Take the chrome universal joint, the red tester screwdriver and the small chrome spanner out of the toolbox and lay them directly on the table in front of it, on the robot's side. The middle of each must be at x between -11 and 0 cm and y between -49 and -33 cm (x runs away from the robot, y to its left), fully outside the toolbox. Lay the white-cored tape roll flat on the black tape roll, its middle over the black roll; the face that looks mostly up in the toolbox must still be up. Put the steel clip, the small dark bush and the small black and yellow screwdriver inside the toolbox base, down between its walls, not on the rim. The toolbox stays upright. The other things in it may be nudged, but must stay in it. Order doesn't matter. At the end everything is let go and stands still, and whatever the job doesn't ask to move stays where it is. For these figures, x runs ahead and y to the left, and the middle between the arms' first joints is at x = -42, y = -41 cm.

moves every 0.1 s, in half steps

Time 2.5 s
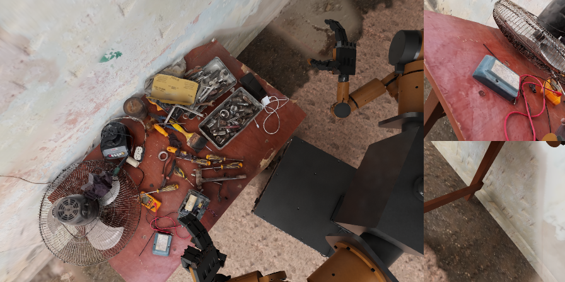C577 R627796425430562537452498412150e710789384 L475794210431560542449420531151e565797167

L500488500500500500486
L500476500500500500486
L500462500500500500475e518500475
L500450500500500500476e522500465
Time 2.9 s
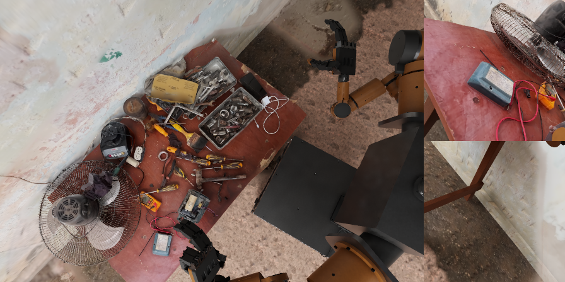C577 R627796425430562537452498412150e710789384 L474788210431560541449420531113e566797166

L504446501499502501474
L501444499499500501474
L499444499500498500472e512498467
L500442500500500500473e511498456
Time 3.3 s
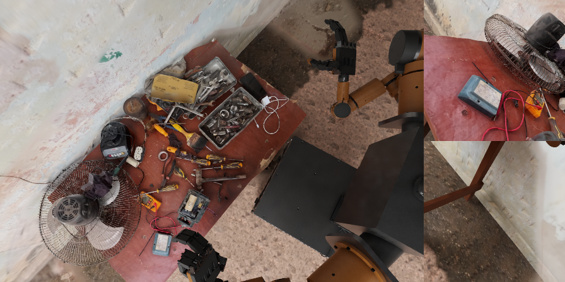C577 R627796425430562537452498412150e710789384 L474775210432560541449420531059e569797160

L504444501499502501474
L500444500499500501474
L500468500e499498480
L500492500e505498483
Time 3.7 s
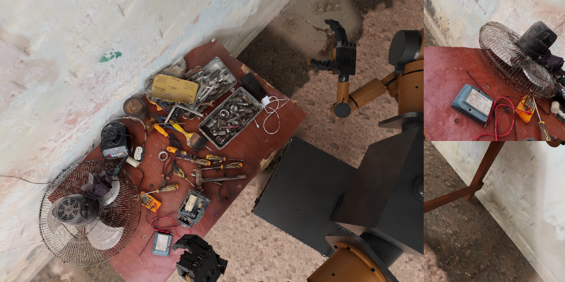C577 R627796425430562537452498412150e710789384 L475766210431560541449420532034e569796156

hold
hold
hold
L502502504e499500501
L503506520498506496500e493500502
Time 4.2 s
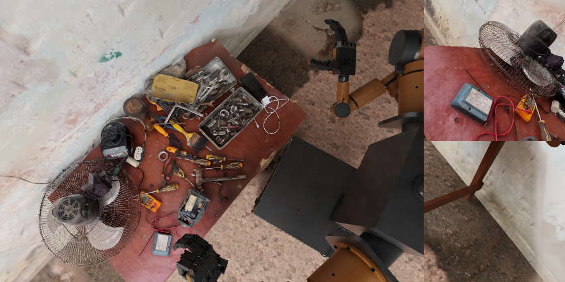C577 R627796425430562537452498412150e710789384 L475766210431560541449420532033e569796156

L503512541495512487500e483502503
L503518558494516483500e475502506
L508522573491520480500e468502508
L513524583485522478500e459500508
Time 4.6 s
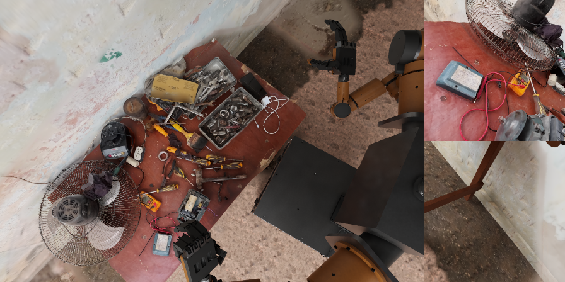C577 R627796425430562537452498412150e710789384 L476771224448572545443431545033e562797157

L516524589484524476500e455500510
L517526593482522475500e448498512
L520526593478520474500e447496513
L521524588475520474500e441492513
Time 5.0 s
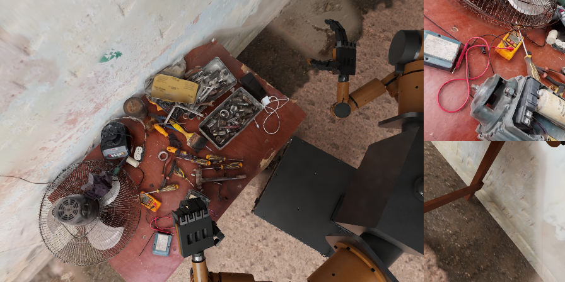C577 R627796425430562537452498412150e710789384 L481778244473588540439452564033e552796160

L520522584474516475500e437490515
L518518577474510478500e440488515
L514514570475506480500e438484513
L508512565475502482500e438480513
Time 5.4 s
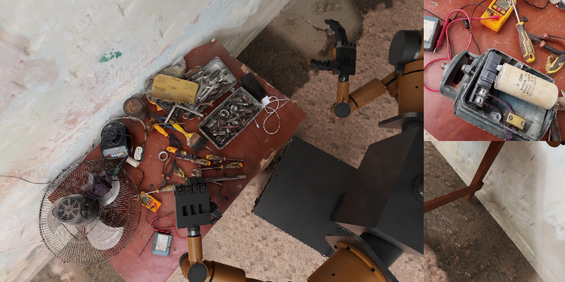C577 R627796425430562537452498412150e710789384 L485782261492597523437478575033e538793162

L503508558477498487500e438478513
L496502551478494491500e440476512
L490498546481492494500e442474512
L487492540484490496500e447472510
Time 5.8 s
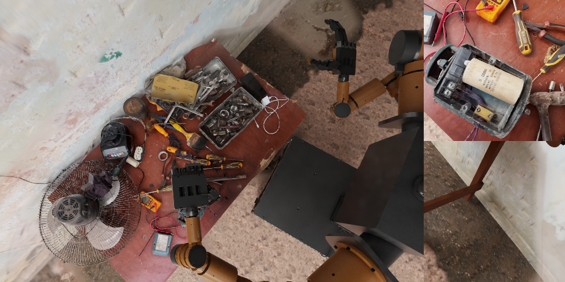C577 R627796425430562537452498412150e710789384 L484783271500600507432495573033e526788165

L484490534489488498500e451472509
L480488530492488500500e458474507
L481486526493488502500e461476507
L482486522496490502500e468478505
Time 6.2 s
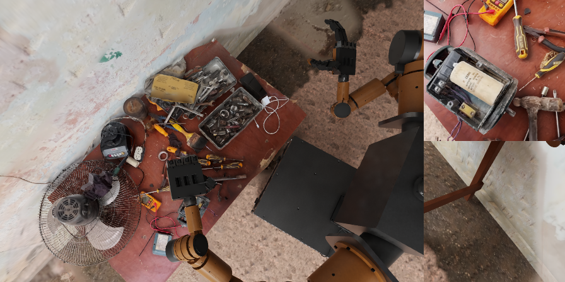C577 R627796425430562537452498412150e710789384 L480780277501600501425500567033e518783166

L485488516497492503500e475482504
L488490510e482486502
L493494507e490492502
L497498503e496498502
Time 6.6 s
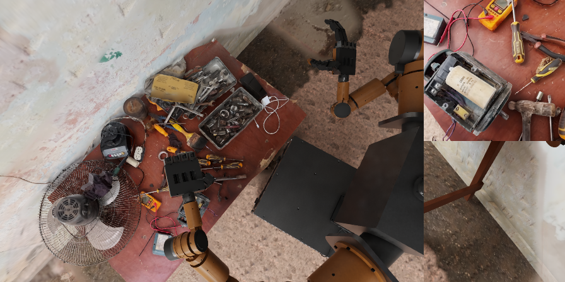C577 R627796425430562537452498412150e710789384 L478779280500600500424500565033e514780167

hold
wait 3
R496502502e497500500
R485508505496500496500e490502505
R468514508487498491500e479506511
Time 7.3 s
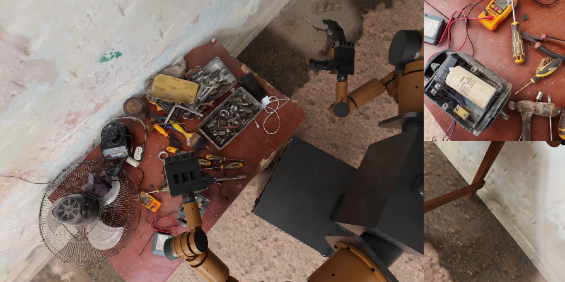C577 R625798426432564536452498412150e709789384 L478779280500600500424500565033e514780167

R451518509483496489500e468508517
R437522506480494486500e457510520
R422524501477490481500e447508521
R409522492475484480500e441508525
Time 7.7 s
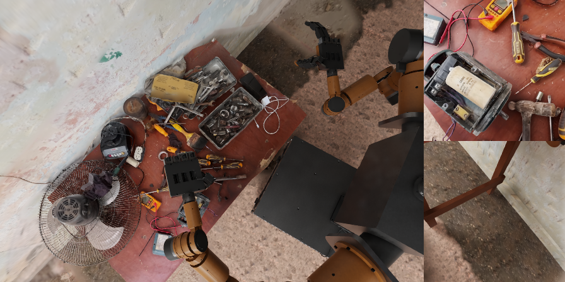C577 R609804427441579518457488410150e698791389 L478779280500600500424500565033e514780167

R397516478475478477500e434504526
R388506464477470475500e429502529
R385494450478464477500e425496531
R385482436482456475500e420492532
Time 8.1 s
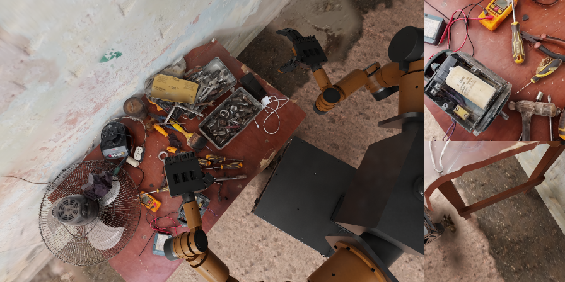C577 R586806417458590491477480405150e683791395 L478779280500600500424500565033e514780167

R387470422488450475500e420486532
R395456413495446479500e422482531
R406444407501442482500e425476531
R419436402507440484500e426472529
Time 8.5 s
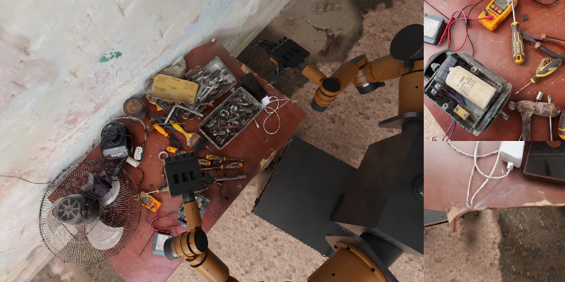C577 R567798400480595477509478403150e668787401 L478779280500600500424500565033e514780167

R433430402511440488500e430468528
R446426405515440492500e436466525
R459426409518444495500e441466522
R472432419520450497500e447466519
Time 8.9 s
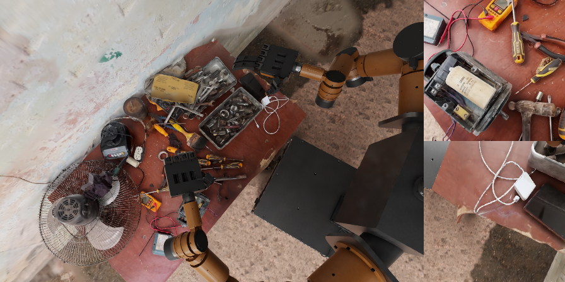C577 R555782377499599485554488416150e653780406 L478779280500600500424500565033e514780167

R481438427520454499500e455468518
R487446438519460504500e464472515
R493456452516470504500e472476512
R496470466511480502500e479482508
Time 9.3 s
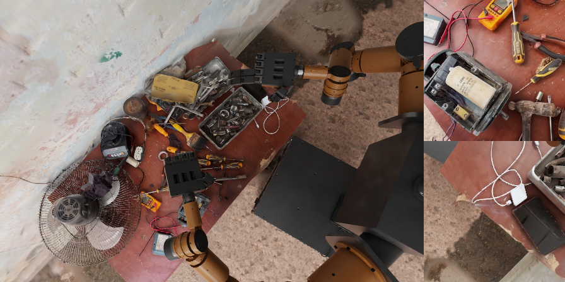C577 R553772365500600498574499433150e646774409 L478779280500600500424500565033e514780167

R498482479507488501500e489490503
R500494494e496496502
hold
hold
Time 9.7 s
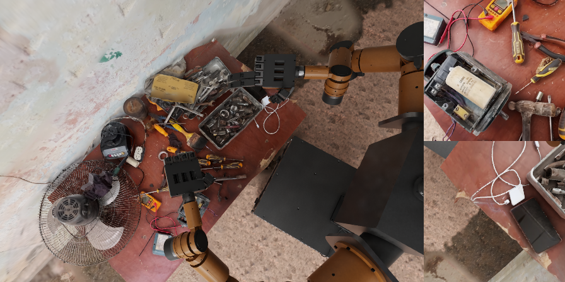C577 R552770364500600500577500436150e645773410 L478779280500600500424500565033e514780167

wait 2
R504506493500496500486 L505502510
R508512486500494500486 L511506521
R509514487500494500500 L512508525
R505510491 L508506518
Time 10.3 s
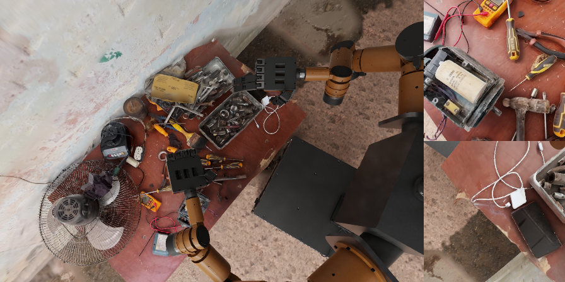C577 R554772361500600500579500439137e647774410 L479780283500600500424500564033e515781170

R507512490500496500473e518518487 L509506517500504500500
R508514486500494500473e522522485 L511506521
R509516484499494499500 L512506525
R509514487500494500500 L512508525500504500500
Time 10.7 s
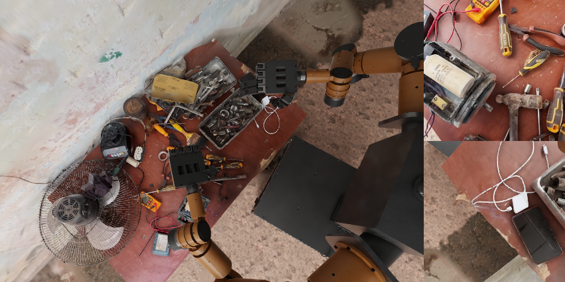C577 R555775358500600500581500442110e650777408 L481782288500600500425500566033e516781173

R509514487500492500500 L512508525
R509516487500492500500 L512508525
R507512490e518516487 L509506517
R507512490500496500472e518518481 L509504517501504499500
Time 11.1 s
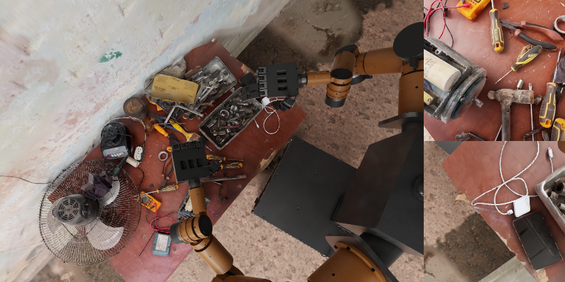C577 R557778356499600500584501446096e654779408 L484783292500600500426500567033e518781176

R508514486499494499472 L511506524
R509516487499494499500 L512508525
R509514487500494500500 L513508524500502500500
R509514487501494499500 L512508525
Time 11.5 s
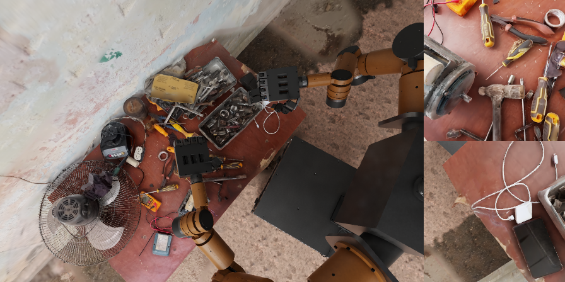C577 R559781353500600500587500450082e657781408 L486785297500600501427500569033e519780179

R508514486500494500500e520512491 L512508525500504500500
R508514488500494500500e522514488 L512506522
R509516487500494500472 L512506522
R508514486500494500472 L512508525500504500500
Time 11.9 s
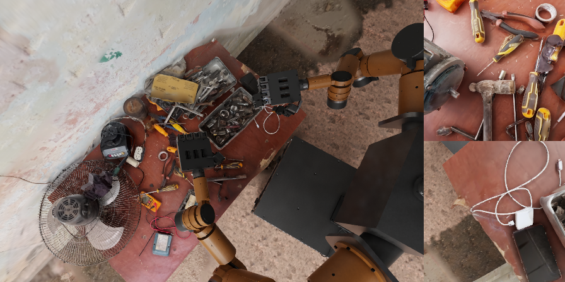C577 R561783350499600500589501454054e661783407 L488787302500600500429500570033e520780183

R509516487500494500500 L512508525
R509514487500494500500 L512506522
R508514488501494499500 L511506521500502500500
R507512490 L509506520
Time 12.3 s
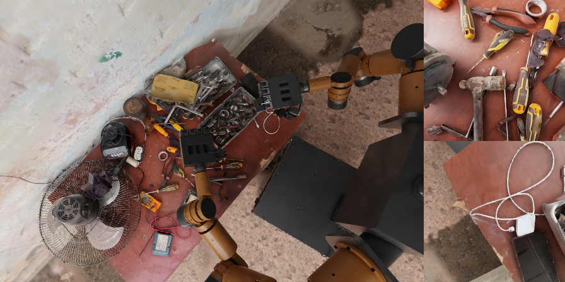C577 R562786347500600500591500458054e663783407 L490788307500600500430500571033e521779186

R505510491500496500500e515510490 L509506517
R505510491e517510491 L508504515500502500500
R504508493499498499500 L506504511
R504506493500496500480 L506502511
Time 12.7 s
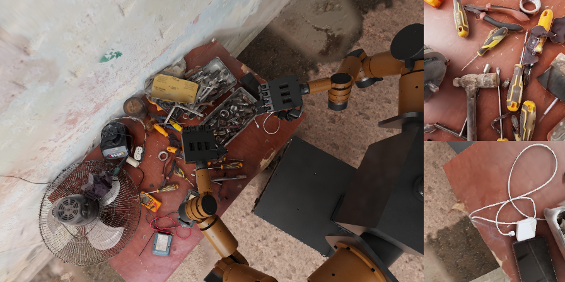C577 R563788345500600500592500460044e666785406 L492789310500600500431500572033e522779189

R504506496500496500480 L506504511500502500500
R504508496 L506504511
R503506494e510506490 L505502510
R503506494500498500500 L504502507
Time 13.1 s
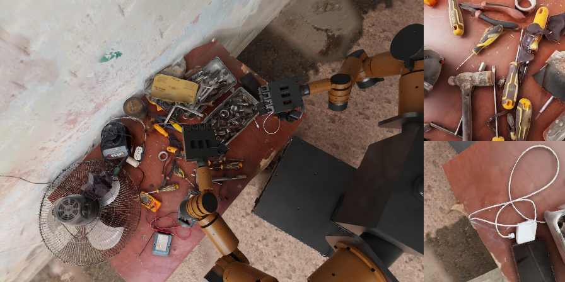C577 R564789344500600500592500462034e667785406 L493790312500600500431500573033e523779190

R504504496 L504502507
R503504497500498500500 L504502507500502500500
R501504496 L504502507
R503504497 L503502506
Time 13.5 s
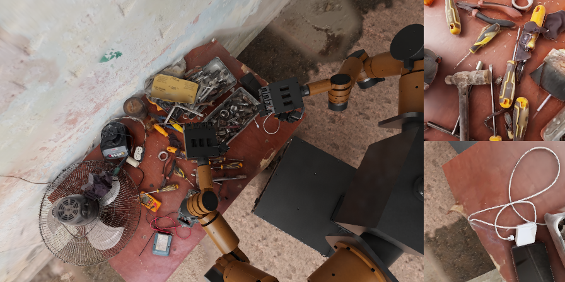C577 R565790343500600500593500463034e668785406 L493790313500600500432499573033e523778191

R503504497500498500500 L503502506
R503504497 L503502506
R501504499e508506491 L503500506
Re508506488 L502500504
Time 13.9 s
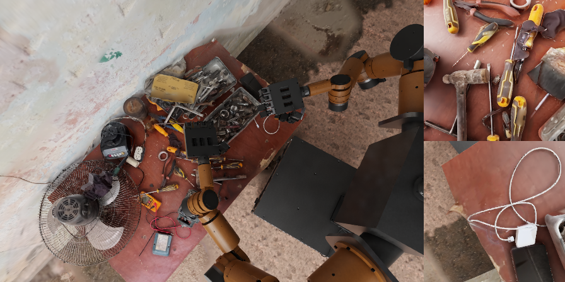C577 R565790343500600500593500464034e669786405 L494791314500600500432499573033e523778192

R501502496500498500500 L502502504
R503502497 L503502506500502500500
R501504499 L504500504
R501504499 L503500503
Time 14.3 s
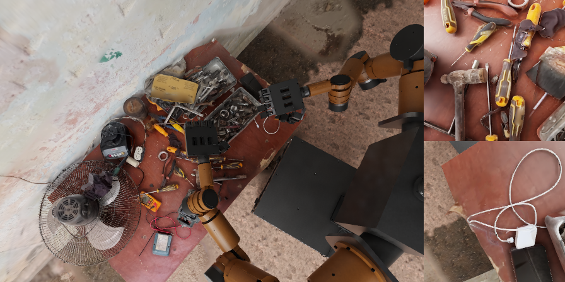C577 R565791342499600500594501465034e670786405 L494791315500600500432499574033e523778193

R503504497 L502502504
R503502497500498500500 L503502506
R500502497 L503502506
R500502500
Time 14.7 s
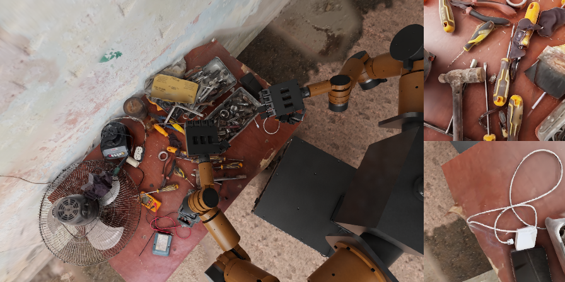C577 R566791342499600500594500466034e670786405 L494791316499600500432499574033e524778193

hold
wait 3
L506502511
L511502521500498500500
L513502524
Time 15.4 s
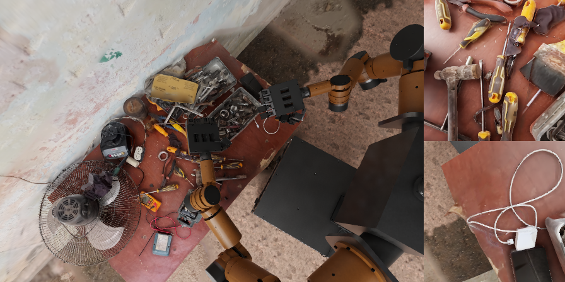C577 R566791342499600500594500466034e670786405 L496792319499600500432499573033e525777196

L513504524501498499500
L513504524
L513504521500498500500
L510504518
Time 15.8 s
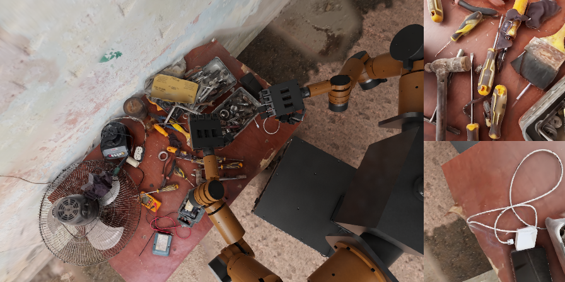C577 R566791342499600500594500466034e670786405 L498792323500600501431499572033e528777199

L509502517500498500500
L508502515
L509502514500498500500
L507502512
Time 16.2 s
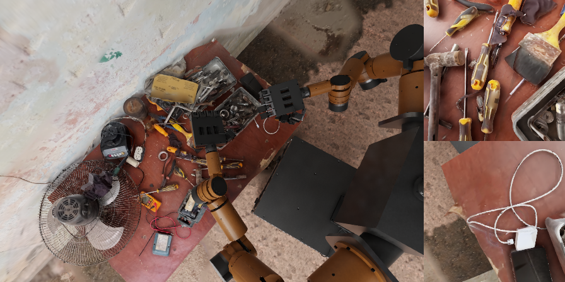C577 R566791342499600500594500466034e670786405 L500793326500600501430499571033e530776201

L506502511
L505502510
L506502508500498500500
L506500508
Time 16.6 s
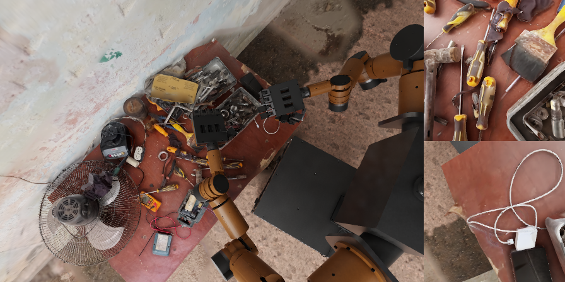C577 R566791342499600500594500466034e670786405 L501793329500600501429499571033e531776203

L504500507
L502502507
L503502506
L503500506
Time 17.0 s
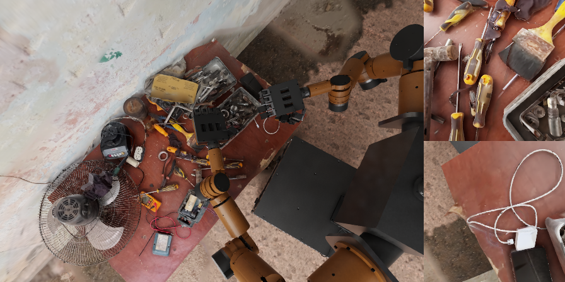C577 R566791342499600500594500466034e670786405 L502794330500600501429499570033e532775204

L503500506500498500500
L503500506
L502502504
L502502504
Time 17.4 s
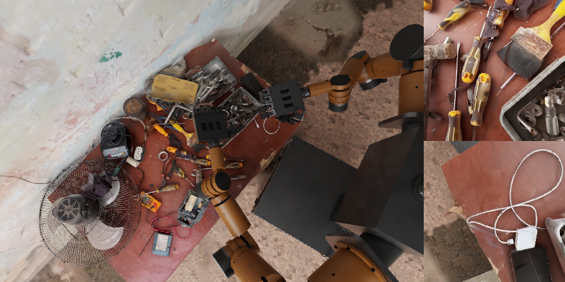C577 R566791342499600500594500466034e670786405 L502794331500600501428499570033e533775205

L503500503
L503500503
L502502504
L503502506
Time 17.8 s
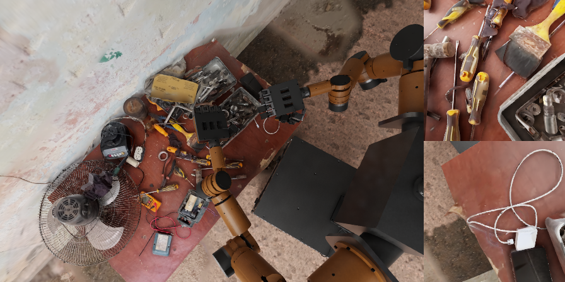C577 R566791342499600500594500466034e670786405 L503794332500600501428499570033e533775206

L503500506
L502500504
L503500503500498500500
hold
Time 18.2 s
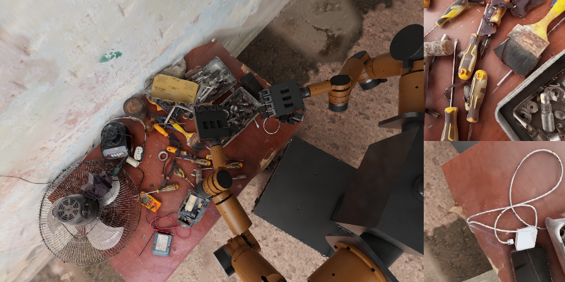C577 R566791342499600500594500466034e670786405 L503794333500600501428499569033e534775206

hold
hold
hold
L507502507500498500500
L516502515500494500500
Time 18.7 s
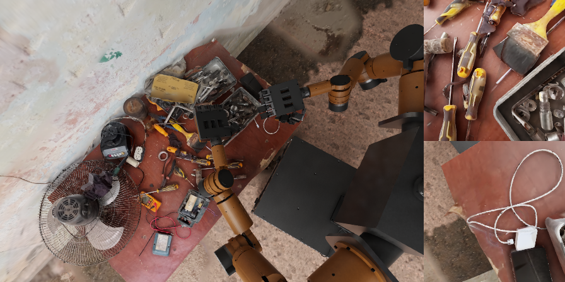C577 R566791342499600500594500466034e670786405 L504794334500600501427499568033e535775207

L519500518500494500500
L516500515500496500500
L516502512499496499500
L510500507
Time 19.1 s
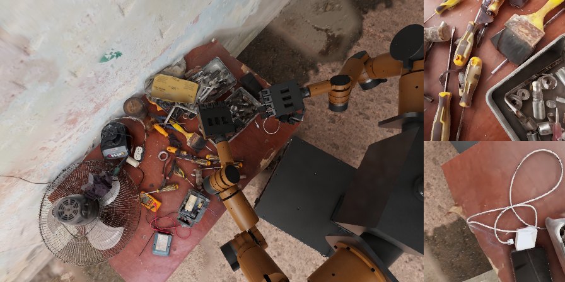C577 R566791342499600500594500466034e670786405 L508795337500600500425500566033e540774210

L509500508500498500500e494498500
L510500510500496500500e494498500
L509500508
L509500508501498501500
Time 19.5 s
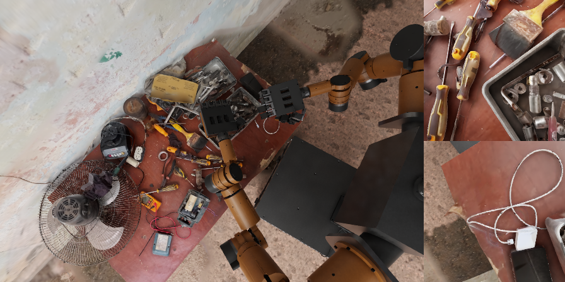C577 R566791342499600500594500466034e670786405 L509795338500600500423500564033e541774211

L509500508
L509502505500498500500
L507500507
L507500507500496500500
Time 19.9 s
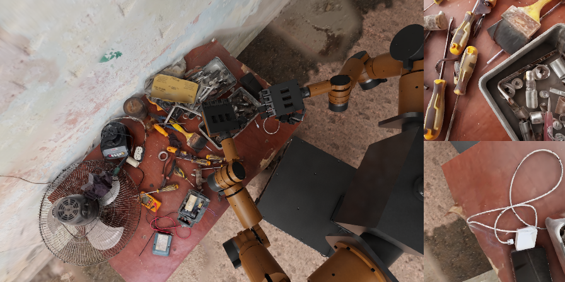C577 R566791342499600500594500466034e670786405 L511795340500600500422500563033e543774212

L506500505
L507500504e486496498
L504500504e480496495
L499500501
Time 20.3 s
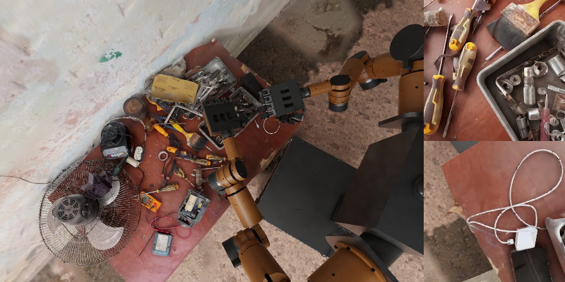C577 R566791342499600500594500466034e670786405 L512795341500600500421500562033e543773213

L503500503500498500500
L504500504
L504500504e494498500
L503500503e490498499
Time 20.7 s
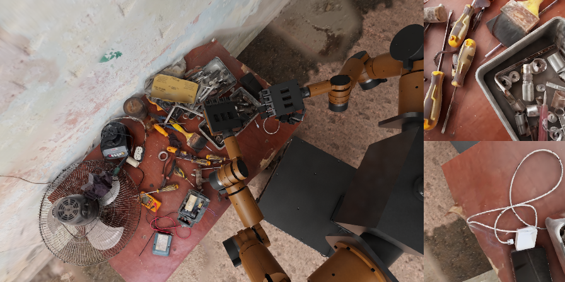C577 R566791342499600500594500466034e670786405 L513795341501600501421500561033e543773213

L501500501
L503500503500498500500
L504500504
L504500504
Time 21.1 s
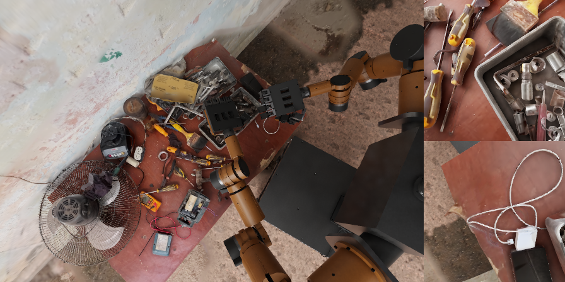C577 R566791342499600500594500466034e670786405 L513795342500600500420500561033e544772214

L504500504e492496500
L503500503500498500500e490496499
hold
hold
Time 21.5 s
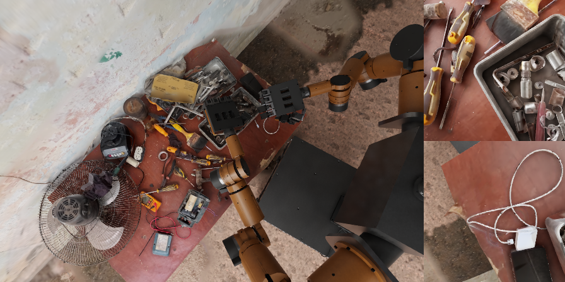C577 R566791342499600500594500466034e670786405 L514795342500600500420500560033e543772214

hold
hold
hold
hold
L504500490500496500500
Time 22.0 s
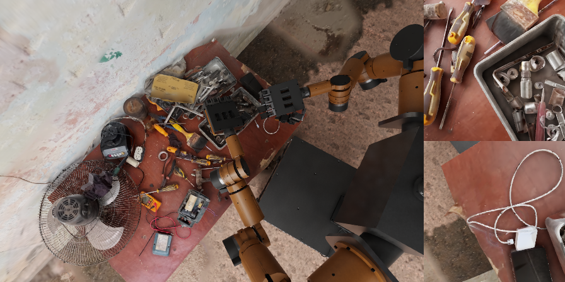C577 R566791342499600500594500466034e670786405 L514795342500600500420499559033e544772213

L506500481500490500500
L507502484499492499500
L505502486500494497500e521510492
L504502484500492500500e520512491
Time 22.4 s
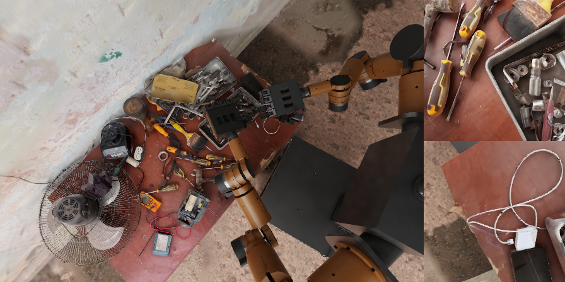C577 R566791342499600500594500466034e670786405 L515795339500600500416500554033e552775213

L504504484500492503500
L504502487500494500500
L505502489499494499500
L504502490500494500500
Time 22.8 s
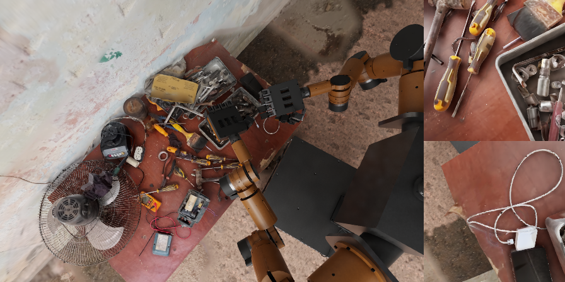C577 R566791342499600500594500466034e670786405 L516795336500600500413500550033e558776212

L504502490e514506494
L503502491500496500500
L501502493
L504500493501496499500e507504496
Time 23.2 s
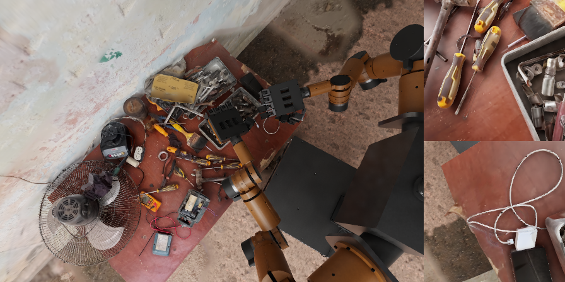C577 R566791342499600500594500466034e670786405 L516795334500600500412500548033e561777211

L501500493
L501502493499498501500
L503502494
L501500496500496500500
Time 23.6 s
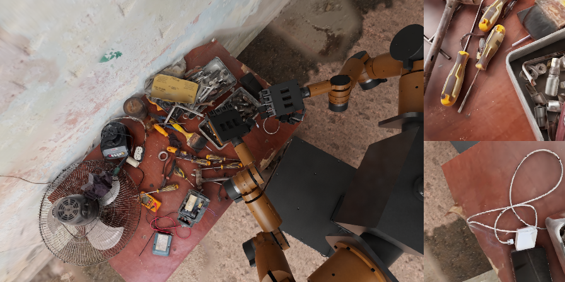C577 R566791342499600500594500466034e670786405 L517795333500600500411499546033e563778211

L501500496
L504502496
L501502496500498500500
L501500496
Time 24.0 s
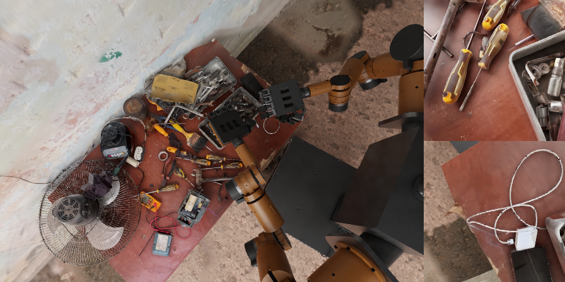C577 R566791342499600500594500466034e670786405 L517796332500600500410499544033e564778210

L501500496500498500500
L501502496
L500500494500498500500
L503500494
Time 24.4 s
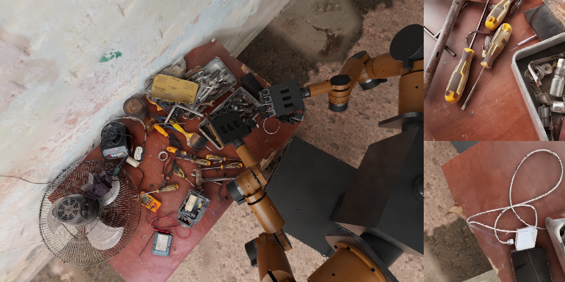C577 R566791342499600500594500466034e670786405 L517795331500600501410500543033e565778210

L503502494500498500500
hold
hold
hold
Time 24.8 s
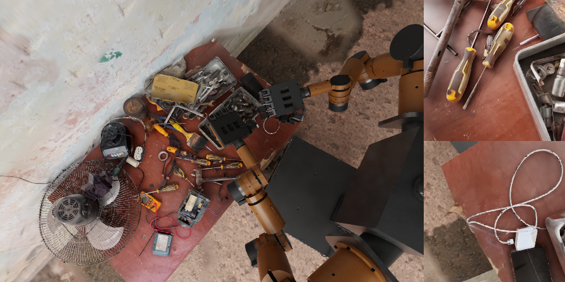C577 R566791342499600500594500466034e670786404 L517796330500600501409500542033e565779209

hold
R495506490500498500500 L496498493
R491514480 L490496485500504500500
R489516479500498500500 L487498482
R491516480500496500500 L487498482499506501500e483510486
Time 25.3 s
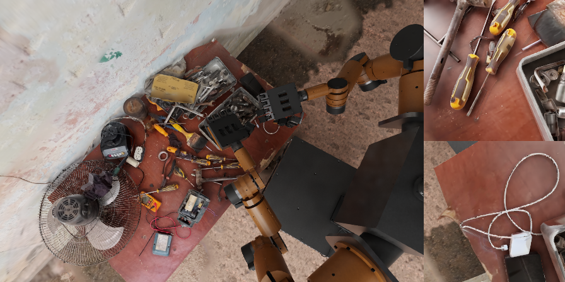C577 R564794338499600500594500467034e669787402 L515795327500600500411500545033e561781206

R491516480 L490496482500506500500
R489516479 L488496481501504499500
R489516479500496500500 L487498479500506500500
R489516479 L487498482
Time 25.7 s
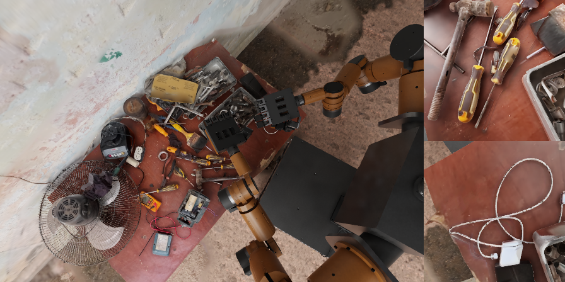C577 R562798334499600500595501469034e668787400 L513794323500600501413500549033e555783202

R491516480 L487496482499504501500
R489516479500498500500 L488496481499506501500
R489516479500496500500 L485496481500506500500
R494510486 L488498486e491506489
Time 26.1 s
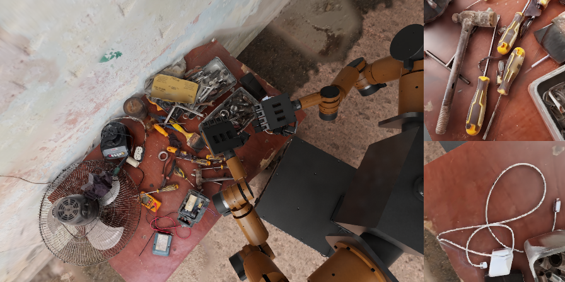C577 R560801330499600500596501471034e667788397 L510794320500600500415500552033e548784198

R494512489 L490498485500504500500e494506489
R492518485500498500500 L489496479501506499500
R492520482 L484496476500508500500
R491520483500498500500 L482496475499508501500
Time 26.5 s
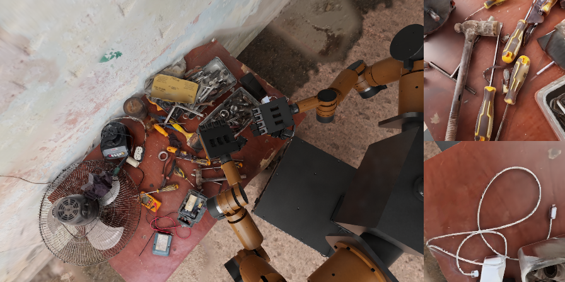C577 R558805326499600500596501472034e667789394 L508793315501600500417500556033e543785194

R492520485500496500500 L482496475500506503500e474504478
R492522485 L484496476500506500500e479504478
R494516489 L490498482
R497516494e493498504 L488496483500504500500
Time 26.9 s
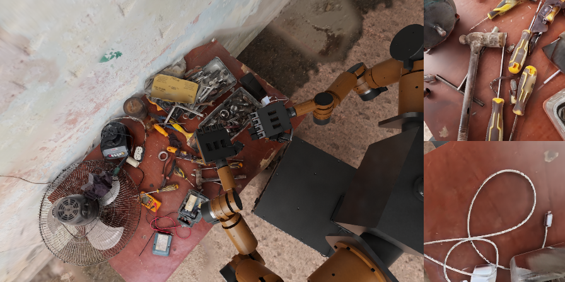C577 R557808323499600499596501474034e667789392 L505792311501600500420500560033e538786190

R498520496e495498509 L487498482500506500500
R499520499 L485498481499506501500
R499518499 L487498482499506501500
R499518499 L490496485
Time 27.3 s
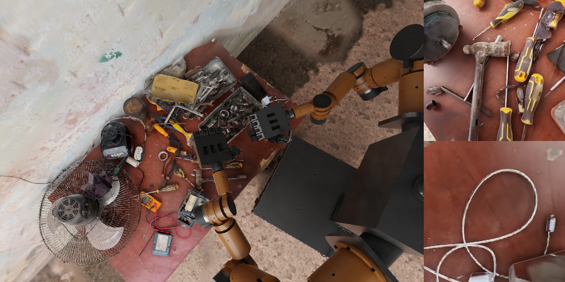C577 R556812323499600500596501474034e668789392 L503791307500600500422500563033e531785185

R499516499 L491498486500504500500
R499514499 L491498486
R499512499e495498509 L493498488500502500500
R500510500e492496512 L493498490
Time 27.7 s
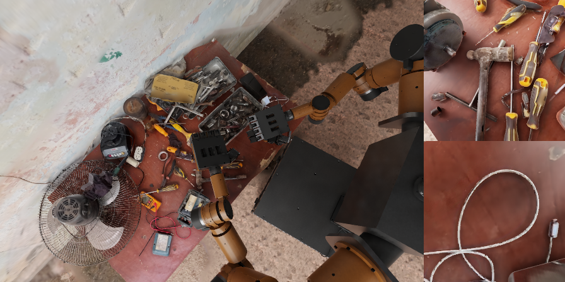C577 R556815322499600499596500474034e668789391 L501791305500600500424500565033e528784182

R499508501 L494500492500502500500
R500510500 L496500493
R500510500 L497500494500502500500
R500508500 L497500494
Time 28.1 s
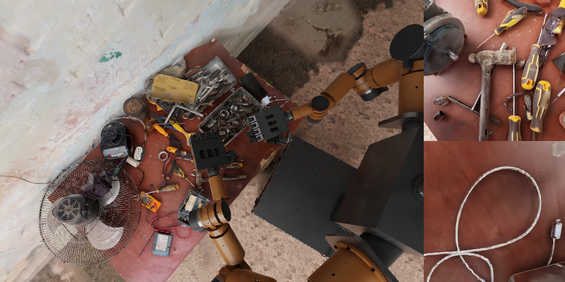C577 R556817323499600500596501474034e668789392 L500790303500600500425500566033e526784181

R500506500e493496510 L496500496
R500506500e492496512 L496500496500502500500
R500506503 L498500496
R500506500 L498500496
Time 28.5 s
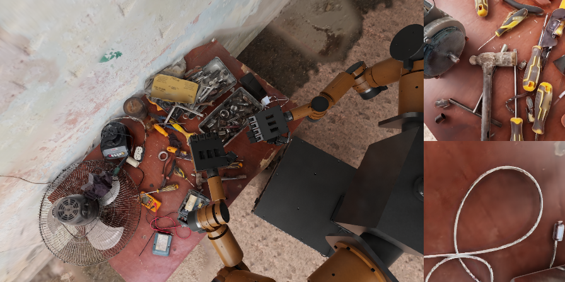C577 R556818323499600500596501474034e668789393 L500790302500600500425500567033e524783179

R500506500 L497500497
R500506500 L497500497
R500506500 L497498497500502500500
R500504500e492496512 L498498496
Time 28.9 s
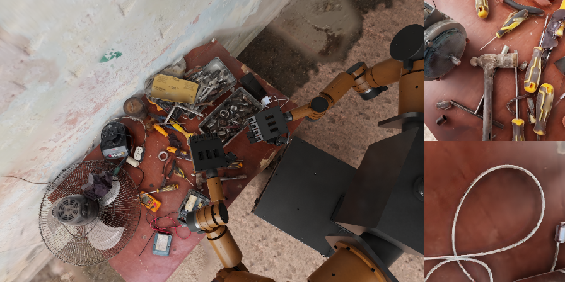C577 R556820322499600500596501474034e668789393 L499790302500600500426500567033e523783179

R500504500e491494513 L498500496
R499504501 L497500497
R500504500 L497500497
R500504500
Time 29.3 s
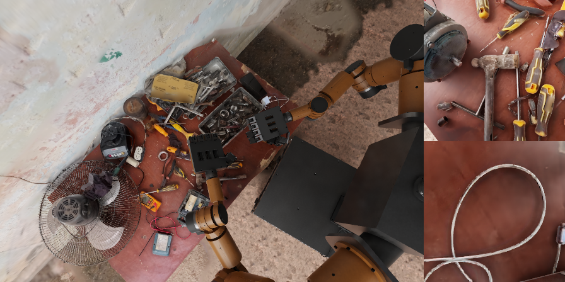C577 R556820323499600500596501474034e667788394 L499790301500600500426500567033e523783178

R500506500 L498500496500502500500
R500504500
hold
hold
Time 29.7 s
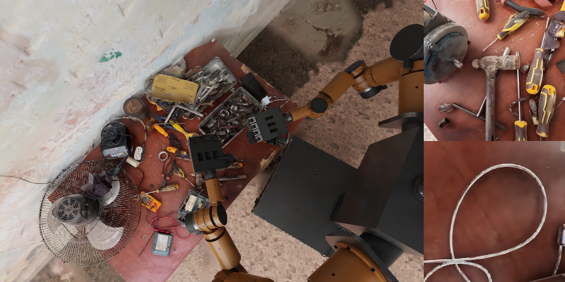C577 R556821323499600500596501474034e667789394 L499790301501600500427500568033e522782177

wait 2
R500502500
R500504500
R500506500
R500506500
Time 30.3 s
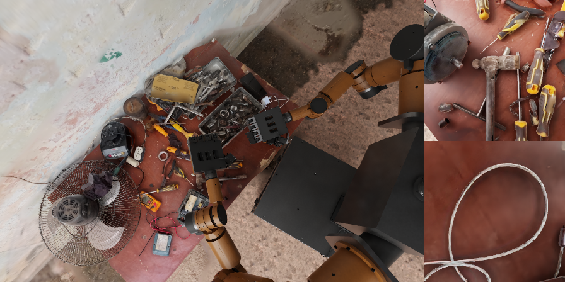C577 R556822322499600500596501474034e667789394 L499790301500600500427500568033e522782177

R500506500
R500504500e493496510
R500504500e492496512
R499506501
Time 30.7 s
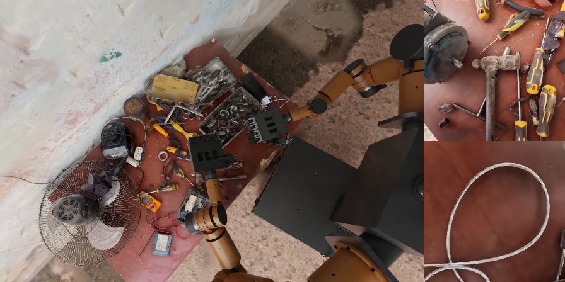C577 R556823322499600500596501474034e666788395 L499790301500600500427500568033e522782177

R500500500
R500500500
hold
hold
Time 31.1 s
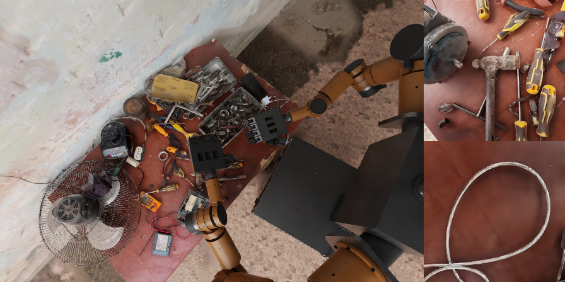C577 R556823322499600500596501474034e666788395 L499790301500600500427500568033e522782177

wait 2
R500476500
R500452500
R500424497
R500402497
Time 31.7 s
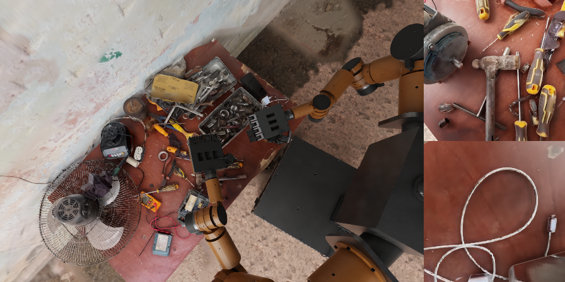C577 R556813323499600501596501473033e664787396 L499790301500600500427500568033e522782177

R480402503497502500500
R459412511499506501500
R462448511500506500500
R472484507500504500500
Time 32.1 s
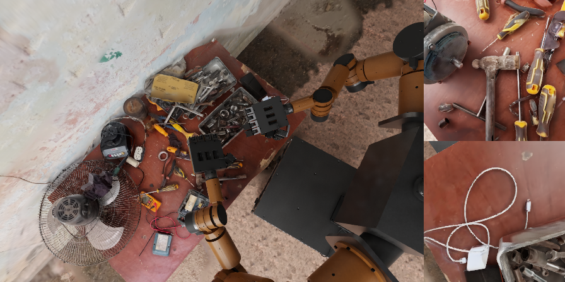C577 R550797325500600500595500470033e652782398 L499790301500600500427500568033e522782177

R472496509500504500500
R472498509500506500500
R475498509
R475498509500504500500
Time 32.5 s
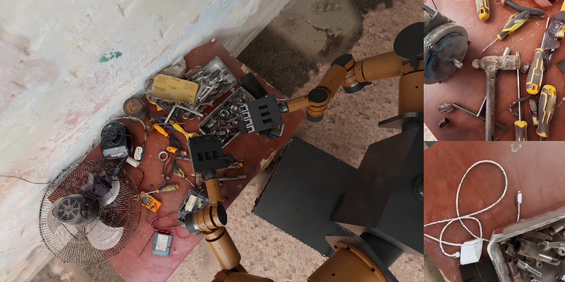C577 R545796327500600500594500467033e649780397 L499790301500600500427500568033e522782177

R472496509500506500500
R478496506
R479498508500504500500
R475500509500506500500
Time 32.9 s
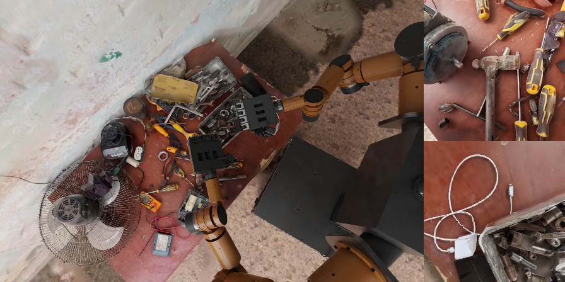C577 R539796329500600500593500463034e646779395 L499790301500600500427500568033e522782177

R473500508499506501500
R473500508
R475500509500504500500e479484505
R476498511501506499500e477484504
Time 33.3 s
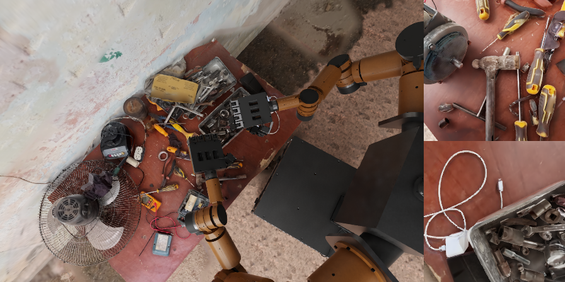C577 R533796331500600499592500460034e643777395 L499790301500600500427500568033e522782177

R478498509
R479498505500502500500
R485500505499504501500
R487500505
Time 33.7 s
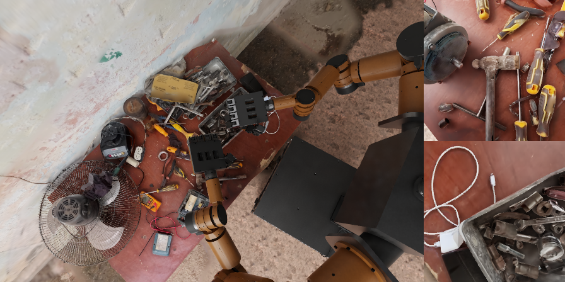C577 R529796332500600499591500458034e640775394 L499790301500600500427500568033e522782177

R486500506500502500500e487488505
R486500506e485486505
R487500505503502500500
R489500503
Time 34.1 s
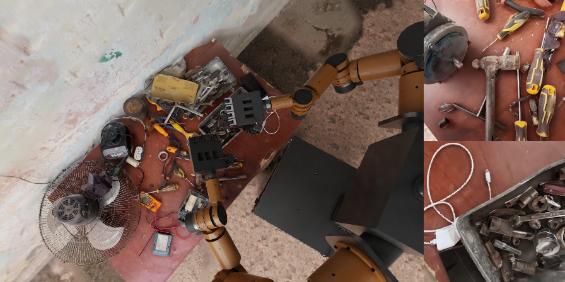C577 R527796333500600500590500456034e638774394 L499790301500600500427500568033e522782177

R490498502
R492498503500502500500
R492500503
R493500502
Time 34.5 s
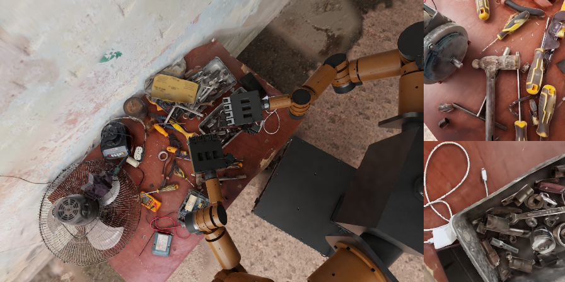C577 R525796333500600500590500456034e637773394 L499790301500600500427500568033e522782177

R494500503500502500500
R494500503
R493500502e490488510
R494500500e490488510
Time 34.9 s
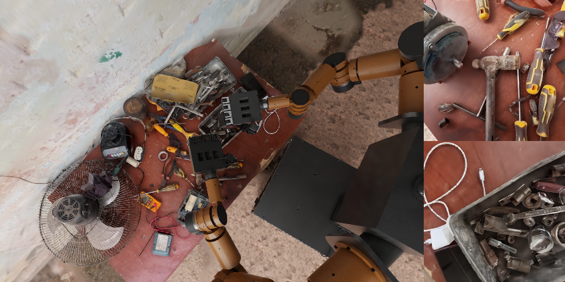C577 R524796334500600500589500455034e636772394 L499790301500600500427500568033e522782177

R496498504
R494500503500502500500
R494500503
R496500502
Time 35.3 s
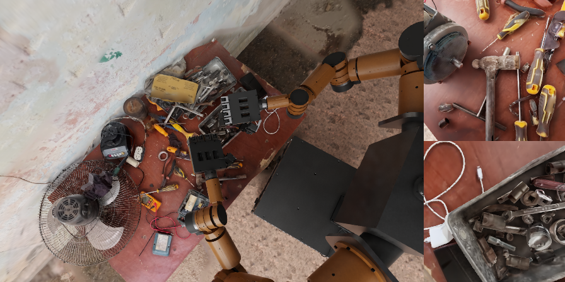C577 R523796334500600500589500454034e635771394 L499790301500600500427500568033e522782177

R496500502
R496498502
R496498502
R496500502500502500500
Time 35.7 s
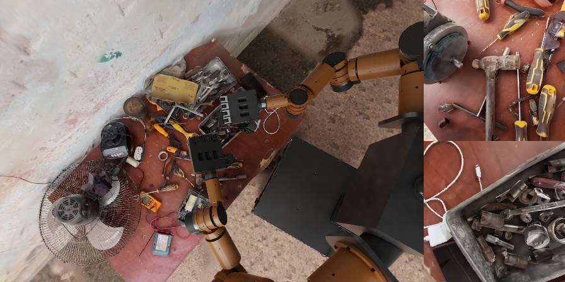C577 R522796335500600500589500454034e635771394 L499790301500600500427500568033e522782177

R496500502
Re493492507
Re495492509
hold
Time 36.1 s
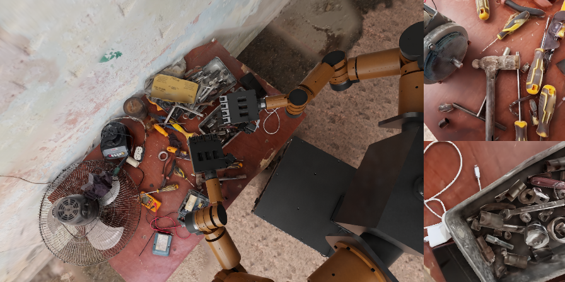C577 R522796335500600500588500453034e634770394 L499790301500600500427500568033e522782177

hold
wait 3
R491500497500504500500
R484500496500508500500
R486498495500508500500
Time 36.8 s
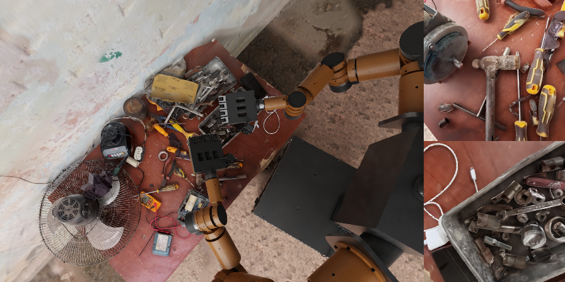C577 R520796335500600500587500450034e633769392 L499790301500600500427500568033e522782177

R487498496500506500500
R489498495500506500500
R493498496
R493498496500504500500
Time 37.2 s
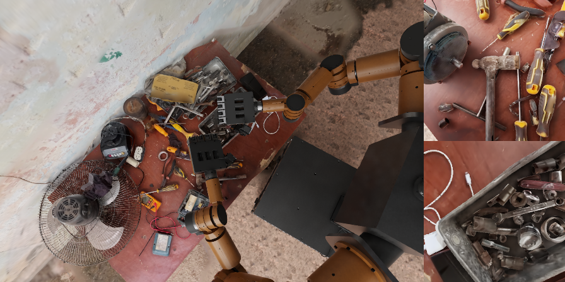C577 R517796334500600500584500446034e631768389 L499790301500600500427500568033e522782177

R490500499
R491500497500504500500e489488498
R493498499501506501500
R493498499
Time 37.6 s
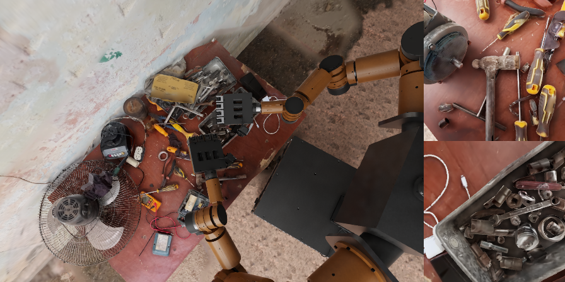C577 R516796333500600500583500444034e629766387 L499790301500600500427500568033e522782177

R494500497500502500500
R493500499
R494498497500504500500
R496498499
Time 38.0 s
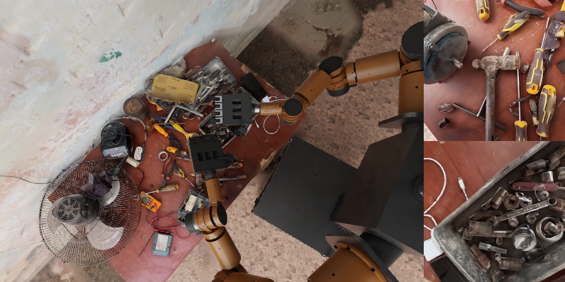C577 R514795333500600500581500442034e628766385 L499790301500600500427500568033e522782177

R497500497
R496500499500502500500
R496500499e492488500
R496500499500502500500e490488502
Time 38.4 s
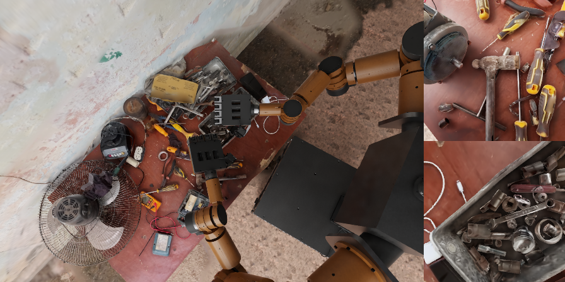C577 R514796333500600500581500441034e627764384 L499790301500600500427500568033e522782177

R494498500
R496498499500504500500
R496500499
R494500497
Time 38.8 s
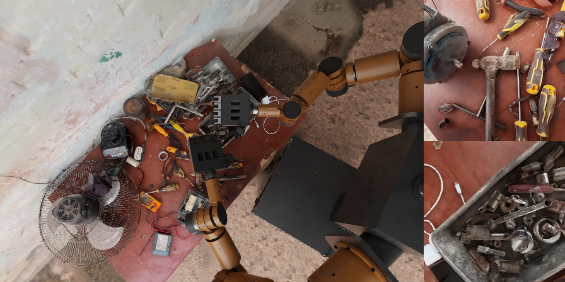C577 R512795333500600500579500439034e626763383 L499790301500600500427500568033e522782177

R496498499
hold
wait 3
R496500507500506500500
R495500514500510500500
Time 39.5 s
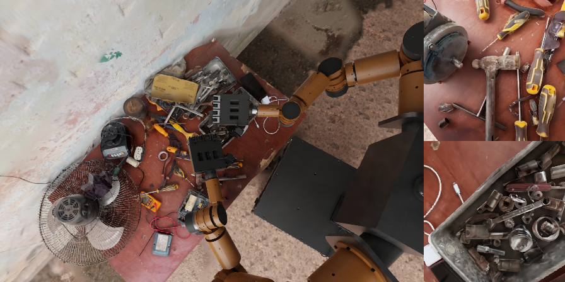C577 R512795333500600500578500437034e626763382 L499790301500600500427500568033e522782177

R495498511500508500500
R495498511500506500500
R496498510499506501500
R497500506
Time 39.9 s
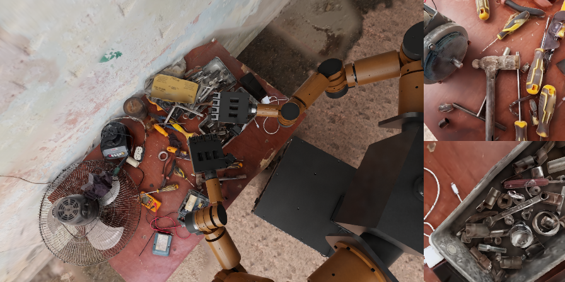C577 R511795336499600500574500433034e625762381 L499790301500600500427500568033e522782177

R497500506500504500500
R497500509
R496500507500504500500e492488503
R496500507e492488500
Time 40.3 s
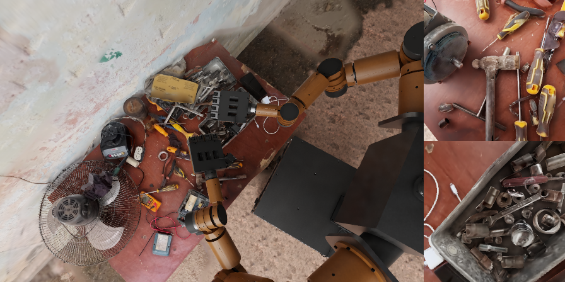C577 R510795337500600499572500431034e625761380 L499790301500600500427500568033e522782177

R496496507503504500500
R497498509
R499498504500504500500
R499500504
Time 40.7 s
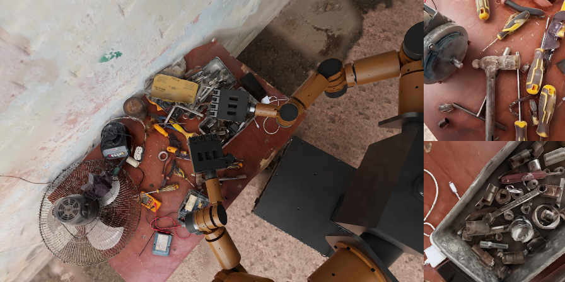C577 R510795339500600501570501429034e624761379 L499790301500600500427500568033e522782177

R497500503
R497500506500502500500
R499500504
R497500503500502500500
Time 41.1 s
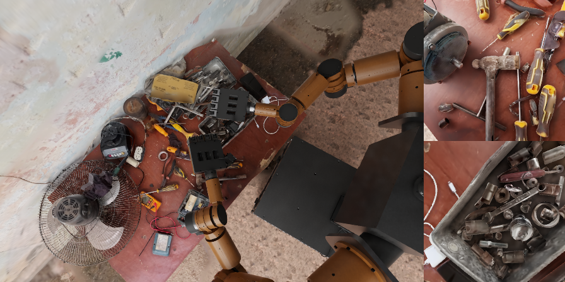C577 R509795340500600501570501428034e624760379 L499790301500600500427500568033e522782177

R499500504500504500500
R499498504
R497498503499502501500e493490504
R499500504e493490504
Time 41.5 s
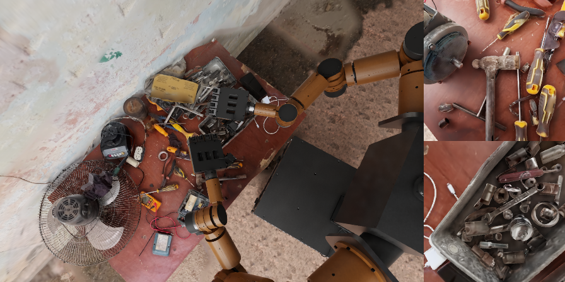C577 R509795340499600499568500427034e623759379 L499790301500600500427500568033e522782177

R497500506501502499500
hold
hold
hold
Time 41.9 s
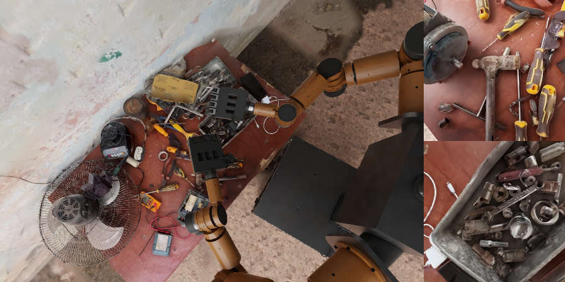C577 R508795341500600500567500426034e623759380 L499790301500600500427500568033e522782177

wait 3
R510500507500498500500
R519502512500494500500
R520504514500494500500
R519504512500496500500
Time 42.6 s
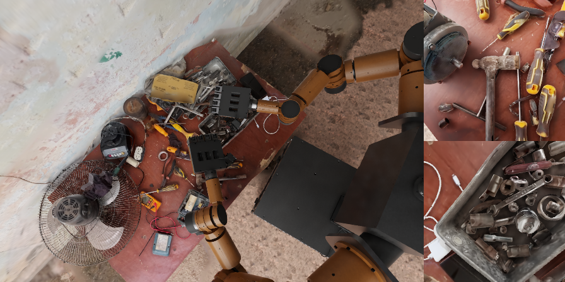C577 R512795343500600500570500428033e624761384 L499790301500600500427500568033e522782177

R516502512500496500500
R509502508
R509502505500496500500
R511502505
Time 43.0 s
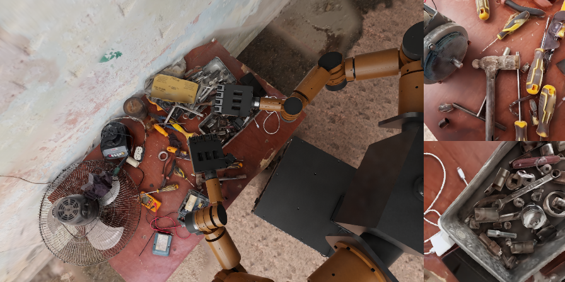C577 R514795345500600500572500430033e626763389 L499790301500600500427500568033e522782177

R512502508500496500500
R510502507
R509502508500498500500
R509502505
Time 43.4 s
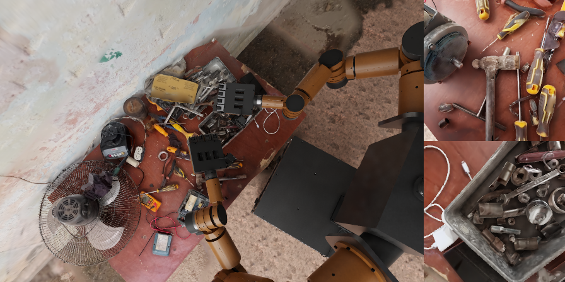C577 R517795346500600500573500432033e628764392 L499790301500600500427500568033e522782177

R509502505500498500500
R507500504
R506500505500498500500
R504502504e513514504
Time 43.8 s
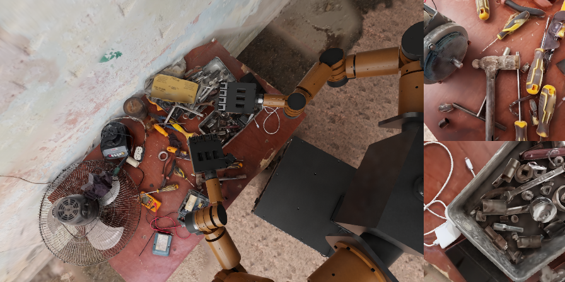C577 R518795347500600500574500433033e629764394 L499790301500600500427500568033e522782177

R504502504500498500500e513514501
R506502500
R506500503
R503500503500498500500
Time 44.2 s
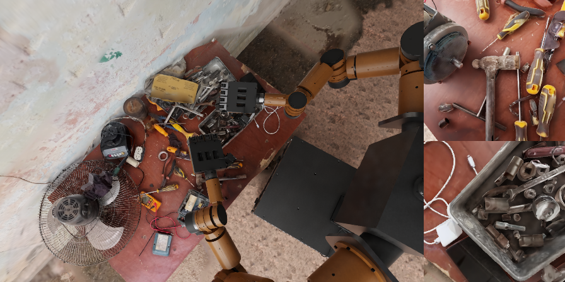C577 R519796347500600500575500434033e631766394 L499790301500600500427500568033e522782177

R503502503
R504502504
R506500503500498500500
R504500501
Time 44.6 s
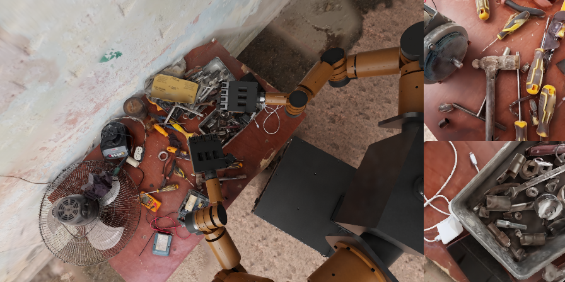C577 R520796348500600500576500435033e632767396 L499790301500600500427500568033e522782177

R503502503
R503500503
R504500501500498500500
R504500501e508510500
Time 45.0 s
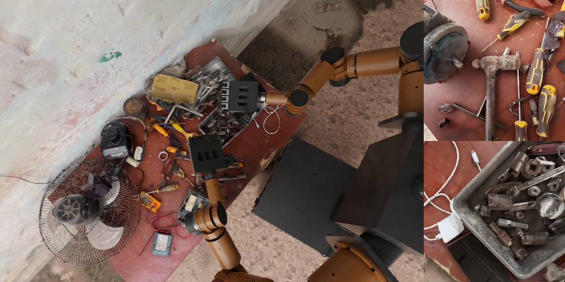C577 R521796348499600500576500435033e632767397 L499790301500600500427500568033e522782177

Re508510497
hold
hold
hold
R509498503500500500515 L500500497500500500515
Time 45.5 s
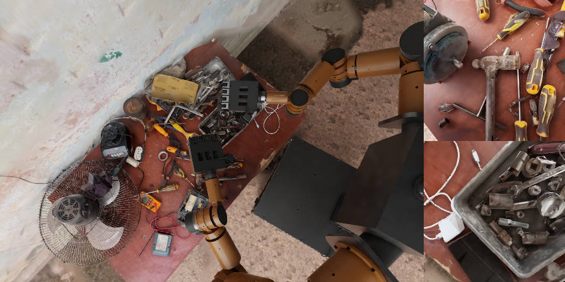C577 R521796349499600500577501436039e633768397 L499790301500600500427500568038e522782177

R517496508500500500515 L500498494500500500515
R523494511500500500532 L498498493500500500533
R524494509500500500526 L498498493500500500528
R526494508499500499509 L500500492500500500509
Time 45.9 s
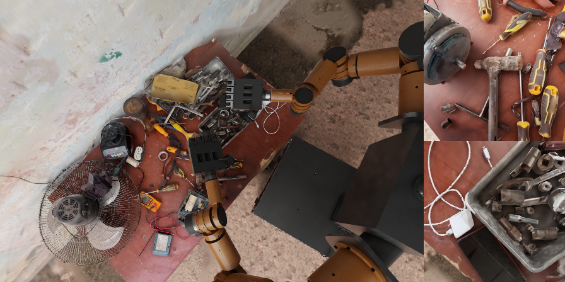C577 R525795350499600500577501436076e636770399 L499790299500600500427500568077e521782176

R517496505 L500500494
R516496504498500496522 L508500497497500497521
R523494505498498493522 L514498497494502495522
R526492505498498493507 L516496498493502493507
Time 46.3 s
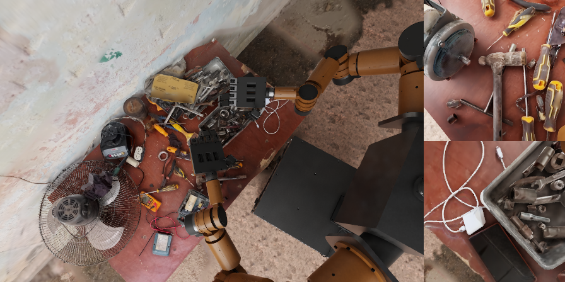C577 R531793352503600499577497436098e637770402 L501790298504600497427505568098e521782177

R516494504 L510498498496500496500
R514496500498500490514 L514498502494502495514
R518496501498498484514 L524500503490502488514
R518490498495498485500 L526496505490502488505
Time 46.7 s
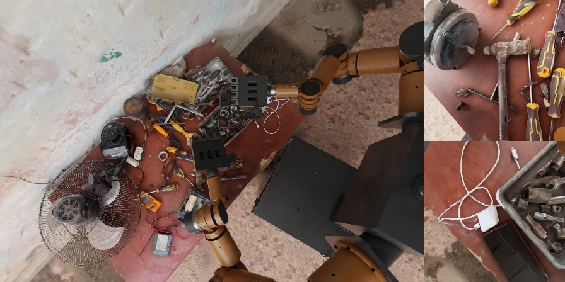C577 R535793352512599498577489437112e636769402 L505790299510599491429514569112e522781182

R520490499495498485500 L526496505491502489500
R513492498497498489500 L519496504493502493500e522502535
R513492498498500490515 L520498502491502492514e525502540
R518492498498498487515 L528496505491502486514
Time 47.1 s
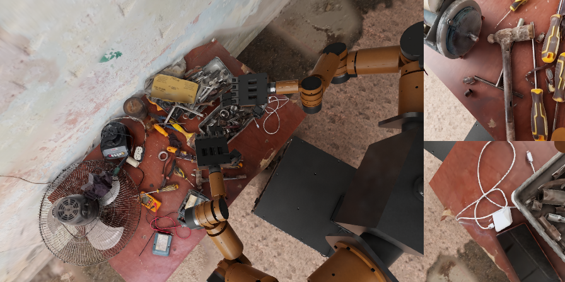C577 R538791352522597497576480438124e633766402 L510790299518597483431524568124e525780189

R518492498497498483505 L526496505490502488500
R518492501497500483500 L526498505488502489500
R513492498498498490500e494500486 L519498504493502493500e527496536
R513492498498498490514e494502483 L519498504494502492514e532498539
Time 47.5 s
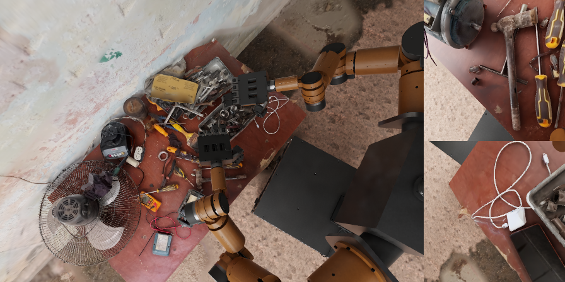C577 R542790352533594496574472439131e630764401 L515790300524594476434534567131e527778196

R520494497495500485514 L528498505491502486514
R520492497495498485505 L528496505490502488505
R518492498497498486500 L527496503490502488500
R511492500498500490500 L519498504491502492500e527490536
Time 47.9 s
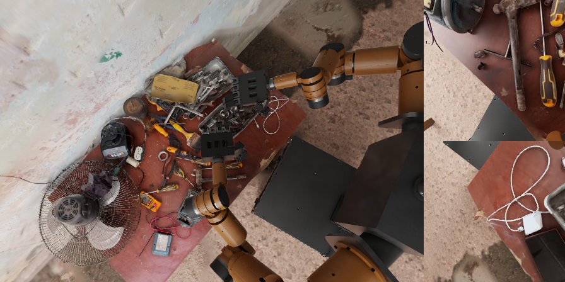C577 R546789352542590494571463441141e628762400 L520789300532590469439544565141e528776202

R510500495498498490510e494502480 L516504507493502493510e537494537
R514510494498498487510e496506477 L523510511494502489510
R517512491495500487500 L522514509491502489500
R515510492497498489500 L520514508491502492500
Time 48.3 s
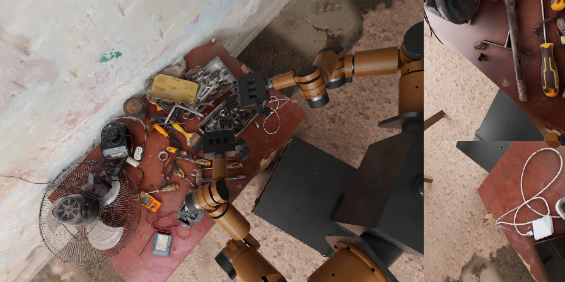C577 R549791351551586493568455442150e627762397 L525792302538585463443553563151e533774208

R508514494 L513514507496502496500e519498515
R501518496 L504518504e521504506
R500520497 L502518504
R500518497 L500518503
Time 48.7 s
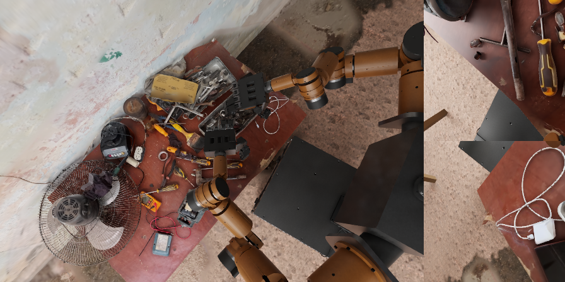C577 R550794350552585493568454443150e628763396 L525796303539584461444555563151e536774210

R500516497 L500516503
R500514497 L501514501
R501512499 L500514500
R501510499 L499512501
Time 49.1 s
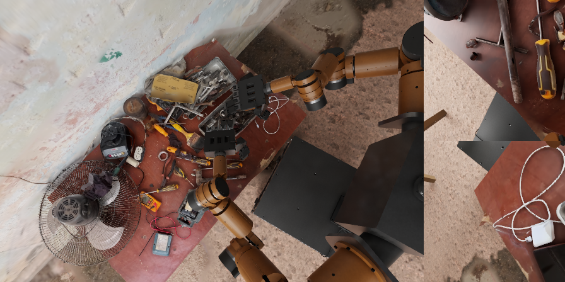C577 R550797349552585493568454443150e629764396 L525798303539584461444555563151e537775209

R501510499 L500510500
R500510500 L500510500
R500510500 L500510500
R500508500 L501508499
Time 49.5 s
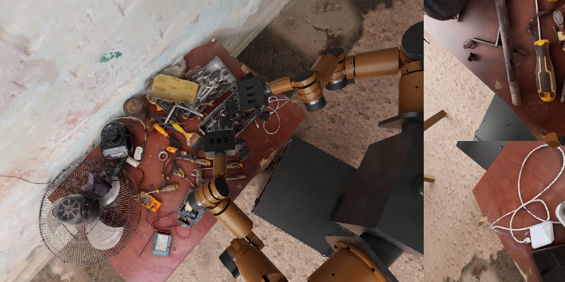C577 R550799349552585493568454443150e629765396 L525801304539584461444555563151e537775209

R500506500 L501506499
R500506500 L500506500
R500506500 L500506500
R500506500 L500506500
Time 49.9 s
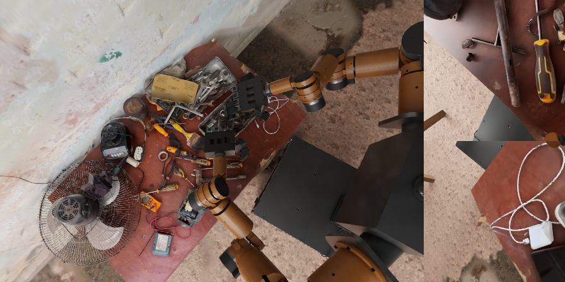C577 R550800349552585493568453443150e630765396 L525802304539584461444555563151e537776208

R500506500 L500504500e491502492
R500506500 L500504500e491502492
R500504500 L499506499
R500504500 L500506500
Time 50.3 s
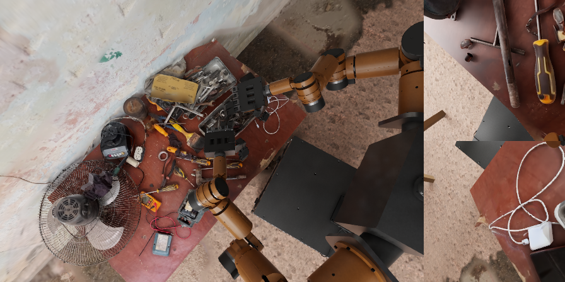C577 R550801349552585493568453443150e630766396 L525803304539584461444555563151e536776207

R500504500 L500504500
R501506501 L501504499
R501506501 L501506499
R500504500 L500506500
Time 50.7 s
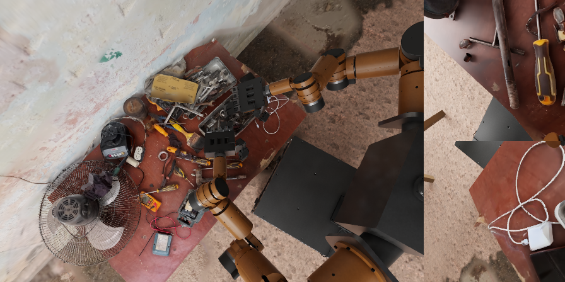C577 R550802349552585493568453443150e631766396 L525804304539584461444555563151e537776207

R500504500 L500504500
hold
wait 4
R500502500 L500502500
R500504500 L500504500
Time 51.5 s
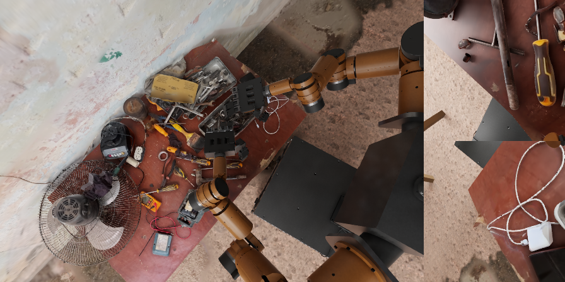C577 R550803349552585493568453443150e631767396 L525804304539584461444555563151e537777207

R500506500 L500506500
R500506500 L500506500
hold
R500504500 L500504500
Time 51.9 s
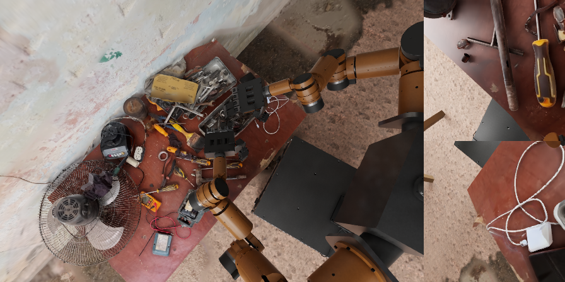C577 R550804349552585493568453443150e631767396 L525806304539584461444555563151e537777206

R500504500 L500504500
R500504500 L500504500
R500506500 L500506500
L500504500
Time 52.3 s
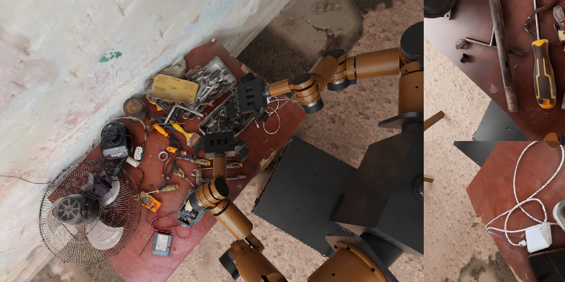C577 R550805349552585493568454443150e632767396 L525806304539584461444555563151e537777206

R500504500 L500504500e491502492
L500504500e491502492
R500504500 L499506499
R500506500 L500504500
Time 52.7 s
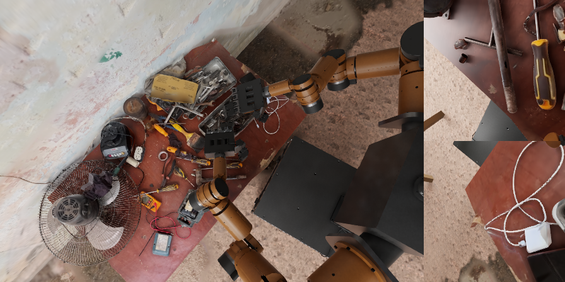C577 R550805349552585493568454443150e632768396 L525807304539584461444555563151e536777205

R500504500
R500504500 L500504500
R500504500 L500506500
R500506500 L500506500
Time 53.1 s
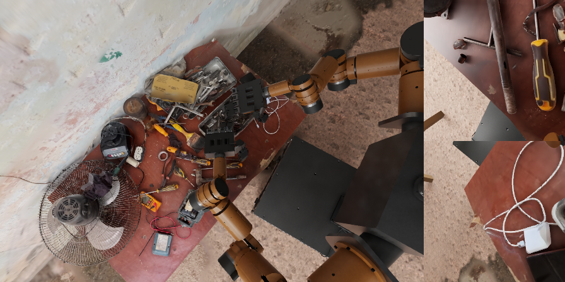C577 R550806349552585493568454443150e632768396 L525808304539584461444555563151e536778205

R500506500 L500506500
R500500500 L500500500
R500500500 L500500500
hold
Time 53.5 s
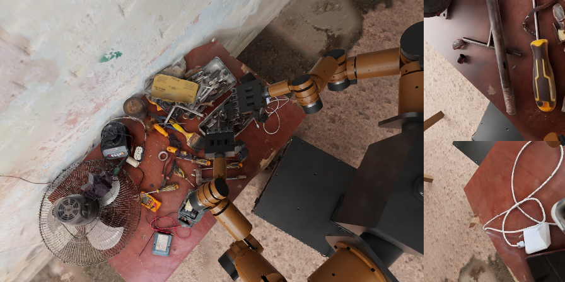C577 R550806349552585493568454443150e632768396 L525808304539584461444555563151e536778205

hold
hold
hold
hold
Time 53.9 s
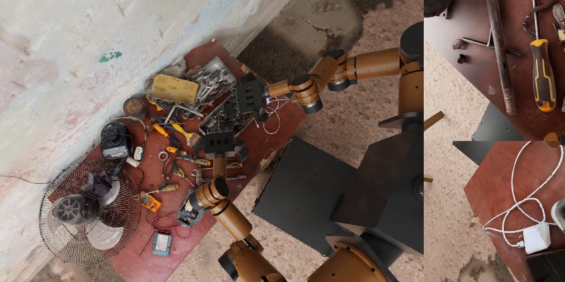C577 R550807349552585493568454443150e632768396 L525808304539584461444555563151e536778205

hold
hold
hold
R500498500
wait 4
R500498497 L500500503
R501500496 L499500504
hold
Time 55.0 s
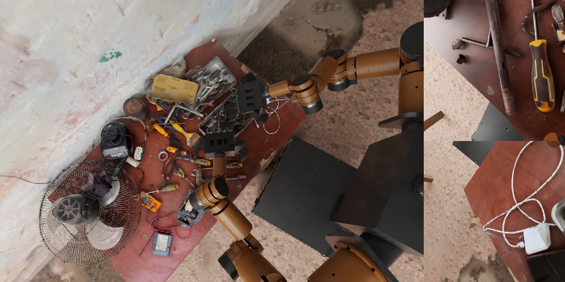C577 R550806349552585493568454443150e632768396 L525809304539584461444555563151e536777205

R500500497 L500500503
R500500494 L502500504
hold
hold
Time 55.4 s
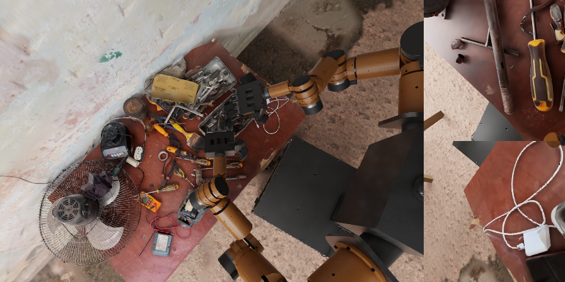C577 R550806348552585493568454443150e632768396 L526809305539584461444555563150e537777205

hold
hold
hold
hold
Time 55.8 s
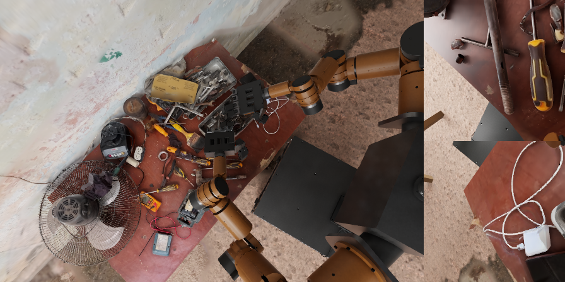C577 R550806348552585493568454443150e632768396 L526809305539584461444555563150e537777205

hold
hold
hold
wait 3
L499500501
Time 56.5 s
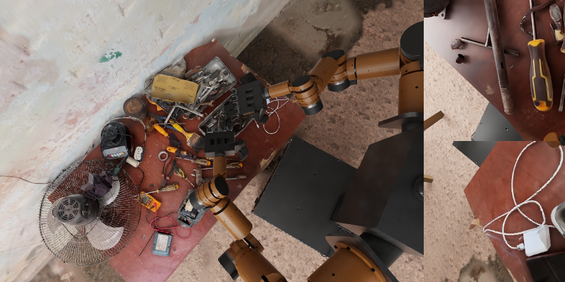C577 R550806348552585493568454443150e632768396 L525809305539584461444555563150e537777205

L500502503503500500500
L500504503
L500504503503498500500
L500504503504498501500
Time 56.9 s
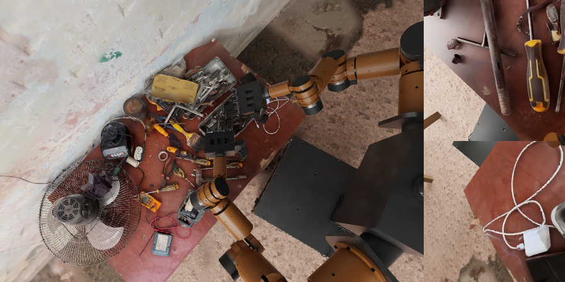C577 R550806348552585493568454443150e632768396 L525809305539585463444553563150e537778205

L501504501e492506485
L501504501503500500500e488504486
L499504501504500501500
L499504501
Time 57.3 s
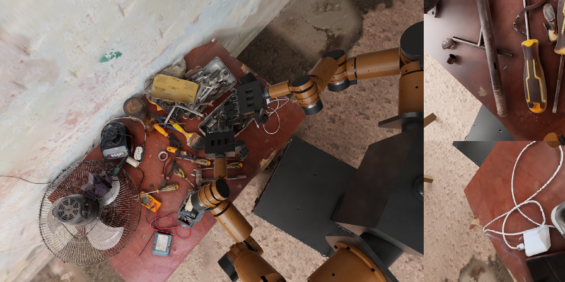C577 R550806348552585493568454443150e632768396 L526810306538586466443551565150e537779202

L499504501503500500500
L500504503506500500500
L501506501
L501504501503498500500
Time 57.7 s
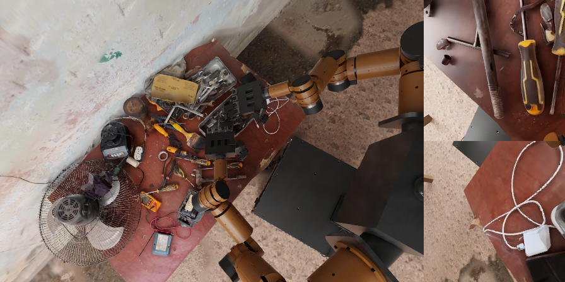C577 R550806348552585493568454443150e632768396 L526811306538587469443549566149e537780201

hold
hold
hold
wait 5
L499500501
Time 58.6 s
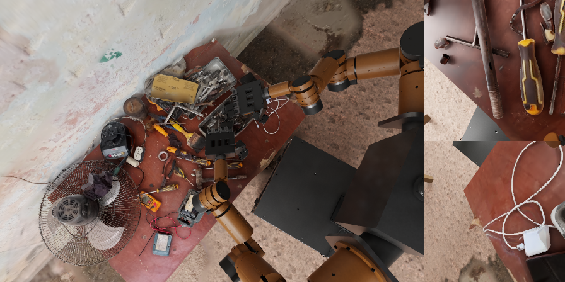C577 R550806348552585493568454443150e632768396 L526811306538587469443549566149e538781201

hold
L500502503
L500504503503500500500
hold
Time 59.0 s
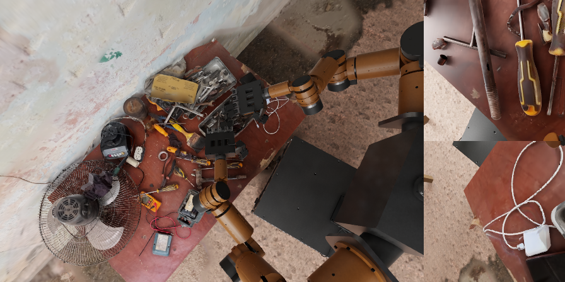C577 R550806348552585493568454443150e632768396 L526811307538587470443548567149e538781200

L500504503504500501500
hold
Le493500493
Le491500495
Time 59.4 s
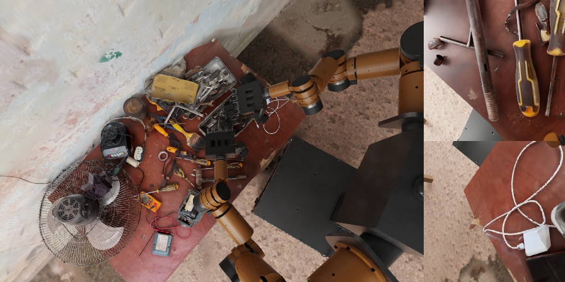C577 R550806348552585493568454443150e632768396 L526812307538588472443546567148e538781199

hold
hold
hold
R500490500 L500490500
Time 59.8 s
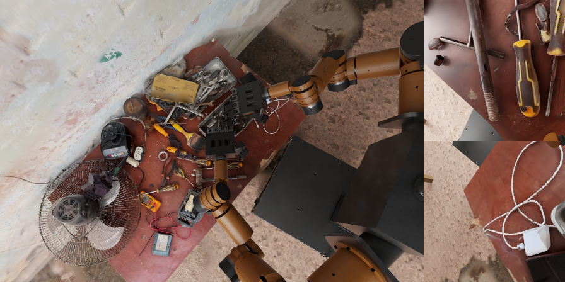C577 R550806348552585493568454443150e632768396 L526812307538588472443546568148e538781199

R500482500 L500482500
R499478499 L499480499
R499480499 L499480499
R500480500 L499478501
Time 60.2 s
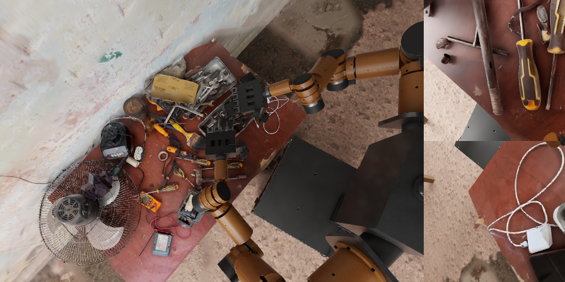C577 R550803348552585493567453443150e631766395 L526808307538588471443547567149e537781200

R500478500 L499478501
R499486499 L499488501
hold
hold
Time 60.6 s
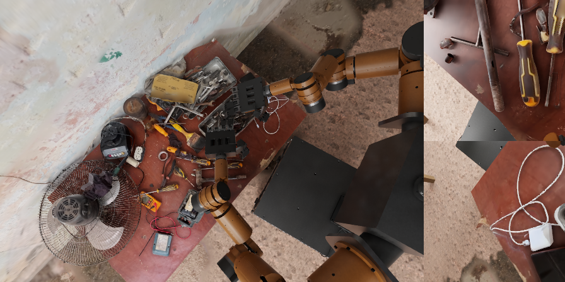C577 R550800348552585493568454443150e629765395 L526805307538588472443546568149e536780201

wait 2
R501486499 L501486499
R503474500 L501472499
R501468499 L500468500
R503466497 L501468499
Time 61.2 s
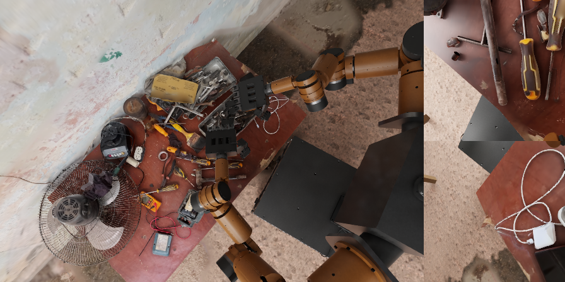C577 R550795348553585493567453443150e627763395 L526800307538588471443547567149e535779202

R503466497 L501468499
R501468499 L501468499e509492520
R501468499 L501468499e515492522
R503466497 L504466501
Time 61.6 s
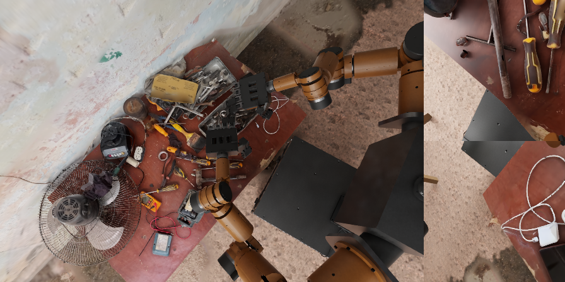C577 R551788348553585493567453443150e625760395 L527793306538588471443547567150e536777205

R504468496 L504468498
R505468494 L506468497
R503482497 L503482497
R499494499 L500496500e507498507
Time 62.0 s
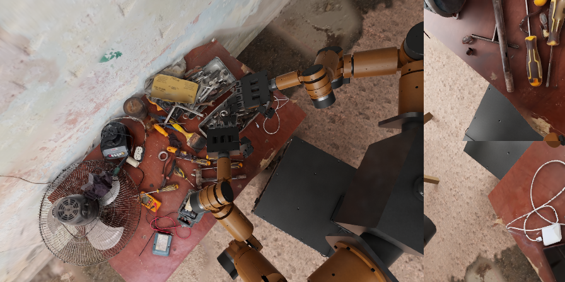C577 R552783347552585493568454443150e623758394 L528788306538588472443546568149e535776207

Le509500505
hold
hold
hold
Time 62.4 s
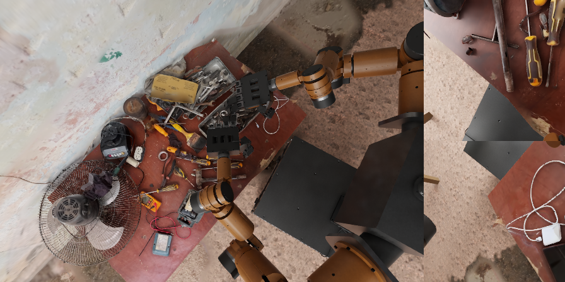C577 R552783347552585493568454443150e623757394 L528788306538588472443546568149e536776208

hold
hold
hold
hold
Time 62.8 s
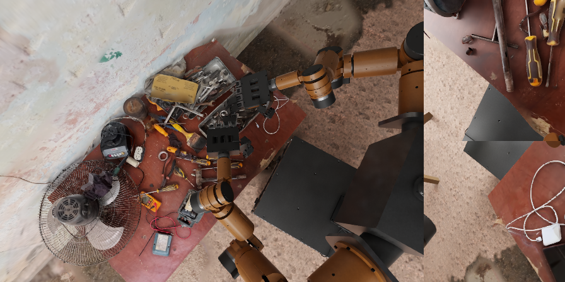C577 R552783347552585493568453443150e623757394 L528788306538588472443546568151e536776208

hold
hold
hold
hold
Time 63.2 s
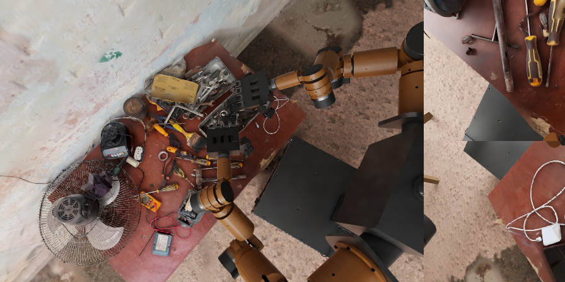C577 R552783347552585493568453443150e623757394 L528788306538588472443546568151e536776208

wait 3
R500500500
R501500499
hold
L500500503
L500502503503500500500
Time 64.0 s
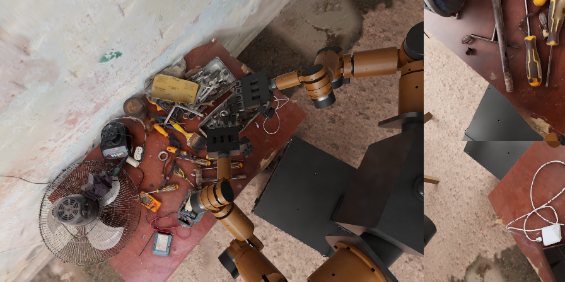C577 R552783347552585493568454443150e623757394 L528788306538588472443546568150e537776208

L500504503e514508500
L500504503503498500500e514506500
hold
hold
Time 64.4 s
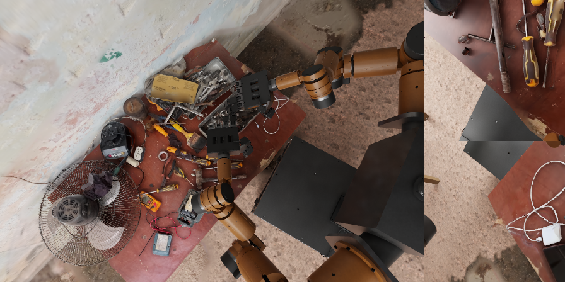C577 R552783347552585493568454443150e623758394 L528789307538589474442545568150e538777207

hold
hold
R508500491500502500500 L505500494500504500500
R518500484500506500500 L509500487
R519500482 L509498487500504500500
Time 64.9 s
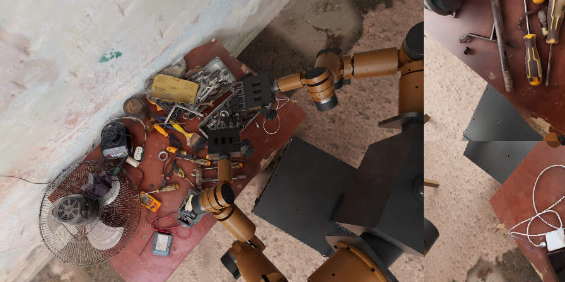C577 R554783345552585491566453441150e623758392 L529788305537589473443545569150e538777206

R518500481500504500500 L509500487500506500500
R518498481500506500500 L511500486500506500500
R516498482 L509498487500506500500
R518500481500504500500 L509498487
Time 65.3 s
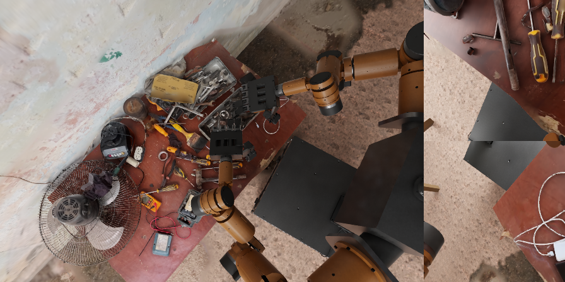C577 R558782341552585490564453439150e623759389 L531788302536589472447545572150e538778205

R519500480500506500500 L511500486500506500500
R518500481500504500500 L509500487500506500500
R516500482500506500500 L509500487500504500500
R518500481500506500500 L509500487500506500500
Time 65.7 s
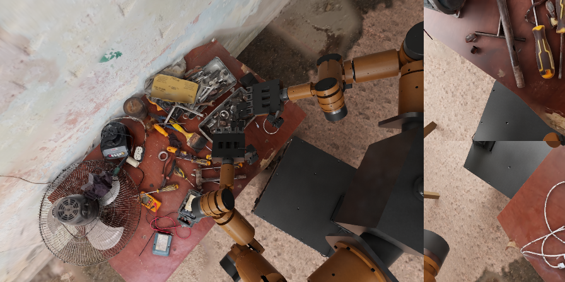C577 R561782337551585487561453436150e623759386 L533788300535589470449545574150e537779204

R518500481500504500500 L511500488
R518502481500504500500 L511502488500504500500
R521502481500504500500 L512504487500506500500
R517502485e497494497 L511502488
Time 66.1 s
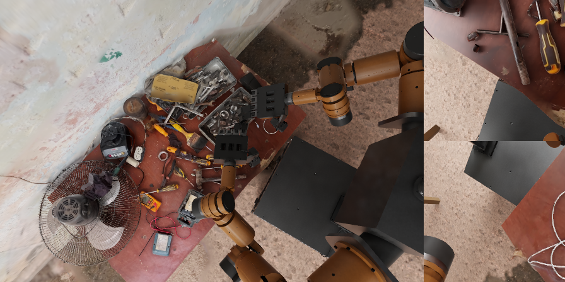C577 R566783333551585485559453434150e623760382 L536788297534589469452545576150e537780202

R517504485500502500500e497494500 L514504488500504500500
R519506485 L517508488
R515506487500502500500 L512508490
R515508487 L512506490500502500500
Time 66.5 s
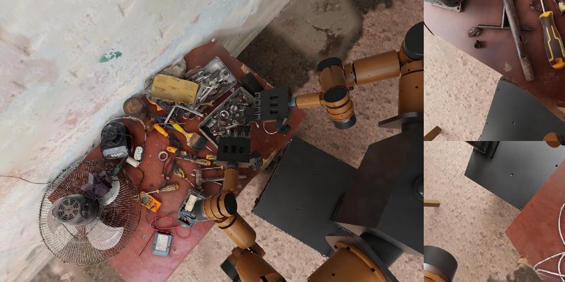C577 R569784330551585484558453433150e623760381 L539790294533589468454545577150e539782200

R519508485500504500500 L517508488
R517506488 L512508490500502500500
R517508488 L512508490500504500500
R519508485500502500500e498498496 L517508488
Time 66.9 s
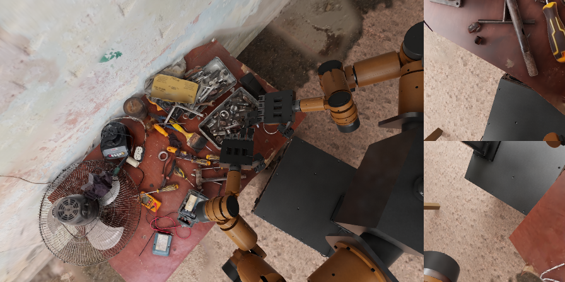C577 R572785328550585483557453432150e625762379 L541791292533589468455544577150e540783198

R515506487e497494497 L514506491
R515506490503502500500 L512508490500502500500
R519510485 L514510488500504500500
R515508487 L511508491
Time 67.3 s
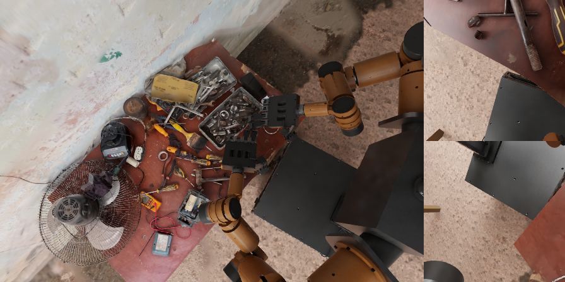C577 R576787324550585483555454431150e625762377 L545793290532589467457544578150e541785196

R514512488500502500500 L511510491499502499500
R515516487500504500500 L512516490500504500500
R512512490 L510514493
R510516490500504500500 L507516493499502499500
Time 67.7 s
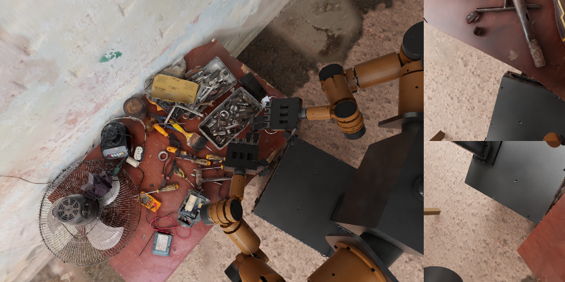C577 R579789322550585482554454430150e626763375 L547795288531589467458544579150e542786194

R511522488e503502500 L505520491499504499500e491506480
R508516491e499498504 L504516493e488504481
R505516494500502500500 L503518494500504500500
R507522490500504500500 L503524494
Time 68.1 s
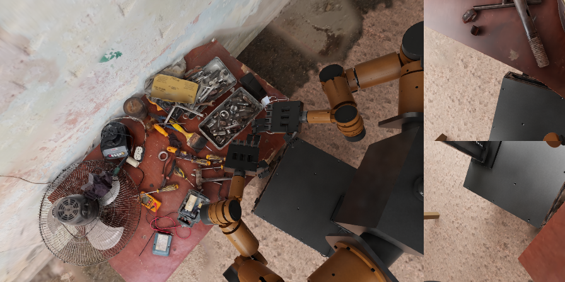C577 R580793320549585480552453429150e627764375 L547799287531589466460545580150e541787190

R507518493 L504518496
R507518493500504500500 L504518496500504500500
R505524491 L503524494
R504520493e499498504 L501518496
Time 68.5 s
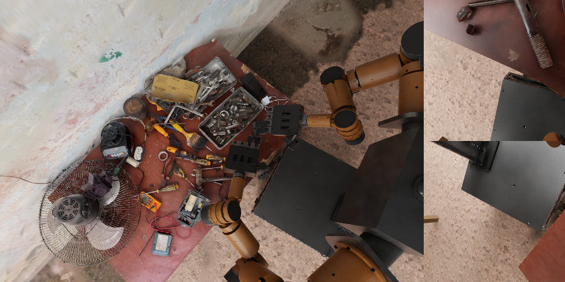C577 R582798318549585479550453427150e629766373 L548804286530589465462545581150e542788188

R504518496e496496510 L503518497e491502483
R503520500 L504520496e491504480
R503518500 L504520496
R503518503 L506518497500498500500
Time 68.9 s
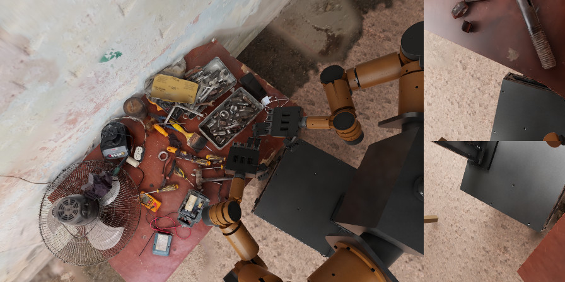C577 R582802317549585479550453427150e629766375 L548807285530589465462545581150e542789185

R502518504500496500500 L506518497
R502516504 L507516498500496500500
R500514503500496500500 L507514498
R500508503e495494511 L504508498e494502489
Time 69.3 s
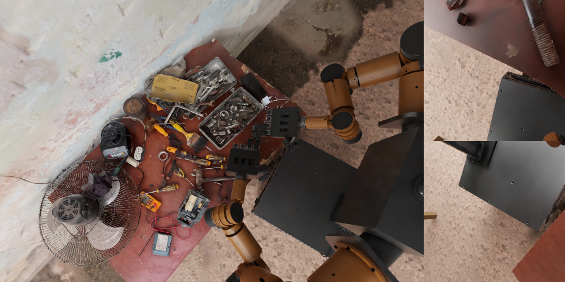C577 R583805318549585481552453429150e630768378 L550811285531589466460544580150e545790182

R500506503e495494511 L503508500499498499500e491500489
R499508504 L501510499500496500500
R500510503500498500500 L501510499
R500510503500496500500 L504510498
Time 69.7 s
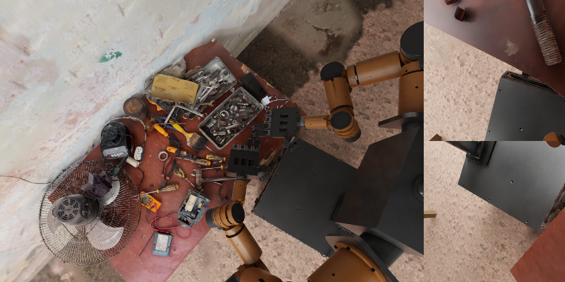C577 R583807319550585481554453430150e630768380 L550813285531589467458544579150e545791180

R500510503 L504508498500498500500
R500508503 L503508500
R500506503500498500500 L503508500
R499504501 L503504500500498500500e490498493
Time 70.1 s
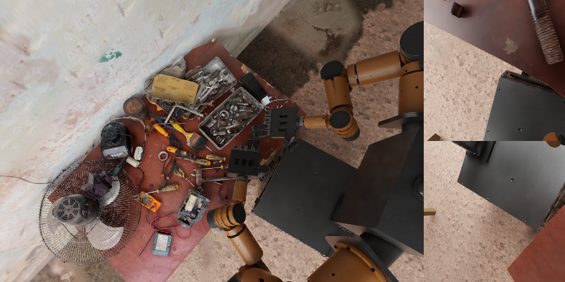C577 R583809319550585482555453430150e631768381 L551814285532589467457544579150e545791179

R499504501 L503502500e488498492
R500504500 L500506500
R501506501500498500500 L500506500
R500506503 L501504499499498499500
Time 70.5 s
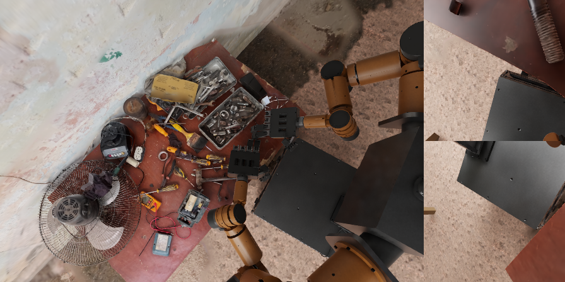C577 R583810319550585482555453431150e631769382 L551815285532589467457545578150e545791178

R499504501 L501504499
R499504501 L503504500
R501504501 L503504500
R501504501500498500500 L501504499500498500500e490500490
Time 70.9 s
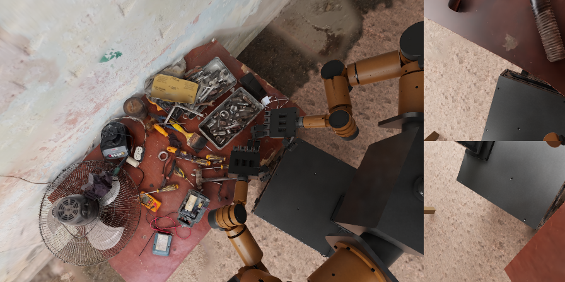C577 R583810319550585483555453431150e631769382 L551816285533589467456545578150e545791178

R499504501 L500506500e490500488
R499506501 L500506500
R500506500 L503504500
R501504501500498500500 L503504500
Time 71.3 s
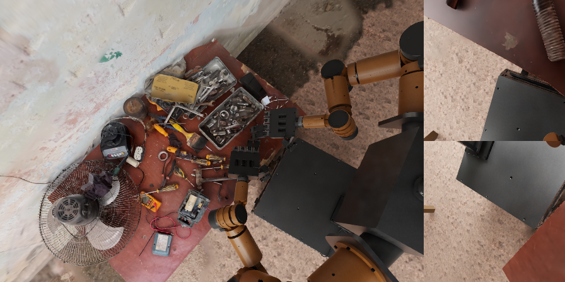C577 R582811320550585483556453432150e632769383 L551817285533589467456545578150e544791176

L500502500500498500500
hold
hold
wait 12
R500494506 L500496494494500500500
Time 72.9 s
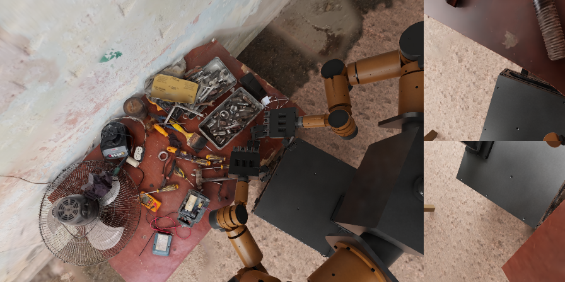C577 R583811320550585483557453432150e632769384 L552817284533588467455546577150e544791176

R500486508 L498490487490502502500
R500478508 L497490492493502502500
R499474507 L497494494494500500500
R500472506 L497494494494502500500
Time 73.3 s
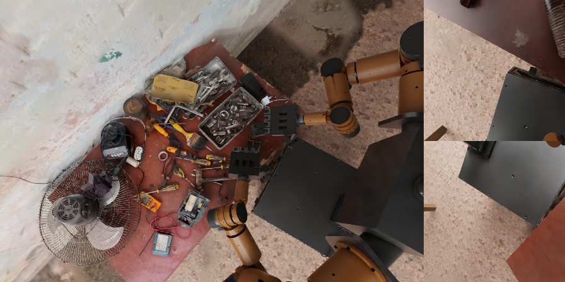C577 R583807322550585484557453432150e630768384 L551816282533586461456550574151e542790179

R500472506 L497494494496502502500
R500480503 L497496497
R496480504 L500494497496500502500
R493476510 L500494494494500500500e509498520
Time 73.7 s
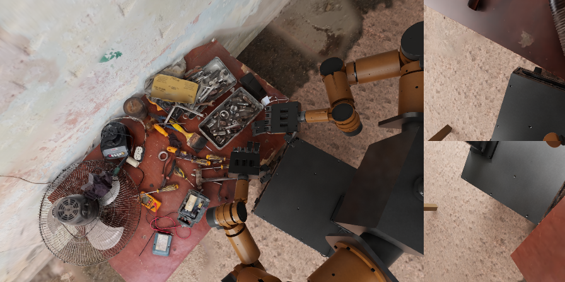C577 R583803323550585484557453432150e629766384 L551815281532585459456552573151e541790180

R493474510e498498493 L498494496494502500500e512498519
R493474510e500500492 L498494496
R496484504 L497494497497500500500
R493488507500500500481 L497486497
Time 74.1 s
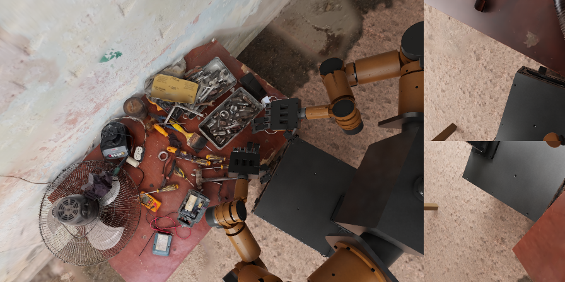C577 R581797325550585484557453432141e628766384 L551813280532584456456554571151e542789184

R491488513500500500481 L496474499
R486486515 L494472500e506496522
R486486515 L494472500e512496525
R489488512e500502497 L496474502
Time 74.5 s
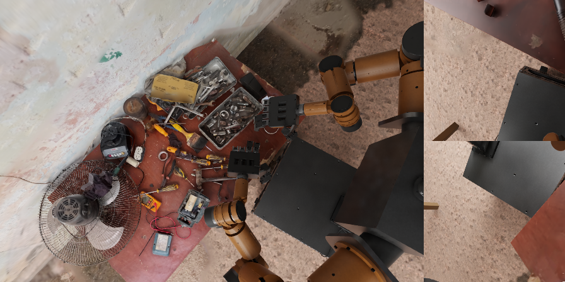C577 R579795327550585483557453432132e627764385 L550808280531584455456555571150e542788187

R490494510501500501470e504504496 L492476503500500500492
R490498507500500500470 L489476503500500500492
R489498512 L486474503
R489496512 L486474503e505492527
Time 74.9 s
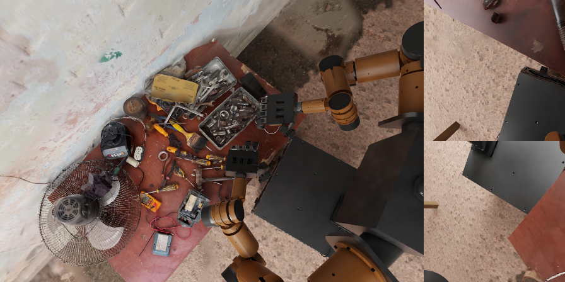C577 R576794330550585484557453432102e627765386 L547802280531584455456555571143e540786191

R489496509 L486474503e508492529
R489498509 L487474505
R489498512 L487476505
R490498510500500500470e503504497 L482484508500500500471
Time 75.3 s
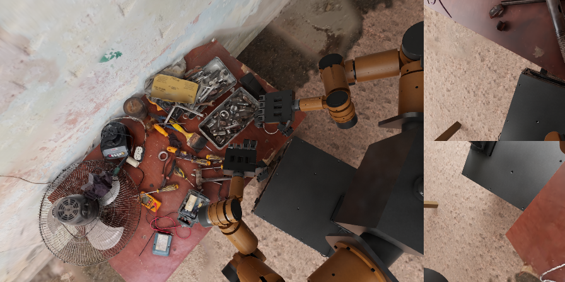C577 R574793332550585484557454432087e627764387 L544798281532584455456555571128e539784195

R490498507500502500470e503506494 L476492511500500500471
R490498505 L473494511
R488498507 L473494511e496490519
R489498509 L475494509e496490519
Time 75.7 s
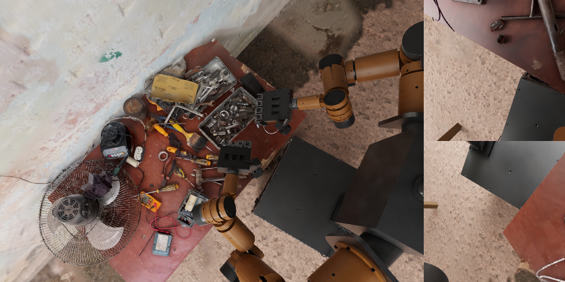C577 R572793333550585483557453432072e627764387 L539797283531584455456555571114e537782198

R490498507 L476492511
R490498507 L475494512
R490498507 L479496511
R489498506501498501486 L479496508500500500472
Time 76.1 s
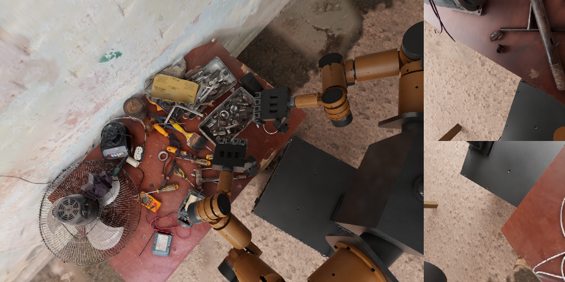C577 R570793334550585483557453432072e627764388 L535796285532584455456555571114e535780200

R485500505502496504486 L475494509500500500472
R482500505500498506500e507508501 L473494511
R483500506502498504500e506508500 L475494509
R486500503502498504500 L475494509
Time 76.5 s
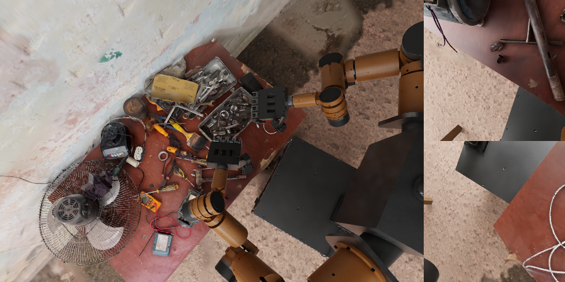C577 R567792335548587485560456433058e627764389 L529795287532584455456555571086e532778202

R483500506500498506500 L475496512
R483500506500498506500 L475496512
R485500505 L478494509
R480500503502496504500 L479494508503498503487
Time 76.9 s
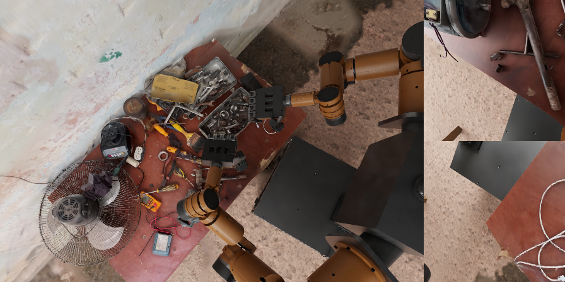C577 R562792336544589487563459434058e628764391 L523793290531584456456554571079e529775204

R475500501502494510500 L479496508506496505487
R473502502502496510500 L480498506507496507500
R473504502503496508500 L479496505507496507500
R473502502502496510500 L479496505507496507500
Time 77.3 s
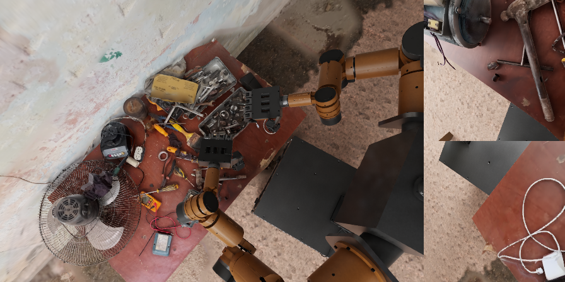C577 R557792336539592489568464436058e628764392 L519793291529587461452549573073e529776203

R477502504502496507500e509510503 L483498506506496505500
R476502502502496507500e508508500 L485498505506496505489
R474502498500496508500 L483498503507496507489e497508483
R475502501503494508500 L483498503509494508500e497510480
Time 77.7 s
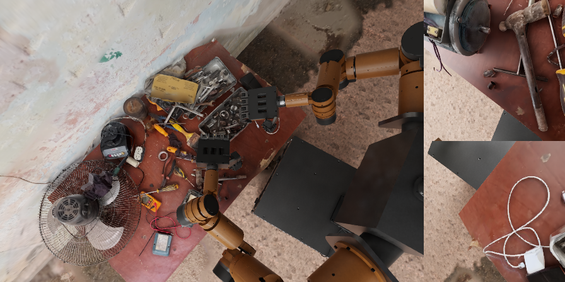C577 R551793336533594492573469438058e630765394 L515792292525591467446541574061e529778200

R473502502503494508500 L483498503509494508500
R472502501500496508500 L485498505507496507500
R473502499500496508500 L485498505507496507500
R475502501502496510487 L485498505507496507490
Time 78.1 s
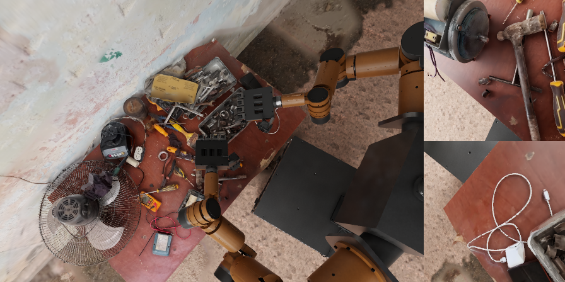C577 R545793335526596493577475441051e630765395 L511791294520594474441533574056e530780197

R473502502502496510487 L485498505507494507490
R473504502503496508500 L483498503509494508500
R475504501503496508500e508510497 L483498503509496508500
R473502499500494508500e510512495 L486498503509496505500
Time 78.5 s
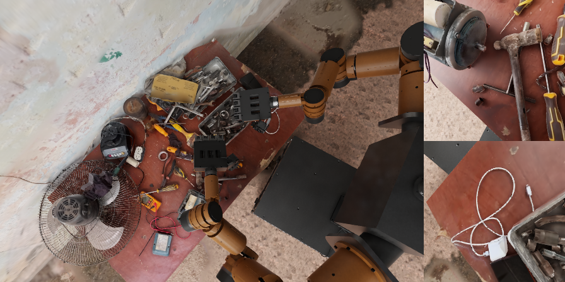C577 R540793335520598496580481443045e631766396 L508791294516597480437526573051e532782195

R473502499500494508500 L486498503509496505500
R473502502503496508500 L485498505507494507490
R475504501502496507500 L485498505507494507490
R477502501502496507500 L486498503507496507500e499508480
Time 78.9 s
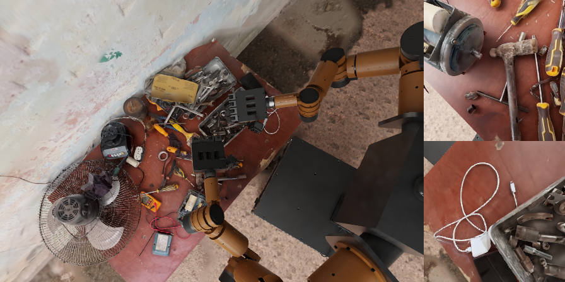C577 R533793335513599497584487447045e632767396 L504790296511599487433517572041e534784193

R479502502502496507500 L486500503507496507500e497506480
R480502501502498507500 L487500502506496505500
R483502501502498507500 L490500502504498504500
R486502500500496506500 L492498503504498504500
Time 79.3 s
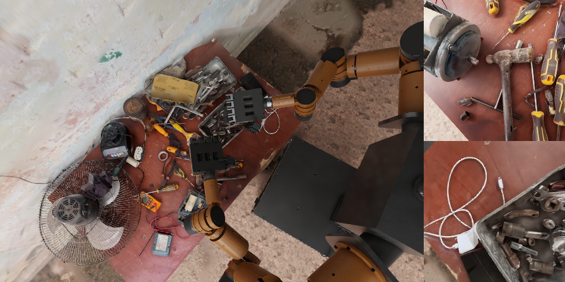C577 R529793335508600498586492449045e632767397 L501789296507599492430511571041e534785190

R487502502 L493498502504496504500
R487502502502498504489e504506493 L493500502504498504493
R489500500502498504489e505508491 L493500502503498503493
R492502500 L496500502
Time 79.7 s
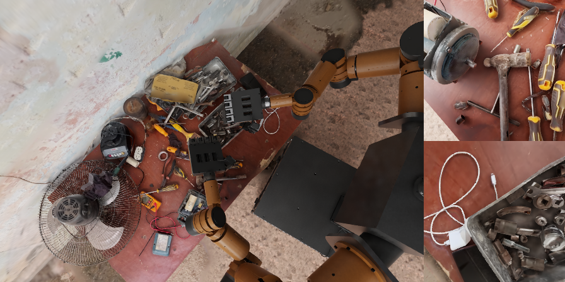C577 R527794335506600499587494450033e633768396 L500789297505600495429507570033e535786188

R490500499500498503500 L496500502503498503500
R490500499 L496500502
R492502503500500503500 L497500500501500501500
R493500502 L496498502503500503500
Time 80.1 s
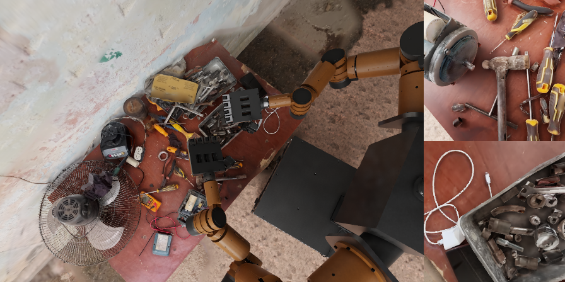C577 R525794335504600498587496451033e633768396 L499789297503600496428505569034e536787188

R494502500501498501500 L496500502
R494500500 L497500500501498501500
R496500502500500503500 L497500500
R494500500 L499500501
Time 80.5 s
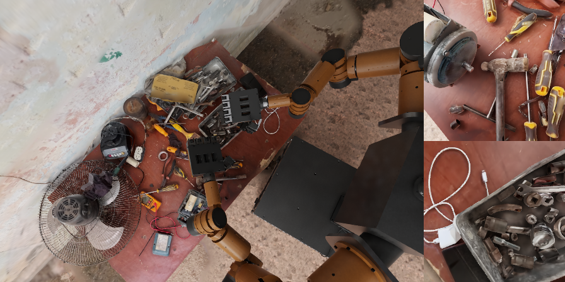C577 R524794335502600499588497452033e633768396 L498789297502600498427503569034e536787187

R496502502 L499500501503500500500
R494500500501498501500 L499500501e494502489
R494500500 L497502500501498501500
R496500502 L496500502
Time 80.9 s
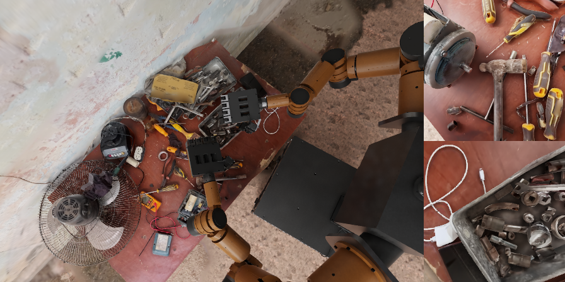C577 R523794335502600499588498453033e633768396 L497789297501600499427501568034e536787186

R496500502500500503500 L499500501
R494500500 L497500500
R496502502 L497500500501500501500
R494500500501498501500 L497498500
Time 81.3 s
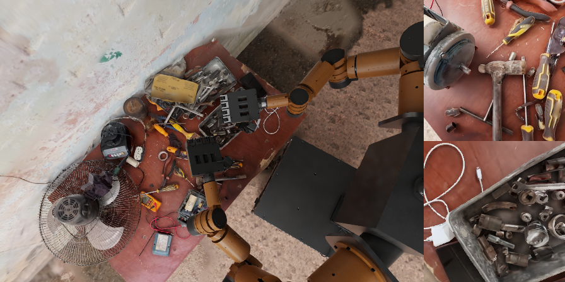C577 R522794335500600499588499453033e633768396 L497789298500600500427500568034e536787186

hold
hold
hold
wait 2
R493500499500504500500
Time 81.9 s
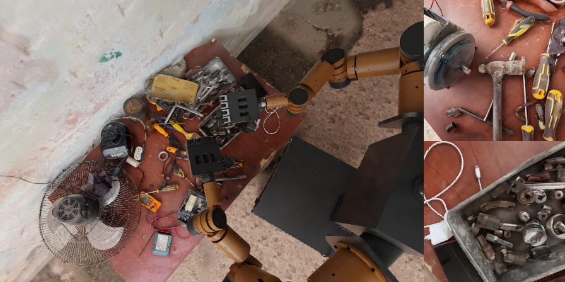C577 R521794335500600500588500453033e632768395 L497789297500600500427500568034e536787186

R487500496500508500500
R486498495500508500500
R487498496500508500500
R489498495500506500500
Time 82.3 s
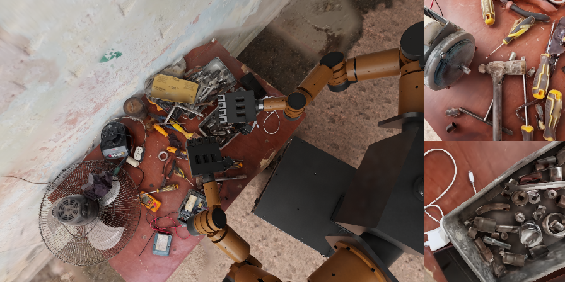C577 R518794334500600500585500448033e630767391 L497789297500600500427500568034e536787186

R493500496
R494500497499504501500
R491500497
R491500497500504500500
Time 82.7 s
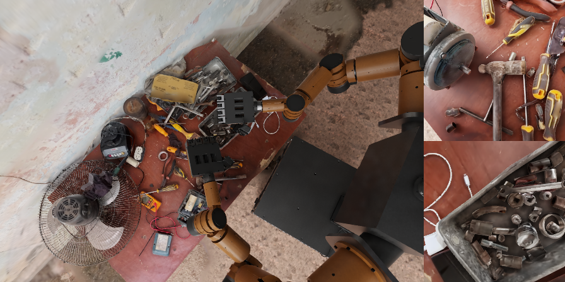C577 R516794334499600499584500445033e629766389 L497789297500600500427500568034e536787186

R491498497501506499500
R493498496
R494498497500502500500
R496500499
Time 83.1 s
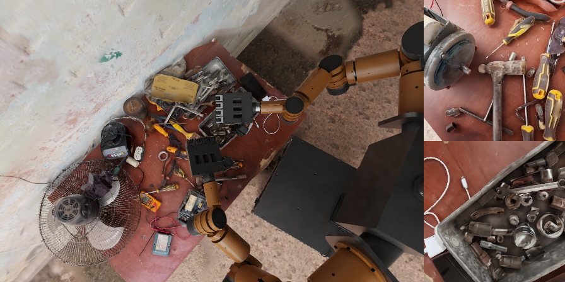C577 R515794333500600500582500443033e628765386 L497789297500600500427500568034e536787186

R494500497500504500500
R494500497
R496498496e492490500
R496500499500502500500e493490502
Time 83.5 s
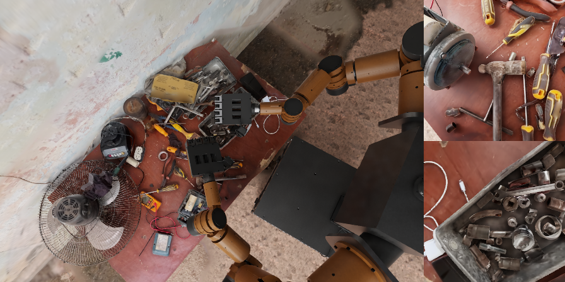C577 R514794333500600500581500442033e627764385 L497789297500600500427500568034e536787186

R496500502
R496500499500502500500
R496498499
R496498499500502500500
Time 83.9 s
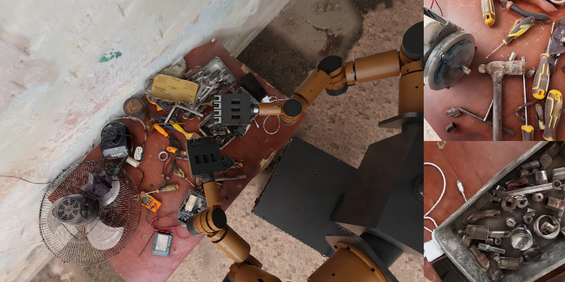C577 R513794333500600500580500440033e626763384 L497789297500600500427500568034e536787186

R496500499500504500500
R496500496
R497500497
hold
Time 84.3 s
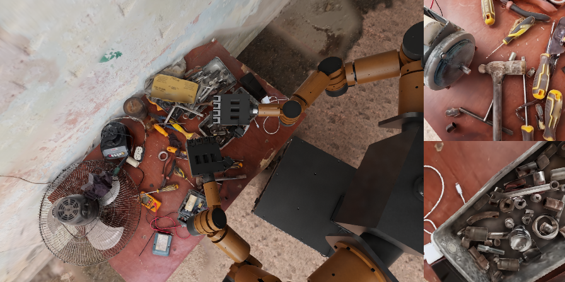C577 R512794333500600500579500439033e626763383 L497789297500600500427500568034e536787186

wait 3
R499500507500504500500
R499500516500508500500
R499498516500506500500
R499498513500506500500
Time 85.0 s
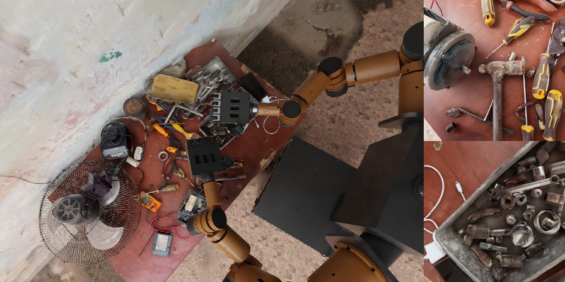C577 R512793335500600500576500435033e626763382 L497789297500600500427500568034e536787186

R499500513
R499500507
R500500508500504500500
R500500508
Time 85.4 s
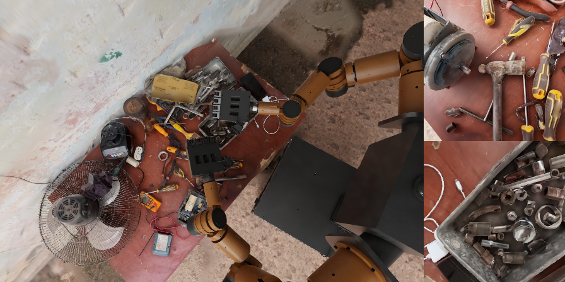C577 R512793337500600500575500433033e626763382 L497789297500600500427500568034e536787186

R499500507500504500500
R499500510
R499498507500502500500e495492509
R499500507500504500500e495492506
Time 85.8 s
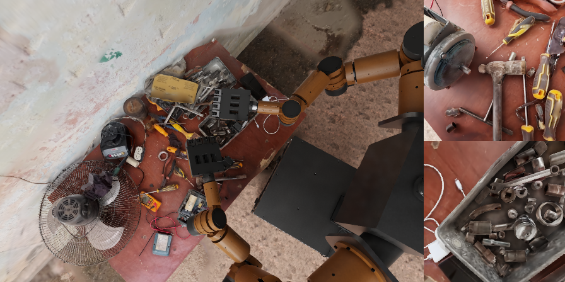C577 R512793339500600500573500431033e625762383 L497789297500600500427500568034e536787186

R499498507
R502500504
R500500506500502500500
R500500506
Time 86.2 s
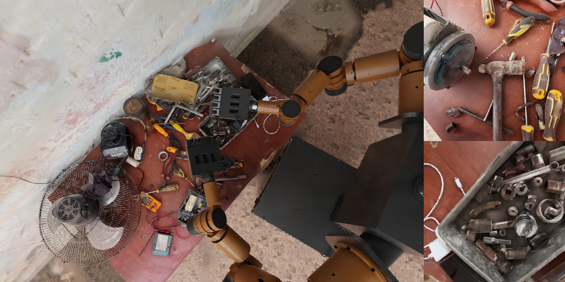C577 R512793340500600500572500430033e625762383 L497789297500600500427500568034e536787186

R500500503
R499500504500502500500
R500500506
R499498504500502500500
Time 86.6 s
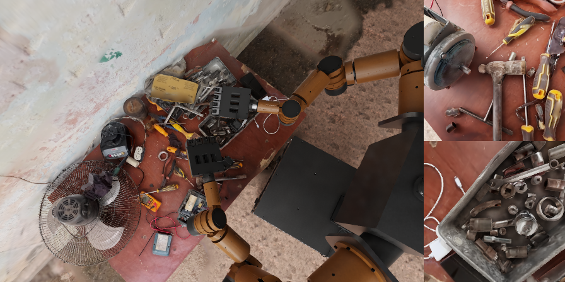C577 R512793341500600500571500430033e625762383 L497789297500600500427500568034e536787186

R499500504
R500500503500502500500
R500500506
R500500506500502500500
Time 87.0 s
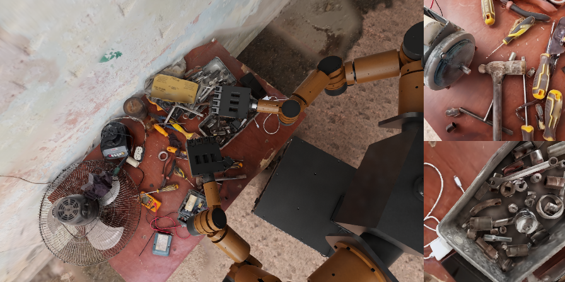C577 R511793342500600500570500429033e625762383 L497789297500600500427500568034e536787186

hold
hold
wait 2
R509500503500498500500
R514502505500494500500
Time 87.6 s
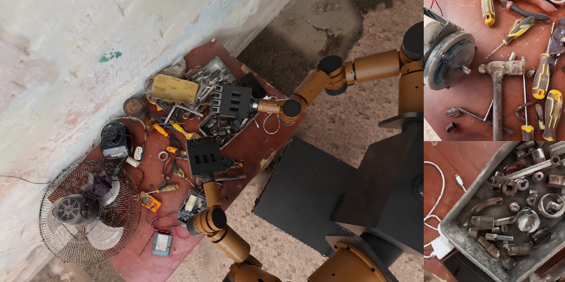C577 R513793343500600500571500429033e626762385 L497789297500600500427500568034e536787186

R514502508499494501500
R514502508500494500500
R514502508
R509502505
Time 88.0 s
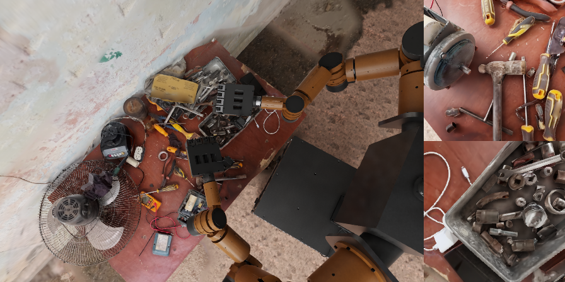C577 R516793344500600500573500432033e628764389 L497789297500600500427500568034e536787186

R507502504500496500500
R507500504
R509502505500496500500
R509502505
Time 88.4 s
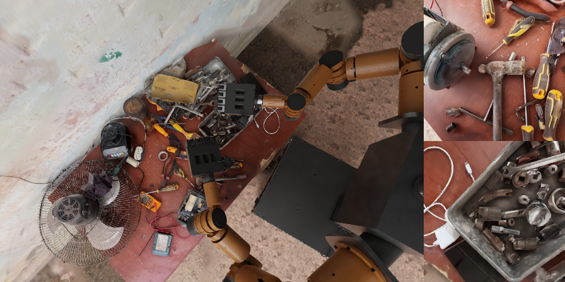C577 R517794345500600500575500434033e629765392 L497789297500600500427500568034e536787186

R507500507
R507500504500498500500
R506502503
R506502503500498500500
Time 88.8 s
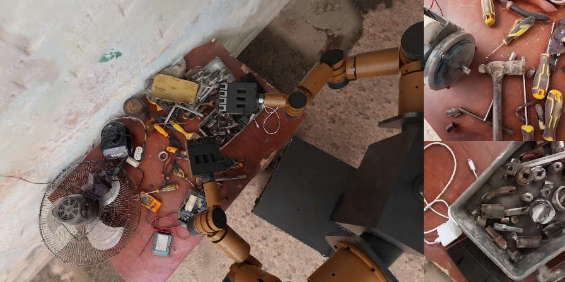C577 R518794346500600500576500435033e630766394 L497789297500600500427500568034e536787186

R504500501
R503500503500498500500
R506500503
R506500503500498500500
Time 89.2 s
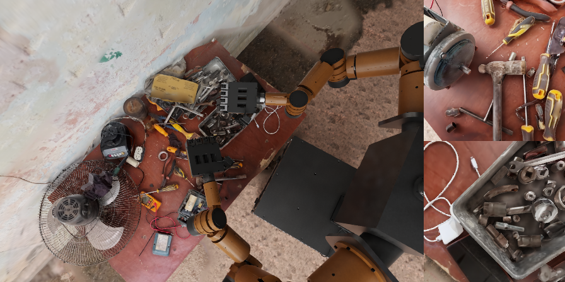C577 R520794346500600500577500436033e631766395 L497789297500600500427500568034e536787186

R504500501
R503502503500498500500e510510501
R503502503e510512501
R506502503
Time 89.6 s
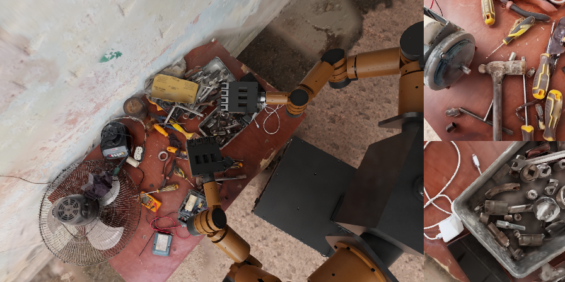C577 R520794346500600500578500437033e632768396 L497789297500600500427500568034e536787186

R506500503500498500500
R504500501
R503500503
hold
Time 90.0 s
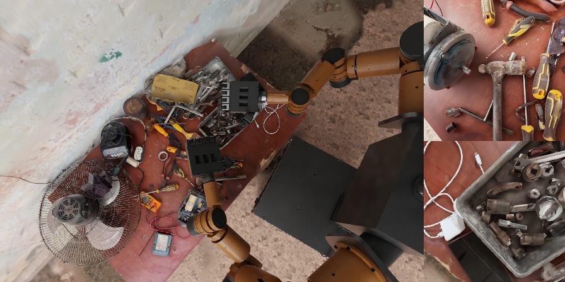C577 R521794347500600500578500438033e633768397 L497789297500600500427500568034e536787186

hold
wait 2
R511500502500494494511
R523500508498492490511
R516498507498496493500
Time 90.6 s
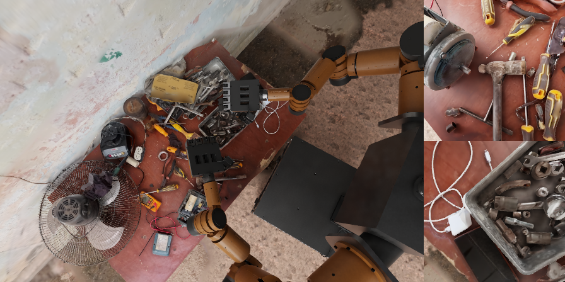C577 R524794348504600500581497441045e634768400 L497789297500600500427500568034e536787186

R516500507500496492520
R523500508500492489521
R524498509497492489507
R524498509498492487500
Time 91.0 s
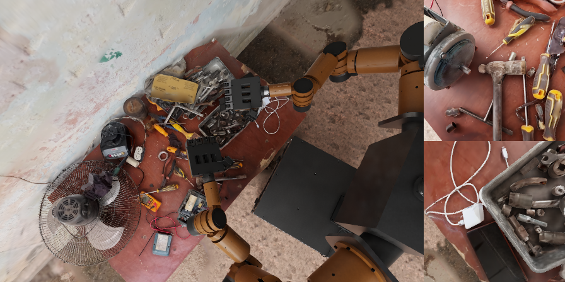C577 R528794349511599500583490445066e634766404 L497789297500600500427500568034e536787186

R516498507501496493500
R514498505500496494523e504502507
R523500508500492489523
R526498508498492487507
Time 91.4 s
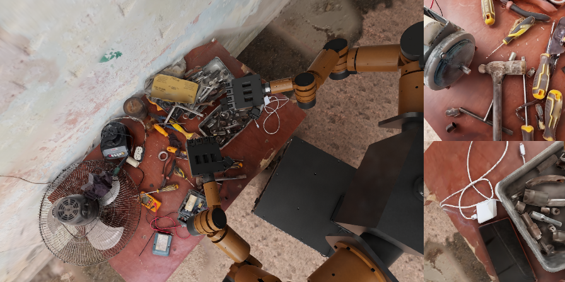C577 R534794351520598501585483449089e634765407 L497789297500600500427500568034e536787186

R524498509498492487500
R520498508498494490500
R520498508500494492524
R524498509500492489524e502496510
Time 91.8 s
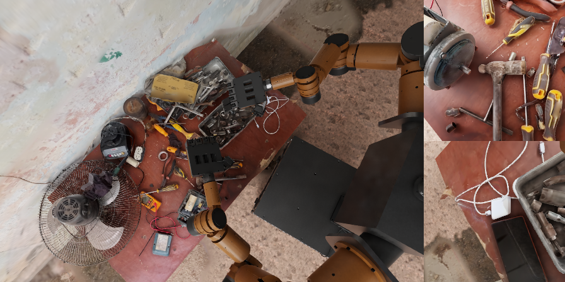C577 R539794353528596502586476454108e634762411 L497789297500600500427500568034e536787186

R524498509498492487508e502496510
R526498505497494489500
R520498508500496492500
R520498508500494492523
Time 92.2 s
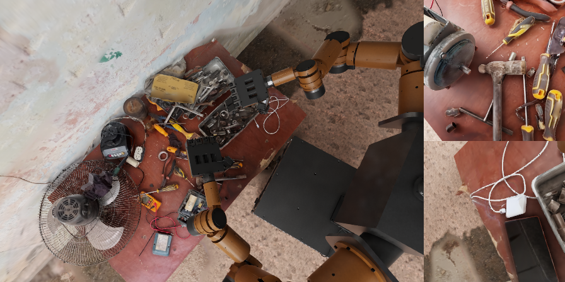C577 R543794354535594502585469458112e634761413 L497789297500600500427500568034e536787186

R523498508500492489523
R524498509498492487507
R522498509500494489500e500494506
R519498509500494492500e499496504
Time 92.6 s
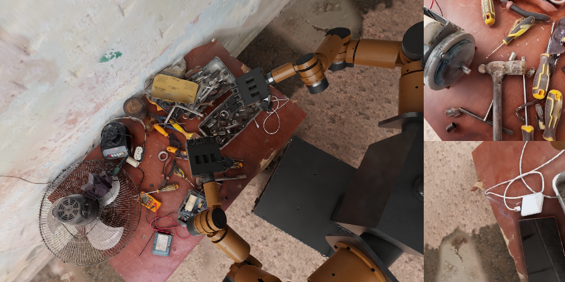C577 R549794356543590505585461463134e634758416 L497789297500600500427500568034e536787186

R510498501498496496500
R509502503500498494517
R513506504500496492517
R513506507500496494506
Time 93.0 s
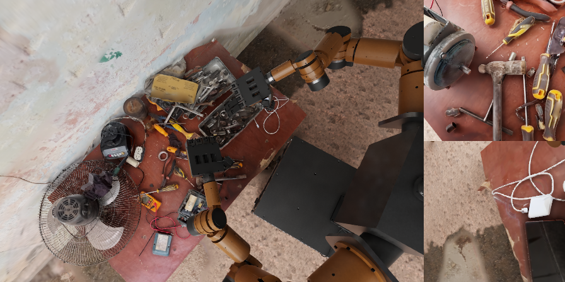C577 R551795357548588506584457466150e633757417 L497789297500600500427500568034e536787186

R511504505500496494500
R513504504500496494500
R510504504500498494500
R506504503
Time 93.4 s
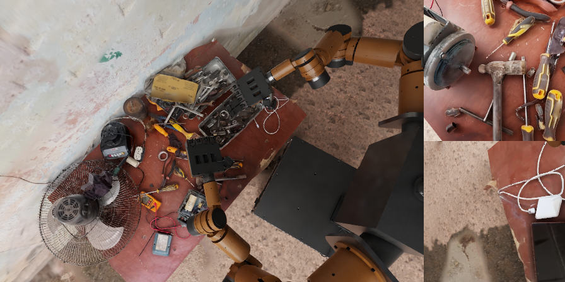C577 R554796358551586507582453468150e634756418 L497789297500600500427500568034e536787186

R501504501
R500508500e503492511
R500508500e503492511
R500508503
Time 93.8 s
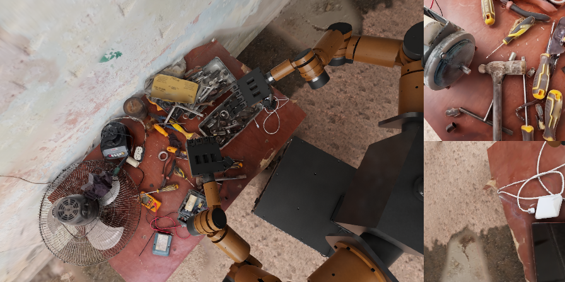C577 R554797358552585507582453468150e634755419 L497789297500600500427500568034e536787186

R501506501
R501506501
R500506500
R500506500
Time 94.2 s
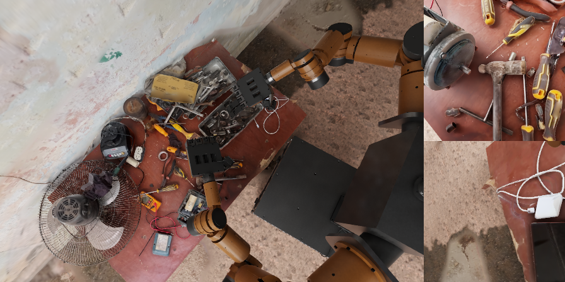C577 R554798358551586507582453468150e634756419 L497789297500600500427500568034e536787186

R500506500
R500506500
R500504500
R500504500e502494507
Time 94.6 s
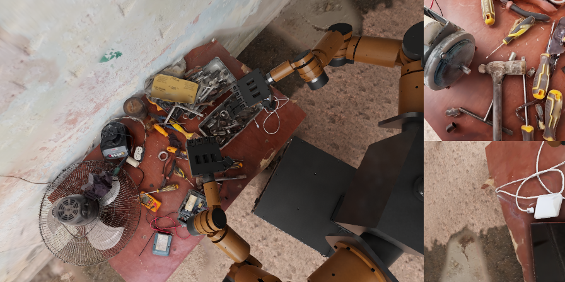C577 R554800358552585507582453468150e635756419 L497789297500600500427500568034e536787186

R500506500e502494507
R501504501
R500504500
R500506500
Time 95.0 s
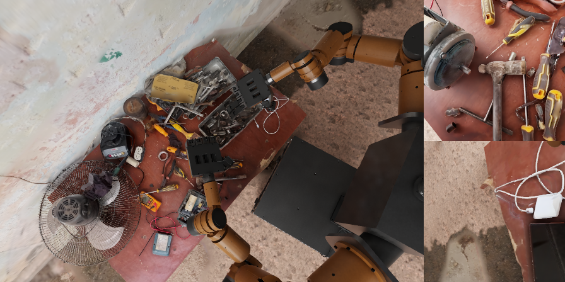C577 R554801358551585507582453468150e635755420 L497789297500600500427500568034e536787186

R500506500
hold
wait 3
R501502501
R501504501
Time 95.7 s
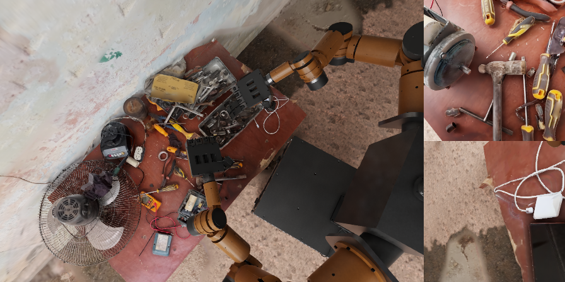C577 R554801358551585507582453468150e635756420 L497789297500600500427500568034e536787186

R500504500
R500504500
R501504501
R501506501
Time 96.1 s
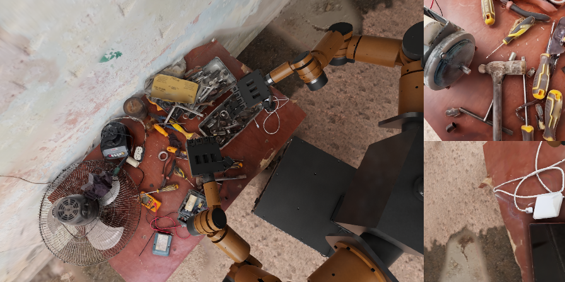C577 R554802358551585507582453468150e635756420 L497789297500600500427500568034e536787186

R501506501
R501504501
R500504500
R501502501
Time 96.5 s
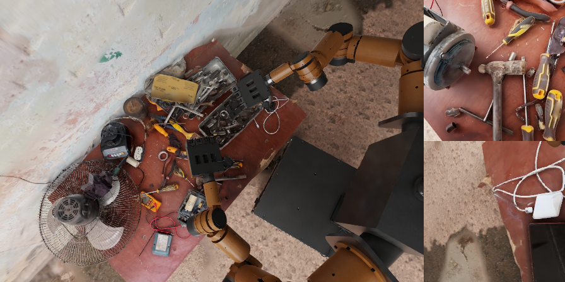C577 R555803358551585507582453468150e636757420 L497789297500600500427500568034e536787186

R503502503
R503502503
R503502503e503492511
R504502504e503492511
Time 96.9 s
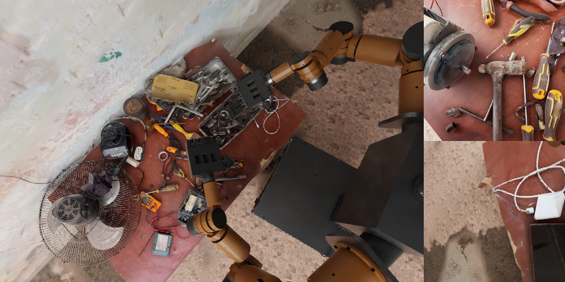C577 R555803358552585506582453468150e636756421 L497789297500600500427500568034e536787186

R503502506
R503502503
R503502503
R503502503
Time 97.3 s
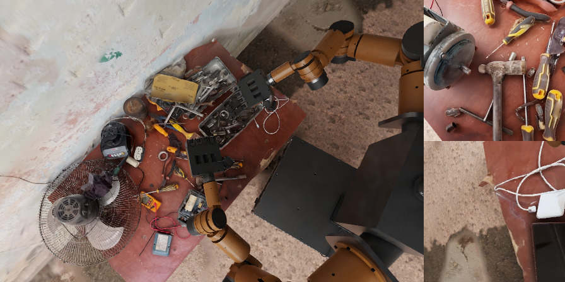C577 R556804359552585507582453468150e637756422 L497789297500600500427500568034e536787186

R504500504
R504500504
R502502504
R502502504
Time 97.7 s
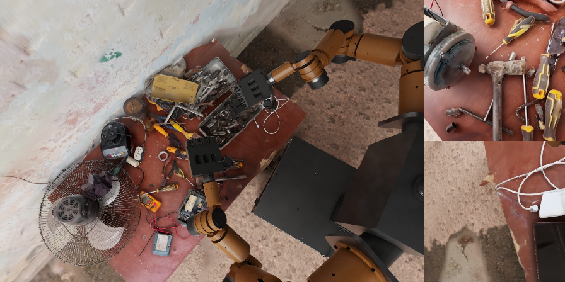C577 R556804360551585507582453468150e638756423 L497789297500600500427500568034e536787186

R504502504
R504502504
R503502503
R503502503
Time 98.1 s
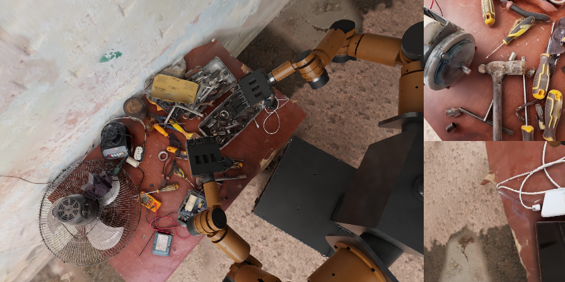C577 R557804361552585507582453468150e639756423 L497789297500600500427500568034e536787186

R503502503
R503500503
R503500503
R504502504
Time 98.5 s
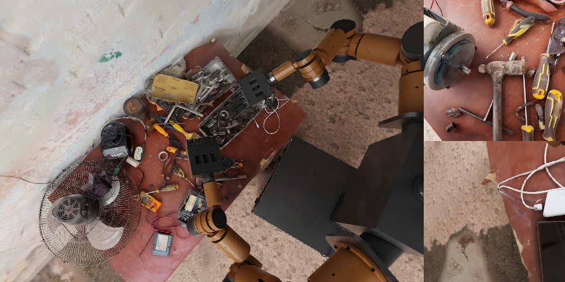C577 R558805361552585507582453468150e639757424 L497789297500600500427500568034e536787186

R504502504
R502502504
R502500504
R504500504
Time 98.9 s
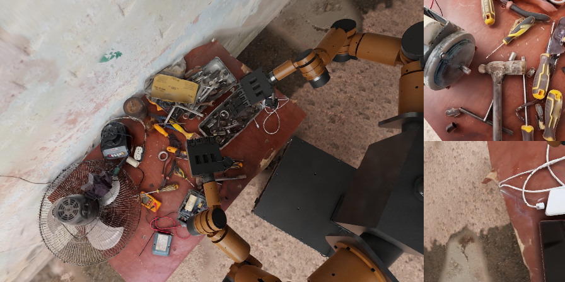C577 R558805362551585507582453468150e640757425 L497789297500600500427500568034e536787186

R504502504
R503502503e503492508
R503502503e502492510
R503500506
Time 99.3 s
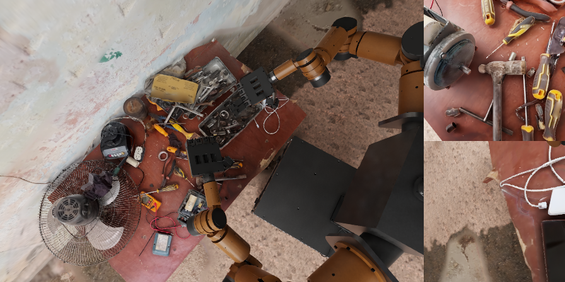C577 R559805362551585507582453468150e640756426 L497789297500600500427500568034e536787186

R503500506
R504500504
R503500503
R503502503
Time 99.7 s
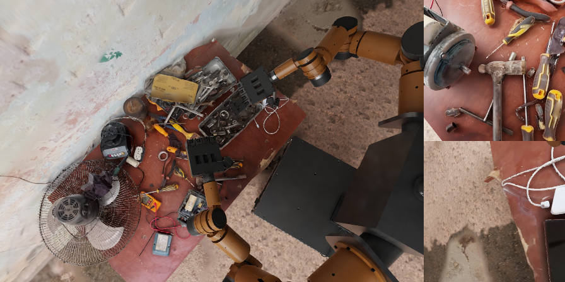C577 R560805363551585507582453468150e641756427 L497789297500600500427500568034e536787186

R504502504
R503500506
R502500504
R503500503
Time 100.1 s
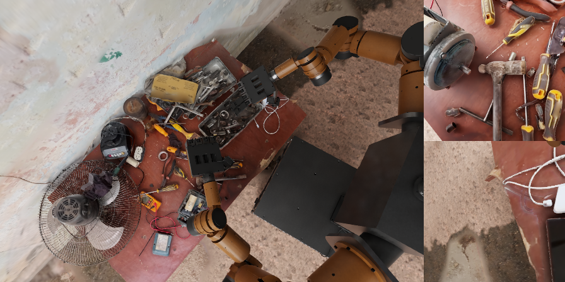C577 R560805364551585507582453468150e642756427 L497789297500600500427500568034e536787186

R504500504
R504502504
R503502503
R503500503
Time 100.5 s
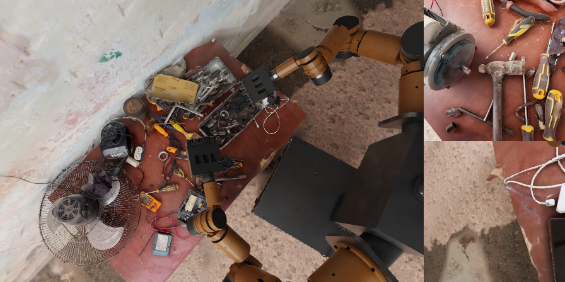C577 R561805365551585507582453468150e643756428 L497789297500600500427500568034e536787186

R503500506
R503500506
R504500504
R503500503
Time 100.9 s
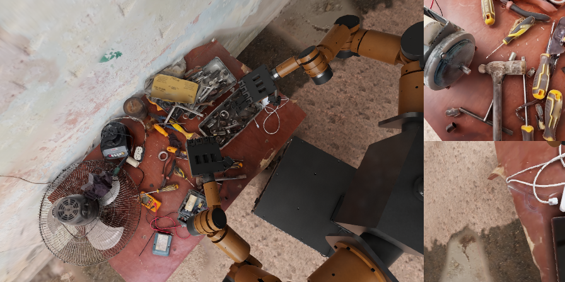C577 R562805366551585507582453468150e644756428 L497789297500600500427500568034e536787186

R503502503
R503502503
R504500504
R503500506
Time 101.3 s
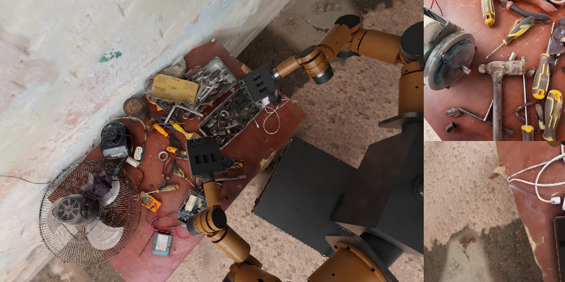C577 R562805366551585507582453468150e644756429 L497789297500600500427500568034e536787186

R503500506
R503500503
R503502503
R504502504
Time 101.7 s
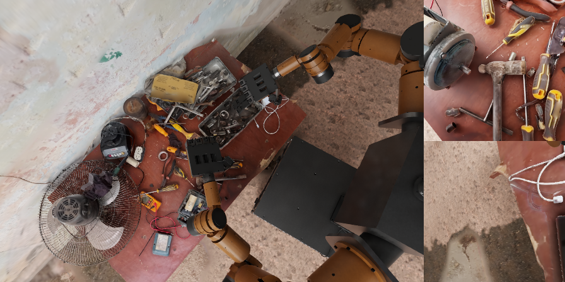C577 R563806367551585507582453468150e645756430 L497789297500600500427500568034e536787186

R504500504
R502500504
R502500504
R504500504
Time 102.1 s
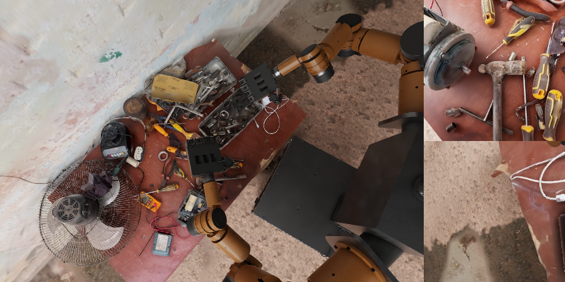C577 R563806368551585507582453468150e646756430 L497789297500600500427500568034e536787186

R504502504
R504502504
R504500504e503490508
R502500504e503490508
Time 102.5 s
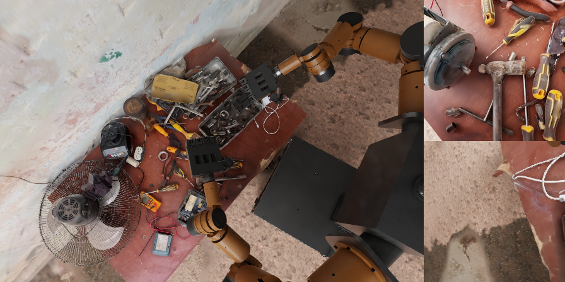C577 R564806368551585507582453468150e646755431 L497789297500600500427500568034e536787186

R503502506
R503500503
R503500503
R504500504
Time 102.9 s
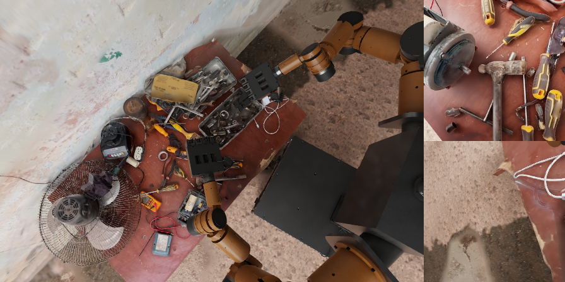C577 R565806369551585507582453468150e647755432 L497789297500600500427500568034e536787186

R503502506
R502502504
R504500504
R504500504
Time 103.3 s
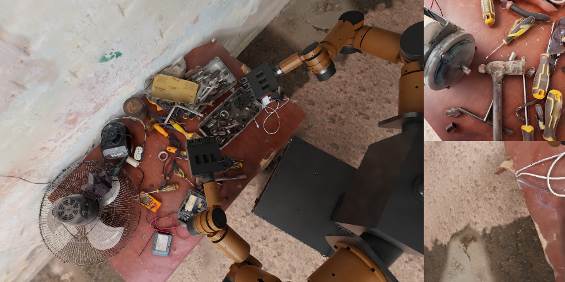C577 R565806370551586507582453468150e648755433 L497789297500600500427500568034e536787186

R504500504
R504500504
R502502504
hold
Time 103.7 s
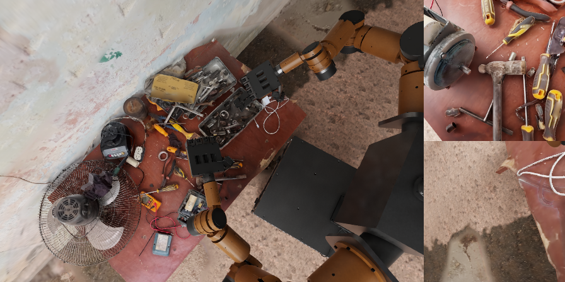C577 R566806370551586507582453468150e649755433 L497789297500600500427500568034e536787186

hold
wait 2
R500476500
R499452499
R487438493
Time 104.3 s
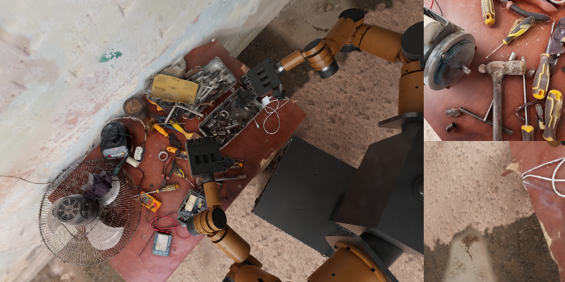C577 R566800370552585507582453468150e646752433 L497789297500600500427500568034e536787186

R478436491499500504500
R473462488500504508473
R473488488500506511473e492524479
R476498488500506511500e496532475
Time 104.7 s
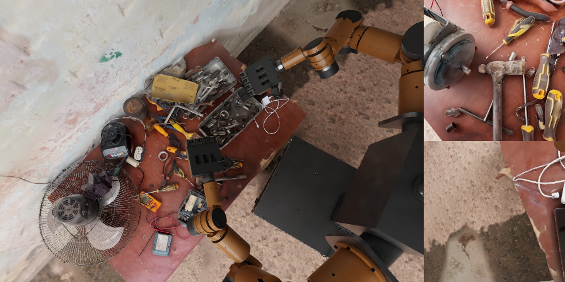C577 R560793368546589505584458465123e643752431 L497789297500600500427500568034e536787186

R477500487500506508500
R476498488500506508500
R476498488500506508500
R477500489500504508476
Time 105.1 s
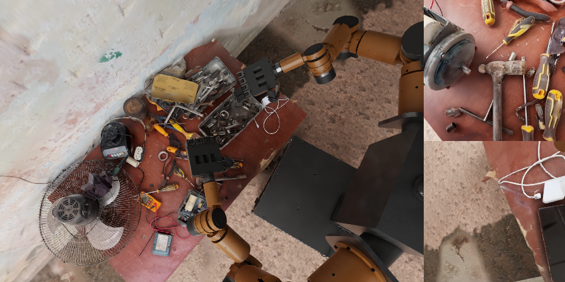C577 R555792366541591504585463462124e642755428 L497789297500600500427500568034e536787186

R476500488500504508476e499530472
R476502488500506508500e498534468
R475502485497506509500
R476502488500506508500
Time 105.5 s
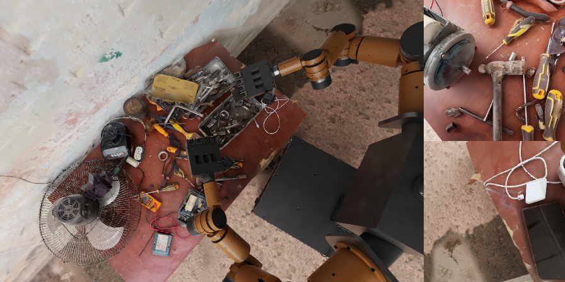C577 R549792364534594502585470458100e641761422 L497789297500600500427500568034e536787186

R477502489500506508500
R480502489500504508500
R477502489502504507475
R476500488502504507475
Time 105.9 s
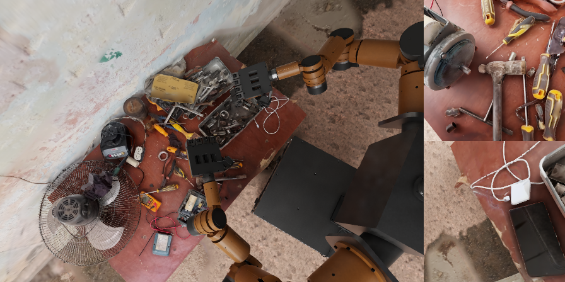C577 R544793362528596501585475454075e640763418 L497789297500600500427500568034e536787186

R476500488500506508500
R474502490500506508500e501520473
R476502488500504508500
R477500487499506510500
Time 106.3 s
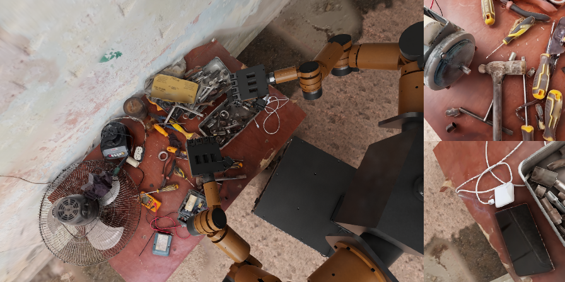C577 R538793359521598500585482450075e639767413 L497789297500600500427500568034e536787186

R478502491500506508500
R478502491502504507476
R476502488500504508476
R476502488500506508500
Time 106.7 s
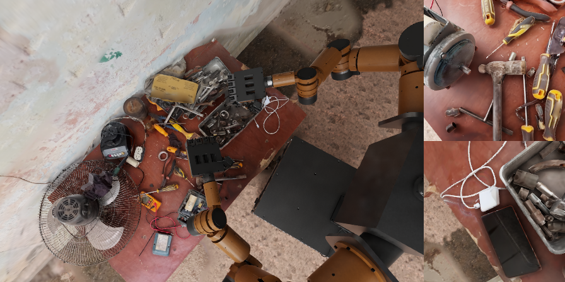C577 R533793357515599500584487447051e639769408 L497789297500600500427500568034e536787186

R477502489502506507500
R480500489500504506500
R481500491500504506500
R483500492500504506500
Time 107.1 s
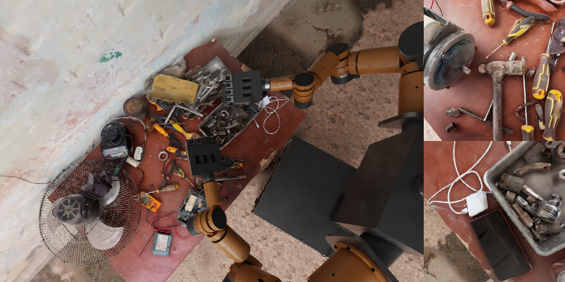C577 R529793355510599500582491443051e638770404 L497789297500600500427500568034e536787186

R484502493500502506500
R489502495
R490500496500502503483
R489498495500504506483
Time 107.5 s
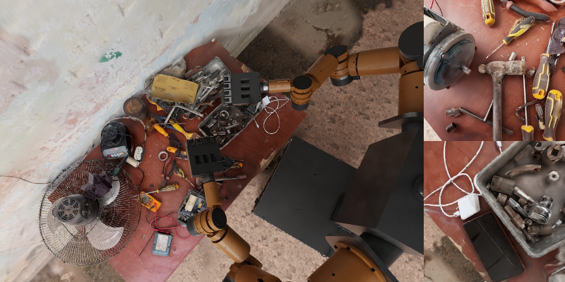C577 R526793354507600500581494442033e637770402 L497789297500600500427500568034e536787186

R491500495
R491502495500502503500
R490500496
R493502496500500503500
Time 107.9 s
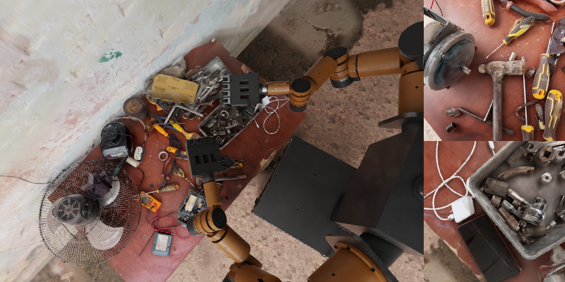C577 R524793354505600499581496441034e637771400 L497789297500600500427500568034e536787186

R493500496
R494500497500502503500
R494500497
R496502499
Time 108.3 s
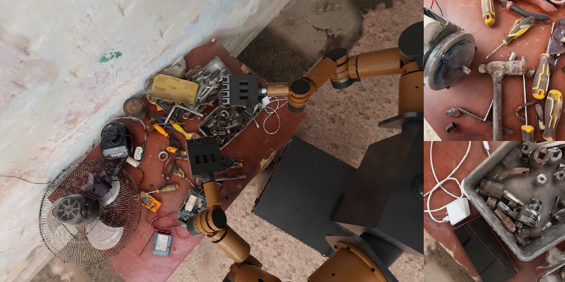C577 R523793353503600499580497440034e637771399 L497789297500600500427500568034e536787186

R496500499501502501500
R494500497
R496500496
R497498497500500503500
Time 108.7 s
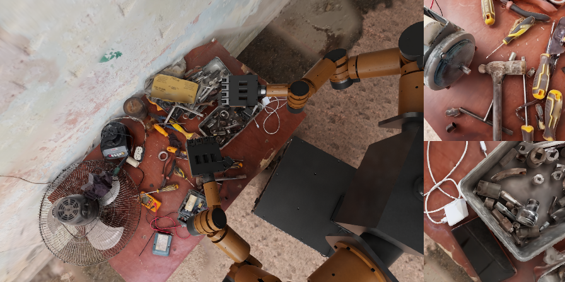C577 R522793353502600500580499439034e636771398 L497789297500600500427500568034e536787186

R497500497
R496502499
R494500497499502501500
R494500497
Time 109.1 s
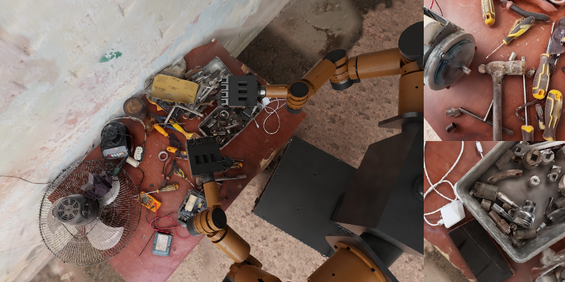C577 R521793352501600499579499439034e636771397 L497789297500600500427500568034e536787186

R497500497
R496500499501500501500
hold
hold
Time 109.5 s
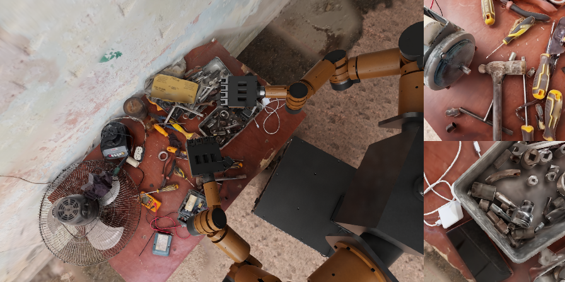C577 R520793352500600500579500439034e636771397 L497789297500600500427500568034e536787186

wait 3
R499496499e500500500
R491490495503496506500e497498500
R483480489507490510500e496496504
R476474488513484509500e492492503
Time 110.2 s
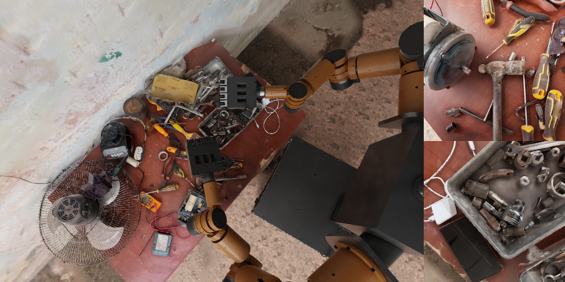C577 R517790350495600504582506443034e635770397 L497789297500600500427500568034e536787186

R471468484514480511500e490488505
R470464480517478514500e488486507
R470464477522474515500e485484508
R472466474526470513500e485482508
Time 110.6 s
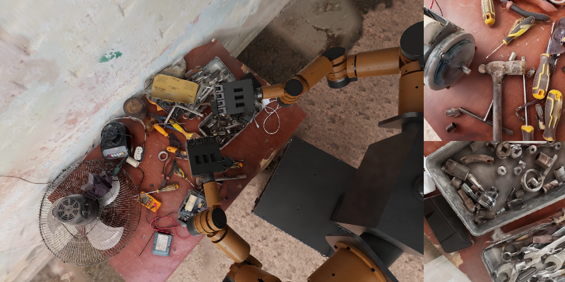C577 R511783345483597517590522463034e632767398 L497789297500600500427500568034e536787186

R475470474529468513500e485480508
R479478475531466510500e483478509
R484488479534466507500e482476508
R490498482536466506500e483476509
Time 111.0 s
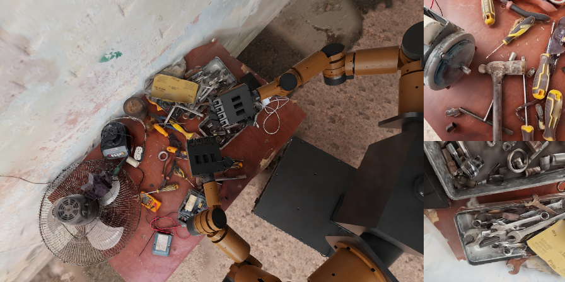C577 R507779340471590532594533490034e629763400 L497789297500600500427500568034e536787186

R495510490537468504500e483476509
R501518499538468500500e485474510
R507526507538470497500e483472512
R509532520538472495500e486474509
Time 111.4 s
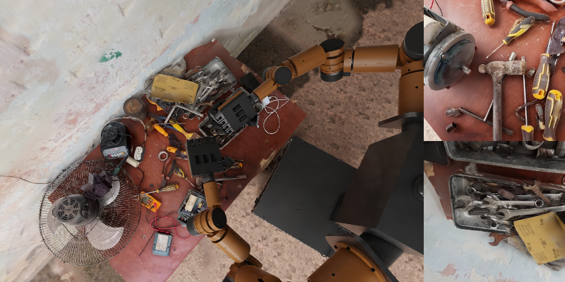C577 R508783339460578548592532524034e626757402 L497789297500600500427500568034e536787186

R514536526536474490500e486476506
R515534533534478490500e489478506
R517534535529480489500e489480506
R517532538527482489500e492482506
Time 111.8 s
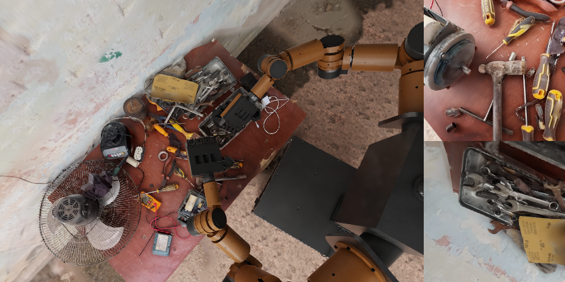C577 R512792346456567560586514549034e623752403 L497789297500600500427500568034e536787186

R517526538522486491500e493484504
R515522531517490491500e494488503
R511516524512494493500e496490502
R506508514507498496500e497494500
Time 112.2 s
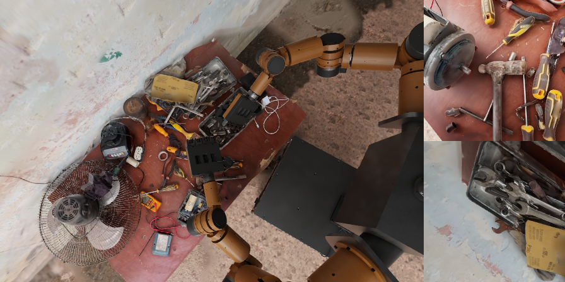C577 R515797352456562565583502555034e622750403 L497789297500600500427500568034e536787186

R502502507e499498501
hold
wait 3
R500512500500500500508
R500522500500500500508
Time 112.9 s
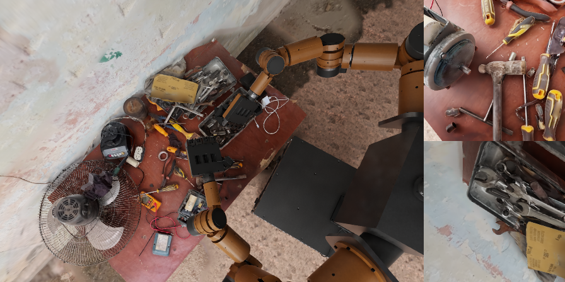C577 R515798353456562565583502555041e622750403 L497789297500600500427500568034e536787186

R501524499
R501520499
R501520499500500500509
R500520500500500500509
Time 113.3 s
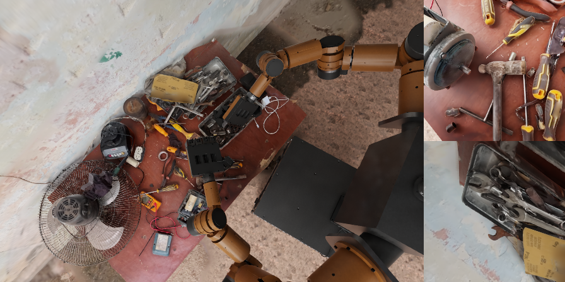C577 R515802352456562565583502555048e623752402 L497789297500600500427500568034e536787186

R500518500
R501514499
R503514500
R501514501
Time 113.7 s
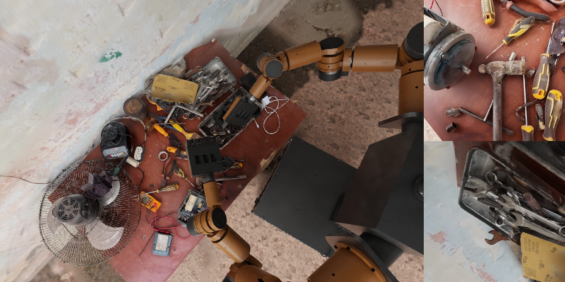C577 R515806353456562565583502555050e623754401 L497789297500600500427500568034e536787186

R500512500
R500508500
R500508500500500500508
R500508500500500500508
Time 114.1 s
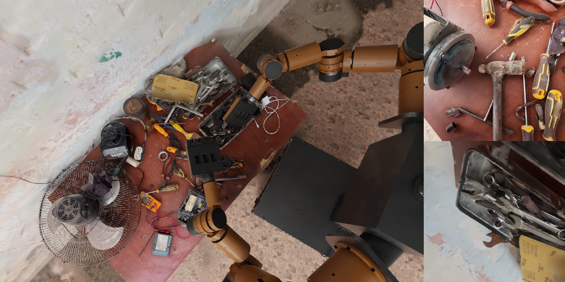C577 R515808353456562565583502555057e624755401 L497789297500600500427500568034e536787186

R501508499
R501508499
R500506500
R500506500
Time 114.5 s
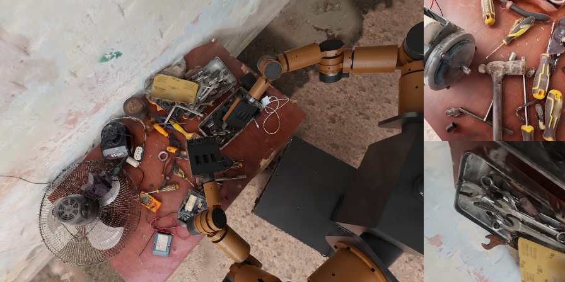C577 R515809353456562565583502555058e624756400 L497789297500600500427500568034e536787186

R500506500e503510491
R500504500
R500504497
R500506500
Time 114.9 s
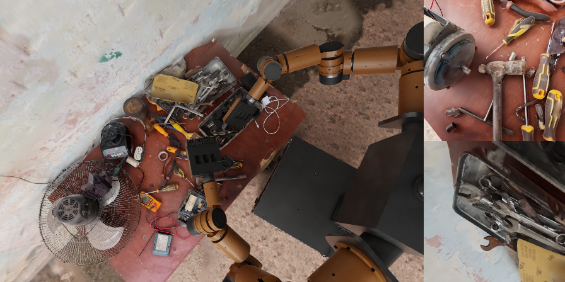C577 R515810353456562565583502555058e624757399 L497789297500600500427500568034e536787186

R501504499
R501504499
R500506500
R500506500
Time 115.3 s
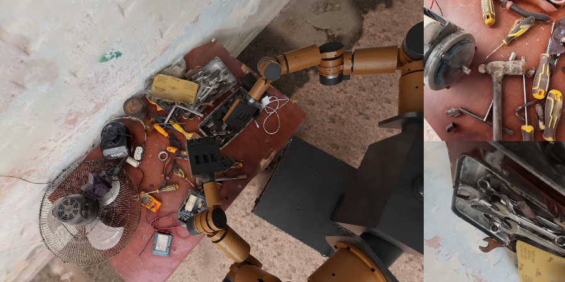C577 R515811353456562565583502555058e624758399 L497789297500600500427500568034e536787186

R500504500
R500504500
hold
hold
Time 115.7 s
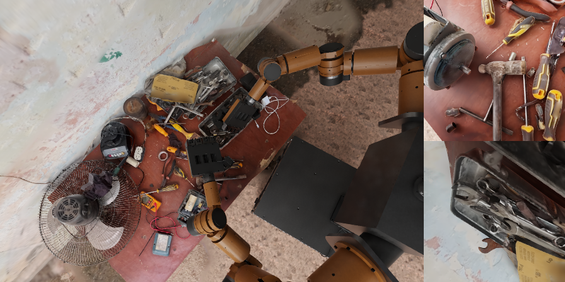C577 R515812353456562565583502555058e624758398 L497789297500600500427500568034e536787186

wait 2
R503502500
R504502498
R504502498
R504502498
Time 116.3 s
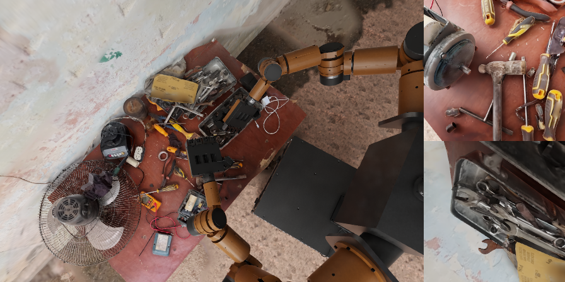C577 R516812352456562565583502555058e625758399 L497789297500600500427500568034e536787186

R504502498
R504500498
R504500498
R504502498
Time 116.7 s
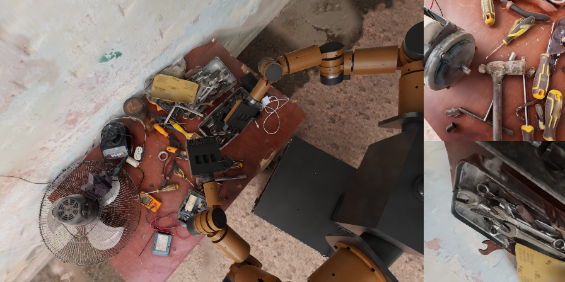C577 R517812352456562565583502555058e625759399 L497789297500600500427500568034e536787186

R504502498
R506502500
R506502500
R504502498
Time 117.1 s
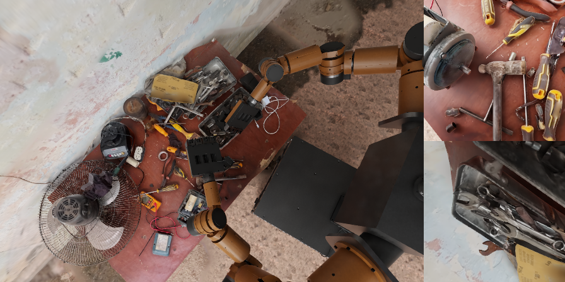C577 R517812352456562565583502555058e626759400 L497789297500600500427500568034e536787186

R504504498
R504504498
hold
hold
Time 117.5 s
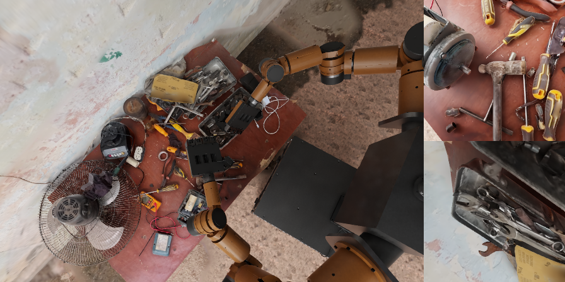C577 R518813351455562565583502555058e626759400 L497789297500600500427500568034e536787186

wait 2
R496496502
R489490503
R490492502
R494498500
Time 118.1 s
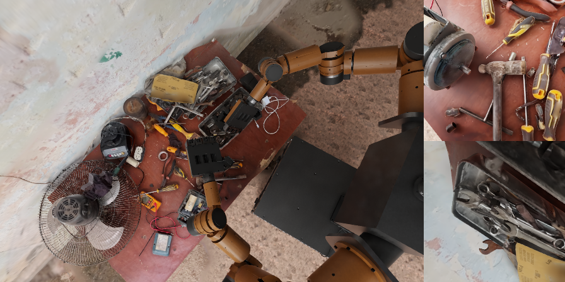C577 R517812352456562565583502555058e625758399 L497789297500600500427500568034e536787186

R496500502
R496500502
R496500502
R496500502
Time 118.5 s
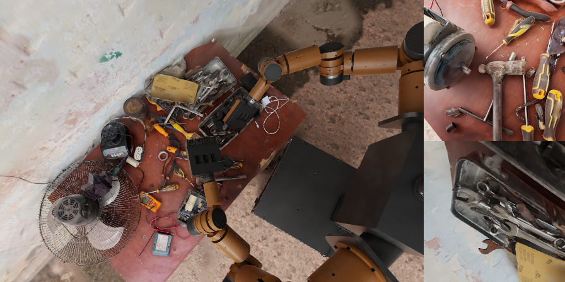C577 R516812352456562565583502555058e625758399 L497789297500600500427500568034e536787186

R496500502
R497500500
hold
hold
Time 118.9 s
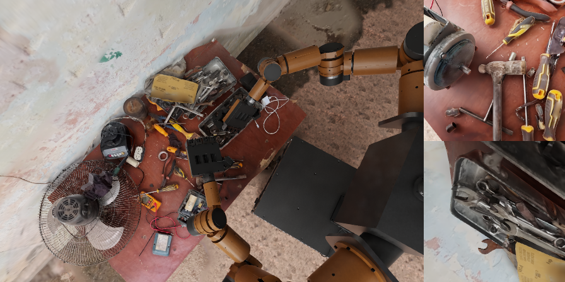C577 R515812353456562565583502555058e625758398 L497789297500600500427500568034e536787186

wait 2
R499502499
R500504500
R500504500
R499506501
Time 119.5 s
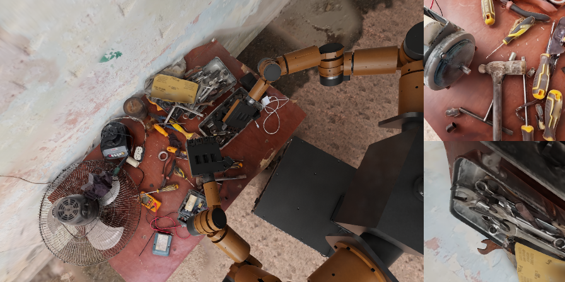C577 R515812352456562565583502555058e625758398 L497789297500600500427500568034e536787186

R500506500
R500504500
R500504500
R500506500
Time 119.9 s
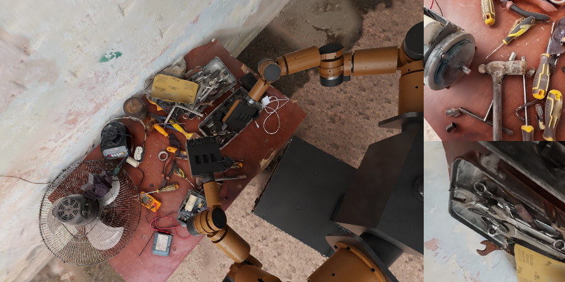C577 R515813353456562565583502555058e625758398 L497789297500600500427500568034e536787186

R500506500
R500506500
R500500500
R500500500
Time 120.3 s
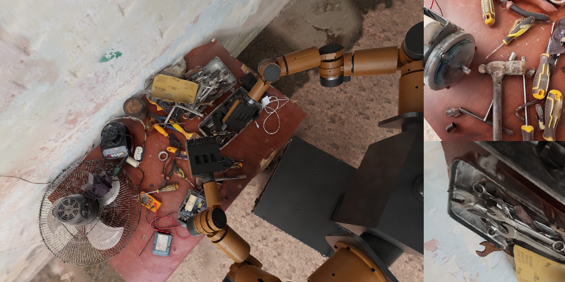C577 R515814352456562565583502555058e625759397 L497789297500600500427500568034e536787186

hold
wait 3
R501500499
R504500498
R504500498
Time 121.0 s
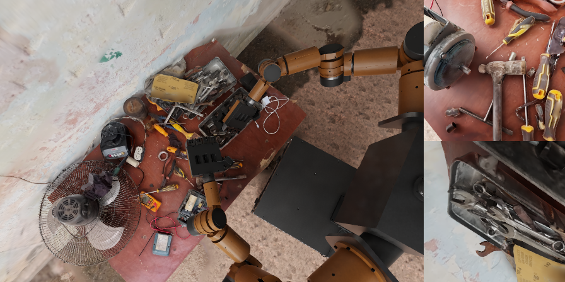C577 R515814352456562565583502555058e625759398 L497789297500600500427500568034e536787186

R504502498
R504502498
R506500497
R506500497
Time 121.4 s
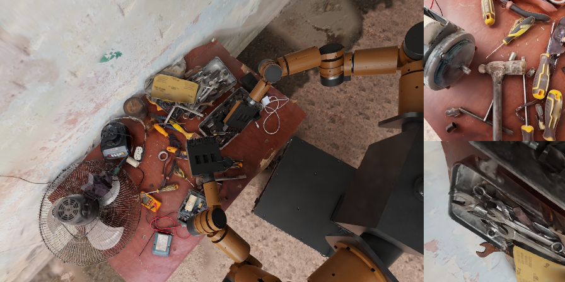C577 R516814352456562565583502555058e625759398 L497789297500600500427500568034e536787186

hold
R503500497
R506500497
R504502498
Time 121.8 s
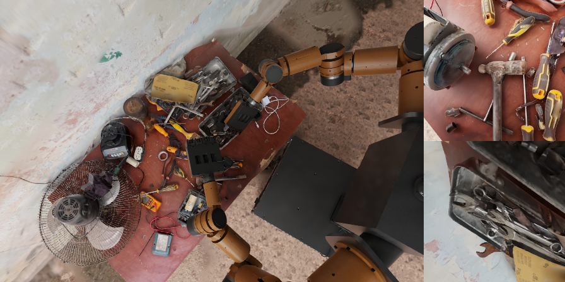C577 R517814351456562565583502555058e626760399 L497789297500600500427500568034e536787186

R504502498
R506500497
R504500498
hold
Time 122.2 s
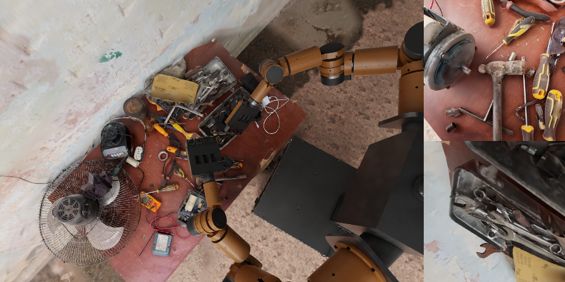C577 R518814351456562565583502555058e626760399 L497789297500600500427500568034e536787186

hold
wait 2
R497500500
R496500502
R494500503
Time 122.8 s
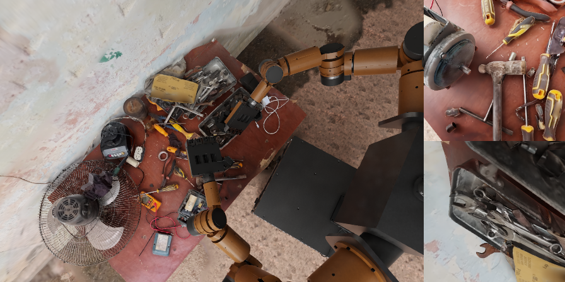C577 R517814351456562565583502555058e626760399 L497789297500600500427500568034e536787186

R494500503
R496500502
R496500502
R496500502
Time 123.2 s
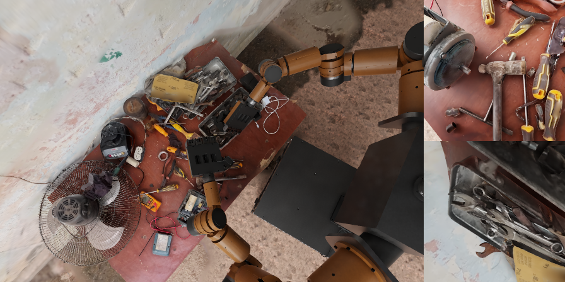C577 R516814352456562565583502555058e625759398 L497789297500600500427500568034e536787186

R496498502
R496498502
R496500502
R496500502
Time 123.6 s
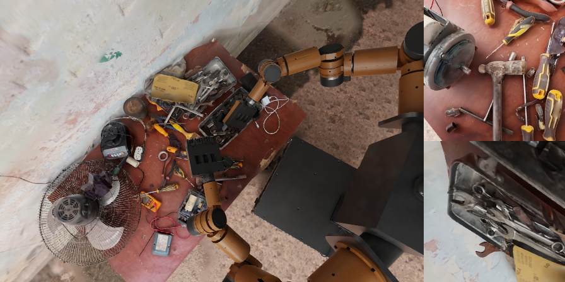C577 R516814352456562565583502555058e625759397 L497789297500600500427500568034e536787186

R496500502
R496500502
R496498502
hold
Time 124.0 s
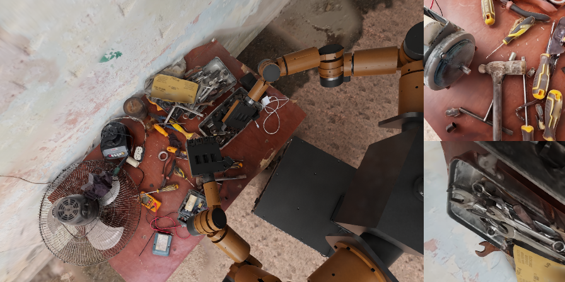C577 R515814353456562565583502555058e625759397 L497789297500600500427500568034e536787186

hold
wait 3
R499502499
R499504499
R500504500
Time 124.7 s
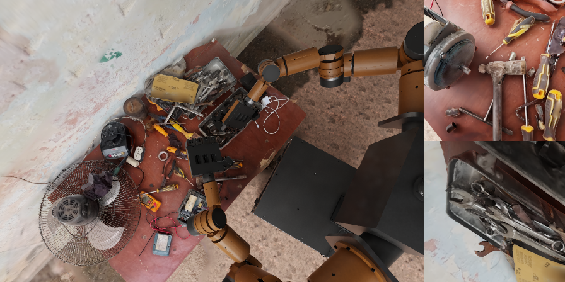C577 R515814352456562565583502555058e624759396 L497789297500600500427500568034e536787186

R500506500
R501506499
R501506499
R500500500
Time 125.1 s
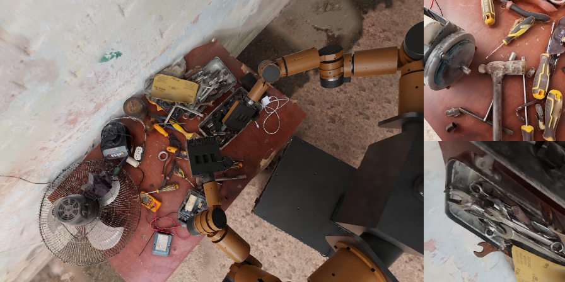C577 R515815352456562565583502555058e625759396 L497789297500600500427500568034e536787186

R500500500
hold
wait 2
R499500501
R497500503
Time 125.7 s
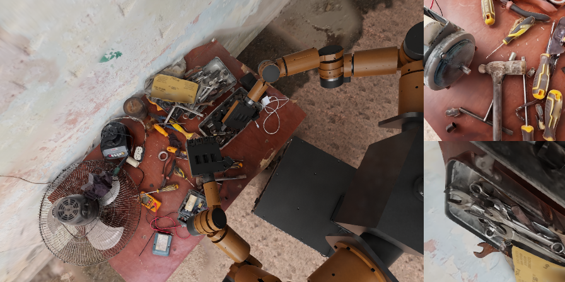C577 R514815352456562565583502555058e624759396 L497789297500600500427500568034e536787186

R496502502
R496500502
R497500503
R497502503
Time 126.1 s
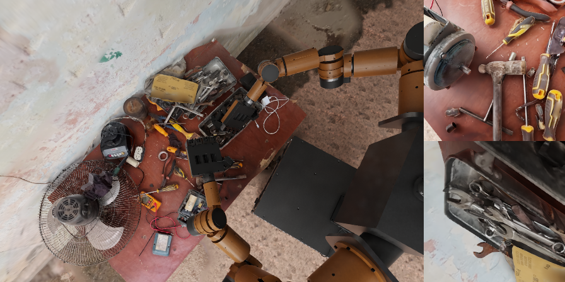C577 R514815353456562565583502555058e624759395 L497789297500600500427500568034e536787186

R496502502
hold
hold
hold
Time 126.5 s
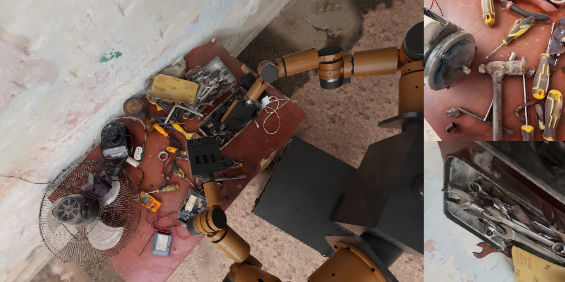C577 R513816353456562565583502555058e624758395 L497789297500600500427500568034e536787186

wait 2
R500502500500500500492
R500504500500500500492
R500506500
R500504500
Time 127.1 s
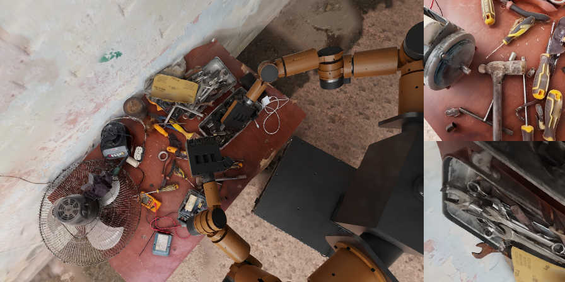C577 R513816353456562565583502555050e624759395 L497789297500600500427500568034e536787186

hold
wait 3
R501502501500500500493
R501504501500500500493
hold
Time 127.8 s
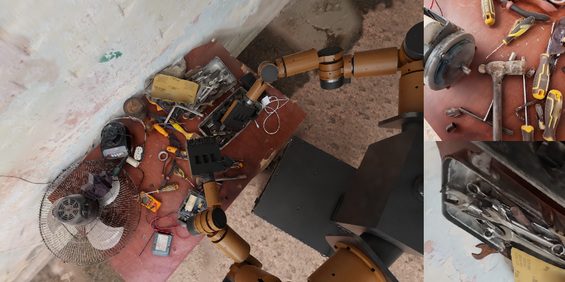C577 R513817353456562565583502555042e624759395 L497789297500600500427500568034e536787186

hold
hold
hold
R500500500500500500491
R500498500500500500491
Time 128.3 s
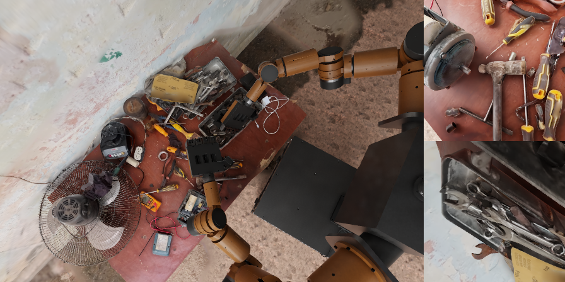C577 R513817353456562565583502555035e624759395 L497789297500600500427500568034e536787186

hold
hold
hold
hold
R501492499
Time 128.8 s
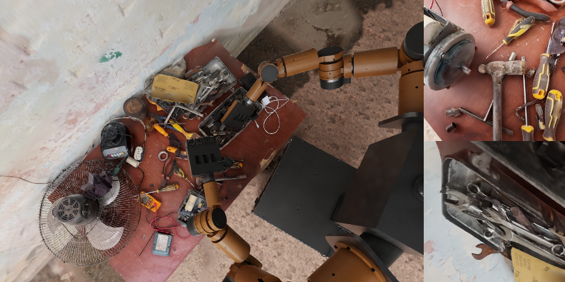C577 R513816353456562565583502555034e624759395 L497789297500600500427500568033e536787186

R504482498
R504478498
R503478500
R500488500
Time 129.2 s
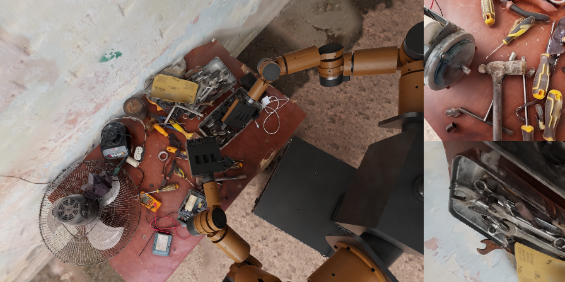C577 R514812353456562565583502555033e624758397 L497789297500600500427500568033e536787186

R500500500
R500500500
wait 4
R501478499
R503456497
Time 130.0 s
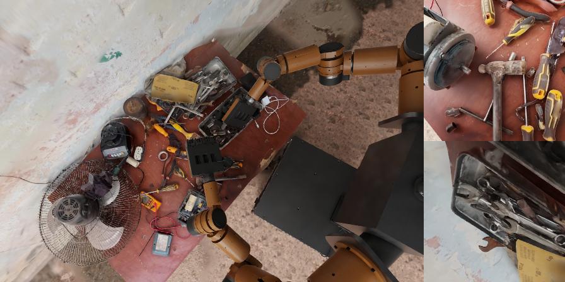C577 R515809352456562565584502555033e624756399 L497789297500600500427500568033e536787186

R504438498
R506428497
R501458499
R499488501
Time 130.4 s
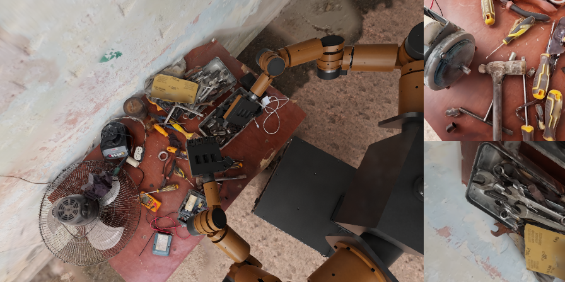C577 R516799352456562565583502555033e622752402 L497789297500600500427500568033e536787186

hold
hold
R497498497e499500499
R493494490494504503500e500502497
R488488481489508506500e503506497
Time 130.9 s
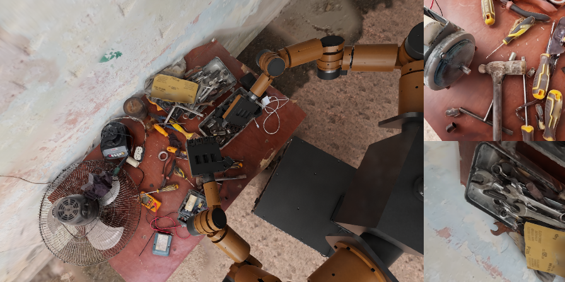C577 R514798350456563564585505553033e622752402 L497789297500600500427500568033e536787186

R485482475486510506500e501506496
R481476468482514508500e501506493
R479472464478516509500e503510491
R480470462473518508500e504512490
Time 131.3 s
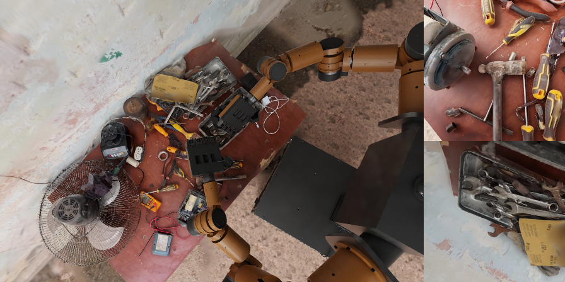C577 R510793345458568560589516543033e623753401 L497789297500600500427500568033e536787186

R479468464469522507500e504512490
R481468465468526508500e504512490
R484470471466528507500e505514489
R487476476465528503500e507514487
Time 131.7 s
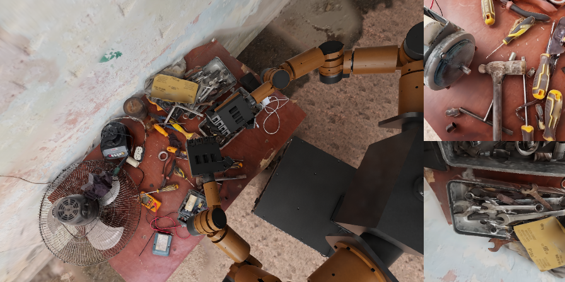C577 R506785338465580549594529519033e624756398 L497789297500600500427500568033e536787186

R490482482463530501500e505514486
R495488490465532500500e507514487
R499494499466534498500e507514487
R506510500466534493500e507514487
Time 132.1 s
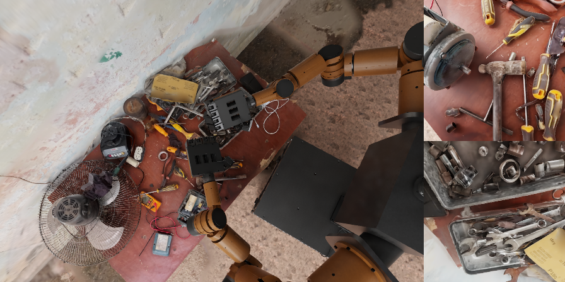C577 R504783336477593530594529483033e625759395 L497789297500600500427500568033e536787186

R509514505469532493500e507512487
R514520511470532491500e508514488
R519526515474532490500e508514488
R522532512477528489500e507512490
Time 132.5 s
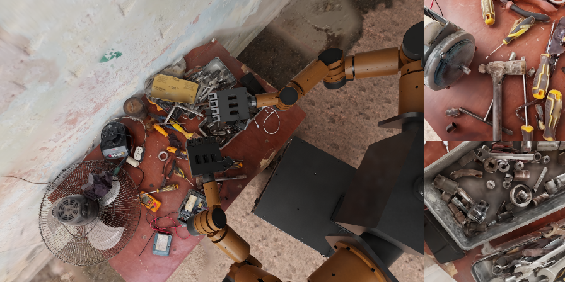C577 R508787339489599513588515455033e626762392 L497789297500600500427500568033e536787186

R524534512481526491500e507510490
R525534515484524491500e505510491
R523530511487520491500e505508491
R522526509490516493500e504506493
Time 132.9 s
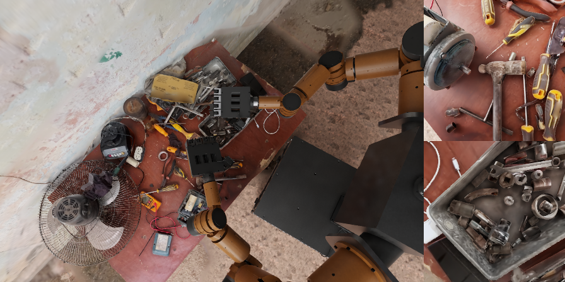C577 R513794342497600503579504439033e628764390 L497789297500600500427500568033e536787186

R517518505491512495500e503504497
R510512504496506496500e500502497
R503504500e500500497
hold
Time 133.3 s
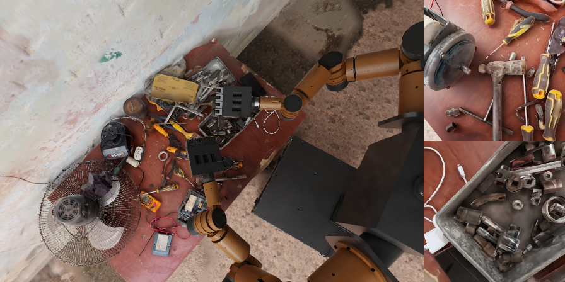C577 R514796342500600500577500436033e628764390 L497789297500600500427500568033e536787186

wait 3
R497498500e499500499
R494494497504496501500e499498499
R490490496507492504500e497498503
R484484496509486505500e497496506
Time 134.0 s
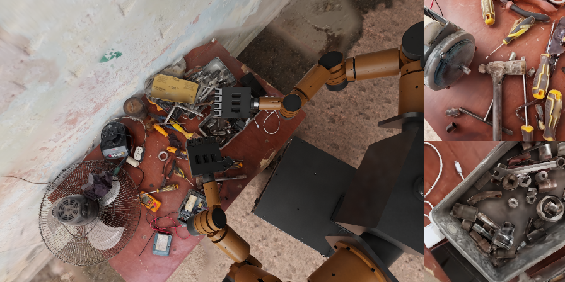C577 R513795342498600502579503439033e628764390 L497789297500600500427500568033e536787186

R479480496511482505500e497494509
R477478495514480505500e495492509
R476476494517478508500e495492509
R477476495520474508500e495490511
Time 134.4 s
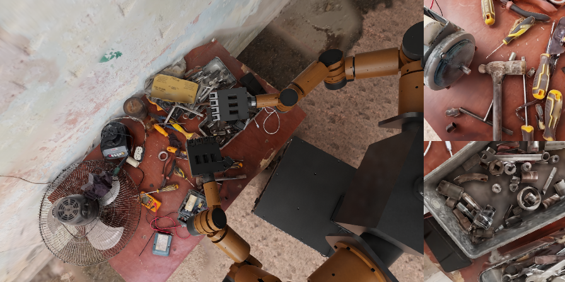C577 R508790340491599515589515456034e627762392 L497789297500600500427500568033e536787186

R479480496523472508500e495490514
R480480498526472508500e493490513
R484484502527470506500e493488513
R489490500528468505500e495488514
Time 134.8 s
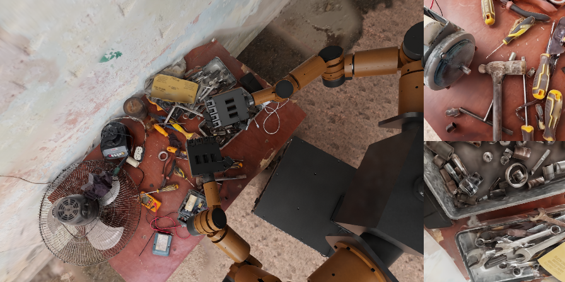C577 R505786339482594529594525478034e626760395 L497789297500600500427500568033e536787186

R492496506531468505500e495488514
R497500509530468503500e495488514
R503506514531468502500e496488516
R506510517533468500500e495488514
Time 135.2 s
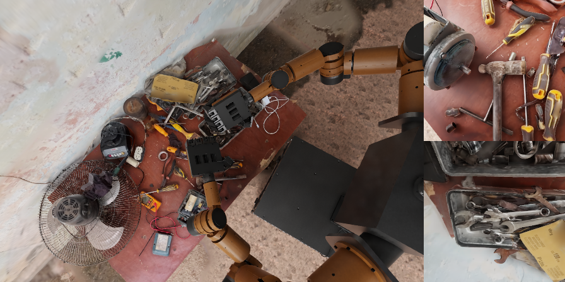C577 R504787340470584545595529509034e625758398 L497789297500600500427500568033e536787186

R510516518531468499500e496488513
R515520522528470499500e498488514
R519522526525472496500e498490514
R521522528525474494500e496488510
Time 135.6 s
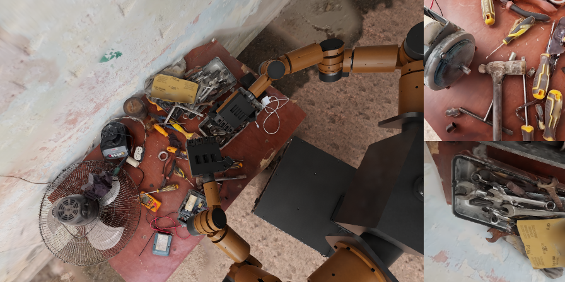C577 R508792345459573555589520540034e624755401 L497789297500600500427500568033e536787186

R521522528524476495500e496488510
R524522528521478495500e498492511
R523520525517480494500e499492510
R521516522513482495500e499494507
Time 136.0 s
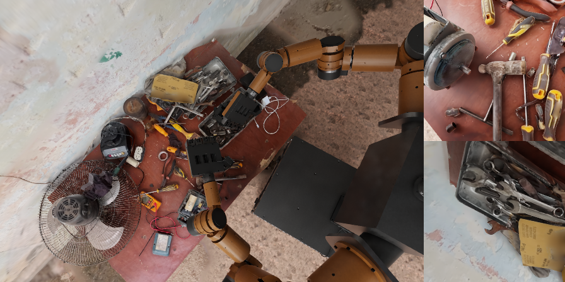C577 R513797351452566558581510557034e623753403 L497789297500600500427500568033e536787186

R518514519510488495500e500496506
R512510514507492496500e497496503
R506504508504494498500e499496501
R502500504e499498501
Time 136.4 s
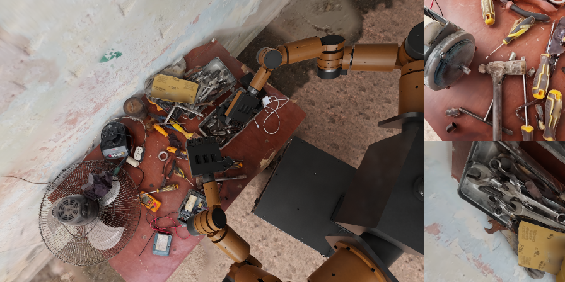C577 R516798353450564558578505562034e623753404 L497789297500600500427500568033e536787186

hold
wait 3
R500512500500500500508
R500522500500500500508
R501524499
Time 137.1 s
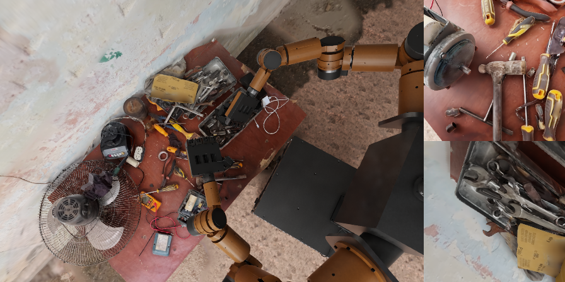C577 R515801353449564558578505562042e623754403 L497789297500600500427500568033e536787186

R501518499
R500516500500500500510
R500516500500500500510
R501516499
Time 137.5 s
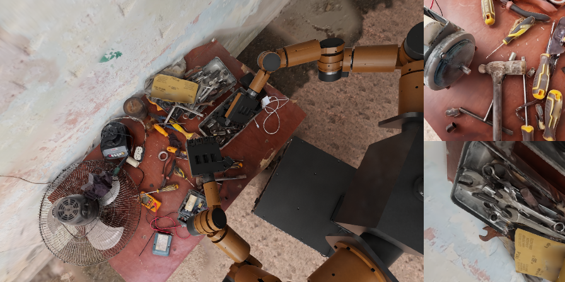C577 R515804353449564558578505562052e624755402 L497789297500600500427500568033e536787186

R500514500
R500514500
R501512499
R501510499
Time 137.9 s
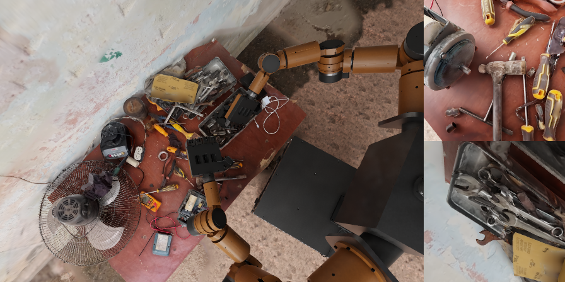C577 R516807353449564558578505562051e624756401 L497789297500600500427500568033e536787186

R500510500
R500508500500500500507
R500508500500500500507
R500508500
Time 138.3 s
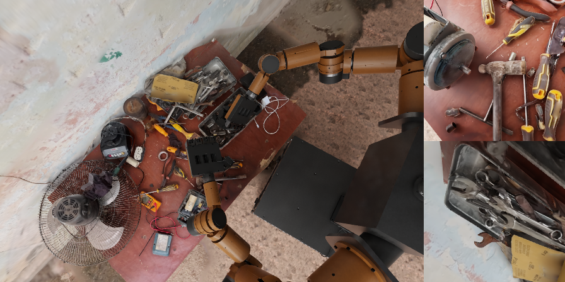C577 R516809353449564558578505562059e625757400 L497789297500600500427500568033e536787186

R500506500
R500506500
R500506500
R500504500
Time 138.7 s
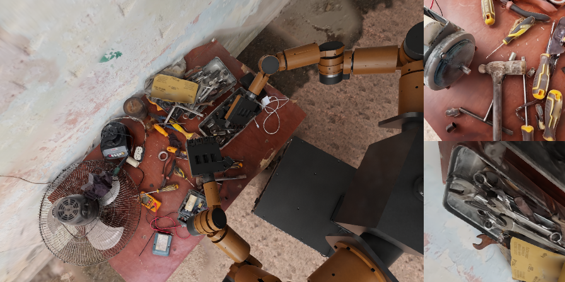C577 R515810353449564558578505562058e625758400 L497789297500600500427500568033e536787186

R500504500
R501506499
R501506499
R500504500
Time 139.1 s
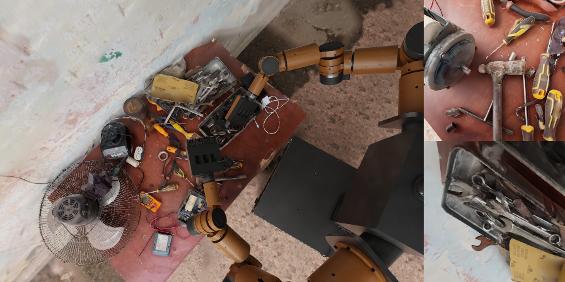C577 R516811353449564558578505562058e625758399 L497789297500600500427500568033e536787186

R500504500
R500504500
R500506500
R500506500
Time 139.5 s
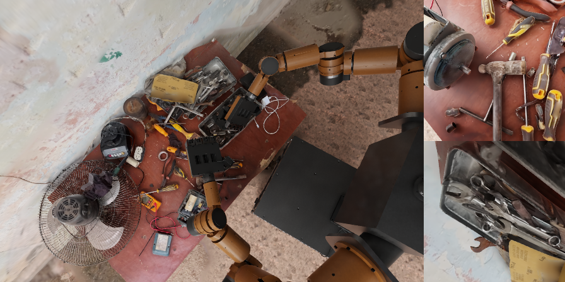C577 R516812353449564558578505562058e625758399 L497789297500600500427500568033e536787186

hold
hold
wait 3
R500504500
R500506500
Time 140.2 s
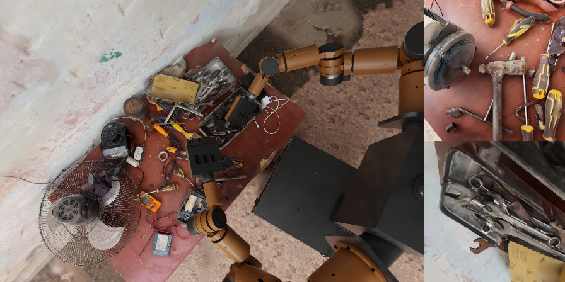C577 R516813353449564558578505562058e625759399 L497789297500600500427500568033e536787186

R500504500
R500504500
hold
R500504500
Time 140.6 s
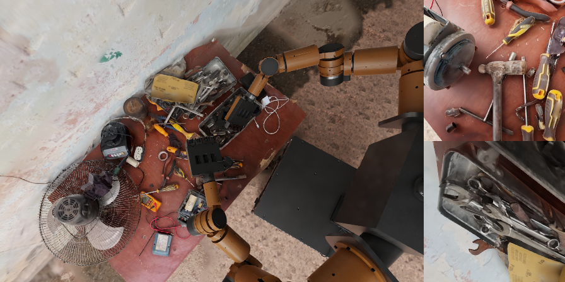C577 R516814353449564558578505562058e625759398 L497789297500600500427500568033e536787186

R500504500
R501504499
R500506500
R500506500
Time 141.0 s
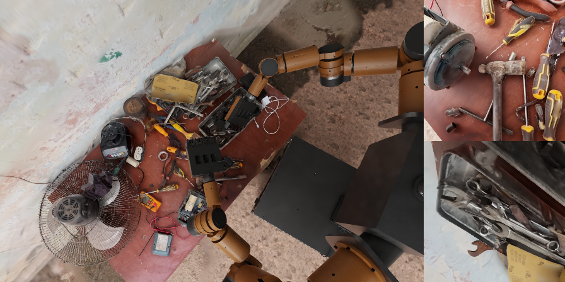C577 R516815353449564558578505562058e625759398 L497789297500600500427500568033e536787186

hold
R500502500
R500504500
R500506500
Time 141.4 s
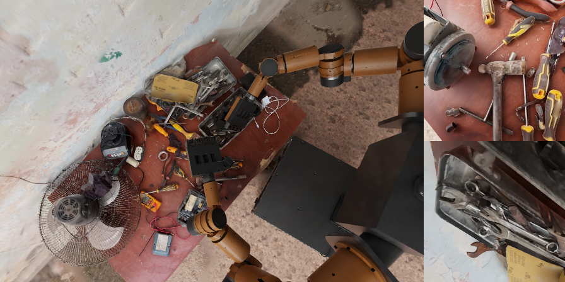C577 R516815353449564558578505562058e625759398 L497789297500600500427500568033e536787186

R500506500
R500504500
hold
hold
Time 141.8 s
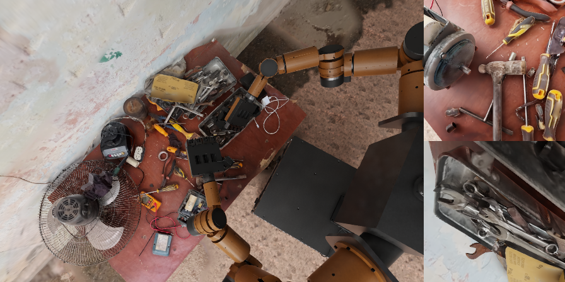C577 R516816353449564558578505562058e625760397 L497789297500600500427500568033e536787186

hold
hold
hold
R500502500
R500504500
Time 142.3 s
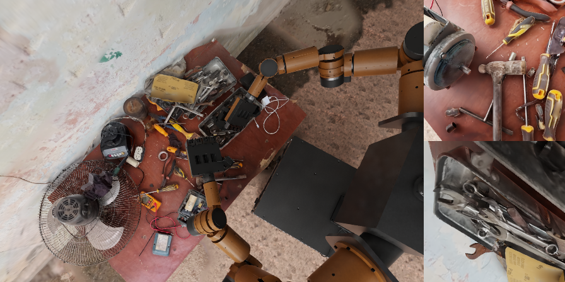C577 R516816353449564558578505562058e625760397 L497789297500600500427500568033e536787186

R499504501
R497502503
R494500503
R496500502
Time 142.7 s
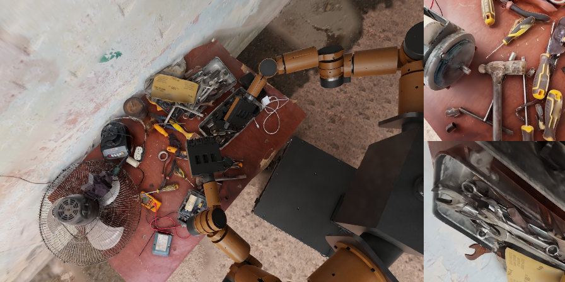C577 R515817354449564558578505562058e625759397 L497789297500600500427500568033e536787186

R497500503
R497500503
R497500503
hold
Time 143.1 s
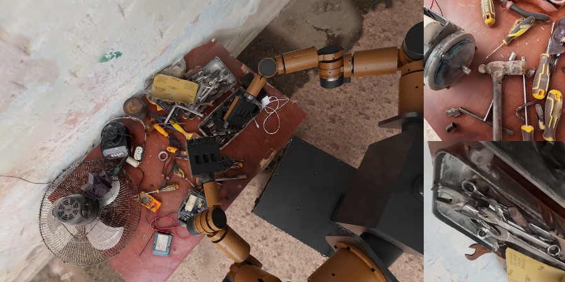C577 R514817354449564558578505562058e625759396 L497789297500600500427500568033e536787186

hold
hold
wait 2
R499502499500500500492
R500504500500500500492
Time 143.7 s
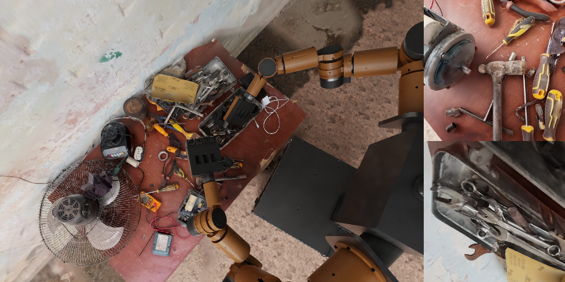C577 R514817354449564558578505562050e624759396 L497789297500600500427500568033e536787186

hold
hold
hold
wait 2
R500502500
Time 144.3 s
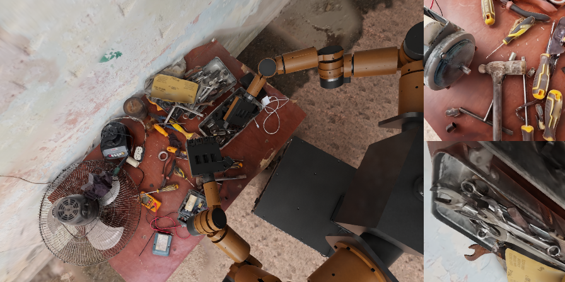C577 R514817354449564558578505562050e625759396 L497789297500600500427500568033e536787186

R500504500
R500504500500500500492
R500502500500500500492
hold
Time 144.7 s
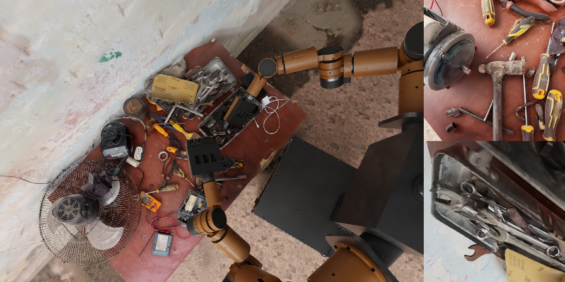C577 R514818354449564558578505562042e625759396 L497789297500600500427500568033e536787186

R499500501
hold
hold
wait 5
R500500500500500500491
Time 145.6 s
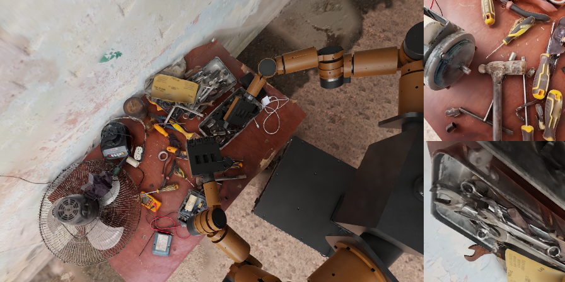C577 R514818354449564558578505562039e625759396 L497789297500600500427500568033e536787186

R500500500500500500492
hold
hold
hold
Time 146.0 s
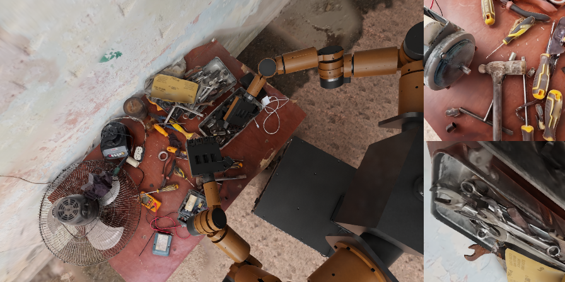C577 R514817354449564558578505562034e625759396 L497789297500600500427500568033e536787186

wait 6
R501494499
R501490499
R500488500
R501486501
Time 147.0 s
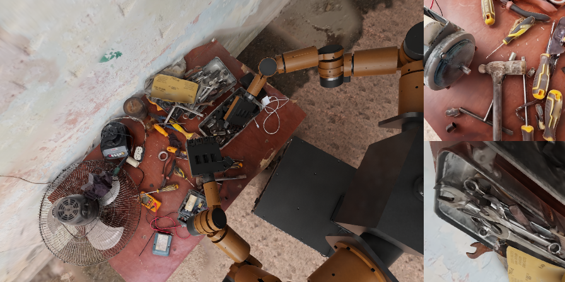C577 R515816354450564558578505562033e625759397 L497789297500600500427500568033e536787186

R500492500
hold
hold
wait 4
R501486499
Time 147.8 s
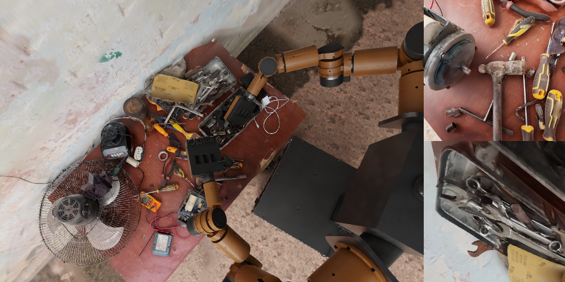C577 R515814354450564558578505562033e625758398 L497789297500600500427500568033e536787186

R503470497
R503456497
R504448496
R503446494
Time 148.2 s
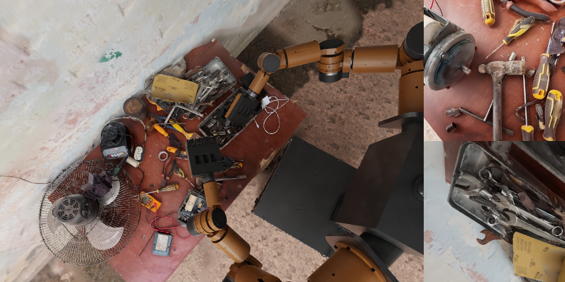C577 R516805353450565558578505562033e624756402 L497789297500600500427500568033e536787186

R503444494
R501468499
R499492501
hold
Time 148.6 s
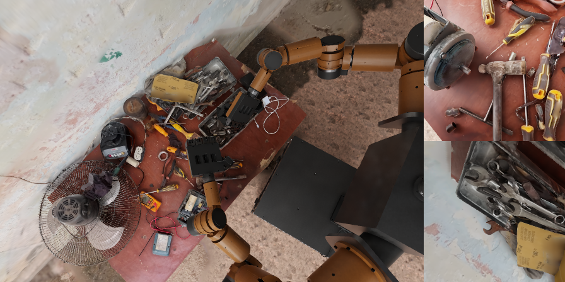C577 R516799352449564558578505562033e623753404 L497789297500600500427500568033e536787186

hold
R499500499e500500500
R494496495496504502500e501502499
R488490489493510504500e501504499
R484488485490512505500e501504496
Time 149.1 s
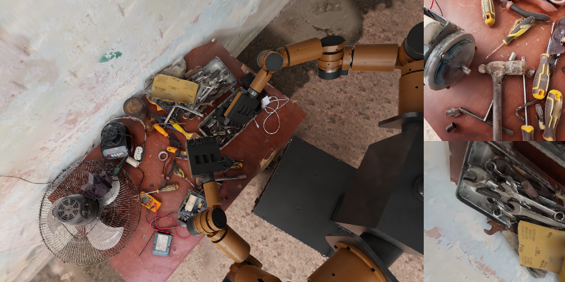C577 R515798351451565558580508559033e624754403 L497789297500600500427500568033e536787186

R481484482487514505500e501504493
R479480478485520505500e501506490
R477478475482522505500e501508490
R477476475478524506500e502508489
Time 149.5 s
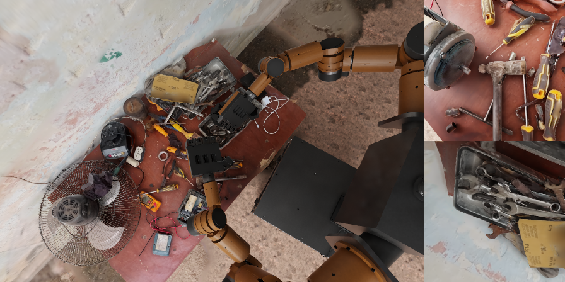C577 R510794347456570556587518545033e624755402 L497789297500600500427500568033e536787186

R479476475475526504500e504510490
R482478475473528502500e504510487
R484480479472530504500e504512487
R488484483470530502500e505512489
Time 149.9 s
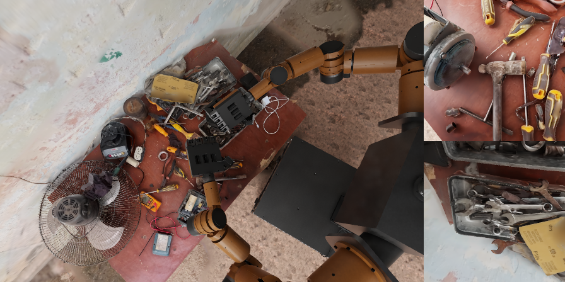C577 R505788342467581548594528516033e625758399 L497789297500600500427500568033e536787186

R492488485469532498500e504512487
R498492487469532498500e505512486
R501496493470532500500e507516484
R505506494469532495500e505514486
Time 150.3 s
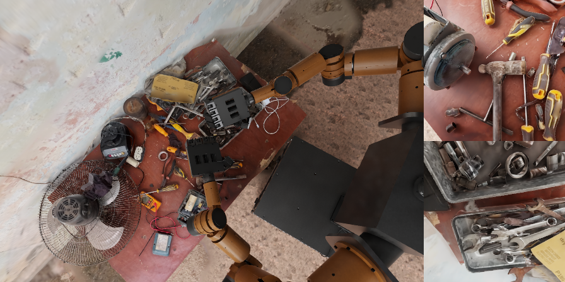C577 R504786340479592533595527485033e626760396 L497789297500600500427500568033e536787186

R508510500470532494500e505510486
R516514501471532492500e507512487
R519518504474530492500e505510489
R521522504477528492500e505510489
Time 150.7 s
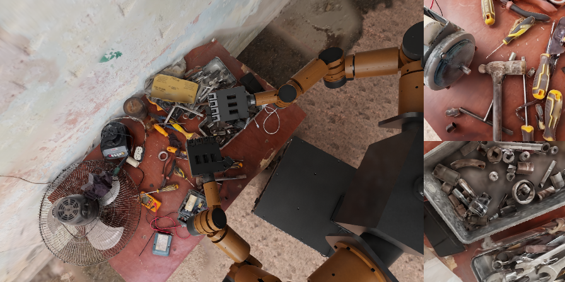C577 R508790341490598517589516458033e627762394 L497789297500600500427500568033e536787186

R523524505480526492500e505510489
R523524505481524494500e505508491
R523522508484522493500e504508493
R521520506487518493500e504508493
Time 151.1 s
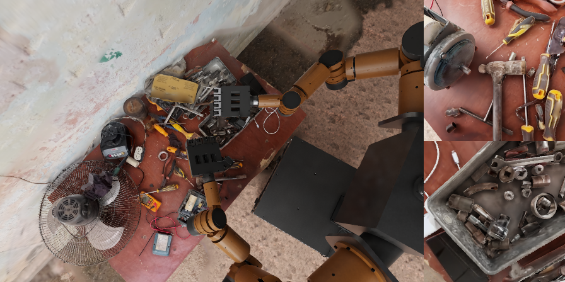C577 R512794343497600505581506442033e628764392 L497789297500600500427500568033e536787186

R519518504490514496500e503506494
R514514502493510496500e503504497
R507508501497504497500e500502497
Re501500499
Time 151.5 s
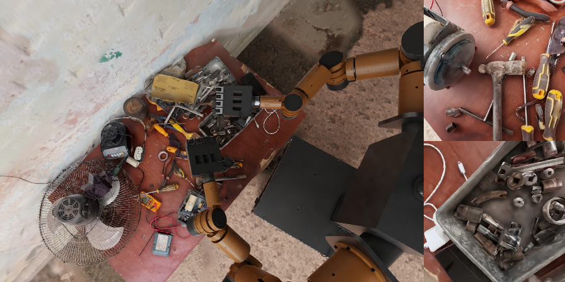C577 R515796343499600500577500436033e629765391 L497789297500600500427500568033e536787186

hold
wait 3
R513500498497504494513
R525498496494506489513
R518498492494502492500
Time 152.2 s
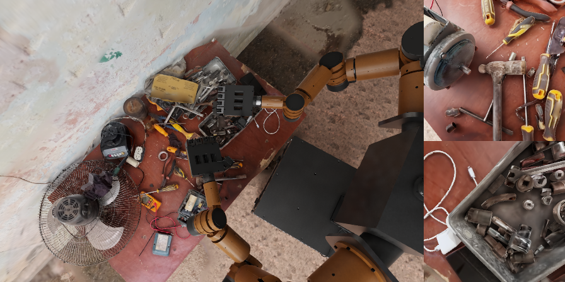C577 R518796343504600498575495434047e629765390 L497789297500600500427500568033e536787186

R517498494494502495523
R525498496493506490524
R527498495493506488508
R525496494491506489500
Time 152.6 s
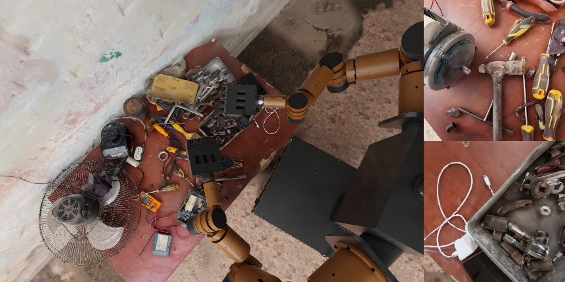C577 R523796342512599492572486432071e629765390 L497789297500600500427500568033e536787186

R520496494494504492500
R520496494496502493526
R524496495493504490526
R527498495493506488508
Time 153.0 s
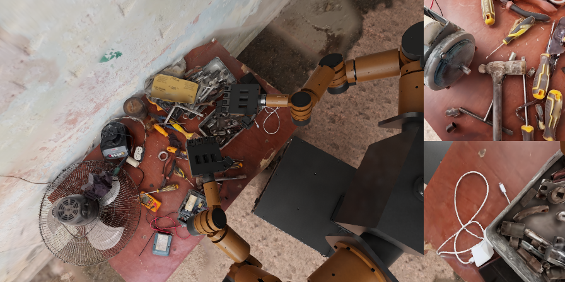C577 R528796341519597487568478430096e629765389 L497789297500600500427500568033e536787186

R525496494494506489500
R522496494493504490500
R522496494493504490527
R525496494493506490527
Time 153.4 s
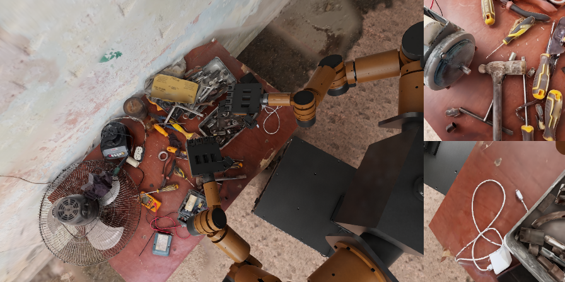C577 R533795340525595482564470429114e628765387 L497789297500600500427500568033e536787186

R527496495493506490509
R527498495493506488500e492490506
R522498494493504490500e490488507
R521496498494504492500
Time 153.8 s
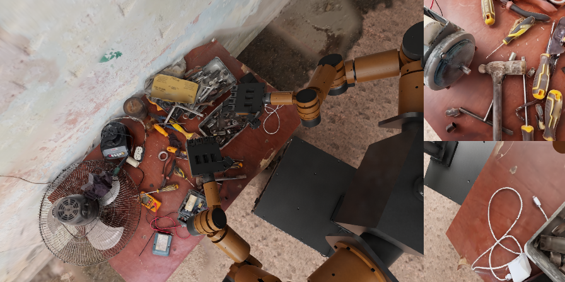C577 R539795339532591475557460428123e627764387 L497789297500600500427500568033e536787186

R525500496493506488500
R525500494493506488500
R522500494493506488500
R511500497496502493500
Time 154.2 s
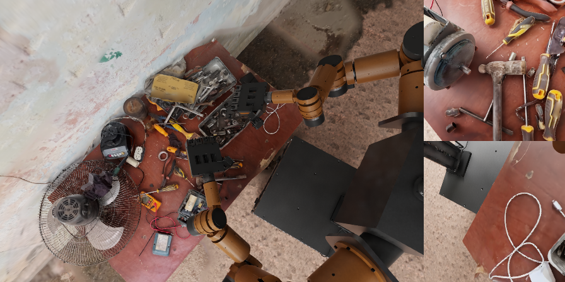C577 R544795338539587469551452429123e626763386 L497789297500600500427500568033e536787186

R503508500499500499528
R504516501499502499528
R504518501499502499510e502500513
R503516500e500498514
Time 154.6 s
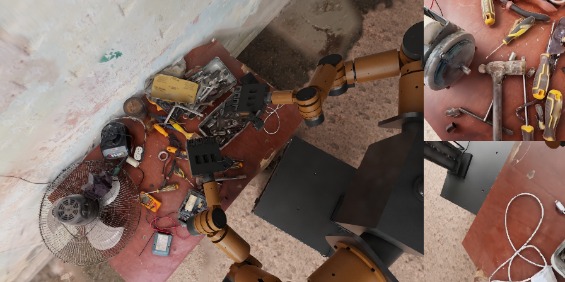C577 R545798338540586468550450429150e627764387 L497789297500600500427500568033e536787186

R502514504
R501514501
R501512501
R501506501
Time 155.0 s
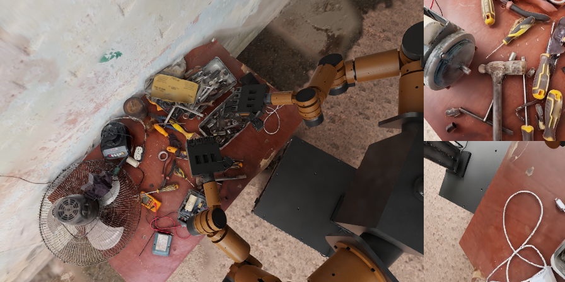C577 R545800338540586468550451429150e627764388 L497789297500600500427500568033e536787186

R500506500
R500508500
R499508501
R499508501
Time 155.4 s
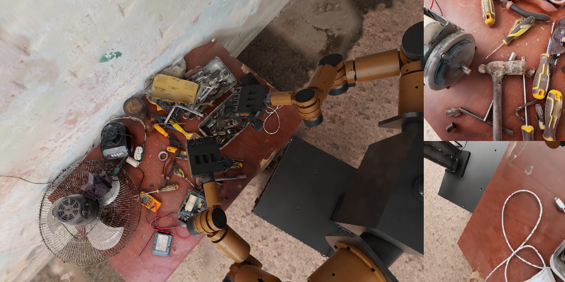C577 R545802339540586468550450429150e628765388 L497789297500600500427500568033e536787186

R499508501
R499506501e496494507
R500506500e495492509
R499504501
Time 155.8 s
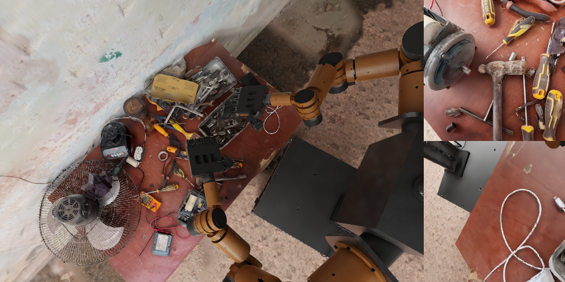C577 R545803339540586468550450429150e628764389 L497789297500600500427500568033e536787186

R499504501
R499504501
R500506500
R500506500
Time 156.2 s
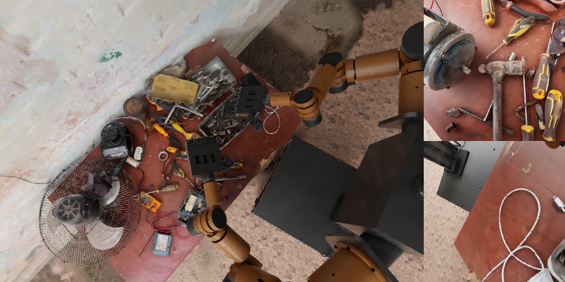C577 R545804339540586468550451429150e628764389 L497789297500600500427500568033e536787186

R499504501
R499504501
R500506500
R500506500
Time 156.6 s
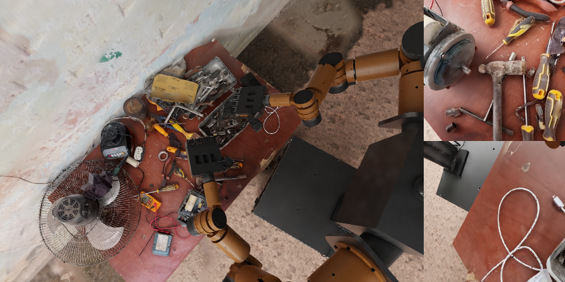C577 R544805339540586468550451429150e628765390 L497789297500600500427500568033e536787186

R499504501
hold
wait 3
R500502500
R500504500
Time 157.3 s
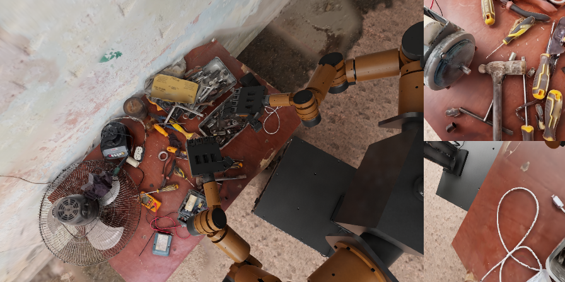C577 R544806339540586468550451429150e628765390 L497789297500600500427500568033e536787186

R500506500
R500506500
R500504500
R500504500
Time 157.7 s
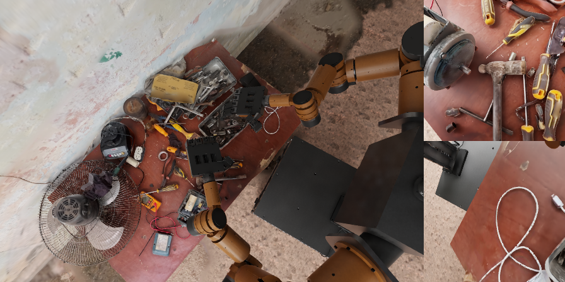C577 R544807339540586468550451429150e629765390 L497789297500600500427500568033e536787186

R500504500
R500500500
R500500500
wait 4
R504500498
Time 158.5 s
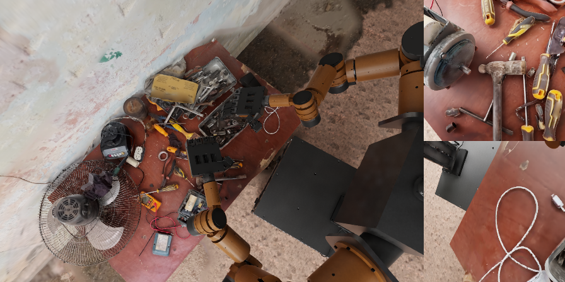C577 R544807339540586468550451429150e629765390 L497789297500600500427500568033e536787186

R507502496
R507502496
R506500497
R506500497
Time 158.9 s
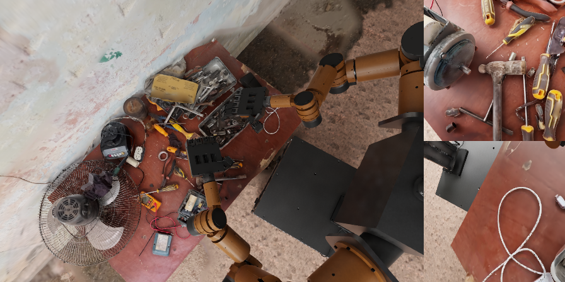C577 R546807338540586468550451429150e629766389 L497789297500600500427500568033e536787186

R507500496
R506500497
R504500496
R504500496
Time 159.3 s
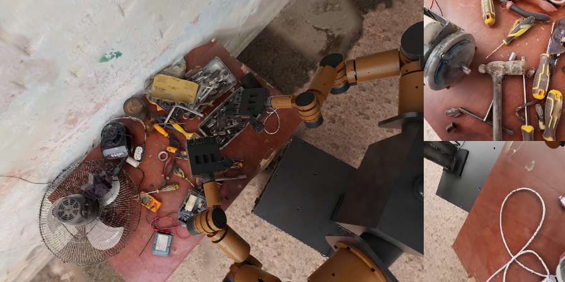C577 R547807337540586468549451429150e629766389 L497789297500600500427500568033e536787186

R504500498
R504500498
R503500497
R503500497e496494507
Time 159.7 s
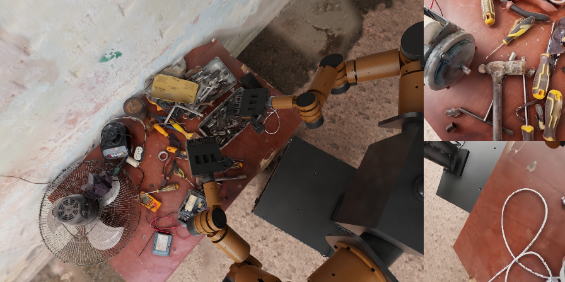C577 R548807337540586468549450429150e630767389 L497789297500600500427500568033e536787186

R504500498e496494507
R503500500
R503500497
R506500497
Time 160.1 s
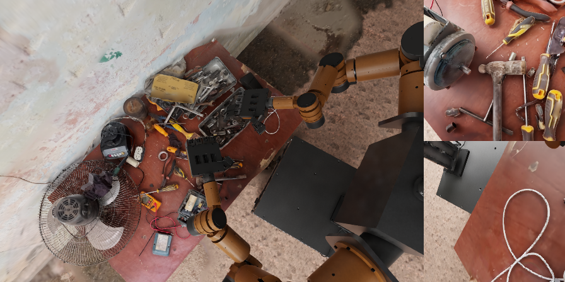C577 R548807337540586468550451429150e629766390 L497789297500600500427500568033e536787186

R506500497
hold
hold
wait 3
R500474500
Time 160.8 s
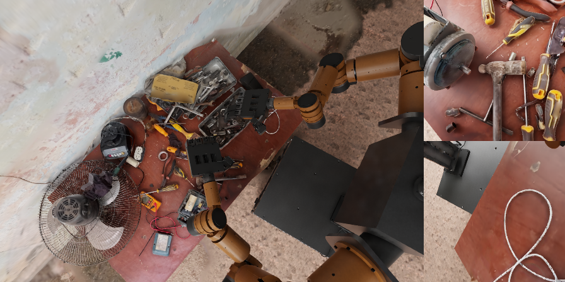C577 R549806336540586468549451429150e629766390 L497789297500600500427500568033e536787186

R500450500
R486446500503498506490
R475452504505496510490
R473474505506494511471
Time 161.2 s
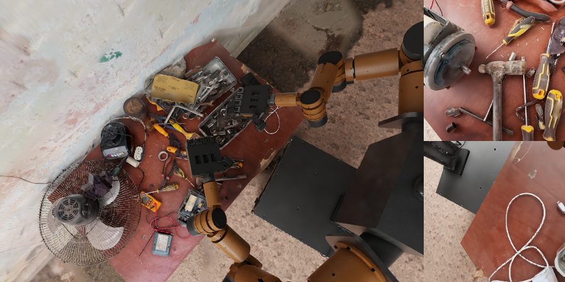C577 R546797337536589471553455429126e626762390 L497789297500600500427500568033e536787186

R472494507506494511472
R472500507507496510500
R473500508507496510500
R475500506507494510500
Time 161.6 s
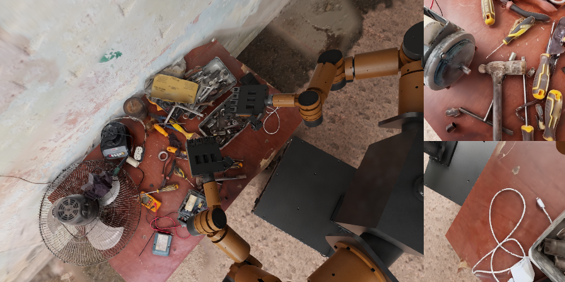C577 R540796338531592476559462429113e626761391 L497789297500600500427500568033e536787186

R480502506506496508500
R479502505506498508471e506508497
R475502506506496508471e507510496
R473500505505494510500
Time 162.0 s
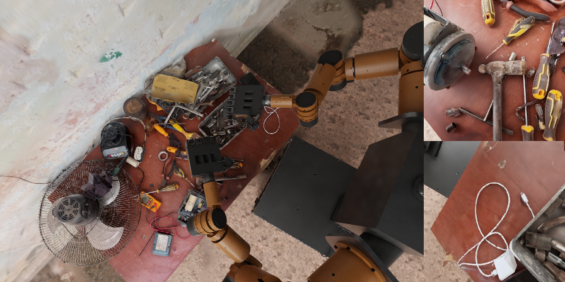C577 R534796339524595482564470429083e627763391 L497789297500600500427500568033e536787186

R475500506506496511500
R473502508507496510500
R478502506506496508500
R478500506506496508471
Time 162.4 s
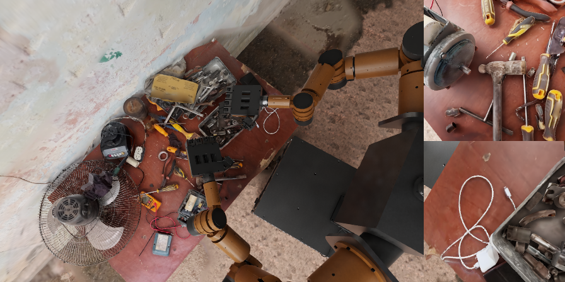C577 R529796340518598487568478430069e627763392 L497789297500600500427500568033e536787186

R478502506506496508471
R478502506506496508500
R480502506506496508500
R480500506504496507500e507510496
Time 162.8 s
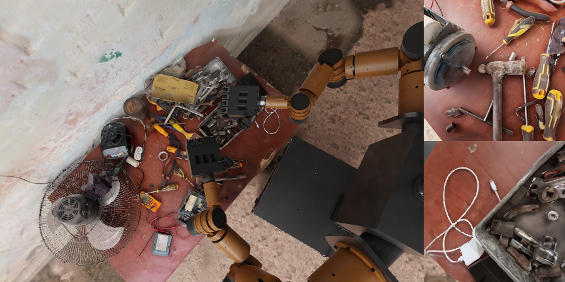C577 R524796341512599492572486432055e627763392 L497789297500600500427500568033e536787186

R483500506504498507500e507510493
R486502503503498506500
R486502503504496504500
R492500503
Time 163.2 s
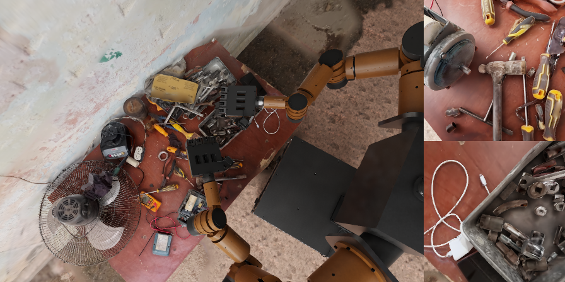C577 R521797342508599494574490433055e628764392 L497789297500600500427500568033e536787186

R493500502503500503479
R490500502502500504479
R490500502502498504500
R492500503
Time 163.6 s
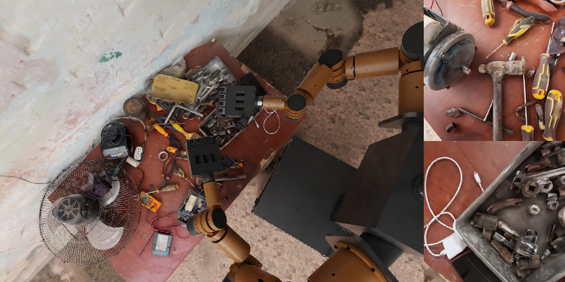C577 R520796342506600496574493434034e628763392 L497789297500600500427500568033e536787186

R493502504503498503500
R492500503e505508494
R494500503503500503500e507510493
R494502500
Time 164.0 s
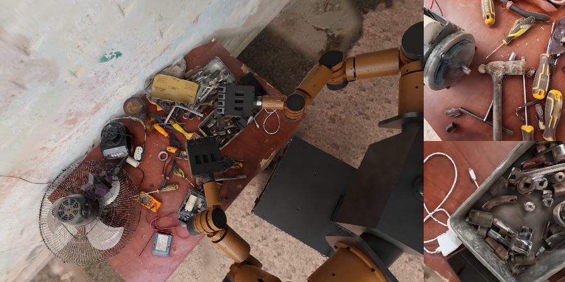C577 R518797343504600498575496434033e628764391 L497789297500600500427500568033e536787186

R494502500501498501500
R496500502
R494500503500500503500
R496500502
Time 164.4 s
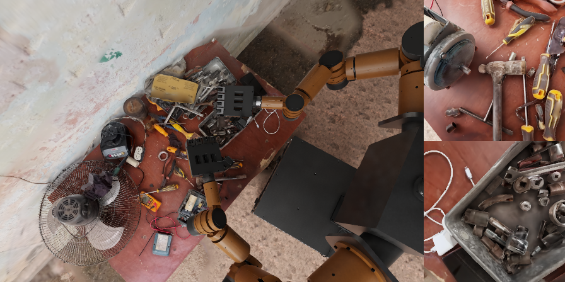C577 R517796343502600498576497435033e628764391 L497789297500600500427500568033e536787186

R496500502501498501500
R496500502
R494500503501500501500
R494500503
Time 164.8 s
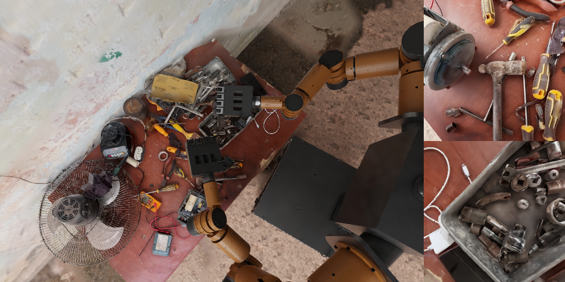C577 R516797343501600499576498435033e628764392 L497789297500600500427500568033e536787186

R496500502503500503500
R496500502
R497500500
hold
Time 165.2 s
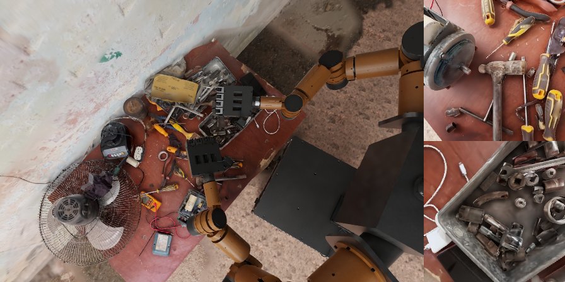C577 R515797343500600500576500435033e628764391 L497789297500600500427500568033e536787186

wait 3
R510500498496502496512
R521498495493504490512
R517498494496504493500
R517498494496504493524
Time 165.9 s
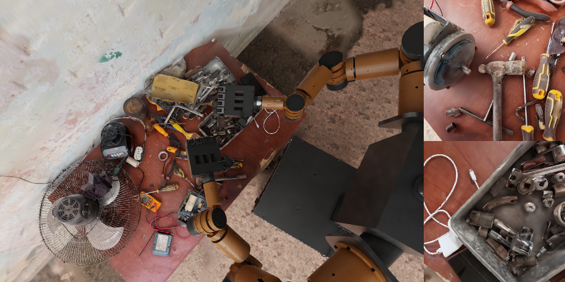C577 R518796343504600497575495434046e628764391 L497789297500600500427500568033e536787186

R524498495493506490525
R527496492491508489508
R527498492491506489500
R515496492494504492500
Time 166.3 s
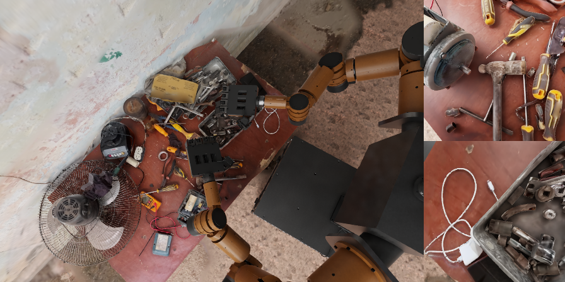C577 R524796341513599491570484430070e628765389 L497789297500600500427500568033e536787186

R517498494494504492526
R524496492493506490526
R527498492491508489508
R527496492491506489500
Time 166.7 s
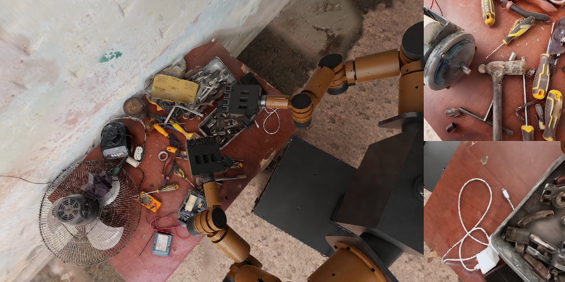C577 R529796340520597484565475428096e627764387 L497789297500600500427500568033e536787186

R520496494494504492500
R520498494494506492526
R525498494494506489527
R527496492493506488509
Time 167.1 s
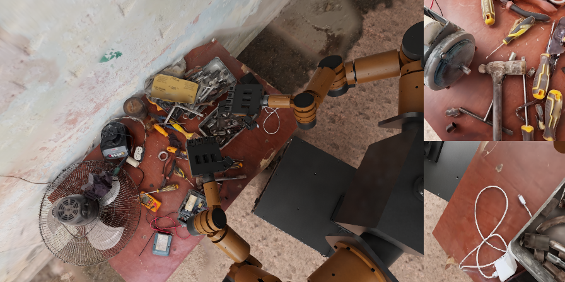C577 R534795339527594479559467427122e627764385 L497789297500600500427500568033e536787186

R525496494491508489500
R520496494494506492500
R520500494493506490500e492488503
R524500492490508488500e490488505
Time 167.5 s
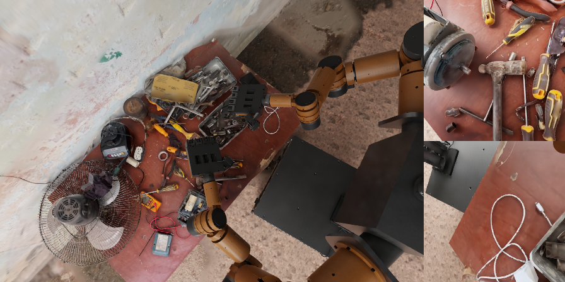C577 R539795338533590472552457426122e625763384 L497789297500600500427500568033e536787186

R524500495493506488500
R521500495493506490500
R513508498496504493529
R504516498498502496529
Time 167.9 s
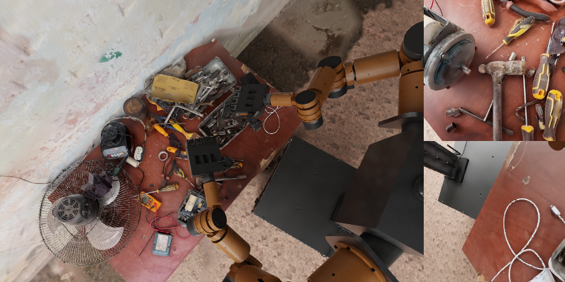C577 R543796337538586467546451426145e625762384 L497789297500600500427500568033e536787186

R503518500499502499510
R503516500
R503514500e499498513
R503514500e499496513
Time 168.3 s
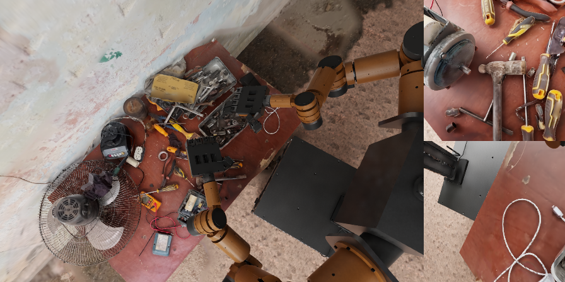C577 R543800337538586466546450426150e626763385 L497789297500600500427500568033e536787186

R502510504
R501510501
R500510500
R499510501
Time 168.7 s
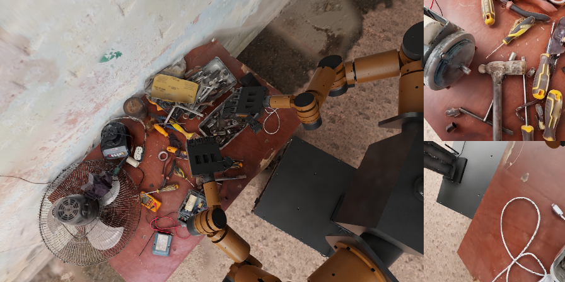C577 R543802337538586466546451426150e626763385 L497789297500600500427500568033e536787186

R499508501
R499506501
R499506501
R500506500
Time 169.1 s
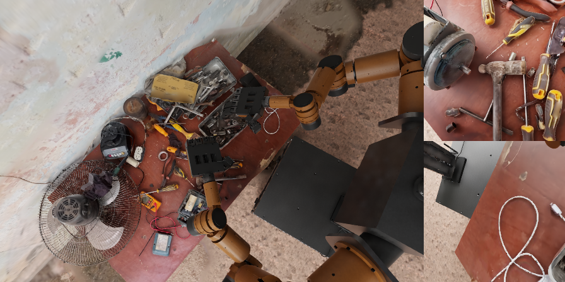C577 R543803337538586466546451426150e626763386 L497789297500600500427500568033e536787186

R500506500e496494507
R499506501e495492509
R499504504
R500504500
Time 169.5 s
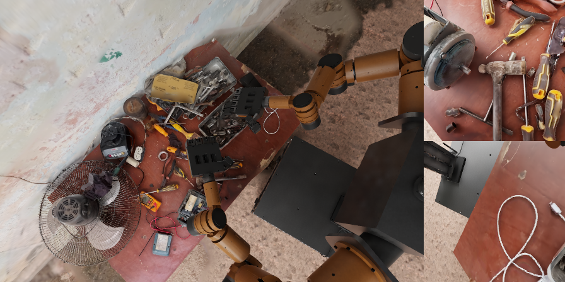C577 R543804337538586466546451426150e626763387 L497789297500600500427500568033e536787186

R500504500
R499504501
R499506501
R500506500
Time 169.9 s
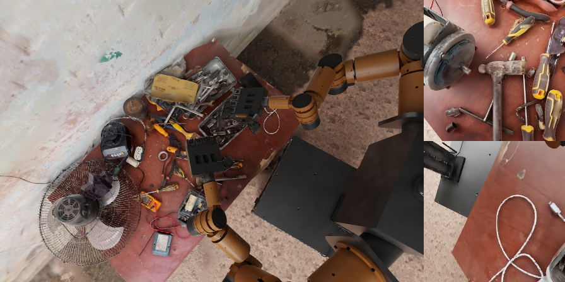C577 R543805337538586466546451426150e626763387 L497789297500600500427500568033e536787186

R500504500
R500504500
R500504500
hold
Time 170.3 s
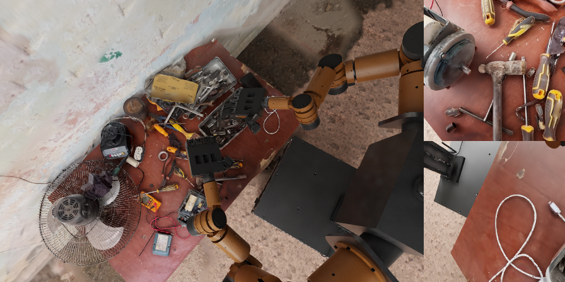C577 R543806337538586466546451426150e627763387 L497789297500600500427500568033e536787186

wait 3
R500502500
R500504500
R500504500
R499506501
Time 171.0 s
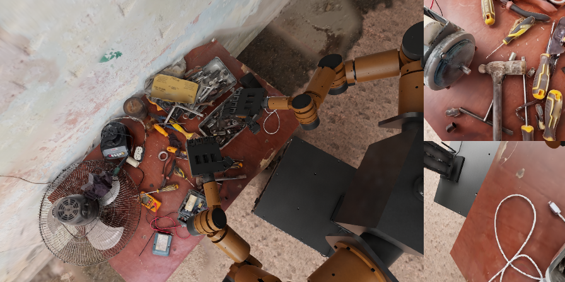C577 R543807337538586466546451426150e627764387 L497789297500600500427500568033e536787186

R499504501
R501502501
R500504500
R500506500
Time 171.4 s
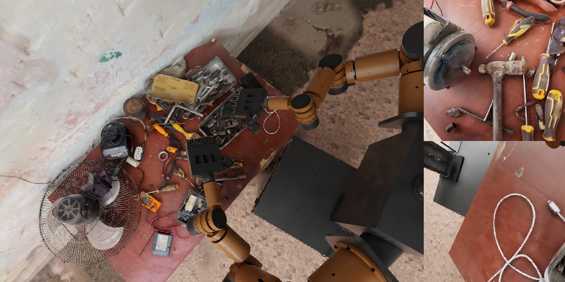C577 R543808337538586466546451426150e627764387 L497789297500600500427500568033e536787186

R500506500
hold
hold
hold
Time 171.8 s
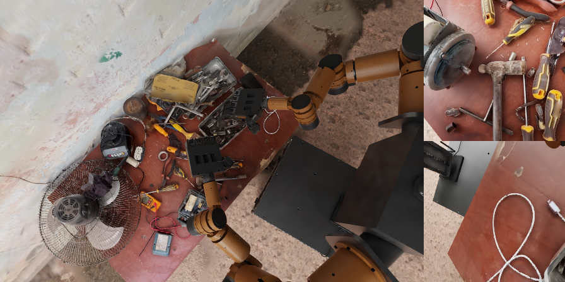C577 R543808337538586466546451426150e627764387 L497789297500600500427500568033e536787186

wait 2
R504500498
R507500496
R507500496
R507500496
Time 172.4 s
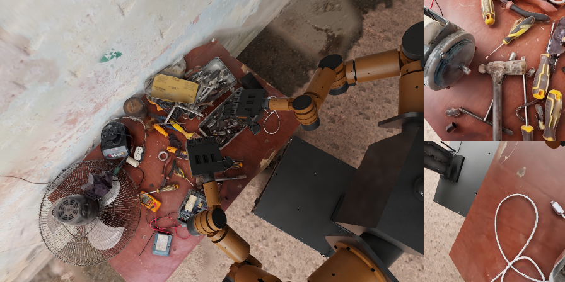C577 R544808337538586466546451426150e628765387 L497789297500600500427500568033e536787186

R507500496
R506500497
R504500498
R506500497
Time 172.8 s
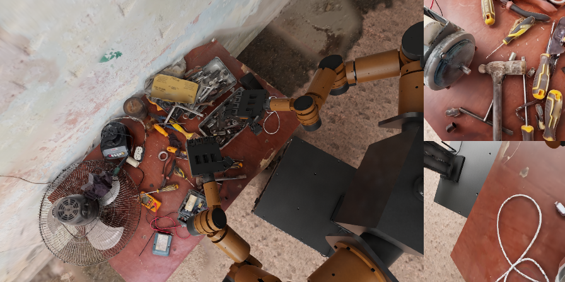C577 R545808336538586466546451426150e628765387 L497789297500600500427500568033e536787186

R504500496
R503500497e496492504
R504500498e495492506
R503498500
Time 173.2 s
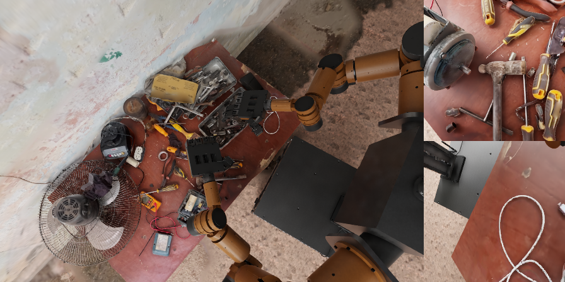C577 R546808336538586466546451426150e628764387 L497789297500600500427500568033e536787186

R503500497
R503500497
R504500498
R504500498
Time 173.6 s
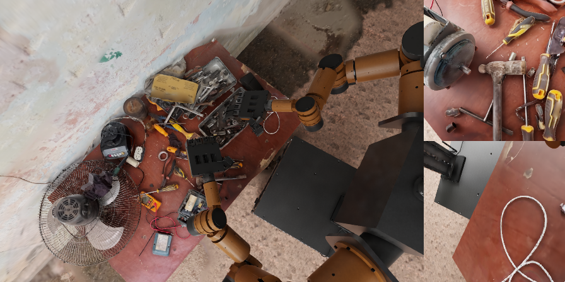C577 R547808335538586466546451426150e628765387 L497789297500600500427500568033e536787186

R504500498
R504500498
R503500497
hold
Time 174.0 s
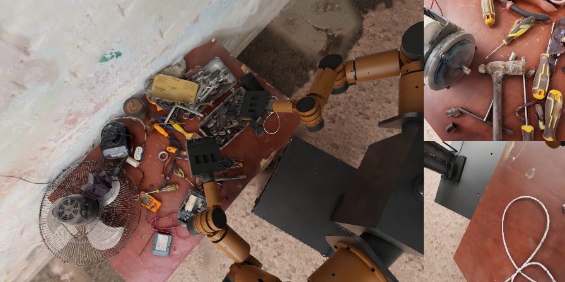C577 R547808335538586466546451426150e628764387 L497789297500600500427500568033e536787186

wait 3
R499478501
R497456503
R487448502501498501500
R480450503502496504500
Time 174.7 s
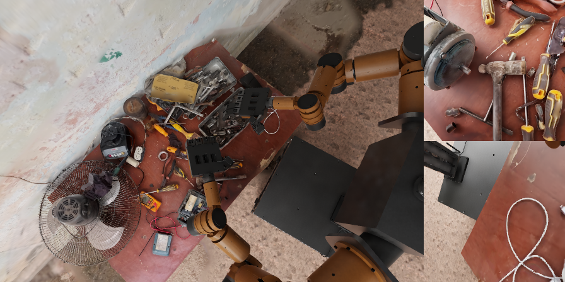C577 R546800335538587467547452426150e625761387 L497789297500600500427500568033e536787186

R476470505505494510472
R473490505507492512472
R475498506507490512500
R479498508506492511500
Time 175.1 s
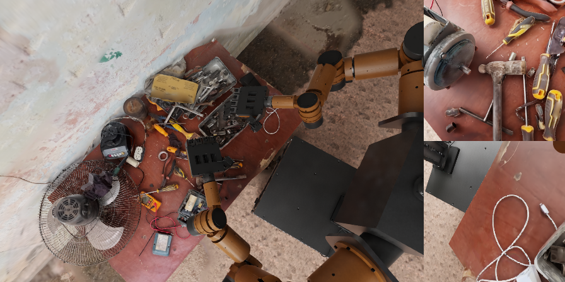C577 R541797336532591473555459427123e624760389 L497789297500600500427500568033e536787186

R479500508507492510475
R475500506509492511476
R473500508507492512500e510512501
R475502506507492512500e511514502
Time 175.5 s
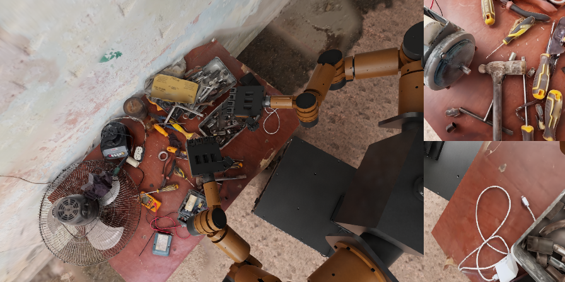C577 R535796338525595481563469429099e626761391 L497789297500600500427500568033e536787186

R486502503503496506500
R483500506504494507476
R475500506506492511476
R476502508509492511500
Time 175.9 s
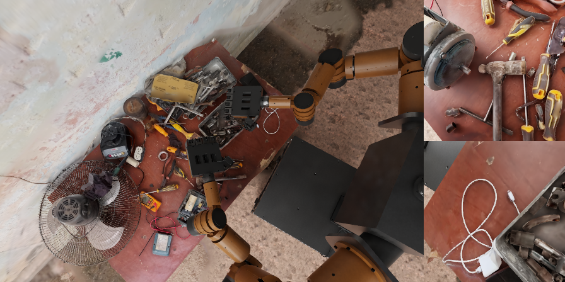C577 R530797339519597486569477431075e627762392 L497789297500600500427500568033e536787186

R479502508507492510500
R483502506504494507500e510512498
R483500506504496507476e510514495
R484502502504496507476
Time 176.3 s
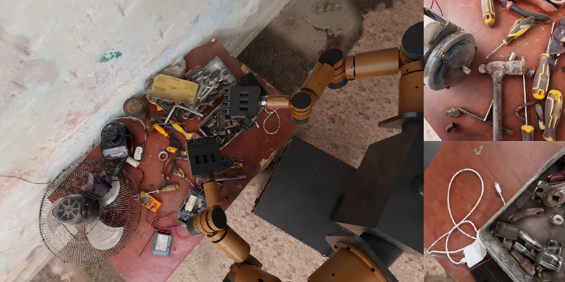C577 R526797340513599490573484434051e628764393 L497789297500600500427500568033e536787186

R485502505504494507500
R486500506504494507500
R487500505504496507500
R489500503503498506500
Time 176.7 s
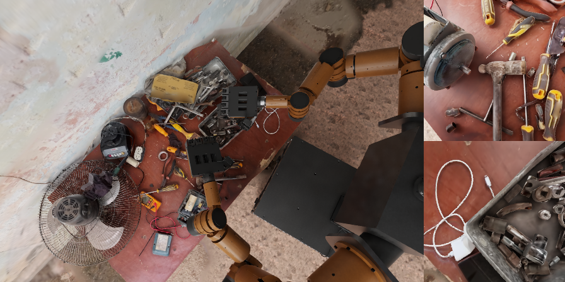C577 R523796340508599494576490436051e629764394 L497789297500600500427500568033e536787186

R490502505503498503500
R490502505503496503500
R493500502e508512494
R493500502503498503483e508512491
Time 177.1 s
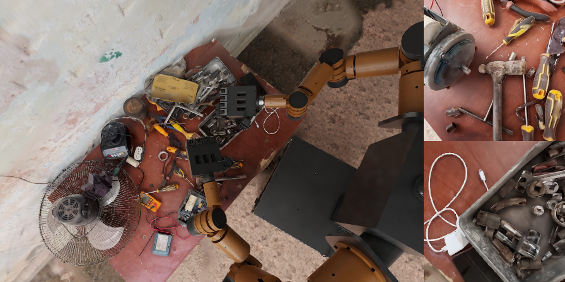C577 R521797341507600496578492438051e629765394 L497789297500600500427500568033e536787186

R494500500502498504483
R494500503
R494502503501498501500
R493500502502498504500
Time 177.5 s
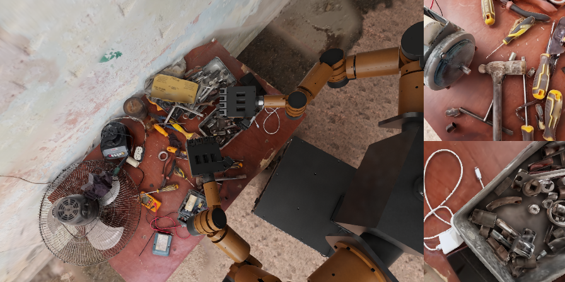C577 R520797341504600497579495439034e630765394 L497789297500600500427500568033e536787186

R493500502
R496502502501498501500
R496500502
R496500502501498501500
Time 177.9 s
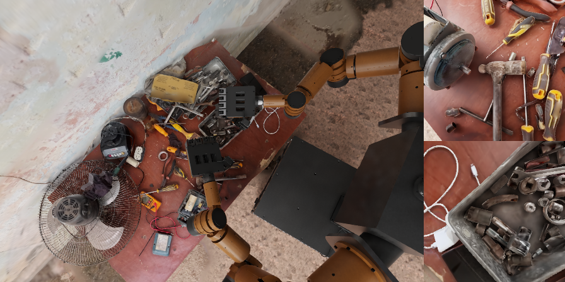C577 R519797342503600498580496440034e630765395 L497789297500600500427500568033e536787186

R496498502
R494500503503500503500e505508494
R496500502e507510493
R497502500500498503500
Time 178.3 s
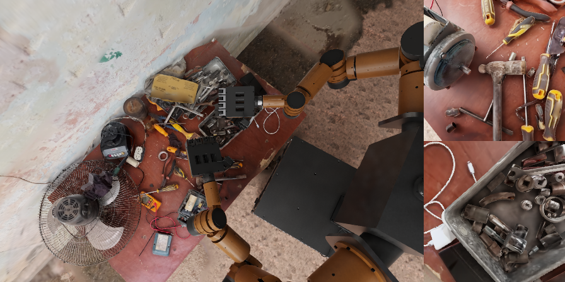C577 R518797342501600499580499440034e630766394 L497789297500600500427500568033e536787186

R496500502
R494500503
R497500500501498501500
hold
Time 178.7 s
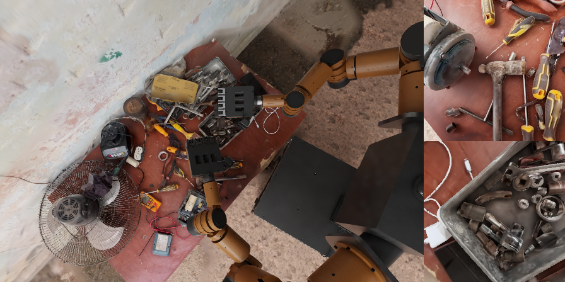C577 R517797342499600500581500441034e630766394 L497789297500600500427500568033e536787186

hold
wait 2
R497498500e499500499
R494496500503496500500e499498501
R489492500506490503500e499496504
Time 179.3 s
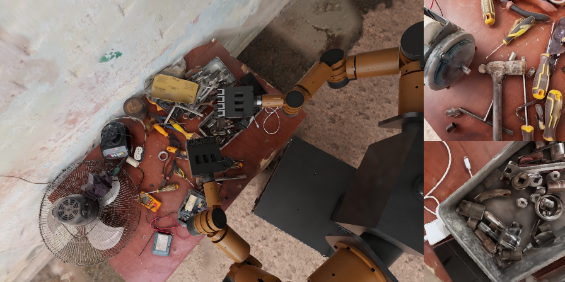C577 R516796342499600501583502444034e630766395 L497789297500600500427500568033e536787186

R483488501510486504500e499496507
R480486501514484505500e496494507
R477484501516480507500e496492510
R477486504519476506500e496492513
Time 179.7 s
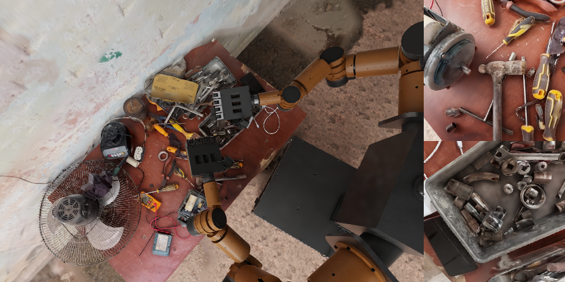C577 R512793341494599512590511457034e630764396 L497789297500600500427500568033e536787186

R478486506519474506500e496492513
R479486508521472506500e496492513
R483488509526470508500e495490514
R486492512527470506500e495488514
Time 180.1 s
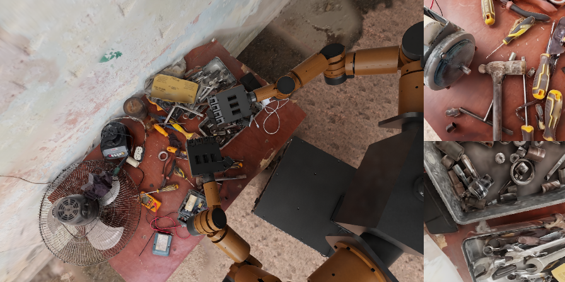C577 R509791342485596525595520478034e629763399 L497789297500600500427500568033e536787186

R491498516528470505500e495488514
R495500514527468503500e495488514
R499504518527468503500e496488516
R505508524527468503500e498492514
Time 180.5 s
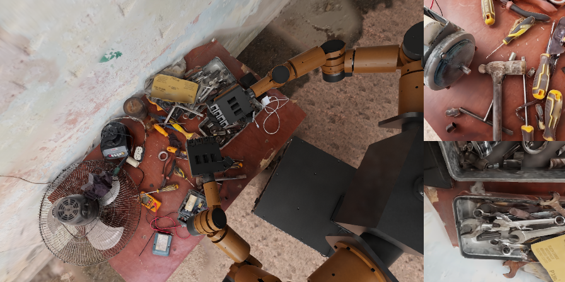C577 R508791346472587542596525511034e628760403 L497789297500600500427500568033e536787186

R511512521524468501500e498490514
R513514524523470499500e496488513
R518516525521472498500e498490514
R521516525520472499500e499490513
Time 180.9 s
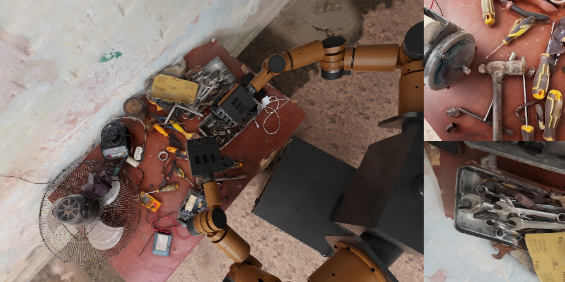C577 R511794350463580548591521535034e627758405 L497789297500600500427500568033e536787186

R522514523517474499500e499492510
R522514521514478497500e497492509
R519512518511482497500e499492507
R516510515510486498500e499496507
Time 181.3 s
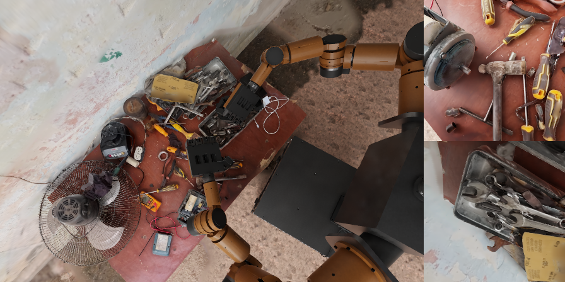C577 R516798354455574550583515553034e627756407 L497789297500600500427500568033e536787186

R513508512506490500500e500498506
R507504507503494500500e500498503
R503502503e499498501
hold
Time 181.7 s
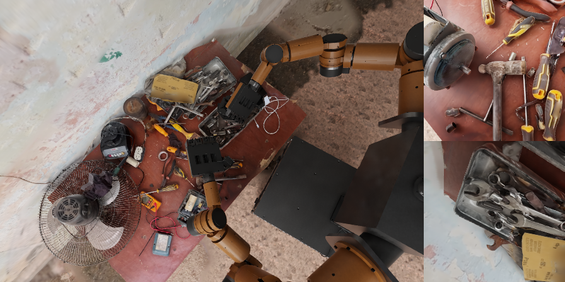C577 R517798356453573549581513557034e627756408 L497789297500600500427500568033e536787186

hold
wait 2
R500512503500500500509
R500522500500500500509
R501526499
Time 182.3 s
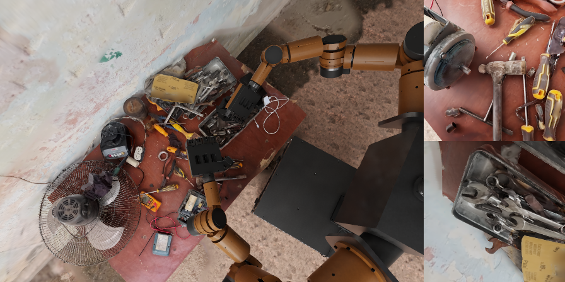C577 R517801356453573550581513557043e627757407 L497789297500600500427500568033e536787186

R500520500
R500516500499500499510
R501516499499500499510
R501518499
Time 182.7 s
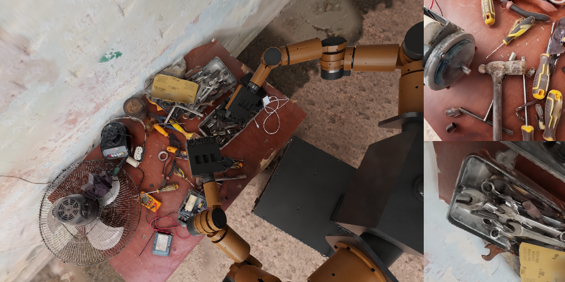C577 R517804356454574549581513557053e628758406 L497789297500600500427500568033e536787186

R500516500
R500514500
R500512500
R500510500
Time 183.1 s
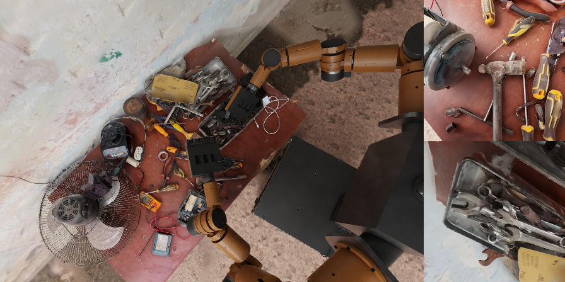C577 R517808356454574549581513557053e628760405 L497789297500600500427500568033e536787186

R501510499
R501510499500500500508
R501508501500500500508
R501508501
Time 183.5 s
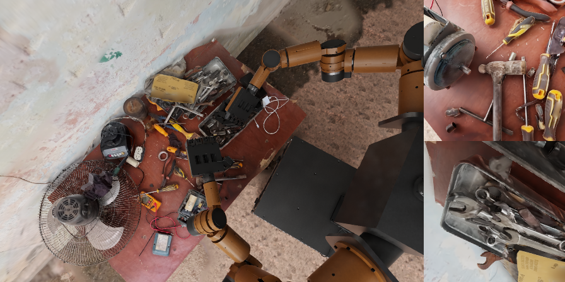C577 R517809356454574549581513557061e628760404 L497789297500600500427500568033e536787186

R500508500
R500506500
R500504500
R500504500
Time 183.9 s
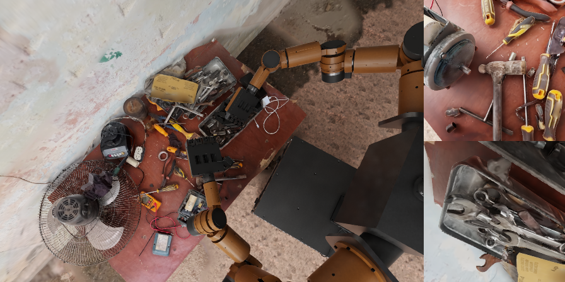C577 R517811356454574549581513557060e628761403 L497789297500600500427500568033e536787186

R500506500
R500506500
R501506499
R501506499
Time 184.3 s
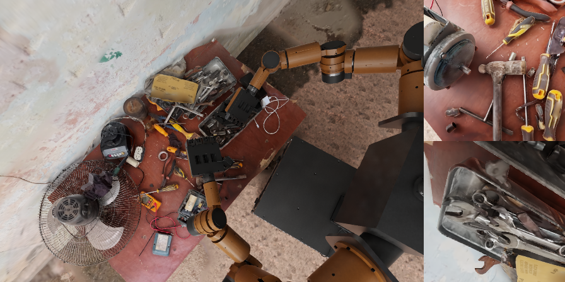C577 R517812356454574549581513557060e629761403 L497789297500600500427500568033e536787186

R500504500
R500504500
R500506500
R500506500
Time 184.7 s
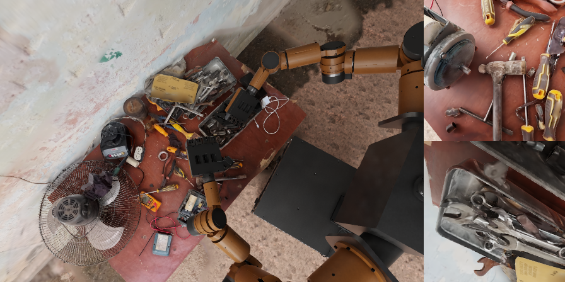C577 R517813356454574549581513557060e629761403 L497789297500600500427500568033e536787186

hold
hold
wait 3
R500502500
R500504500
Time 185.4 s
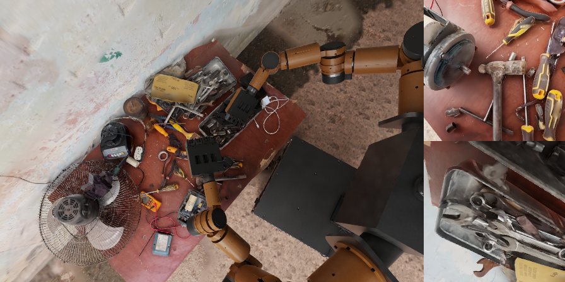C577 R517813356454574549581513557060e629762402 L497789297500600500427500568033e536787186

R500506500
R500506500
R500504500
R500504500
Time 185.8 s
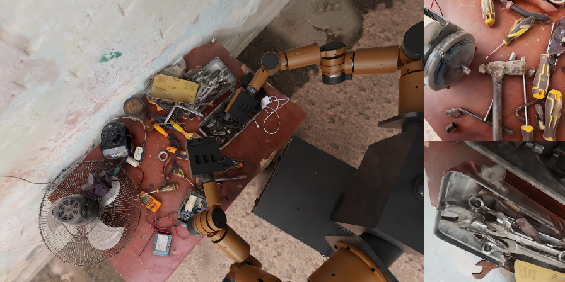C577 R517814356454574549581513557060e629762402 L497789297500600500427500568033e536787186

R500504500
R500504500
R500506500
R500506500
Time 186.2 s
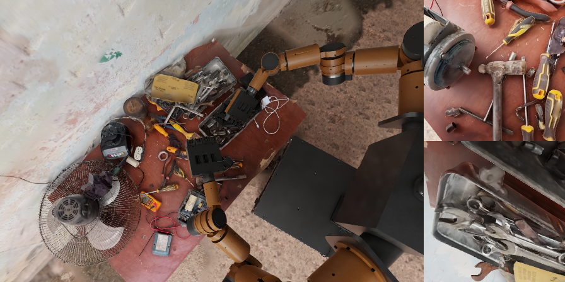C577 R517815356454574549581513557060e629762401 L497789297500600500427500568033e536787186

R500504500
R500504500
R500506500
R500506500
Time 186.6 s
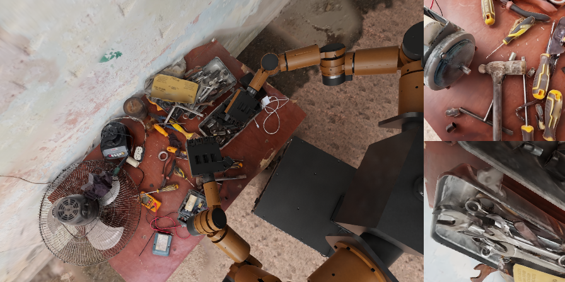C577 R517816356454574549581513557060e629762401 L497789297500600500427500568033e536787186

R501504499
R501504499
R500504500
R500506500
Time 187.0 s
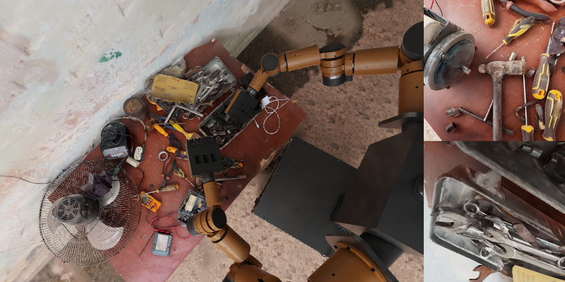C577 R517817356453574549581513557060e629763401 L497789297500600500427500568033e536787186

R500500500
R500500500
hold
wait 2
R499500499
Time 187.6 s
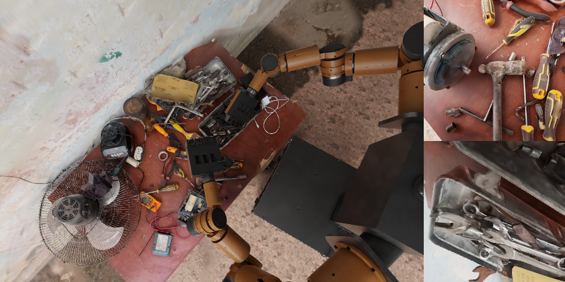C577 R517817356454574549581513557060e629763400 L497789297500600500427500568033e536787186

R497502497
R497502497
R497500497
R497500497
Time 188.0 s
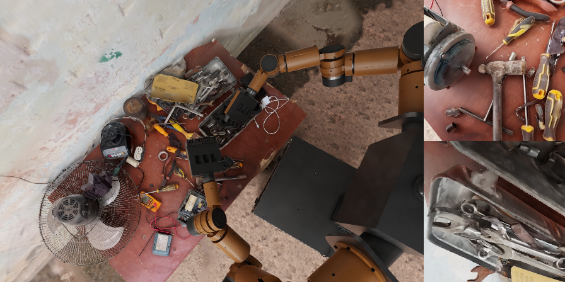C577 R517817355454574549581513557060e628762399 L497789297500600500427500568033e536787186

R497502497
R497502497
R497502497
hold
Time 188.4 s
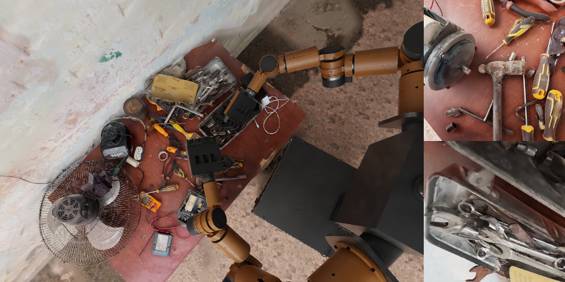C577 R516818355454574549581513557060e628762399 L497789297500600500427500568033e536787186

hold
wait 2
R499502499500500500493
R497502497500500500493
R497502497
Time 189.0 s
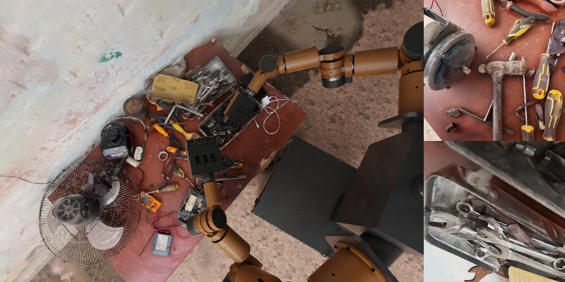C577 R516818354454574549581513557053e627762398 L497789297500600500427500568033e536787186

R499504499
R499504499
hold
hold
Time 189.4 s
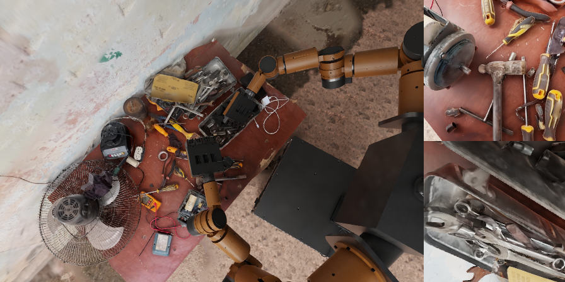C577 R516819354454574549581513557053e627762397 L497789297500600500427500568033e536787186

hold
hold
hold
hold
R500502500500500500493
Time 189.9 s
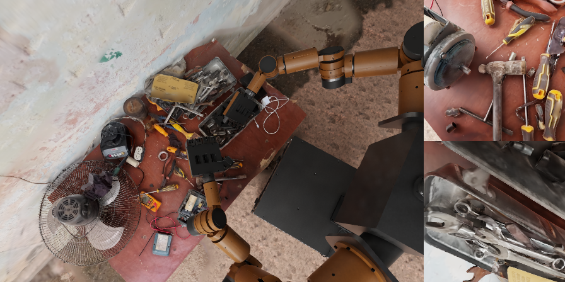C577 R516819354454574549581513557050e627762397 L497789297500600500427500568033e536787186

R500502500500500500493
hold
hold
hold
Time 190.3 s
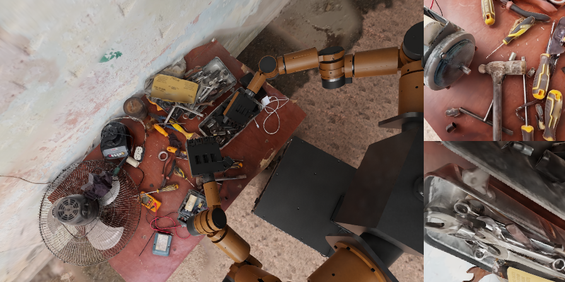C577 R516819354454574549581513557046e627762397 L497789297500600500427500568033e536787186

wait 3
R500500500500500500508
R500498497500500500508
R500498497
R500498497
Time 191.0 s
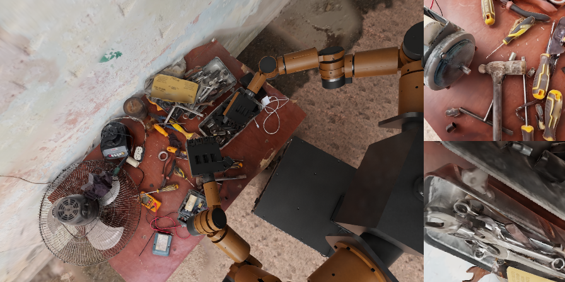C577 R516819354454574549581513557054e627762397 L497789297500600500427500568033e536787186

R500500494499500501500
R500500494
R501502496497500503500
R501502496
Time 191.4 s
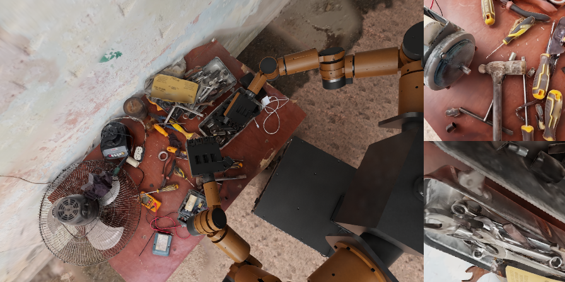C577 R516819353452573548581515557054e628763397 L497789297500600500427500568033e536787186

R501502499497500503500
hold
hold
hold
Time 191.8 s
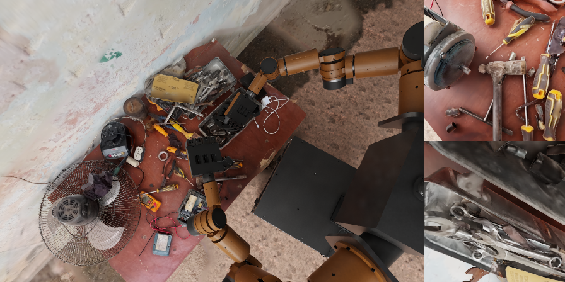C577 R516819353451573547581517557054e629764397 L497789297500600500427500568033e536787186

hold
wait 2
R500502500
hold
R501502499
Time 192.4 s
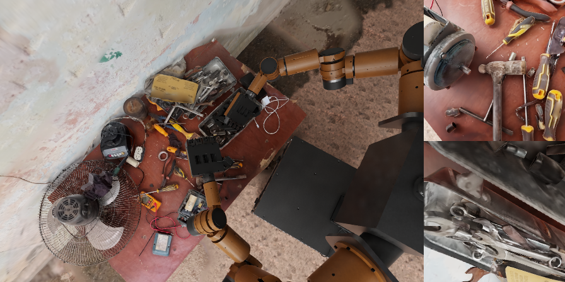C577 R516819353451573547581517557053e629764397 L497789297500600500427500568033e536787186

R500502500
R500504500501500499492
R500504500501500499492
hold
hold
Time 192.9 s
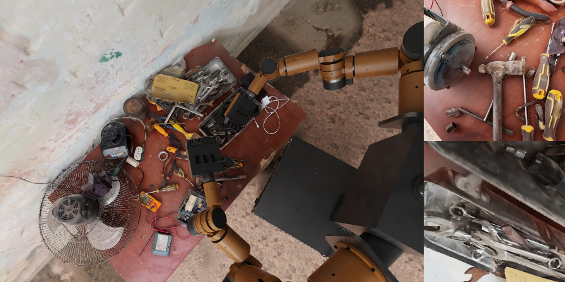C577 R516819353451573548581516557045e628764397 L497789297500600500427500568033e536787186

hold
hold
R500500500500500500493
R500500500500500500493
hold
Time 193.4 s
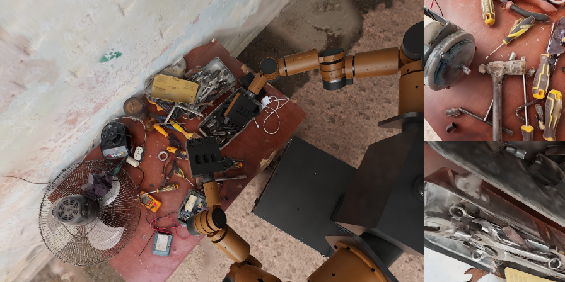C577 R516819353452573548581516557038e628764397 L497789297500600500427500568033e536787186

hold
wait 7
R500498500
R500496500
R500492500
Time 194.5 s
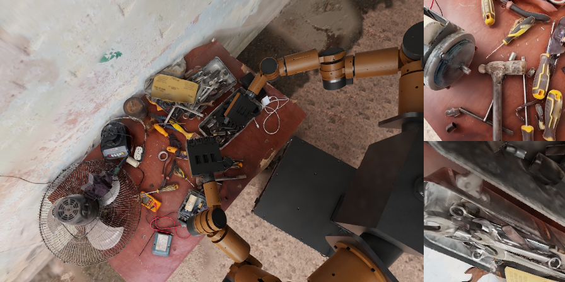C577 R516819353452573548581516557039e628764397 L497789297500600500427500568033e536787186

R500492500
R500494500
hold
hold
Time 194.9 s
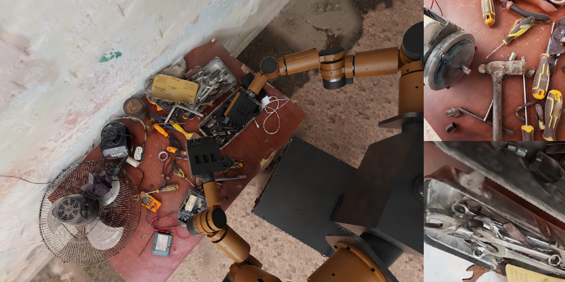C577 R516818353452573548581516557039e628763398 L497789297500600500427500568033e536787186

hold
hold
R500476500
R503454500
R501440501
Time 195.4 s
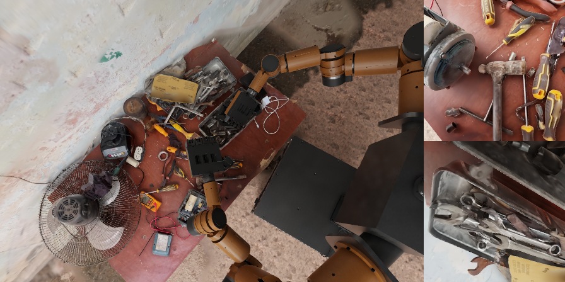C577 R516811352452574548581516557038e628762401 L497789297500600500427500568033e536787186

R500434500
R508436488
R516442477
R516468477
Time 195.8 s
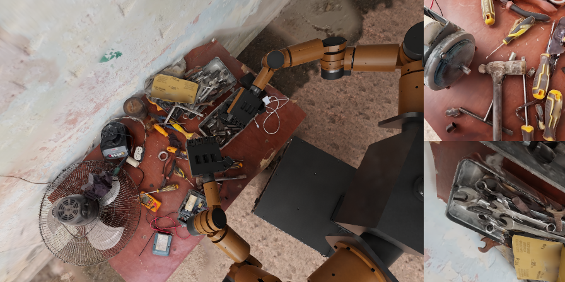C577 R518800349452574548581516556038e628759406 L497789297500600500427500568033e536787186

R513490477
R515498475
R515498478
R515498478
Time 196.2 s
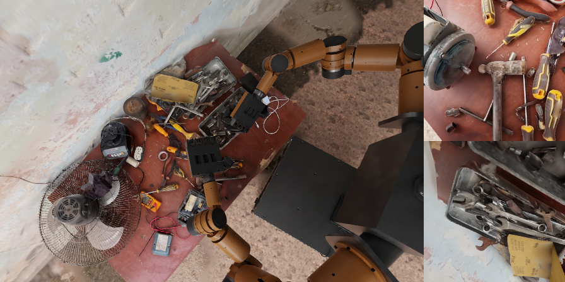C577 R522798344452573548581516557038e629759407 L497789297500600500427500568033e536787186

R516498477
R511498483
R511500483
R515500478
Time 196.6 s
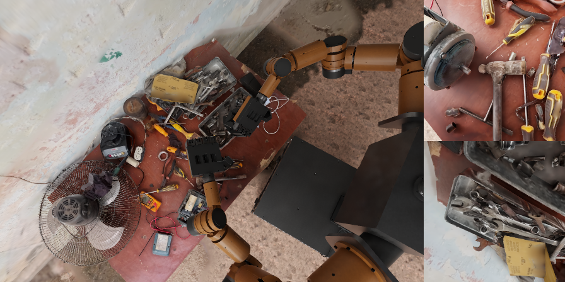C577 R525798340452573548581516557038e630760407 L497789297500600500427500568033e536787186

R516500477
R513500477e504512493
R513500477e505512491
R515500475
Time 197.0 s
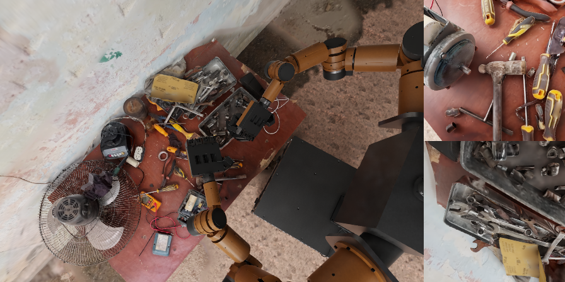C577 R528798335452573548581516557038e630761406 L497789297500600500427500568033e536787186

R512500481
R512500481
R515500478
R516500477
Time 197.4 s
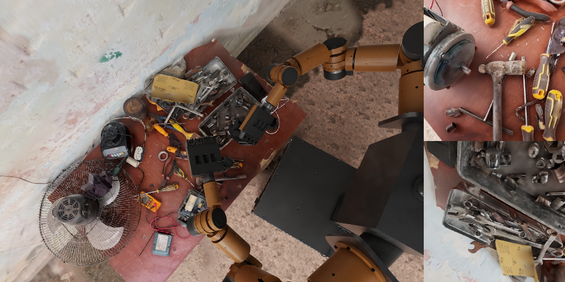C577 R531798330452573548581516557038e630761406 L497789297500600500427500568033e536787186

R513500477
R513500477
R515500475
R512500481
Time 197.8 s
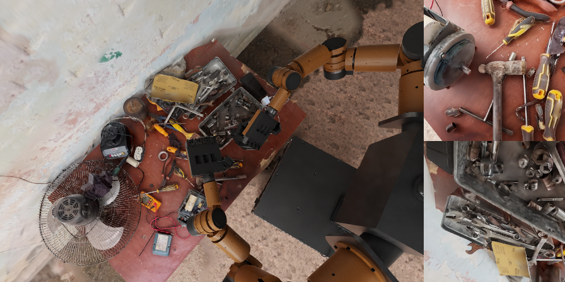C577 R534798325452573548581516557038e630761406 L497789297500600500427500568033e536787186

R511500483
R514502480
R516502477e503510491
R515502475e502510489
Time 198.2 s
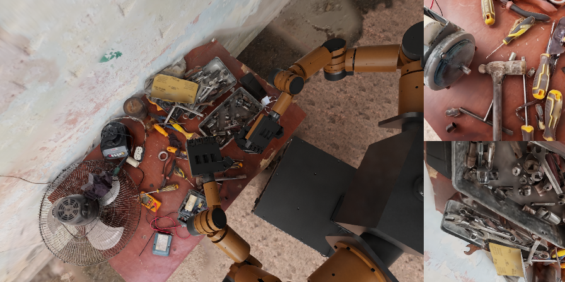C577 R537799321452573548581516557038e630762405 L497789297500600500427500568033e536787186

R515500475
R515500475
R511500483
R508508486
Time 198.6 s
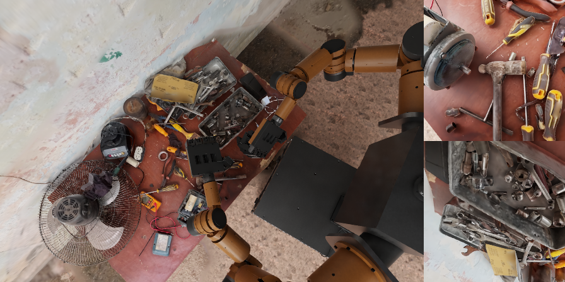C577 R539799317452573548581516557038e629761403 L497789297500600500427500568033e536787186

R509518484
R512520481
R512520484e511520486
R512520484e512522484
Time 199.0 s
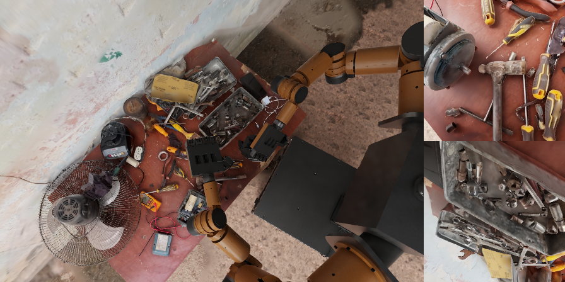C577 R542803313451573548581516557038e631764401 L497789297500600500427500568033e536787186

R511518483
R508520488
R504524493
R504524496
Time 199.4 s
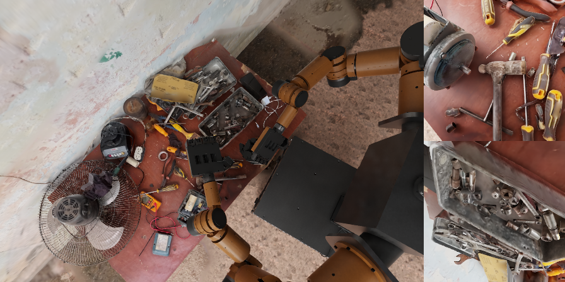C577 R543808311451573548581516557038e633767399 L497789297500600500427500568033e536787186

R504520496
R503518497
R503516497
R503516497
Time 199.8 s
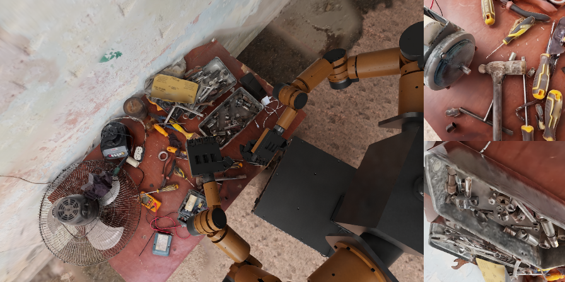C577 R543811310451573548581516557038e634770397 L497789297500600500427500568033e536787186

R503514497
R503512497
R501508499
R501508499
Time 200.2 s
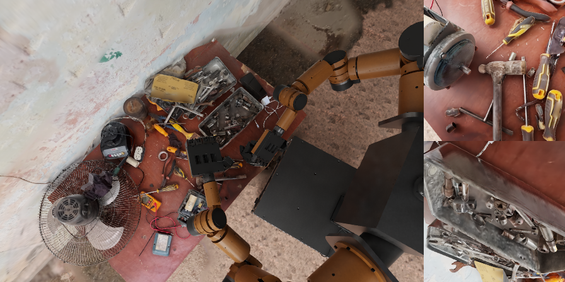C577 R544813310451573548581516557038e636771396 L497789297500600500427500568033e536787186

R500508500
R501508499
R501508499
R501506499
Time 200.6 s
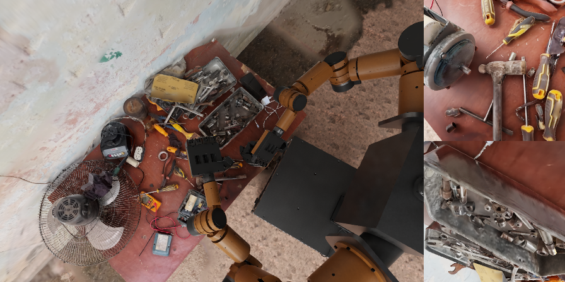C577 R544815310452573548581516557038e637772395 L497789297500600500427500568033e536787186

R501506499
R499506499
R500506500
R501504499
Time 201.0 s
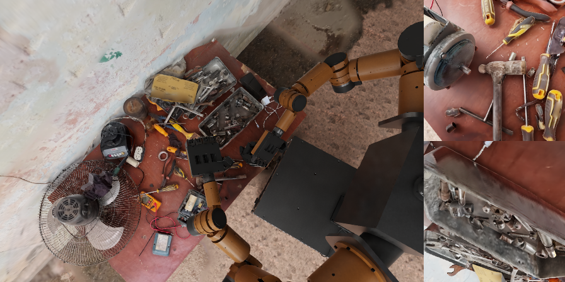C577 R544816310452573548581516557038e637773394 L497789297500600500427500568033e536787186

R501504499
R501504499
R500506500
R500506500
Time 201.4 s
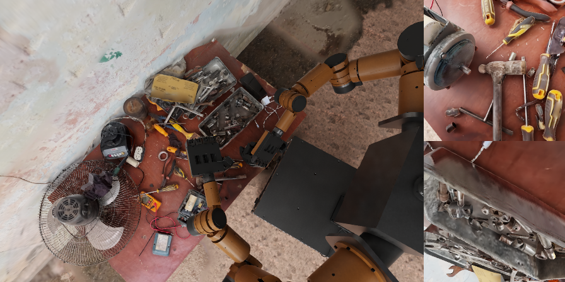C577 R544817310451573548581516557038e638773394 L497789297500600500427500568033e536787186

R501504499
R501504499
R500504500
R500504500
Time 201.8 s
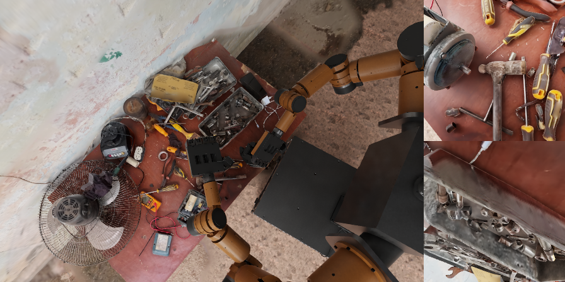C577 R544818309451573548581516557038e638774393 L497789297500600500427500568033e536787186

hold
hold
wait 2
R500504500
R500506500
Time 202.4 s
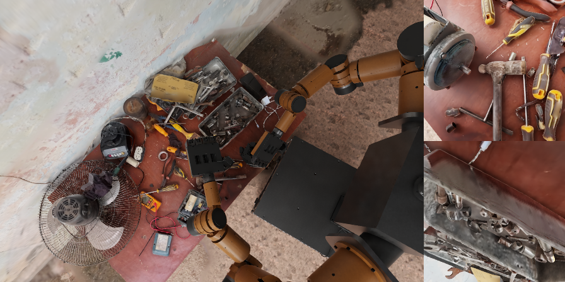C577 R544819309451573548581516557038e639774393 L497789297500600500427500568033e536787186

R501504499
R501504499
R500506500
R500504500
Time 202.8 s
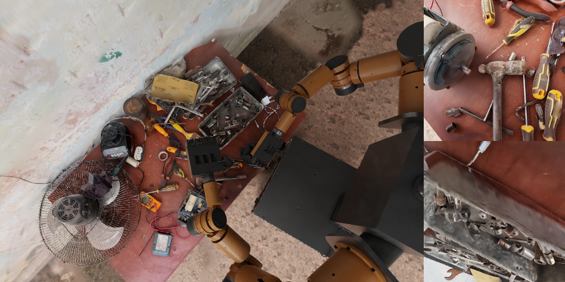C577 R544820309451573548581516557038e639775392 L497789297500600500427500568033e536787186

R500504500
R500504500
R500506500
R500506500
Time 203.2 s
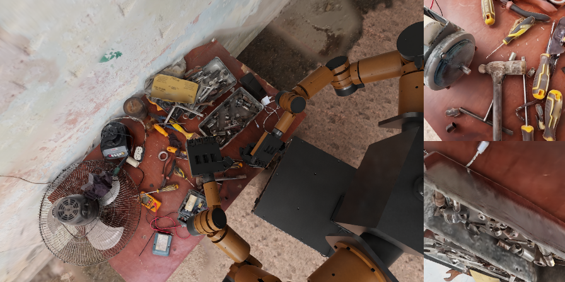C577 R544821309451573548581516557038e640776392 L497789297500600500427500568033e536787186

R501504499
R500504500
hold
R500500500
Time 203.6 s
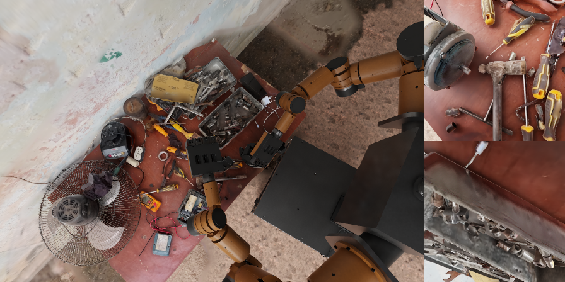C577 R544821309451573548581517557038e640776391 L497789297500600500427500568033e536787186

hold
R500498500
R499498501
hold
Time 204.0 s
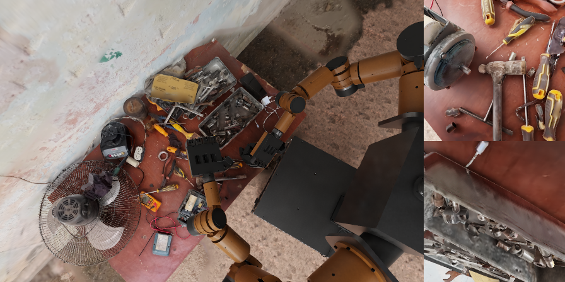C577 R544821309452573548581516557039e640776392 L497789297500600500427500568033e536787186

hold
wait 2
R499498499500500500508
R500498500500500500508
R500494500500500500511
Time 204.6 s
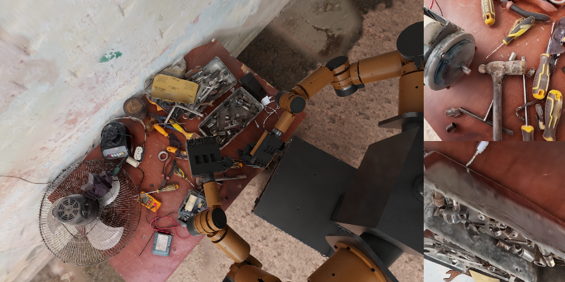C577 R544821309452573548581516557049e639775392 L497789297500600500427500568033e536787186

R500490500500500500509
R501466501
R502446504
R498420511
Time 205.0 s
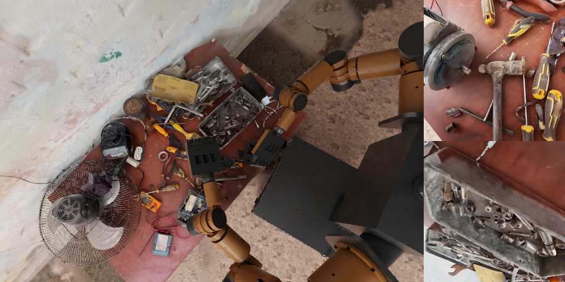C577 R545812310453574547581516556056e635770397 L497789297500600500427500568033e536787186

R498400514
R479410543
R464430570
R473462555500500500489
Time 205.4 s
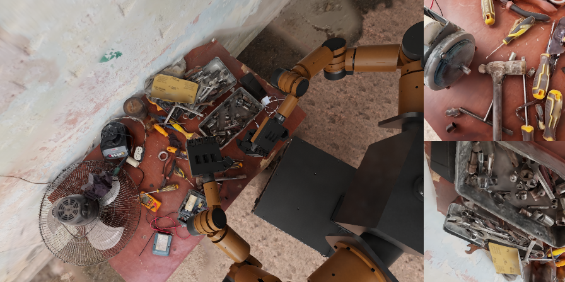C577 R540796319451573548580516557050e630761406 L497789297500600500427500568033e536787186

R484488532500502500489
R488498524
R488498524
R488498524
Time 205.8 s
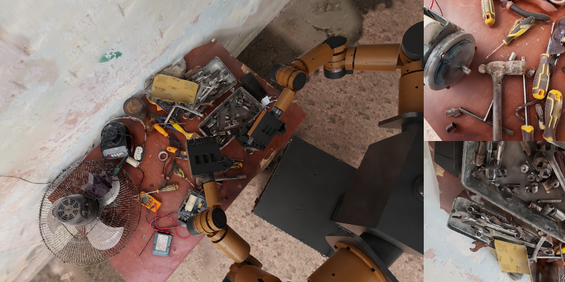C577 R537795325451573548581516557045e631761407 L497789297500600500427500568033e536787186

R488498524
R488498524e506512497
R488496522e507512496
R488496522
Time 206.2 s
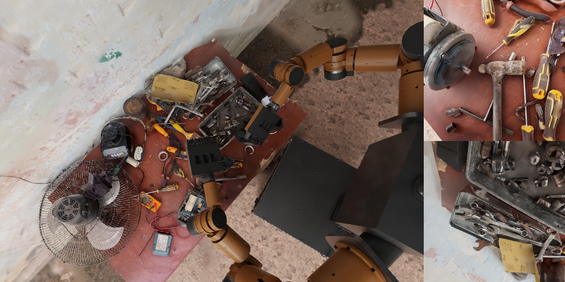C577 R535794330452573548581516557045e632763407 L497789297500600500427500568033e536787186

R488498524
R488498524
R488498524
R487498523
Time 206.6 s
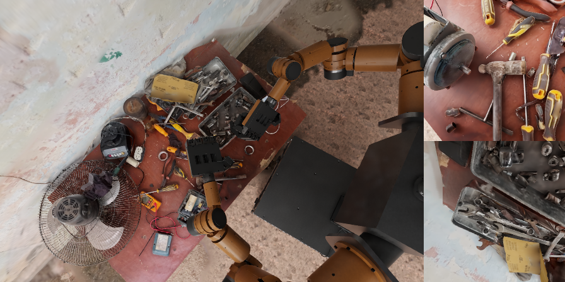C577 R532794335452573548581516557045e632763408 L497789297500600500427500568033e536787186

R487496523
R489496523
R489498520
R492498514
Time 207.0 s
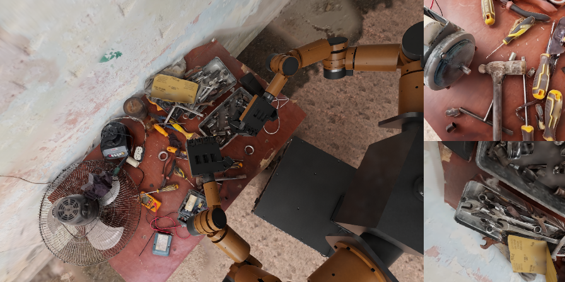C577 R530793340452573548581516557045e632762409 L497789297500600500427500568033e536787186

R493498513500500500489
R492498514500500500489
R492498514
R493498513
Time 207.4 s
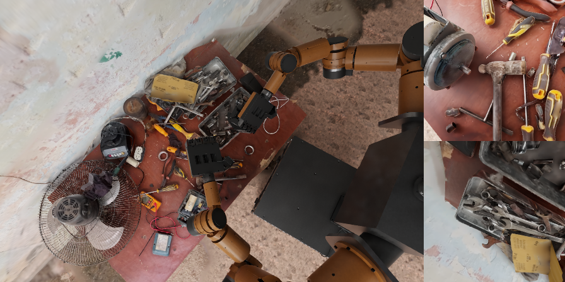C577 R528793343452573548581516557034e632762409 L497789297500600500427500568033e536787186

R495498511
R495498511
R495498509
R495498509
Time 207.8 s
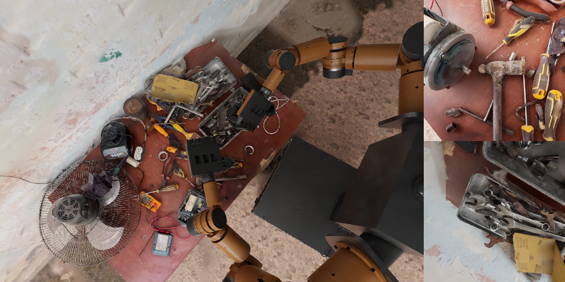C577 R527793345452573548581516557033e632762409 L497789297500600500427500568033e536787186

R496498507e501506493
R496498507e501506493
R496498504
R497500506
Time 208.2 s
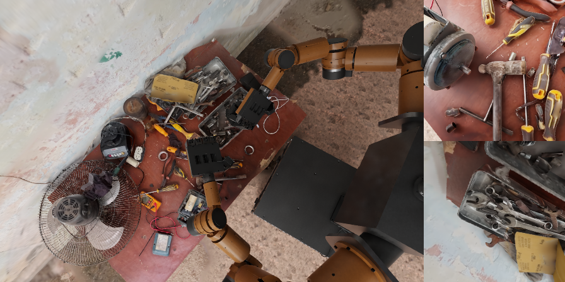C577 R526793346452573548581516557033e632762409 L497789297500600500427500568033e536787186

R499500504
R499498504
R497498503
R496498504
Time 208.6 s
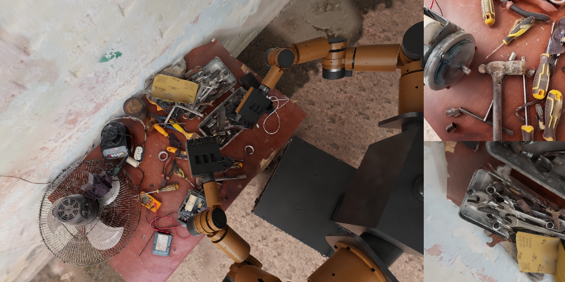C577 R526793347452573548581516557033e632762409 L497789297500600500427500568033e536787186

R499500504
R499500504
R499500504
R497498503
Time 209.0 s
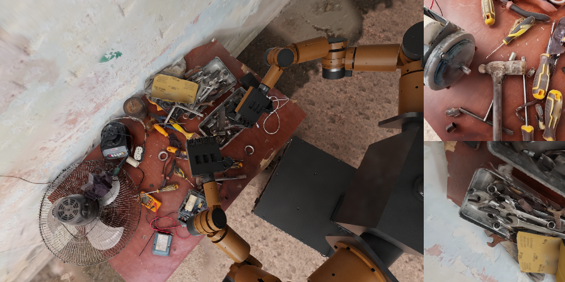C577 R526793348452573548581516557033e632762409 L497789297500600500427500568033e536787186

R496498504
R497498506
R499498504
hold
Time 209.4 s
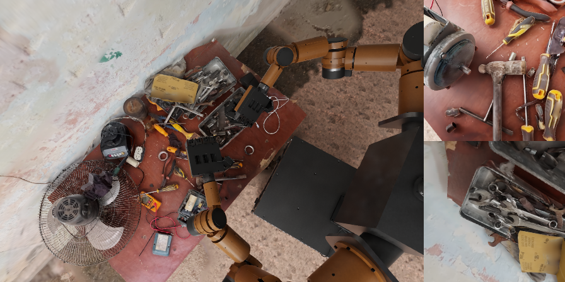C577 R525792349452573548581516557033e632762409 L497789297500600500427500568033e536787186

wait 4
R499500499e499500499
R494496495496502502500e500502497
R487488488492506503500e498502496
R482486481489510500500e498500493
R481482477486514500500e497500492
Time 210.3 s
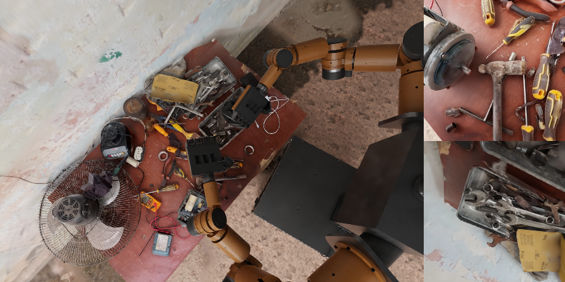C577 R522789346454576546584521550033e631762408 L497789297500600500427500568033e536787186

R477478475483518503500e498504490
R474476473480520503500e498504487
R474476473479520502500e497502486
R474478475477522501500e497502486
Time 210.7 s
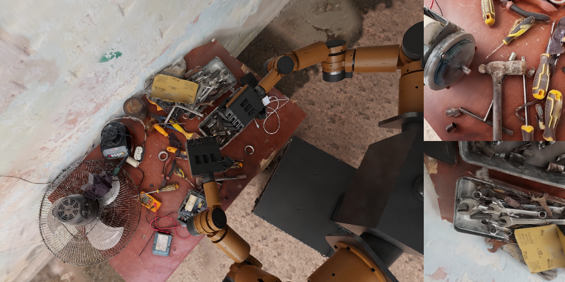C577 R516784341459582540590529532033e630762405 L497789297500600500427500568033e536787186

R474480475473526499500e495502485
R477484478473528499500e497504483
R480490484473528497500e495504482
R481494488473530494500e495502482
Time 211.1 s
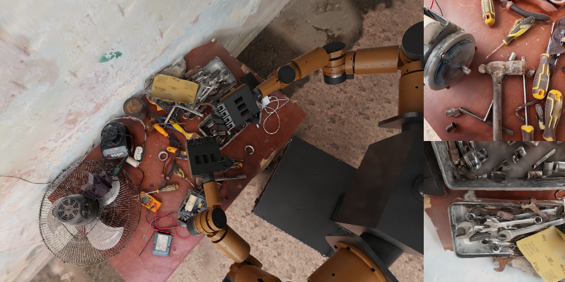C577 R511781338467589531594532508033e630763402 L497789297500600500427500568033e536787186

R486500492474530492500e495500482
R489506498476530494500e497504480
R494514500476532491500e497504480
R499520504478532491500e497502480
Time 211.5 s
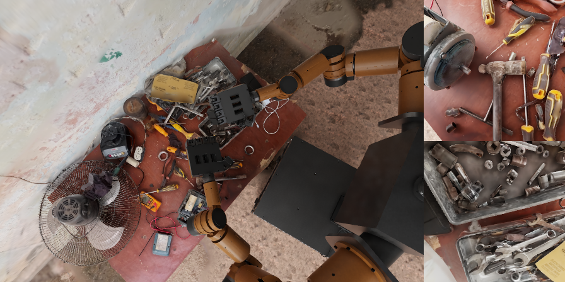C577 R508782338479596519594525479033e629764398 L497789297500600500427500568033e536787186

R504526504478530491500e498504482
R507530510481530491500e498504482
R512532511484528488500e498502482
R514532511486526489500e498502484
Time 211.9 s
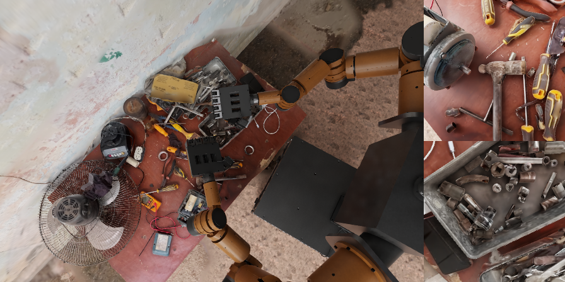C577 R510789340491599507587511452033e629764394 L497789297500600500427500568033e536787186

R516532509488524492500e500502486
R517530511491520492500e498502487
R516526509491518492500e500502489
R514522508496514493500e498502490
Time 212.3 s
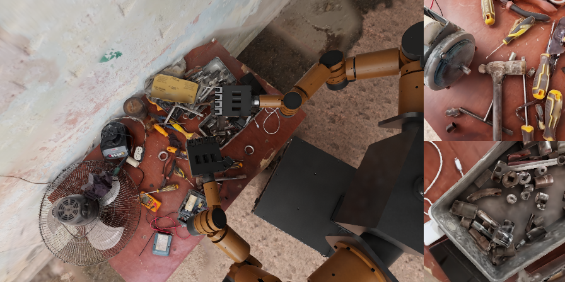C577 R514795343498600501579502439033e629765392 L497789297500600500427500568033e536787186

R511516505497510494500e500502494
R506508503497506497500e500500497
Re500500500
hold
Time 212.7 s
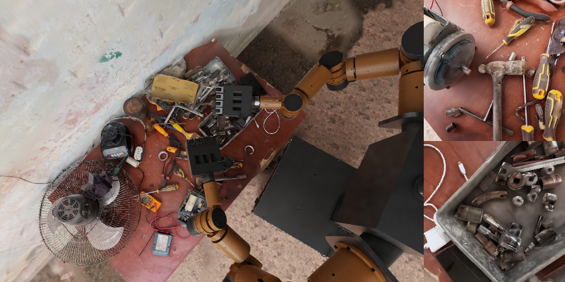C577 R515797343500600500577500436033e629765391 L497789297500600500427500568033e536787186

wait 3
R506498511 L510502504500502503500
R511496521 L519504506500504506500
R512496525 L521506506497506506500
R511496527 L520506508497506506500
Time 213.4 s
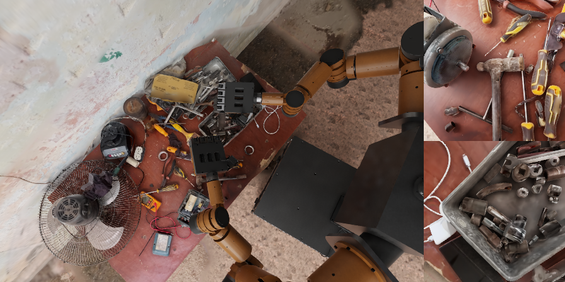C577 R517796347500600500577500436033e630766395 L500790299497600499429498570033e537788185

R508498518 L513502507
R508498518 L516504507499504501510
R509496522 L521506506499506504510
R511494527 L523506508497506506500
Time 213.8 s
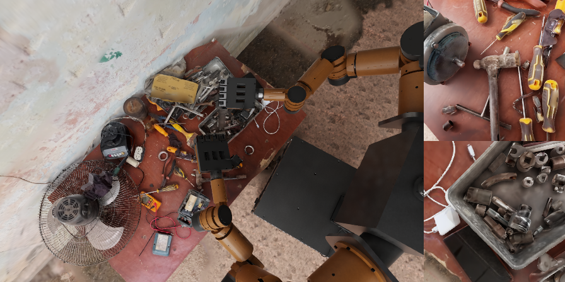C577 R519795352500600500577500436033e632766399 L504791300493600498432497573044e538788186

R512494525 L523506508497506506500
R512496525e517512514 L523504508497506506500
R511496527e517512514 L521504506497506506500
R511496524 L520504508499506504500
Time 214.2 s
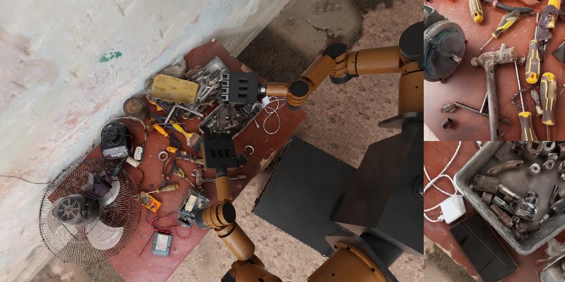C577 R521793357500600500577500436033e635768403 L509792302489599497435495576043e538788186

R509496520 L519504506499504504500
R509496520 L521504506499506504507
R509496520 L526506508497508506507e493498496
R509498520 L526508508497506506500
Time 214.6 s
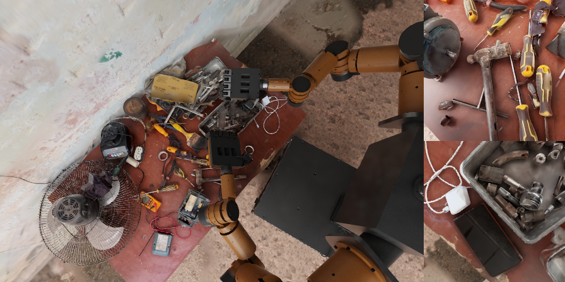C577 R523793361500600500577500436033e637768406 L513793303486599496439494579051e538787186

R508498521 L524508506497506506500
R508496521 L526506508497508506500
R509496520 L526506508497508506500
R508496518 L526506508497506506500
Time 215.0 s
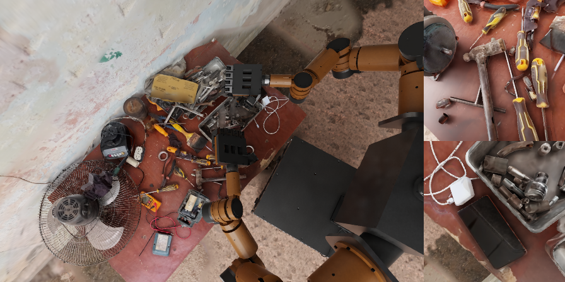C577 R525792365500600500577500436033e639768410 L519795305480598495443493582050e539787187

R505498510 L524506506497504509500
L526508505497502509500
L528508505499502507500
L528508505497502509500
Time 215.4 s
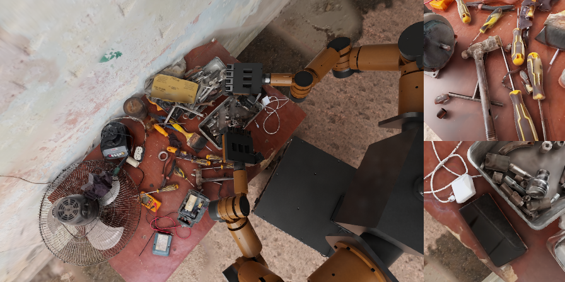C577 R525791366500600500577500436033e640768410 L524796306474596493445491583050e543788187

L528510505497500509500
L527508506499500507500e510500501
L526508505496502507500e504500501
L514504502497502506500
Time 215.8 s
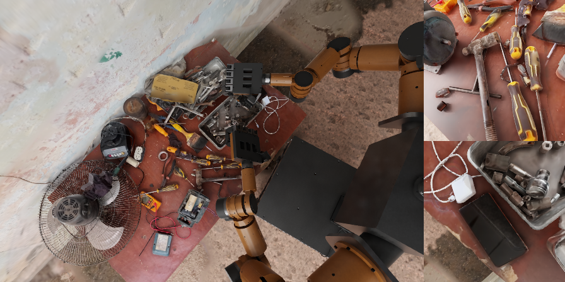C577 R525791366500600500577500436033e640768410 L529798307469595491446490584050e546788188

L517504502499502504500
L524508503499502507500
L527508503497500509500
L528510502497500509500
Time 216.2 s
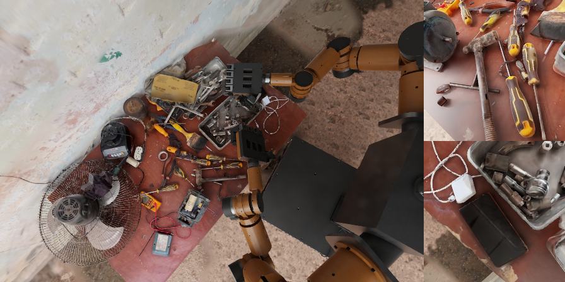C577 R525792366500600500577500436033e640768410 L533799307464593490447488584050e549789188

L527510503499502507500e504500498
L527510503497502509500e499498499
L524508503496502510500
L517504502
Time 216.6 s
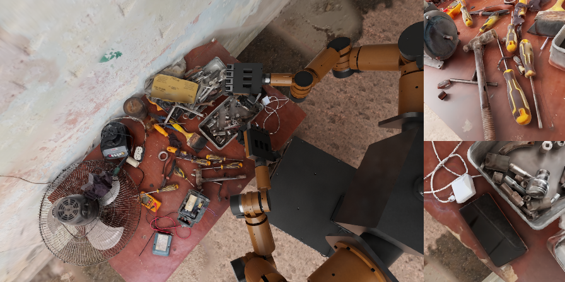C577 R525792366500600500577500436033e640768410 L539801308458590489449487585050e551789188

L510510501499500501512
L510518501500500503512e490500493
L510518501e484500491
L506516500499502504500
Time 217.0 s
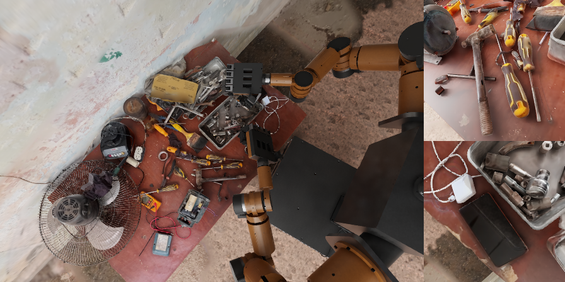C577 R525792366500600500577500436033e640768410 L541804308456589489450486585062e551789187

L507514501
L507514501
L507512501499500501500
L506512500
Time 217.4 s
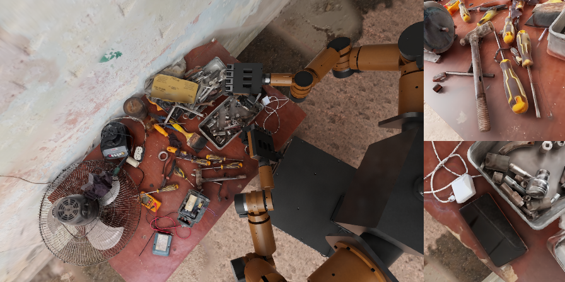C577 R525792366500600500577500436033e640768410 L543807309455589488450486586062e551789187

L504506501e487498499
L501506501e482498499
L497508500
L499510499
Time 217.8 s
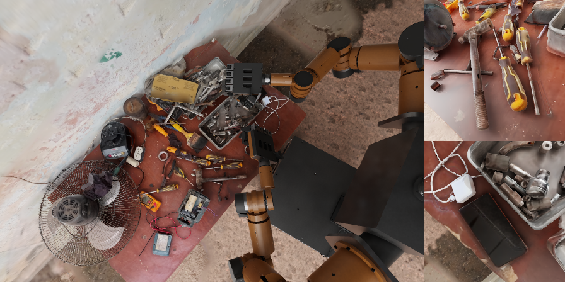C577 R525792366500600500577500436033e640768410 L543809309455589488450486586062e549789186

L500508500
L500506500
L500506500
L500506500
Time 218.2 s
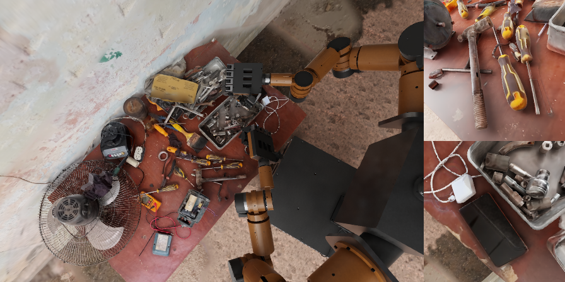C577 R525792366500600500577500436033e640768410 L543810309455589488450486586062e549789186

L500506500
L500506500e486498498
L500506500e486498498
L497504500
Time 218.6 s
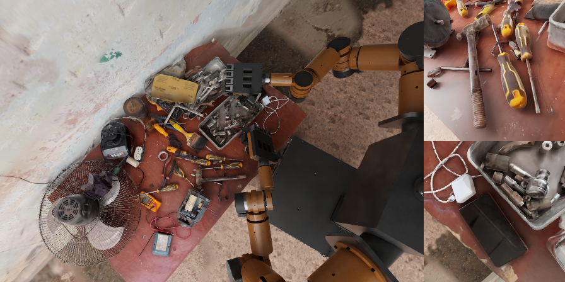C577 R525792366500600500577500436033e640768410 L543811309455589488450486586062e547789185

L500504500
L500504500
L500506500
L500506500
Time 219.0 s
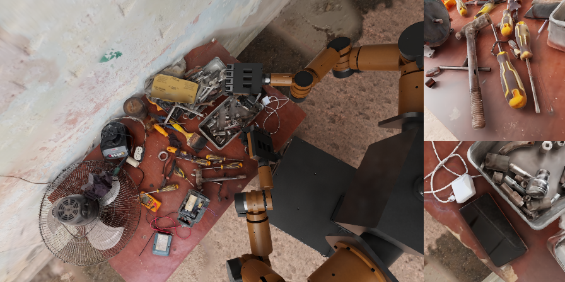C577 R525792366500600500577500436033e640768410 L543812309455589488450486586062e547789185

L500504500
L500504500
hold
hold
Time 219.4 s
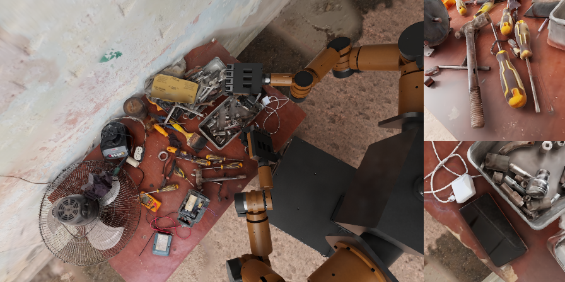C577 R525792366500600500577500436033e640768410 L543813309455589488450486586062e547789185

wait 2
L500504497
L503508494
L503508494
L503506497
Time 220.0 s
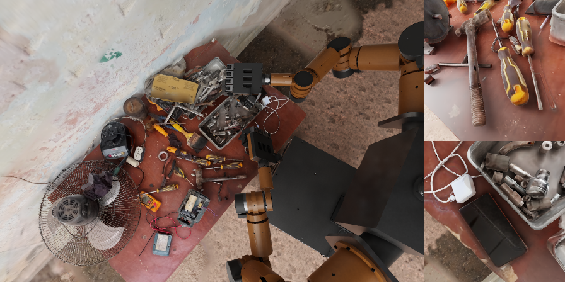C577 R525792366500600500577500436033e640768410 L543814308455589488450486586062e547789184

L503506497
L503506494
L501504496
L503504497
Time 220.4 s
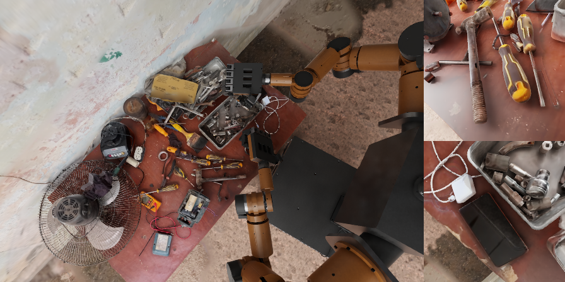C577 R525792366500600500577500436033e640768410 L544815307455589488450486586062e548789183

L503504497
hold
L500502500
L500504500
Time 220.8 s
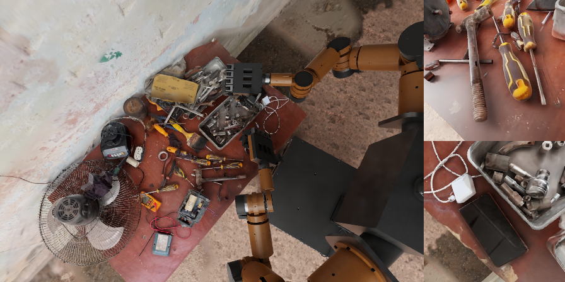C577 R525792366500600500577500436033e640768410 L544816307455589488450486586062e548789182

L500506500
L500506500
L500504500
L500504500
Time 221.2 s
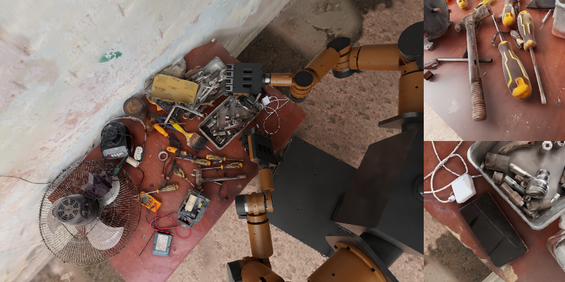C577 R525792366500600500577500436033e640768410 L544817307455588488450486586062e548789182

L500506500
L500506500
hold
hold
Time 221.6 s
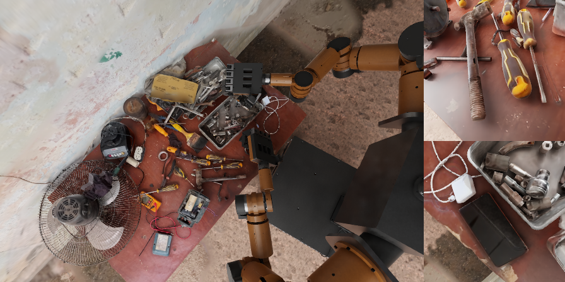C577 R525792366500600500577500436033e640768410 L544818307455588488450486586062e548790182

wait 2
L500502500
L500504500
L500506500
L500506500
L500504500
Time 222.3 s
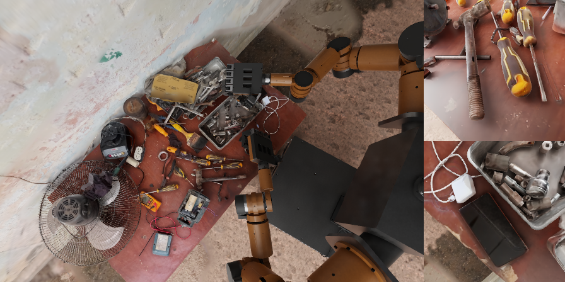C577 R525792366500600500577500436033e640768410 L544819307455588488450486586062e548790182

L500504500
L500506500
L500506500
L500504500
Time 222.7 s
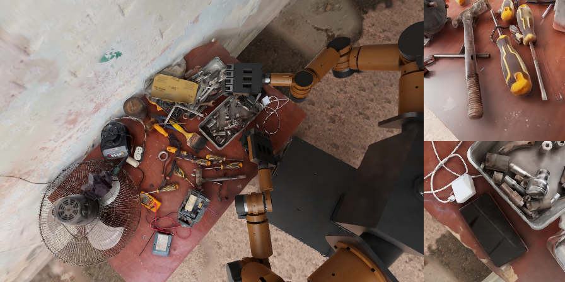C577 R525792366500600500577500436033e640768410 L544820307455588488450486586062e547790182

L500504500
L500506500
L500506500
hold
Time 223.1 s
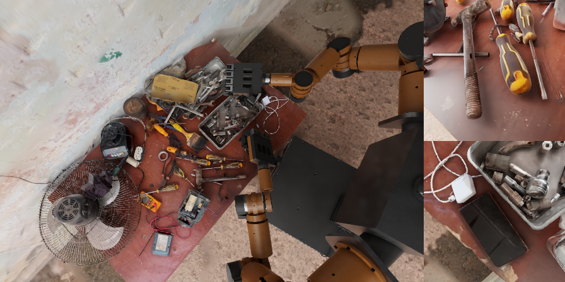C577 R525792366500600500577500436033e640768410 L544820307455588488450486586062e547790181

L500500500
hold
L500498500
L499498501
hold
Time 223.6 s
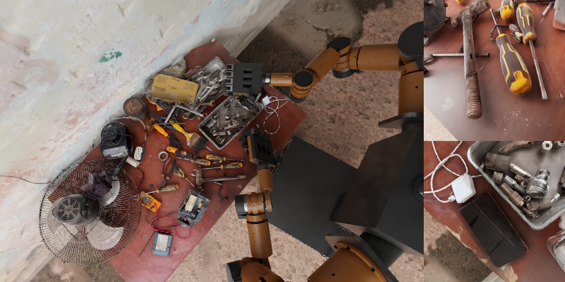C577 R525792366500600500577500436033e640768410 L544820307455588488450486586062e547790182

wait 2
L497500500500500500494
L497502500501500501494
L499504501
L499504501
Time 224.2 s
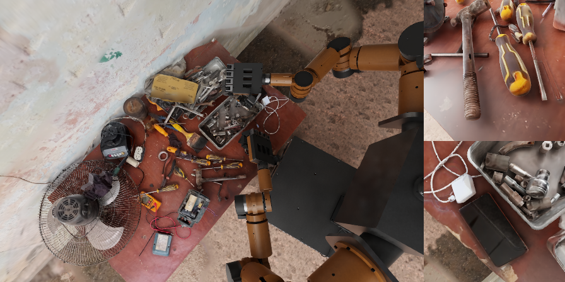C577 R525792366500600500577500436033e640768410 L543821307455588489450485585056e547790181

L497504500
L497504500499500501492
L500502500499500501492
hold
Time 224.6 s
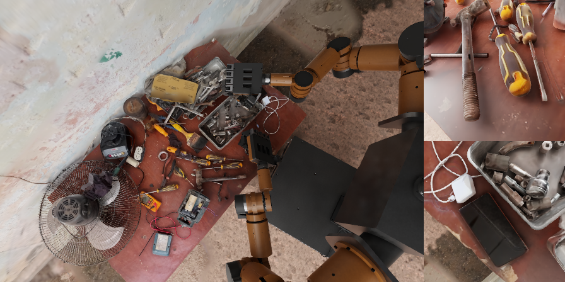C577 R525792366500600500577500436033e640768410 L543821307454588488450485586047e547789182

hold
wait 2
L500502500
L500504500
hold
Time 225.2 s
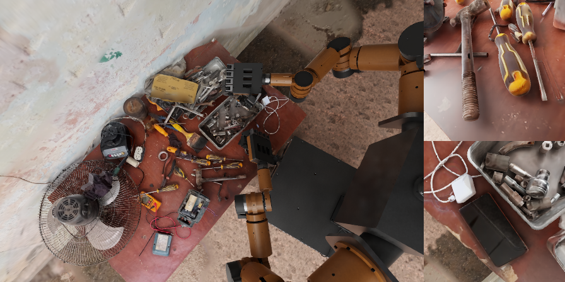C577 R525792366500600500577500436033e640768410 L543821308454588488450485585048e547789181

L500502500
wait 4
L500502500500500500490
L500502500500500500490
hold
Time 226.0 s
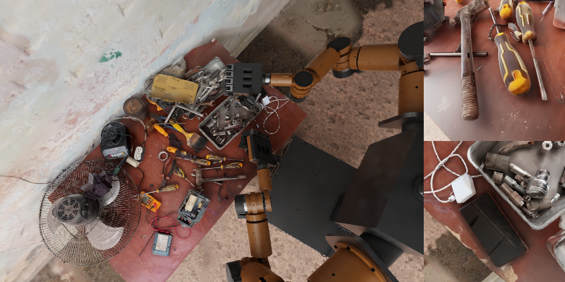C577 R525792366500600500577500436033e640768410 L543822308454588488450485585036e547789181

hold
hold
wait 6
L500496500
L500492500
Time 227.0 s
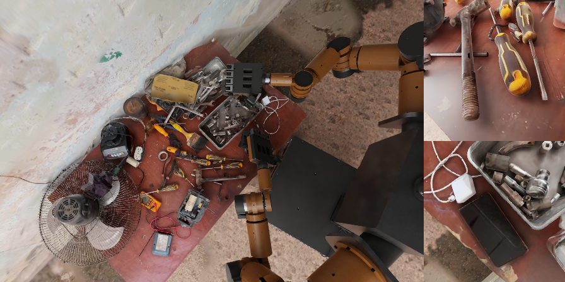C577 R525792366500600500577500436033e640768410 L543822307454588488450485586038e547789181

L500490500
L500490500
L499494501
hold
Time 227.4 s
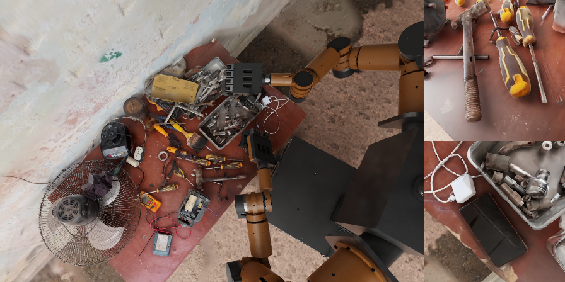C577 R525792366500600500577500436033e640768410 L543820307454588488450485586038e547789182

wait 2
L497474497
L494450497
L483426498
L473410497
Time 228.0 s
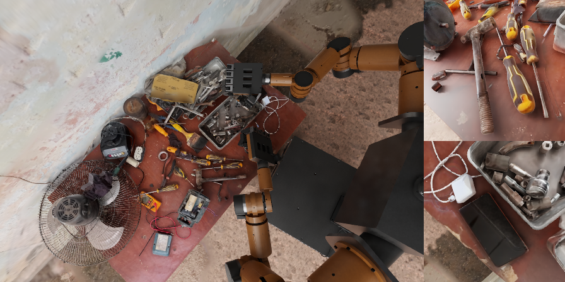C577 R525792366500600500577500436033e640768410 L541808306454588488450486586038e546789185

L443422496501488499500
L416440498501478499500
L438466499501484501500
L465486500501492501500
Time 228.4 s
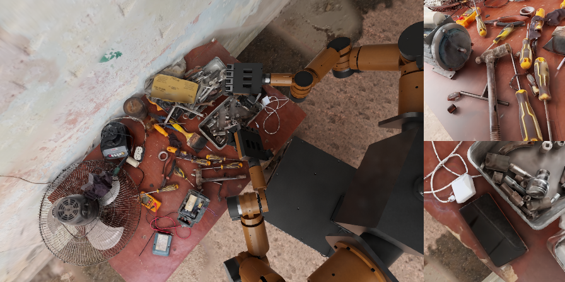C577 R525792366500600500577500436033e640768410 L528798306456588484442485580038e545787189

L473494499500494500500
L473494499500492500500
L473494499500492500500
L473494499500494500500e483494506
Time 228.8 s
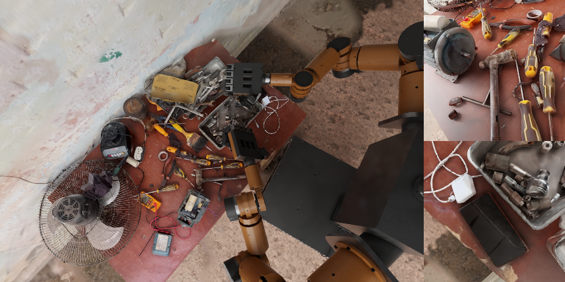C577 R525792366500600500577500436033e640768410 L523797306457588481437485577038e544787191

L473492499500494500500e480492506
L479494499
L479498499499494501500
L474500498499492501500
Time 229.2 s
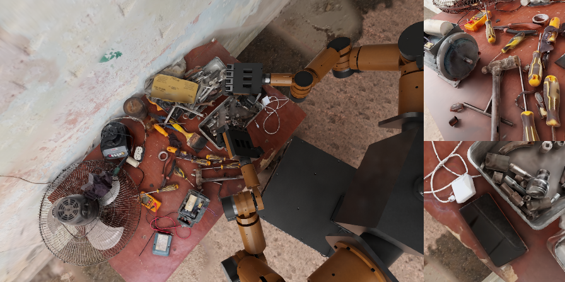C577 R525792366500600500577500436033e640768410 L517796305457588479434486574038e542785192

L473498499500492500500
L472500498500492500500
L473500499500492500500
L473500499500492500500
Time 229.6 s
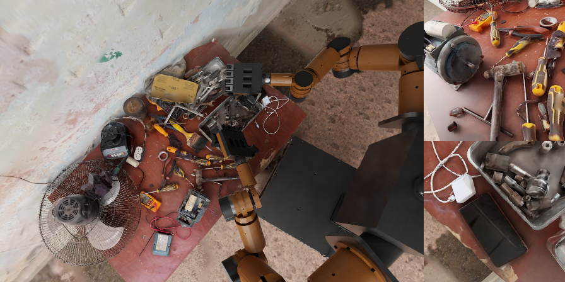C577 R525792366500600500577500436033e640768410 L511796305459588476429486569038e542785193

L473500499500494500500e487494505
L473500499500494500500e486494503
L472500498499492501500
L472502498499492501500
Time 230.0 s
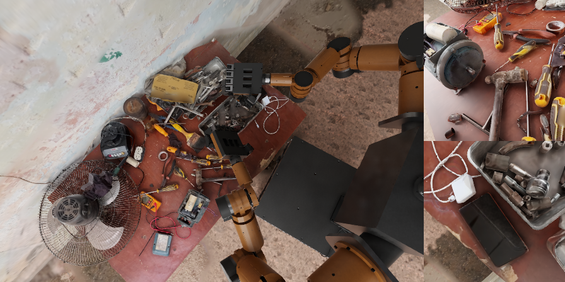C577 R525792366500600500577500436033e640768410 L506796305460588474426486566038e541784194

L473502499500492500500
L473502499500492500500
L473502499500494500500
L474502498500494500500
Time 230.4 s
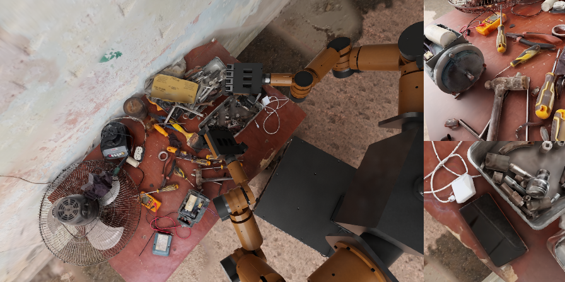C577 R525792366500600500577500436033e640768410 L500796305461588472423486562038e540784195

L472502498500492500500
L473502499500492500500
L473502499500492500500
L473502499499492501500e489494506
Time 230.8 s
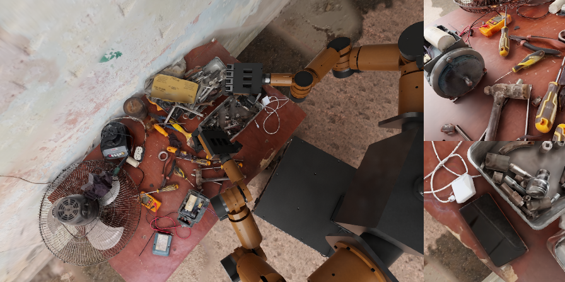C577 R525792366500600500577500436033e640768410 L493797304463588469419486557038e540783197

L473502499499492501500e486492506
L472500498499494501500
L473502497500494500500
L473502499500492500500
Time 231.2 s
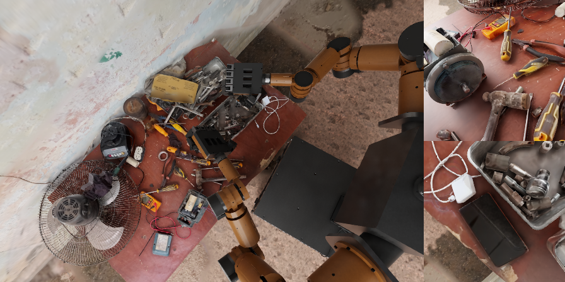C577 R525792366500600500577500436033e640768410 L487798304464587466416486552038e538782198

L473502499500492500500
L473502499500492500500
L473502499500492500500
L476500499500494500500
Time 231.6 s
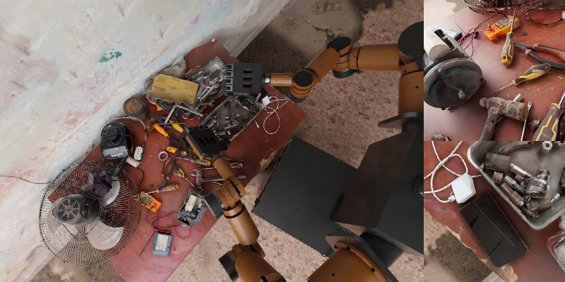C577 R525792366500600500577500436033e640768410 L482798304466587464413486548038e539781200

L477502498500494500500
L479502499500494500500
L482500499
L490500499500498500500
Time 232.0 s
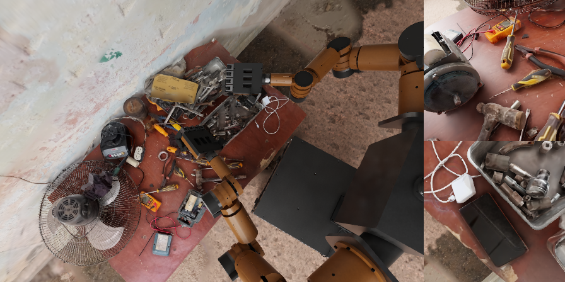C577 R525792366500600500577500436033e640768410 L477798303467587463412486544038e538780201

L490500499499496501500
L489500500
L487500502500496500500e492494503
L487502499
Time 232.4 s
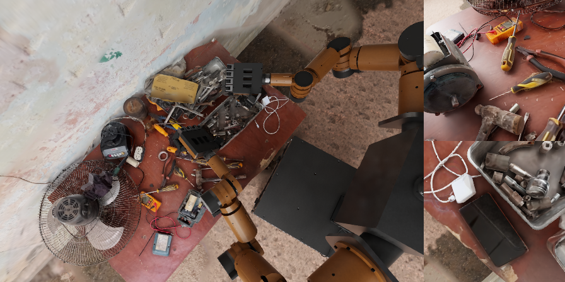C577 R525792366500600500577500436033e640768410 L475799303468587462410486542038e537779202

L489500500500498500500
L490500499
L490500499500498500500
L492500500
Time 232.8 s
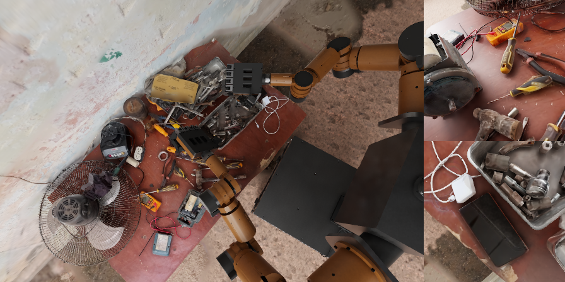C577 R525792366500600500577500436033e640768410 L473799303469587461410486541038e536778203

L494500500500496500500
L494500500
L494500500
L494500500
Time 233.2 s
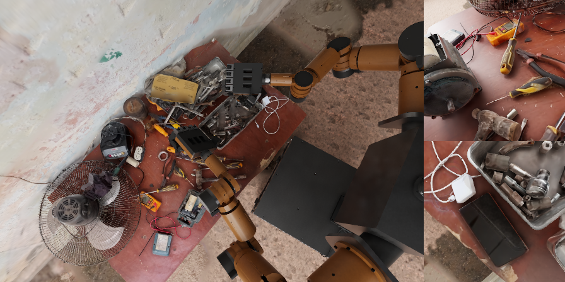C577 R525792366500600500577500436033e640768410 L472799303470587461409486539038e537778204

L494500500
L496500499500498500500
L496500499
L496500502
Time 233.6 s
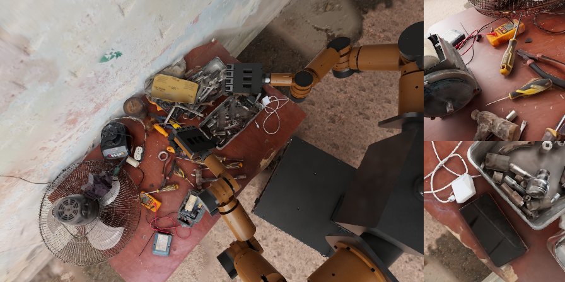C577 R525792366500600500577500436033e640768410 L471799303470587461409486538038e537778204

L494500500499498501500
L496500499
L497500500
L494500500
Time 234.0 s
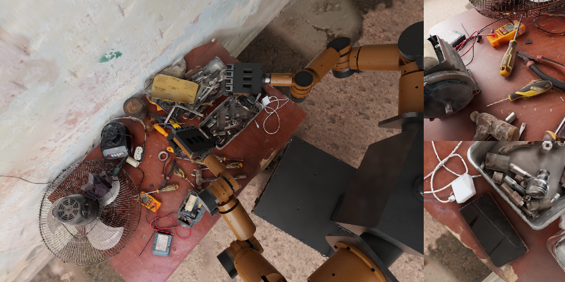C577 R525792366500600500577500436033e640768410 L470799303470586460409486538038e537777205

L494500500500498500500
hold
hold
hold
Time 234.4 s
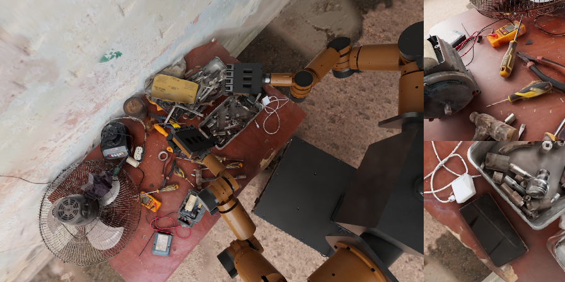C577 R525792366500600500577500436033e640768410 L469799303470586459408486537038e536777205

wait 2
L487502499
L476506497501498499500
L472506495
L473506494
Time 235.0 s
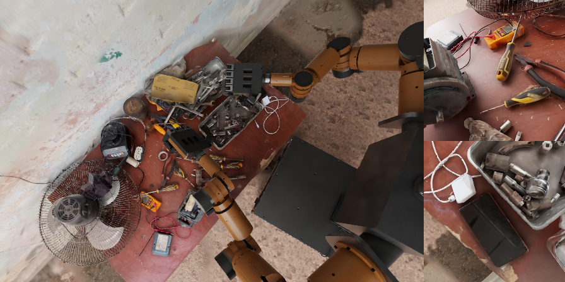C577 R525792366500600500577500436033e640768410 L465800302471587460408486536038e534776204

L473504494500498500500
L472504495e494496503
L473506497501498501500e494496503
L476508497
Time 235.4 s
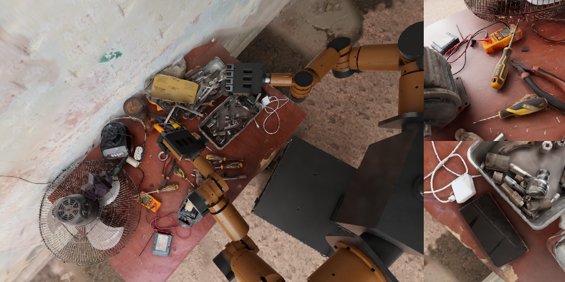C577 R525792366500600500577500436033e640768410 L459801301471587460407485535038e531776204

L472506495500498500500
L472504495
L474504495500498500500
L474506495
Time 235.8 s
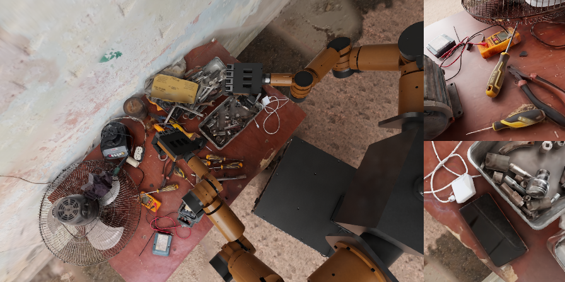C577 R525792366500600500577500436033e640768410 L453803300472587460407485534038e528774203

L473506497501498499500
L473506497
L473504497500498500500
L473504494
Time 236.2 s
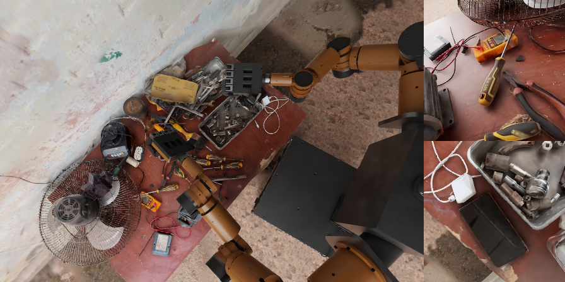C577 R525792366500600500577500436033e640768410 L447804300473587460406486532038e525772203

L473506494500498500500
L474506495500496500500
L482510499
L487516499
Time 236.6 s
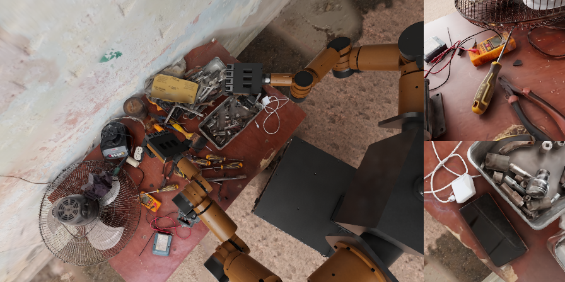C577 R525792366500600500577500436033e640768410 L443805299474588459406486531038e522771203

L489518498
L491516497
L493514499
L493512499
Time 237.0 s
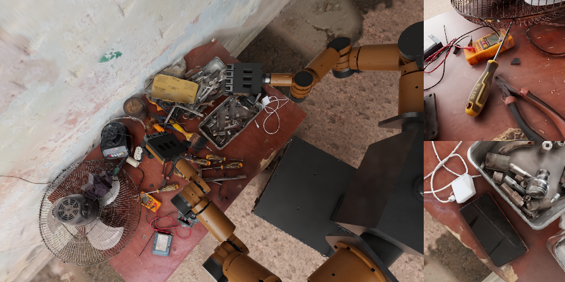C577 R525792366500600500577500436033e640768410 L441809299474588459406486531038e521770203

L493510499
L493510499
L496506499
L499506499
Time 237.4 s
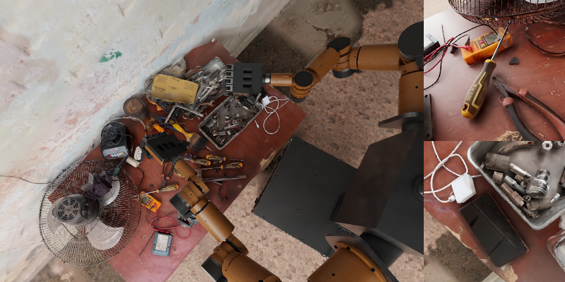C577 R525792366500600500577500436033e640768410 L440811298474588459406486531038e520770203

L500508500
L500508500
L500508500
L500508500
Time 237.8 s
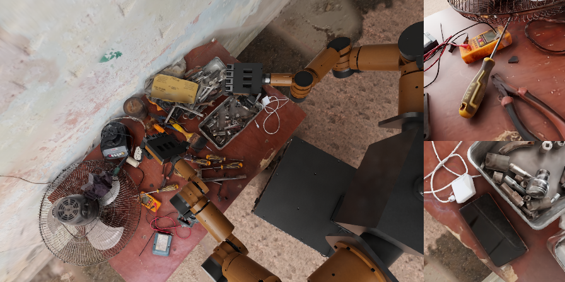C577 R525792366500600500577500436033e640768410 L439812298474587459406486531038e520770203

L500508500
L500506500
L500506500
L500506500
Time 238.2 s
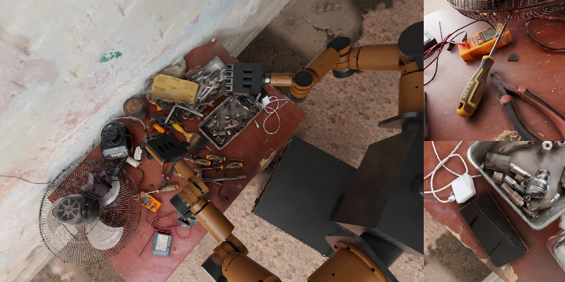C577 R525792366500600500577500436033e640768410 L439813298474587459406486531038e520770202

L500504500
L500504500
L500504500
L499504501
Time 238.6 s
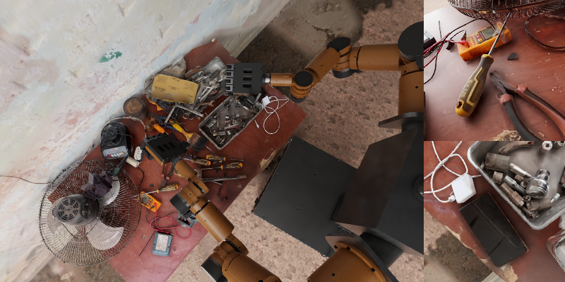C577 R525792366500600500577500436033e640768410 L439814298474587459406486531038e520770202

L499506501
L499506499
L499504499
L500504500
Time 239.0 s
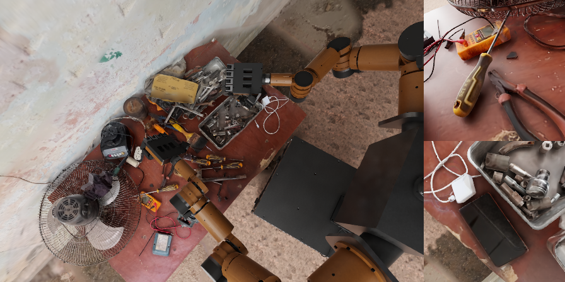C577 R525792366500600500577500436033e640768410 L439815298474587459406486531038e520770202

hold
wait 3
L500502500
L500504500
L500506500
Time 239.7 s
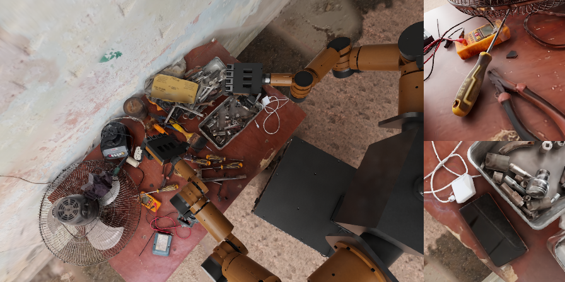C577 R525792366500600500577500436033e640768410 L439816298474587459406486531038e520770203

L500506500
L500504500
L500504500
L500504500
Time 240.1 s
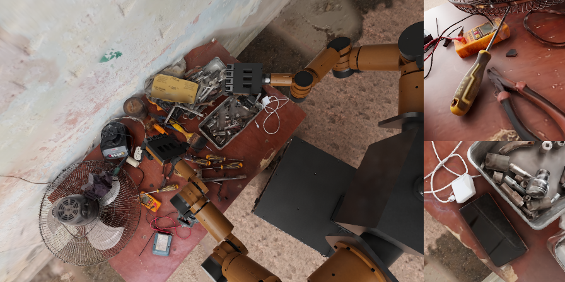C577 R525792366500600500577500436033e640768410 L439817298474587459406486531038e520770203

L500504500
L500504500
L500506500
L500506500
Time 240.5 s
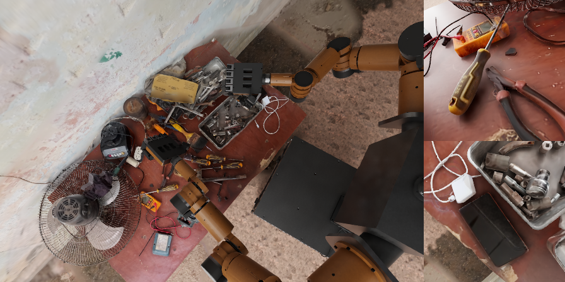C577 R525792366500600500577500436033e640768410 L439818298473587459406486531038e520770203

L500500500
L500500500
hold
hold
L500500500500500500509
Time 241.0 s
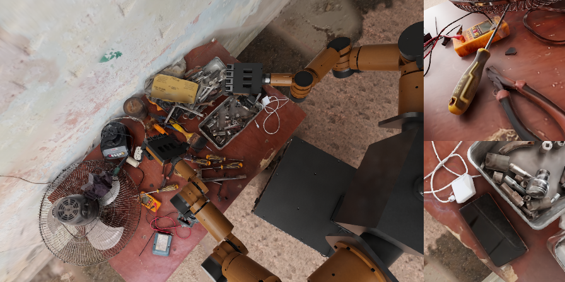C577 R525792366500600500577500436033e640768410 L439818298474587459406486531041e520770203

L500500500500500500509
hold
L500498500
L500494500500500500509
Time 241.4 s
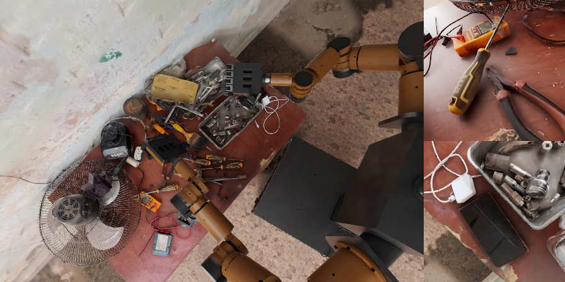C577 R525792366500600500577500436033e640768410 L439818298474587459406486531050e520770203

L500490500500500500509
L500484500
L500482500
L501466499
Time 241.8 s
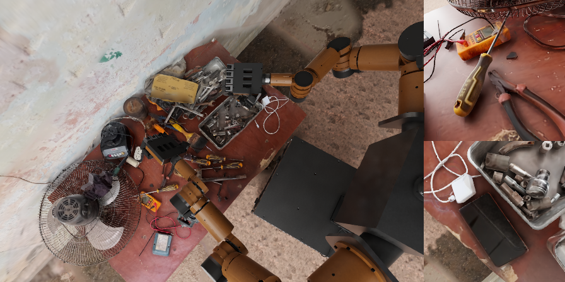C577 R525792366500600500577500436033e640768410 L439814299474587459406486531055e520770203

L503450500
L511434502
L520422505
L523450511504502498500
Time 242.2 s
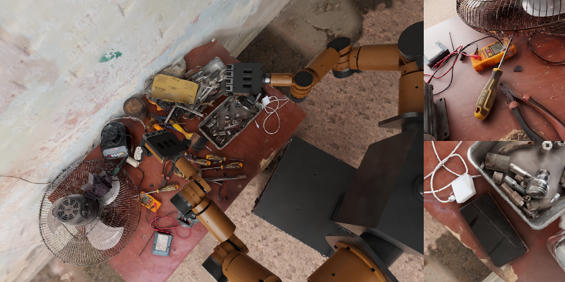C577 R525792366500600500577500436033e640768410 L442802299474587459406486531055e521769204

L522480512506506497500
L523492511504508496500
L523490511504506496500
L522490509506506497500
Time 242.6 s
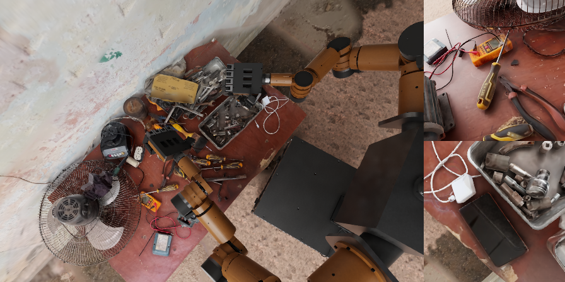C577 R525792366500600500577500436033e640768410 L447798302475590465407488535055e520770202

L523490511506506497500
L519494506504506496500
L520496508504506496500
L522496509503506497500
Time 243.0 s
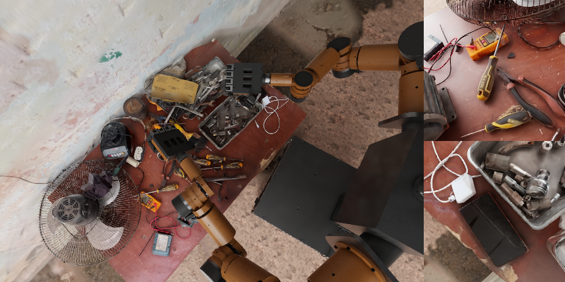C577 R525792366500600500577500436033e640768410 L452797304476592469409489539055e519771200

L523496511506506497500
L523496511506506497500
L526498510504506496500
L524496512504506496500
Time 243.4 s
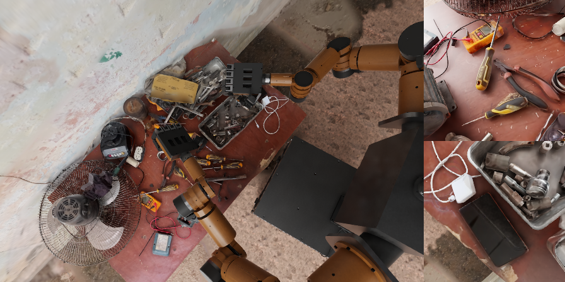C577 R525792366500600500577500436033e640768410 L457796306477594474410490543055e519772199

L523498511504506496500
L517498508
L517498508503504497500
L523498511506506497500
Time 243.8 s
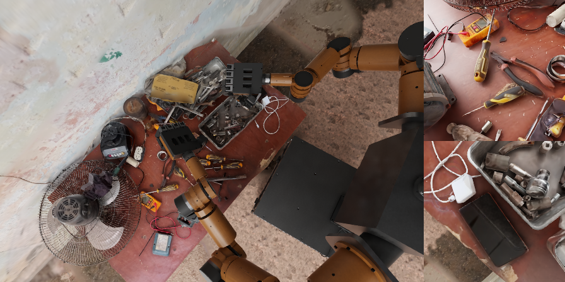C577 R525792366500600500577500436033e640768410 L462795309479595477411491546055e519772198

L523498511506506497500
L524498512504506496500
L524498512504506496500
L524498512506506497500
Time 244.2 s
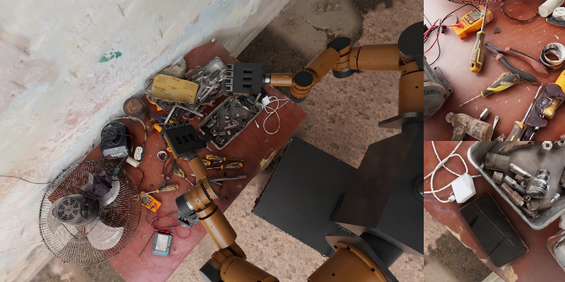C577 R525792366500600500577500436033e640768410 L466795311481596481413492549055e519772197

L524498512506506497500
L517498508
L517498508503502497500
L522500512503504497500
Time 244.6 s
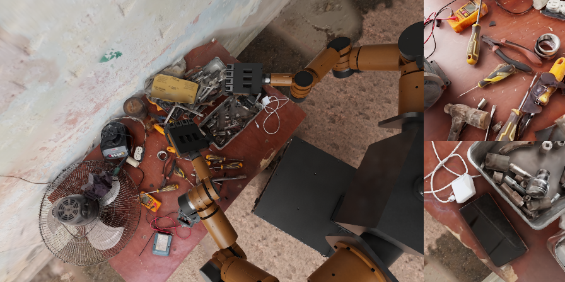C577 R525792366500600500577500436033e640768410 L471795314482597485415492552055e519773196

L523500513503506497500
L523498513503504494500
L524500512503504494500
L526498513503504497500
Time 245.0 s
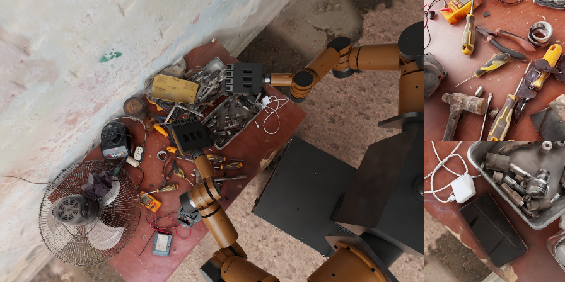C577 R525792366500600500577500436033e640768410 L476794316485598488416494554055e520773197

L525500515503504497500
L517500511
L516500509503504497500
L522500512504504496500
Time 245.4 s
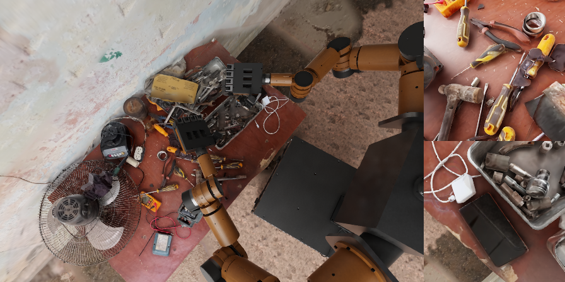C577 R525792366500600500577500436033e640768410 L480794319487599490418495556055e520773197

L523500513503504497500
L525502515503504497500
L525500515503504497500
L525500515501504496500
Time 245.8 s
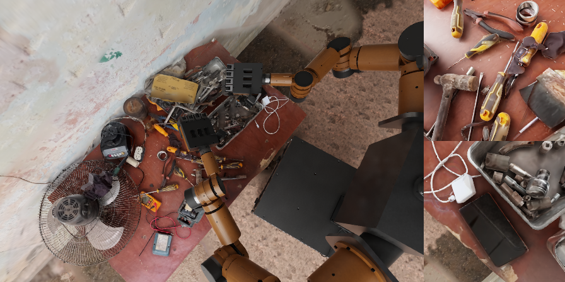C577 R525792366500600500577500436033e640768410 L486795322489599492419496559055e522773198

L525500515501504496500
L517500511
L516500509503502497500
L520500514504504496500
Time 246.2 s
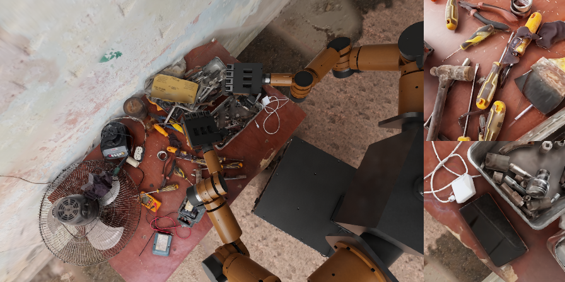C577 R525792366500600500577500436033e640768410 L490795325492600494420497560055e523773199

L525502515503504497500
L523502513503504497500e512502508
L523502513501504496500
L522502512501502496500
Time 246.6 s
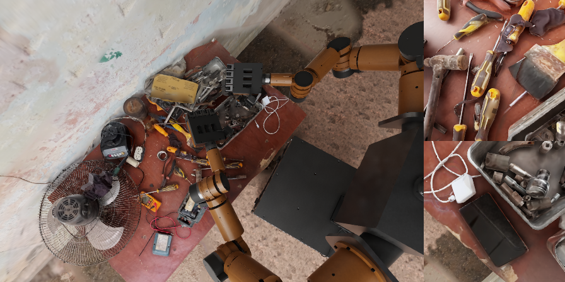C577 R525792366500600500577500436033e640768410 L495795328494600496422498562055e524773201

L519500512503502497500
L517500511503504497500
L512500508
L510500507
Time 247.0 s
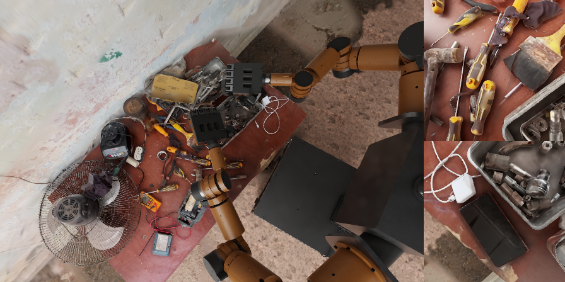C577 R525792366500600500577500436033e640768410 L498796330496600498423498564055e524772201

L513500507501502499500
L510500507
L509500505501502499500
L510500507
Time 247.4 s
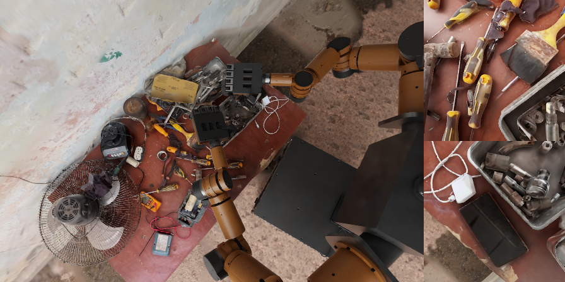C577 R525792366500600500577500436033e640768410 L500796331497600499424498565055e524772202

L509500505500500497500
L507500504
L507500504501502499500
L507500504
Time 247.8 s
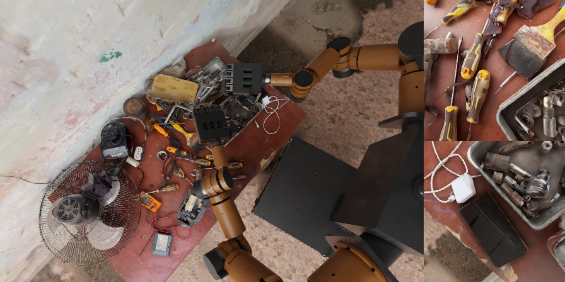C577 R525792366500600500577500436033e640768410 L502796332499600499424499565055e525772202

L503500503
L504500504
L506500503
L504500501501502499500
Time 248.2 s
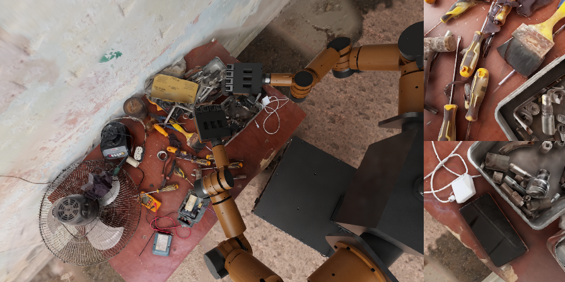C577 R525792366500600500577500436033e640768410 L503796333498600499424499565055e525772203

L504500501
L503500503
L504498504
L504498504
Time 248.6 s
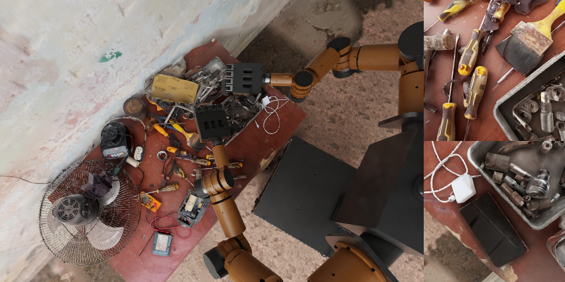C577 R525792366500600500577500436033e640768410 L504796333499600500425500566055e525771203

L504500501
L504500501501502499500
L504500501
L503500503
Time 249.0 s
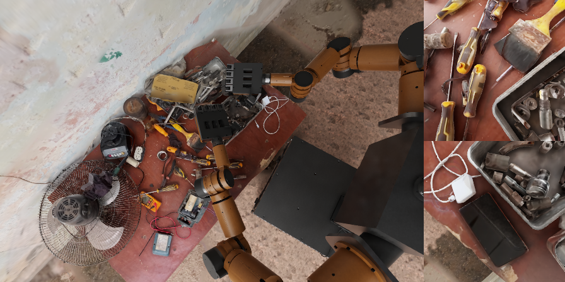C577 R525792366500600500577500436033e640768410 L504796334500600500425500567055e524771203

hold
hold
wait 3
L505496491494500495500
L509494484491498489500
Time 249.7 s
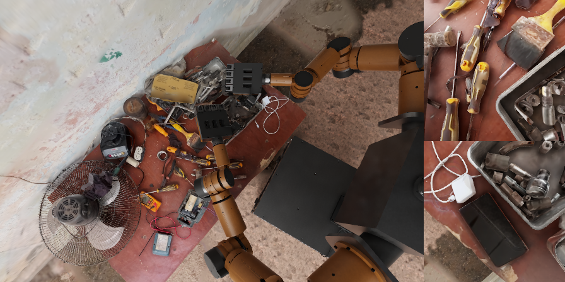C577 R525792366500600500577500436033e640768410 L505796333502600498426503567055e525771204

L509490481490496488520
L511490477487498488520
L511488477487498488507
L507490484491498489500
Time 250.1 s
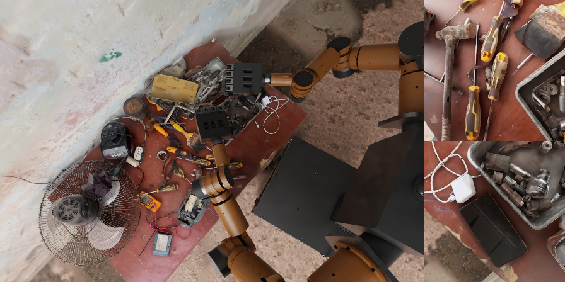C577 R525792366500600500577500436033e640768410 L508794328513598488425517564076e529771207

L507492484491498489514
L511492480487498488514e518494522
L511488480487498488500e524494528
L511488483490498488500
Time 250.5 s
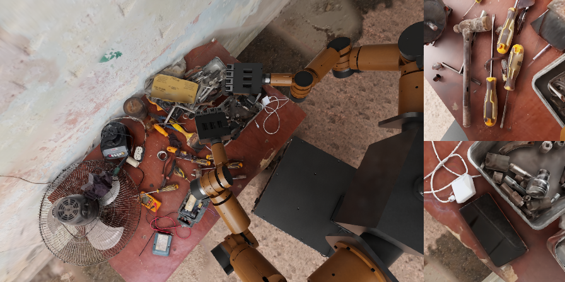C577 R525792366500600500577500436033e640768410 L510792323522595479427530561090e531769211

L509490481490500488514
L511490480488498486515
L512488478487498488505e519486526
L509490481490498490500e524488528
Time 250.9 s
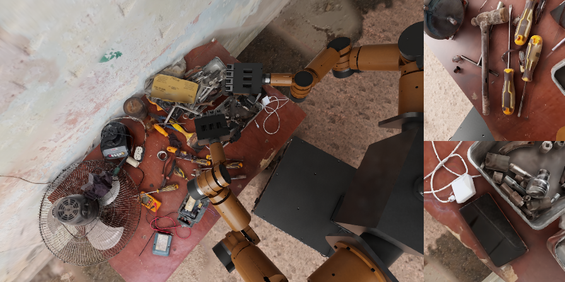C577 R525792366500600500577500436033e640768410 L513790319531591471429542557105e532766215

L512490484491498486514
L511490480488498486514
L511488477485498486500
L509490481488498489500e511482524
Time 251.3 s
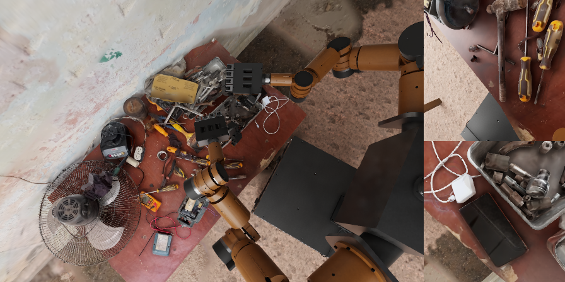C577 R525792366500600500577500436033e640768410 L515789314540584463433554551118e532763219

L508490483490498488514e516482524
L514490480488498486515
L512488478487498488505
L509490481490498488500
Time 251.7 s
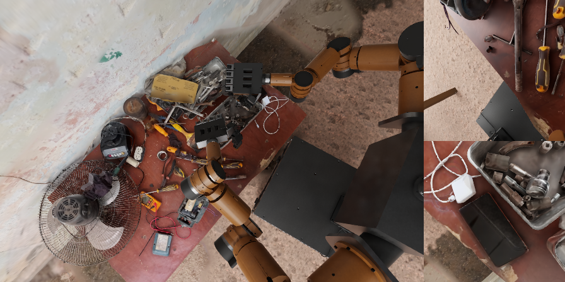C577 R525792366500600500577500436033e640768410 L518787310549576457439565545133e533759223

L509492481488498486500
L509494478485498486500e506474522
L508494480485498486500e511474524
L511494488491498489500
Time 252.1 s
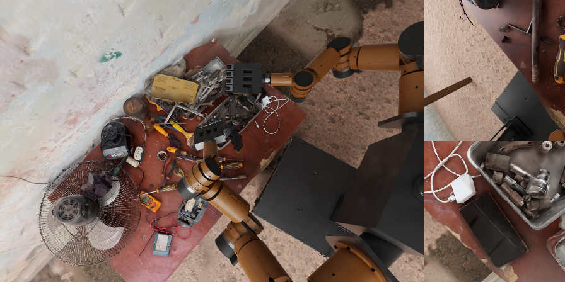C577 R525792366500600500577500436033e640768410 L520786305556566450445575537133e533754226

L505504494497500494518
L504514493497500497518
L504516493497500497506
L503516494
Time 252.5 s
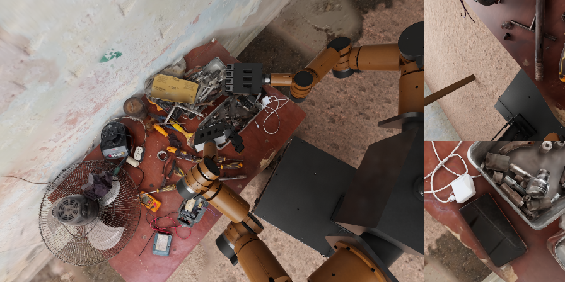C577 R525792366500600500577500436033e640768410 L521788304558564449447577536151e533755226

L501514496497500497500e513502504
L501512496e513500507
L504506498
L501508499
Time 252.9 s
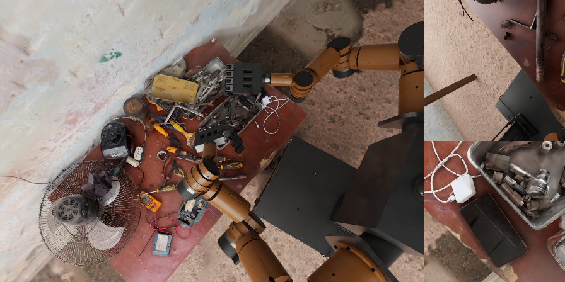C577 R525792366500600500577500436033e640768410 L521790303559562448448578535151e535755226

L500508500
L500508500
L500508500
L500508500
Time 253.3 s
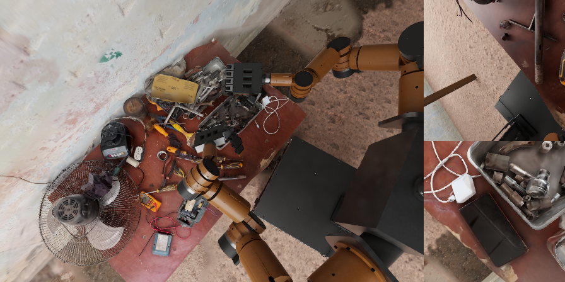C577 R525792366500600500577500436033e640768410 L521792303559562448448578535151e535756226

L500508500
L501506499
L501506499
L501506501
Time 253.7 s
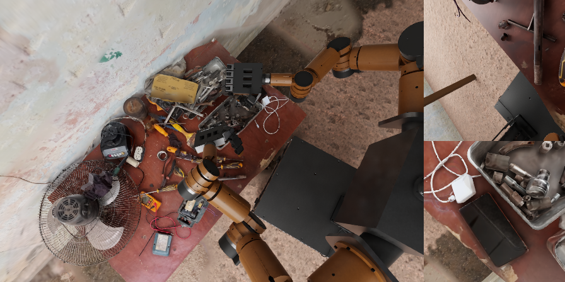C577 R525792366500600500577500436033e640768410 L521793303559562448448578535151e535757225

L501504501
L500504500
L500506500
L500506500
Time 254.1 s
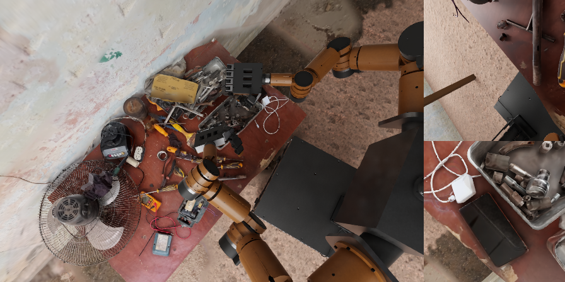C577 R525792366500600500577500436033e640768410 L521794303559562448448578535151e536757225

L500506500
L500504500
L501504499
L501506499
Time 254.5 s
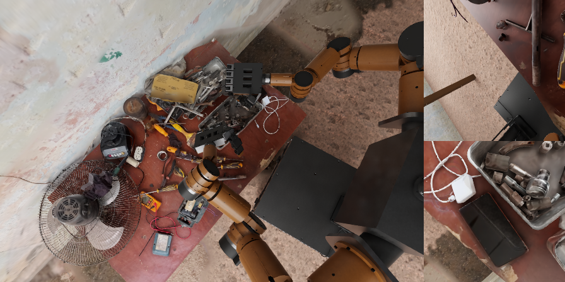C577 R525792366500600500577500436033e640768410 L521795303559562448448578535151e536758225

L500504500
hold
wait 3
L500502500
L500504500
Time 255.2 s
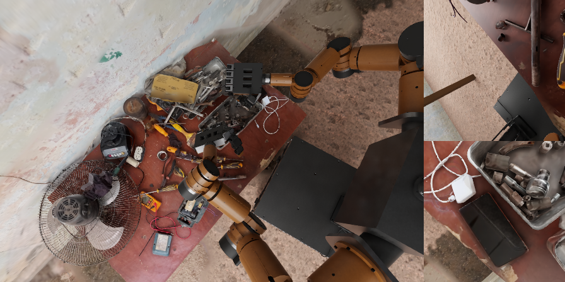C577 R525792366500600500577500436033e640768410 L521795303559562448448578535151e536758225

L500506500
L500506500
L500506500
L500504500
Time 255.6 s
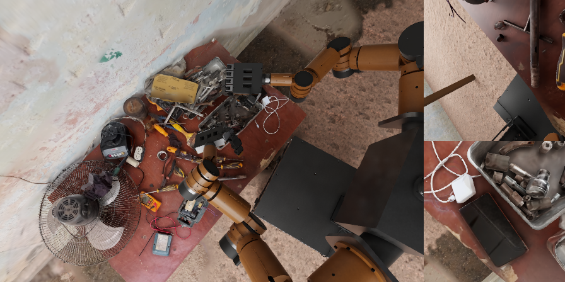C577 R525792366500600500577500436033e640768410 L521797303559562448448578535151e536758225

L500504500
L501506501
L501506501
L500504500
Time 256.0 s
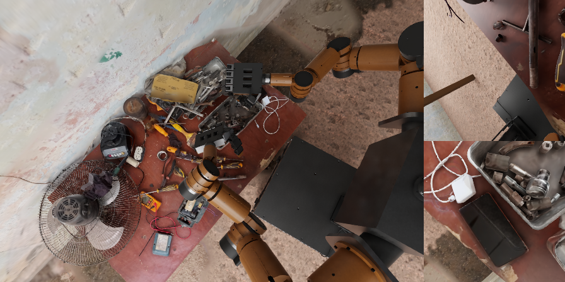C577 R525792366500600500577500436033e640768410 L521798303559562448448578535151e536759224

L500504500
L501504501
L500504503
L500504503
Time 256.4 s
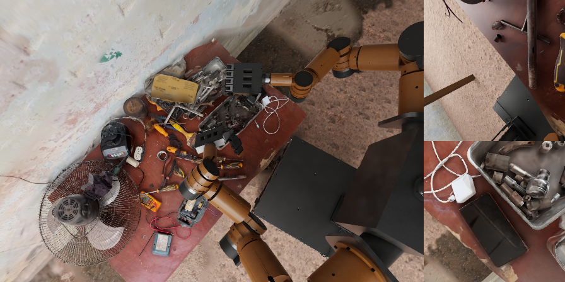C577 R525792366500600500577500436033e640768410 L521798304559562448448578535151e536759224

L499504504
L499504504
hold
L499502501
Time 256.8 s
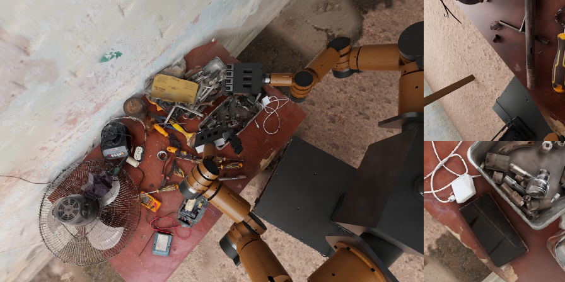C577 R525792366500600500577500436033e640768410 L521799304559562448448578535151e536758225

L499502504
L499502504
L499504504
L499504504
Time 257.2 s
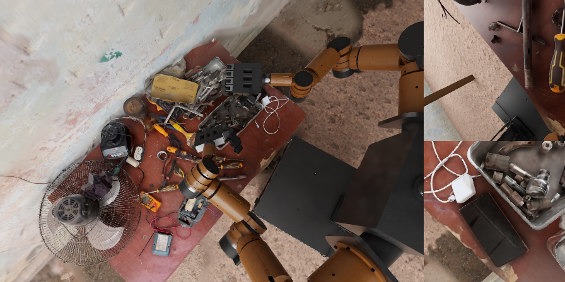C577 R525792366500600500577500436033e640768410 L520800305559562448448578535150e536758225

hold
L500502503
L499502504
L499502504
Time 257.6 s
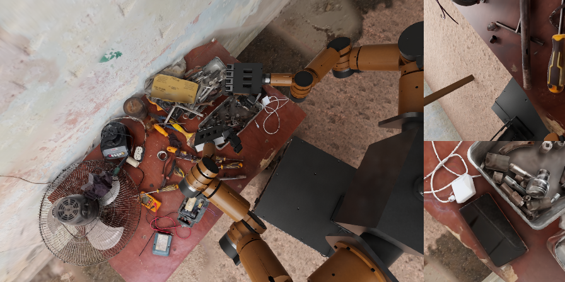C577 R525792366500600500577500436033e640768410 L520800306559562448448578535150e536757225

L500502503
L500504503
L499504504
L500500500
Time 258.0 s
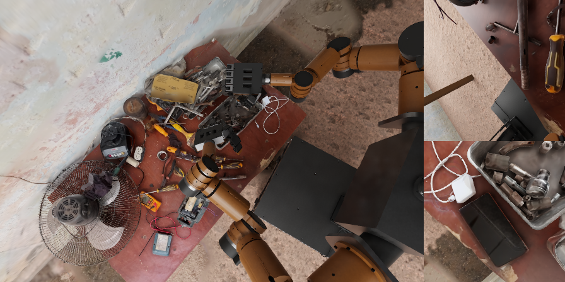C577 R525792366500600500577500436033e640768410 L520801307559562448448578535150e536757226

L500500500
hold
hold
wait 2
L499500501
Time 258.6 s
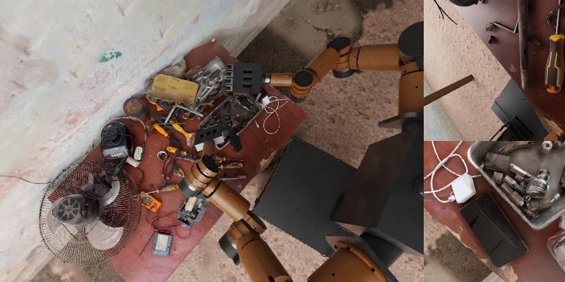C577 R525792366500600500577500436033e640768410 L520801307559562448448578535150e536757226

L496500502
L496502502
L496502502
hold
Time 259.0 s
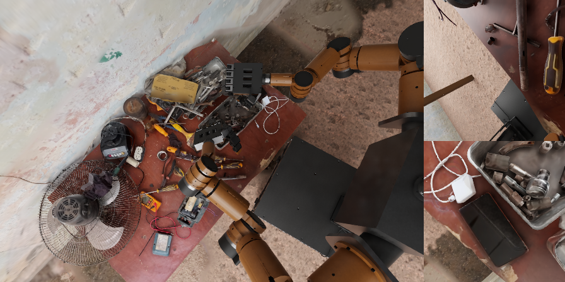C577 R525792366500600500577500436033e640768410 L519801307559562448448578535150e535756226

L497500503
L497502503
L497502503
L499502504
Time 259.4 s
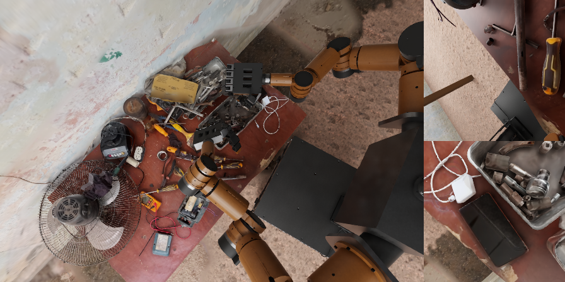C577 R525792366500600500577500436033e640768410 L519801308559562448448578535150e535755226

hold
L499500501499502499500
L499500504
L497500506
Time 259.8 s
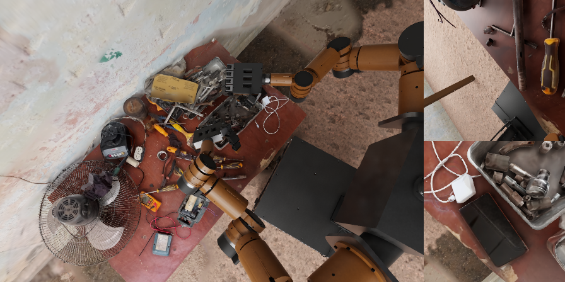C577 R525792366500600500577500436033e640768410 L519801309559562447449578535150e534754227

L499500504501502501500
L499500504
Le489498495
L500500503e487496496
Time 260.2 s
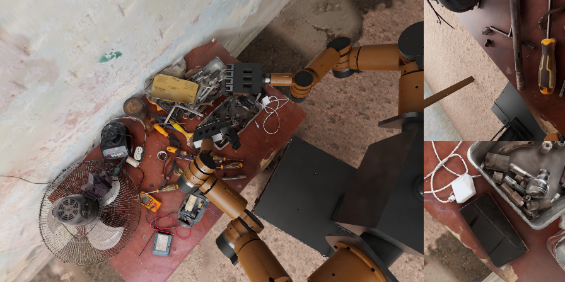C577 R525792366500600500577500436033e640768410 L519801309558562447449578536150e533753226

L497502503
L499502504501502499500
L499502504
L500500506
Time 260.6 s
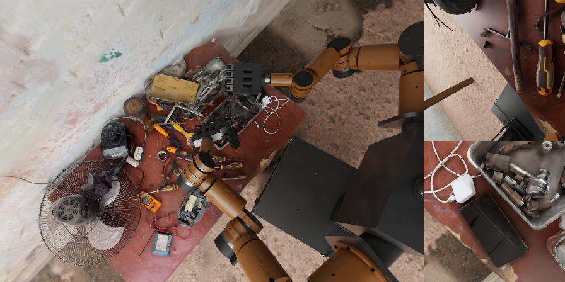C577 R525792366500600500577500436033e640768410 L518802310558562447449578536150e532753227

L502500504500502500500
L502500504
L500500506
hold
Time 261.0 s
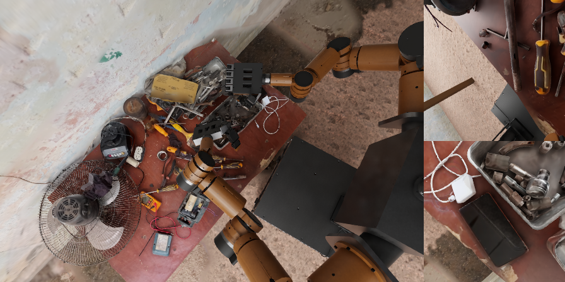C577 R525792366500600500577500436033e640768410 L519802311557562447450578537150e532751227

L500502503501502501500
hold
L502500504
L502500504
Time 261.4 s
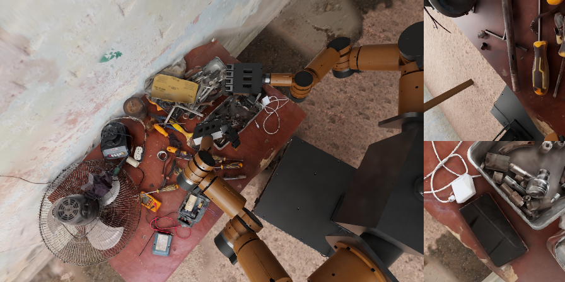C577 R525792366500600500577500436033e640768410 L519802312556563447449577538150e532751227

L502502504
L502502504
L500500500
L500500500
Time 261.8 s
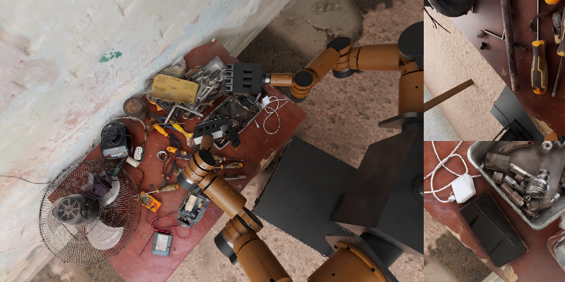C577 R525792366500600500577500436033e640768410 L519802313556563447449577538150e532750228

hold
L500498500
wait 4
L500498500500500497500
L500496503500498494500
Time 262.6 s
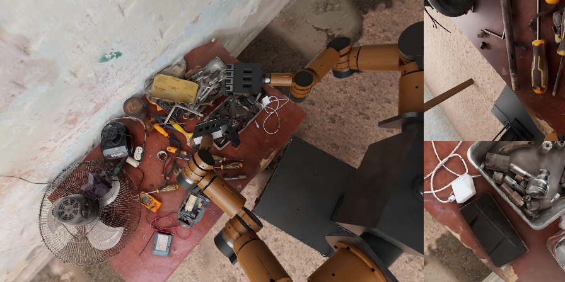C577 R525792366500600500577500436033e640768410 L519802313557562446450578538150e531750228

L499496504500498494500
L500496503500498494500
L500496503
L500498503
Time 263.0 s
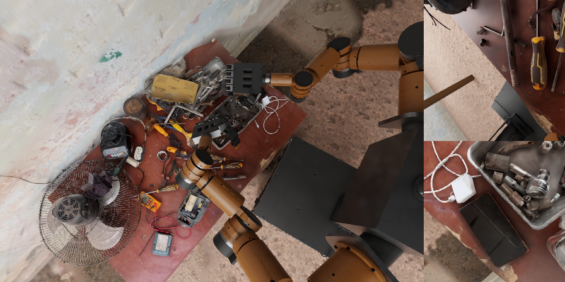C577 R525792366500600500577500436033e640768410 L519801313560560447452580537150e530748228

L502500504500500497500
L502500504
L502498504
L502498504
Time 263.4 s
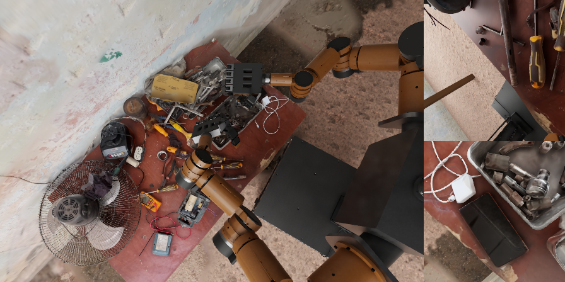C577 R525792366500600500577500436033e640768410 L519801314560560447453580537150e530746229

L502500504
L502500504
L502500504
L502500504
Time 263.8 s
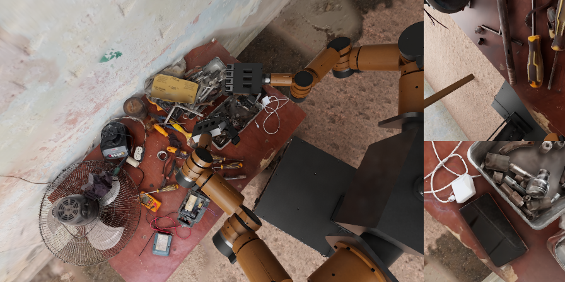C577 R525792366500600500577500436033e640768410 L519801315560560447453580537150e530745229

L502500504
L502500504
L503500506
L503500503
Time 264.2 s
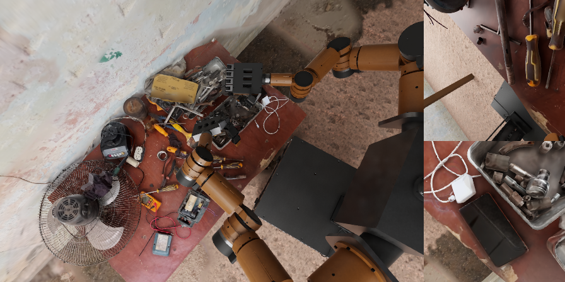C577 R525792366500600500577500436033e640768410 L519801316560560447453580537150e530744230

L503500503501498499500e494504495
L503500503e494506495
L501502501
L502500504
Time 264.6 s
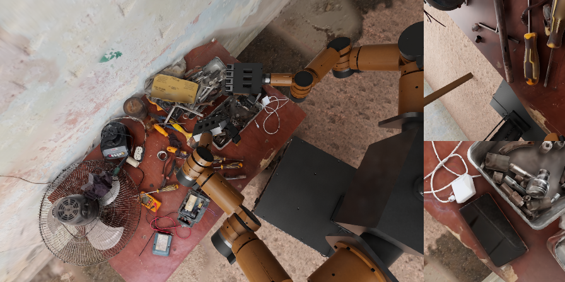C577 R525792366500600500577500436033e640768410 L520801317561560448453580537150e529745229

L503500506
L503500506503498500500
L503502503e503510497
L503504500
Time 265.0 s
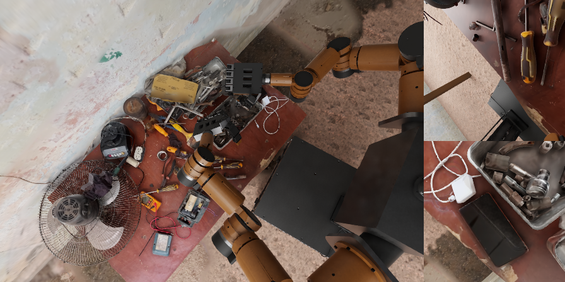C577 R525792366500600500577500436033e640768410 L520801318562561450452580537150e530746229

L503500503
L503500506
L502500504
L503500503500498500500
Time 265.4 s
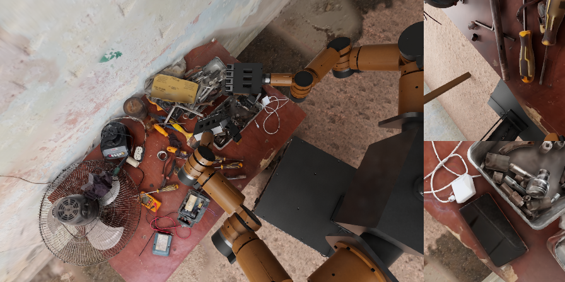C577 R525792366500600500577500436033e640768410 L521801318562561450452580537150e530745229

L504500504
L504502504
L502500504501498499500
L501500501
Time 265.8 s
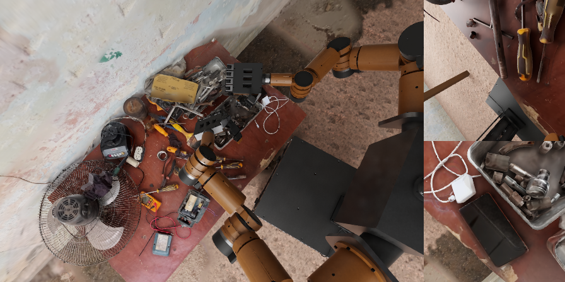C577 R525792366500600500577500436033e640768410 L521801319562561451452579537150e530746229

hold
hold
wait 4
L500476500
L501454499
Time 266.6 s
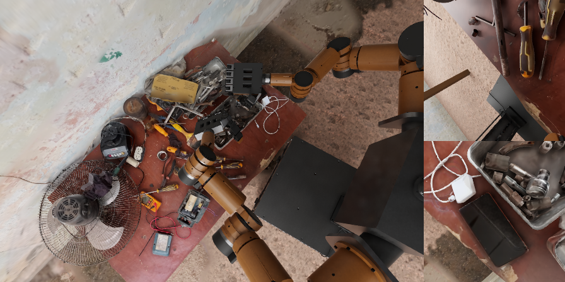C577 R525792366500600500577500436033e640768410 L522798319563560451452580537150e531746229

L496444504504500507500
L492442509507500510500
L493466510515502517489
L493490510521502525489
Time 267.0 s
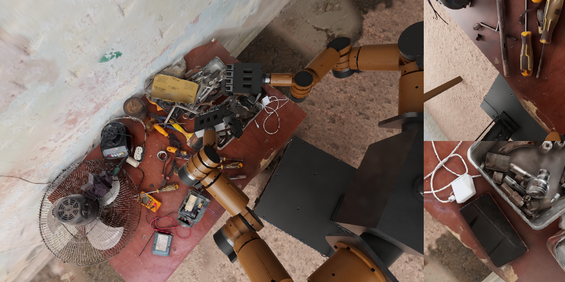C577 R525792366500600500577500436033e640768410 L520789321557569455446573542140e532747229

L493506510519500526492
L493510513521500525492
L493510513521502525491
L493510513519502523491
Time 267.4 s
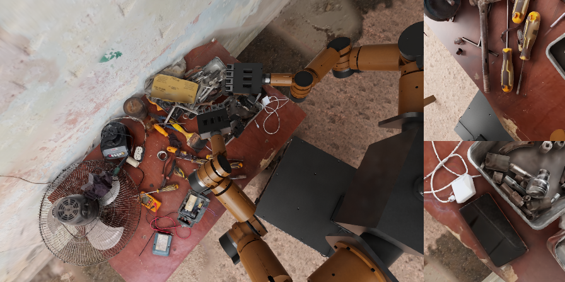C577 R525792366500600500577500436033e640768410 L518790324540586469433550554122e538761223

L496508507512500514500
L497508506510500512493
L493506510513502518492
L495508509512502517500
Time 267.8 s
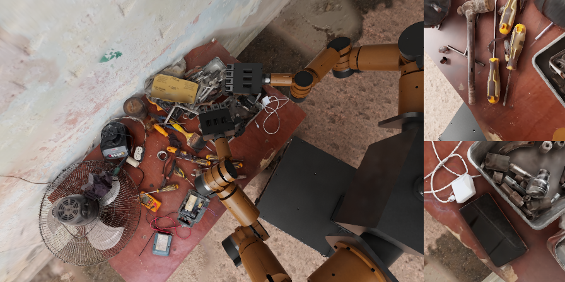C577 R525792366500600500577500436033e640768410 L517791326530592476428538558113e541767219

L499504504507500507500e492518479
L499504504507500507492e488516478
L493504504509500514492
L496506504510500512500
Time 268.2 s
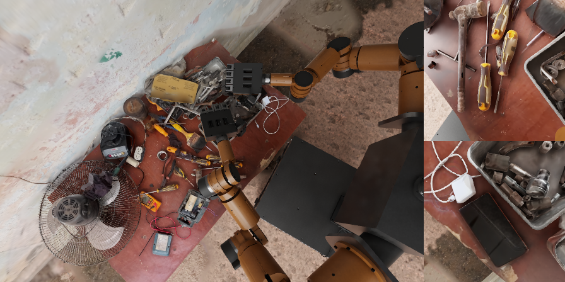C577 R525792366500600500577500436033e640768410 L516791327522596483426528560105e540771215

L497506506509500511500
L499506504504500507500
L499504504504502507500e490508485
L496504504506502508500e487510482
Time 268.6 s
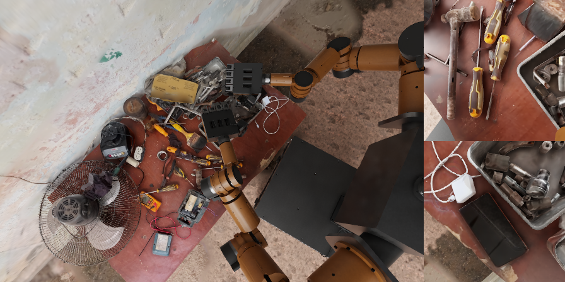C577 R525792366500600500577500436033e640768410 L515792329515598488424519562106e540774211

L494504503506500508500
L497504503506500505500
L500504503506500505500
L499504501504500507500
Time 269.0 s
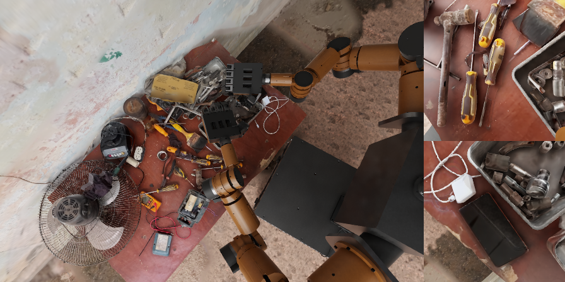C577 R525792366500600500577500436033e640768410 L514793330510599493423513563106e540776209

L497502503504500507500
L497502503504500504500
L500504503504500504486e487504488
L497504503504500507486e485504486
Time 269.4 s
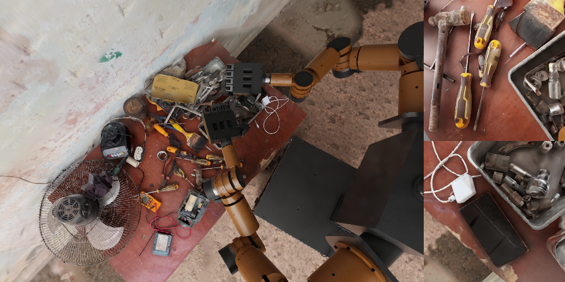C577 R525792366500600500577500436033e640768410 L514793330506600497423507563092e539777206

L496502502504500507500
L497502503503500506500
L499504504503502506500
L499502504506502505500
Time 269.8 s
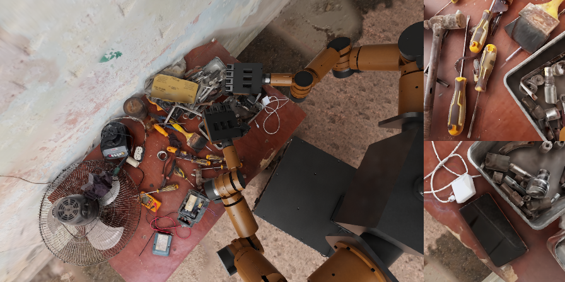C577 R525792366500600500577500436033e640768410 L513793331501600500423501564092e537777204

hold
hold
hold
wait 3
R504500493498498496512 L502500489496500496500
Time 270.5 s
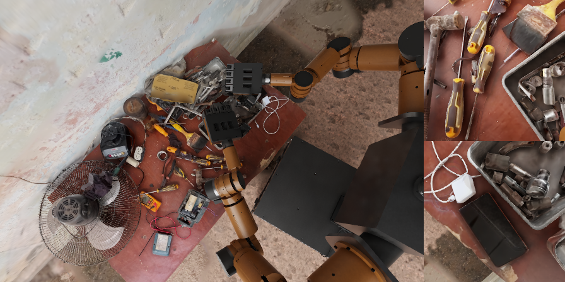C577 R525792366501600499577499436037e640768410 L514794331501600500423501564092e537778203

R509500487498498490513 L506498476493500493500
R509496484498498490500 L506494476493500493500
R509496481497498492523 L506496476491500492518
R511498483498498490523 L505494474491500492518
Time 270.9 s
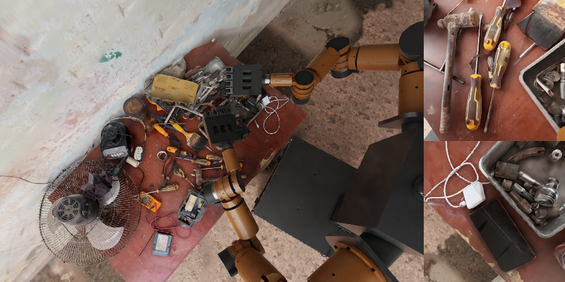C577 R527792363507600498577493437062e638767410 L515793326506600494424508564103e538778204

R511498483498496490507 L505494474491500492506
R509496481495496490500 L506494476491500492500
R509496484497498489500 L506494476493500490500
R508496486498498490500 L505496477494500492500e513502507
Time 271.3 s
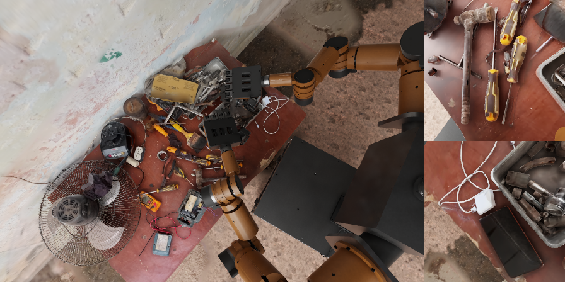C577 R530791359517599497578485439069e634764408 L517792320514598487425519563110e538778205

R509496484497498492526 L505496477493500493512e514500508
R511496483497498492526e492500485 L509494476491500492512
R511496483498496490509e490500482 L505494474491500492500
R511498480497496489500 L505494474493500490500
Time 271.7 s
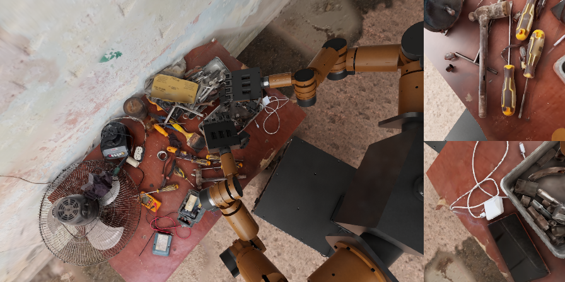C577 R533791356524597496578478441096e632763406 L518791314520596480427528562122e539777206

R509498481497498489500 L505494474493500493500
R509496484497498489500 L505494474493500493500e509496511
R511496483497498492526 L506496476491500492513e510496512
R511496483497498492526e492502479 L508496477491500489513
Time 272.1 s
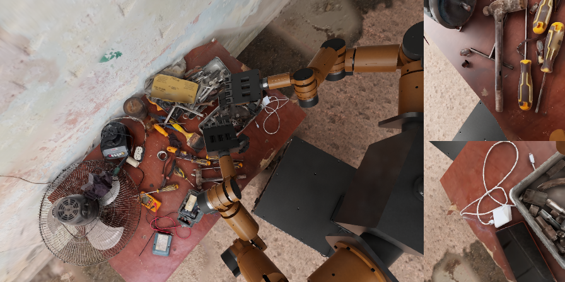C577 R535790353532595494577471443117e629761403 L520791308526593474429537560132e539777208

R511498483497496489508e489502476 L506494476493500490500
R511498480497498489500 L505494474493500493500
R511496483497498489500 L505494474491502492500
R511496483497496489500 L505494474491500492500e506492514
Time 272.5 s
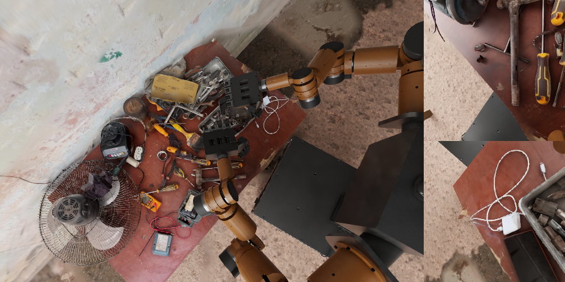C577 R538790349540591493575463445121e626760399 L521790303532589468432545558134e537775209

R509498484498498490500 L505494474491500492500e510494515
R508498483498498490500e491500475 L509494476493500490500
R509498484497498489500e492500473 L506494476493500490500
R511500480494498489500 L505496474491500492500
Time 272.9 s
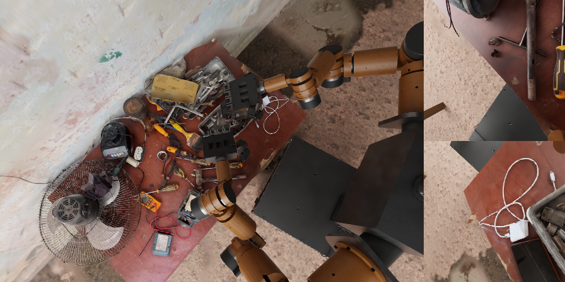C577 R540790346547588492573457447121e624758396 L523789298538585463435553555134e538774211

R509500481497496489500 L505496474491500492500
R509498484498496490500 L505496477493500493500
R505498491 L501496487e510496512
R503508494499500499530 L501506496497500497516e516498509
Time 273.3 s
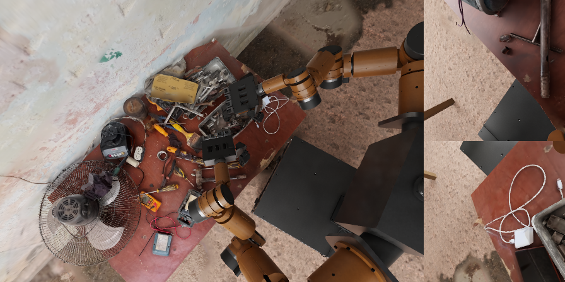C577 R541790343552585492571451449130e622756394 L524789293542581458438559552139e538773212

R503516491499500499530 L504516498497500494516
R503518491501500499510 L500518497497500497506
R504518493 L500516497
R504516493 L501514499499500499500
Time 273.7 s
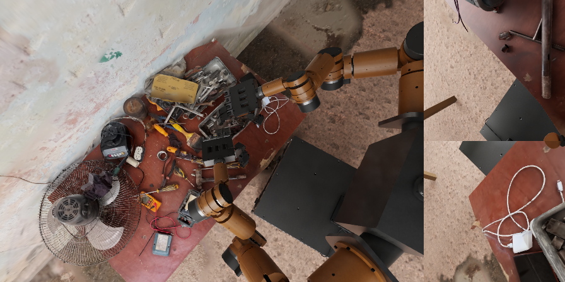C577 R542794341553584492571451449150e623758393 L524792293543579457439561551151e539774212

R504514493499500499500 L501512499
R503512494 L501510499497502497500
R501512496 L501510499
R501508496 L499506499
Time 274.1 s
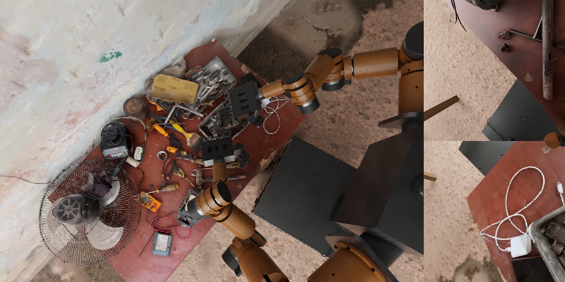C577 R542796340553584491570450449150e624759392 L524794292544578456440562550151e539774211

R501506499 L499506499
R500508500 L499508501
R500508500 L500510500
R500508500 L500508500
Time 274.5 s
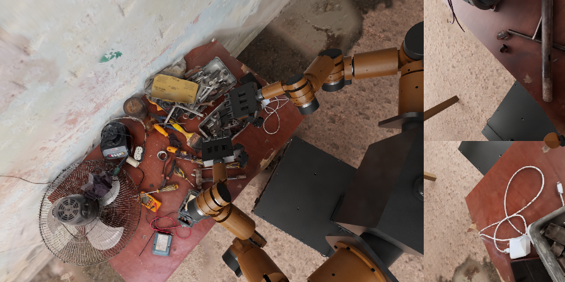C577 R542798340553584491570450450150e624760392 L524796292544578456440562550151e539775211

R500508500 L501508501
R500506500 L501506501
R500506500 L500506500
R500504500 L500506500
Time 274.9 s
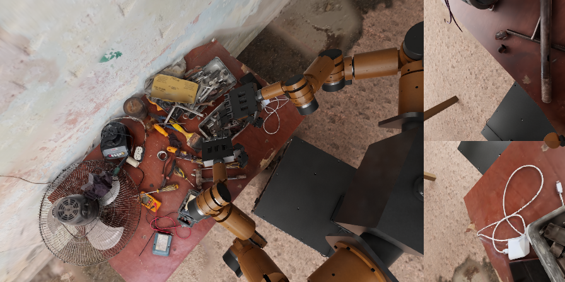C577 R542799340553584491570450449150e625760392 L524797292544578456440562550151e539775210

R500504500 L500506500
R500504500 L500504500
R501506499 L500504500
R501506499 L500504500
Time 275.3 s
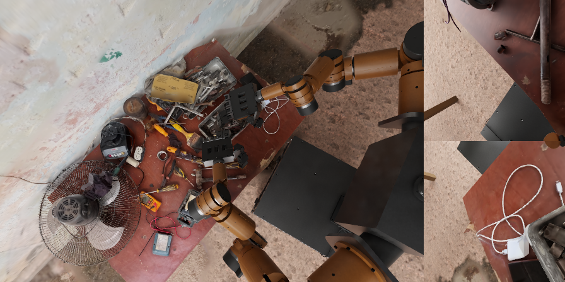C577 R542800340553584491570450449150e625761392 L524798292544578456440562550151e540775210

R500504500 L500506500
R500504500 L501506501
R500504500 L501504501
R500504500 L500504500
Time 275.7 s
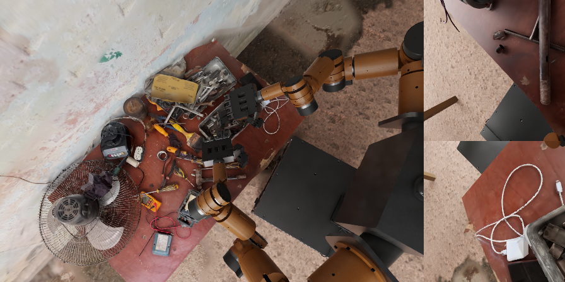C577 R542801340553584491570450449150e625761392 L524799293544578456440562550151e540776210

R500506500 L500504500
R500504500 L500504500
hold
hold
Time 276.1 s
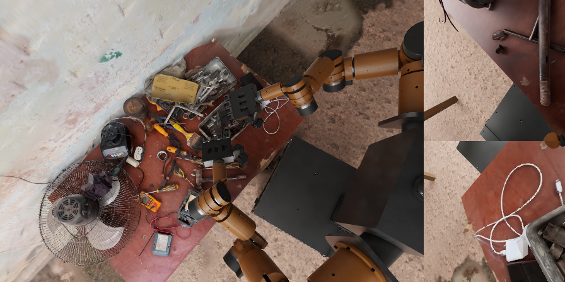C577 R542801340553584491570450449150e626762392 L524800292544578456440562550151e540776209

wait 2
R500502500 L500502500
R500504500 L500504500
R501506501 L500504500
R500506500 L500506500
L500504500
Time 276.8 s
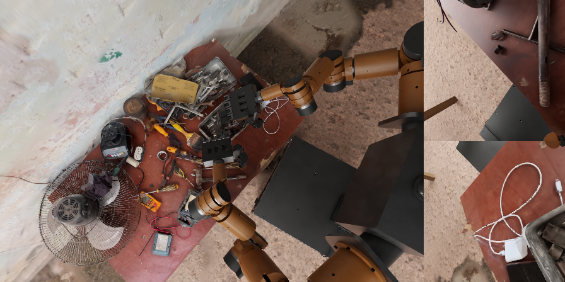C577 R542802340554584491570450449150e626762392 L524801292544578456440562550151e540776209

R500504500 L501504499
R500504500 L500504500
R500506500 L500504500
R500506500 L500504500
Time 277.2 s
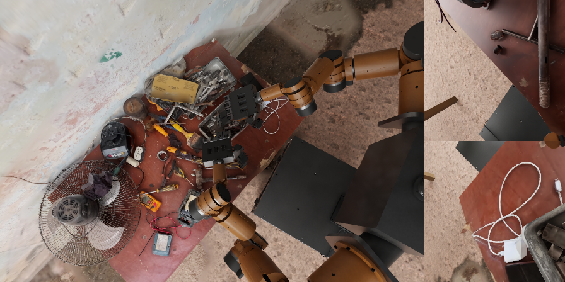C577 R542803340553584491570450449150e626762392 L524801292544578456440562550151e540777209

L500504500
R500504500 L500504500
R500504500 L500506500
R501504501 L500506500
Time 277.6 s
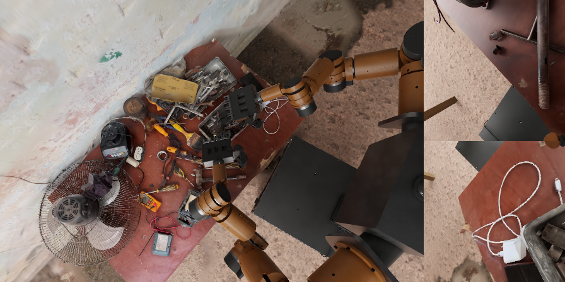C577 R542804340554584491570450449150e626763392 L524802292544578456440562550151e541777208

R500506500 L500504500
R500504500 L500504500
R500500500 L500500500
L500500500
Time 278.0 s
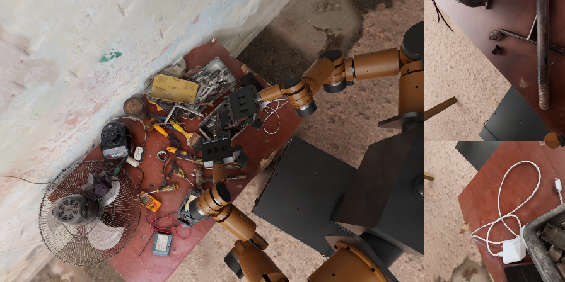C577 R542805340554584491570450449150e627763392 L524803292544578456440562550151e541777208

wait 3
R500502500
R500504500
R500506500
R500506500
R500504500
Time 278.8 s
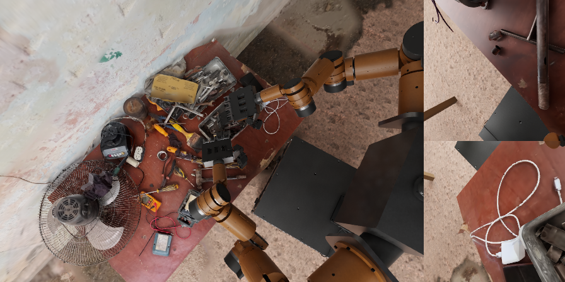C577 R542806340553584491570450449150e627763392 L524803292544578456440562550151e541777208

R500504500
R500506500
R501506501
R501504501
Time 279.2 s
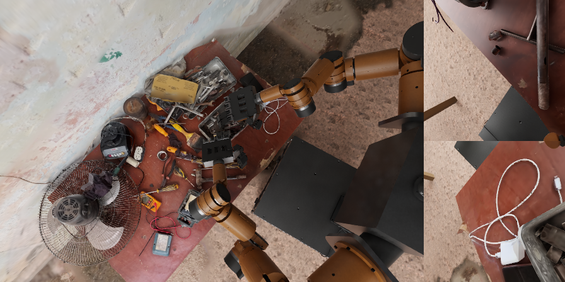C577 R543806340554584491570450449150e627764392 L524803292544578456440562550151e541777208

R500504500
R500504500
R500506500
R501506499
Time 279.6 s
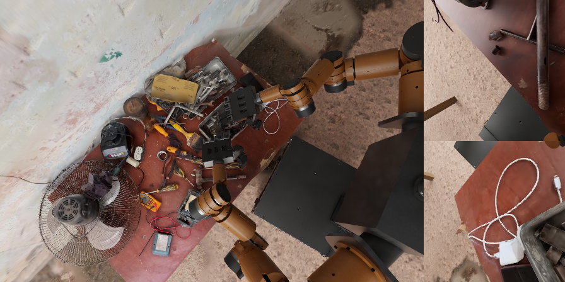C577 R543807340553584491570450449150e628764392 L524803292544578456440562550151e541777208

R501504499
R500504500
R500504500
R500506500
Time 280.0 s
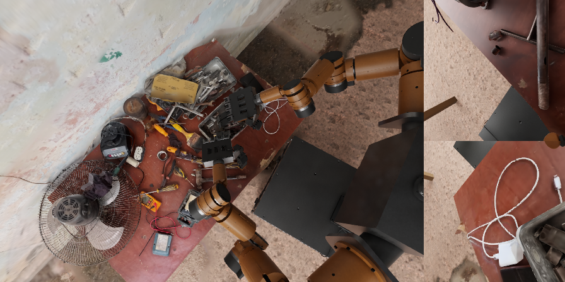C577 R543808340553584491570450449150e628764392 L524803292544578456440562550151e541777208

R500506500
R500504500
R500504500e497494506
hold
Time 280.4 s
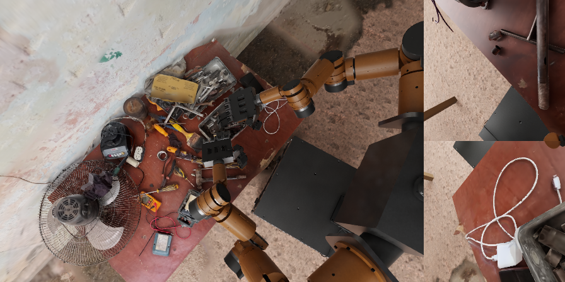C577 R543809340554584491570450449150e628764392 L524803292544578456440562550151e541777208

R500500500
R500500500
hold
hold
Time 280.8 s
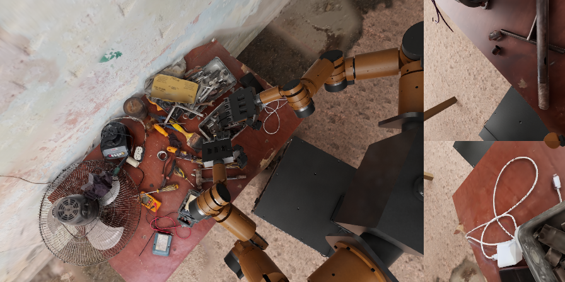C577 R543809340553584491570450449150e628764393 L524803292544578456440562550151e541777208

hold
hold
hold
L500502500
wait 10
L501498501
L503496500
L501494501500500497500
L500494503
L500494503498500496500
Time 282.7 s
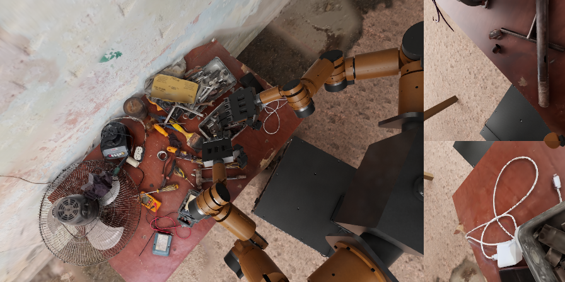C577 R543809340554584491570450449150e628764393 L524802293545577455441564550151e540777209

L500496503497500494500
L499494501498500496500
L499494501498500496500
L500496503498498496500
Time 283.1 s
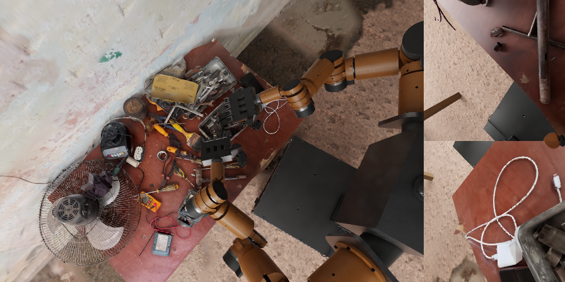C577 R543809340554584491570450449150e628764393 L524801293548575454444566549151e539775210

L500496503498498496500
L500500500
L499502501
L500504500
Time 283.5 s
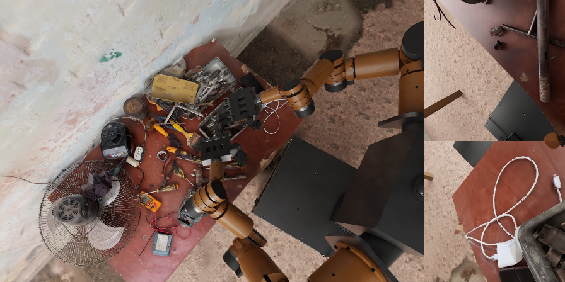C577 R543809340554584491570450449150e628764393 L524802293549574454444568548151e539775211

L500504500
L500504500
L500504500
hold
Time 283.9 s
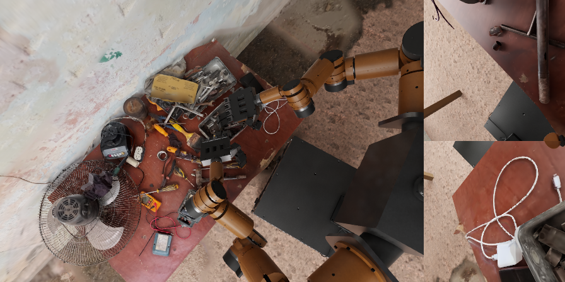C577 R543809340554584491570450449150e628764393 L524802293549574454444568548151e539775210

L500504500
L500504500
L500504500
L500504500
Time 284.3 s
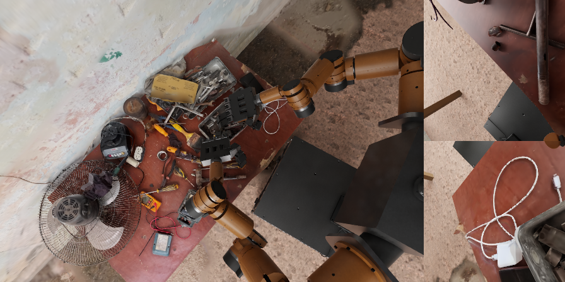C577 R543809340554584491570450449150e628764393 L524803293549574454444568548151e539775210

L500504500
L500504500
L501504501
hold
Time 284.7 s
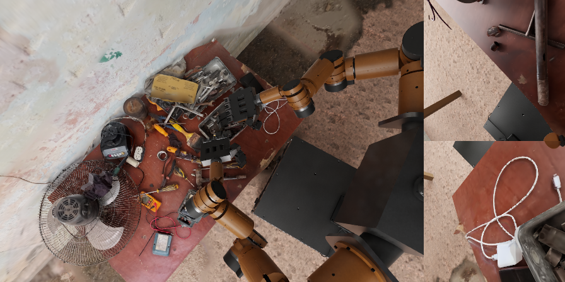C577 R543809340554584491570450449150e628764393 L524804293550574454444568548151e540776210

L500502500
L500504500
hold
L500502500
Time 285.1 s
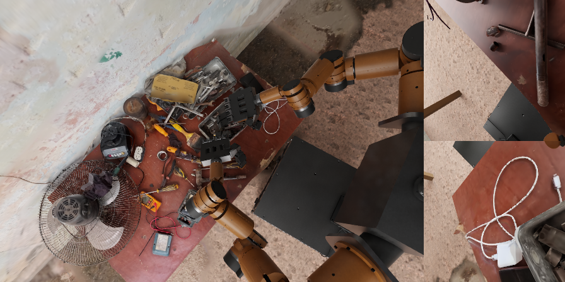C577 R543809340554584491570450449150e628764393 L524805293549574454444568548151e540776210

L499504501503500500500
L499504501
L500506500501500501500
L500504500
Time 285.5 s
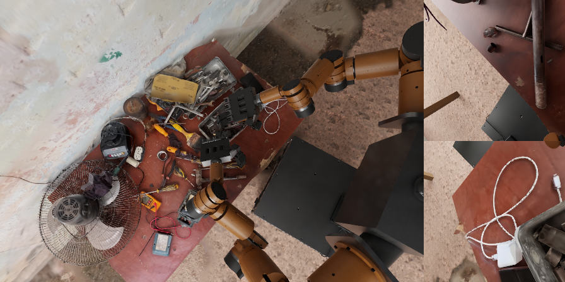C577 R543809340554584491570450449150e628764393 L524806293549575455444567549151e540777209

hold
L500502500503500500500
L500504500
L500506500503500500500
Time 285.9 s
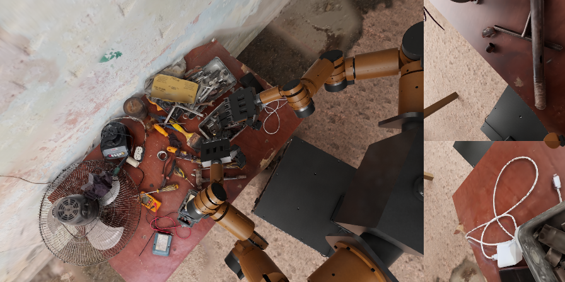C577 R543809340554584491570450449150e628764393 L524806293549575456444566550151e541777208

L500506500
L500504500e494506486
Le493504490
hold
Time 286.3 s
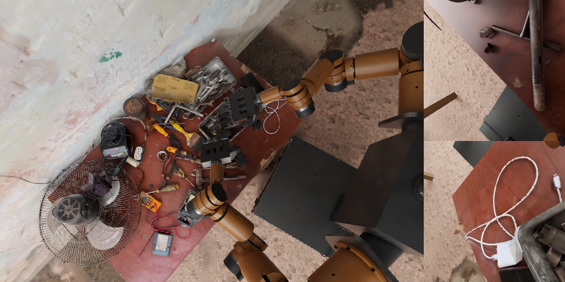C577 R543809340554584491570450449150e628764393 L524807293549576456444566551151e540778207

hold
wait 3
L500502500
L501502501
L501502501
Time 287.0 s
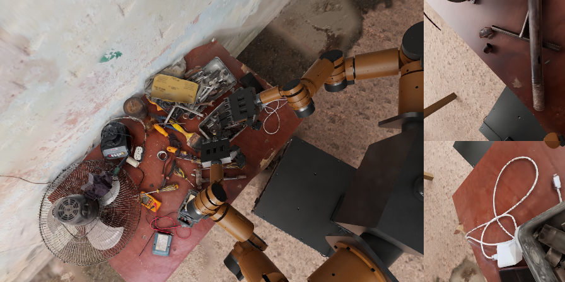C577 R543809340554584491570450449150e628764393 L524807294549576457444565551151e540778207

L499504501
L500500500
L500500500
hold
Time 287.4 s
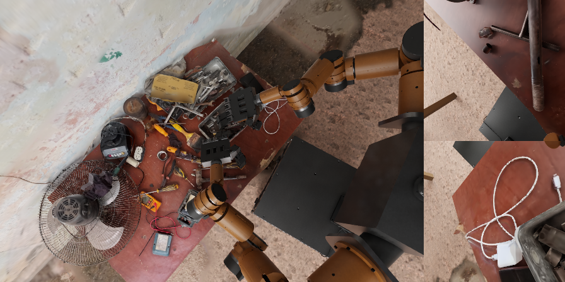C577 R543809340554584491570450449150e628764393 L524808294549576457444565551151e540778207

hold
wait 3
R501500499 L499500501
hold
hold
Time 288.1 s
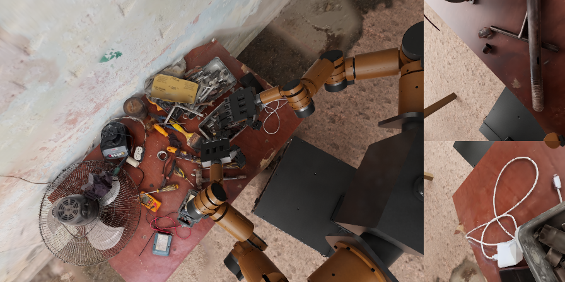C577 R543809340553584491570450449150e628764393 L524808294549576457444565551151e540778207

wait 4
L501500501503500500500
L500502503
L500504503504498501500
L502504504506498503500
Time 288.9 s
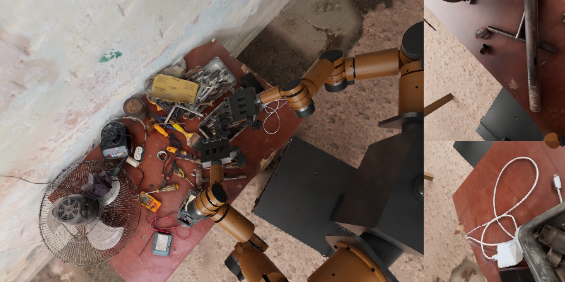C577 R543809340553584491570450449150e628764393 L524808294549577459443564552150e541779206

L503506503504500501500
L501504501506500500500
L501504501
L503504503504498501500
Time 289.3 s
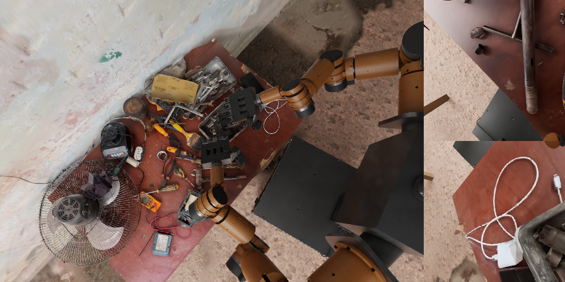C577 R543809340553584491570450449150e628764393 L524809295548579462442562554150e542781204

Le497508486
Le491504489
hold
hold
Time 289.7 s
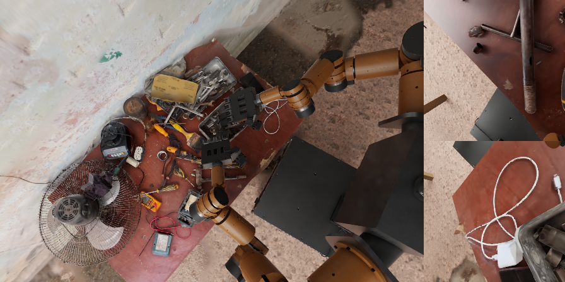C577 R543809340553584491570450449150e628764393 L524809295548579463442561554150e542781203

hold
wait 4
R499500499 L499502501
R500500497 L499502504503500500500
hold
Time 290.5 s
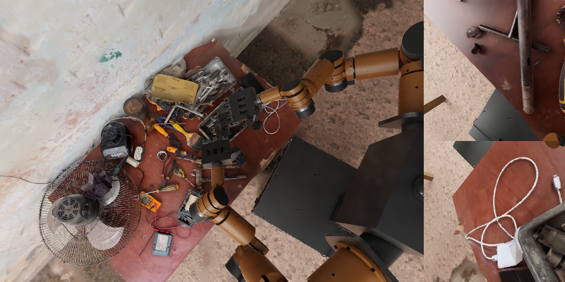C577 R543809339554584491570450449150e628764392 L524809295548580463442560555150e542782202

hold
hold
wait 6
R500494500 L500496500
R500488500 L500490500
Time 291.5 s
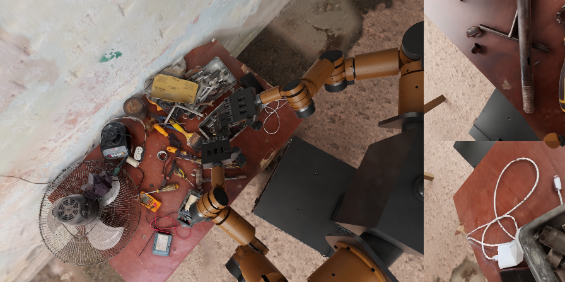C577 R543809339554584491570450449150e628764392 L524809295548580463442560555150e542781202

R500482500 L500482500
R500478500 L500476500
R500486500 L500486500
R500496500
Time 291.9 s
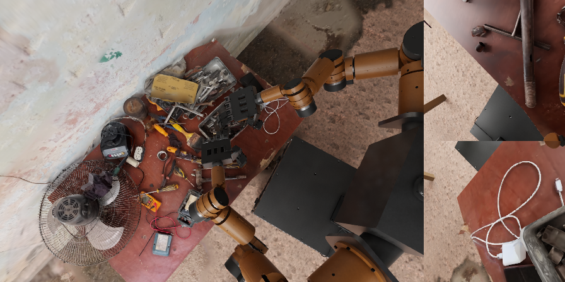C577 R543805339554584491570450449150e627763393 L524806295548580464442560555150e541781203

hold
hold
R500482500 L500484500
R501466499 L500468500
R500462497 L500462500
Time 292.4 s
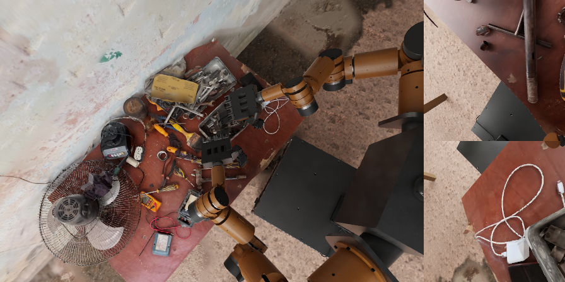C577 R543801339554584491570450449150e625761393 L525801295548580463442560555150e540779205

R500462500 L500462500
R500462500 L500462500
R500462497 L500462500
R501462499 L500462500e504484523
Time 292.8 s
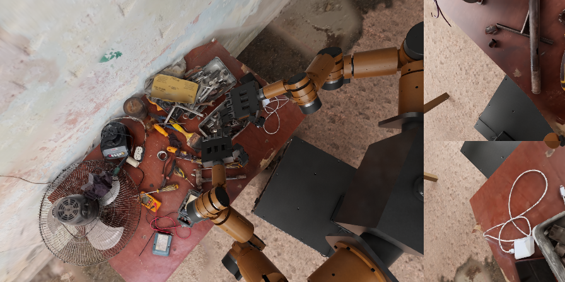C577 R544793339554584491570450449150e623757392 L525793295548580463442560555150e538777208

R504460498 L503462500e506484525
R514466494500502500500 L511464497
R521472489500504500500 L515470495500504500500
R524482489500506500500 L517484494500506500500
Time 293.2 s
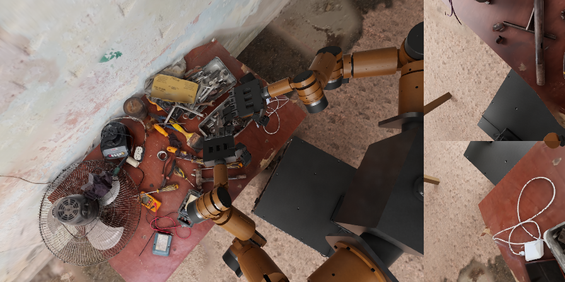C577 R547786338554584490569450448150e621755392 L527787294548580463443560556151e539774211

R524492489e507514484 L517492494501506501500
R525498488500504500500e508516483 L517496494500506500500
R515498490 L510498495
R515498492500504500500 L510498495500504500500
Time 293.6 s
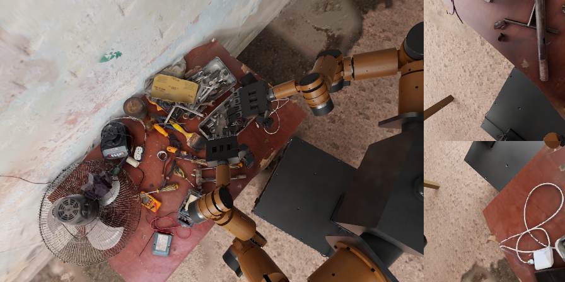C577 R551785336553584488567450446150e622757389 L530786293546580461445560558151e539774211

R522500491 L515500495500506500500
R527500489501504501500 L517500494500506500500
R517500494 L510498495
R515500492500504500500 L511500497500504500500
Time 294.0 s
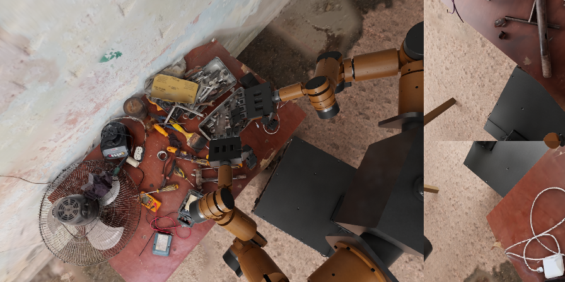C577 R555785334552584486565450443150e623759388 L533786292545580459447560560151e539775211

R522500491 L517500494
R525500488500504500500 L518500492500504500500
R515500492 L510500495
R515502492500504500500 L511502497500504500500
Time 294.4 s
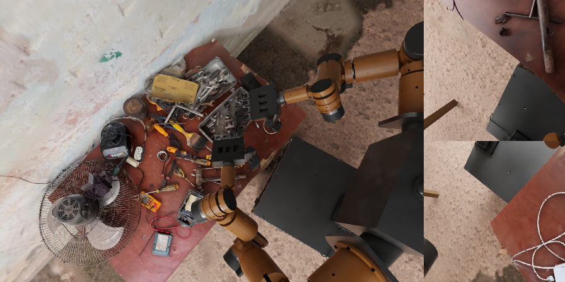C577 R559785332552584485564450442150e624760387 L535786291544580458449560561151e540775211

R522504491 L515504495500506500500
R525504488500504500500 L517504494500506500500
R515502492e499496501 L510502495
R515504492500504500500e497496503 L510504498500504500500
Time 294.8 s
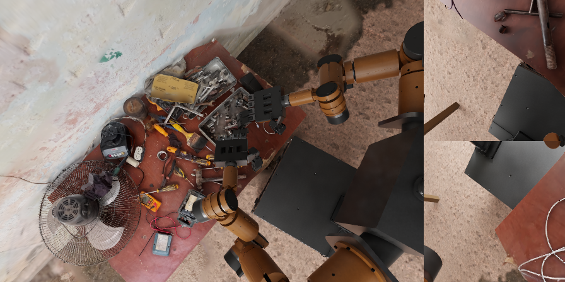C577 R564786330551584483562450439150e624761385 L538786290542580457451560563151e541776210

R520506494500506500500 L514506497500506500500
R524508489500506500500 L517508494500506500500
R514506494 L510504495
R514506494501502499500 L508506497500504500500
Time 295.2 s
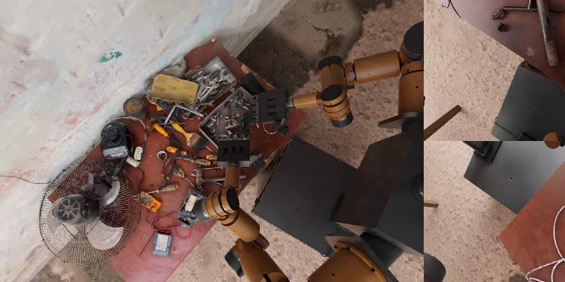C577 R568787328551584481559450437150e625763384 L541788289540580455453560565151e542777209

R522508491501504499500 L514508497500506500500
R525508488500506500500 L517510497500506500500
R524510489500506500500 L515510495500506500500
R524512489500504500500 L517510494500506500500e493506488
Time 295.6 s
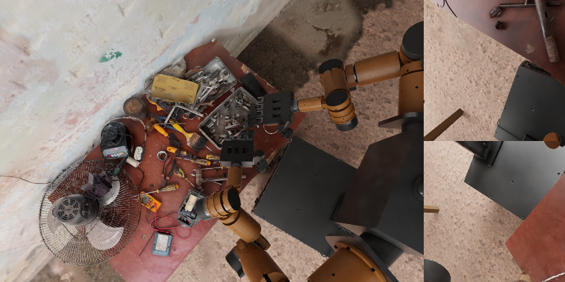C577 R573789326550584479556450434150e627764381 L544789288538580454456560567151e543778208

R524510489500506500500e503502497 L515510495500506500500e490506488
R524512489e501502496 L513512495500506500500
R522512491501504501500 L515514495500506500500
R521514489500506500500 L515514495
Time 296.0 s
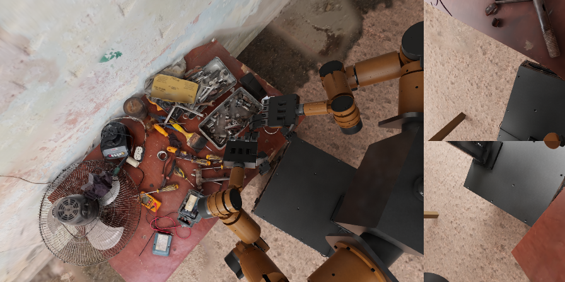C577 R578792324549584477554450432150e628766380 L547792287536580452459560569151e543779206

R520516491 L515514495499504499500
R521516492500502500500 L515516495
R521516492500504500500 L515516495500504500500
R521516492e503502500 L515516495e495508482
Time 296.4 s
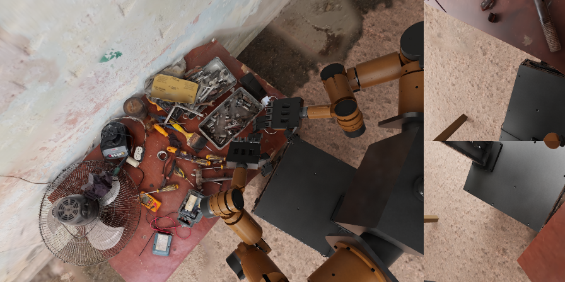C577 R581794322548584475552450431150e630768378 L550795286535580451461560570151e544781204

R520518491500502500500e501502501 L515518495500504500500e492508482
R515516495503504500500 L514518494
R517518494 L515518495500504500500
R518518492500502500500 L513518495
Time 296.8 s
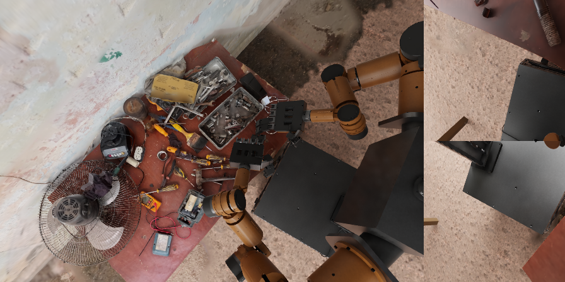C577 R585798321548584475550450429150e631769378 L553798285534580450462560571151e544782201

R517518494 L513518495
R510510495 L507510498
R507512498500502500500 L507510498500502500500e490502490
R508516497 L507516498e488504486
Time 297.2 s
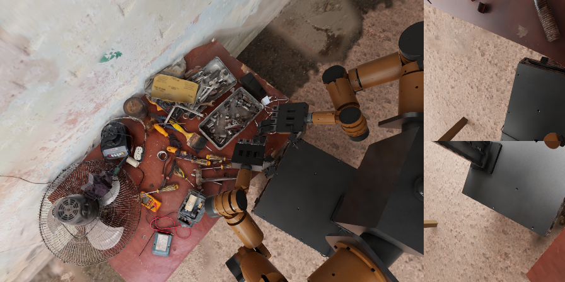C577 R588801320547584474549450429150e634771377 L555802285533580450463560571151e545784199

R508516497e499498507 L506518497
R507514498e497496509 L506516497499502499500
R504510501 L504510498
R503510500 L503508500
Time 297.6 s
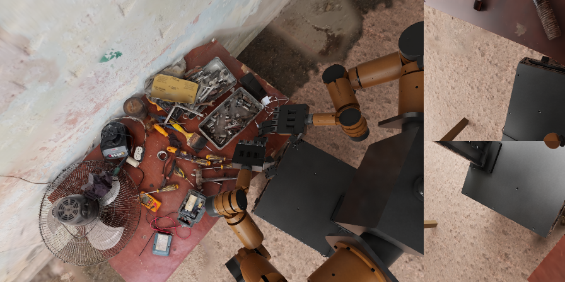C577 R589804319547584474549450429150e634772379 L556804285533580449464560571151e545784197

R503510500 L503512500
R501512501 L503512500
R501512501 L503510500
R503510500 L501510499
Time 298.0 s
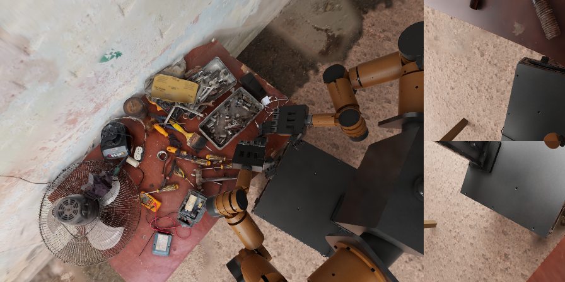C577 R589806319547584474549450429150e635772379 L557807285533580449464560571151e545785196

R503508500 L501508499e491502489
R501508501 L503508500e490502490
R501506501e495496506 L501508499
R500504500e493494504 L501504499
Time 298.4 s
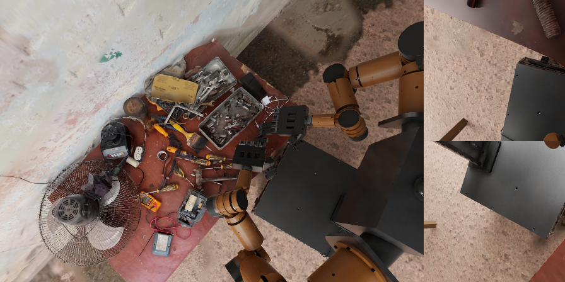C577 R590808319548584473549450429150e635773380 L557808285533580449464560571151e544785195

R499504501 L500504500
R500506500 L500504500
R501506501 L501506499
R501504501 L501506499
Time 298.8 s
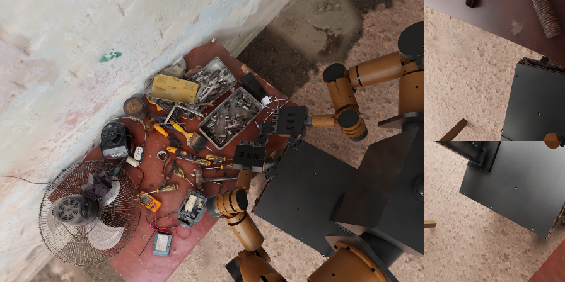C577 R590809319547584474549450429150e635773381 L557809284533580449464560571151e545786194

R500504500 L501504499
R500504500 L500504500
R501506501 L501506501
R501506501 L503506500
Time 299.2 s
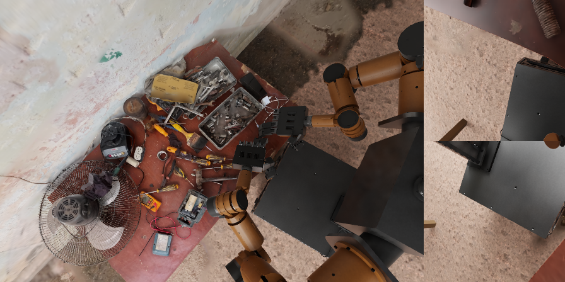C577 R590810319547584474549450429150e635773381 L557810285533580449464560571151e545786194

R500504500 L501504499
R500504500 L500504500
R500506500 L500506500
R500504500 L501504499
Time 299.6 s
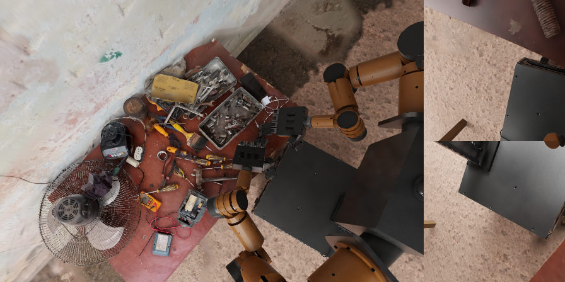C577 R590811319547584474549450429150e636773381 L557811284533580449464560571151e545786194

hold
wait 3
L490480496
L480460489
L459442497504498504500
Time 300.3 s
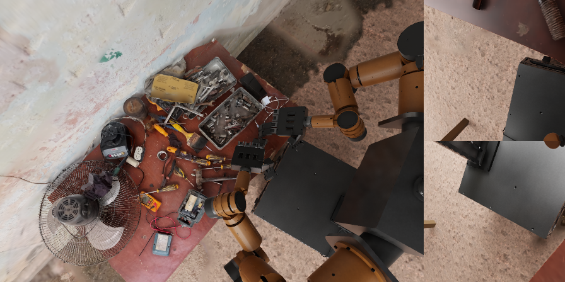C577 R590811319547584474549450429150e636773381 L554805283533580449464560571151e542785195

L446432505506496505500
L458456513506496505500
L472484518506496505500
L479494516506496505500
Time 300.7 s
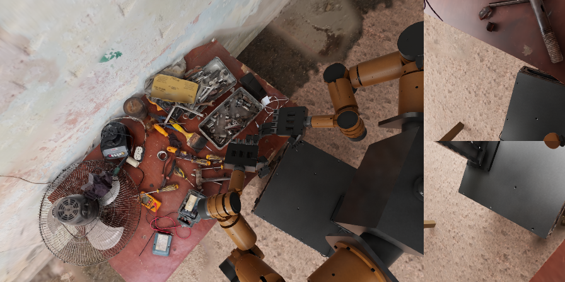C577 R590811319547584474549450429150e636773381 L547798285532583453460556573151e538782198

L479494516506496505500e510500510
L479492519506494505500e510498510
L482492519506494505500
L479492516506496505500
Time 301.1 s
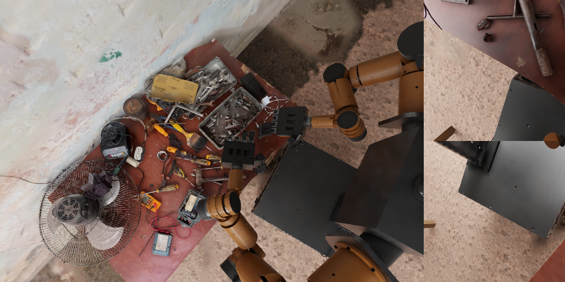C577 R590811319547584474549450429150e636773381 L543796289529586458455551573151e539782199

L488494510
L486496512503498503491
L481496518506496505491
L481494518506494505500
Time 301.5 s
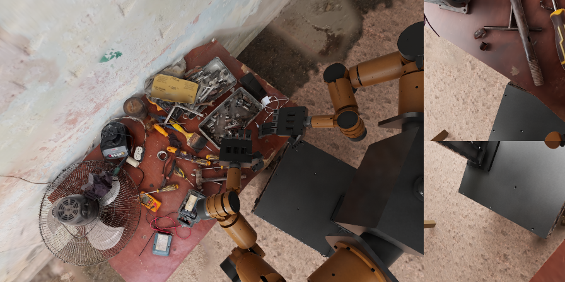C577 R590811319547584474549450429150e636773381 L538795293527589463451546574141e538782200

L481494518504496504500
L479494519506496505500
L481494518506496505500
L481494518504496504500
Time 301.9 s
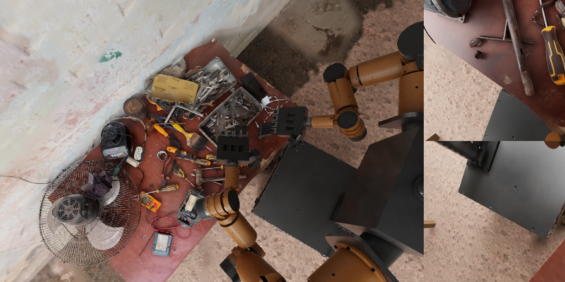C577 R590811319547584474549450429150e636773381 L534794297525591467447541574142e538781200

L488496513
L489496514504496504500
L485496519506496505500
L484498520506496505500e490498496
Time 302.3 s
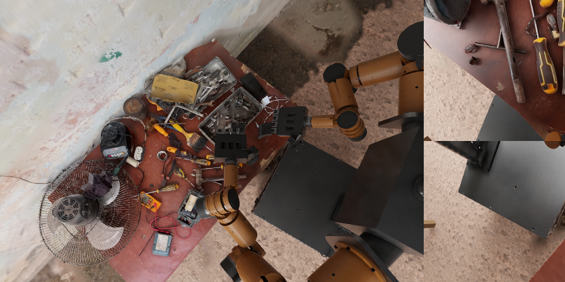C577 R590811319547584474549450429150e636773381 L531793300523593471444537574142e538781201

L482498522506496505500e487498496
L482498519504496507500
L482496519506496505500
L484496520506496505500
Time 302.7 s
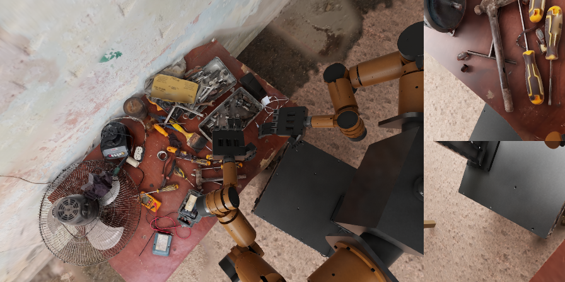C577 R590811319547584474549450429150e636773381 L527793304520595475440532574142e537781201

L491498513
L492500514503496503478
L488500522506494505478
L487500523506496505500e491498495
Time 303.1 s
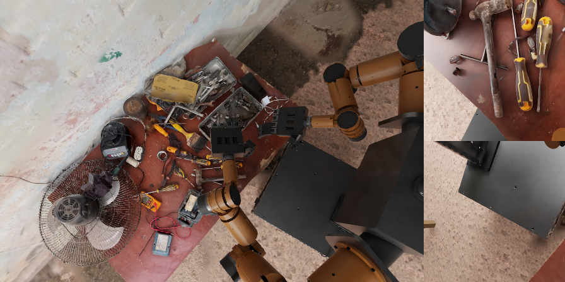C577 R590811319547584474549450429150e636773381 L525792309517596480436527572119e539780201

L487500523506496505500e489498495
L487502523506496508500
L487502523506496505500
L488500522504496504500
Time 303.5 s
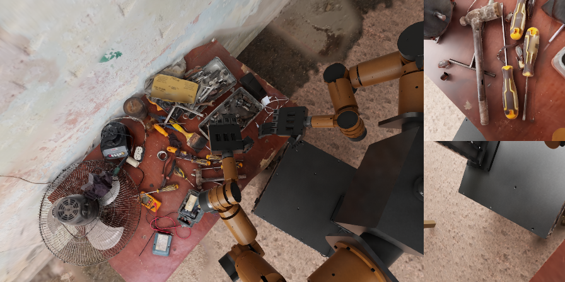C577 R590811319547584474549450429150e636773381 L521793314513598484433520571120e538780201

L489500523506494505484
L491502524507494507484
L491504524506496505500e494498497
L489504523504496504500e489496498
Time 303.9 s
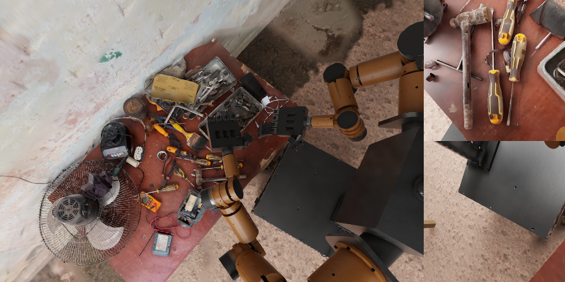C577 R590811319547584474549450429150e636773381 L519793319510599490429514569104e539780202

L489502520506496505500
L492502517506496505500
L493504516504496504500
L493502516
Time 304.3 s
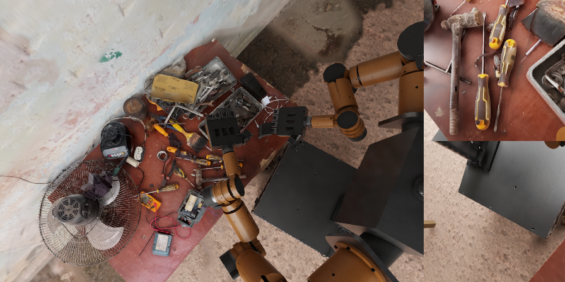C577 R590811319547584474549450429150e636773381 L517793323506600493427509568104e539780202

L495500511501498501500
L495500511503498503488
L496502513503498503488e490498496
L496502510503498503500e489496498
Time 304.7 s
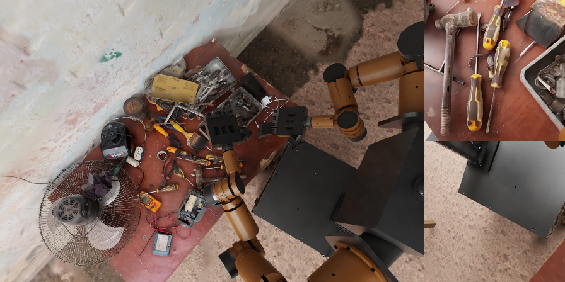C577 R590811319547584474549450429150e636773381 L516793325505600496426507567091e539779202

L495500509
L497500509503498503500
L497500509
L497502506
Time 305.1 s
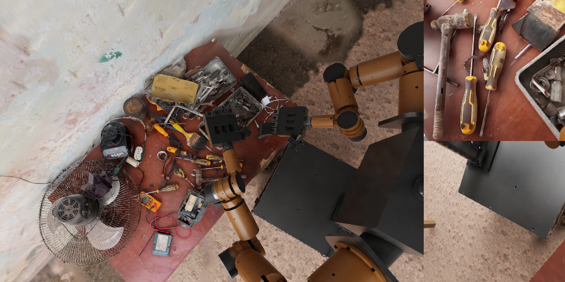C577 R590811319547584474549450429150e636773381 L515794327503600497425504566092e539779202

L496500507501498501500
L496500507
L499500504e489498498
L499500504501500501500e487498496
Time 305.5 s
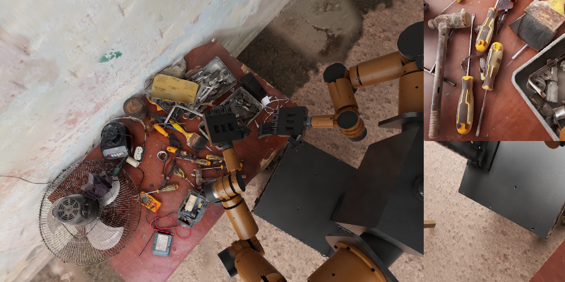C577 R590811319547584474549450429150e636773381 L515794328503600498424504565092e538779203

L496500504
L499500504501498501500
L499500504
L499502504
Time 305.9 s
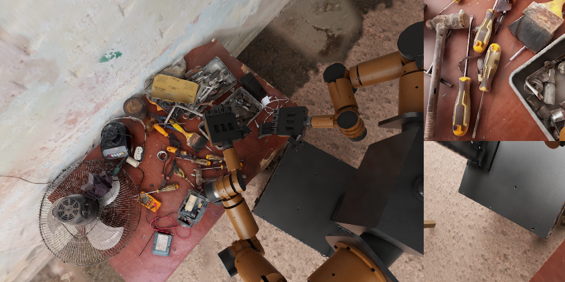C577 R590811319547584474549450429150e636773381 L514794329502600499424502565092e538779203

L497500506501500501500
L499500504
L497500503
L496500504501498501500
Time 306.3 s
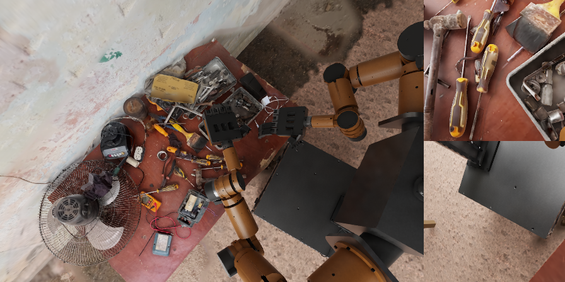C577 R590811319547584474549450429150e636773381 L514794330501600500423501564092e537778203

L499500504
L500500503e491498497
Le489496498
hold
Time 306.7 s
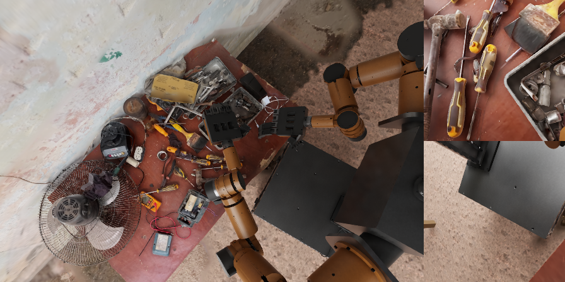C577 R590811319547584474549450429150e636773381 L513794331501600500423500564092e537778203

hold
hold
hold
hold
R497490503 L501500493497500500500
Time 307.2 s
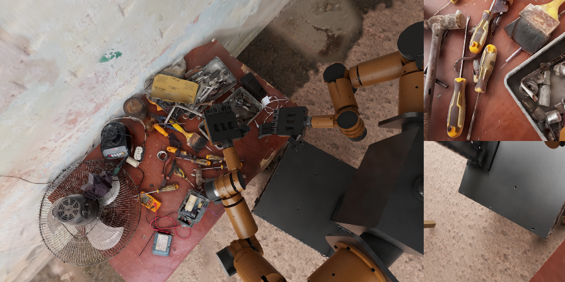C577 R590810319547584474549450429150e636773381 L513794330501600500423501564092e537778203

R493478504 L502500489494500497500
R492474503 L504498487494500495500
R492474503 L504498487496498496500
R489474506 L504498487496498496514
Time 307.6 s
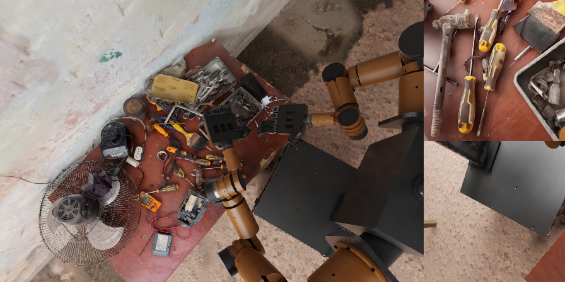C577 R589806320548584474549450429150e634771381 L514794328503600496423505563092e538778204

R488474507 L504498487494500495514
R489474506 L502498486493500496500
R487476505 L502498486493498496500
R486476506 L504496487494498495500
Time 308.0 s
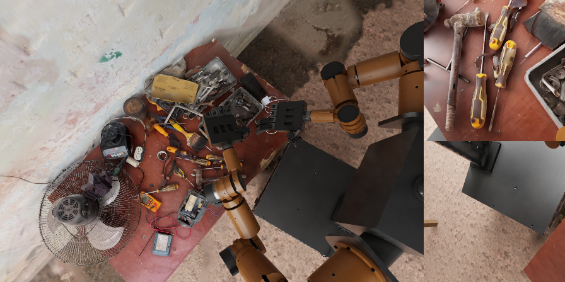C577 R586800322548584474549450429150e631768381 L515794324507599490423512562105e539778205

R488474507 L504496487494500495500
R489474506 L502498486496500496500
R485478508 L502498486496500496513e513500507
R482480510 L504498484493500496513e514498511
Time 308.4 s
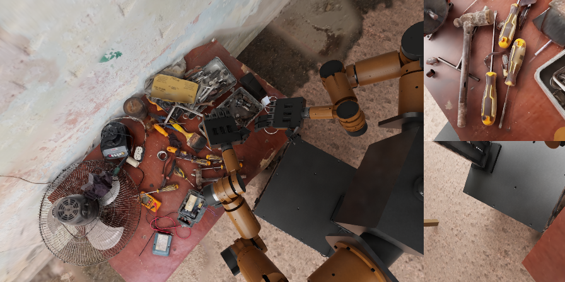C577 R583795323548584474549450429150e628766381 L516793321511598486423517562116e541778206

R483480512 L505498486493498493500
R482480510 L502498486494498495500
R482480510 L502496486494500495500
R483480512 L504496484493500496500
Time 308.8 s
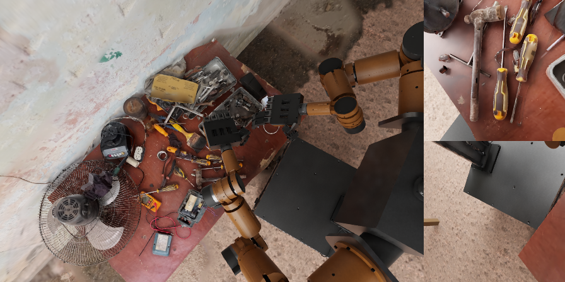C577 R579791326548584474549450429150e626763382 L517793318515597481424524560118e541777208

R483482512e496496496 L504496484493498496500
R488488507e500500494 L503498491
R486494509499498499500 L503498491497500497511
R481494515497496497500 L502498486494500495511
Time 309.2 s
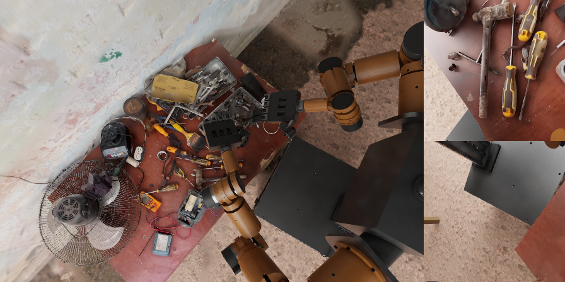C577 R576789328549584474550449430150e625762383 L518793315518596477424529559127e541776209

R478494518496494499500 L502498486493498493500
R478494518497492500500 L504498484493498496500e510494512
R478494518499494499500 L504496484493500496500e509496511
R478494518497494497500 L505496486494500495500
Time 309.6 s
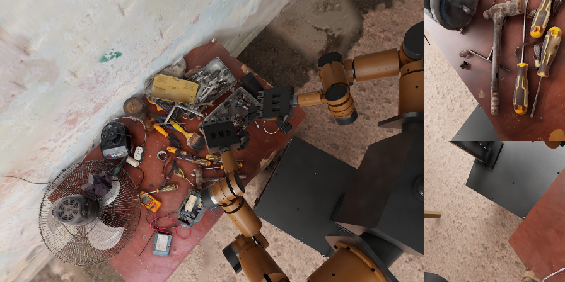C577 R571788332551582475553447434150e625761388 L519793311522593472425535556129e542775211

R478494518497494497500 L502496486494498495500
R486496512e504506501 L501498490
R486498512497496500500e507510501 L503498491497500497506
R482500513496492499500 L504500487494500495506
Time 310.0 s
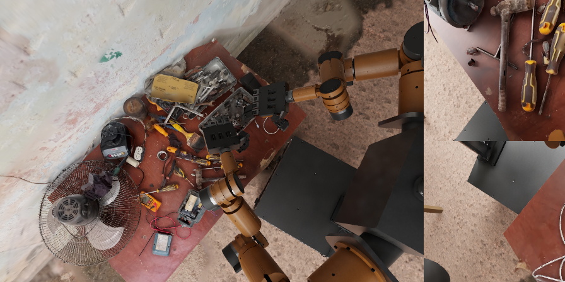C577 R568787334552582476555446437150e625762390 L519792309525592469426539555133e541774211

R477500519497492497500 L502498486493500496500
R477500519497492497500 L502498486493500496500
R478500518496494499500 L502498486494498495500
R478500518496494499500 L502498486494498495500e506494511
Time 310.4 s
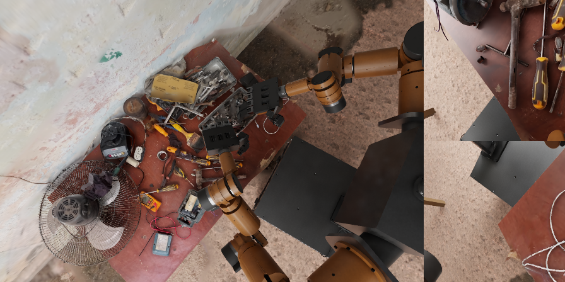C577 R563787338556580477558443442150e626761395 L520792305529589464427545552135e540773213

R479500519497492497500 L502498486493500496500e507492512
R485498513e503504500 L503498491
R485500513499496499500e503506497 L503500491496498496500
R481504512496492499500 L504502490494498495500
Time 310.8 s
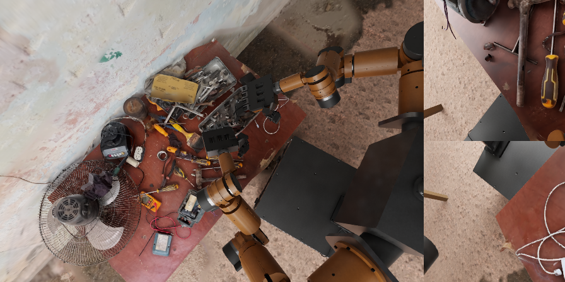C577 R559787341558579479561441446150e626761396 L521792303532586460428549549135e541772214

R476502516496492499500 L502502489494500495500
R478502518497492497500 L504502487494500495500
R478502518497494497500 L502502489494498497500
R476502516496494499500 L502502489494498497500
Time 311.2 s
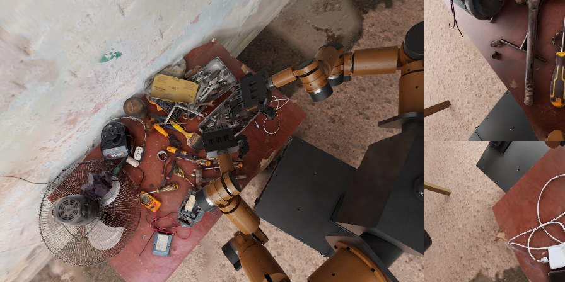C577 R554788345560577481563439452150e625759399 L521793300535583457430554546135e540771215

R485502510e500502494 L501500493
R488504507e500506489 L500504497497500497516
R485508505 L501510496497500497516
R485510508 L500510497499500499505
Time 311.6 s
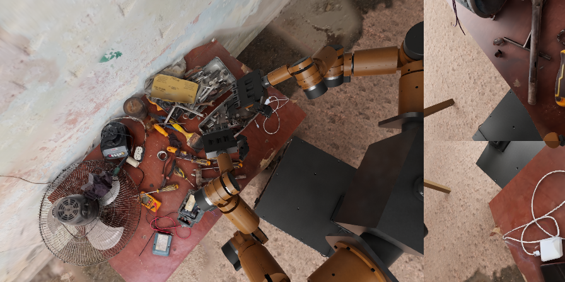C577 R551789347560577481563439453150e625760398 L522794299537581455431556545151e540770215

R486508506 L500510497
R487508505 L500510497
R490506505 L500510497e511502502
R490506505 L500508497499500499500e510500504
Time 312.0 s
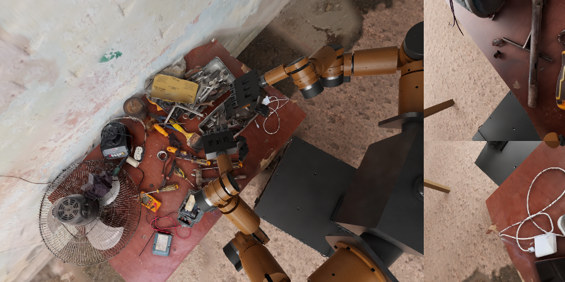C577 R549791348560577480563439453150e625759398 L522796299537581454431557545150e541771215

R490506505 L503506500
R492506503 L500506500
R493504502 L500508500
R494504503 L501508501
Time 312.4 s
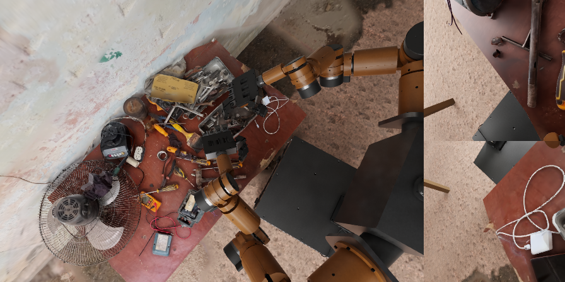C577 R547792348560577480563439452150e625759398 L522797299537581454431557545150e542772215

R494504503 L501506501
R496504502 L500506500
R496504502 L499506501
R494502500 L499504501
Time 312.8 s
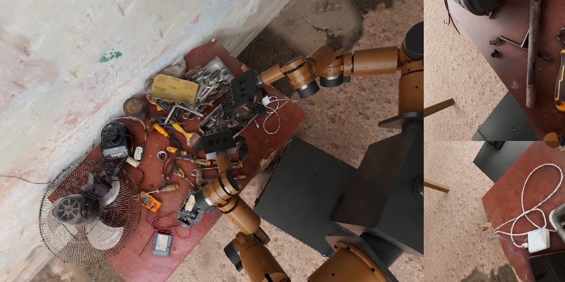C577 R546793349560577480563439452150e625759398 L522799299537581454431557545150e542772214

R496502502 L500504500
R497502500 L500504500
R497504500 L500504500
R496504502 L501504501
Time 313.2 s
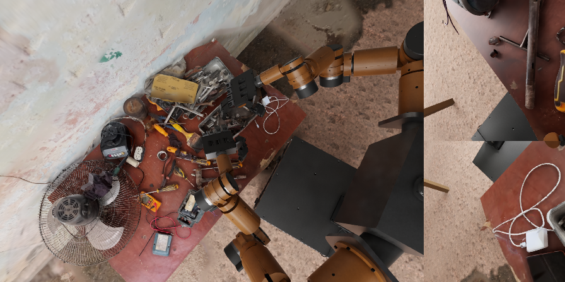C577 R545794349560577480563439453150e625759398 L522800299537581454431557545150e542772214

R496502502 L501504501
R497502500 L500504500
R497502500 L499504501
R496502502 L499504501
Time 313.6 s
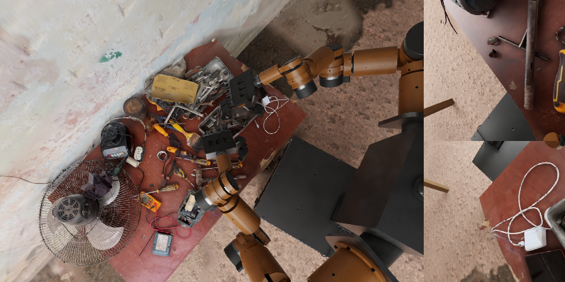C577 R544794349560577480563439452150e625759398 L521800299537581454431557545150e542773214

R496502502 L500504500
R496502502 L500504500
hold
hold
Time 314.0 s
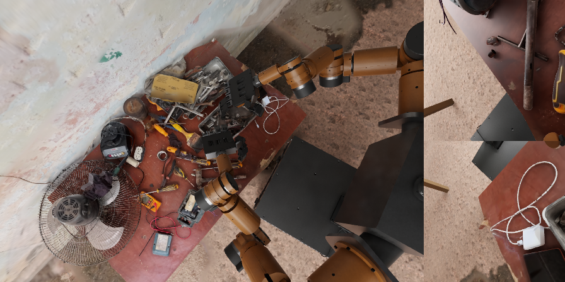C577 R544794350560577480563439452150e624758398 L521801300537581454431557545150e542773214

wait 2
L500504500
L500506500
L500504500
L500504500
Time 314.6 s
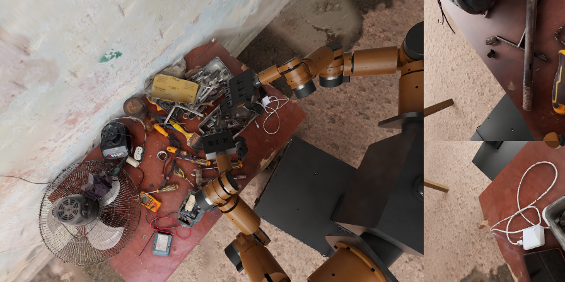C577 R544794350560577480563439453150e624758397 L521802300537581454431557545150e543773214

L500504500
L500506500
L500506500
L500504500
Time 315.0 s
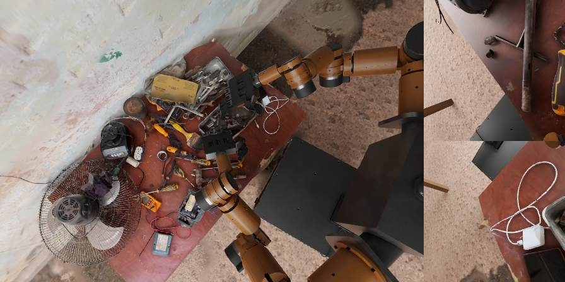C577 R544794350560577480563439453150e624758397 L521803300537581454431557545150e543773213

L500504500
L500504500
L500506500
L500506500
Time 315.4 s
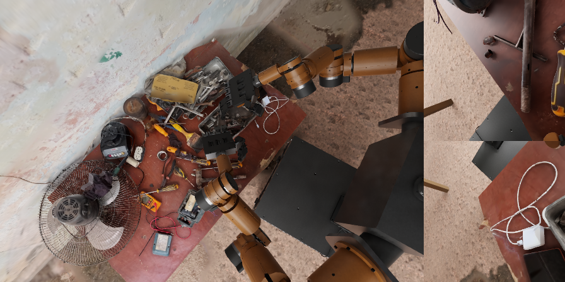C577 R544794350560577480563439453150e624758397 L521804300537581454431557545150e543774213

L501504499
L500504500
L500504500
L500504500
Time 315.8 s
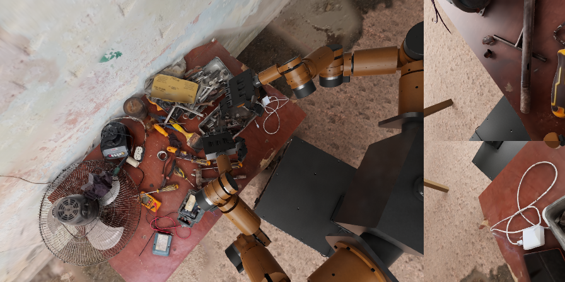C577 R544794350560577480563439453150e624758397 L521805300537581454431557545150e543774213

L500506500
L500506500
L500504500
L499502501
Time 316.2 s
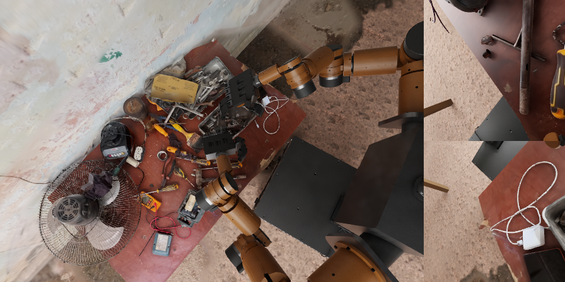C577 R544794350560577480563439453150e624758397 L521806300537581454431557545150e543774212

L496504502
L496504502
L496502502
L497502503
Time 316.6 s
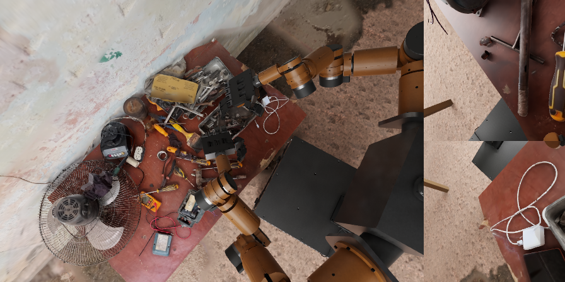C577 R544794350560577480563439453150e624758397 L521806300537581454431557545150e543774212

hold
L497500500
L496500502
L494500503
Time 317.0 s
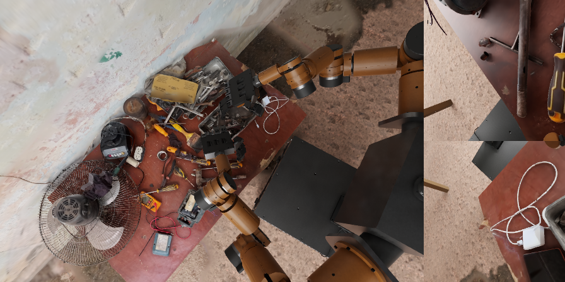C577 R544794350560577480563439453150e624758397 L520807300537581454431557545150e543774212

L496500504
L497500503
L496498502
L494498503
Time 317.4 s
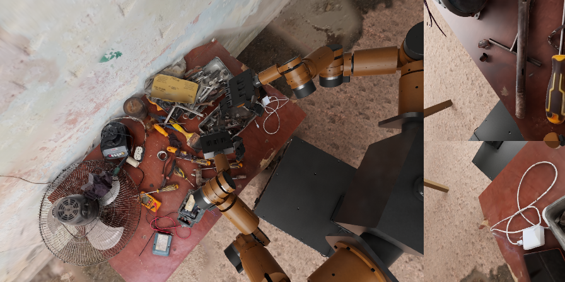C577 R544794350560577480563439453150e624758397 L519807301537581454431557545150e542774213

L494500503
L496500502
L497500503
L496500504
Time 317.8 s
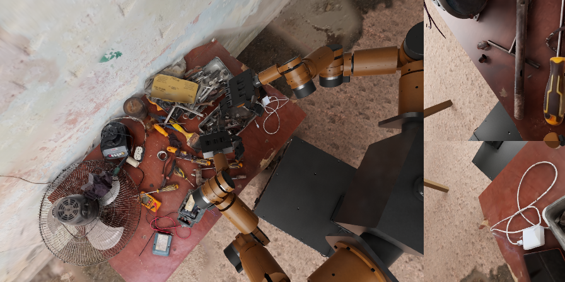C577 R544794350560577480563439453150e624758397 L518807301537581454431557545150e542773213

L494500503
L496498502
L496498502
hold
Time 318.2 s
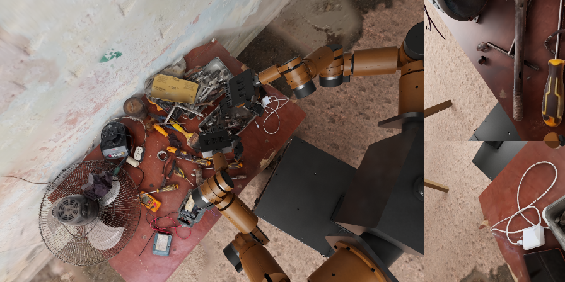C577 R544794350560577480563439453150e624758397 L518807302537581454431557545150e541773214

hold
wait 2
L499500499496502507500
L497502497493502513500
L500500500496502507500
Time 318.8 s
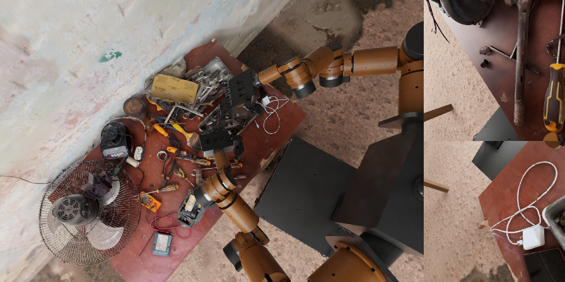C577 R544794350560577480563439453150e624758397 L517807301532581452429555544150e542772214

L503502500497502506500
L501504499497502509500
L501504499496502510500
L503504497496502510500
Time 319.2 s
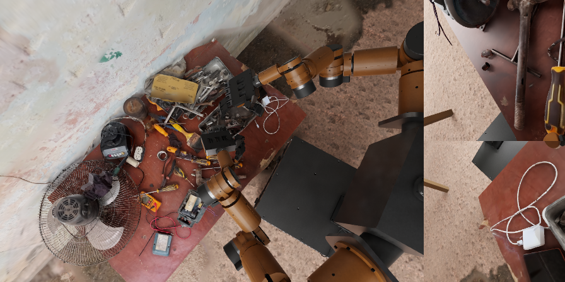C577 R544794350560577480563439453150e624758397 L517808301527582449426552543150e542772214

L503502497497502509500
L501502499
L501504501499500504500
L501504499499502507500
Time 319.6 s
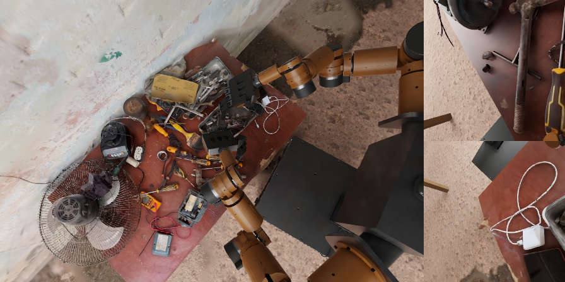C577 R544794350560577480563439453150e624758397 L517808301522582448424548544150e543773214

L503504497499502507500e496502493
L501504499
hold
hold
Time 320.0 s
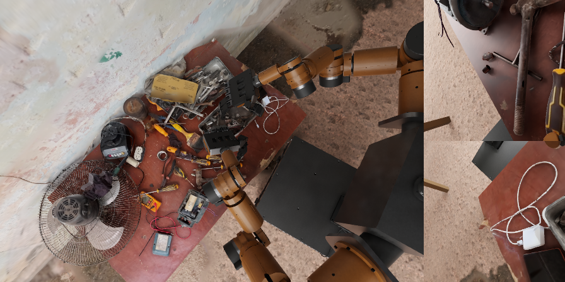C577 R544794350560577480563439453150e624758397 L518809301520583447423546544150e543773213

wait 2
L500502500
L500504500
L501506499
L501506499
L500504500
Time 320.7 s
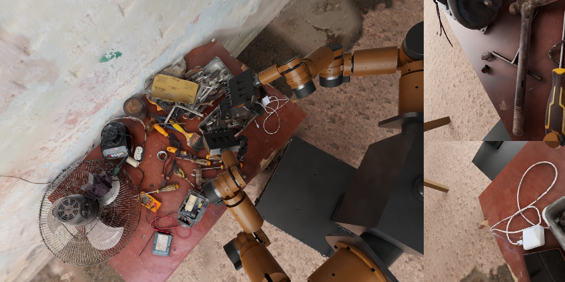C577 R544794350560577480563439453150e624758397 L518810301520583447423546544150e543773213

L500504500
L500500500
hold
hold
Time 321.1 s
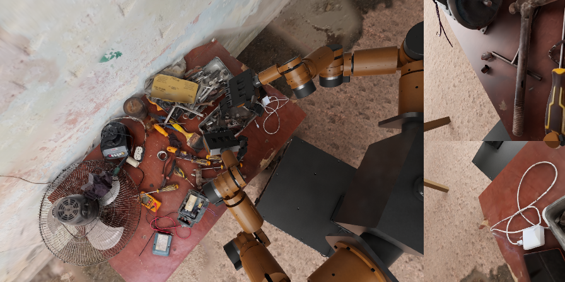C577 R544794350560577480563439453150e624758397 L518810301520583447423546544150e543774213

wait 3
L501502499501500501500
L504502498
L504504498503500503500
L503502497
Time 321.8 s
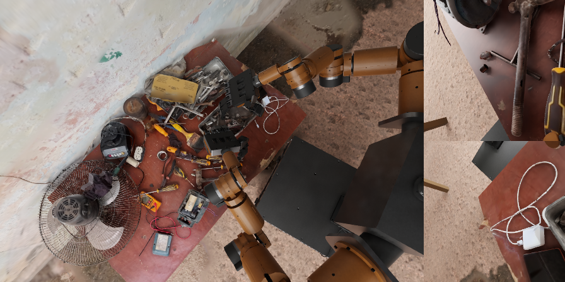C577 R544794350560577480563439453150e624758397 L518810300519584449422545544150e544775211

L503504497
L504502498501500501500
L504502498
L504504498503502503500
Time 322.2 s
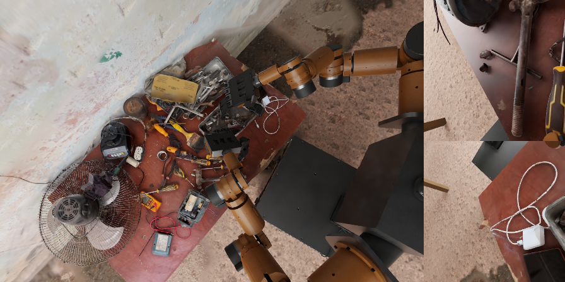C577 R544794350560577480563439453150e624758397 L519810300518584449422543545150e544776210

L504502498
L503502497
L504502498503500500500
L504504498
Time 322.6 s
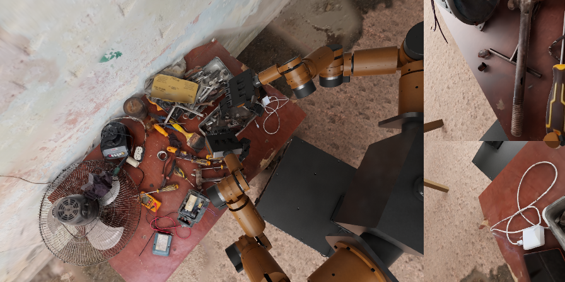C577 R544794350560577480563439453150e624758397 L520811300517585451422542546150e545777209

L504504498501500501500
hold
L503502500503500500500
L504502498
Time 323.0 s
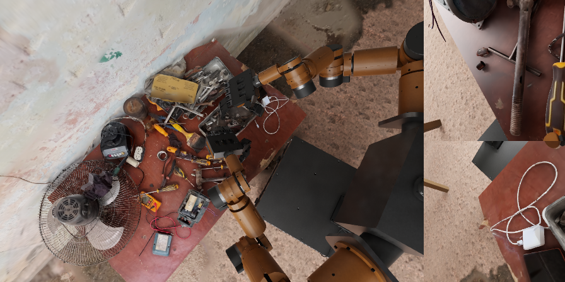C577 R544794350560577480563439453150e624758397 L520811300517586452422541547150e546778208

L504504498
L506502500501500501500
L503502500
L503502500
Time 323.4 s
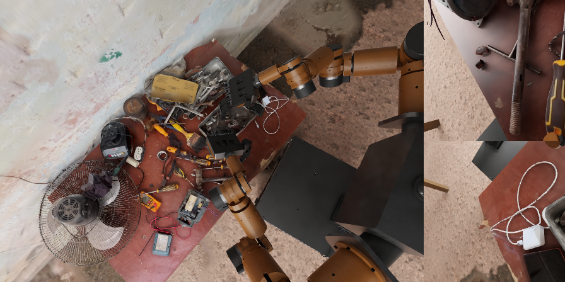C577 R544794350560577480563439453150e624758397 L521812299516586452422541547150e546779207

L506502500503500500500
L500500500500500500500
L500500500
hold
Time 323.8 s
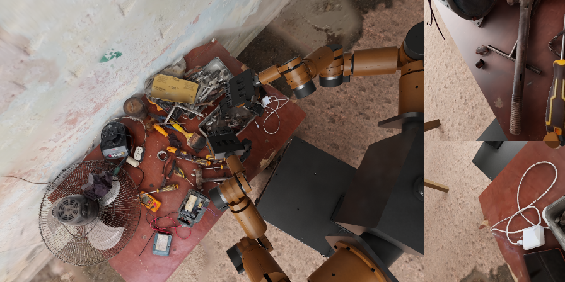C577 R544794350560577480563439453150e624758397 L521812299517586452422541547150e546779207

hold
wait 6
L503500500503500500500
L503500500
L501502499
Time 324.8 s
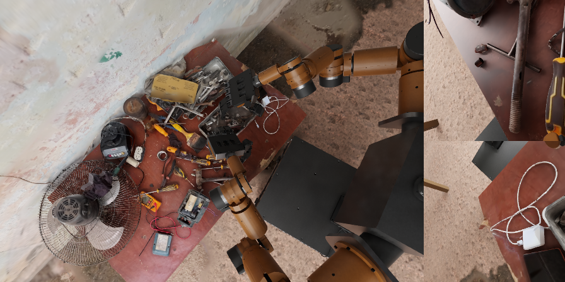C577 R544794350560577480563439453150e624758397 L522812300517587453422540547150e547779206

L503500500501500501500
L506500500504500501500
L506502500
hold
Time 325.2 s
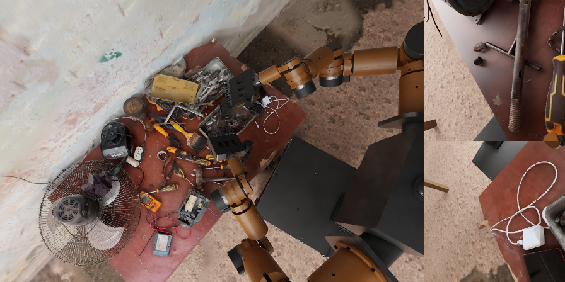C577 R544794350560577480563439453150e624759397 L522812299516588454421539548150e548780205

hold
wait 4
R503506494
R504510487
R504510487
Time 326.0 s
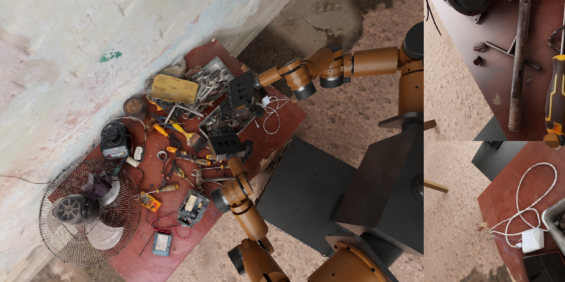C577 R544795348560577480563439452150e625759397 L522812299516588455421539548150e548780205

R502508489
R501504493
R503506494
R503508494
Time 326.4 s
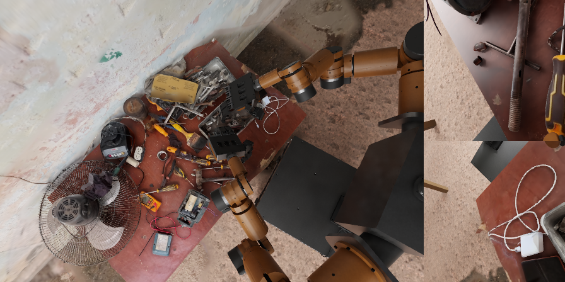C577 R544797346560577480563439452150e625760396 L522812299516588455421539548150e548780205

R503508494
R501506493
R501506493
R501506496
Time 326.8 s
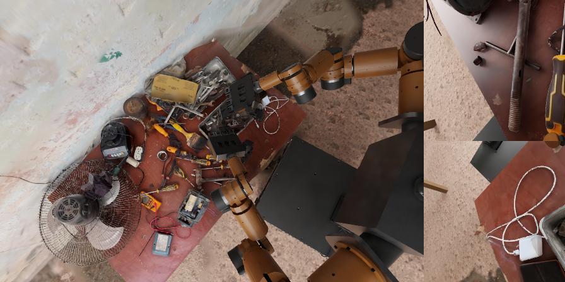C577 R545798345560577480563439453150e625761395 L522812299516588455421539548150e548780205

R501504496
R501504496
R501504499
R501506499
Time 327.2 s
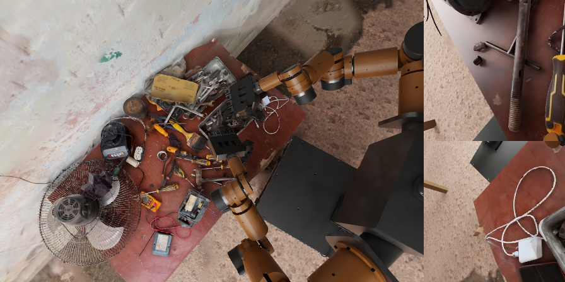C577 R545799345560577480563439453150e626761395 L522812299516588455421539548150e548780205

R501506499
R501504499
R500504500
R499504499
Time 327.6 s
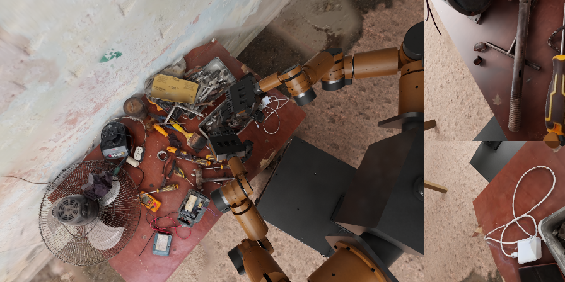C577 R545800344560577480563439453150e626762395 L522812299516588455421539548150e548780205

R501506499
R501506499
R500504500
R500504500
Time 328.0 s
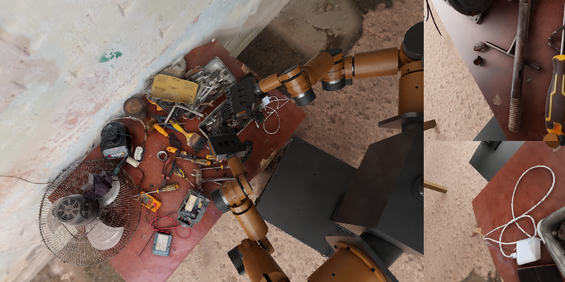C577 R545801344560577480563439453150e626762395 L522812299516588455421539548150e548780205

R501504499
hold
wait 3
R500502500
R500504500
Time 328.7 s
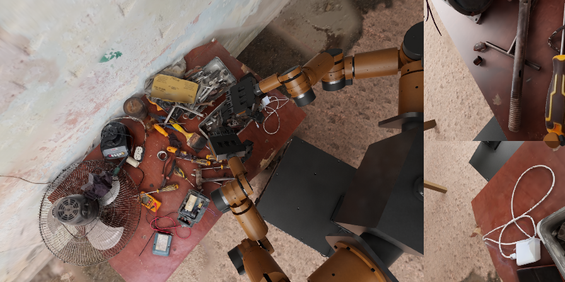C577 R545802344560577480563439453150e627762394 L522812299516588455421539548150e548780205

R500506500
R500506500
R500506500
R500506500
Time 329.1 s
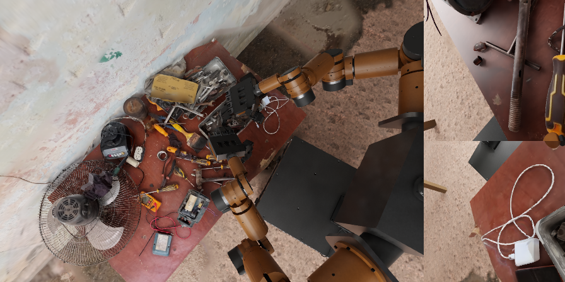C577 R545803344560577480563439453150e627763394 L522812299516588455421539548150e548780205

R500506500
R500500500
R500500500
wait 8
R500498500496500499500
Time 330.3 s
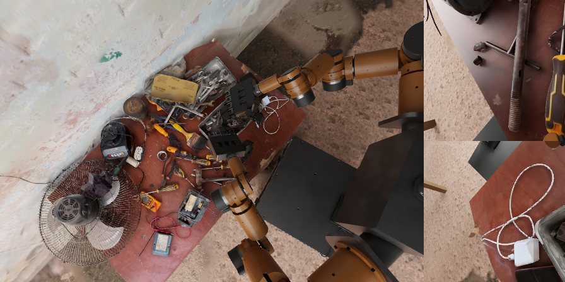C577 R545803344561577480563438453150e627763394 L522812299516588455421539548150e548780205

R500496500493502499500
R500496503490502499500
R501496501493500499500
R500500500
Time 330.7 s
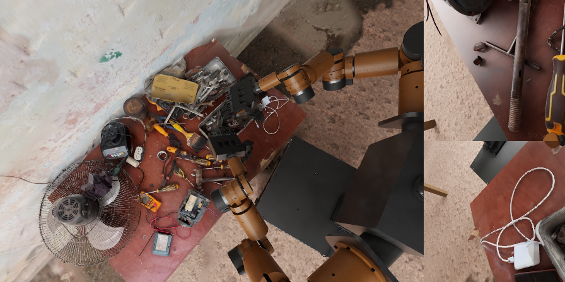C577 R545803344561576476562436455150e628764396 L522812299516588455421539548150e548780205

R499504499
R500504500497500500500
R501504499
R500504500
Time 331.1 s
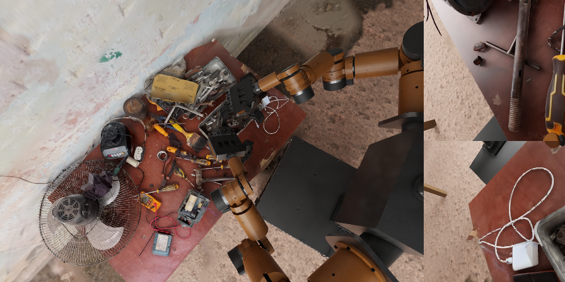C577 R545803344561575475562435456150e628764396 L522812299516588455421539548150e548780205

R499502501
R500502503
R500504503503500500500
hold
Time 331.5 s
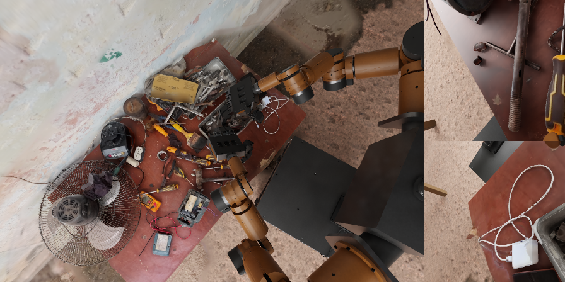C577 R545804344561576476562436455150e628764396 L522812299516588455421539548150e548780205

R499500501
R499500504
R499500504501500501500
R499500504
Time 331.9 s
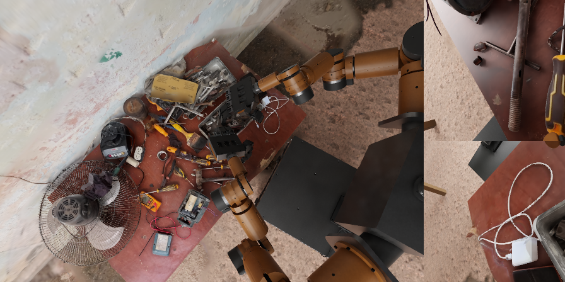C577 R545804345560576477563437454150e628764396 L522812299516588455421539548150e548780205

R499500504503498500500
R499500504
hold
R497500503503500500500
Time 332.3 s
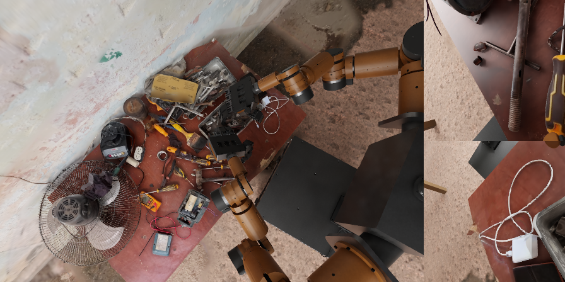C577 R545805346561577479563438453150e628764396 L522812299516588455421539548150e548780205

R499502504506498500500
R500500503506498500500
R497500503504498501500
R497502500507498501500
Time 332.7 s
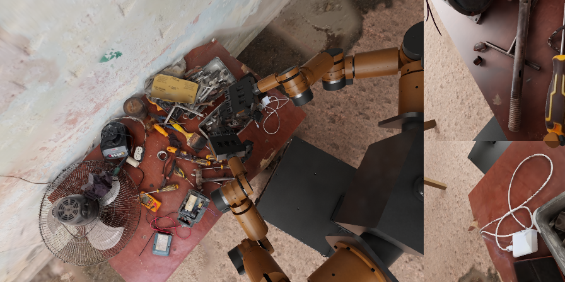C577 R544805347560578483564440452150e627763395 L522812299516588455421539548150e548780205

R500504497508498500500
R500502494507498501500
R501502496507498501500
R501502496507498501500
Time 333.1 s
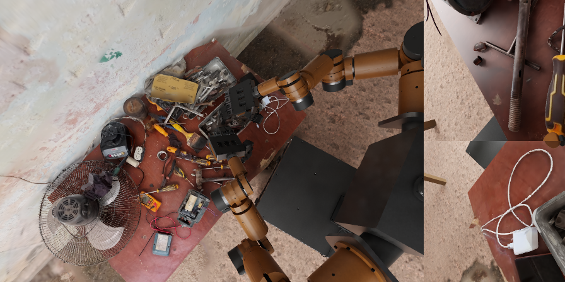C577 R544806346560579490565444448150e626762393 L522812299516588455421539548150e548780205

R498502496507498501500
R501504496507498501500
R501502496507498501500
R501502496506498500500
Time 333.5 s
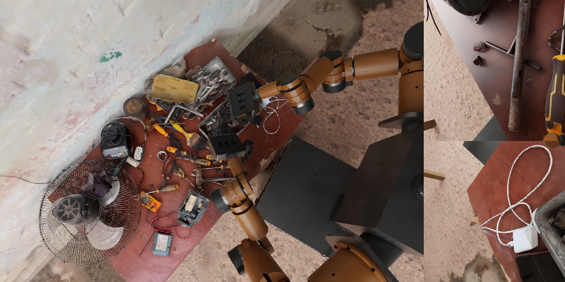C577 R544807346559580495566448446150e626762391 L522812299516588455421539548150e548780205

R500502497504498498500
hold
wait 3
R500502500
R500504500
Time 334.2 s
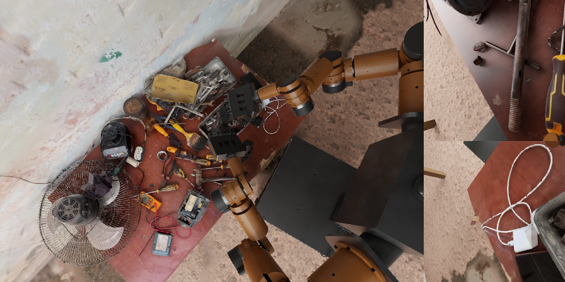C577 R544807345560580497566448446150e625761390 L522812299516588455421539548150e548780205

R500506500
R500506500
R500504500
R500504500
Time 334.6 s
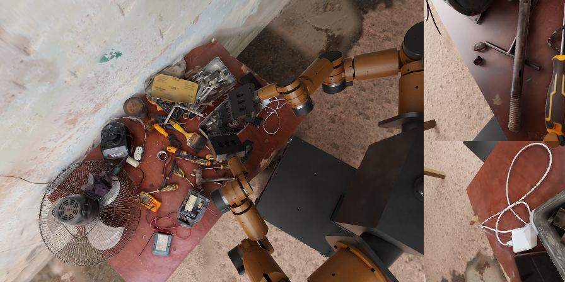C577 R544808345560580497566448446150e625762390 L522812299516588455421539548150e548780205

R500504500
hold
R500500500
hold
R500498500
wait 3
R501500499
R500498497
R501498496
R501500496 L500502500
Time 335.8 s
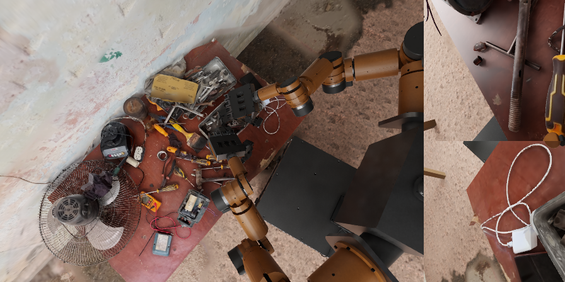C577 R544808345560580496566448446150e625761390 L522812299516588455421539548150e548780205

R501500496
R501500496
R500500494
hold
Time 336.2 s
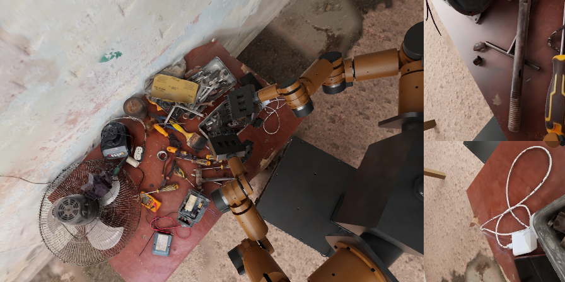C577 R545808344560580497566448446150e625762390 L522812299516588455421539548150e548780205

hold
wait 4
R501500499 L499500501
hold
hold
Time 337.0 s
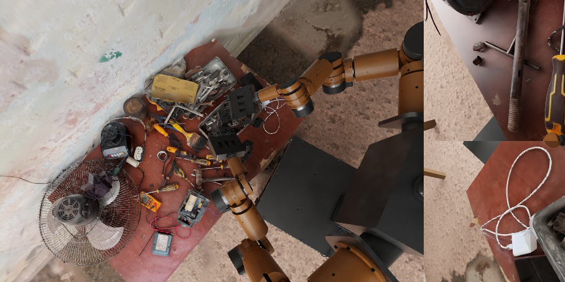C577 R545808344560580497566448446150e625761389 L522813300516588455421539548150e548780205

hold
hold
hold
L500500503
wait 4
R501500499
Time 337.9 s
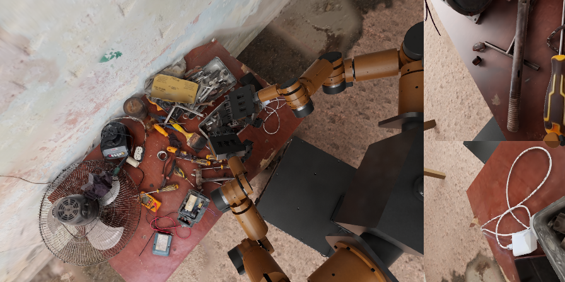C577 R545808344560580497566448446150e625762389 L522813300516588455421539548150e548780205

L499502501
hold
hold
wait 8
L499502501504500501500
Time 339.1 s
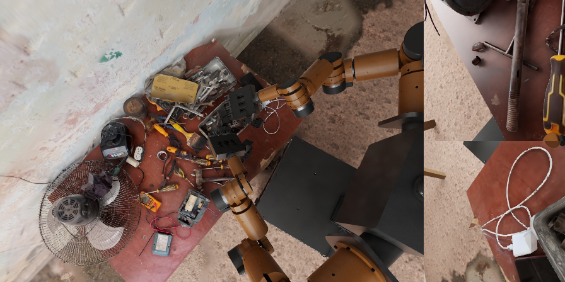C577 R545808344560580497566448446150e625762389 L522813300516588455421539548150e548780205

L497504503
L499506501504500501500
hold
hold
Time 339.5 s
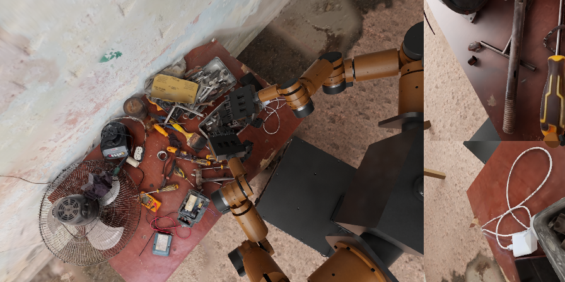C577 R545808344560580497566448446150e625762389 L522813300515589457421537549150e548781203

hold
hold
R500498503496498502500 L499500501503502500500
R499498504492498500500 L497498503
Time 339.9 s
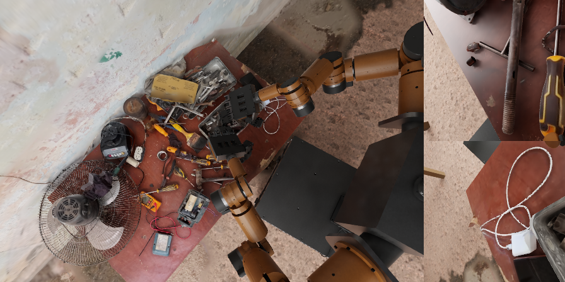C577 R545807344560580495567447448150e626762390 L522813301515590458421537550149e548782203

R499498504493500499500 L496500502501502501500
R500498506494500500500 L497498503504502501500
R500498506494498500500 L497498503
R499498507494498500500 L497498500503502500500
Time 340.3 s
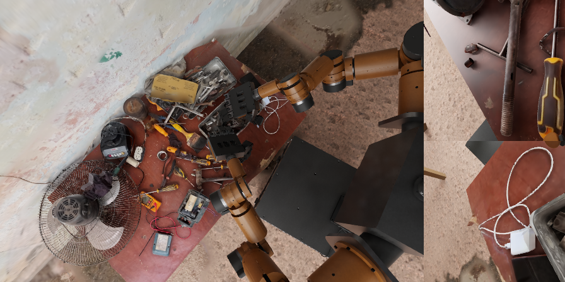C577 R545807345560580492567445451150e627763393 L521813301514590460422535551149e547782202

R499498504494498500500 L497498500
R499498504494498500500 L497500503503502500500
R499498504494500500500 L497500503504504501500
R499498504493500499500e501494520 L499498501
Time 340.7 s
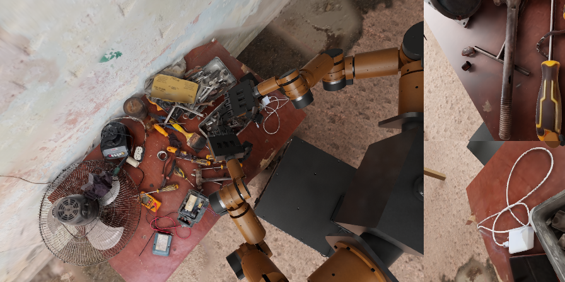C577 R545807346560579489568442454150e627763395 L521813301513591461423534553149e546782201

R500498506493498499500e502494521 L499498501503502500500
R500498506
R499498501 L497500500
R497498503496500499500 L497498500
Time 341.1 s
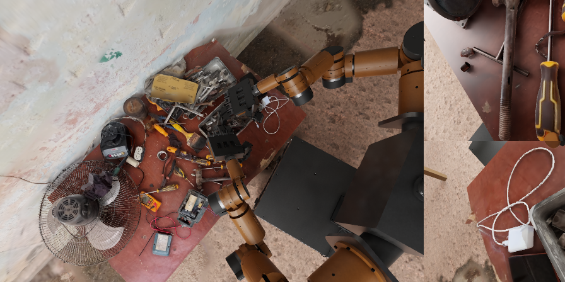C577 R545806346560579488568441456150e627762397 L521813302513592462423533554149e545783200

R499498504493498499500 L499498501501502501500
R499496504 L499496501
R500496503496500499500 L499496501
hold
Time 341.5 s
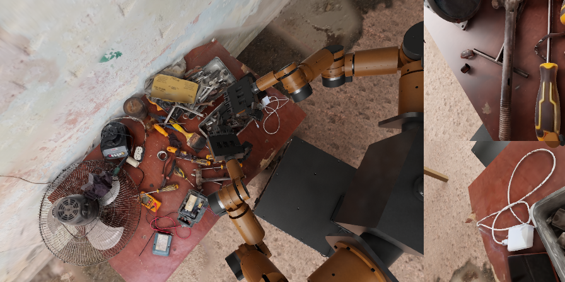C577 R544806347561578485567439459150e628762399 L520812302512592462423533555149e545783200

hold
hold
hold
R497496506494498497500 L497496500503502500500
R496492510487496496500 L497492500
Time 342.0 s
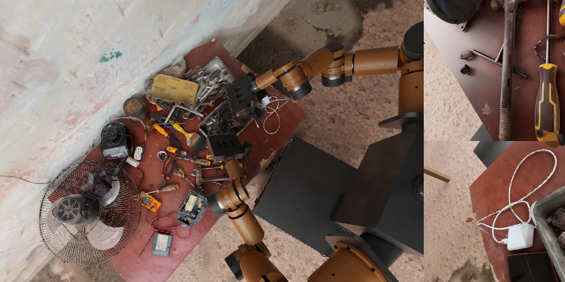C577 R544805348563576484567437462150e628762400 L520812302512592463424532556148e544783200

R495490509487498496500 L496492499500504500500
R496492507487500496500 L494490500
R496492507487500496500 L496490502
R497492509486500495500e499484527 L497490500501502501500
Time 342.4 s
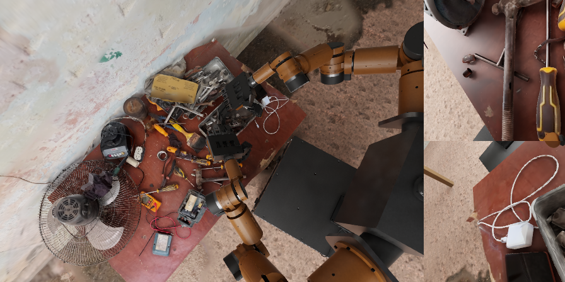C577 R544804349565573478566432468150e627761402 L519810302511592462424533557149e543782201

R497492506487500496500e498482528 L497490500
R496494510489500498500 L499492501
R499496504493500499500 L499494501
L500498500
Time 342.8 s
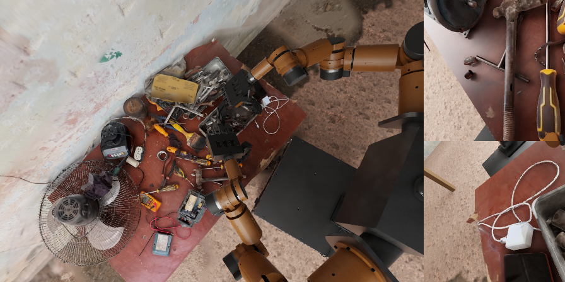C577 R543803350566569472564428474150e627758406 L519808301510592462425532557149e542782201

hold
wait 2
R500486500 L500486500
R499472499 L500474500
R497468497 L499468501
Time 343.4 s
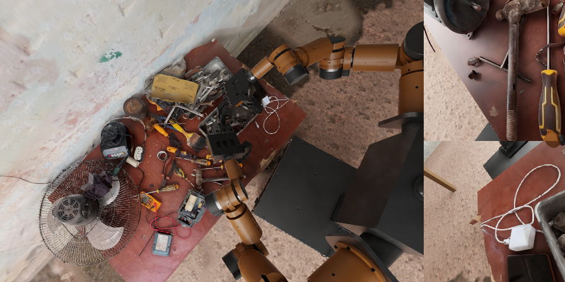C577 R543800350567569472564428474150e627757406 L519806301510592462425532557149e542781202

R499468499 L497468500
R501466496500502500500 L496468499501504499500
R501466493500504500500e493482510 L494468497
R503468491500506500500e495484509 L494468497500504500500
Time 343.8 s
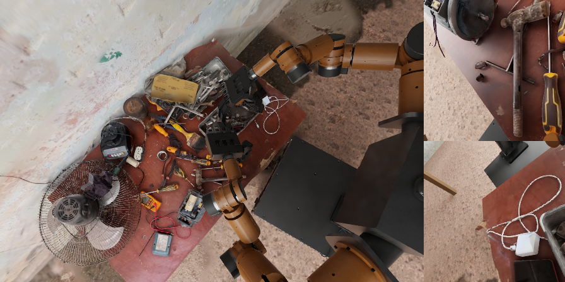C577 R544792349566569470563428472150e625754407 L518799301510592462426533559149e539778204

R501470493 L494468497501506501500
R503472491501504501500 L494470497
R503472491 L496472496500504500500
R501484496 L499484499
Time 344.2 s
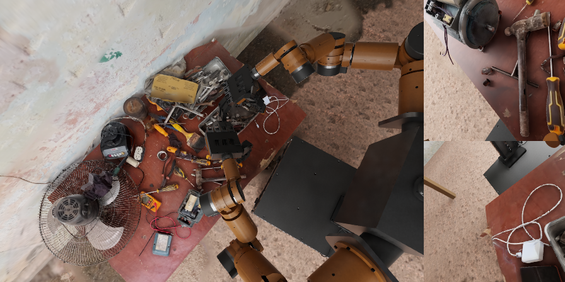C577 R544787348565569469563428470150e624752407 L518793300509592461428533561149e536776206

R500496500 L499494501
hold
hold
R507496490500504500500 L501496496501504501500
R514492480500508500500 L502492489501508501500
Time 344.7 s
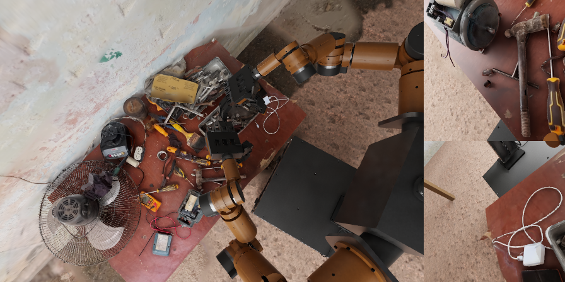C577 R545786346564569467562428469150e624752407 L518792299508592462429532563149e535776206

R516494477500508500500 L501492487501508499500
R511496483 L501494490
R511496483500504500500e504520479 L501494490500506500500
R515494478500508500500e505524474 L501494487500508500500
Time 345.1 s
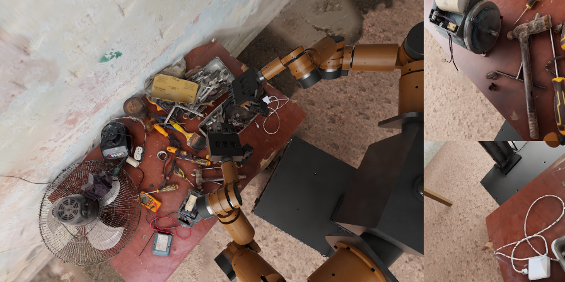C577 R547785343563570465561428466150e625755405 L518791297507592461432533566150e533776205

R518494473497508500500 L501494487501508501500
R514496480 L500496489501506501500
R512498481500504500500 L501498487500506500500
R513498477500508500500 L501498487500508500500
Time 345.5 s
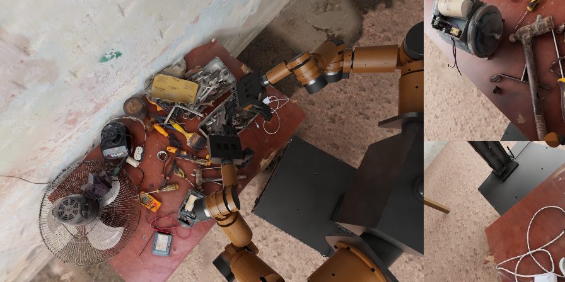C577 R550784338561569461559428464150e625757402 L519790294504592461435532569149e531776203

R515500475500508500500e503520470 L501498487500508500500
R514500480500506500500e503520470 L502498489500508500500e477498484
R513500477500506500500 L502500489500508500500e474498481
R513500477500506500500 L500500486501508501500
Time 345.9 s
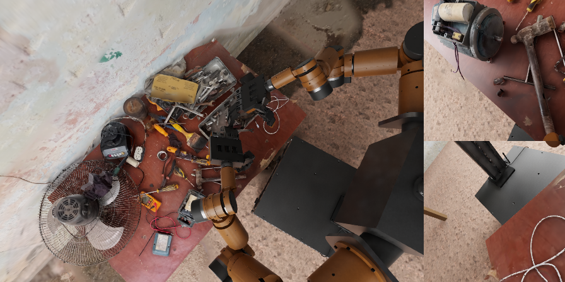C577 R553784334559569458556428460150e626761397 L519790291502592461440533573149e527776200

R515500475500506500500 L501500487501508501500
R514500480500506500500 L501500490500506500500
R512500478500506500500 L502500489501506499500
R513502477500506500500 L502500486501508499500
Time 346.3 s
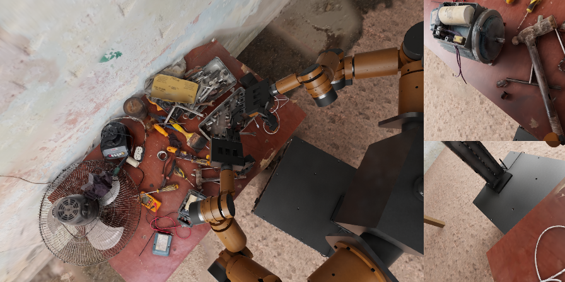C577 R556784328556569454554428457150e626762394 L520790288500592461444532576149e525777198

R515502475500506500500 L502502486500508500500e477498478
R511502483 L501502490e477496481
R509502481500504500500 L501502487501504501500
R513504477 L507504484500506500500
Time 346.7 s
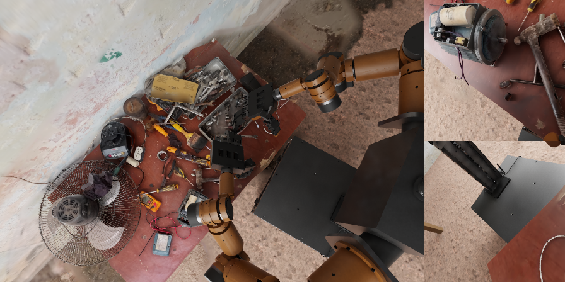C577 R559784324554569452552428455150e627764391 L521790285498592461447532578149e522777194

R515506475500504500500 L508506483500506500500
R508504486 L503502491
R508504486501502501500 L503504491500504500500
R512504478500504500500e497496497 L505506486e482498478
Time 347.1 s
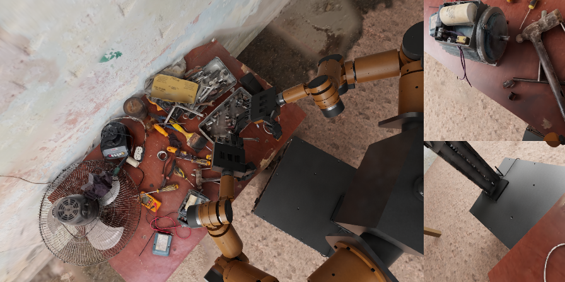C577 R561786320553569451551428453150e627765388 L522791283497592461449532580149e521777192

R515506475500506500500e496494496 L507506484500504500500e479500472
R507504487 L501504490
R508504486 L504504490501504499500
R512506478500504500500 L505506486501506499500
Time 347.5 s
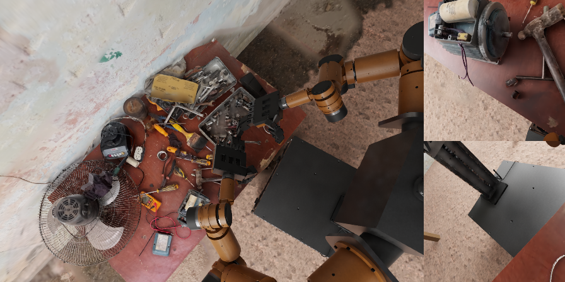C577 R563787316551569449550428452150e627764387 L523793280496592461452533581149e519777188

R515508475500506500500 L507508484500506500500
R508504486 L504504490
R507508487500502500500e494492503 L503506491501504501500e485496481
R508512483500504500500e496494502 L503510491501506501500e484498474
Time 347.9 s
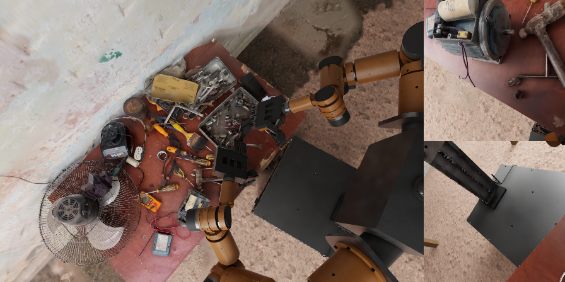C577 R565788312549569447548428450150e627764385 L523794278494592461455532583149e518778185

R509512484500504500500 L502512489
R507508487 L503508491500504500500
R505510491 L503512494
R503514494 L505514494
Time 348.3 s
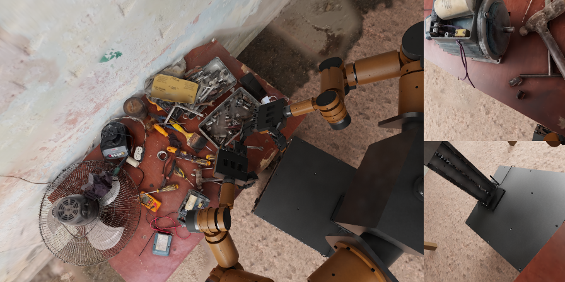C577 R566791310549569447547428450150e628765384 L524797276493592461456532584149e517778182

R504516496e499496510 L505516494501498499500
R504514496e498494511 L504514496e492500479
R501508499 L503508497e485494483
R500508500 L501508499
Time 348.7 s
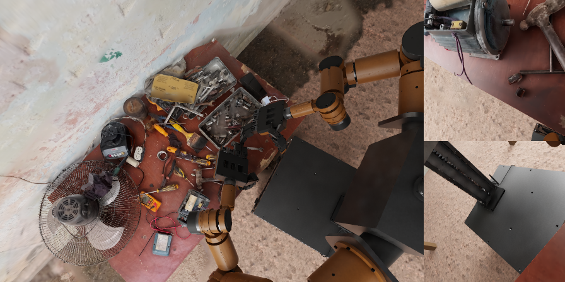C577 R567793309549569447547428450150e628765386 L525799275494592462455532584149e517779178

R500510500 L503510500
R500512500 L504510498
R500510500 L501508499
R501508501 L501508499e490494490
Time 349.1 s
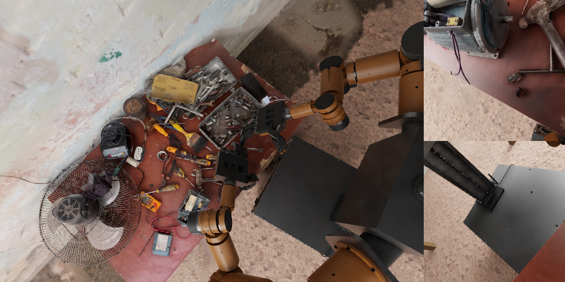C577 R567795309549569447547428450150e629766386 L525801275494592462455532584149e517780177

R501508501e496494510 L503508500e488494489
R500508500e496492510 L501508499
R499506501 L500504500
R500504500 L500504500
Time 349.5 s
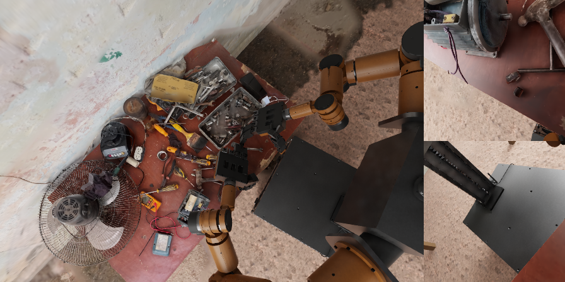C577 R567797309549569447547428450150e628766387 L525803275494592462455532584149e516779176

R500504500 L503504500
R500504500500498500500 L503504500
R500504500 L501504499e487492491
R500506500 L500504500e484490491
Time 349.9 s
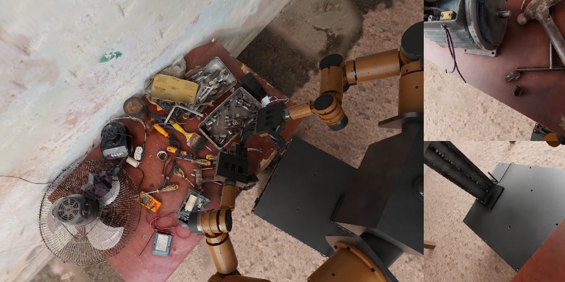C577 R567798309549569447548428450150e629766388 L525804275494592462455532584149e516779175

R500506500 L500504500
R500504500 L501504499
R500504500 L501504499
R500504500 L501504501
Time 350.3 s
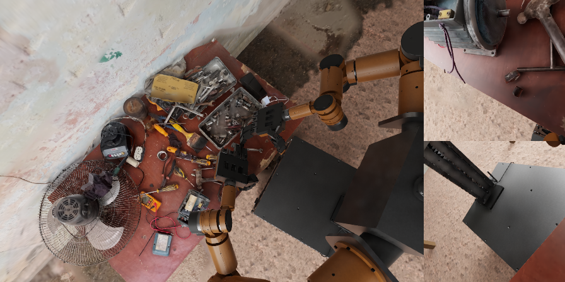C577 R567799309549569447548428450150e629766388 L525805275494592462455532584149e515778174

R500504500 L501504501e489492495
R500506500 L501504499500498500500e486490492
R500506500 L500504497
hold
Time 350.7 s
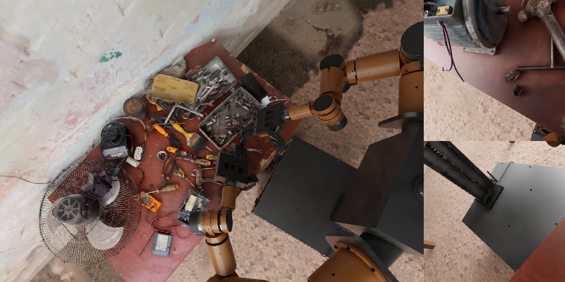C577 R567800309549569447548428450150e630767388 L525806275494592461455532583149e514778173

Re493492504
Re493492504
hold
hold
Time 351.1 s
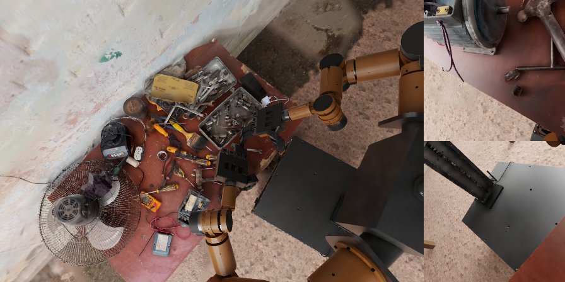C577 R567800309549569447548428450150e629766389 L525806275494592462455532583149e514778172

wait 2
R500508500 L501508501
R500516500 L501516501
R500512500 L500512500
R500512500503500500500 L500512500
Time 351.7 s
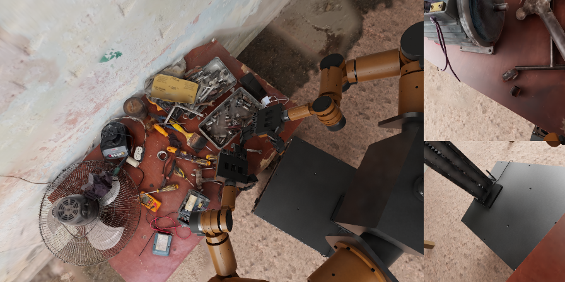C577 R567802309549569447548428450150e630767389 L525808275494592462455532583149e514778172

R500514497 L500514500e493496490
R500512497503500500500 L501512499e490492490
R500510494510500498500 L501510499
R498510493516500498500 L503512500
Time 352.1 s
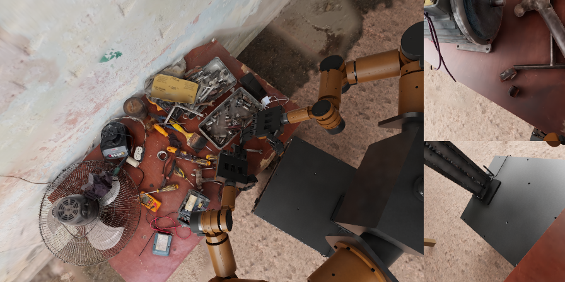C577 R567805309550572452547431445150e629766386 L525811275494592462455532583149e514778170

R500508492516500498500 L503512500
R500504494508500500500 L501506499
R498502493506500500500 L501504499500498500500
R498504493508502500500 L501504499499496499500
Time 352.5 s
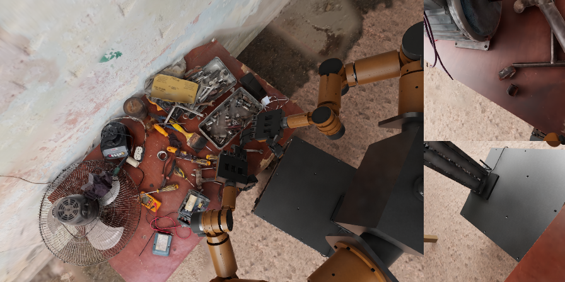C577 R567806308550575457546435440150e627764381 L526812274495592461454532583150e514778169

R498504493508502500500 L503504500e489490495
R500504494507502498500 L503504500e486488492
R500504494507502498500 L501504499499498501500
R500504494506502500500 L501504499
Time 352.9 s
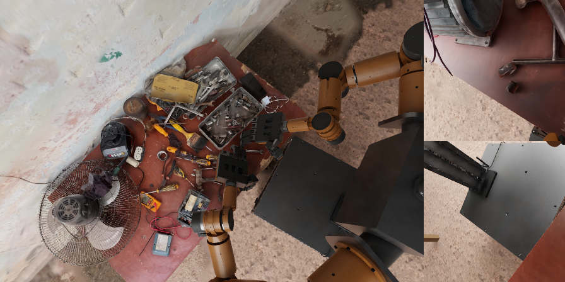C577 R567807306550577461545438436150e625762377 L526813274496592460452533581150e513777169

R498502496504500501500
R497502497506500500500 L501502499
R497502497504502498500
R498502496504502498500 L501502499499498501500
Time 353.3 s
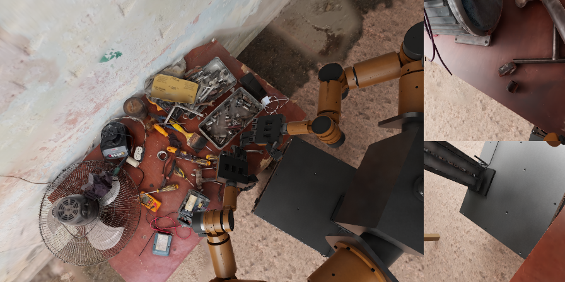C577 R567808306551578463544440433150e624761374 L526814274496592460452533581150e513777169

R498502496506502500500 L501502499
R498502496506502500500 L503502500e493494499
R498502496504502498500 Le493494499
R497502497504502498500 L500502497497498500500
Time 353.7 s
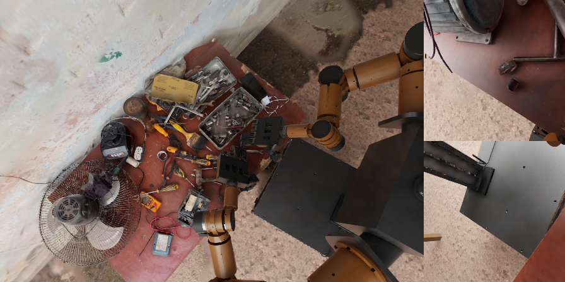C577 R567808305551579465543442431150e624759371 L527814274495591460451533581150e513777168

R497502497506502500500
R497502497506502500500 L501500499
R498502496506502497500 L503500497497498500500
R497502497
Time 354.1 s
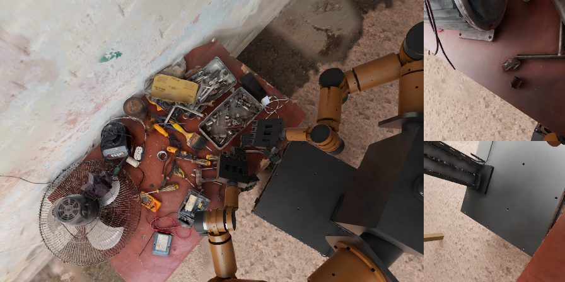C577 R567809304552579468541444428150e623757367 L527815273496590457450535579150e513777169

hold
hold
hold
hold
hold
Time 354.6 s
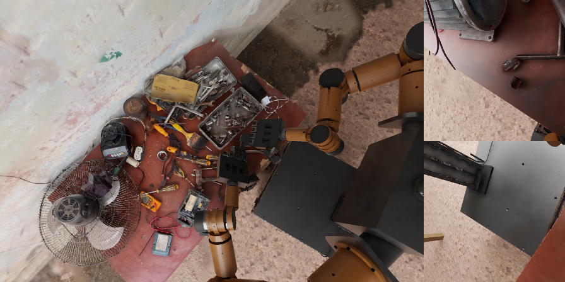C577 R567809304552579468541444428150e623757366 L527814273496590457450535579150e513777170

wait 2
R500500503 L501496496496500502500
L501492490490498502500
R502498507 L498490490493498502500
R502496513 L497490489496500502500
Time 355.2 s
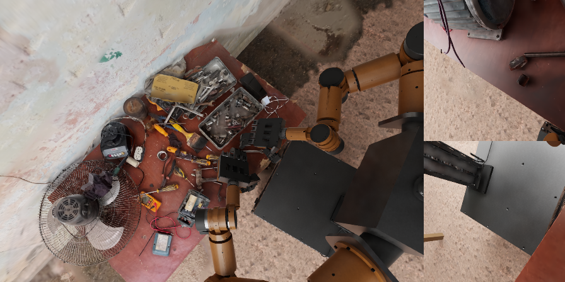C577 R567808304552579468541444428150e623757367 L527813271496588453449539577150e512776172

R502492510 L495484490e507506507
R502490504 L496474496e510508512
R502488504 L499472499
R502486504 L497472500
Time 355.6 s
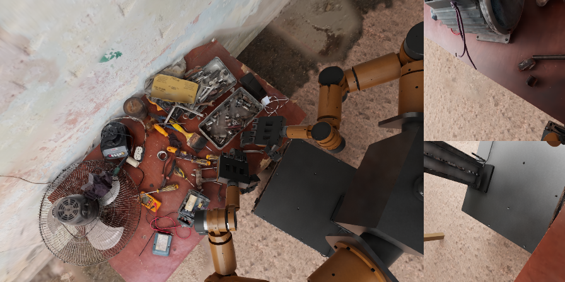C577 R567806306552579468541444428150e622757368 L527808270496588452449540576150e511775174

R501488501 L496474504501498501500
R501492501 L495474509e462462500
R500492503 L492474509503500503500
R500492503 L495474511
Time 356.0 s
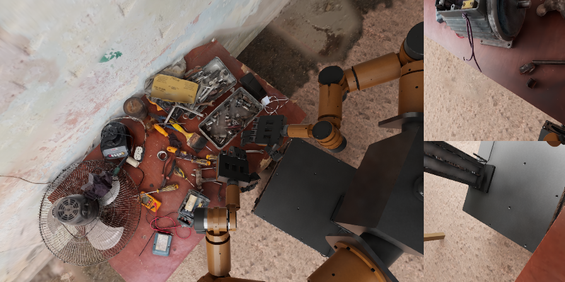C577 R567804306552579468541444428150e622756368 L526802272496588453448538576150e505769174

R501492501 L495474511503498500500
R501492501 L496472513
R500492503 L497480509503498500500
R502492504 L498488517504498501500e502500507
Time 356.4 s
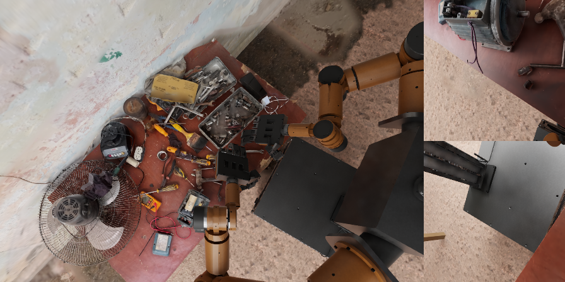C577 R568803307552579468541444428150e621755369 L525798274497589455446536576150e504767177

R503490506 L495494523506498503500
R504488507 L499492527506496500500
R504488507 L498494526506496500500e535530524
R503490506 L497492527506496500500e545538525
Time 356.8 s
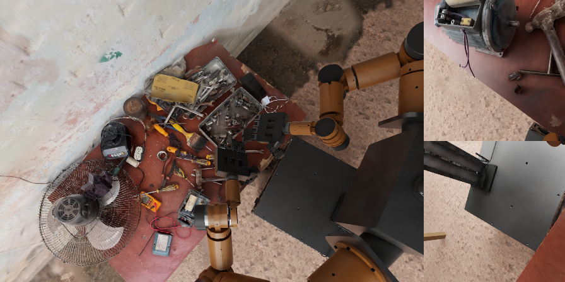C577 R568800308552579468541444428150e621755370 L524796280497591459444533576150e508770181

R503490506 L502494527507496498500
R503488506 L499494527506496500500
R502492504 L499496518
R503492506 L498494520506498500500e537524521
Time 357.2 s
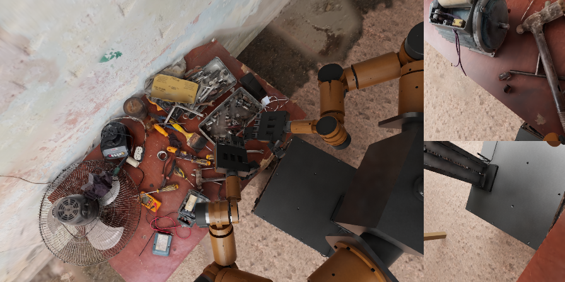C577 R569798309552579468541444428150e621755370 L524795285497592462442530576150e512773184

R504490507 L498494526507496501500e549530524
R503490506 L502494527506494497500
R503490506 L499492527506496500500
R503488506 L497494527506498500500
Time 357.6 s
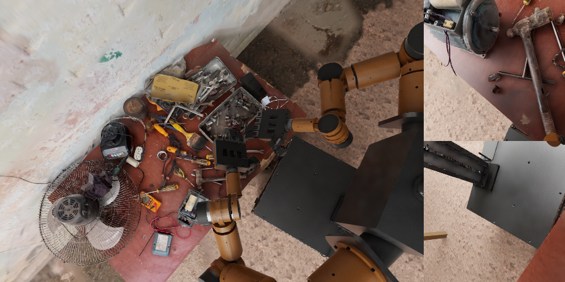C577 R570796310552579468541444428150e620754371 L523794290499594466440527575150e518776188

R503488506 L498494526506498500500e535514522
R504488507 L499494527506496500500e540516524
R503492506 L502496521504496498500
R502494507 L498496520506496500500
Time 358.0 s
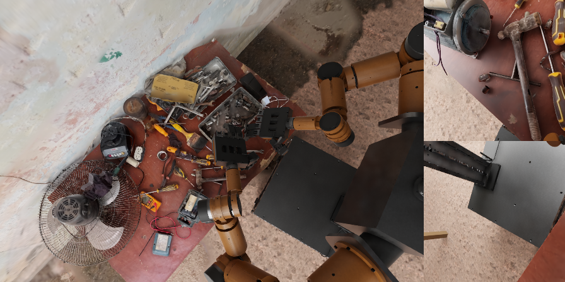C577 R571794311552579468541444428150e620754372 L523793295499595470438523575150e524778192

R503494508 L497496524506496500500
R506492508 L498498526506496500500
R506492508 L497496527507496501500e529508516
R505492510 L497498527506496500500e530508517
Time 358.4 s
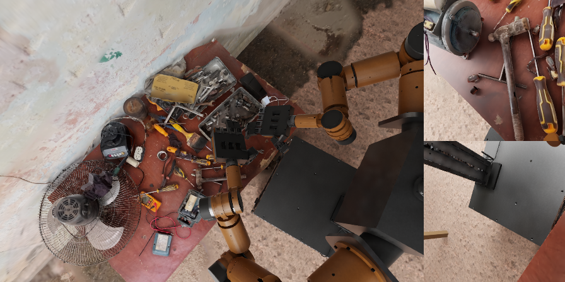C577 R571793313552579468541444428150e620754373 L522792300499597474436519574150e528779194

R505492510 L499498527504496498500
R506492508 L497498527506498500500
R504494507 L498498520
R504494507e504508498 L499500518504496501500
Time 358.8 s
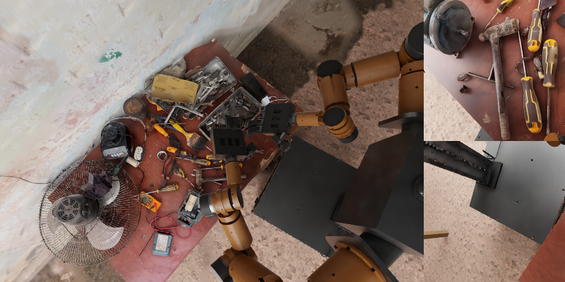C577 R572791314552579468541444428150e620754374 L521792305500597477435517574150e530779197

R506494508e504508498 L497500524507494501500
R506494508 L497502527508496500500
R505492510 L495502528507496501500
R506492508 L497502527506496500500
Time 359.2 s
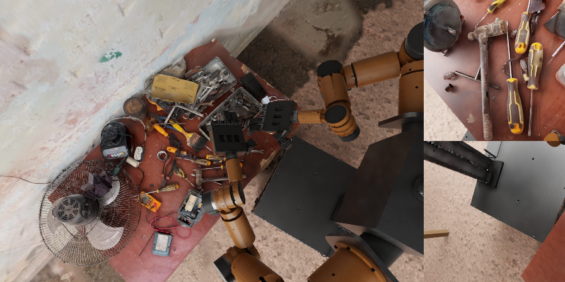C577 R574790316552579468541444428150e620755374 L520792311500599483432512572150e533780198

R506492508 L497502527507496498500
R505492510 L495502526507496501500
R503494508 L498502517504496501500
R503496506 L498502517504496498500
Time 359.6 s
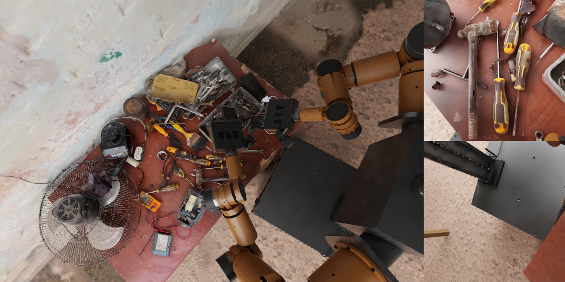C577 R575788318552579468541444428150e620755375 L519792317500599488429509570150e536780199

R503496506 L495502523506496500500
R503496506 L497502524506496500500
R502498504 L498502523506496500500
R503498503 L495502520506498500500
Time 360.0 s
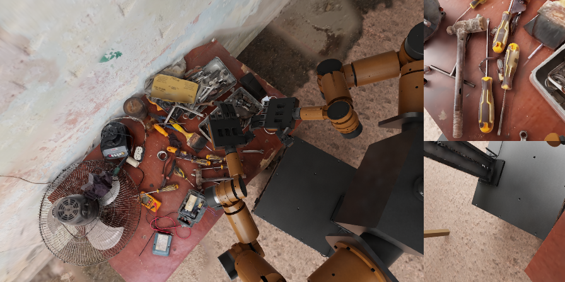C577 R575788319552579468541444428150e620755376 L518793322501600493427506568150e538780201

R503496503 L496504519504498501500
R502498504 L496504516504496501500
R502498504 L499502513
R502498504 L499502513503498500500
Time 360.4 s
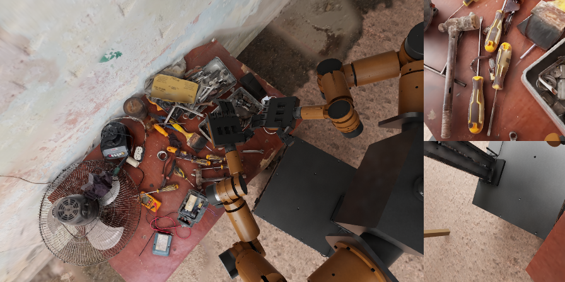C577 R576787319552579468541444428150e620755376 L517793325500600495426503567150e539780201

L499500513
R501498501 L499500507e490496499
R503498503 L499500507503498500500e489498498
R502498504 L496502507
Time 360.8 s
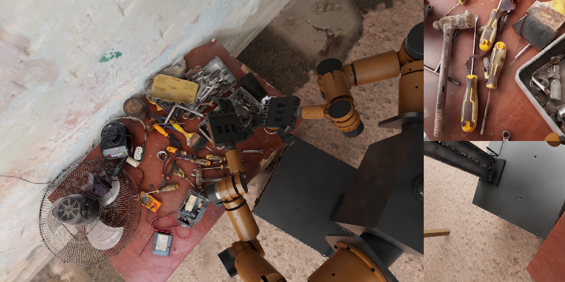C577 R576787320552579468541444428150e620755376 L517793327500600497425502566150e538779202

R502496504 L497502509
R502496504 L497500509503500500500
L499500507
R501498501 L499502504501498501500
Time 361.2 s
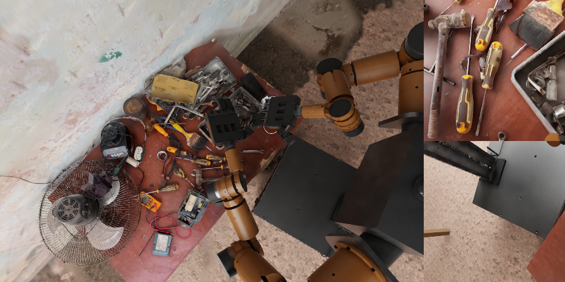C577 R576786320552579468541444428150e620755377 L516794328500600499425501566150e538779202

R503498503 L499500504
L500500506
R500498503 L500500506501500499500
R500498503 L499500504
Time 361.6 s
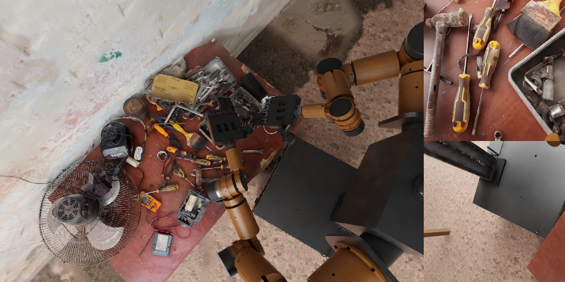C577 R576786321552579468541444428150e620755377 L516794330500600499424501565150e538779203

R501498501 L499502504501498501500
R503498503 L499500504
L499500504
L499500504501500499500
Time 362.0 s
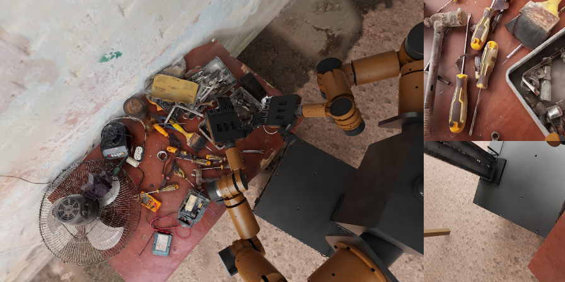C577 R577786321552579468541444428150e620755377 L516794330500600500424500565150e539779203

R501498501 L499500504
R503498503 L499502504
R500498503 L499500504501498501500
hold
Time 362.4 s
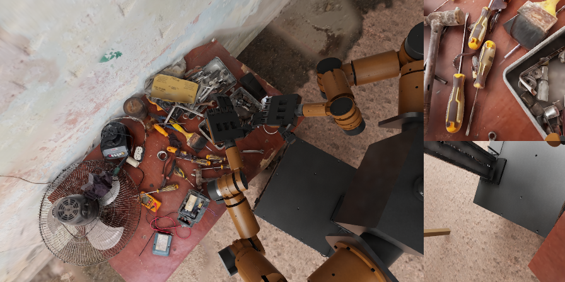C577 R577785321552579468541444428150e620755377 L516794331500600501423499564150e539779203

hold
hold
hold
L504500490496502499500
L508502477491502497500
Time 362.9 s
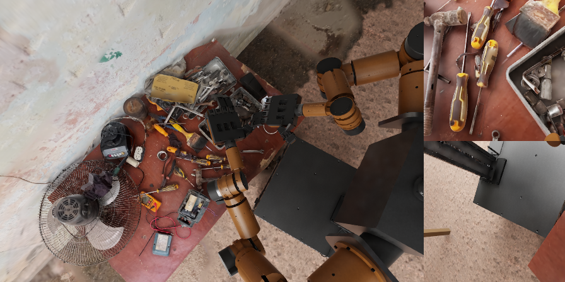C577 R577785321552579468541444428150e620755377 L516794330501600499424501565150e539779203

L508502474490502499500
L506500479491502497500
L506500479491502497500
L506500476490502499500
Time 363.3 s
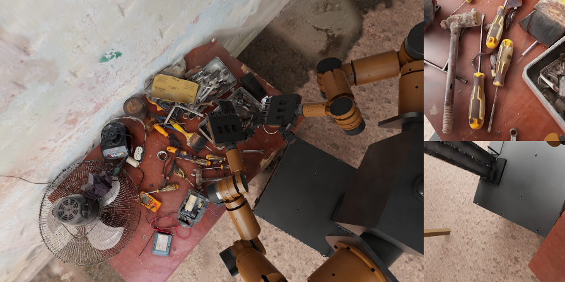C577 R577785321552579468541444428150e620755377 L518794324502600491425507566150e540779203

L508500474490502499500
L509500476490502499500
L508502474490502499500
L506500476490502499500
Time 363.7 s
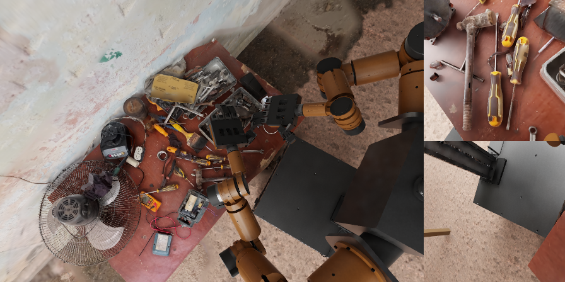C577 R577785321552579468541444428150e620755377 L520795319503599484426513566150e539779203

L506500479491502497500
L506500479493502499500
L506500476490502499500
L508500474489502498500e506498508
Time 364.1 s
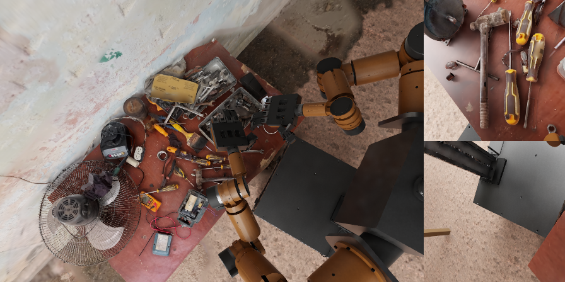C577 R577785321552579468541444428150e620755377 L522795313504597476428520566150e539778204

L508500474490502499500e507498507
L509502476490502499500
L508502474490502499500
L506500479491502497500
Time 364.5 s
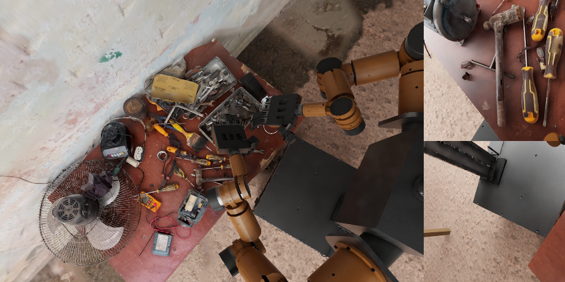C577 R577785321552579468541444428150e620755377 L524796308505595468429526566150e539778205

L504508481493502499500
L504514481493502499500
L506518481493500499500
L505518483493500499500
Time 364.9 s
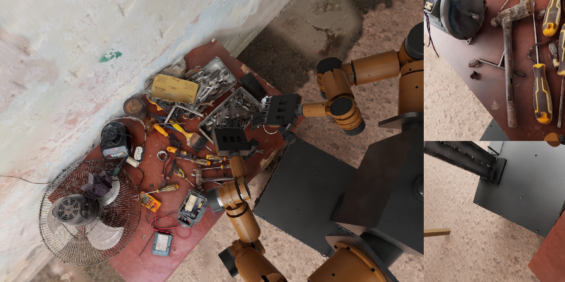C577 R577785321552579468541444428150e620755377 L525798304505593463430530565150e538778204

L504510490
L503512497
L501518499
L500520497
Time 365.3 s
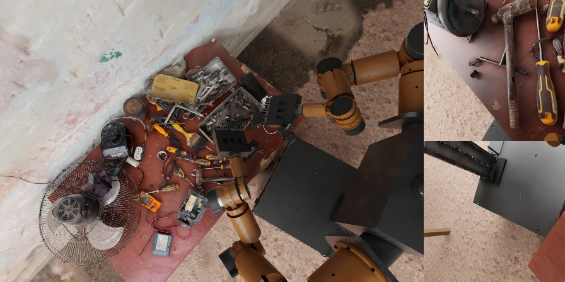C577 R577785321552579468541444428150e620755377 L525801303506592462430531565150e539779203

L500518500
L500516500
L501514499
L501512499
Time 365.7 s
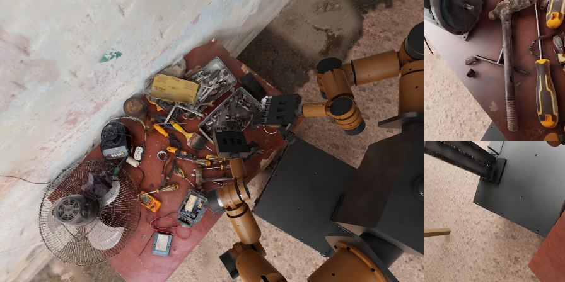C577 R577785321552579468541444428150e620755377 L525805303506592462430531564150e539780202

L500512500
L500510500
L501510499
L500510500
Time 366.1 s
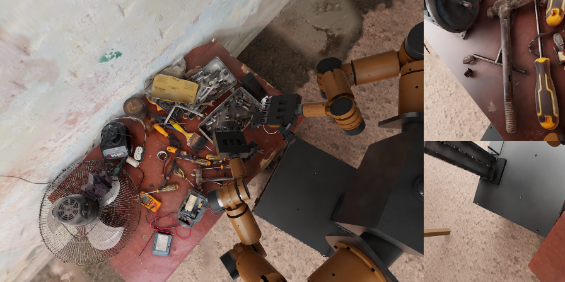C577 R577785321552579468541444428150e620755377 L525807303506592462430531564150e540781201

L500508500
L500506500
L500506500
L500506500
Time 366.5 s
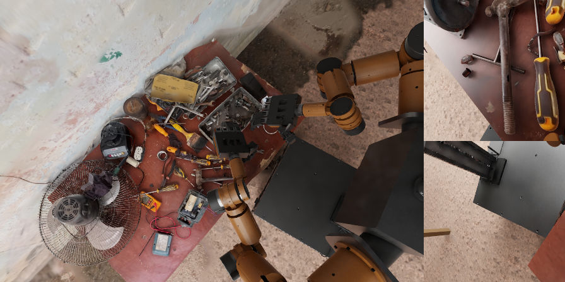C577 R577785321552579468541444428150e620755377 L525808303506592462430531564150e540781200

L500506500
L500506500
L501504499
L500504497
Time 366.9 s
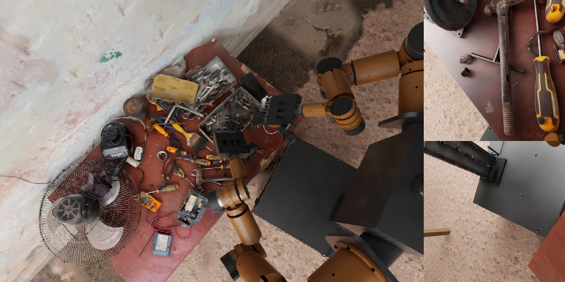C577 R577785321552579468541444428150e620755377 L525809303506592462430531564150e540781200

L500506500
L500506500
L500504500
L500504500
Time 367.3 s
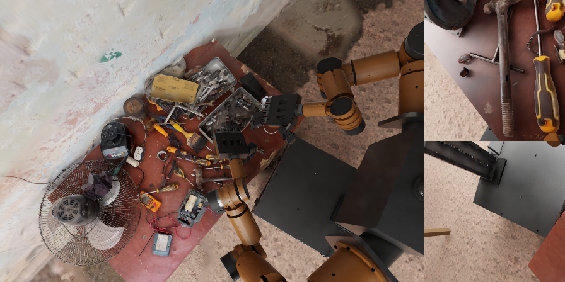C577 R577785321552579468541444428150e620755377 L525810303506592462430531564150e540782199

L500506500
L500506500
hold
hold
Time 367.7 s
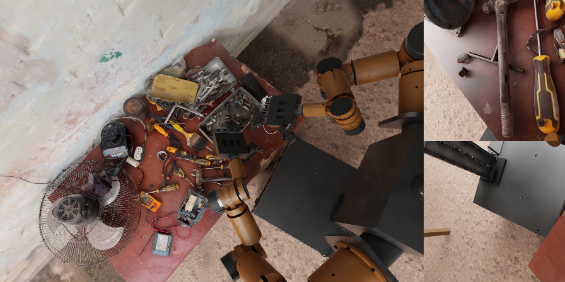C577 R577785321552579468541444428150e620755377 L525811303506592462430531564150e540782199

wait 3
L500504500
L500506500
L500504500
L500504500
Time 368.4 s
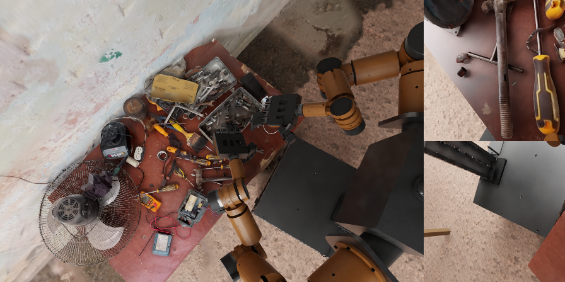C577 R577785321552579468541444428150e620755377 L525812303506592462430531564150e541782199

L500506500
L500504500
L500504500
L500504500
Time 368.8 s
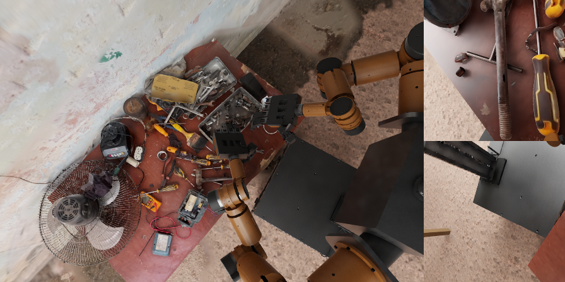C577 R577785321552579468541444428150e620755377 L525812303506592462430531564150e541782198

L501504499
L500504500
L500506500
L500506500
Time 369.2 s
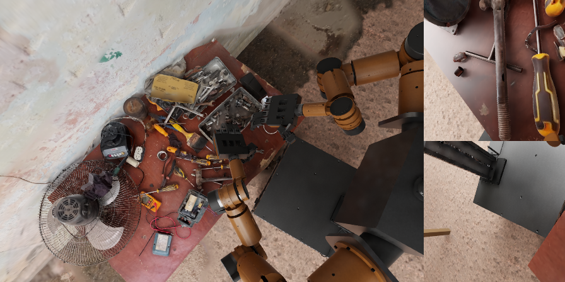C577 R577785321552579468541444428150e620755377 L525813303506592462430531564150e541783198

hold
hold
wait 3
L497500500
L497502500
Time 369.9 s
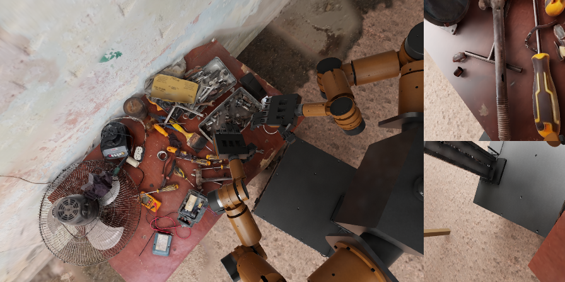C577 R577785321552579468541444428150e620755377 L525814303506592462430531565150e541783198

L497500500
L496500499
L494500500
L494500500
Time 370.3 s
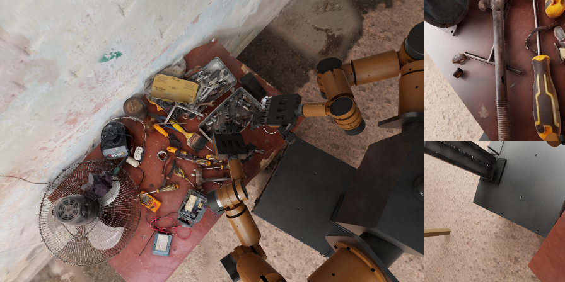C577 R577785321552579468541444428150e620755377 L524814303506592462430531565150e540783198

L494500500
L494500500
L494500500
L494498500
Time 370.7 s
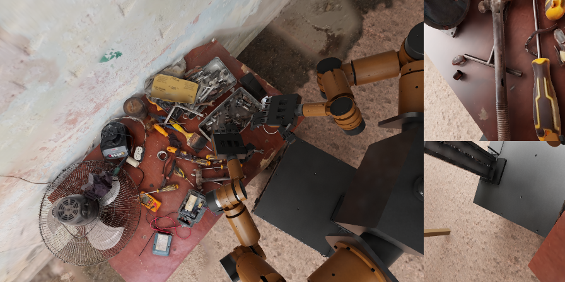C577 R577785321552579468541444428150e620755377 L523814303506592462430531564150e540782198

L494498500
L494500500
L496500499
L496500499
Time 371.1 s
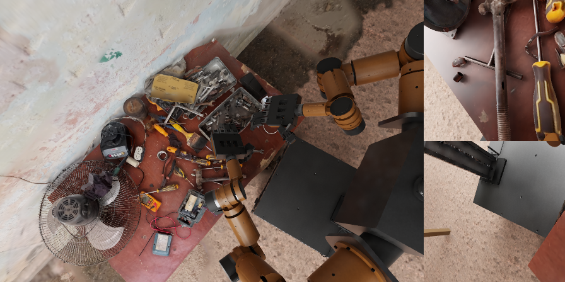C577 R577785321552579468541444428150e620755377 L522814302506592462430531564150e539782198

L494500500
L494500500
L494498500
L494498500
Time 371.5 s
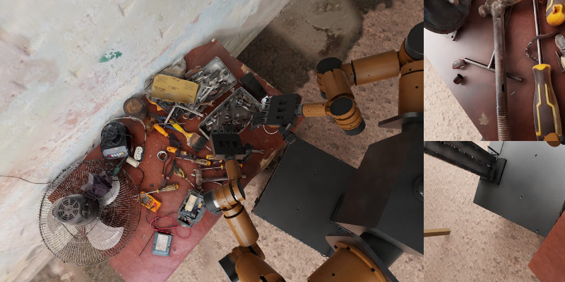C577 R577785321552579468541444428150e620755377 L521814302506592462430531564150e539782197

L494500500
L494500500
L497498500
L497498500
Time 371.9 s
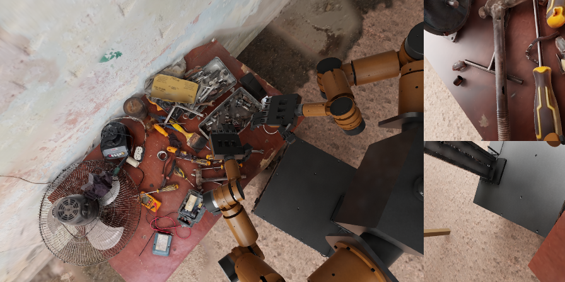C577 R577785321552579468541444428150e620755377 L521814302506592462430531564150e538782197

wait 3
L503498500
L507496501497500500500
L507496501
L506494503
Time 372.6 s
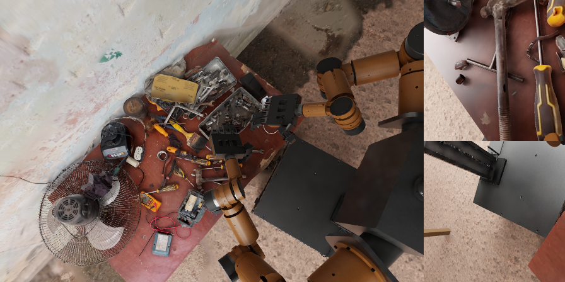C577 R577785321552579468541444428150e620755377 L521813302506592461430532564150e538782199

L504496501
L504498501
L504498501
L504498501
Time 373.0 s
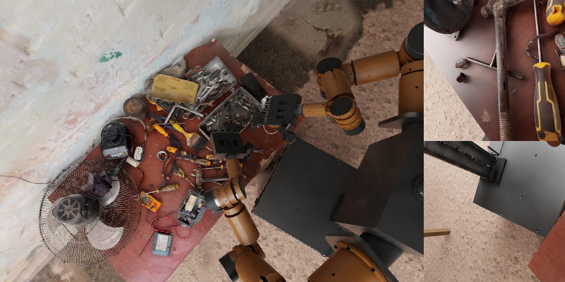C577 R577785321552579468541444428150e620755377 L522813303506592461430532564150e539782199

L504498501
L504498501
L504500501
L504500501
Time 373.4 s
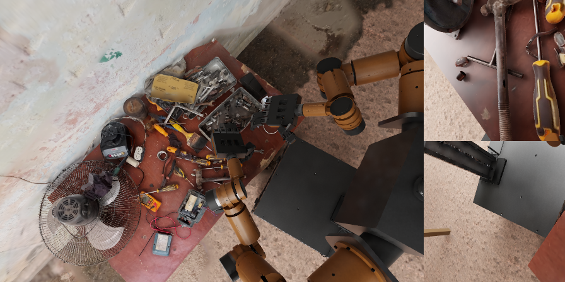C577 R577785321552579468541444428150e620755377 L523813303506592461430532564150e539782199

L506500500
L506500500
L506502500
hold
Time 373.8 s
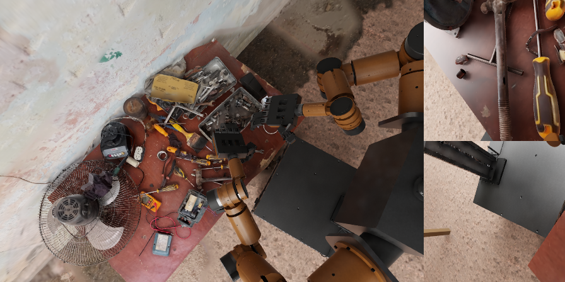C577 R577785321552579468541444428150e620755377 L524813303506592461430532564150e540782199

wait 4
L500502500
L500504500
L500504500
L500504500
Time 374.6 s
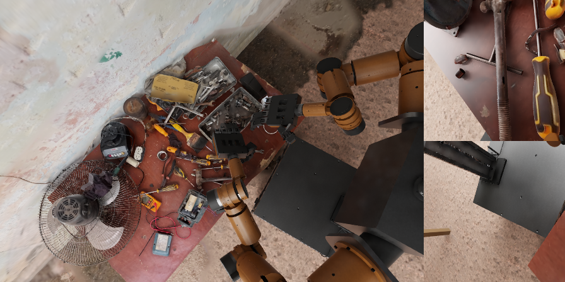C577 R577785321552579468541444428150e620755377 L524813303506592461430532564150e540782199

L500506500
L500506500
L500504500
L500500500
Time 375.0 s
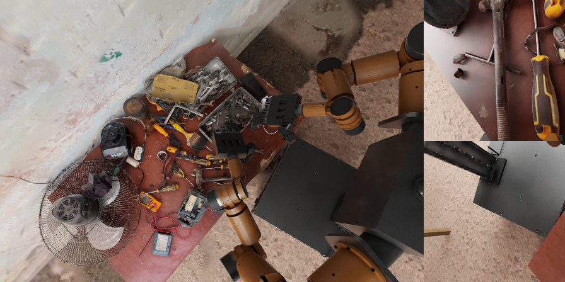C577 R577785321552579468541444428150e620755377 L524814303506592461430532564150e540782199

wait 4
L497500500
L496500499
L494500500
L493500499
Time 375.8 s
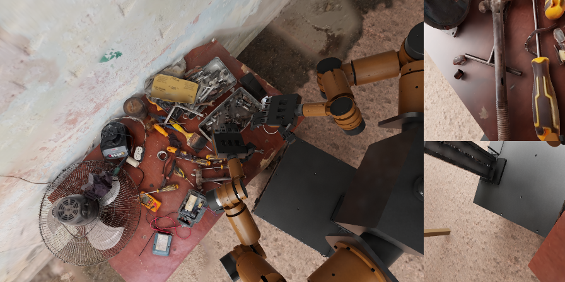C577 R577785321552579468541444428150e620755377 L523814303506592461430532564150e540782199

L493500499
L494500500
L494500500
L493500499
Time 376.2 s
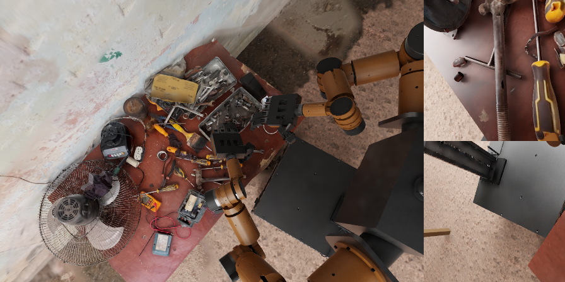C577 R577785321552579468541444428150e620755377 L522814303506592461430532564150e539782199

L493500499
L494500500
L494500500
L496500499
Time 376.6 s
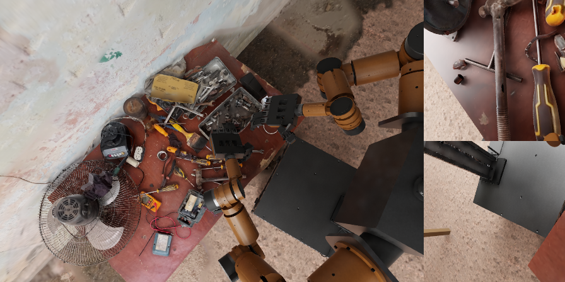C577 R577785321552579468541444428150e620755377 L521814303506592461430532564150e538782198

L496500499
L494500500
hold
L496500499
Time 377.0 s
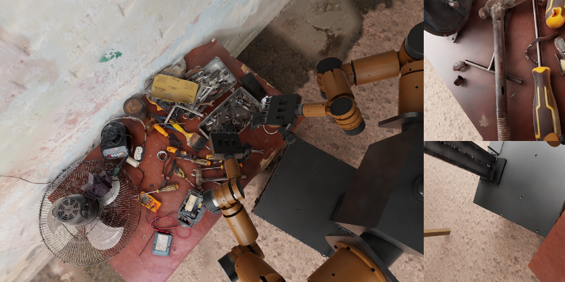C577 R577785321552579468541444428150e620755377 L520814303506592461430532564150e538781198

L496500499
L494500500
L494500500
hold
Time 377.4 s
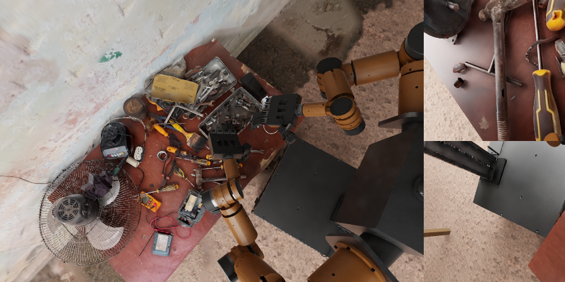C577 R577785321552579468541444428150e620755377 L520814303506592461430532564150e537781198

hold
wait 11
L496494499500504500500
L492488500499510501500
L482488502497516500500
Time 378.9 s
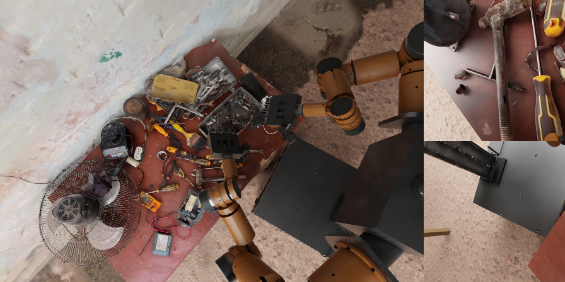C577 R577785321552579468541444428150e620755377 L518813302503592460434532568150e534780199

L479490502497520500500
L479490502497518500500
L487494502499510499500
L489496503500510500500
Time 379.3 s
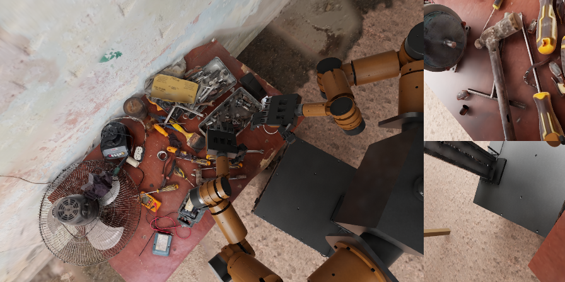C577 R577785321552579468541444428150e620755377 L514811303498591458442533575150e528776200

L486496503499514501500
L483496503497514500500
L486496503497514500500
L492496503500508500500
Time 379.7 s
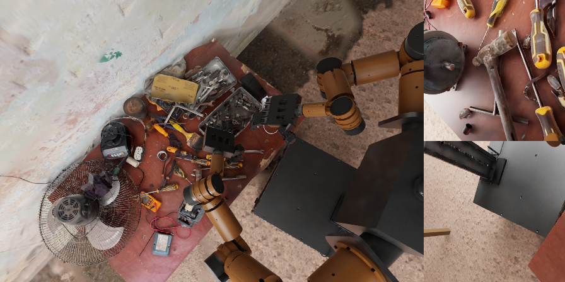C577 R577785321552579468541444428150e620755377 L512811304493590458450534580150e524772203

L492496503500508500500
L490498505497510500500
L490496505497508500500
L493496504500508500500
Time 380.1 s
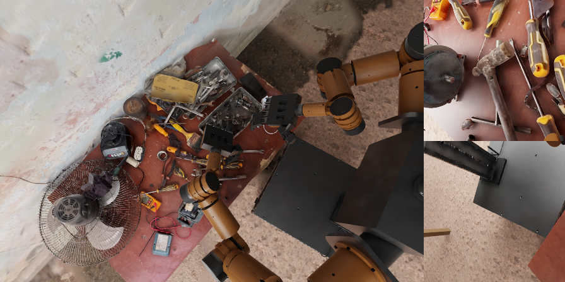C577 R577785321552579468541444428150e620755377 L510810304490590457454535582150e522769205

L493498504500508500500
L493500502499506499500
L494498503499506499500
L494498503
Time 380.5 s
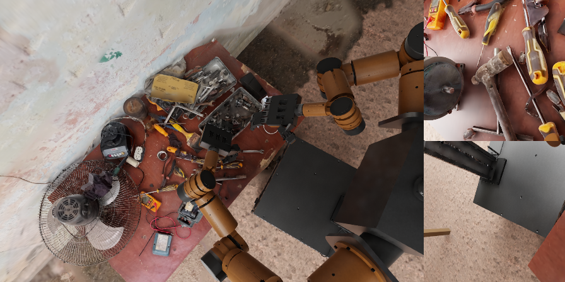C577 R577785321552579468541444428150e620755377 L508810305488590457459535584150e521766207

hold
L499500501500504500500
L496500502
L496498502500504500500
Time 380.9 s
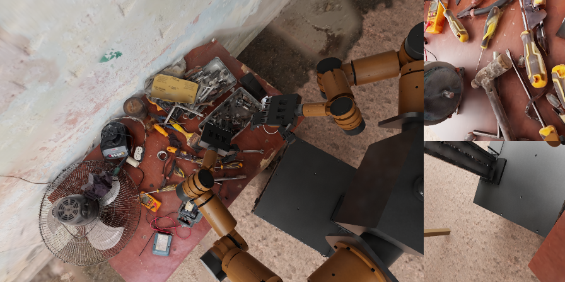C577 R577785321552579468541444428150e620755377 L507810305487590457461535585150e520765208

L497498503499506501500
L497498503
L497500503500504500500
L496500502500506500500
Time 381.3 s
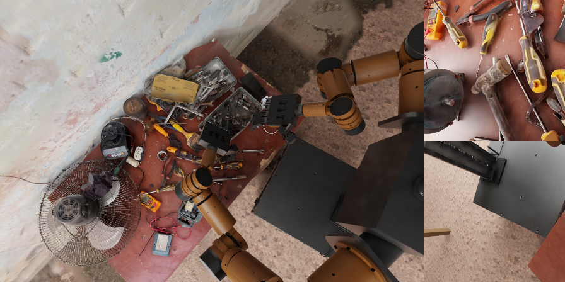C577 R577785321552579468541444428150e620755377 L506810306485589457464535587150e520763209

L497498503
L497498503499504499500
L497500503
L497498503500504500500
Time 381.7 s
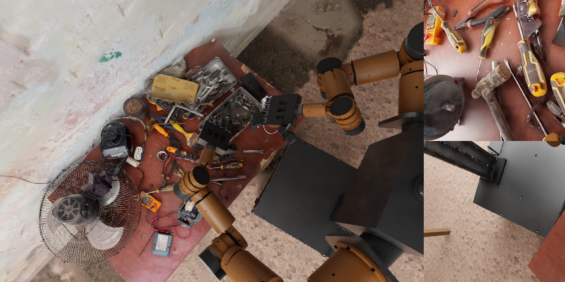C577 R577785321552579468541444428150e620755377 L506810306484589457467536587150e519761211

hold
hold
hold
hold
L500504500
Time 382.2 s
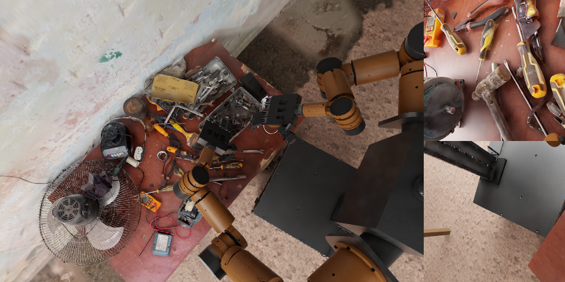C577 R577785321552579468541444428150e620755377 L506810306483589458468536588150e519761211

L500506500
L501504499
L500504500
L500506500
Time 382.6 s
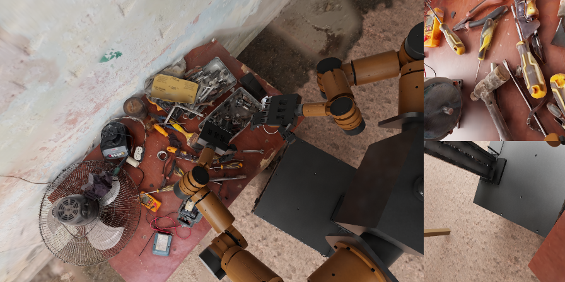C577 R577785321552579468541444428150e620755377 L505811306483589457468536588150e519761211

hold
L500504500
L500504500
L500504500
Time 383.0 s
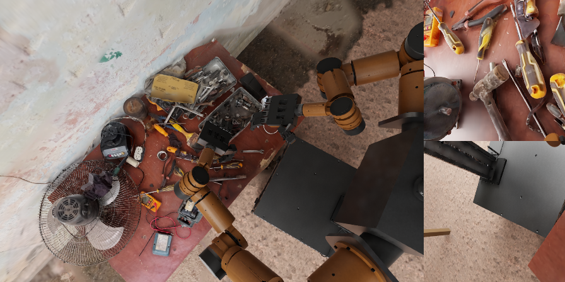C577 R577785321552579468541444428150e620755377 L505811306483589457468536588150e519762211

L500504500
L500506500
L500504500
hold
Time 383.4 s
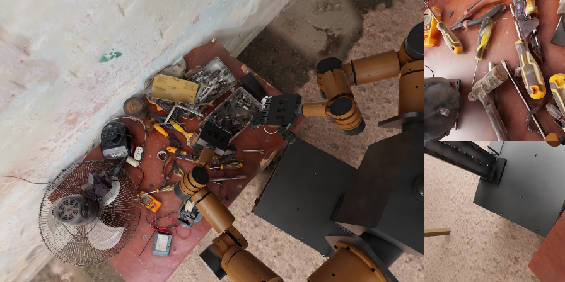C577 R577785321552579468541444428150e620755377 L505812306483589458468536588150e520762211

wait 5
L500502500
L497502500
L494502500
L493500499
L491500497
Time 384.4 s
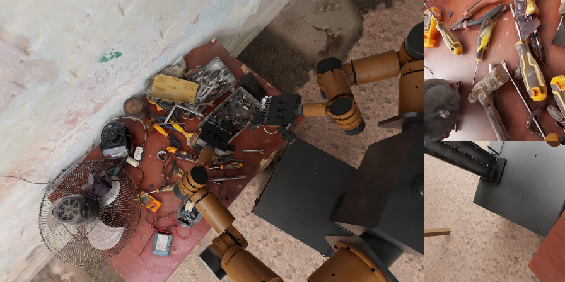C577 R577785321552579468541444428150e620755377 L505813306484589457468536588150e519761211

L493500499
L494500500
L493500499
L493500499
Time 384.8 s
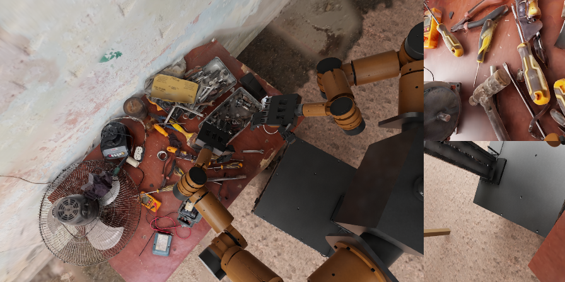C577 R577785321552579468541444428150e620755377 L503813306484589457468536588150e519761211

L493498499
L493498499
L493502499
L494502497
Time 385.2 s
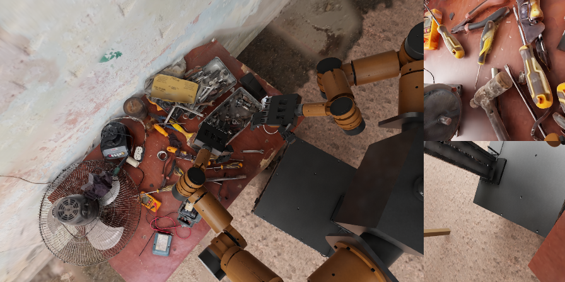C577 R577785321552579468541444428150e620755377 L502813306484589458468536588150e518760211

hold
L497500500
L494502500
L493502499
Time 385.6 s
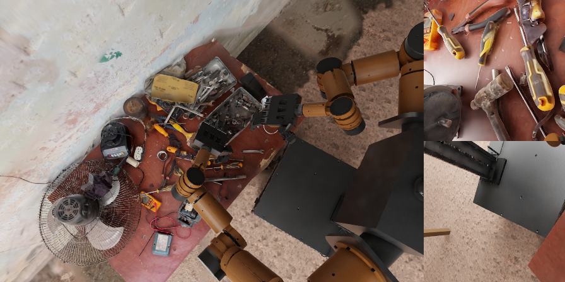C577 R577785321552579468541444428150e620755377 L501813306484589458468536588150e518760211

L494500497
L496500499
L496500499
L496500499
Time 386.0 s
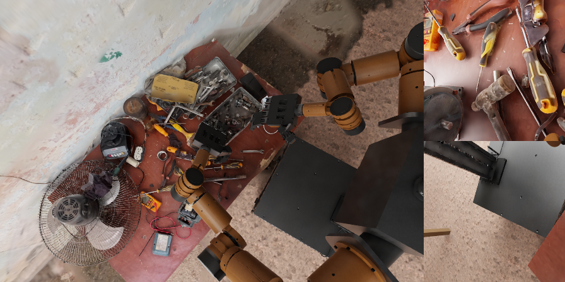C577 R577785321552579468541444428150e620755377 L500813305483589457468536588150e518760211

L494500500
L494500500
hold
hold
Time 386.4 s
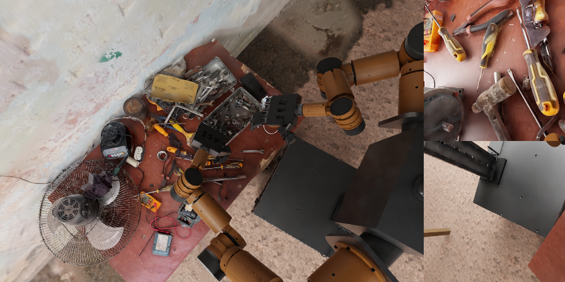C577 R577785321552579468541444428150e620755377 L500813305484589457468536588150e518760211

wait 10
L500494500
L500486500
L506490503
L511496502
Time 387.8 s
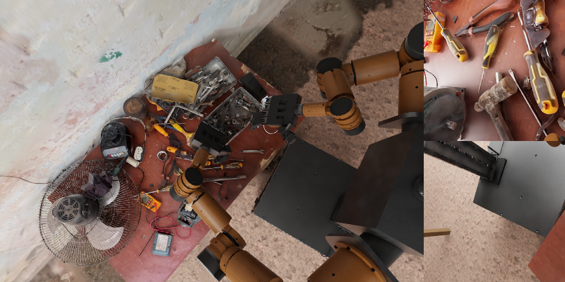C577 R577785321552579468541444428150e620755377 L500811305484589458468536588150e517759211

L513498501
L510498501
L510500501
L510500501
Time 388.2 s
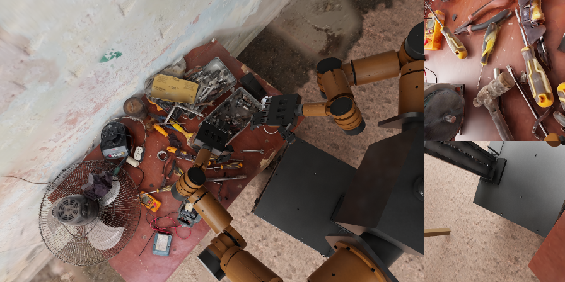C577 R577785321552579468541444428150e620755377 L502811306484589458468536588150e518760211

L504500501
L504500501
L507500501
L507500501
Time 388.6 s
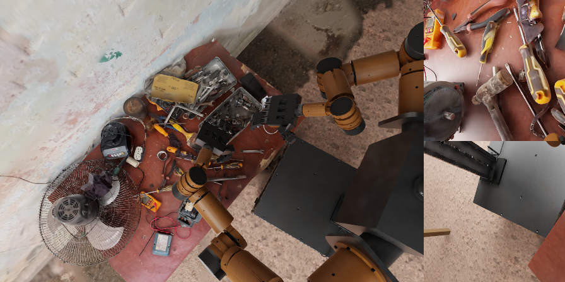C577 R577785321552579468541444428150e620755377 L503811306484589458468536588150e519761211

L507500501
L507502501
L504502501
L504500501
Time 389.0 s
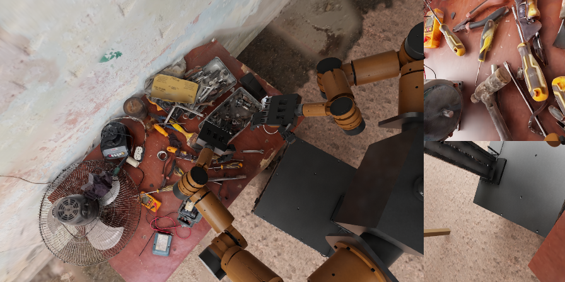C577 R577785321552579468541444428150e620755377 L504811306483589458468536588150e519761211

L506500500
L506500500
L504502501
L506502503
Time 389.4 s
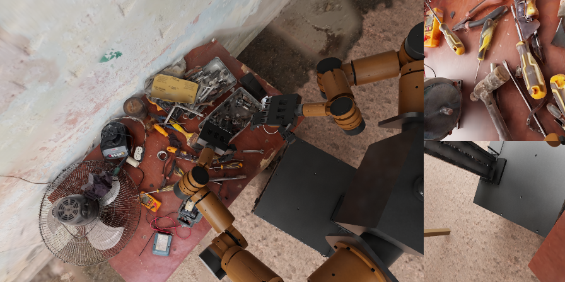C577 R577785321552579468541444428150e620755377 L505811306484589458468536588150e519761211

L507500501
L503500500
L501504499
L503504500
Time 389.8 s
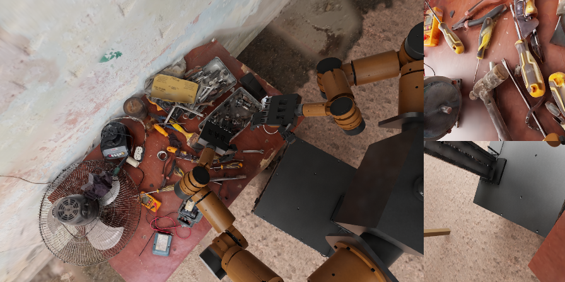C577 R577785321552579468541444428150e620755377 L506811306484589458468536588150e520762211

L501502501
hold
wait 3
L500502500
L500504500
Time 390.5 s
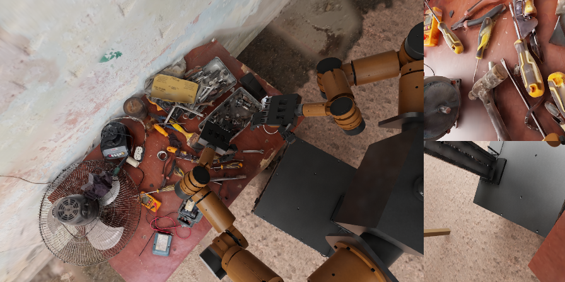C577 R577785321552579468541444428150e620755377 L506811307483589458468536588150e520762211

L500506500
L500506500
L500506500
L500504500
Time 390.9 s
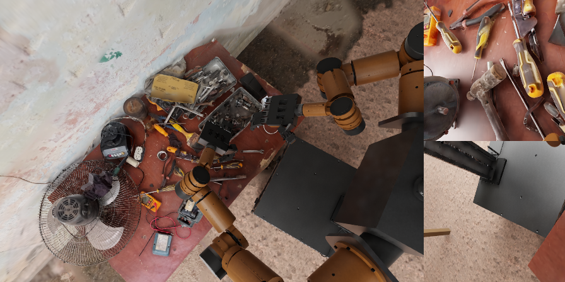C577 R577785321552579468541444428150e620755377 L506812307483589458468536588150e520762211

L500500500
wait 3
L500502500
hold
L497502500
L493502499
L490500499
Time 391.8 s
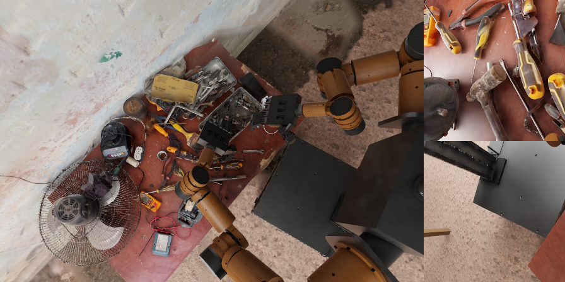C577 R577785321552579468541444428150e620755377 L506813307484589458468536588150e520762211

L489500498
L489500498
L490498499
L490498499
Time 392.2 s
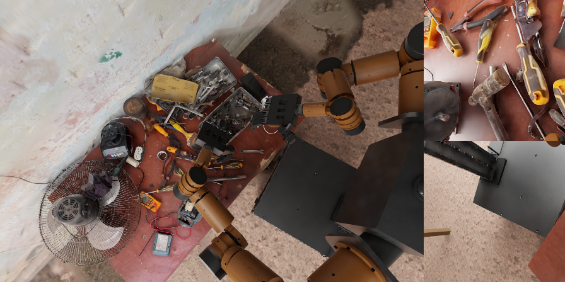C577 R577785321552579468541444428150e620755377 L503813306483589457468536588150e519761211

L490500499
L493500499
L493500499
L493500499
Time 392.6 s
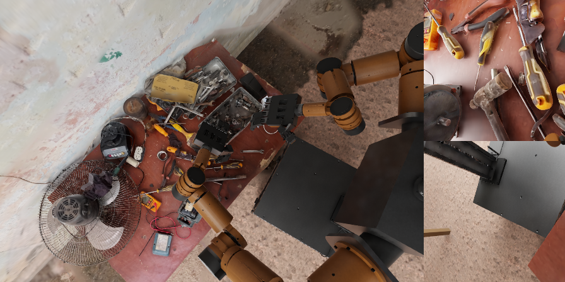C577 R577785321552579468541444428150e620755377 L502813306483589458468536588150e519760211

hold
L497500500
L496500499
L494500500
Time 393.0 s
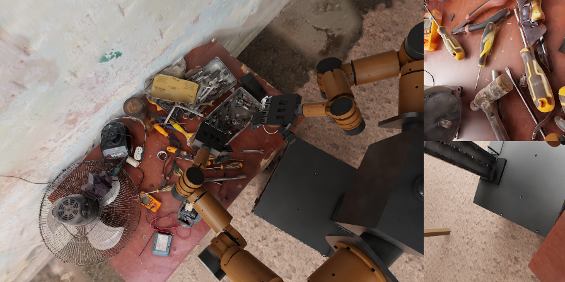C577 R577785321552579468541444428150e620755377 L501813306483589458468536588150e518760211

L494500500
L496498499
L496500499
L494500500
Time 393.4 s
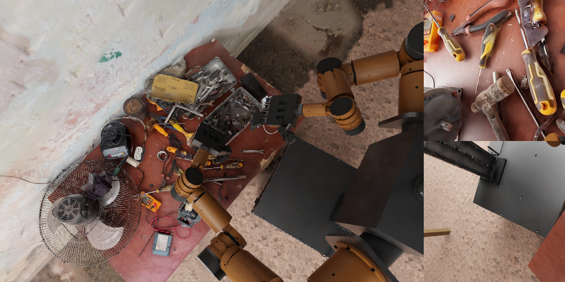C577 R577785321552579468541444428150e620755377 L500813306484589458468536588150e518759212

L494500500
L494500497
L494500497
L494500500
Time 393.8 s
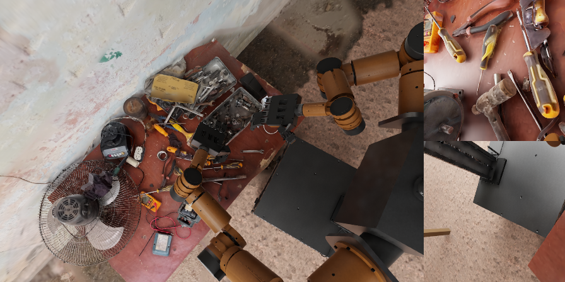C577 R577785321552579468541444428150e620755377 L499813305484589458468536588150e518759212

hold
hold
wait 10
L503480494
L505460491
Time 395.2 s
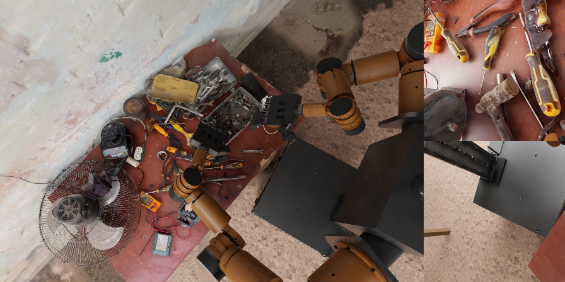C577 R577785321552579468541444428150e620755377 L499810305484589457468536588150e517759211

L511472488500490500500
L518490487501482499500
L517500485501486501500
L515502487501486501500
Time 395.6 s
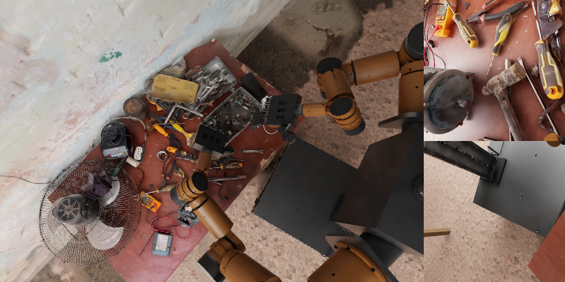C577 R577785321552579468541444428150e620755377 L502807302489590457458535584150e518765206

L518504487500484500500
L518504487500486500500
L517504488500488500500
L515504490501488499500
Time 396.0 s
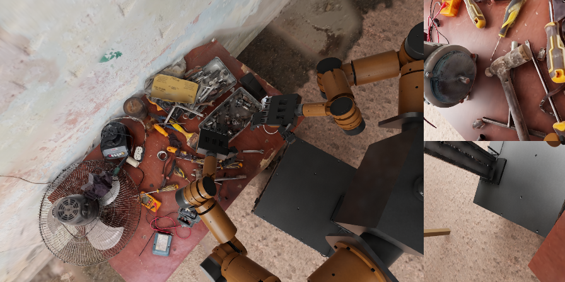C577 R577785321552579468541444428150e620755377 L506807300495590456450536579150e520770201

L508502494501494501500
L508502494500494500500
L511500494501492499500
L510502493500492500500
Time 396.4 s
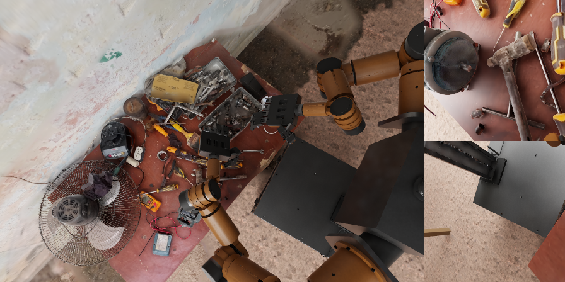C577 R577785321552579468541444428150e620755377 L508808298497590456445535576150e522773199

L510502493500492500500
L511502494500494500500
L510502495500494500500
L507500496500494500500
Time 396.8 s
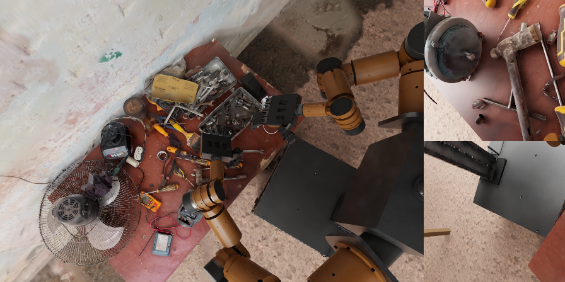C577 R577785321552579468541444428150e620755377 L510808297500590456441535573150e523775198

L507500496500494500500
L507502496
L506502497501496499500
L504500498
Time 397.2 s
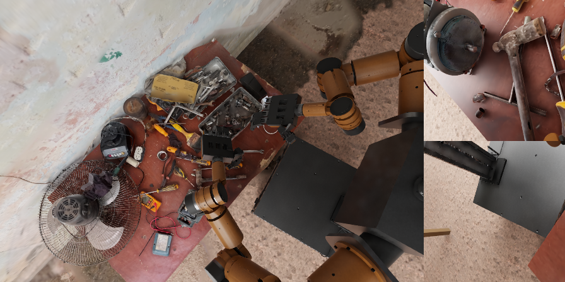C577 R577785321552579468541444428150e620755377 L511808296502590457439535571150e524776197

L504500498
L506502497500498500500
L506502497500496500500
L506500497
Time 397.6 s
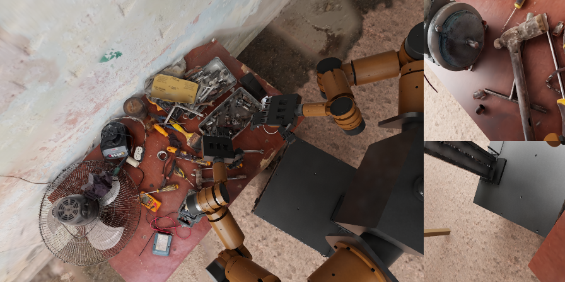C577 R577785321552579468541444428150e620755377 L512808296503590457437535570150e525777196

L506500497500496500500
L506500497
L506502497500498500500
L503502497500496500500
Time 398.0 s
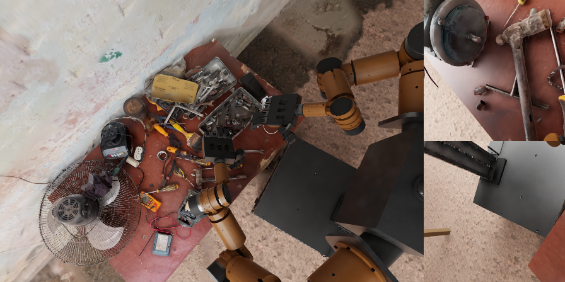C577 R577785321552579468541444428150e620755377 L512808295504590457436535568150e526778196

L504500498
L506500497500498500500
L504500498
hold
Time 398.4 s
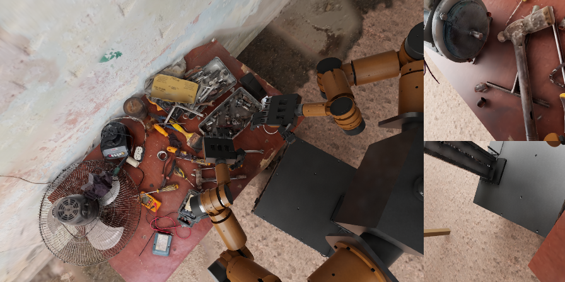C577 R577785321552579468541444428150e620755378 L513808295504590457435535567150e527778196

hold
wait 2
R492502509500496500500 L504502501500496500500
R486502517499492501500 L507502504501492501500
R482502522499492501500 L509502505501492501500
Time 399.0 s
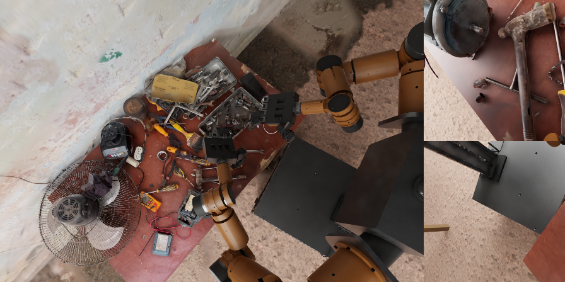C577 R575785323552580469544444429150e620755380 L514808295505591458432534565150e528779196

R484502518 L507502504
R485502516497496500500 L507502504501496501500
R482502519496492502500e512516519 L507502504501494501500
R481504523497492500500e513518518 L509502505501494501500
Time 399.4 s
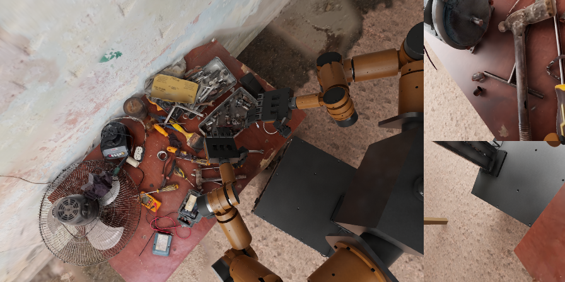C577 R572786327553580471548444433150e621756385 L515809296506591459429533562150e531780196

R484506520497494500500 L509502505503494500500e536510509
R481502520499494501500 L510502504503494500500e540512510
R481502520499492501500 L510502504501492499500
R485502519497494500500 L507502504
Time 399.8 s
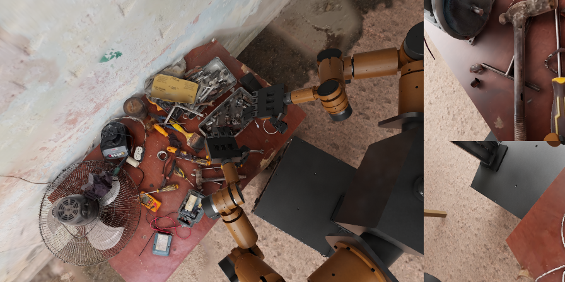C577 R567787332555579473552443437150e623758390 L517809297508591461426532559150e538782198

R485504519497494500500e510514512 L507502504501496501500
R482504519497494500500e512516511 L507502504501492501500e531506507
R482504519496494502500 L509502505501492501500e534504510
R482502522497492503500 L510500507501494501500
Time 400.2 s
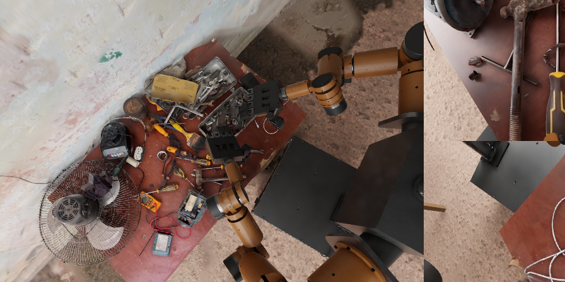C577 R564787336555579475556442441150e625760394 L519809299509592462423531555150e543783199

R482502522497492500500 L510502504500494500500
R481504520497494500500 L509502503500494500500
R479502522499494501500e507510507 L507502504501494501500
R481506520497494500500e509512503 L509502505501494501500
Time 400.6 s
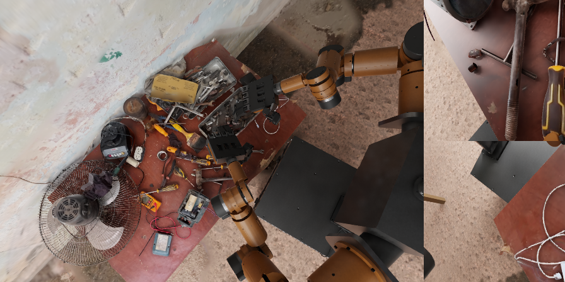C577 R559788340556579477560442445150e626760397 L520810299511592463420530552150e547784200

R481508515497494500500 L509502505501494501500
R481508518499494501500 L509502505501492501500
R481508518497496500500 L510504504501492501500e536502506
R481508518499496499500 L511504505501494501500
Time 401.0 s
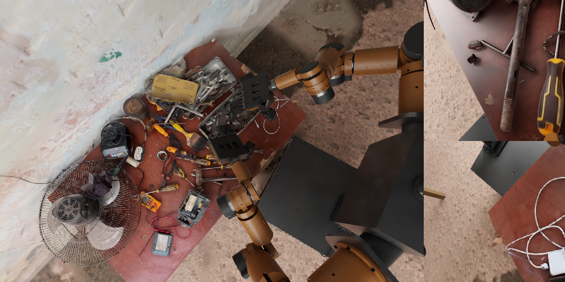C577 R556789343557579477562441449150e627761400 L522810300511593464417528548150e553784200

R486506512e503508494 L507502504
R486506509e504512490 L506502503501498499500
R487510505 L503504503501496499500
R486510506 L501504501
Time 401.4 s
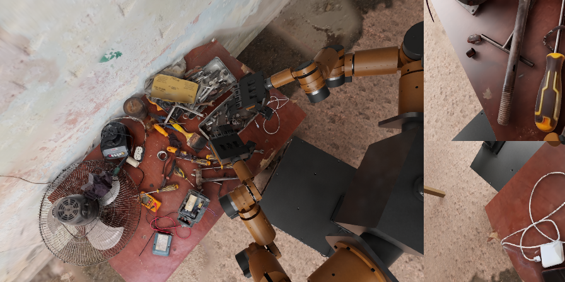C577 R552791346557579478563441450150e627762399 L523811301513593466416528546150e556784201

R488510507 L504504501500498500500
R489508506 L504504501500496500500
R490506505 L504504501
R490506505
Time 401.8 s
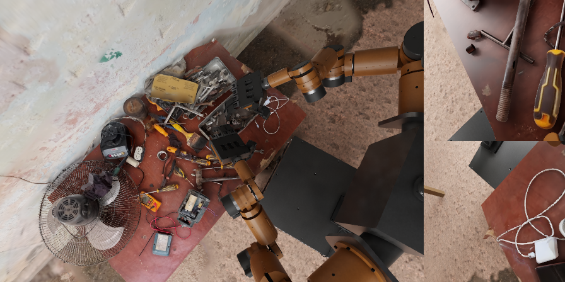C577 R550793347557579478563441449150e627762399 L523811301513593466415528544150e557784201

R492506503e503508491 L501502501501498501500
R496504502e504510490
R497504500 L501504499
R494504503
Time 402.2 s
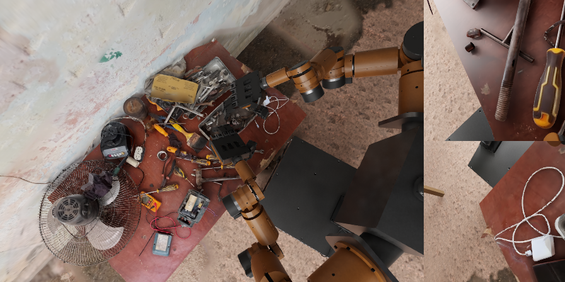C577 R548794347557579478563441449150e627762397 L524812301513593467414528544150e558784200

R494504503 L500504500
R494504503 L500504500
R496504502 L500504500
R496504502 L500504500
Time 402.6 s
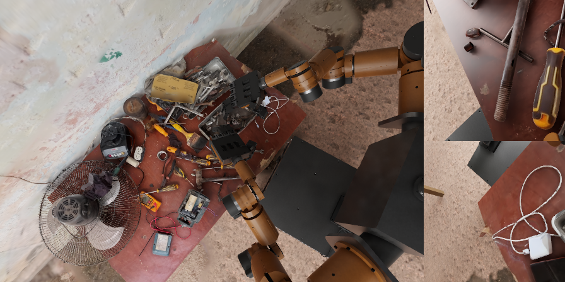C577 R548795348557579478563441449150e627762397 L524812302513593467414528544150e558784200

R496504502
R496502502 L500502500
R496502502 L500504500
R496502502
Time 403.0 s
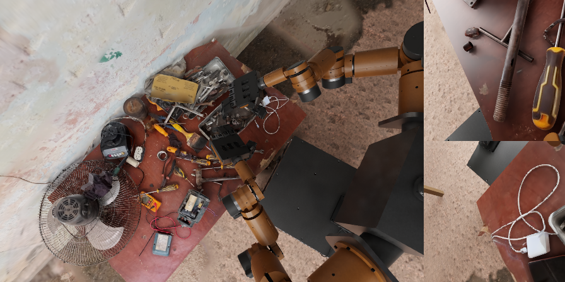C577 R547795348557579478563441449150e627762397 L524813302513593467414528544150e558785200

R497502500 L500502500
R497502500 L501502501
R496504502 L501504501
R497504503
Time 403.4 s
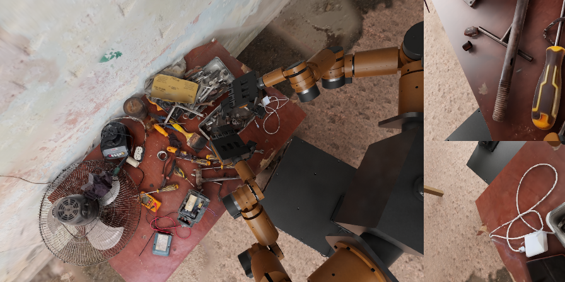C577 R546796348557579478563441449150e627762397 L524814302513593467414528544150e558785200

R497502503 L500504500
R496502502
hold
Le510498504
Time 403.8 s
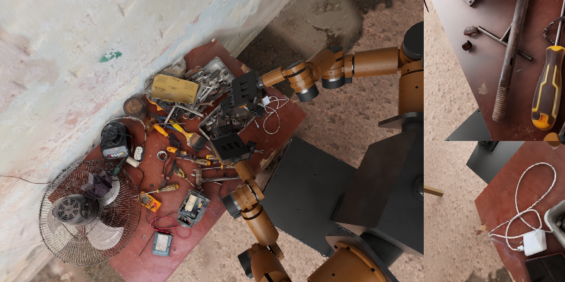C577 R545796349557579478563441449150e627762397 L524814302513593467414528544150e558785200

Le510498504
hold
hold
hold
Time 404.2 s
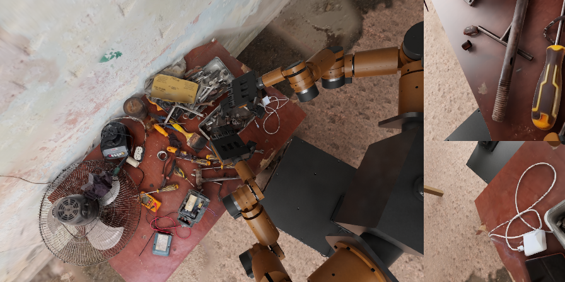C577 R545796349557579478563441449150e627762397 L524814302513593467414528544150e559785200

hold
hold
L500502500
L500504500
L501506499
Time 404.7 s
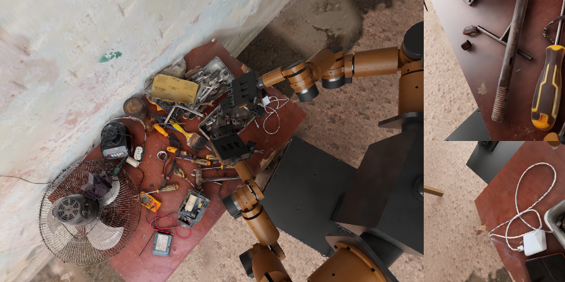C577 R545796349557579478563441449150e627762397 L524814302513593467414528544150e560785200

L501506499
L500506500
L500504500
L500504500
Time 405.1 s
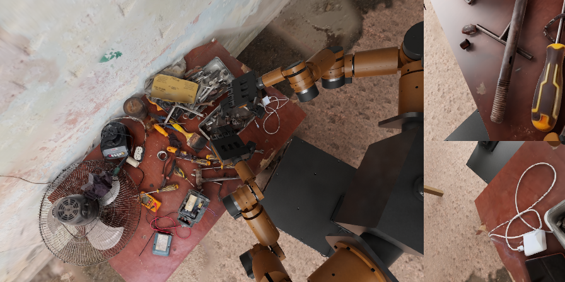C577 R545796349557579478563441449150e627762397 L524815302513593467414528544150e560785199

L500504500
L500504500
L500504500
L500506500
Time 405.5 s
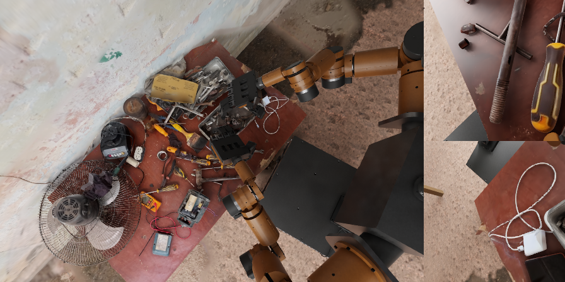C577 R545796349557579478563441449150e627762397 L524816302513593467414528544150e560785199

L500506500
L500506500
hold
L500504500
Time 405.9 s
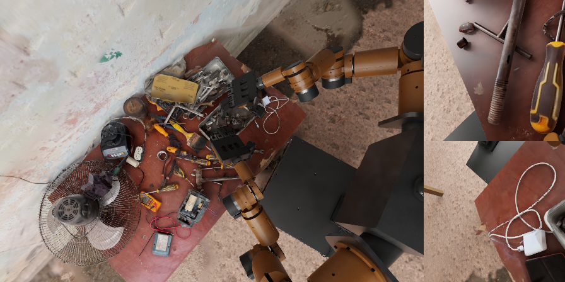C577 R545796349557579478563441449150e627762397 L524817302513593467414528544150e560785199

L500504500
L500504500
L500506500
L500506500
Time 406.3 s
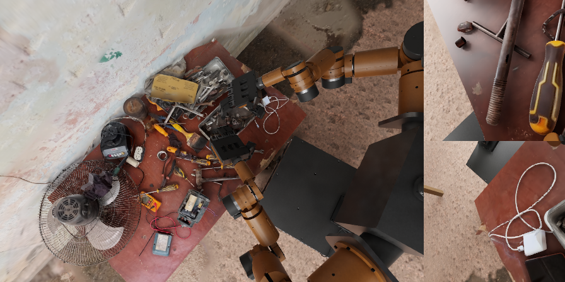C577 R545796349557579478563441449150e627762397 L524818302513593467414527544150e560785198

L500500500
L500500500
L500500500
L499498499
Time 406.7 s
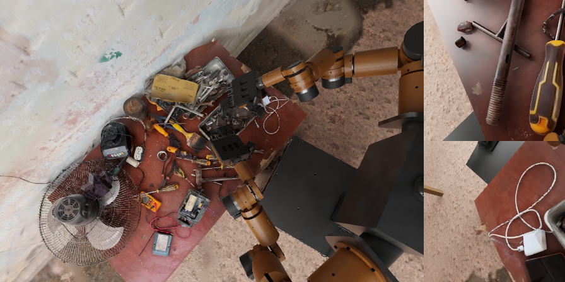C577 R545796349557579478563441449150e627762397 L524818302513593467414528544150e560785198

L499496499
hold
hold
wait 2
R500506497
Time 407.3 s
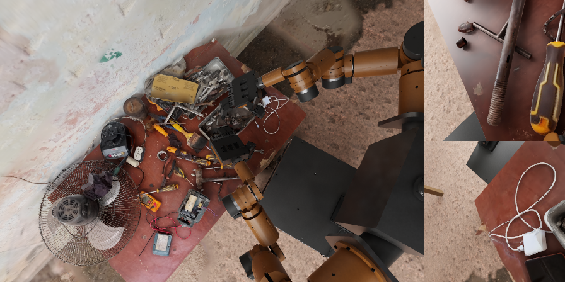C577 R545796349557579478563441449150e627762397 L524818302513593467414528544150e560785198

R501512493
R501512493
R500510494
R500508494
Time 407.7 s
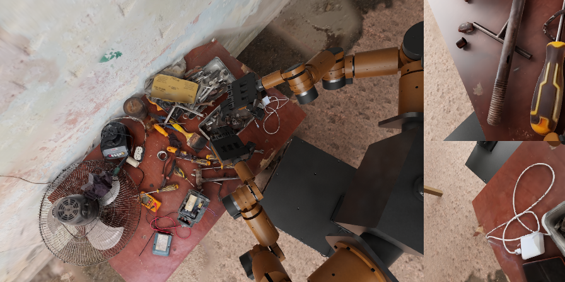C577 R545799347557579478563441449150e628763396 L524818302513593467414528544150e560785198

R501508496
R501508496
R501506496
R500506497
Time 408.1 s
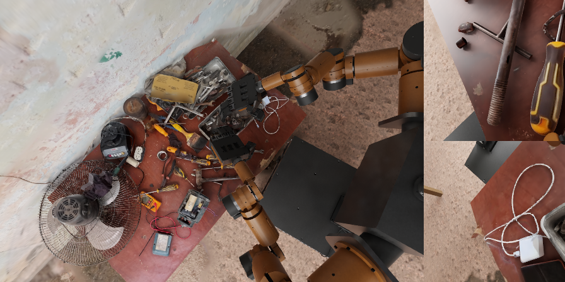C577 R545800346557579478563441449150e628764396 L524818302513593467414528544150e560785198

R501506499
R501506499
R499504499
R500504500
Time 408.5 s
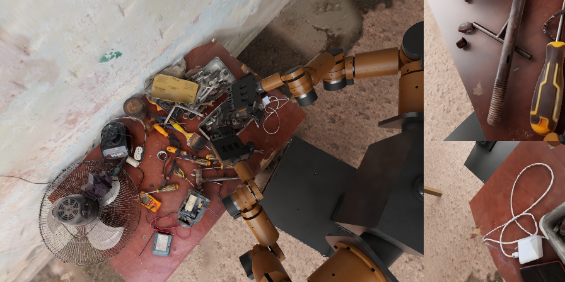C577 R545801346557579478563441449150e628764396 L524818302513593467414528544150e560785198

R501504499
R501506499
R499506499
R499504499
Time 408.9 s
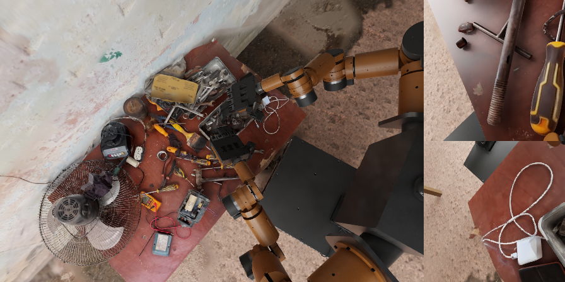C577 R545802346557579478563441449150e629765395 L524818302513593467414528544150e560785198

R501504499
R501506499
R501506499
R500504500
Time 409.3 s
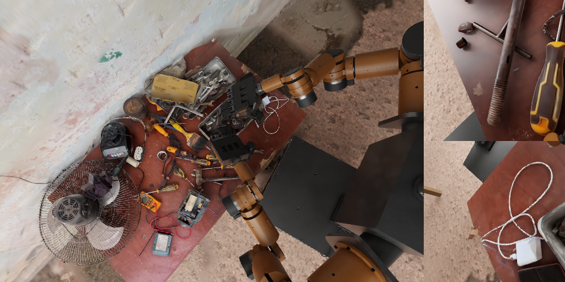C577 R545803346557579478563441449150e629765395 L524818302513593467414528544150e560785198

hold
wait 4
R500504500
R500506500
R500504500
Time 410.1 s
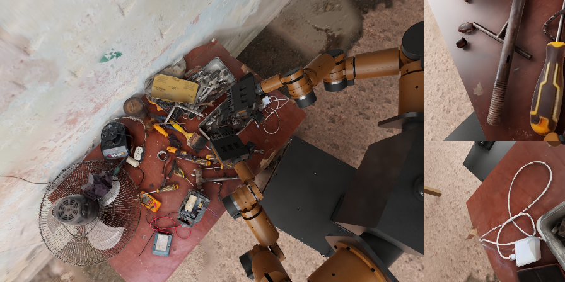C577 R545804346557579478563441449150e629765395 L524818302513593467414528544150e560785198

R500504500
R500504500
R500506500
R500506500
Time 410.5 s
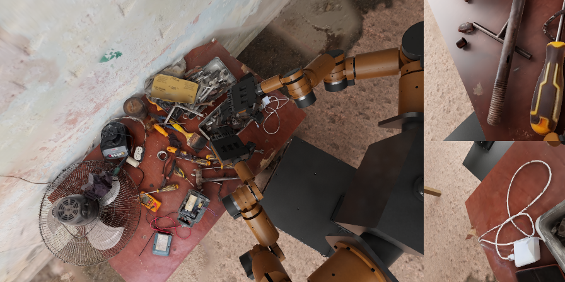C577 R545805346557579478563441449150e630766395 L524818302513593467414528544150e560785198

hold
R500502500
R500504503
R500504503
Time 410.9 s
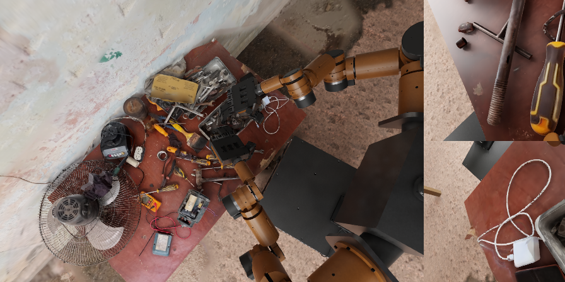C577 R545805346557579478563441449150e630766395 L524818302513593467414528544150e560785198

R500504503
R500504503
R500502503
R499502504
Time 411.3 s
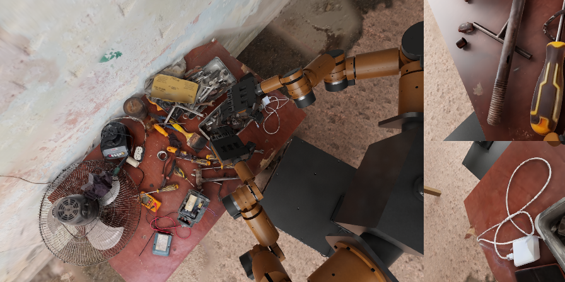C577 R545806346557579478563441449150e630766396 L524818302513593467414528544150e560785198

R500502506
R500500506
R499500504
R499500504
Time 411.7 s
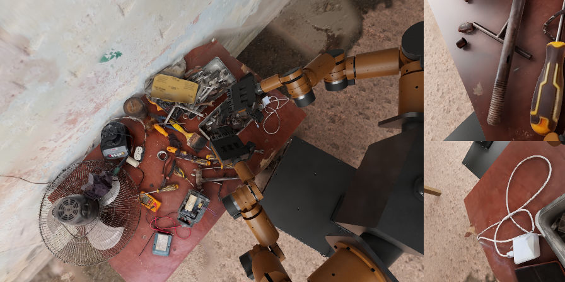C577 R545806347557579478563441449150e630766396 L524818302513593467414528544150e560785198

R499500504
R499502501507498501500
R500502497511496502500
R501502496510498501500
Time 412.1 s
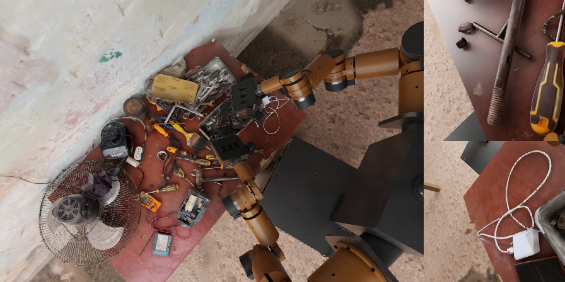C577 R545807348557580482564443448150e630766395 L524818302513593467414528544150e560785198

R500502497508498500500
R500502497510498501500
R498502496510498501500
R500504494510498501500
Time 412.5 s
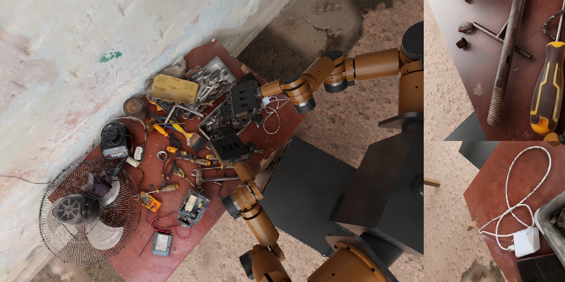C577 R545807347557582489565447445150e628765393 L524818302513593467414528544150e560785198

R501504496510498501500
R500502497508498500500e491490497
R498502496508498500500e491488497
R499502499508498500500
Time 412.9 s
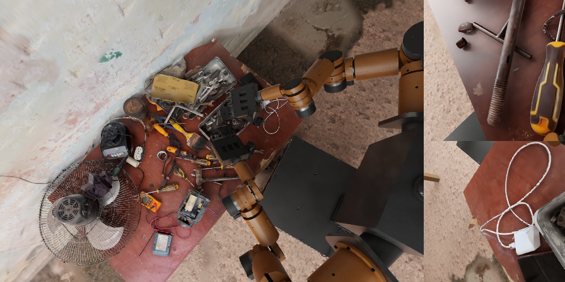C577 R545808346557582496566452442150e627763391 L524818302513593467414528544150e560785198

R500502497507498501500
hold
hold
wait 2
R500504500
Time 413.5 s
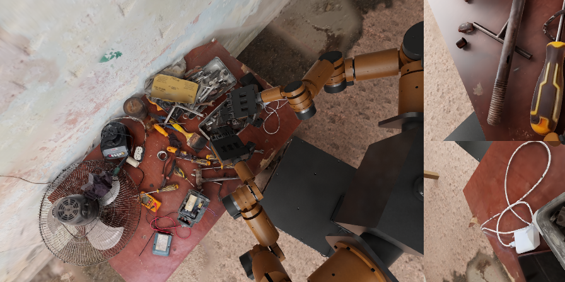C577 R545808346556583498566454441150e626763391 L524818302513593467414528544150e560785198

R500506500
R500504500
R500504500
R500506500
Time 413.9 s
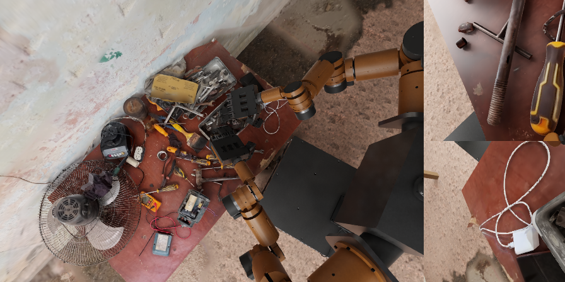C577 R545809346556583498566454441150e627763391 L524818302513593467414528544150e560785198

R500506500
R500500500
R500500500
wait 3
R500500497 L500500503
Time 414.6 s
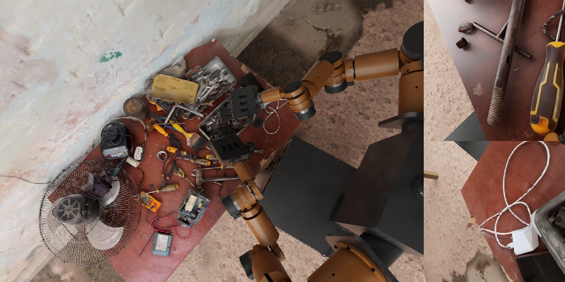C577 R545809346556583498566454441150e627763390 L524818302513593467414528544150e560785198

L500500506
hold
R500500497
R501500496 L499500504
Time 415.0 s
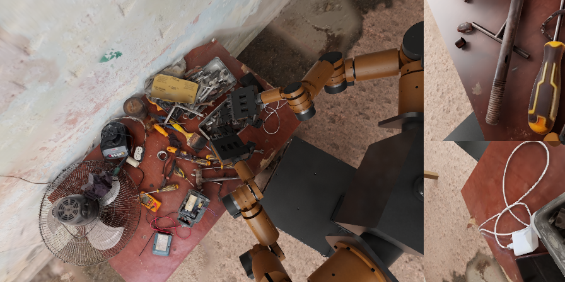C577 R545810345556583499566454441150e627763390 L524818302513593467414528544150e560785199

hold
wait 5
R499500499 L501500501
hold
hold
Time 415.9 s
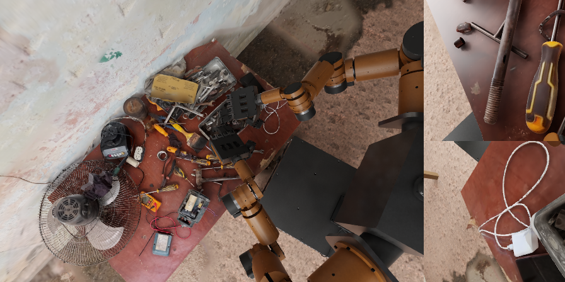C577 R545810345556583499566454441150e627763390 L523818303513593467414528544150e560785199

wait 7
L500502500
hold
hold
hold
hold
hold
R500498500 L499500501
R501498501497500500500 L499496501501500501500
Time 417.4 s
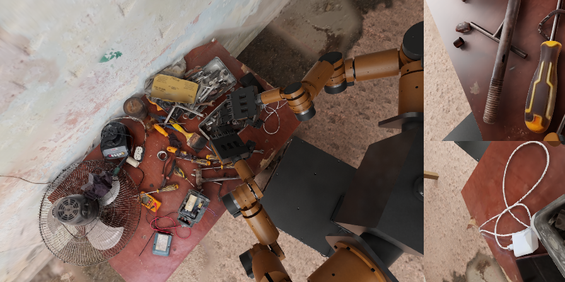C577 R545809345556583498566454441150e627763390 L523818303513593467414527544150e559785199

R500496503493500499500 L499496501504500501500
R499496504492500500500 L497500503504502501500
R500496503494500500500
R502498504494500500500 L499500501504500501500
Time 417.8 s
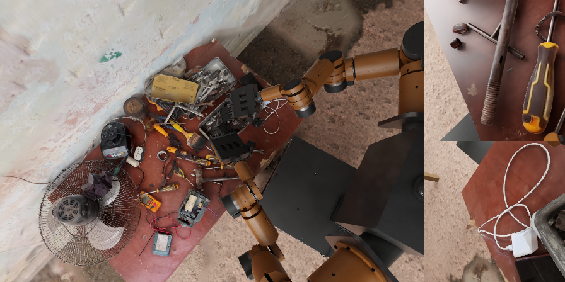C577 R545809345557582495566451443150e627764392 L523817304512594469415526545150e559785198

R500496503493500499500 L497498503e511504494
R500496503493500499500 L499500501503502503500e510502495
R500496503 L499500501
R500498503494500500500 L499502501503500500500
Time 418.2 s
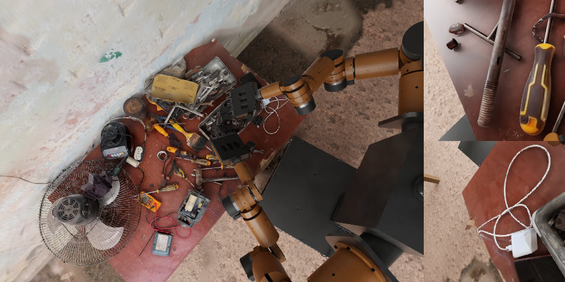C577 R545808346557582491566448446150e628764394 L523817304510595472414523546150e560786197

R499496504493500499500 L497500503504500501500
R500496506493500499500 L497500503
R500496503 L499500501501500501500
R500496503493500502500 L499498501503500500500
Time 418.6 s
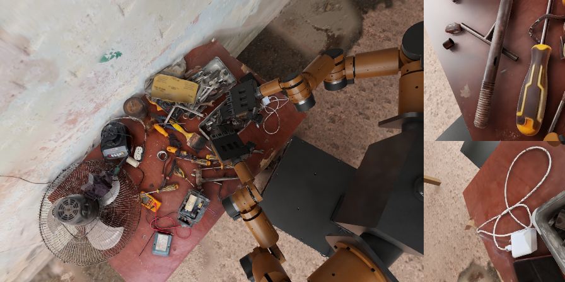C577 R545808346557581488566446448150e629764395 L522817305510596474414521547151e560787196

R499494504489500500500 L499496501503502500500
R500498506493502499500
Le508500500
Le510500501
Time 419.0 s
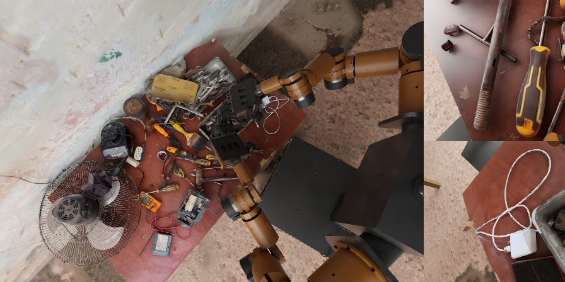C577 R545807347557580484566443450150e630765397 L522817305509596475415521548150e560787196

hold
hold
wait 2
L500498497
R501500499503500500500 L501498496497498500500
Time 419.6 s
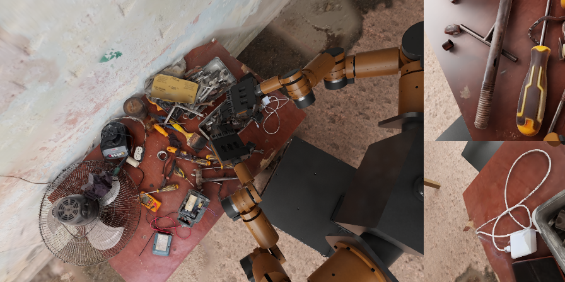C577 R545807347557581484565444450150e630765397 L522816305509596474415521547150e560787196

L501498496
R500498497503500500500 L501496499
L501496499497500497500
R500500500504500501500 L503496497
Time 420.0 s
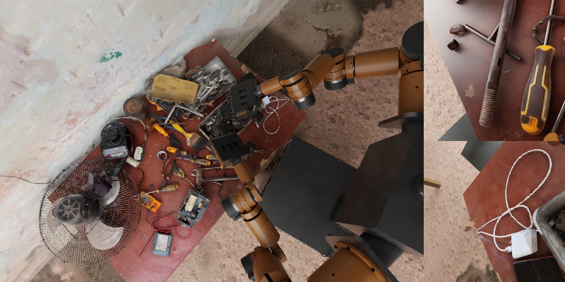C577 R545807347557581485566445449150e629765396 L523816304511596472415523547150e561786197

R500502500 L501496499497500500500
R501500499504500498500 L500498497
R501500499 L500496497497498500500
R500500497504500501500 L500496497
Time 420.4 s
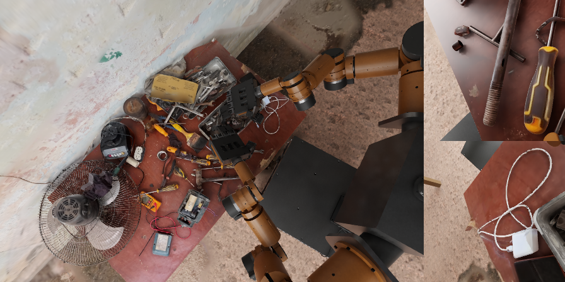C577 R545807347557581487565445448150e629764395 L523815303511595470414524546150e562786198

L501496499499500499500e489498503
R500500500503502500500 L503496497497500497500e486498503
R500500500506502500500 L500496497
L500496497497500500500
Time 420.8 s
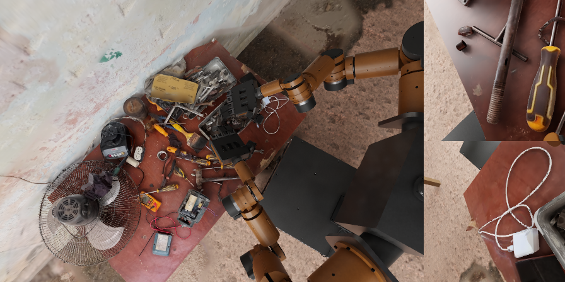C577 R545807347557581488565447446150e628764395 L523815303512594469414526545150e560785199

R500500497 L501496496
R501500499504502501500 L501496499497500500500
L501498499496498499500
R500500497504500498500 L501496499
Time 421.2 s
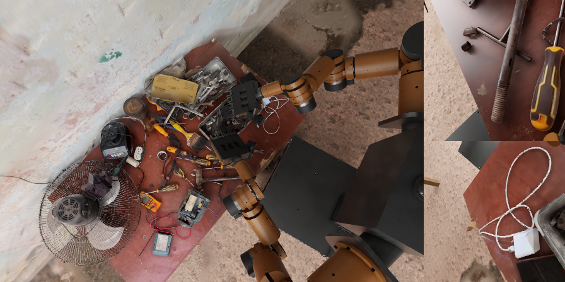C577 R545807346556582489565448445150e628764394 L523814302512593466414527544150e561784201

R499500499506500500500 L501498499e490500499
R499502499507500501500 L500504500e490502496
R501504499508498500500 L497506500
R500502497508498500500 L500504500
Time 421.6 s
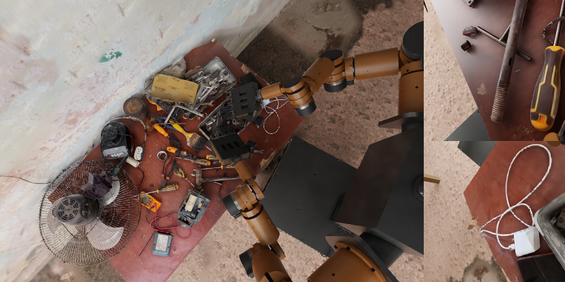C577 R545807346557582493565450443150e627763393 L523814302513593467414527544150e560784200

R500502497507500501500 L500504500
R500502497507500501500 L500504500
R500502500507498501500 L501504499
R500502500506498500500 L501506499
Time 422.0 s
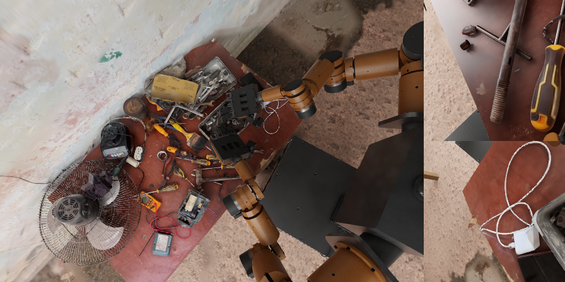C577 R545808346556583497566453442150e627763391 L524815302513593466414527544150e560785200

R499504499506500500500 L500506500
R499504499 L500506500
R501502499506500500500
R500502500 L500504500
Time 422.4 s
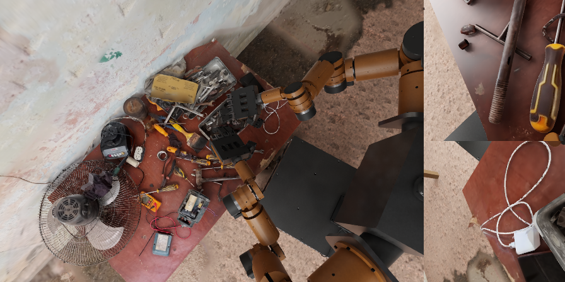C577 R545809346556583500566454441150e626763390 L524816302513593466414527544150e560785199

L500504500
R500502500 L500504500
hold
hold
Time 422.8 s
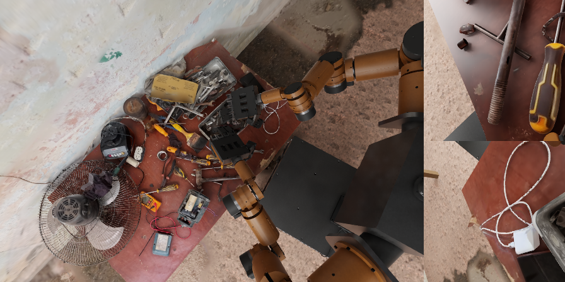C577 R545809346556583500566455441150e626763390 L524817302513593466414527544150e560785199

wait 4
L500502500
L500504500
R499500499
R500500497 L501502501
L502502504
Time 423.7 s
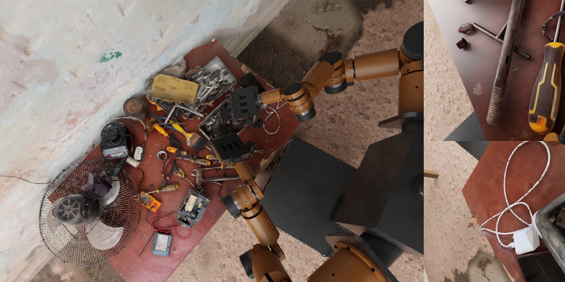C577 R545809345556583500566455440150e626763389 L524817302513593466414527544150e560785199

R500500497 L500502506
hold
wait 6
R500502500
R500504500
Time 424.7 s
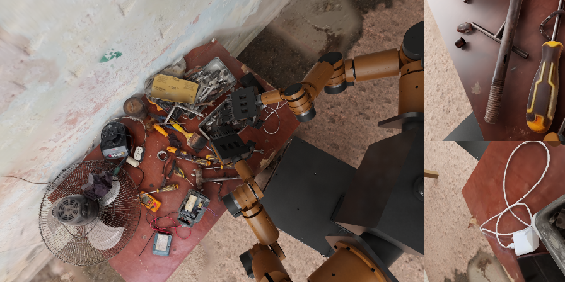C577 R545809345556583500566455440150e626763389 L524818303513593466414527544150e560785200

hold
hold
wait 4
L499500501
L497502503503502500500
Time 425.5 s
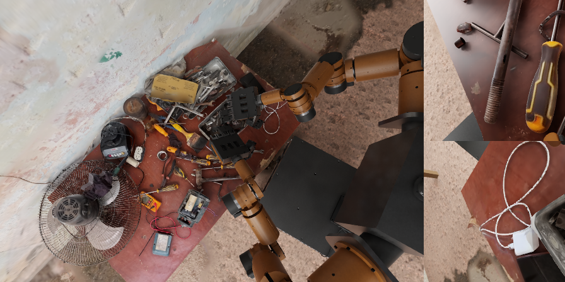C577 R545810345556583500566455440150e626763389 L523817303513594467414527544150e560785199

R500500500 L497504503504502501500
L499506501504500501500
hold
L499504501501502501500
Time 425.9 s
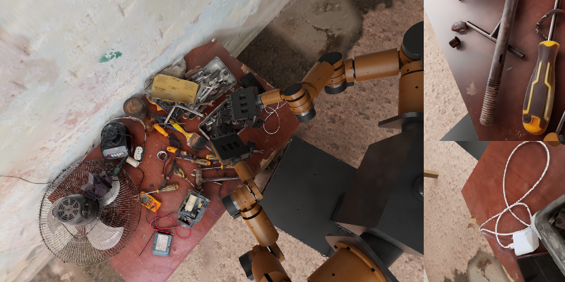C577 R545810345556583500566455440150e626763389 L523818304512594469414525545150e559786198

L497504503503502503500
L499504501e512504493
L499504501504500501500e514504494
hold
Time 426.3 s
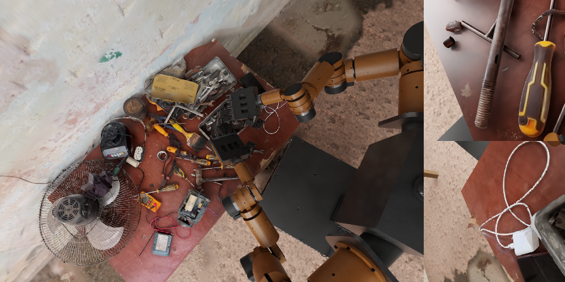C577 R545810345556583500566455440150e626763389 L523819304510595472414523546150e560787196

L499504501503500500500
L497504503504502501500
L497504503
hold
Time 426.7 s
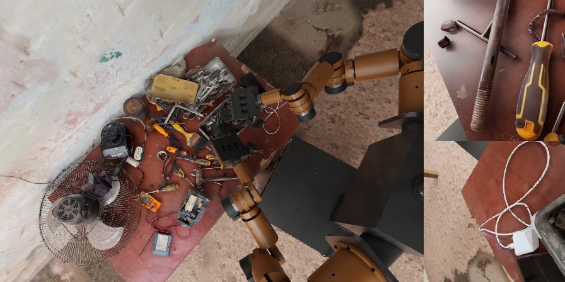C577 R545810345556583500566455440150e626763389 L522819305509596474415521547149e560787195

hold
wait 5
R501498499
R500496497
R500494500494500500500 L499498501
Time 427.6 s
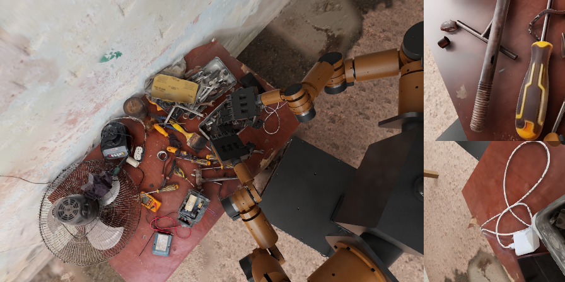C577 R545809345556583500566455440150e626763390 L522819305509596474415521548149e559787195

R500494503489500500500 L500496503
R500496506484500499500 L500492503
R499494507484500499500 L499492501
R499494507484500499500 L499492501e510500501
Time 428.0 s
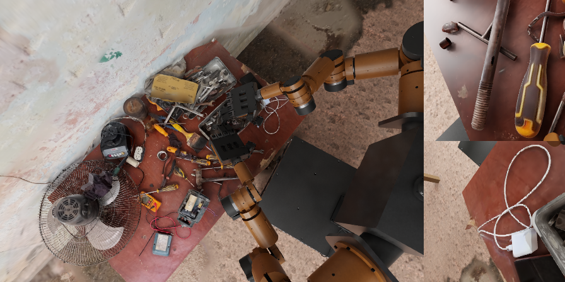C577 R545808346557582491566448446150e628764394 L522818305509596473415521548149e559787196

R502496507486500498500 L500492500e510500501
R502498504493500499500 L500496500
hold
hold
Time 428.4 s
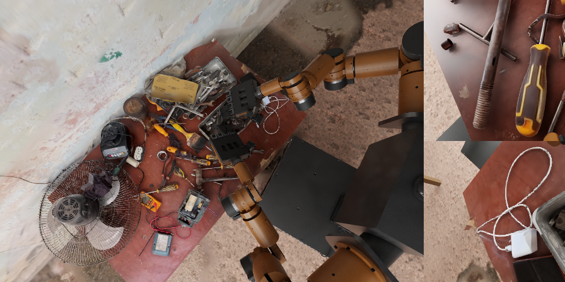C577 R545808347557581487566445449150e629765396 L522817305509596474415522548149e560787196

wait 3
R500496503494500500500 L500496500
R497494506487500499500 L500492500
R497492509484500499500 L500488500
R499490510482502499500 L500486500
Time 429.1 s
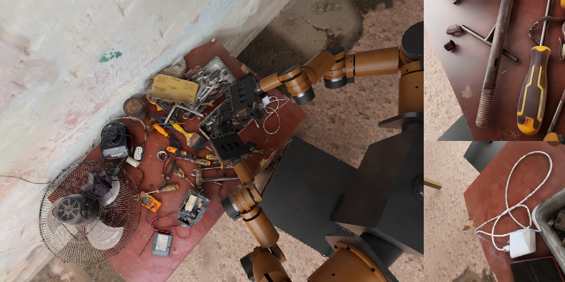C577 R545806348558579480566440454150e630765399 L522816305510596474415522548149e560786197

R500490508482502499500 L499484501
R500490508482500499500 L499484501
R499492507487500499500 L500488500
R499492507490500499500 L500490500
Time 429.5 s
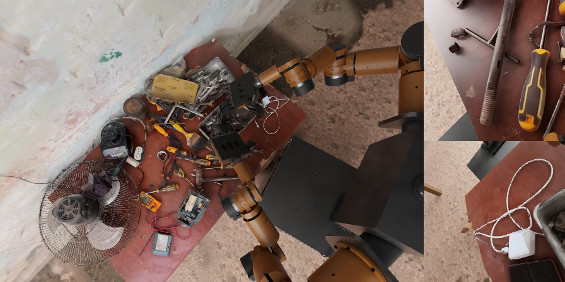C577 R545804349558576471565435461150e632766403 L522813305510596474415522548149e560786198

R500496503 L499494501
hold
hold
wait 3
R501484493500506500500 L494484497501506501500
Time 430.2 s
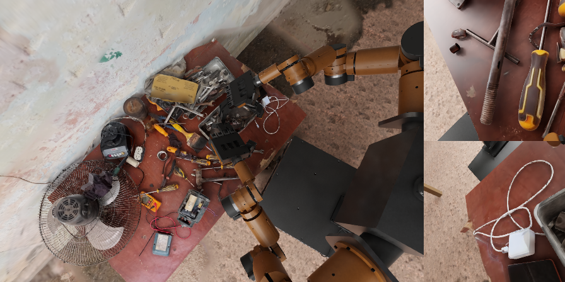C577 R545803349558575469565434462150e633766403 L522812305509596474415521548150e559786198

R504468487501512499500 L489470498501510499500
R504462484501512499500 L483464498501512499500
R504462484500512500500 L480462498500512500500
R504462484499512499500 L480462498500512500500
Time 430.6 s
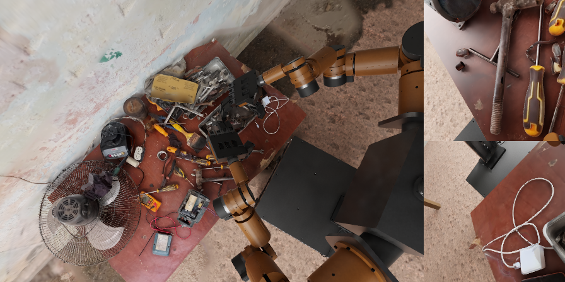C577 R546796346556574463559433455150e630765401 L519804304508596473420522556150e550784199

R504462484499512499500 L482462499501512499500e442486503
R506462479501514499500 L484464496500516497500e436484501
R510464474501516499500 L483466492499518499500
R513472474499512499500 L488474492501514499500
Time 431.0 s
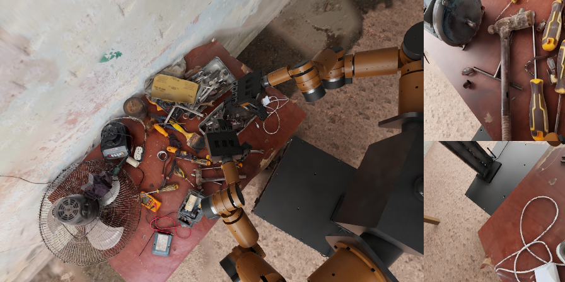C577 R547789343553574457554432449150e627762397 L517798303506596472427524564150e539782199

R513482477499510499500 L497484492501510499500
R514484480501510499500 L500488492499508499500
R509488484 L500490494499506499500
R511492483499506499500 L500492494500506500500
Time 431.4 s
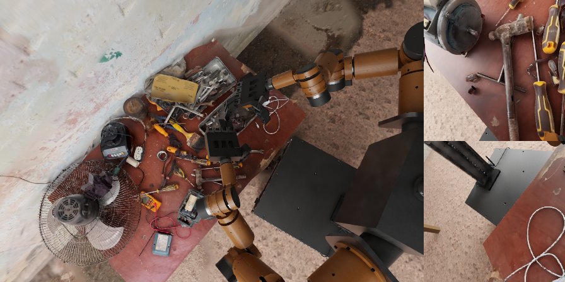C577 R550785338550573453549432446150e626762393 L517795301505596472432524569150e534780199

R515492478499510499500 L503494491501508499500
R516492477500508497500 L502494489500510497500e470494488
R514494483499506499500 L501496493499508499500e471492490
R514494483500506500500 L501496493500508500500
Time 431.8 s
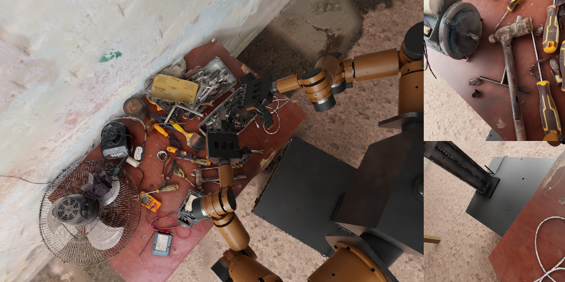C577 R553784334548572450544431443150e625762390 L517794300505596471437525574150e529779197

R516496480501508499500 L504498490499508499500
R516494477499508499500 L505498489499508499500
R512496484e494492500 L504496493
R512498484500504500500e494490503 L505500494500504500500
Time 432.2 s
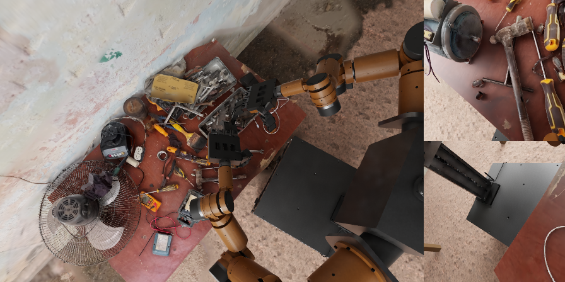C577 R556783330547571447541430442150e625761387 L519793298504595471441526576149e528779196

R516498482501506499500 L508500491500506500500
R519498480501506499500 L511500488500508497500
R519500480500506500500 L511500488500508497500e481496485
R518500478500506500500 L510502490499506499500e481496485
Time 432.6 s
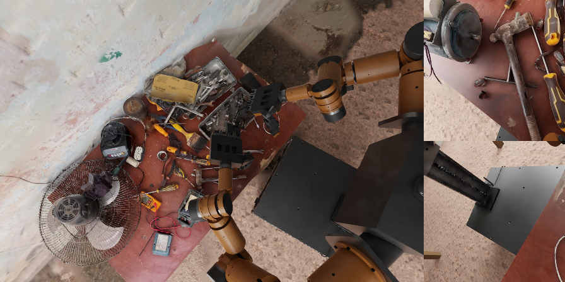C577 R560783326544571445537430439150e624761384 L521793295504595470446527580150e525779194

R518500478500508500500 L508502488500506500500
R519500477499508499500e496492493 L510502490500506500500
R521500478499506499500e493490496 L511504488499508499500
R516500482500504500500 L510502490499508499500
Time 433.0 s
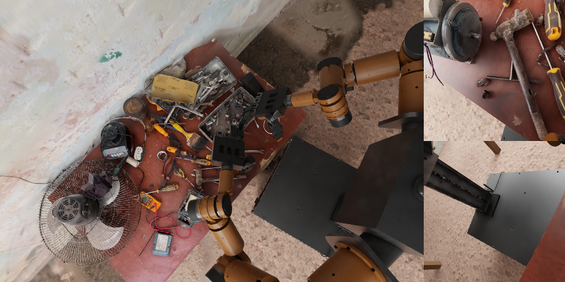C577 R564783321541570442533429438150e624761381 L523794293502595470451528582150e524779192

R518502481500506500500 L512504490500506500500
R519504480500506500500 L512504490500506500500
R519506480500504500500 L512506490e488498486
R519508482e497496497 L515508490500502500500e490502482
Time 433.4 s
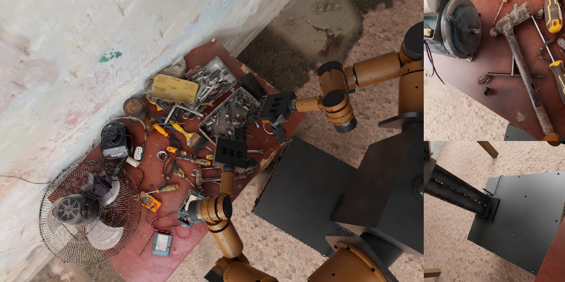C577 R568784317539570440530429437150e624762378 L526795291502595469453528584149e523779189

R521508484e497494503 L517510485
R517506491501502499500 L515508490
R518510490 L515510490500502500500
R519512485 L517512488
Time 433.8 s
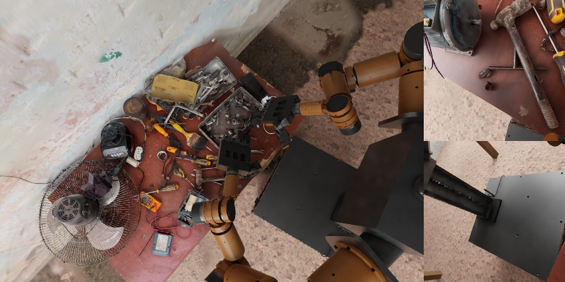C577 R572786315539570440529429436150e625762377 L530797289501595470454528585150e523781186

R518510487 L515512490
R517510488 L515512490500502500500
R518512487500502500500e500500503 L515512490e492502482
R517512488e499498504 L515512490e490500482
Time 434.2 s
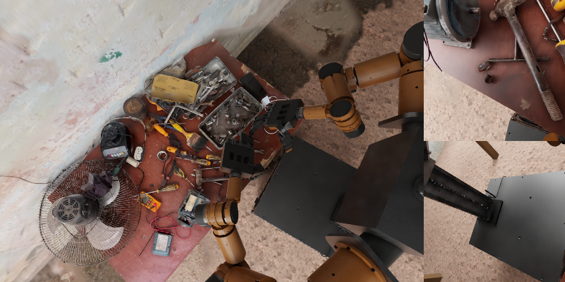C577 R575789312538570439529429436150e626763376 L533799286501595470455528585149e524782183

R514512494 L511514491
R511514494 L511514494
R510514495 L510514495
R508512497 L508512494
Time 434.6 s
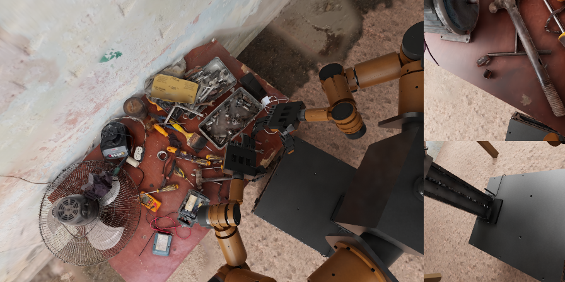C577 R578792311538570440529429436150e627764376 L535802285501595470455528585150e525783180

R506506497 L504508496
R504508498 L504508498e488496489
R503510500e498498514 L504510498e487496488
R501510501499498501500e496496516 L503512497
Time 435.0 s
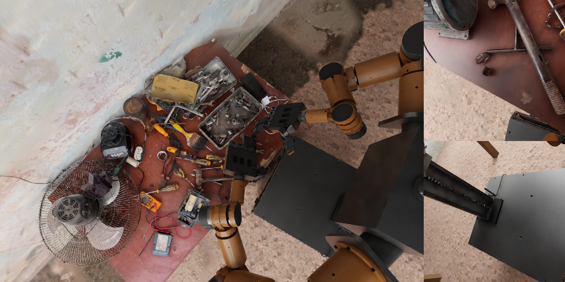C577 R578793310538570439528429436150e627764377 L536804285501595470455527585150e524783178

R500508503 L501510499
R501508501 L501510499499498499500
R503508500 L503508500
R501506499 L503506500
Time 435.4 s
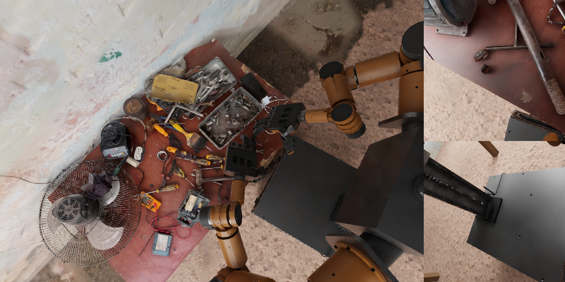C577 R579795311538570440530429436150e628765379 L537806284502595469455528585150e525783178

R501506499500498500500 L501506499e488496489
R501506501 L501506499e485494486
R501504501 L501506499
R500504500 L501506499500498500500
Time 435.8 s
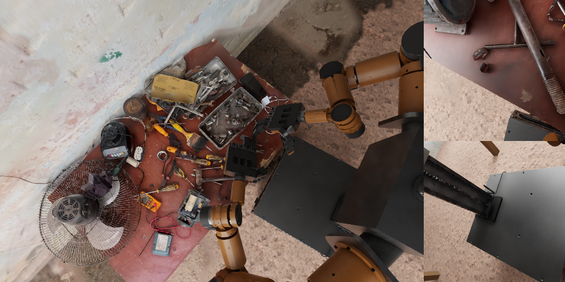C577 R579796311539570440530429437150e628766379 L537807284502595469455528585149e523783176

R500504500 L501504499
R500504500 L500504500
R501504501 L500504500
R501504501 L503504500e490496493
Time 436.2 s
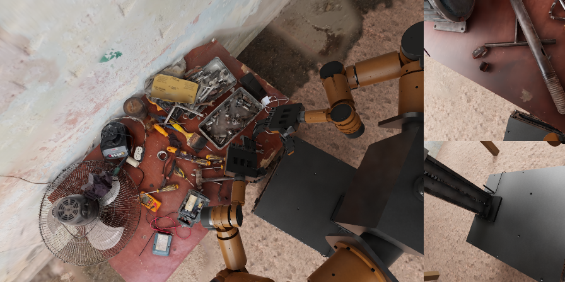C577 R579797311539570440530429437150e628766379 L537808284502595469454528584150e524783176

R500506500500498500500 L503506500e488494492
R500504500 L500506500
R500504500 L500504500
R500504500 L500504500
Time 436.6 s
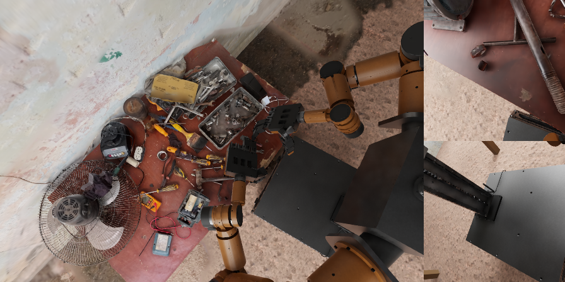C577 R579798311540570440531429437150e629766380 L538809284502595469454528584149e522783175

R501504501 L501504499
hold
hold
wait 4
R500508500 L500508500500498500500
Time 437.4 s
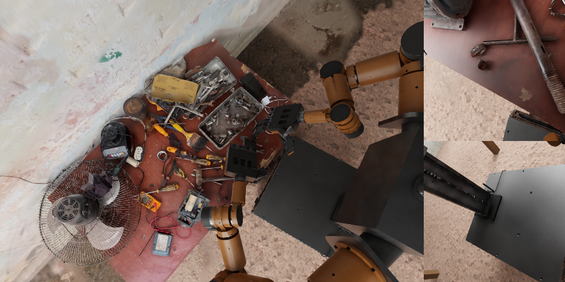C577 R579799311539570440531429437150e629767380 L538809284502595469454528584150e523783174

R500516500500498500500 L501514501
R500516500 L503514500
R499512501501498499500 L501514499500498500500
R500512503 L501514499
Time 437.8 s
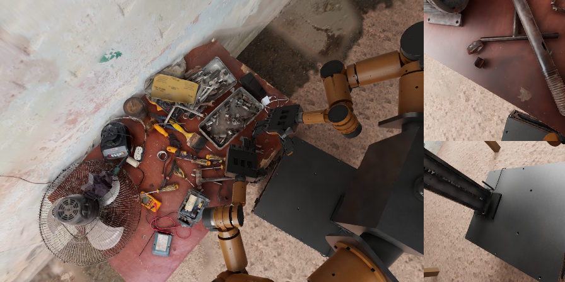C577 R579802311541570441531429437150e630768381 L538812284502595469452528583149e524784173

R501512501503498500500 L503512500
R500510500 L503510500
R499508499506498497500 L501510499500498500500
R499508499507498496500 L501510499e494498492
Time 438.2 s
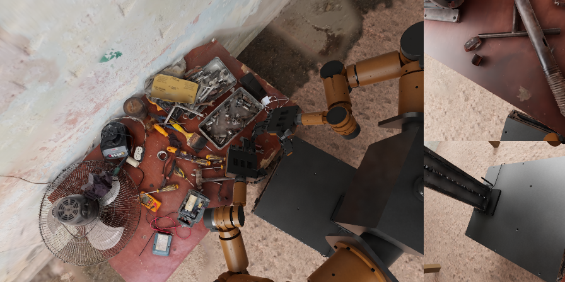C577 R579804311543571444531431435150e630767381 L538815284503595469452528583149e525785172

R497504497507498496500 L503508500e491496492
R499504499506500497500 L501508499
R497504497507500498500 L500506500500498500500
R498504496508498497500e484480488 L500506500
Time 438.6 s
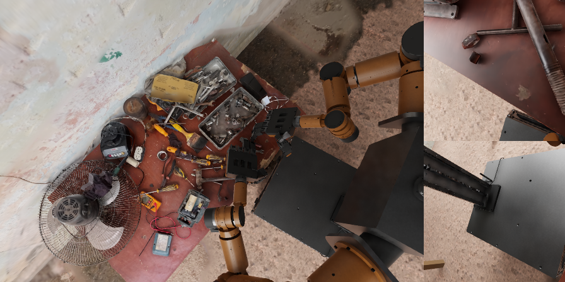C577 R579805311544573448530433432150e628766378 L539816284503595469451528583150e525784171

R498502496507498496500e484480491 L503506500
R499502499507498498500 L501506499
R499502499507498498500 L501504499
R499502499 L500504500
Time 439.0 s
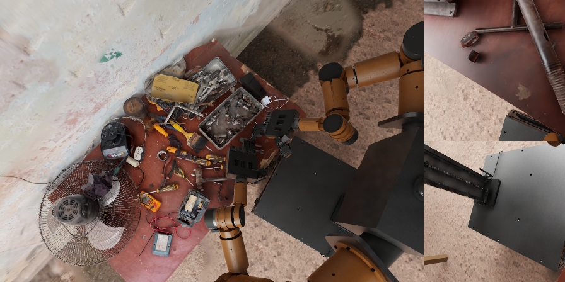C577 R579806310547575453530436429150e625762375 L539817284503595469451528583150e526785171

R497502497504500498500 L500504500500498500500
R497502497507498496500 L503504500
R498502496507498496500 L503504500
R498502496506498497500 L500504500
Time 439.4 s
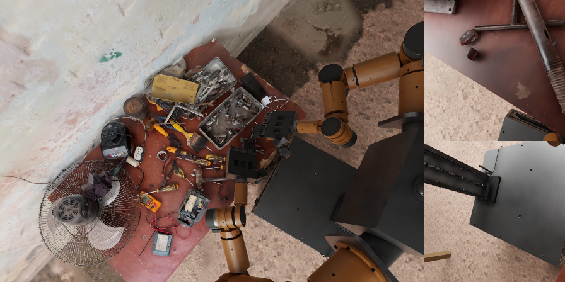C577 R578807310549575456529438427150e624760373 L539818284503595469450528582149e526785171

R500502497506498497500 L500504500
R499502499507498498500 L503504500500498500500
R499502499508498497500 L503504500
R499502499506498497500 L501504499
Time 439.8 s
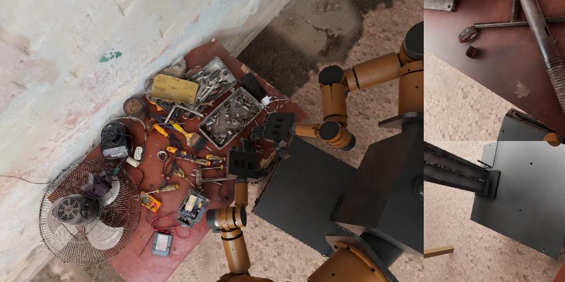C577 R578807309552576461529442424150e623758370 L539819284503595469450528582149e527786170

hold
hold
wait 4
R499500499504500498500 L501502499
R499500499508500497500 L500504497
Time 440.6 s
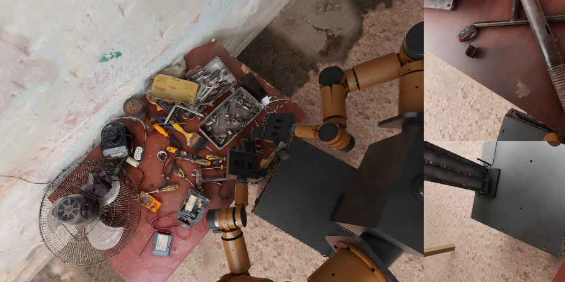C577 R578807309553577463528443422150e623757369 L539819283503595470450528582150e527786170

R501500501 L497502494
R503500506 L496500493
R504500507 L496500493
R503500508 L497500492
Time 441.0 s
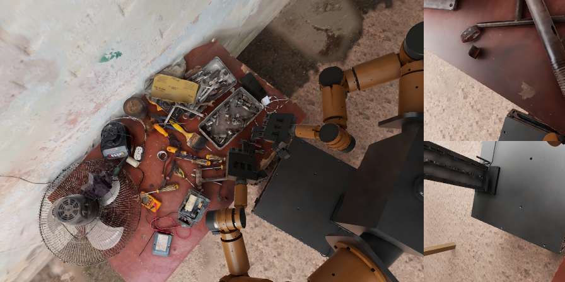C577 R578807310553577464528444422150e622757368 L539819282503595469450528582150e526785169

R503486508 L497476492
R503472508 L496454493
R503476506 L493458499
R502484504 L493468502
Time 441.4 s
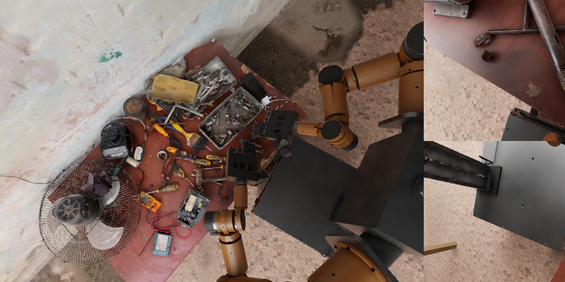C577 R579803312553577464528444422150e622756369 L538812281504595469450528582150e522783170

R502488504 L493472502500498500500
R500488506 L493472502e397424493
R500488506 L490474499e408422496
R502488504 L485480508503500506500
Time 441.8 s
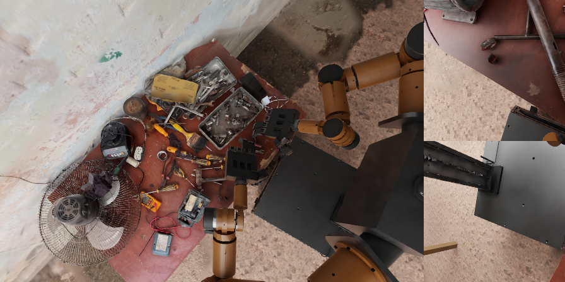C577 R579800313553577464528444422150e621755369 L537806281504595470449528581150e508772170

R502490504 L485482516504496504500
R500490506 L486484517504496501500
R500490506 L488484519504496501500
R500490506501498499500 L488484519504496501500e535530519
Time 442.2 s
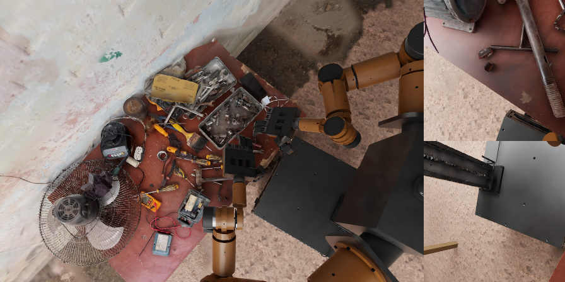C577 R579798314553577464528444422150e620754370 L534803285504596472446525580150e508772172

R500490506 L486482520504496501500e542536520
R500492506 L493486516504494498500
R500492508 L489488517
R500492508500498500500 L485488519503496503500e540528524
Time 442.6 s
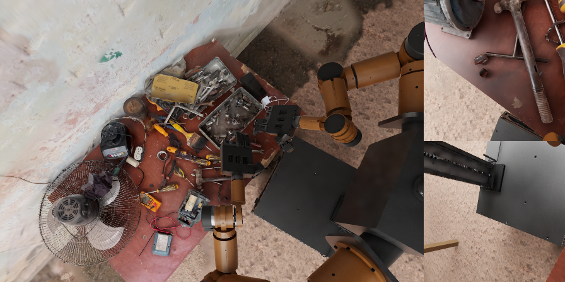C577 R580796315554577465529444422150e620753371 L531800289503597475443522579150e513776176

R500492508 L488486522504496501500e557538526
R499492510501498499500 L491486522506496497500
R499490510 L486488520504496498500
R499490507500498500500 L486488520504496501500e535516524
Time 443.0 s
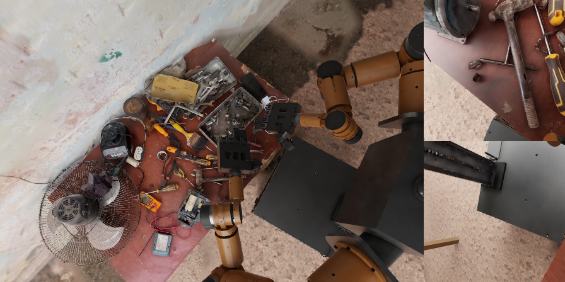C577 R579794317554577466530444423150e619753373 L528797293503598478441519578150e520780180

R499492507 L488486522504496501500e543520530
R499494507500498500500 L495490517
R500492511501496499500 L491492516503496500500
R499490516e502504507 L488490522504494501500e525508520
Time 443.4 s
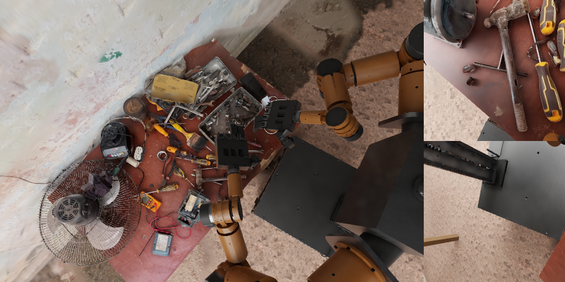C577 R579792319555577467532444423150e619752375 L526795297503598481438517577150e525782184

R498490517500496500500e503506508 L488490524504494501500e529508525
R499492516 L491492524504496501500
R499492516501496499500 L489492523504496501500
R499490516 L489492523503496500500
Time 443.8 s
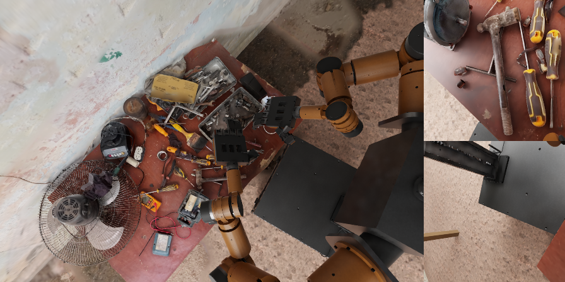C577 R579790323556577469534444424150e619753377 L523793302503599484436514575150e529783189

R498490517501496501500 L489490523504496501500
R499492513 L492492517e519502515
R499494513 L494498519503496500500e523504516
R498492514501496499500 L494500524504494498500
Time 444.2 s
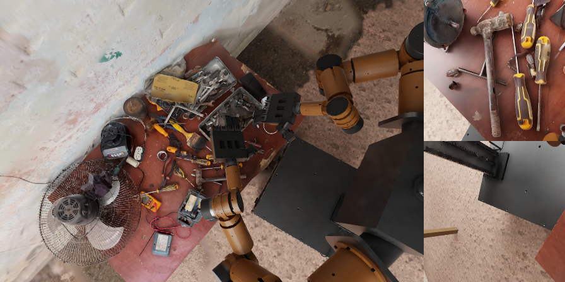C577 R579788326556577470536445425150e619753380 L521792307503599487433512573150e532782192

R498490514 L494500527504496501500
R498490514500498500500e504508504 L494500527504496501500
R499490516500496500500e504510504 L494500527504496501500
R500492514 L494502527504496501500
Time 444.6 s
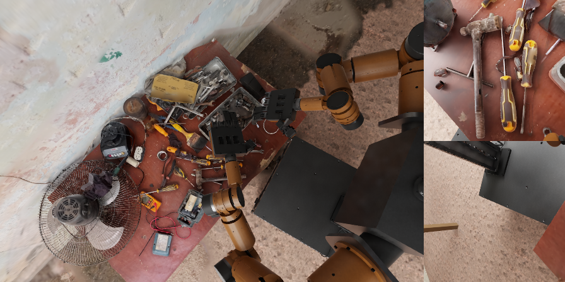C577 R578786329557577472538445426150e619753382 L520792312502599490431509572150e534782194

R499492516501496499500 L494502527504496501500
R498494511 L496500519
R499494510 L496500519503496500500
R499492513500498500500 L494502524504494501500
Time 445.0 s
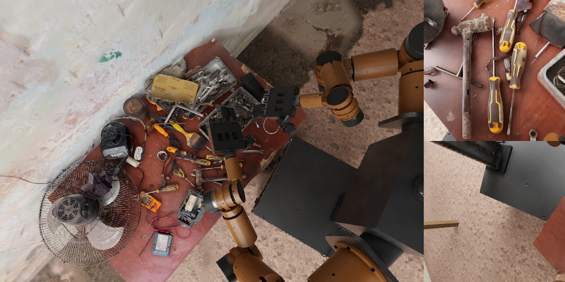C577 R578785331558577473539445426150e619753384 L519792317502600492429507570150e536782197

R499492513500496500500 L497504524504496501500
R499494510e504510498 L498502523504496501500
R499494510501498499500e505510494 L496502521
R500496506 L496502519503498500500
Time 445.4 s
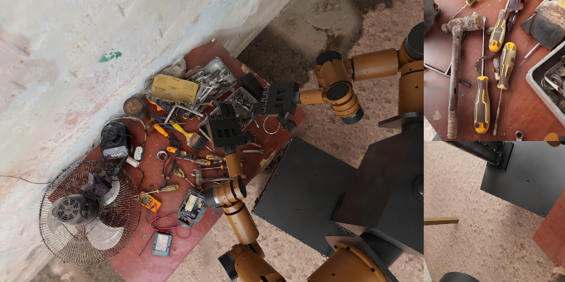C577 R578783334558577474541445427150e620754385 L517793323501600496427504568150e538781200

R499496507500498500500 L496502516
R500496508 L498502514501498501500
R500496506 L498500514
R500498506500498497500 L499502513503498500500
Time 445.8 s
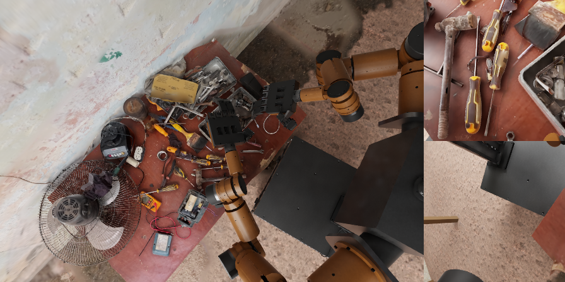C577 R578782335558577474542444428150e620754386 L517793326501600497426502567150e539780201

R499498504 L499500507
R499498504e504508493 L500502506
R500498506501498501500e504508493 L497502509501498501500
R501498501 L497500509
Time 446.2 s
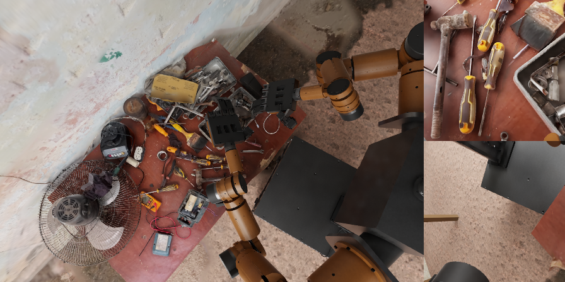C577 R578781337558577475543445428150e620755386 L516793327500600498425501566150e539780202

R500498503 L499502507e490496502
R500498503 L499500507500498500500e489496500
R500498503501498499500 L497500506
R500500503 L499500504
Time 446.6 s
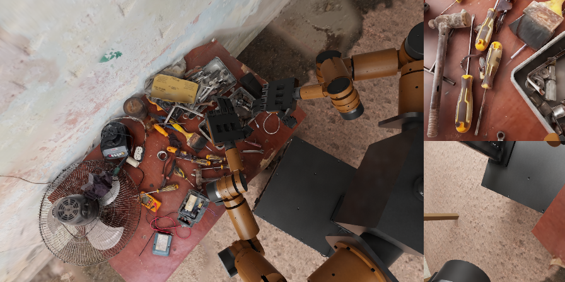C577 R578781337559577476543445429150e620754386 L516793329500600498424501565150e538779202

R500500503 L499500504503498500500
R500498503 L499500504
R500498503 L499504504
L500502506
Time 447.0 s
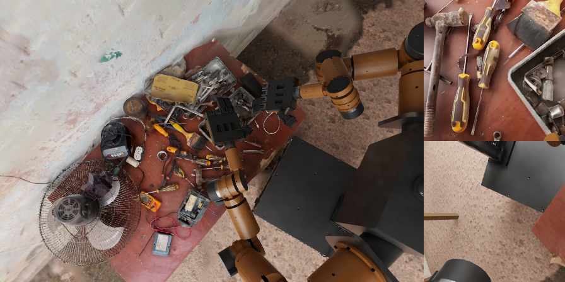C577 R577780338559577476543445429150e620754387 L516794330501600500424501565150e539779203

R500500503e504508493 L500500506
R500500503e504508493 L499500504
R501500501500498497500 L499500504
L499500504501498501500
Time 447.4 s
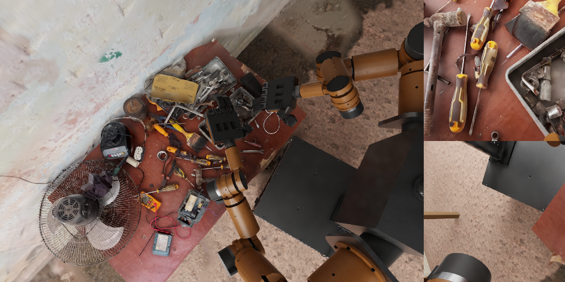C577 R578780338559577476543444429150e620755386 L516794331500600500423500564150e538778203

R499498501 L499500504
R500498503 L500502503
hold
hold
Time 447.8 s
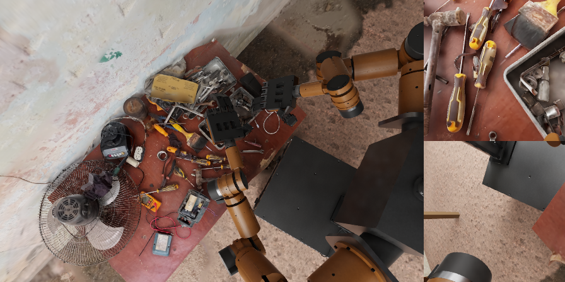C577 R577780339559577476543444429150e620755386 L516794331500600500423500564150e539778204

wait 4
R489500498499496501500 L498498490497502500500
R479500496497494503500 L496498477496504499500
R476500499 L492496473494504497500
R477498498499496501500 L492498473493502499500
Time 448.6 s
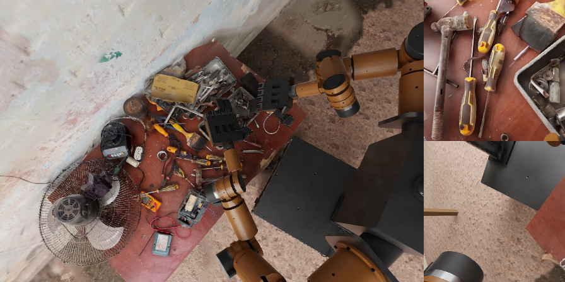C577 R573780338559577477547444431150e620754387 L515793327501600496425503566150e536779202

R482498499 L492496473494502500500
R484500499497498503500 L493498472494504500500
R486500498 L492498473493504499500
R487500499499498501500 L492498473493504499500
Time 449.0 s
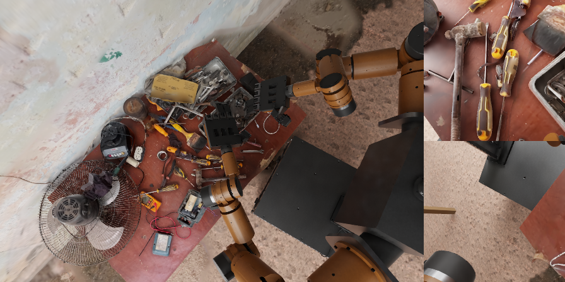C577 R570779338558578477548444433150e620754388 L514793322502600492427507567150e533779200

R487500499e503506494 L492496473496504499500
R486500500499496501500e503506494 L493498472496502499500e496502493
R487500496 L493498472493502499500e497502494
R489500498 L495498479494504497500
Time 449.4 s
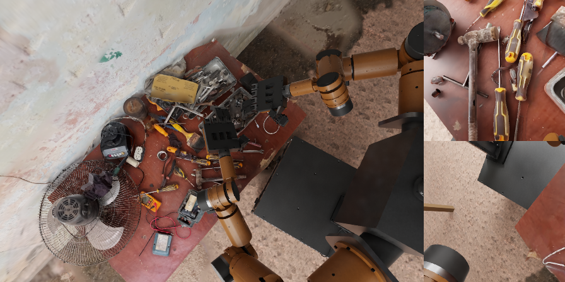C577 R567779338558578478551444435150e620754388 L513792315503599487429511569150e531779198

R489500498499498501500 L494496480494504500500
R487502496 L494498475494502500500
R486502498499498501500 L493496472494502500500
R486502498499496501500 L493498472493504499500
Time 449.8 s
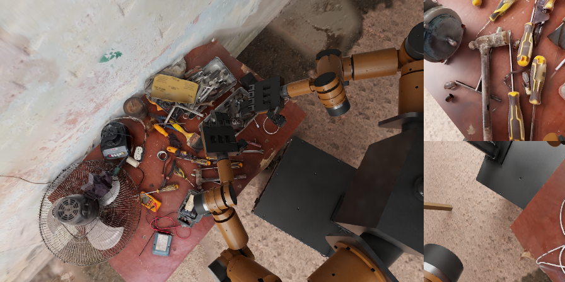C577 R564780337558579478553444436150e620754388 L512792310503598482431515570150e527778196

R489502498 L492496473494504497500
R489502498499498501500 L492496473494504500500
R487502496 L492498473494504500500
R486504498497498500500 L494498475494504497500
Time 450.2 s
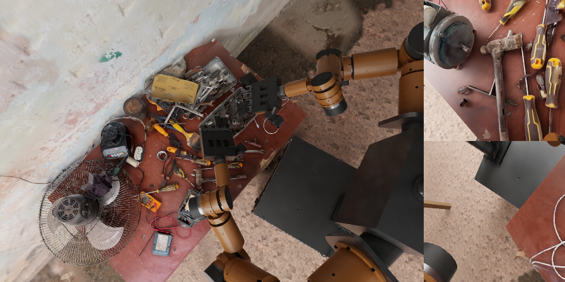C577 R562780336557579478554444437150e620754388 L511791305503598478433518572150e523777194

R486504495 L494498475493502499500e491498495
R486506495499498501500 L492496473494502500500e493498496
R487508493 L495496473496504499500
R487508493 L493498472493504499500
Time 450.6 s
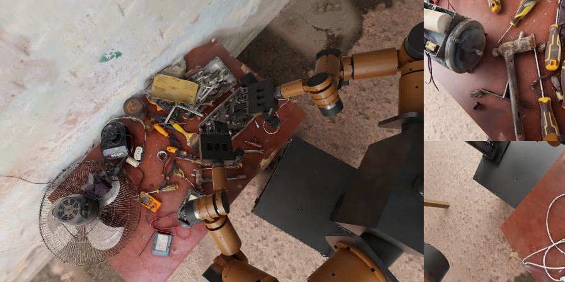C577 R558781335557579478555443439150e620754388 L510791298504596473435523573150e520776192

R486506492499498501500 L492498473493504499500
R486506492 L492496473494504500500
R486508495500498500500 L492496473494502500500
R487508493 L494498475494502497500
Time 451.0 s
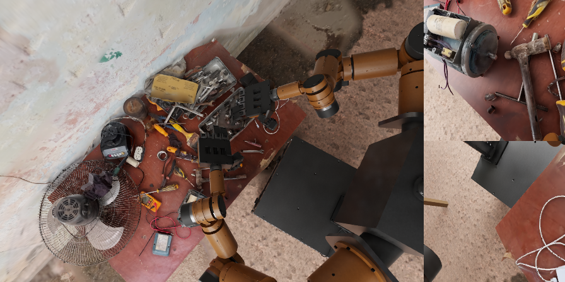C577 R555783333557579479557443440150e620754387 L509790292504595468437527573150e517774191

R486508492499498501500 L496502475493504499500
R483510489 L496506475492506500500
R484512491499498501500 L496506475491506497500
R484512491 L496506472491504497500
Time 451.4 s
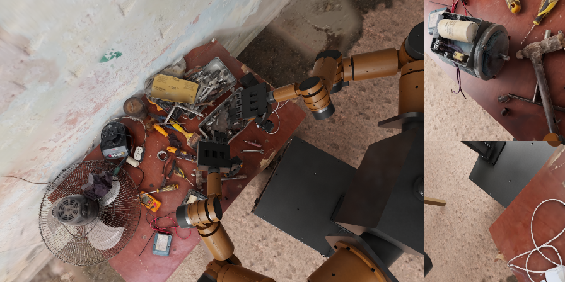C577 R552785331556580479558443442150e620754387 L508791287504593462441532574150e514773189

R484512491500498500500 L496506472490504499500
R483512489499496501500 L496506475490506499500
R488508492 L498504484496504499500
R491514495 L500506489496502499500
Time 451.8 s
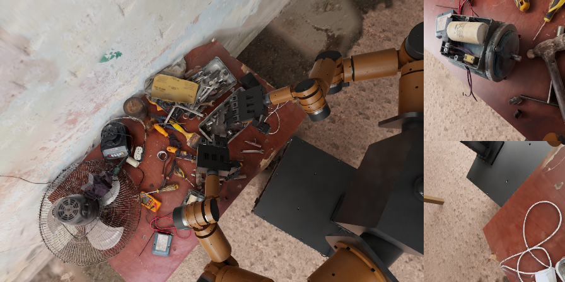C577 R549787329556580479560443443150e620754386 L508793282503590457444537574150e511771188

R488520492 L501510484493504499500
R488522492500498500500 L501510484493504499500
R490520493 L500510486493504499500
R491518495499498501500 L500508489
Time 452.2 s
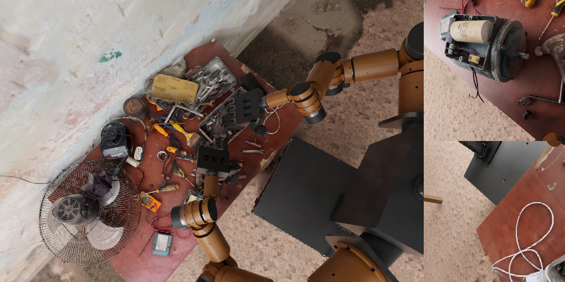C577 R546791328556580480561443444150e620755384 L508795279503588453446541574150e510770188

R494518497 L500504494
R499518501 Le490492493
R500518500 Le489492495
R500516500
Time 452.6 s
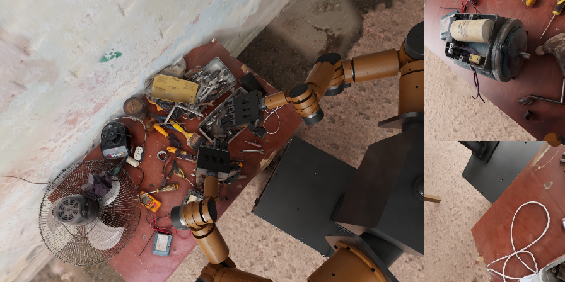C577 R546795327556581480561444445150e621757385 L508795278502588452446541574150e509770187

R500514500
R500514500
R500512500
R500510500
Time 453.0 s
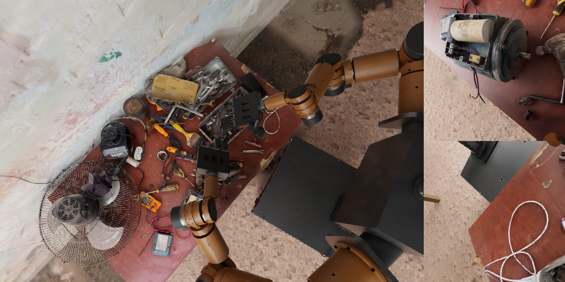C577 R546797327556580480561444445150e622758385 L508795278502588452446541574150e509770187

R500508500
R500508500
R500508500
R500508500
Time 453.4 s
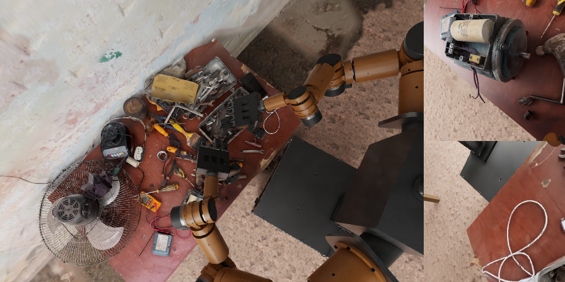C577 R546799327556580480561444445150e622758385 L508795278502588452446541574150e509770186

R500508500
R500506500e497494509 Le491492497
R500504500e496494507 Le490492496
R499504504
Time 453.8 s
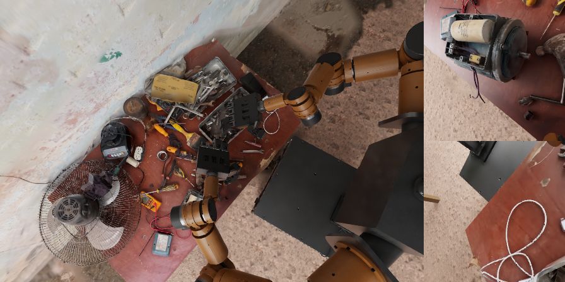C577 R546800327556580480561444445150e622758386 L508795278502588452446541574150e508769186

R500506500
R500506500
R500504500
R500504500
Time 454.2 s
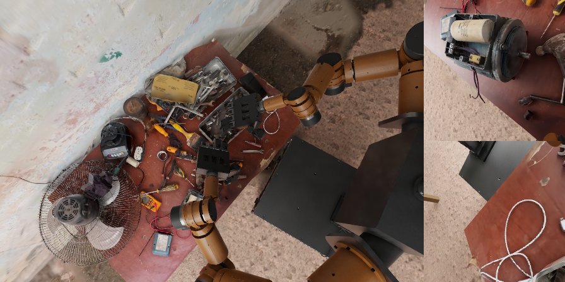C577 R545801327556580480561444445150e623759386 L508795278502588452446541574150e508769186

R500506500
R500506500
R500504500
R500504500
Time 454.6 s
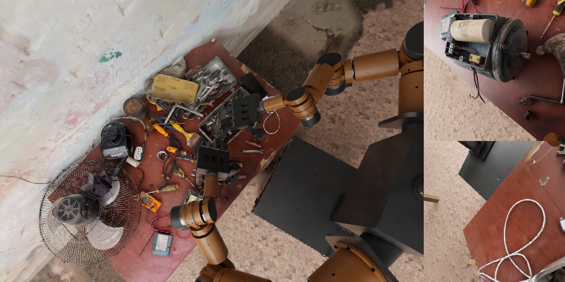C577 R545802327556580480561444445150e623759386 L508795278502588452446541574150e508769186

hold
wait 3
R500502500
R500504500
R501506501
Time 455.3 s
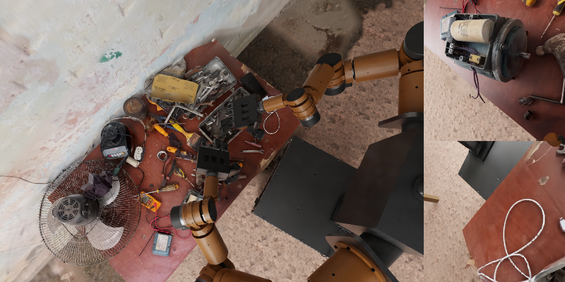C577 R545803327556580480561444445150e623759386 L508795278502588452446541574150e508769186

R501506501
hold
R500504500
R500504500
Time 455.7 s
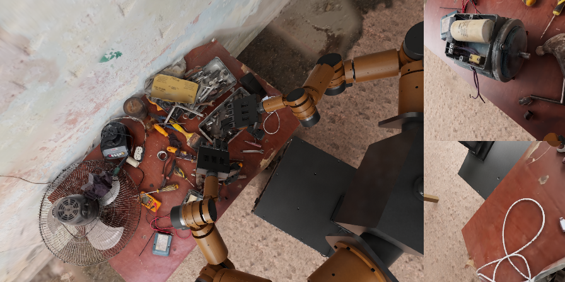C577 R546804327556580480561444445150e624760386 L508795278502588452446541574150e508769186

R500504500
hold
R500504500
R500506500
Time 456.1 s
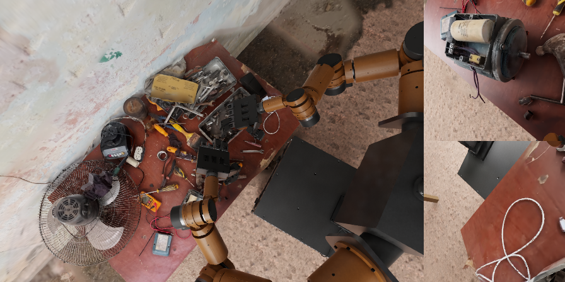C577 R546805327556580480561444445150e624760386 L508795278502588452446541574150e508769186

R500504500
R500500500
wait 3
R500502500
R500504500
hold
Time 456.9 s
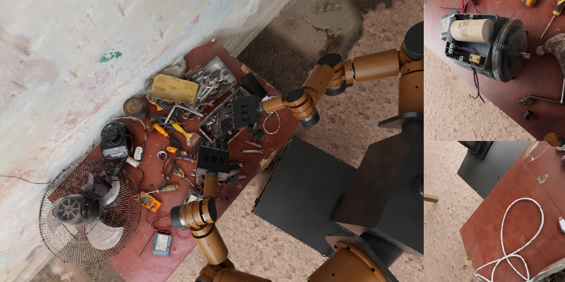C577 R546805327556581480561444445150e624760386 L508795278503588452446541574150e508769186

R500500503
R499500510
R501500517
R499500521
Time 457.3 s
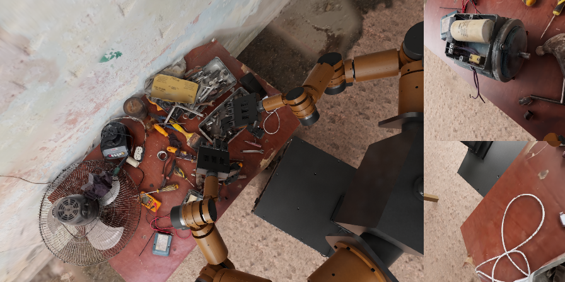C577 R546805330556580480561444445150e624761387 L508795278503588452446541574150e508769186

R499500521
R499500518
R499500518
R500496511
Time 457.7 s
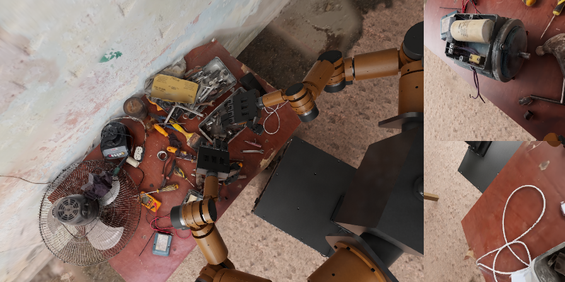C577 R545805333556580480561444445150e625761390 L508795278503588452446541574150e508769186

R500492503
R500494489
R499498477
R501500473
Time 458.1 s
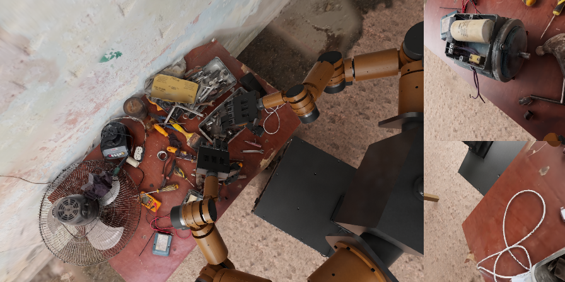C577 R545804330556580479561443445150e624760388 L508795278503588452446541574150e508769186

R500504486
R500508497
R501506501
R500502503
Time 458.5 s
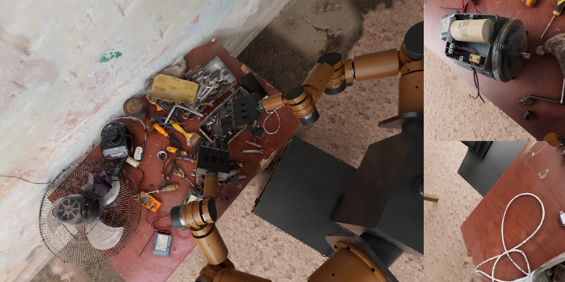C577 R546805329556580480561444445150e624761387 L508795278503588452446541574150e508769186

R499500510
R499500518
R501500520
R499500518
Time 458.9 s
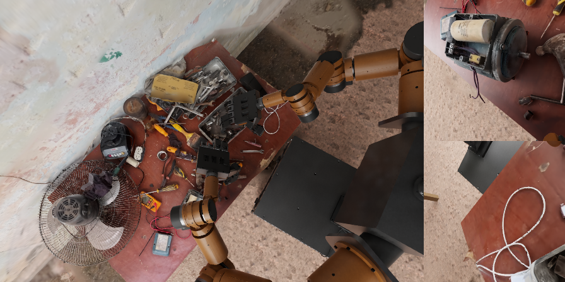C577 R545805333556580480561444445150e625761390 L508795278503588452446541574150e508769186

R499500513
R500500511
R500500514
R500500514
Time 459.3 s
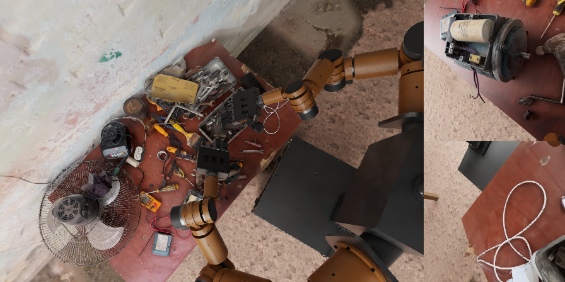C577 R545805335556580480561444445150e625761391 L508795278503588452446541574150e508769186

R500500508
R499500507
R499500510
R500500508
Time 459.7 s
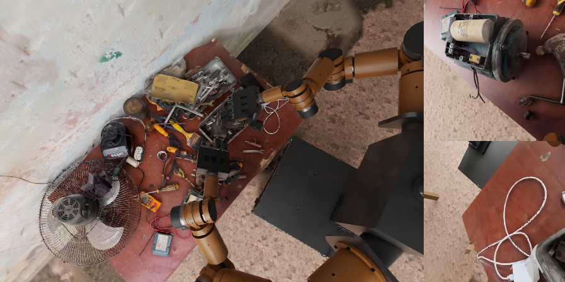C577 R545805337556580480561444445150e626761393 L508795278503588452446541574150e508769186

R500496506
R500490503
R497492503501502499500
R496496504
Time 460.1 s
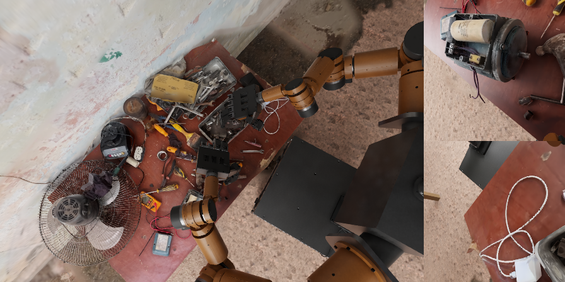C577 R545804338556580480561443444150e625761393 L508795278503588452446541574150e508769186

R499498504503502500500
R499500504
R497500503503502500500
R496500504e501504490
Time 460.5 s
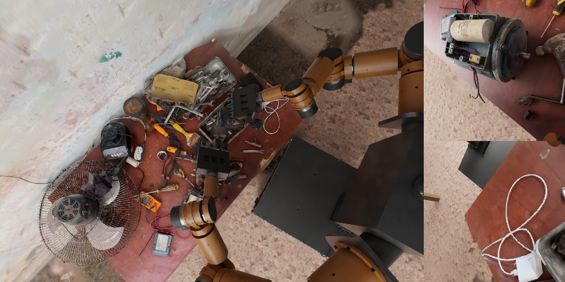C577 R545804339556580480560444442150e625760392 L508795278503588452446541574150e508769186

R497500503501502501500e501506490
R500500500
R500500503503502500500
R499500504
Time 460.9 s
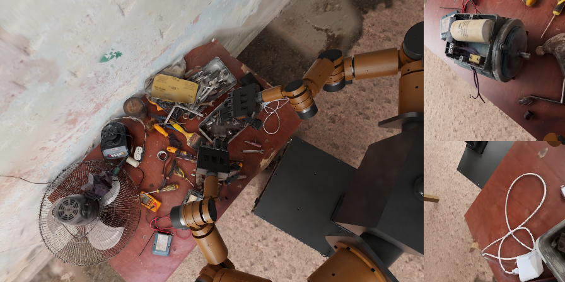C577 R544804340555581481559445440150e625761391 L508795278503588452446541574150e508769186

R496500504
R496500504503502500500
R499498504
hold
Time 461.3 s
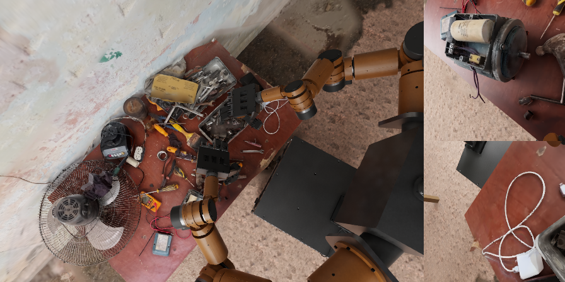C577 R544804340555581481558446439150e624760391 L508795278503588452446541574150e508769186

hold
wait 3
R504500490497496500500
R509502478492492500500
R509502478492492500500
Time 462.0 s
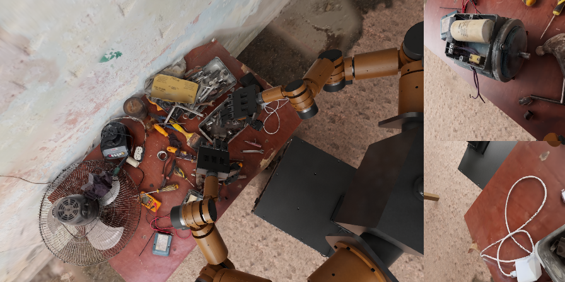C577 R545804338556581480561444443150e625761391 L508795278503588452446541574150e508769186

R505502480
R501500476
R501500473
R501500479
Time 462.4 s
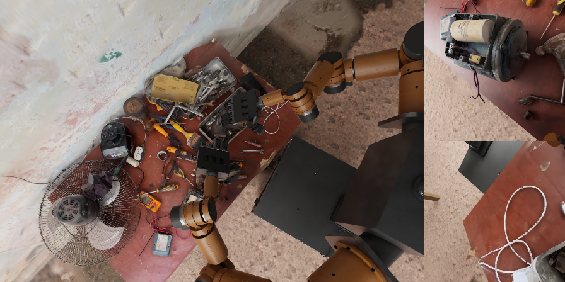C577 R545804333556580480561444444150e625761389 L508795278503588452446541574150e508769186

R501500482
R501500482
R501500482
R501500484
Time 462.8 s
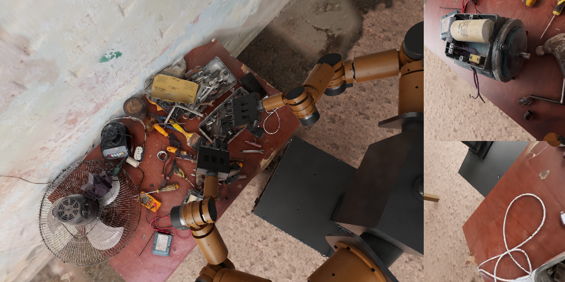C577 R546804329556580480561444444150e624760386 L508795278503588452446541574150e508769186

R500500486
R500502492
R500504494
R500508497
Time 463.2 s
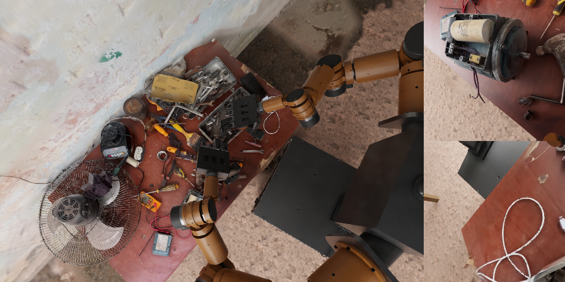C577 R545804327556581480561444444150e624760385 L508795278503588452446541574150e508769186

R501508499
R500506500e497496509
R500502503e498494511
R500500508
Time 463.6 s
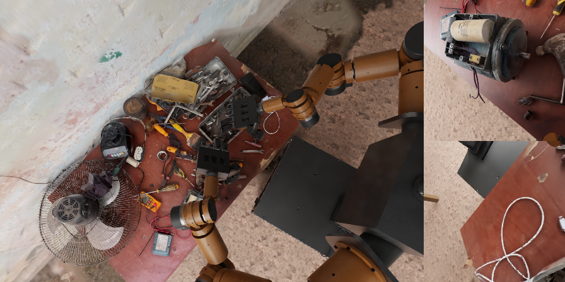C577 R546805327556580480561444444150e624760386 L508795278503588452446541574150e508769186

R500500506
R500502506
R499502507
R499500507
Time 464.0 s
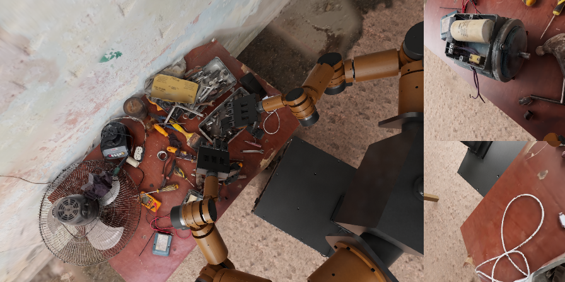C577 R545805329556581480561444444150e624760387 L508795278503588452446541574150e508769186

R500500506
hold
R502500504
R500500506
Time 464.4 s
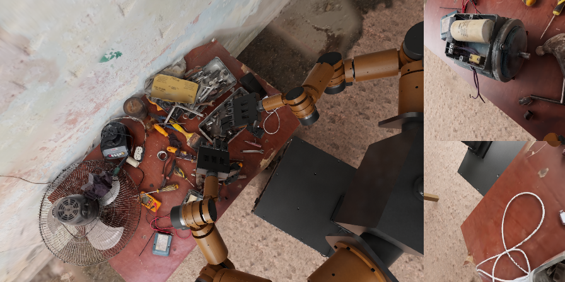C577 R545805330556581480561444444150e624760388 L508795278503588452446541574150e508769186

R500500506
R500500506
R499500504
R500500503
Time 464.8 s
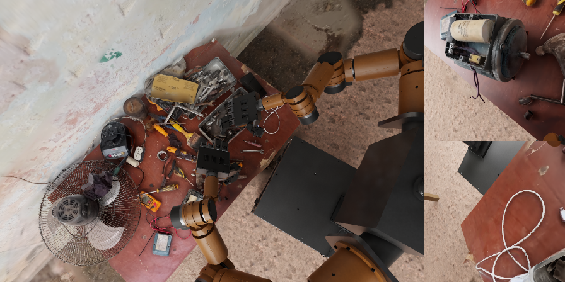C577 R545805331556580480561444444150e624760388 L508795278503588452446541574150e508769186

R502500504
R500502506
R500502506
hold
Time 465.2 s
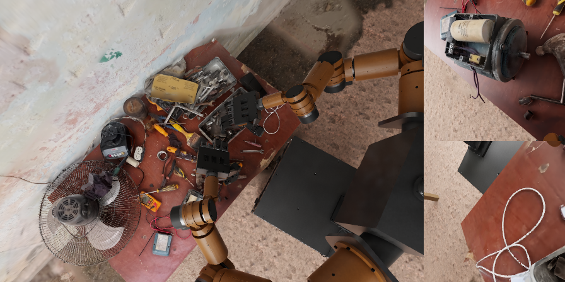C577 R545806332556581480561444444150e624760389 L508795278503588452446541574150e508769186

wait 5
R499496499
R500492497
R500496494
R500500494
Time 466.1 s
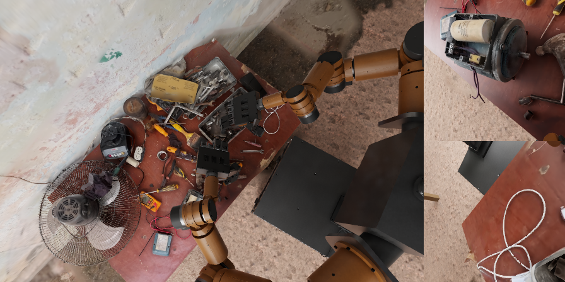C577 R546805331556580480561444444150e624760388 L508795278503588452446541574150e508769186

R500500494
R500498494
R500500494
R500500494
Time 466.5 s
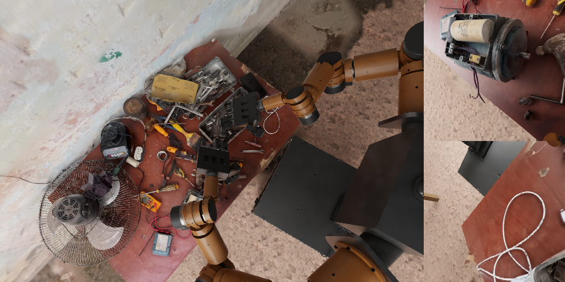C577 R545805330556580480561444444150e624760388 L508795278503588452446541574150e508769186

R500500494
R500500494
R500500494
R500500494
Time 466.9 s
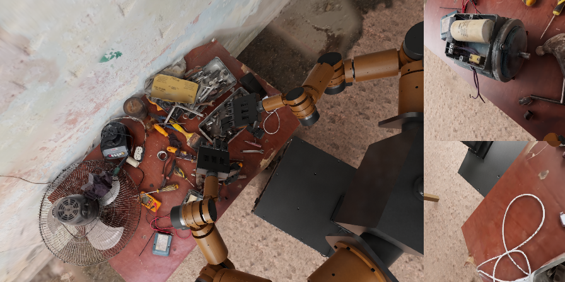C577 R546805329556580480561444444150e624760387 L508795278503588452446541574150e508769186

R500500497
R500500497
R500500494
R500500494
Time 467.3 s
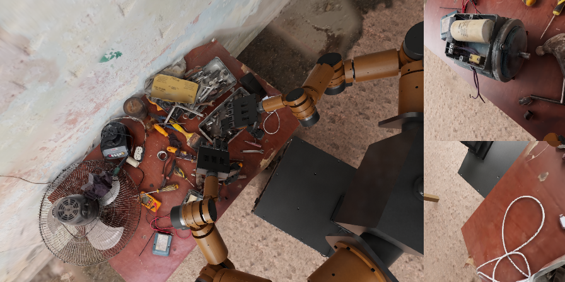C577 R546805328556580480561444444150e624760386 L508795278503588452446541574150e508769186

hold
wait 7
R500504500
R500506500
hold
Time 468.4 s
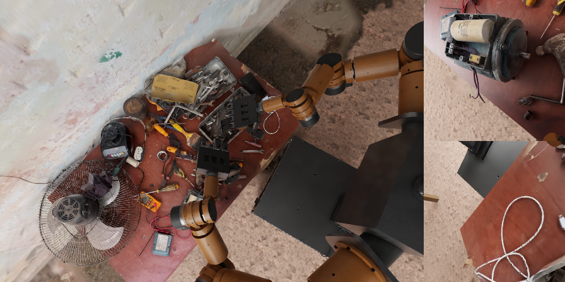C577 R545805328556581480561444444150e624760386 L508795278503588452446541574150e508769186

R500502500
R500504500
hold
R500500500
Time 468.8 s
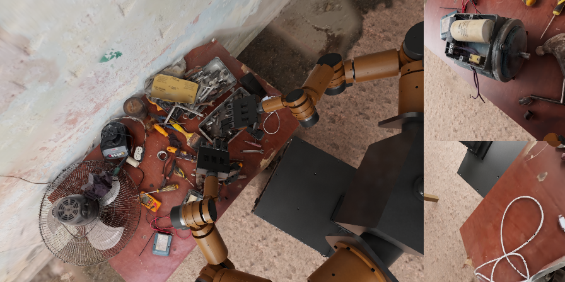C577 R545806328556581480561444444150e624760386 L508795278503588452446541574150e508769186

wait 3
R500502500
R501504499
R500502503
R500500508
R500500511
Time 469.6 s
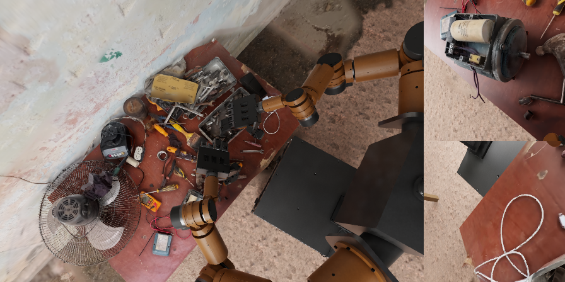C577 R545806329556581480561444444150e624760387 L508795278503588452446541574150e508769186

R499500510
R500500508
R500500508
R500500506
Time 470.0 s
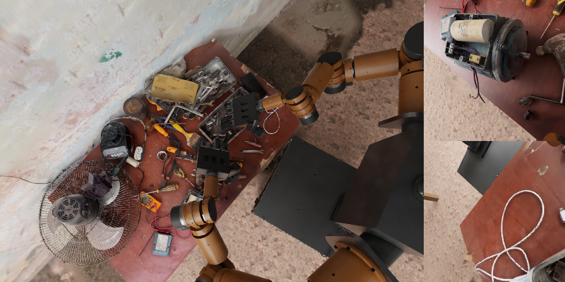C577 R545806330556581480561444444150e624761388 L508795278503588452446541574150e508769186

R500500506
R500500506
R500500506
R500500506
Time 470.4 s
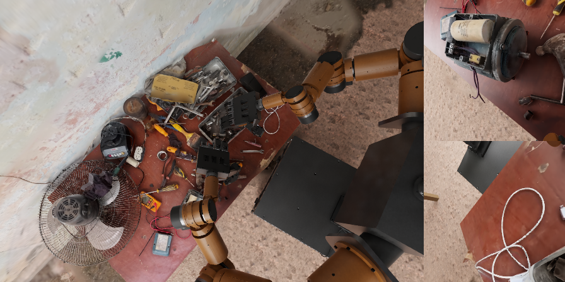C577 R545806332556581480561444444150e625761389 L508795278503588452446541574150e508769186

R499500504
R499500504
R500500506
R502500504
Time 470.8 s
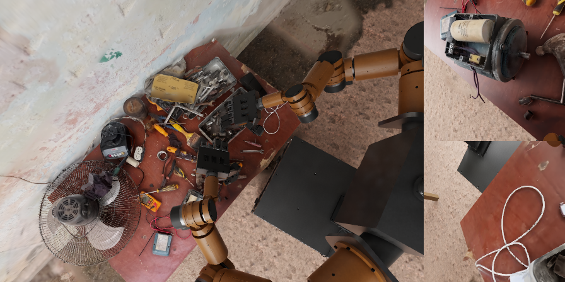C577 R545806333556581480561444444150e625761389 L508795278503588452446541574150e508769186

R500500503
R499500504
R500500506
R500500506
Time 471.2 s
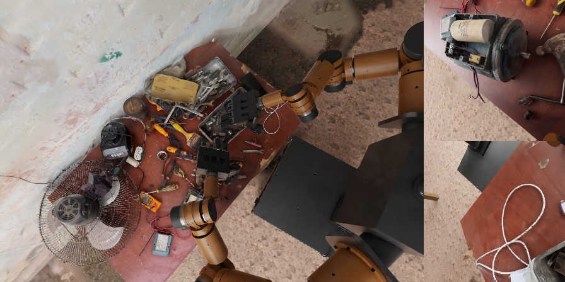C577 R545806334556581480561444444150e625761390 L508795278503588452446541574150e508769186

R500500506
hold
hold
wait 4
R499494499
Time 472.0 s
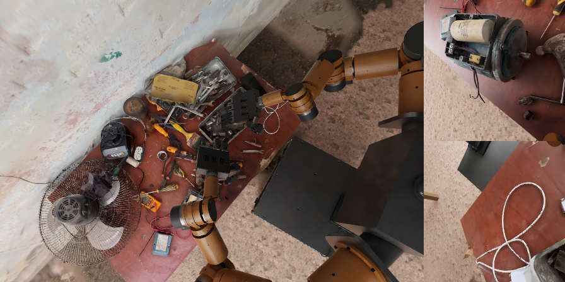C577 R545806334556580480561444444150e625761390 L508795278503588452446541574150e508769186

R496488499
R495492487
R498498476
R502500472
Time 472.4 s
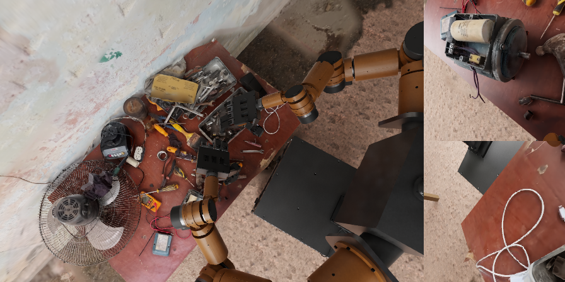C577 R545805331556580480561444444150e624760388 L508795278503588452446541574150e508769186

R502498474
R501504484
R500508494
R499508499
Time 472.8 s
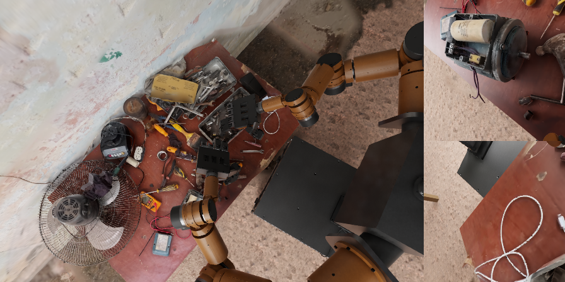C577 R545806328556581480561444444150e624760386 L508795278503588452446541574150e508769186

R500504500
R500502506
R500502508
R500500514
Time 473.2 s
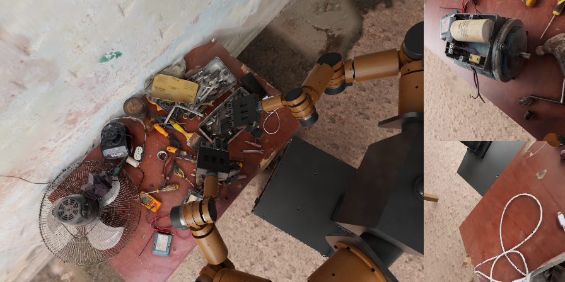C577 R545806329556581480561444444150e624760387 L508795278503588452446541574150e508769186

R499500518
R499500518
R501500520
R499500518
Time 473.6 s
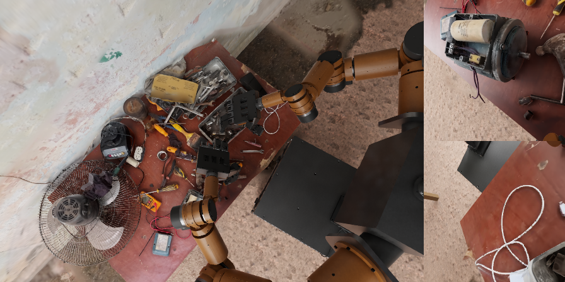C577 R545806333556581480561444444150e625761390 L508795278503588452446541574150e508769186

R499500516
R500494508
R500490503
R500492489
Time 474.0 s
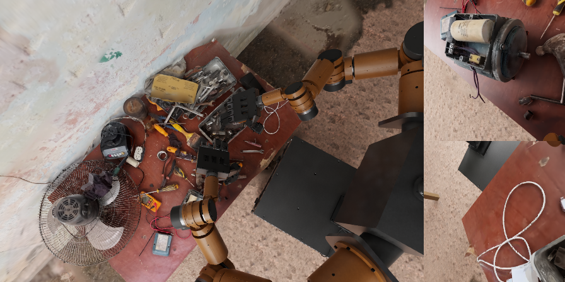C577 R545805335556580480561444444150e625760391 L508795278503588452446541574150e508769186

R501498476
R499500480
R500504492
R500508497
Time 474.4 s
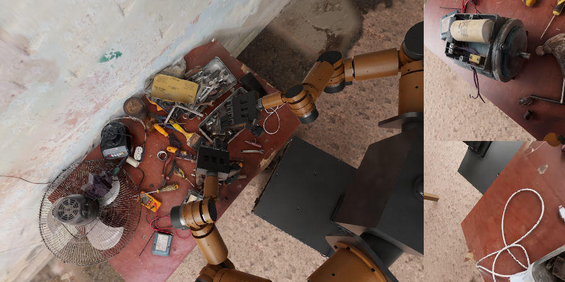C577 R545805331556581480561444444150e624760389 L508795278503588452446541574150e508769186

R500508500
R500504500
R500502506
R500502511
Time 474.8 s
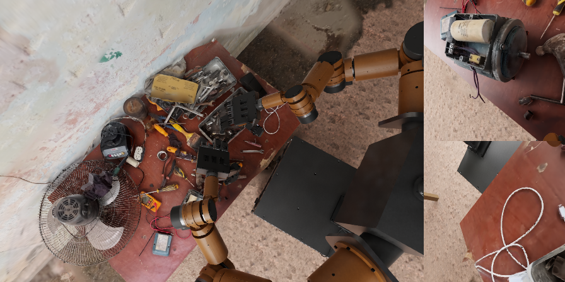C577 R545806332556581480561444444150e624760389 L508795278503588452446541574150e508769186

R500500514
R499500516
R500500514
R500500511
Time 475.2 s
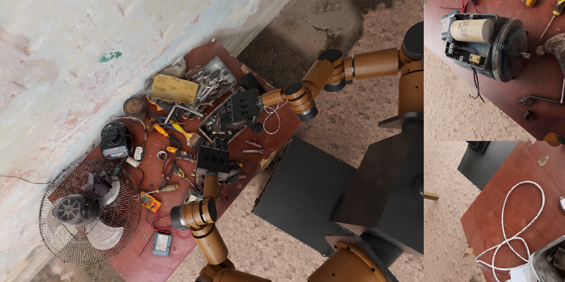C577 R545806335556581480561444444150e625761391 L508795278503588452446541574150e508769186

R499494507
R500486503
R497490506
R495498509500502500500
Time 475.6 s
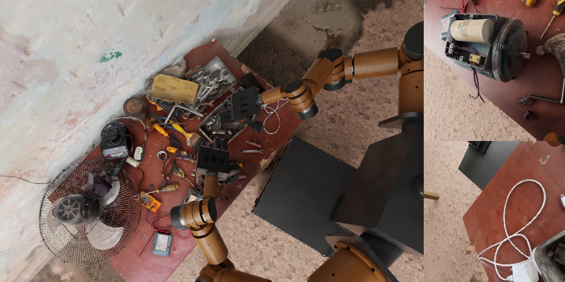C577 R545804336556580480561444444150e625760392 L508795278503588452446541574150e508769186

R496500510
R497498509
R497498506503502500500
R497500506e500504492
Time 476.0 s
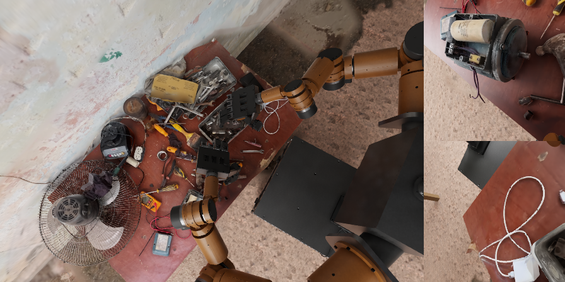C577 R544804338556581480560444443150e624760392 L508795278503588452446541574150e508769186

R497500506
R499500504
hold
R499500504500502500500
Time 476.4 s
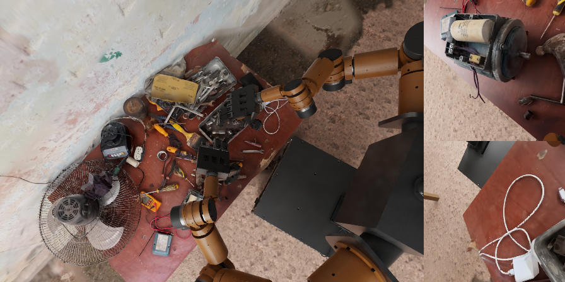C577 R544804339556581480560444442150e625760392 L508795278503588452446541574150e508769186

R499500504
R499500504
R497500506503502500500
R497500506
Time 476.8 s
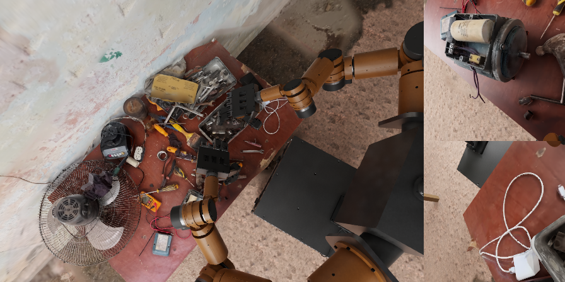C577 R543804340556581480559445441150e625760392 L508795278503588452446541574150e508769186

hold
R499500504
R497500506
R497500506
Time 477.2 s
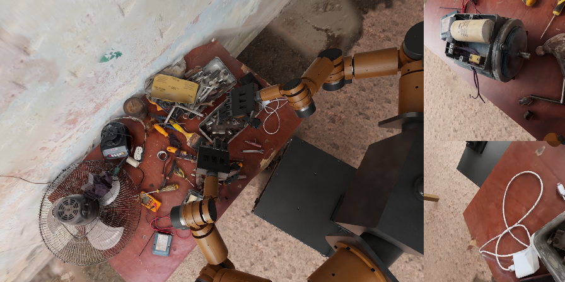C577 R543804341555581480559445441150e625760392 L508795278503588452446541574150e508769186

hold
hold
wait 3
R500502497503502500500 L503500511500498500500
R500504494506502500500 L505500524499496501500
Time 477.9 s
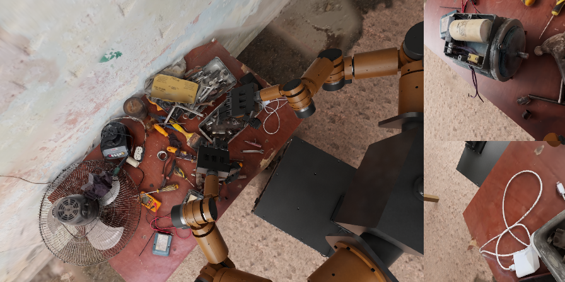C577 R543805341555581481559446440150e624760391 L508795280503588452445541573150e509769187

R500506492506500500500 L507500528500496503500
R500504492506500500500 L508500527501496501500
R501504493 L506504525500496503500
R500504494504500501500 L506508525500496503500
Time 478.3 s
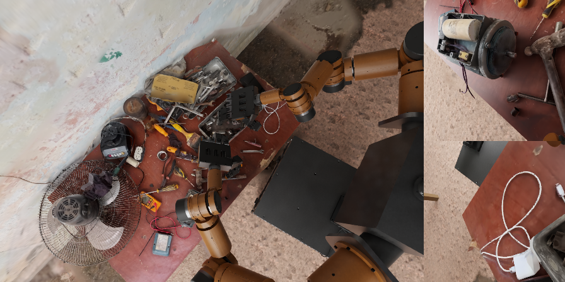C577 R543806339555582484559448438150e623759389 L509796286503588452442540571150e511769192

R500506494506502500500 L508508527500496500500
R501504493 L508508524500496500500
R500502494503500500500 L505508521500496503500
R500502497 L503506514e522510518
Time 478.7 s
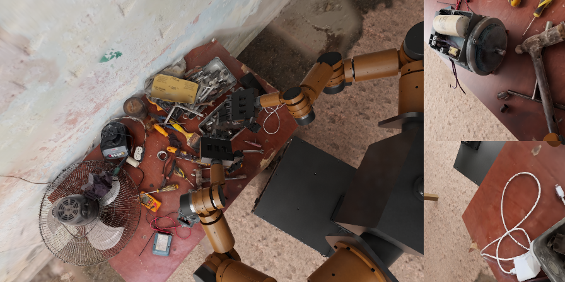C577 R543806338555582486558450436150e623759387 L510798290503588452439539569150e514769195

R498502496503500500500 L503510508e522512512
R500504494504500498500 L504514507
R500504494 L502516504
R501502496503500500500 L502514504
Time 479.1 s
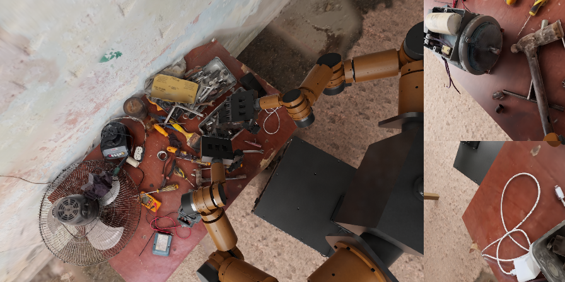C577 R543807337556582488558451435150e622758385 L511800292503588453439539569150e517771196

R500502497 L502514504
R498502496503500500500 L502512504
R500502497 L503510503
R500502497503502500500 L501510501
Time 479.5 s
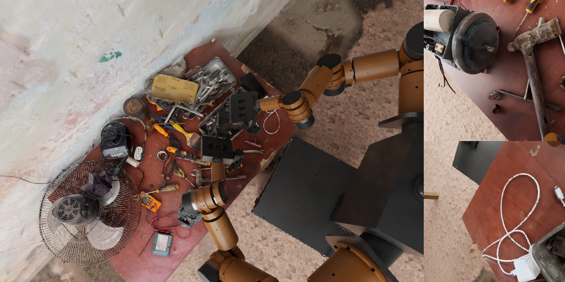C577 R543808337556582489557452433150e622758384 L511803293503588453439539569150e517772196

L500506500
R500500497 L501506501
R500502497 L500506503
L500508500
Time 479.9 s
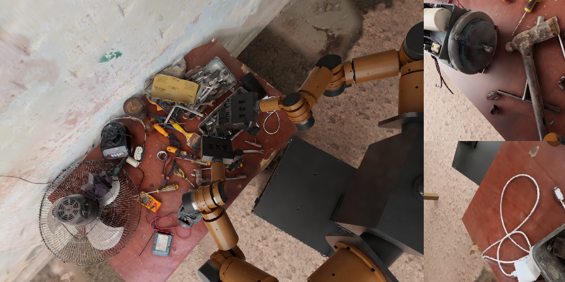C577 R543808337556582489557453433150e622758383 L511804293503588453439539569150e518772196

R501502499503500500500 L500508500
L501506501
R500500497 L501504501
L500504500
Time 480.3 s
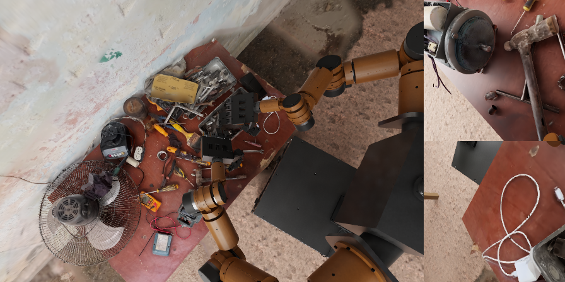C577 R543808336556582490557453432150e622757382 L511805293503588453439539569150e518772196

R500502497 L500506500
L501506501
R500502497503500500500 L501506501
L500504500
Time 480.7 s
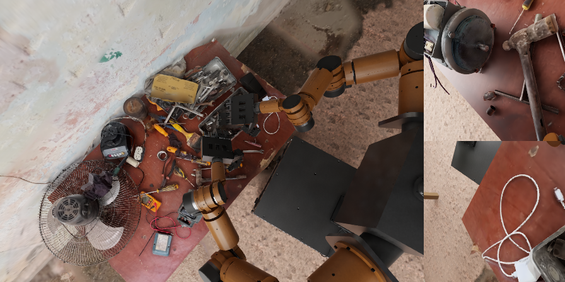C577 R543808336556582491557454432150e622757381 L511806293503588453439539569150e519773196

L500504500
L501506501
R500500497 L501506501
R500502497503500500500 L500504500
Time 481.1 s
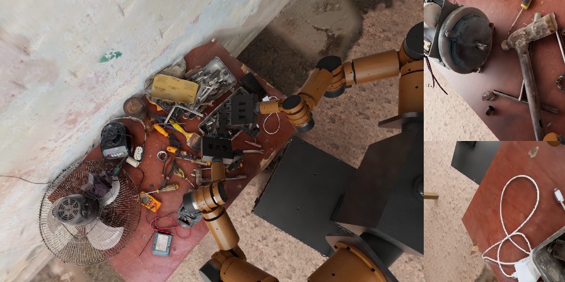C577 R543809336556582491557454432150e621757381 L511807293503588453439539569150e519773196

L500504500
Re496492504
Re496494507
hold
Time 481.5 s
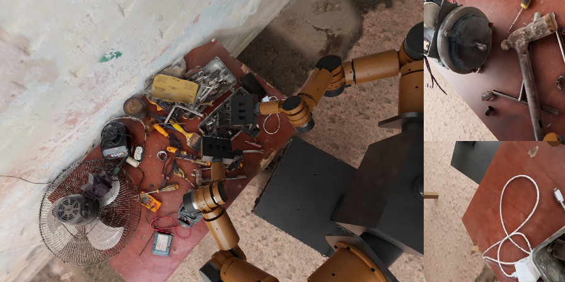C577 R543809335556583492557455432150e621756381 L511808293503588453439539569150e519773195

hold
hold
hold
hold
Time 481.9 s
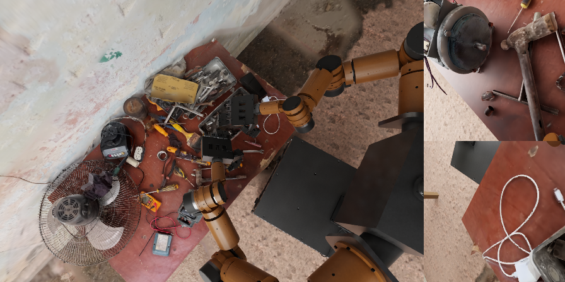C577 R543809335556583492557455431150e621756381 L511808293503588452439539569150e519773195

hold
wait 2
L500504500
L500506500
L501504499
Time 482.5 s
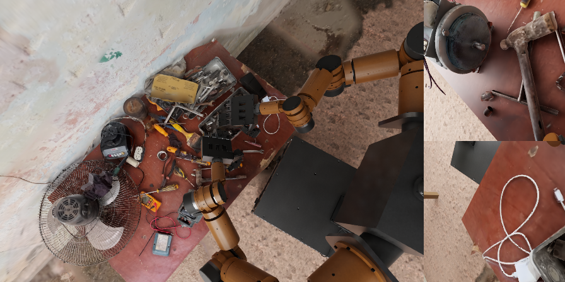C577 R543809335556583492557455431150e621756381 L511808293503588452439539569150e519773195

L501504499
L499504499
hold
L500504500
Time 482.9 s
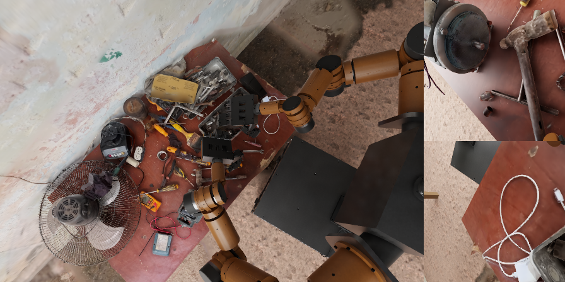C577 R543809335556583492557455431150e621756381 L511809293503588452439539569150e519774195

L500504500
R500502500 L500504500
L500504500
L500504500
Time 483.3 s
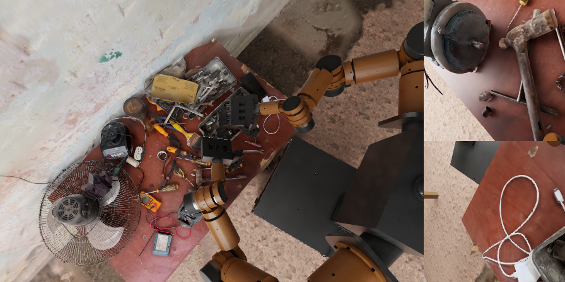C577 R543809335556583492557455431150e621756381 L511810293503588453439539569150e520774195

L500504500
L500504500
L500506500
L500506500
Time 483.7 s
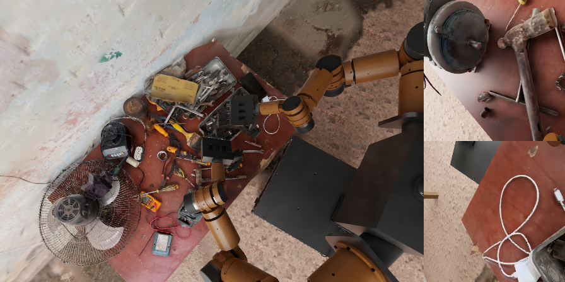C577 R543809335556583492557455431150e621756381 L511811293503588453439539569150e520774194

hold
L501502501
R500502500 L501504501
L500504500
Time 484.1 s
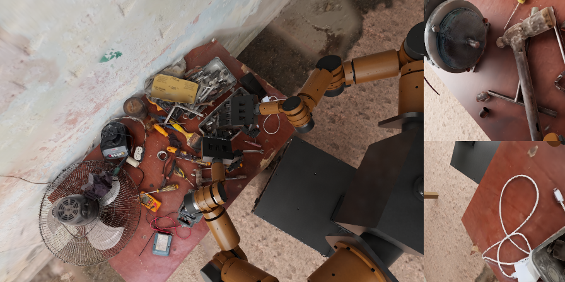C577 R543809335556583492557455431150e621756381 L511812294503588453439539569150e520775194

L500504500
hold
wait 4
L501500501
L503500503
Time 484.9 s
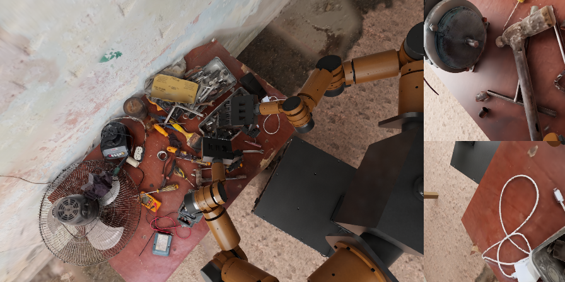C577 R543809335556583492557455431150e621756381 L511812294503588452439539569150e521775194

L502498504
L500500503
L501502501
L501502501
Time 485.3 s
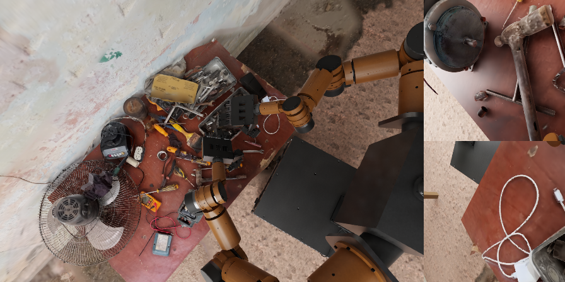C577 R543809335556583492557455431150e621756381 L512812294503588452439539569150e521775195

L501504501
R500502500 L500504500
L500504500
hold
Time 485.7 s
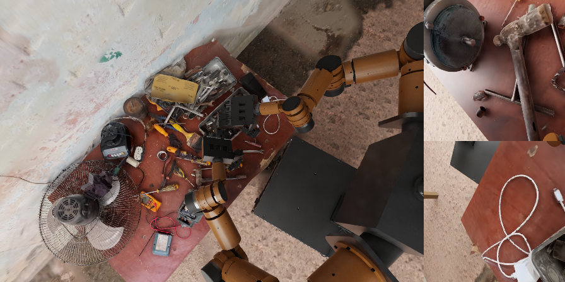C577 R543809335556583492557455431150e621756381 L512813294503588453439539569150e521775195

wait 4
R500500497
R498500496
R498500496 L499502501503500500500
R498500496 L500504503
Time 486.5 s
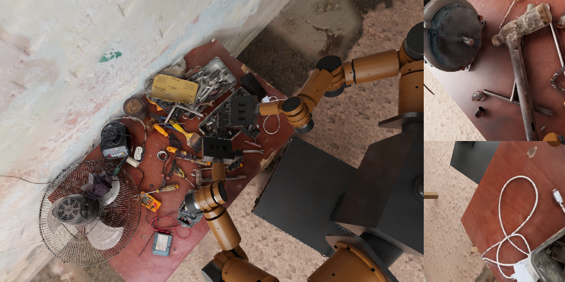C577 R543809335556583492557455431150e621756381 L512813294503588453439539569150e521775194

R500500497 L500504503503500500500
L499504504506502500500
L499504501
R500500497 L499504501504500498500
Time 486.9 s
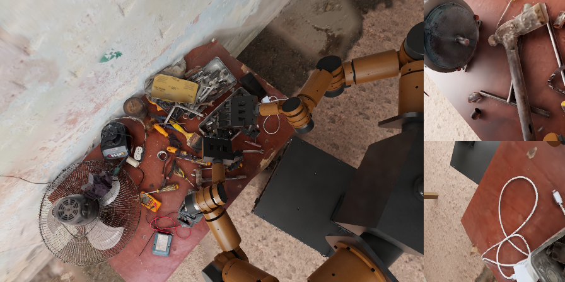C577 R542809335556583492557455431150e621756380 L512814295503590456440537571150e522776193

L499504504506500500500
L500504503
L499504501503500500500
L497504503506500500500
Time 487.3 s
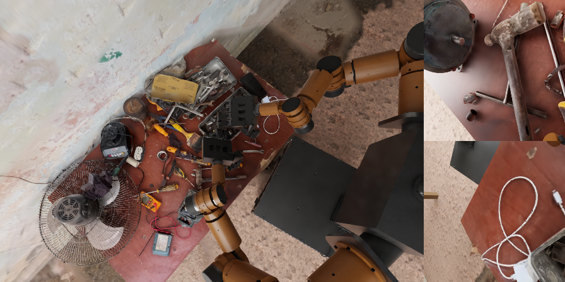C577 R542809335556583492557455431150e621756380 L512815296503591458440535572149e522777192

L500504503
L500504503506502500500
L497502503
hold
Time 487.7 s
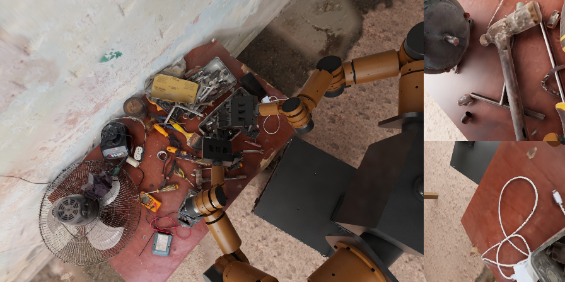C577 R542809335556583492557455431150e621756380 L511816296503592461441533574148e523778190

hold
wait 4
R500500500497500500500 L499498501
R500498500494500500500 L500496503
R501496501490500502500 L500494503
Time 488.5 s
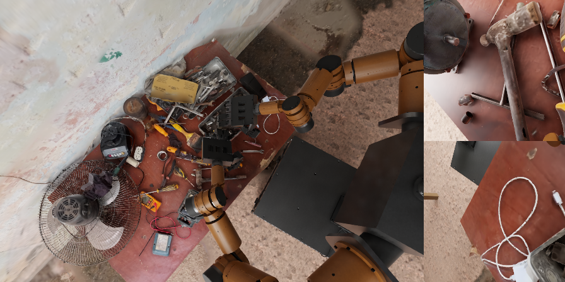C577 R542809335556582490557453433150e621757382 L511815296503592461441533574148e523778190

R500496503487500502500 L500492503
R500496506484500502500 L500490503
R502494507483500501500 L499490501
R502494507484500499500 L499490501
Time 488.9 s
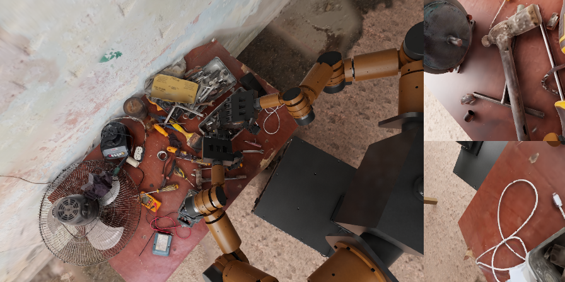C577 R543808336555581480558446438150e624759388 L512814296503592461441533574148e522778191

R500492506486500500500 L499490501
R500496503493500502500 L499494501
hold
hold
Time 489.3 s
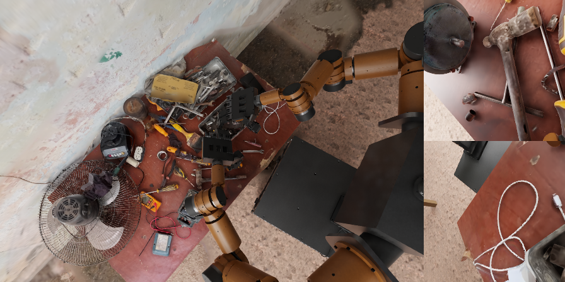C577 R543807337554581477558444441150e625760391 L512813296503592461441533574148e522777191

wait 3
R500496500493500502500 L499494501
R500492503487500502500 L499490501
R500492506483500501500 L499486504
R500490506483500501500 L499484504
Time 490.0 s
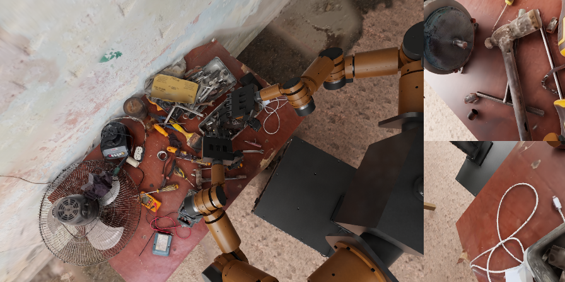C577 R542806337554579470558440446150e627762394 L512811296503592461441533574148e521777192

R500488506482500502500 L499482501
R500488506480500501500 L499482501
R502494504489500500500 L497490503
L499496501
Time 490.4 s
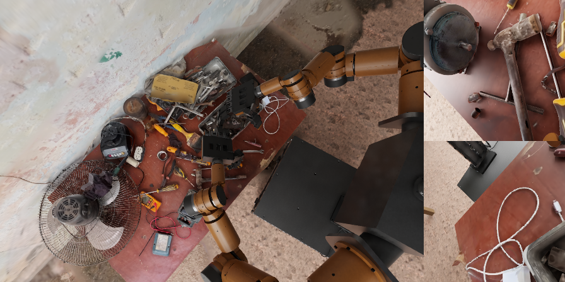C577 R543804339553575462559434453150e629764399 L512808297503592461441533574147e520776193

hold
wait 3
R500482494500504497500 L496484502501502499500
R501464493500506497500 L493468502500504497500
R500456492499504499500 L492460500500504497500
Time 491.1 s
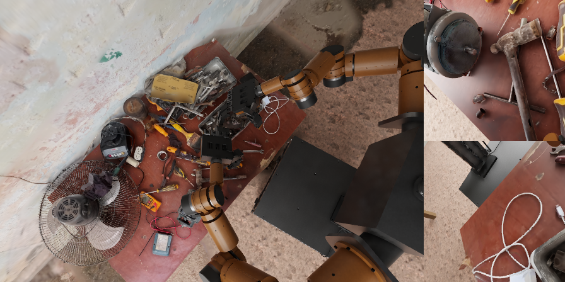C577 R543801338553575460557434451150e628762398 L511805297503592460443534574148e519774194

R498458490500504497500 L492460500500504497500
R501460487500504497500 L496464499500504497500
R507460484499504499500 L498464496503504497500
R509470481499506499500e489496476 L500474492503506497500
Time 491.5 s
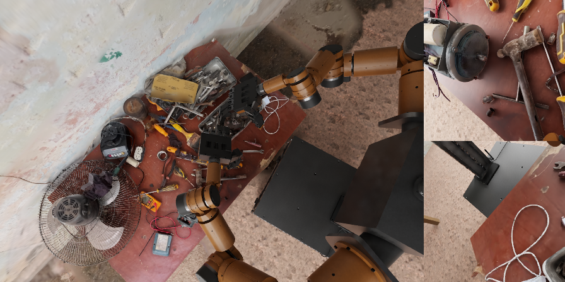C577 R544792336553573458553432449150e624758396 L511797295504592460447536577148e515770196

R511480480498506496500e491498472 L501484490500508497500
R512484476498506496500 L501488490498508496500
R509486481500506497500 L498490493
R511490480 L503492491501504499500
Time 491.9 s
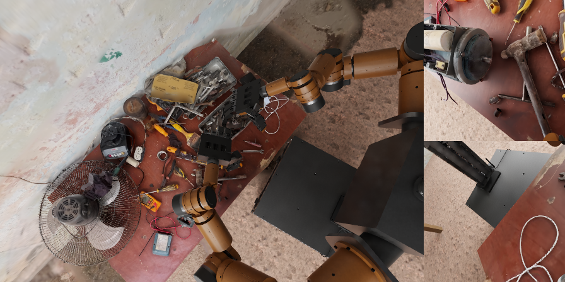C577 R546789332553572455549431447150e623758391 L511795293504591459451538578148e513769196

R513490477499504499500 L507494487501506499500
R515492475498506496500 L507496487500506497500
R509494484 L503496491
R509494484499504499500 L504496493500504497500
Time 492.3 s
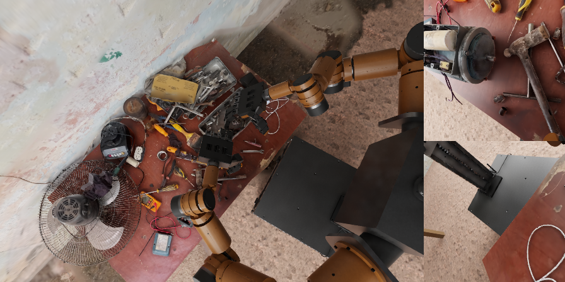C577 R548787328553570453546429446150e622757388 L512794291504591459454539580148e512769194

R513494477499506499500 L507498487500506497500
R516494474500504497500 L508498486500504497500
R511496483 L504498493
R509498484500502500500 L504498493501504499500
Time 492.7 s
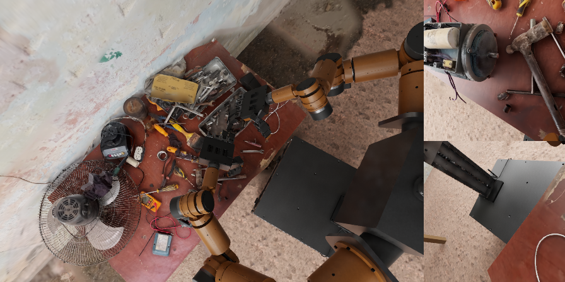C577 R551786324553569451543429445150e621757385 L514793288505591458458540582147e512769193

R515498478500504500500 L509498487
R519498477499504499500 L511498486501504499500
R516498477499504499500e497494494 L511500486
R516498477499504499500e494492495 L511500486500504497500
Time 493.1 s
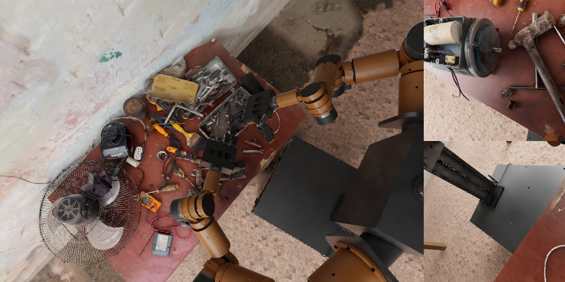C577 R555786319551568448540428444150e621757383 L516793285504591458461540583147e511770191

R516498480501504499500 L511500486
R516498477501504499500 L511500486500504500500
R518498475499504499500 L509502484500506500500
R516498477 L509500487
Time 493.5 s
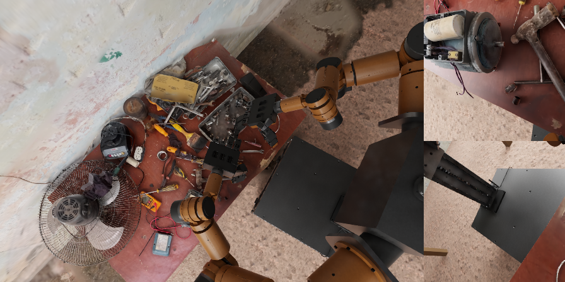C577 R558786315550568447537427442150e621757379 L519793281504590457464541584148e511771189

R516500477499504499500 L511500486501504499500
R518500475 L511502486501506499500
R519500477500504500500e496490493 L511502486
R516500477e494488495 L511502486500504497500
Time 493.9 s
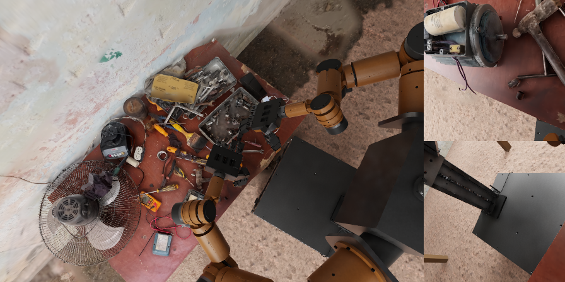C577 R562786310549567445535427442150e621756377 L521793278503590457468541585147e511772186

R515502478501502499500 L511504486
R515502478500504497500 L512504487500504500500
R518504478 L514506485
R519508480 L515508484
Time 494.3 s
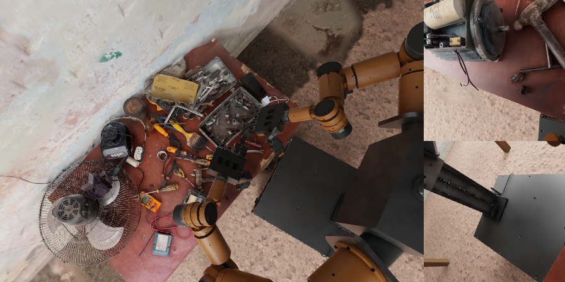C577 R565787306549567444533426441150e621756374 L524795275502590457470542586147e511773184

R516506482 L514508485
R516508482e499498501 L514508485
R518510481e499498501 L517510485e496504475
R515510487 L514510488e495502476
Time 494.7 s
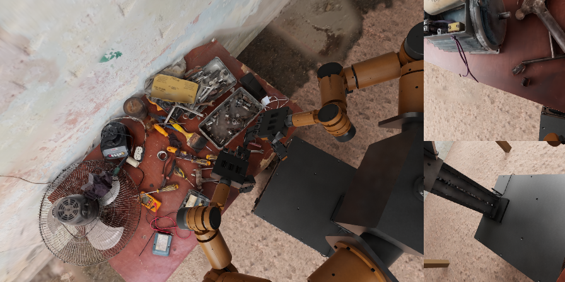C577 R569789302549567444533426441150e621756372 L528797272503590457470542586147e512775180

R515510484 L514512485
R518510481499502501500 L515512484
R516508482 L514510485501502499500
R515512484e500498497 L512510487
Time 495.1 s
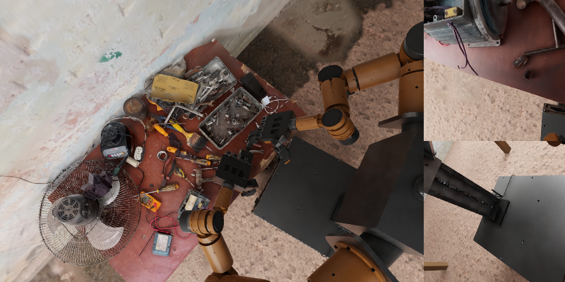C577 R572791299548567443533426441150e623758371 L531799268502590457471542586147e513776176

R516514482e498496496 L515514487
R512512487 L514512488
R510516493 L511516491e498502479
R507520496500496500500 L511520494500496500500e498502476
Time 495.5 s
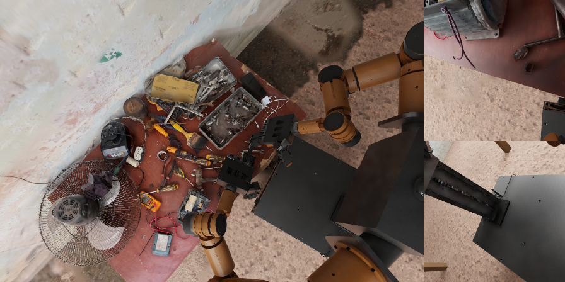C577 R575794297548567443533426441150e623759371 L533802266503590457470542586146e513778172

R507520498 L511520491
R504512498 L507512496
R503512500500496500500 L506512497500496500500
R501514501e498498514 L506516500
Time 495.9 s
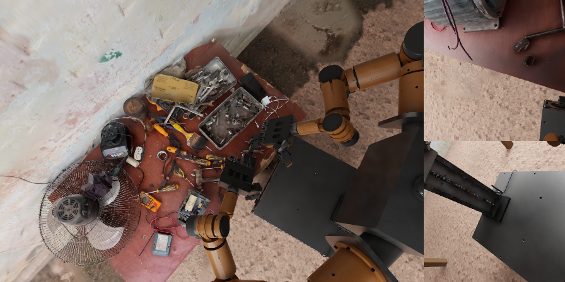C577 R576798297550567445534426442150e624760372 L535806265504590457468542585147e515779169

R501514501e498498514 L506516500
R501510501500498500500 L504510498501498499500e495498485
R501508501 L504508498e494496483
R501510501500496500500 L503510500500498500500
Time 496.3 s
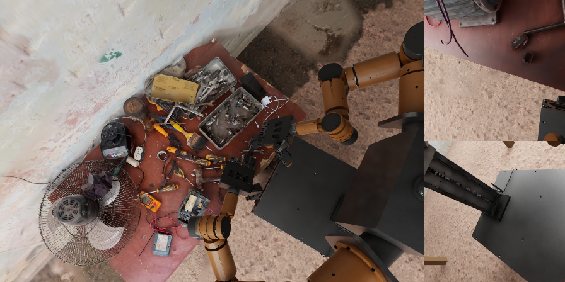C577 R576800297551567446535426442150e624761374 L536808265505590457467542584147e515779167

R501512501 L503510500500496500500
R499510501 L503510500
R499508501 L503510500
R500508500500498500500 L503508500e494494489
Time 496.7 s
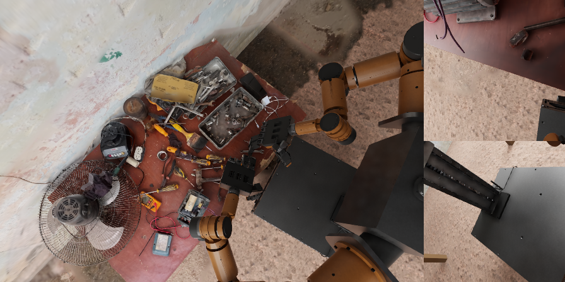C577 R576802297551567446536426443150e625761375 L536810264505590457466542584147e516780165

R500506500503496500500 L503506500501498501500e490492488
R499504499506498497500 L500506500
R500504497506498497500 L500506500
R500502497506498500500 L501506501
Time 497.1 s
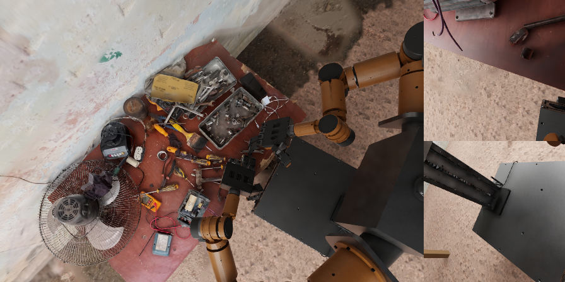C577 R576803297553568449536428441150e624760374 L536812264505590457465542584147e515779164

R499502499504498498500 L501504501500498500500
R498502496504498498500 L503502500
R498502496507498498500 L501502501e488492492
R498502496507498498500 L501504501e487490491
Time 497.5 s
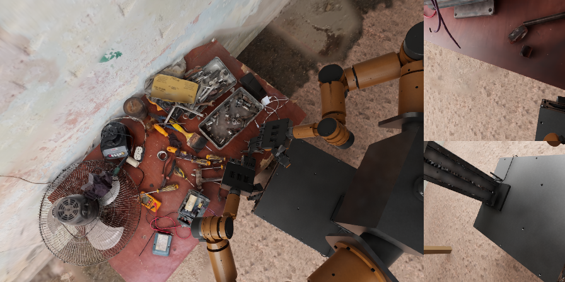C577 R575804297555570454536430438150e623758371 L537813264505590457464542583147e514779163

R498500496507498498500 L500504500
R500500497507498498500 L501504501
L501502501501498499500
R498502496504500498500 L500502500
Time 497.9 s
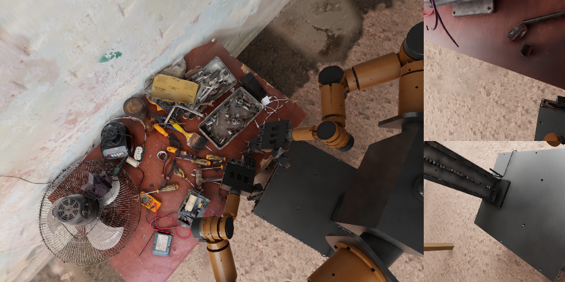C577 R575805297556571457536433435150e622756368 L537813264506590457464542583147e514779162

R498502496506498497500 L500504500e490492493
R498502496507498498500 L501504501e487490493
R498502496507498498500 L500504500
R498502496507498498500 L501502501
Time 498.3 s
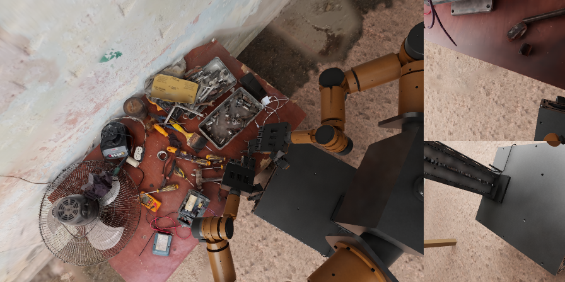C577 R575805296558572462535435432150e621754365 L537814264506590457464542583147e513777161

L501502501
hold
hold
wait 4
L500500497
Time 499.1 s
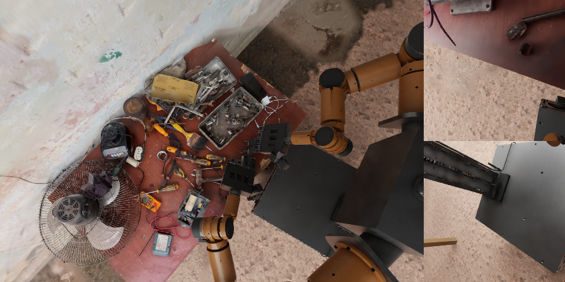C577 R575806296558572463535436431150e621753364 L537815264506590457464542583148e513778161

R501500499 L498500493
R501500501 L497500492
L495500490
R500498503 L497498489
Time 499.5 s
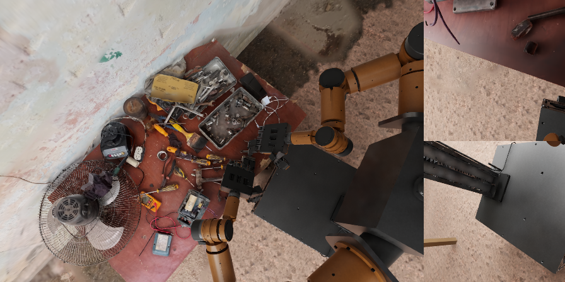C577 R575805296558572463536436432150e621753364 L537815262506590457464542583150e512777159

R502496504 L497496489e482486484
R502486504 L497486492e476478488
R501478501 L497476494
R497470503 L496462496
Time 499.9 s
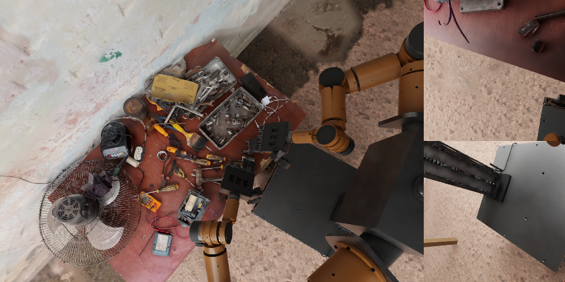C577 R575802297558572463535436432150e620752365 L537811260507590457464542583150e505769156

R496464507 L494450492e392348489
R499462513 L483458489504508507489e433388484
R499462518 L474470490510514510489
R499470521 L484484493510514504480
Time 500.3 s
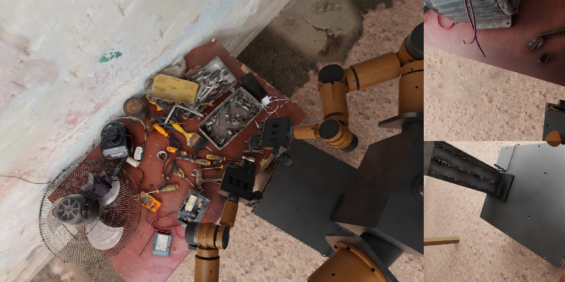C577 R575795299558572463535436432150e618749366 L534803259501592461467537587139e493751153

R502478521 L489496495509514503480
R505482521 L491500497510514501500
R503486520e503508506 L493500499509512503500e500496486
R502488521e504512507 L493500499509510503480e500492489
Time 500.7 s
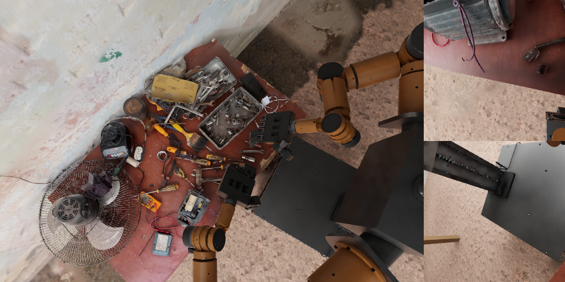C577 R575791304558573463536437431150e618749369 L532803258495594467476530592119e493751150

R506490522 L491500497509510503480
R506490525 L493502496507510501500
R506490525 L491500497507512501500
R505490521 L493500499506508503500
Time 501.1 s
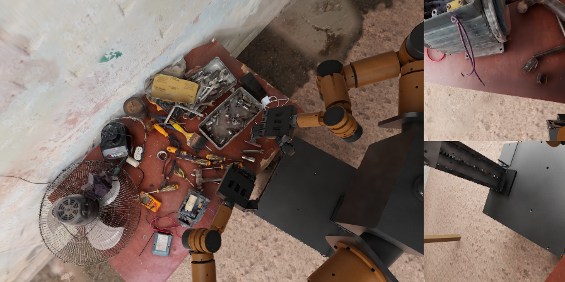C577 R577788309558572463536436432150e618750372 L529803258489596475485524596099e494753148

R504492523 L493502499506508503481
R505490524 L490502499509512503481
R506490525 L490500499509510503500
R505490527 L491500497507510501500
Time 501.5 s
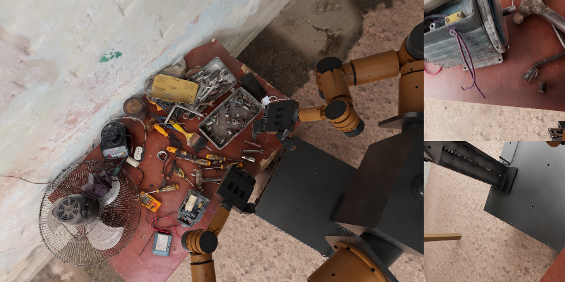C577 R578786314558572463536436432150e618751376 L527803257484597481493518598080e496755146

R504492523 L493502499507510501500
R505492521e504510507 L493502499507508501481
R506490525e505510510 L491502497507510504481e501500496
R508490524 L491504497507512504500e501502499
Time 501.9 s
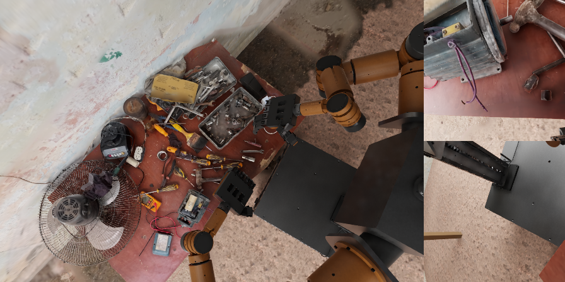C577 R579785319558572463536436432150e618752378 L526804257481597487499513599061e497757146

R506490525 L491504497507510501500
R505492521 L492502500507508501500
R504492523 L493504499506508503485
R505490527 L490506499506510503485
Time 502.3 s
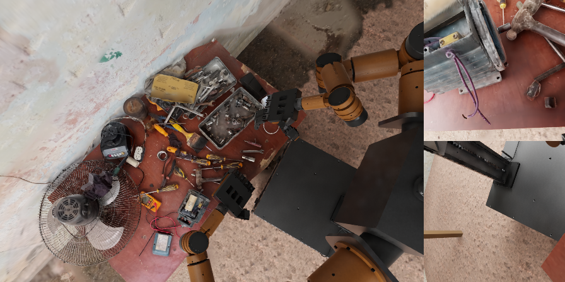C577 R580782324558572463536436432150e619752382 L524805256478597494508508599046e498759146

R506490525 L489506498509510503500
R505490524 L490506499509508503500
R505492521 L491508497504506501500
R503492520e506510503 L491510497504506501500
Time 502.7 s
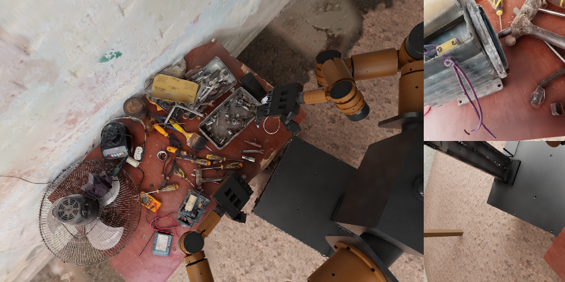C577 R581780329558572463536436432150e619752385 L522806255475597501515503599046e499760147

R505494518e504510501 L490512496504506501500
R506494514 L490514496504504501500
R503494514 L491512497504504501500
R502496513 L494512497
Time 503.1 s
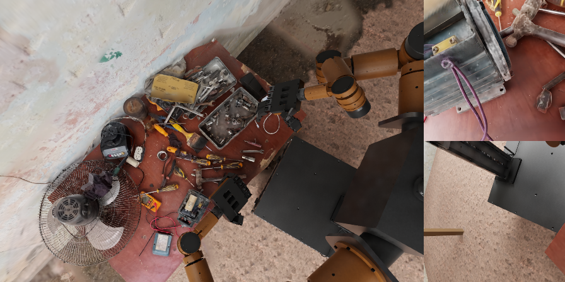C577 R582779332558572463536436432150e619754386 L520809254474597504519501598046e500762147

R502496513 L493510499503504500500
R502496513 L493508499
R503496511 L494506500503502500500
R502496507 L496506499
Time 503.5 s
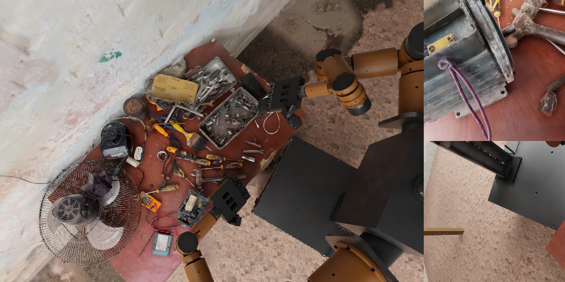C577 R583778334558572463536436432150e620754388 L519811254474596507522499598046e500763148

R502498507 L496506499501500501489
R502498507e503508494 L496506499501502501489
R502498507e503508494 L497506500
R503498506 L497504500503500500500
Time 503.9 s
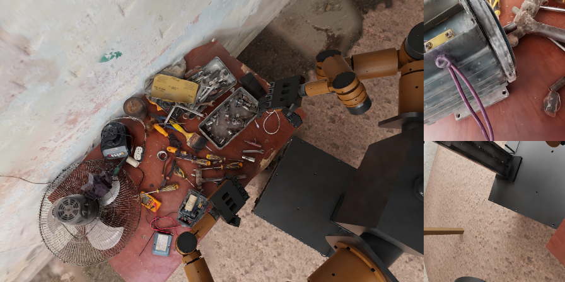C577 R583778335558572463536436432150e620755387 L518812253474596508523498597035e501763148

R502498507 L497504500
R500498506 L497504500501502501500
R502498504 L497504500
R503498506 L497504500
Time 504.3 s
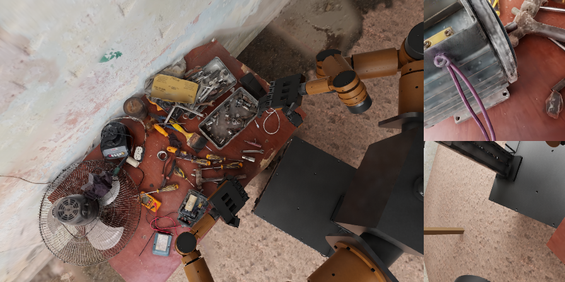C577 R583777336558572463536436432150e620755388 L518813253473596509524497597035e501764148

R502498507 L497504500
R500498506 L497504500
R502498504 L497504500503502500500
R502498504 L497504500
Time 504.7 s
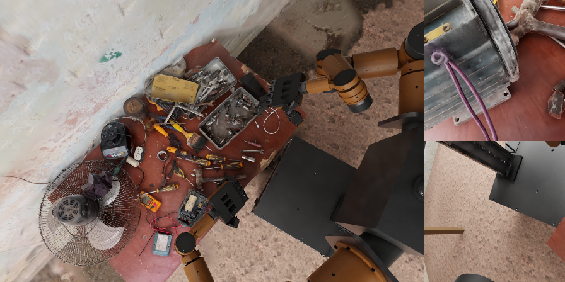C577 R583777337558572463535436432150e620754388 L518814253473596511525497597035e501764148

R500498506 L497502500
R502498507 L497502500
R503498506 L497504500501502501500
R502498504 L497504500
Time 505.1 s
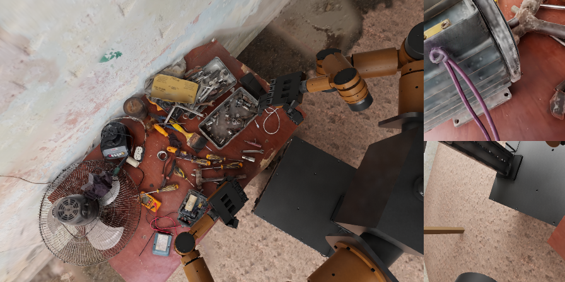C577 R584777338558572463536436432150e620754389 L517815253473596511526496596035e502764149

hold
hold
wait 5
L500504500
L500506500
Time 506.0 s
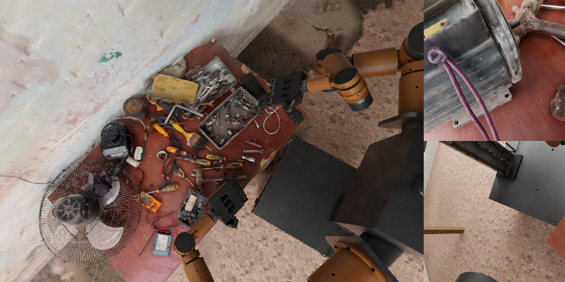C577 R584776338558572463536436432150e620754389 L517815253473595512526496596035e502765149

L500504500
L500504500
L499504499
L499504499
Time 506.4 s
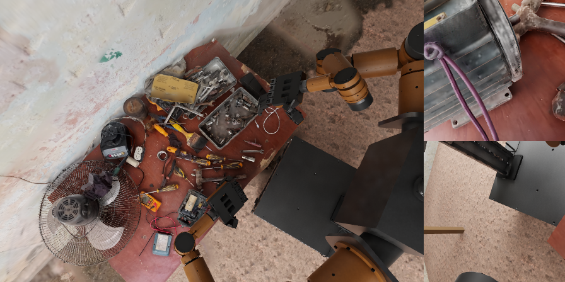C577 R584776338558572463536436432150e620754389 L517816253473595512526496596035e502765149

L501506499
L501506499
hold
L500504500
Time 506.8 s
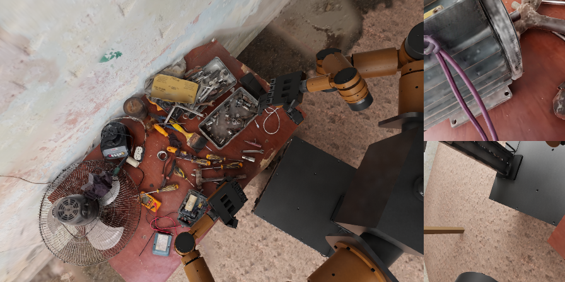C577 R584776338558572463536436432150e620754389 L517817253473596512526496596035e502765149

L500506500
L500504500
L500504500
L500506500
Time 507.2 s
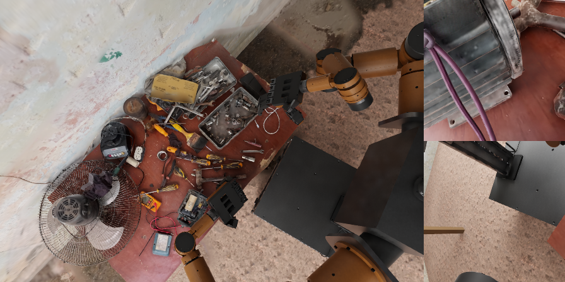C577 R584776339558572463536436432150e620754389 L517818253473595512526496596035e503766149

L500506500
L500504500
L499504499
L500504497
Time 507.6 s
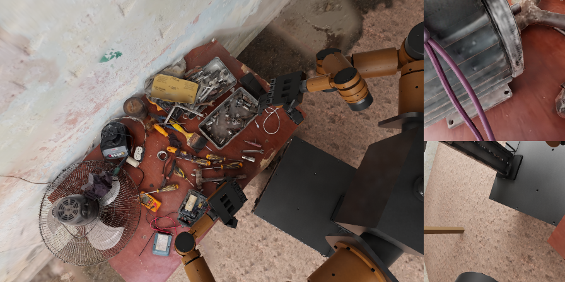C577 R584776339558572463536436432150e620754389 L517819252473595512526496596035e503766149

L501504499
L500504500
L500504500
L500504500
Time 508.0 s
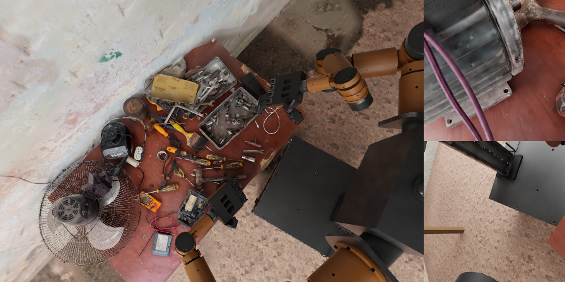C577 R584776339558572463536436432150e620754389 L517820252473596512526496596035e503766149

L500506500
L500506500
hold
L500502500
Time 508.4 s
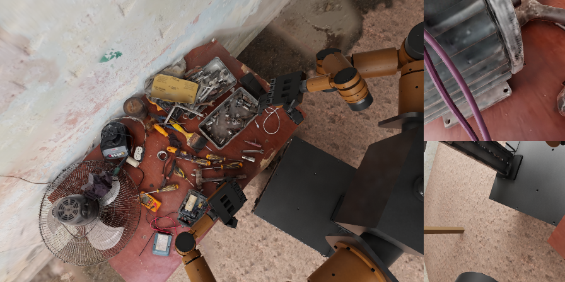C577 R584776339558572463536436432150e620754389 L517821252473596512526496596035e503767149

L500504500
L500506500
L500506500
L500504500
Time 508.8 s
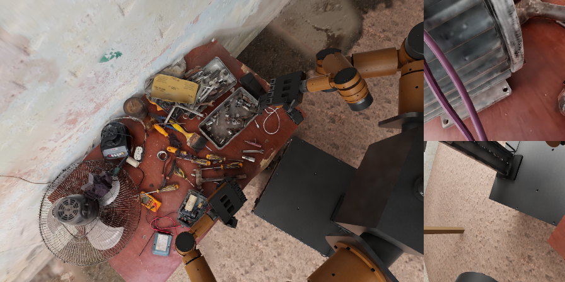C577 R584776339558572463536436432150e620754389 L517822252473596512526496596035e504767150

L500504500
L500506500
L500506500
L500500500
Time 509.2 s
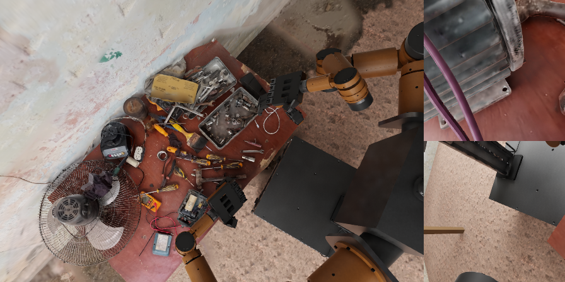C577 R584776339558572463536436432150e620754389 L517823252473596512526496596035e504767150

L500500500
hold
hold
hold
L500502500500500500493
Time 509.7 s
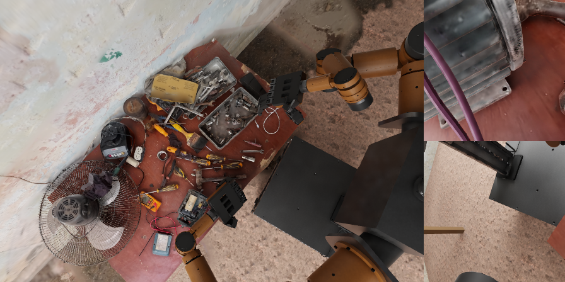C577 R584776339558572463536436432150e620754389 L517823252473596512526496596031e504767150

L501504501500500500493
L500504503
hold
L501504501500500500495
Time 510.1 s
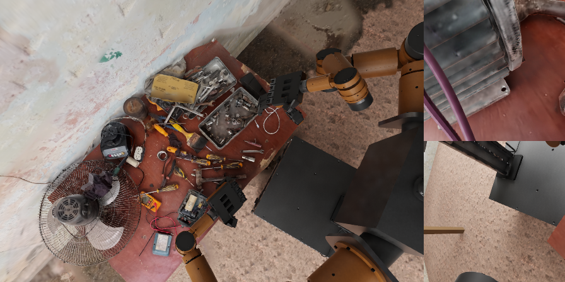C577 R584776339558572463536436432150e620754389 L517823253473596511526496596027e504768150

L501504501500500500495
L500504503
hold
L500502500500500500485
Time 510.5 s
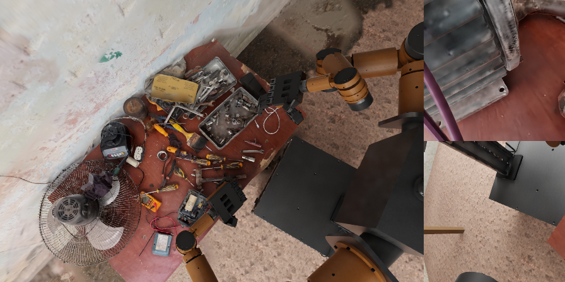C577 R584776339558572463536436432150e620754389 L517824253473596512526496596022e504768151

L500502500500500500485
hold
L500500500500500500505
hold
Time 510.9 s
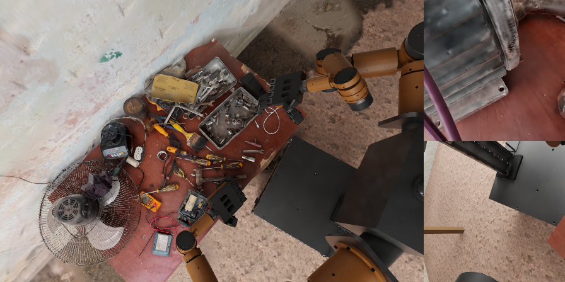C577 R584776339558572463536436432150e620754389 L517824253473596512526496596003e504768151

hold
hold
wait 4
L504482498
L511462497
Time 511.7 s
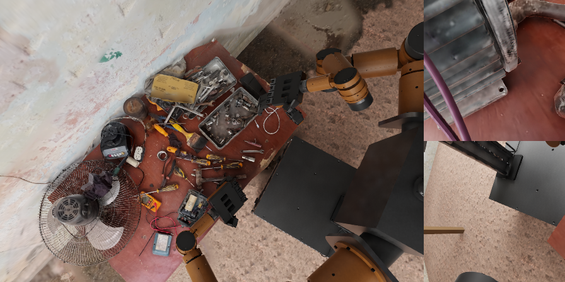C577 R584776339558572463536436432150e620754389 L518821253473596511526496596002e504767150

L507454507501494501500
L503452517503486500500
L500442533504478498517
L496432548506470500517
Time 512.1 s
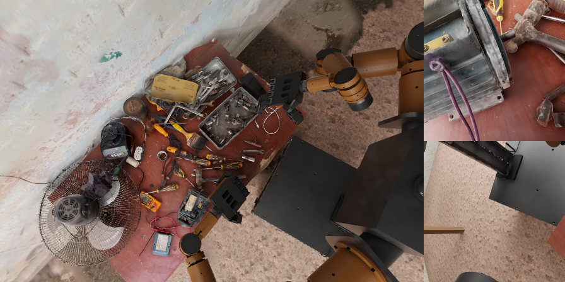C577 R584776339558572463536436432150e620754389 L518809259472596509512494599018e502765146

L495434550506470500514
L497442544506474500508
L498468523504486501500
L499492504
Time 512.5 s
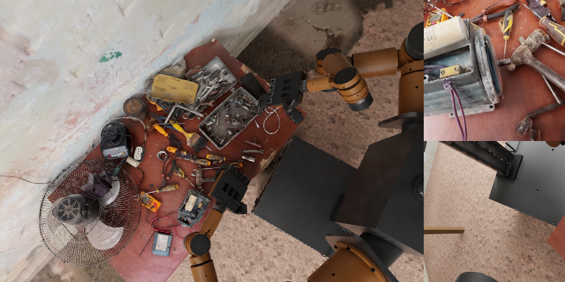C577 R584776339558572463536436432150e620754389 L517800266471595508497491600029e501763145

hold
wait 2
L501502501497500500500e497496503
L502508504494496500500e492492506
L502514507492492500500e490486507
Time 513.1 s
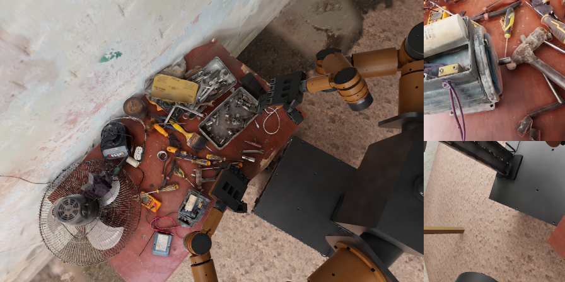C577 R584776339558572463536436432150e620754389 L517801266471596505495494600029e500762146

L505522510487488499500e485480510
L503526511487484499500e481472512
L502526510487482502500e478466512
L499524507489482503500e476462513
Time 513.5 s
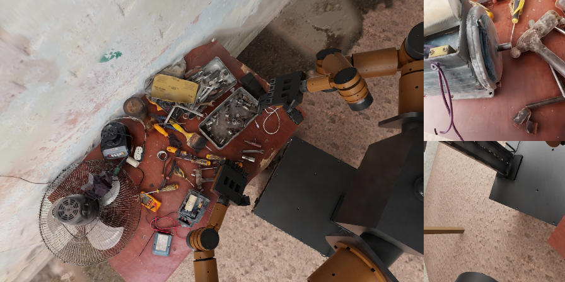C577 R584776339558572463536436432150e620754389 L518807268472595492482503598029e496756148

L496518507493480504500e476458513
L494514503496478504500e476452511
L493508502499480504500e476448511
L492500500503480506500e478448509
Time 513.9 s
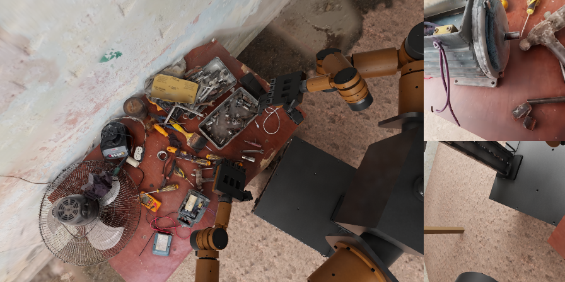C577 R584776339558572463536436432150e620754389 L517810269472595485465505594029e492746150

L491492497507482504500e482448505
L490486496511488505500e483448501
L497484492513490501500e487456499
L497478492513492501500e490458496
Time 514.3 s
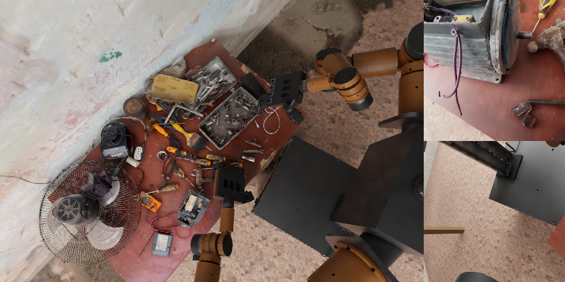C577 R584776339558572463536436432150e620754389 L516806268472595490456496590029e488736150

L501478490511494500500e491462497
L504480493510496498500e493468499
L504484493508498500500e496476499
L503490494e497484497
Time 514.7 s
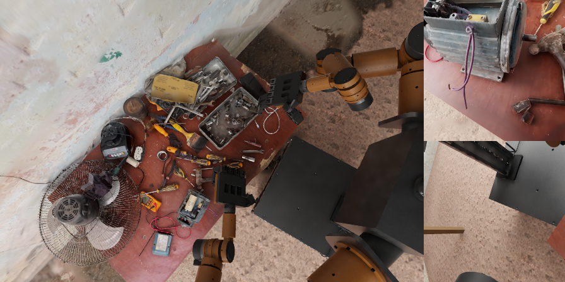C577 R584776339558572463536436432150e620754389 L516803266473596496454490588029e487730150

L501496499e499494499
L500500500
hold
hold
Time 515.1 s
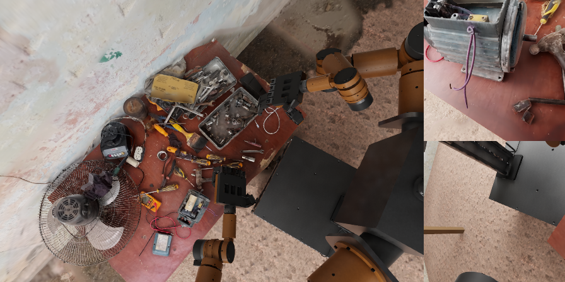C577 R584776339558572463536436432150e620754389 L516803266472596496454490588029e487729150

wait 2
L500508492497500503500
L499516483496498507500
L502518480496496507500
L504512487
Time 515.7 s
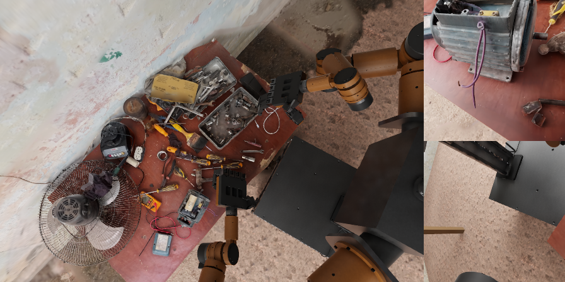C577 R584776339558572463536436432150e620754389 L516805263468594494453490588029e487730150

L502512489497498503500e496492513
L500514486496498507500e495492517
L502512489495498506500
L502512489496498504500
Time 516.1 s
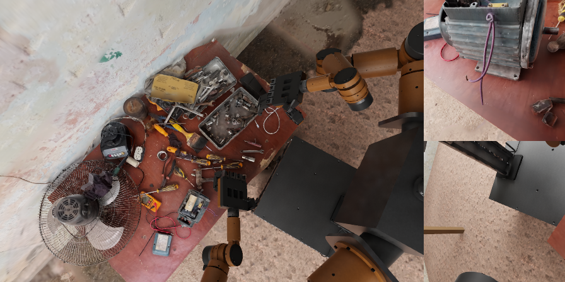C577 R584776339558572463536436432150e620754389 L516808261464593490452490587029e487730152

L502510489497498503500
L501510490497498503500
L503510491497498503500e496494516
L503508491497498503500e495490520
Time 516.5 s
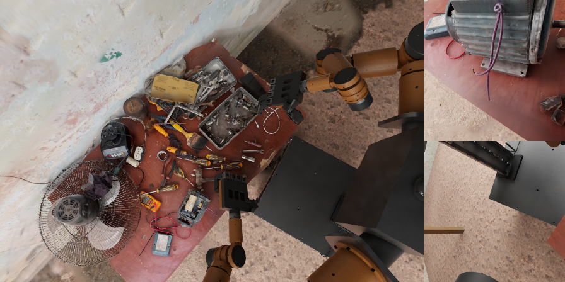C577 R584776339558572463536436432150e620754389 L516810258461591488450491586029e487730154

L501506493499500504500
L500506494499500504500
L500506494
L503506494499498501500
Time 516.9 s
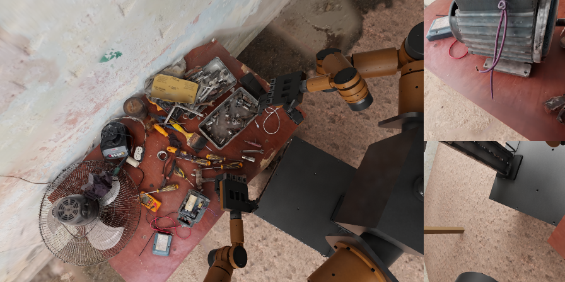C577 R584776339558572463536436432150e620754389 L515811257459590487450490586029e486730155

L501506496e498496514
L504504496499500501500e498492514
L500502497
L501504496
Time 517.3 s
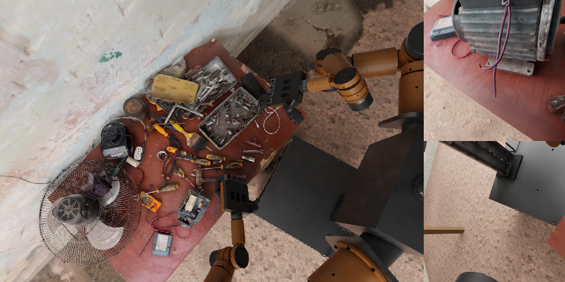C577 R584776339558572463536436432150e620754389 L516812256458590486450490586029e486729157

L500504497499498501500
L500504497
L503504497
L501504496499500501500
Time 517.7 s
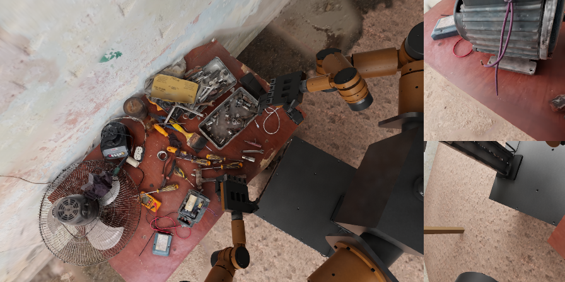C577 R584776339558572463536436432150e620754389 L515813256457589485449490586029e486730157

L500504494e498494511
L501502496499500501500e499494513
L500502500
L501504499499500501500
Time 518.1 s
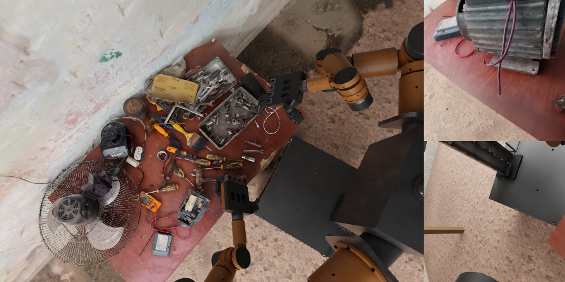C577 R584776339558572463536436432150e620754389 L515813255456588484449490586029e486729159

L501502496
hold
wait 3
L500502500
L497504500
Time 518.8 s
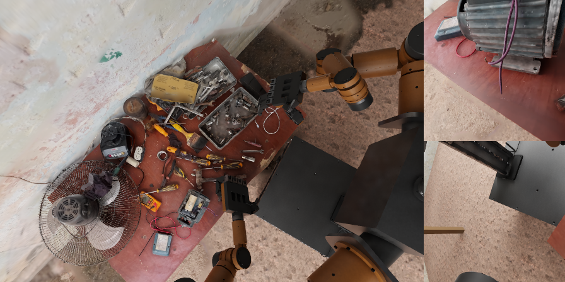C577 R584776339558572463536436432150e620754389 L515814255456588483449491586029e486729159

L497504500
L496504499
L497504497
L499504499
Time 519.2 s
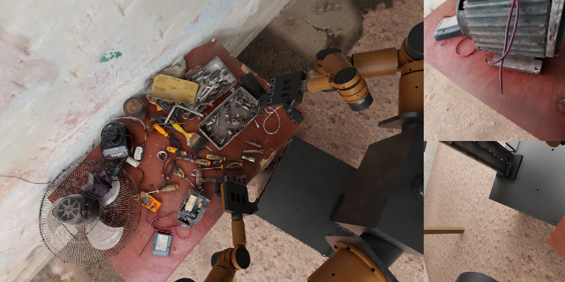C577 R584776339558572463536436432150e620754389 L515814254456588483449491586029e486729158

L499504499
L497504500
L496504499
L496504499
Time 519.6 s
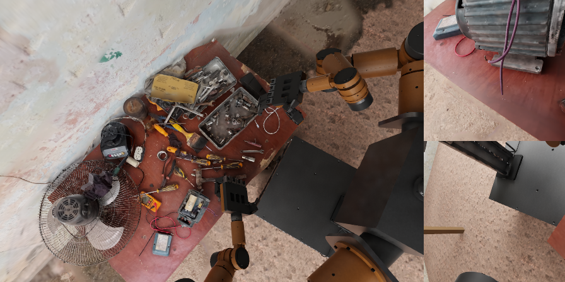C577 R584776339558572463536436432150e620754389 L514815254456588483449491586029e486730158

L497504500
L499504499
L499504499
L497504500e497496509
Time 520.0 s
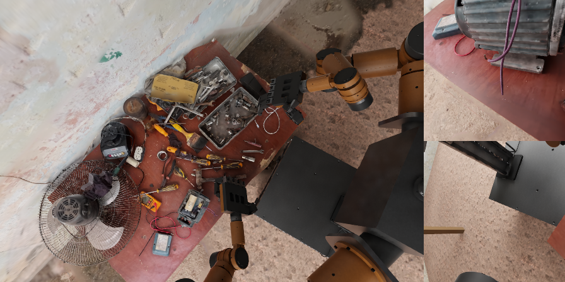C577 R584776339558572463536436432150e620754389 L514816254456588483449491586029e486730158

L496504499e497496509
hold
L499502499
L499504499
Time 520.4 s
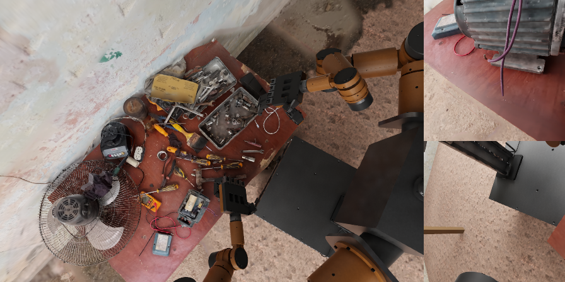C577 R584776339558572463536436432150e620754389 L513817254456588483449491586029e486729159

L496506499
L496504499
L499504499
L499504499
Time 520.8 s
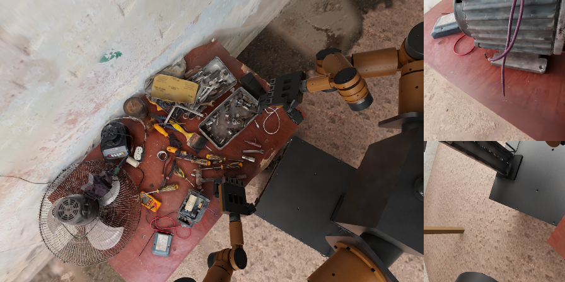C577 R584776339558572463536436432150e620754389 L513818253456588483449491586029e486729159

L497504500
L496504499
L497504497
L499504499
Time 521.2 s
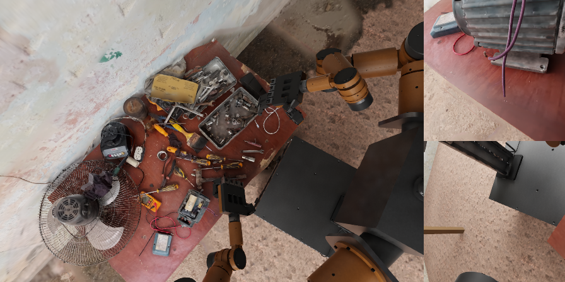C577 R584776339558572463536436432150e620754389 L512819253456588483449491586029e486729158

L497504500
L497504500
L499504499
L497504497
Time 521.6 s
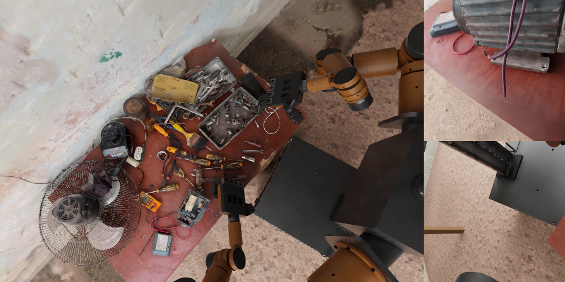C577 R584776339558572463536436432150e620754389 L512819253456588483449491586029e486730158

L496504499
L497504500
L499504499
L499504499
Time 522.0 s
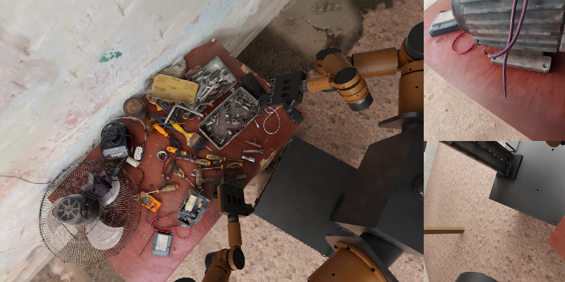C577 R584776339558572463536436432150e620754389 L511820252456588483449491586029e486730158

L497502500
L497504500
L499504499
L500504500
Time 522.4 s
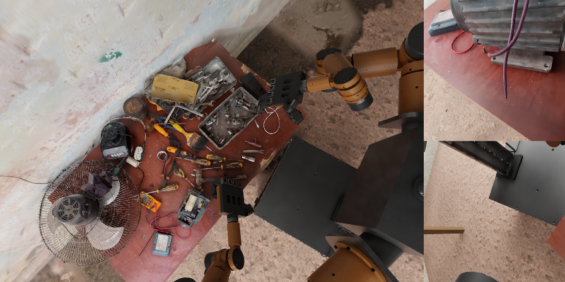C577 R584776339558572463536436432150e620754389 L511821252455588483449491586029e486730158

L500506500
L500506500
L500504500
L500504500
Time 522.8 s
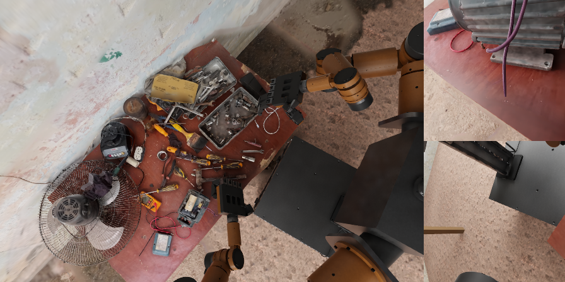C577 R584776339558572463536436432150e620754389 L511822252455588483449491586029e486730158

L500506500
L501506501
L501504501
L500504500
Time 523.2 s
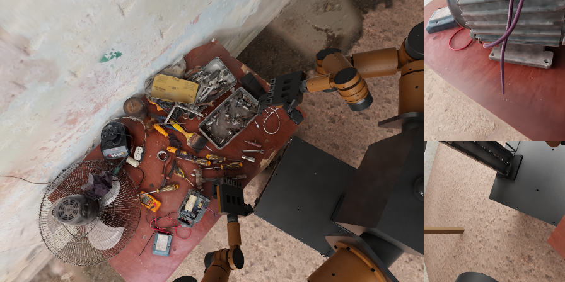C577 R584776339558572463536436432150e620754389 L511823252455588483449491586029e486731159

L500504500
L500500500
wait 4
L499502501500500500495
L499502501500498500495
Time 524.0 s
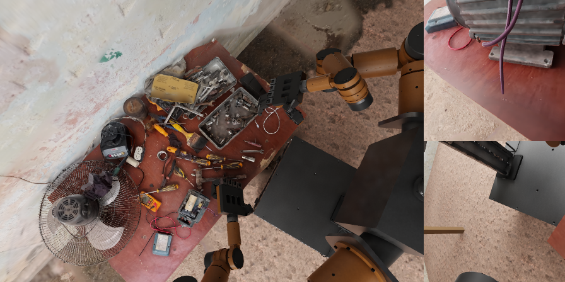C577 R584776339558572463536436432150e620754389 L511823252455588483449491586024e486731159

L499500501500498500495
hold
L499502501501500501493
L499502501501500501495
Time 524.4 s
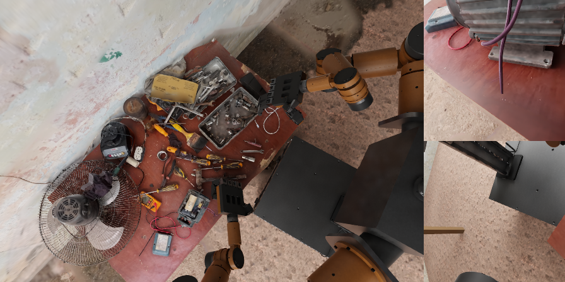C577 R584776339558572463536436432150e620754389 L511823252455588483449490585014e486732159

hold
hold
hold
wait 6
L500498500500500500495
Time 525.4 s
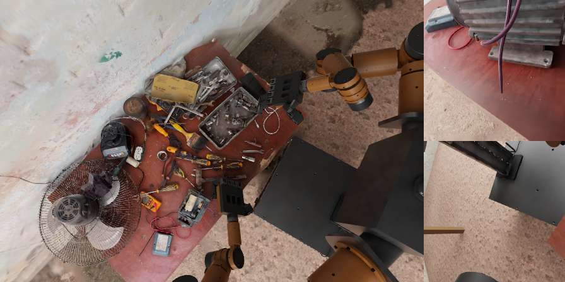C577 R584776339558572463536436432150e620754389 L511823253455588483449490585009e486732159

L500498500500500500495
hold
hold
hold
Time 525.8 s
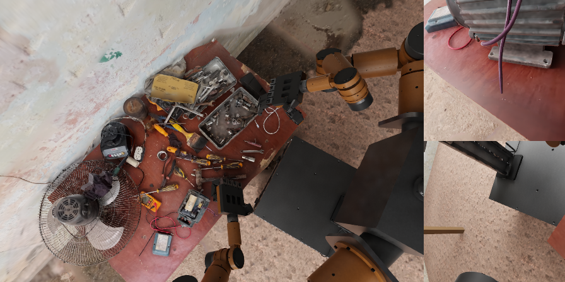C577 R584776339558572463536436432150e620754389 L511823253455588483449490585005e486732159

hold
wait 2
L500494500
L500488500
L501486501
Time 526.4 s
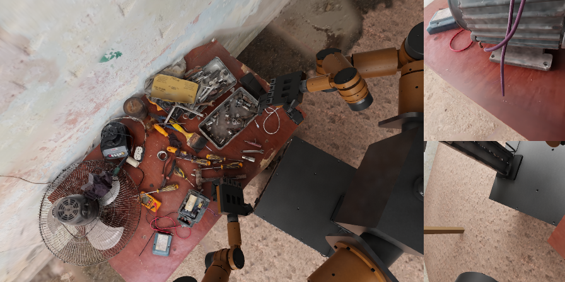C577 R584776339558572463536436432150e620754389 L511822253455588483449490585005e486731159

L501486501
L500492500
hold
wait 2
L509476505
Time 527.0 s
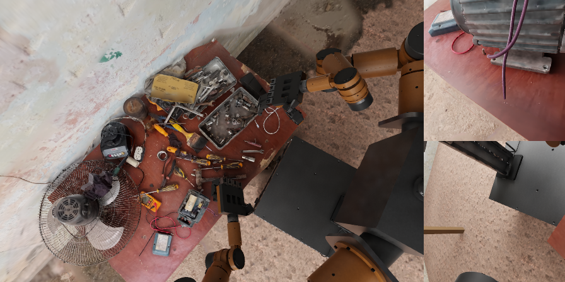C577 R584776339558572463536436432150e620754389 L511820253455588483449490585005e486730158

L516452512
L519442535501494496500
L520440552505490491500
L517462546505492491500
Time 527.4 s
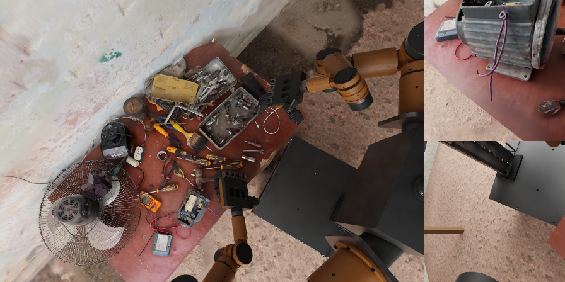C577 R584776339558572463536436432150e620754389 L515808260459590483445490583005e486728162

L508484532503492494500
L505492527503492494500
L505492527504494493500
L504492528504494493500
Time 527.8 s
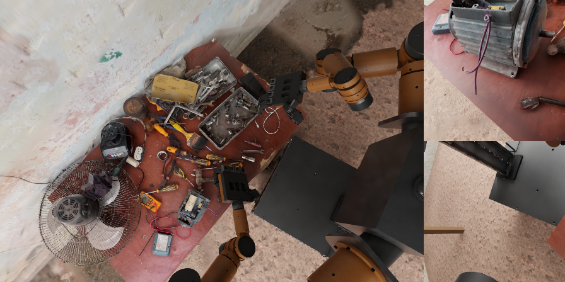C577 R584776339558572463536436432150e620754389 L516806266464592483440491579005e486730167

L504492528504492496500
L505492527504492496500
L505494518501494496500
L503494520501494496500
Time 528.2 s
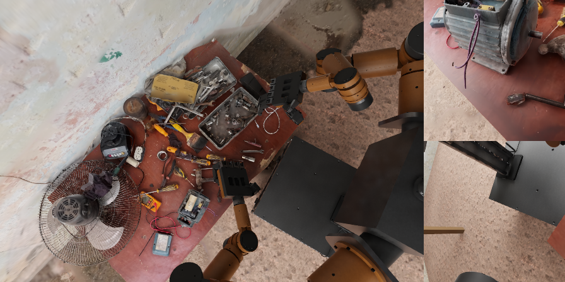C577 R584776339558572463536436432150e620754389 L516805271468593483435492575005e487733172

L504492525503494494500e506520511
L504492528504494496500e507522512
L505494527504492493500
L505494527504492493500
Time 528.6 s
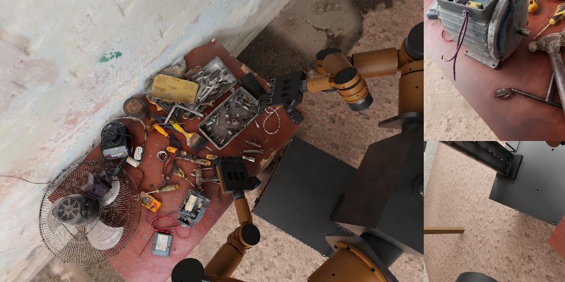C577 R584776339558572463536436432150e620754389 L517803277473595484431493572005e489736175

L504492528504492496500
L505492527503494494500
L503494520501496496500
L501494520503494497500
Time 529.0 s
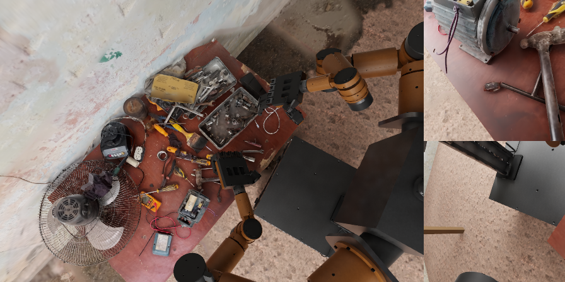C577 R584776339558572463536436432150e620754389 L517802281477596484428494569005e490738179

L504494525504492496500
L504496528504492493500
L504496528504494493500
L502494527503494494500
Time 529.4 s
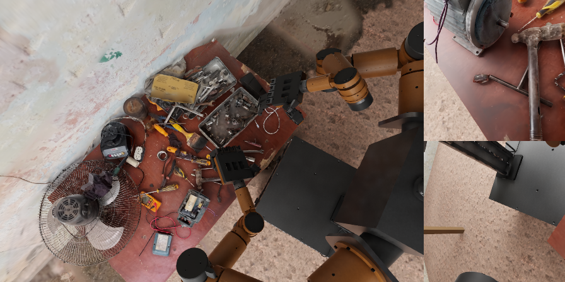C577 R584776339558572463536436432150e620754389 L518801287482597486424495564005e492740183

L502494527503492494500e515524517
L504494528504492496500e518528516
L505498518501494496500
L502498518501496496500
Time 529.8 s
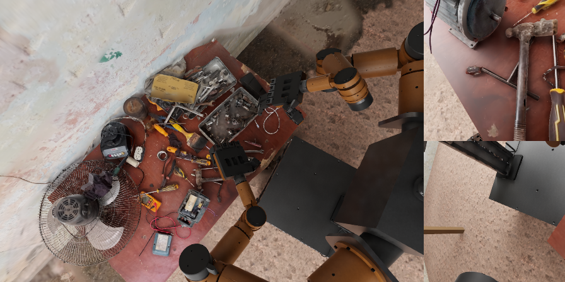C577 R584776339558572463536436432150e620754389 L518800292486598486420497560005e495744187

L501496525504494496500
L501496528504492496500
L501498528503494494500
L501498528503494494500e519526512
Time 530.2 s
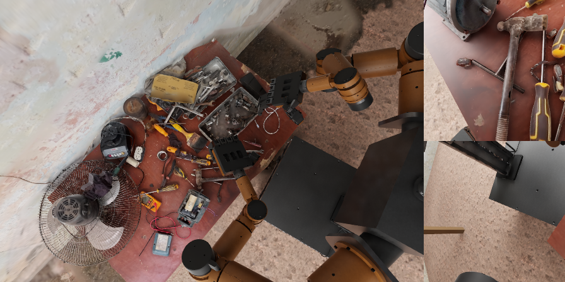C577 R584776339558572463536436432150e620754389 L518799298490599489417498556005e498746191

L501496528503494494500e520530514
L502500527503492494500
L501498523503494497500
L502500524503496497500
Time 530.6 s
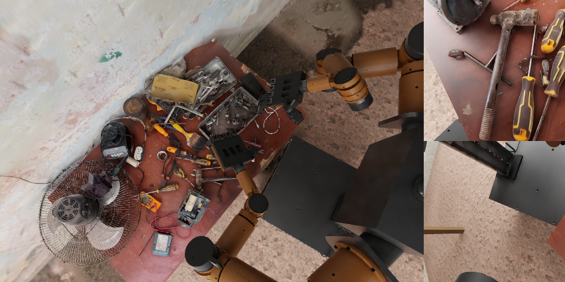C577 R584776339558572463536436432150e620754389 L518799304494599490414500552005e502751194

L499500527503494494500
L499500527503494494500
L499500527503494497500e523526513
L501500528503494497500e527528515
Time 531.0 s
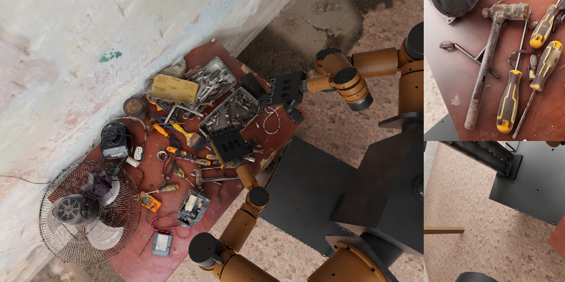C577 R584776339558572463536436432150e620754389 L518798310497600492412501548005e506754198

L502502527503494494500
L499500527503494494500
L499500524503494494500
L499500524501494496500
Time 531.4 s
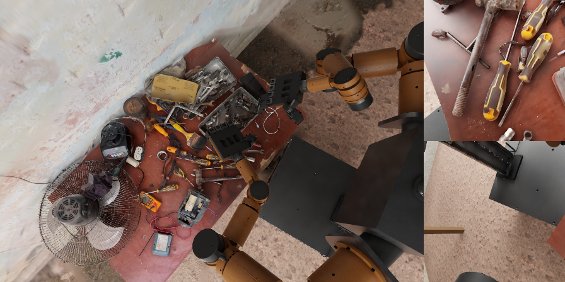C577 R584776339558572463536436432150e620754389 L517799315502600494410504543005e510756201

L499502527503494497500e527520515
L500502530504494496500e530522515
L499504527503494494500
L499500527501494496500
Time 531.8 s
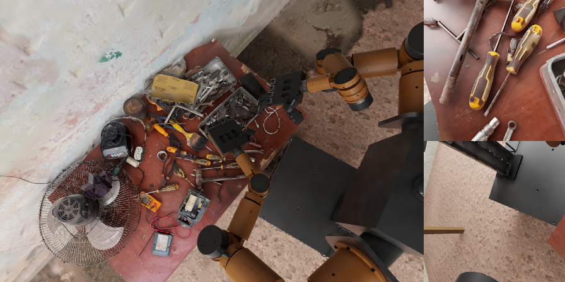C577 R584776339558572463536436432150e620754389 L517799321505600496408506539005e515758205

L498500528501494496500
L498502528503494494500e529512516
L499500524504496496500e529516513
L501504523503494497500
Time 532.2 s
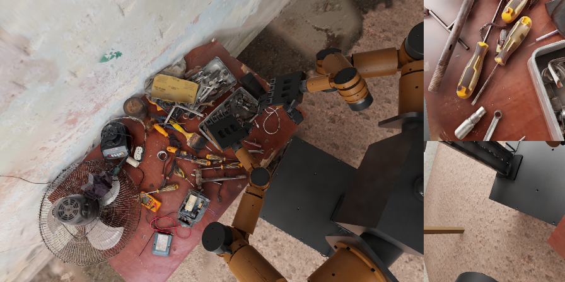C577 R584776339558572463536436432150e620754389 L517799327508600498407508536005e520760209

L498504526501494496500
L499502527503494494500
L498502528504494496500
L498502528501494496500
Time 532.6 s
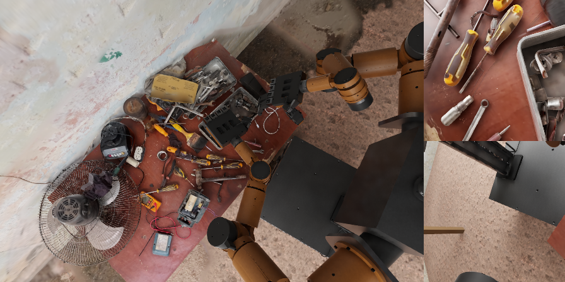C577 R584776339558572463536436432150e620754389 L516800332511599500406510532005e525759213

L499502527501494496500
L501502525504494496500
L499502516
L500508508
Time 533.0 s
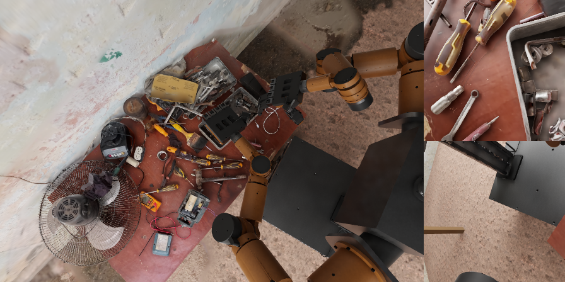C577 R584776339558572463536436432150e620754389 L516801337514599502405513529005e530758217

L500514508
L500516506501498499500
L500514506
L500514506
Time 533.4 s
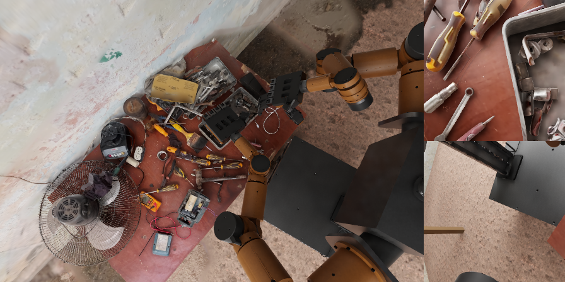C577 R584776339558572463536436432150e620754389 L516804338515599503405513528005e532758218

L500512506
L499510504
L500508503
L501508501
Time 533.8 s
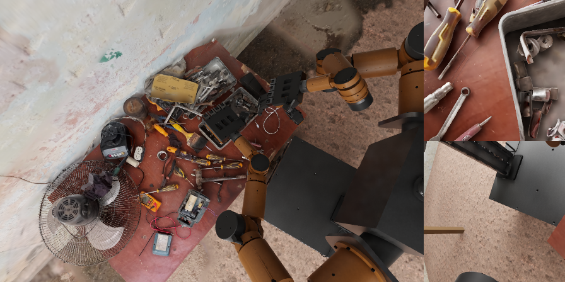C577 R584776339558572463536436432150e620754389 L516806339515599503405513528005e533758219

L500508500
L500508500
L500508500
L500506500
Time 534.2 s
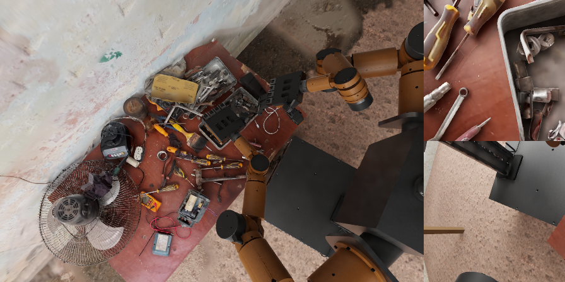C577 R584776339558572463536436432150e620754389 L516808339514599503405513528005e533758219

L500506500
L500506500
L501506499
L503506500
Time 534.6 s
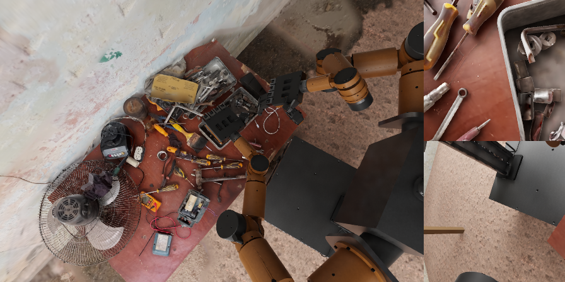C577 R584776339558572463536436432150e620754389 L516809339514599503405513528005e533758219

L501506501
L500504500
L500504500
L500506500
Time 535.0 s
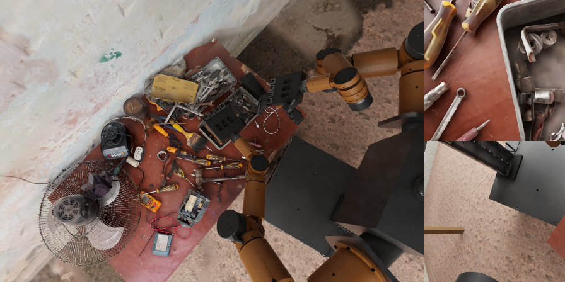C577 R584776339558572463536436432150e620754389 L516810339514599503405513528005e534758219

L500506500
L500504500
L500504500
L501504499
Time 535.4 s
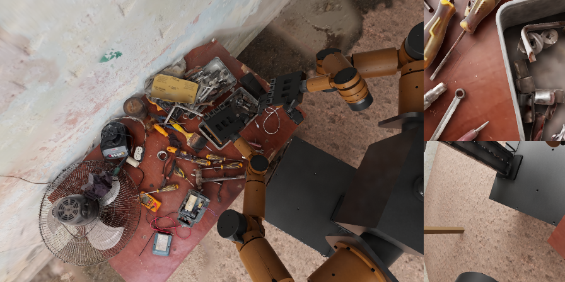C577 R584776339558572463536436432150e620754389 L516811339514599503405513528005e534759219

hold
hold
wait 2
L500502500
L500504500
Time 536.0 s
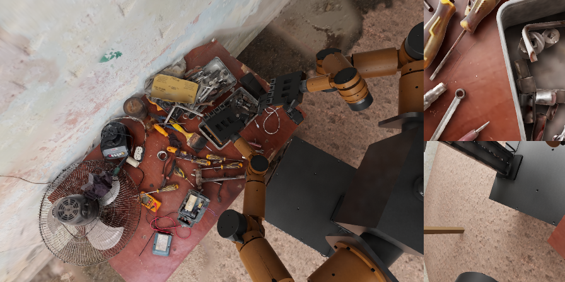C577 R584776339558572463536436432150e620754389 L516811339514599503405513528005e534759219

L500506500
L500506500
L500506500
L500504500
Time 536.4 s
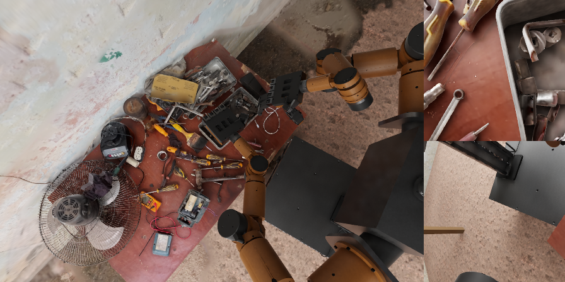C577 R584776339558572463536436432150e620754389 L516812339514599503405513528005e535759219

L500504500
L501506501
L501506501
L500504500
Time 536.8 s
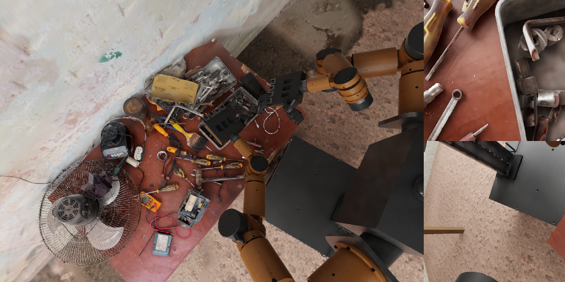C577 R584776339558572463536436432150e620754389 L516813339514599503405513528005e535759219

L500504500
L500506500
L500506500
L500504500
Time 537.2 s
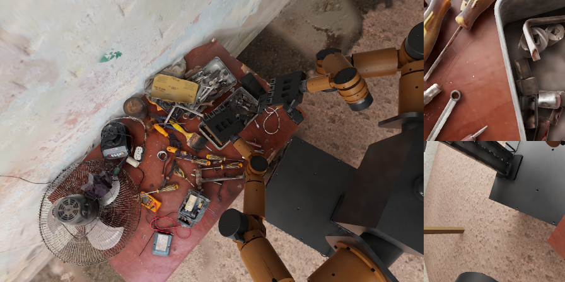C577 R584776339558572463536436432150e620754389 L516814339514599503405513528005e535759219

L500504500
L500506500
L501506499
L503504500
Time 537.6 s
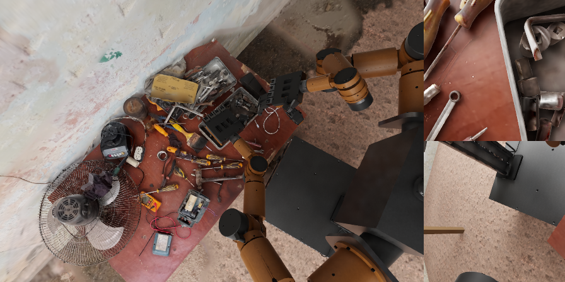C577 R584776339558572463536436432150e620754389 L516815339514599503405513528005e536759219

L501504501
L500504500
L500504500
L500506500
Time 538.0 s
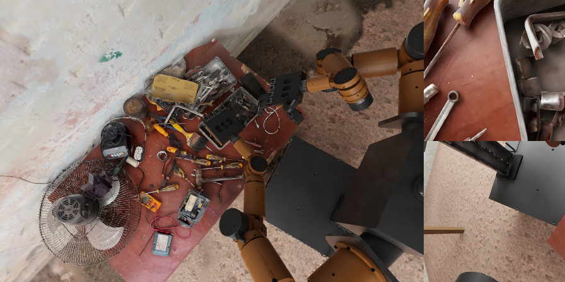C577 R584776339558572463536436432150e620754389 L516816339514599503405513528005e536759220

L500506500
L500504500
L500504500
L500506500
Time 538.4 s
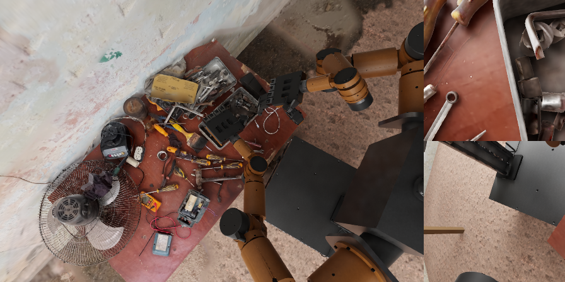C577 R584776339558572463536436432150e620754389 L516817339514599503405513528005e536759220

L501506501
L501504501
L500504500
L500504500
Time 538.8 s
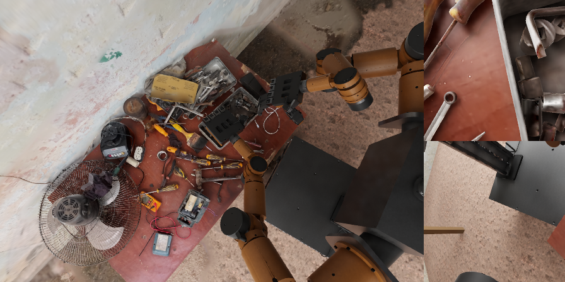C577 R584776339558572463536436432150e620754389 L516818339514599503405513528005e537759220

L500506500
L500506500
L500500500
L500500500
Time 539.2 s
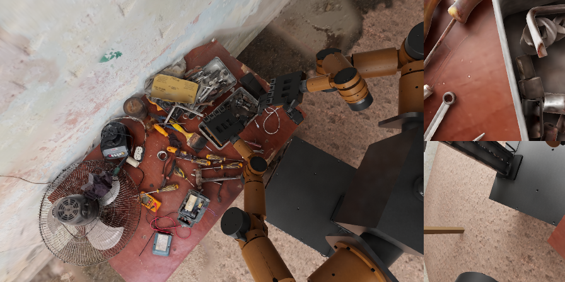C577 R584776339558572463536436432150e620754389 L516819339514599503405513528005e537759220

hold
hold
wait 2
L500498500500500500511
L500496500500500500511
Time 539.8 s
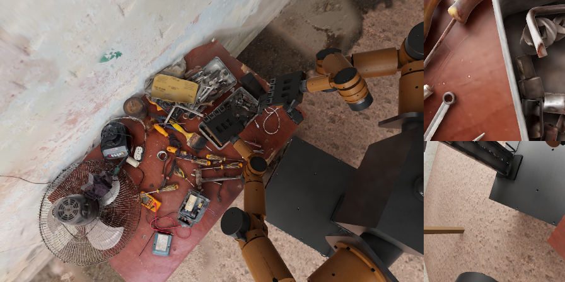C577 R584776339558572463536436432150e620754389 L516819339514599503405513528015e537759220

L500496500500500500517
L500496500500500500513
L500496500500500500509
L500496500
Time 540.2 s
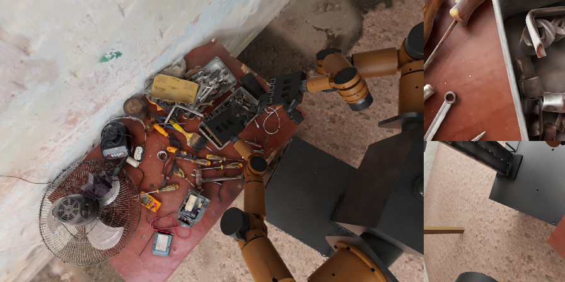C577 R584776339558572463536436432150e620754389 L516818339514599503405513528035e537759220

hold
hold
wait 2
L499476499
L500450500
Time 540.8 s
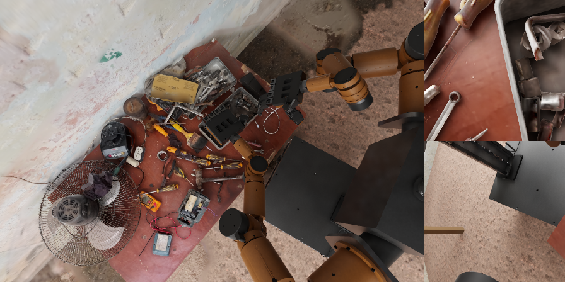C577 R584776339558572463536436432150e620754389 L516814339514599503405513528035e535759219

L494428497
L487414491
L484444485500496500500
L482478484499490501500
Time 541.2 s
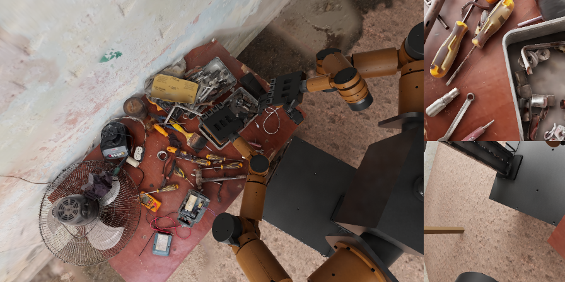C577 R584776339558572463536436432150e620754389 L513801336513599503404512525035e530758218

L482492484497490503500
L484492485497490503500
L482492484497490503500
L484492482497490503500
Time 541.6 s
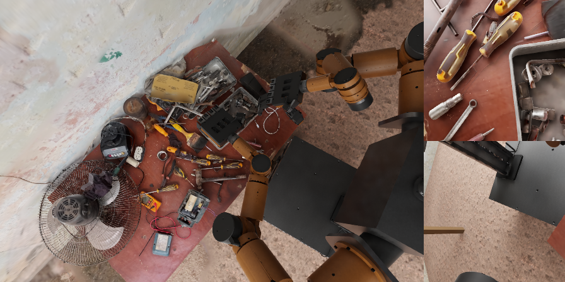C577 R584776339558572463536436432150e620754389 L509800333511599501402510517035e530758218

L488494489499494501500
L488496489499494501500
L481498482497492503500
L481500482496492502500
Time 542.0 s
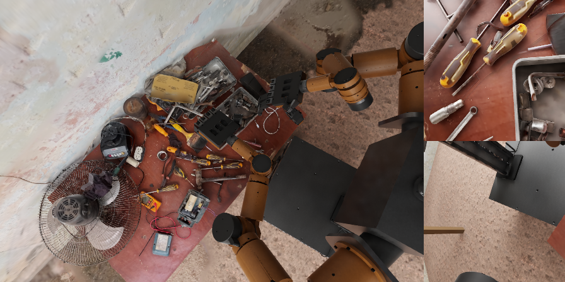C577 R584776339558572463536436432150e620754389 L505799329509600500401509512035e530758218

L480500481496492502500
L481498482497492503500
L481498482497492503500
L481498482497492503500
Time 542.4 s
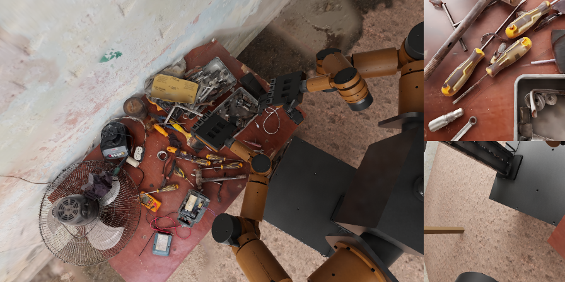C577 R584776339558572463536436432150e620754389 L501799326507600498400508506035e530758218

L484500485499492501500
L485500483497492503500
L482500481497492503500
L481500482497492503500
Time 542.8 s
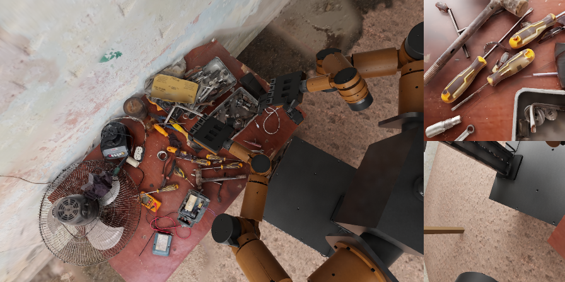C577 R584776339558572463536436432150e620754389 L497799321505600496400505499035e530758217

L481500482497492503500
L481498482497492503500
L480498481496492502500
L480498481496492502500
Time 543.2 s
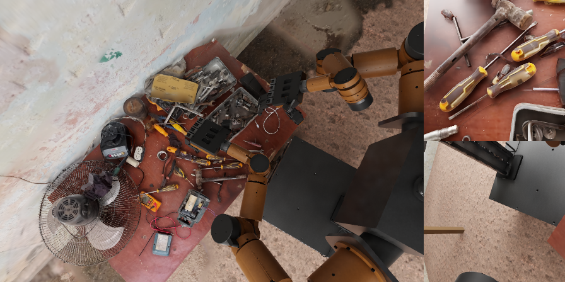C577 R584776339558572463536436432150e620754389 L493798318504600494400504493035e530758217

L485498486499494501500
L485500486499492501500
L481502482497492503500
L482500481497492503500
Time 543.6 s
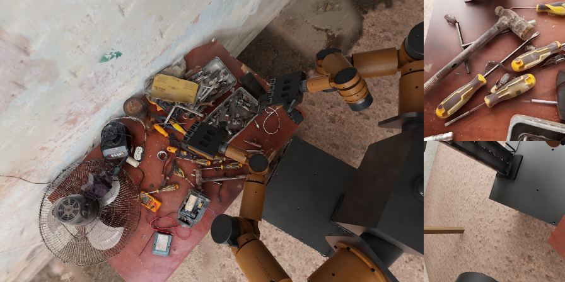C577 R584776339558572463536436432150e620754389 L489798314503600493401502487035e529758218

L481502479497492503500
L481502482497492503500
L480502481497490503500
L481500479497490503500
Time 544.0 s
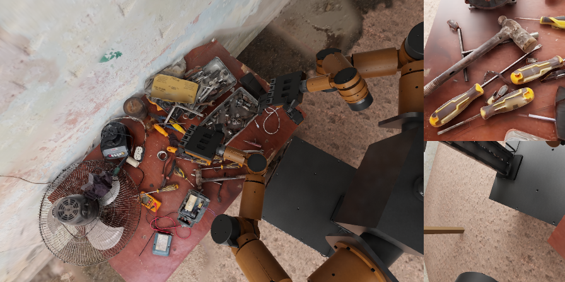C577 R584776339558572463536436432150e620754389 L485799310501600491402499481035e529758218

L487500485497494503500
L485502486497494503500
L482502481497492503500
L482502481496492502500
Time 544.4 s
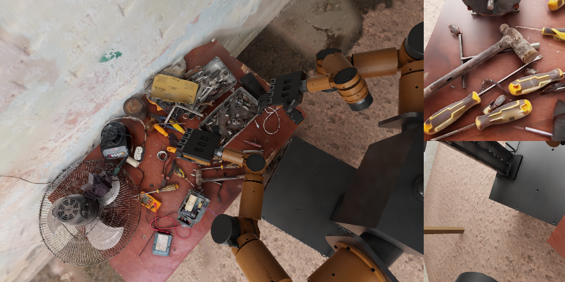C577 R584776339558572463536436432150e620754389 L482799306500599489403497475035e530757218

L482504481496492502500
L482504481499492501500
L482504481497492503500
L481504479497492503500
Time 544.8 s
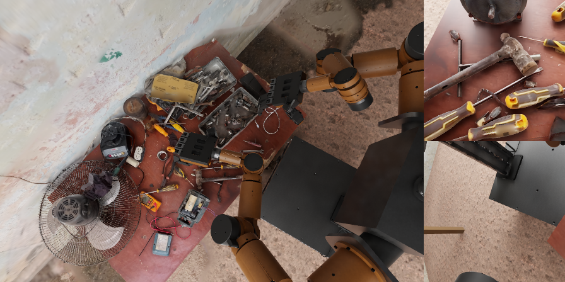C577 R584776339558572463536436432150e620754389 L477800301499599486405494469035e530757218

L485502483
L485504483497494503500
L482506481497492503500
L485504481497492503500
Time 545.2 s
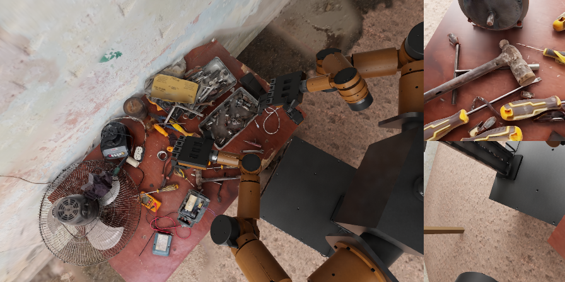C577 R584776339558572463536436432150e620754389 L474801298498599485407493465035e529758218

L482506478497492503500
L482506481496492502500
L482506481496492502500
L485504481499492501500
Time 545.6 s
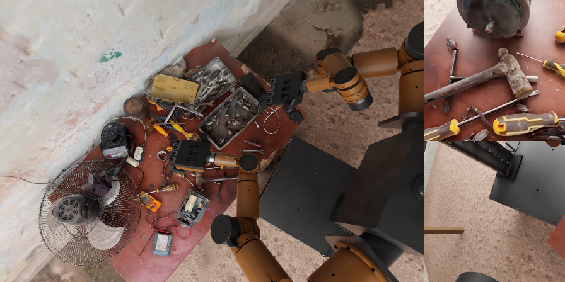C577 R584776339558572463536436432150e620754389 L471802293497598482409490459035e530757218

L487504482499494501500
L485506483497494503500
L482508481497492503500
L485506481497492503500
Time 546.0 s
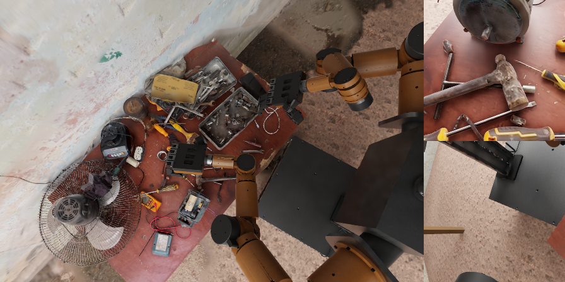C577 R584776339558572463536436432150e620754389 L467803289496598480412487454035e530757218

L487506482497494503500
L487506485499494501500
L488506486499494501500
L490504488499494501500
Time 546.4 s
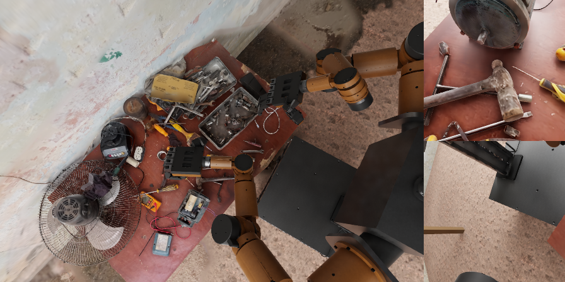C577 R584776339558572463536436432150e620754389 L464804286496598479414486451035e530757219

L491504489499496501500
L493504490497496500500
L496502493
L497504497
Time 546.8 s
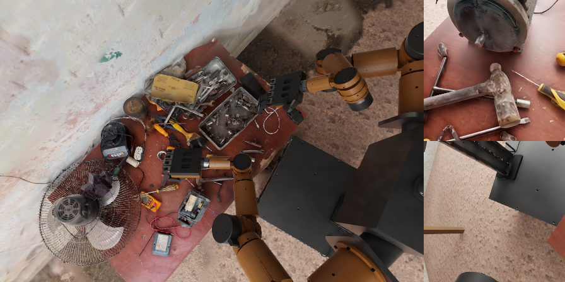C577 R584776339558572463536436432150e620754389 L463805284496597477416485448035e531757219

L497508497
L497510494
L498508496
L497508497
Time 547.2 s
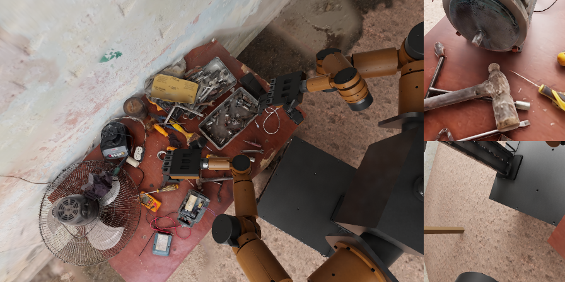C577 R584776339558572463536436432150e620754389 L462807283496597477416485448035e531757219

L497508497
L500506497
L500504497
L497504497
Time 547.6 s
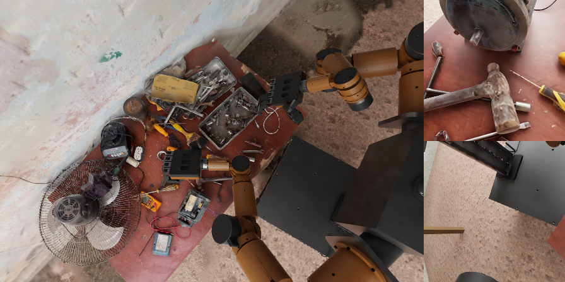C577 R584776339558572463536436432150e620754389 L462808283496597477416485448035e531758218

L497506497
L500504497
L500504497
L499504499
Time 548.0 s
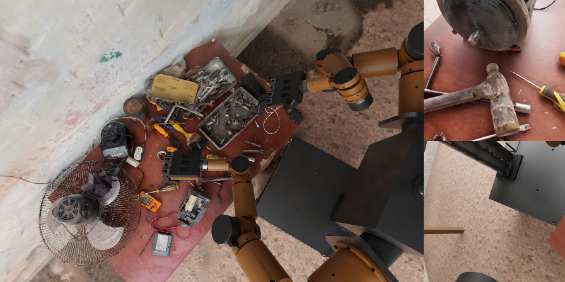C577 R584776339558572463536436432150e620754389 L462809282496597477416485448035e531758218

L499504499
L499504499
L499506499
L500504497
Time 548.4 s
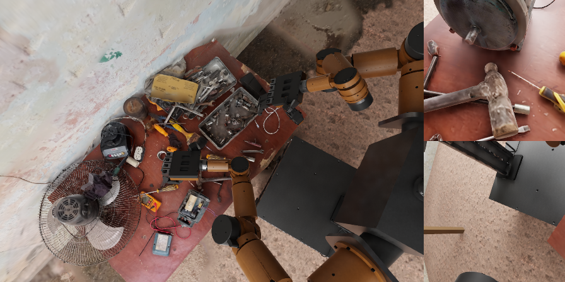C577 R584776339558572463536436432150e620754389 L461810282496597477416485448035e531758218

L500504497
L499504499
hold
hold
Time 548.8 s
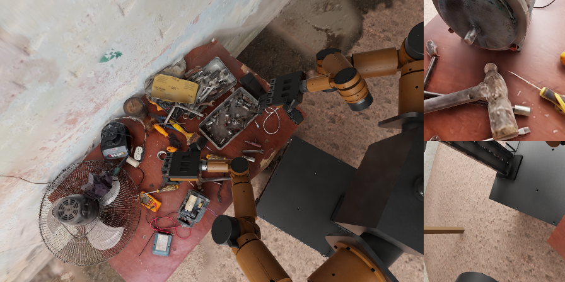C577 R584776339558572463536436432150e620754389 L461811281496597477416485448035e531759217

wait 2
L500502500
L501504499
L501504499
L500506497
L500506497
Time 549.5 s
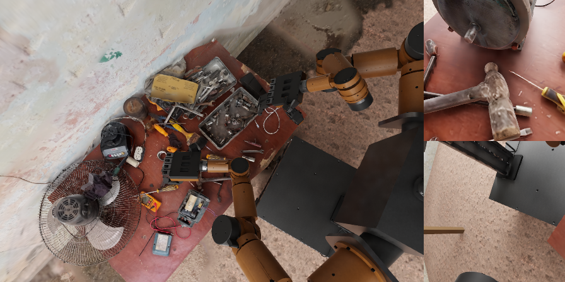C577 R584776339558572463536436432150e620754389 L461812281496597477416485448035e531759217

L499504499
L500504500
hold
L501504499
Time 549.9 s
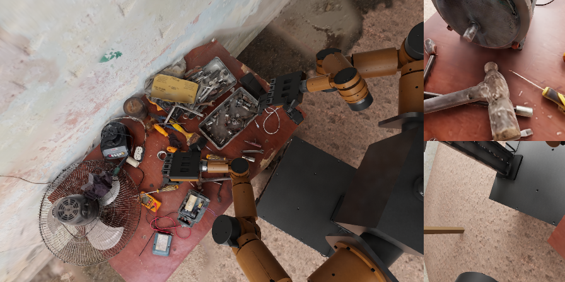C577 R584776339558572463536436432150e620754389 L461812281496597477416485448035e531759217

L500506497
L499504499
L499504499
L500504497
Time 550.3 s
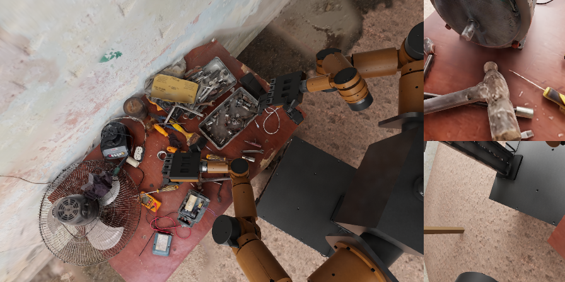C577 R584776339558572463536436432150e620754389 L461813281496597477416485448035e531759217

L501506499
L501506499
hold
L499502499
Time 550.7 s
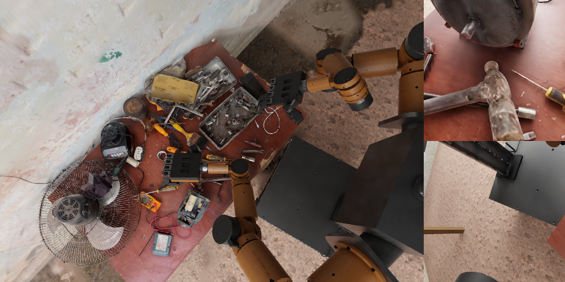C577 R584776339558572463536436432150e620754389 L461814280496597477416485448035e531760217

L499504499
L500506497
L501506499
L500504500
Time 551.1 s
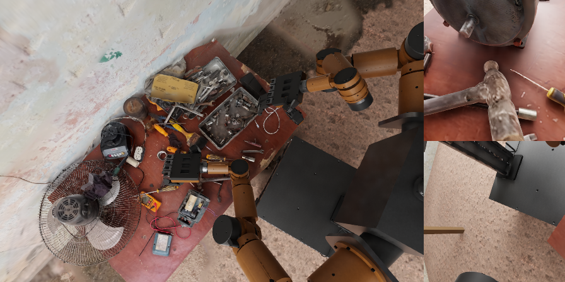C577 R584776339558572463536436432150e620754389 L461815280496597477416485448035e531760217

L499504499
L500504497
L501504499
L500504500
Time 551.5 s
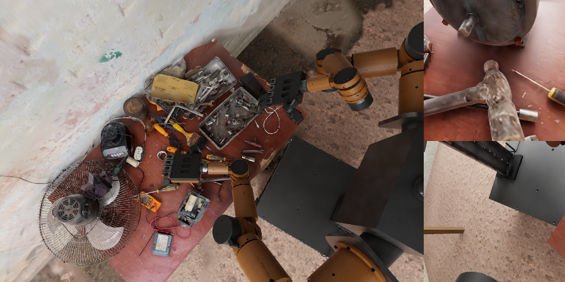C577 R584776339558572463536436432150e620754389 L461816280496597477416485448035e532760217

L499504499
L500504497
L500504497
L500504500
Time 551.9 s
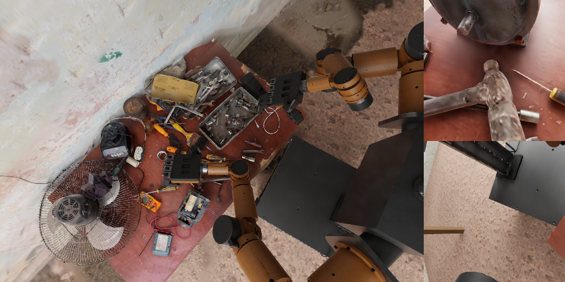C577 R584776339558572463536436432150e620754389 L461817279496597477416485448035e532761216

L500506500
L501506499
hold
L499502499
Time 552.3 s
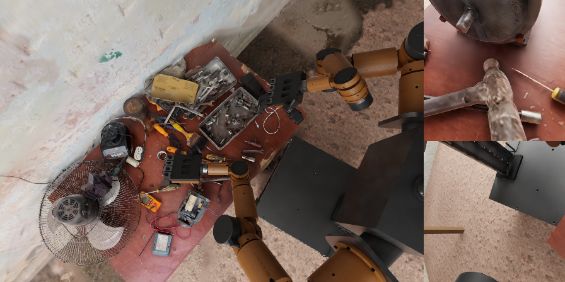C577 R584776339558572463536436432150e620754389 L462818279496597477416485448035e532761217

L499504499
L500506497
L501506499
L501504499
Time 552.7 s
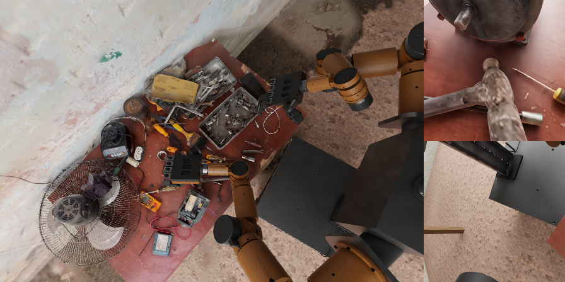C577 R584776339558572463536436432150e620754389 L462819279496597477416485448035e532761216

L500504497
L499504499
L500504500
L500504500
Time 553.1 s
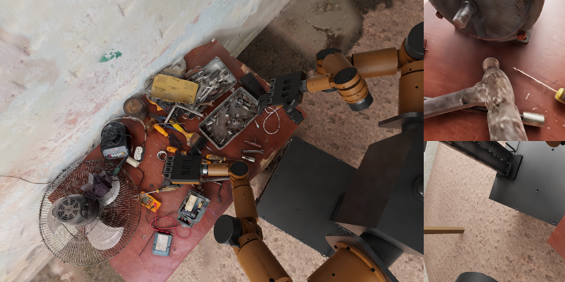C577 R584776339558572463536436432150e620754389 L462819279496597477416485448035e533761216

L500504500
L500504500
L500504500
L500504500
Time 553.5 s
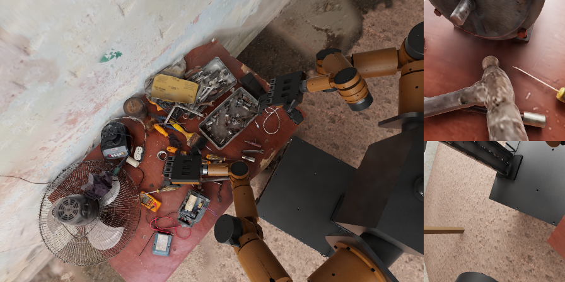C577 R584776339558572463536436432150e620754389 L462820279496597477416485448035e533761217

hold
L500504500
L500504500
L500504500
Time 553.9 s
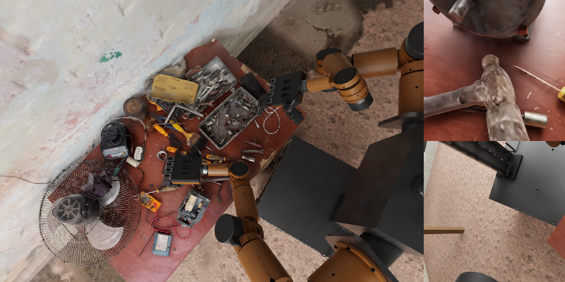C577 R584776339558572463536436432150e620754389 L462821279496597477416485448035e534761217

L500504500
L500504500
L500506500
L500506500
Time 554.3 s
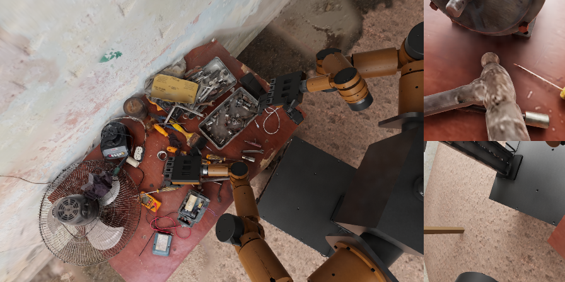C577 R584776339558572463536436432150e620754389 L462822278496597477416485448035e535761217

L500504500
L500504500
L500504500
L500500500
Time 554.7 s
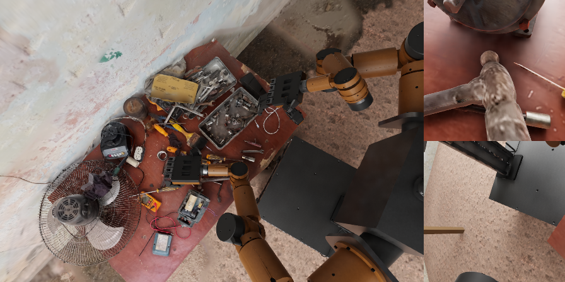C577 R584776339558572463536436432150e620754389 L462823279496597477416485448035e535761218

L500500500
hold
hold
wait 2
L499500499500500500494
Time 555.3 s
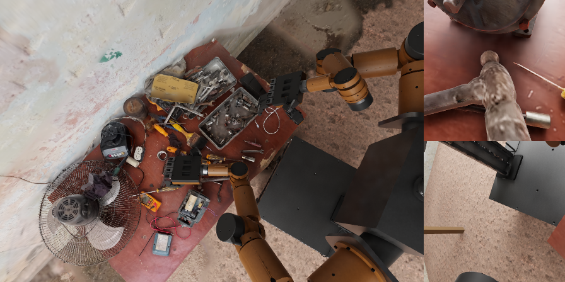C577 R584776339558572463536436432150e620754389 L462823278496597477416485448035e535761218

L499500499499500501494
L497502500499500501492
L497502500500500500493
L499500499500500500490
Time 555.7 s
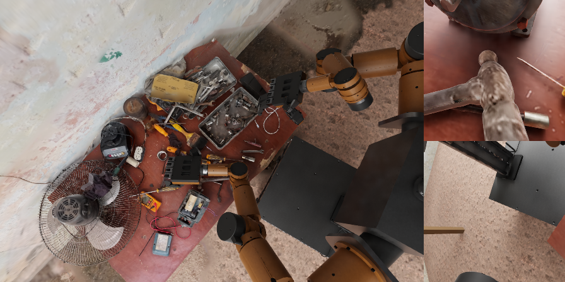C577 R584776339558572463536436432150e620754389 L461823278496597477416484448018e536761218

L500500500500500500493
hold
hold
hold
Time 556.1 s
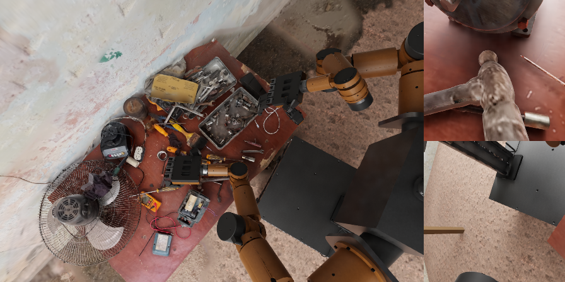C577 R584776339558572463536436432150e620754389 L461823278496597477416484448014e536761218

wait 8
L500494500
L501488501
L502486504
L503484506
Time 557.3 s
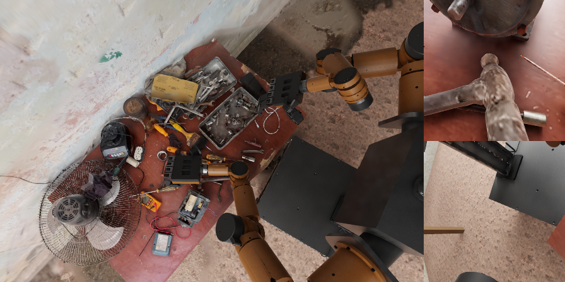C577 R584776339558572463536436432150e620754389 L461821279496597477416484448014e535761218

L502490504
hold
hold
hold
L506478508
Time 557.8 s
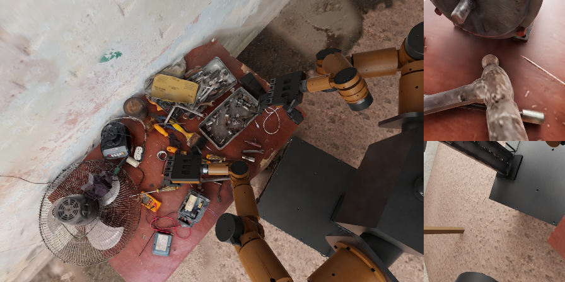C577 R584776339558572463536436432150e620754389 L461820279496597477416484448014e534760218

L510456515
L519446532501506499500
L531444546503514497500
L527466536503514497500
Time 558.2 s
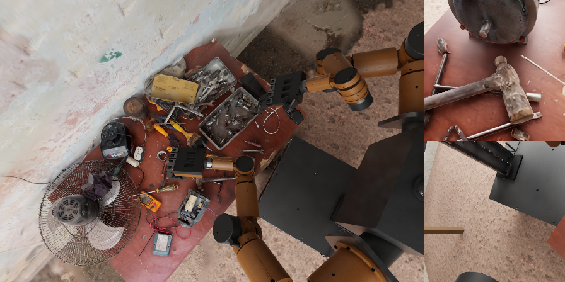C577 R584776339558572463536436432150e620754389 L467808286496597478412485454014e531759218

L519486523501510499500
L518494519501510499500
L518494519501510499500
L516494518499510499500
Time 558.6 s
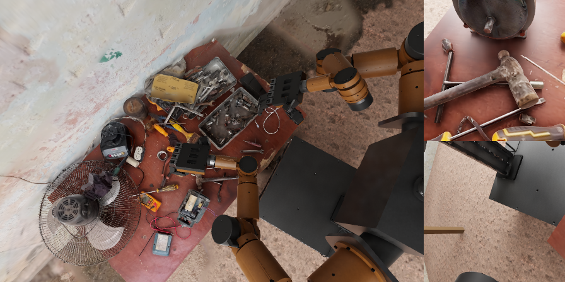C577 R584776339558572463536436432150e620754389 L471807291495598478409487461014e530759217

L518492519500512497500
L515492517501510499500
L513494515501508499500
L518494519501510499500
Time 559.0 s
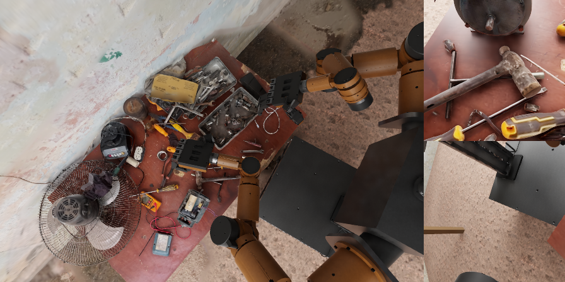C577 R584776339558572463536436432150e620754389 L474805295495598480406488468014e529760216

L518494519501510499500
L518494519500510497500
L516492521500510497500
L516492521501510499500
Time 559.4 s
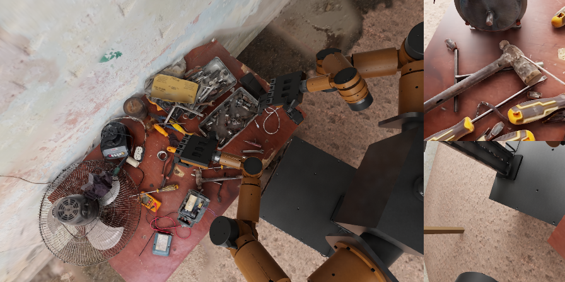C577 R584776339558572463536436432150e620754389 L478803299495598480404490475014e528759215

L515494517500508500500
L515494517500508500500
L518494519500510497500
L518494519500512497500
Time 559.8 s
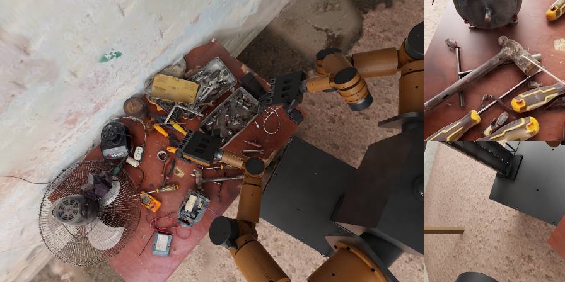C577 R584776339558572463536436432150e620754389 L482802303495598481402491482014e528759215

L518494519501510499500
L518494519501510499500
L519494521501510499500
L515494517501508499500
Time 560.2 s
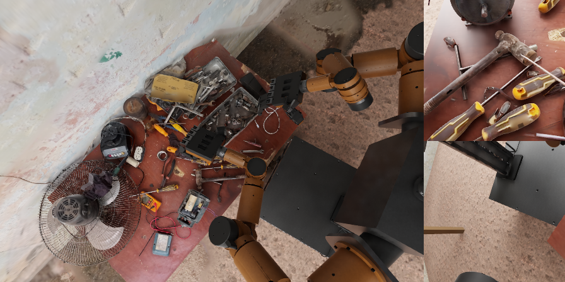C577 R584776339558572463536436432150e620754389 L485801307494598482401492488014e527759215

L515494517500510497500
L516496518500510497500
L518496519501510499500
L519496521500510500500
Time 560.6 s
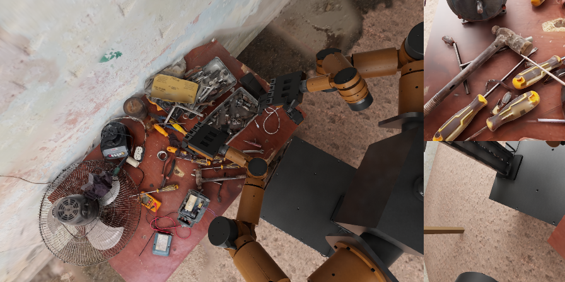C577 R584776339558572463536436432150e620754389 L489800311495598483400494497014e526758215

L518496519499510499500
L519496521500510497500
L516496518501508499500
L518496516501508499500
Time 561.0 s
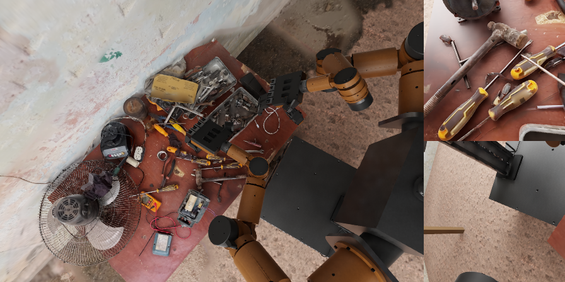C577 R584776339558572463536436432150e620754389 L492799315495598483400495503014e526758215

L519498518501510499500
L518498519501510499500
L518498519500510497500
L519498521500510497500
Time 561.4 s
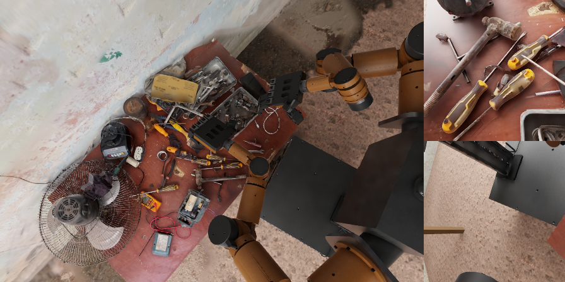C577 R584776339558572463536436432150e620754389 L497799320495599484401497511014e526757216

L519498521501510499500e510508501
L519498518500510500500e510510498
L519502518500510497500
L520500519500510497500
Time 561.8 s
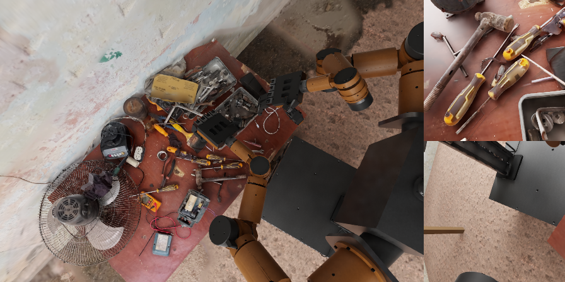C577 R584776339558572463536436432150e620754389 L501798324495599485402498518014e527758216

L519498518501508499500
L518500519501510499500
L518500519500510497500
L519500518500510497500
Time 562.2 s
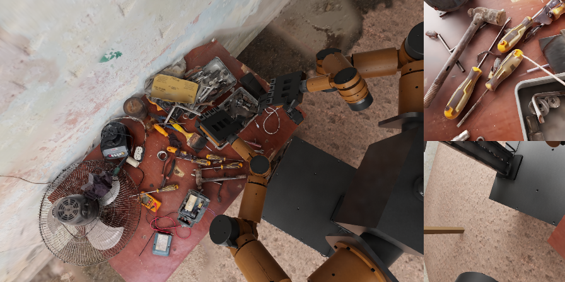C577 R584776339558572463536436432150e620754389 L505798328496599486404500526014e528757217

L520500519501510499500
L518500519500510500500e511504505
L519500521500510500500e513504504
L520502519500508497500
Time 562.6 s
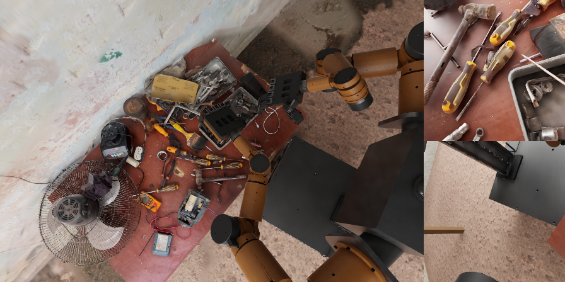C577 R584776339558572463536436432150e620754389 L509798332495599486406500534014e529757218

L519500518500508497500
L520498519501510499500
L519500521501510499500
L518500519500510497500
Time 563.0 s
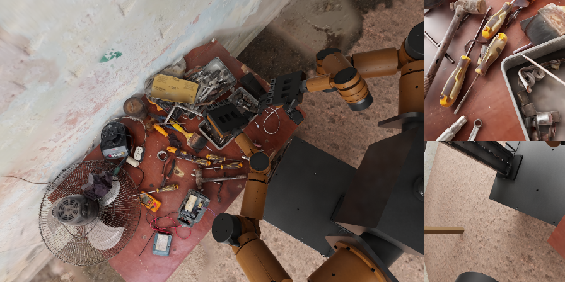C577 R584776339558572463536436432150e620754389 L513798336496599487408501540014e530756219

L519502518500510497500
L519506518501510499500
L518506519501512499500
L516506518501512499500
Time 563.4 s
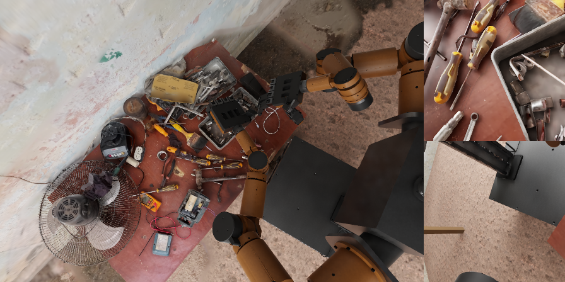C577 R584776339558572463536436432150e620754389 L517799340496599488412503547014e530755220

L516506515501510499500e511504502
L509504508e511506502
L503510503
L503516503
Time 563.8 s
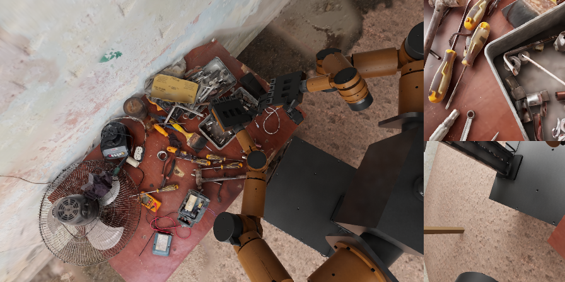C577 R584776339558572463536436432150e620754389 L519801343496599489414503551014e532756220

L503518503
L503516503
L501514501
L503514500
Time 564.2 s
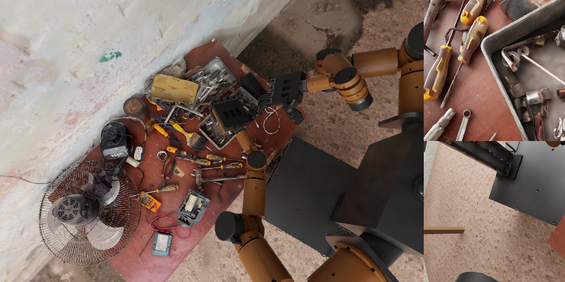C577 R584776339558572463536436432150e620754389 L520804343496599489414503551014e534757220

L503512500
L501510501
L501508501
L500508500
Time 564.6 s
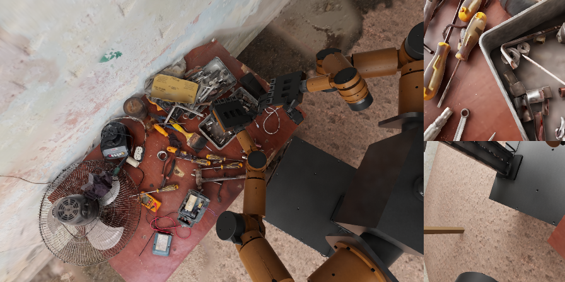C577 R584776339558572463536436432150e620754389 L520806343496599489414503551014e535757220

L500508500
L500508500
L500508500
L500506500
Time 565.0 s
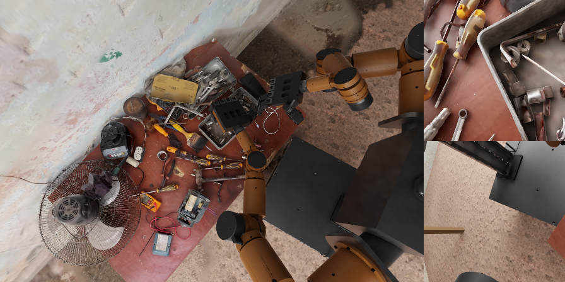C577 R584776339558572463536436432150e620754389 L520808343496599489414503551014e535758220

L500506500
L500506500
L500506497
L501504499
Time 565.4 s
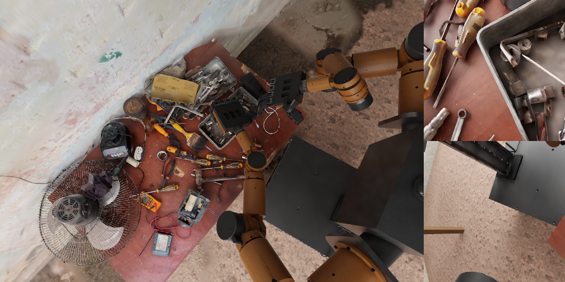C577 R584776339558572463536436432150e620754389 L520809343496599489414503551014e535758220

L500504500e497492503
L500506500e497492503
L497504500
L500504500
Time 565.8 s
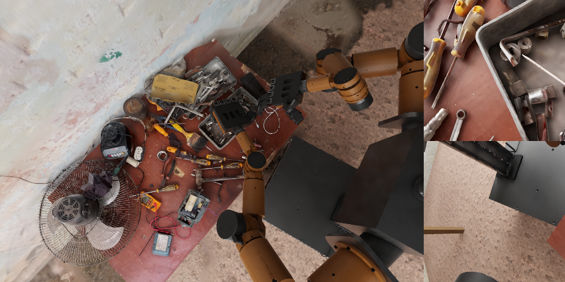C577 R584776339558572463536436432150e620754389 L520810343497599489414503551014e535757221

L500504500
L500506500
L500504500
hold
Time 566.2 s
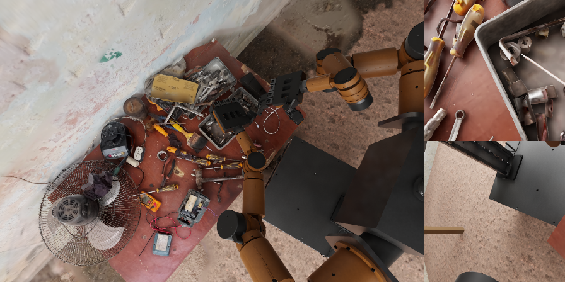C577 R584776339558572463536436432150e620754389 L520810343496599489414503551014e535757221

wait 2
L500502500
L501504499
L501506499
L500506500
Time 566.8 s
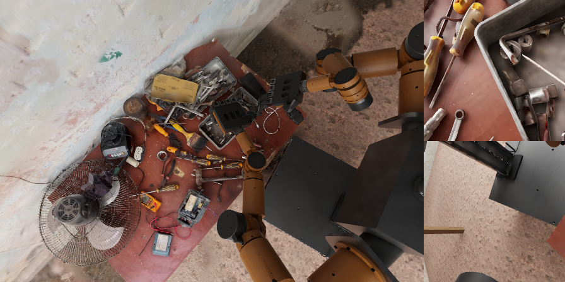C577 R584776339558572463536436432150e620754389 L520811343497599489414503551014e535757221

L500504500
L501504499
L501506499
L500504500
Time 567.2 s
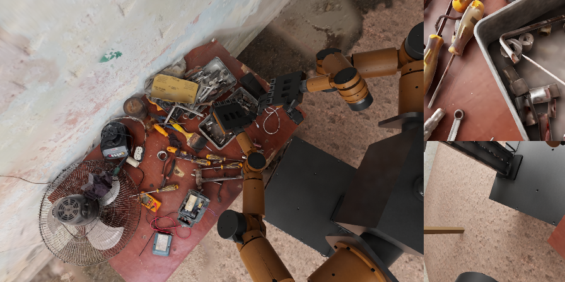C577 R584776339558572463536436432150e620754389 L520812343496599489414503551014e535758221

L500504500
L501504499
L501504499
L501504501
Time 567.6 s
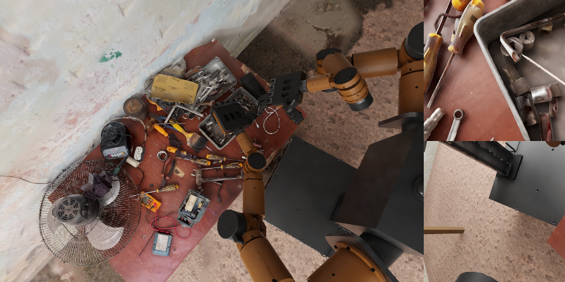C577 R584776339558572463536436432150e620754389 L521813343497599489414503551014e535758220

L500506500
L501504499
L501504499
L500504500
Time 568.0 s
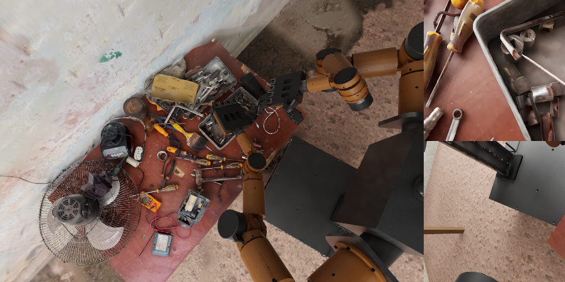C577 R584776339558572463536436432150e620754389 L521814343497599489414503551014e536758221

L500504500
L500504500
L500506500
L500506500
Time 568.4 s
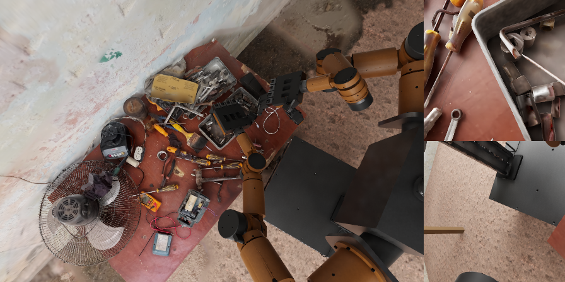C577 R584776339558572463536436432150e620754389 L521815343497599489414503551014e536758221

L500504500
L500504500
L500506500
L500506500
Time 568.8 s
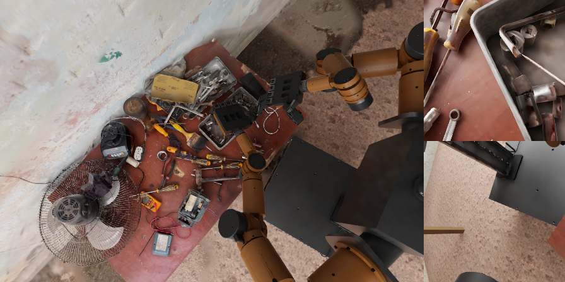C577 R584776339558572463536436432150e620754389 L521816343497599489414503551014e536758221

L500504500
L500504500
L500504500
L500504500
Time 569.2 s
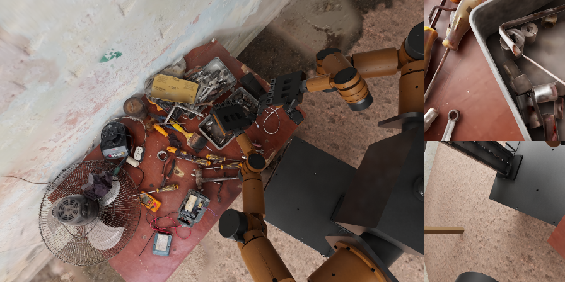C577 R584776339558572463536436432150e620754389 L521817343497599489414503551014e537758221

L500506500
L500506500
L500500500
L500500500
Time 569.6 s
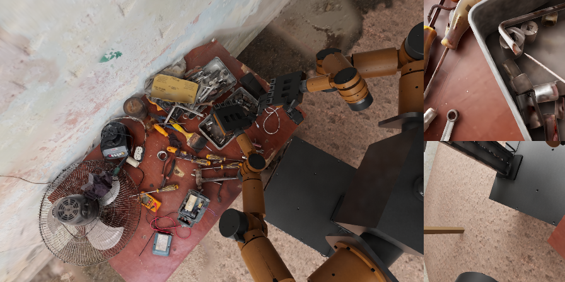C577 R584776339558572463536436432150e620754389 L521817343496599489414503551014e537758221

hold
hold
hold
hold
L500498500500500500508
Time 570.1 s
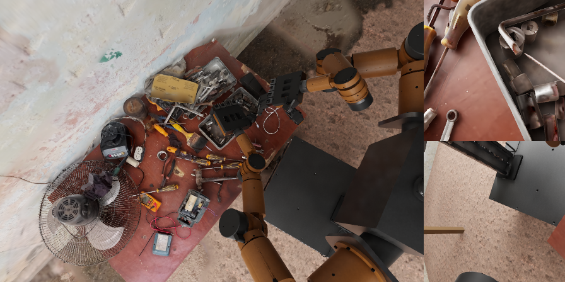C577 R584776339558572463536436432150e620754389 L521817343496599489414503551016e537758221

L500498500500500500508
L500496500500500500510
L500496500500500500507
L500494500500500500510
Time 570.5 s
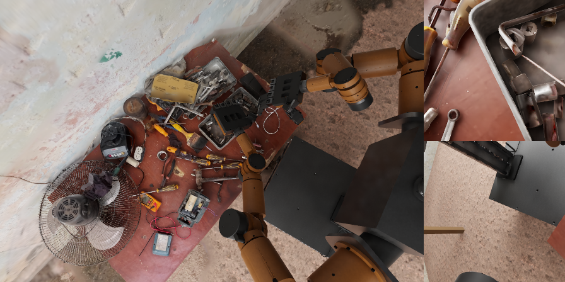C577 R584776339558572463536436432150e620754389 L521816343496599489414503551032e537758221

L500494500500500500507
L500488500
L500482500
L500470500
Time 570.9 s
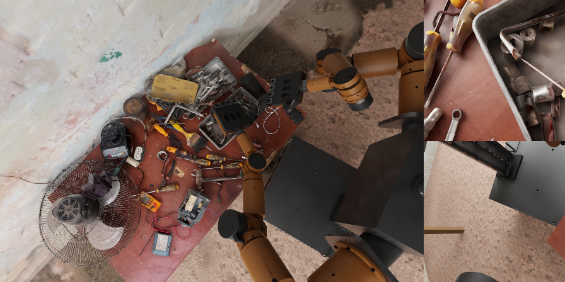C577 R584776339558572463536436432150e620754389 L521814343496599488414503551037e536758221

L500458500
L500446500
L500436500
L501462501
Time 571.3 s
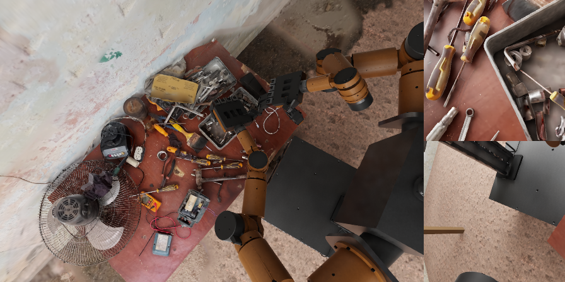C577 R584776339558572463536436432150e620754389 L521803343496599488414503551037e533756220

L501490501
hold
hold
R498500496503496503500 L498488496504506493500
R494500492506492505500 L497476494509510487500
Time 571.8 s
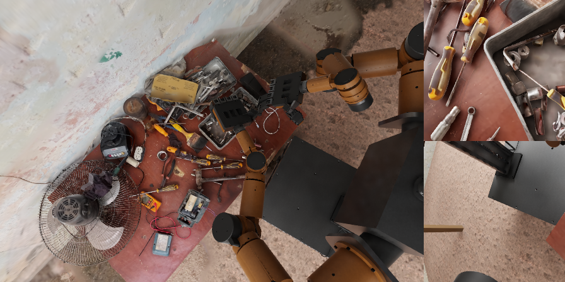C577 R583776338558574465538438431150e620754389 L521800343500600491416505554037e529756218

R494500492506492505500 L493478493509508487500
R494500489509490508500 L491484486508510488500
R492500485509488511500 L491484480507510487500
R491500483509488511500e502508480 L488484478504510487500
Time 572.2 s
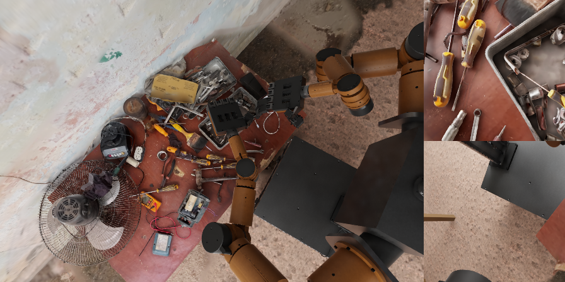C577 R582776335555580475548445431150e619753388 L520796340510599497421510560036e520757212

R493500488507490507500e504510479 L491488483504508490500
R495500485504492507500 L490492482503506491513
R494500486506492508500 L492494476501508490513
R491500486507490507500 L491490475503508491500
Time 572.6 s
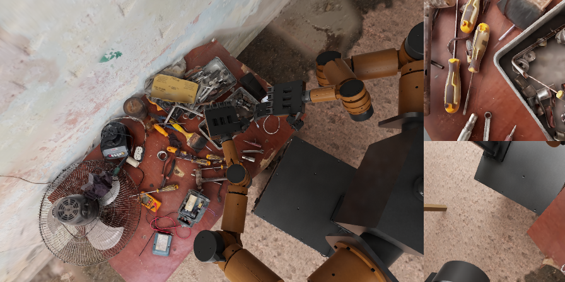C577 R580776332552584482555451432150e620754385 L518794335517599498426514565050e512755206

R491500486507490507500 L488490475503506491500e454470470
R492500485506490508500e506514479 L489492473501506490500e452464472
R492500485506492508500e509518476 L484492474500506494510
R495502485506494505500 L489494473498506493510
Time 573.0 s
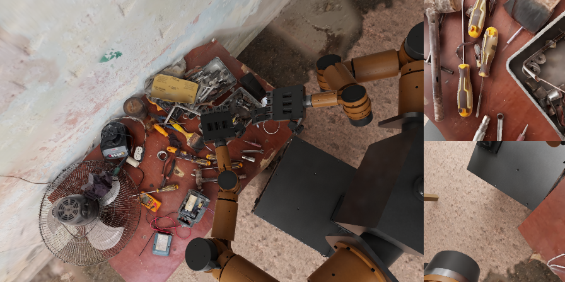C577 R578776329548587490562458434150e620756381 L516792330524597498430519569058e504750200

R493502488506492505500 L489496473500506492500
R493500488504492507500 L489494473500506492500
R494500489504492507500e507512484 L489496473498504493500e470466477
R493500488506492505500e509514481 L489494473498504493500e472466477
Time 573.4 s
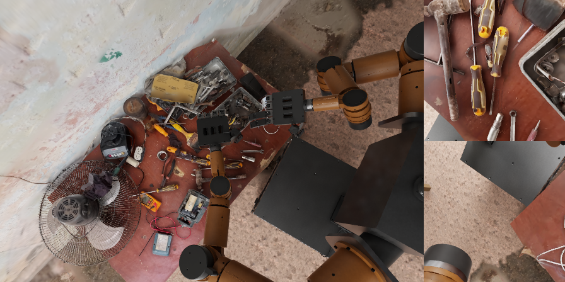C577 R577776327544590496568464436150e621756380 L515791324531595496434524571060e499746195

R497502489503496503500 L487498482
R495502490504496504500 L492498482500502494510
R493502488506494505500 L494496478498504493510
R493500488504492507500 L489498473497504492500e481476479
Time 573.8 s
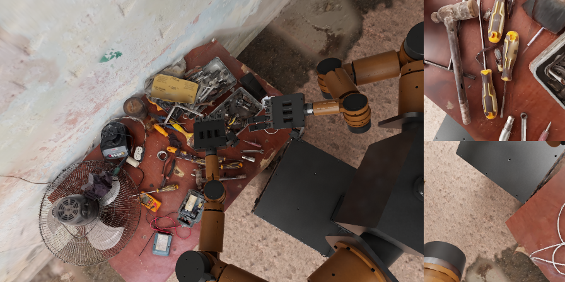C577 R575777324541591501572469438150e621757378 L513791320535593494437528573070e496743191

R493500488504492507500e508510488 L489496473498504493500
R493502488506492505500e508512486 L485500472497504497500
R495502485506492505500 L492498473497504492500
R495500490504496504500 L492498482500502494500
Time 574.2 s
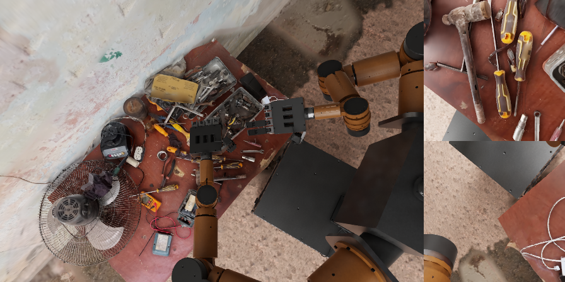C577 R574777322536593507577474441150e622758376 L511790314540591491441532574069e493740186

R495502490503496506500 L492498482498502496509
R493502488504492507500 L492500476496502493509
R493502488506492505500 L489500473497502494500
R491500486506494505500e507508487 L489500473497502494500
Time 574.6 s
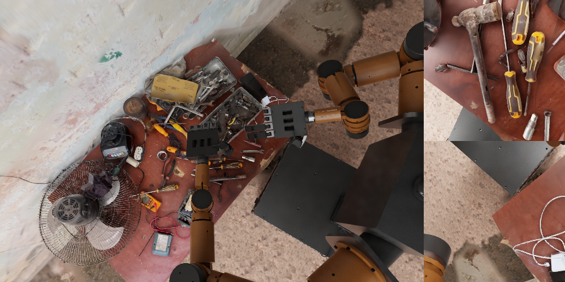C577 R572777319531594512581480444150e622758376 L509790309544589489444537574078e491738183

R492500485506492505500e508512486 L489500473496502493500
R494502483504492507500 L489500473497504494500
R495502490503496506500 L492500482e498510484
R494502492504496504500 L492502482496500496510e500510486
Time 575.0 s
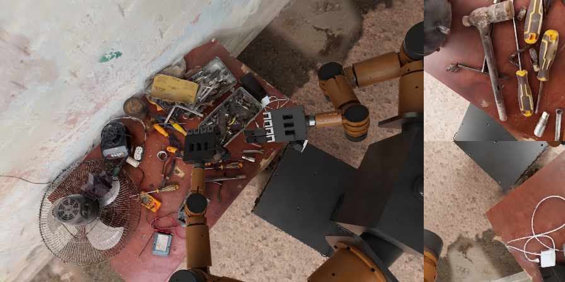C577 R571777317527595516584485447150e623759374 L508790305547587486447540574078e490738179

R493502488506492505500 L487504476496502496510
R491502486506492505500 L485504475496502496500
R491502486506494505500 L489504473496500493500
R491502486504492507500e508510491 L489502473496502496500
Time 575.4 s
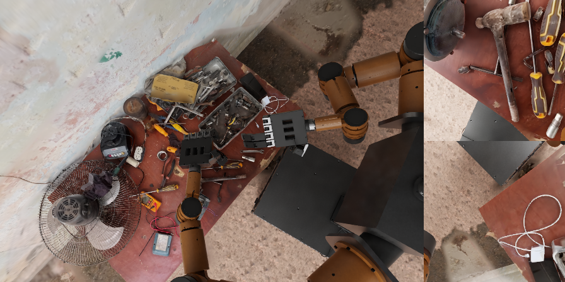C577 R569777313521595522587492452150e623759374 L506791299551584482450546573088e489738176

R492502485504492507500e510512493 L491502475496502496500
R497504489504496504500 L491500483
R495502490504494504500 L492502482497500494500
R493502488506492505500 L491504478496502493500
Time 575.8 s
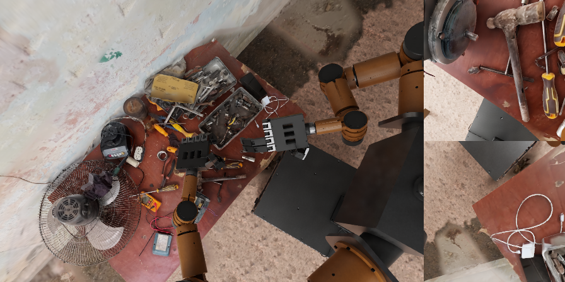C577 R567778311516595526590497457150e624760373 L504792294554582479452550572088e488736173

R491502486506494505500 L488504475496502496500
R491502486504494507500 L489504476496500496500
R491502486504492507500 L491504475494500495500
R491502486506492505500e507508496 L489504473496500493500e500508486
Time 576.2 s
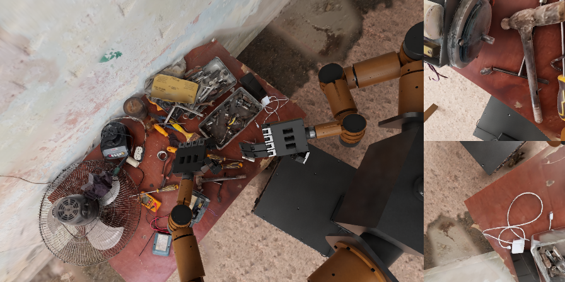C577 R566778308511595530592502461150e624759373 L502793289557579476454554571088e488735171

R495502490504496504500e508510491 L491502483e502512489
R497504489504496504500 L490504482497500497516
R491502486506492505500 L491504478496502496516
R490502485504492507500 L489504476496500496505
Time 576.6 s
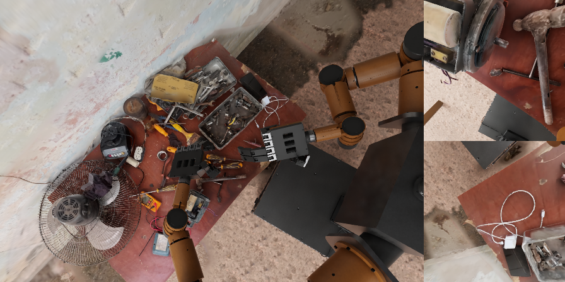C577 R564779305505594535594508466150e624760372 L500793284559576474457558569104e488736168

R491504486504494507500 L488504475497500494500
R492504485506492505500 L489506473497500494500
R492502485506492505500 L489506476494500495500
R494502492504496504500e507508496 L491502483
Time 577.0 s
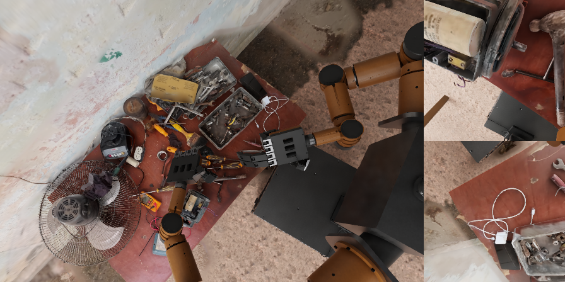C577 R562779302499592538595513472150e624760372 L497795279562573471459562567104e487736166

R494502489506494505500e508510494 L491502483498500496500e501510490
R492504482504492507500 L491504478497500494500e502512486
R490506482506492508500 L488506475497500494500
R488506483507490507500 L489504476498500496500
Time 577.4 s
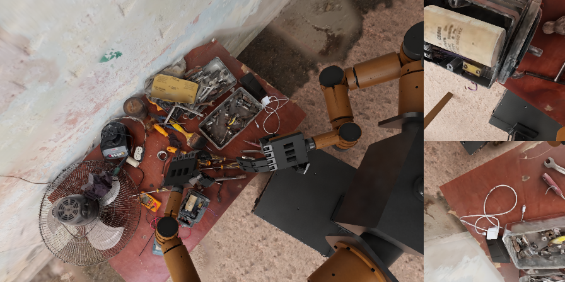C577 R560780298491590542596519478150e625761371 L495796274565570469462565566104e488737164

R490504482507490507500 L491506475497500494500
R493502488506494505500 L494504483
R491504486504494507500e508508494 L494502489
R488504481506490508500e508510494 L495500487499500499500
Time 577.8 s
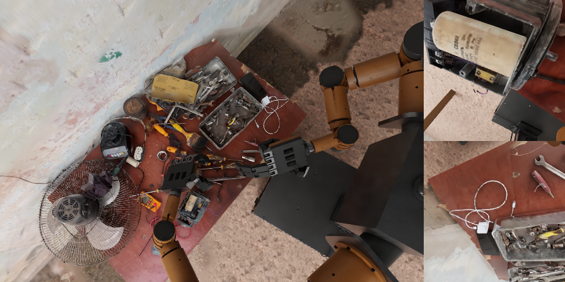C577 R558780295485588545596525484150e625761371 L494796271566568468463566565104e487737163

R488508478509490508500 L494502486498498496500
R487508476507490510500 L494502486
R492504485504492507500 L497502492
R491504486506492505500
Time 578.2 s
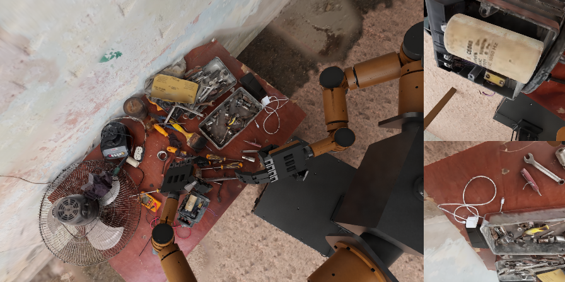C577 R556782290475584548595531493150e625761371 L493797268568566469464568564104e487737161

R488506481509490508500
R488508478509490511500e508510491 Le503512503
R487508476507490510500e510512493 Le503512503
R492508485504494504500
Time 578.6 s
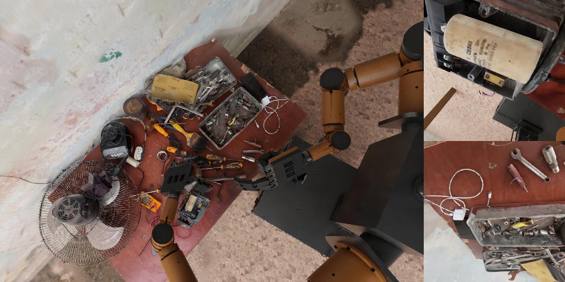C577 R553783286467580550593538502150e626762370 L493797268568566469464567564104e488738161

R491506486506492505500
R488506478507490510500
R487508479509490511500
R488508478509490508500
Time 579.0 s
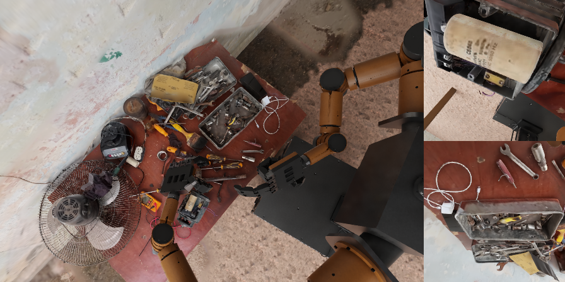C577 R551785281458574552589543511150e625761369 L493797268568566469464567564104e488738161

R490506485506492505500e508510494
R491506483506492508500e511514494
R491512480506492508500
R488512478509490508500
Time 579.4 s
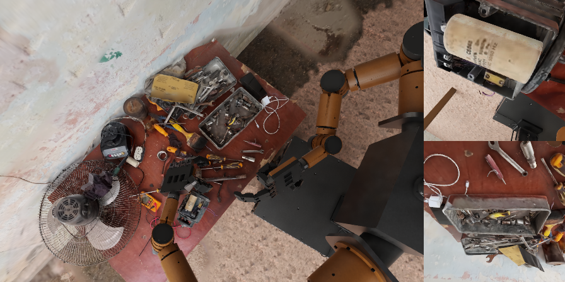C577 R549787277450569552586548519150e626762368 L493797268568566469464567564104e488738161

R488510478509490508500
R491508483507492507500
R491510483506492508500e507508496
R489512479506490508500e508508494
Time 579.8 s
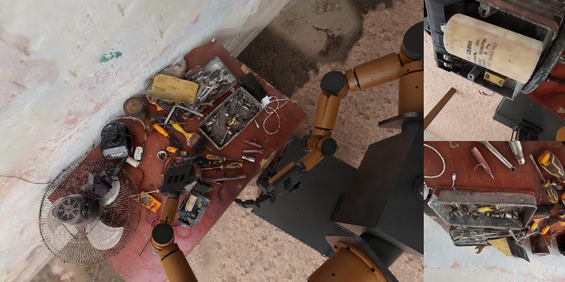C577 R546789272442563552581551528150e626762367 L493797268568566469464567564104e488738161

R490514482507490507500
R491510483509492508500
R491508483506492508500
R494506489503494506500
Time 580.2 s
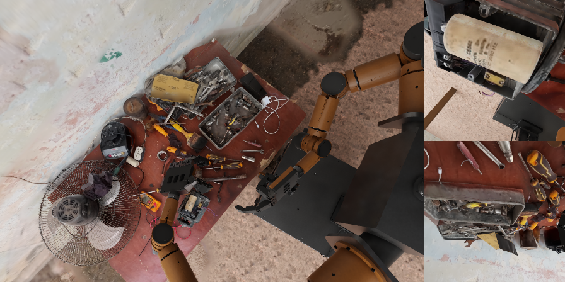C577 R545791269436558550577554535150e626761365 L493797268568566469464567564104e488738161

R494506495504496504500
R495508490504494504500e507506493
R494508489506494505500e507508493
R495510490504496504500
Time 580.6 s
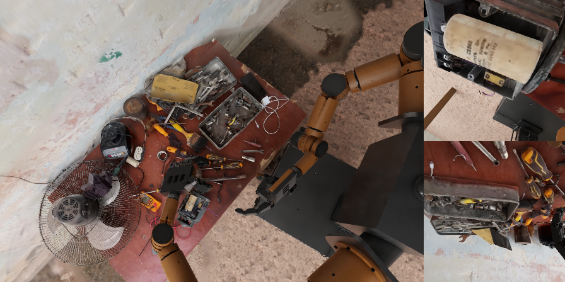C577 R543793267432554550573555540150e626761364 L493797268568566469464567564104e488738161

R495508490503496503500
R496506493503496503500
R496504493503496506500
R496504493502496504500
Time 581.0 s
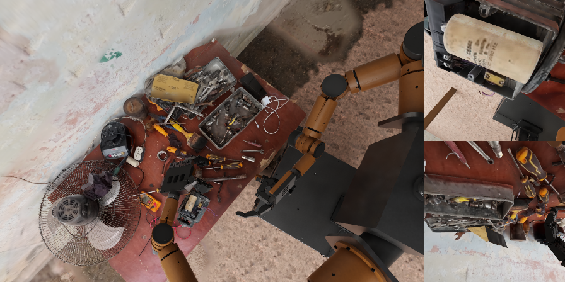C577 R543794265429551548570556543150e626760363 L493797268568566469464567564104e488738161

R497504494503498503500
R498504496e507506496
R500504494501498501500
R498504496501496501500
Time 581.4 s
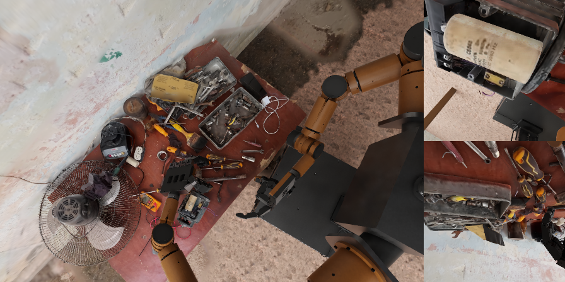C577 R542795264428550548569557545150e626760362 L493797268568566469464567564104e488738161

R497504497
R497504497503498503500
R498502496
R500502497e507508498
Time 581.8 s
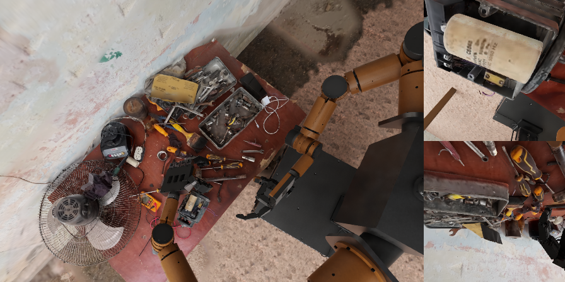C577 R542796263426548548568557547150e626759362 L493797268568566469464567564104e488738161

R500502497501498501500e507508498
R499504499
R497504497500498503500
R498504496
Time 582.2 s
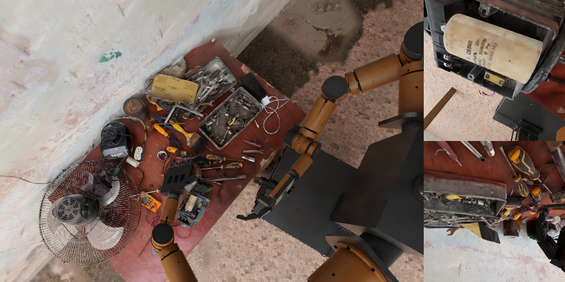C577 R542797263425547547566558548150e626760361 L493797268568566469464567564104e488738161

R499502499503498503500
R500502497
R498504496
hold
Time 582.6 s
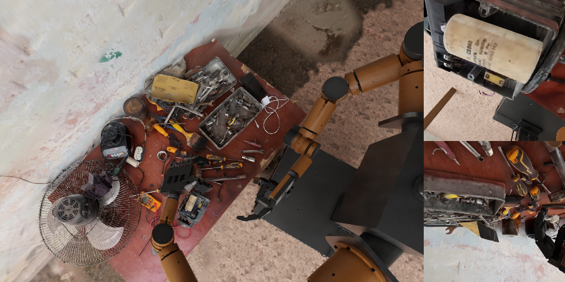C577 R541797262424546547565558549150e626760360 L493797268568566469464567564104e488738161

hold
hold
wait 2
L501508499
L503514500
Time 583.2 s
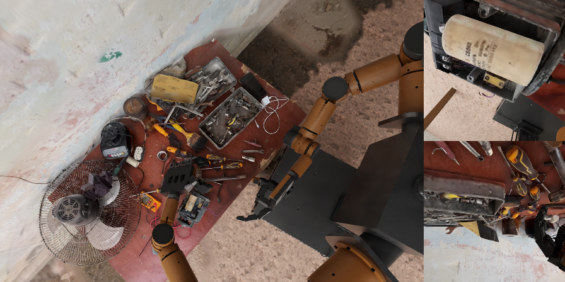C577 R541797262424546547565558549150e626760360 L493797268568566469464567564104e488739161

L503516500
L503512500
L503510500
L503510500
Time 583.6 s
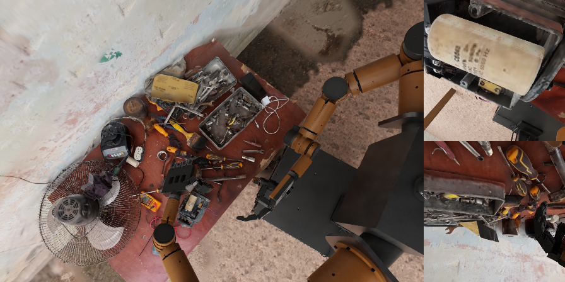C577 R541797262424546547565558549150e626760360 L494800268568566469464567564104e488740161

L503512500501500499500
L503510500
L503510500
L500508500
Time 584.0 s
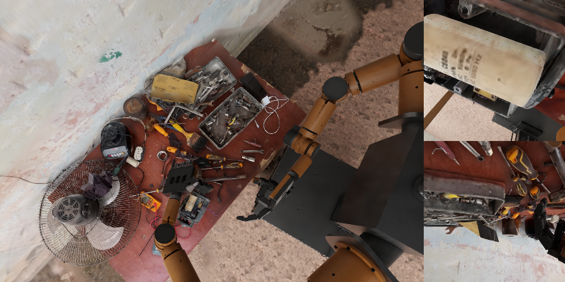C577 R541797262424546547565558549150e626760360 L494802268568566469464567565104e489742161

L500506500
L503506500501498501500e505514494
L503506500e505514494
L501508499
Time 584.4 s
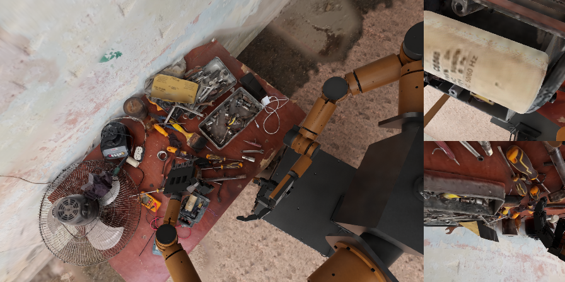C577 R541797262424546547565558549150e626760360 L494804268568567470463567565104e490744160

L500506500
L500504500
L501504501
L501504501
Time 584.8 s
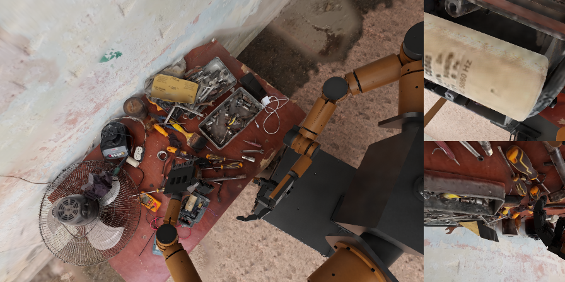C577 R541797262424546547565558549150e626760360 L494805268568567470463567565104e490745160

L500504500
L500504500
L500504500
L501504499
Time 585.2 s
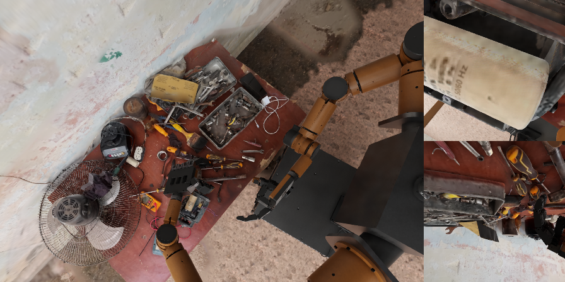C577 R541797262424546547565558549150e626760360 L494806268568567470463567565104e490745161

L503504500
L501504501
L501504501
hold
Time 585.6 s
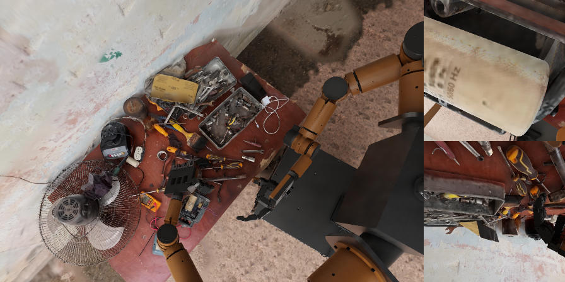C577 R541797262424546547565558549150e626760360 L495807268568567470463567565104e490746161

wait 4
L500502500
L500504500
L500506500
L500506500
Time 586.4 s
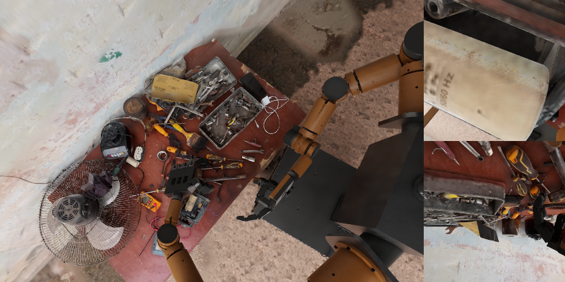C577 R541797262424546547565558549150e626760360 L495807268568567470463567565104e491746161

hold
L500502500
L500504500
L500506500
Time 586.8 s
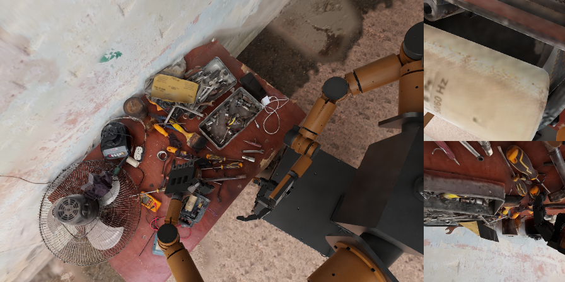C577 R541797262424546547565558549150e626760360 L495808268568567470463567565104e491747161

L500504500
L500504500
L500504500
L500504500
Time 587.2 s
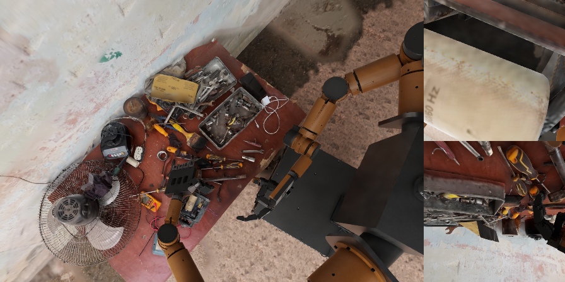C577 R541797262424546547565558549150e626760360 L495809268568567470463567565104e491747161

L497502500
L497502500501500499500
L500500500
L500500500
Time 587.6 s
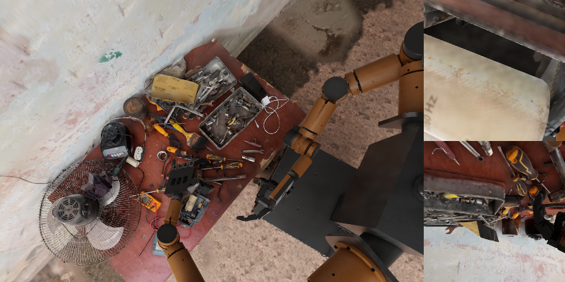C577 R541797262424546547565558549150e626760360 L495809268568567470464566565104e491748161

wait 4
L497500500
L497500500
L496500502501500499500
L494502500
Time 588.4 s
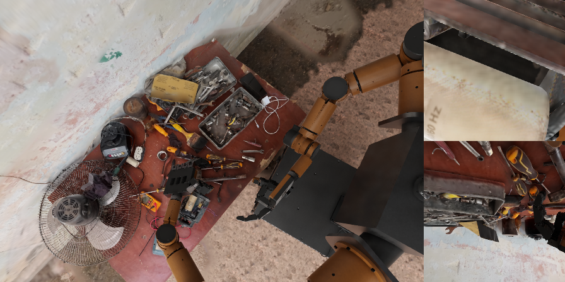C577 R541797262424546547565558549150e626760360 L494809268569566471464566566104e491748162

L496502502
L496500502501498499500
L496500502
L494500500
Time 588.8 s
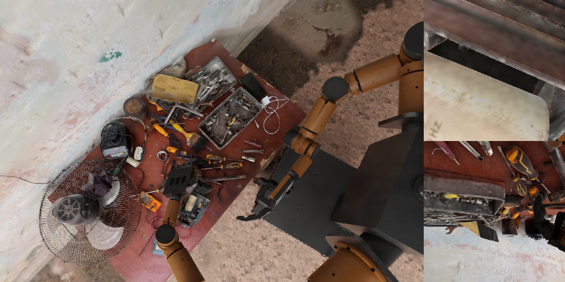C577 R541797262424546547565558549150e626760360 L493809269570566472464566566104e492749162

L494500500
L496500502
L496500502500500497500e503510508
L496500502e505510510
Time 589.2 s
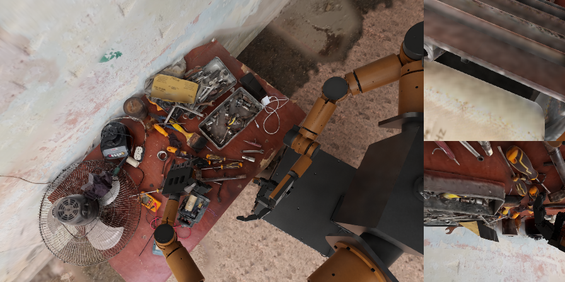C577 R541797262424546547565558549150e626760360 L492809269570565472465566566104e492750163

L494500503
L494500503
L496500502
L497500500
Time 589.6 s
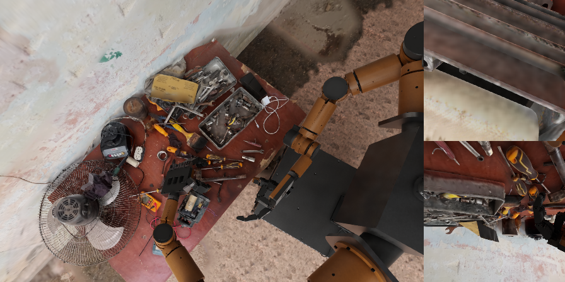C577 R541797262424546547565558549150e626760360 L491809269570565472465567566104e492750165

L496500502
L494500503
L494498503
L496498502
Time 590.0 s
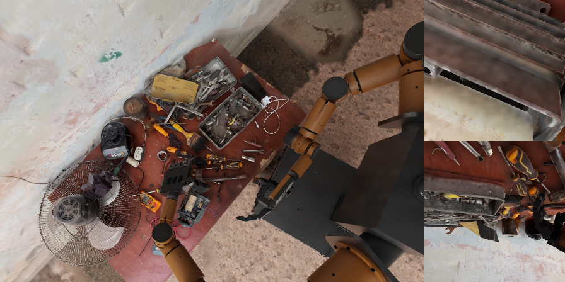C577 R541797262424546547565558549150e626760360 L490809270570565472465567566104e492750166

L496500502
hold
L496500502499500499500
L496500502
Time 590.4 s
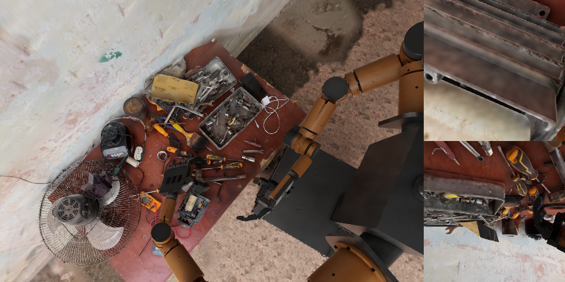C577 R541797262424546547565558549150e626760360 L490809270571565471465567565104e492750167

L494500503
L496500502499500501500
L496498502
L496500502
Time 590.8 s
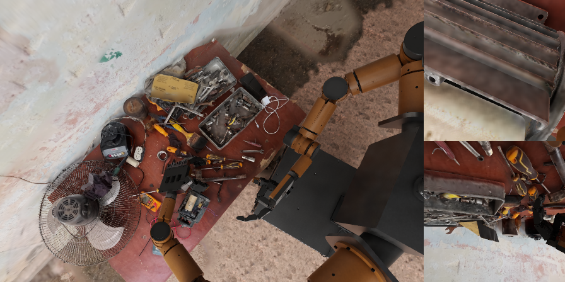C577 R541797262424546547565558549150e626760360 L489809270570565471465567565104e492749168

L497500503497498500500
L497500503497496500500
L494500503
L496502502499496501500
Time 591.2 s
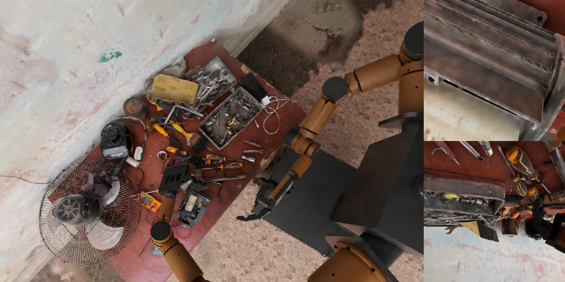C577 R541797262424546547565558549150e626760360 L488809271571565471463568563104e492749168

L496500502
hold
hold
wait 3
L497500500
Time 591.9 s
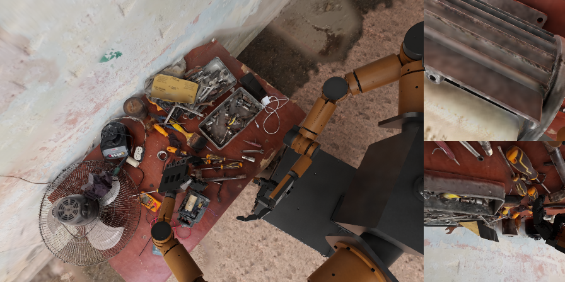C577 R541797262424546547565558549150e626760360 L488809271571565472462568563104e492749167

L496498499497500500500
L496498499
L494498500
L496498502499498501500
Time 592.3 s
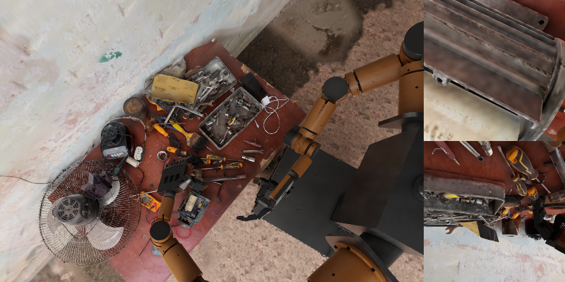C577 R541797262424546547565558549150e626760360 L487809271571565472462569561104e491748168

L497498500
L496500499499498499500
L494500500
L496498502497500500500
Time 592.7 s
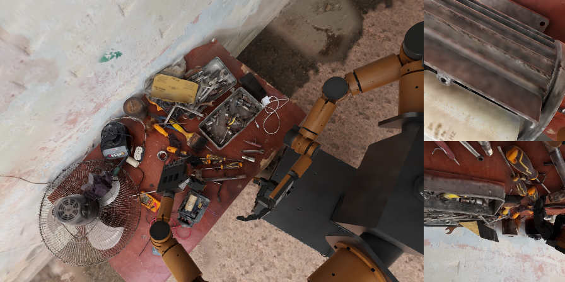C577 R541797262424546547565558549150e626760360 L486809271571564472461570560104e491747168

L496498502
L496498502
L496500502499498499500
L496500502
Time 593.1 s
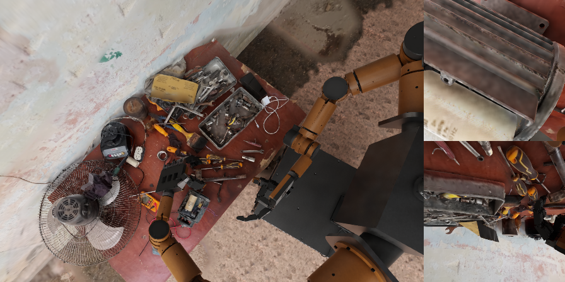C577 R541797262424546547565558549150e626760360 L485808271572563471461571559104e491747169

L494500500
L494498500497498500500
L496498502
L496500502
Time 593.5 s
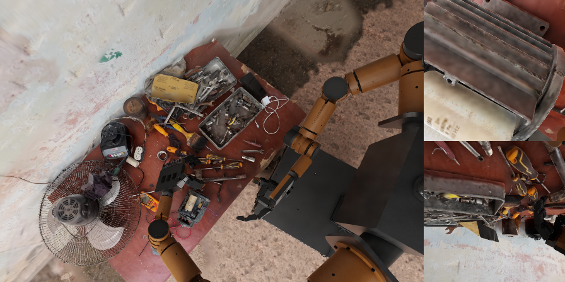C577 R541797262424546547565558549150e626760360 L484808272572563471460571558104e491746170

L496500502
L496498502
L493498502497498500500
L494500500
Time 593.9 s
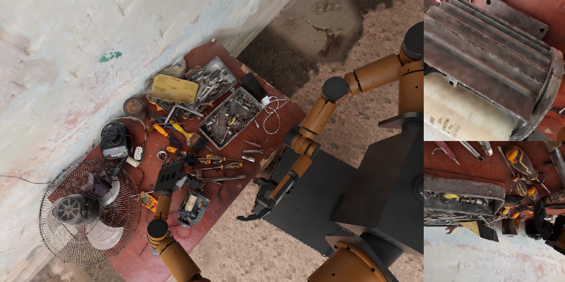C577 R541797262424546547565558549150e626760360 L483808272572563471460572557104e491745171

L496500502
L496500502
L496498502
L496498502
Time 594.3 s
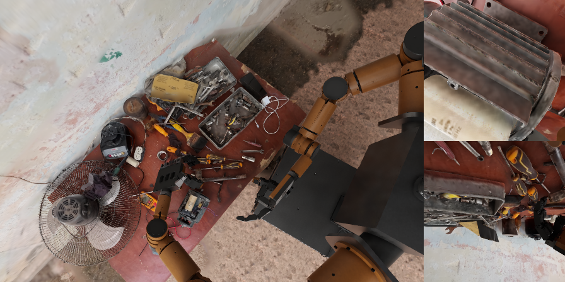C577 R541797262424546547565558549150e626760360 L482808272572563471460572556104e491745172

L496498502499498499500
L494498503
L494500500
hold
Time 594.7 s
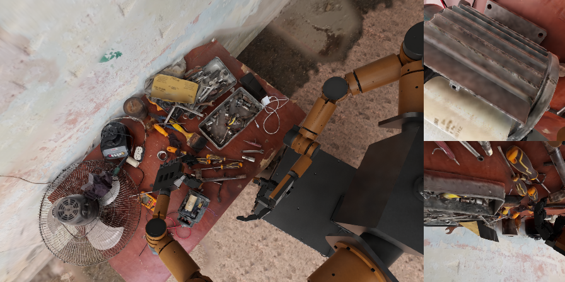C577 R541797262424546547565558549150e626760360 L481808272573562471460573556104e491745172

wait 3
L500498500
L501496501499498501500
L501496501
L500496500
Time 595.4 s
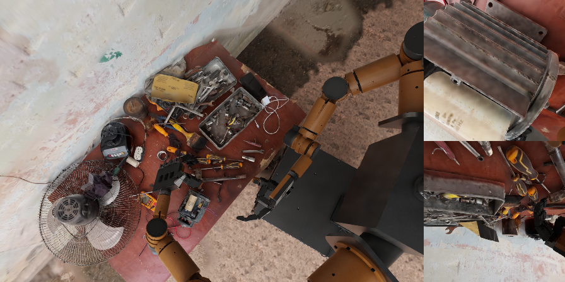C577 R541797262424546547565558549150e626760360 L482807273573562471459573555104e490744171

L500496500500498500500
L501496501
L503496500
L503496500499496499500
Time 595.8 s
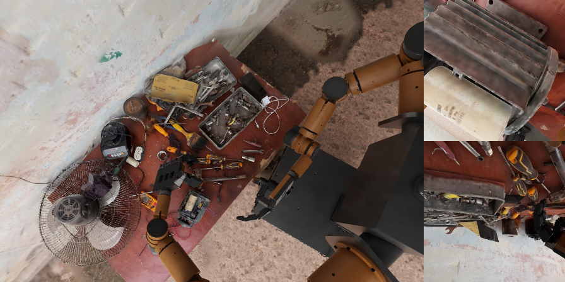C577 R541797262424546547565558549150e626760360 L482806273573562473458573554104e490744170

L503498500
L503498497500496500500
L504498498500494500500
L504500498
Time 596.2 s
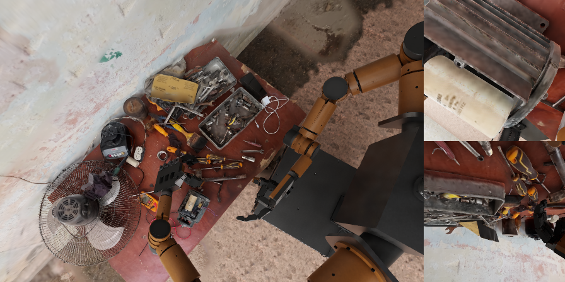C577 R541797262424546547565558549150e626760360 L483805273575562475457573552104e489743167

L504498498500496500500
L504498498500494500500
L504500498497496500500
L504500498
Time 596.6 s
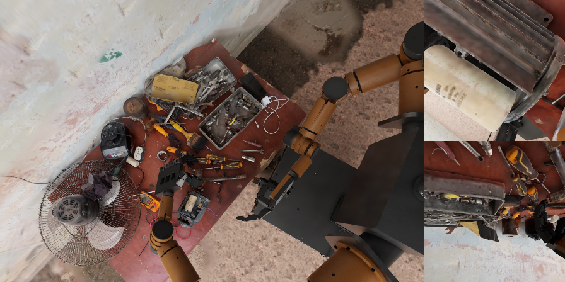C577 R541797262424546547565558549150e626760360 L484805273575561477455574550104e489742165

L503498500500496500500
L504498498500494500500
L504500496500494500500
L503500497
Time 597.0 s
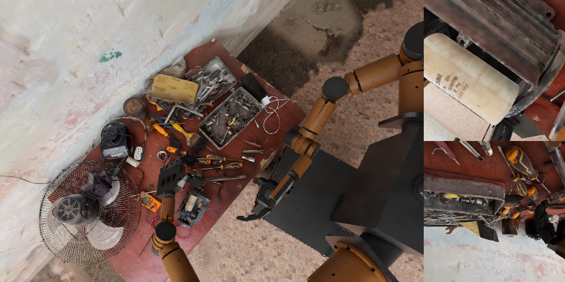C577 R541797262424546547565558549150e626760360 L484805273576561480453574549104e488740162

L506500497499496501500
L506500500499494501500
L504500498500494500500
L504500498
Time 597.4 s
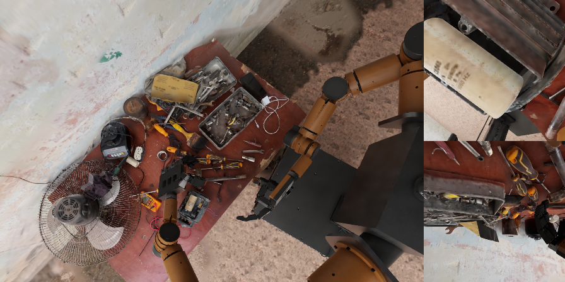C577 R541797262424546547565558549150e626760360 L485805273577562483451574547104e488739160

L504500496499496499500
L506500497499494499500
hold
L503500497499496501500
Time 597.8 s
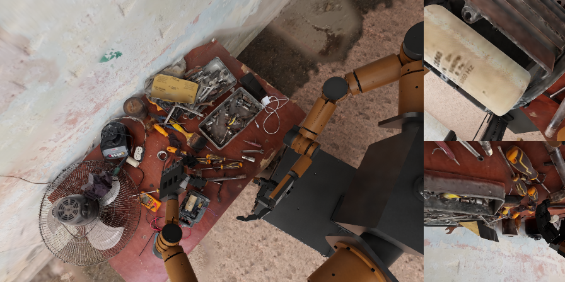C577 R541797262424546547565558549150e626760360 L486805272578561485450575544104e488737158

L504498498e494478495
L504500498500496500500
L504500498500494500500
L504500496500494500500
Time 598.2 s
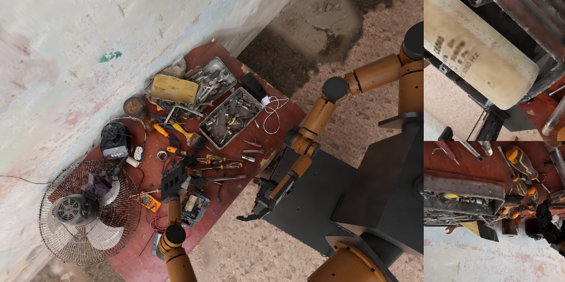C577 R541797262424546547565558549150e626760360 L487805272578561488448574542104e487734157

L504500496500494500500
L506500497500494500500e496472499
Le494474503
L504500498499496499500
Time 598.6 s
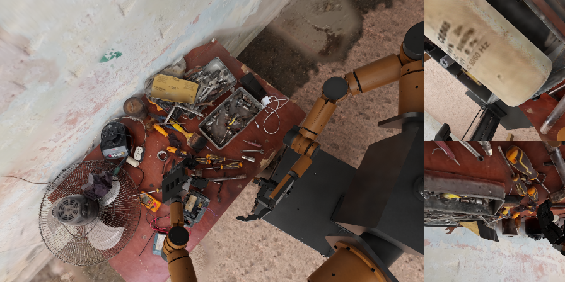C577 R541797262424546547565558549150e626760360 L488805271579561492447575540104e486730156

L503500497
L504500496499496501500
L504500496
L501500496500496500500
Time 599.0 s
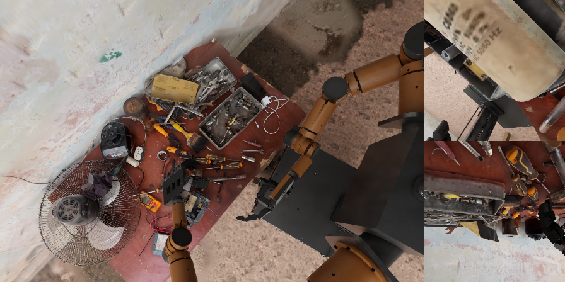C577 R541797262424546547565558549150e626760360 L489805271579561493446575538104e486728156

L500502497
L501504496
L501504496
L500504497
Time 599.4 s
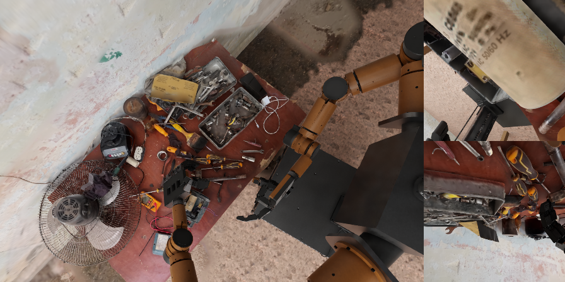C577 R541797262424546547565558549150e626760360 L489805270579561494445575538104e486728155

L500504497
L501504499
L500504500
L500506500
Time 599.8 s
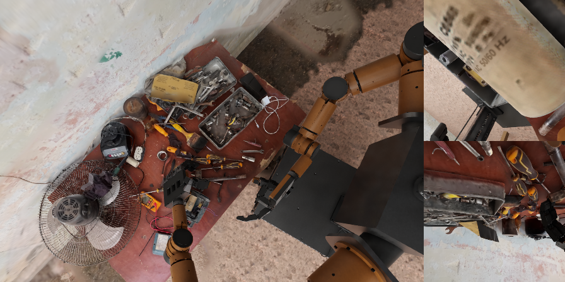C577 R541797262424546547565558549150e626760360 L489806270579561494445575538104e486729155

L501504499
L500502500
L497500503
L497500503
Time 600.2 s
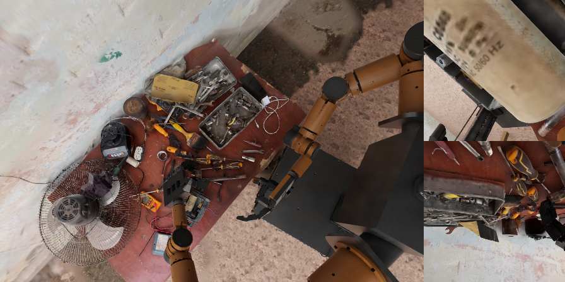C577 R541797262424546547565558549150e626760360 L488807270579561494445575537104e486729155

L497502503
hold
L497500503
L500500500
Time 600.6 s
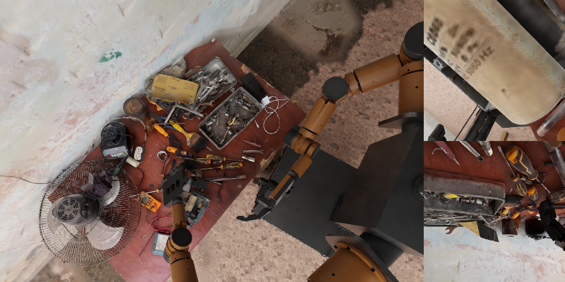C577 R541797262424546547565558549150e626760360 L488807271579561494445575537104e486730155

L500500500
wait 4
L499500501
L497500503
L497500503
L497500503
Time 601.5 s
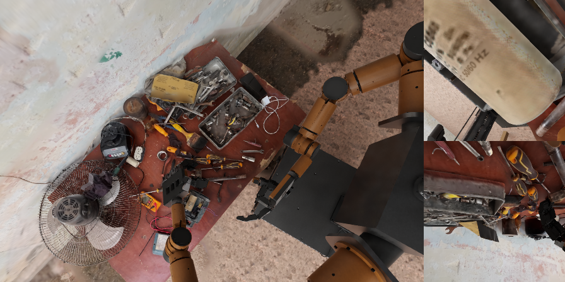C577 R541797262424546547565558549150e626760360 L487807271579561494445575537104e486730156

L496500504
L496500504
L496500502
L496498502
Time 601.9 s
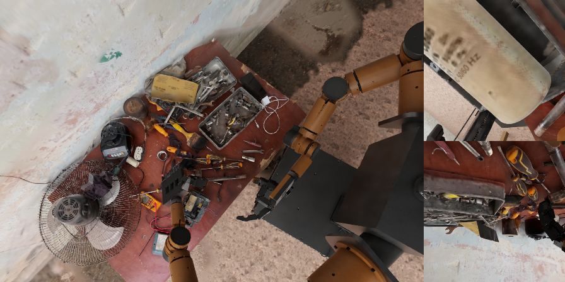C577 R541797262424546547565558549150e626760360 L487807272579561494445575537104e486730157

L497500503
L497500503
L496500504
L496500504
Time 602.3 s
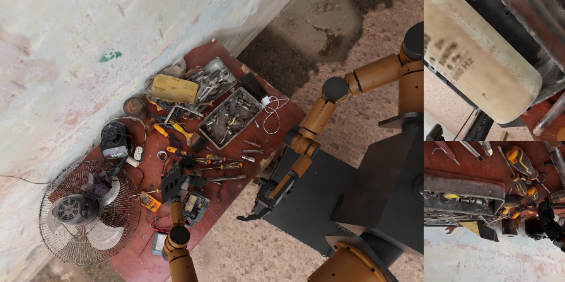C577 R541797262424546547565558549150e626760360 L486807272579561494445575537104e486730157

L497500503
L497500503
L497500503
L496498504
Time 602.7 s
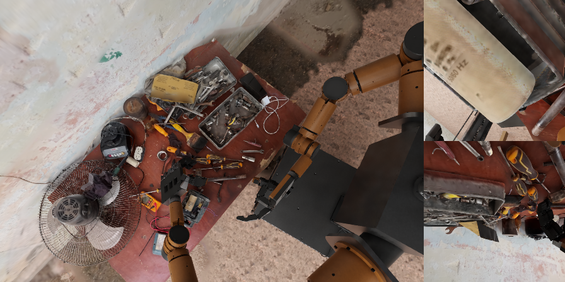C577 R541797262424546547565558549150e626760360 L485807273579561494445575537104e486731158

L494498503
L496500502
L497500503
L497500503
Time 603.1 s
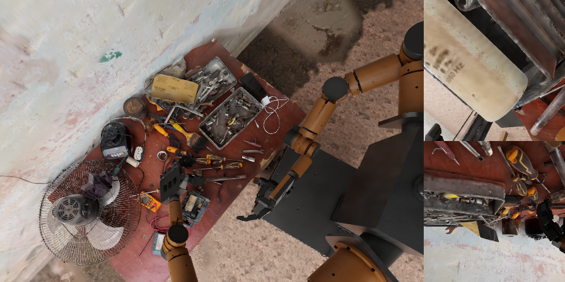C577 R541797262424546547565558549150e626760360 L485807273579561494445575537104e486731158

hold
hold
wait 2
L499500501
L497500503
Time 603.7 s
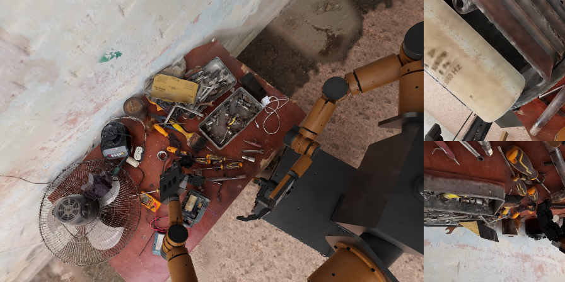C577 R541797262424546547565558549150e626760360 L484807274579561494445575537104e486731159

L496500504
L496500504
hold
L499500501
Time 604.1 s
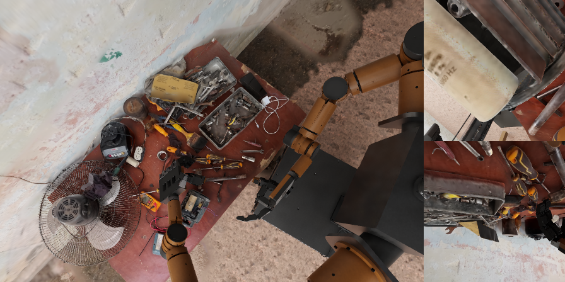C577 R541797262424546547565558549150e626760360 L484807274579561494445575537104e486731159

L499500501
L499498501
L500496500
L501496499
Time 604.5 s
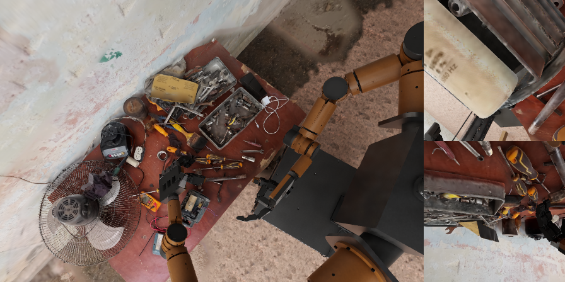C577 R541797262424546547565558549150e626760360 L484806274579561494445575537104e486731159

hold
L497496500
L497496500501502499500
L497496500
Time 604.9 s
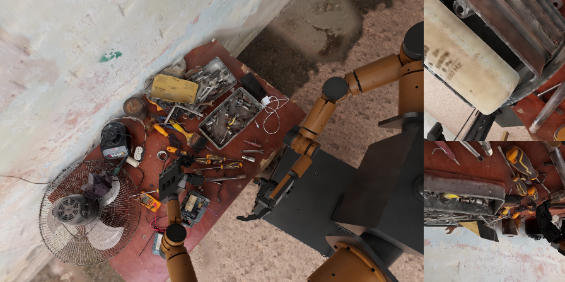C577 R541797262424546547565558549150e626760360 L484805274579560494446575538104e486731159

L497496500
L497496500501502499500
hold
L496500499501502499500
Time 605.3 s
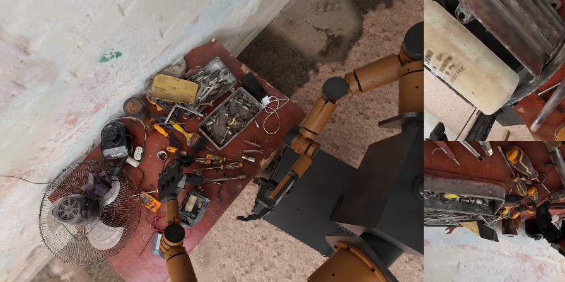C577 R541797262424546547565558549150e626760360 L483805274580560493447575540104e487732159

L496498499501504499500
L494498500501504499500
L494500500501504499500
L496500502501504499500
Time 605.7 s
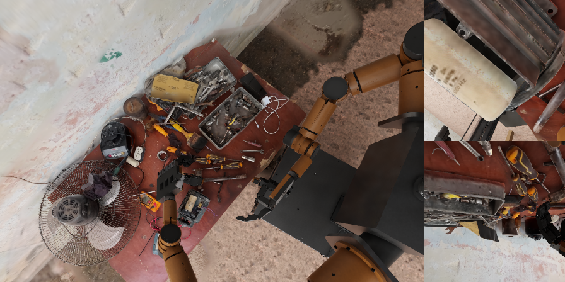C577 R541797262424546547565558549150e626760360 L482805274580559491449575542103e487735160

L496500502501506499500
L494498500
L496498502501504499500
L496500502
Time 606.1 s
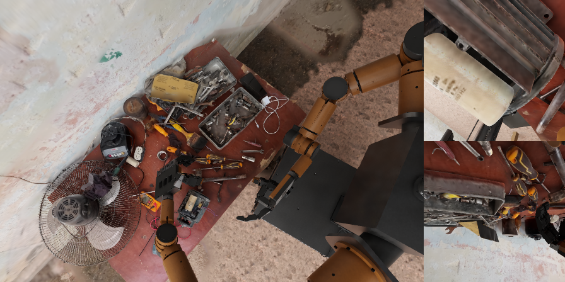C577 R541797262424546547565558549150e626760360 L481804274580559489451575545103e487736162

L494500503501504499500
L496500502501506499500
L496500502
L494500500501504499500e506518508
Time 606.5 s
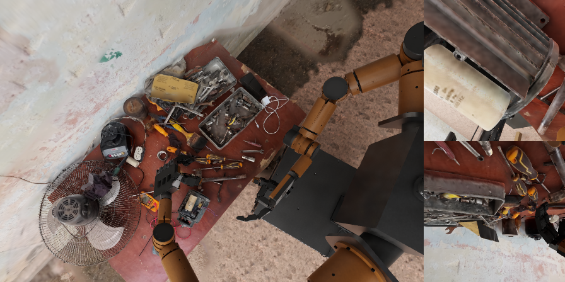C577 R541797262424546547565558549150e626760360 L480804274580558486453575547103e488738164

L494500500501506499500e506520511
L494500503
L494500503501504499500
L496500502501506499500
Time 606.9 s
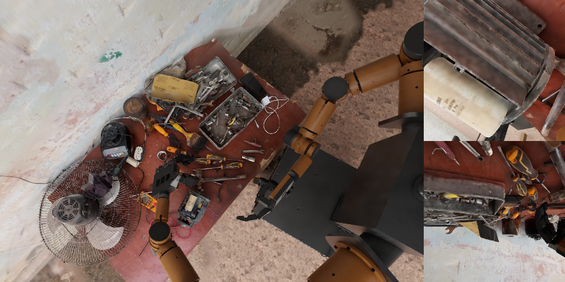C577 R541797262424546547565558549150e626760360 L479805274580558484456575549103e489741166

L497498503
L497498503501502499500
L496500502
L494500503501504499500
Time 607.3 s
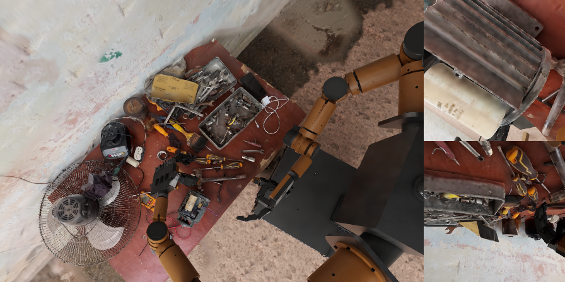C577 R541797262424546547565558549150e626760360 L478805275580557482458575551103e489742169

L494500503
L496498504501504499500
L496500502
L496500504503504497500
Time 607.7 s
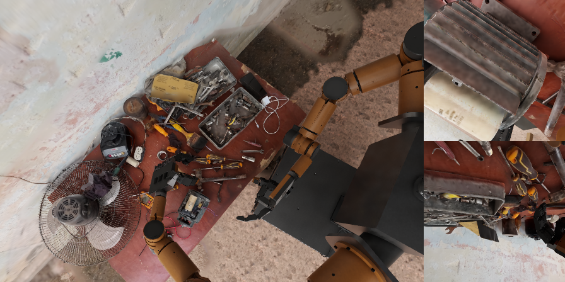C577 R541797262424546547565558549150e626760360 L477805275580557480460575553103e490743173

L496500502
L496498504501502499500
L497500503501504499500
L497500503
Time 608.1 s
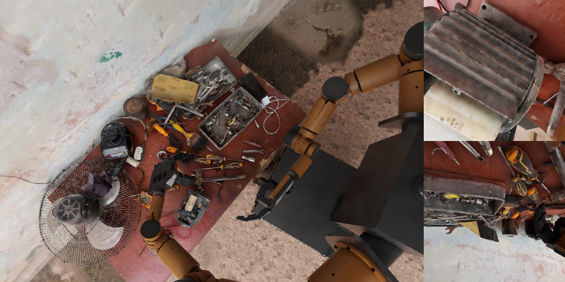C577 R541797262424546547565558549150e626760360 L477805275580556479462575555103e491744177

L496500504501502499500
L494500503501504499500
L496500504
L496500504501504499500
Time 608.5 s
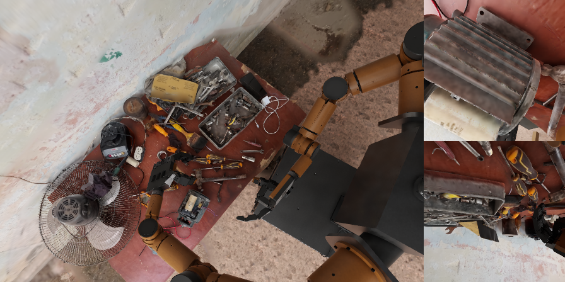C577 R541797262424546547565558549150e626760360 L475805276580556477464575556104e493743184

L497500503
L499496507501502499500e516492553
L497500503501504499500
L497498506
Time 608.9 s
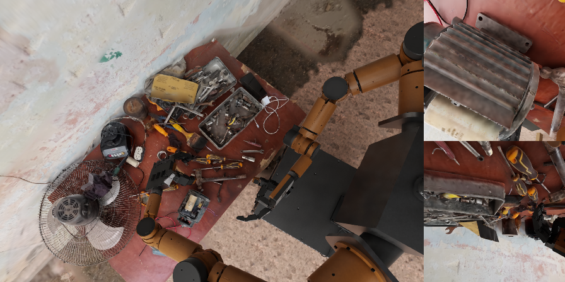C577 R541797262424546547565558549150e626760360 L475805276579556476465574557104e496742194

L496500504
L496502502500504497500
L496502502
L493500504
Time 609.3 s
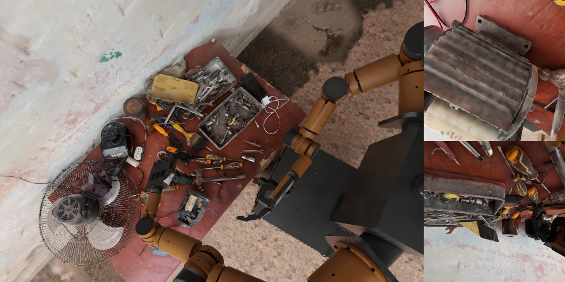C577 R541797262424546547565558549150e626760360 L475806276579556475466574558104e496742197

L495500506503502497500
L497502503
L499502501
L499502501
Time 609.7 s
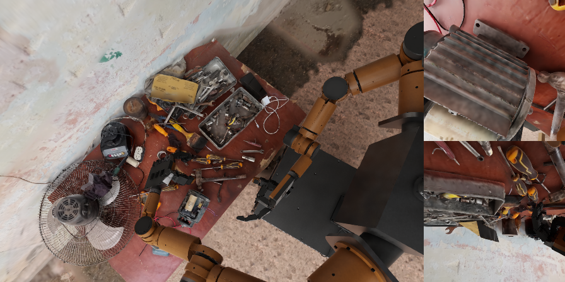C577 R541797262424546547565558549150e626760360 L474807276579555475467574558104e496742198

L500504503
L500504503501502499500
L501504501
L501504501
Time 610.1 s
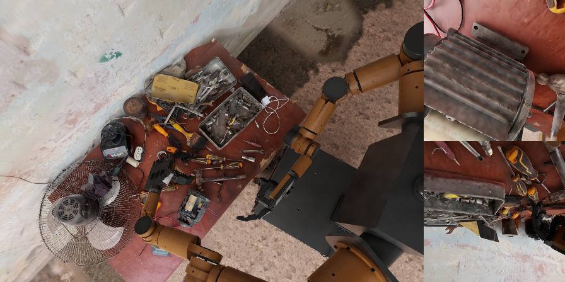C577 R541797262424546547565558549150e626760360 L474808277579556474467574559104e496742199

hold
hold
hold
hold
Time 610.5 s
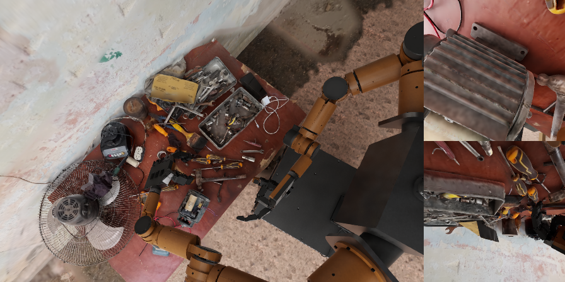C577 R541797262424546547565558549150e626760360 L474808277579555474468574559104e495742199

hold
hold
hold
hold
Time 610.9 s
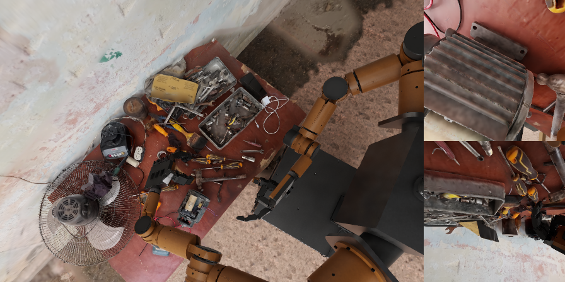C577 R541797262424546547565558549150e626760360 L474808277579555474468574559104e495742199

hold
hold
hold
hold
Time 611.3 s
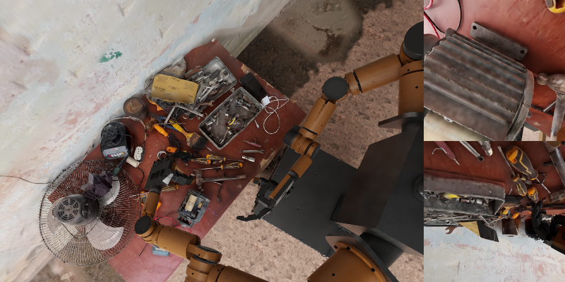C577 R541797262424546547565558549150e626760360 L474808277579555474468574559104e495742199

hold
L503500500
L503500500500498500500
L503502500500496503500
L506502500
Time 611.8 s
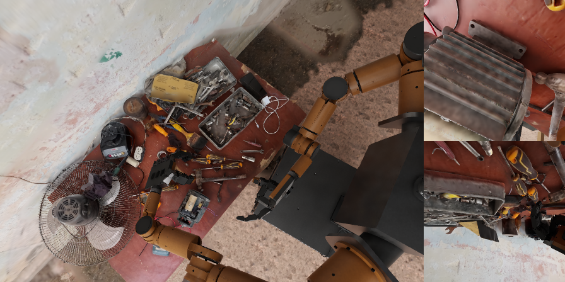C577 R541797262424546547565558549150e626760360 L475808277580555475467574559104e496741200

L508502497499496504500
L504498498499496504500e508444532
L500492500499496501500e511474521
L500502497500496503500
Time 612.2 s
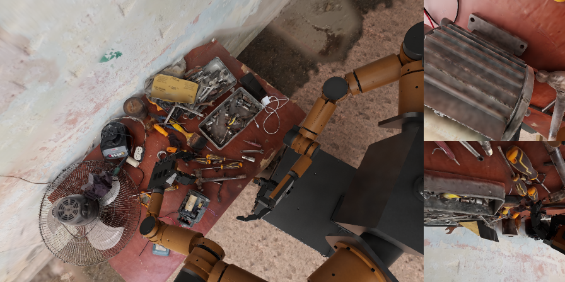C577 R541797262424546547565558549150e626760360 L476808277579557476465573558104e497733204

L499498499
L499498499500496503500
L497500497500496503500
L496498499500494503500
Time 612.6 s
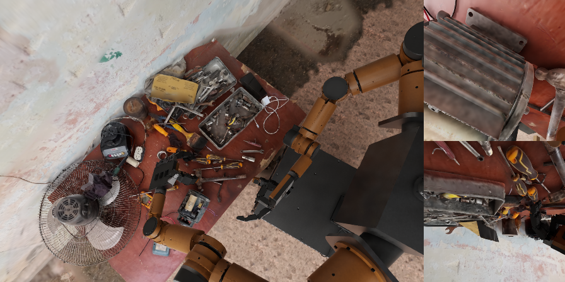C577 R541797262424546547565558549150e626760360 L478809277578558478462572558104e498728207

L496500499499494504500
L496498499500494503500
L496498496500494503500
L496500496500494503500
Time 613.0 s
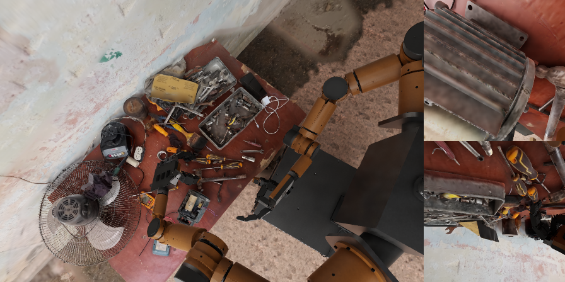C577 R541797262424546547565558549150e626760360 L479809277578560480460572557104e499723210

L494500497500494503500
L493500496499494504500
L490498496499496504500
L489498495e507500507
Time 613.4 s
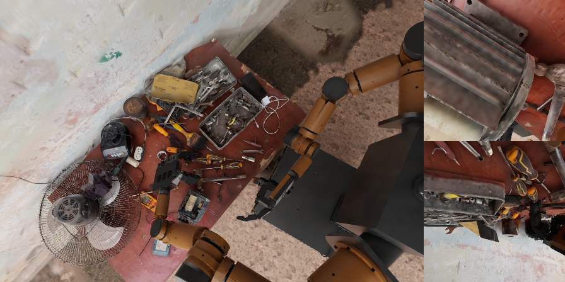C577 R541797262424546547565558549150e626760360 L480809277577561481458571556104e500720211

L488502492500494503500e509502508
L488502492500494503500
L486498492
L484500491
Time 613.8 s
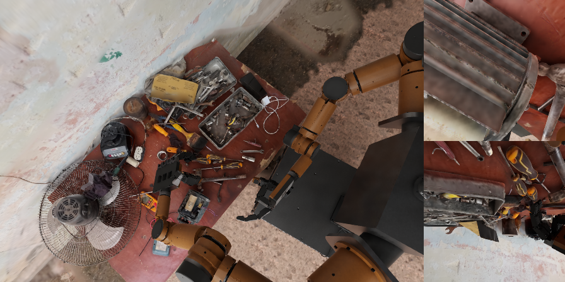C577 R541797262424546547565558549150e626760360 L480809277577561482457571556104e501720212

L484500491
L484500491
L484500491
L484500491
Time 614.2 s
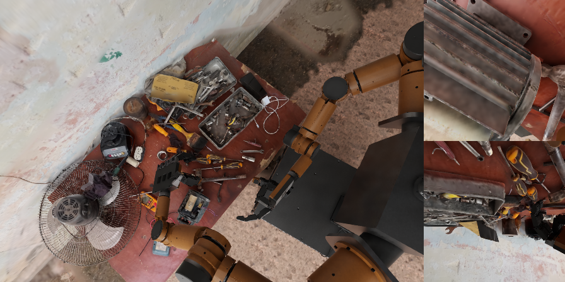C577 R541797262424546547565558549150e626760360 L480809276577561482457571556104e501721212

L483500492
L481500491
L483500492
L484500493
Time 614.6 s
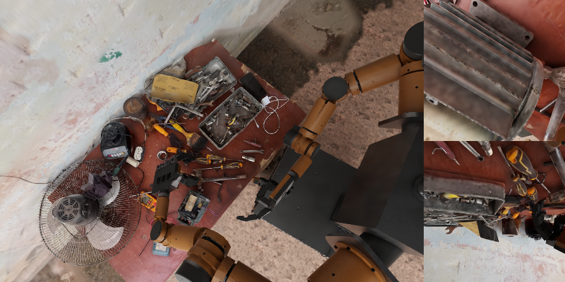C577 R541797262424546547565558549150e626760360 L479809276577561482457571556104e501721211

L487500493
L487500493
L486500495
L486500495
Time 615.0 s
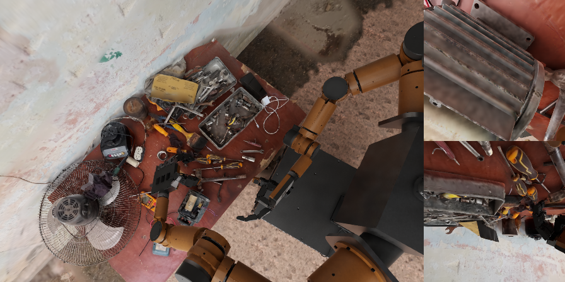C577 R541797262424546547565558549150e626760360 L478809275577561483456571556104e501721211

L491500497
L496500499
hold
hold
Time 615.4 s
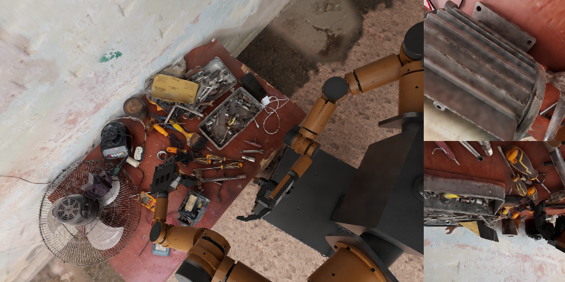C577 R541797262424546547565558549150e626760360 L477809275577562483456570555104e501721211

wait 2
L499500501
L500500503
L503500503
L502500504
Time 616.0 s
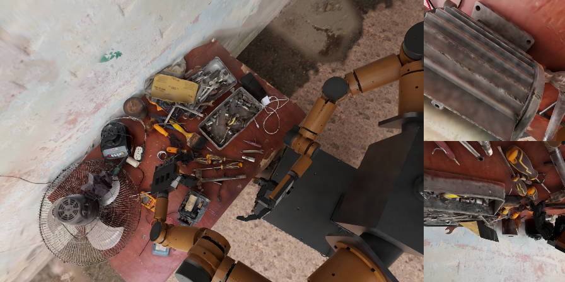C577 R541797262424546547565558549150e626760360 L477809275577562483456570555104e501721211

L499500504
L497502503
L499504501
hold
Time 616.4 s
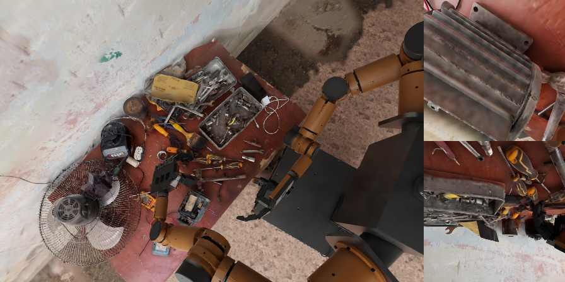C577 R541797262424546547565558549150e626760360 L477809276577562483456570555104e501722211

L500502500
L499502501
L499502501
L500504500
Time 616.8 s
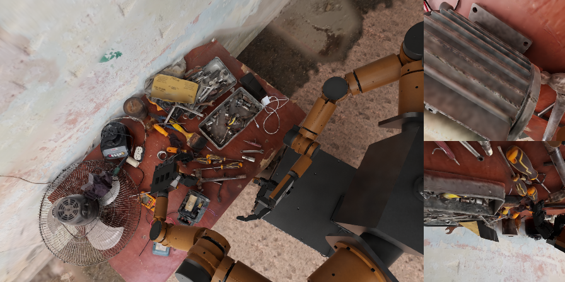C577 R541797262424546547565558549150e626760360 L477810276577562483456570555104e501722211

hold
L500500500
hold
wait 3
L499498499499498501500
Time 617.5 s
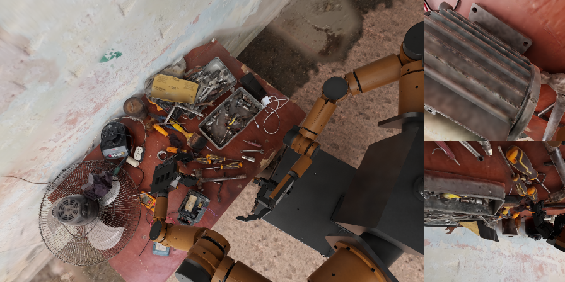C577 R541797262424546547565558549150e626760360 L477810276577562483455570555104e501722211

L499496499497498500500
L500500500500500500500
L500500500
hold
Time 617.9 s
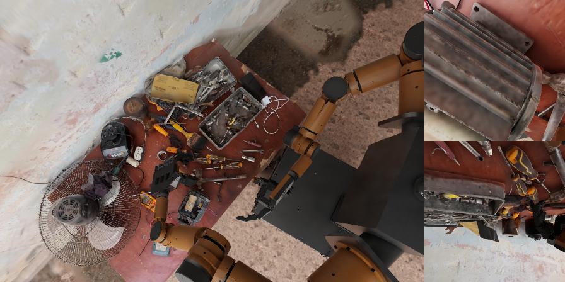C577 R541797262424546547565558549150e626760360 L477810276577562483455571555104e501721212

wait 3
L500498500499498499500
L500496500
L499494501497500500500
L499496499496498499500
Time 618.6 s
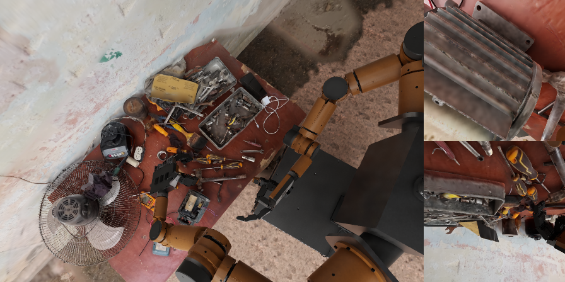C577 R541797262424546547565558549150e626760360 L477809276578561483455572553104e502721213

hold
L501500499496498502500
L499498499496496499500e528520520
L500502497494498500500
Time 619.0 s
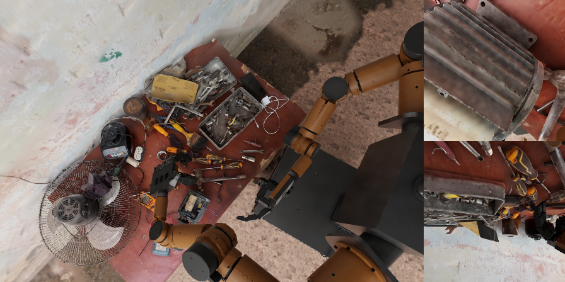C577 R541797262424546547565558549150e626760360 L477808275578560484454573550104e507725216

L499500499496498502500
L497498500497496500500
L499498499496496499500
hold
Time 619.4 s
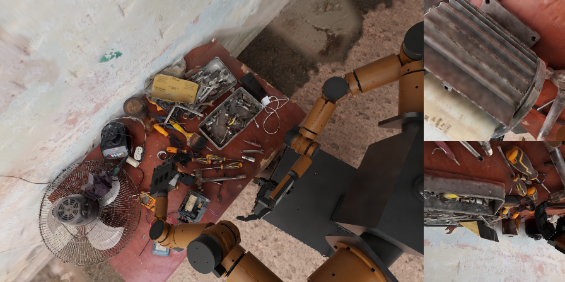C577 R541797262424546547565558549150e626760360 L476808275579559484453575548104e509726218

hold
hold
hold
L497500500
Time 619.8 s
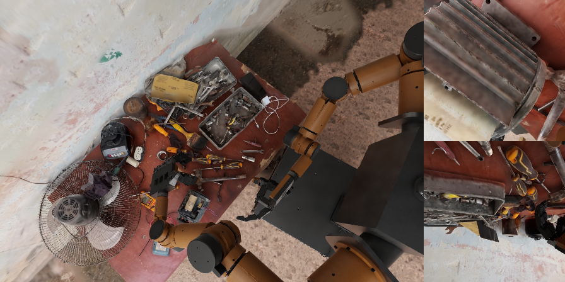C577 R541797262424546547565558549150e626760360 L476808275579559484453575547104e509727218

L497500503
hold
L497500500
L496500499e504518498
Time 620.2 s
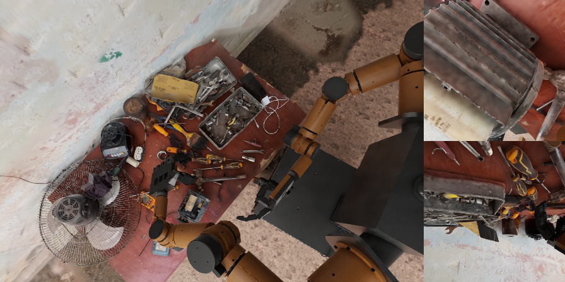C577 R541797262424546547565558549150e626760360 L476808275579559484453575547104e509727218

L497500497499500499500e504520498
L498502496496502499500
L497498497
L496498496497502500500
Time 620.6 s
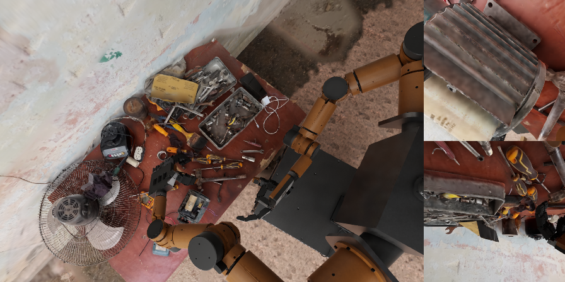C577 R541797262424546547565558549150e626760360 L475808275579558482454576546104e509729217

L496498499
L496500499499500499500e500516494
L496500496497500497500e503518494
L497502494
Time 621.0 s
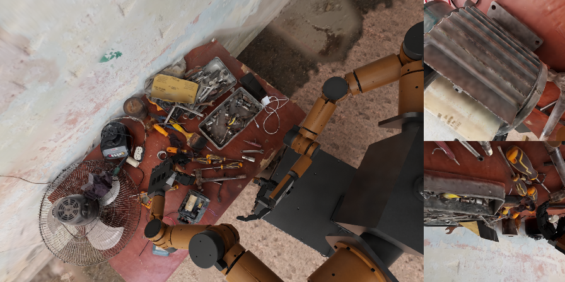C577 R541797262424546547565558549150e626760360 L474807274580557481455577545104e509731216

L497500497497502500500
L497498497
L497498497
L497498497497502500500
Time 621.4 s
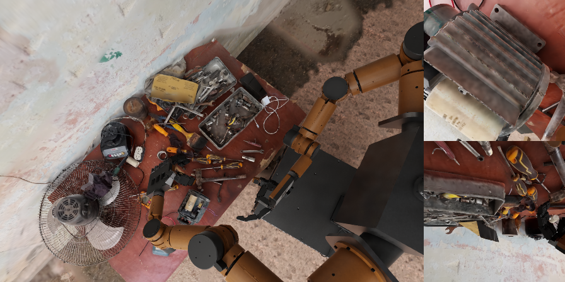C577 R541797262424546547565558549150e626760360 L474807274580557480456578545104e508731215

L496498499
L494498497499500499500e495512490
L497500497497500497500e497514492
L500504497
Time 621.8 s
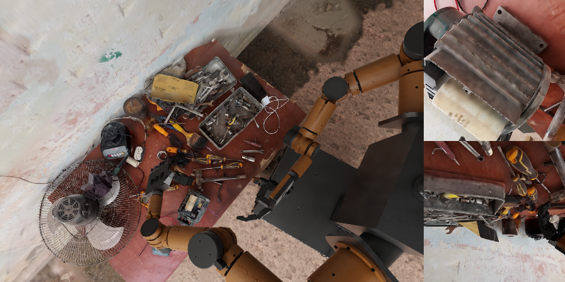C577 R541797262424546547565558549150e626760360 L473807273580556478457579543104e507733214

hold
hold
hold
R503490508497504497500 L499498501
R506482517496508493500 L499496501
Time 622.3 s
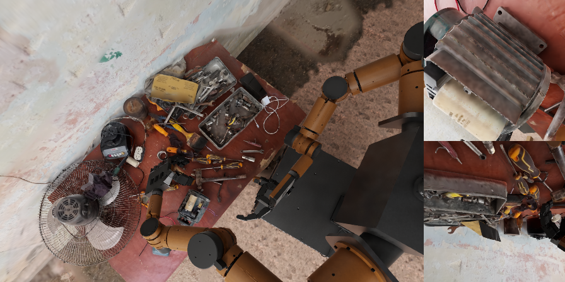C577 R542796263426547548567557547150e627761361 L473806273580556478457579543104e507733213

R506490514494506492500 L499498501
R507490512493506493500 L500496503
R508486518493510493500 L499496501
R509486520491512489500 L499494501
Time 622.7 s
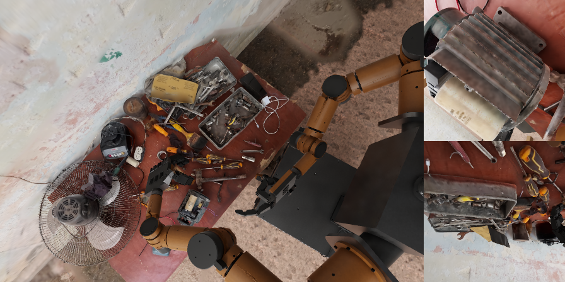C577 R543793267432553550573556540150e629764364 L473806274580556478457579543104e507732213

R510486518491510489500 L500494500
R509492511494506495500 L501496501
R507494512494506495500 L500496503
R510490518493508490500 L499494501
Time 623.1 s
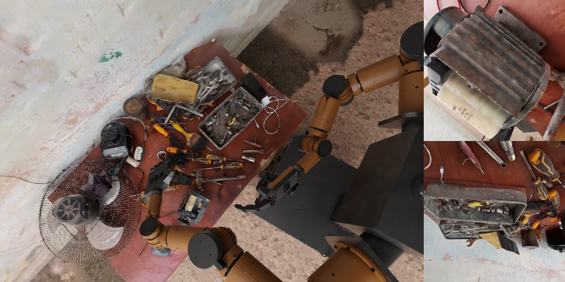C577 R545790270438559551578553533150e631767365 L473805274580556478457579543104e507732214

R512488522493510490500 L499492501
R511488521491510492500e495496509 L499492501
R510490515491508492500e489490509 L499492501
R509490517496508493500 L500492503500500500494
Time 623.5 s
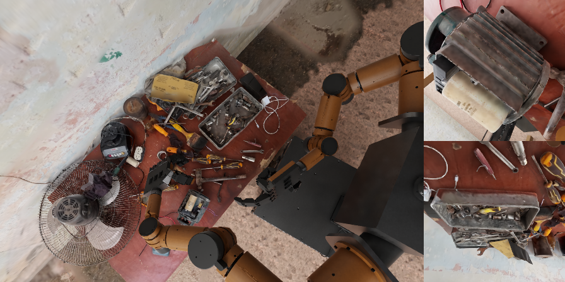C577 R547788275445565552583550524150e631767366 L472803274580556478457579543101e507731214

R511490521494510492500 L500492503500500500494
R513490521490510490500 L499490501
R513490521490510490500 L499490501
R509494517494508492500e489490506 L500492503e504506501
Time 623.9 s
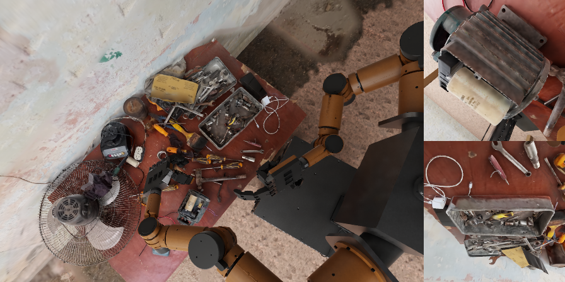C577 R549786279453571552587546516150e632768367 L472802274580556478457579543098e507730214

R509494517494508492500e486486506 L500492503500500500489e506506503
R511488521496510493500 L500492500499500501489
R513490521491510492500 L499488501
R513492521491510492500 L500488503
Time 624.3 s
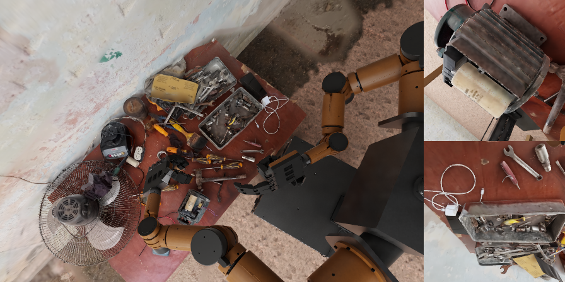C577 R552784284462577551591540506150e631767368 L472799274580556478457579543087e508730215

R508494518496508493500 L499492501
R510494515494508492500e489488506 L499492501500502500488
R513494521491510492500e488488507 L499490501500500500488
R512492522493510493500 L499488501
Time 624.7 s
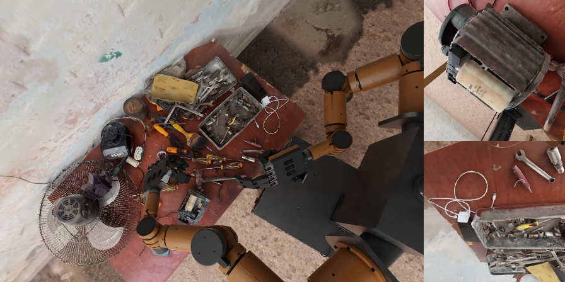C577 R554783287470581550593536499150e630766369 L472798275580556478457579543074e508729215

R512492522493510490500 L500488503
R510494515494508492500 L500492503
R509496517493508493500 L500492503500502500488
R511494521491510492500e490490507 L499488501500502500488
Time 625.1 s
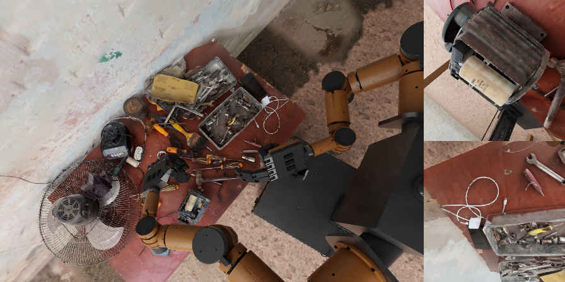C577 R557782292480586547595528489150e630767368 L472795275580556477457579543062e508729215

R512494522493510490500e486486506 L499488501
R512492522494510492500 L500488503
R510496515494508495500 L499492501
R510496515494508495500 L499494501500500500489
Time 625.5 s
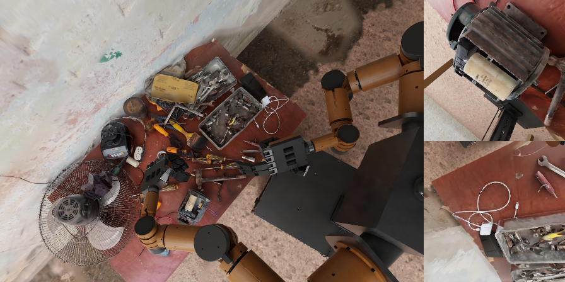C577 R559780297488589544596522481150e629766369 L472793275580556477457579543057e508729215

R511496521493510490500e493492504 L499490501500500500489
R513494521491510489500e489488506 L499488501
R513492524491512492500 L500488503
R508496515494508495500 L500494503
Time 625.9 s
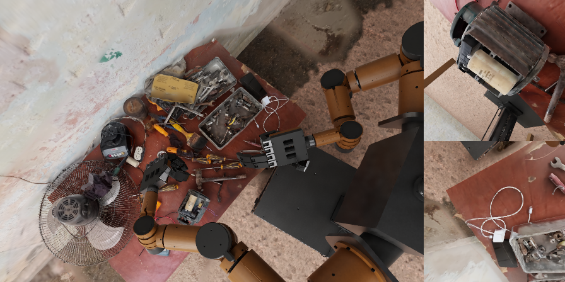C577 R562780301498592539595514472150e628765370 L471791276580556477457579543051e508729215

R507498512494506495500 L499494501500500500490
R512496519493510490500 L499490501500500500490
R513496524493512490500e489490506 L499490501
R512494522491512492500e488488510 L499490501
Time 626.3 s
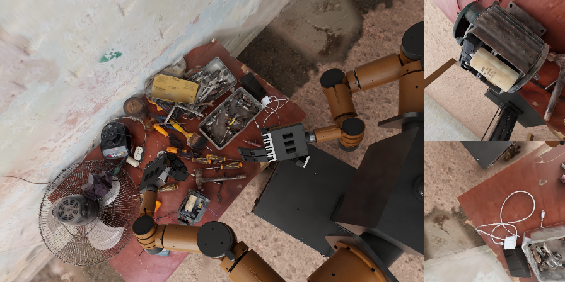C577 R565779306506594534593506464150e627764370 L471789276580556477457579543041e508729215

R506496514496506496500 L500494500
R509498514494506495500 L501496501500500500492
R512496522493510490500 L500492503501500499492
R512496522491512489500 L499492501
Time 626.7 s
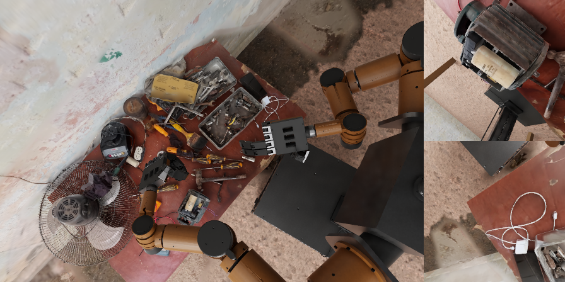C577 R567778310514595528591499458150e627764370 L471788276580556477457579544032e508729215

R513496521490512490500 L499492501
R515496522490512490500e492490509 L499492501
R513498524491512489500e488488510 L500494500
R511496524493512490500 L501494501
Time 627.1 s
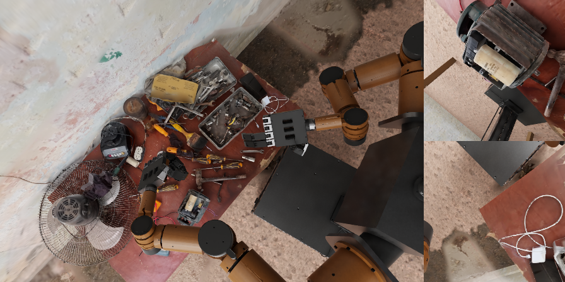C577 R569778314523595521587490451150e626763371 L471787276580556477457579544033e508729215

R511496521493510490500 L500494503
R512496522493510490500
R513496524490512490500
R515498522490514490500 L500498500
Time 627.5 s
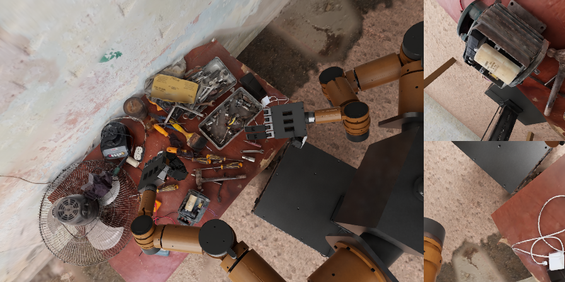C577 R573777320532594511580479444150e626763372 L471786277580556477457579544033e508729215

R512500519493512490500e490490510 L500496500
R512498519491510489500e489488514
R511496524491512489500
R512498522490514490500
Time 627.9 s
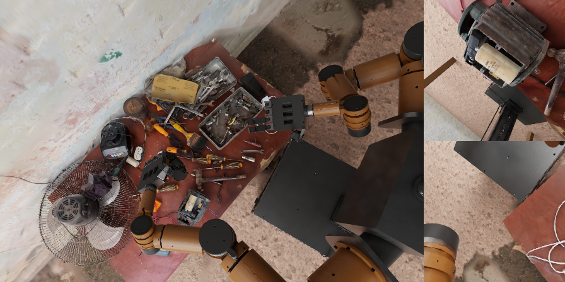C577 R575777324541591501572469438150e625762373 L471785276580556477457579544033e508729215

R510498518491510492500
R510498518493510490500
R511498521491512489500
R512500519490512490500e492492517
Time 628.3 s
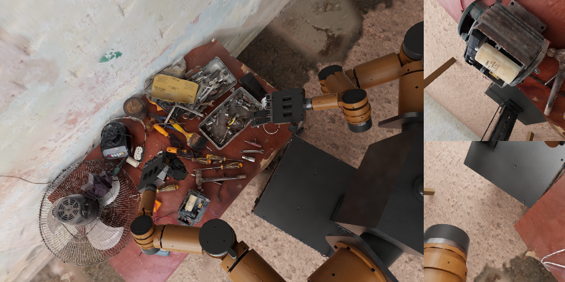C577 R578777328547588491564459435150e625762374 L471785277580556477457579544033e508729215

R510500518491510492500e491490519
R506498520494510492500
R508498515494510492500
R507500512496508493500
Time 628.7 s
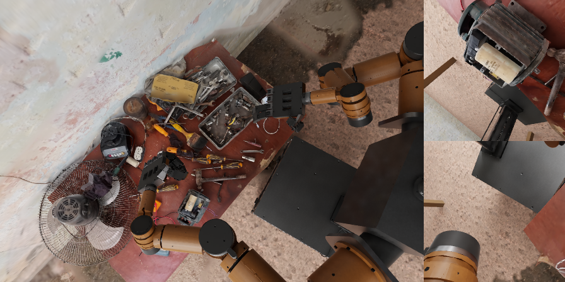C577 R580776332552584484556452432150e624761376 L471785277580556477457579544033e508729215

R506500511494508495500
R506500511494508495500
R507500510494506495500e492492517
R503500506e491488519
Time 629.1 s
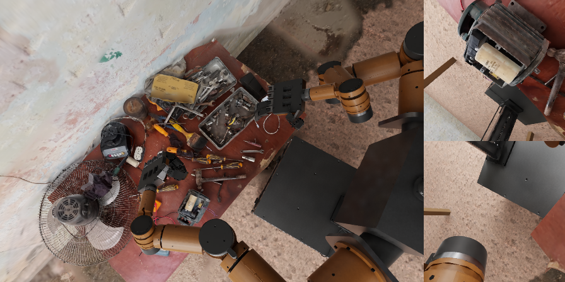C577 R581777334554581477551447432150e624761378 L471785277580556477457579544033e508729215

R500500508500504497500
R504500507497506494500
R504500507496504496500
R503500506496504496500
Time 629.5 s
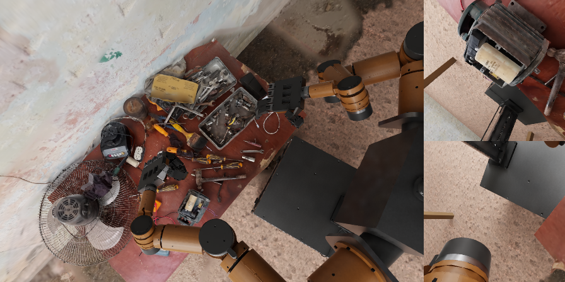C577 R582776335555579475548445431150e623760379 L471785277580556477457579544033e508729215

R503500506496504496500
R503500506497504497500e493490516
R503500506497504497500e492488517
R502498507
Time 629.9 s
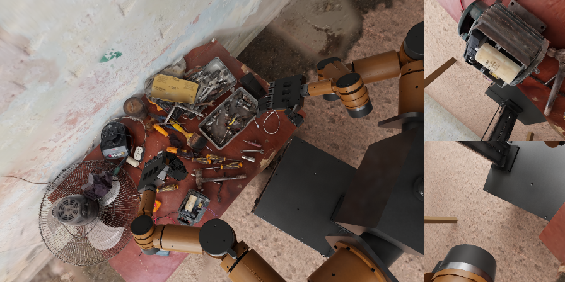C577 R582777336557577471544442432150e622759381 L471785277580556477457579544033e508729215

R502500504500504497500
R502500504498504496500
hold
R502500504497504497500
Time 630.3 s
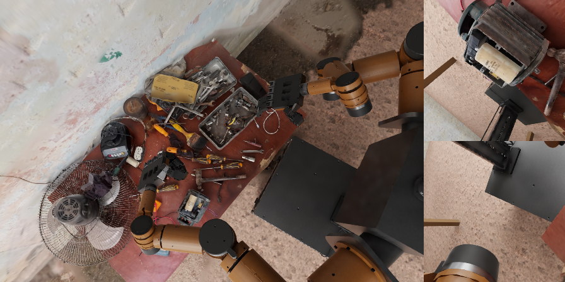C577 R583776337558575468541440431150e622759382 L471785277580556477457579544033e508729215

R503500506497504497500e498494514
R502500504497504497500e496492516
R500500506497504497500
R502500504497504497500
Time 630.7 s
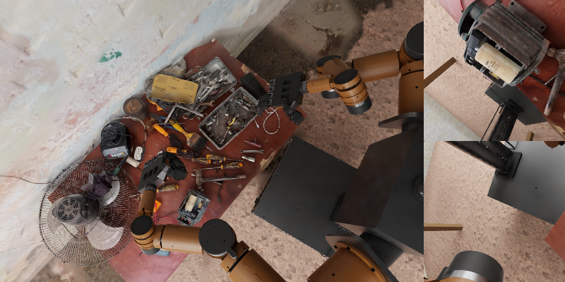C577 R583776338558573465537437432150e622758384 L471785277580556477457579544033e508729215

R504500504498504496500
hold
Re498494511
Re498494511
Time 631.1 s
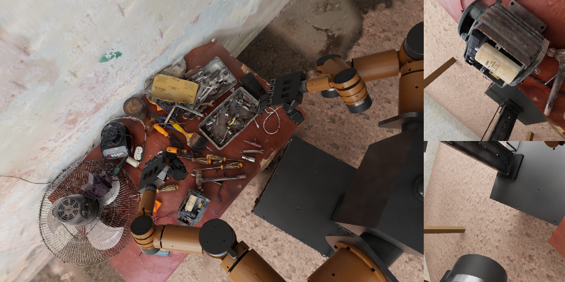C577 R584777338559572463535436431150e621758384 L471785277580556477457579544033e508729215

hold
hold
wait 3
L499502501e503500503
L493508507499500504500e500500500
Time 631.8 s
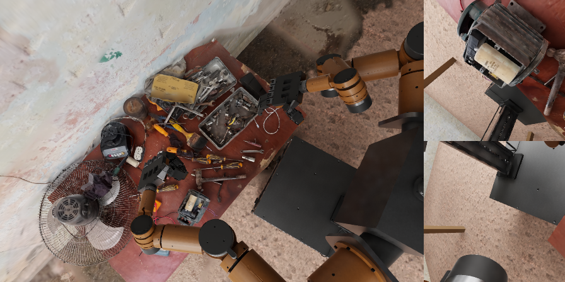C577 R584776339559572464535437431150e621757385 L470786277580556477457579543033e508729215

L486514512500500508500e497502497
L481518518502502513500e493502493
L475522523502504516500e487500488
L473526529501504517500e484498482
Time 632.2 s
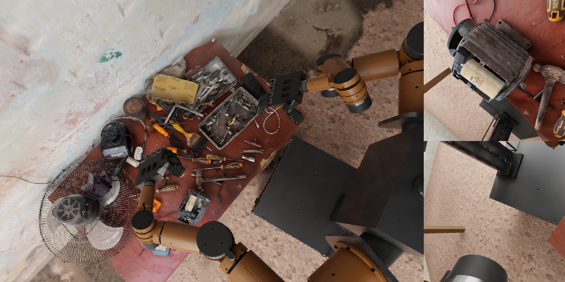C577 R584776339559572464535437431150e621757385 L466790282573564476449574545033e506729213

L469526534501504520500e482500481
L467524538502504524500e482500481
L467522541504504525500e485502481
L467518543505504527500e481500477
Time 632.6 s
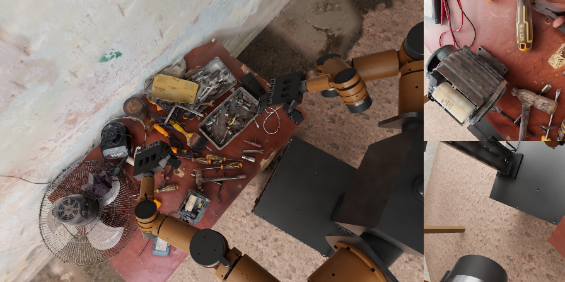C577 R584776339559572464535437431150e621757385 L458795290558578476438562548033e502729208

L469510545507504528500e482500475
L475508545505504530500e482498475
L476502543505502530500e478496471
L479488543507500531500e478496468
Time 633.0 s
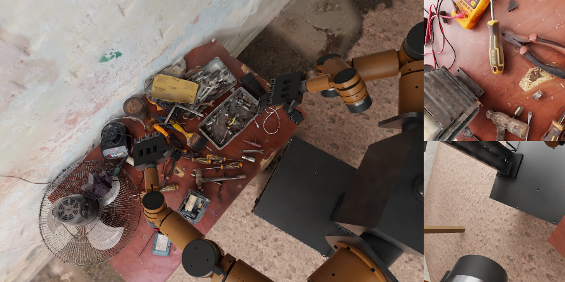C577 R584776339559572464535437431150e621757385 L452796300538590479426544552033e498729202

L477472545509500531500e482492472
L490476534507502528500e488496478
L493464534509500528500e484498471
L494460527508498527500e484496471
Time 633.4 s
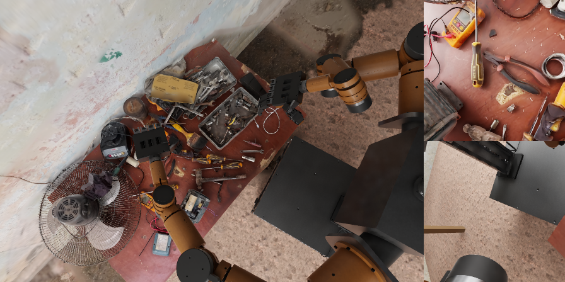C577 R584776339559572464535437431150e621757385 L449789308517597485419523554033e494728196

L499458521508496524500e485496472
L502454516508496524500e486496471
L505454510508498521500e488496472
L506456505508498521500e489498476
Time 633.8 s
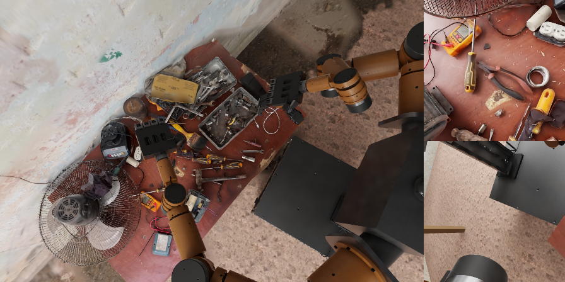C577 R584776339559572464535437431150e621757385 L449780311500600490415505552033e491727190

L504458501506496517500e491498478
L507464498505496513500e494498483
L510472498506496508500e494498486
L504478498503498508500e495498490
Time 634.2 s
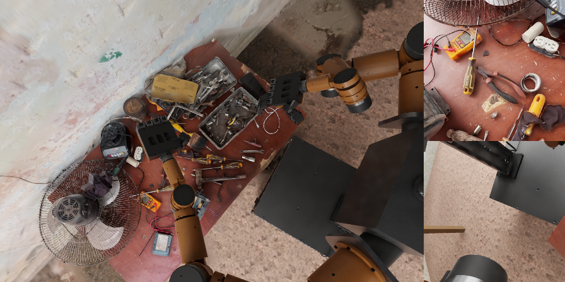C577 R584776339559572464535437431150e621757385 L450773311491599494413495550032e490727187

L501486499e497498494
L503494500e500500497
hold
hold
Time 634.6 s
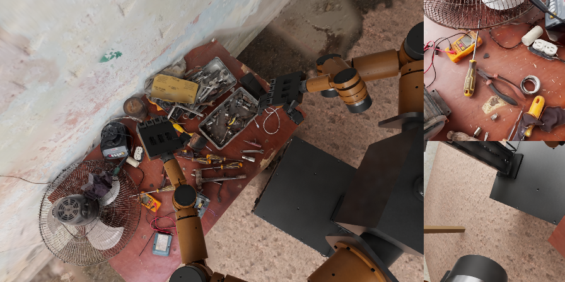C577 R584776339559572464535437431150e621757385 L451771311490599494413494550032e490727187

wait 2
L499500501501498501500e501506501
L495506509503492500500e505514510
L492512514506486500500e512524522
L488516519507480501500e519534529
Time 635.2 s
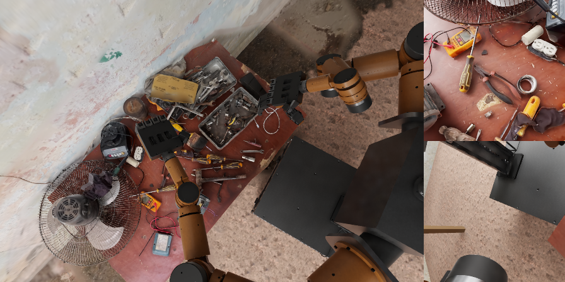C577 R584776339559572464535437431150e621757385 L449772312490599496411492544033e491729189

L486524517507474501500e525542537
L489532514508468500500e534550543
L492540509508464500500e541556547
L497546497508462497500e548558545
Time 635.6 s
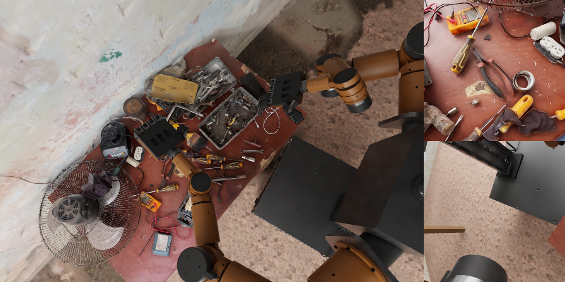C577 R584776339559572464535437431150e621757385 L446780315490599500402490517033e499741199

L502554483508458494500e555560544
L509562467507454496500e562562542
L521568454505454494500e568560539
L531570444504454493500e569556535
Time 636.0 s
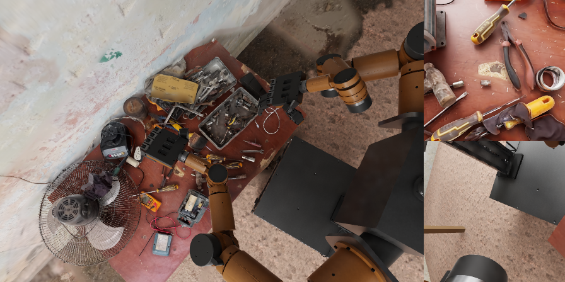C577 R584776339559572464535437431150e621757385 L447791308493600502401493487033e510752206

L538570434501454493500e570548530
L544566429498458493500e569542526
L549560428497462494500e564536519
L549554431496466496500e557530515
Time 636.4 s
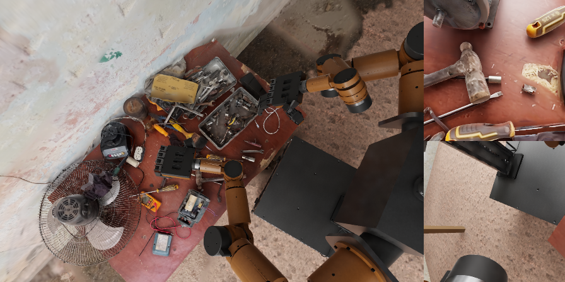C577 R584776339559572464535437431150e621757385 L457806291497600499412497453033e525762212

L543542442496472496500e549522513
L535530456497480497500e536514509
L522518474499488499500e520508505
L508506491e509502503
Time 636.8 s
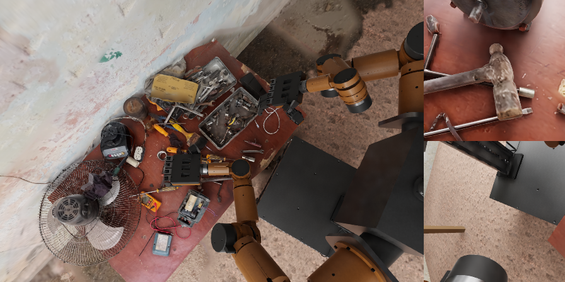C577 R584776338559572464535437431150e621757385 L463811283499600496418497443033e532765214

hold
hold
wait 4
L500502500
L500504500
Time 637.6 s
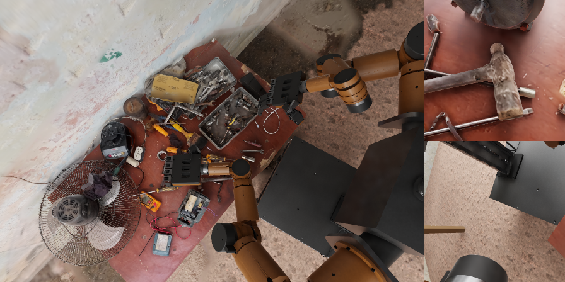C577 R584776338559572464535437431150e621757385 L463811283499600496418497442033e532765214

L501504499
L501504499
L501506501500502500500
L501506501
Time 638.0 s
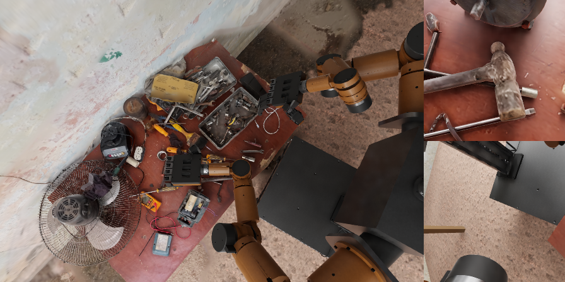C577 R584776338559572464535437431150e621757385 L463812283499600497418497443033e533765214

L500504500
L500504500499502501500
L500504500
L500506500
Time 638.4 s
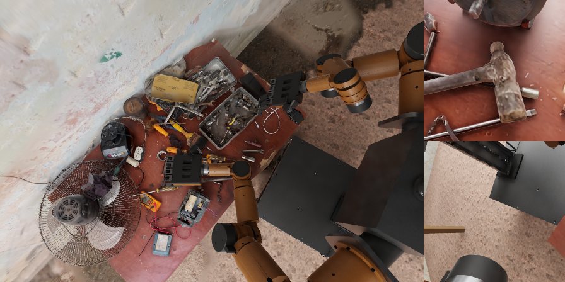C577 R584776338559572464535437431150e621757385 L463813283499600496417497444033e533765213

L500506500
L501504501
L501504501
L500504500499502499500
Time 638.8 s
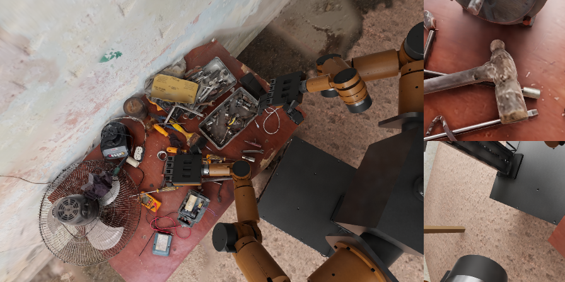C577 R584776338559572464535437431150e621757385 L464814283499600496417497444033e533765213

L500504500
L500506500
L501506501
L501504501
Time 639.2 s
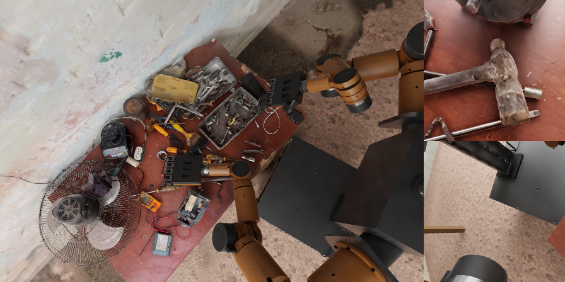C577 R584776338559572464535437431150e621757385 L464815283499600495417497444033e533766213

L500504500499502501495
L500504500499502501495
L500506500
L501506501
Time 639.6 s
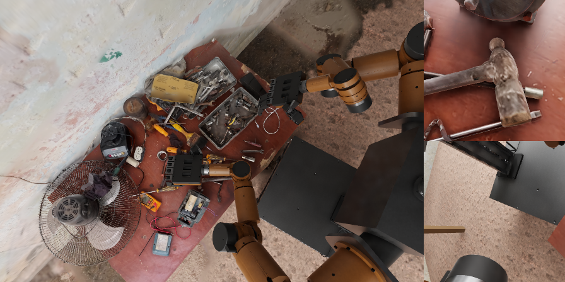C577 R584776338559572464535437431150e621757385 L464816283499600495417496445027e533766213

L501504501
L500504500
L500504500500502500500
L501504501
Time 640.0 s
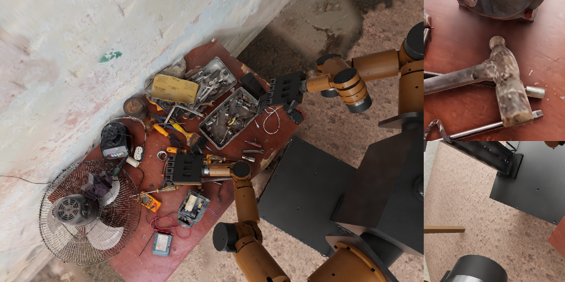C577 R584776338559572464535437431150e621757385 L464817284499600495416496446027e534766213

L500506500
L500504500
L500504500
L501504501
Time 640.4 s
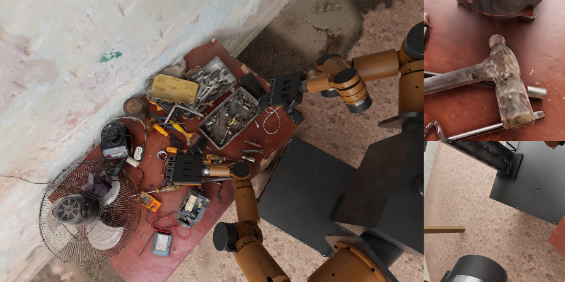C577 R584776338559572464535437431150e621757385 L464818284499600495416496446027e534766213

L501504501499502501500
L500504500e493496499
L499506499e492494500
L499504501
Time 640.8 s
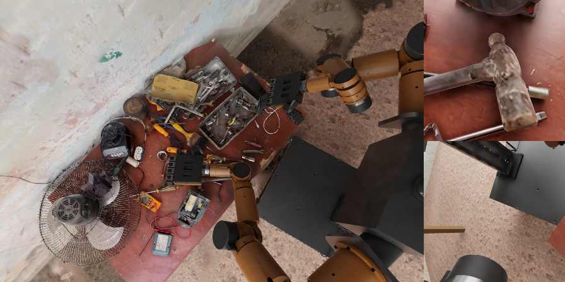C577 R584776338559572464535437431150e621757385 L464819284498600494416495447027e533765213

L500504500
L500502500
L500504500
L500506500
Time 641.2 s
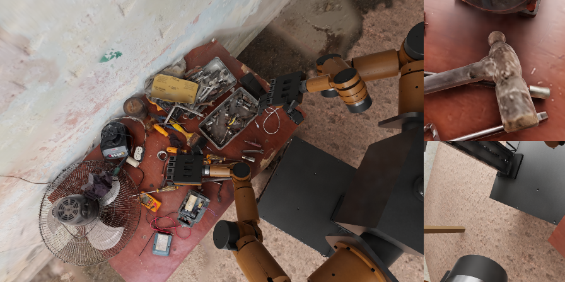C577 R584776338559572464535437431150e621757385 L464820284498600494416495447027e534765214

L500504500
L500504500
hold
hold
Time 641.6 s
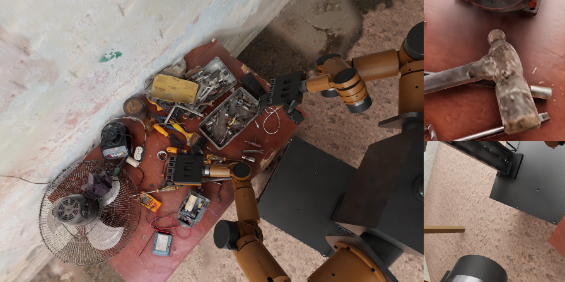C577 R584776338559572464535437431150e621757385 L464821284498600494416495447027e534765214

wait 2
L500502500
L500504500
L500504500
L500504500
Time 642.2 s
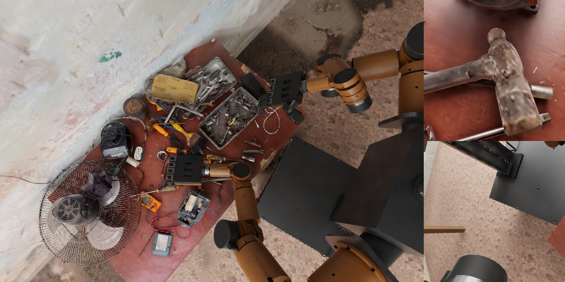C577 R584776338559572464535437431150e621757385 L464821284498600494416495447027e534765214

L500504500
L500504500
L500504500
L500506500
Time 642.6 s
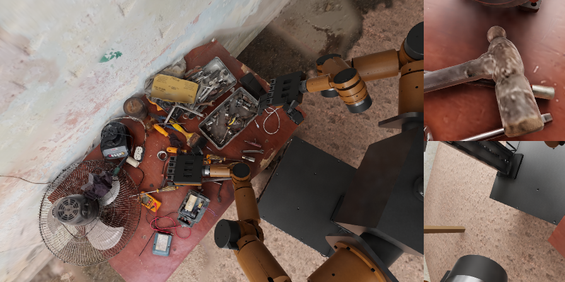C577 R584776338559572464535437431150e621757385 L464822284498600494416495447027e535765214

L500506500
L500504500
L500504500
hold
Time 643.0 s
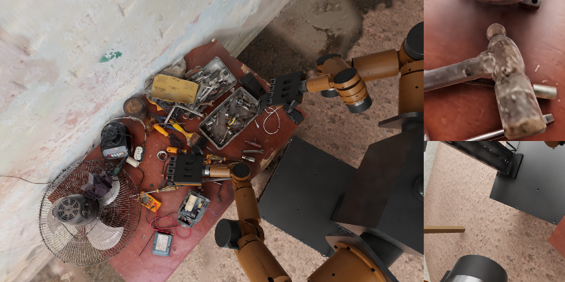C577 R584776338559572464535437431150e621757385 L464823284498600494416495447027e535765215

hold
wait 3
L501500499
L501498499
L500500497
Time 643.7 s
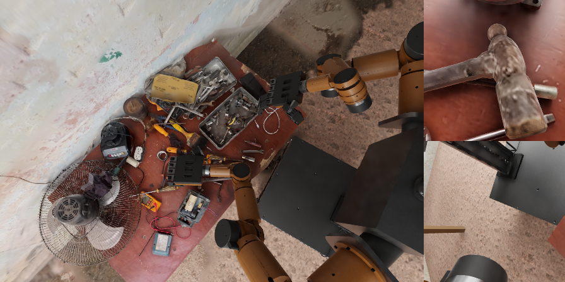C577 R584776338559572464535437431150e621757385 L464823284498600494416495447027e535765214

L500502497
L501502499500500500495
L501502499500500500495
L501502499
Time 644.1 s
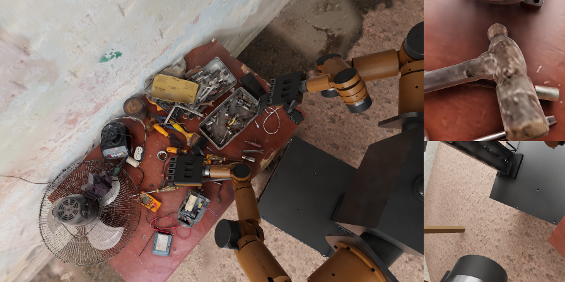C577 R584776338559572464535437431150e621757385 L464824283498600494416495447022e535765214

L500502500
hold
hold
L500500500500500500495
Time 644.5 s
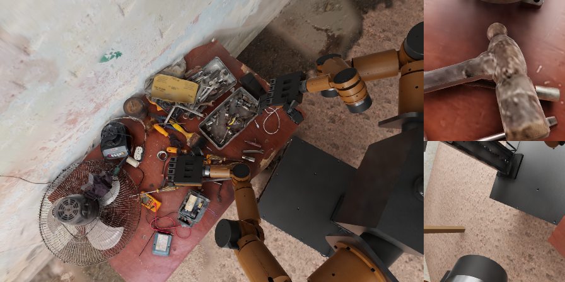C577 R584776338559572464535437431150e621757385 L464824283498600494416495447022e535765214

L500502500500500500495
hold
hold
hold
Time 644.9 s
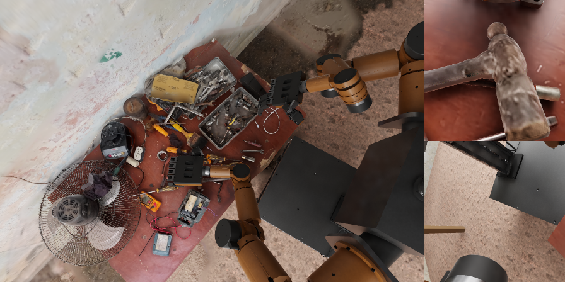C577 R584776338559572464535437431150e621757385 L464824283498600494416495447017e535765214

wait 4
L500502500
L500500500
hold
hold
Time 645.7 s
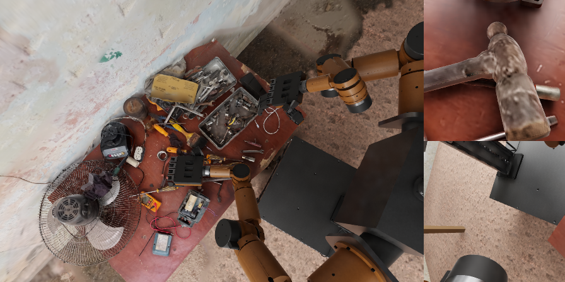C577 R584776338559572464535437431150e621757385 L464824283498600494416495447017e535765215

hold
hold
L500502500
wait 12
L500498500
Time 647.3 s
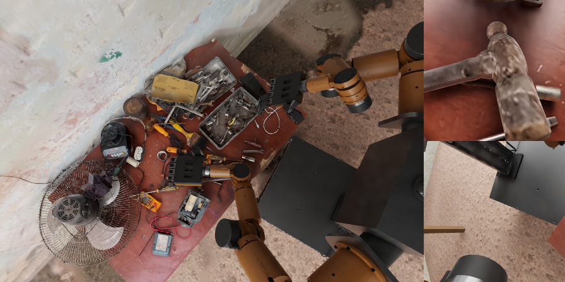C577 R584776338559572464535437431150e621757385 L464824283498600494416495447017e535765215

L499498499499502501500
L496500496499504504500
L496500496
L497500497
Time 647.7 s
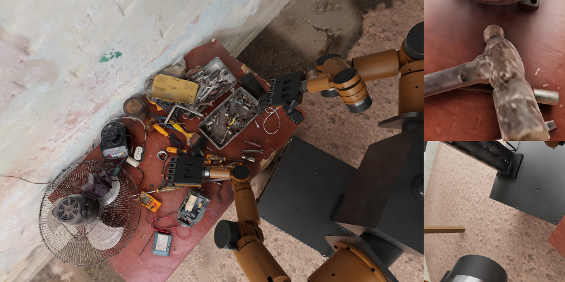C577 R584776338559572464535437431150e621757385 L464824283496600494415493448017e534766213

L497498497500502503500
L497498497
L497500497497502503500
L497500497
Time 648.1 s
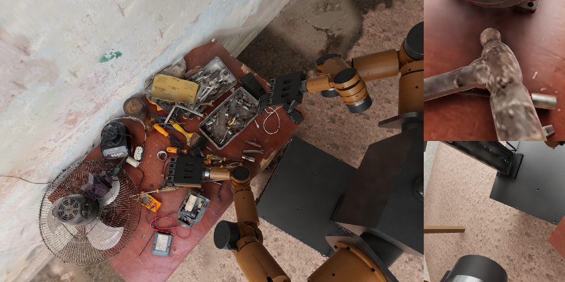C577 R584776338559572464535437431150e621757385 L463824282494600493414492449017e534767212

L497500497500502503500
L496498496500504503500
L497498497
L497500497500502503500
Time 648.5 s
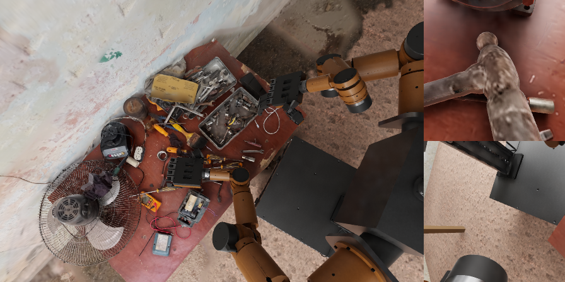C577 R584776338559572464535437431150e621757385 L462824282493600493414490450017e533768211

L497500497
L496500496499502504500
L499498499
L501498501
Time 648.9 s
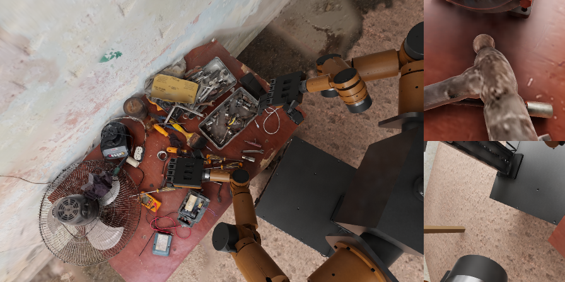C577 R584776338559572464535437431150e621757385 L462824281490599493413488451017e532768210

L503498503
L503498503
hold
hold
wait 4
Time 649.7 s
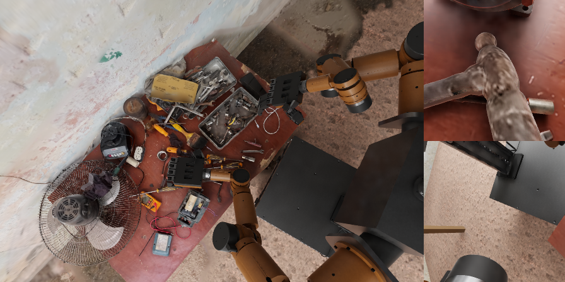C577 R584776338559572464535437431150e621757385 L462824282490599493413488451017e533768210

L500500500500500500509
L500500500500500500509
hold
L501498501
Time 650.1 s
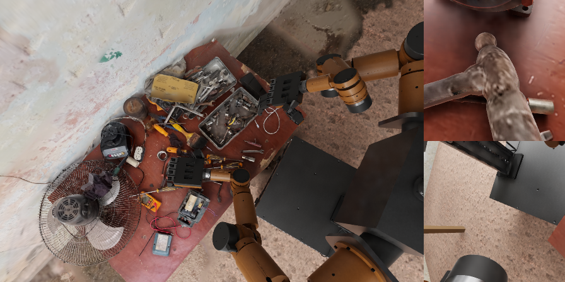C577 R584776338559572464535437431150e621757385 L462824282490599493413488451026e533768210

hold
L503500503
hold
hold
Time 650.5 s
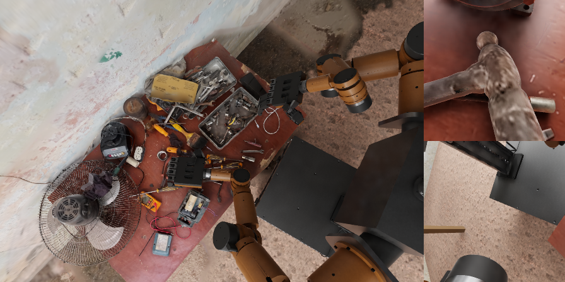C577 R584776338559572464535437431150e621757385 L463824282490599493413488451026e533768210

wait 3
L500500500
hold
L500502500
hold
hold
L500502500
hold
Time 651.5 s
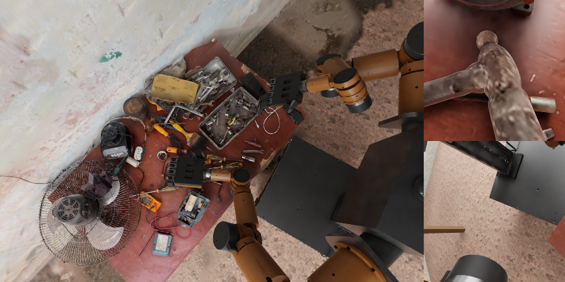C577 R584776338559572464535437431150e621757385 L463824282490599493413488451026e533768211

hold
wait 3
L500498500
hold
hold
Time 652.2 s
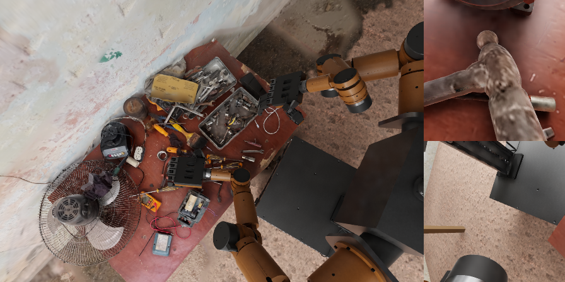C577 R584776338559572464535437431150e621757385 L463824282490599493413488452026e533768211

hold
L499502501499500499495
L499502501499500499495
L499500501
L497502500
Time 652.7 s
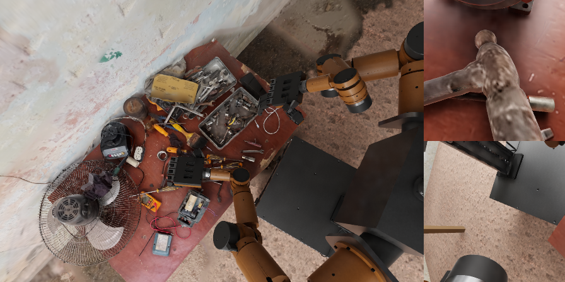C577 R584776338559572464535437431150e621757385 L462824282491599492413488452021e533768211

hold
hold
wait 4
L500500500500500500495
L500500500500500500495
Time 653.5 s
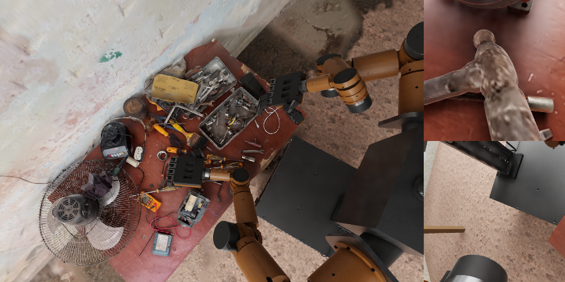C577 R584776338559572464535437431150e621757385 L462824282491599493413488452018e533767211

hold
hold
hold
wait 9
L500502500
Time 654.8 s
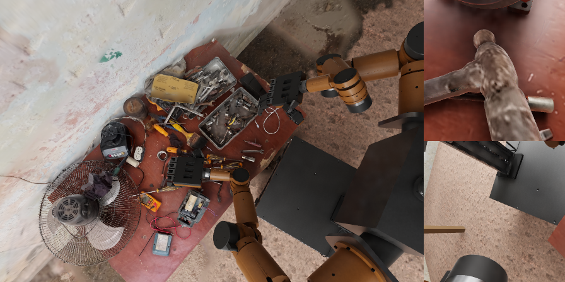C577 R584776338559572464535437431150e621757385 L462824282491599493413488452016e533767211

hold
hold
hold
L500498500
L501496501
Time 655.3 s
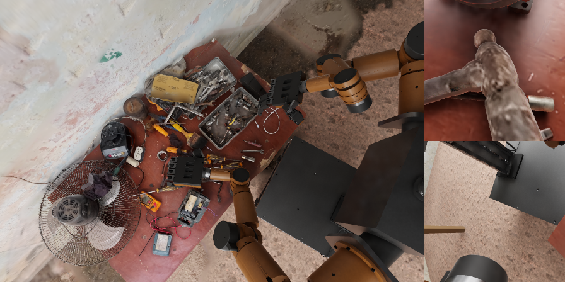C577 R584776338559572464535437431150e621757385 L462824282491599493413488452016e533767211

hold
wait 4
L500502500
hold
hold
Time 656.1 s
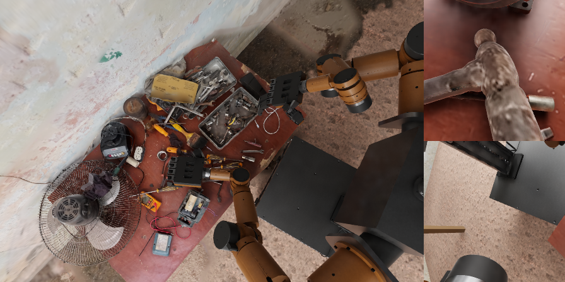C577 R584776338559572464535437431150e621757385 L462824282491599493413488452016e534767211

L500502500
hold
hold
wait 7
L500500500501500501495
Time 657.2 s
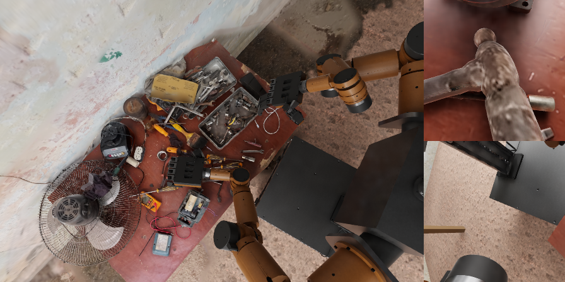C577 R584776338559572464535437431150e621757385 L462825282491599493413488452016e534767211

L500500500501500501495
hold
hold
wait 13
L500498500
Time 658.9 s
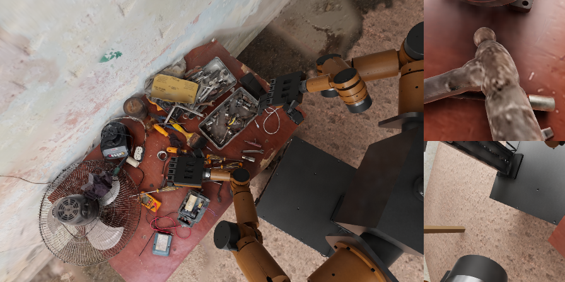C577 R584776338559572464535437431150e621757385 L462824283490599493413488451011e534767211

L500496500
L500496500
hold
L500498500
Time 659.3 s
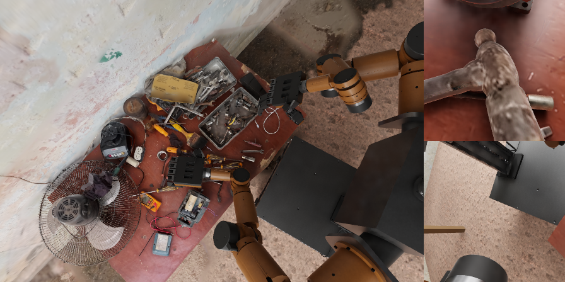C577 R584776338559572464535437431150e621757385 L462824283490599493413488451011e533768211

hold
hold
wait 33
L500500500500500500491
L500500500500500500491
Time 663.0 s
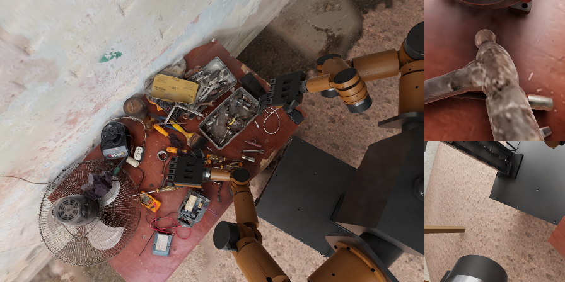C577 R584776338559572464535437431150e621757385 L462824283490599493413488451001e533768211

hold
hold
hold
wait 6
L500498500
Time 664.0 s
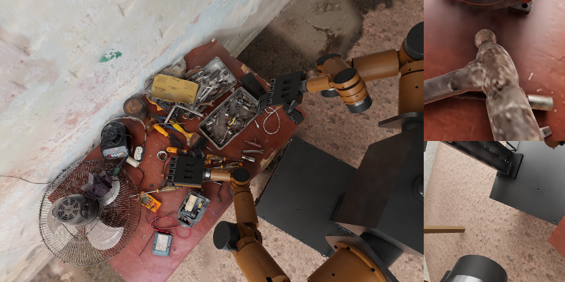C577 R584776338559572464535437431150e621757385 L462824283490599493413488451000e533768211

L500496500
L500494500
L500494500
hold
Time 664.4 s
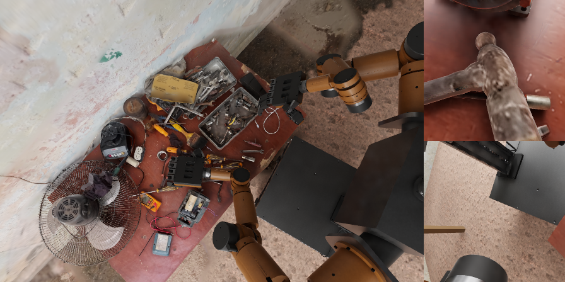C577 R584776338559572464535437431150e621757385 L462823283490599493413488451000e533768211

hold
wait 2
L500478500
L500458500
L504448504
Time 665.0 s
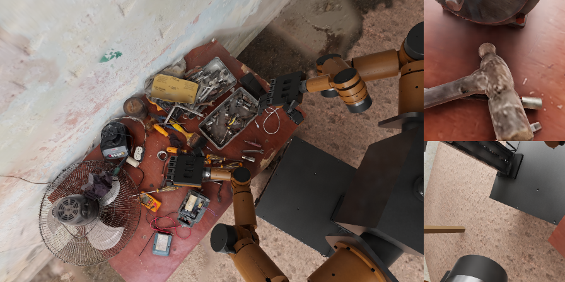C577 R584776338559572464535437431150e621757385 L463817282490599493413488451000e530768209

L506442508
L518448522501510496500
L528458532500520494500
L524474528500516497500
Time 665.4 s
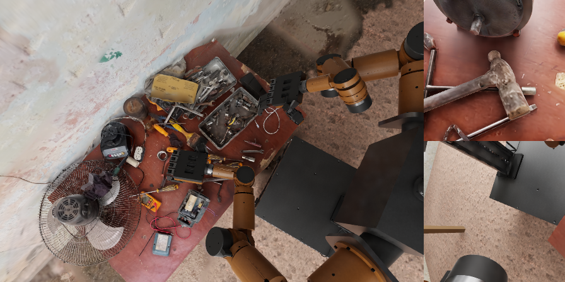C577 R584776338559572464535437431150e621757385 L467807287492599493409490459000e526767207

L518486522500510497500
L518488519500510497500
L516488518500510497500
L515490519500510497500
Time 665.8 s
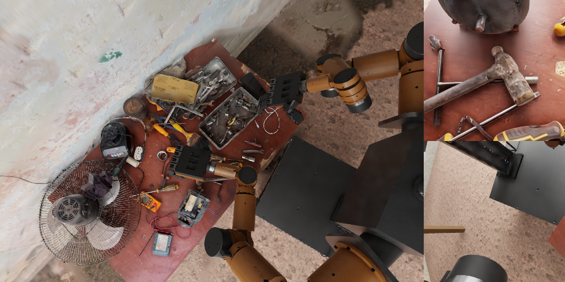C577 R584776338559572464535437431150e621757385 L471804291494600493406492466000e525766206

L516488521501510499500
L513490515500508500500
L513492515499508499500
L518490519500510497500
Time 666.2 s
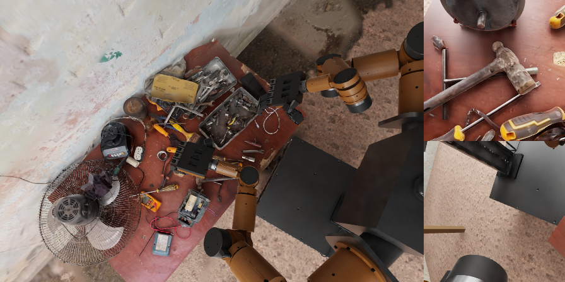C577 R584776338559572464535437431150e621757385 L474803295495600493404493473000e524766206

L518488519500510497500
L518490519500510497500
L516490521500510497500
L516490521499510499500
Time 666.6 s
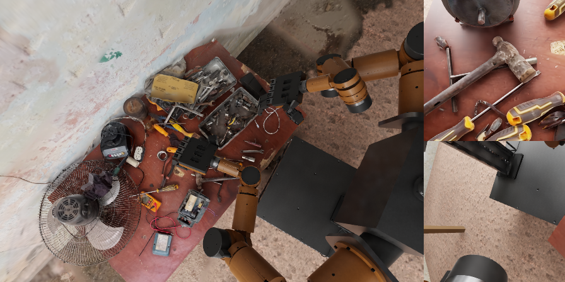C577 R584776338559572464535437431150e621757385 L478801299496600493402495480000e523765206

L515490517500508500500
L515492517500508497500
L518494519500510497500
L518494519501510499500
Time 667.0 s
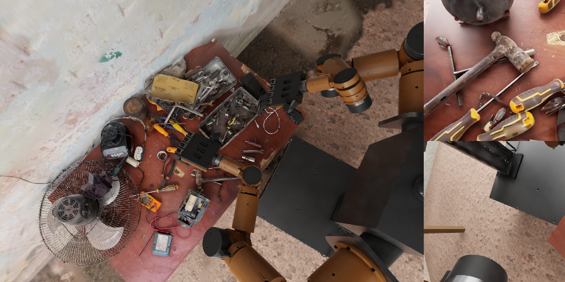C577 R584776338559572464535437431150e621757385 L481799303497600493401496487000e523764207

L518494519499508499500
L516494521499508499500
L518494522500510497500
L515494517500508497500
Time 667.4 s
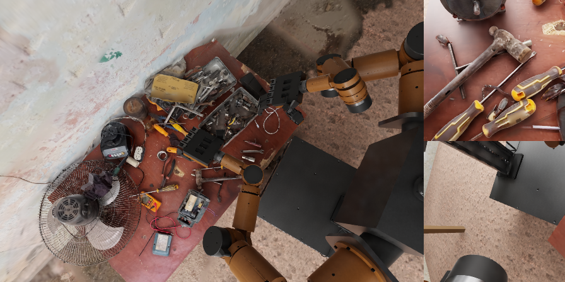C577 R584776338559572464535437431150e621757385 L485798307498600493400497493000e523764208

L515496517501506499500
L518498519500506500500
L519498521499508499500
L519496521500508497500
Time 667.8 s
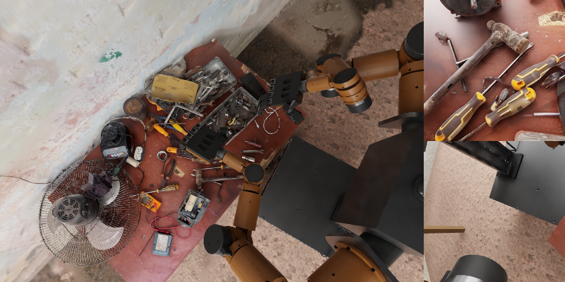C577 R584776338559572464535437431150e621757385 L489798311499600493400499499000e524763209

L519496521500508497500
L519498521499508499500
L515498517500506500500
L516498518501506499500
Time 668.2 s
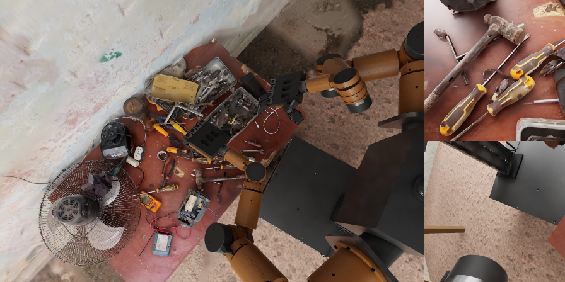C577 R584776338559572464535437431150e621757385 L492797315499600492400500504000e524762211

L518500519500508497500
L519500521499508499500
L519500521499506499500
L519500521500508497500
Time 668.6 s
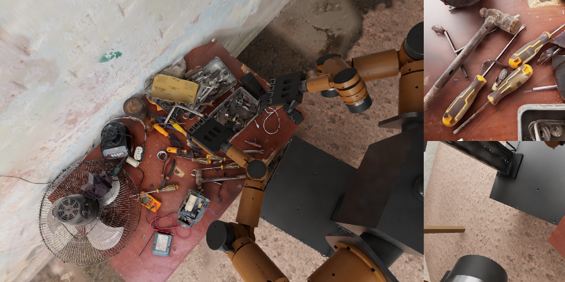C577 R584776338559572464535437431150e621757385 L496798320501600492401502510000e526761213

L518500522500508497500
L515500517500506500500
L516500518500506500500
L518502519500508497500
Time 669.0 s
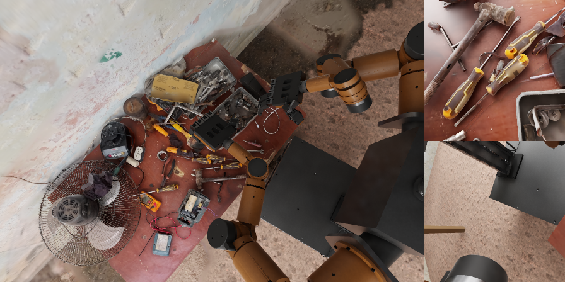C577 R584776338559572464535437431150e621757385 L500798324501600491401503516000e527760214

L519502521500508497500
L518502519499508499500
L519502521499508499500
L519502521501508499500
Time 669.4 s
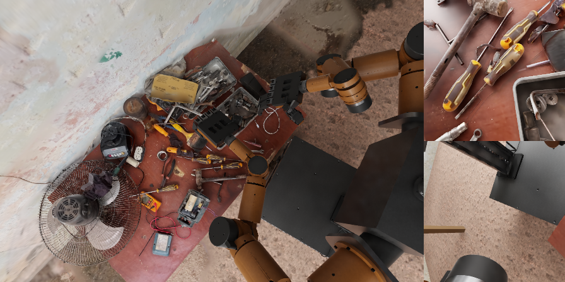C577 R584776338559572464535437431150e621757385 L504799328502600491402504522000e528759216

L510500512
L506510508
L509518511499502499500
L512520511499504499500
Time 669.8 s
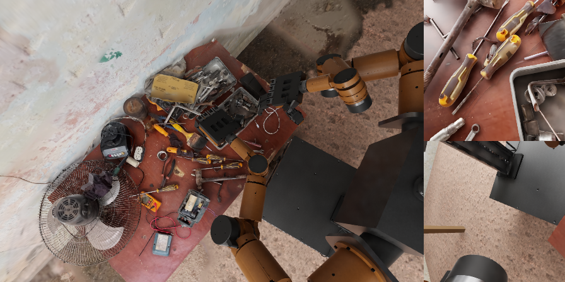C577 R584776338559572464535437431150e621757385 L506801330503600491403505524000e529759217

L510518510
L506512505
L503512503
L501516501
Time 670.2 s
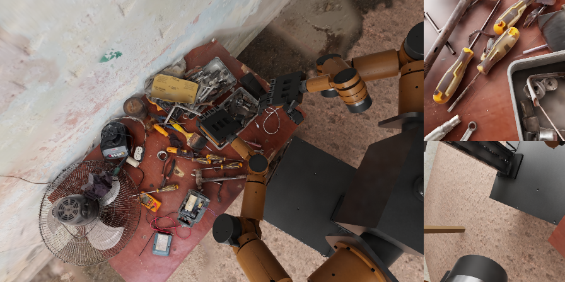C577 R584776338559572464535437431150e621757385 L507804332503600491403505525000e531759217

L500518500
L500516500
L500514500
L500512500
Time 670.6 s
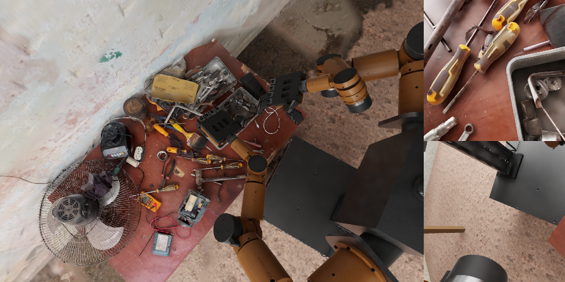C577 R584776338559572464535437431150e621757385 L507808332503600491403505525000e532760217

L500510500
L500510500
L501506501
L503504500
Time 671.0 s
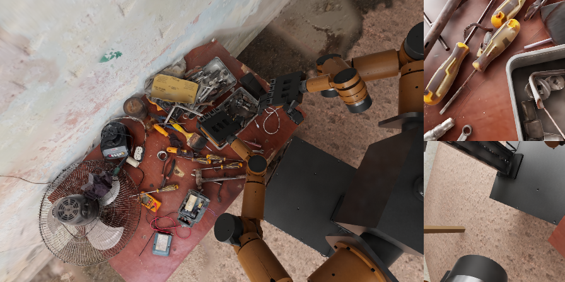C577 R584776338559572464535437431150e621757385 L507810332503600491403505525000e533760217

L501506499
L500508500
L500506500
L500504500
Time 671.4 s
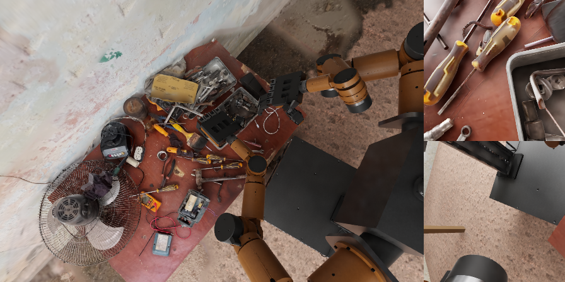C577 R584776338559572464535437431150e621757385 L507811332503600491403505525000e533760217

L500506500
L500506500
L500504500
L501504501
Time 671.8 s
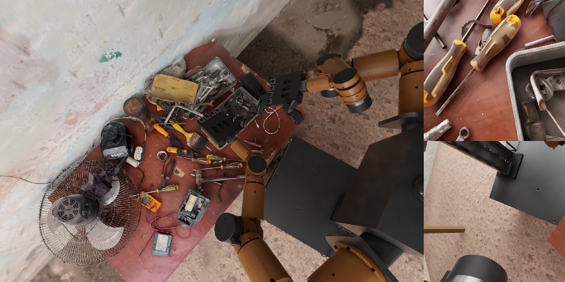C577 R584776338559572464535437431150e621757385 L507812332503600491403505525000e533760217

L501504501
L500504500e492494500
L500504500e492494500
L499502501
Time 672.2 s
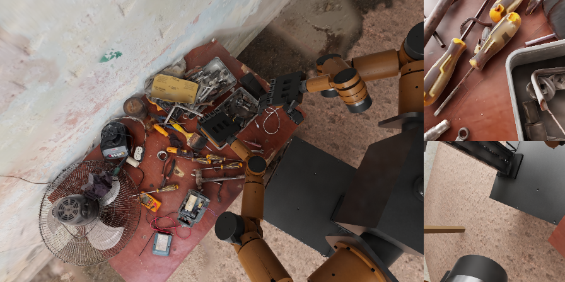C577 R584776338559572464535437431150e621757385 L507813332503600491403505525000e533759218

L500504500
L500504500
hold
hold
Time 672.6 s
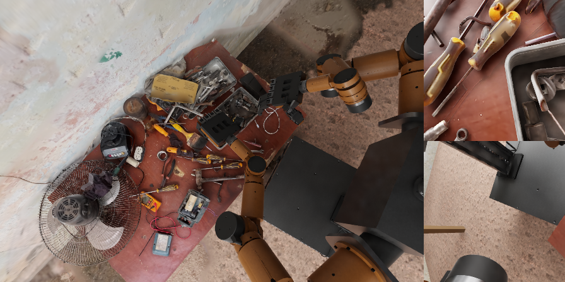C577 R584776338559572464535437431150e621757385 L507814332503600491403505525000e533759218

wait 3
L500502500
L500504500
L500506500
L500506500
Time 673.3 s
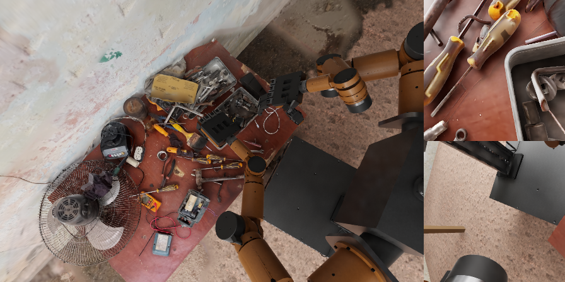C577 R584776338559572464535437431150e621757385 L507814332503600491403505525000e533760218

L500504500
L500504500
L500504500
L500506500
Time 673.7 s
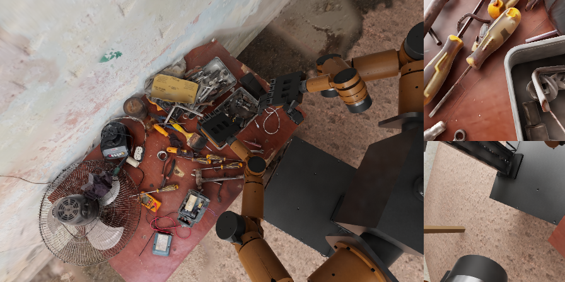C577 R584776338559572464535437431150e621757385 L507815332503600491403505525000e533760218

L500506500
L500504500
L500504500
L500504500
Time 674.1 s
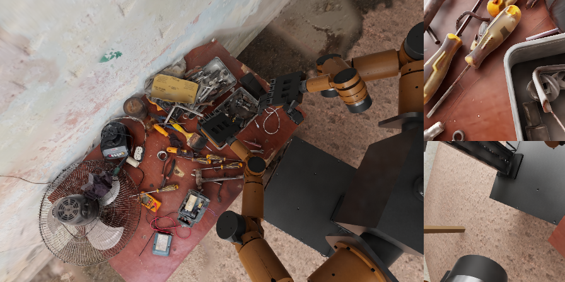C577 R584776338559572464535437431150e621757385 L507816332503600491403505525000e534760218

L500506500
L500506500
L500504500
L500504500
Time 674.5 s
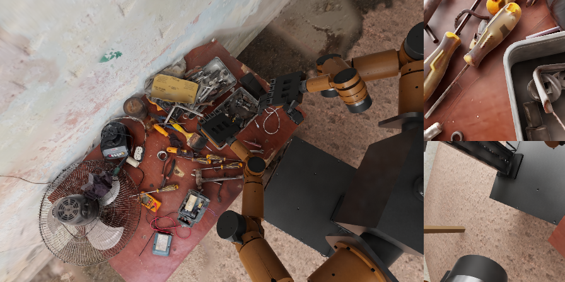C577 R584776338559572464535437431150e621757385 L507817332503600491403505525000e534760218

L500506500
L500506500
L500500500
L500500500
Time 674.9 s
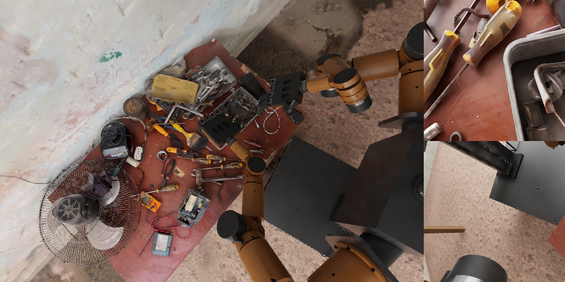C577 R584776338559572464535437431150e621757385 L507818332503600491403505525000e534760218

hold
hold
hold
L500500500500500500514
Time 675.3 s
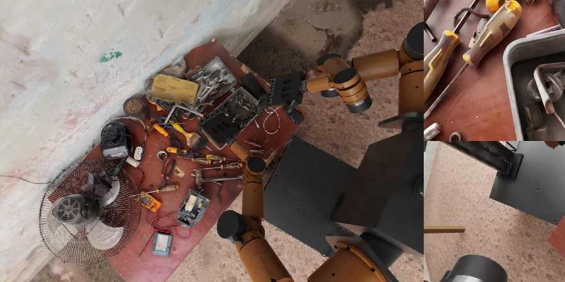C577 R584776338559572464535437431150e621757385 L507818332503600491403505525000e534760218

L500500500500502500508
hold
hold
L500500500500500500510
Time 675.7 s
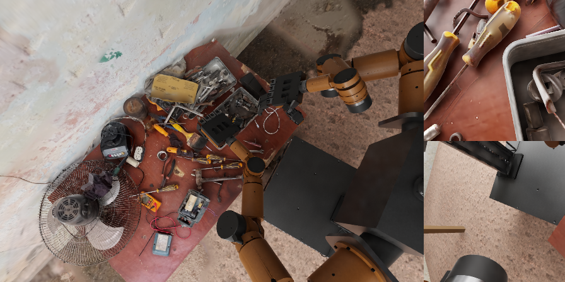C577 R584776338559572464535437431150e621757385 L507818332503600491403505525010e534760218

L500500500500500500511
hold
hold
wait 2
L500486500500500500514
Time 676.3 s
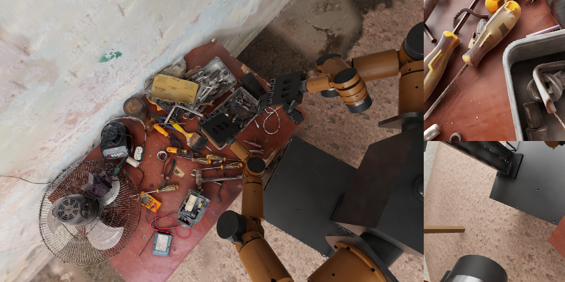C577 R584776338559572464535437431150e621757385 L507818332503600491403505525017e534760218

L500472500500500500514
L500456500
L500444497
L498428493501500499507
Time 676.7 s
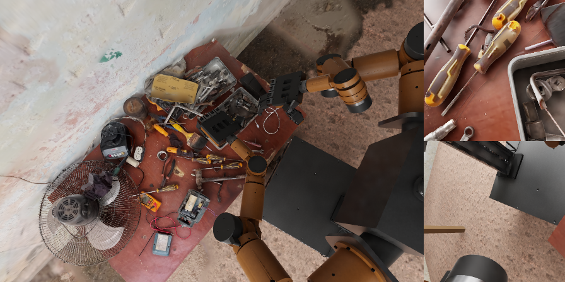C577 R584776338559572464535437431150e621757385 L507807331503599490403505525033e530759217

L500416489501500499507
L499420463501492501524
L498430441503484503522
L500460453503488500534
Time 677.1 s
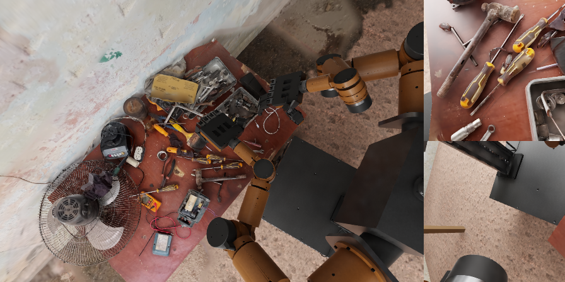C577 R584776338559572464535437431150e621757385 L507792322502600491402504518069e525758214

L501482473501494499526e504520487
L499488475500494500509e510522490
L499492475501494501500
L499490475501496501500
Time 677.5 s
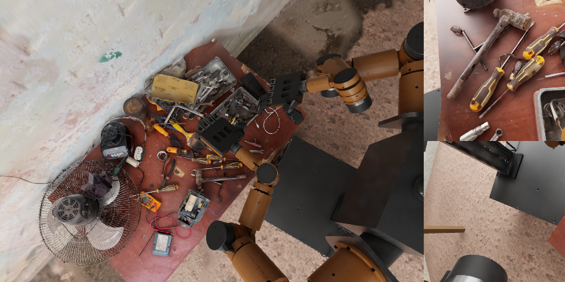C577 R584776338559572464535437431150e621757385 L506789317502600492401503514087e526761212

L499490475500494500500
L499490475500494500500
L501490479501496501500
L499492477501494501528e508514491
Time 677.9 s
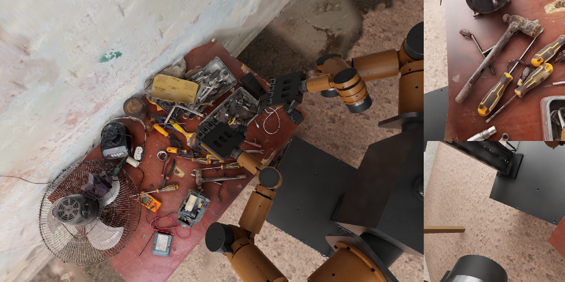C577 R584776338559572464535437431150e621757385 L506787311501600493401502510096e525763210

L499490475500494500528e510514493
L501490476500494500509
L499490477
L499490475501496501500
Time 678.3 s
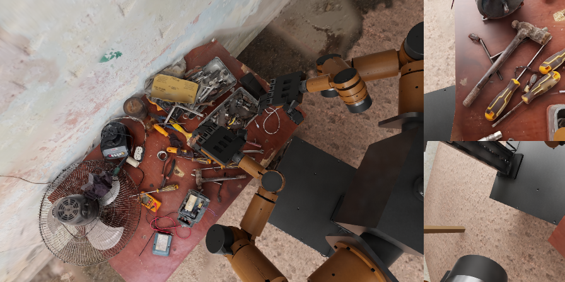C577 R584776338559572464535437431150e621757385 L506784306501600493400502506115e526765209

L499490475501494501500
L501490476500494500500
L499490477500494500500
L499490477501494501524
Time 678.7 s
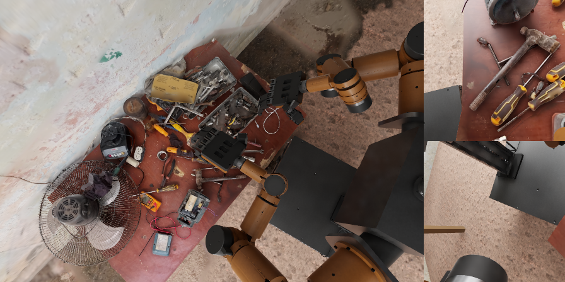C577 R584776338559572464535437431150e621757385 L506782301501600494400501501123e526766208

L499490477501494501524
L499492477500496500508
L499492480500496500500
L498492482
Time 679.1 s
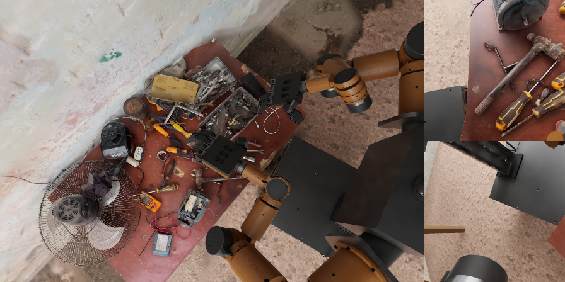C577 R584776338559572464535437431150e621757385 L505780296501600494400501498139e525766207

L499492483500496500500
L500494486
L501494487501498501500
L500496489501496501500
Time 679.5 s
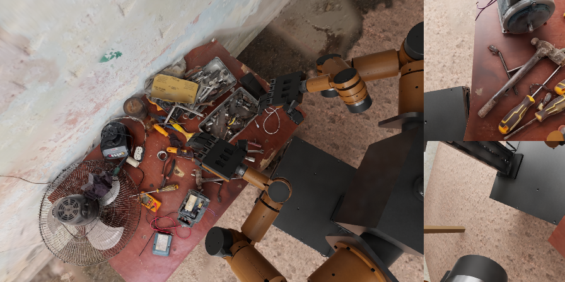C577 R584776338559572464535437431150e621757385 L505779293500600494400500496139e525767206

L500496489
L500496492
L500496492500498500512
L500496492500498500512
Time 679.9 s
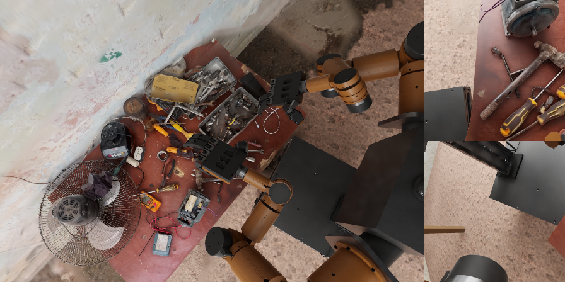C577 R584776338559572464535437431150e621757385 L505778291500600495400500494148e525767206

L500498494
L500498494500498500500
L500498494
L500498494
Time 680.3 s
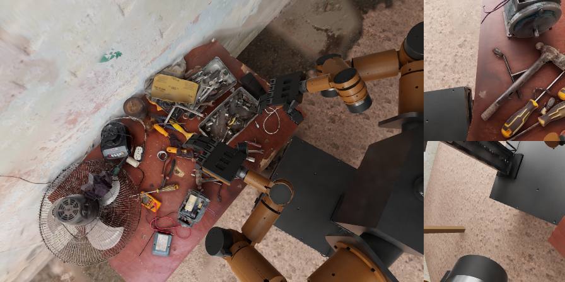C577 R584776338559572464535437431150e621757385 L505777290500600495400500493150e525767206

L500498494
L500498494500498500500
L498498496
L500498497
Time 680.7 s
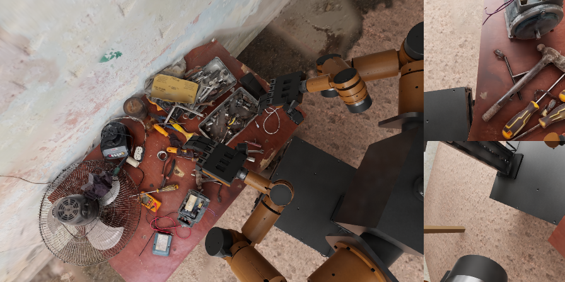C577 R584776338559572464535437431150e621757385 L505777288500600495400500492150e525767206

L501498496
L501498496500498500500
L498498496
L500498497
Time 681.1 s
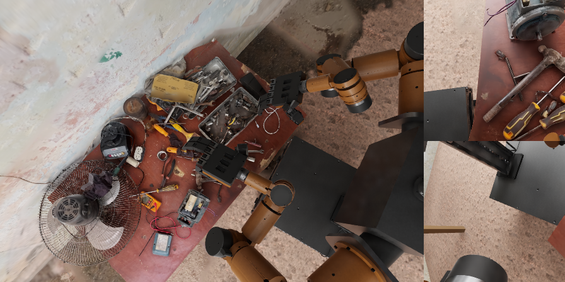C577 R584776338559572464535437431150e621757385 L505777288501600495400500492150e525767206

L500498497
L500498494e492492500
L498498496501498501500e492492500
hold
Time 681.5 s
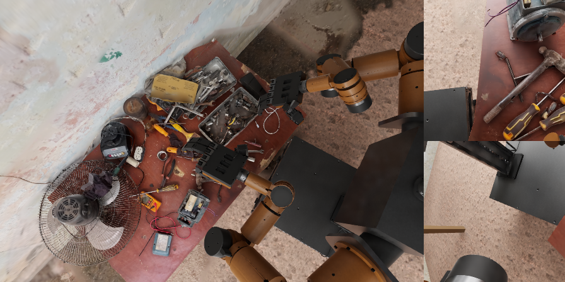C577 R584776338559572464535437431150e621757385 L505776287500600495400500491150e524766206

hold
hold
hold
hold
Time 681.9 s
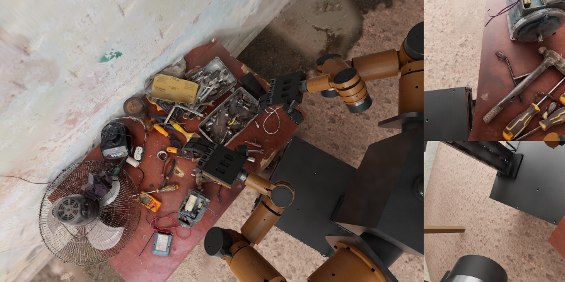C577 R584776338559572464535437431150e621757385 L505776287500600495400500491150e524766206

hold
hold
hold
hold
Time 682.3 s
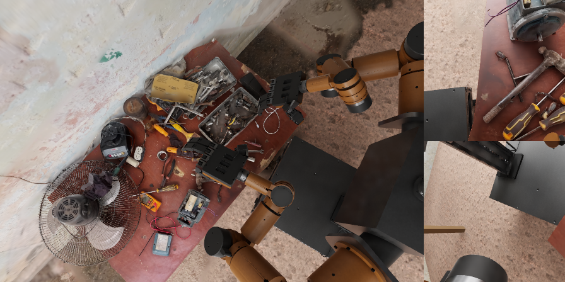C577 R584776338559572464535437431150e621757385 L505776287500600495400500491150e524766206

hold
hold
hold
hold
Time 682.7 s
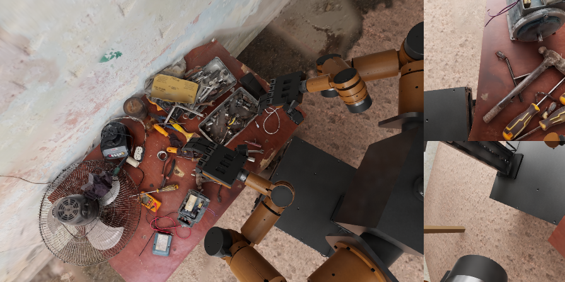C577 R584776338559572464535437431150e621757385 L505776287500600495400500491150e524766206

done
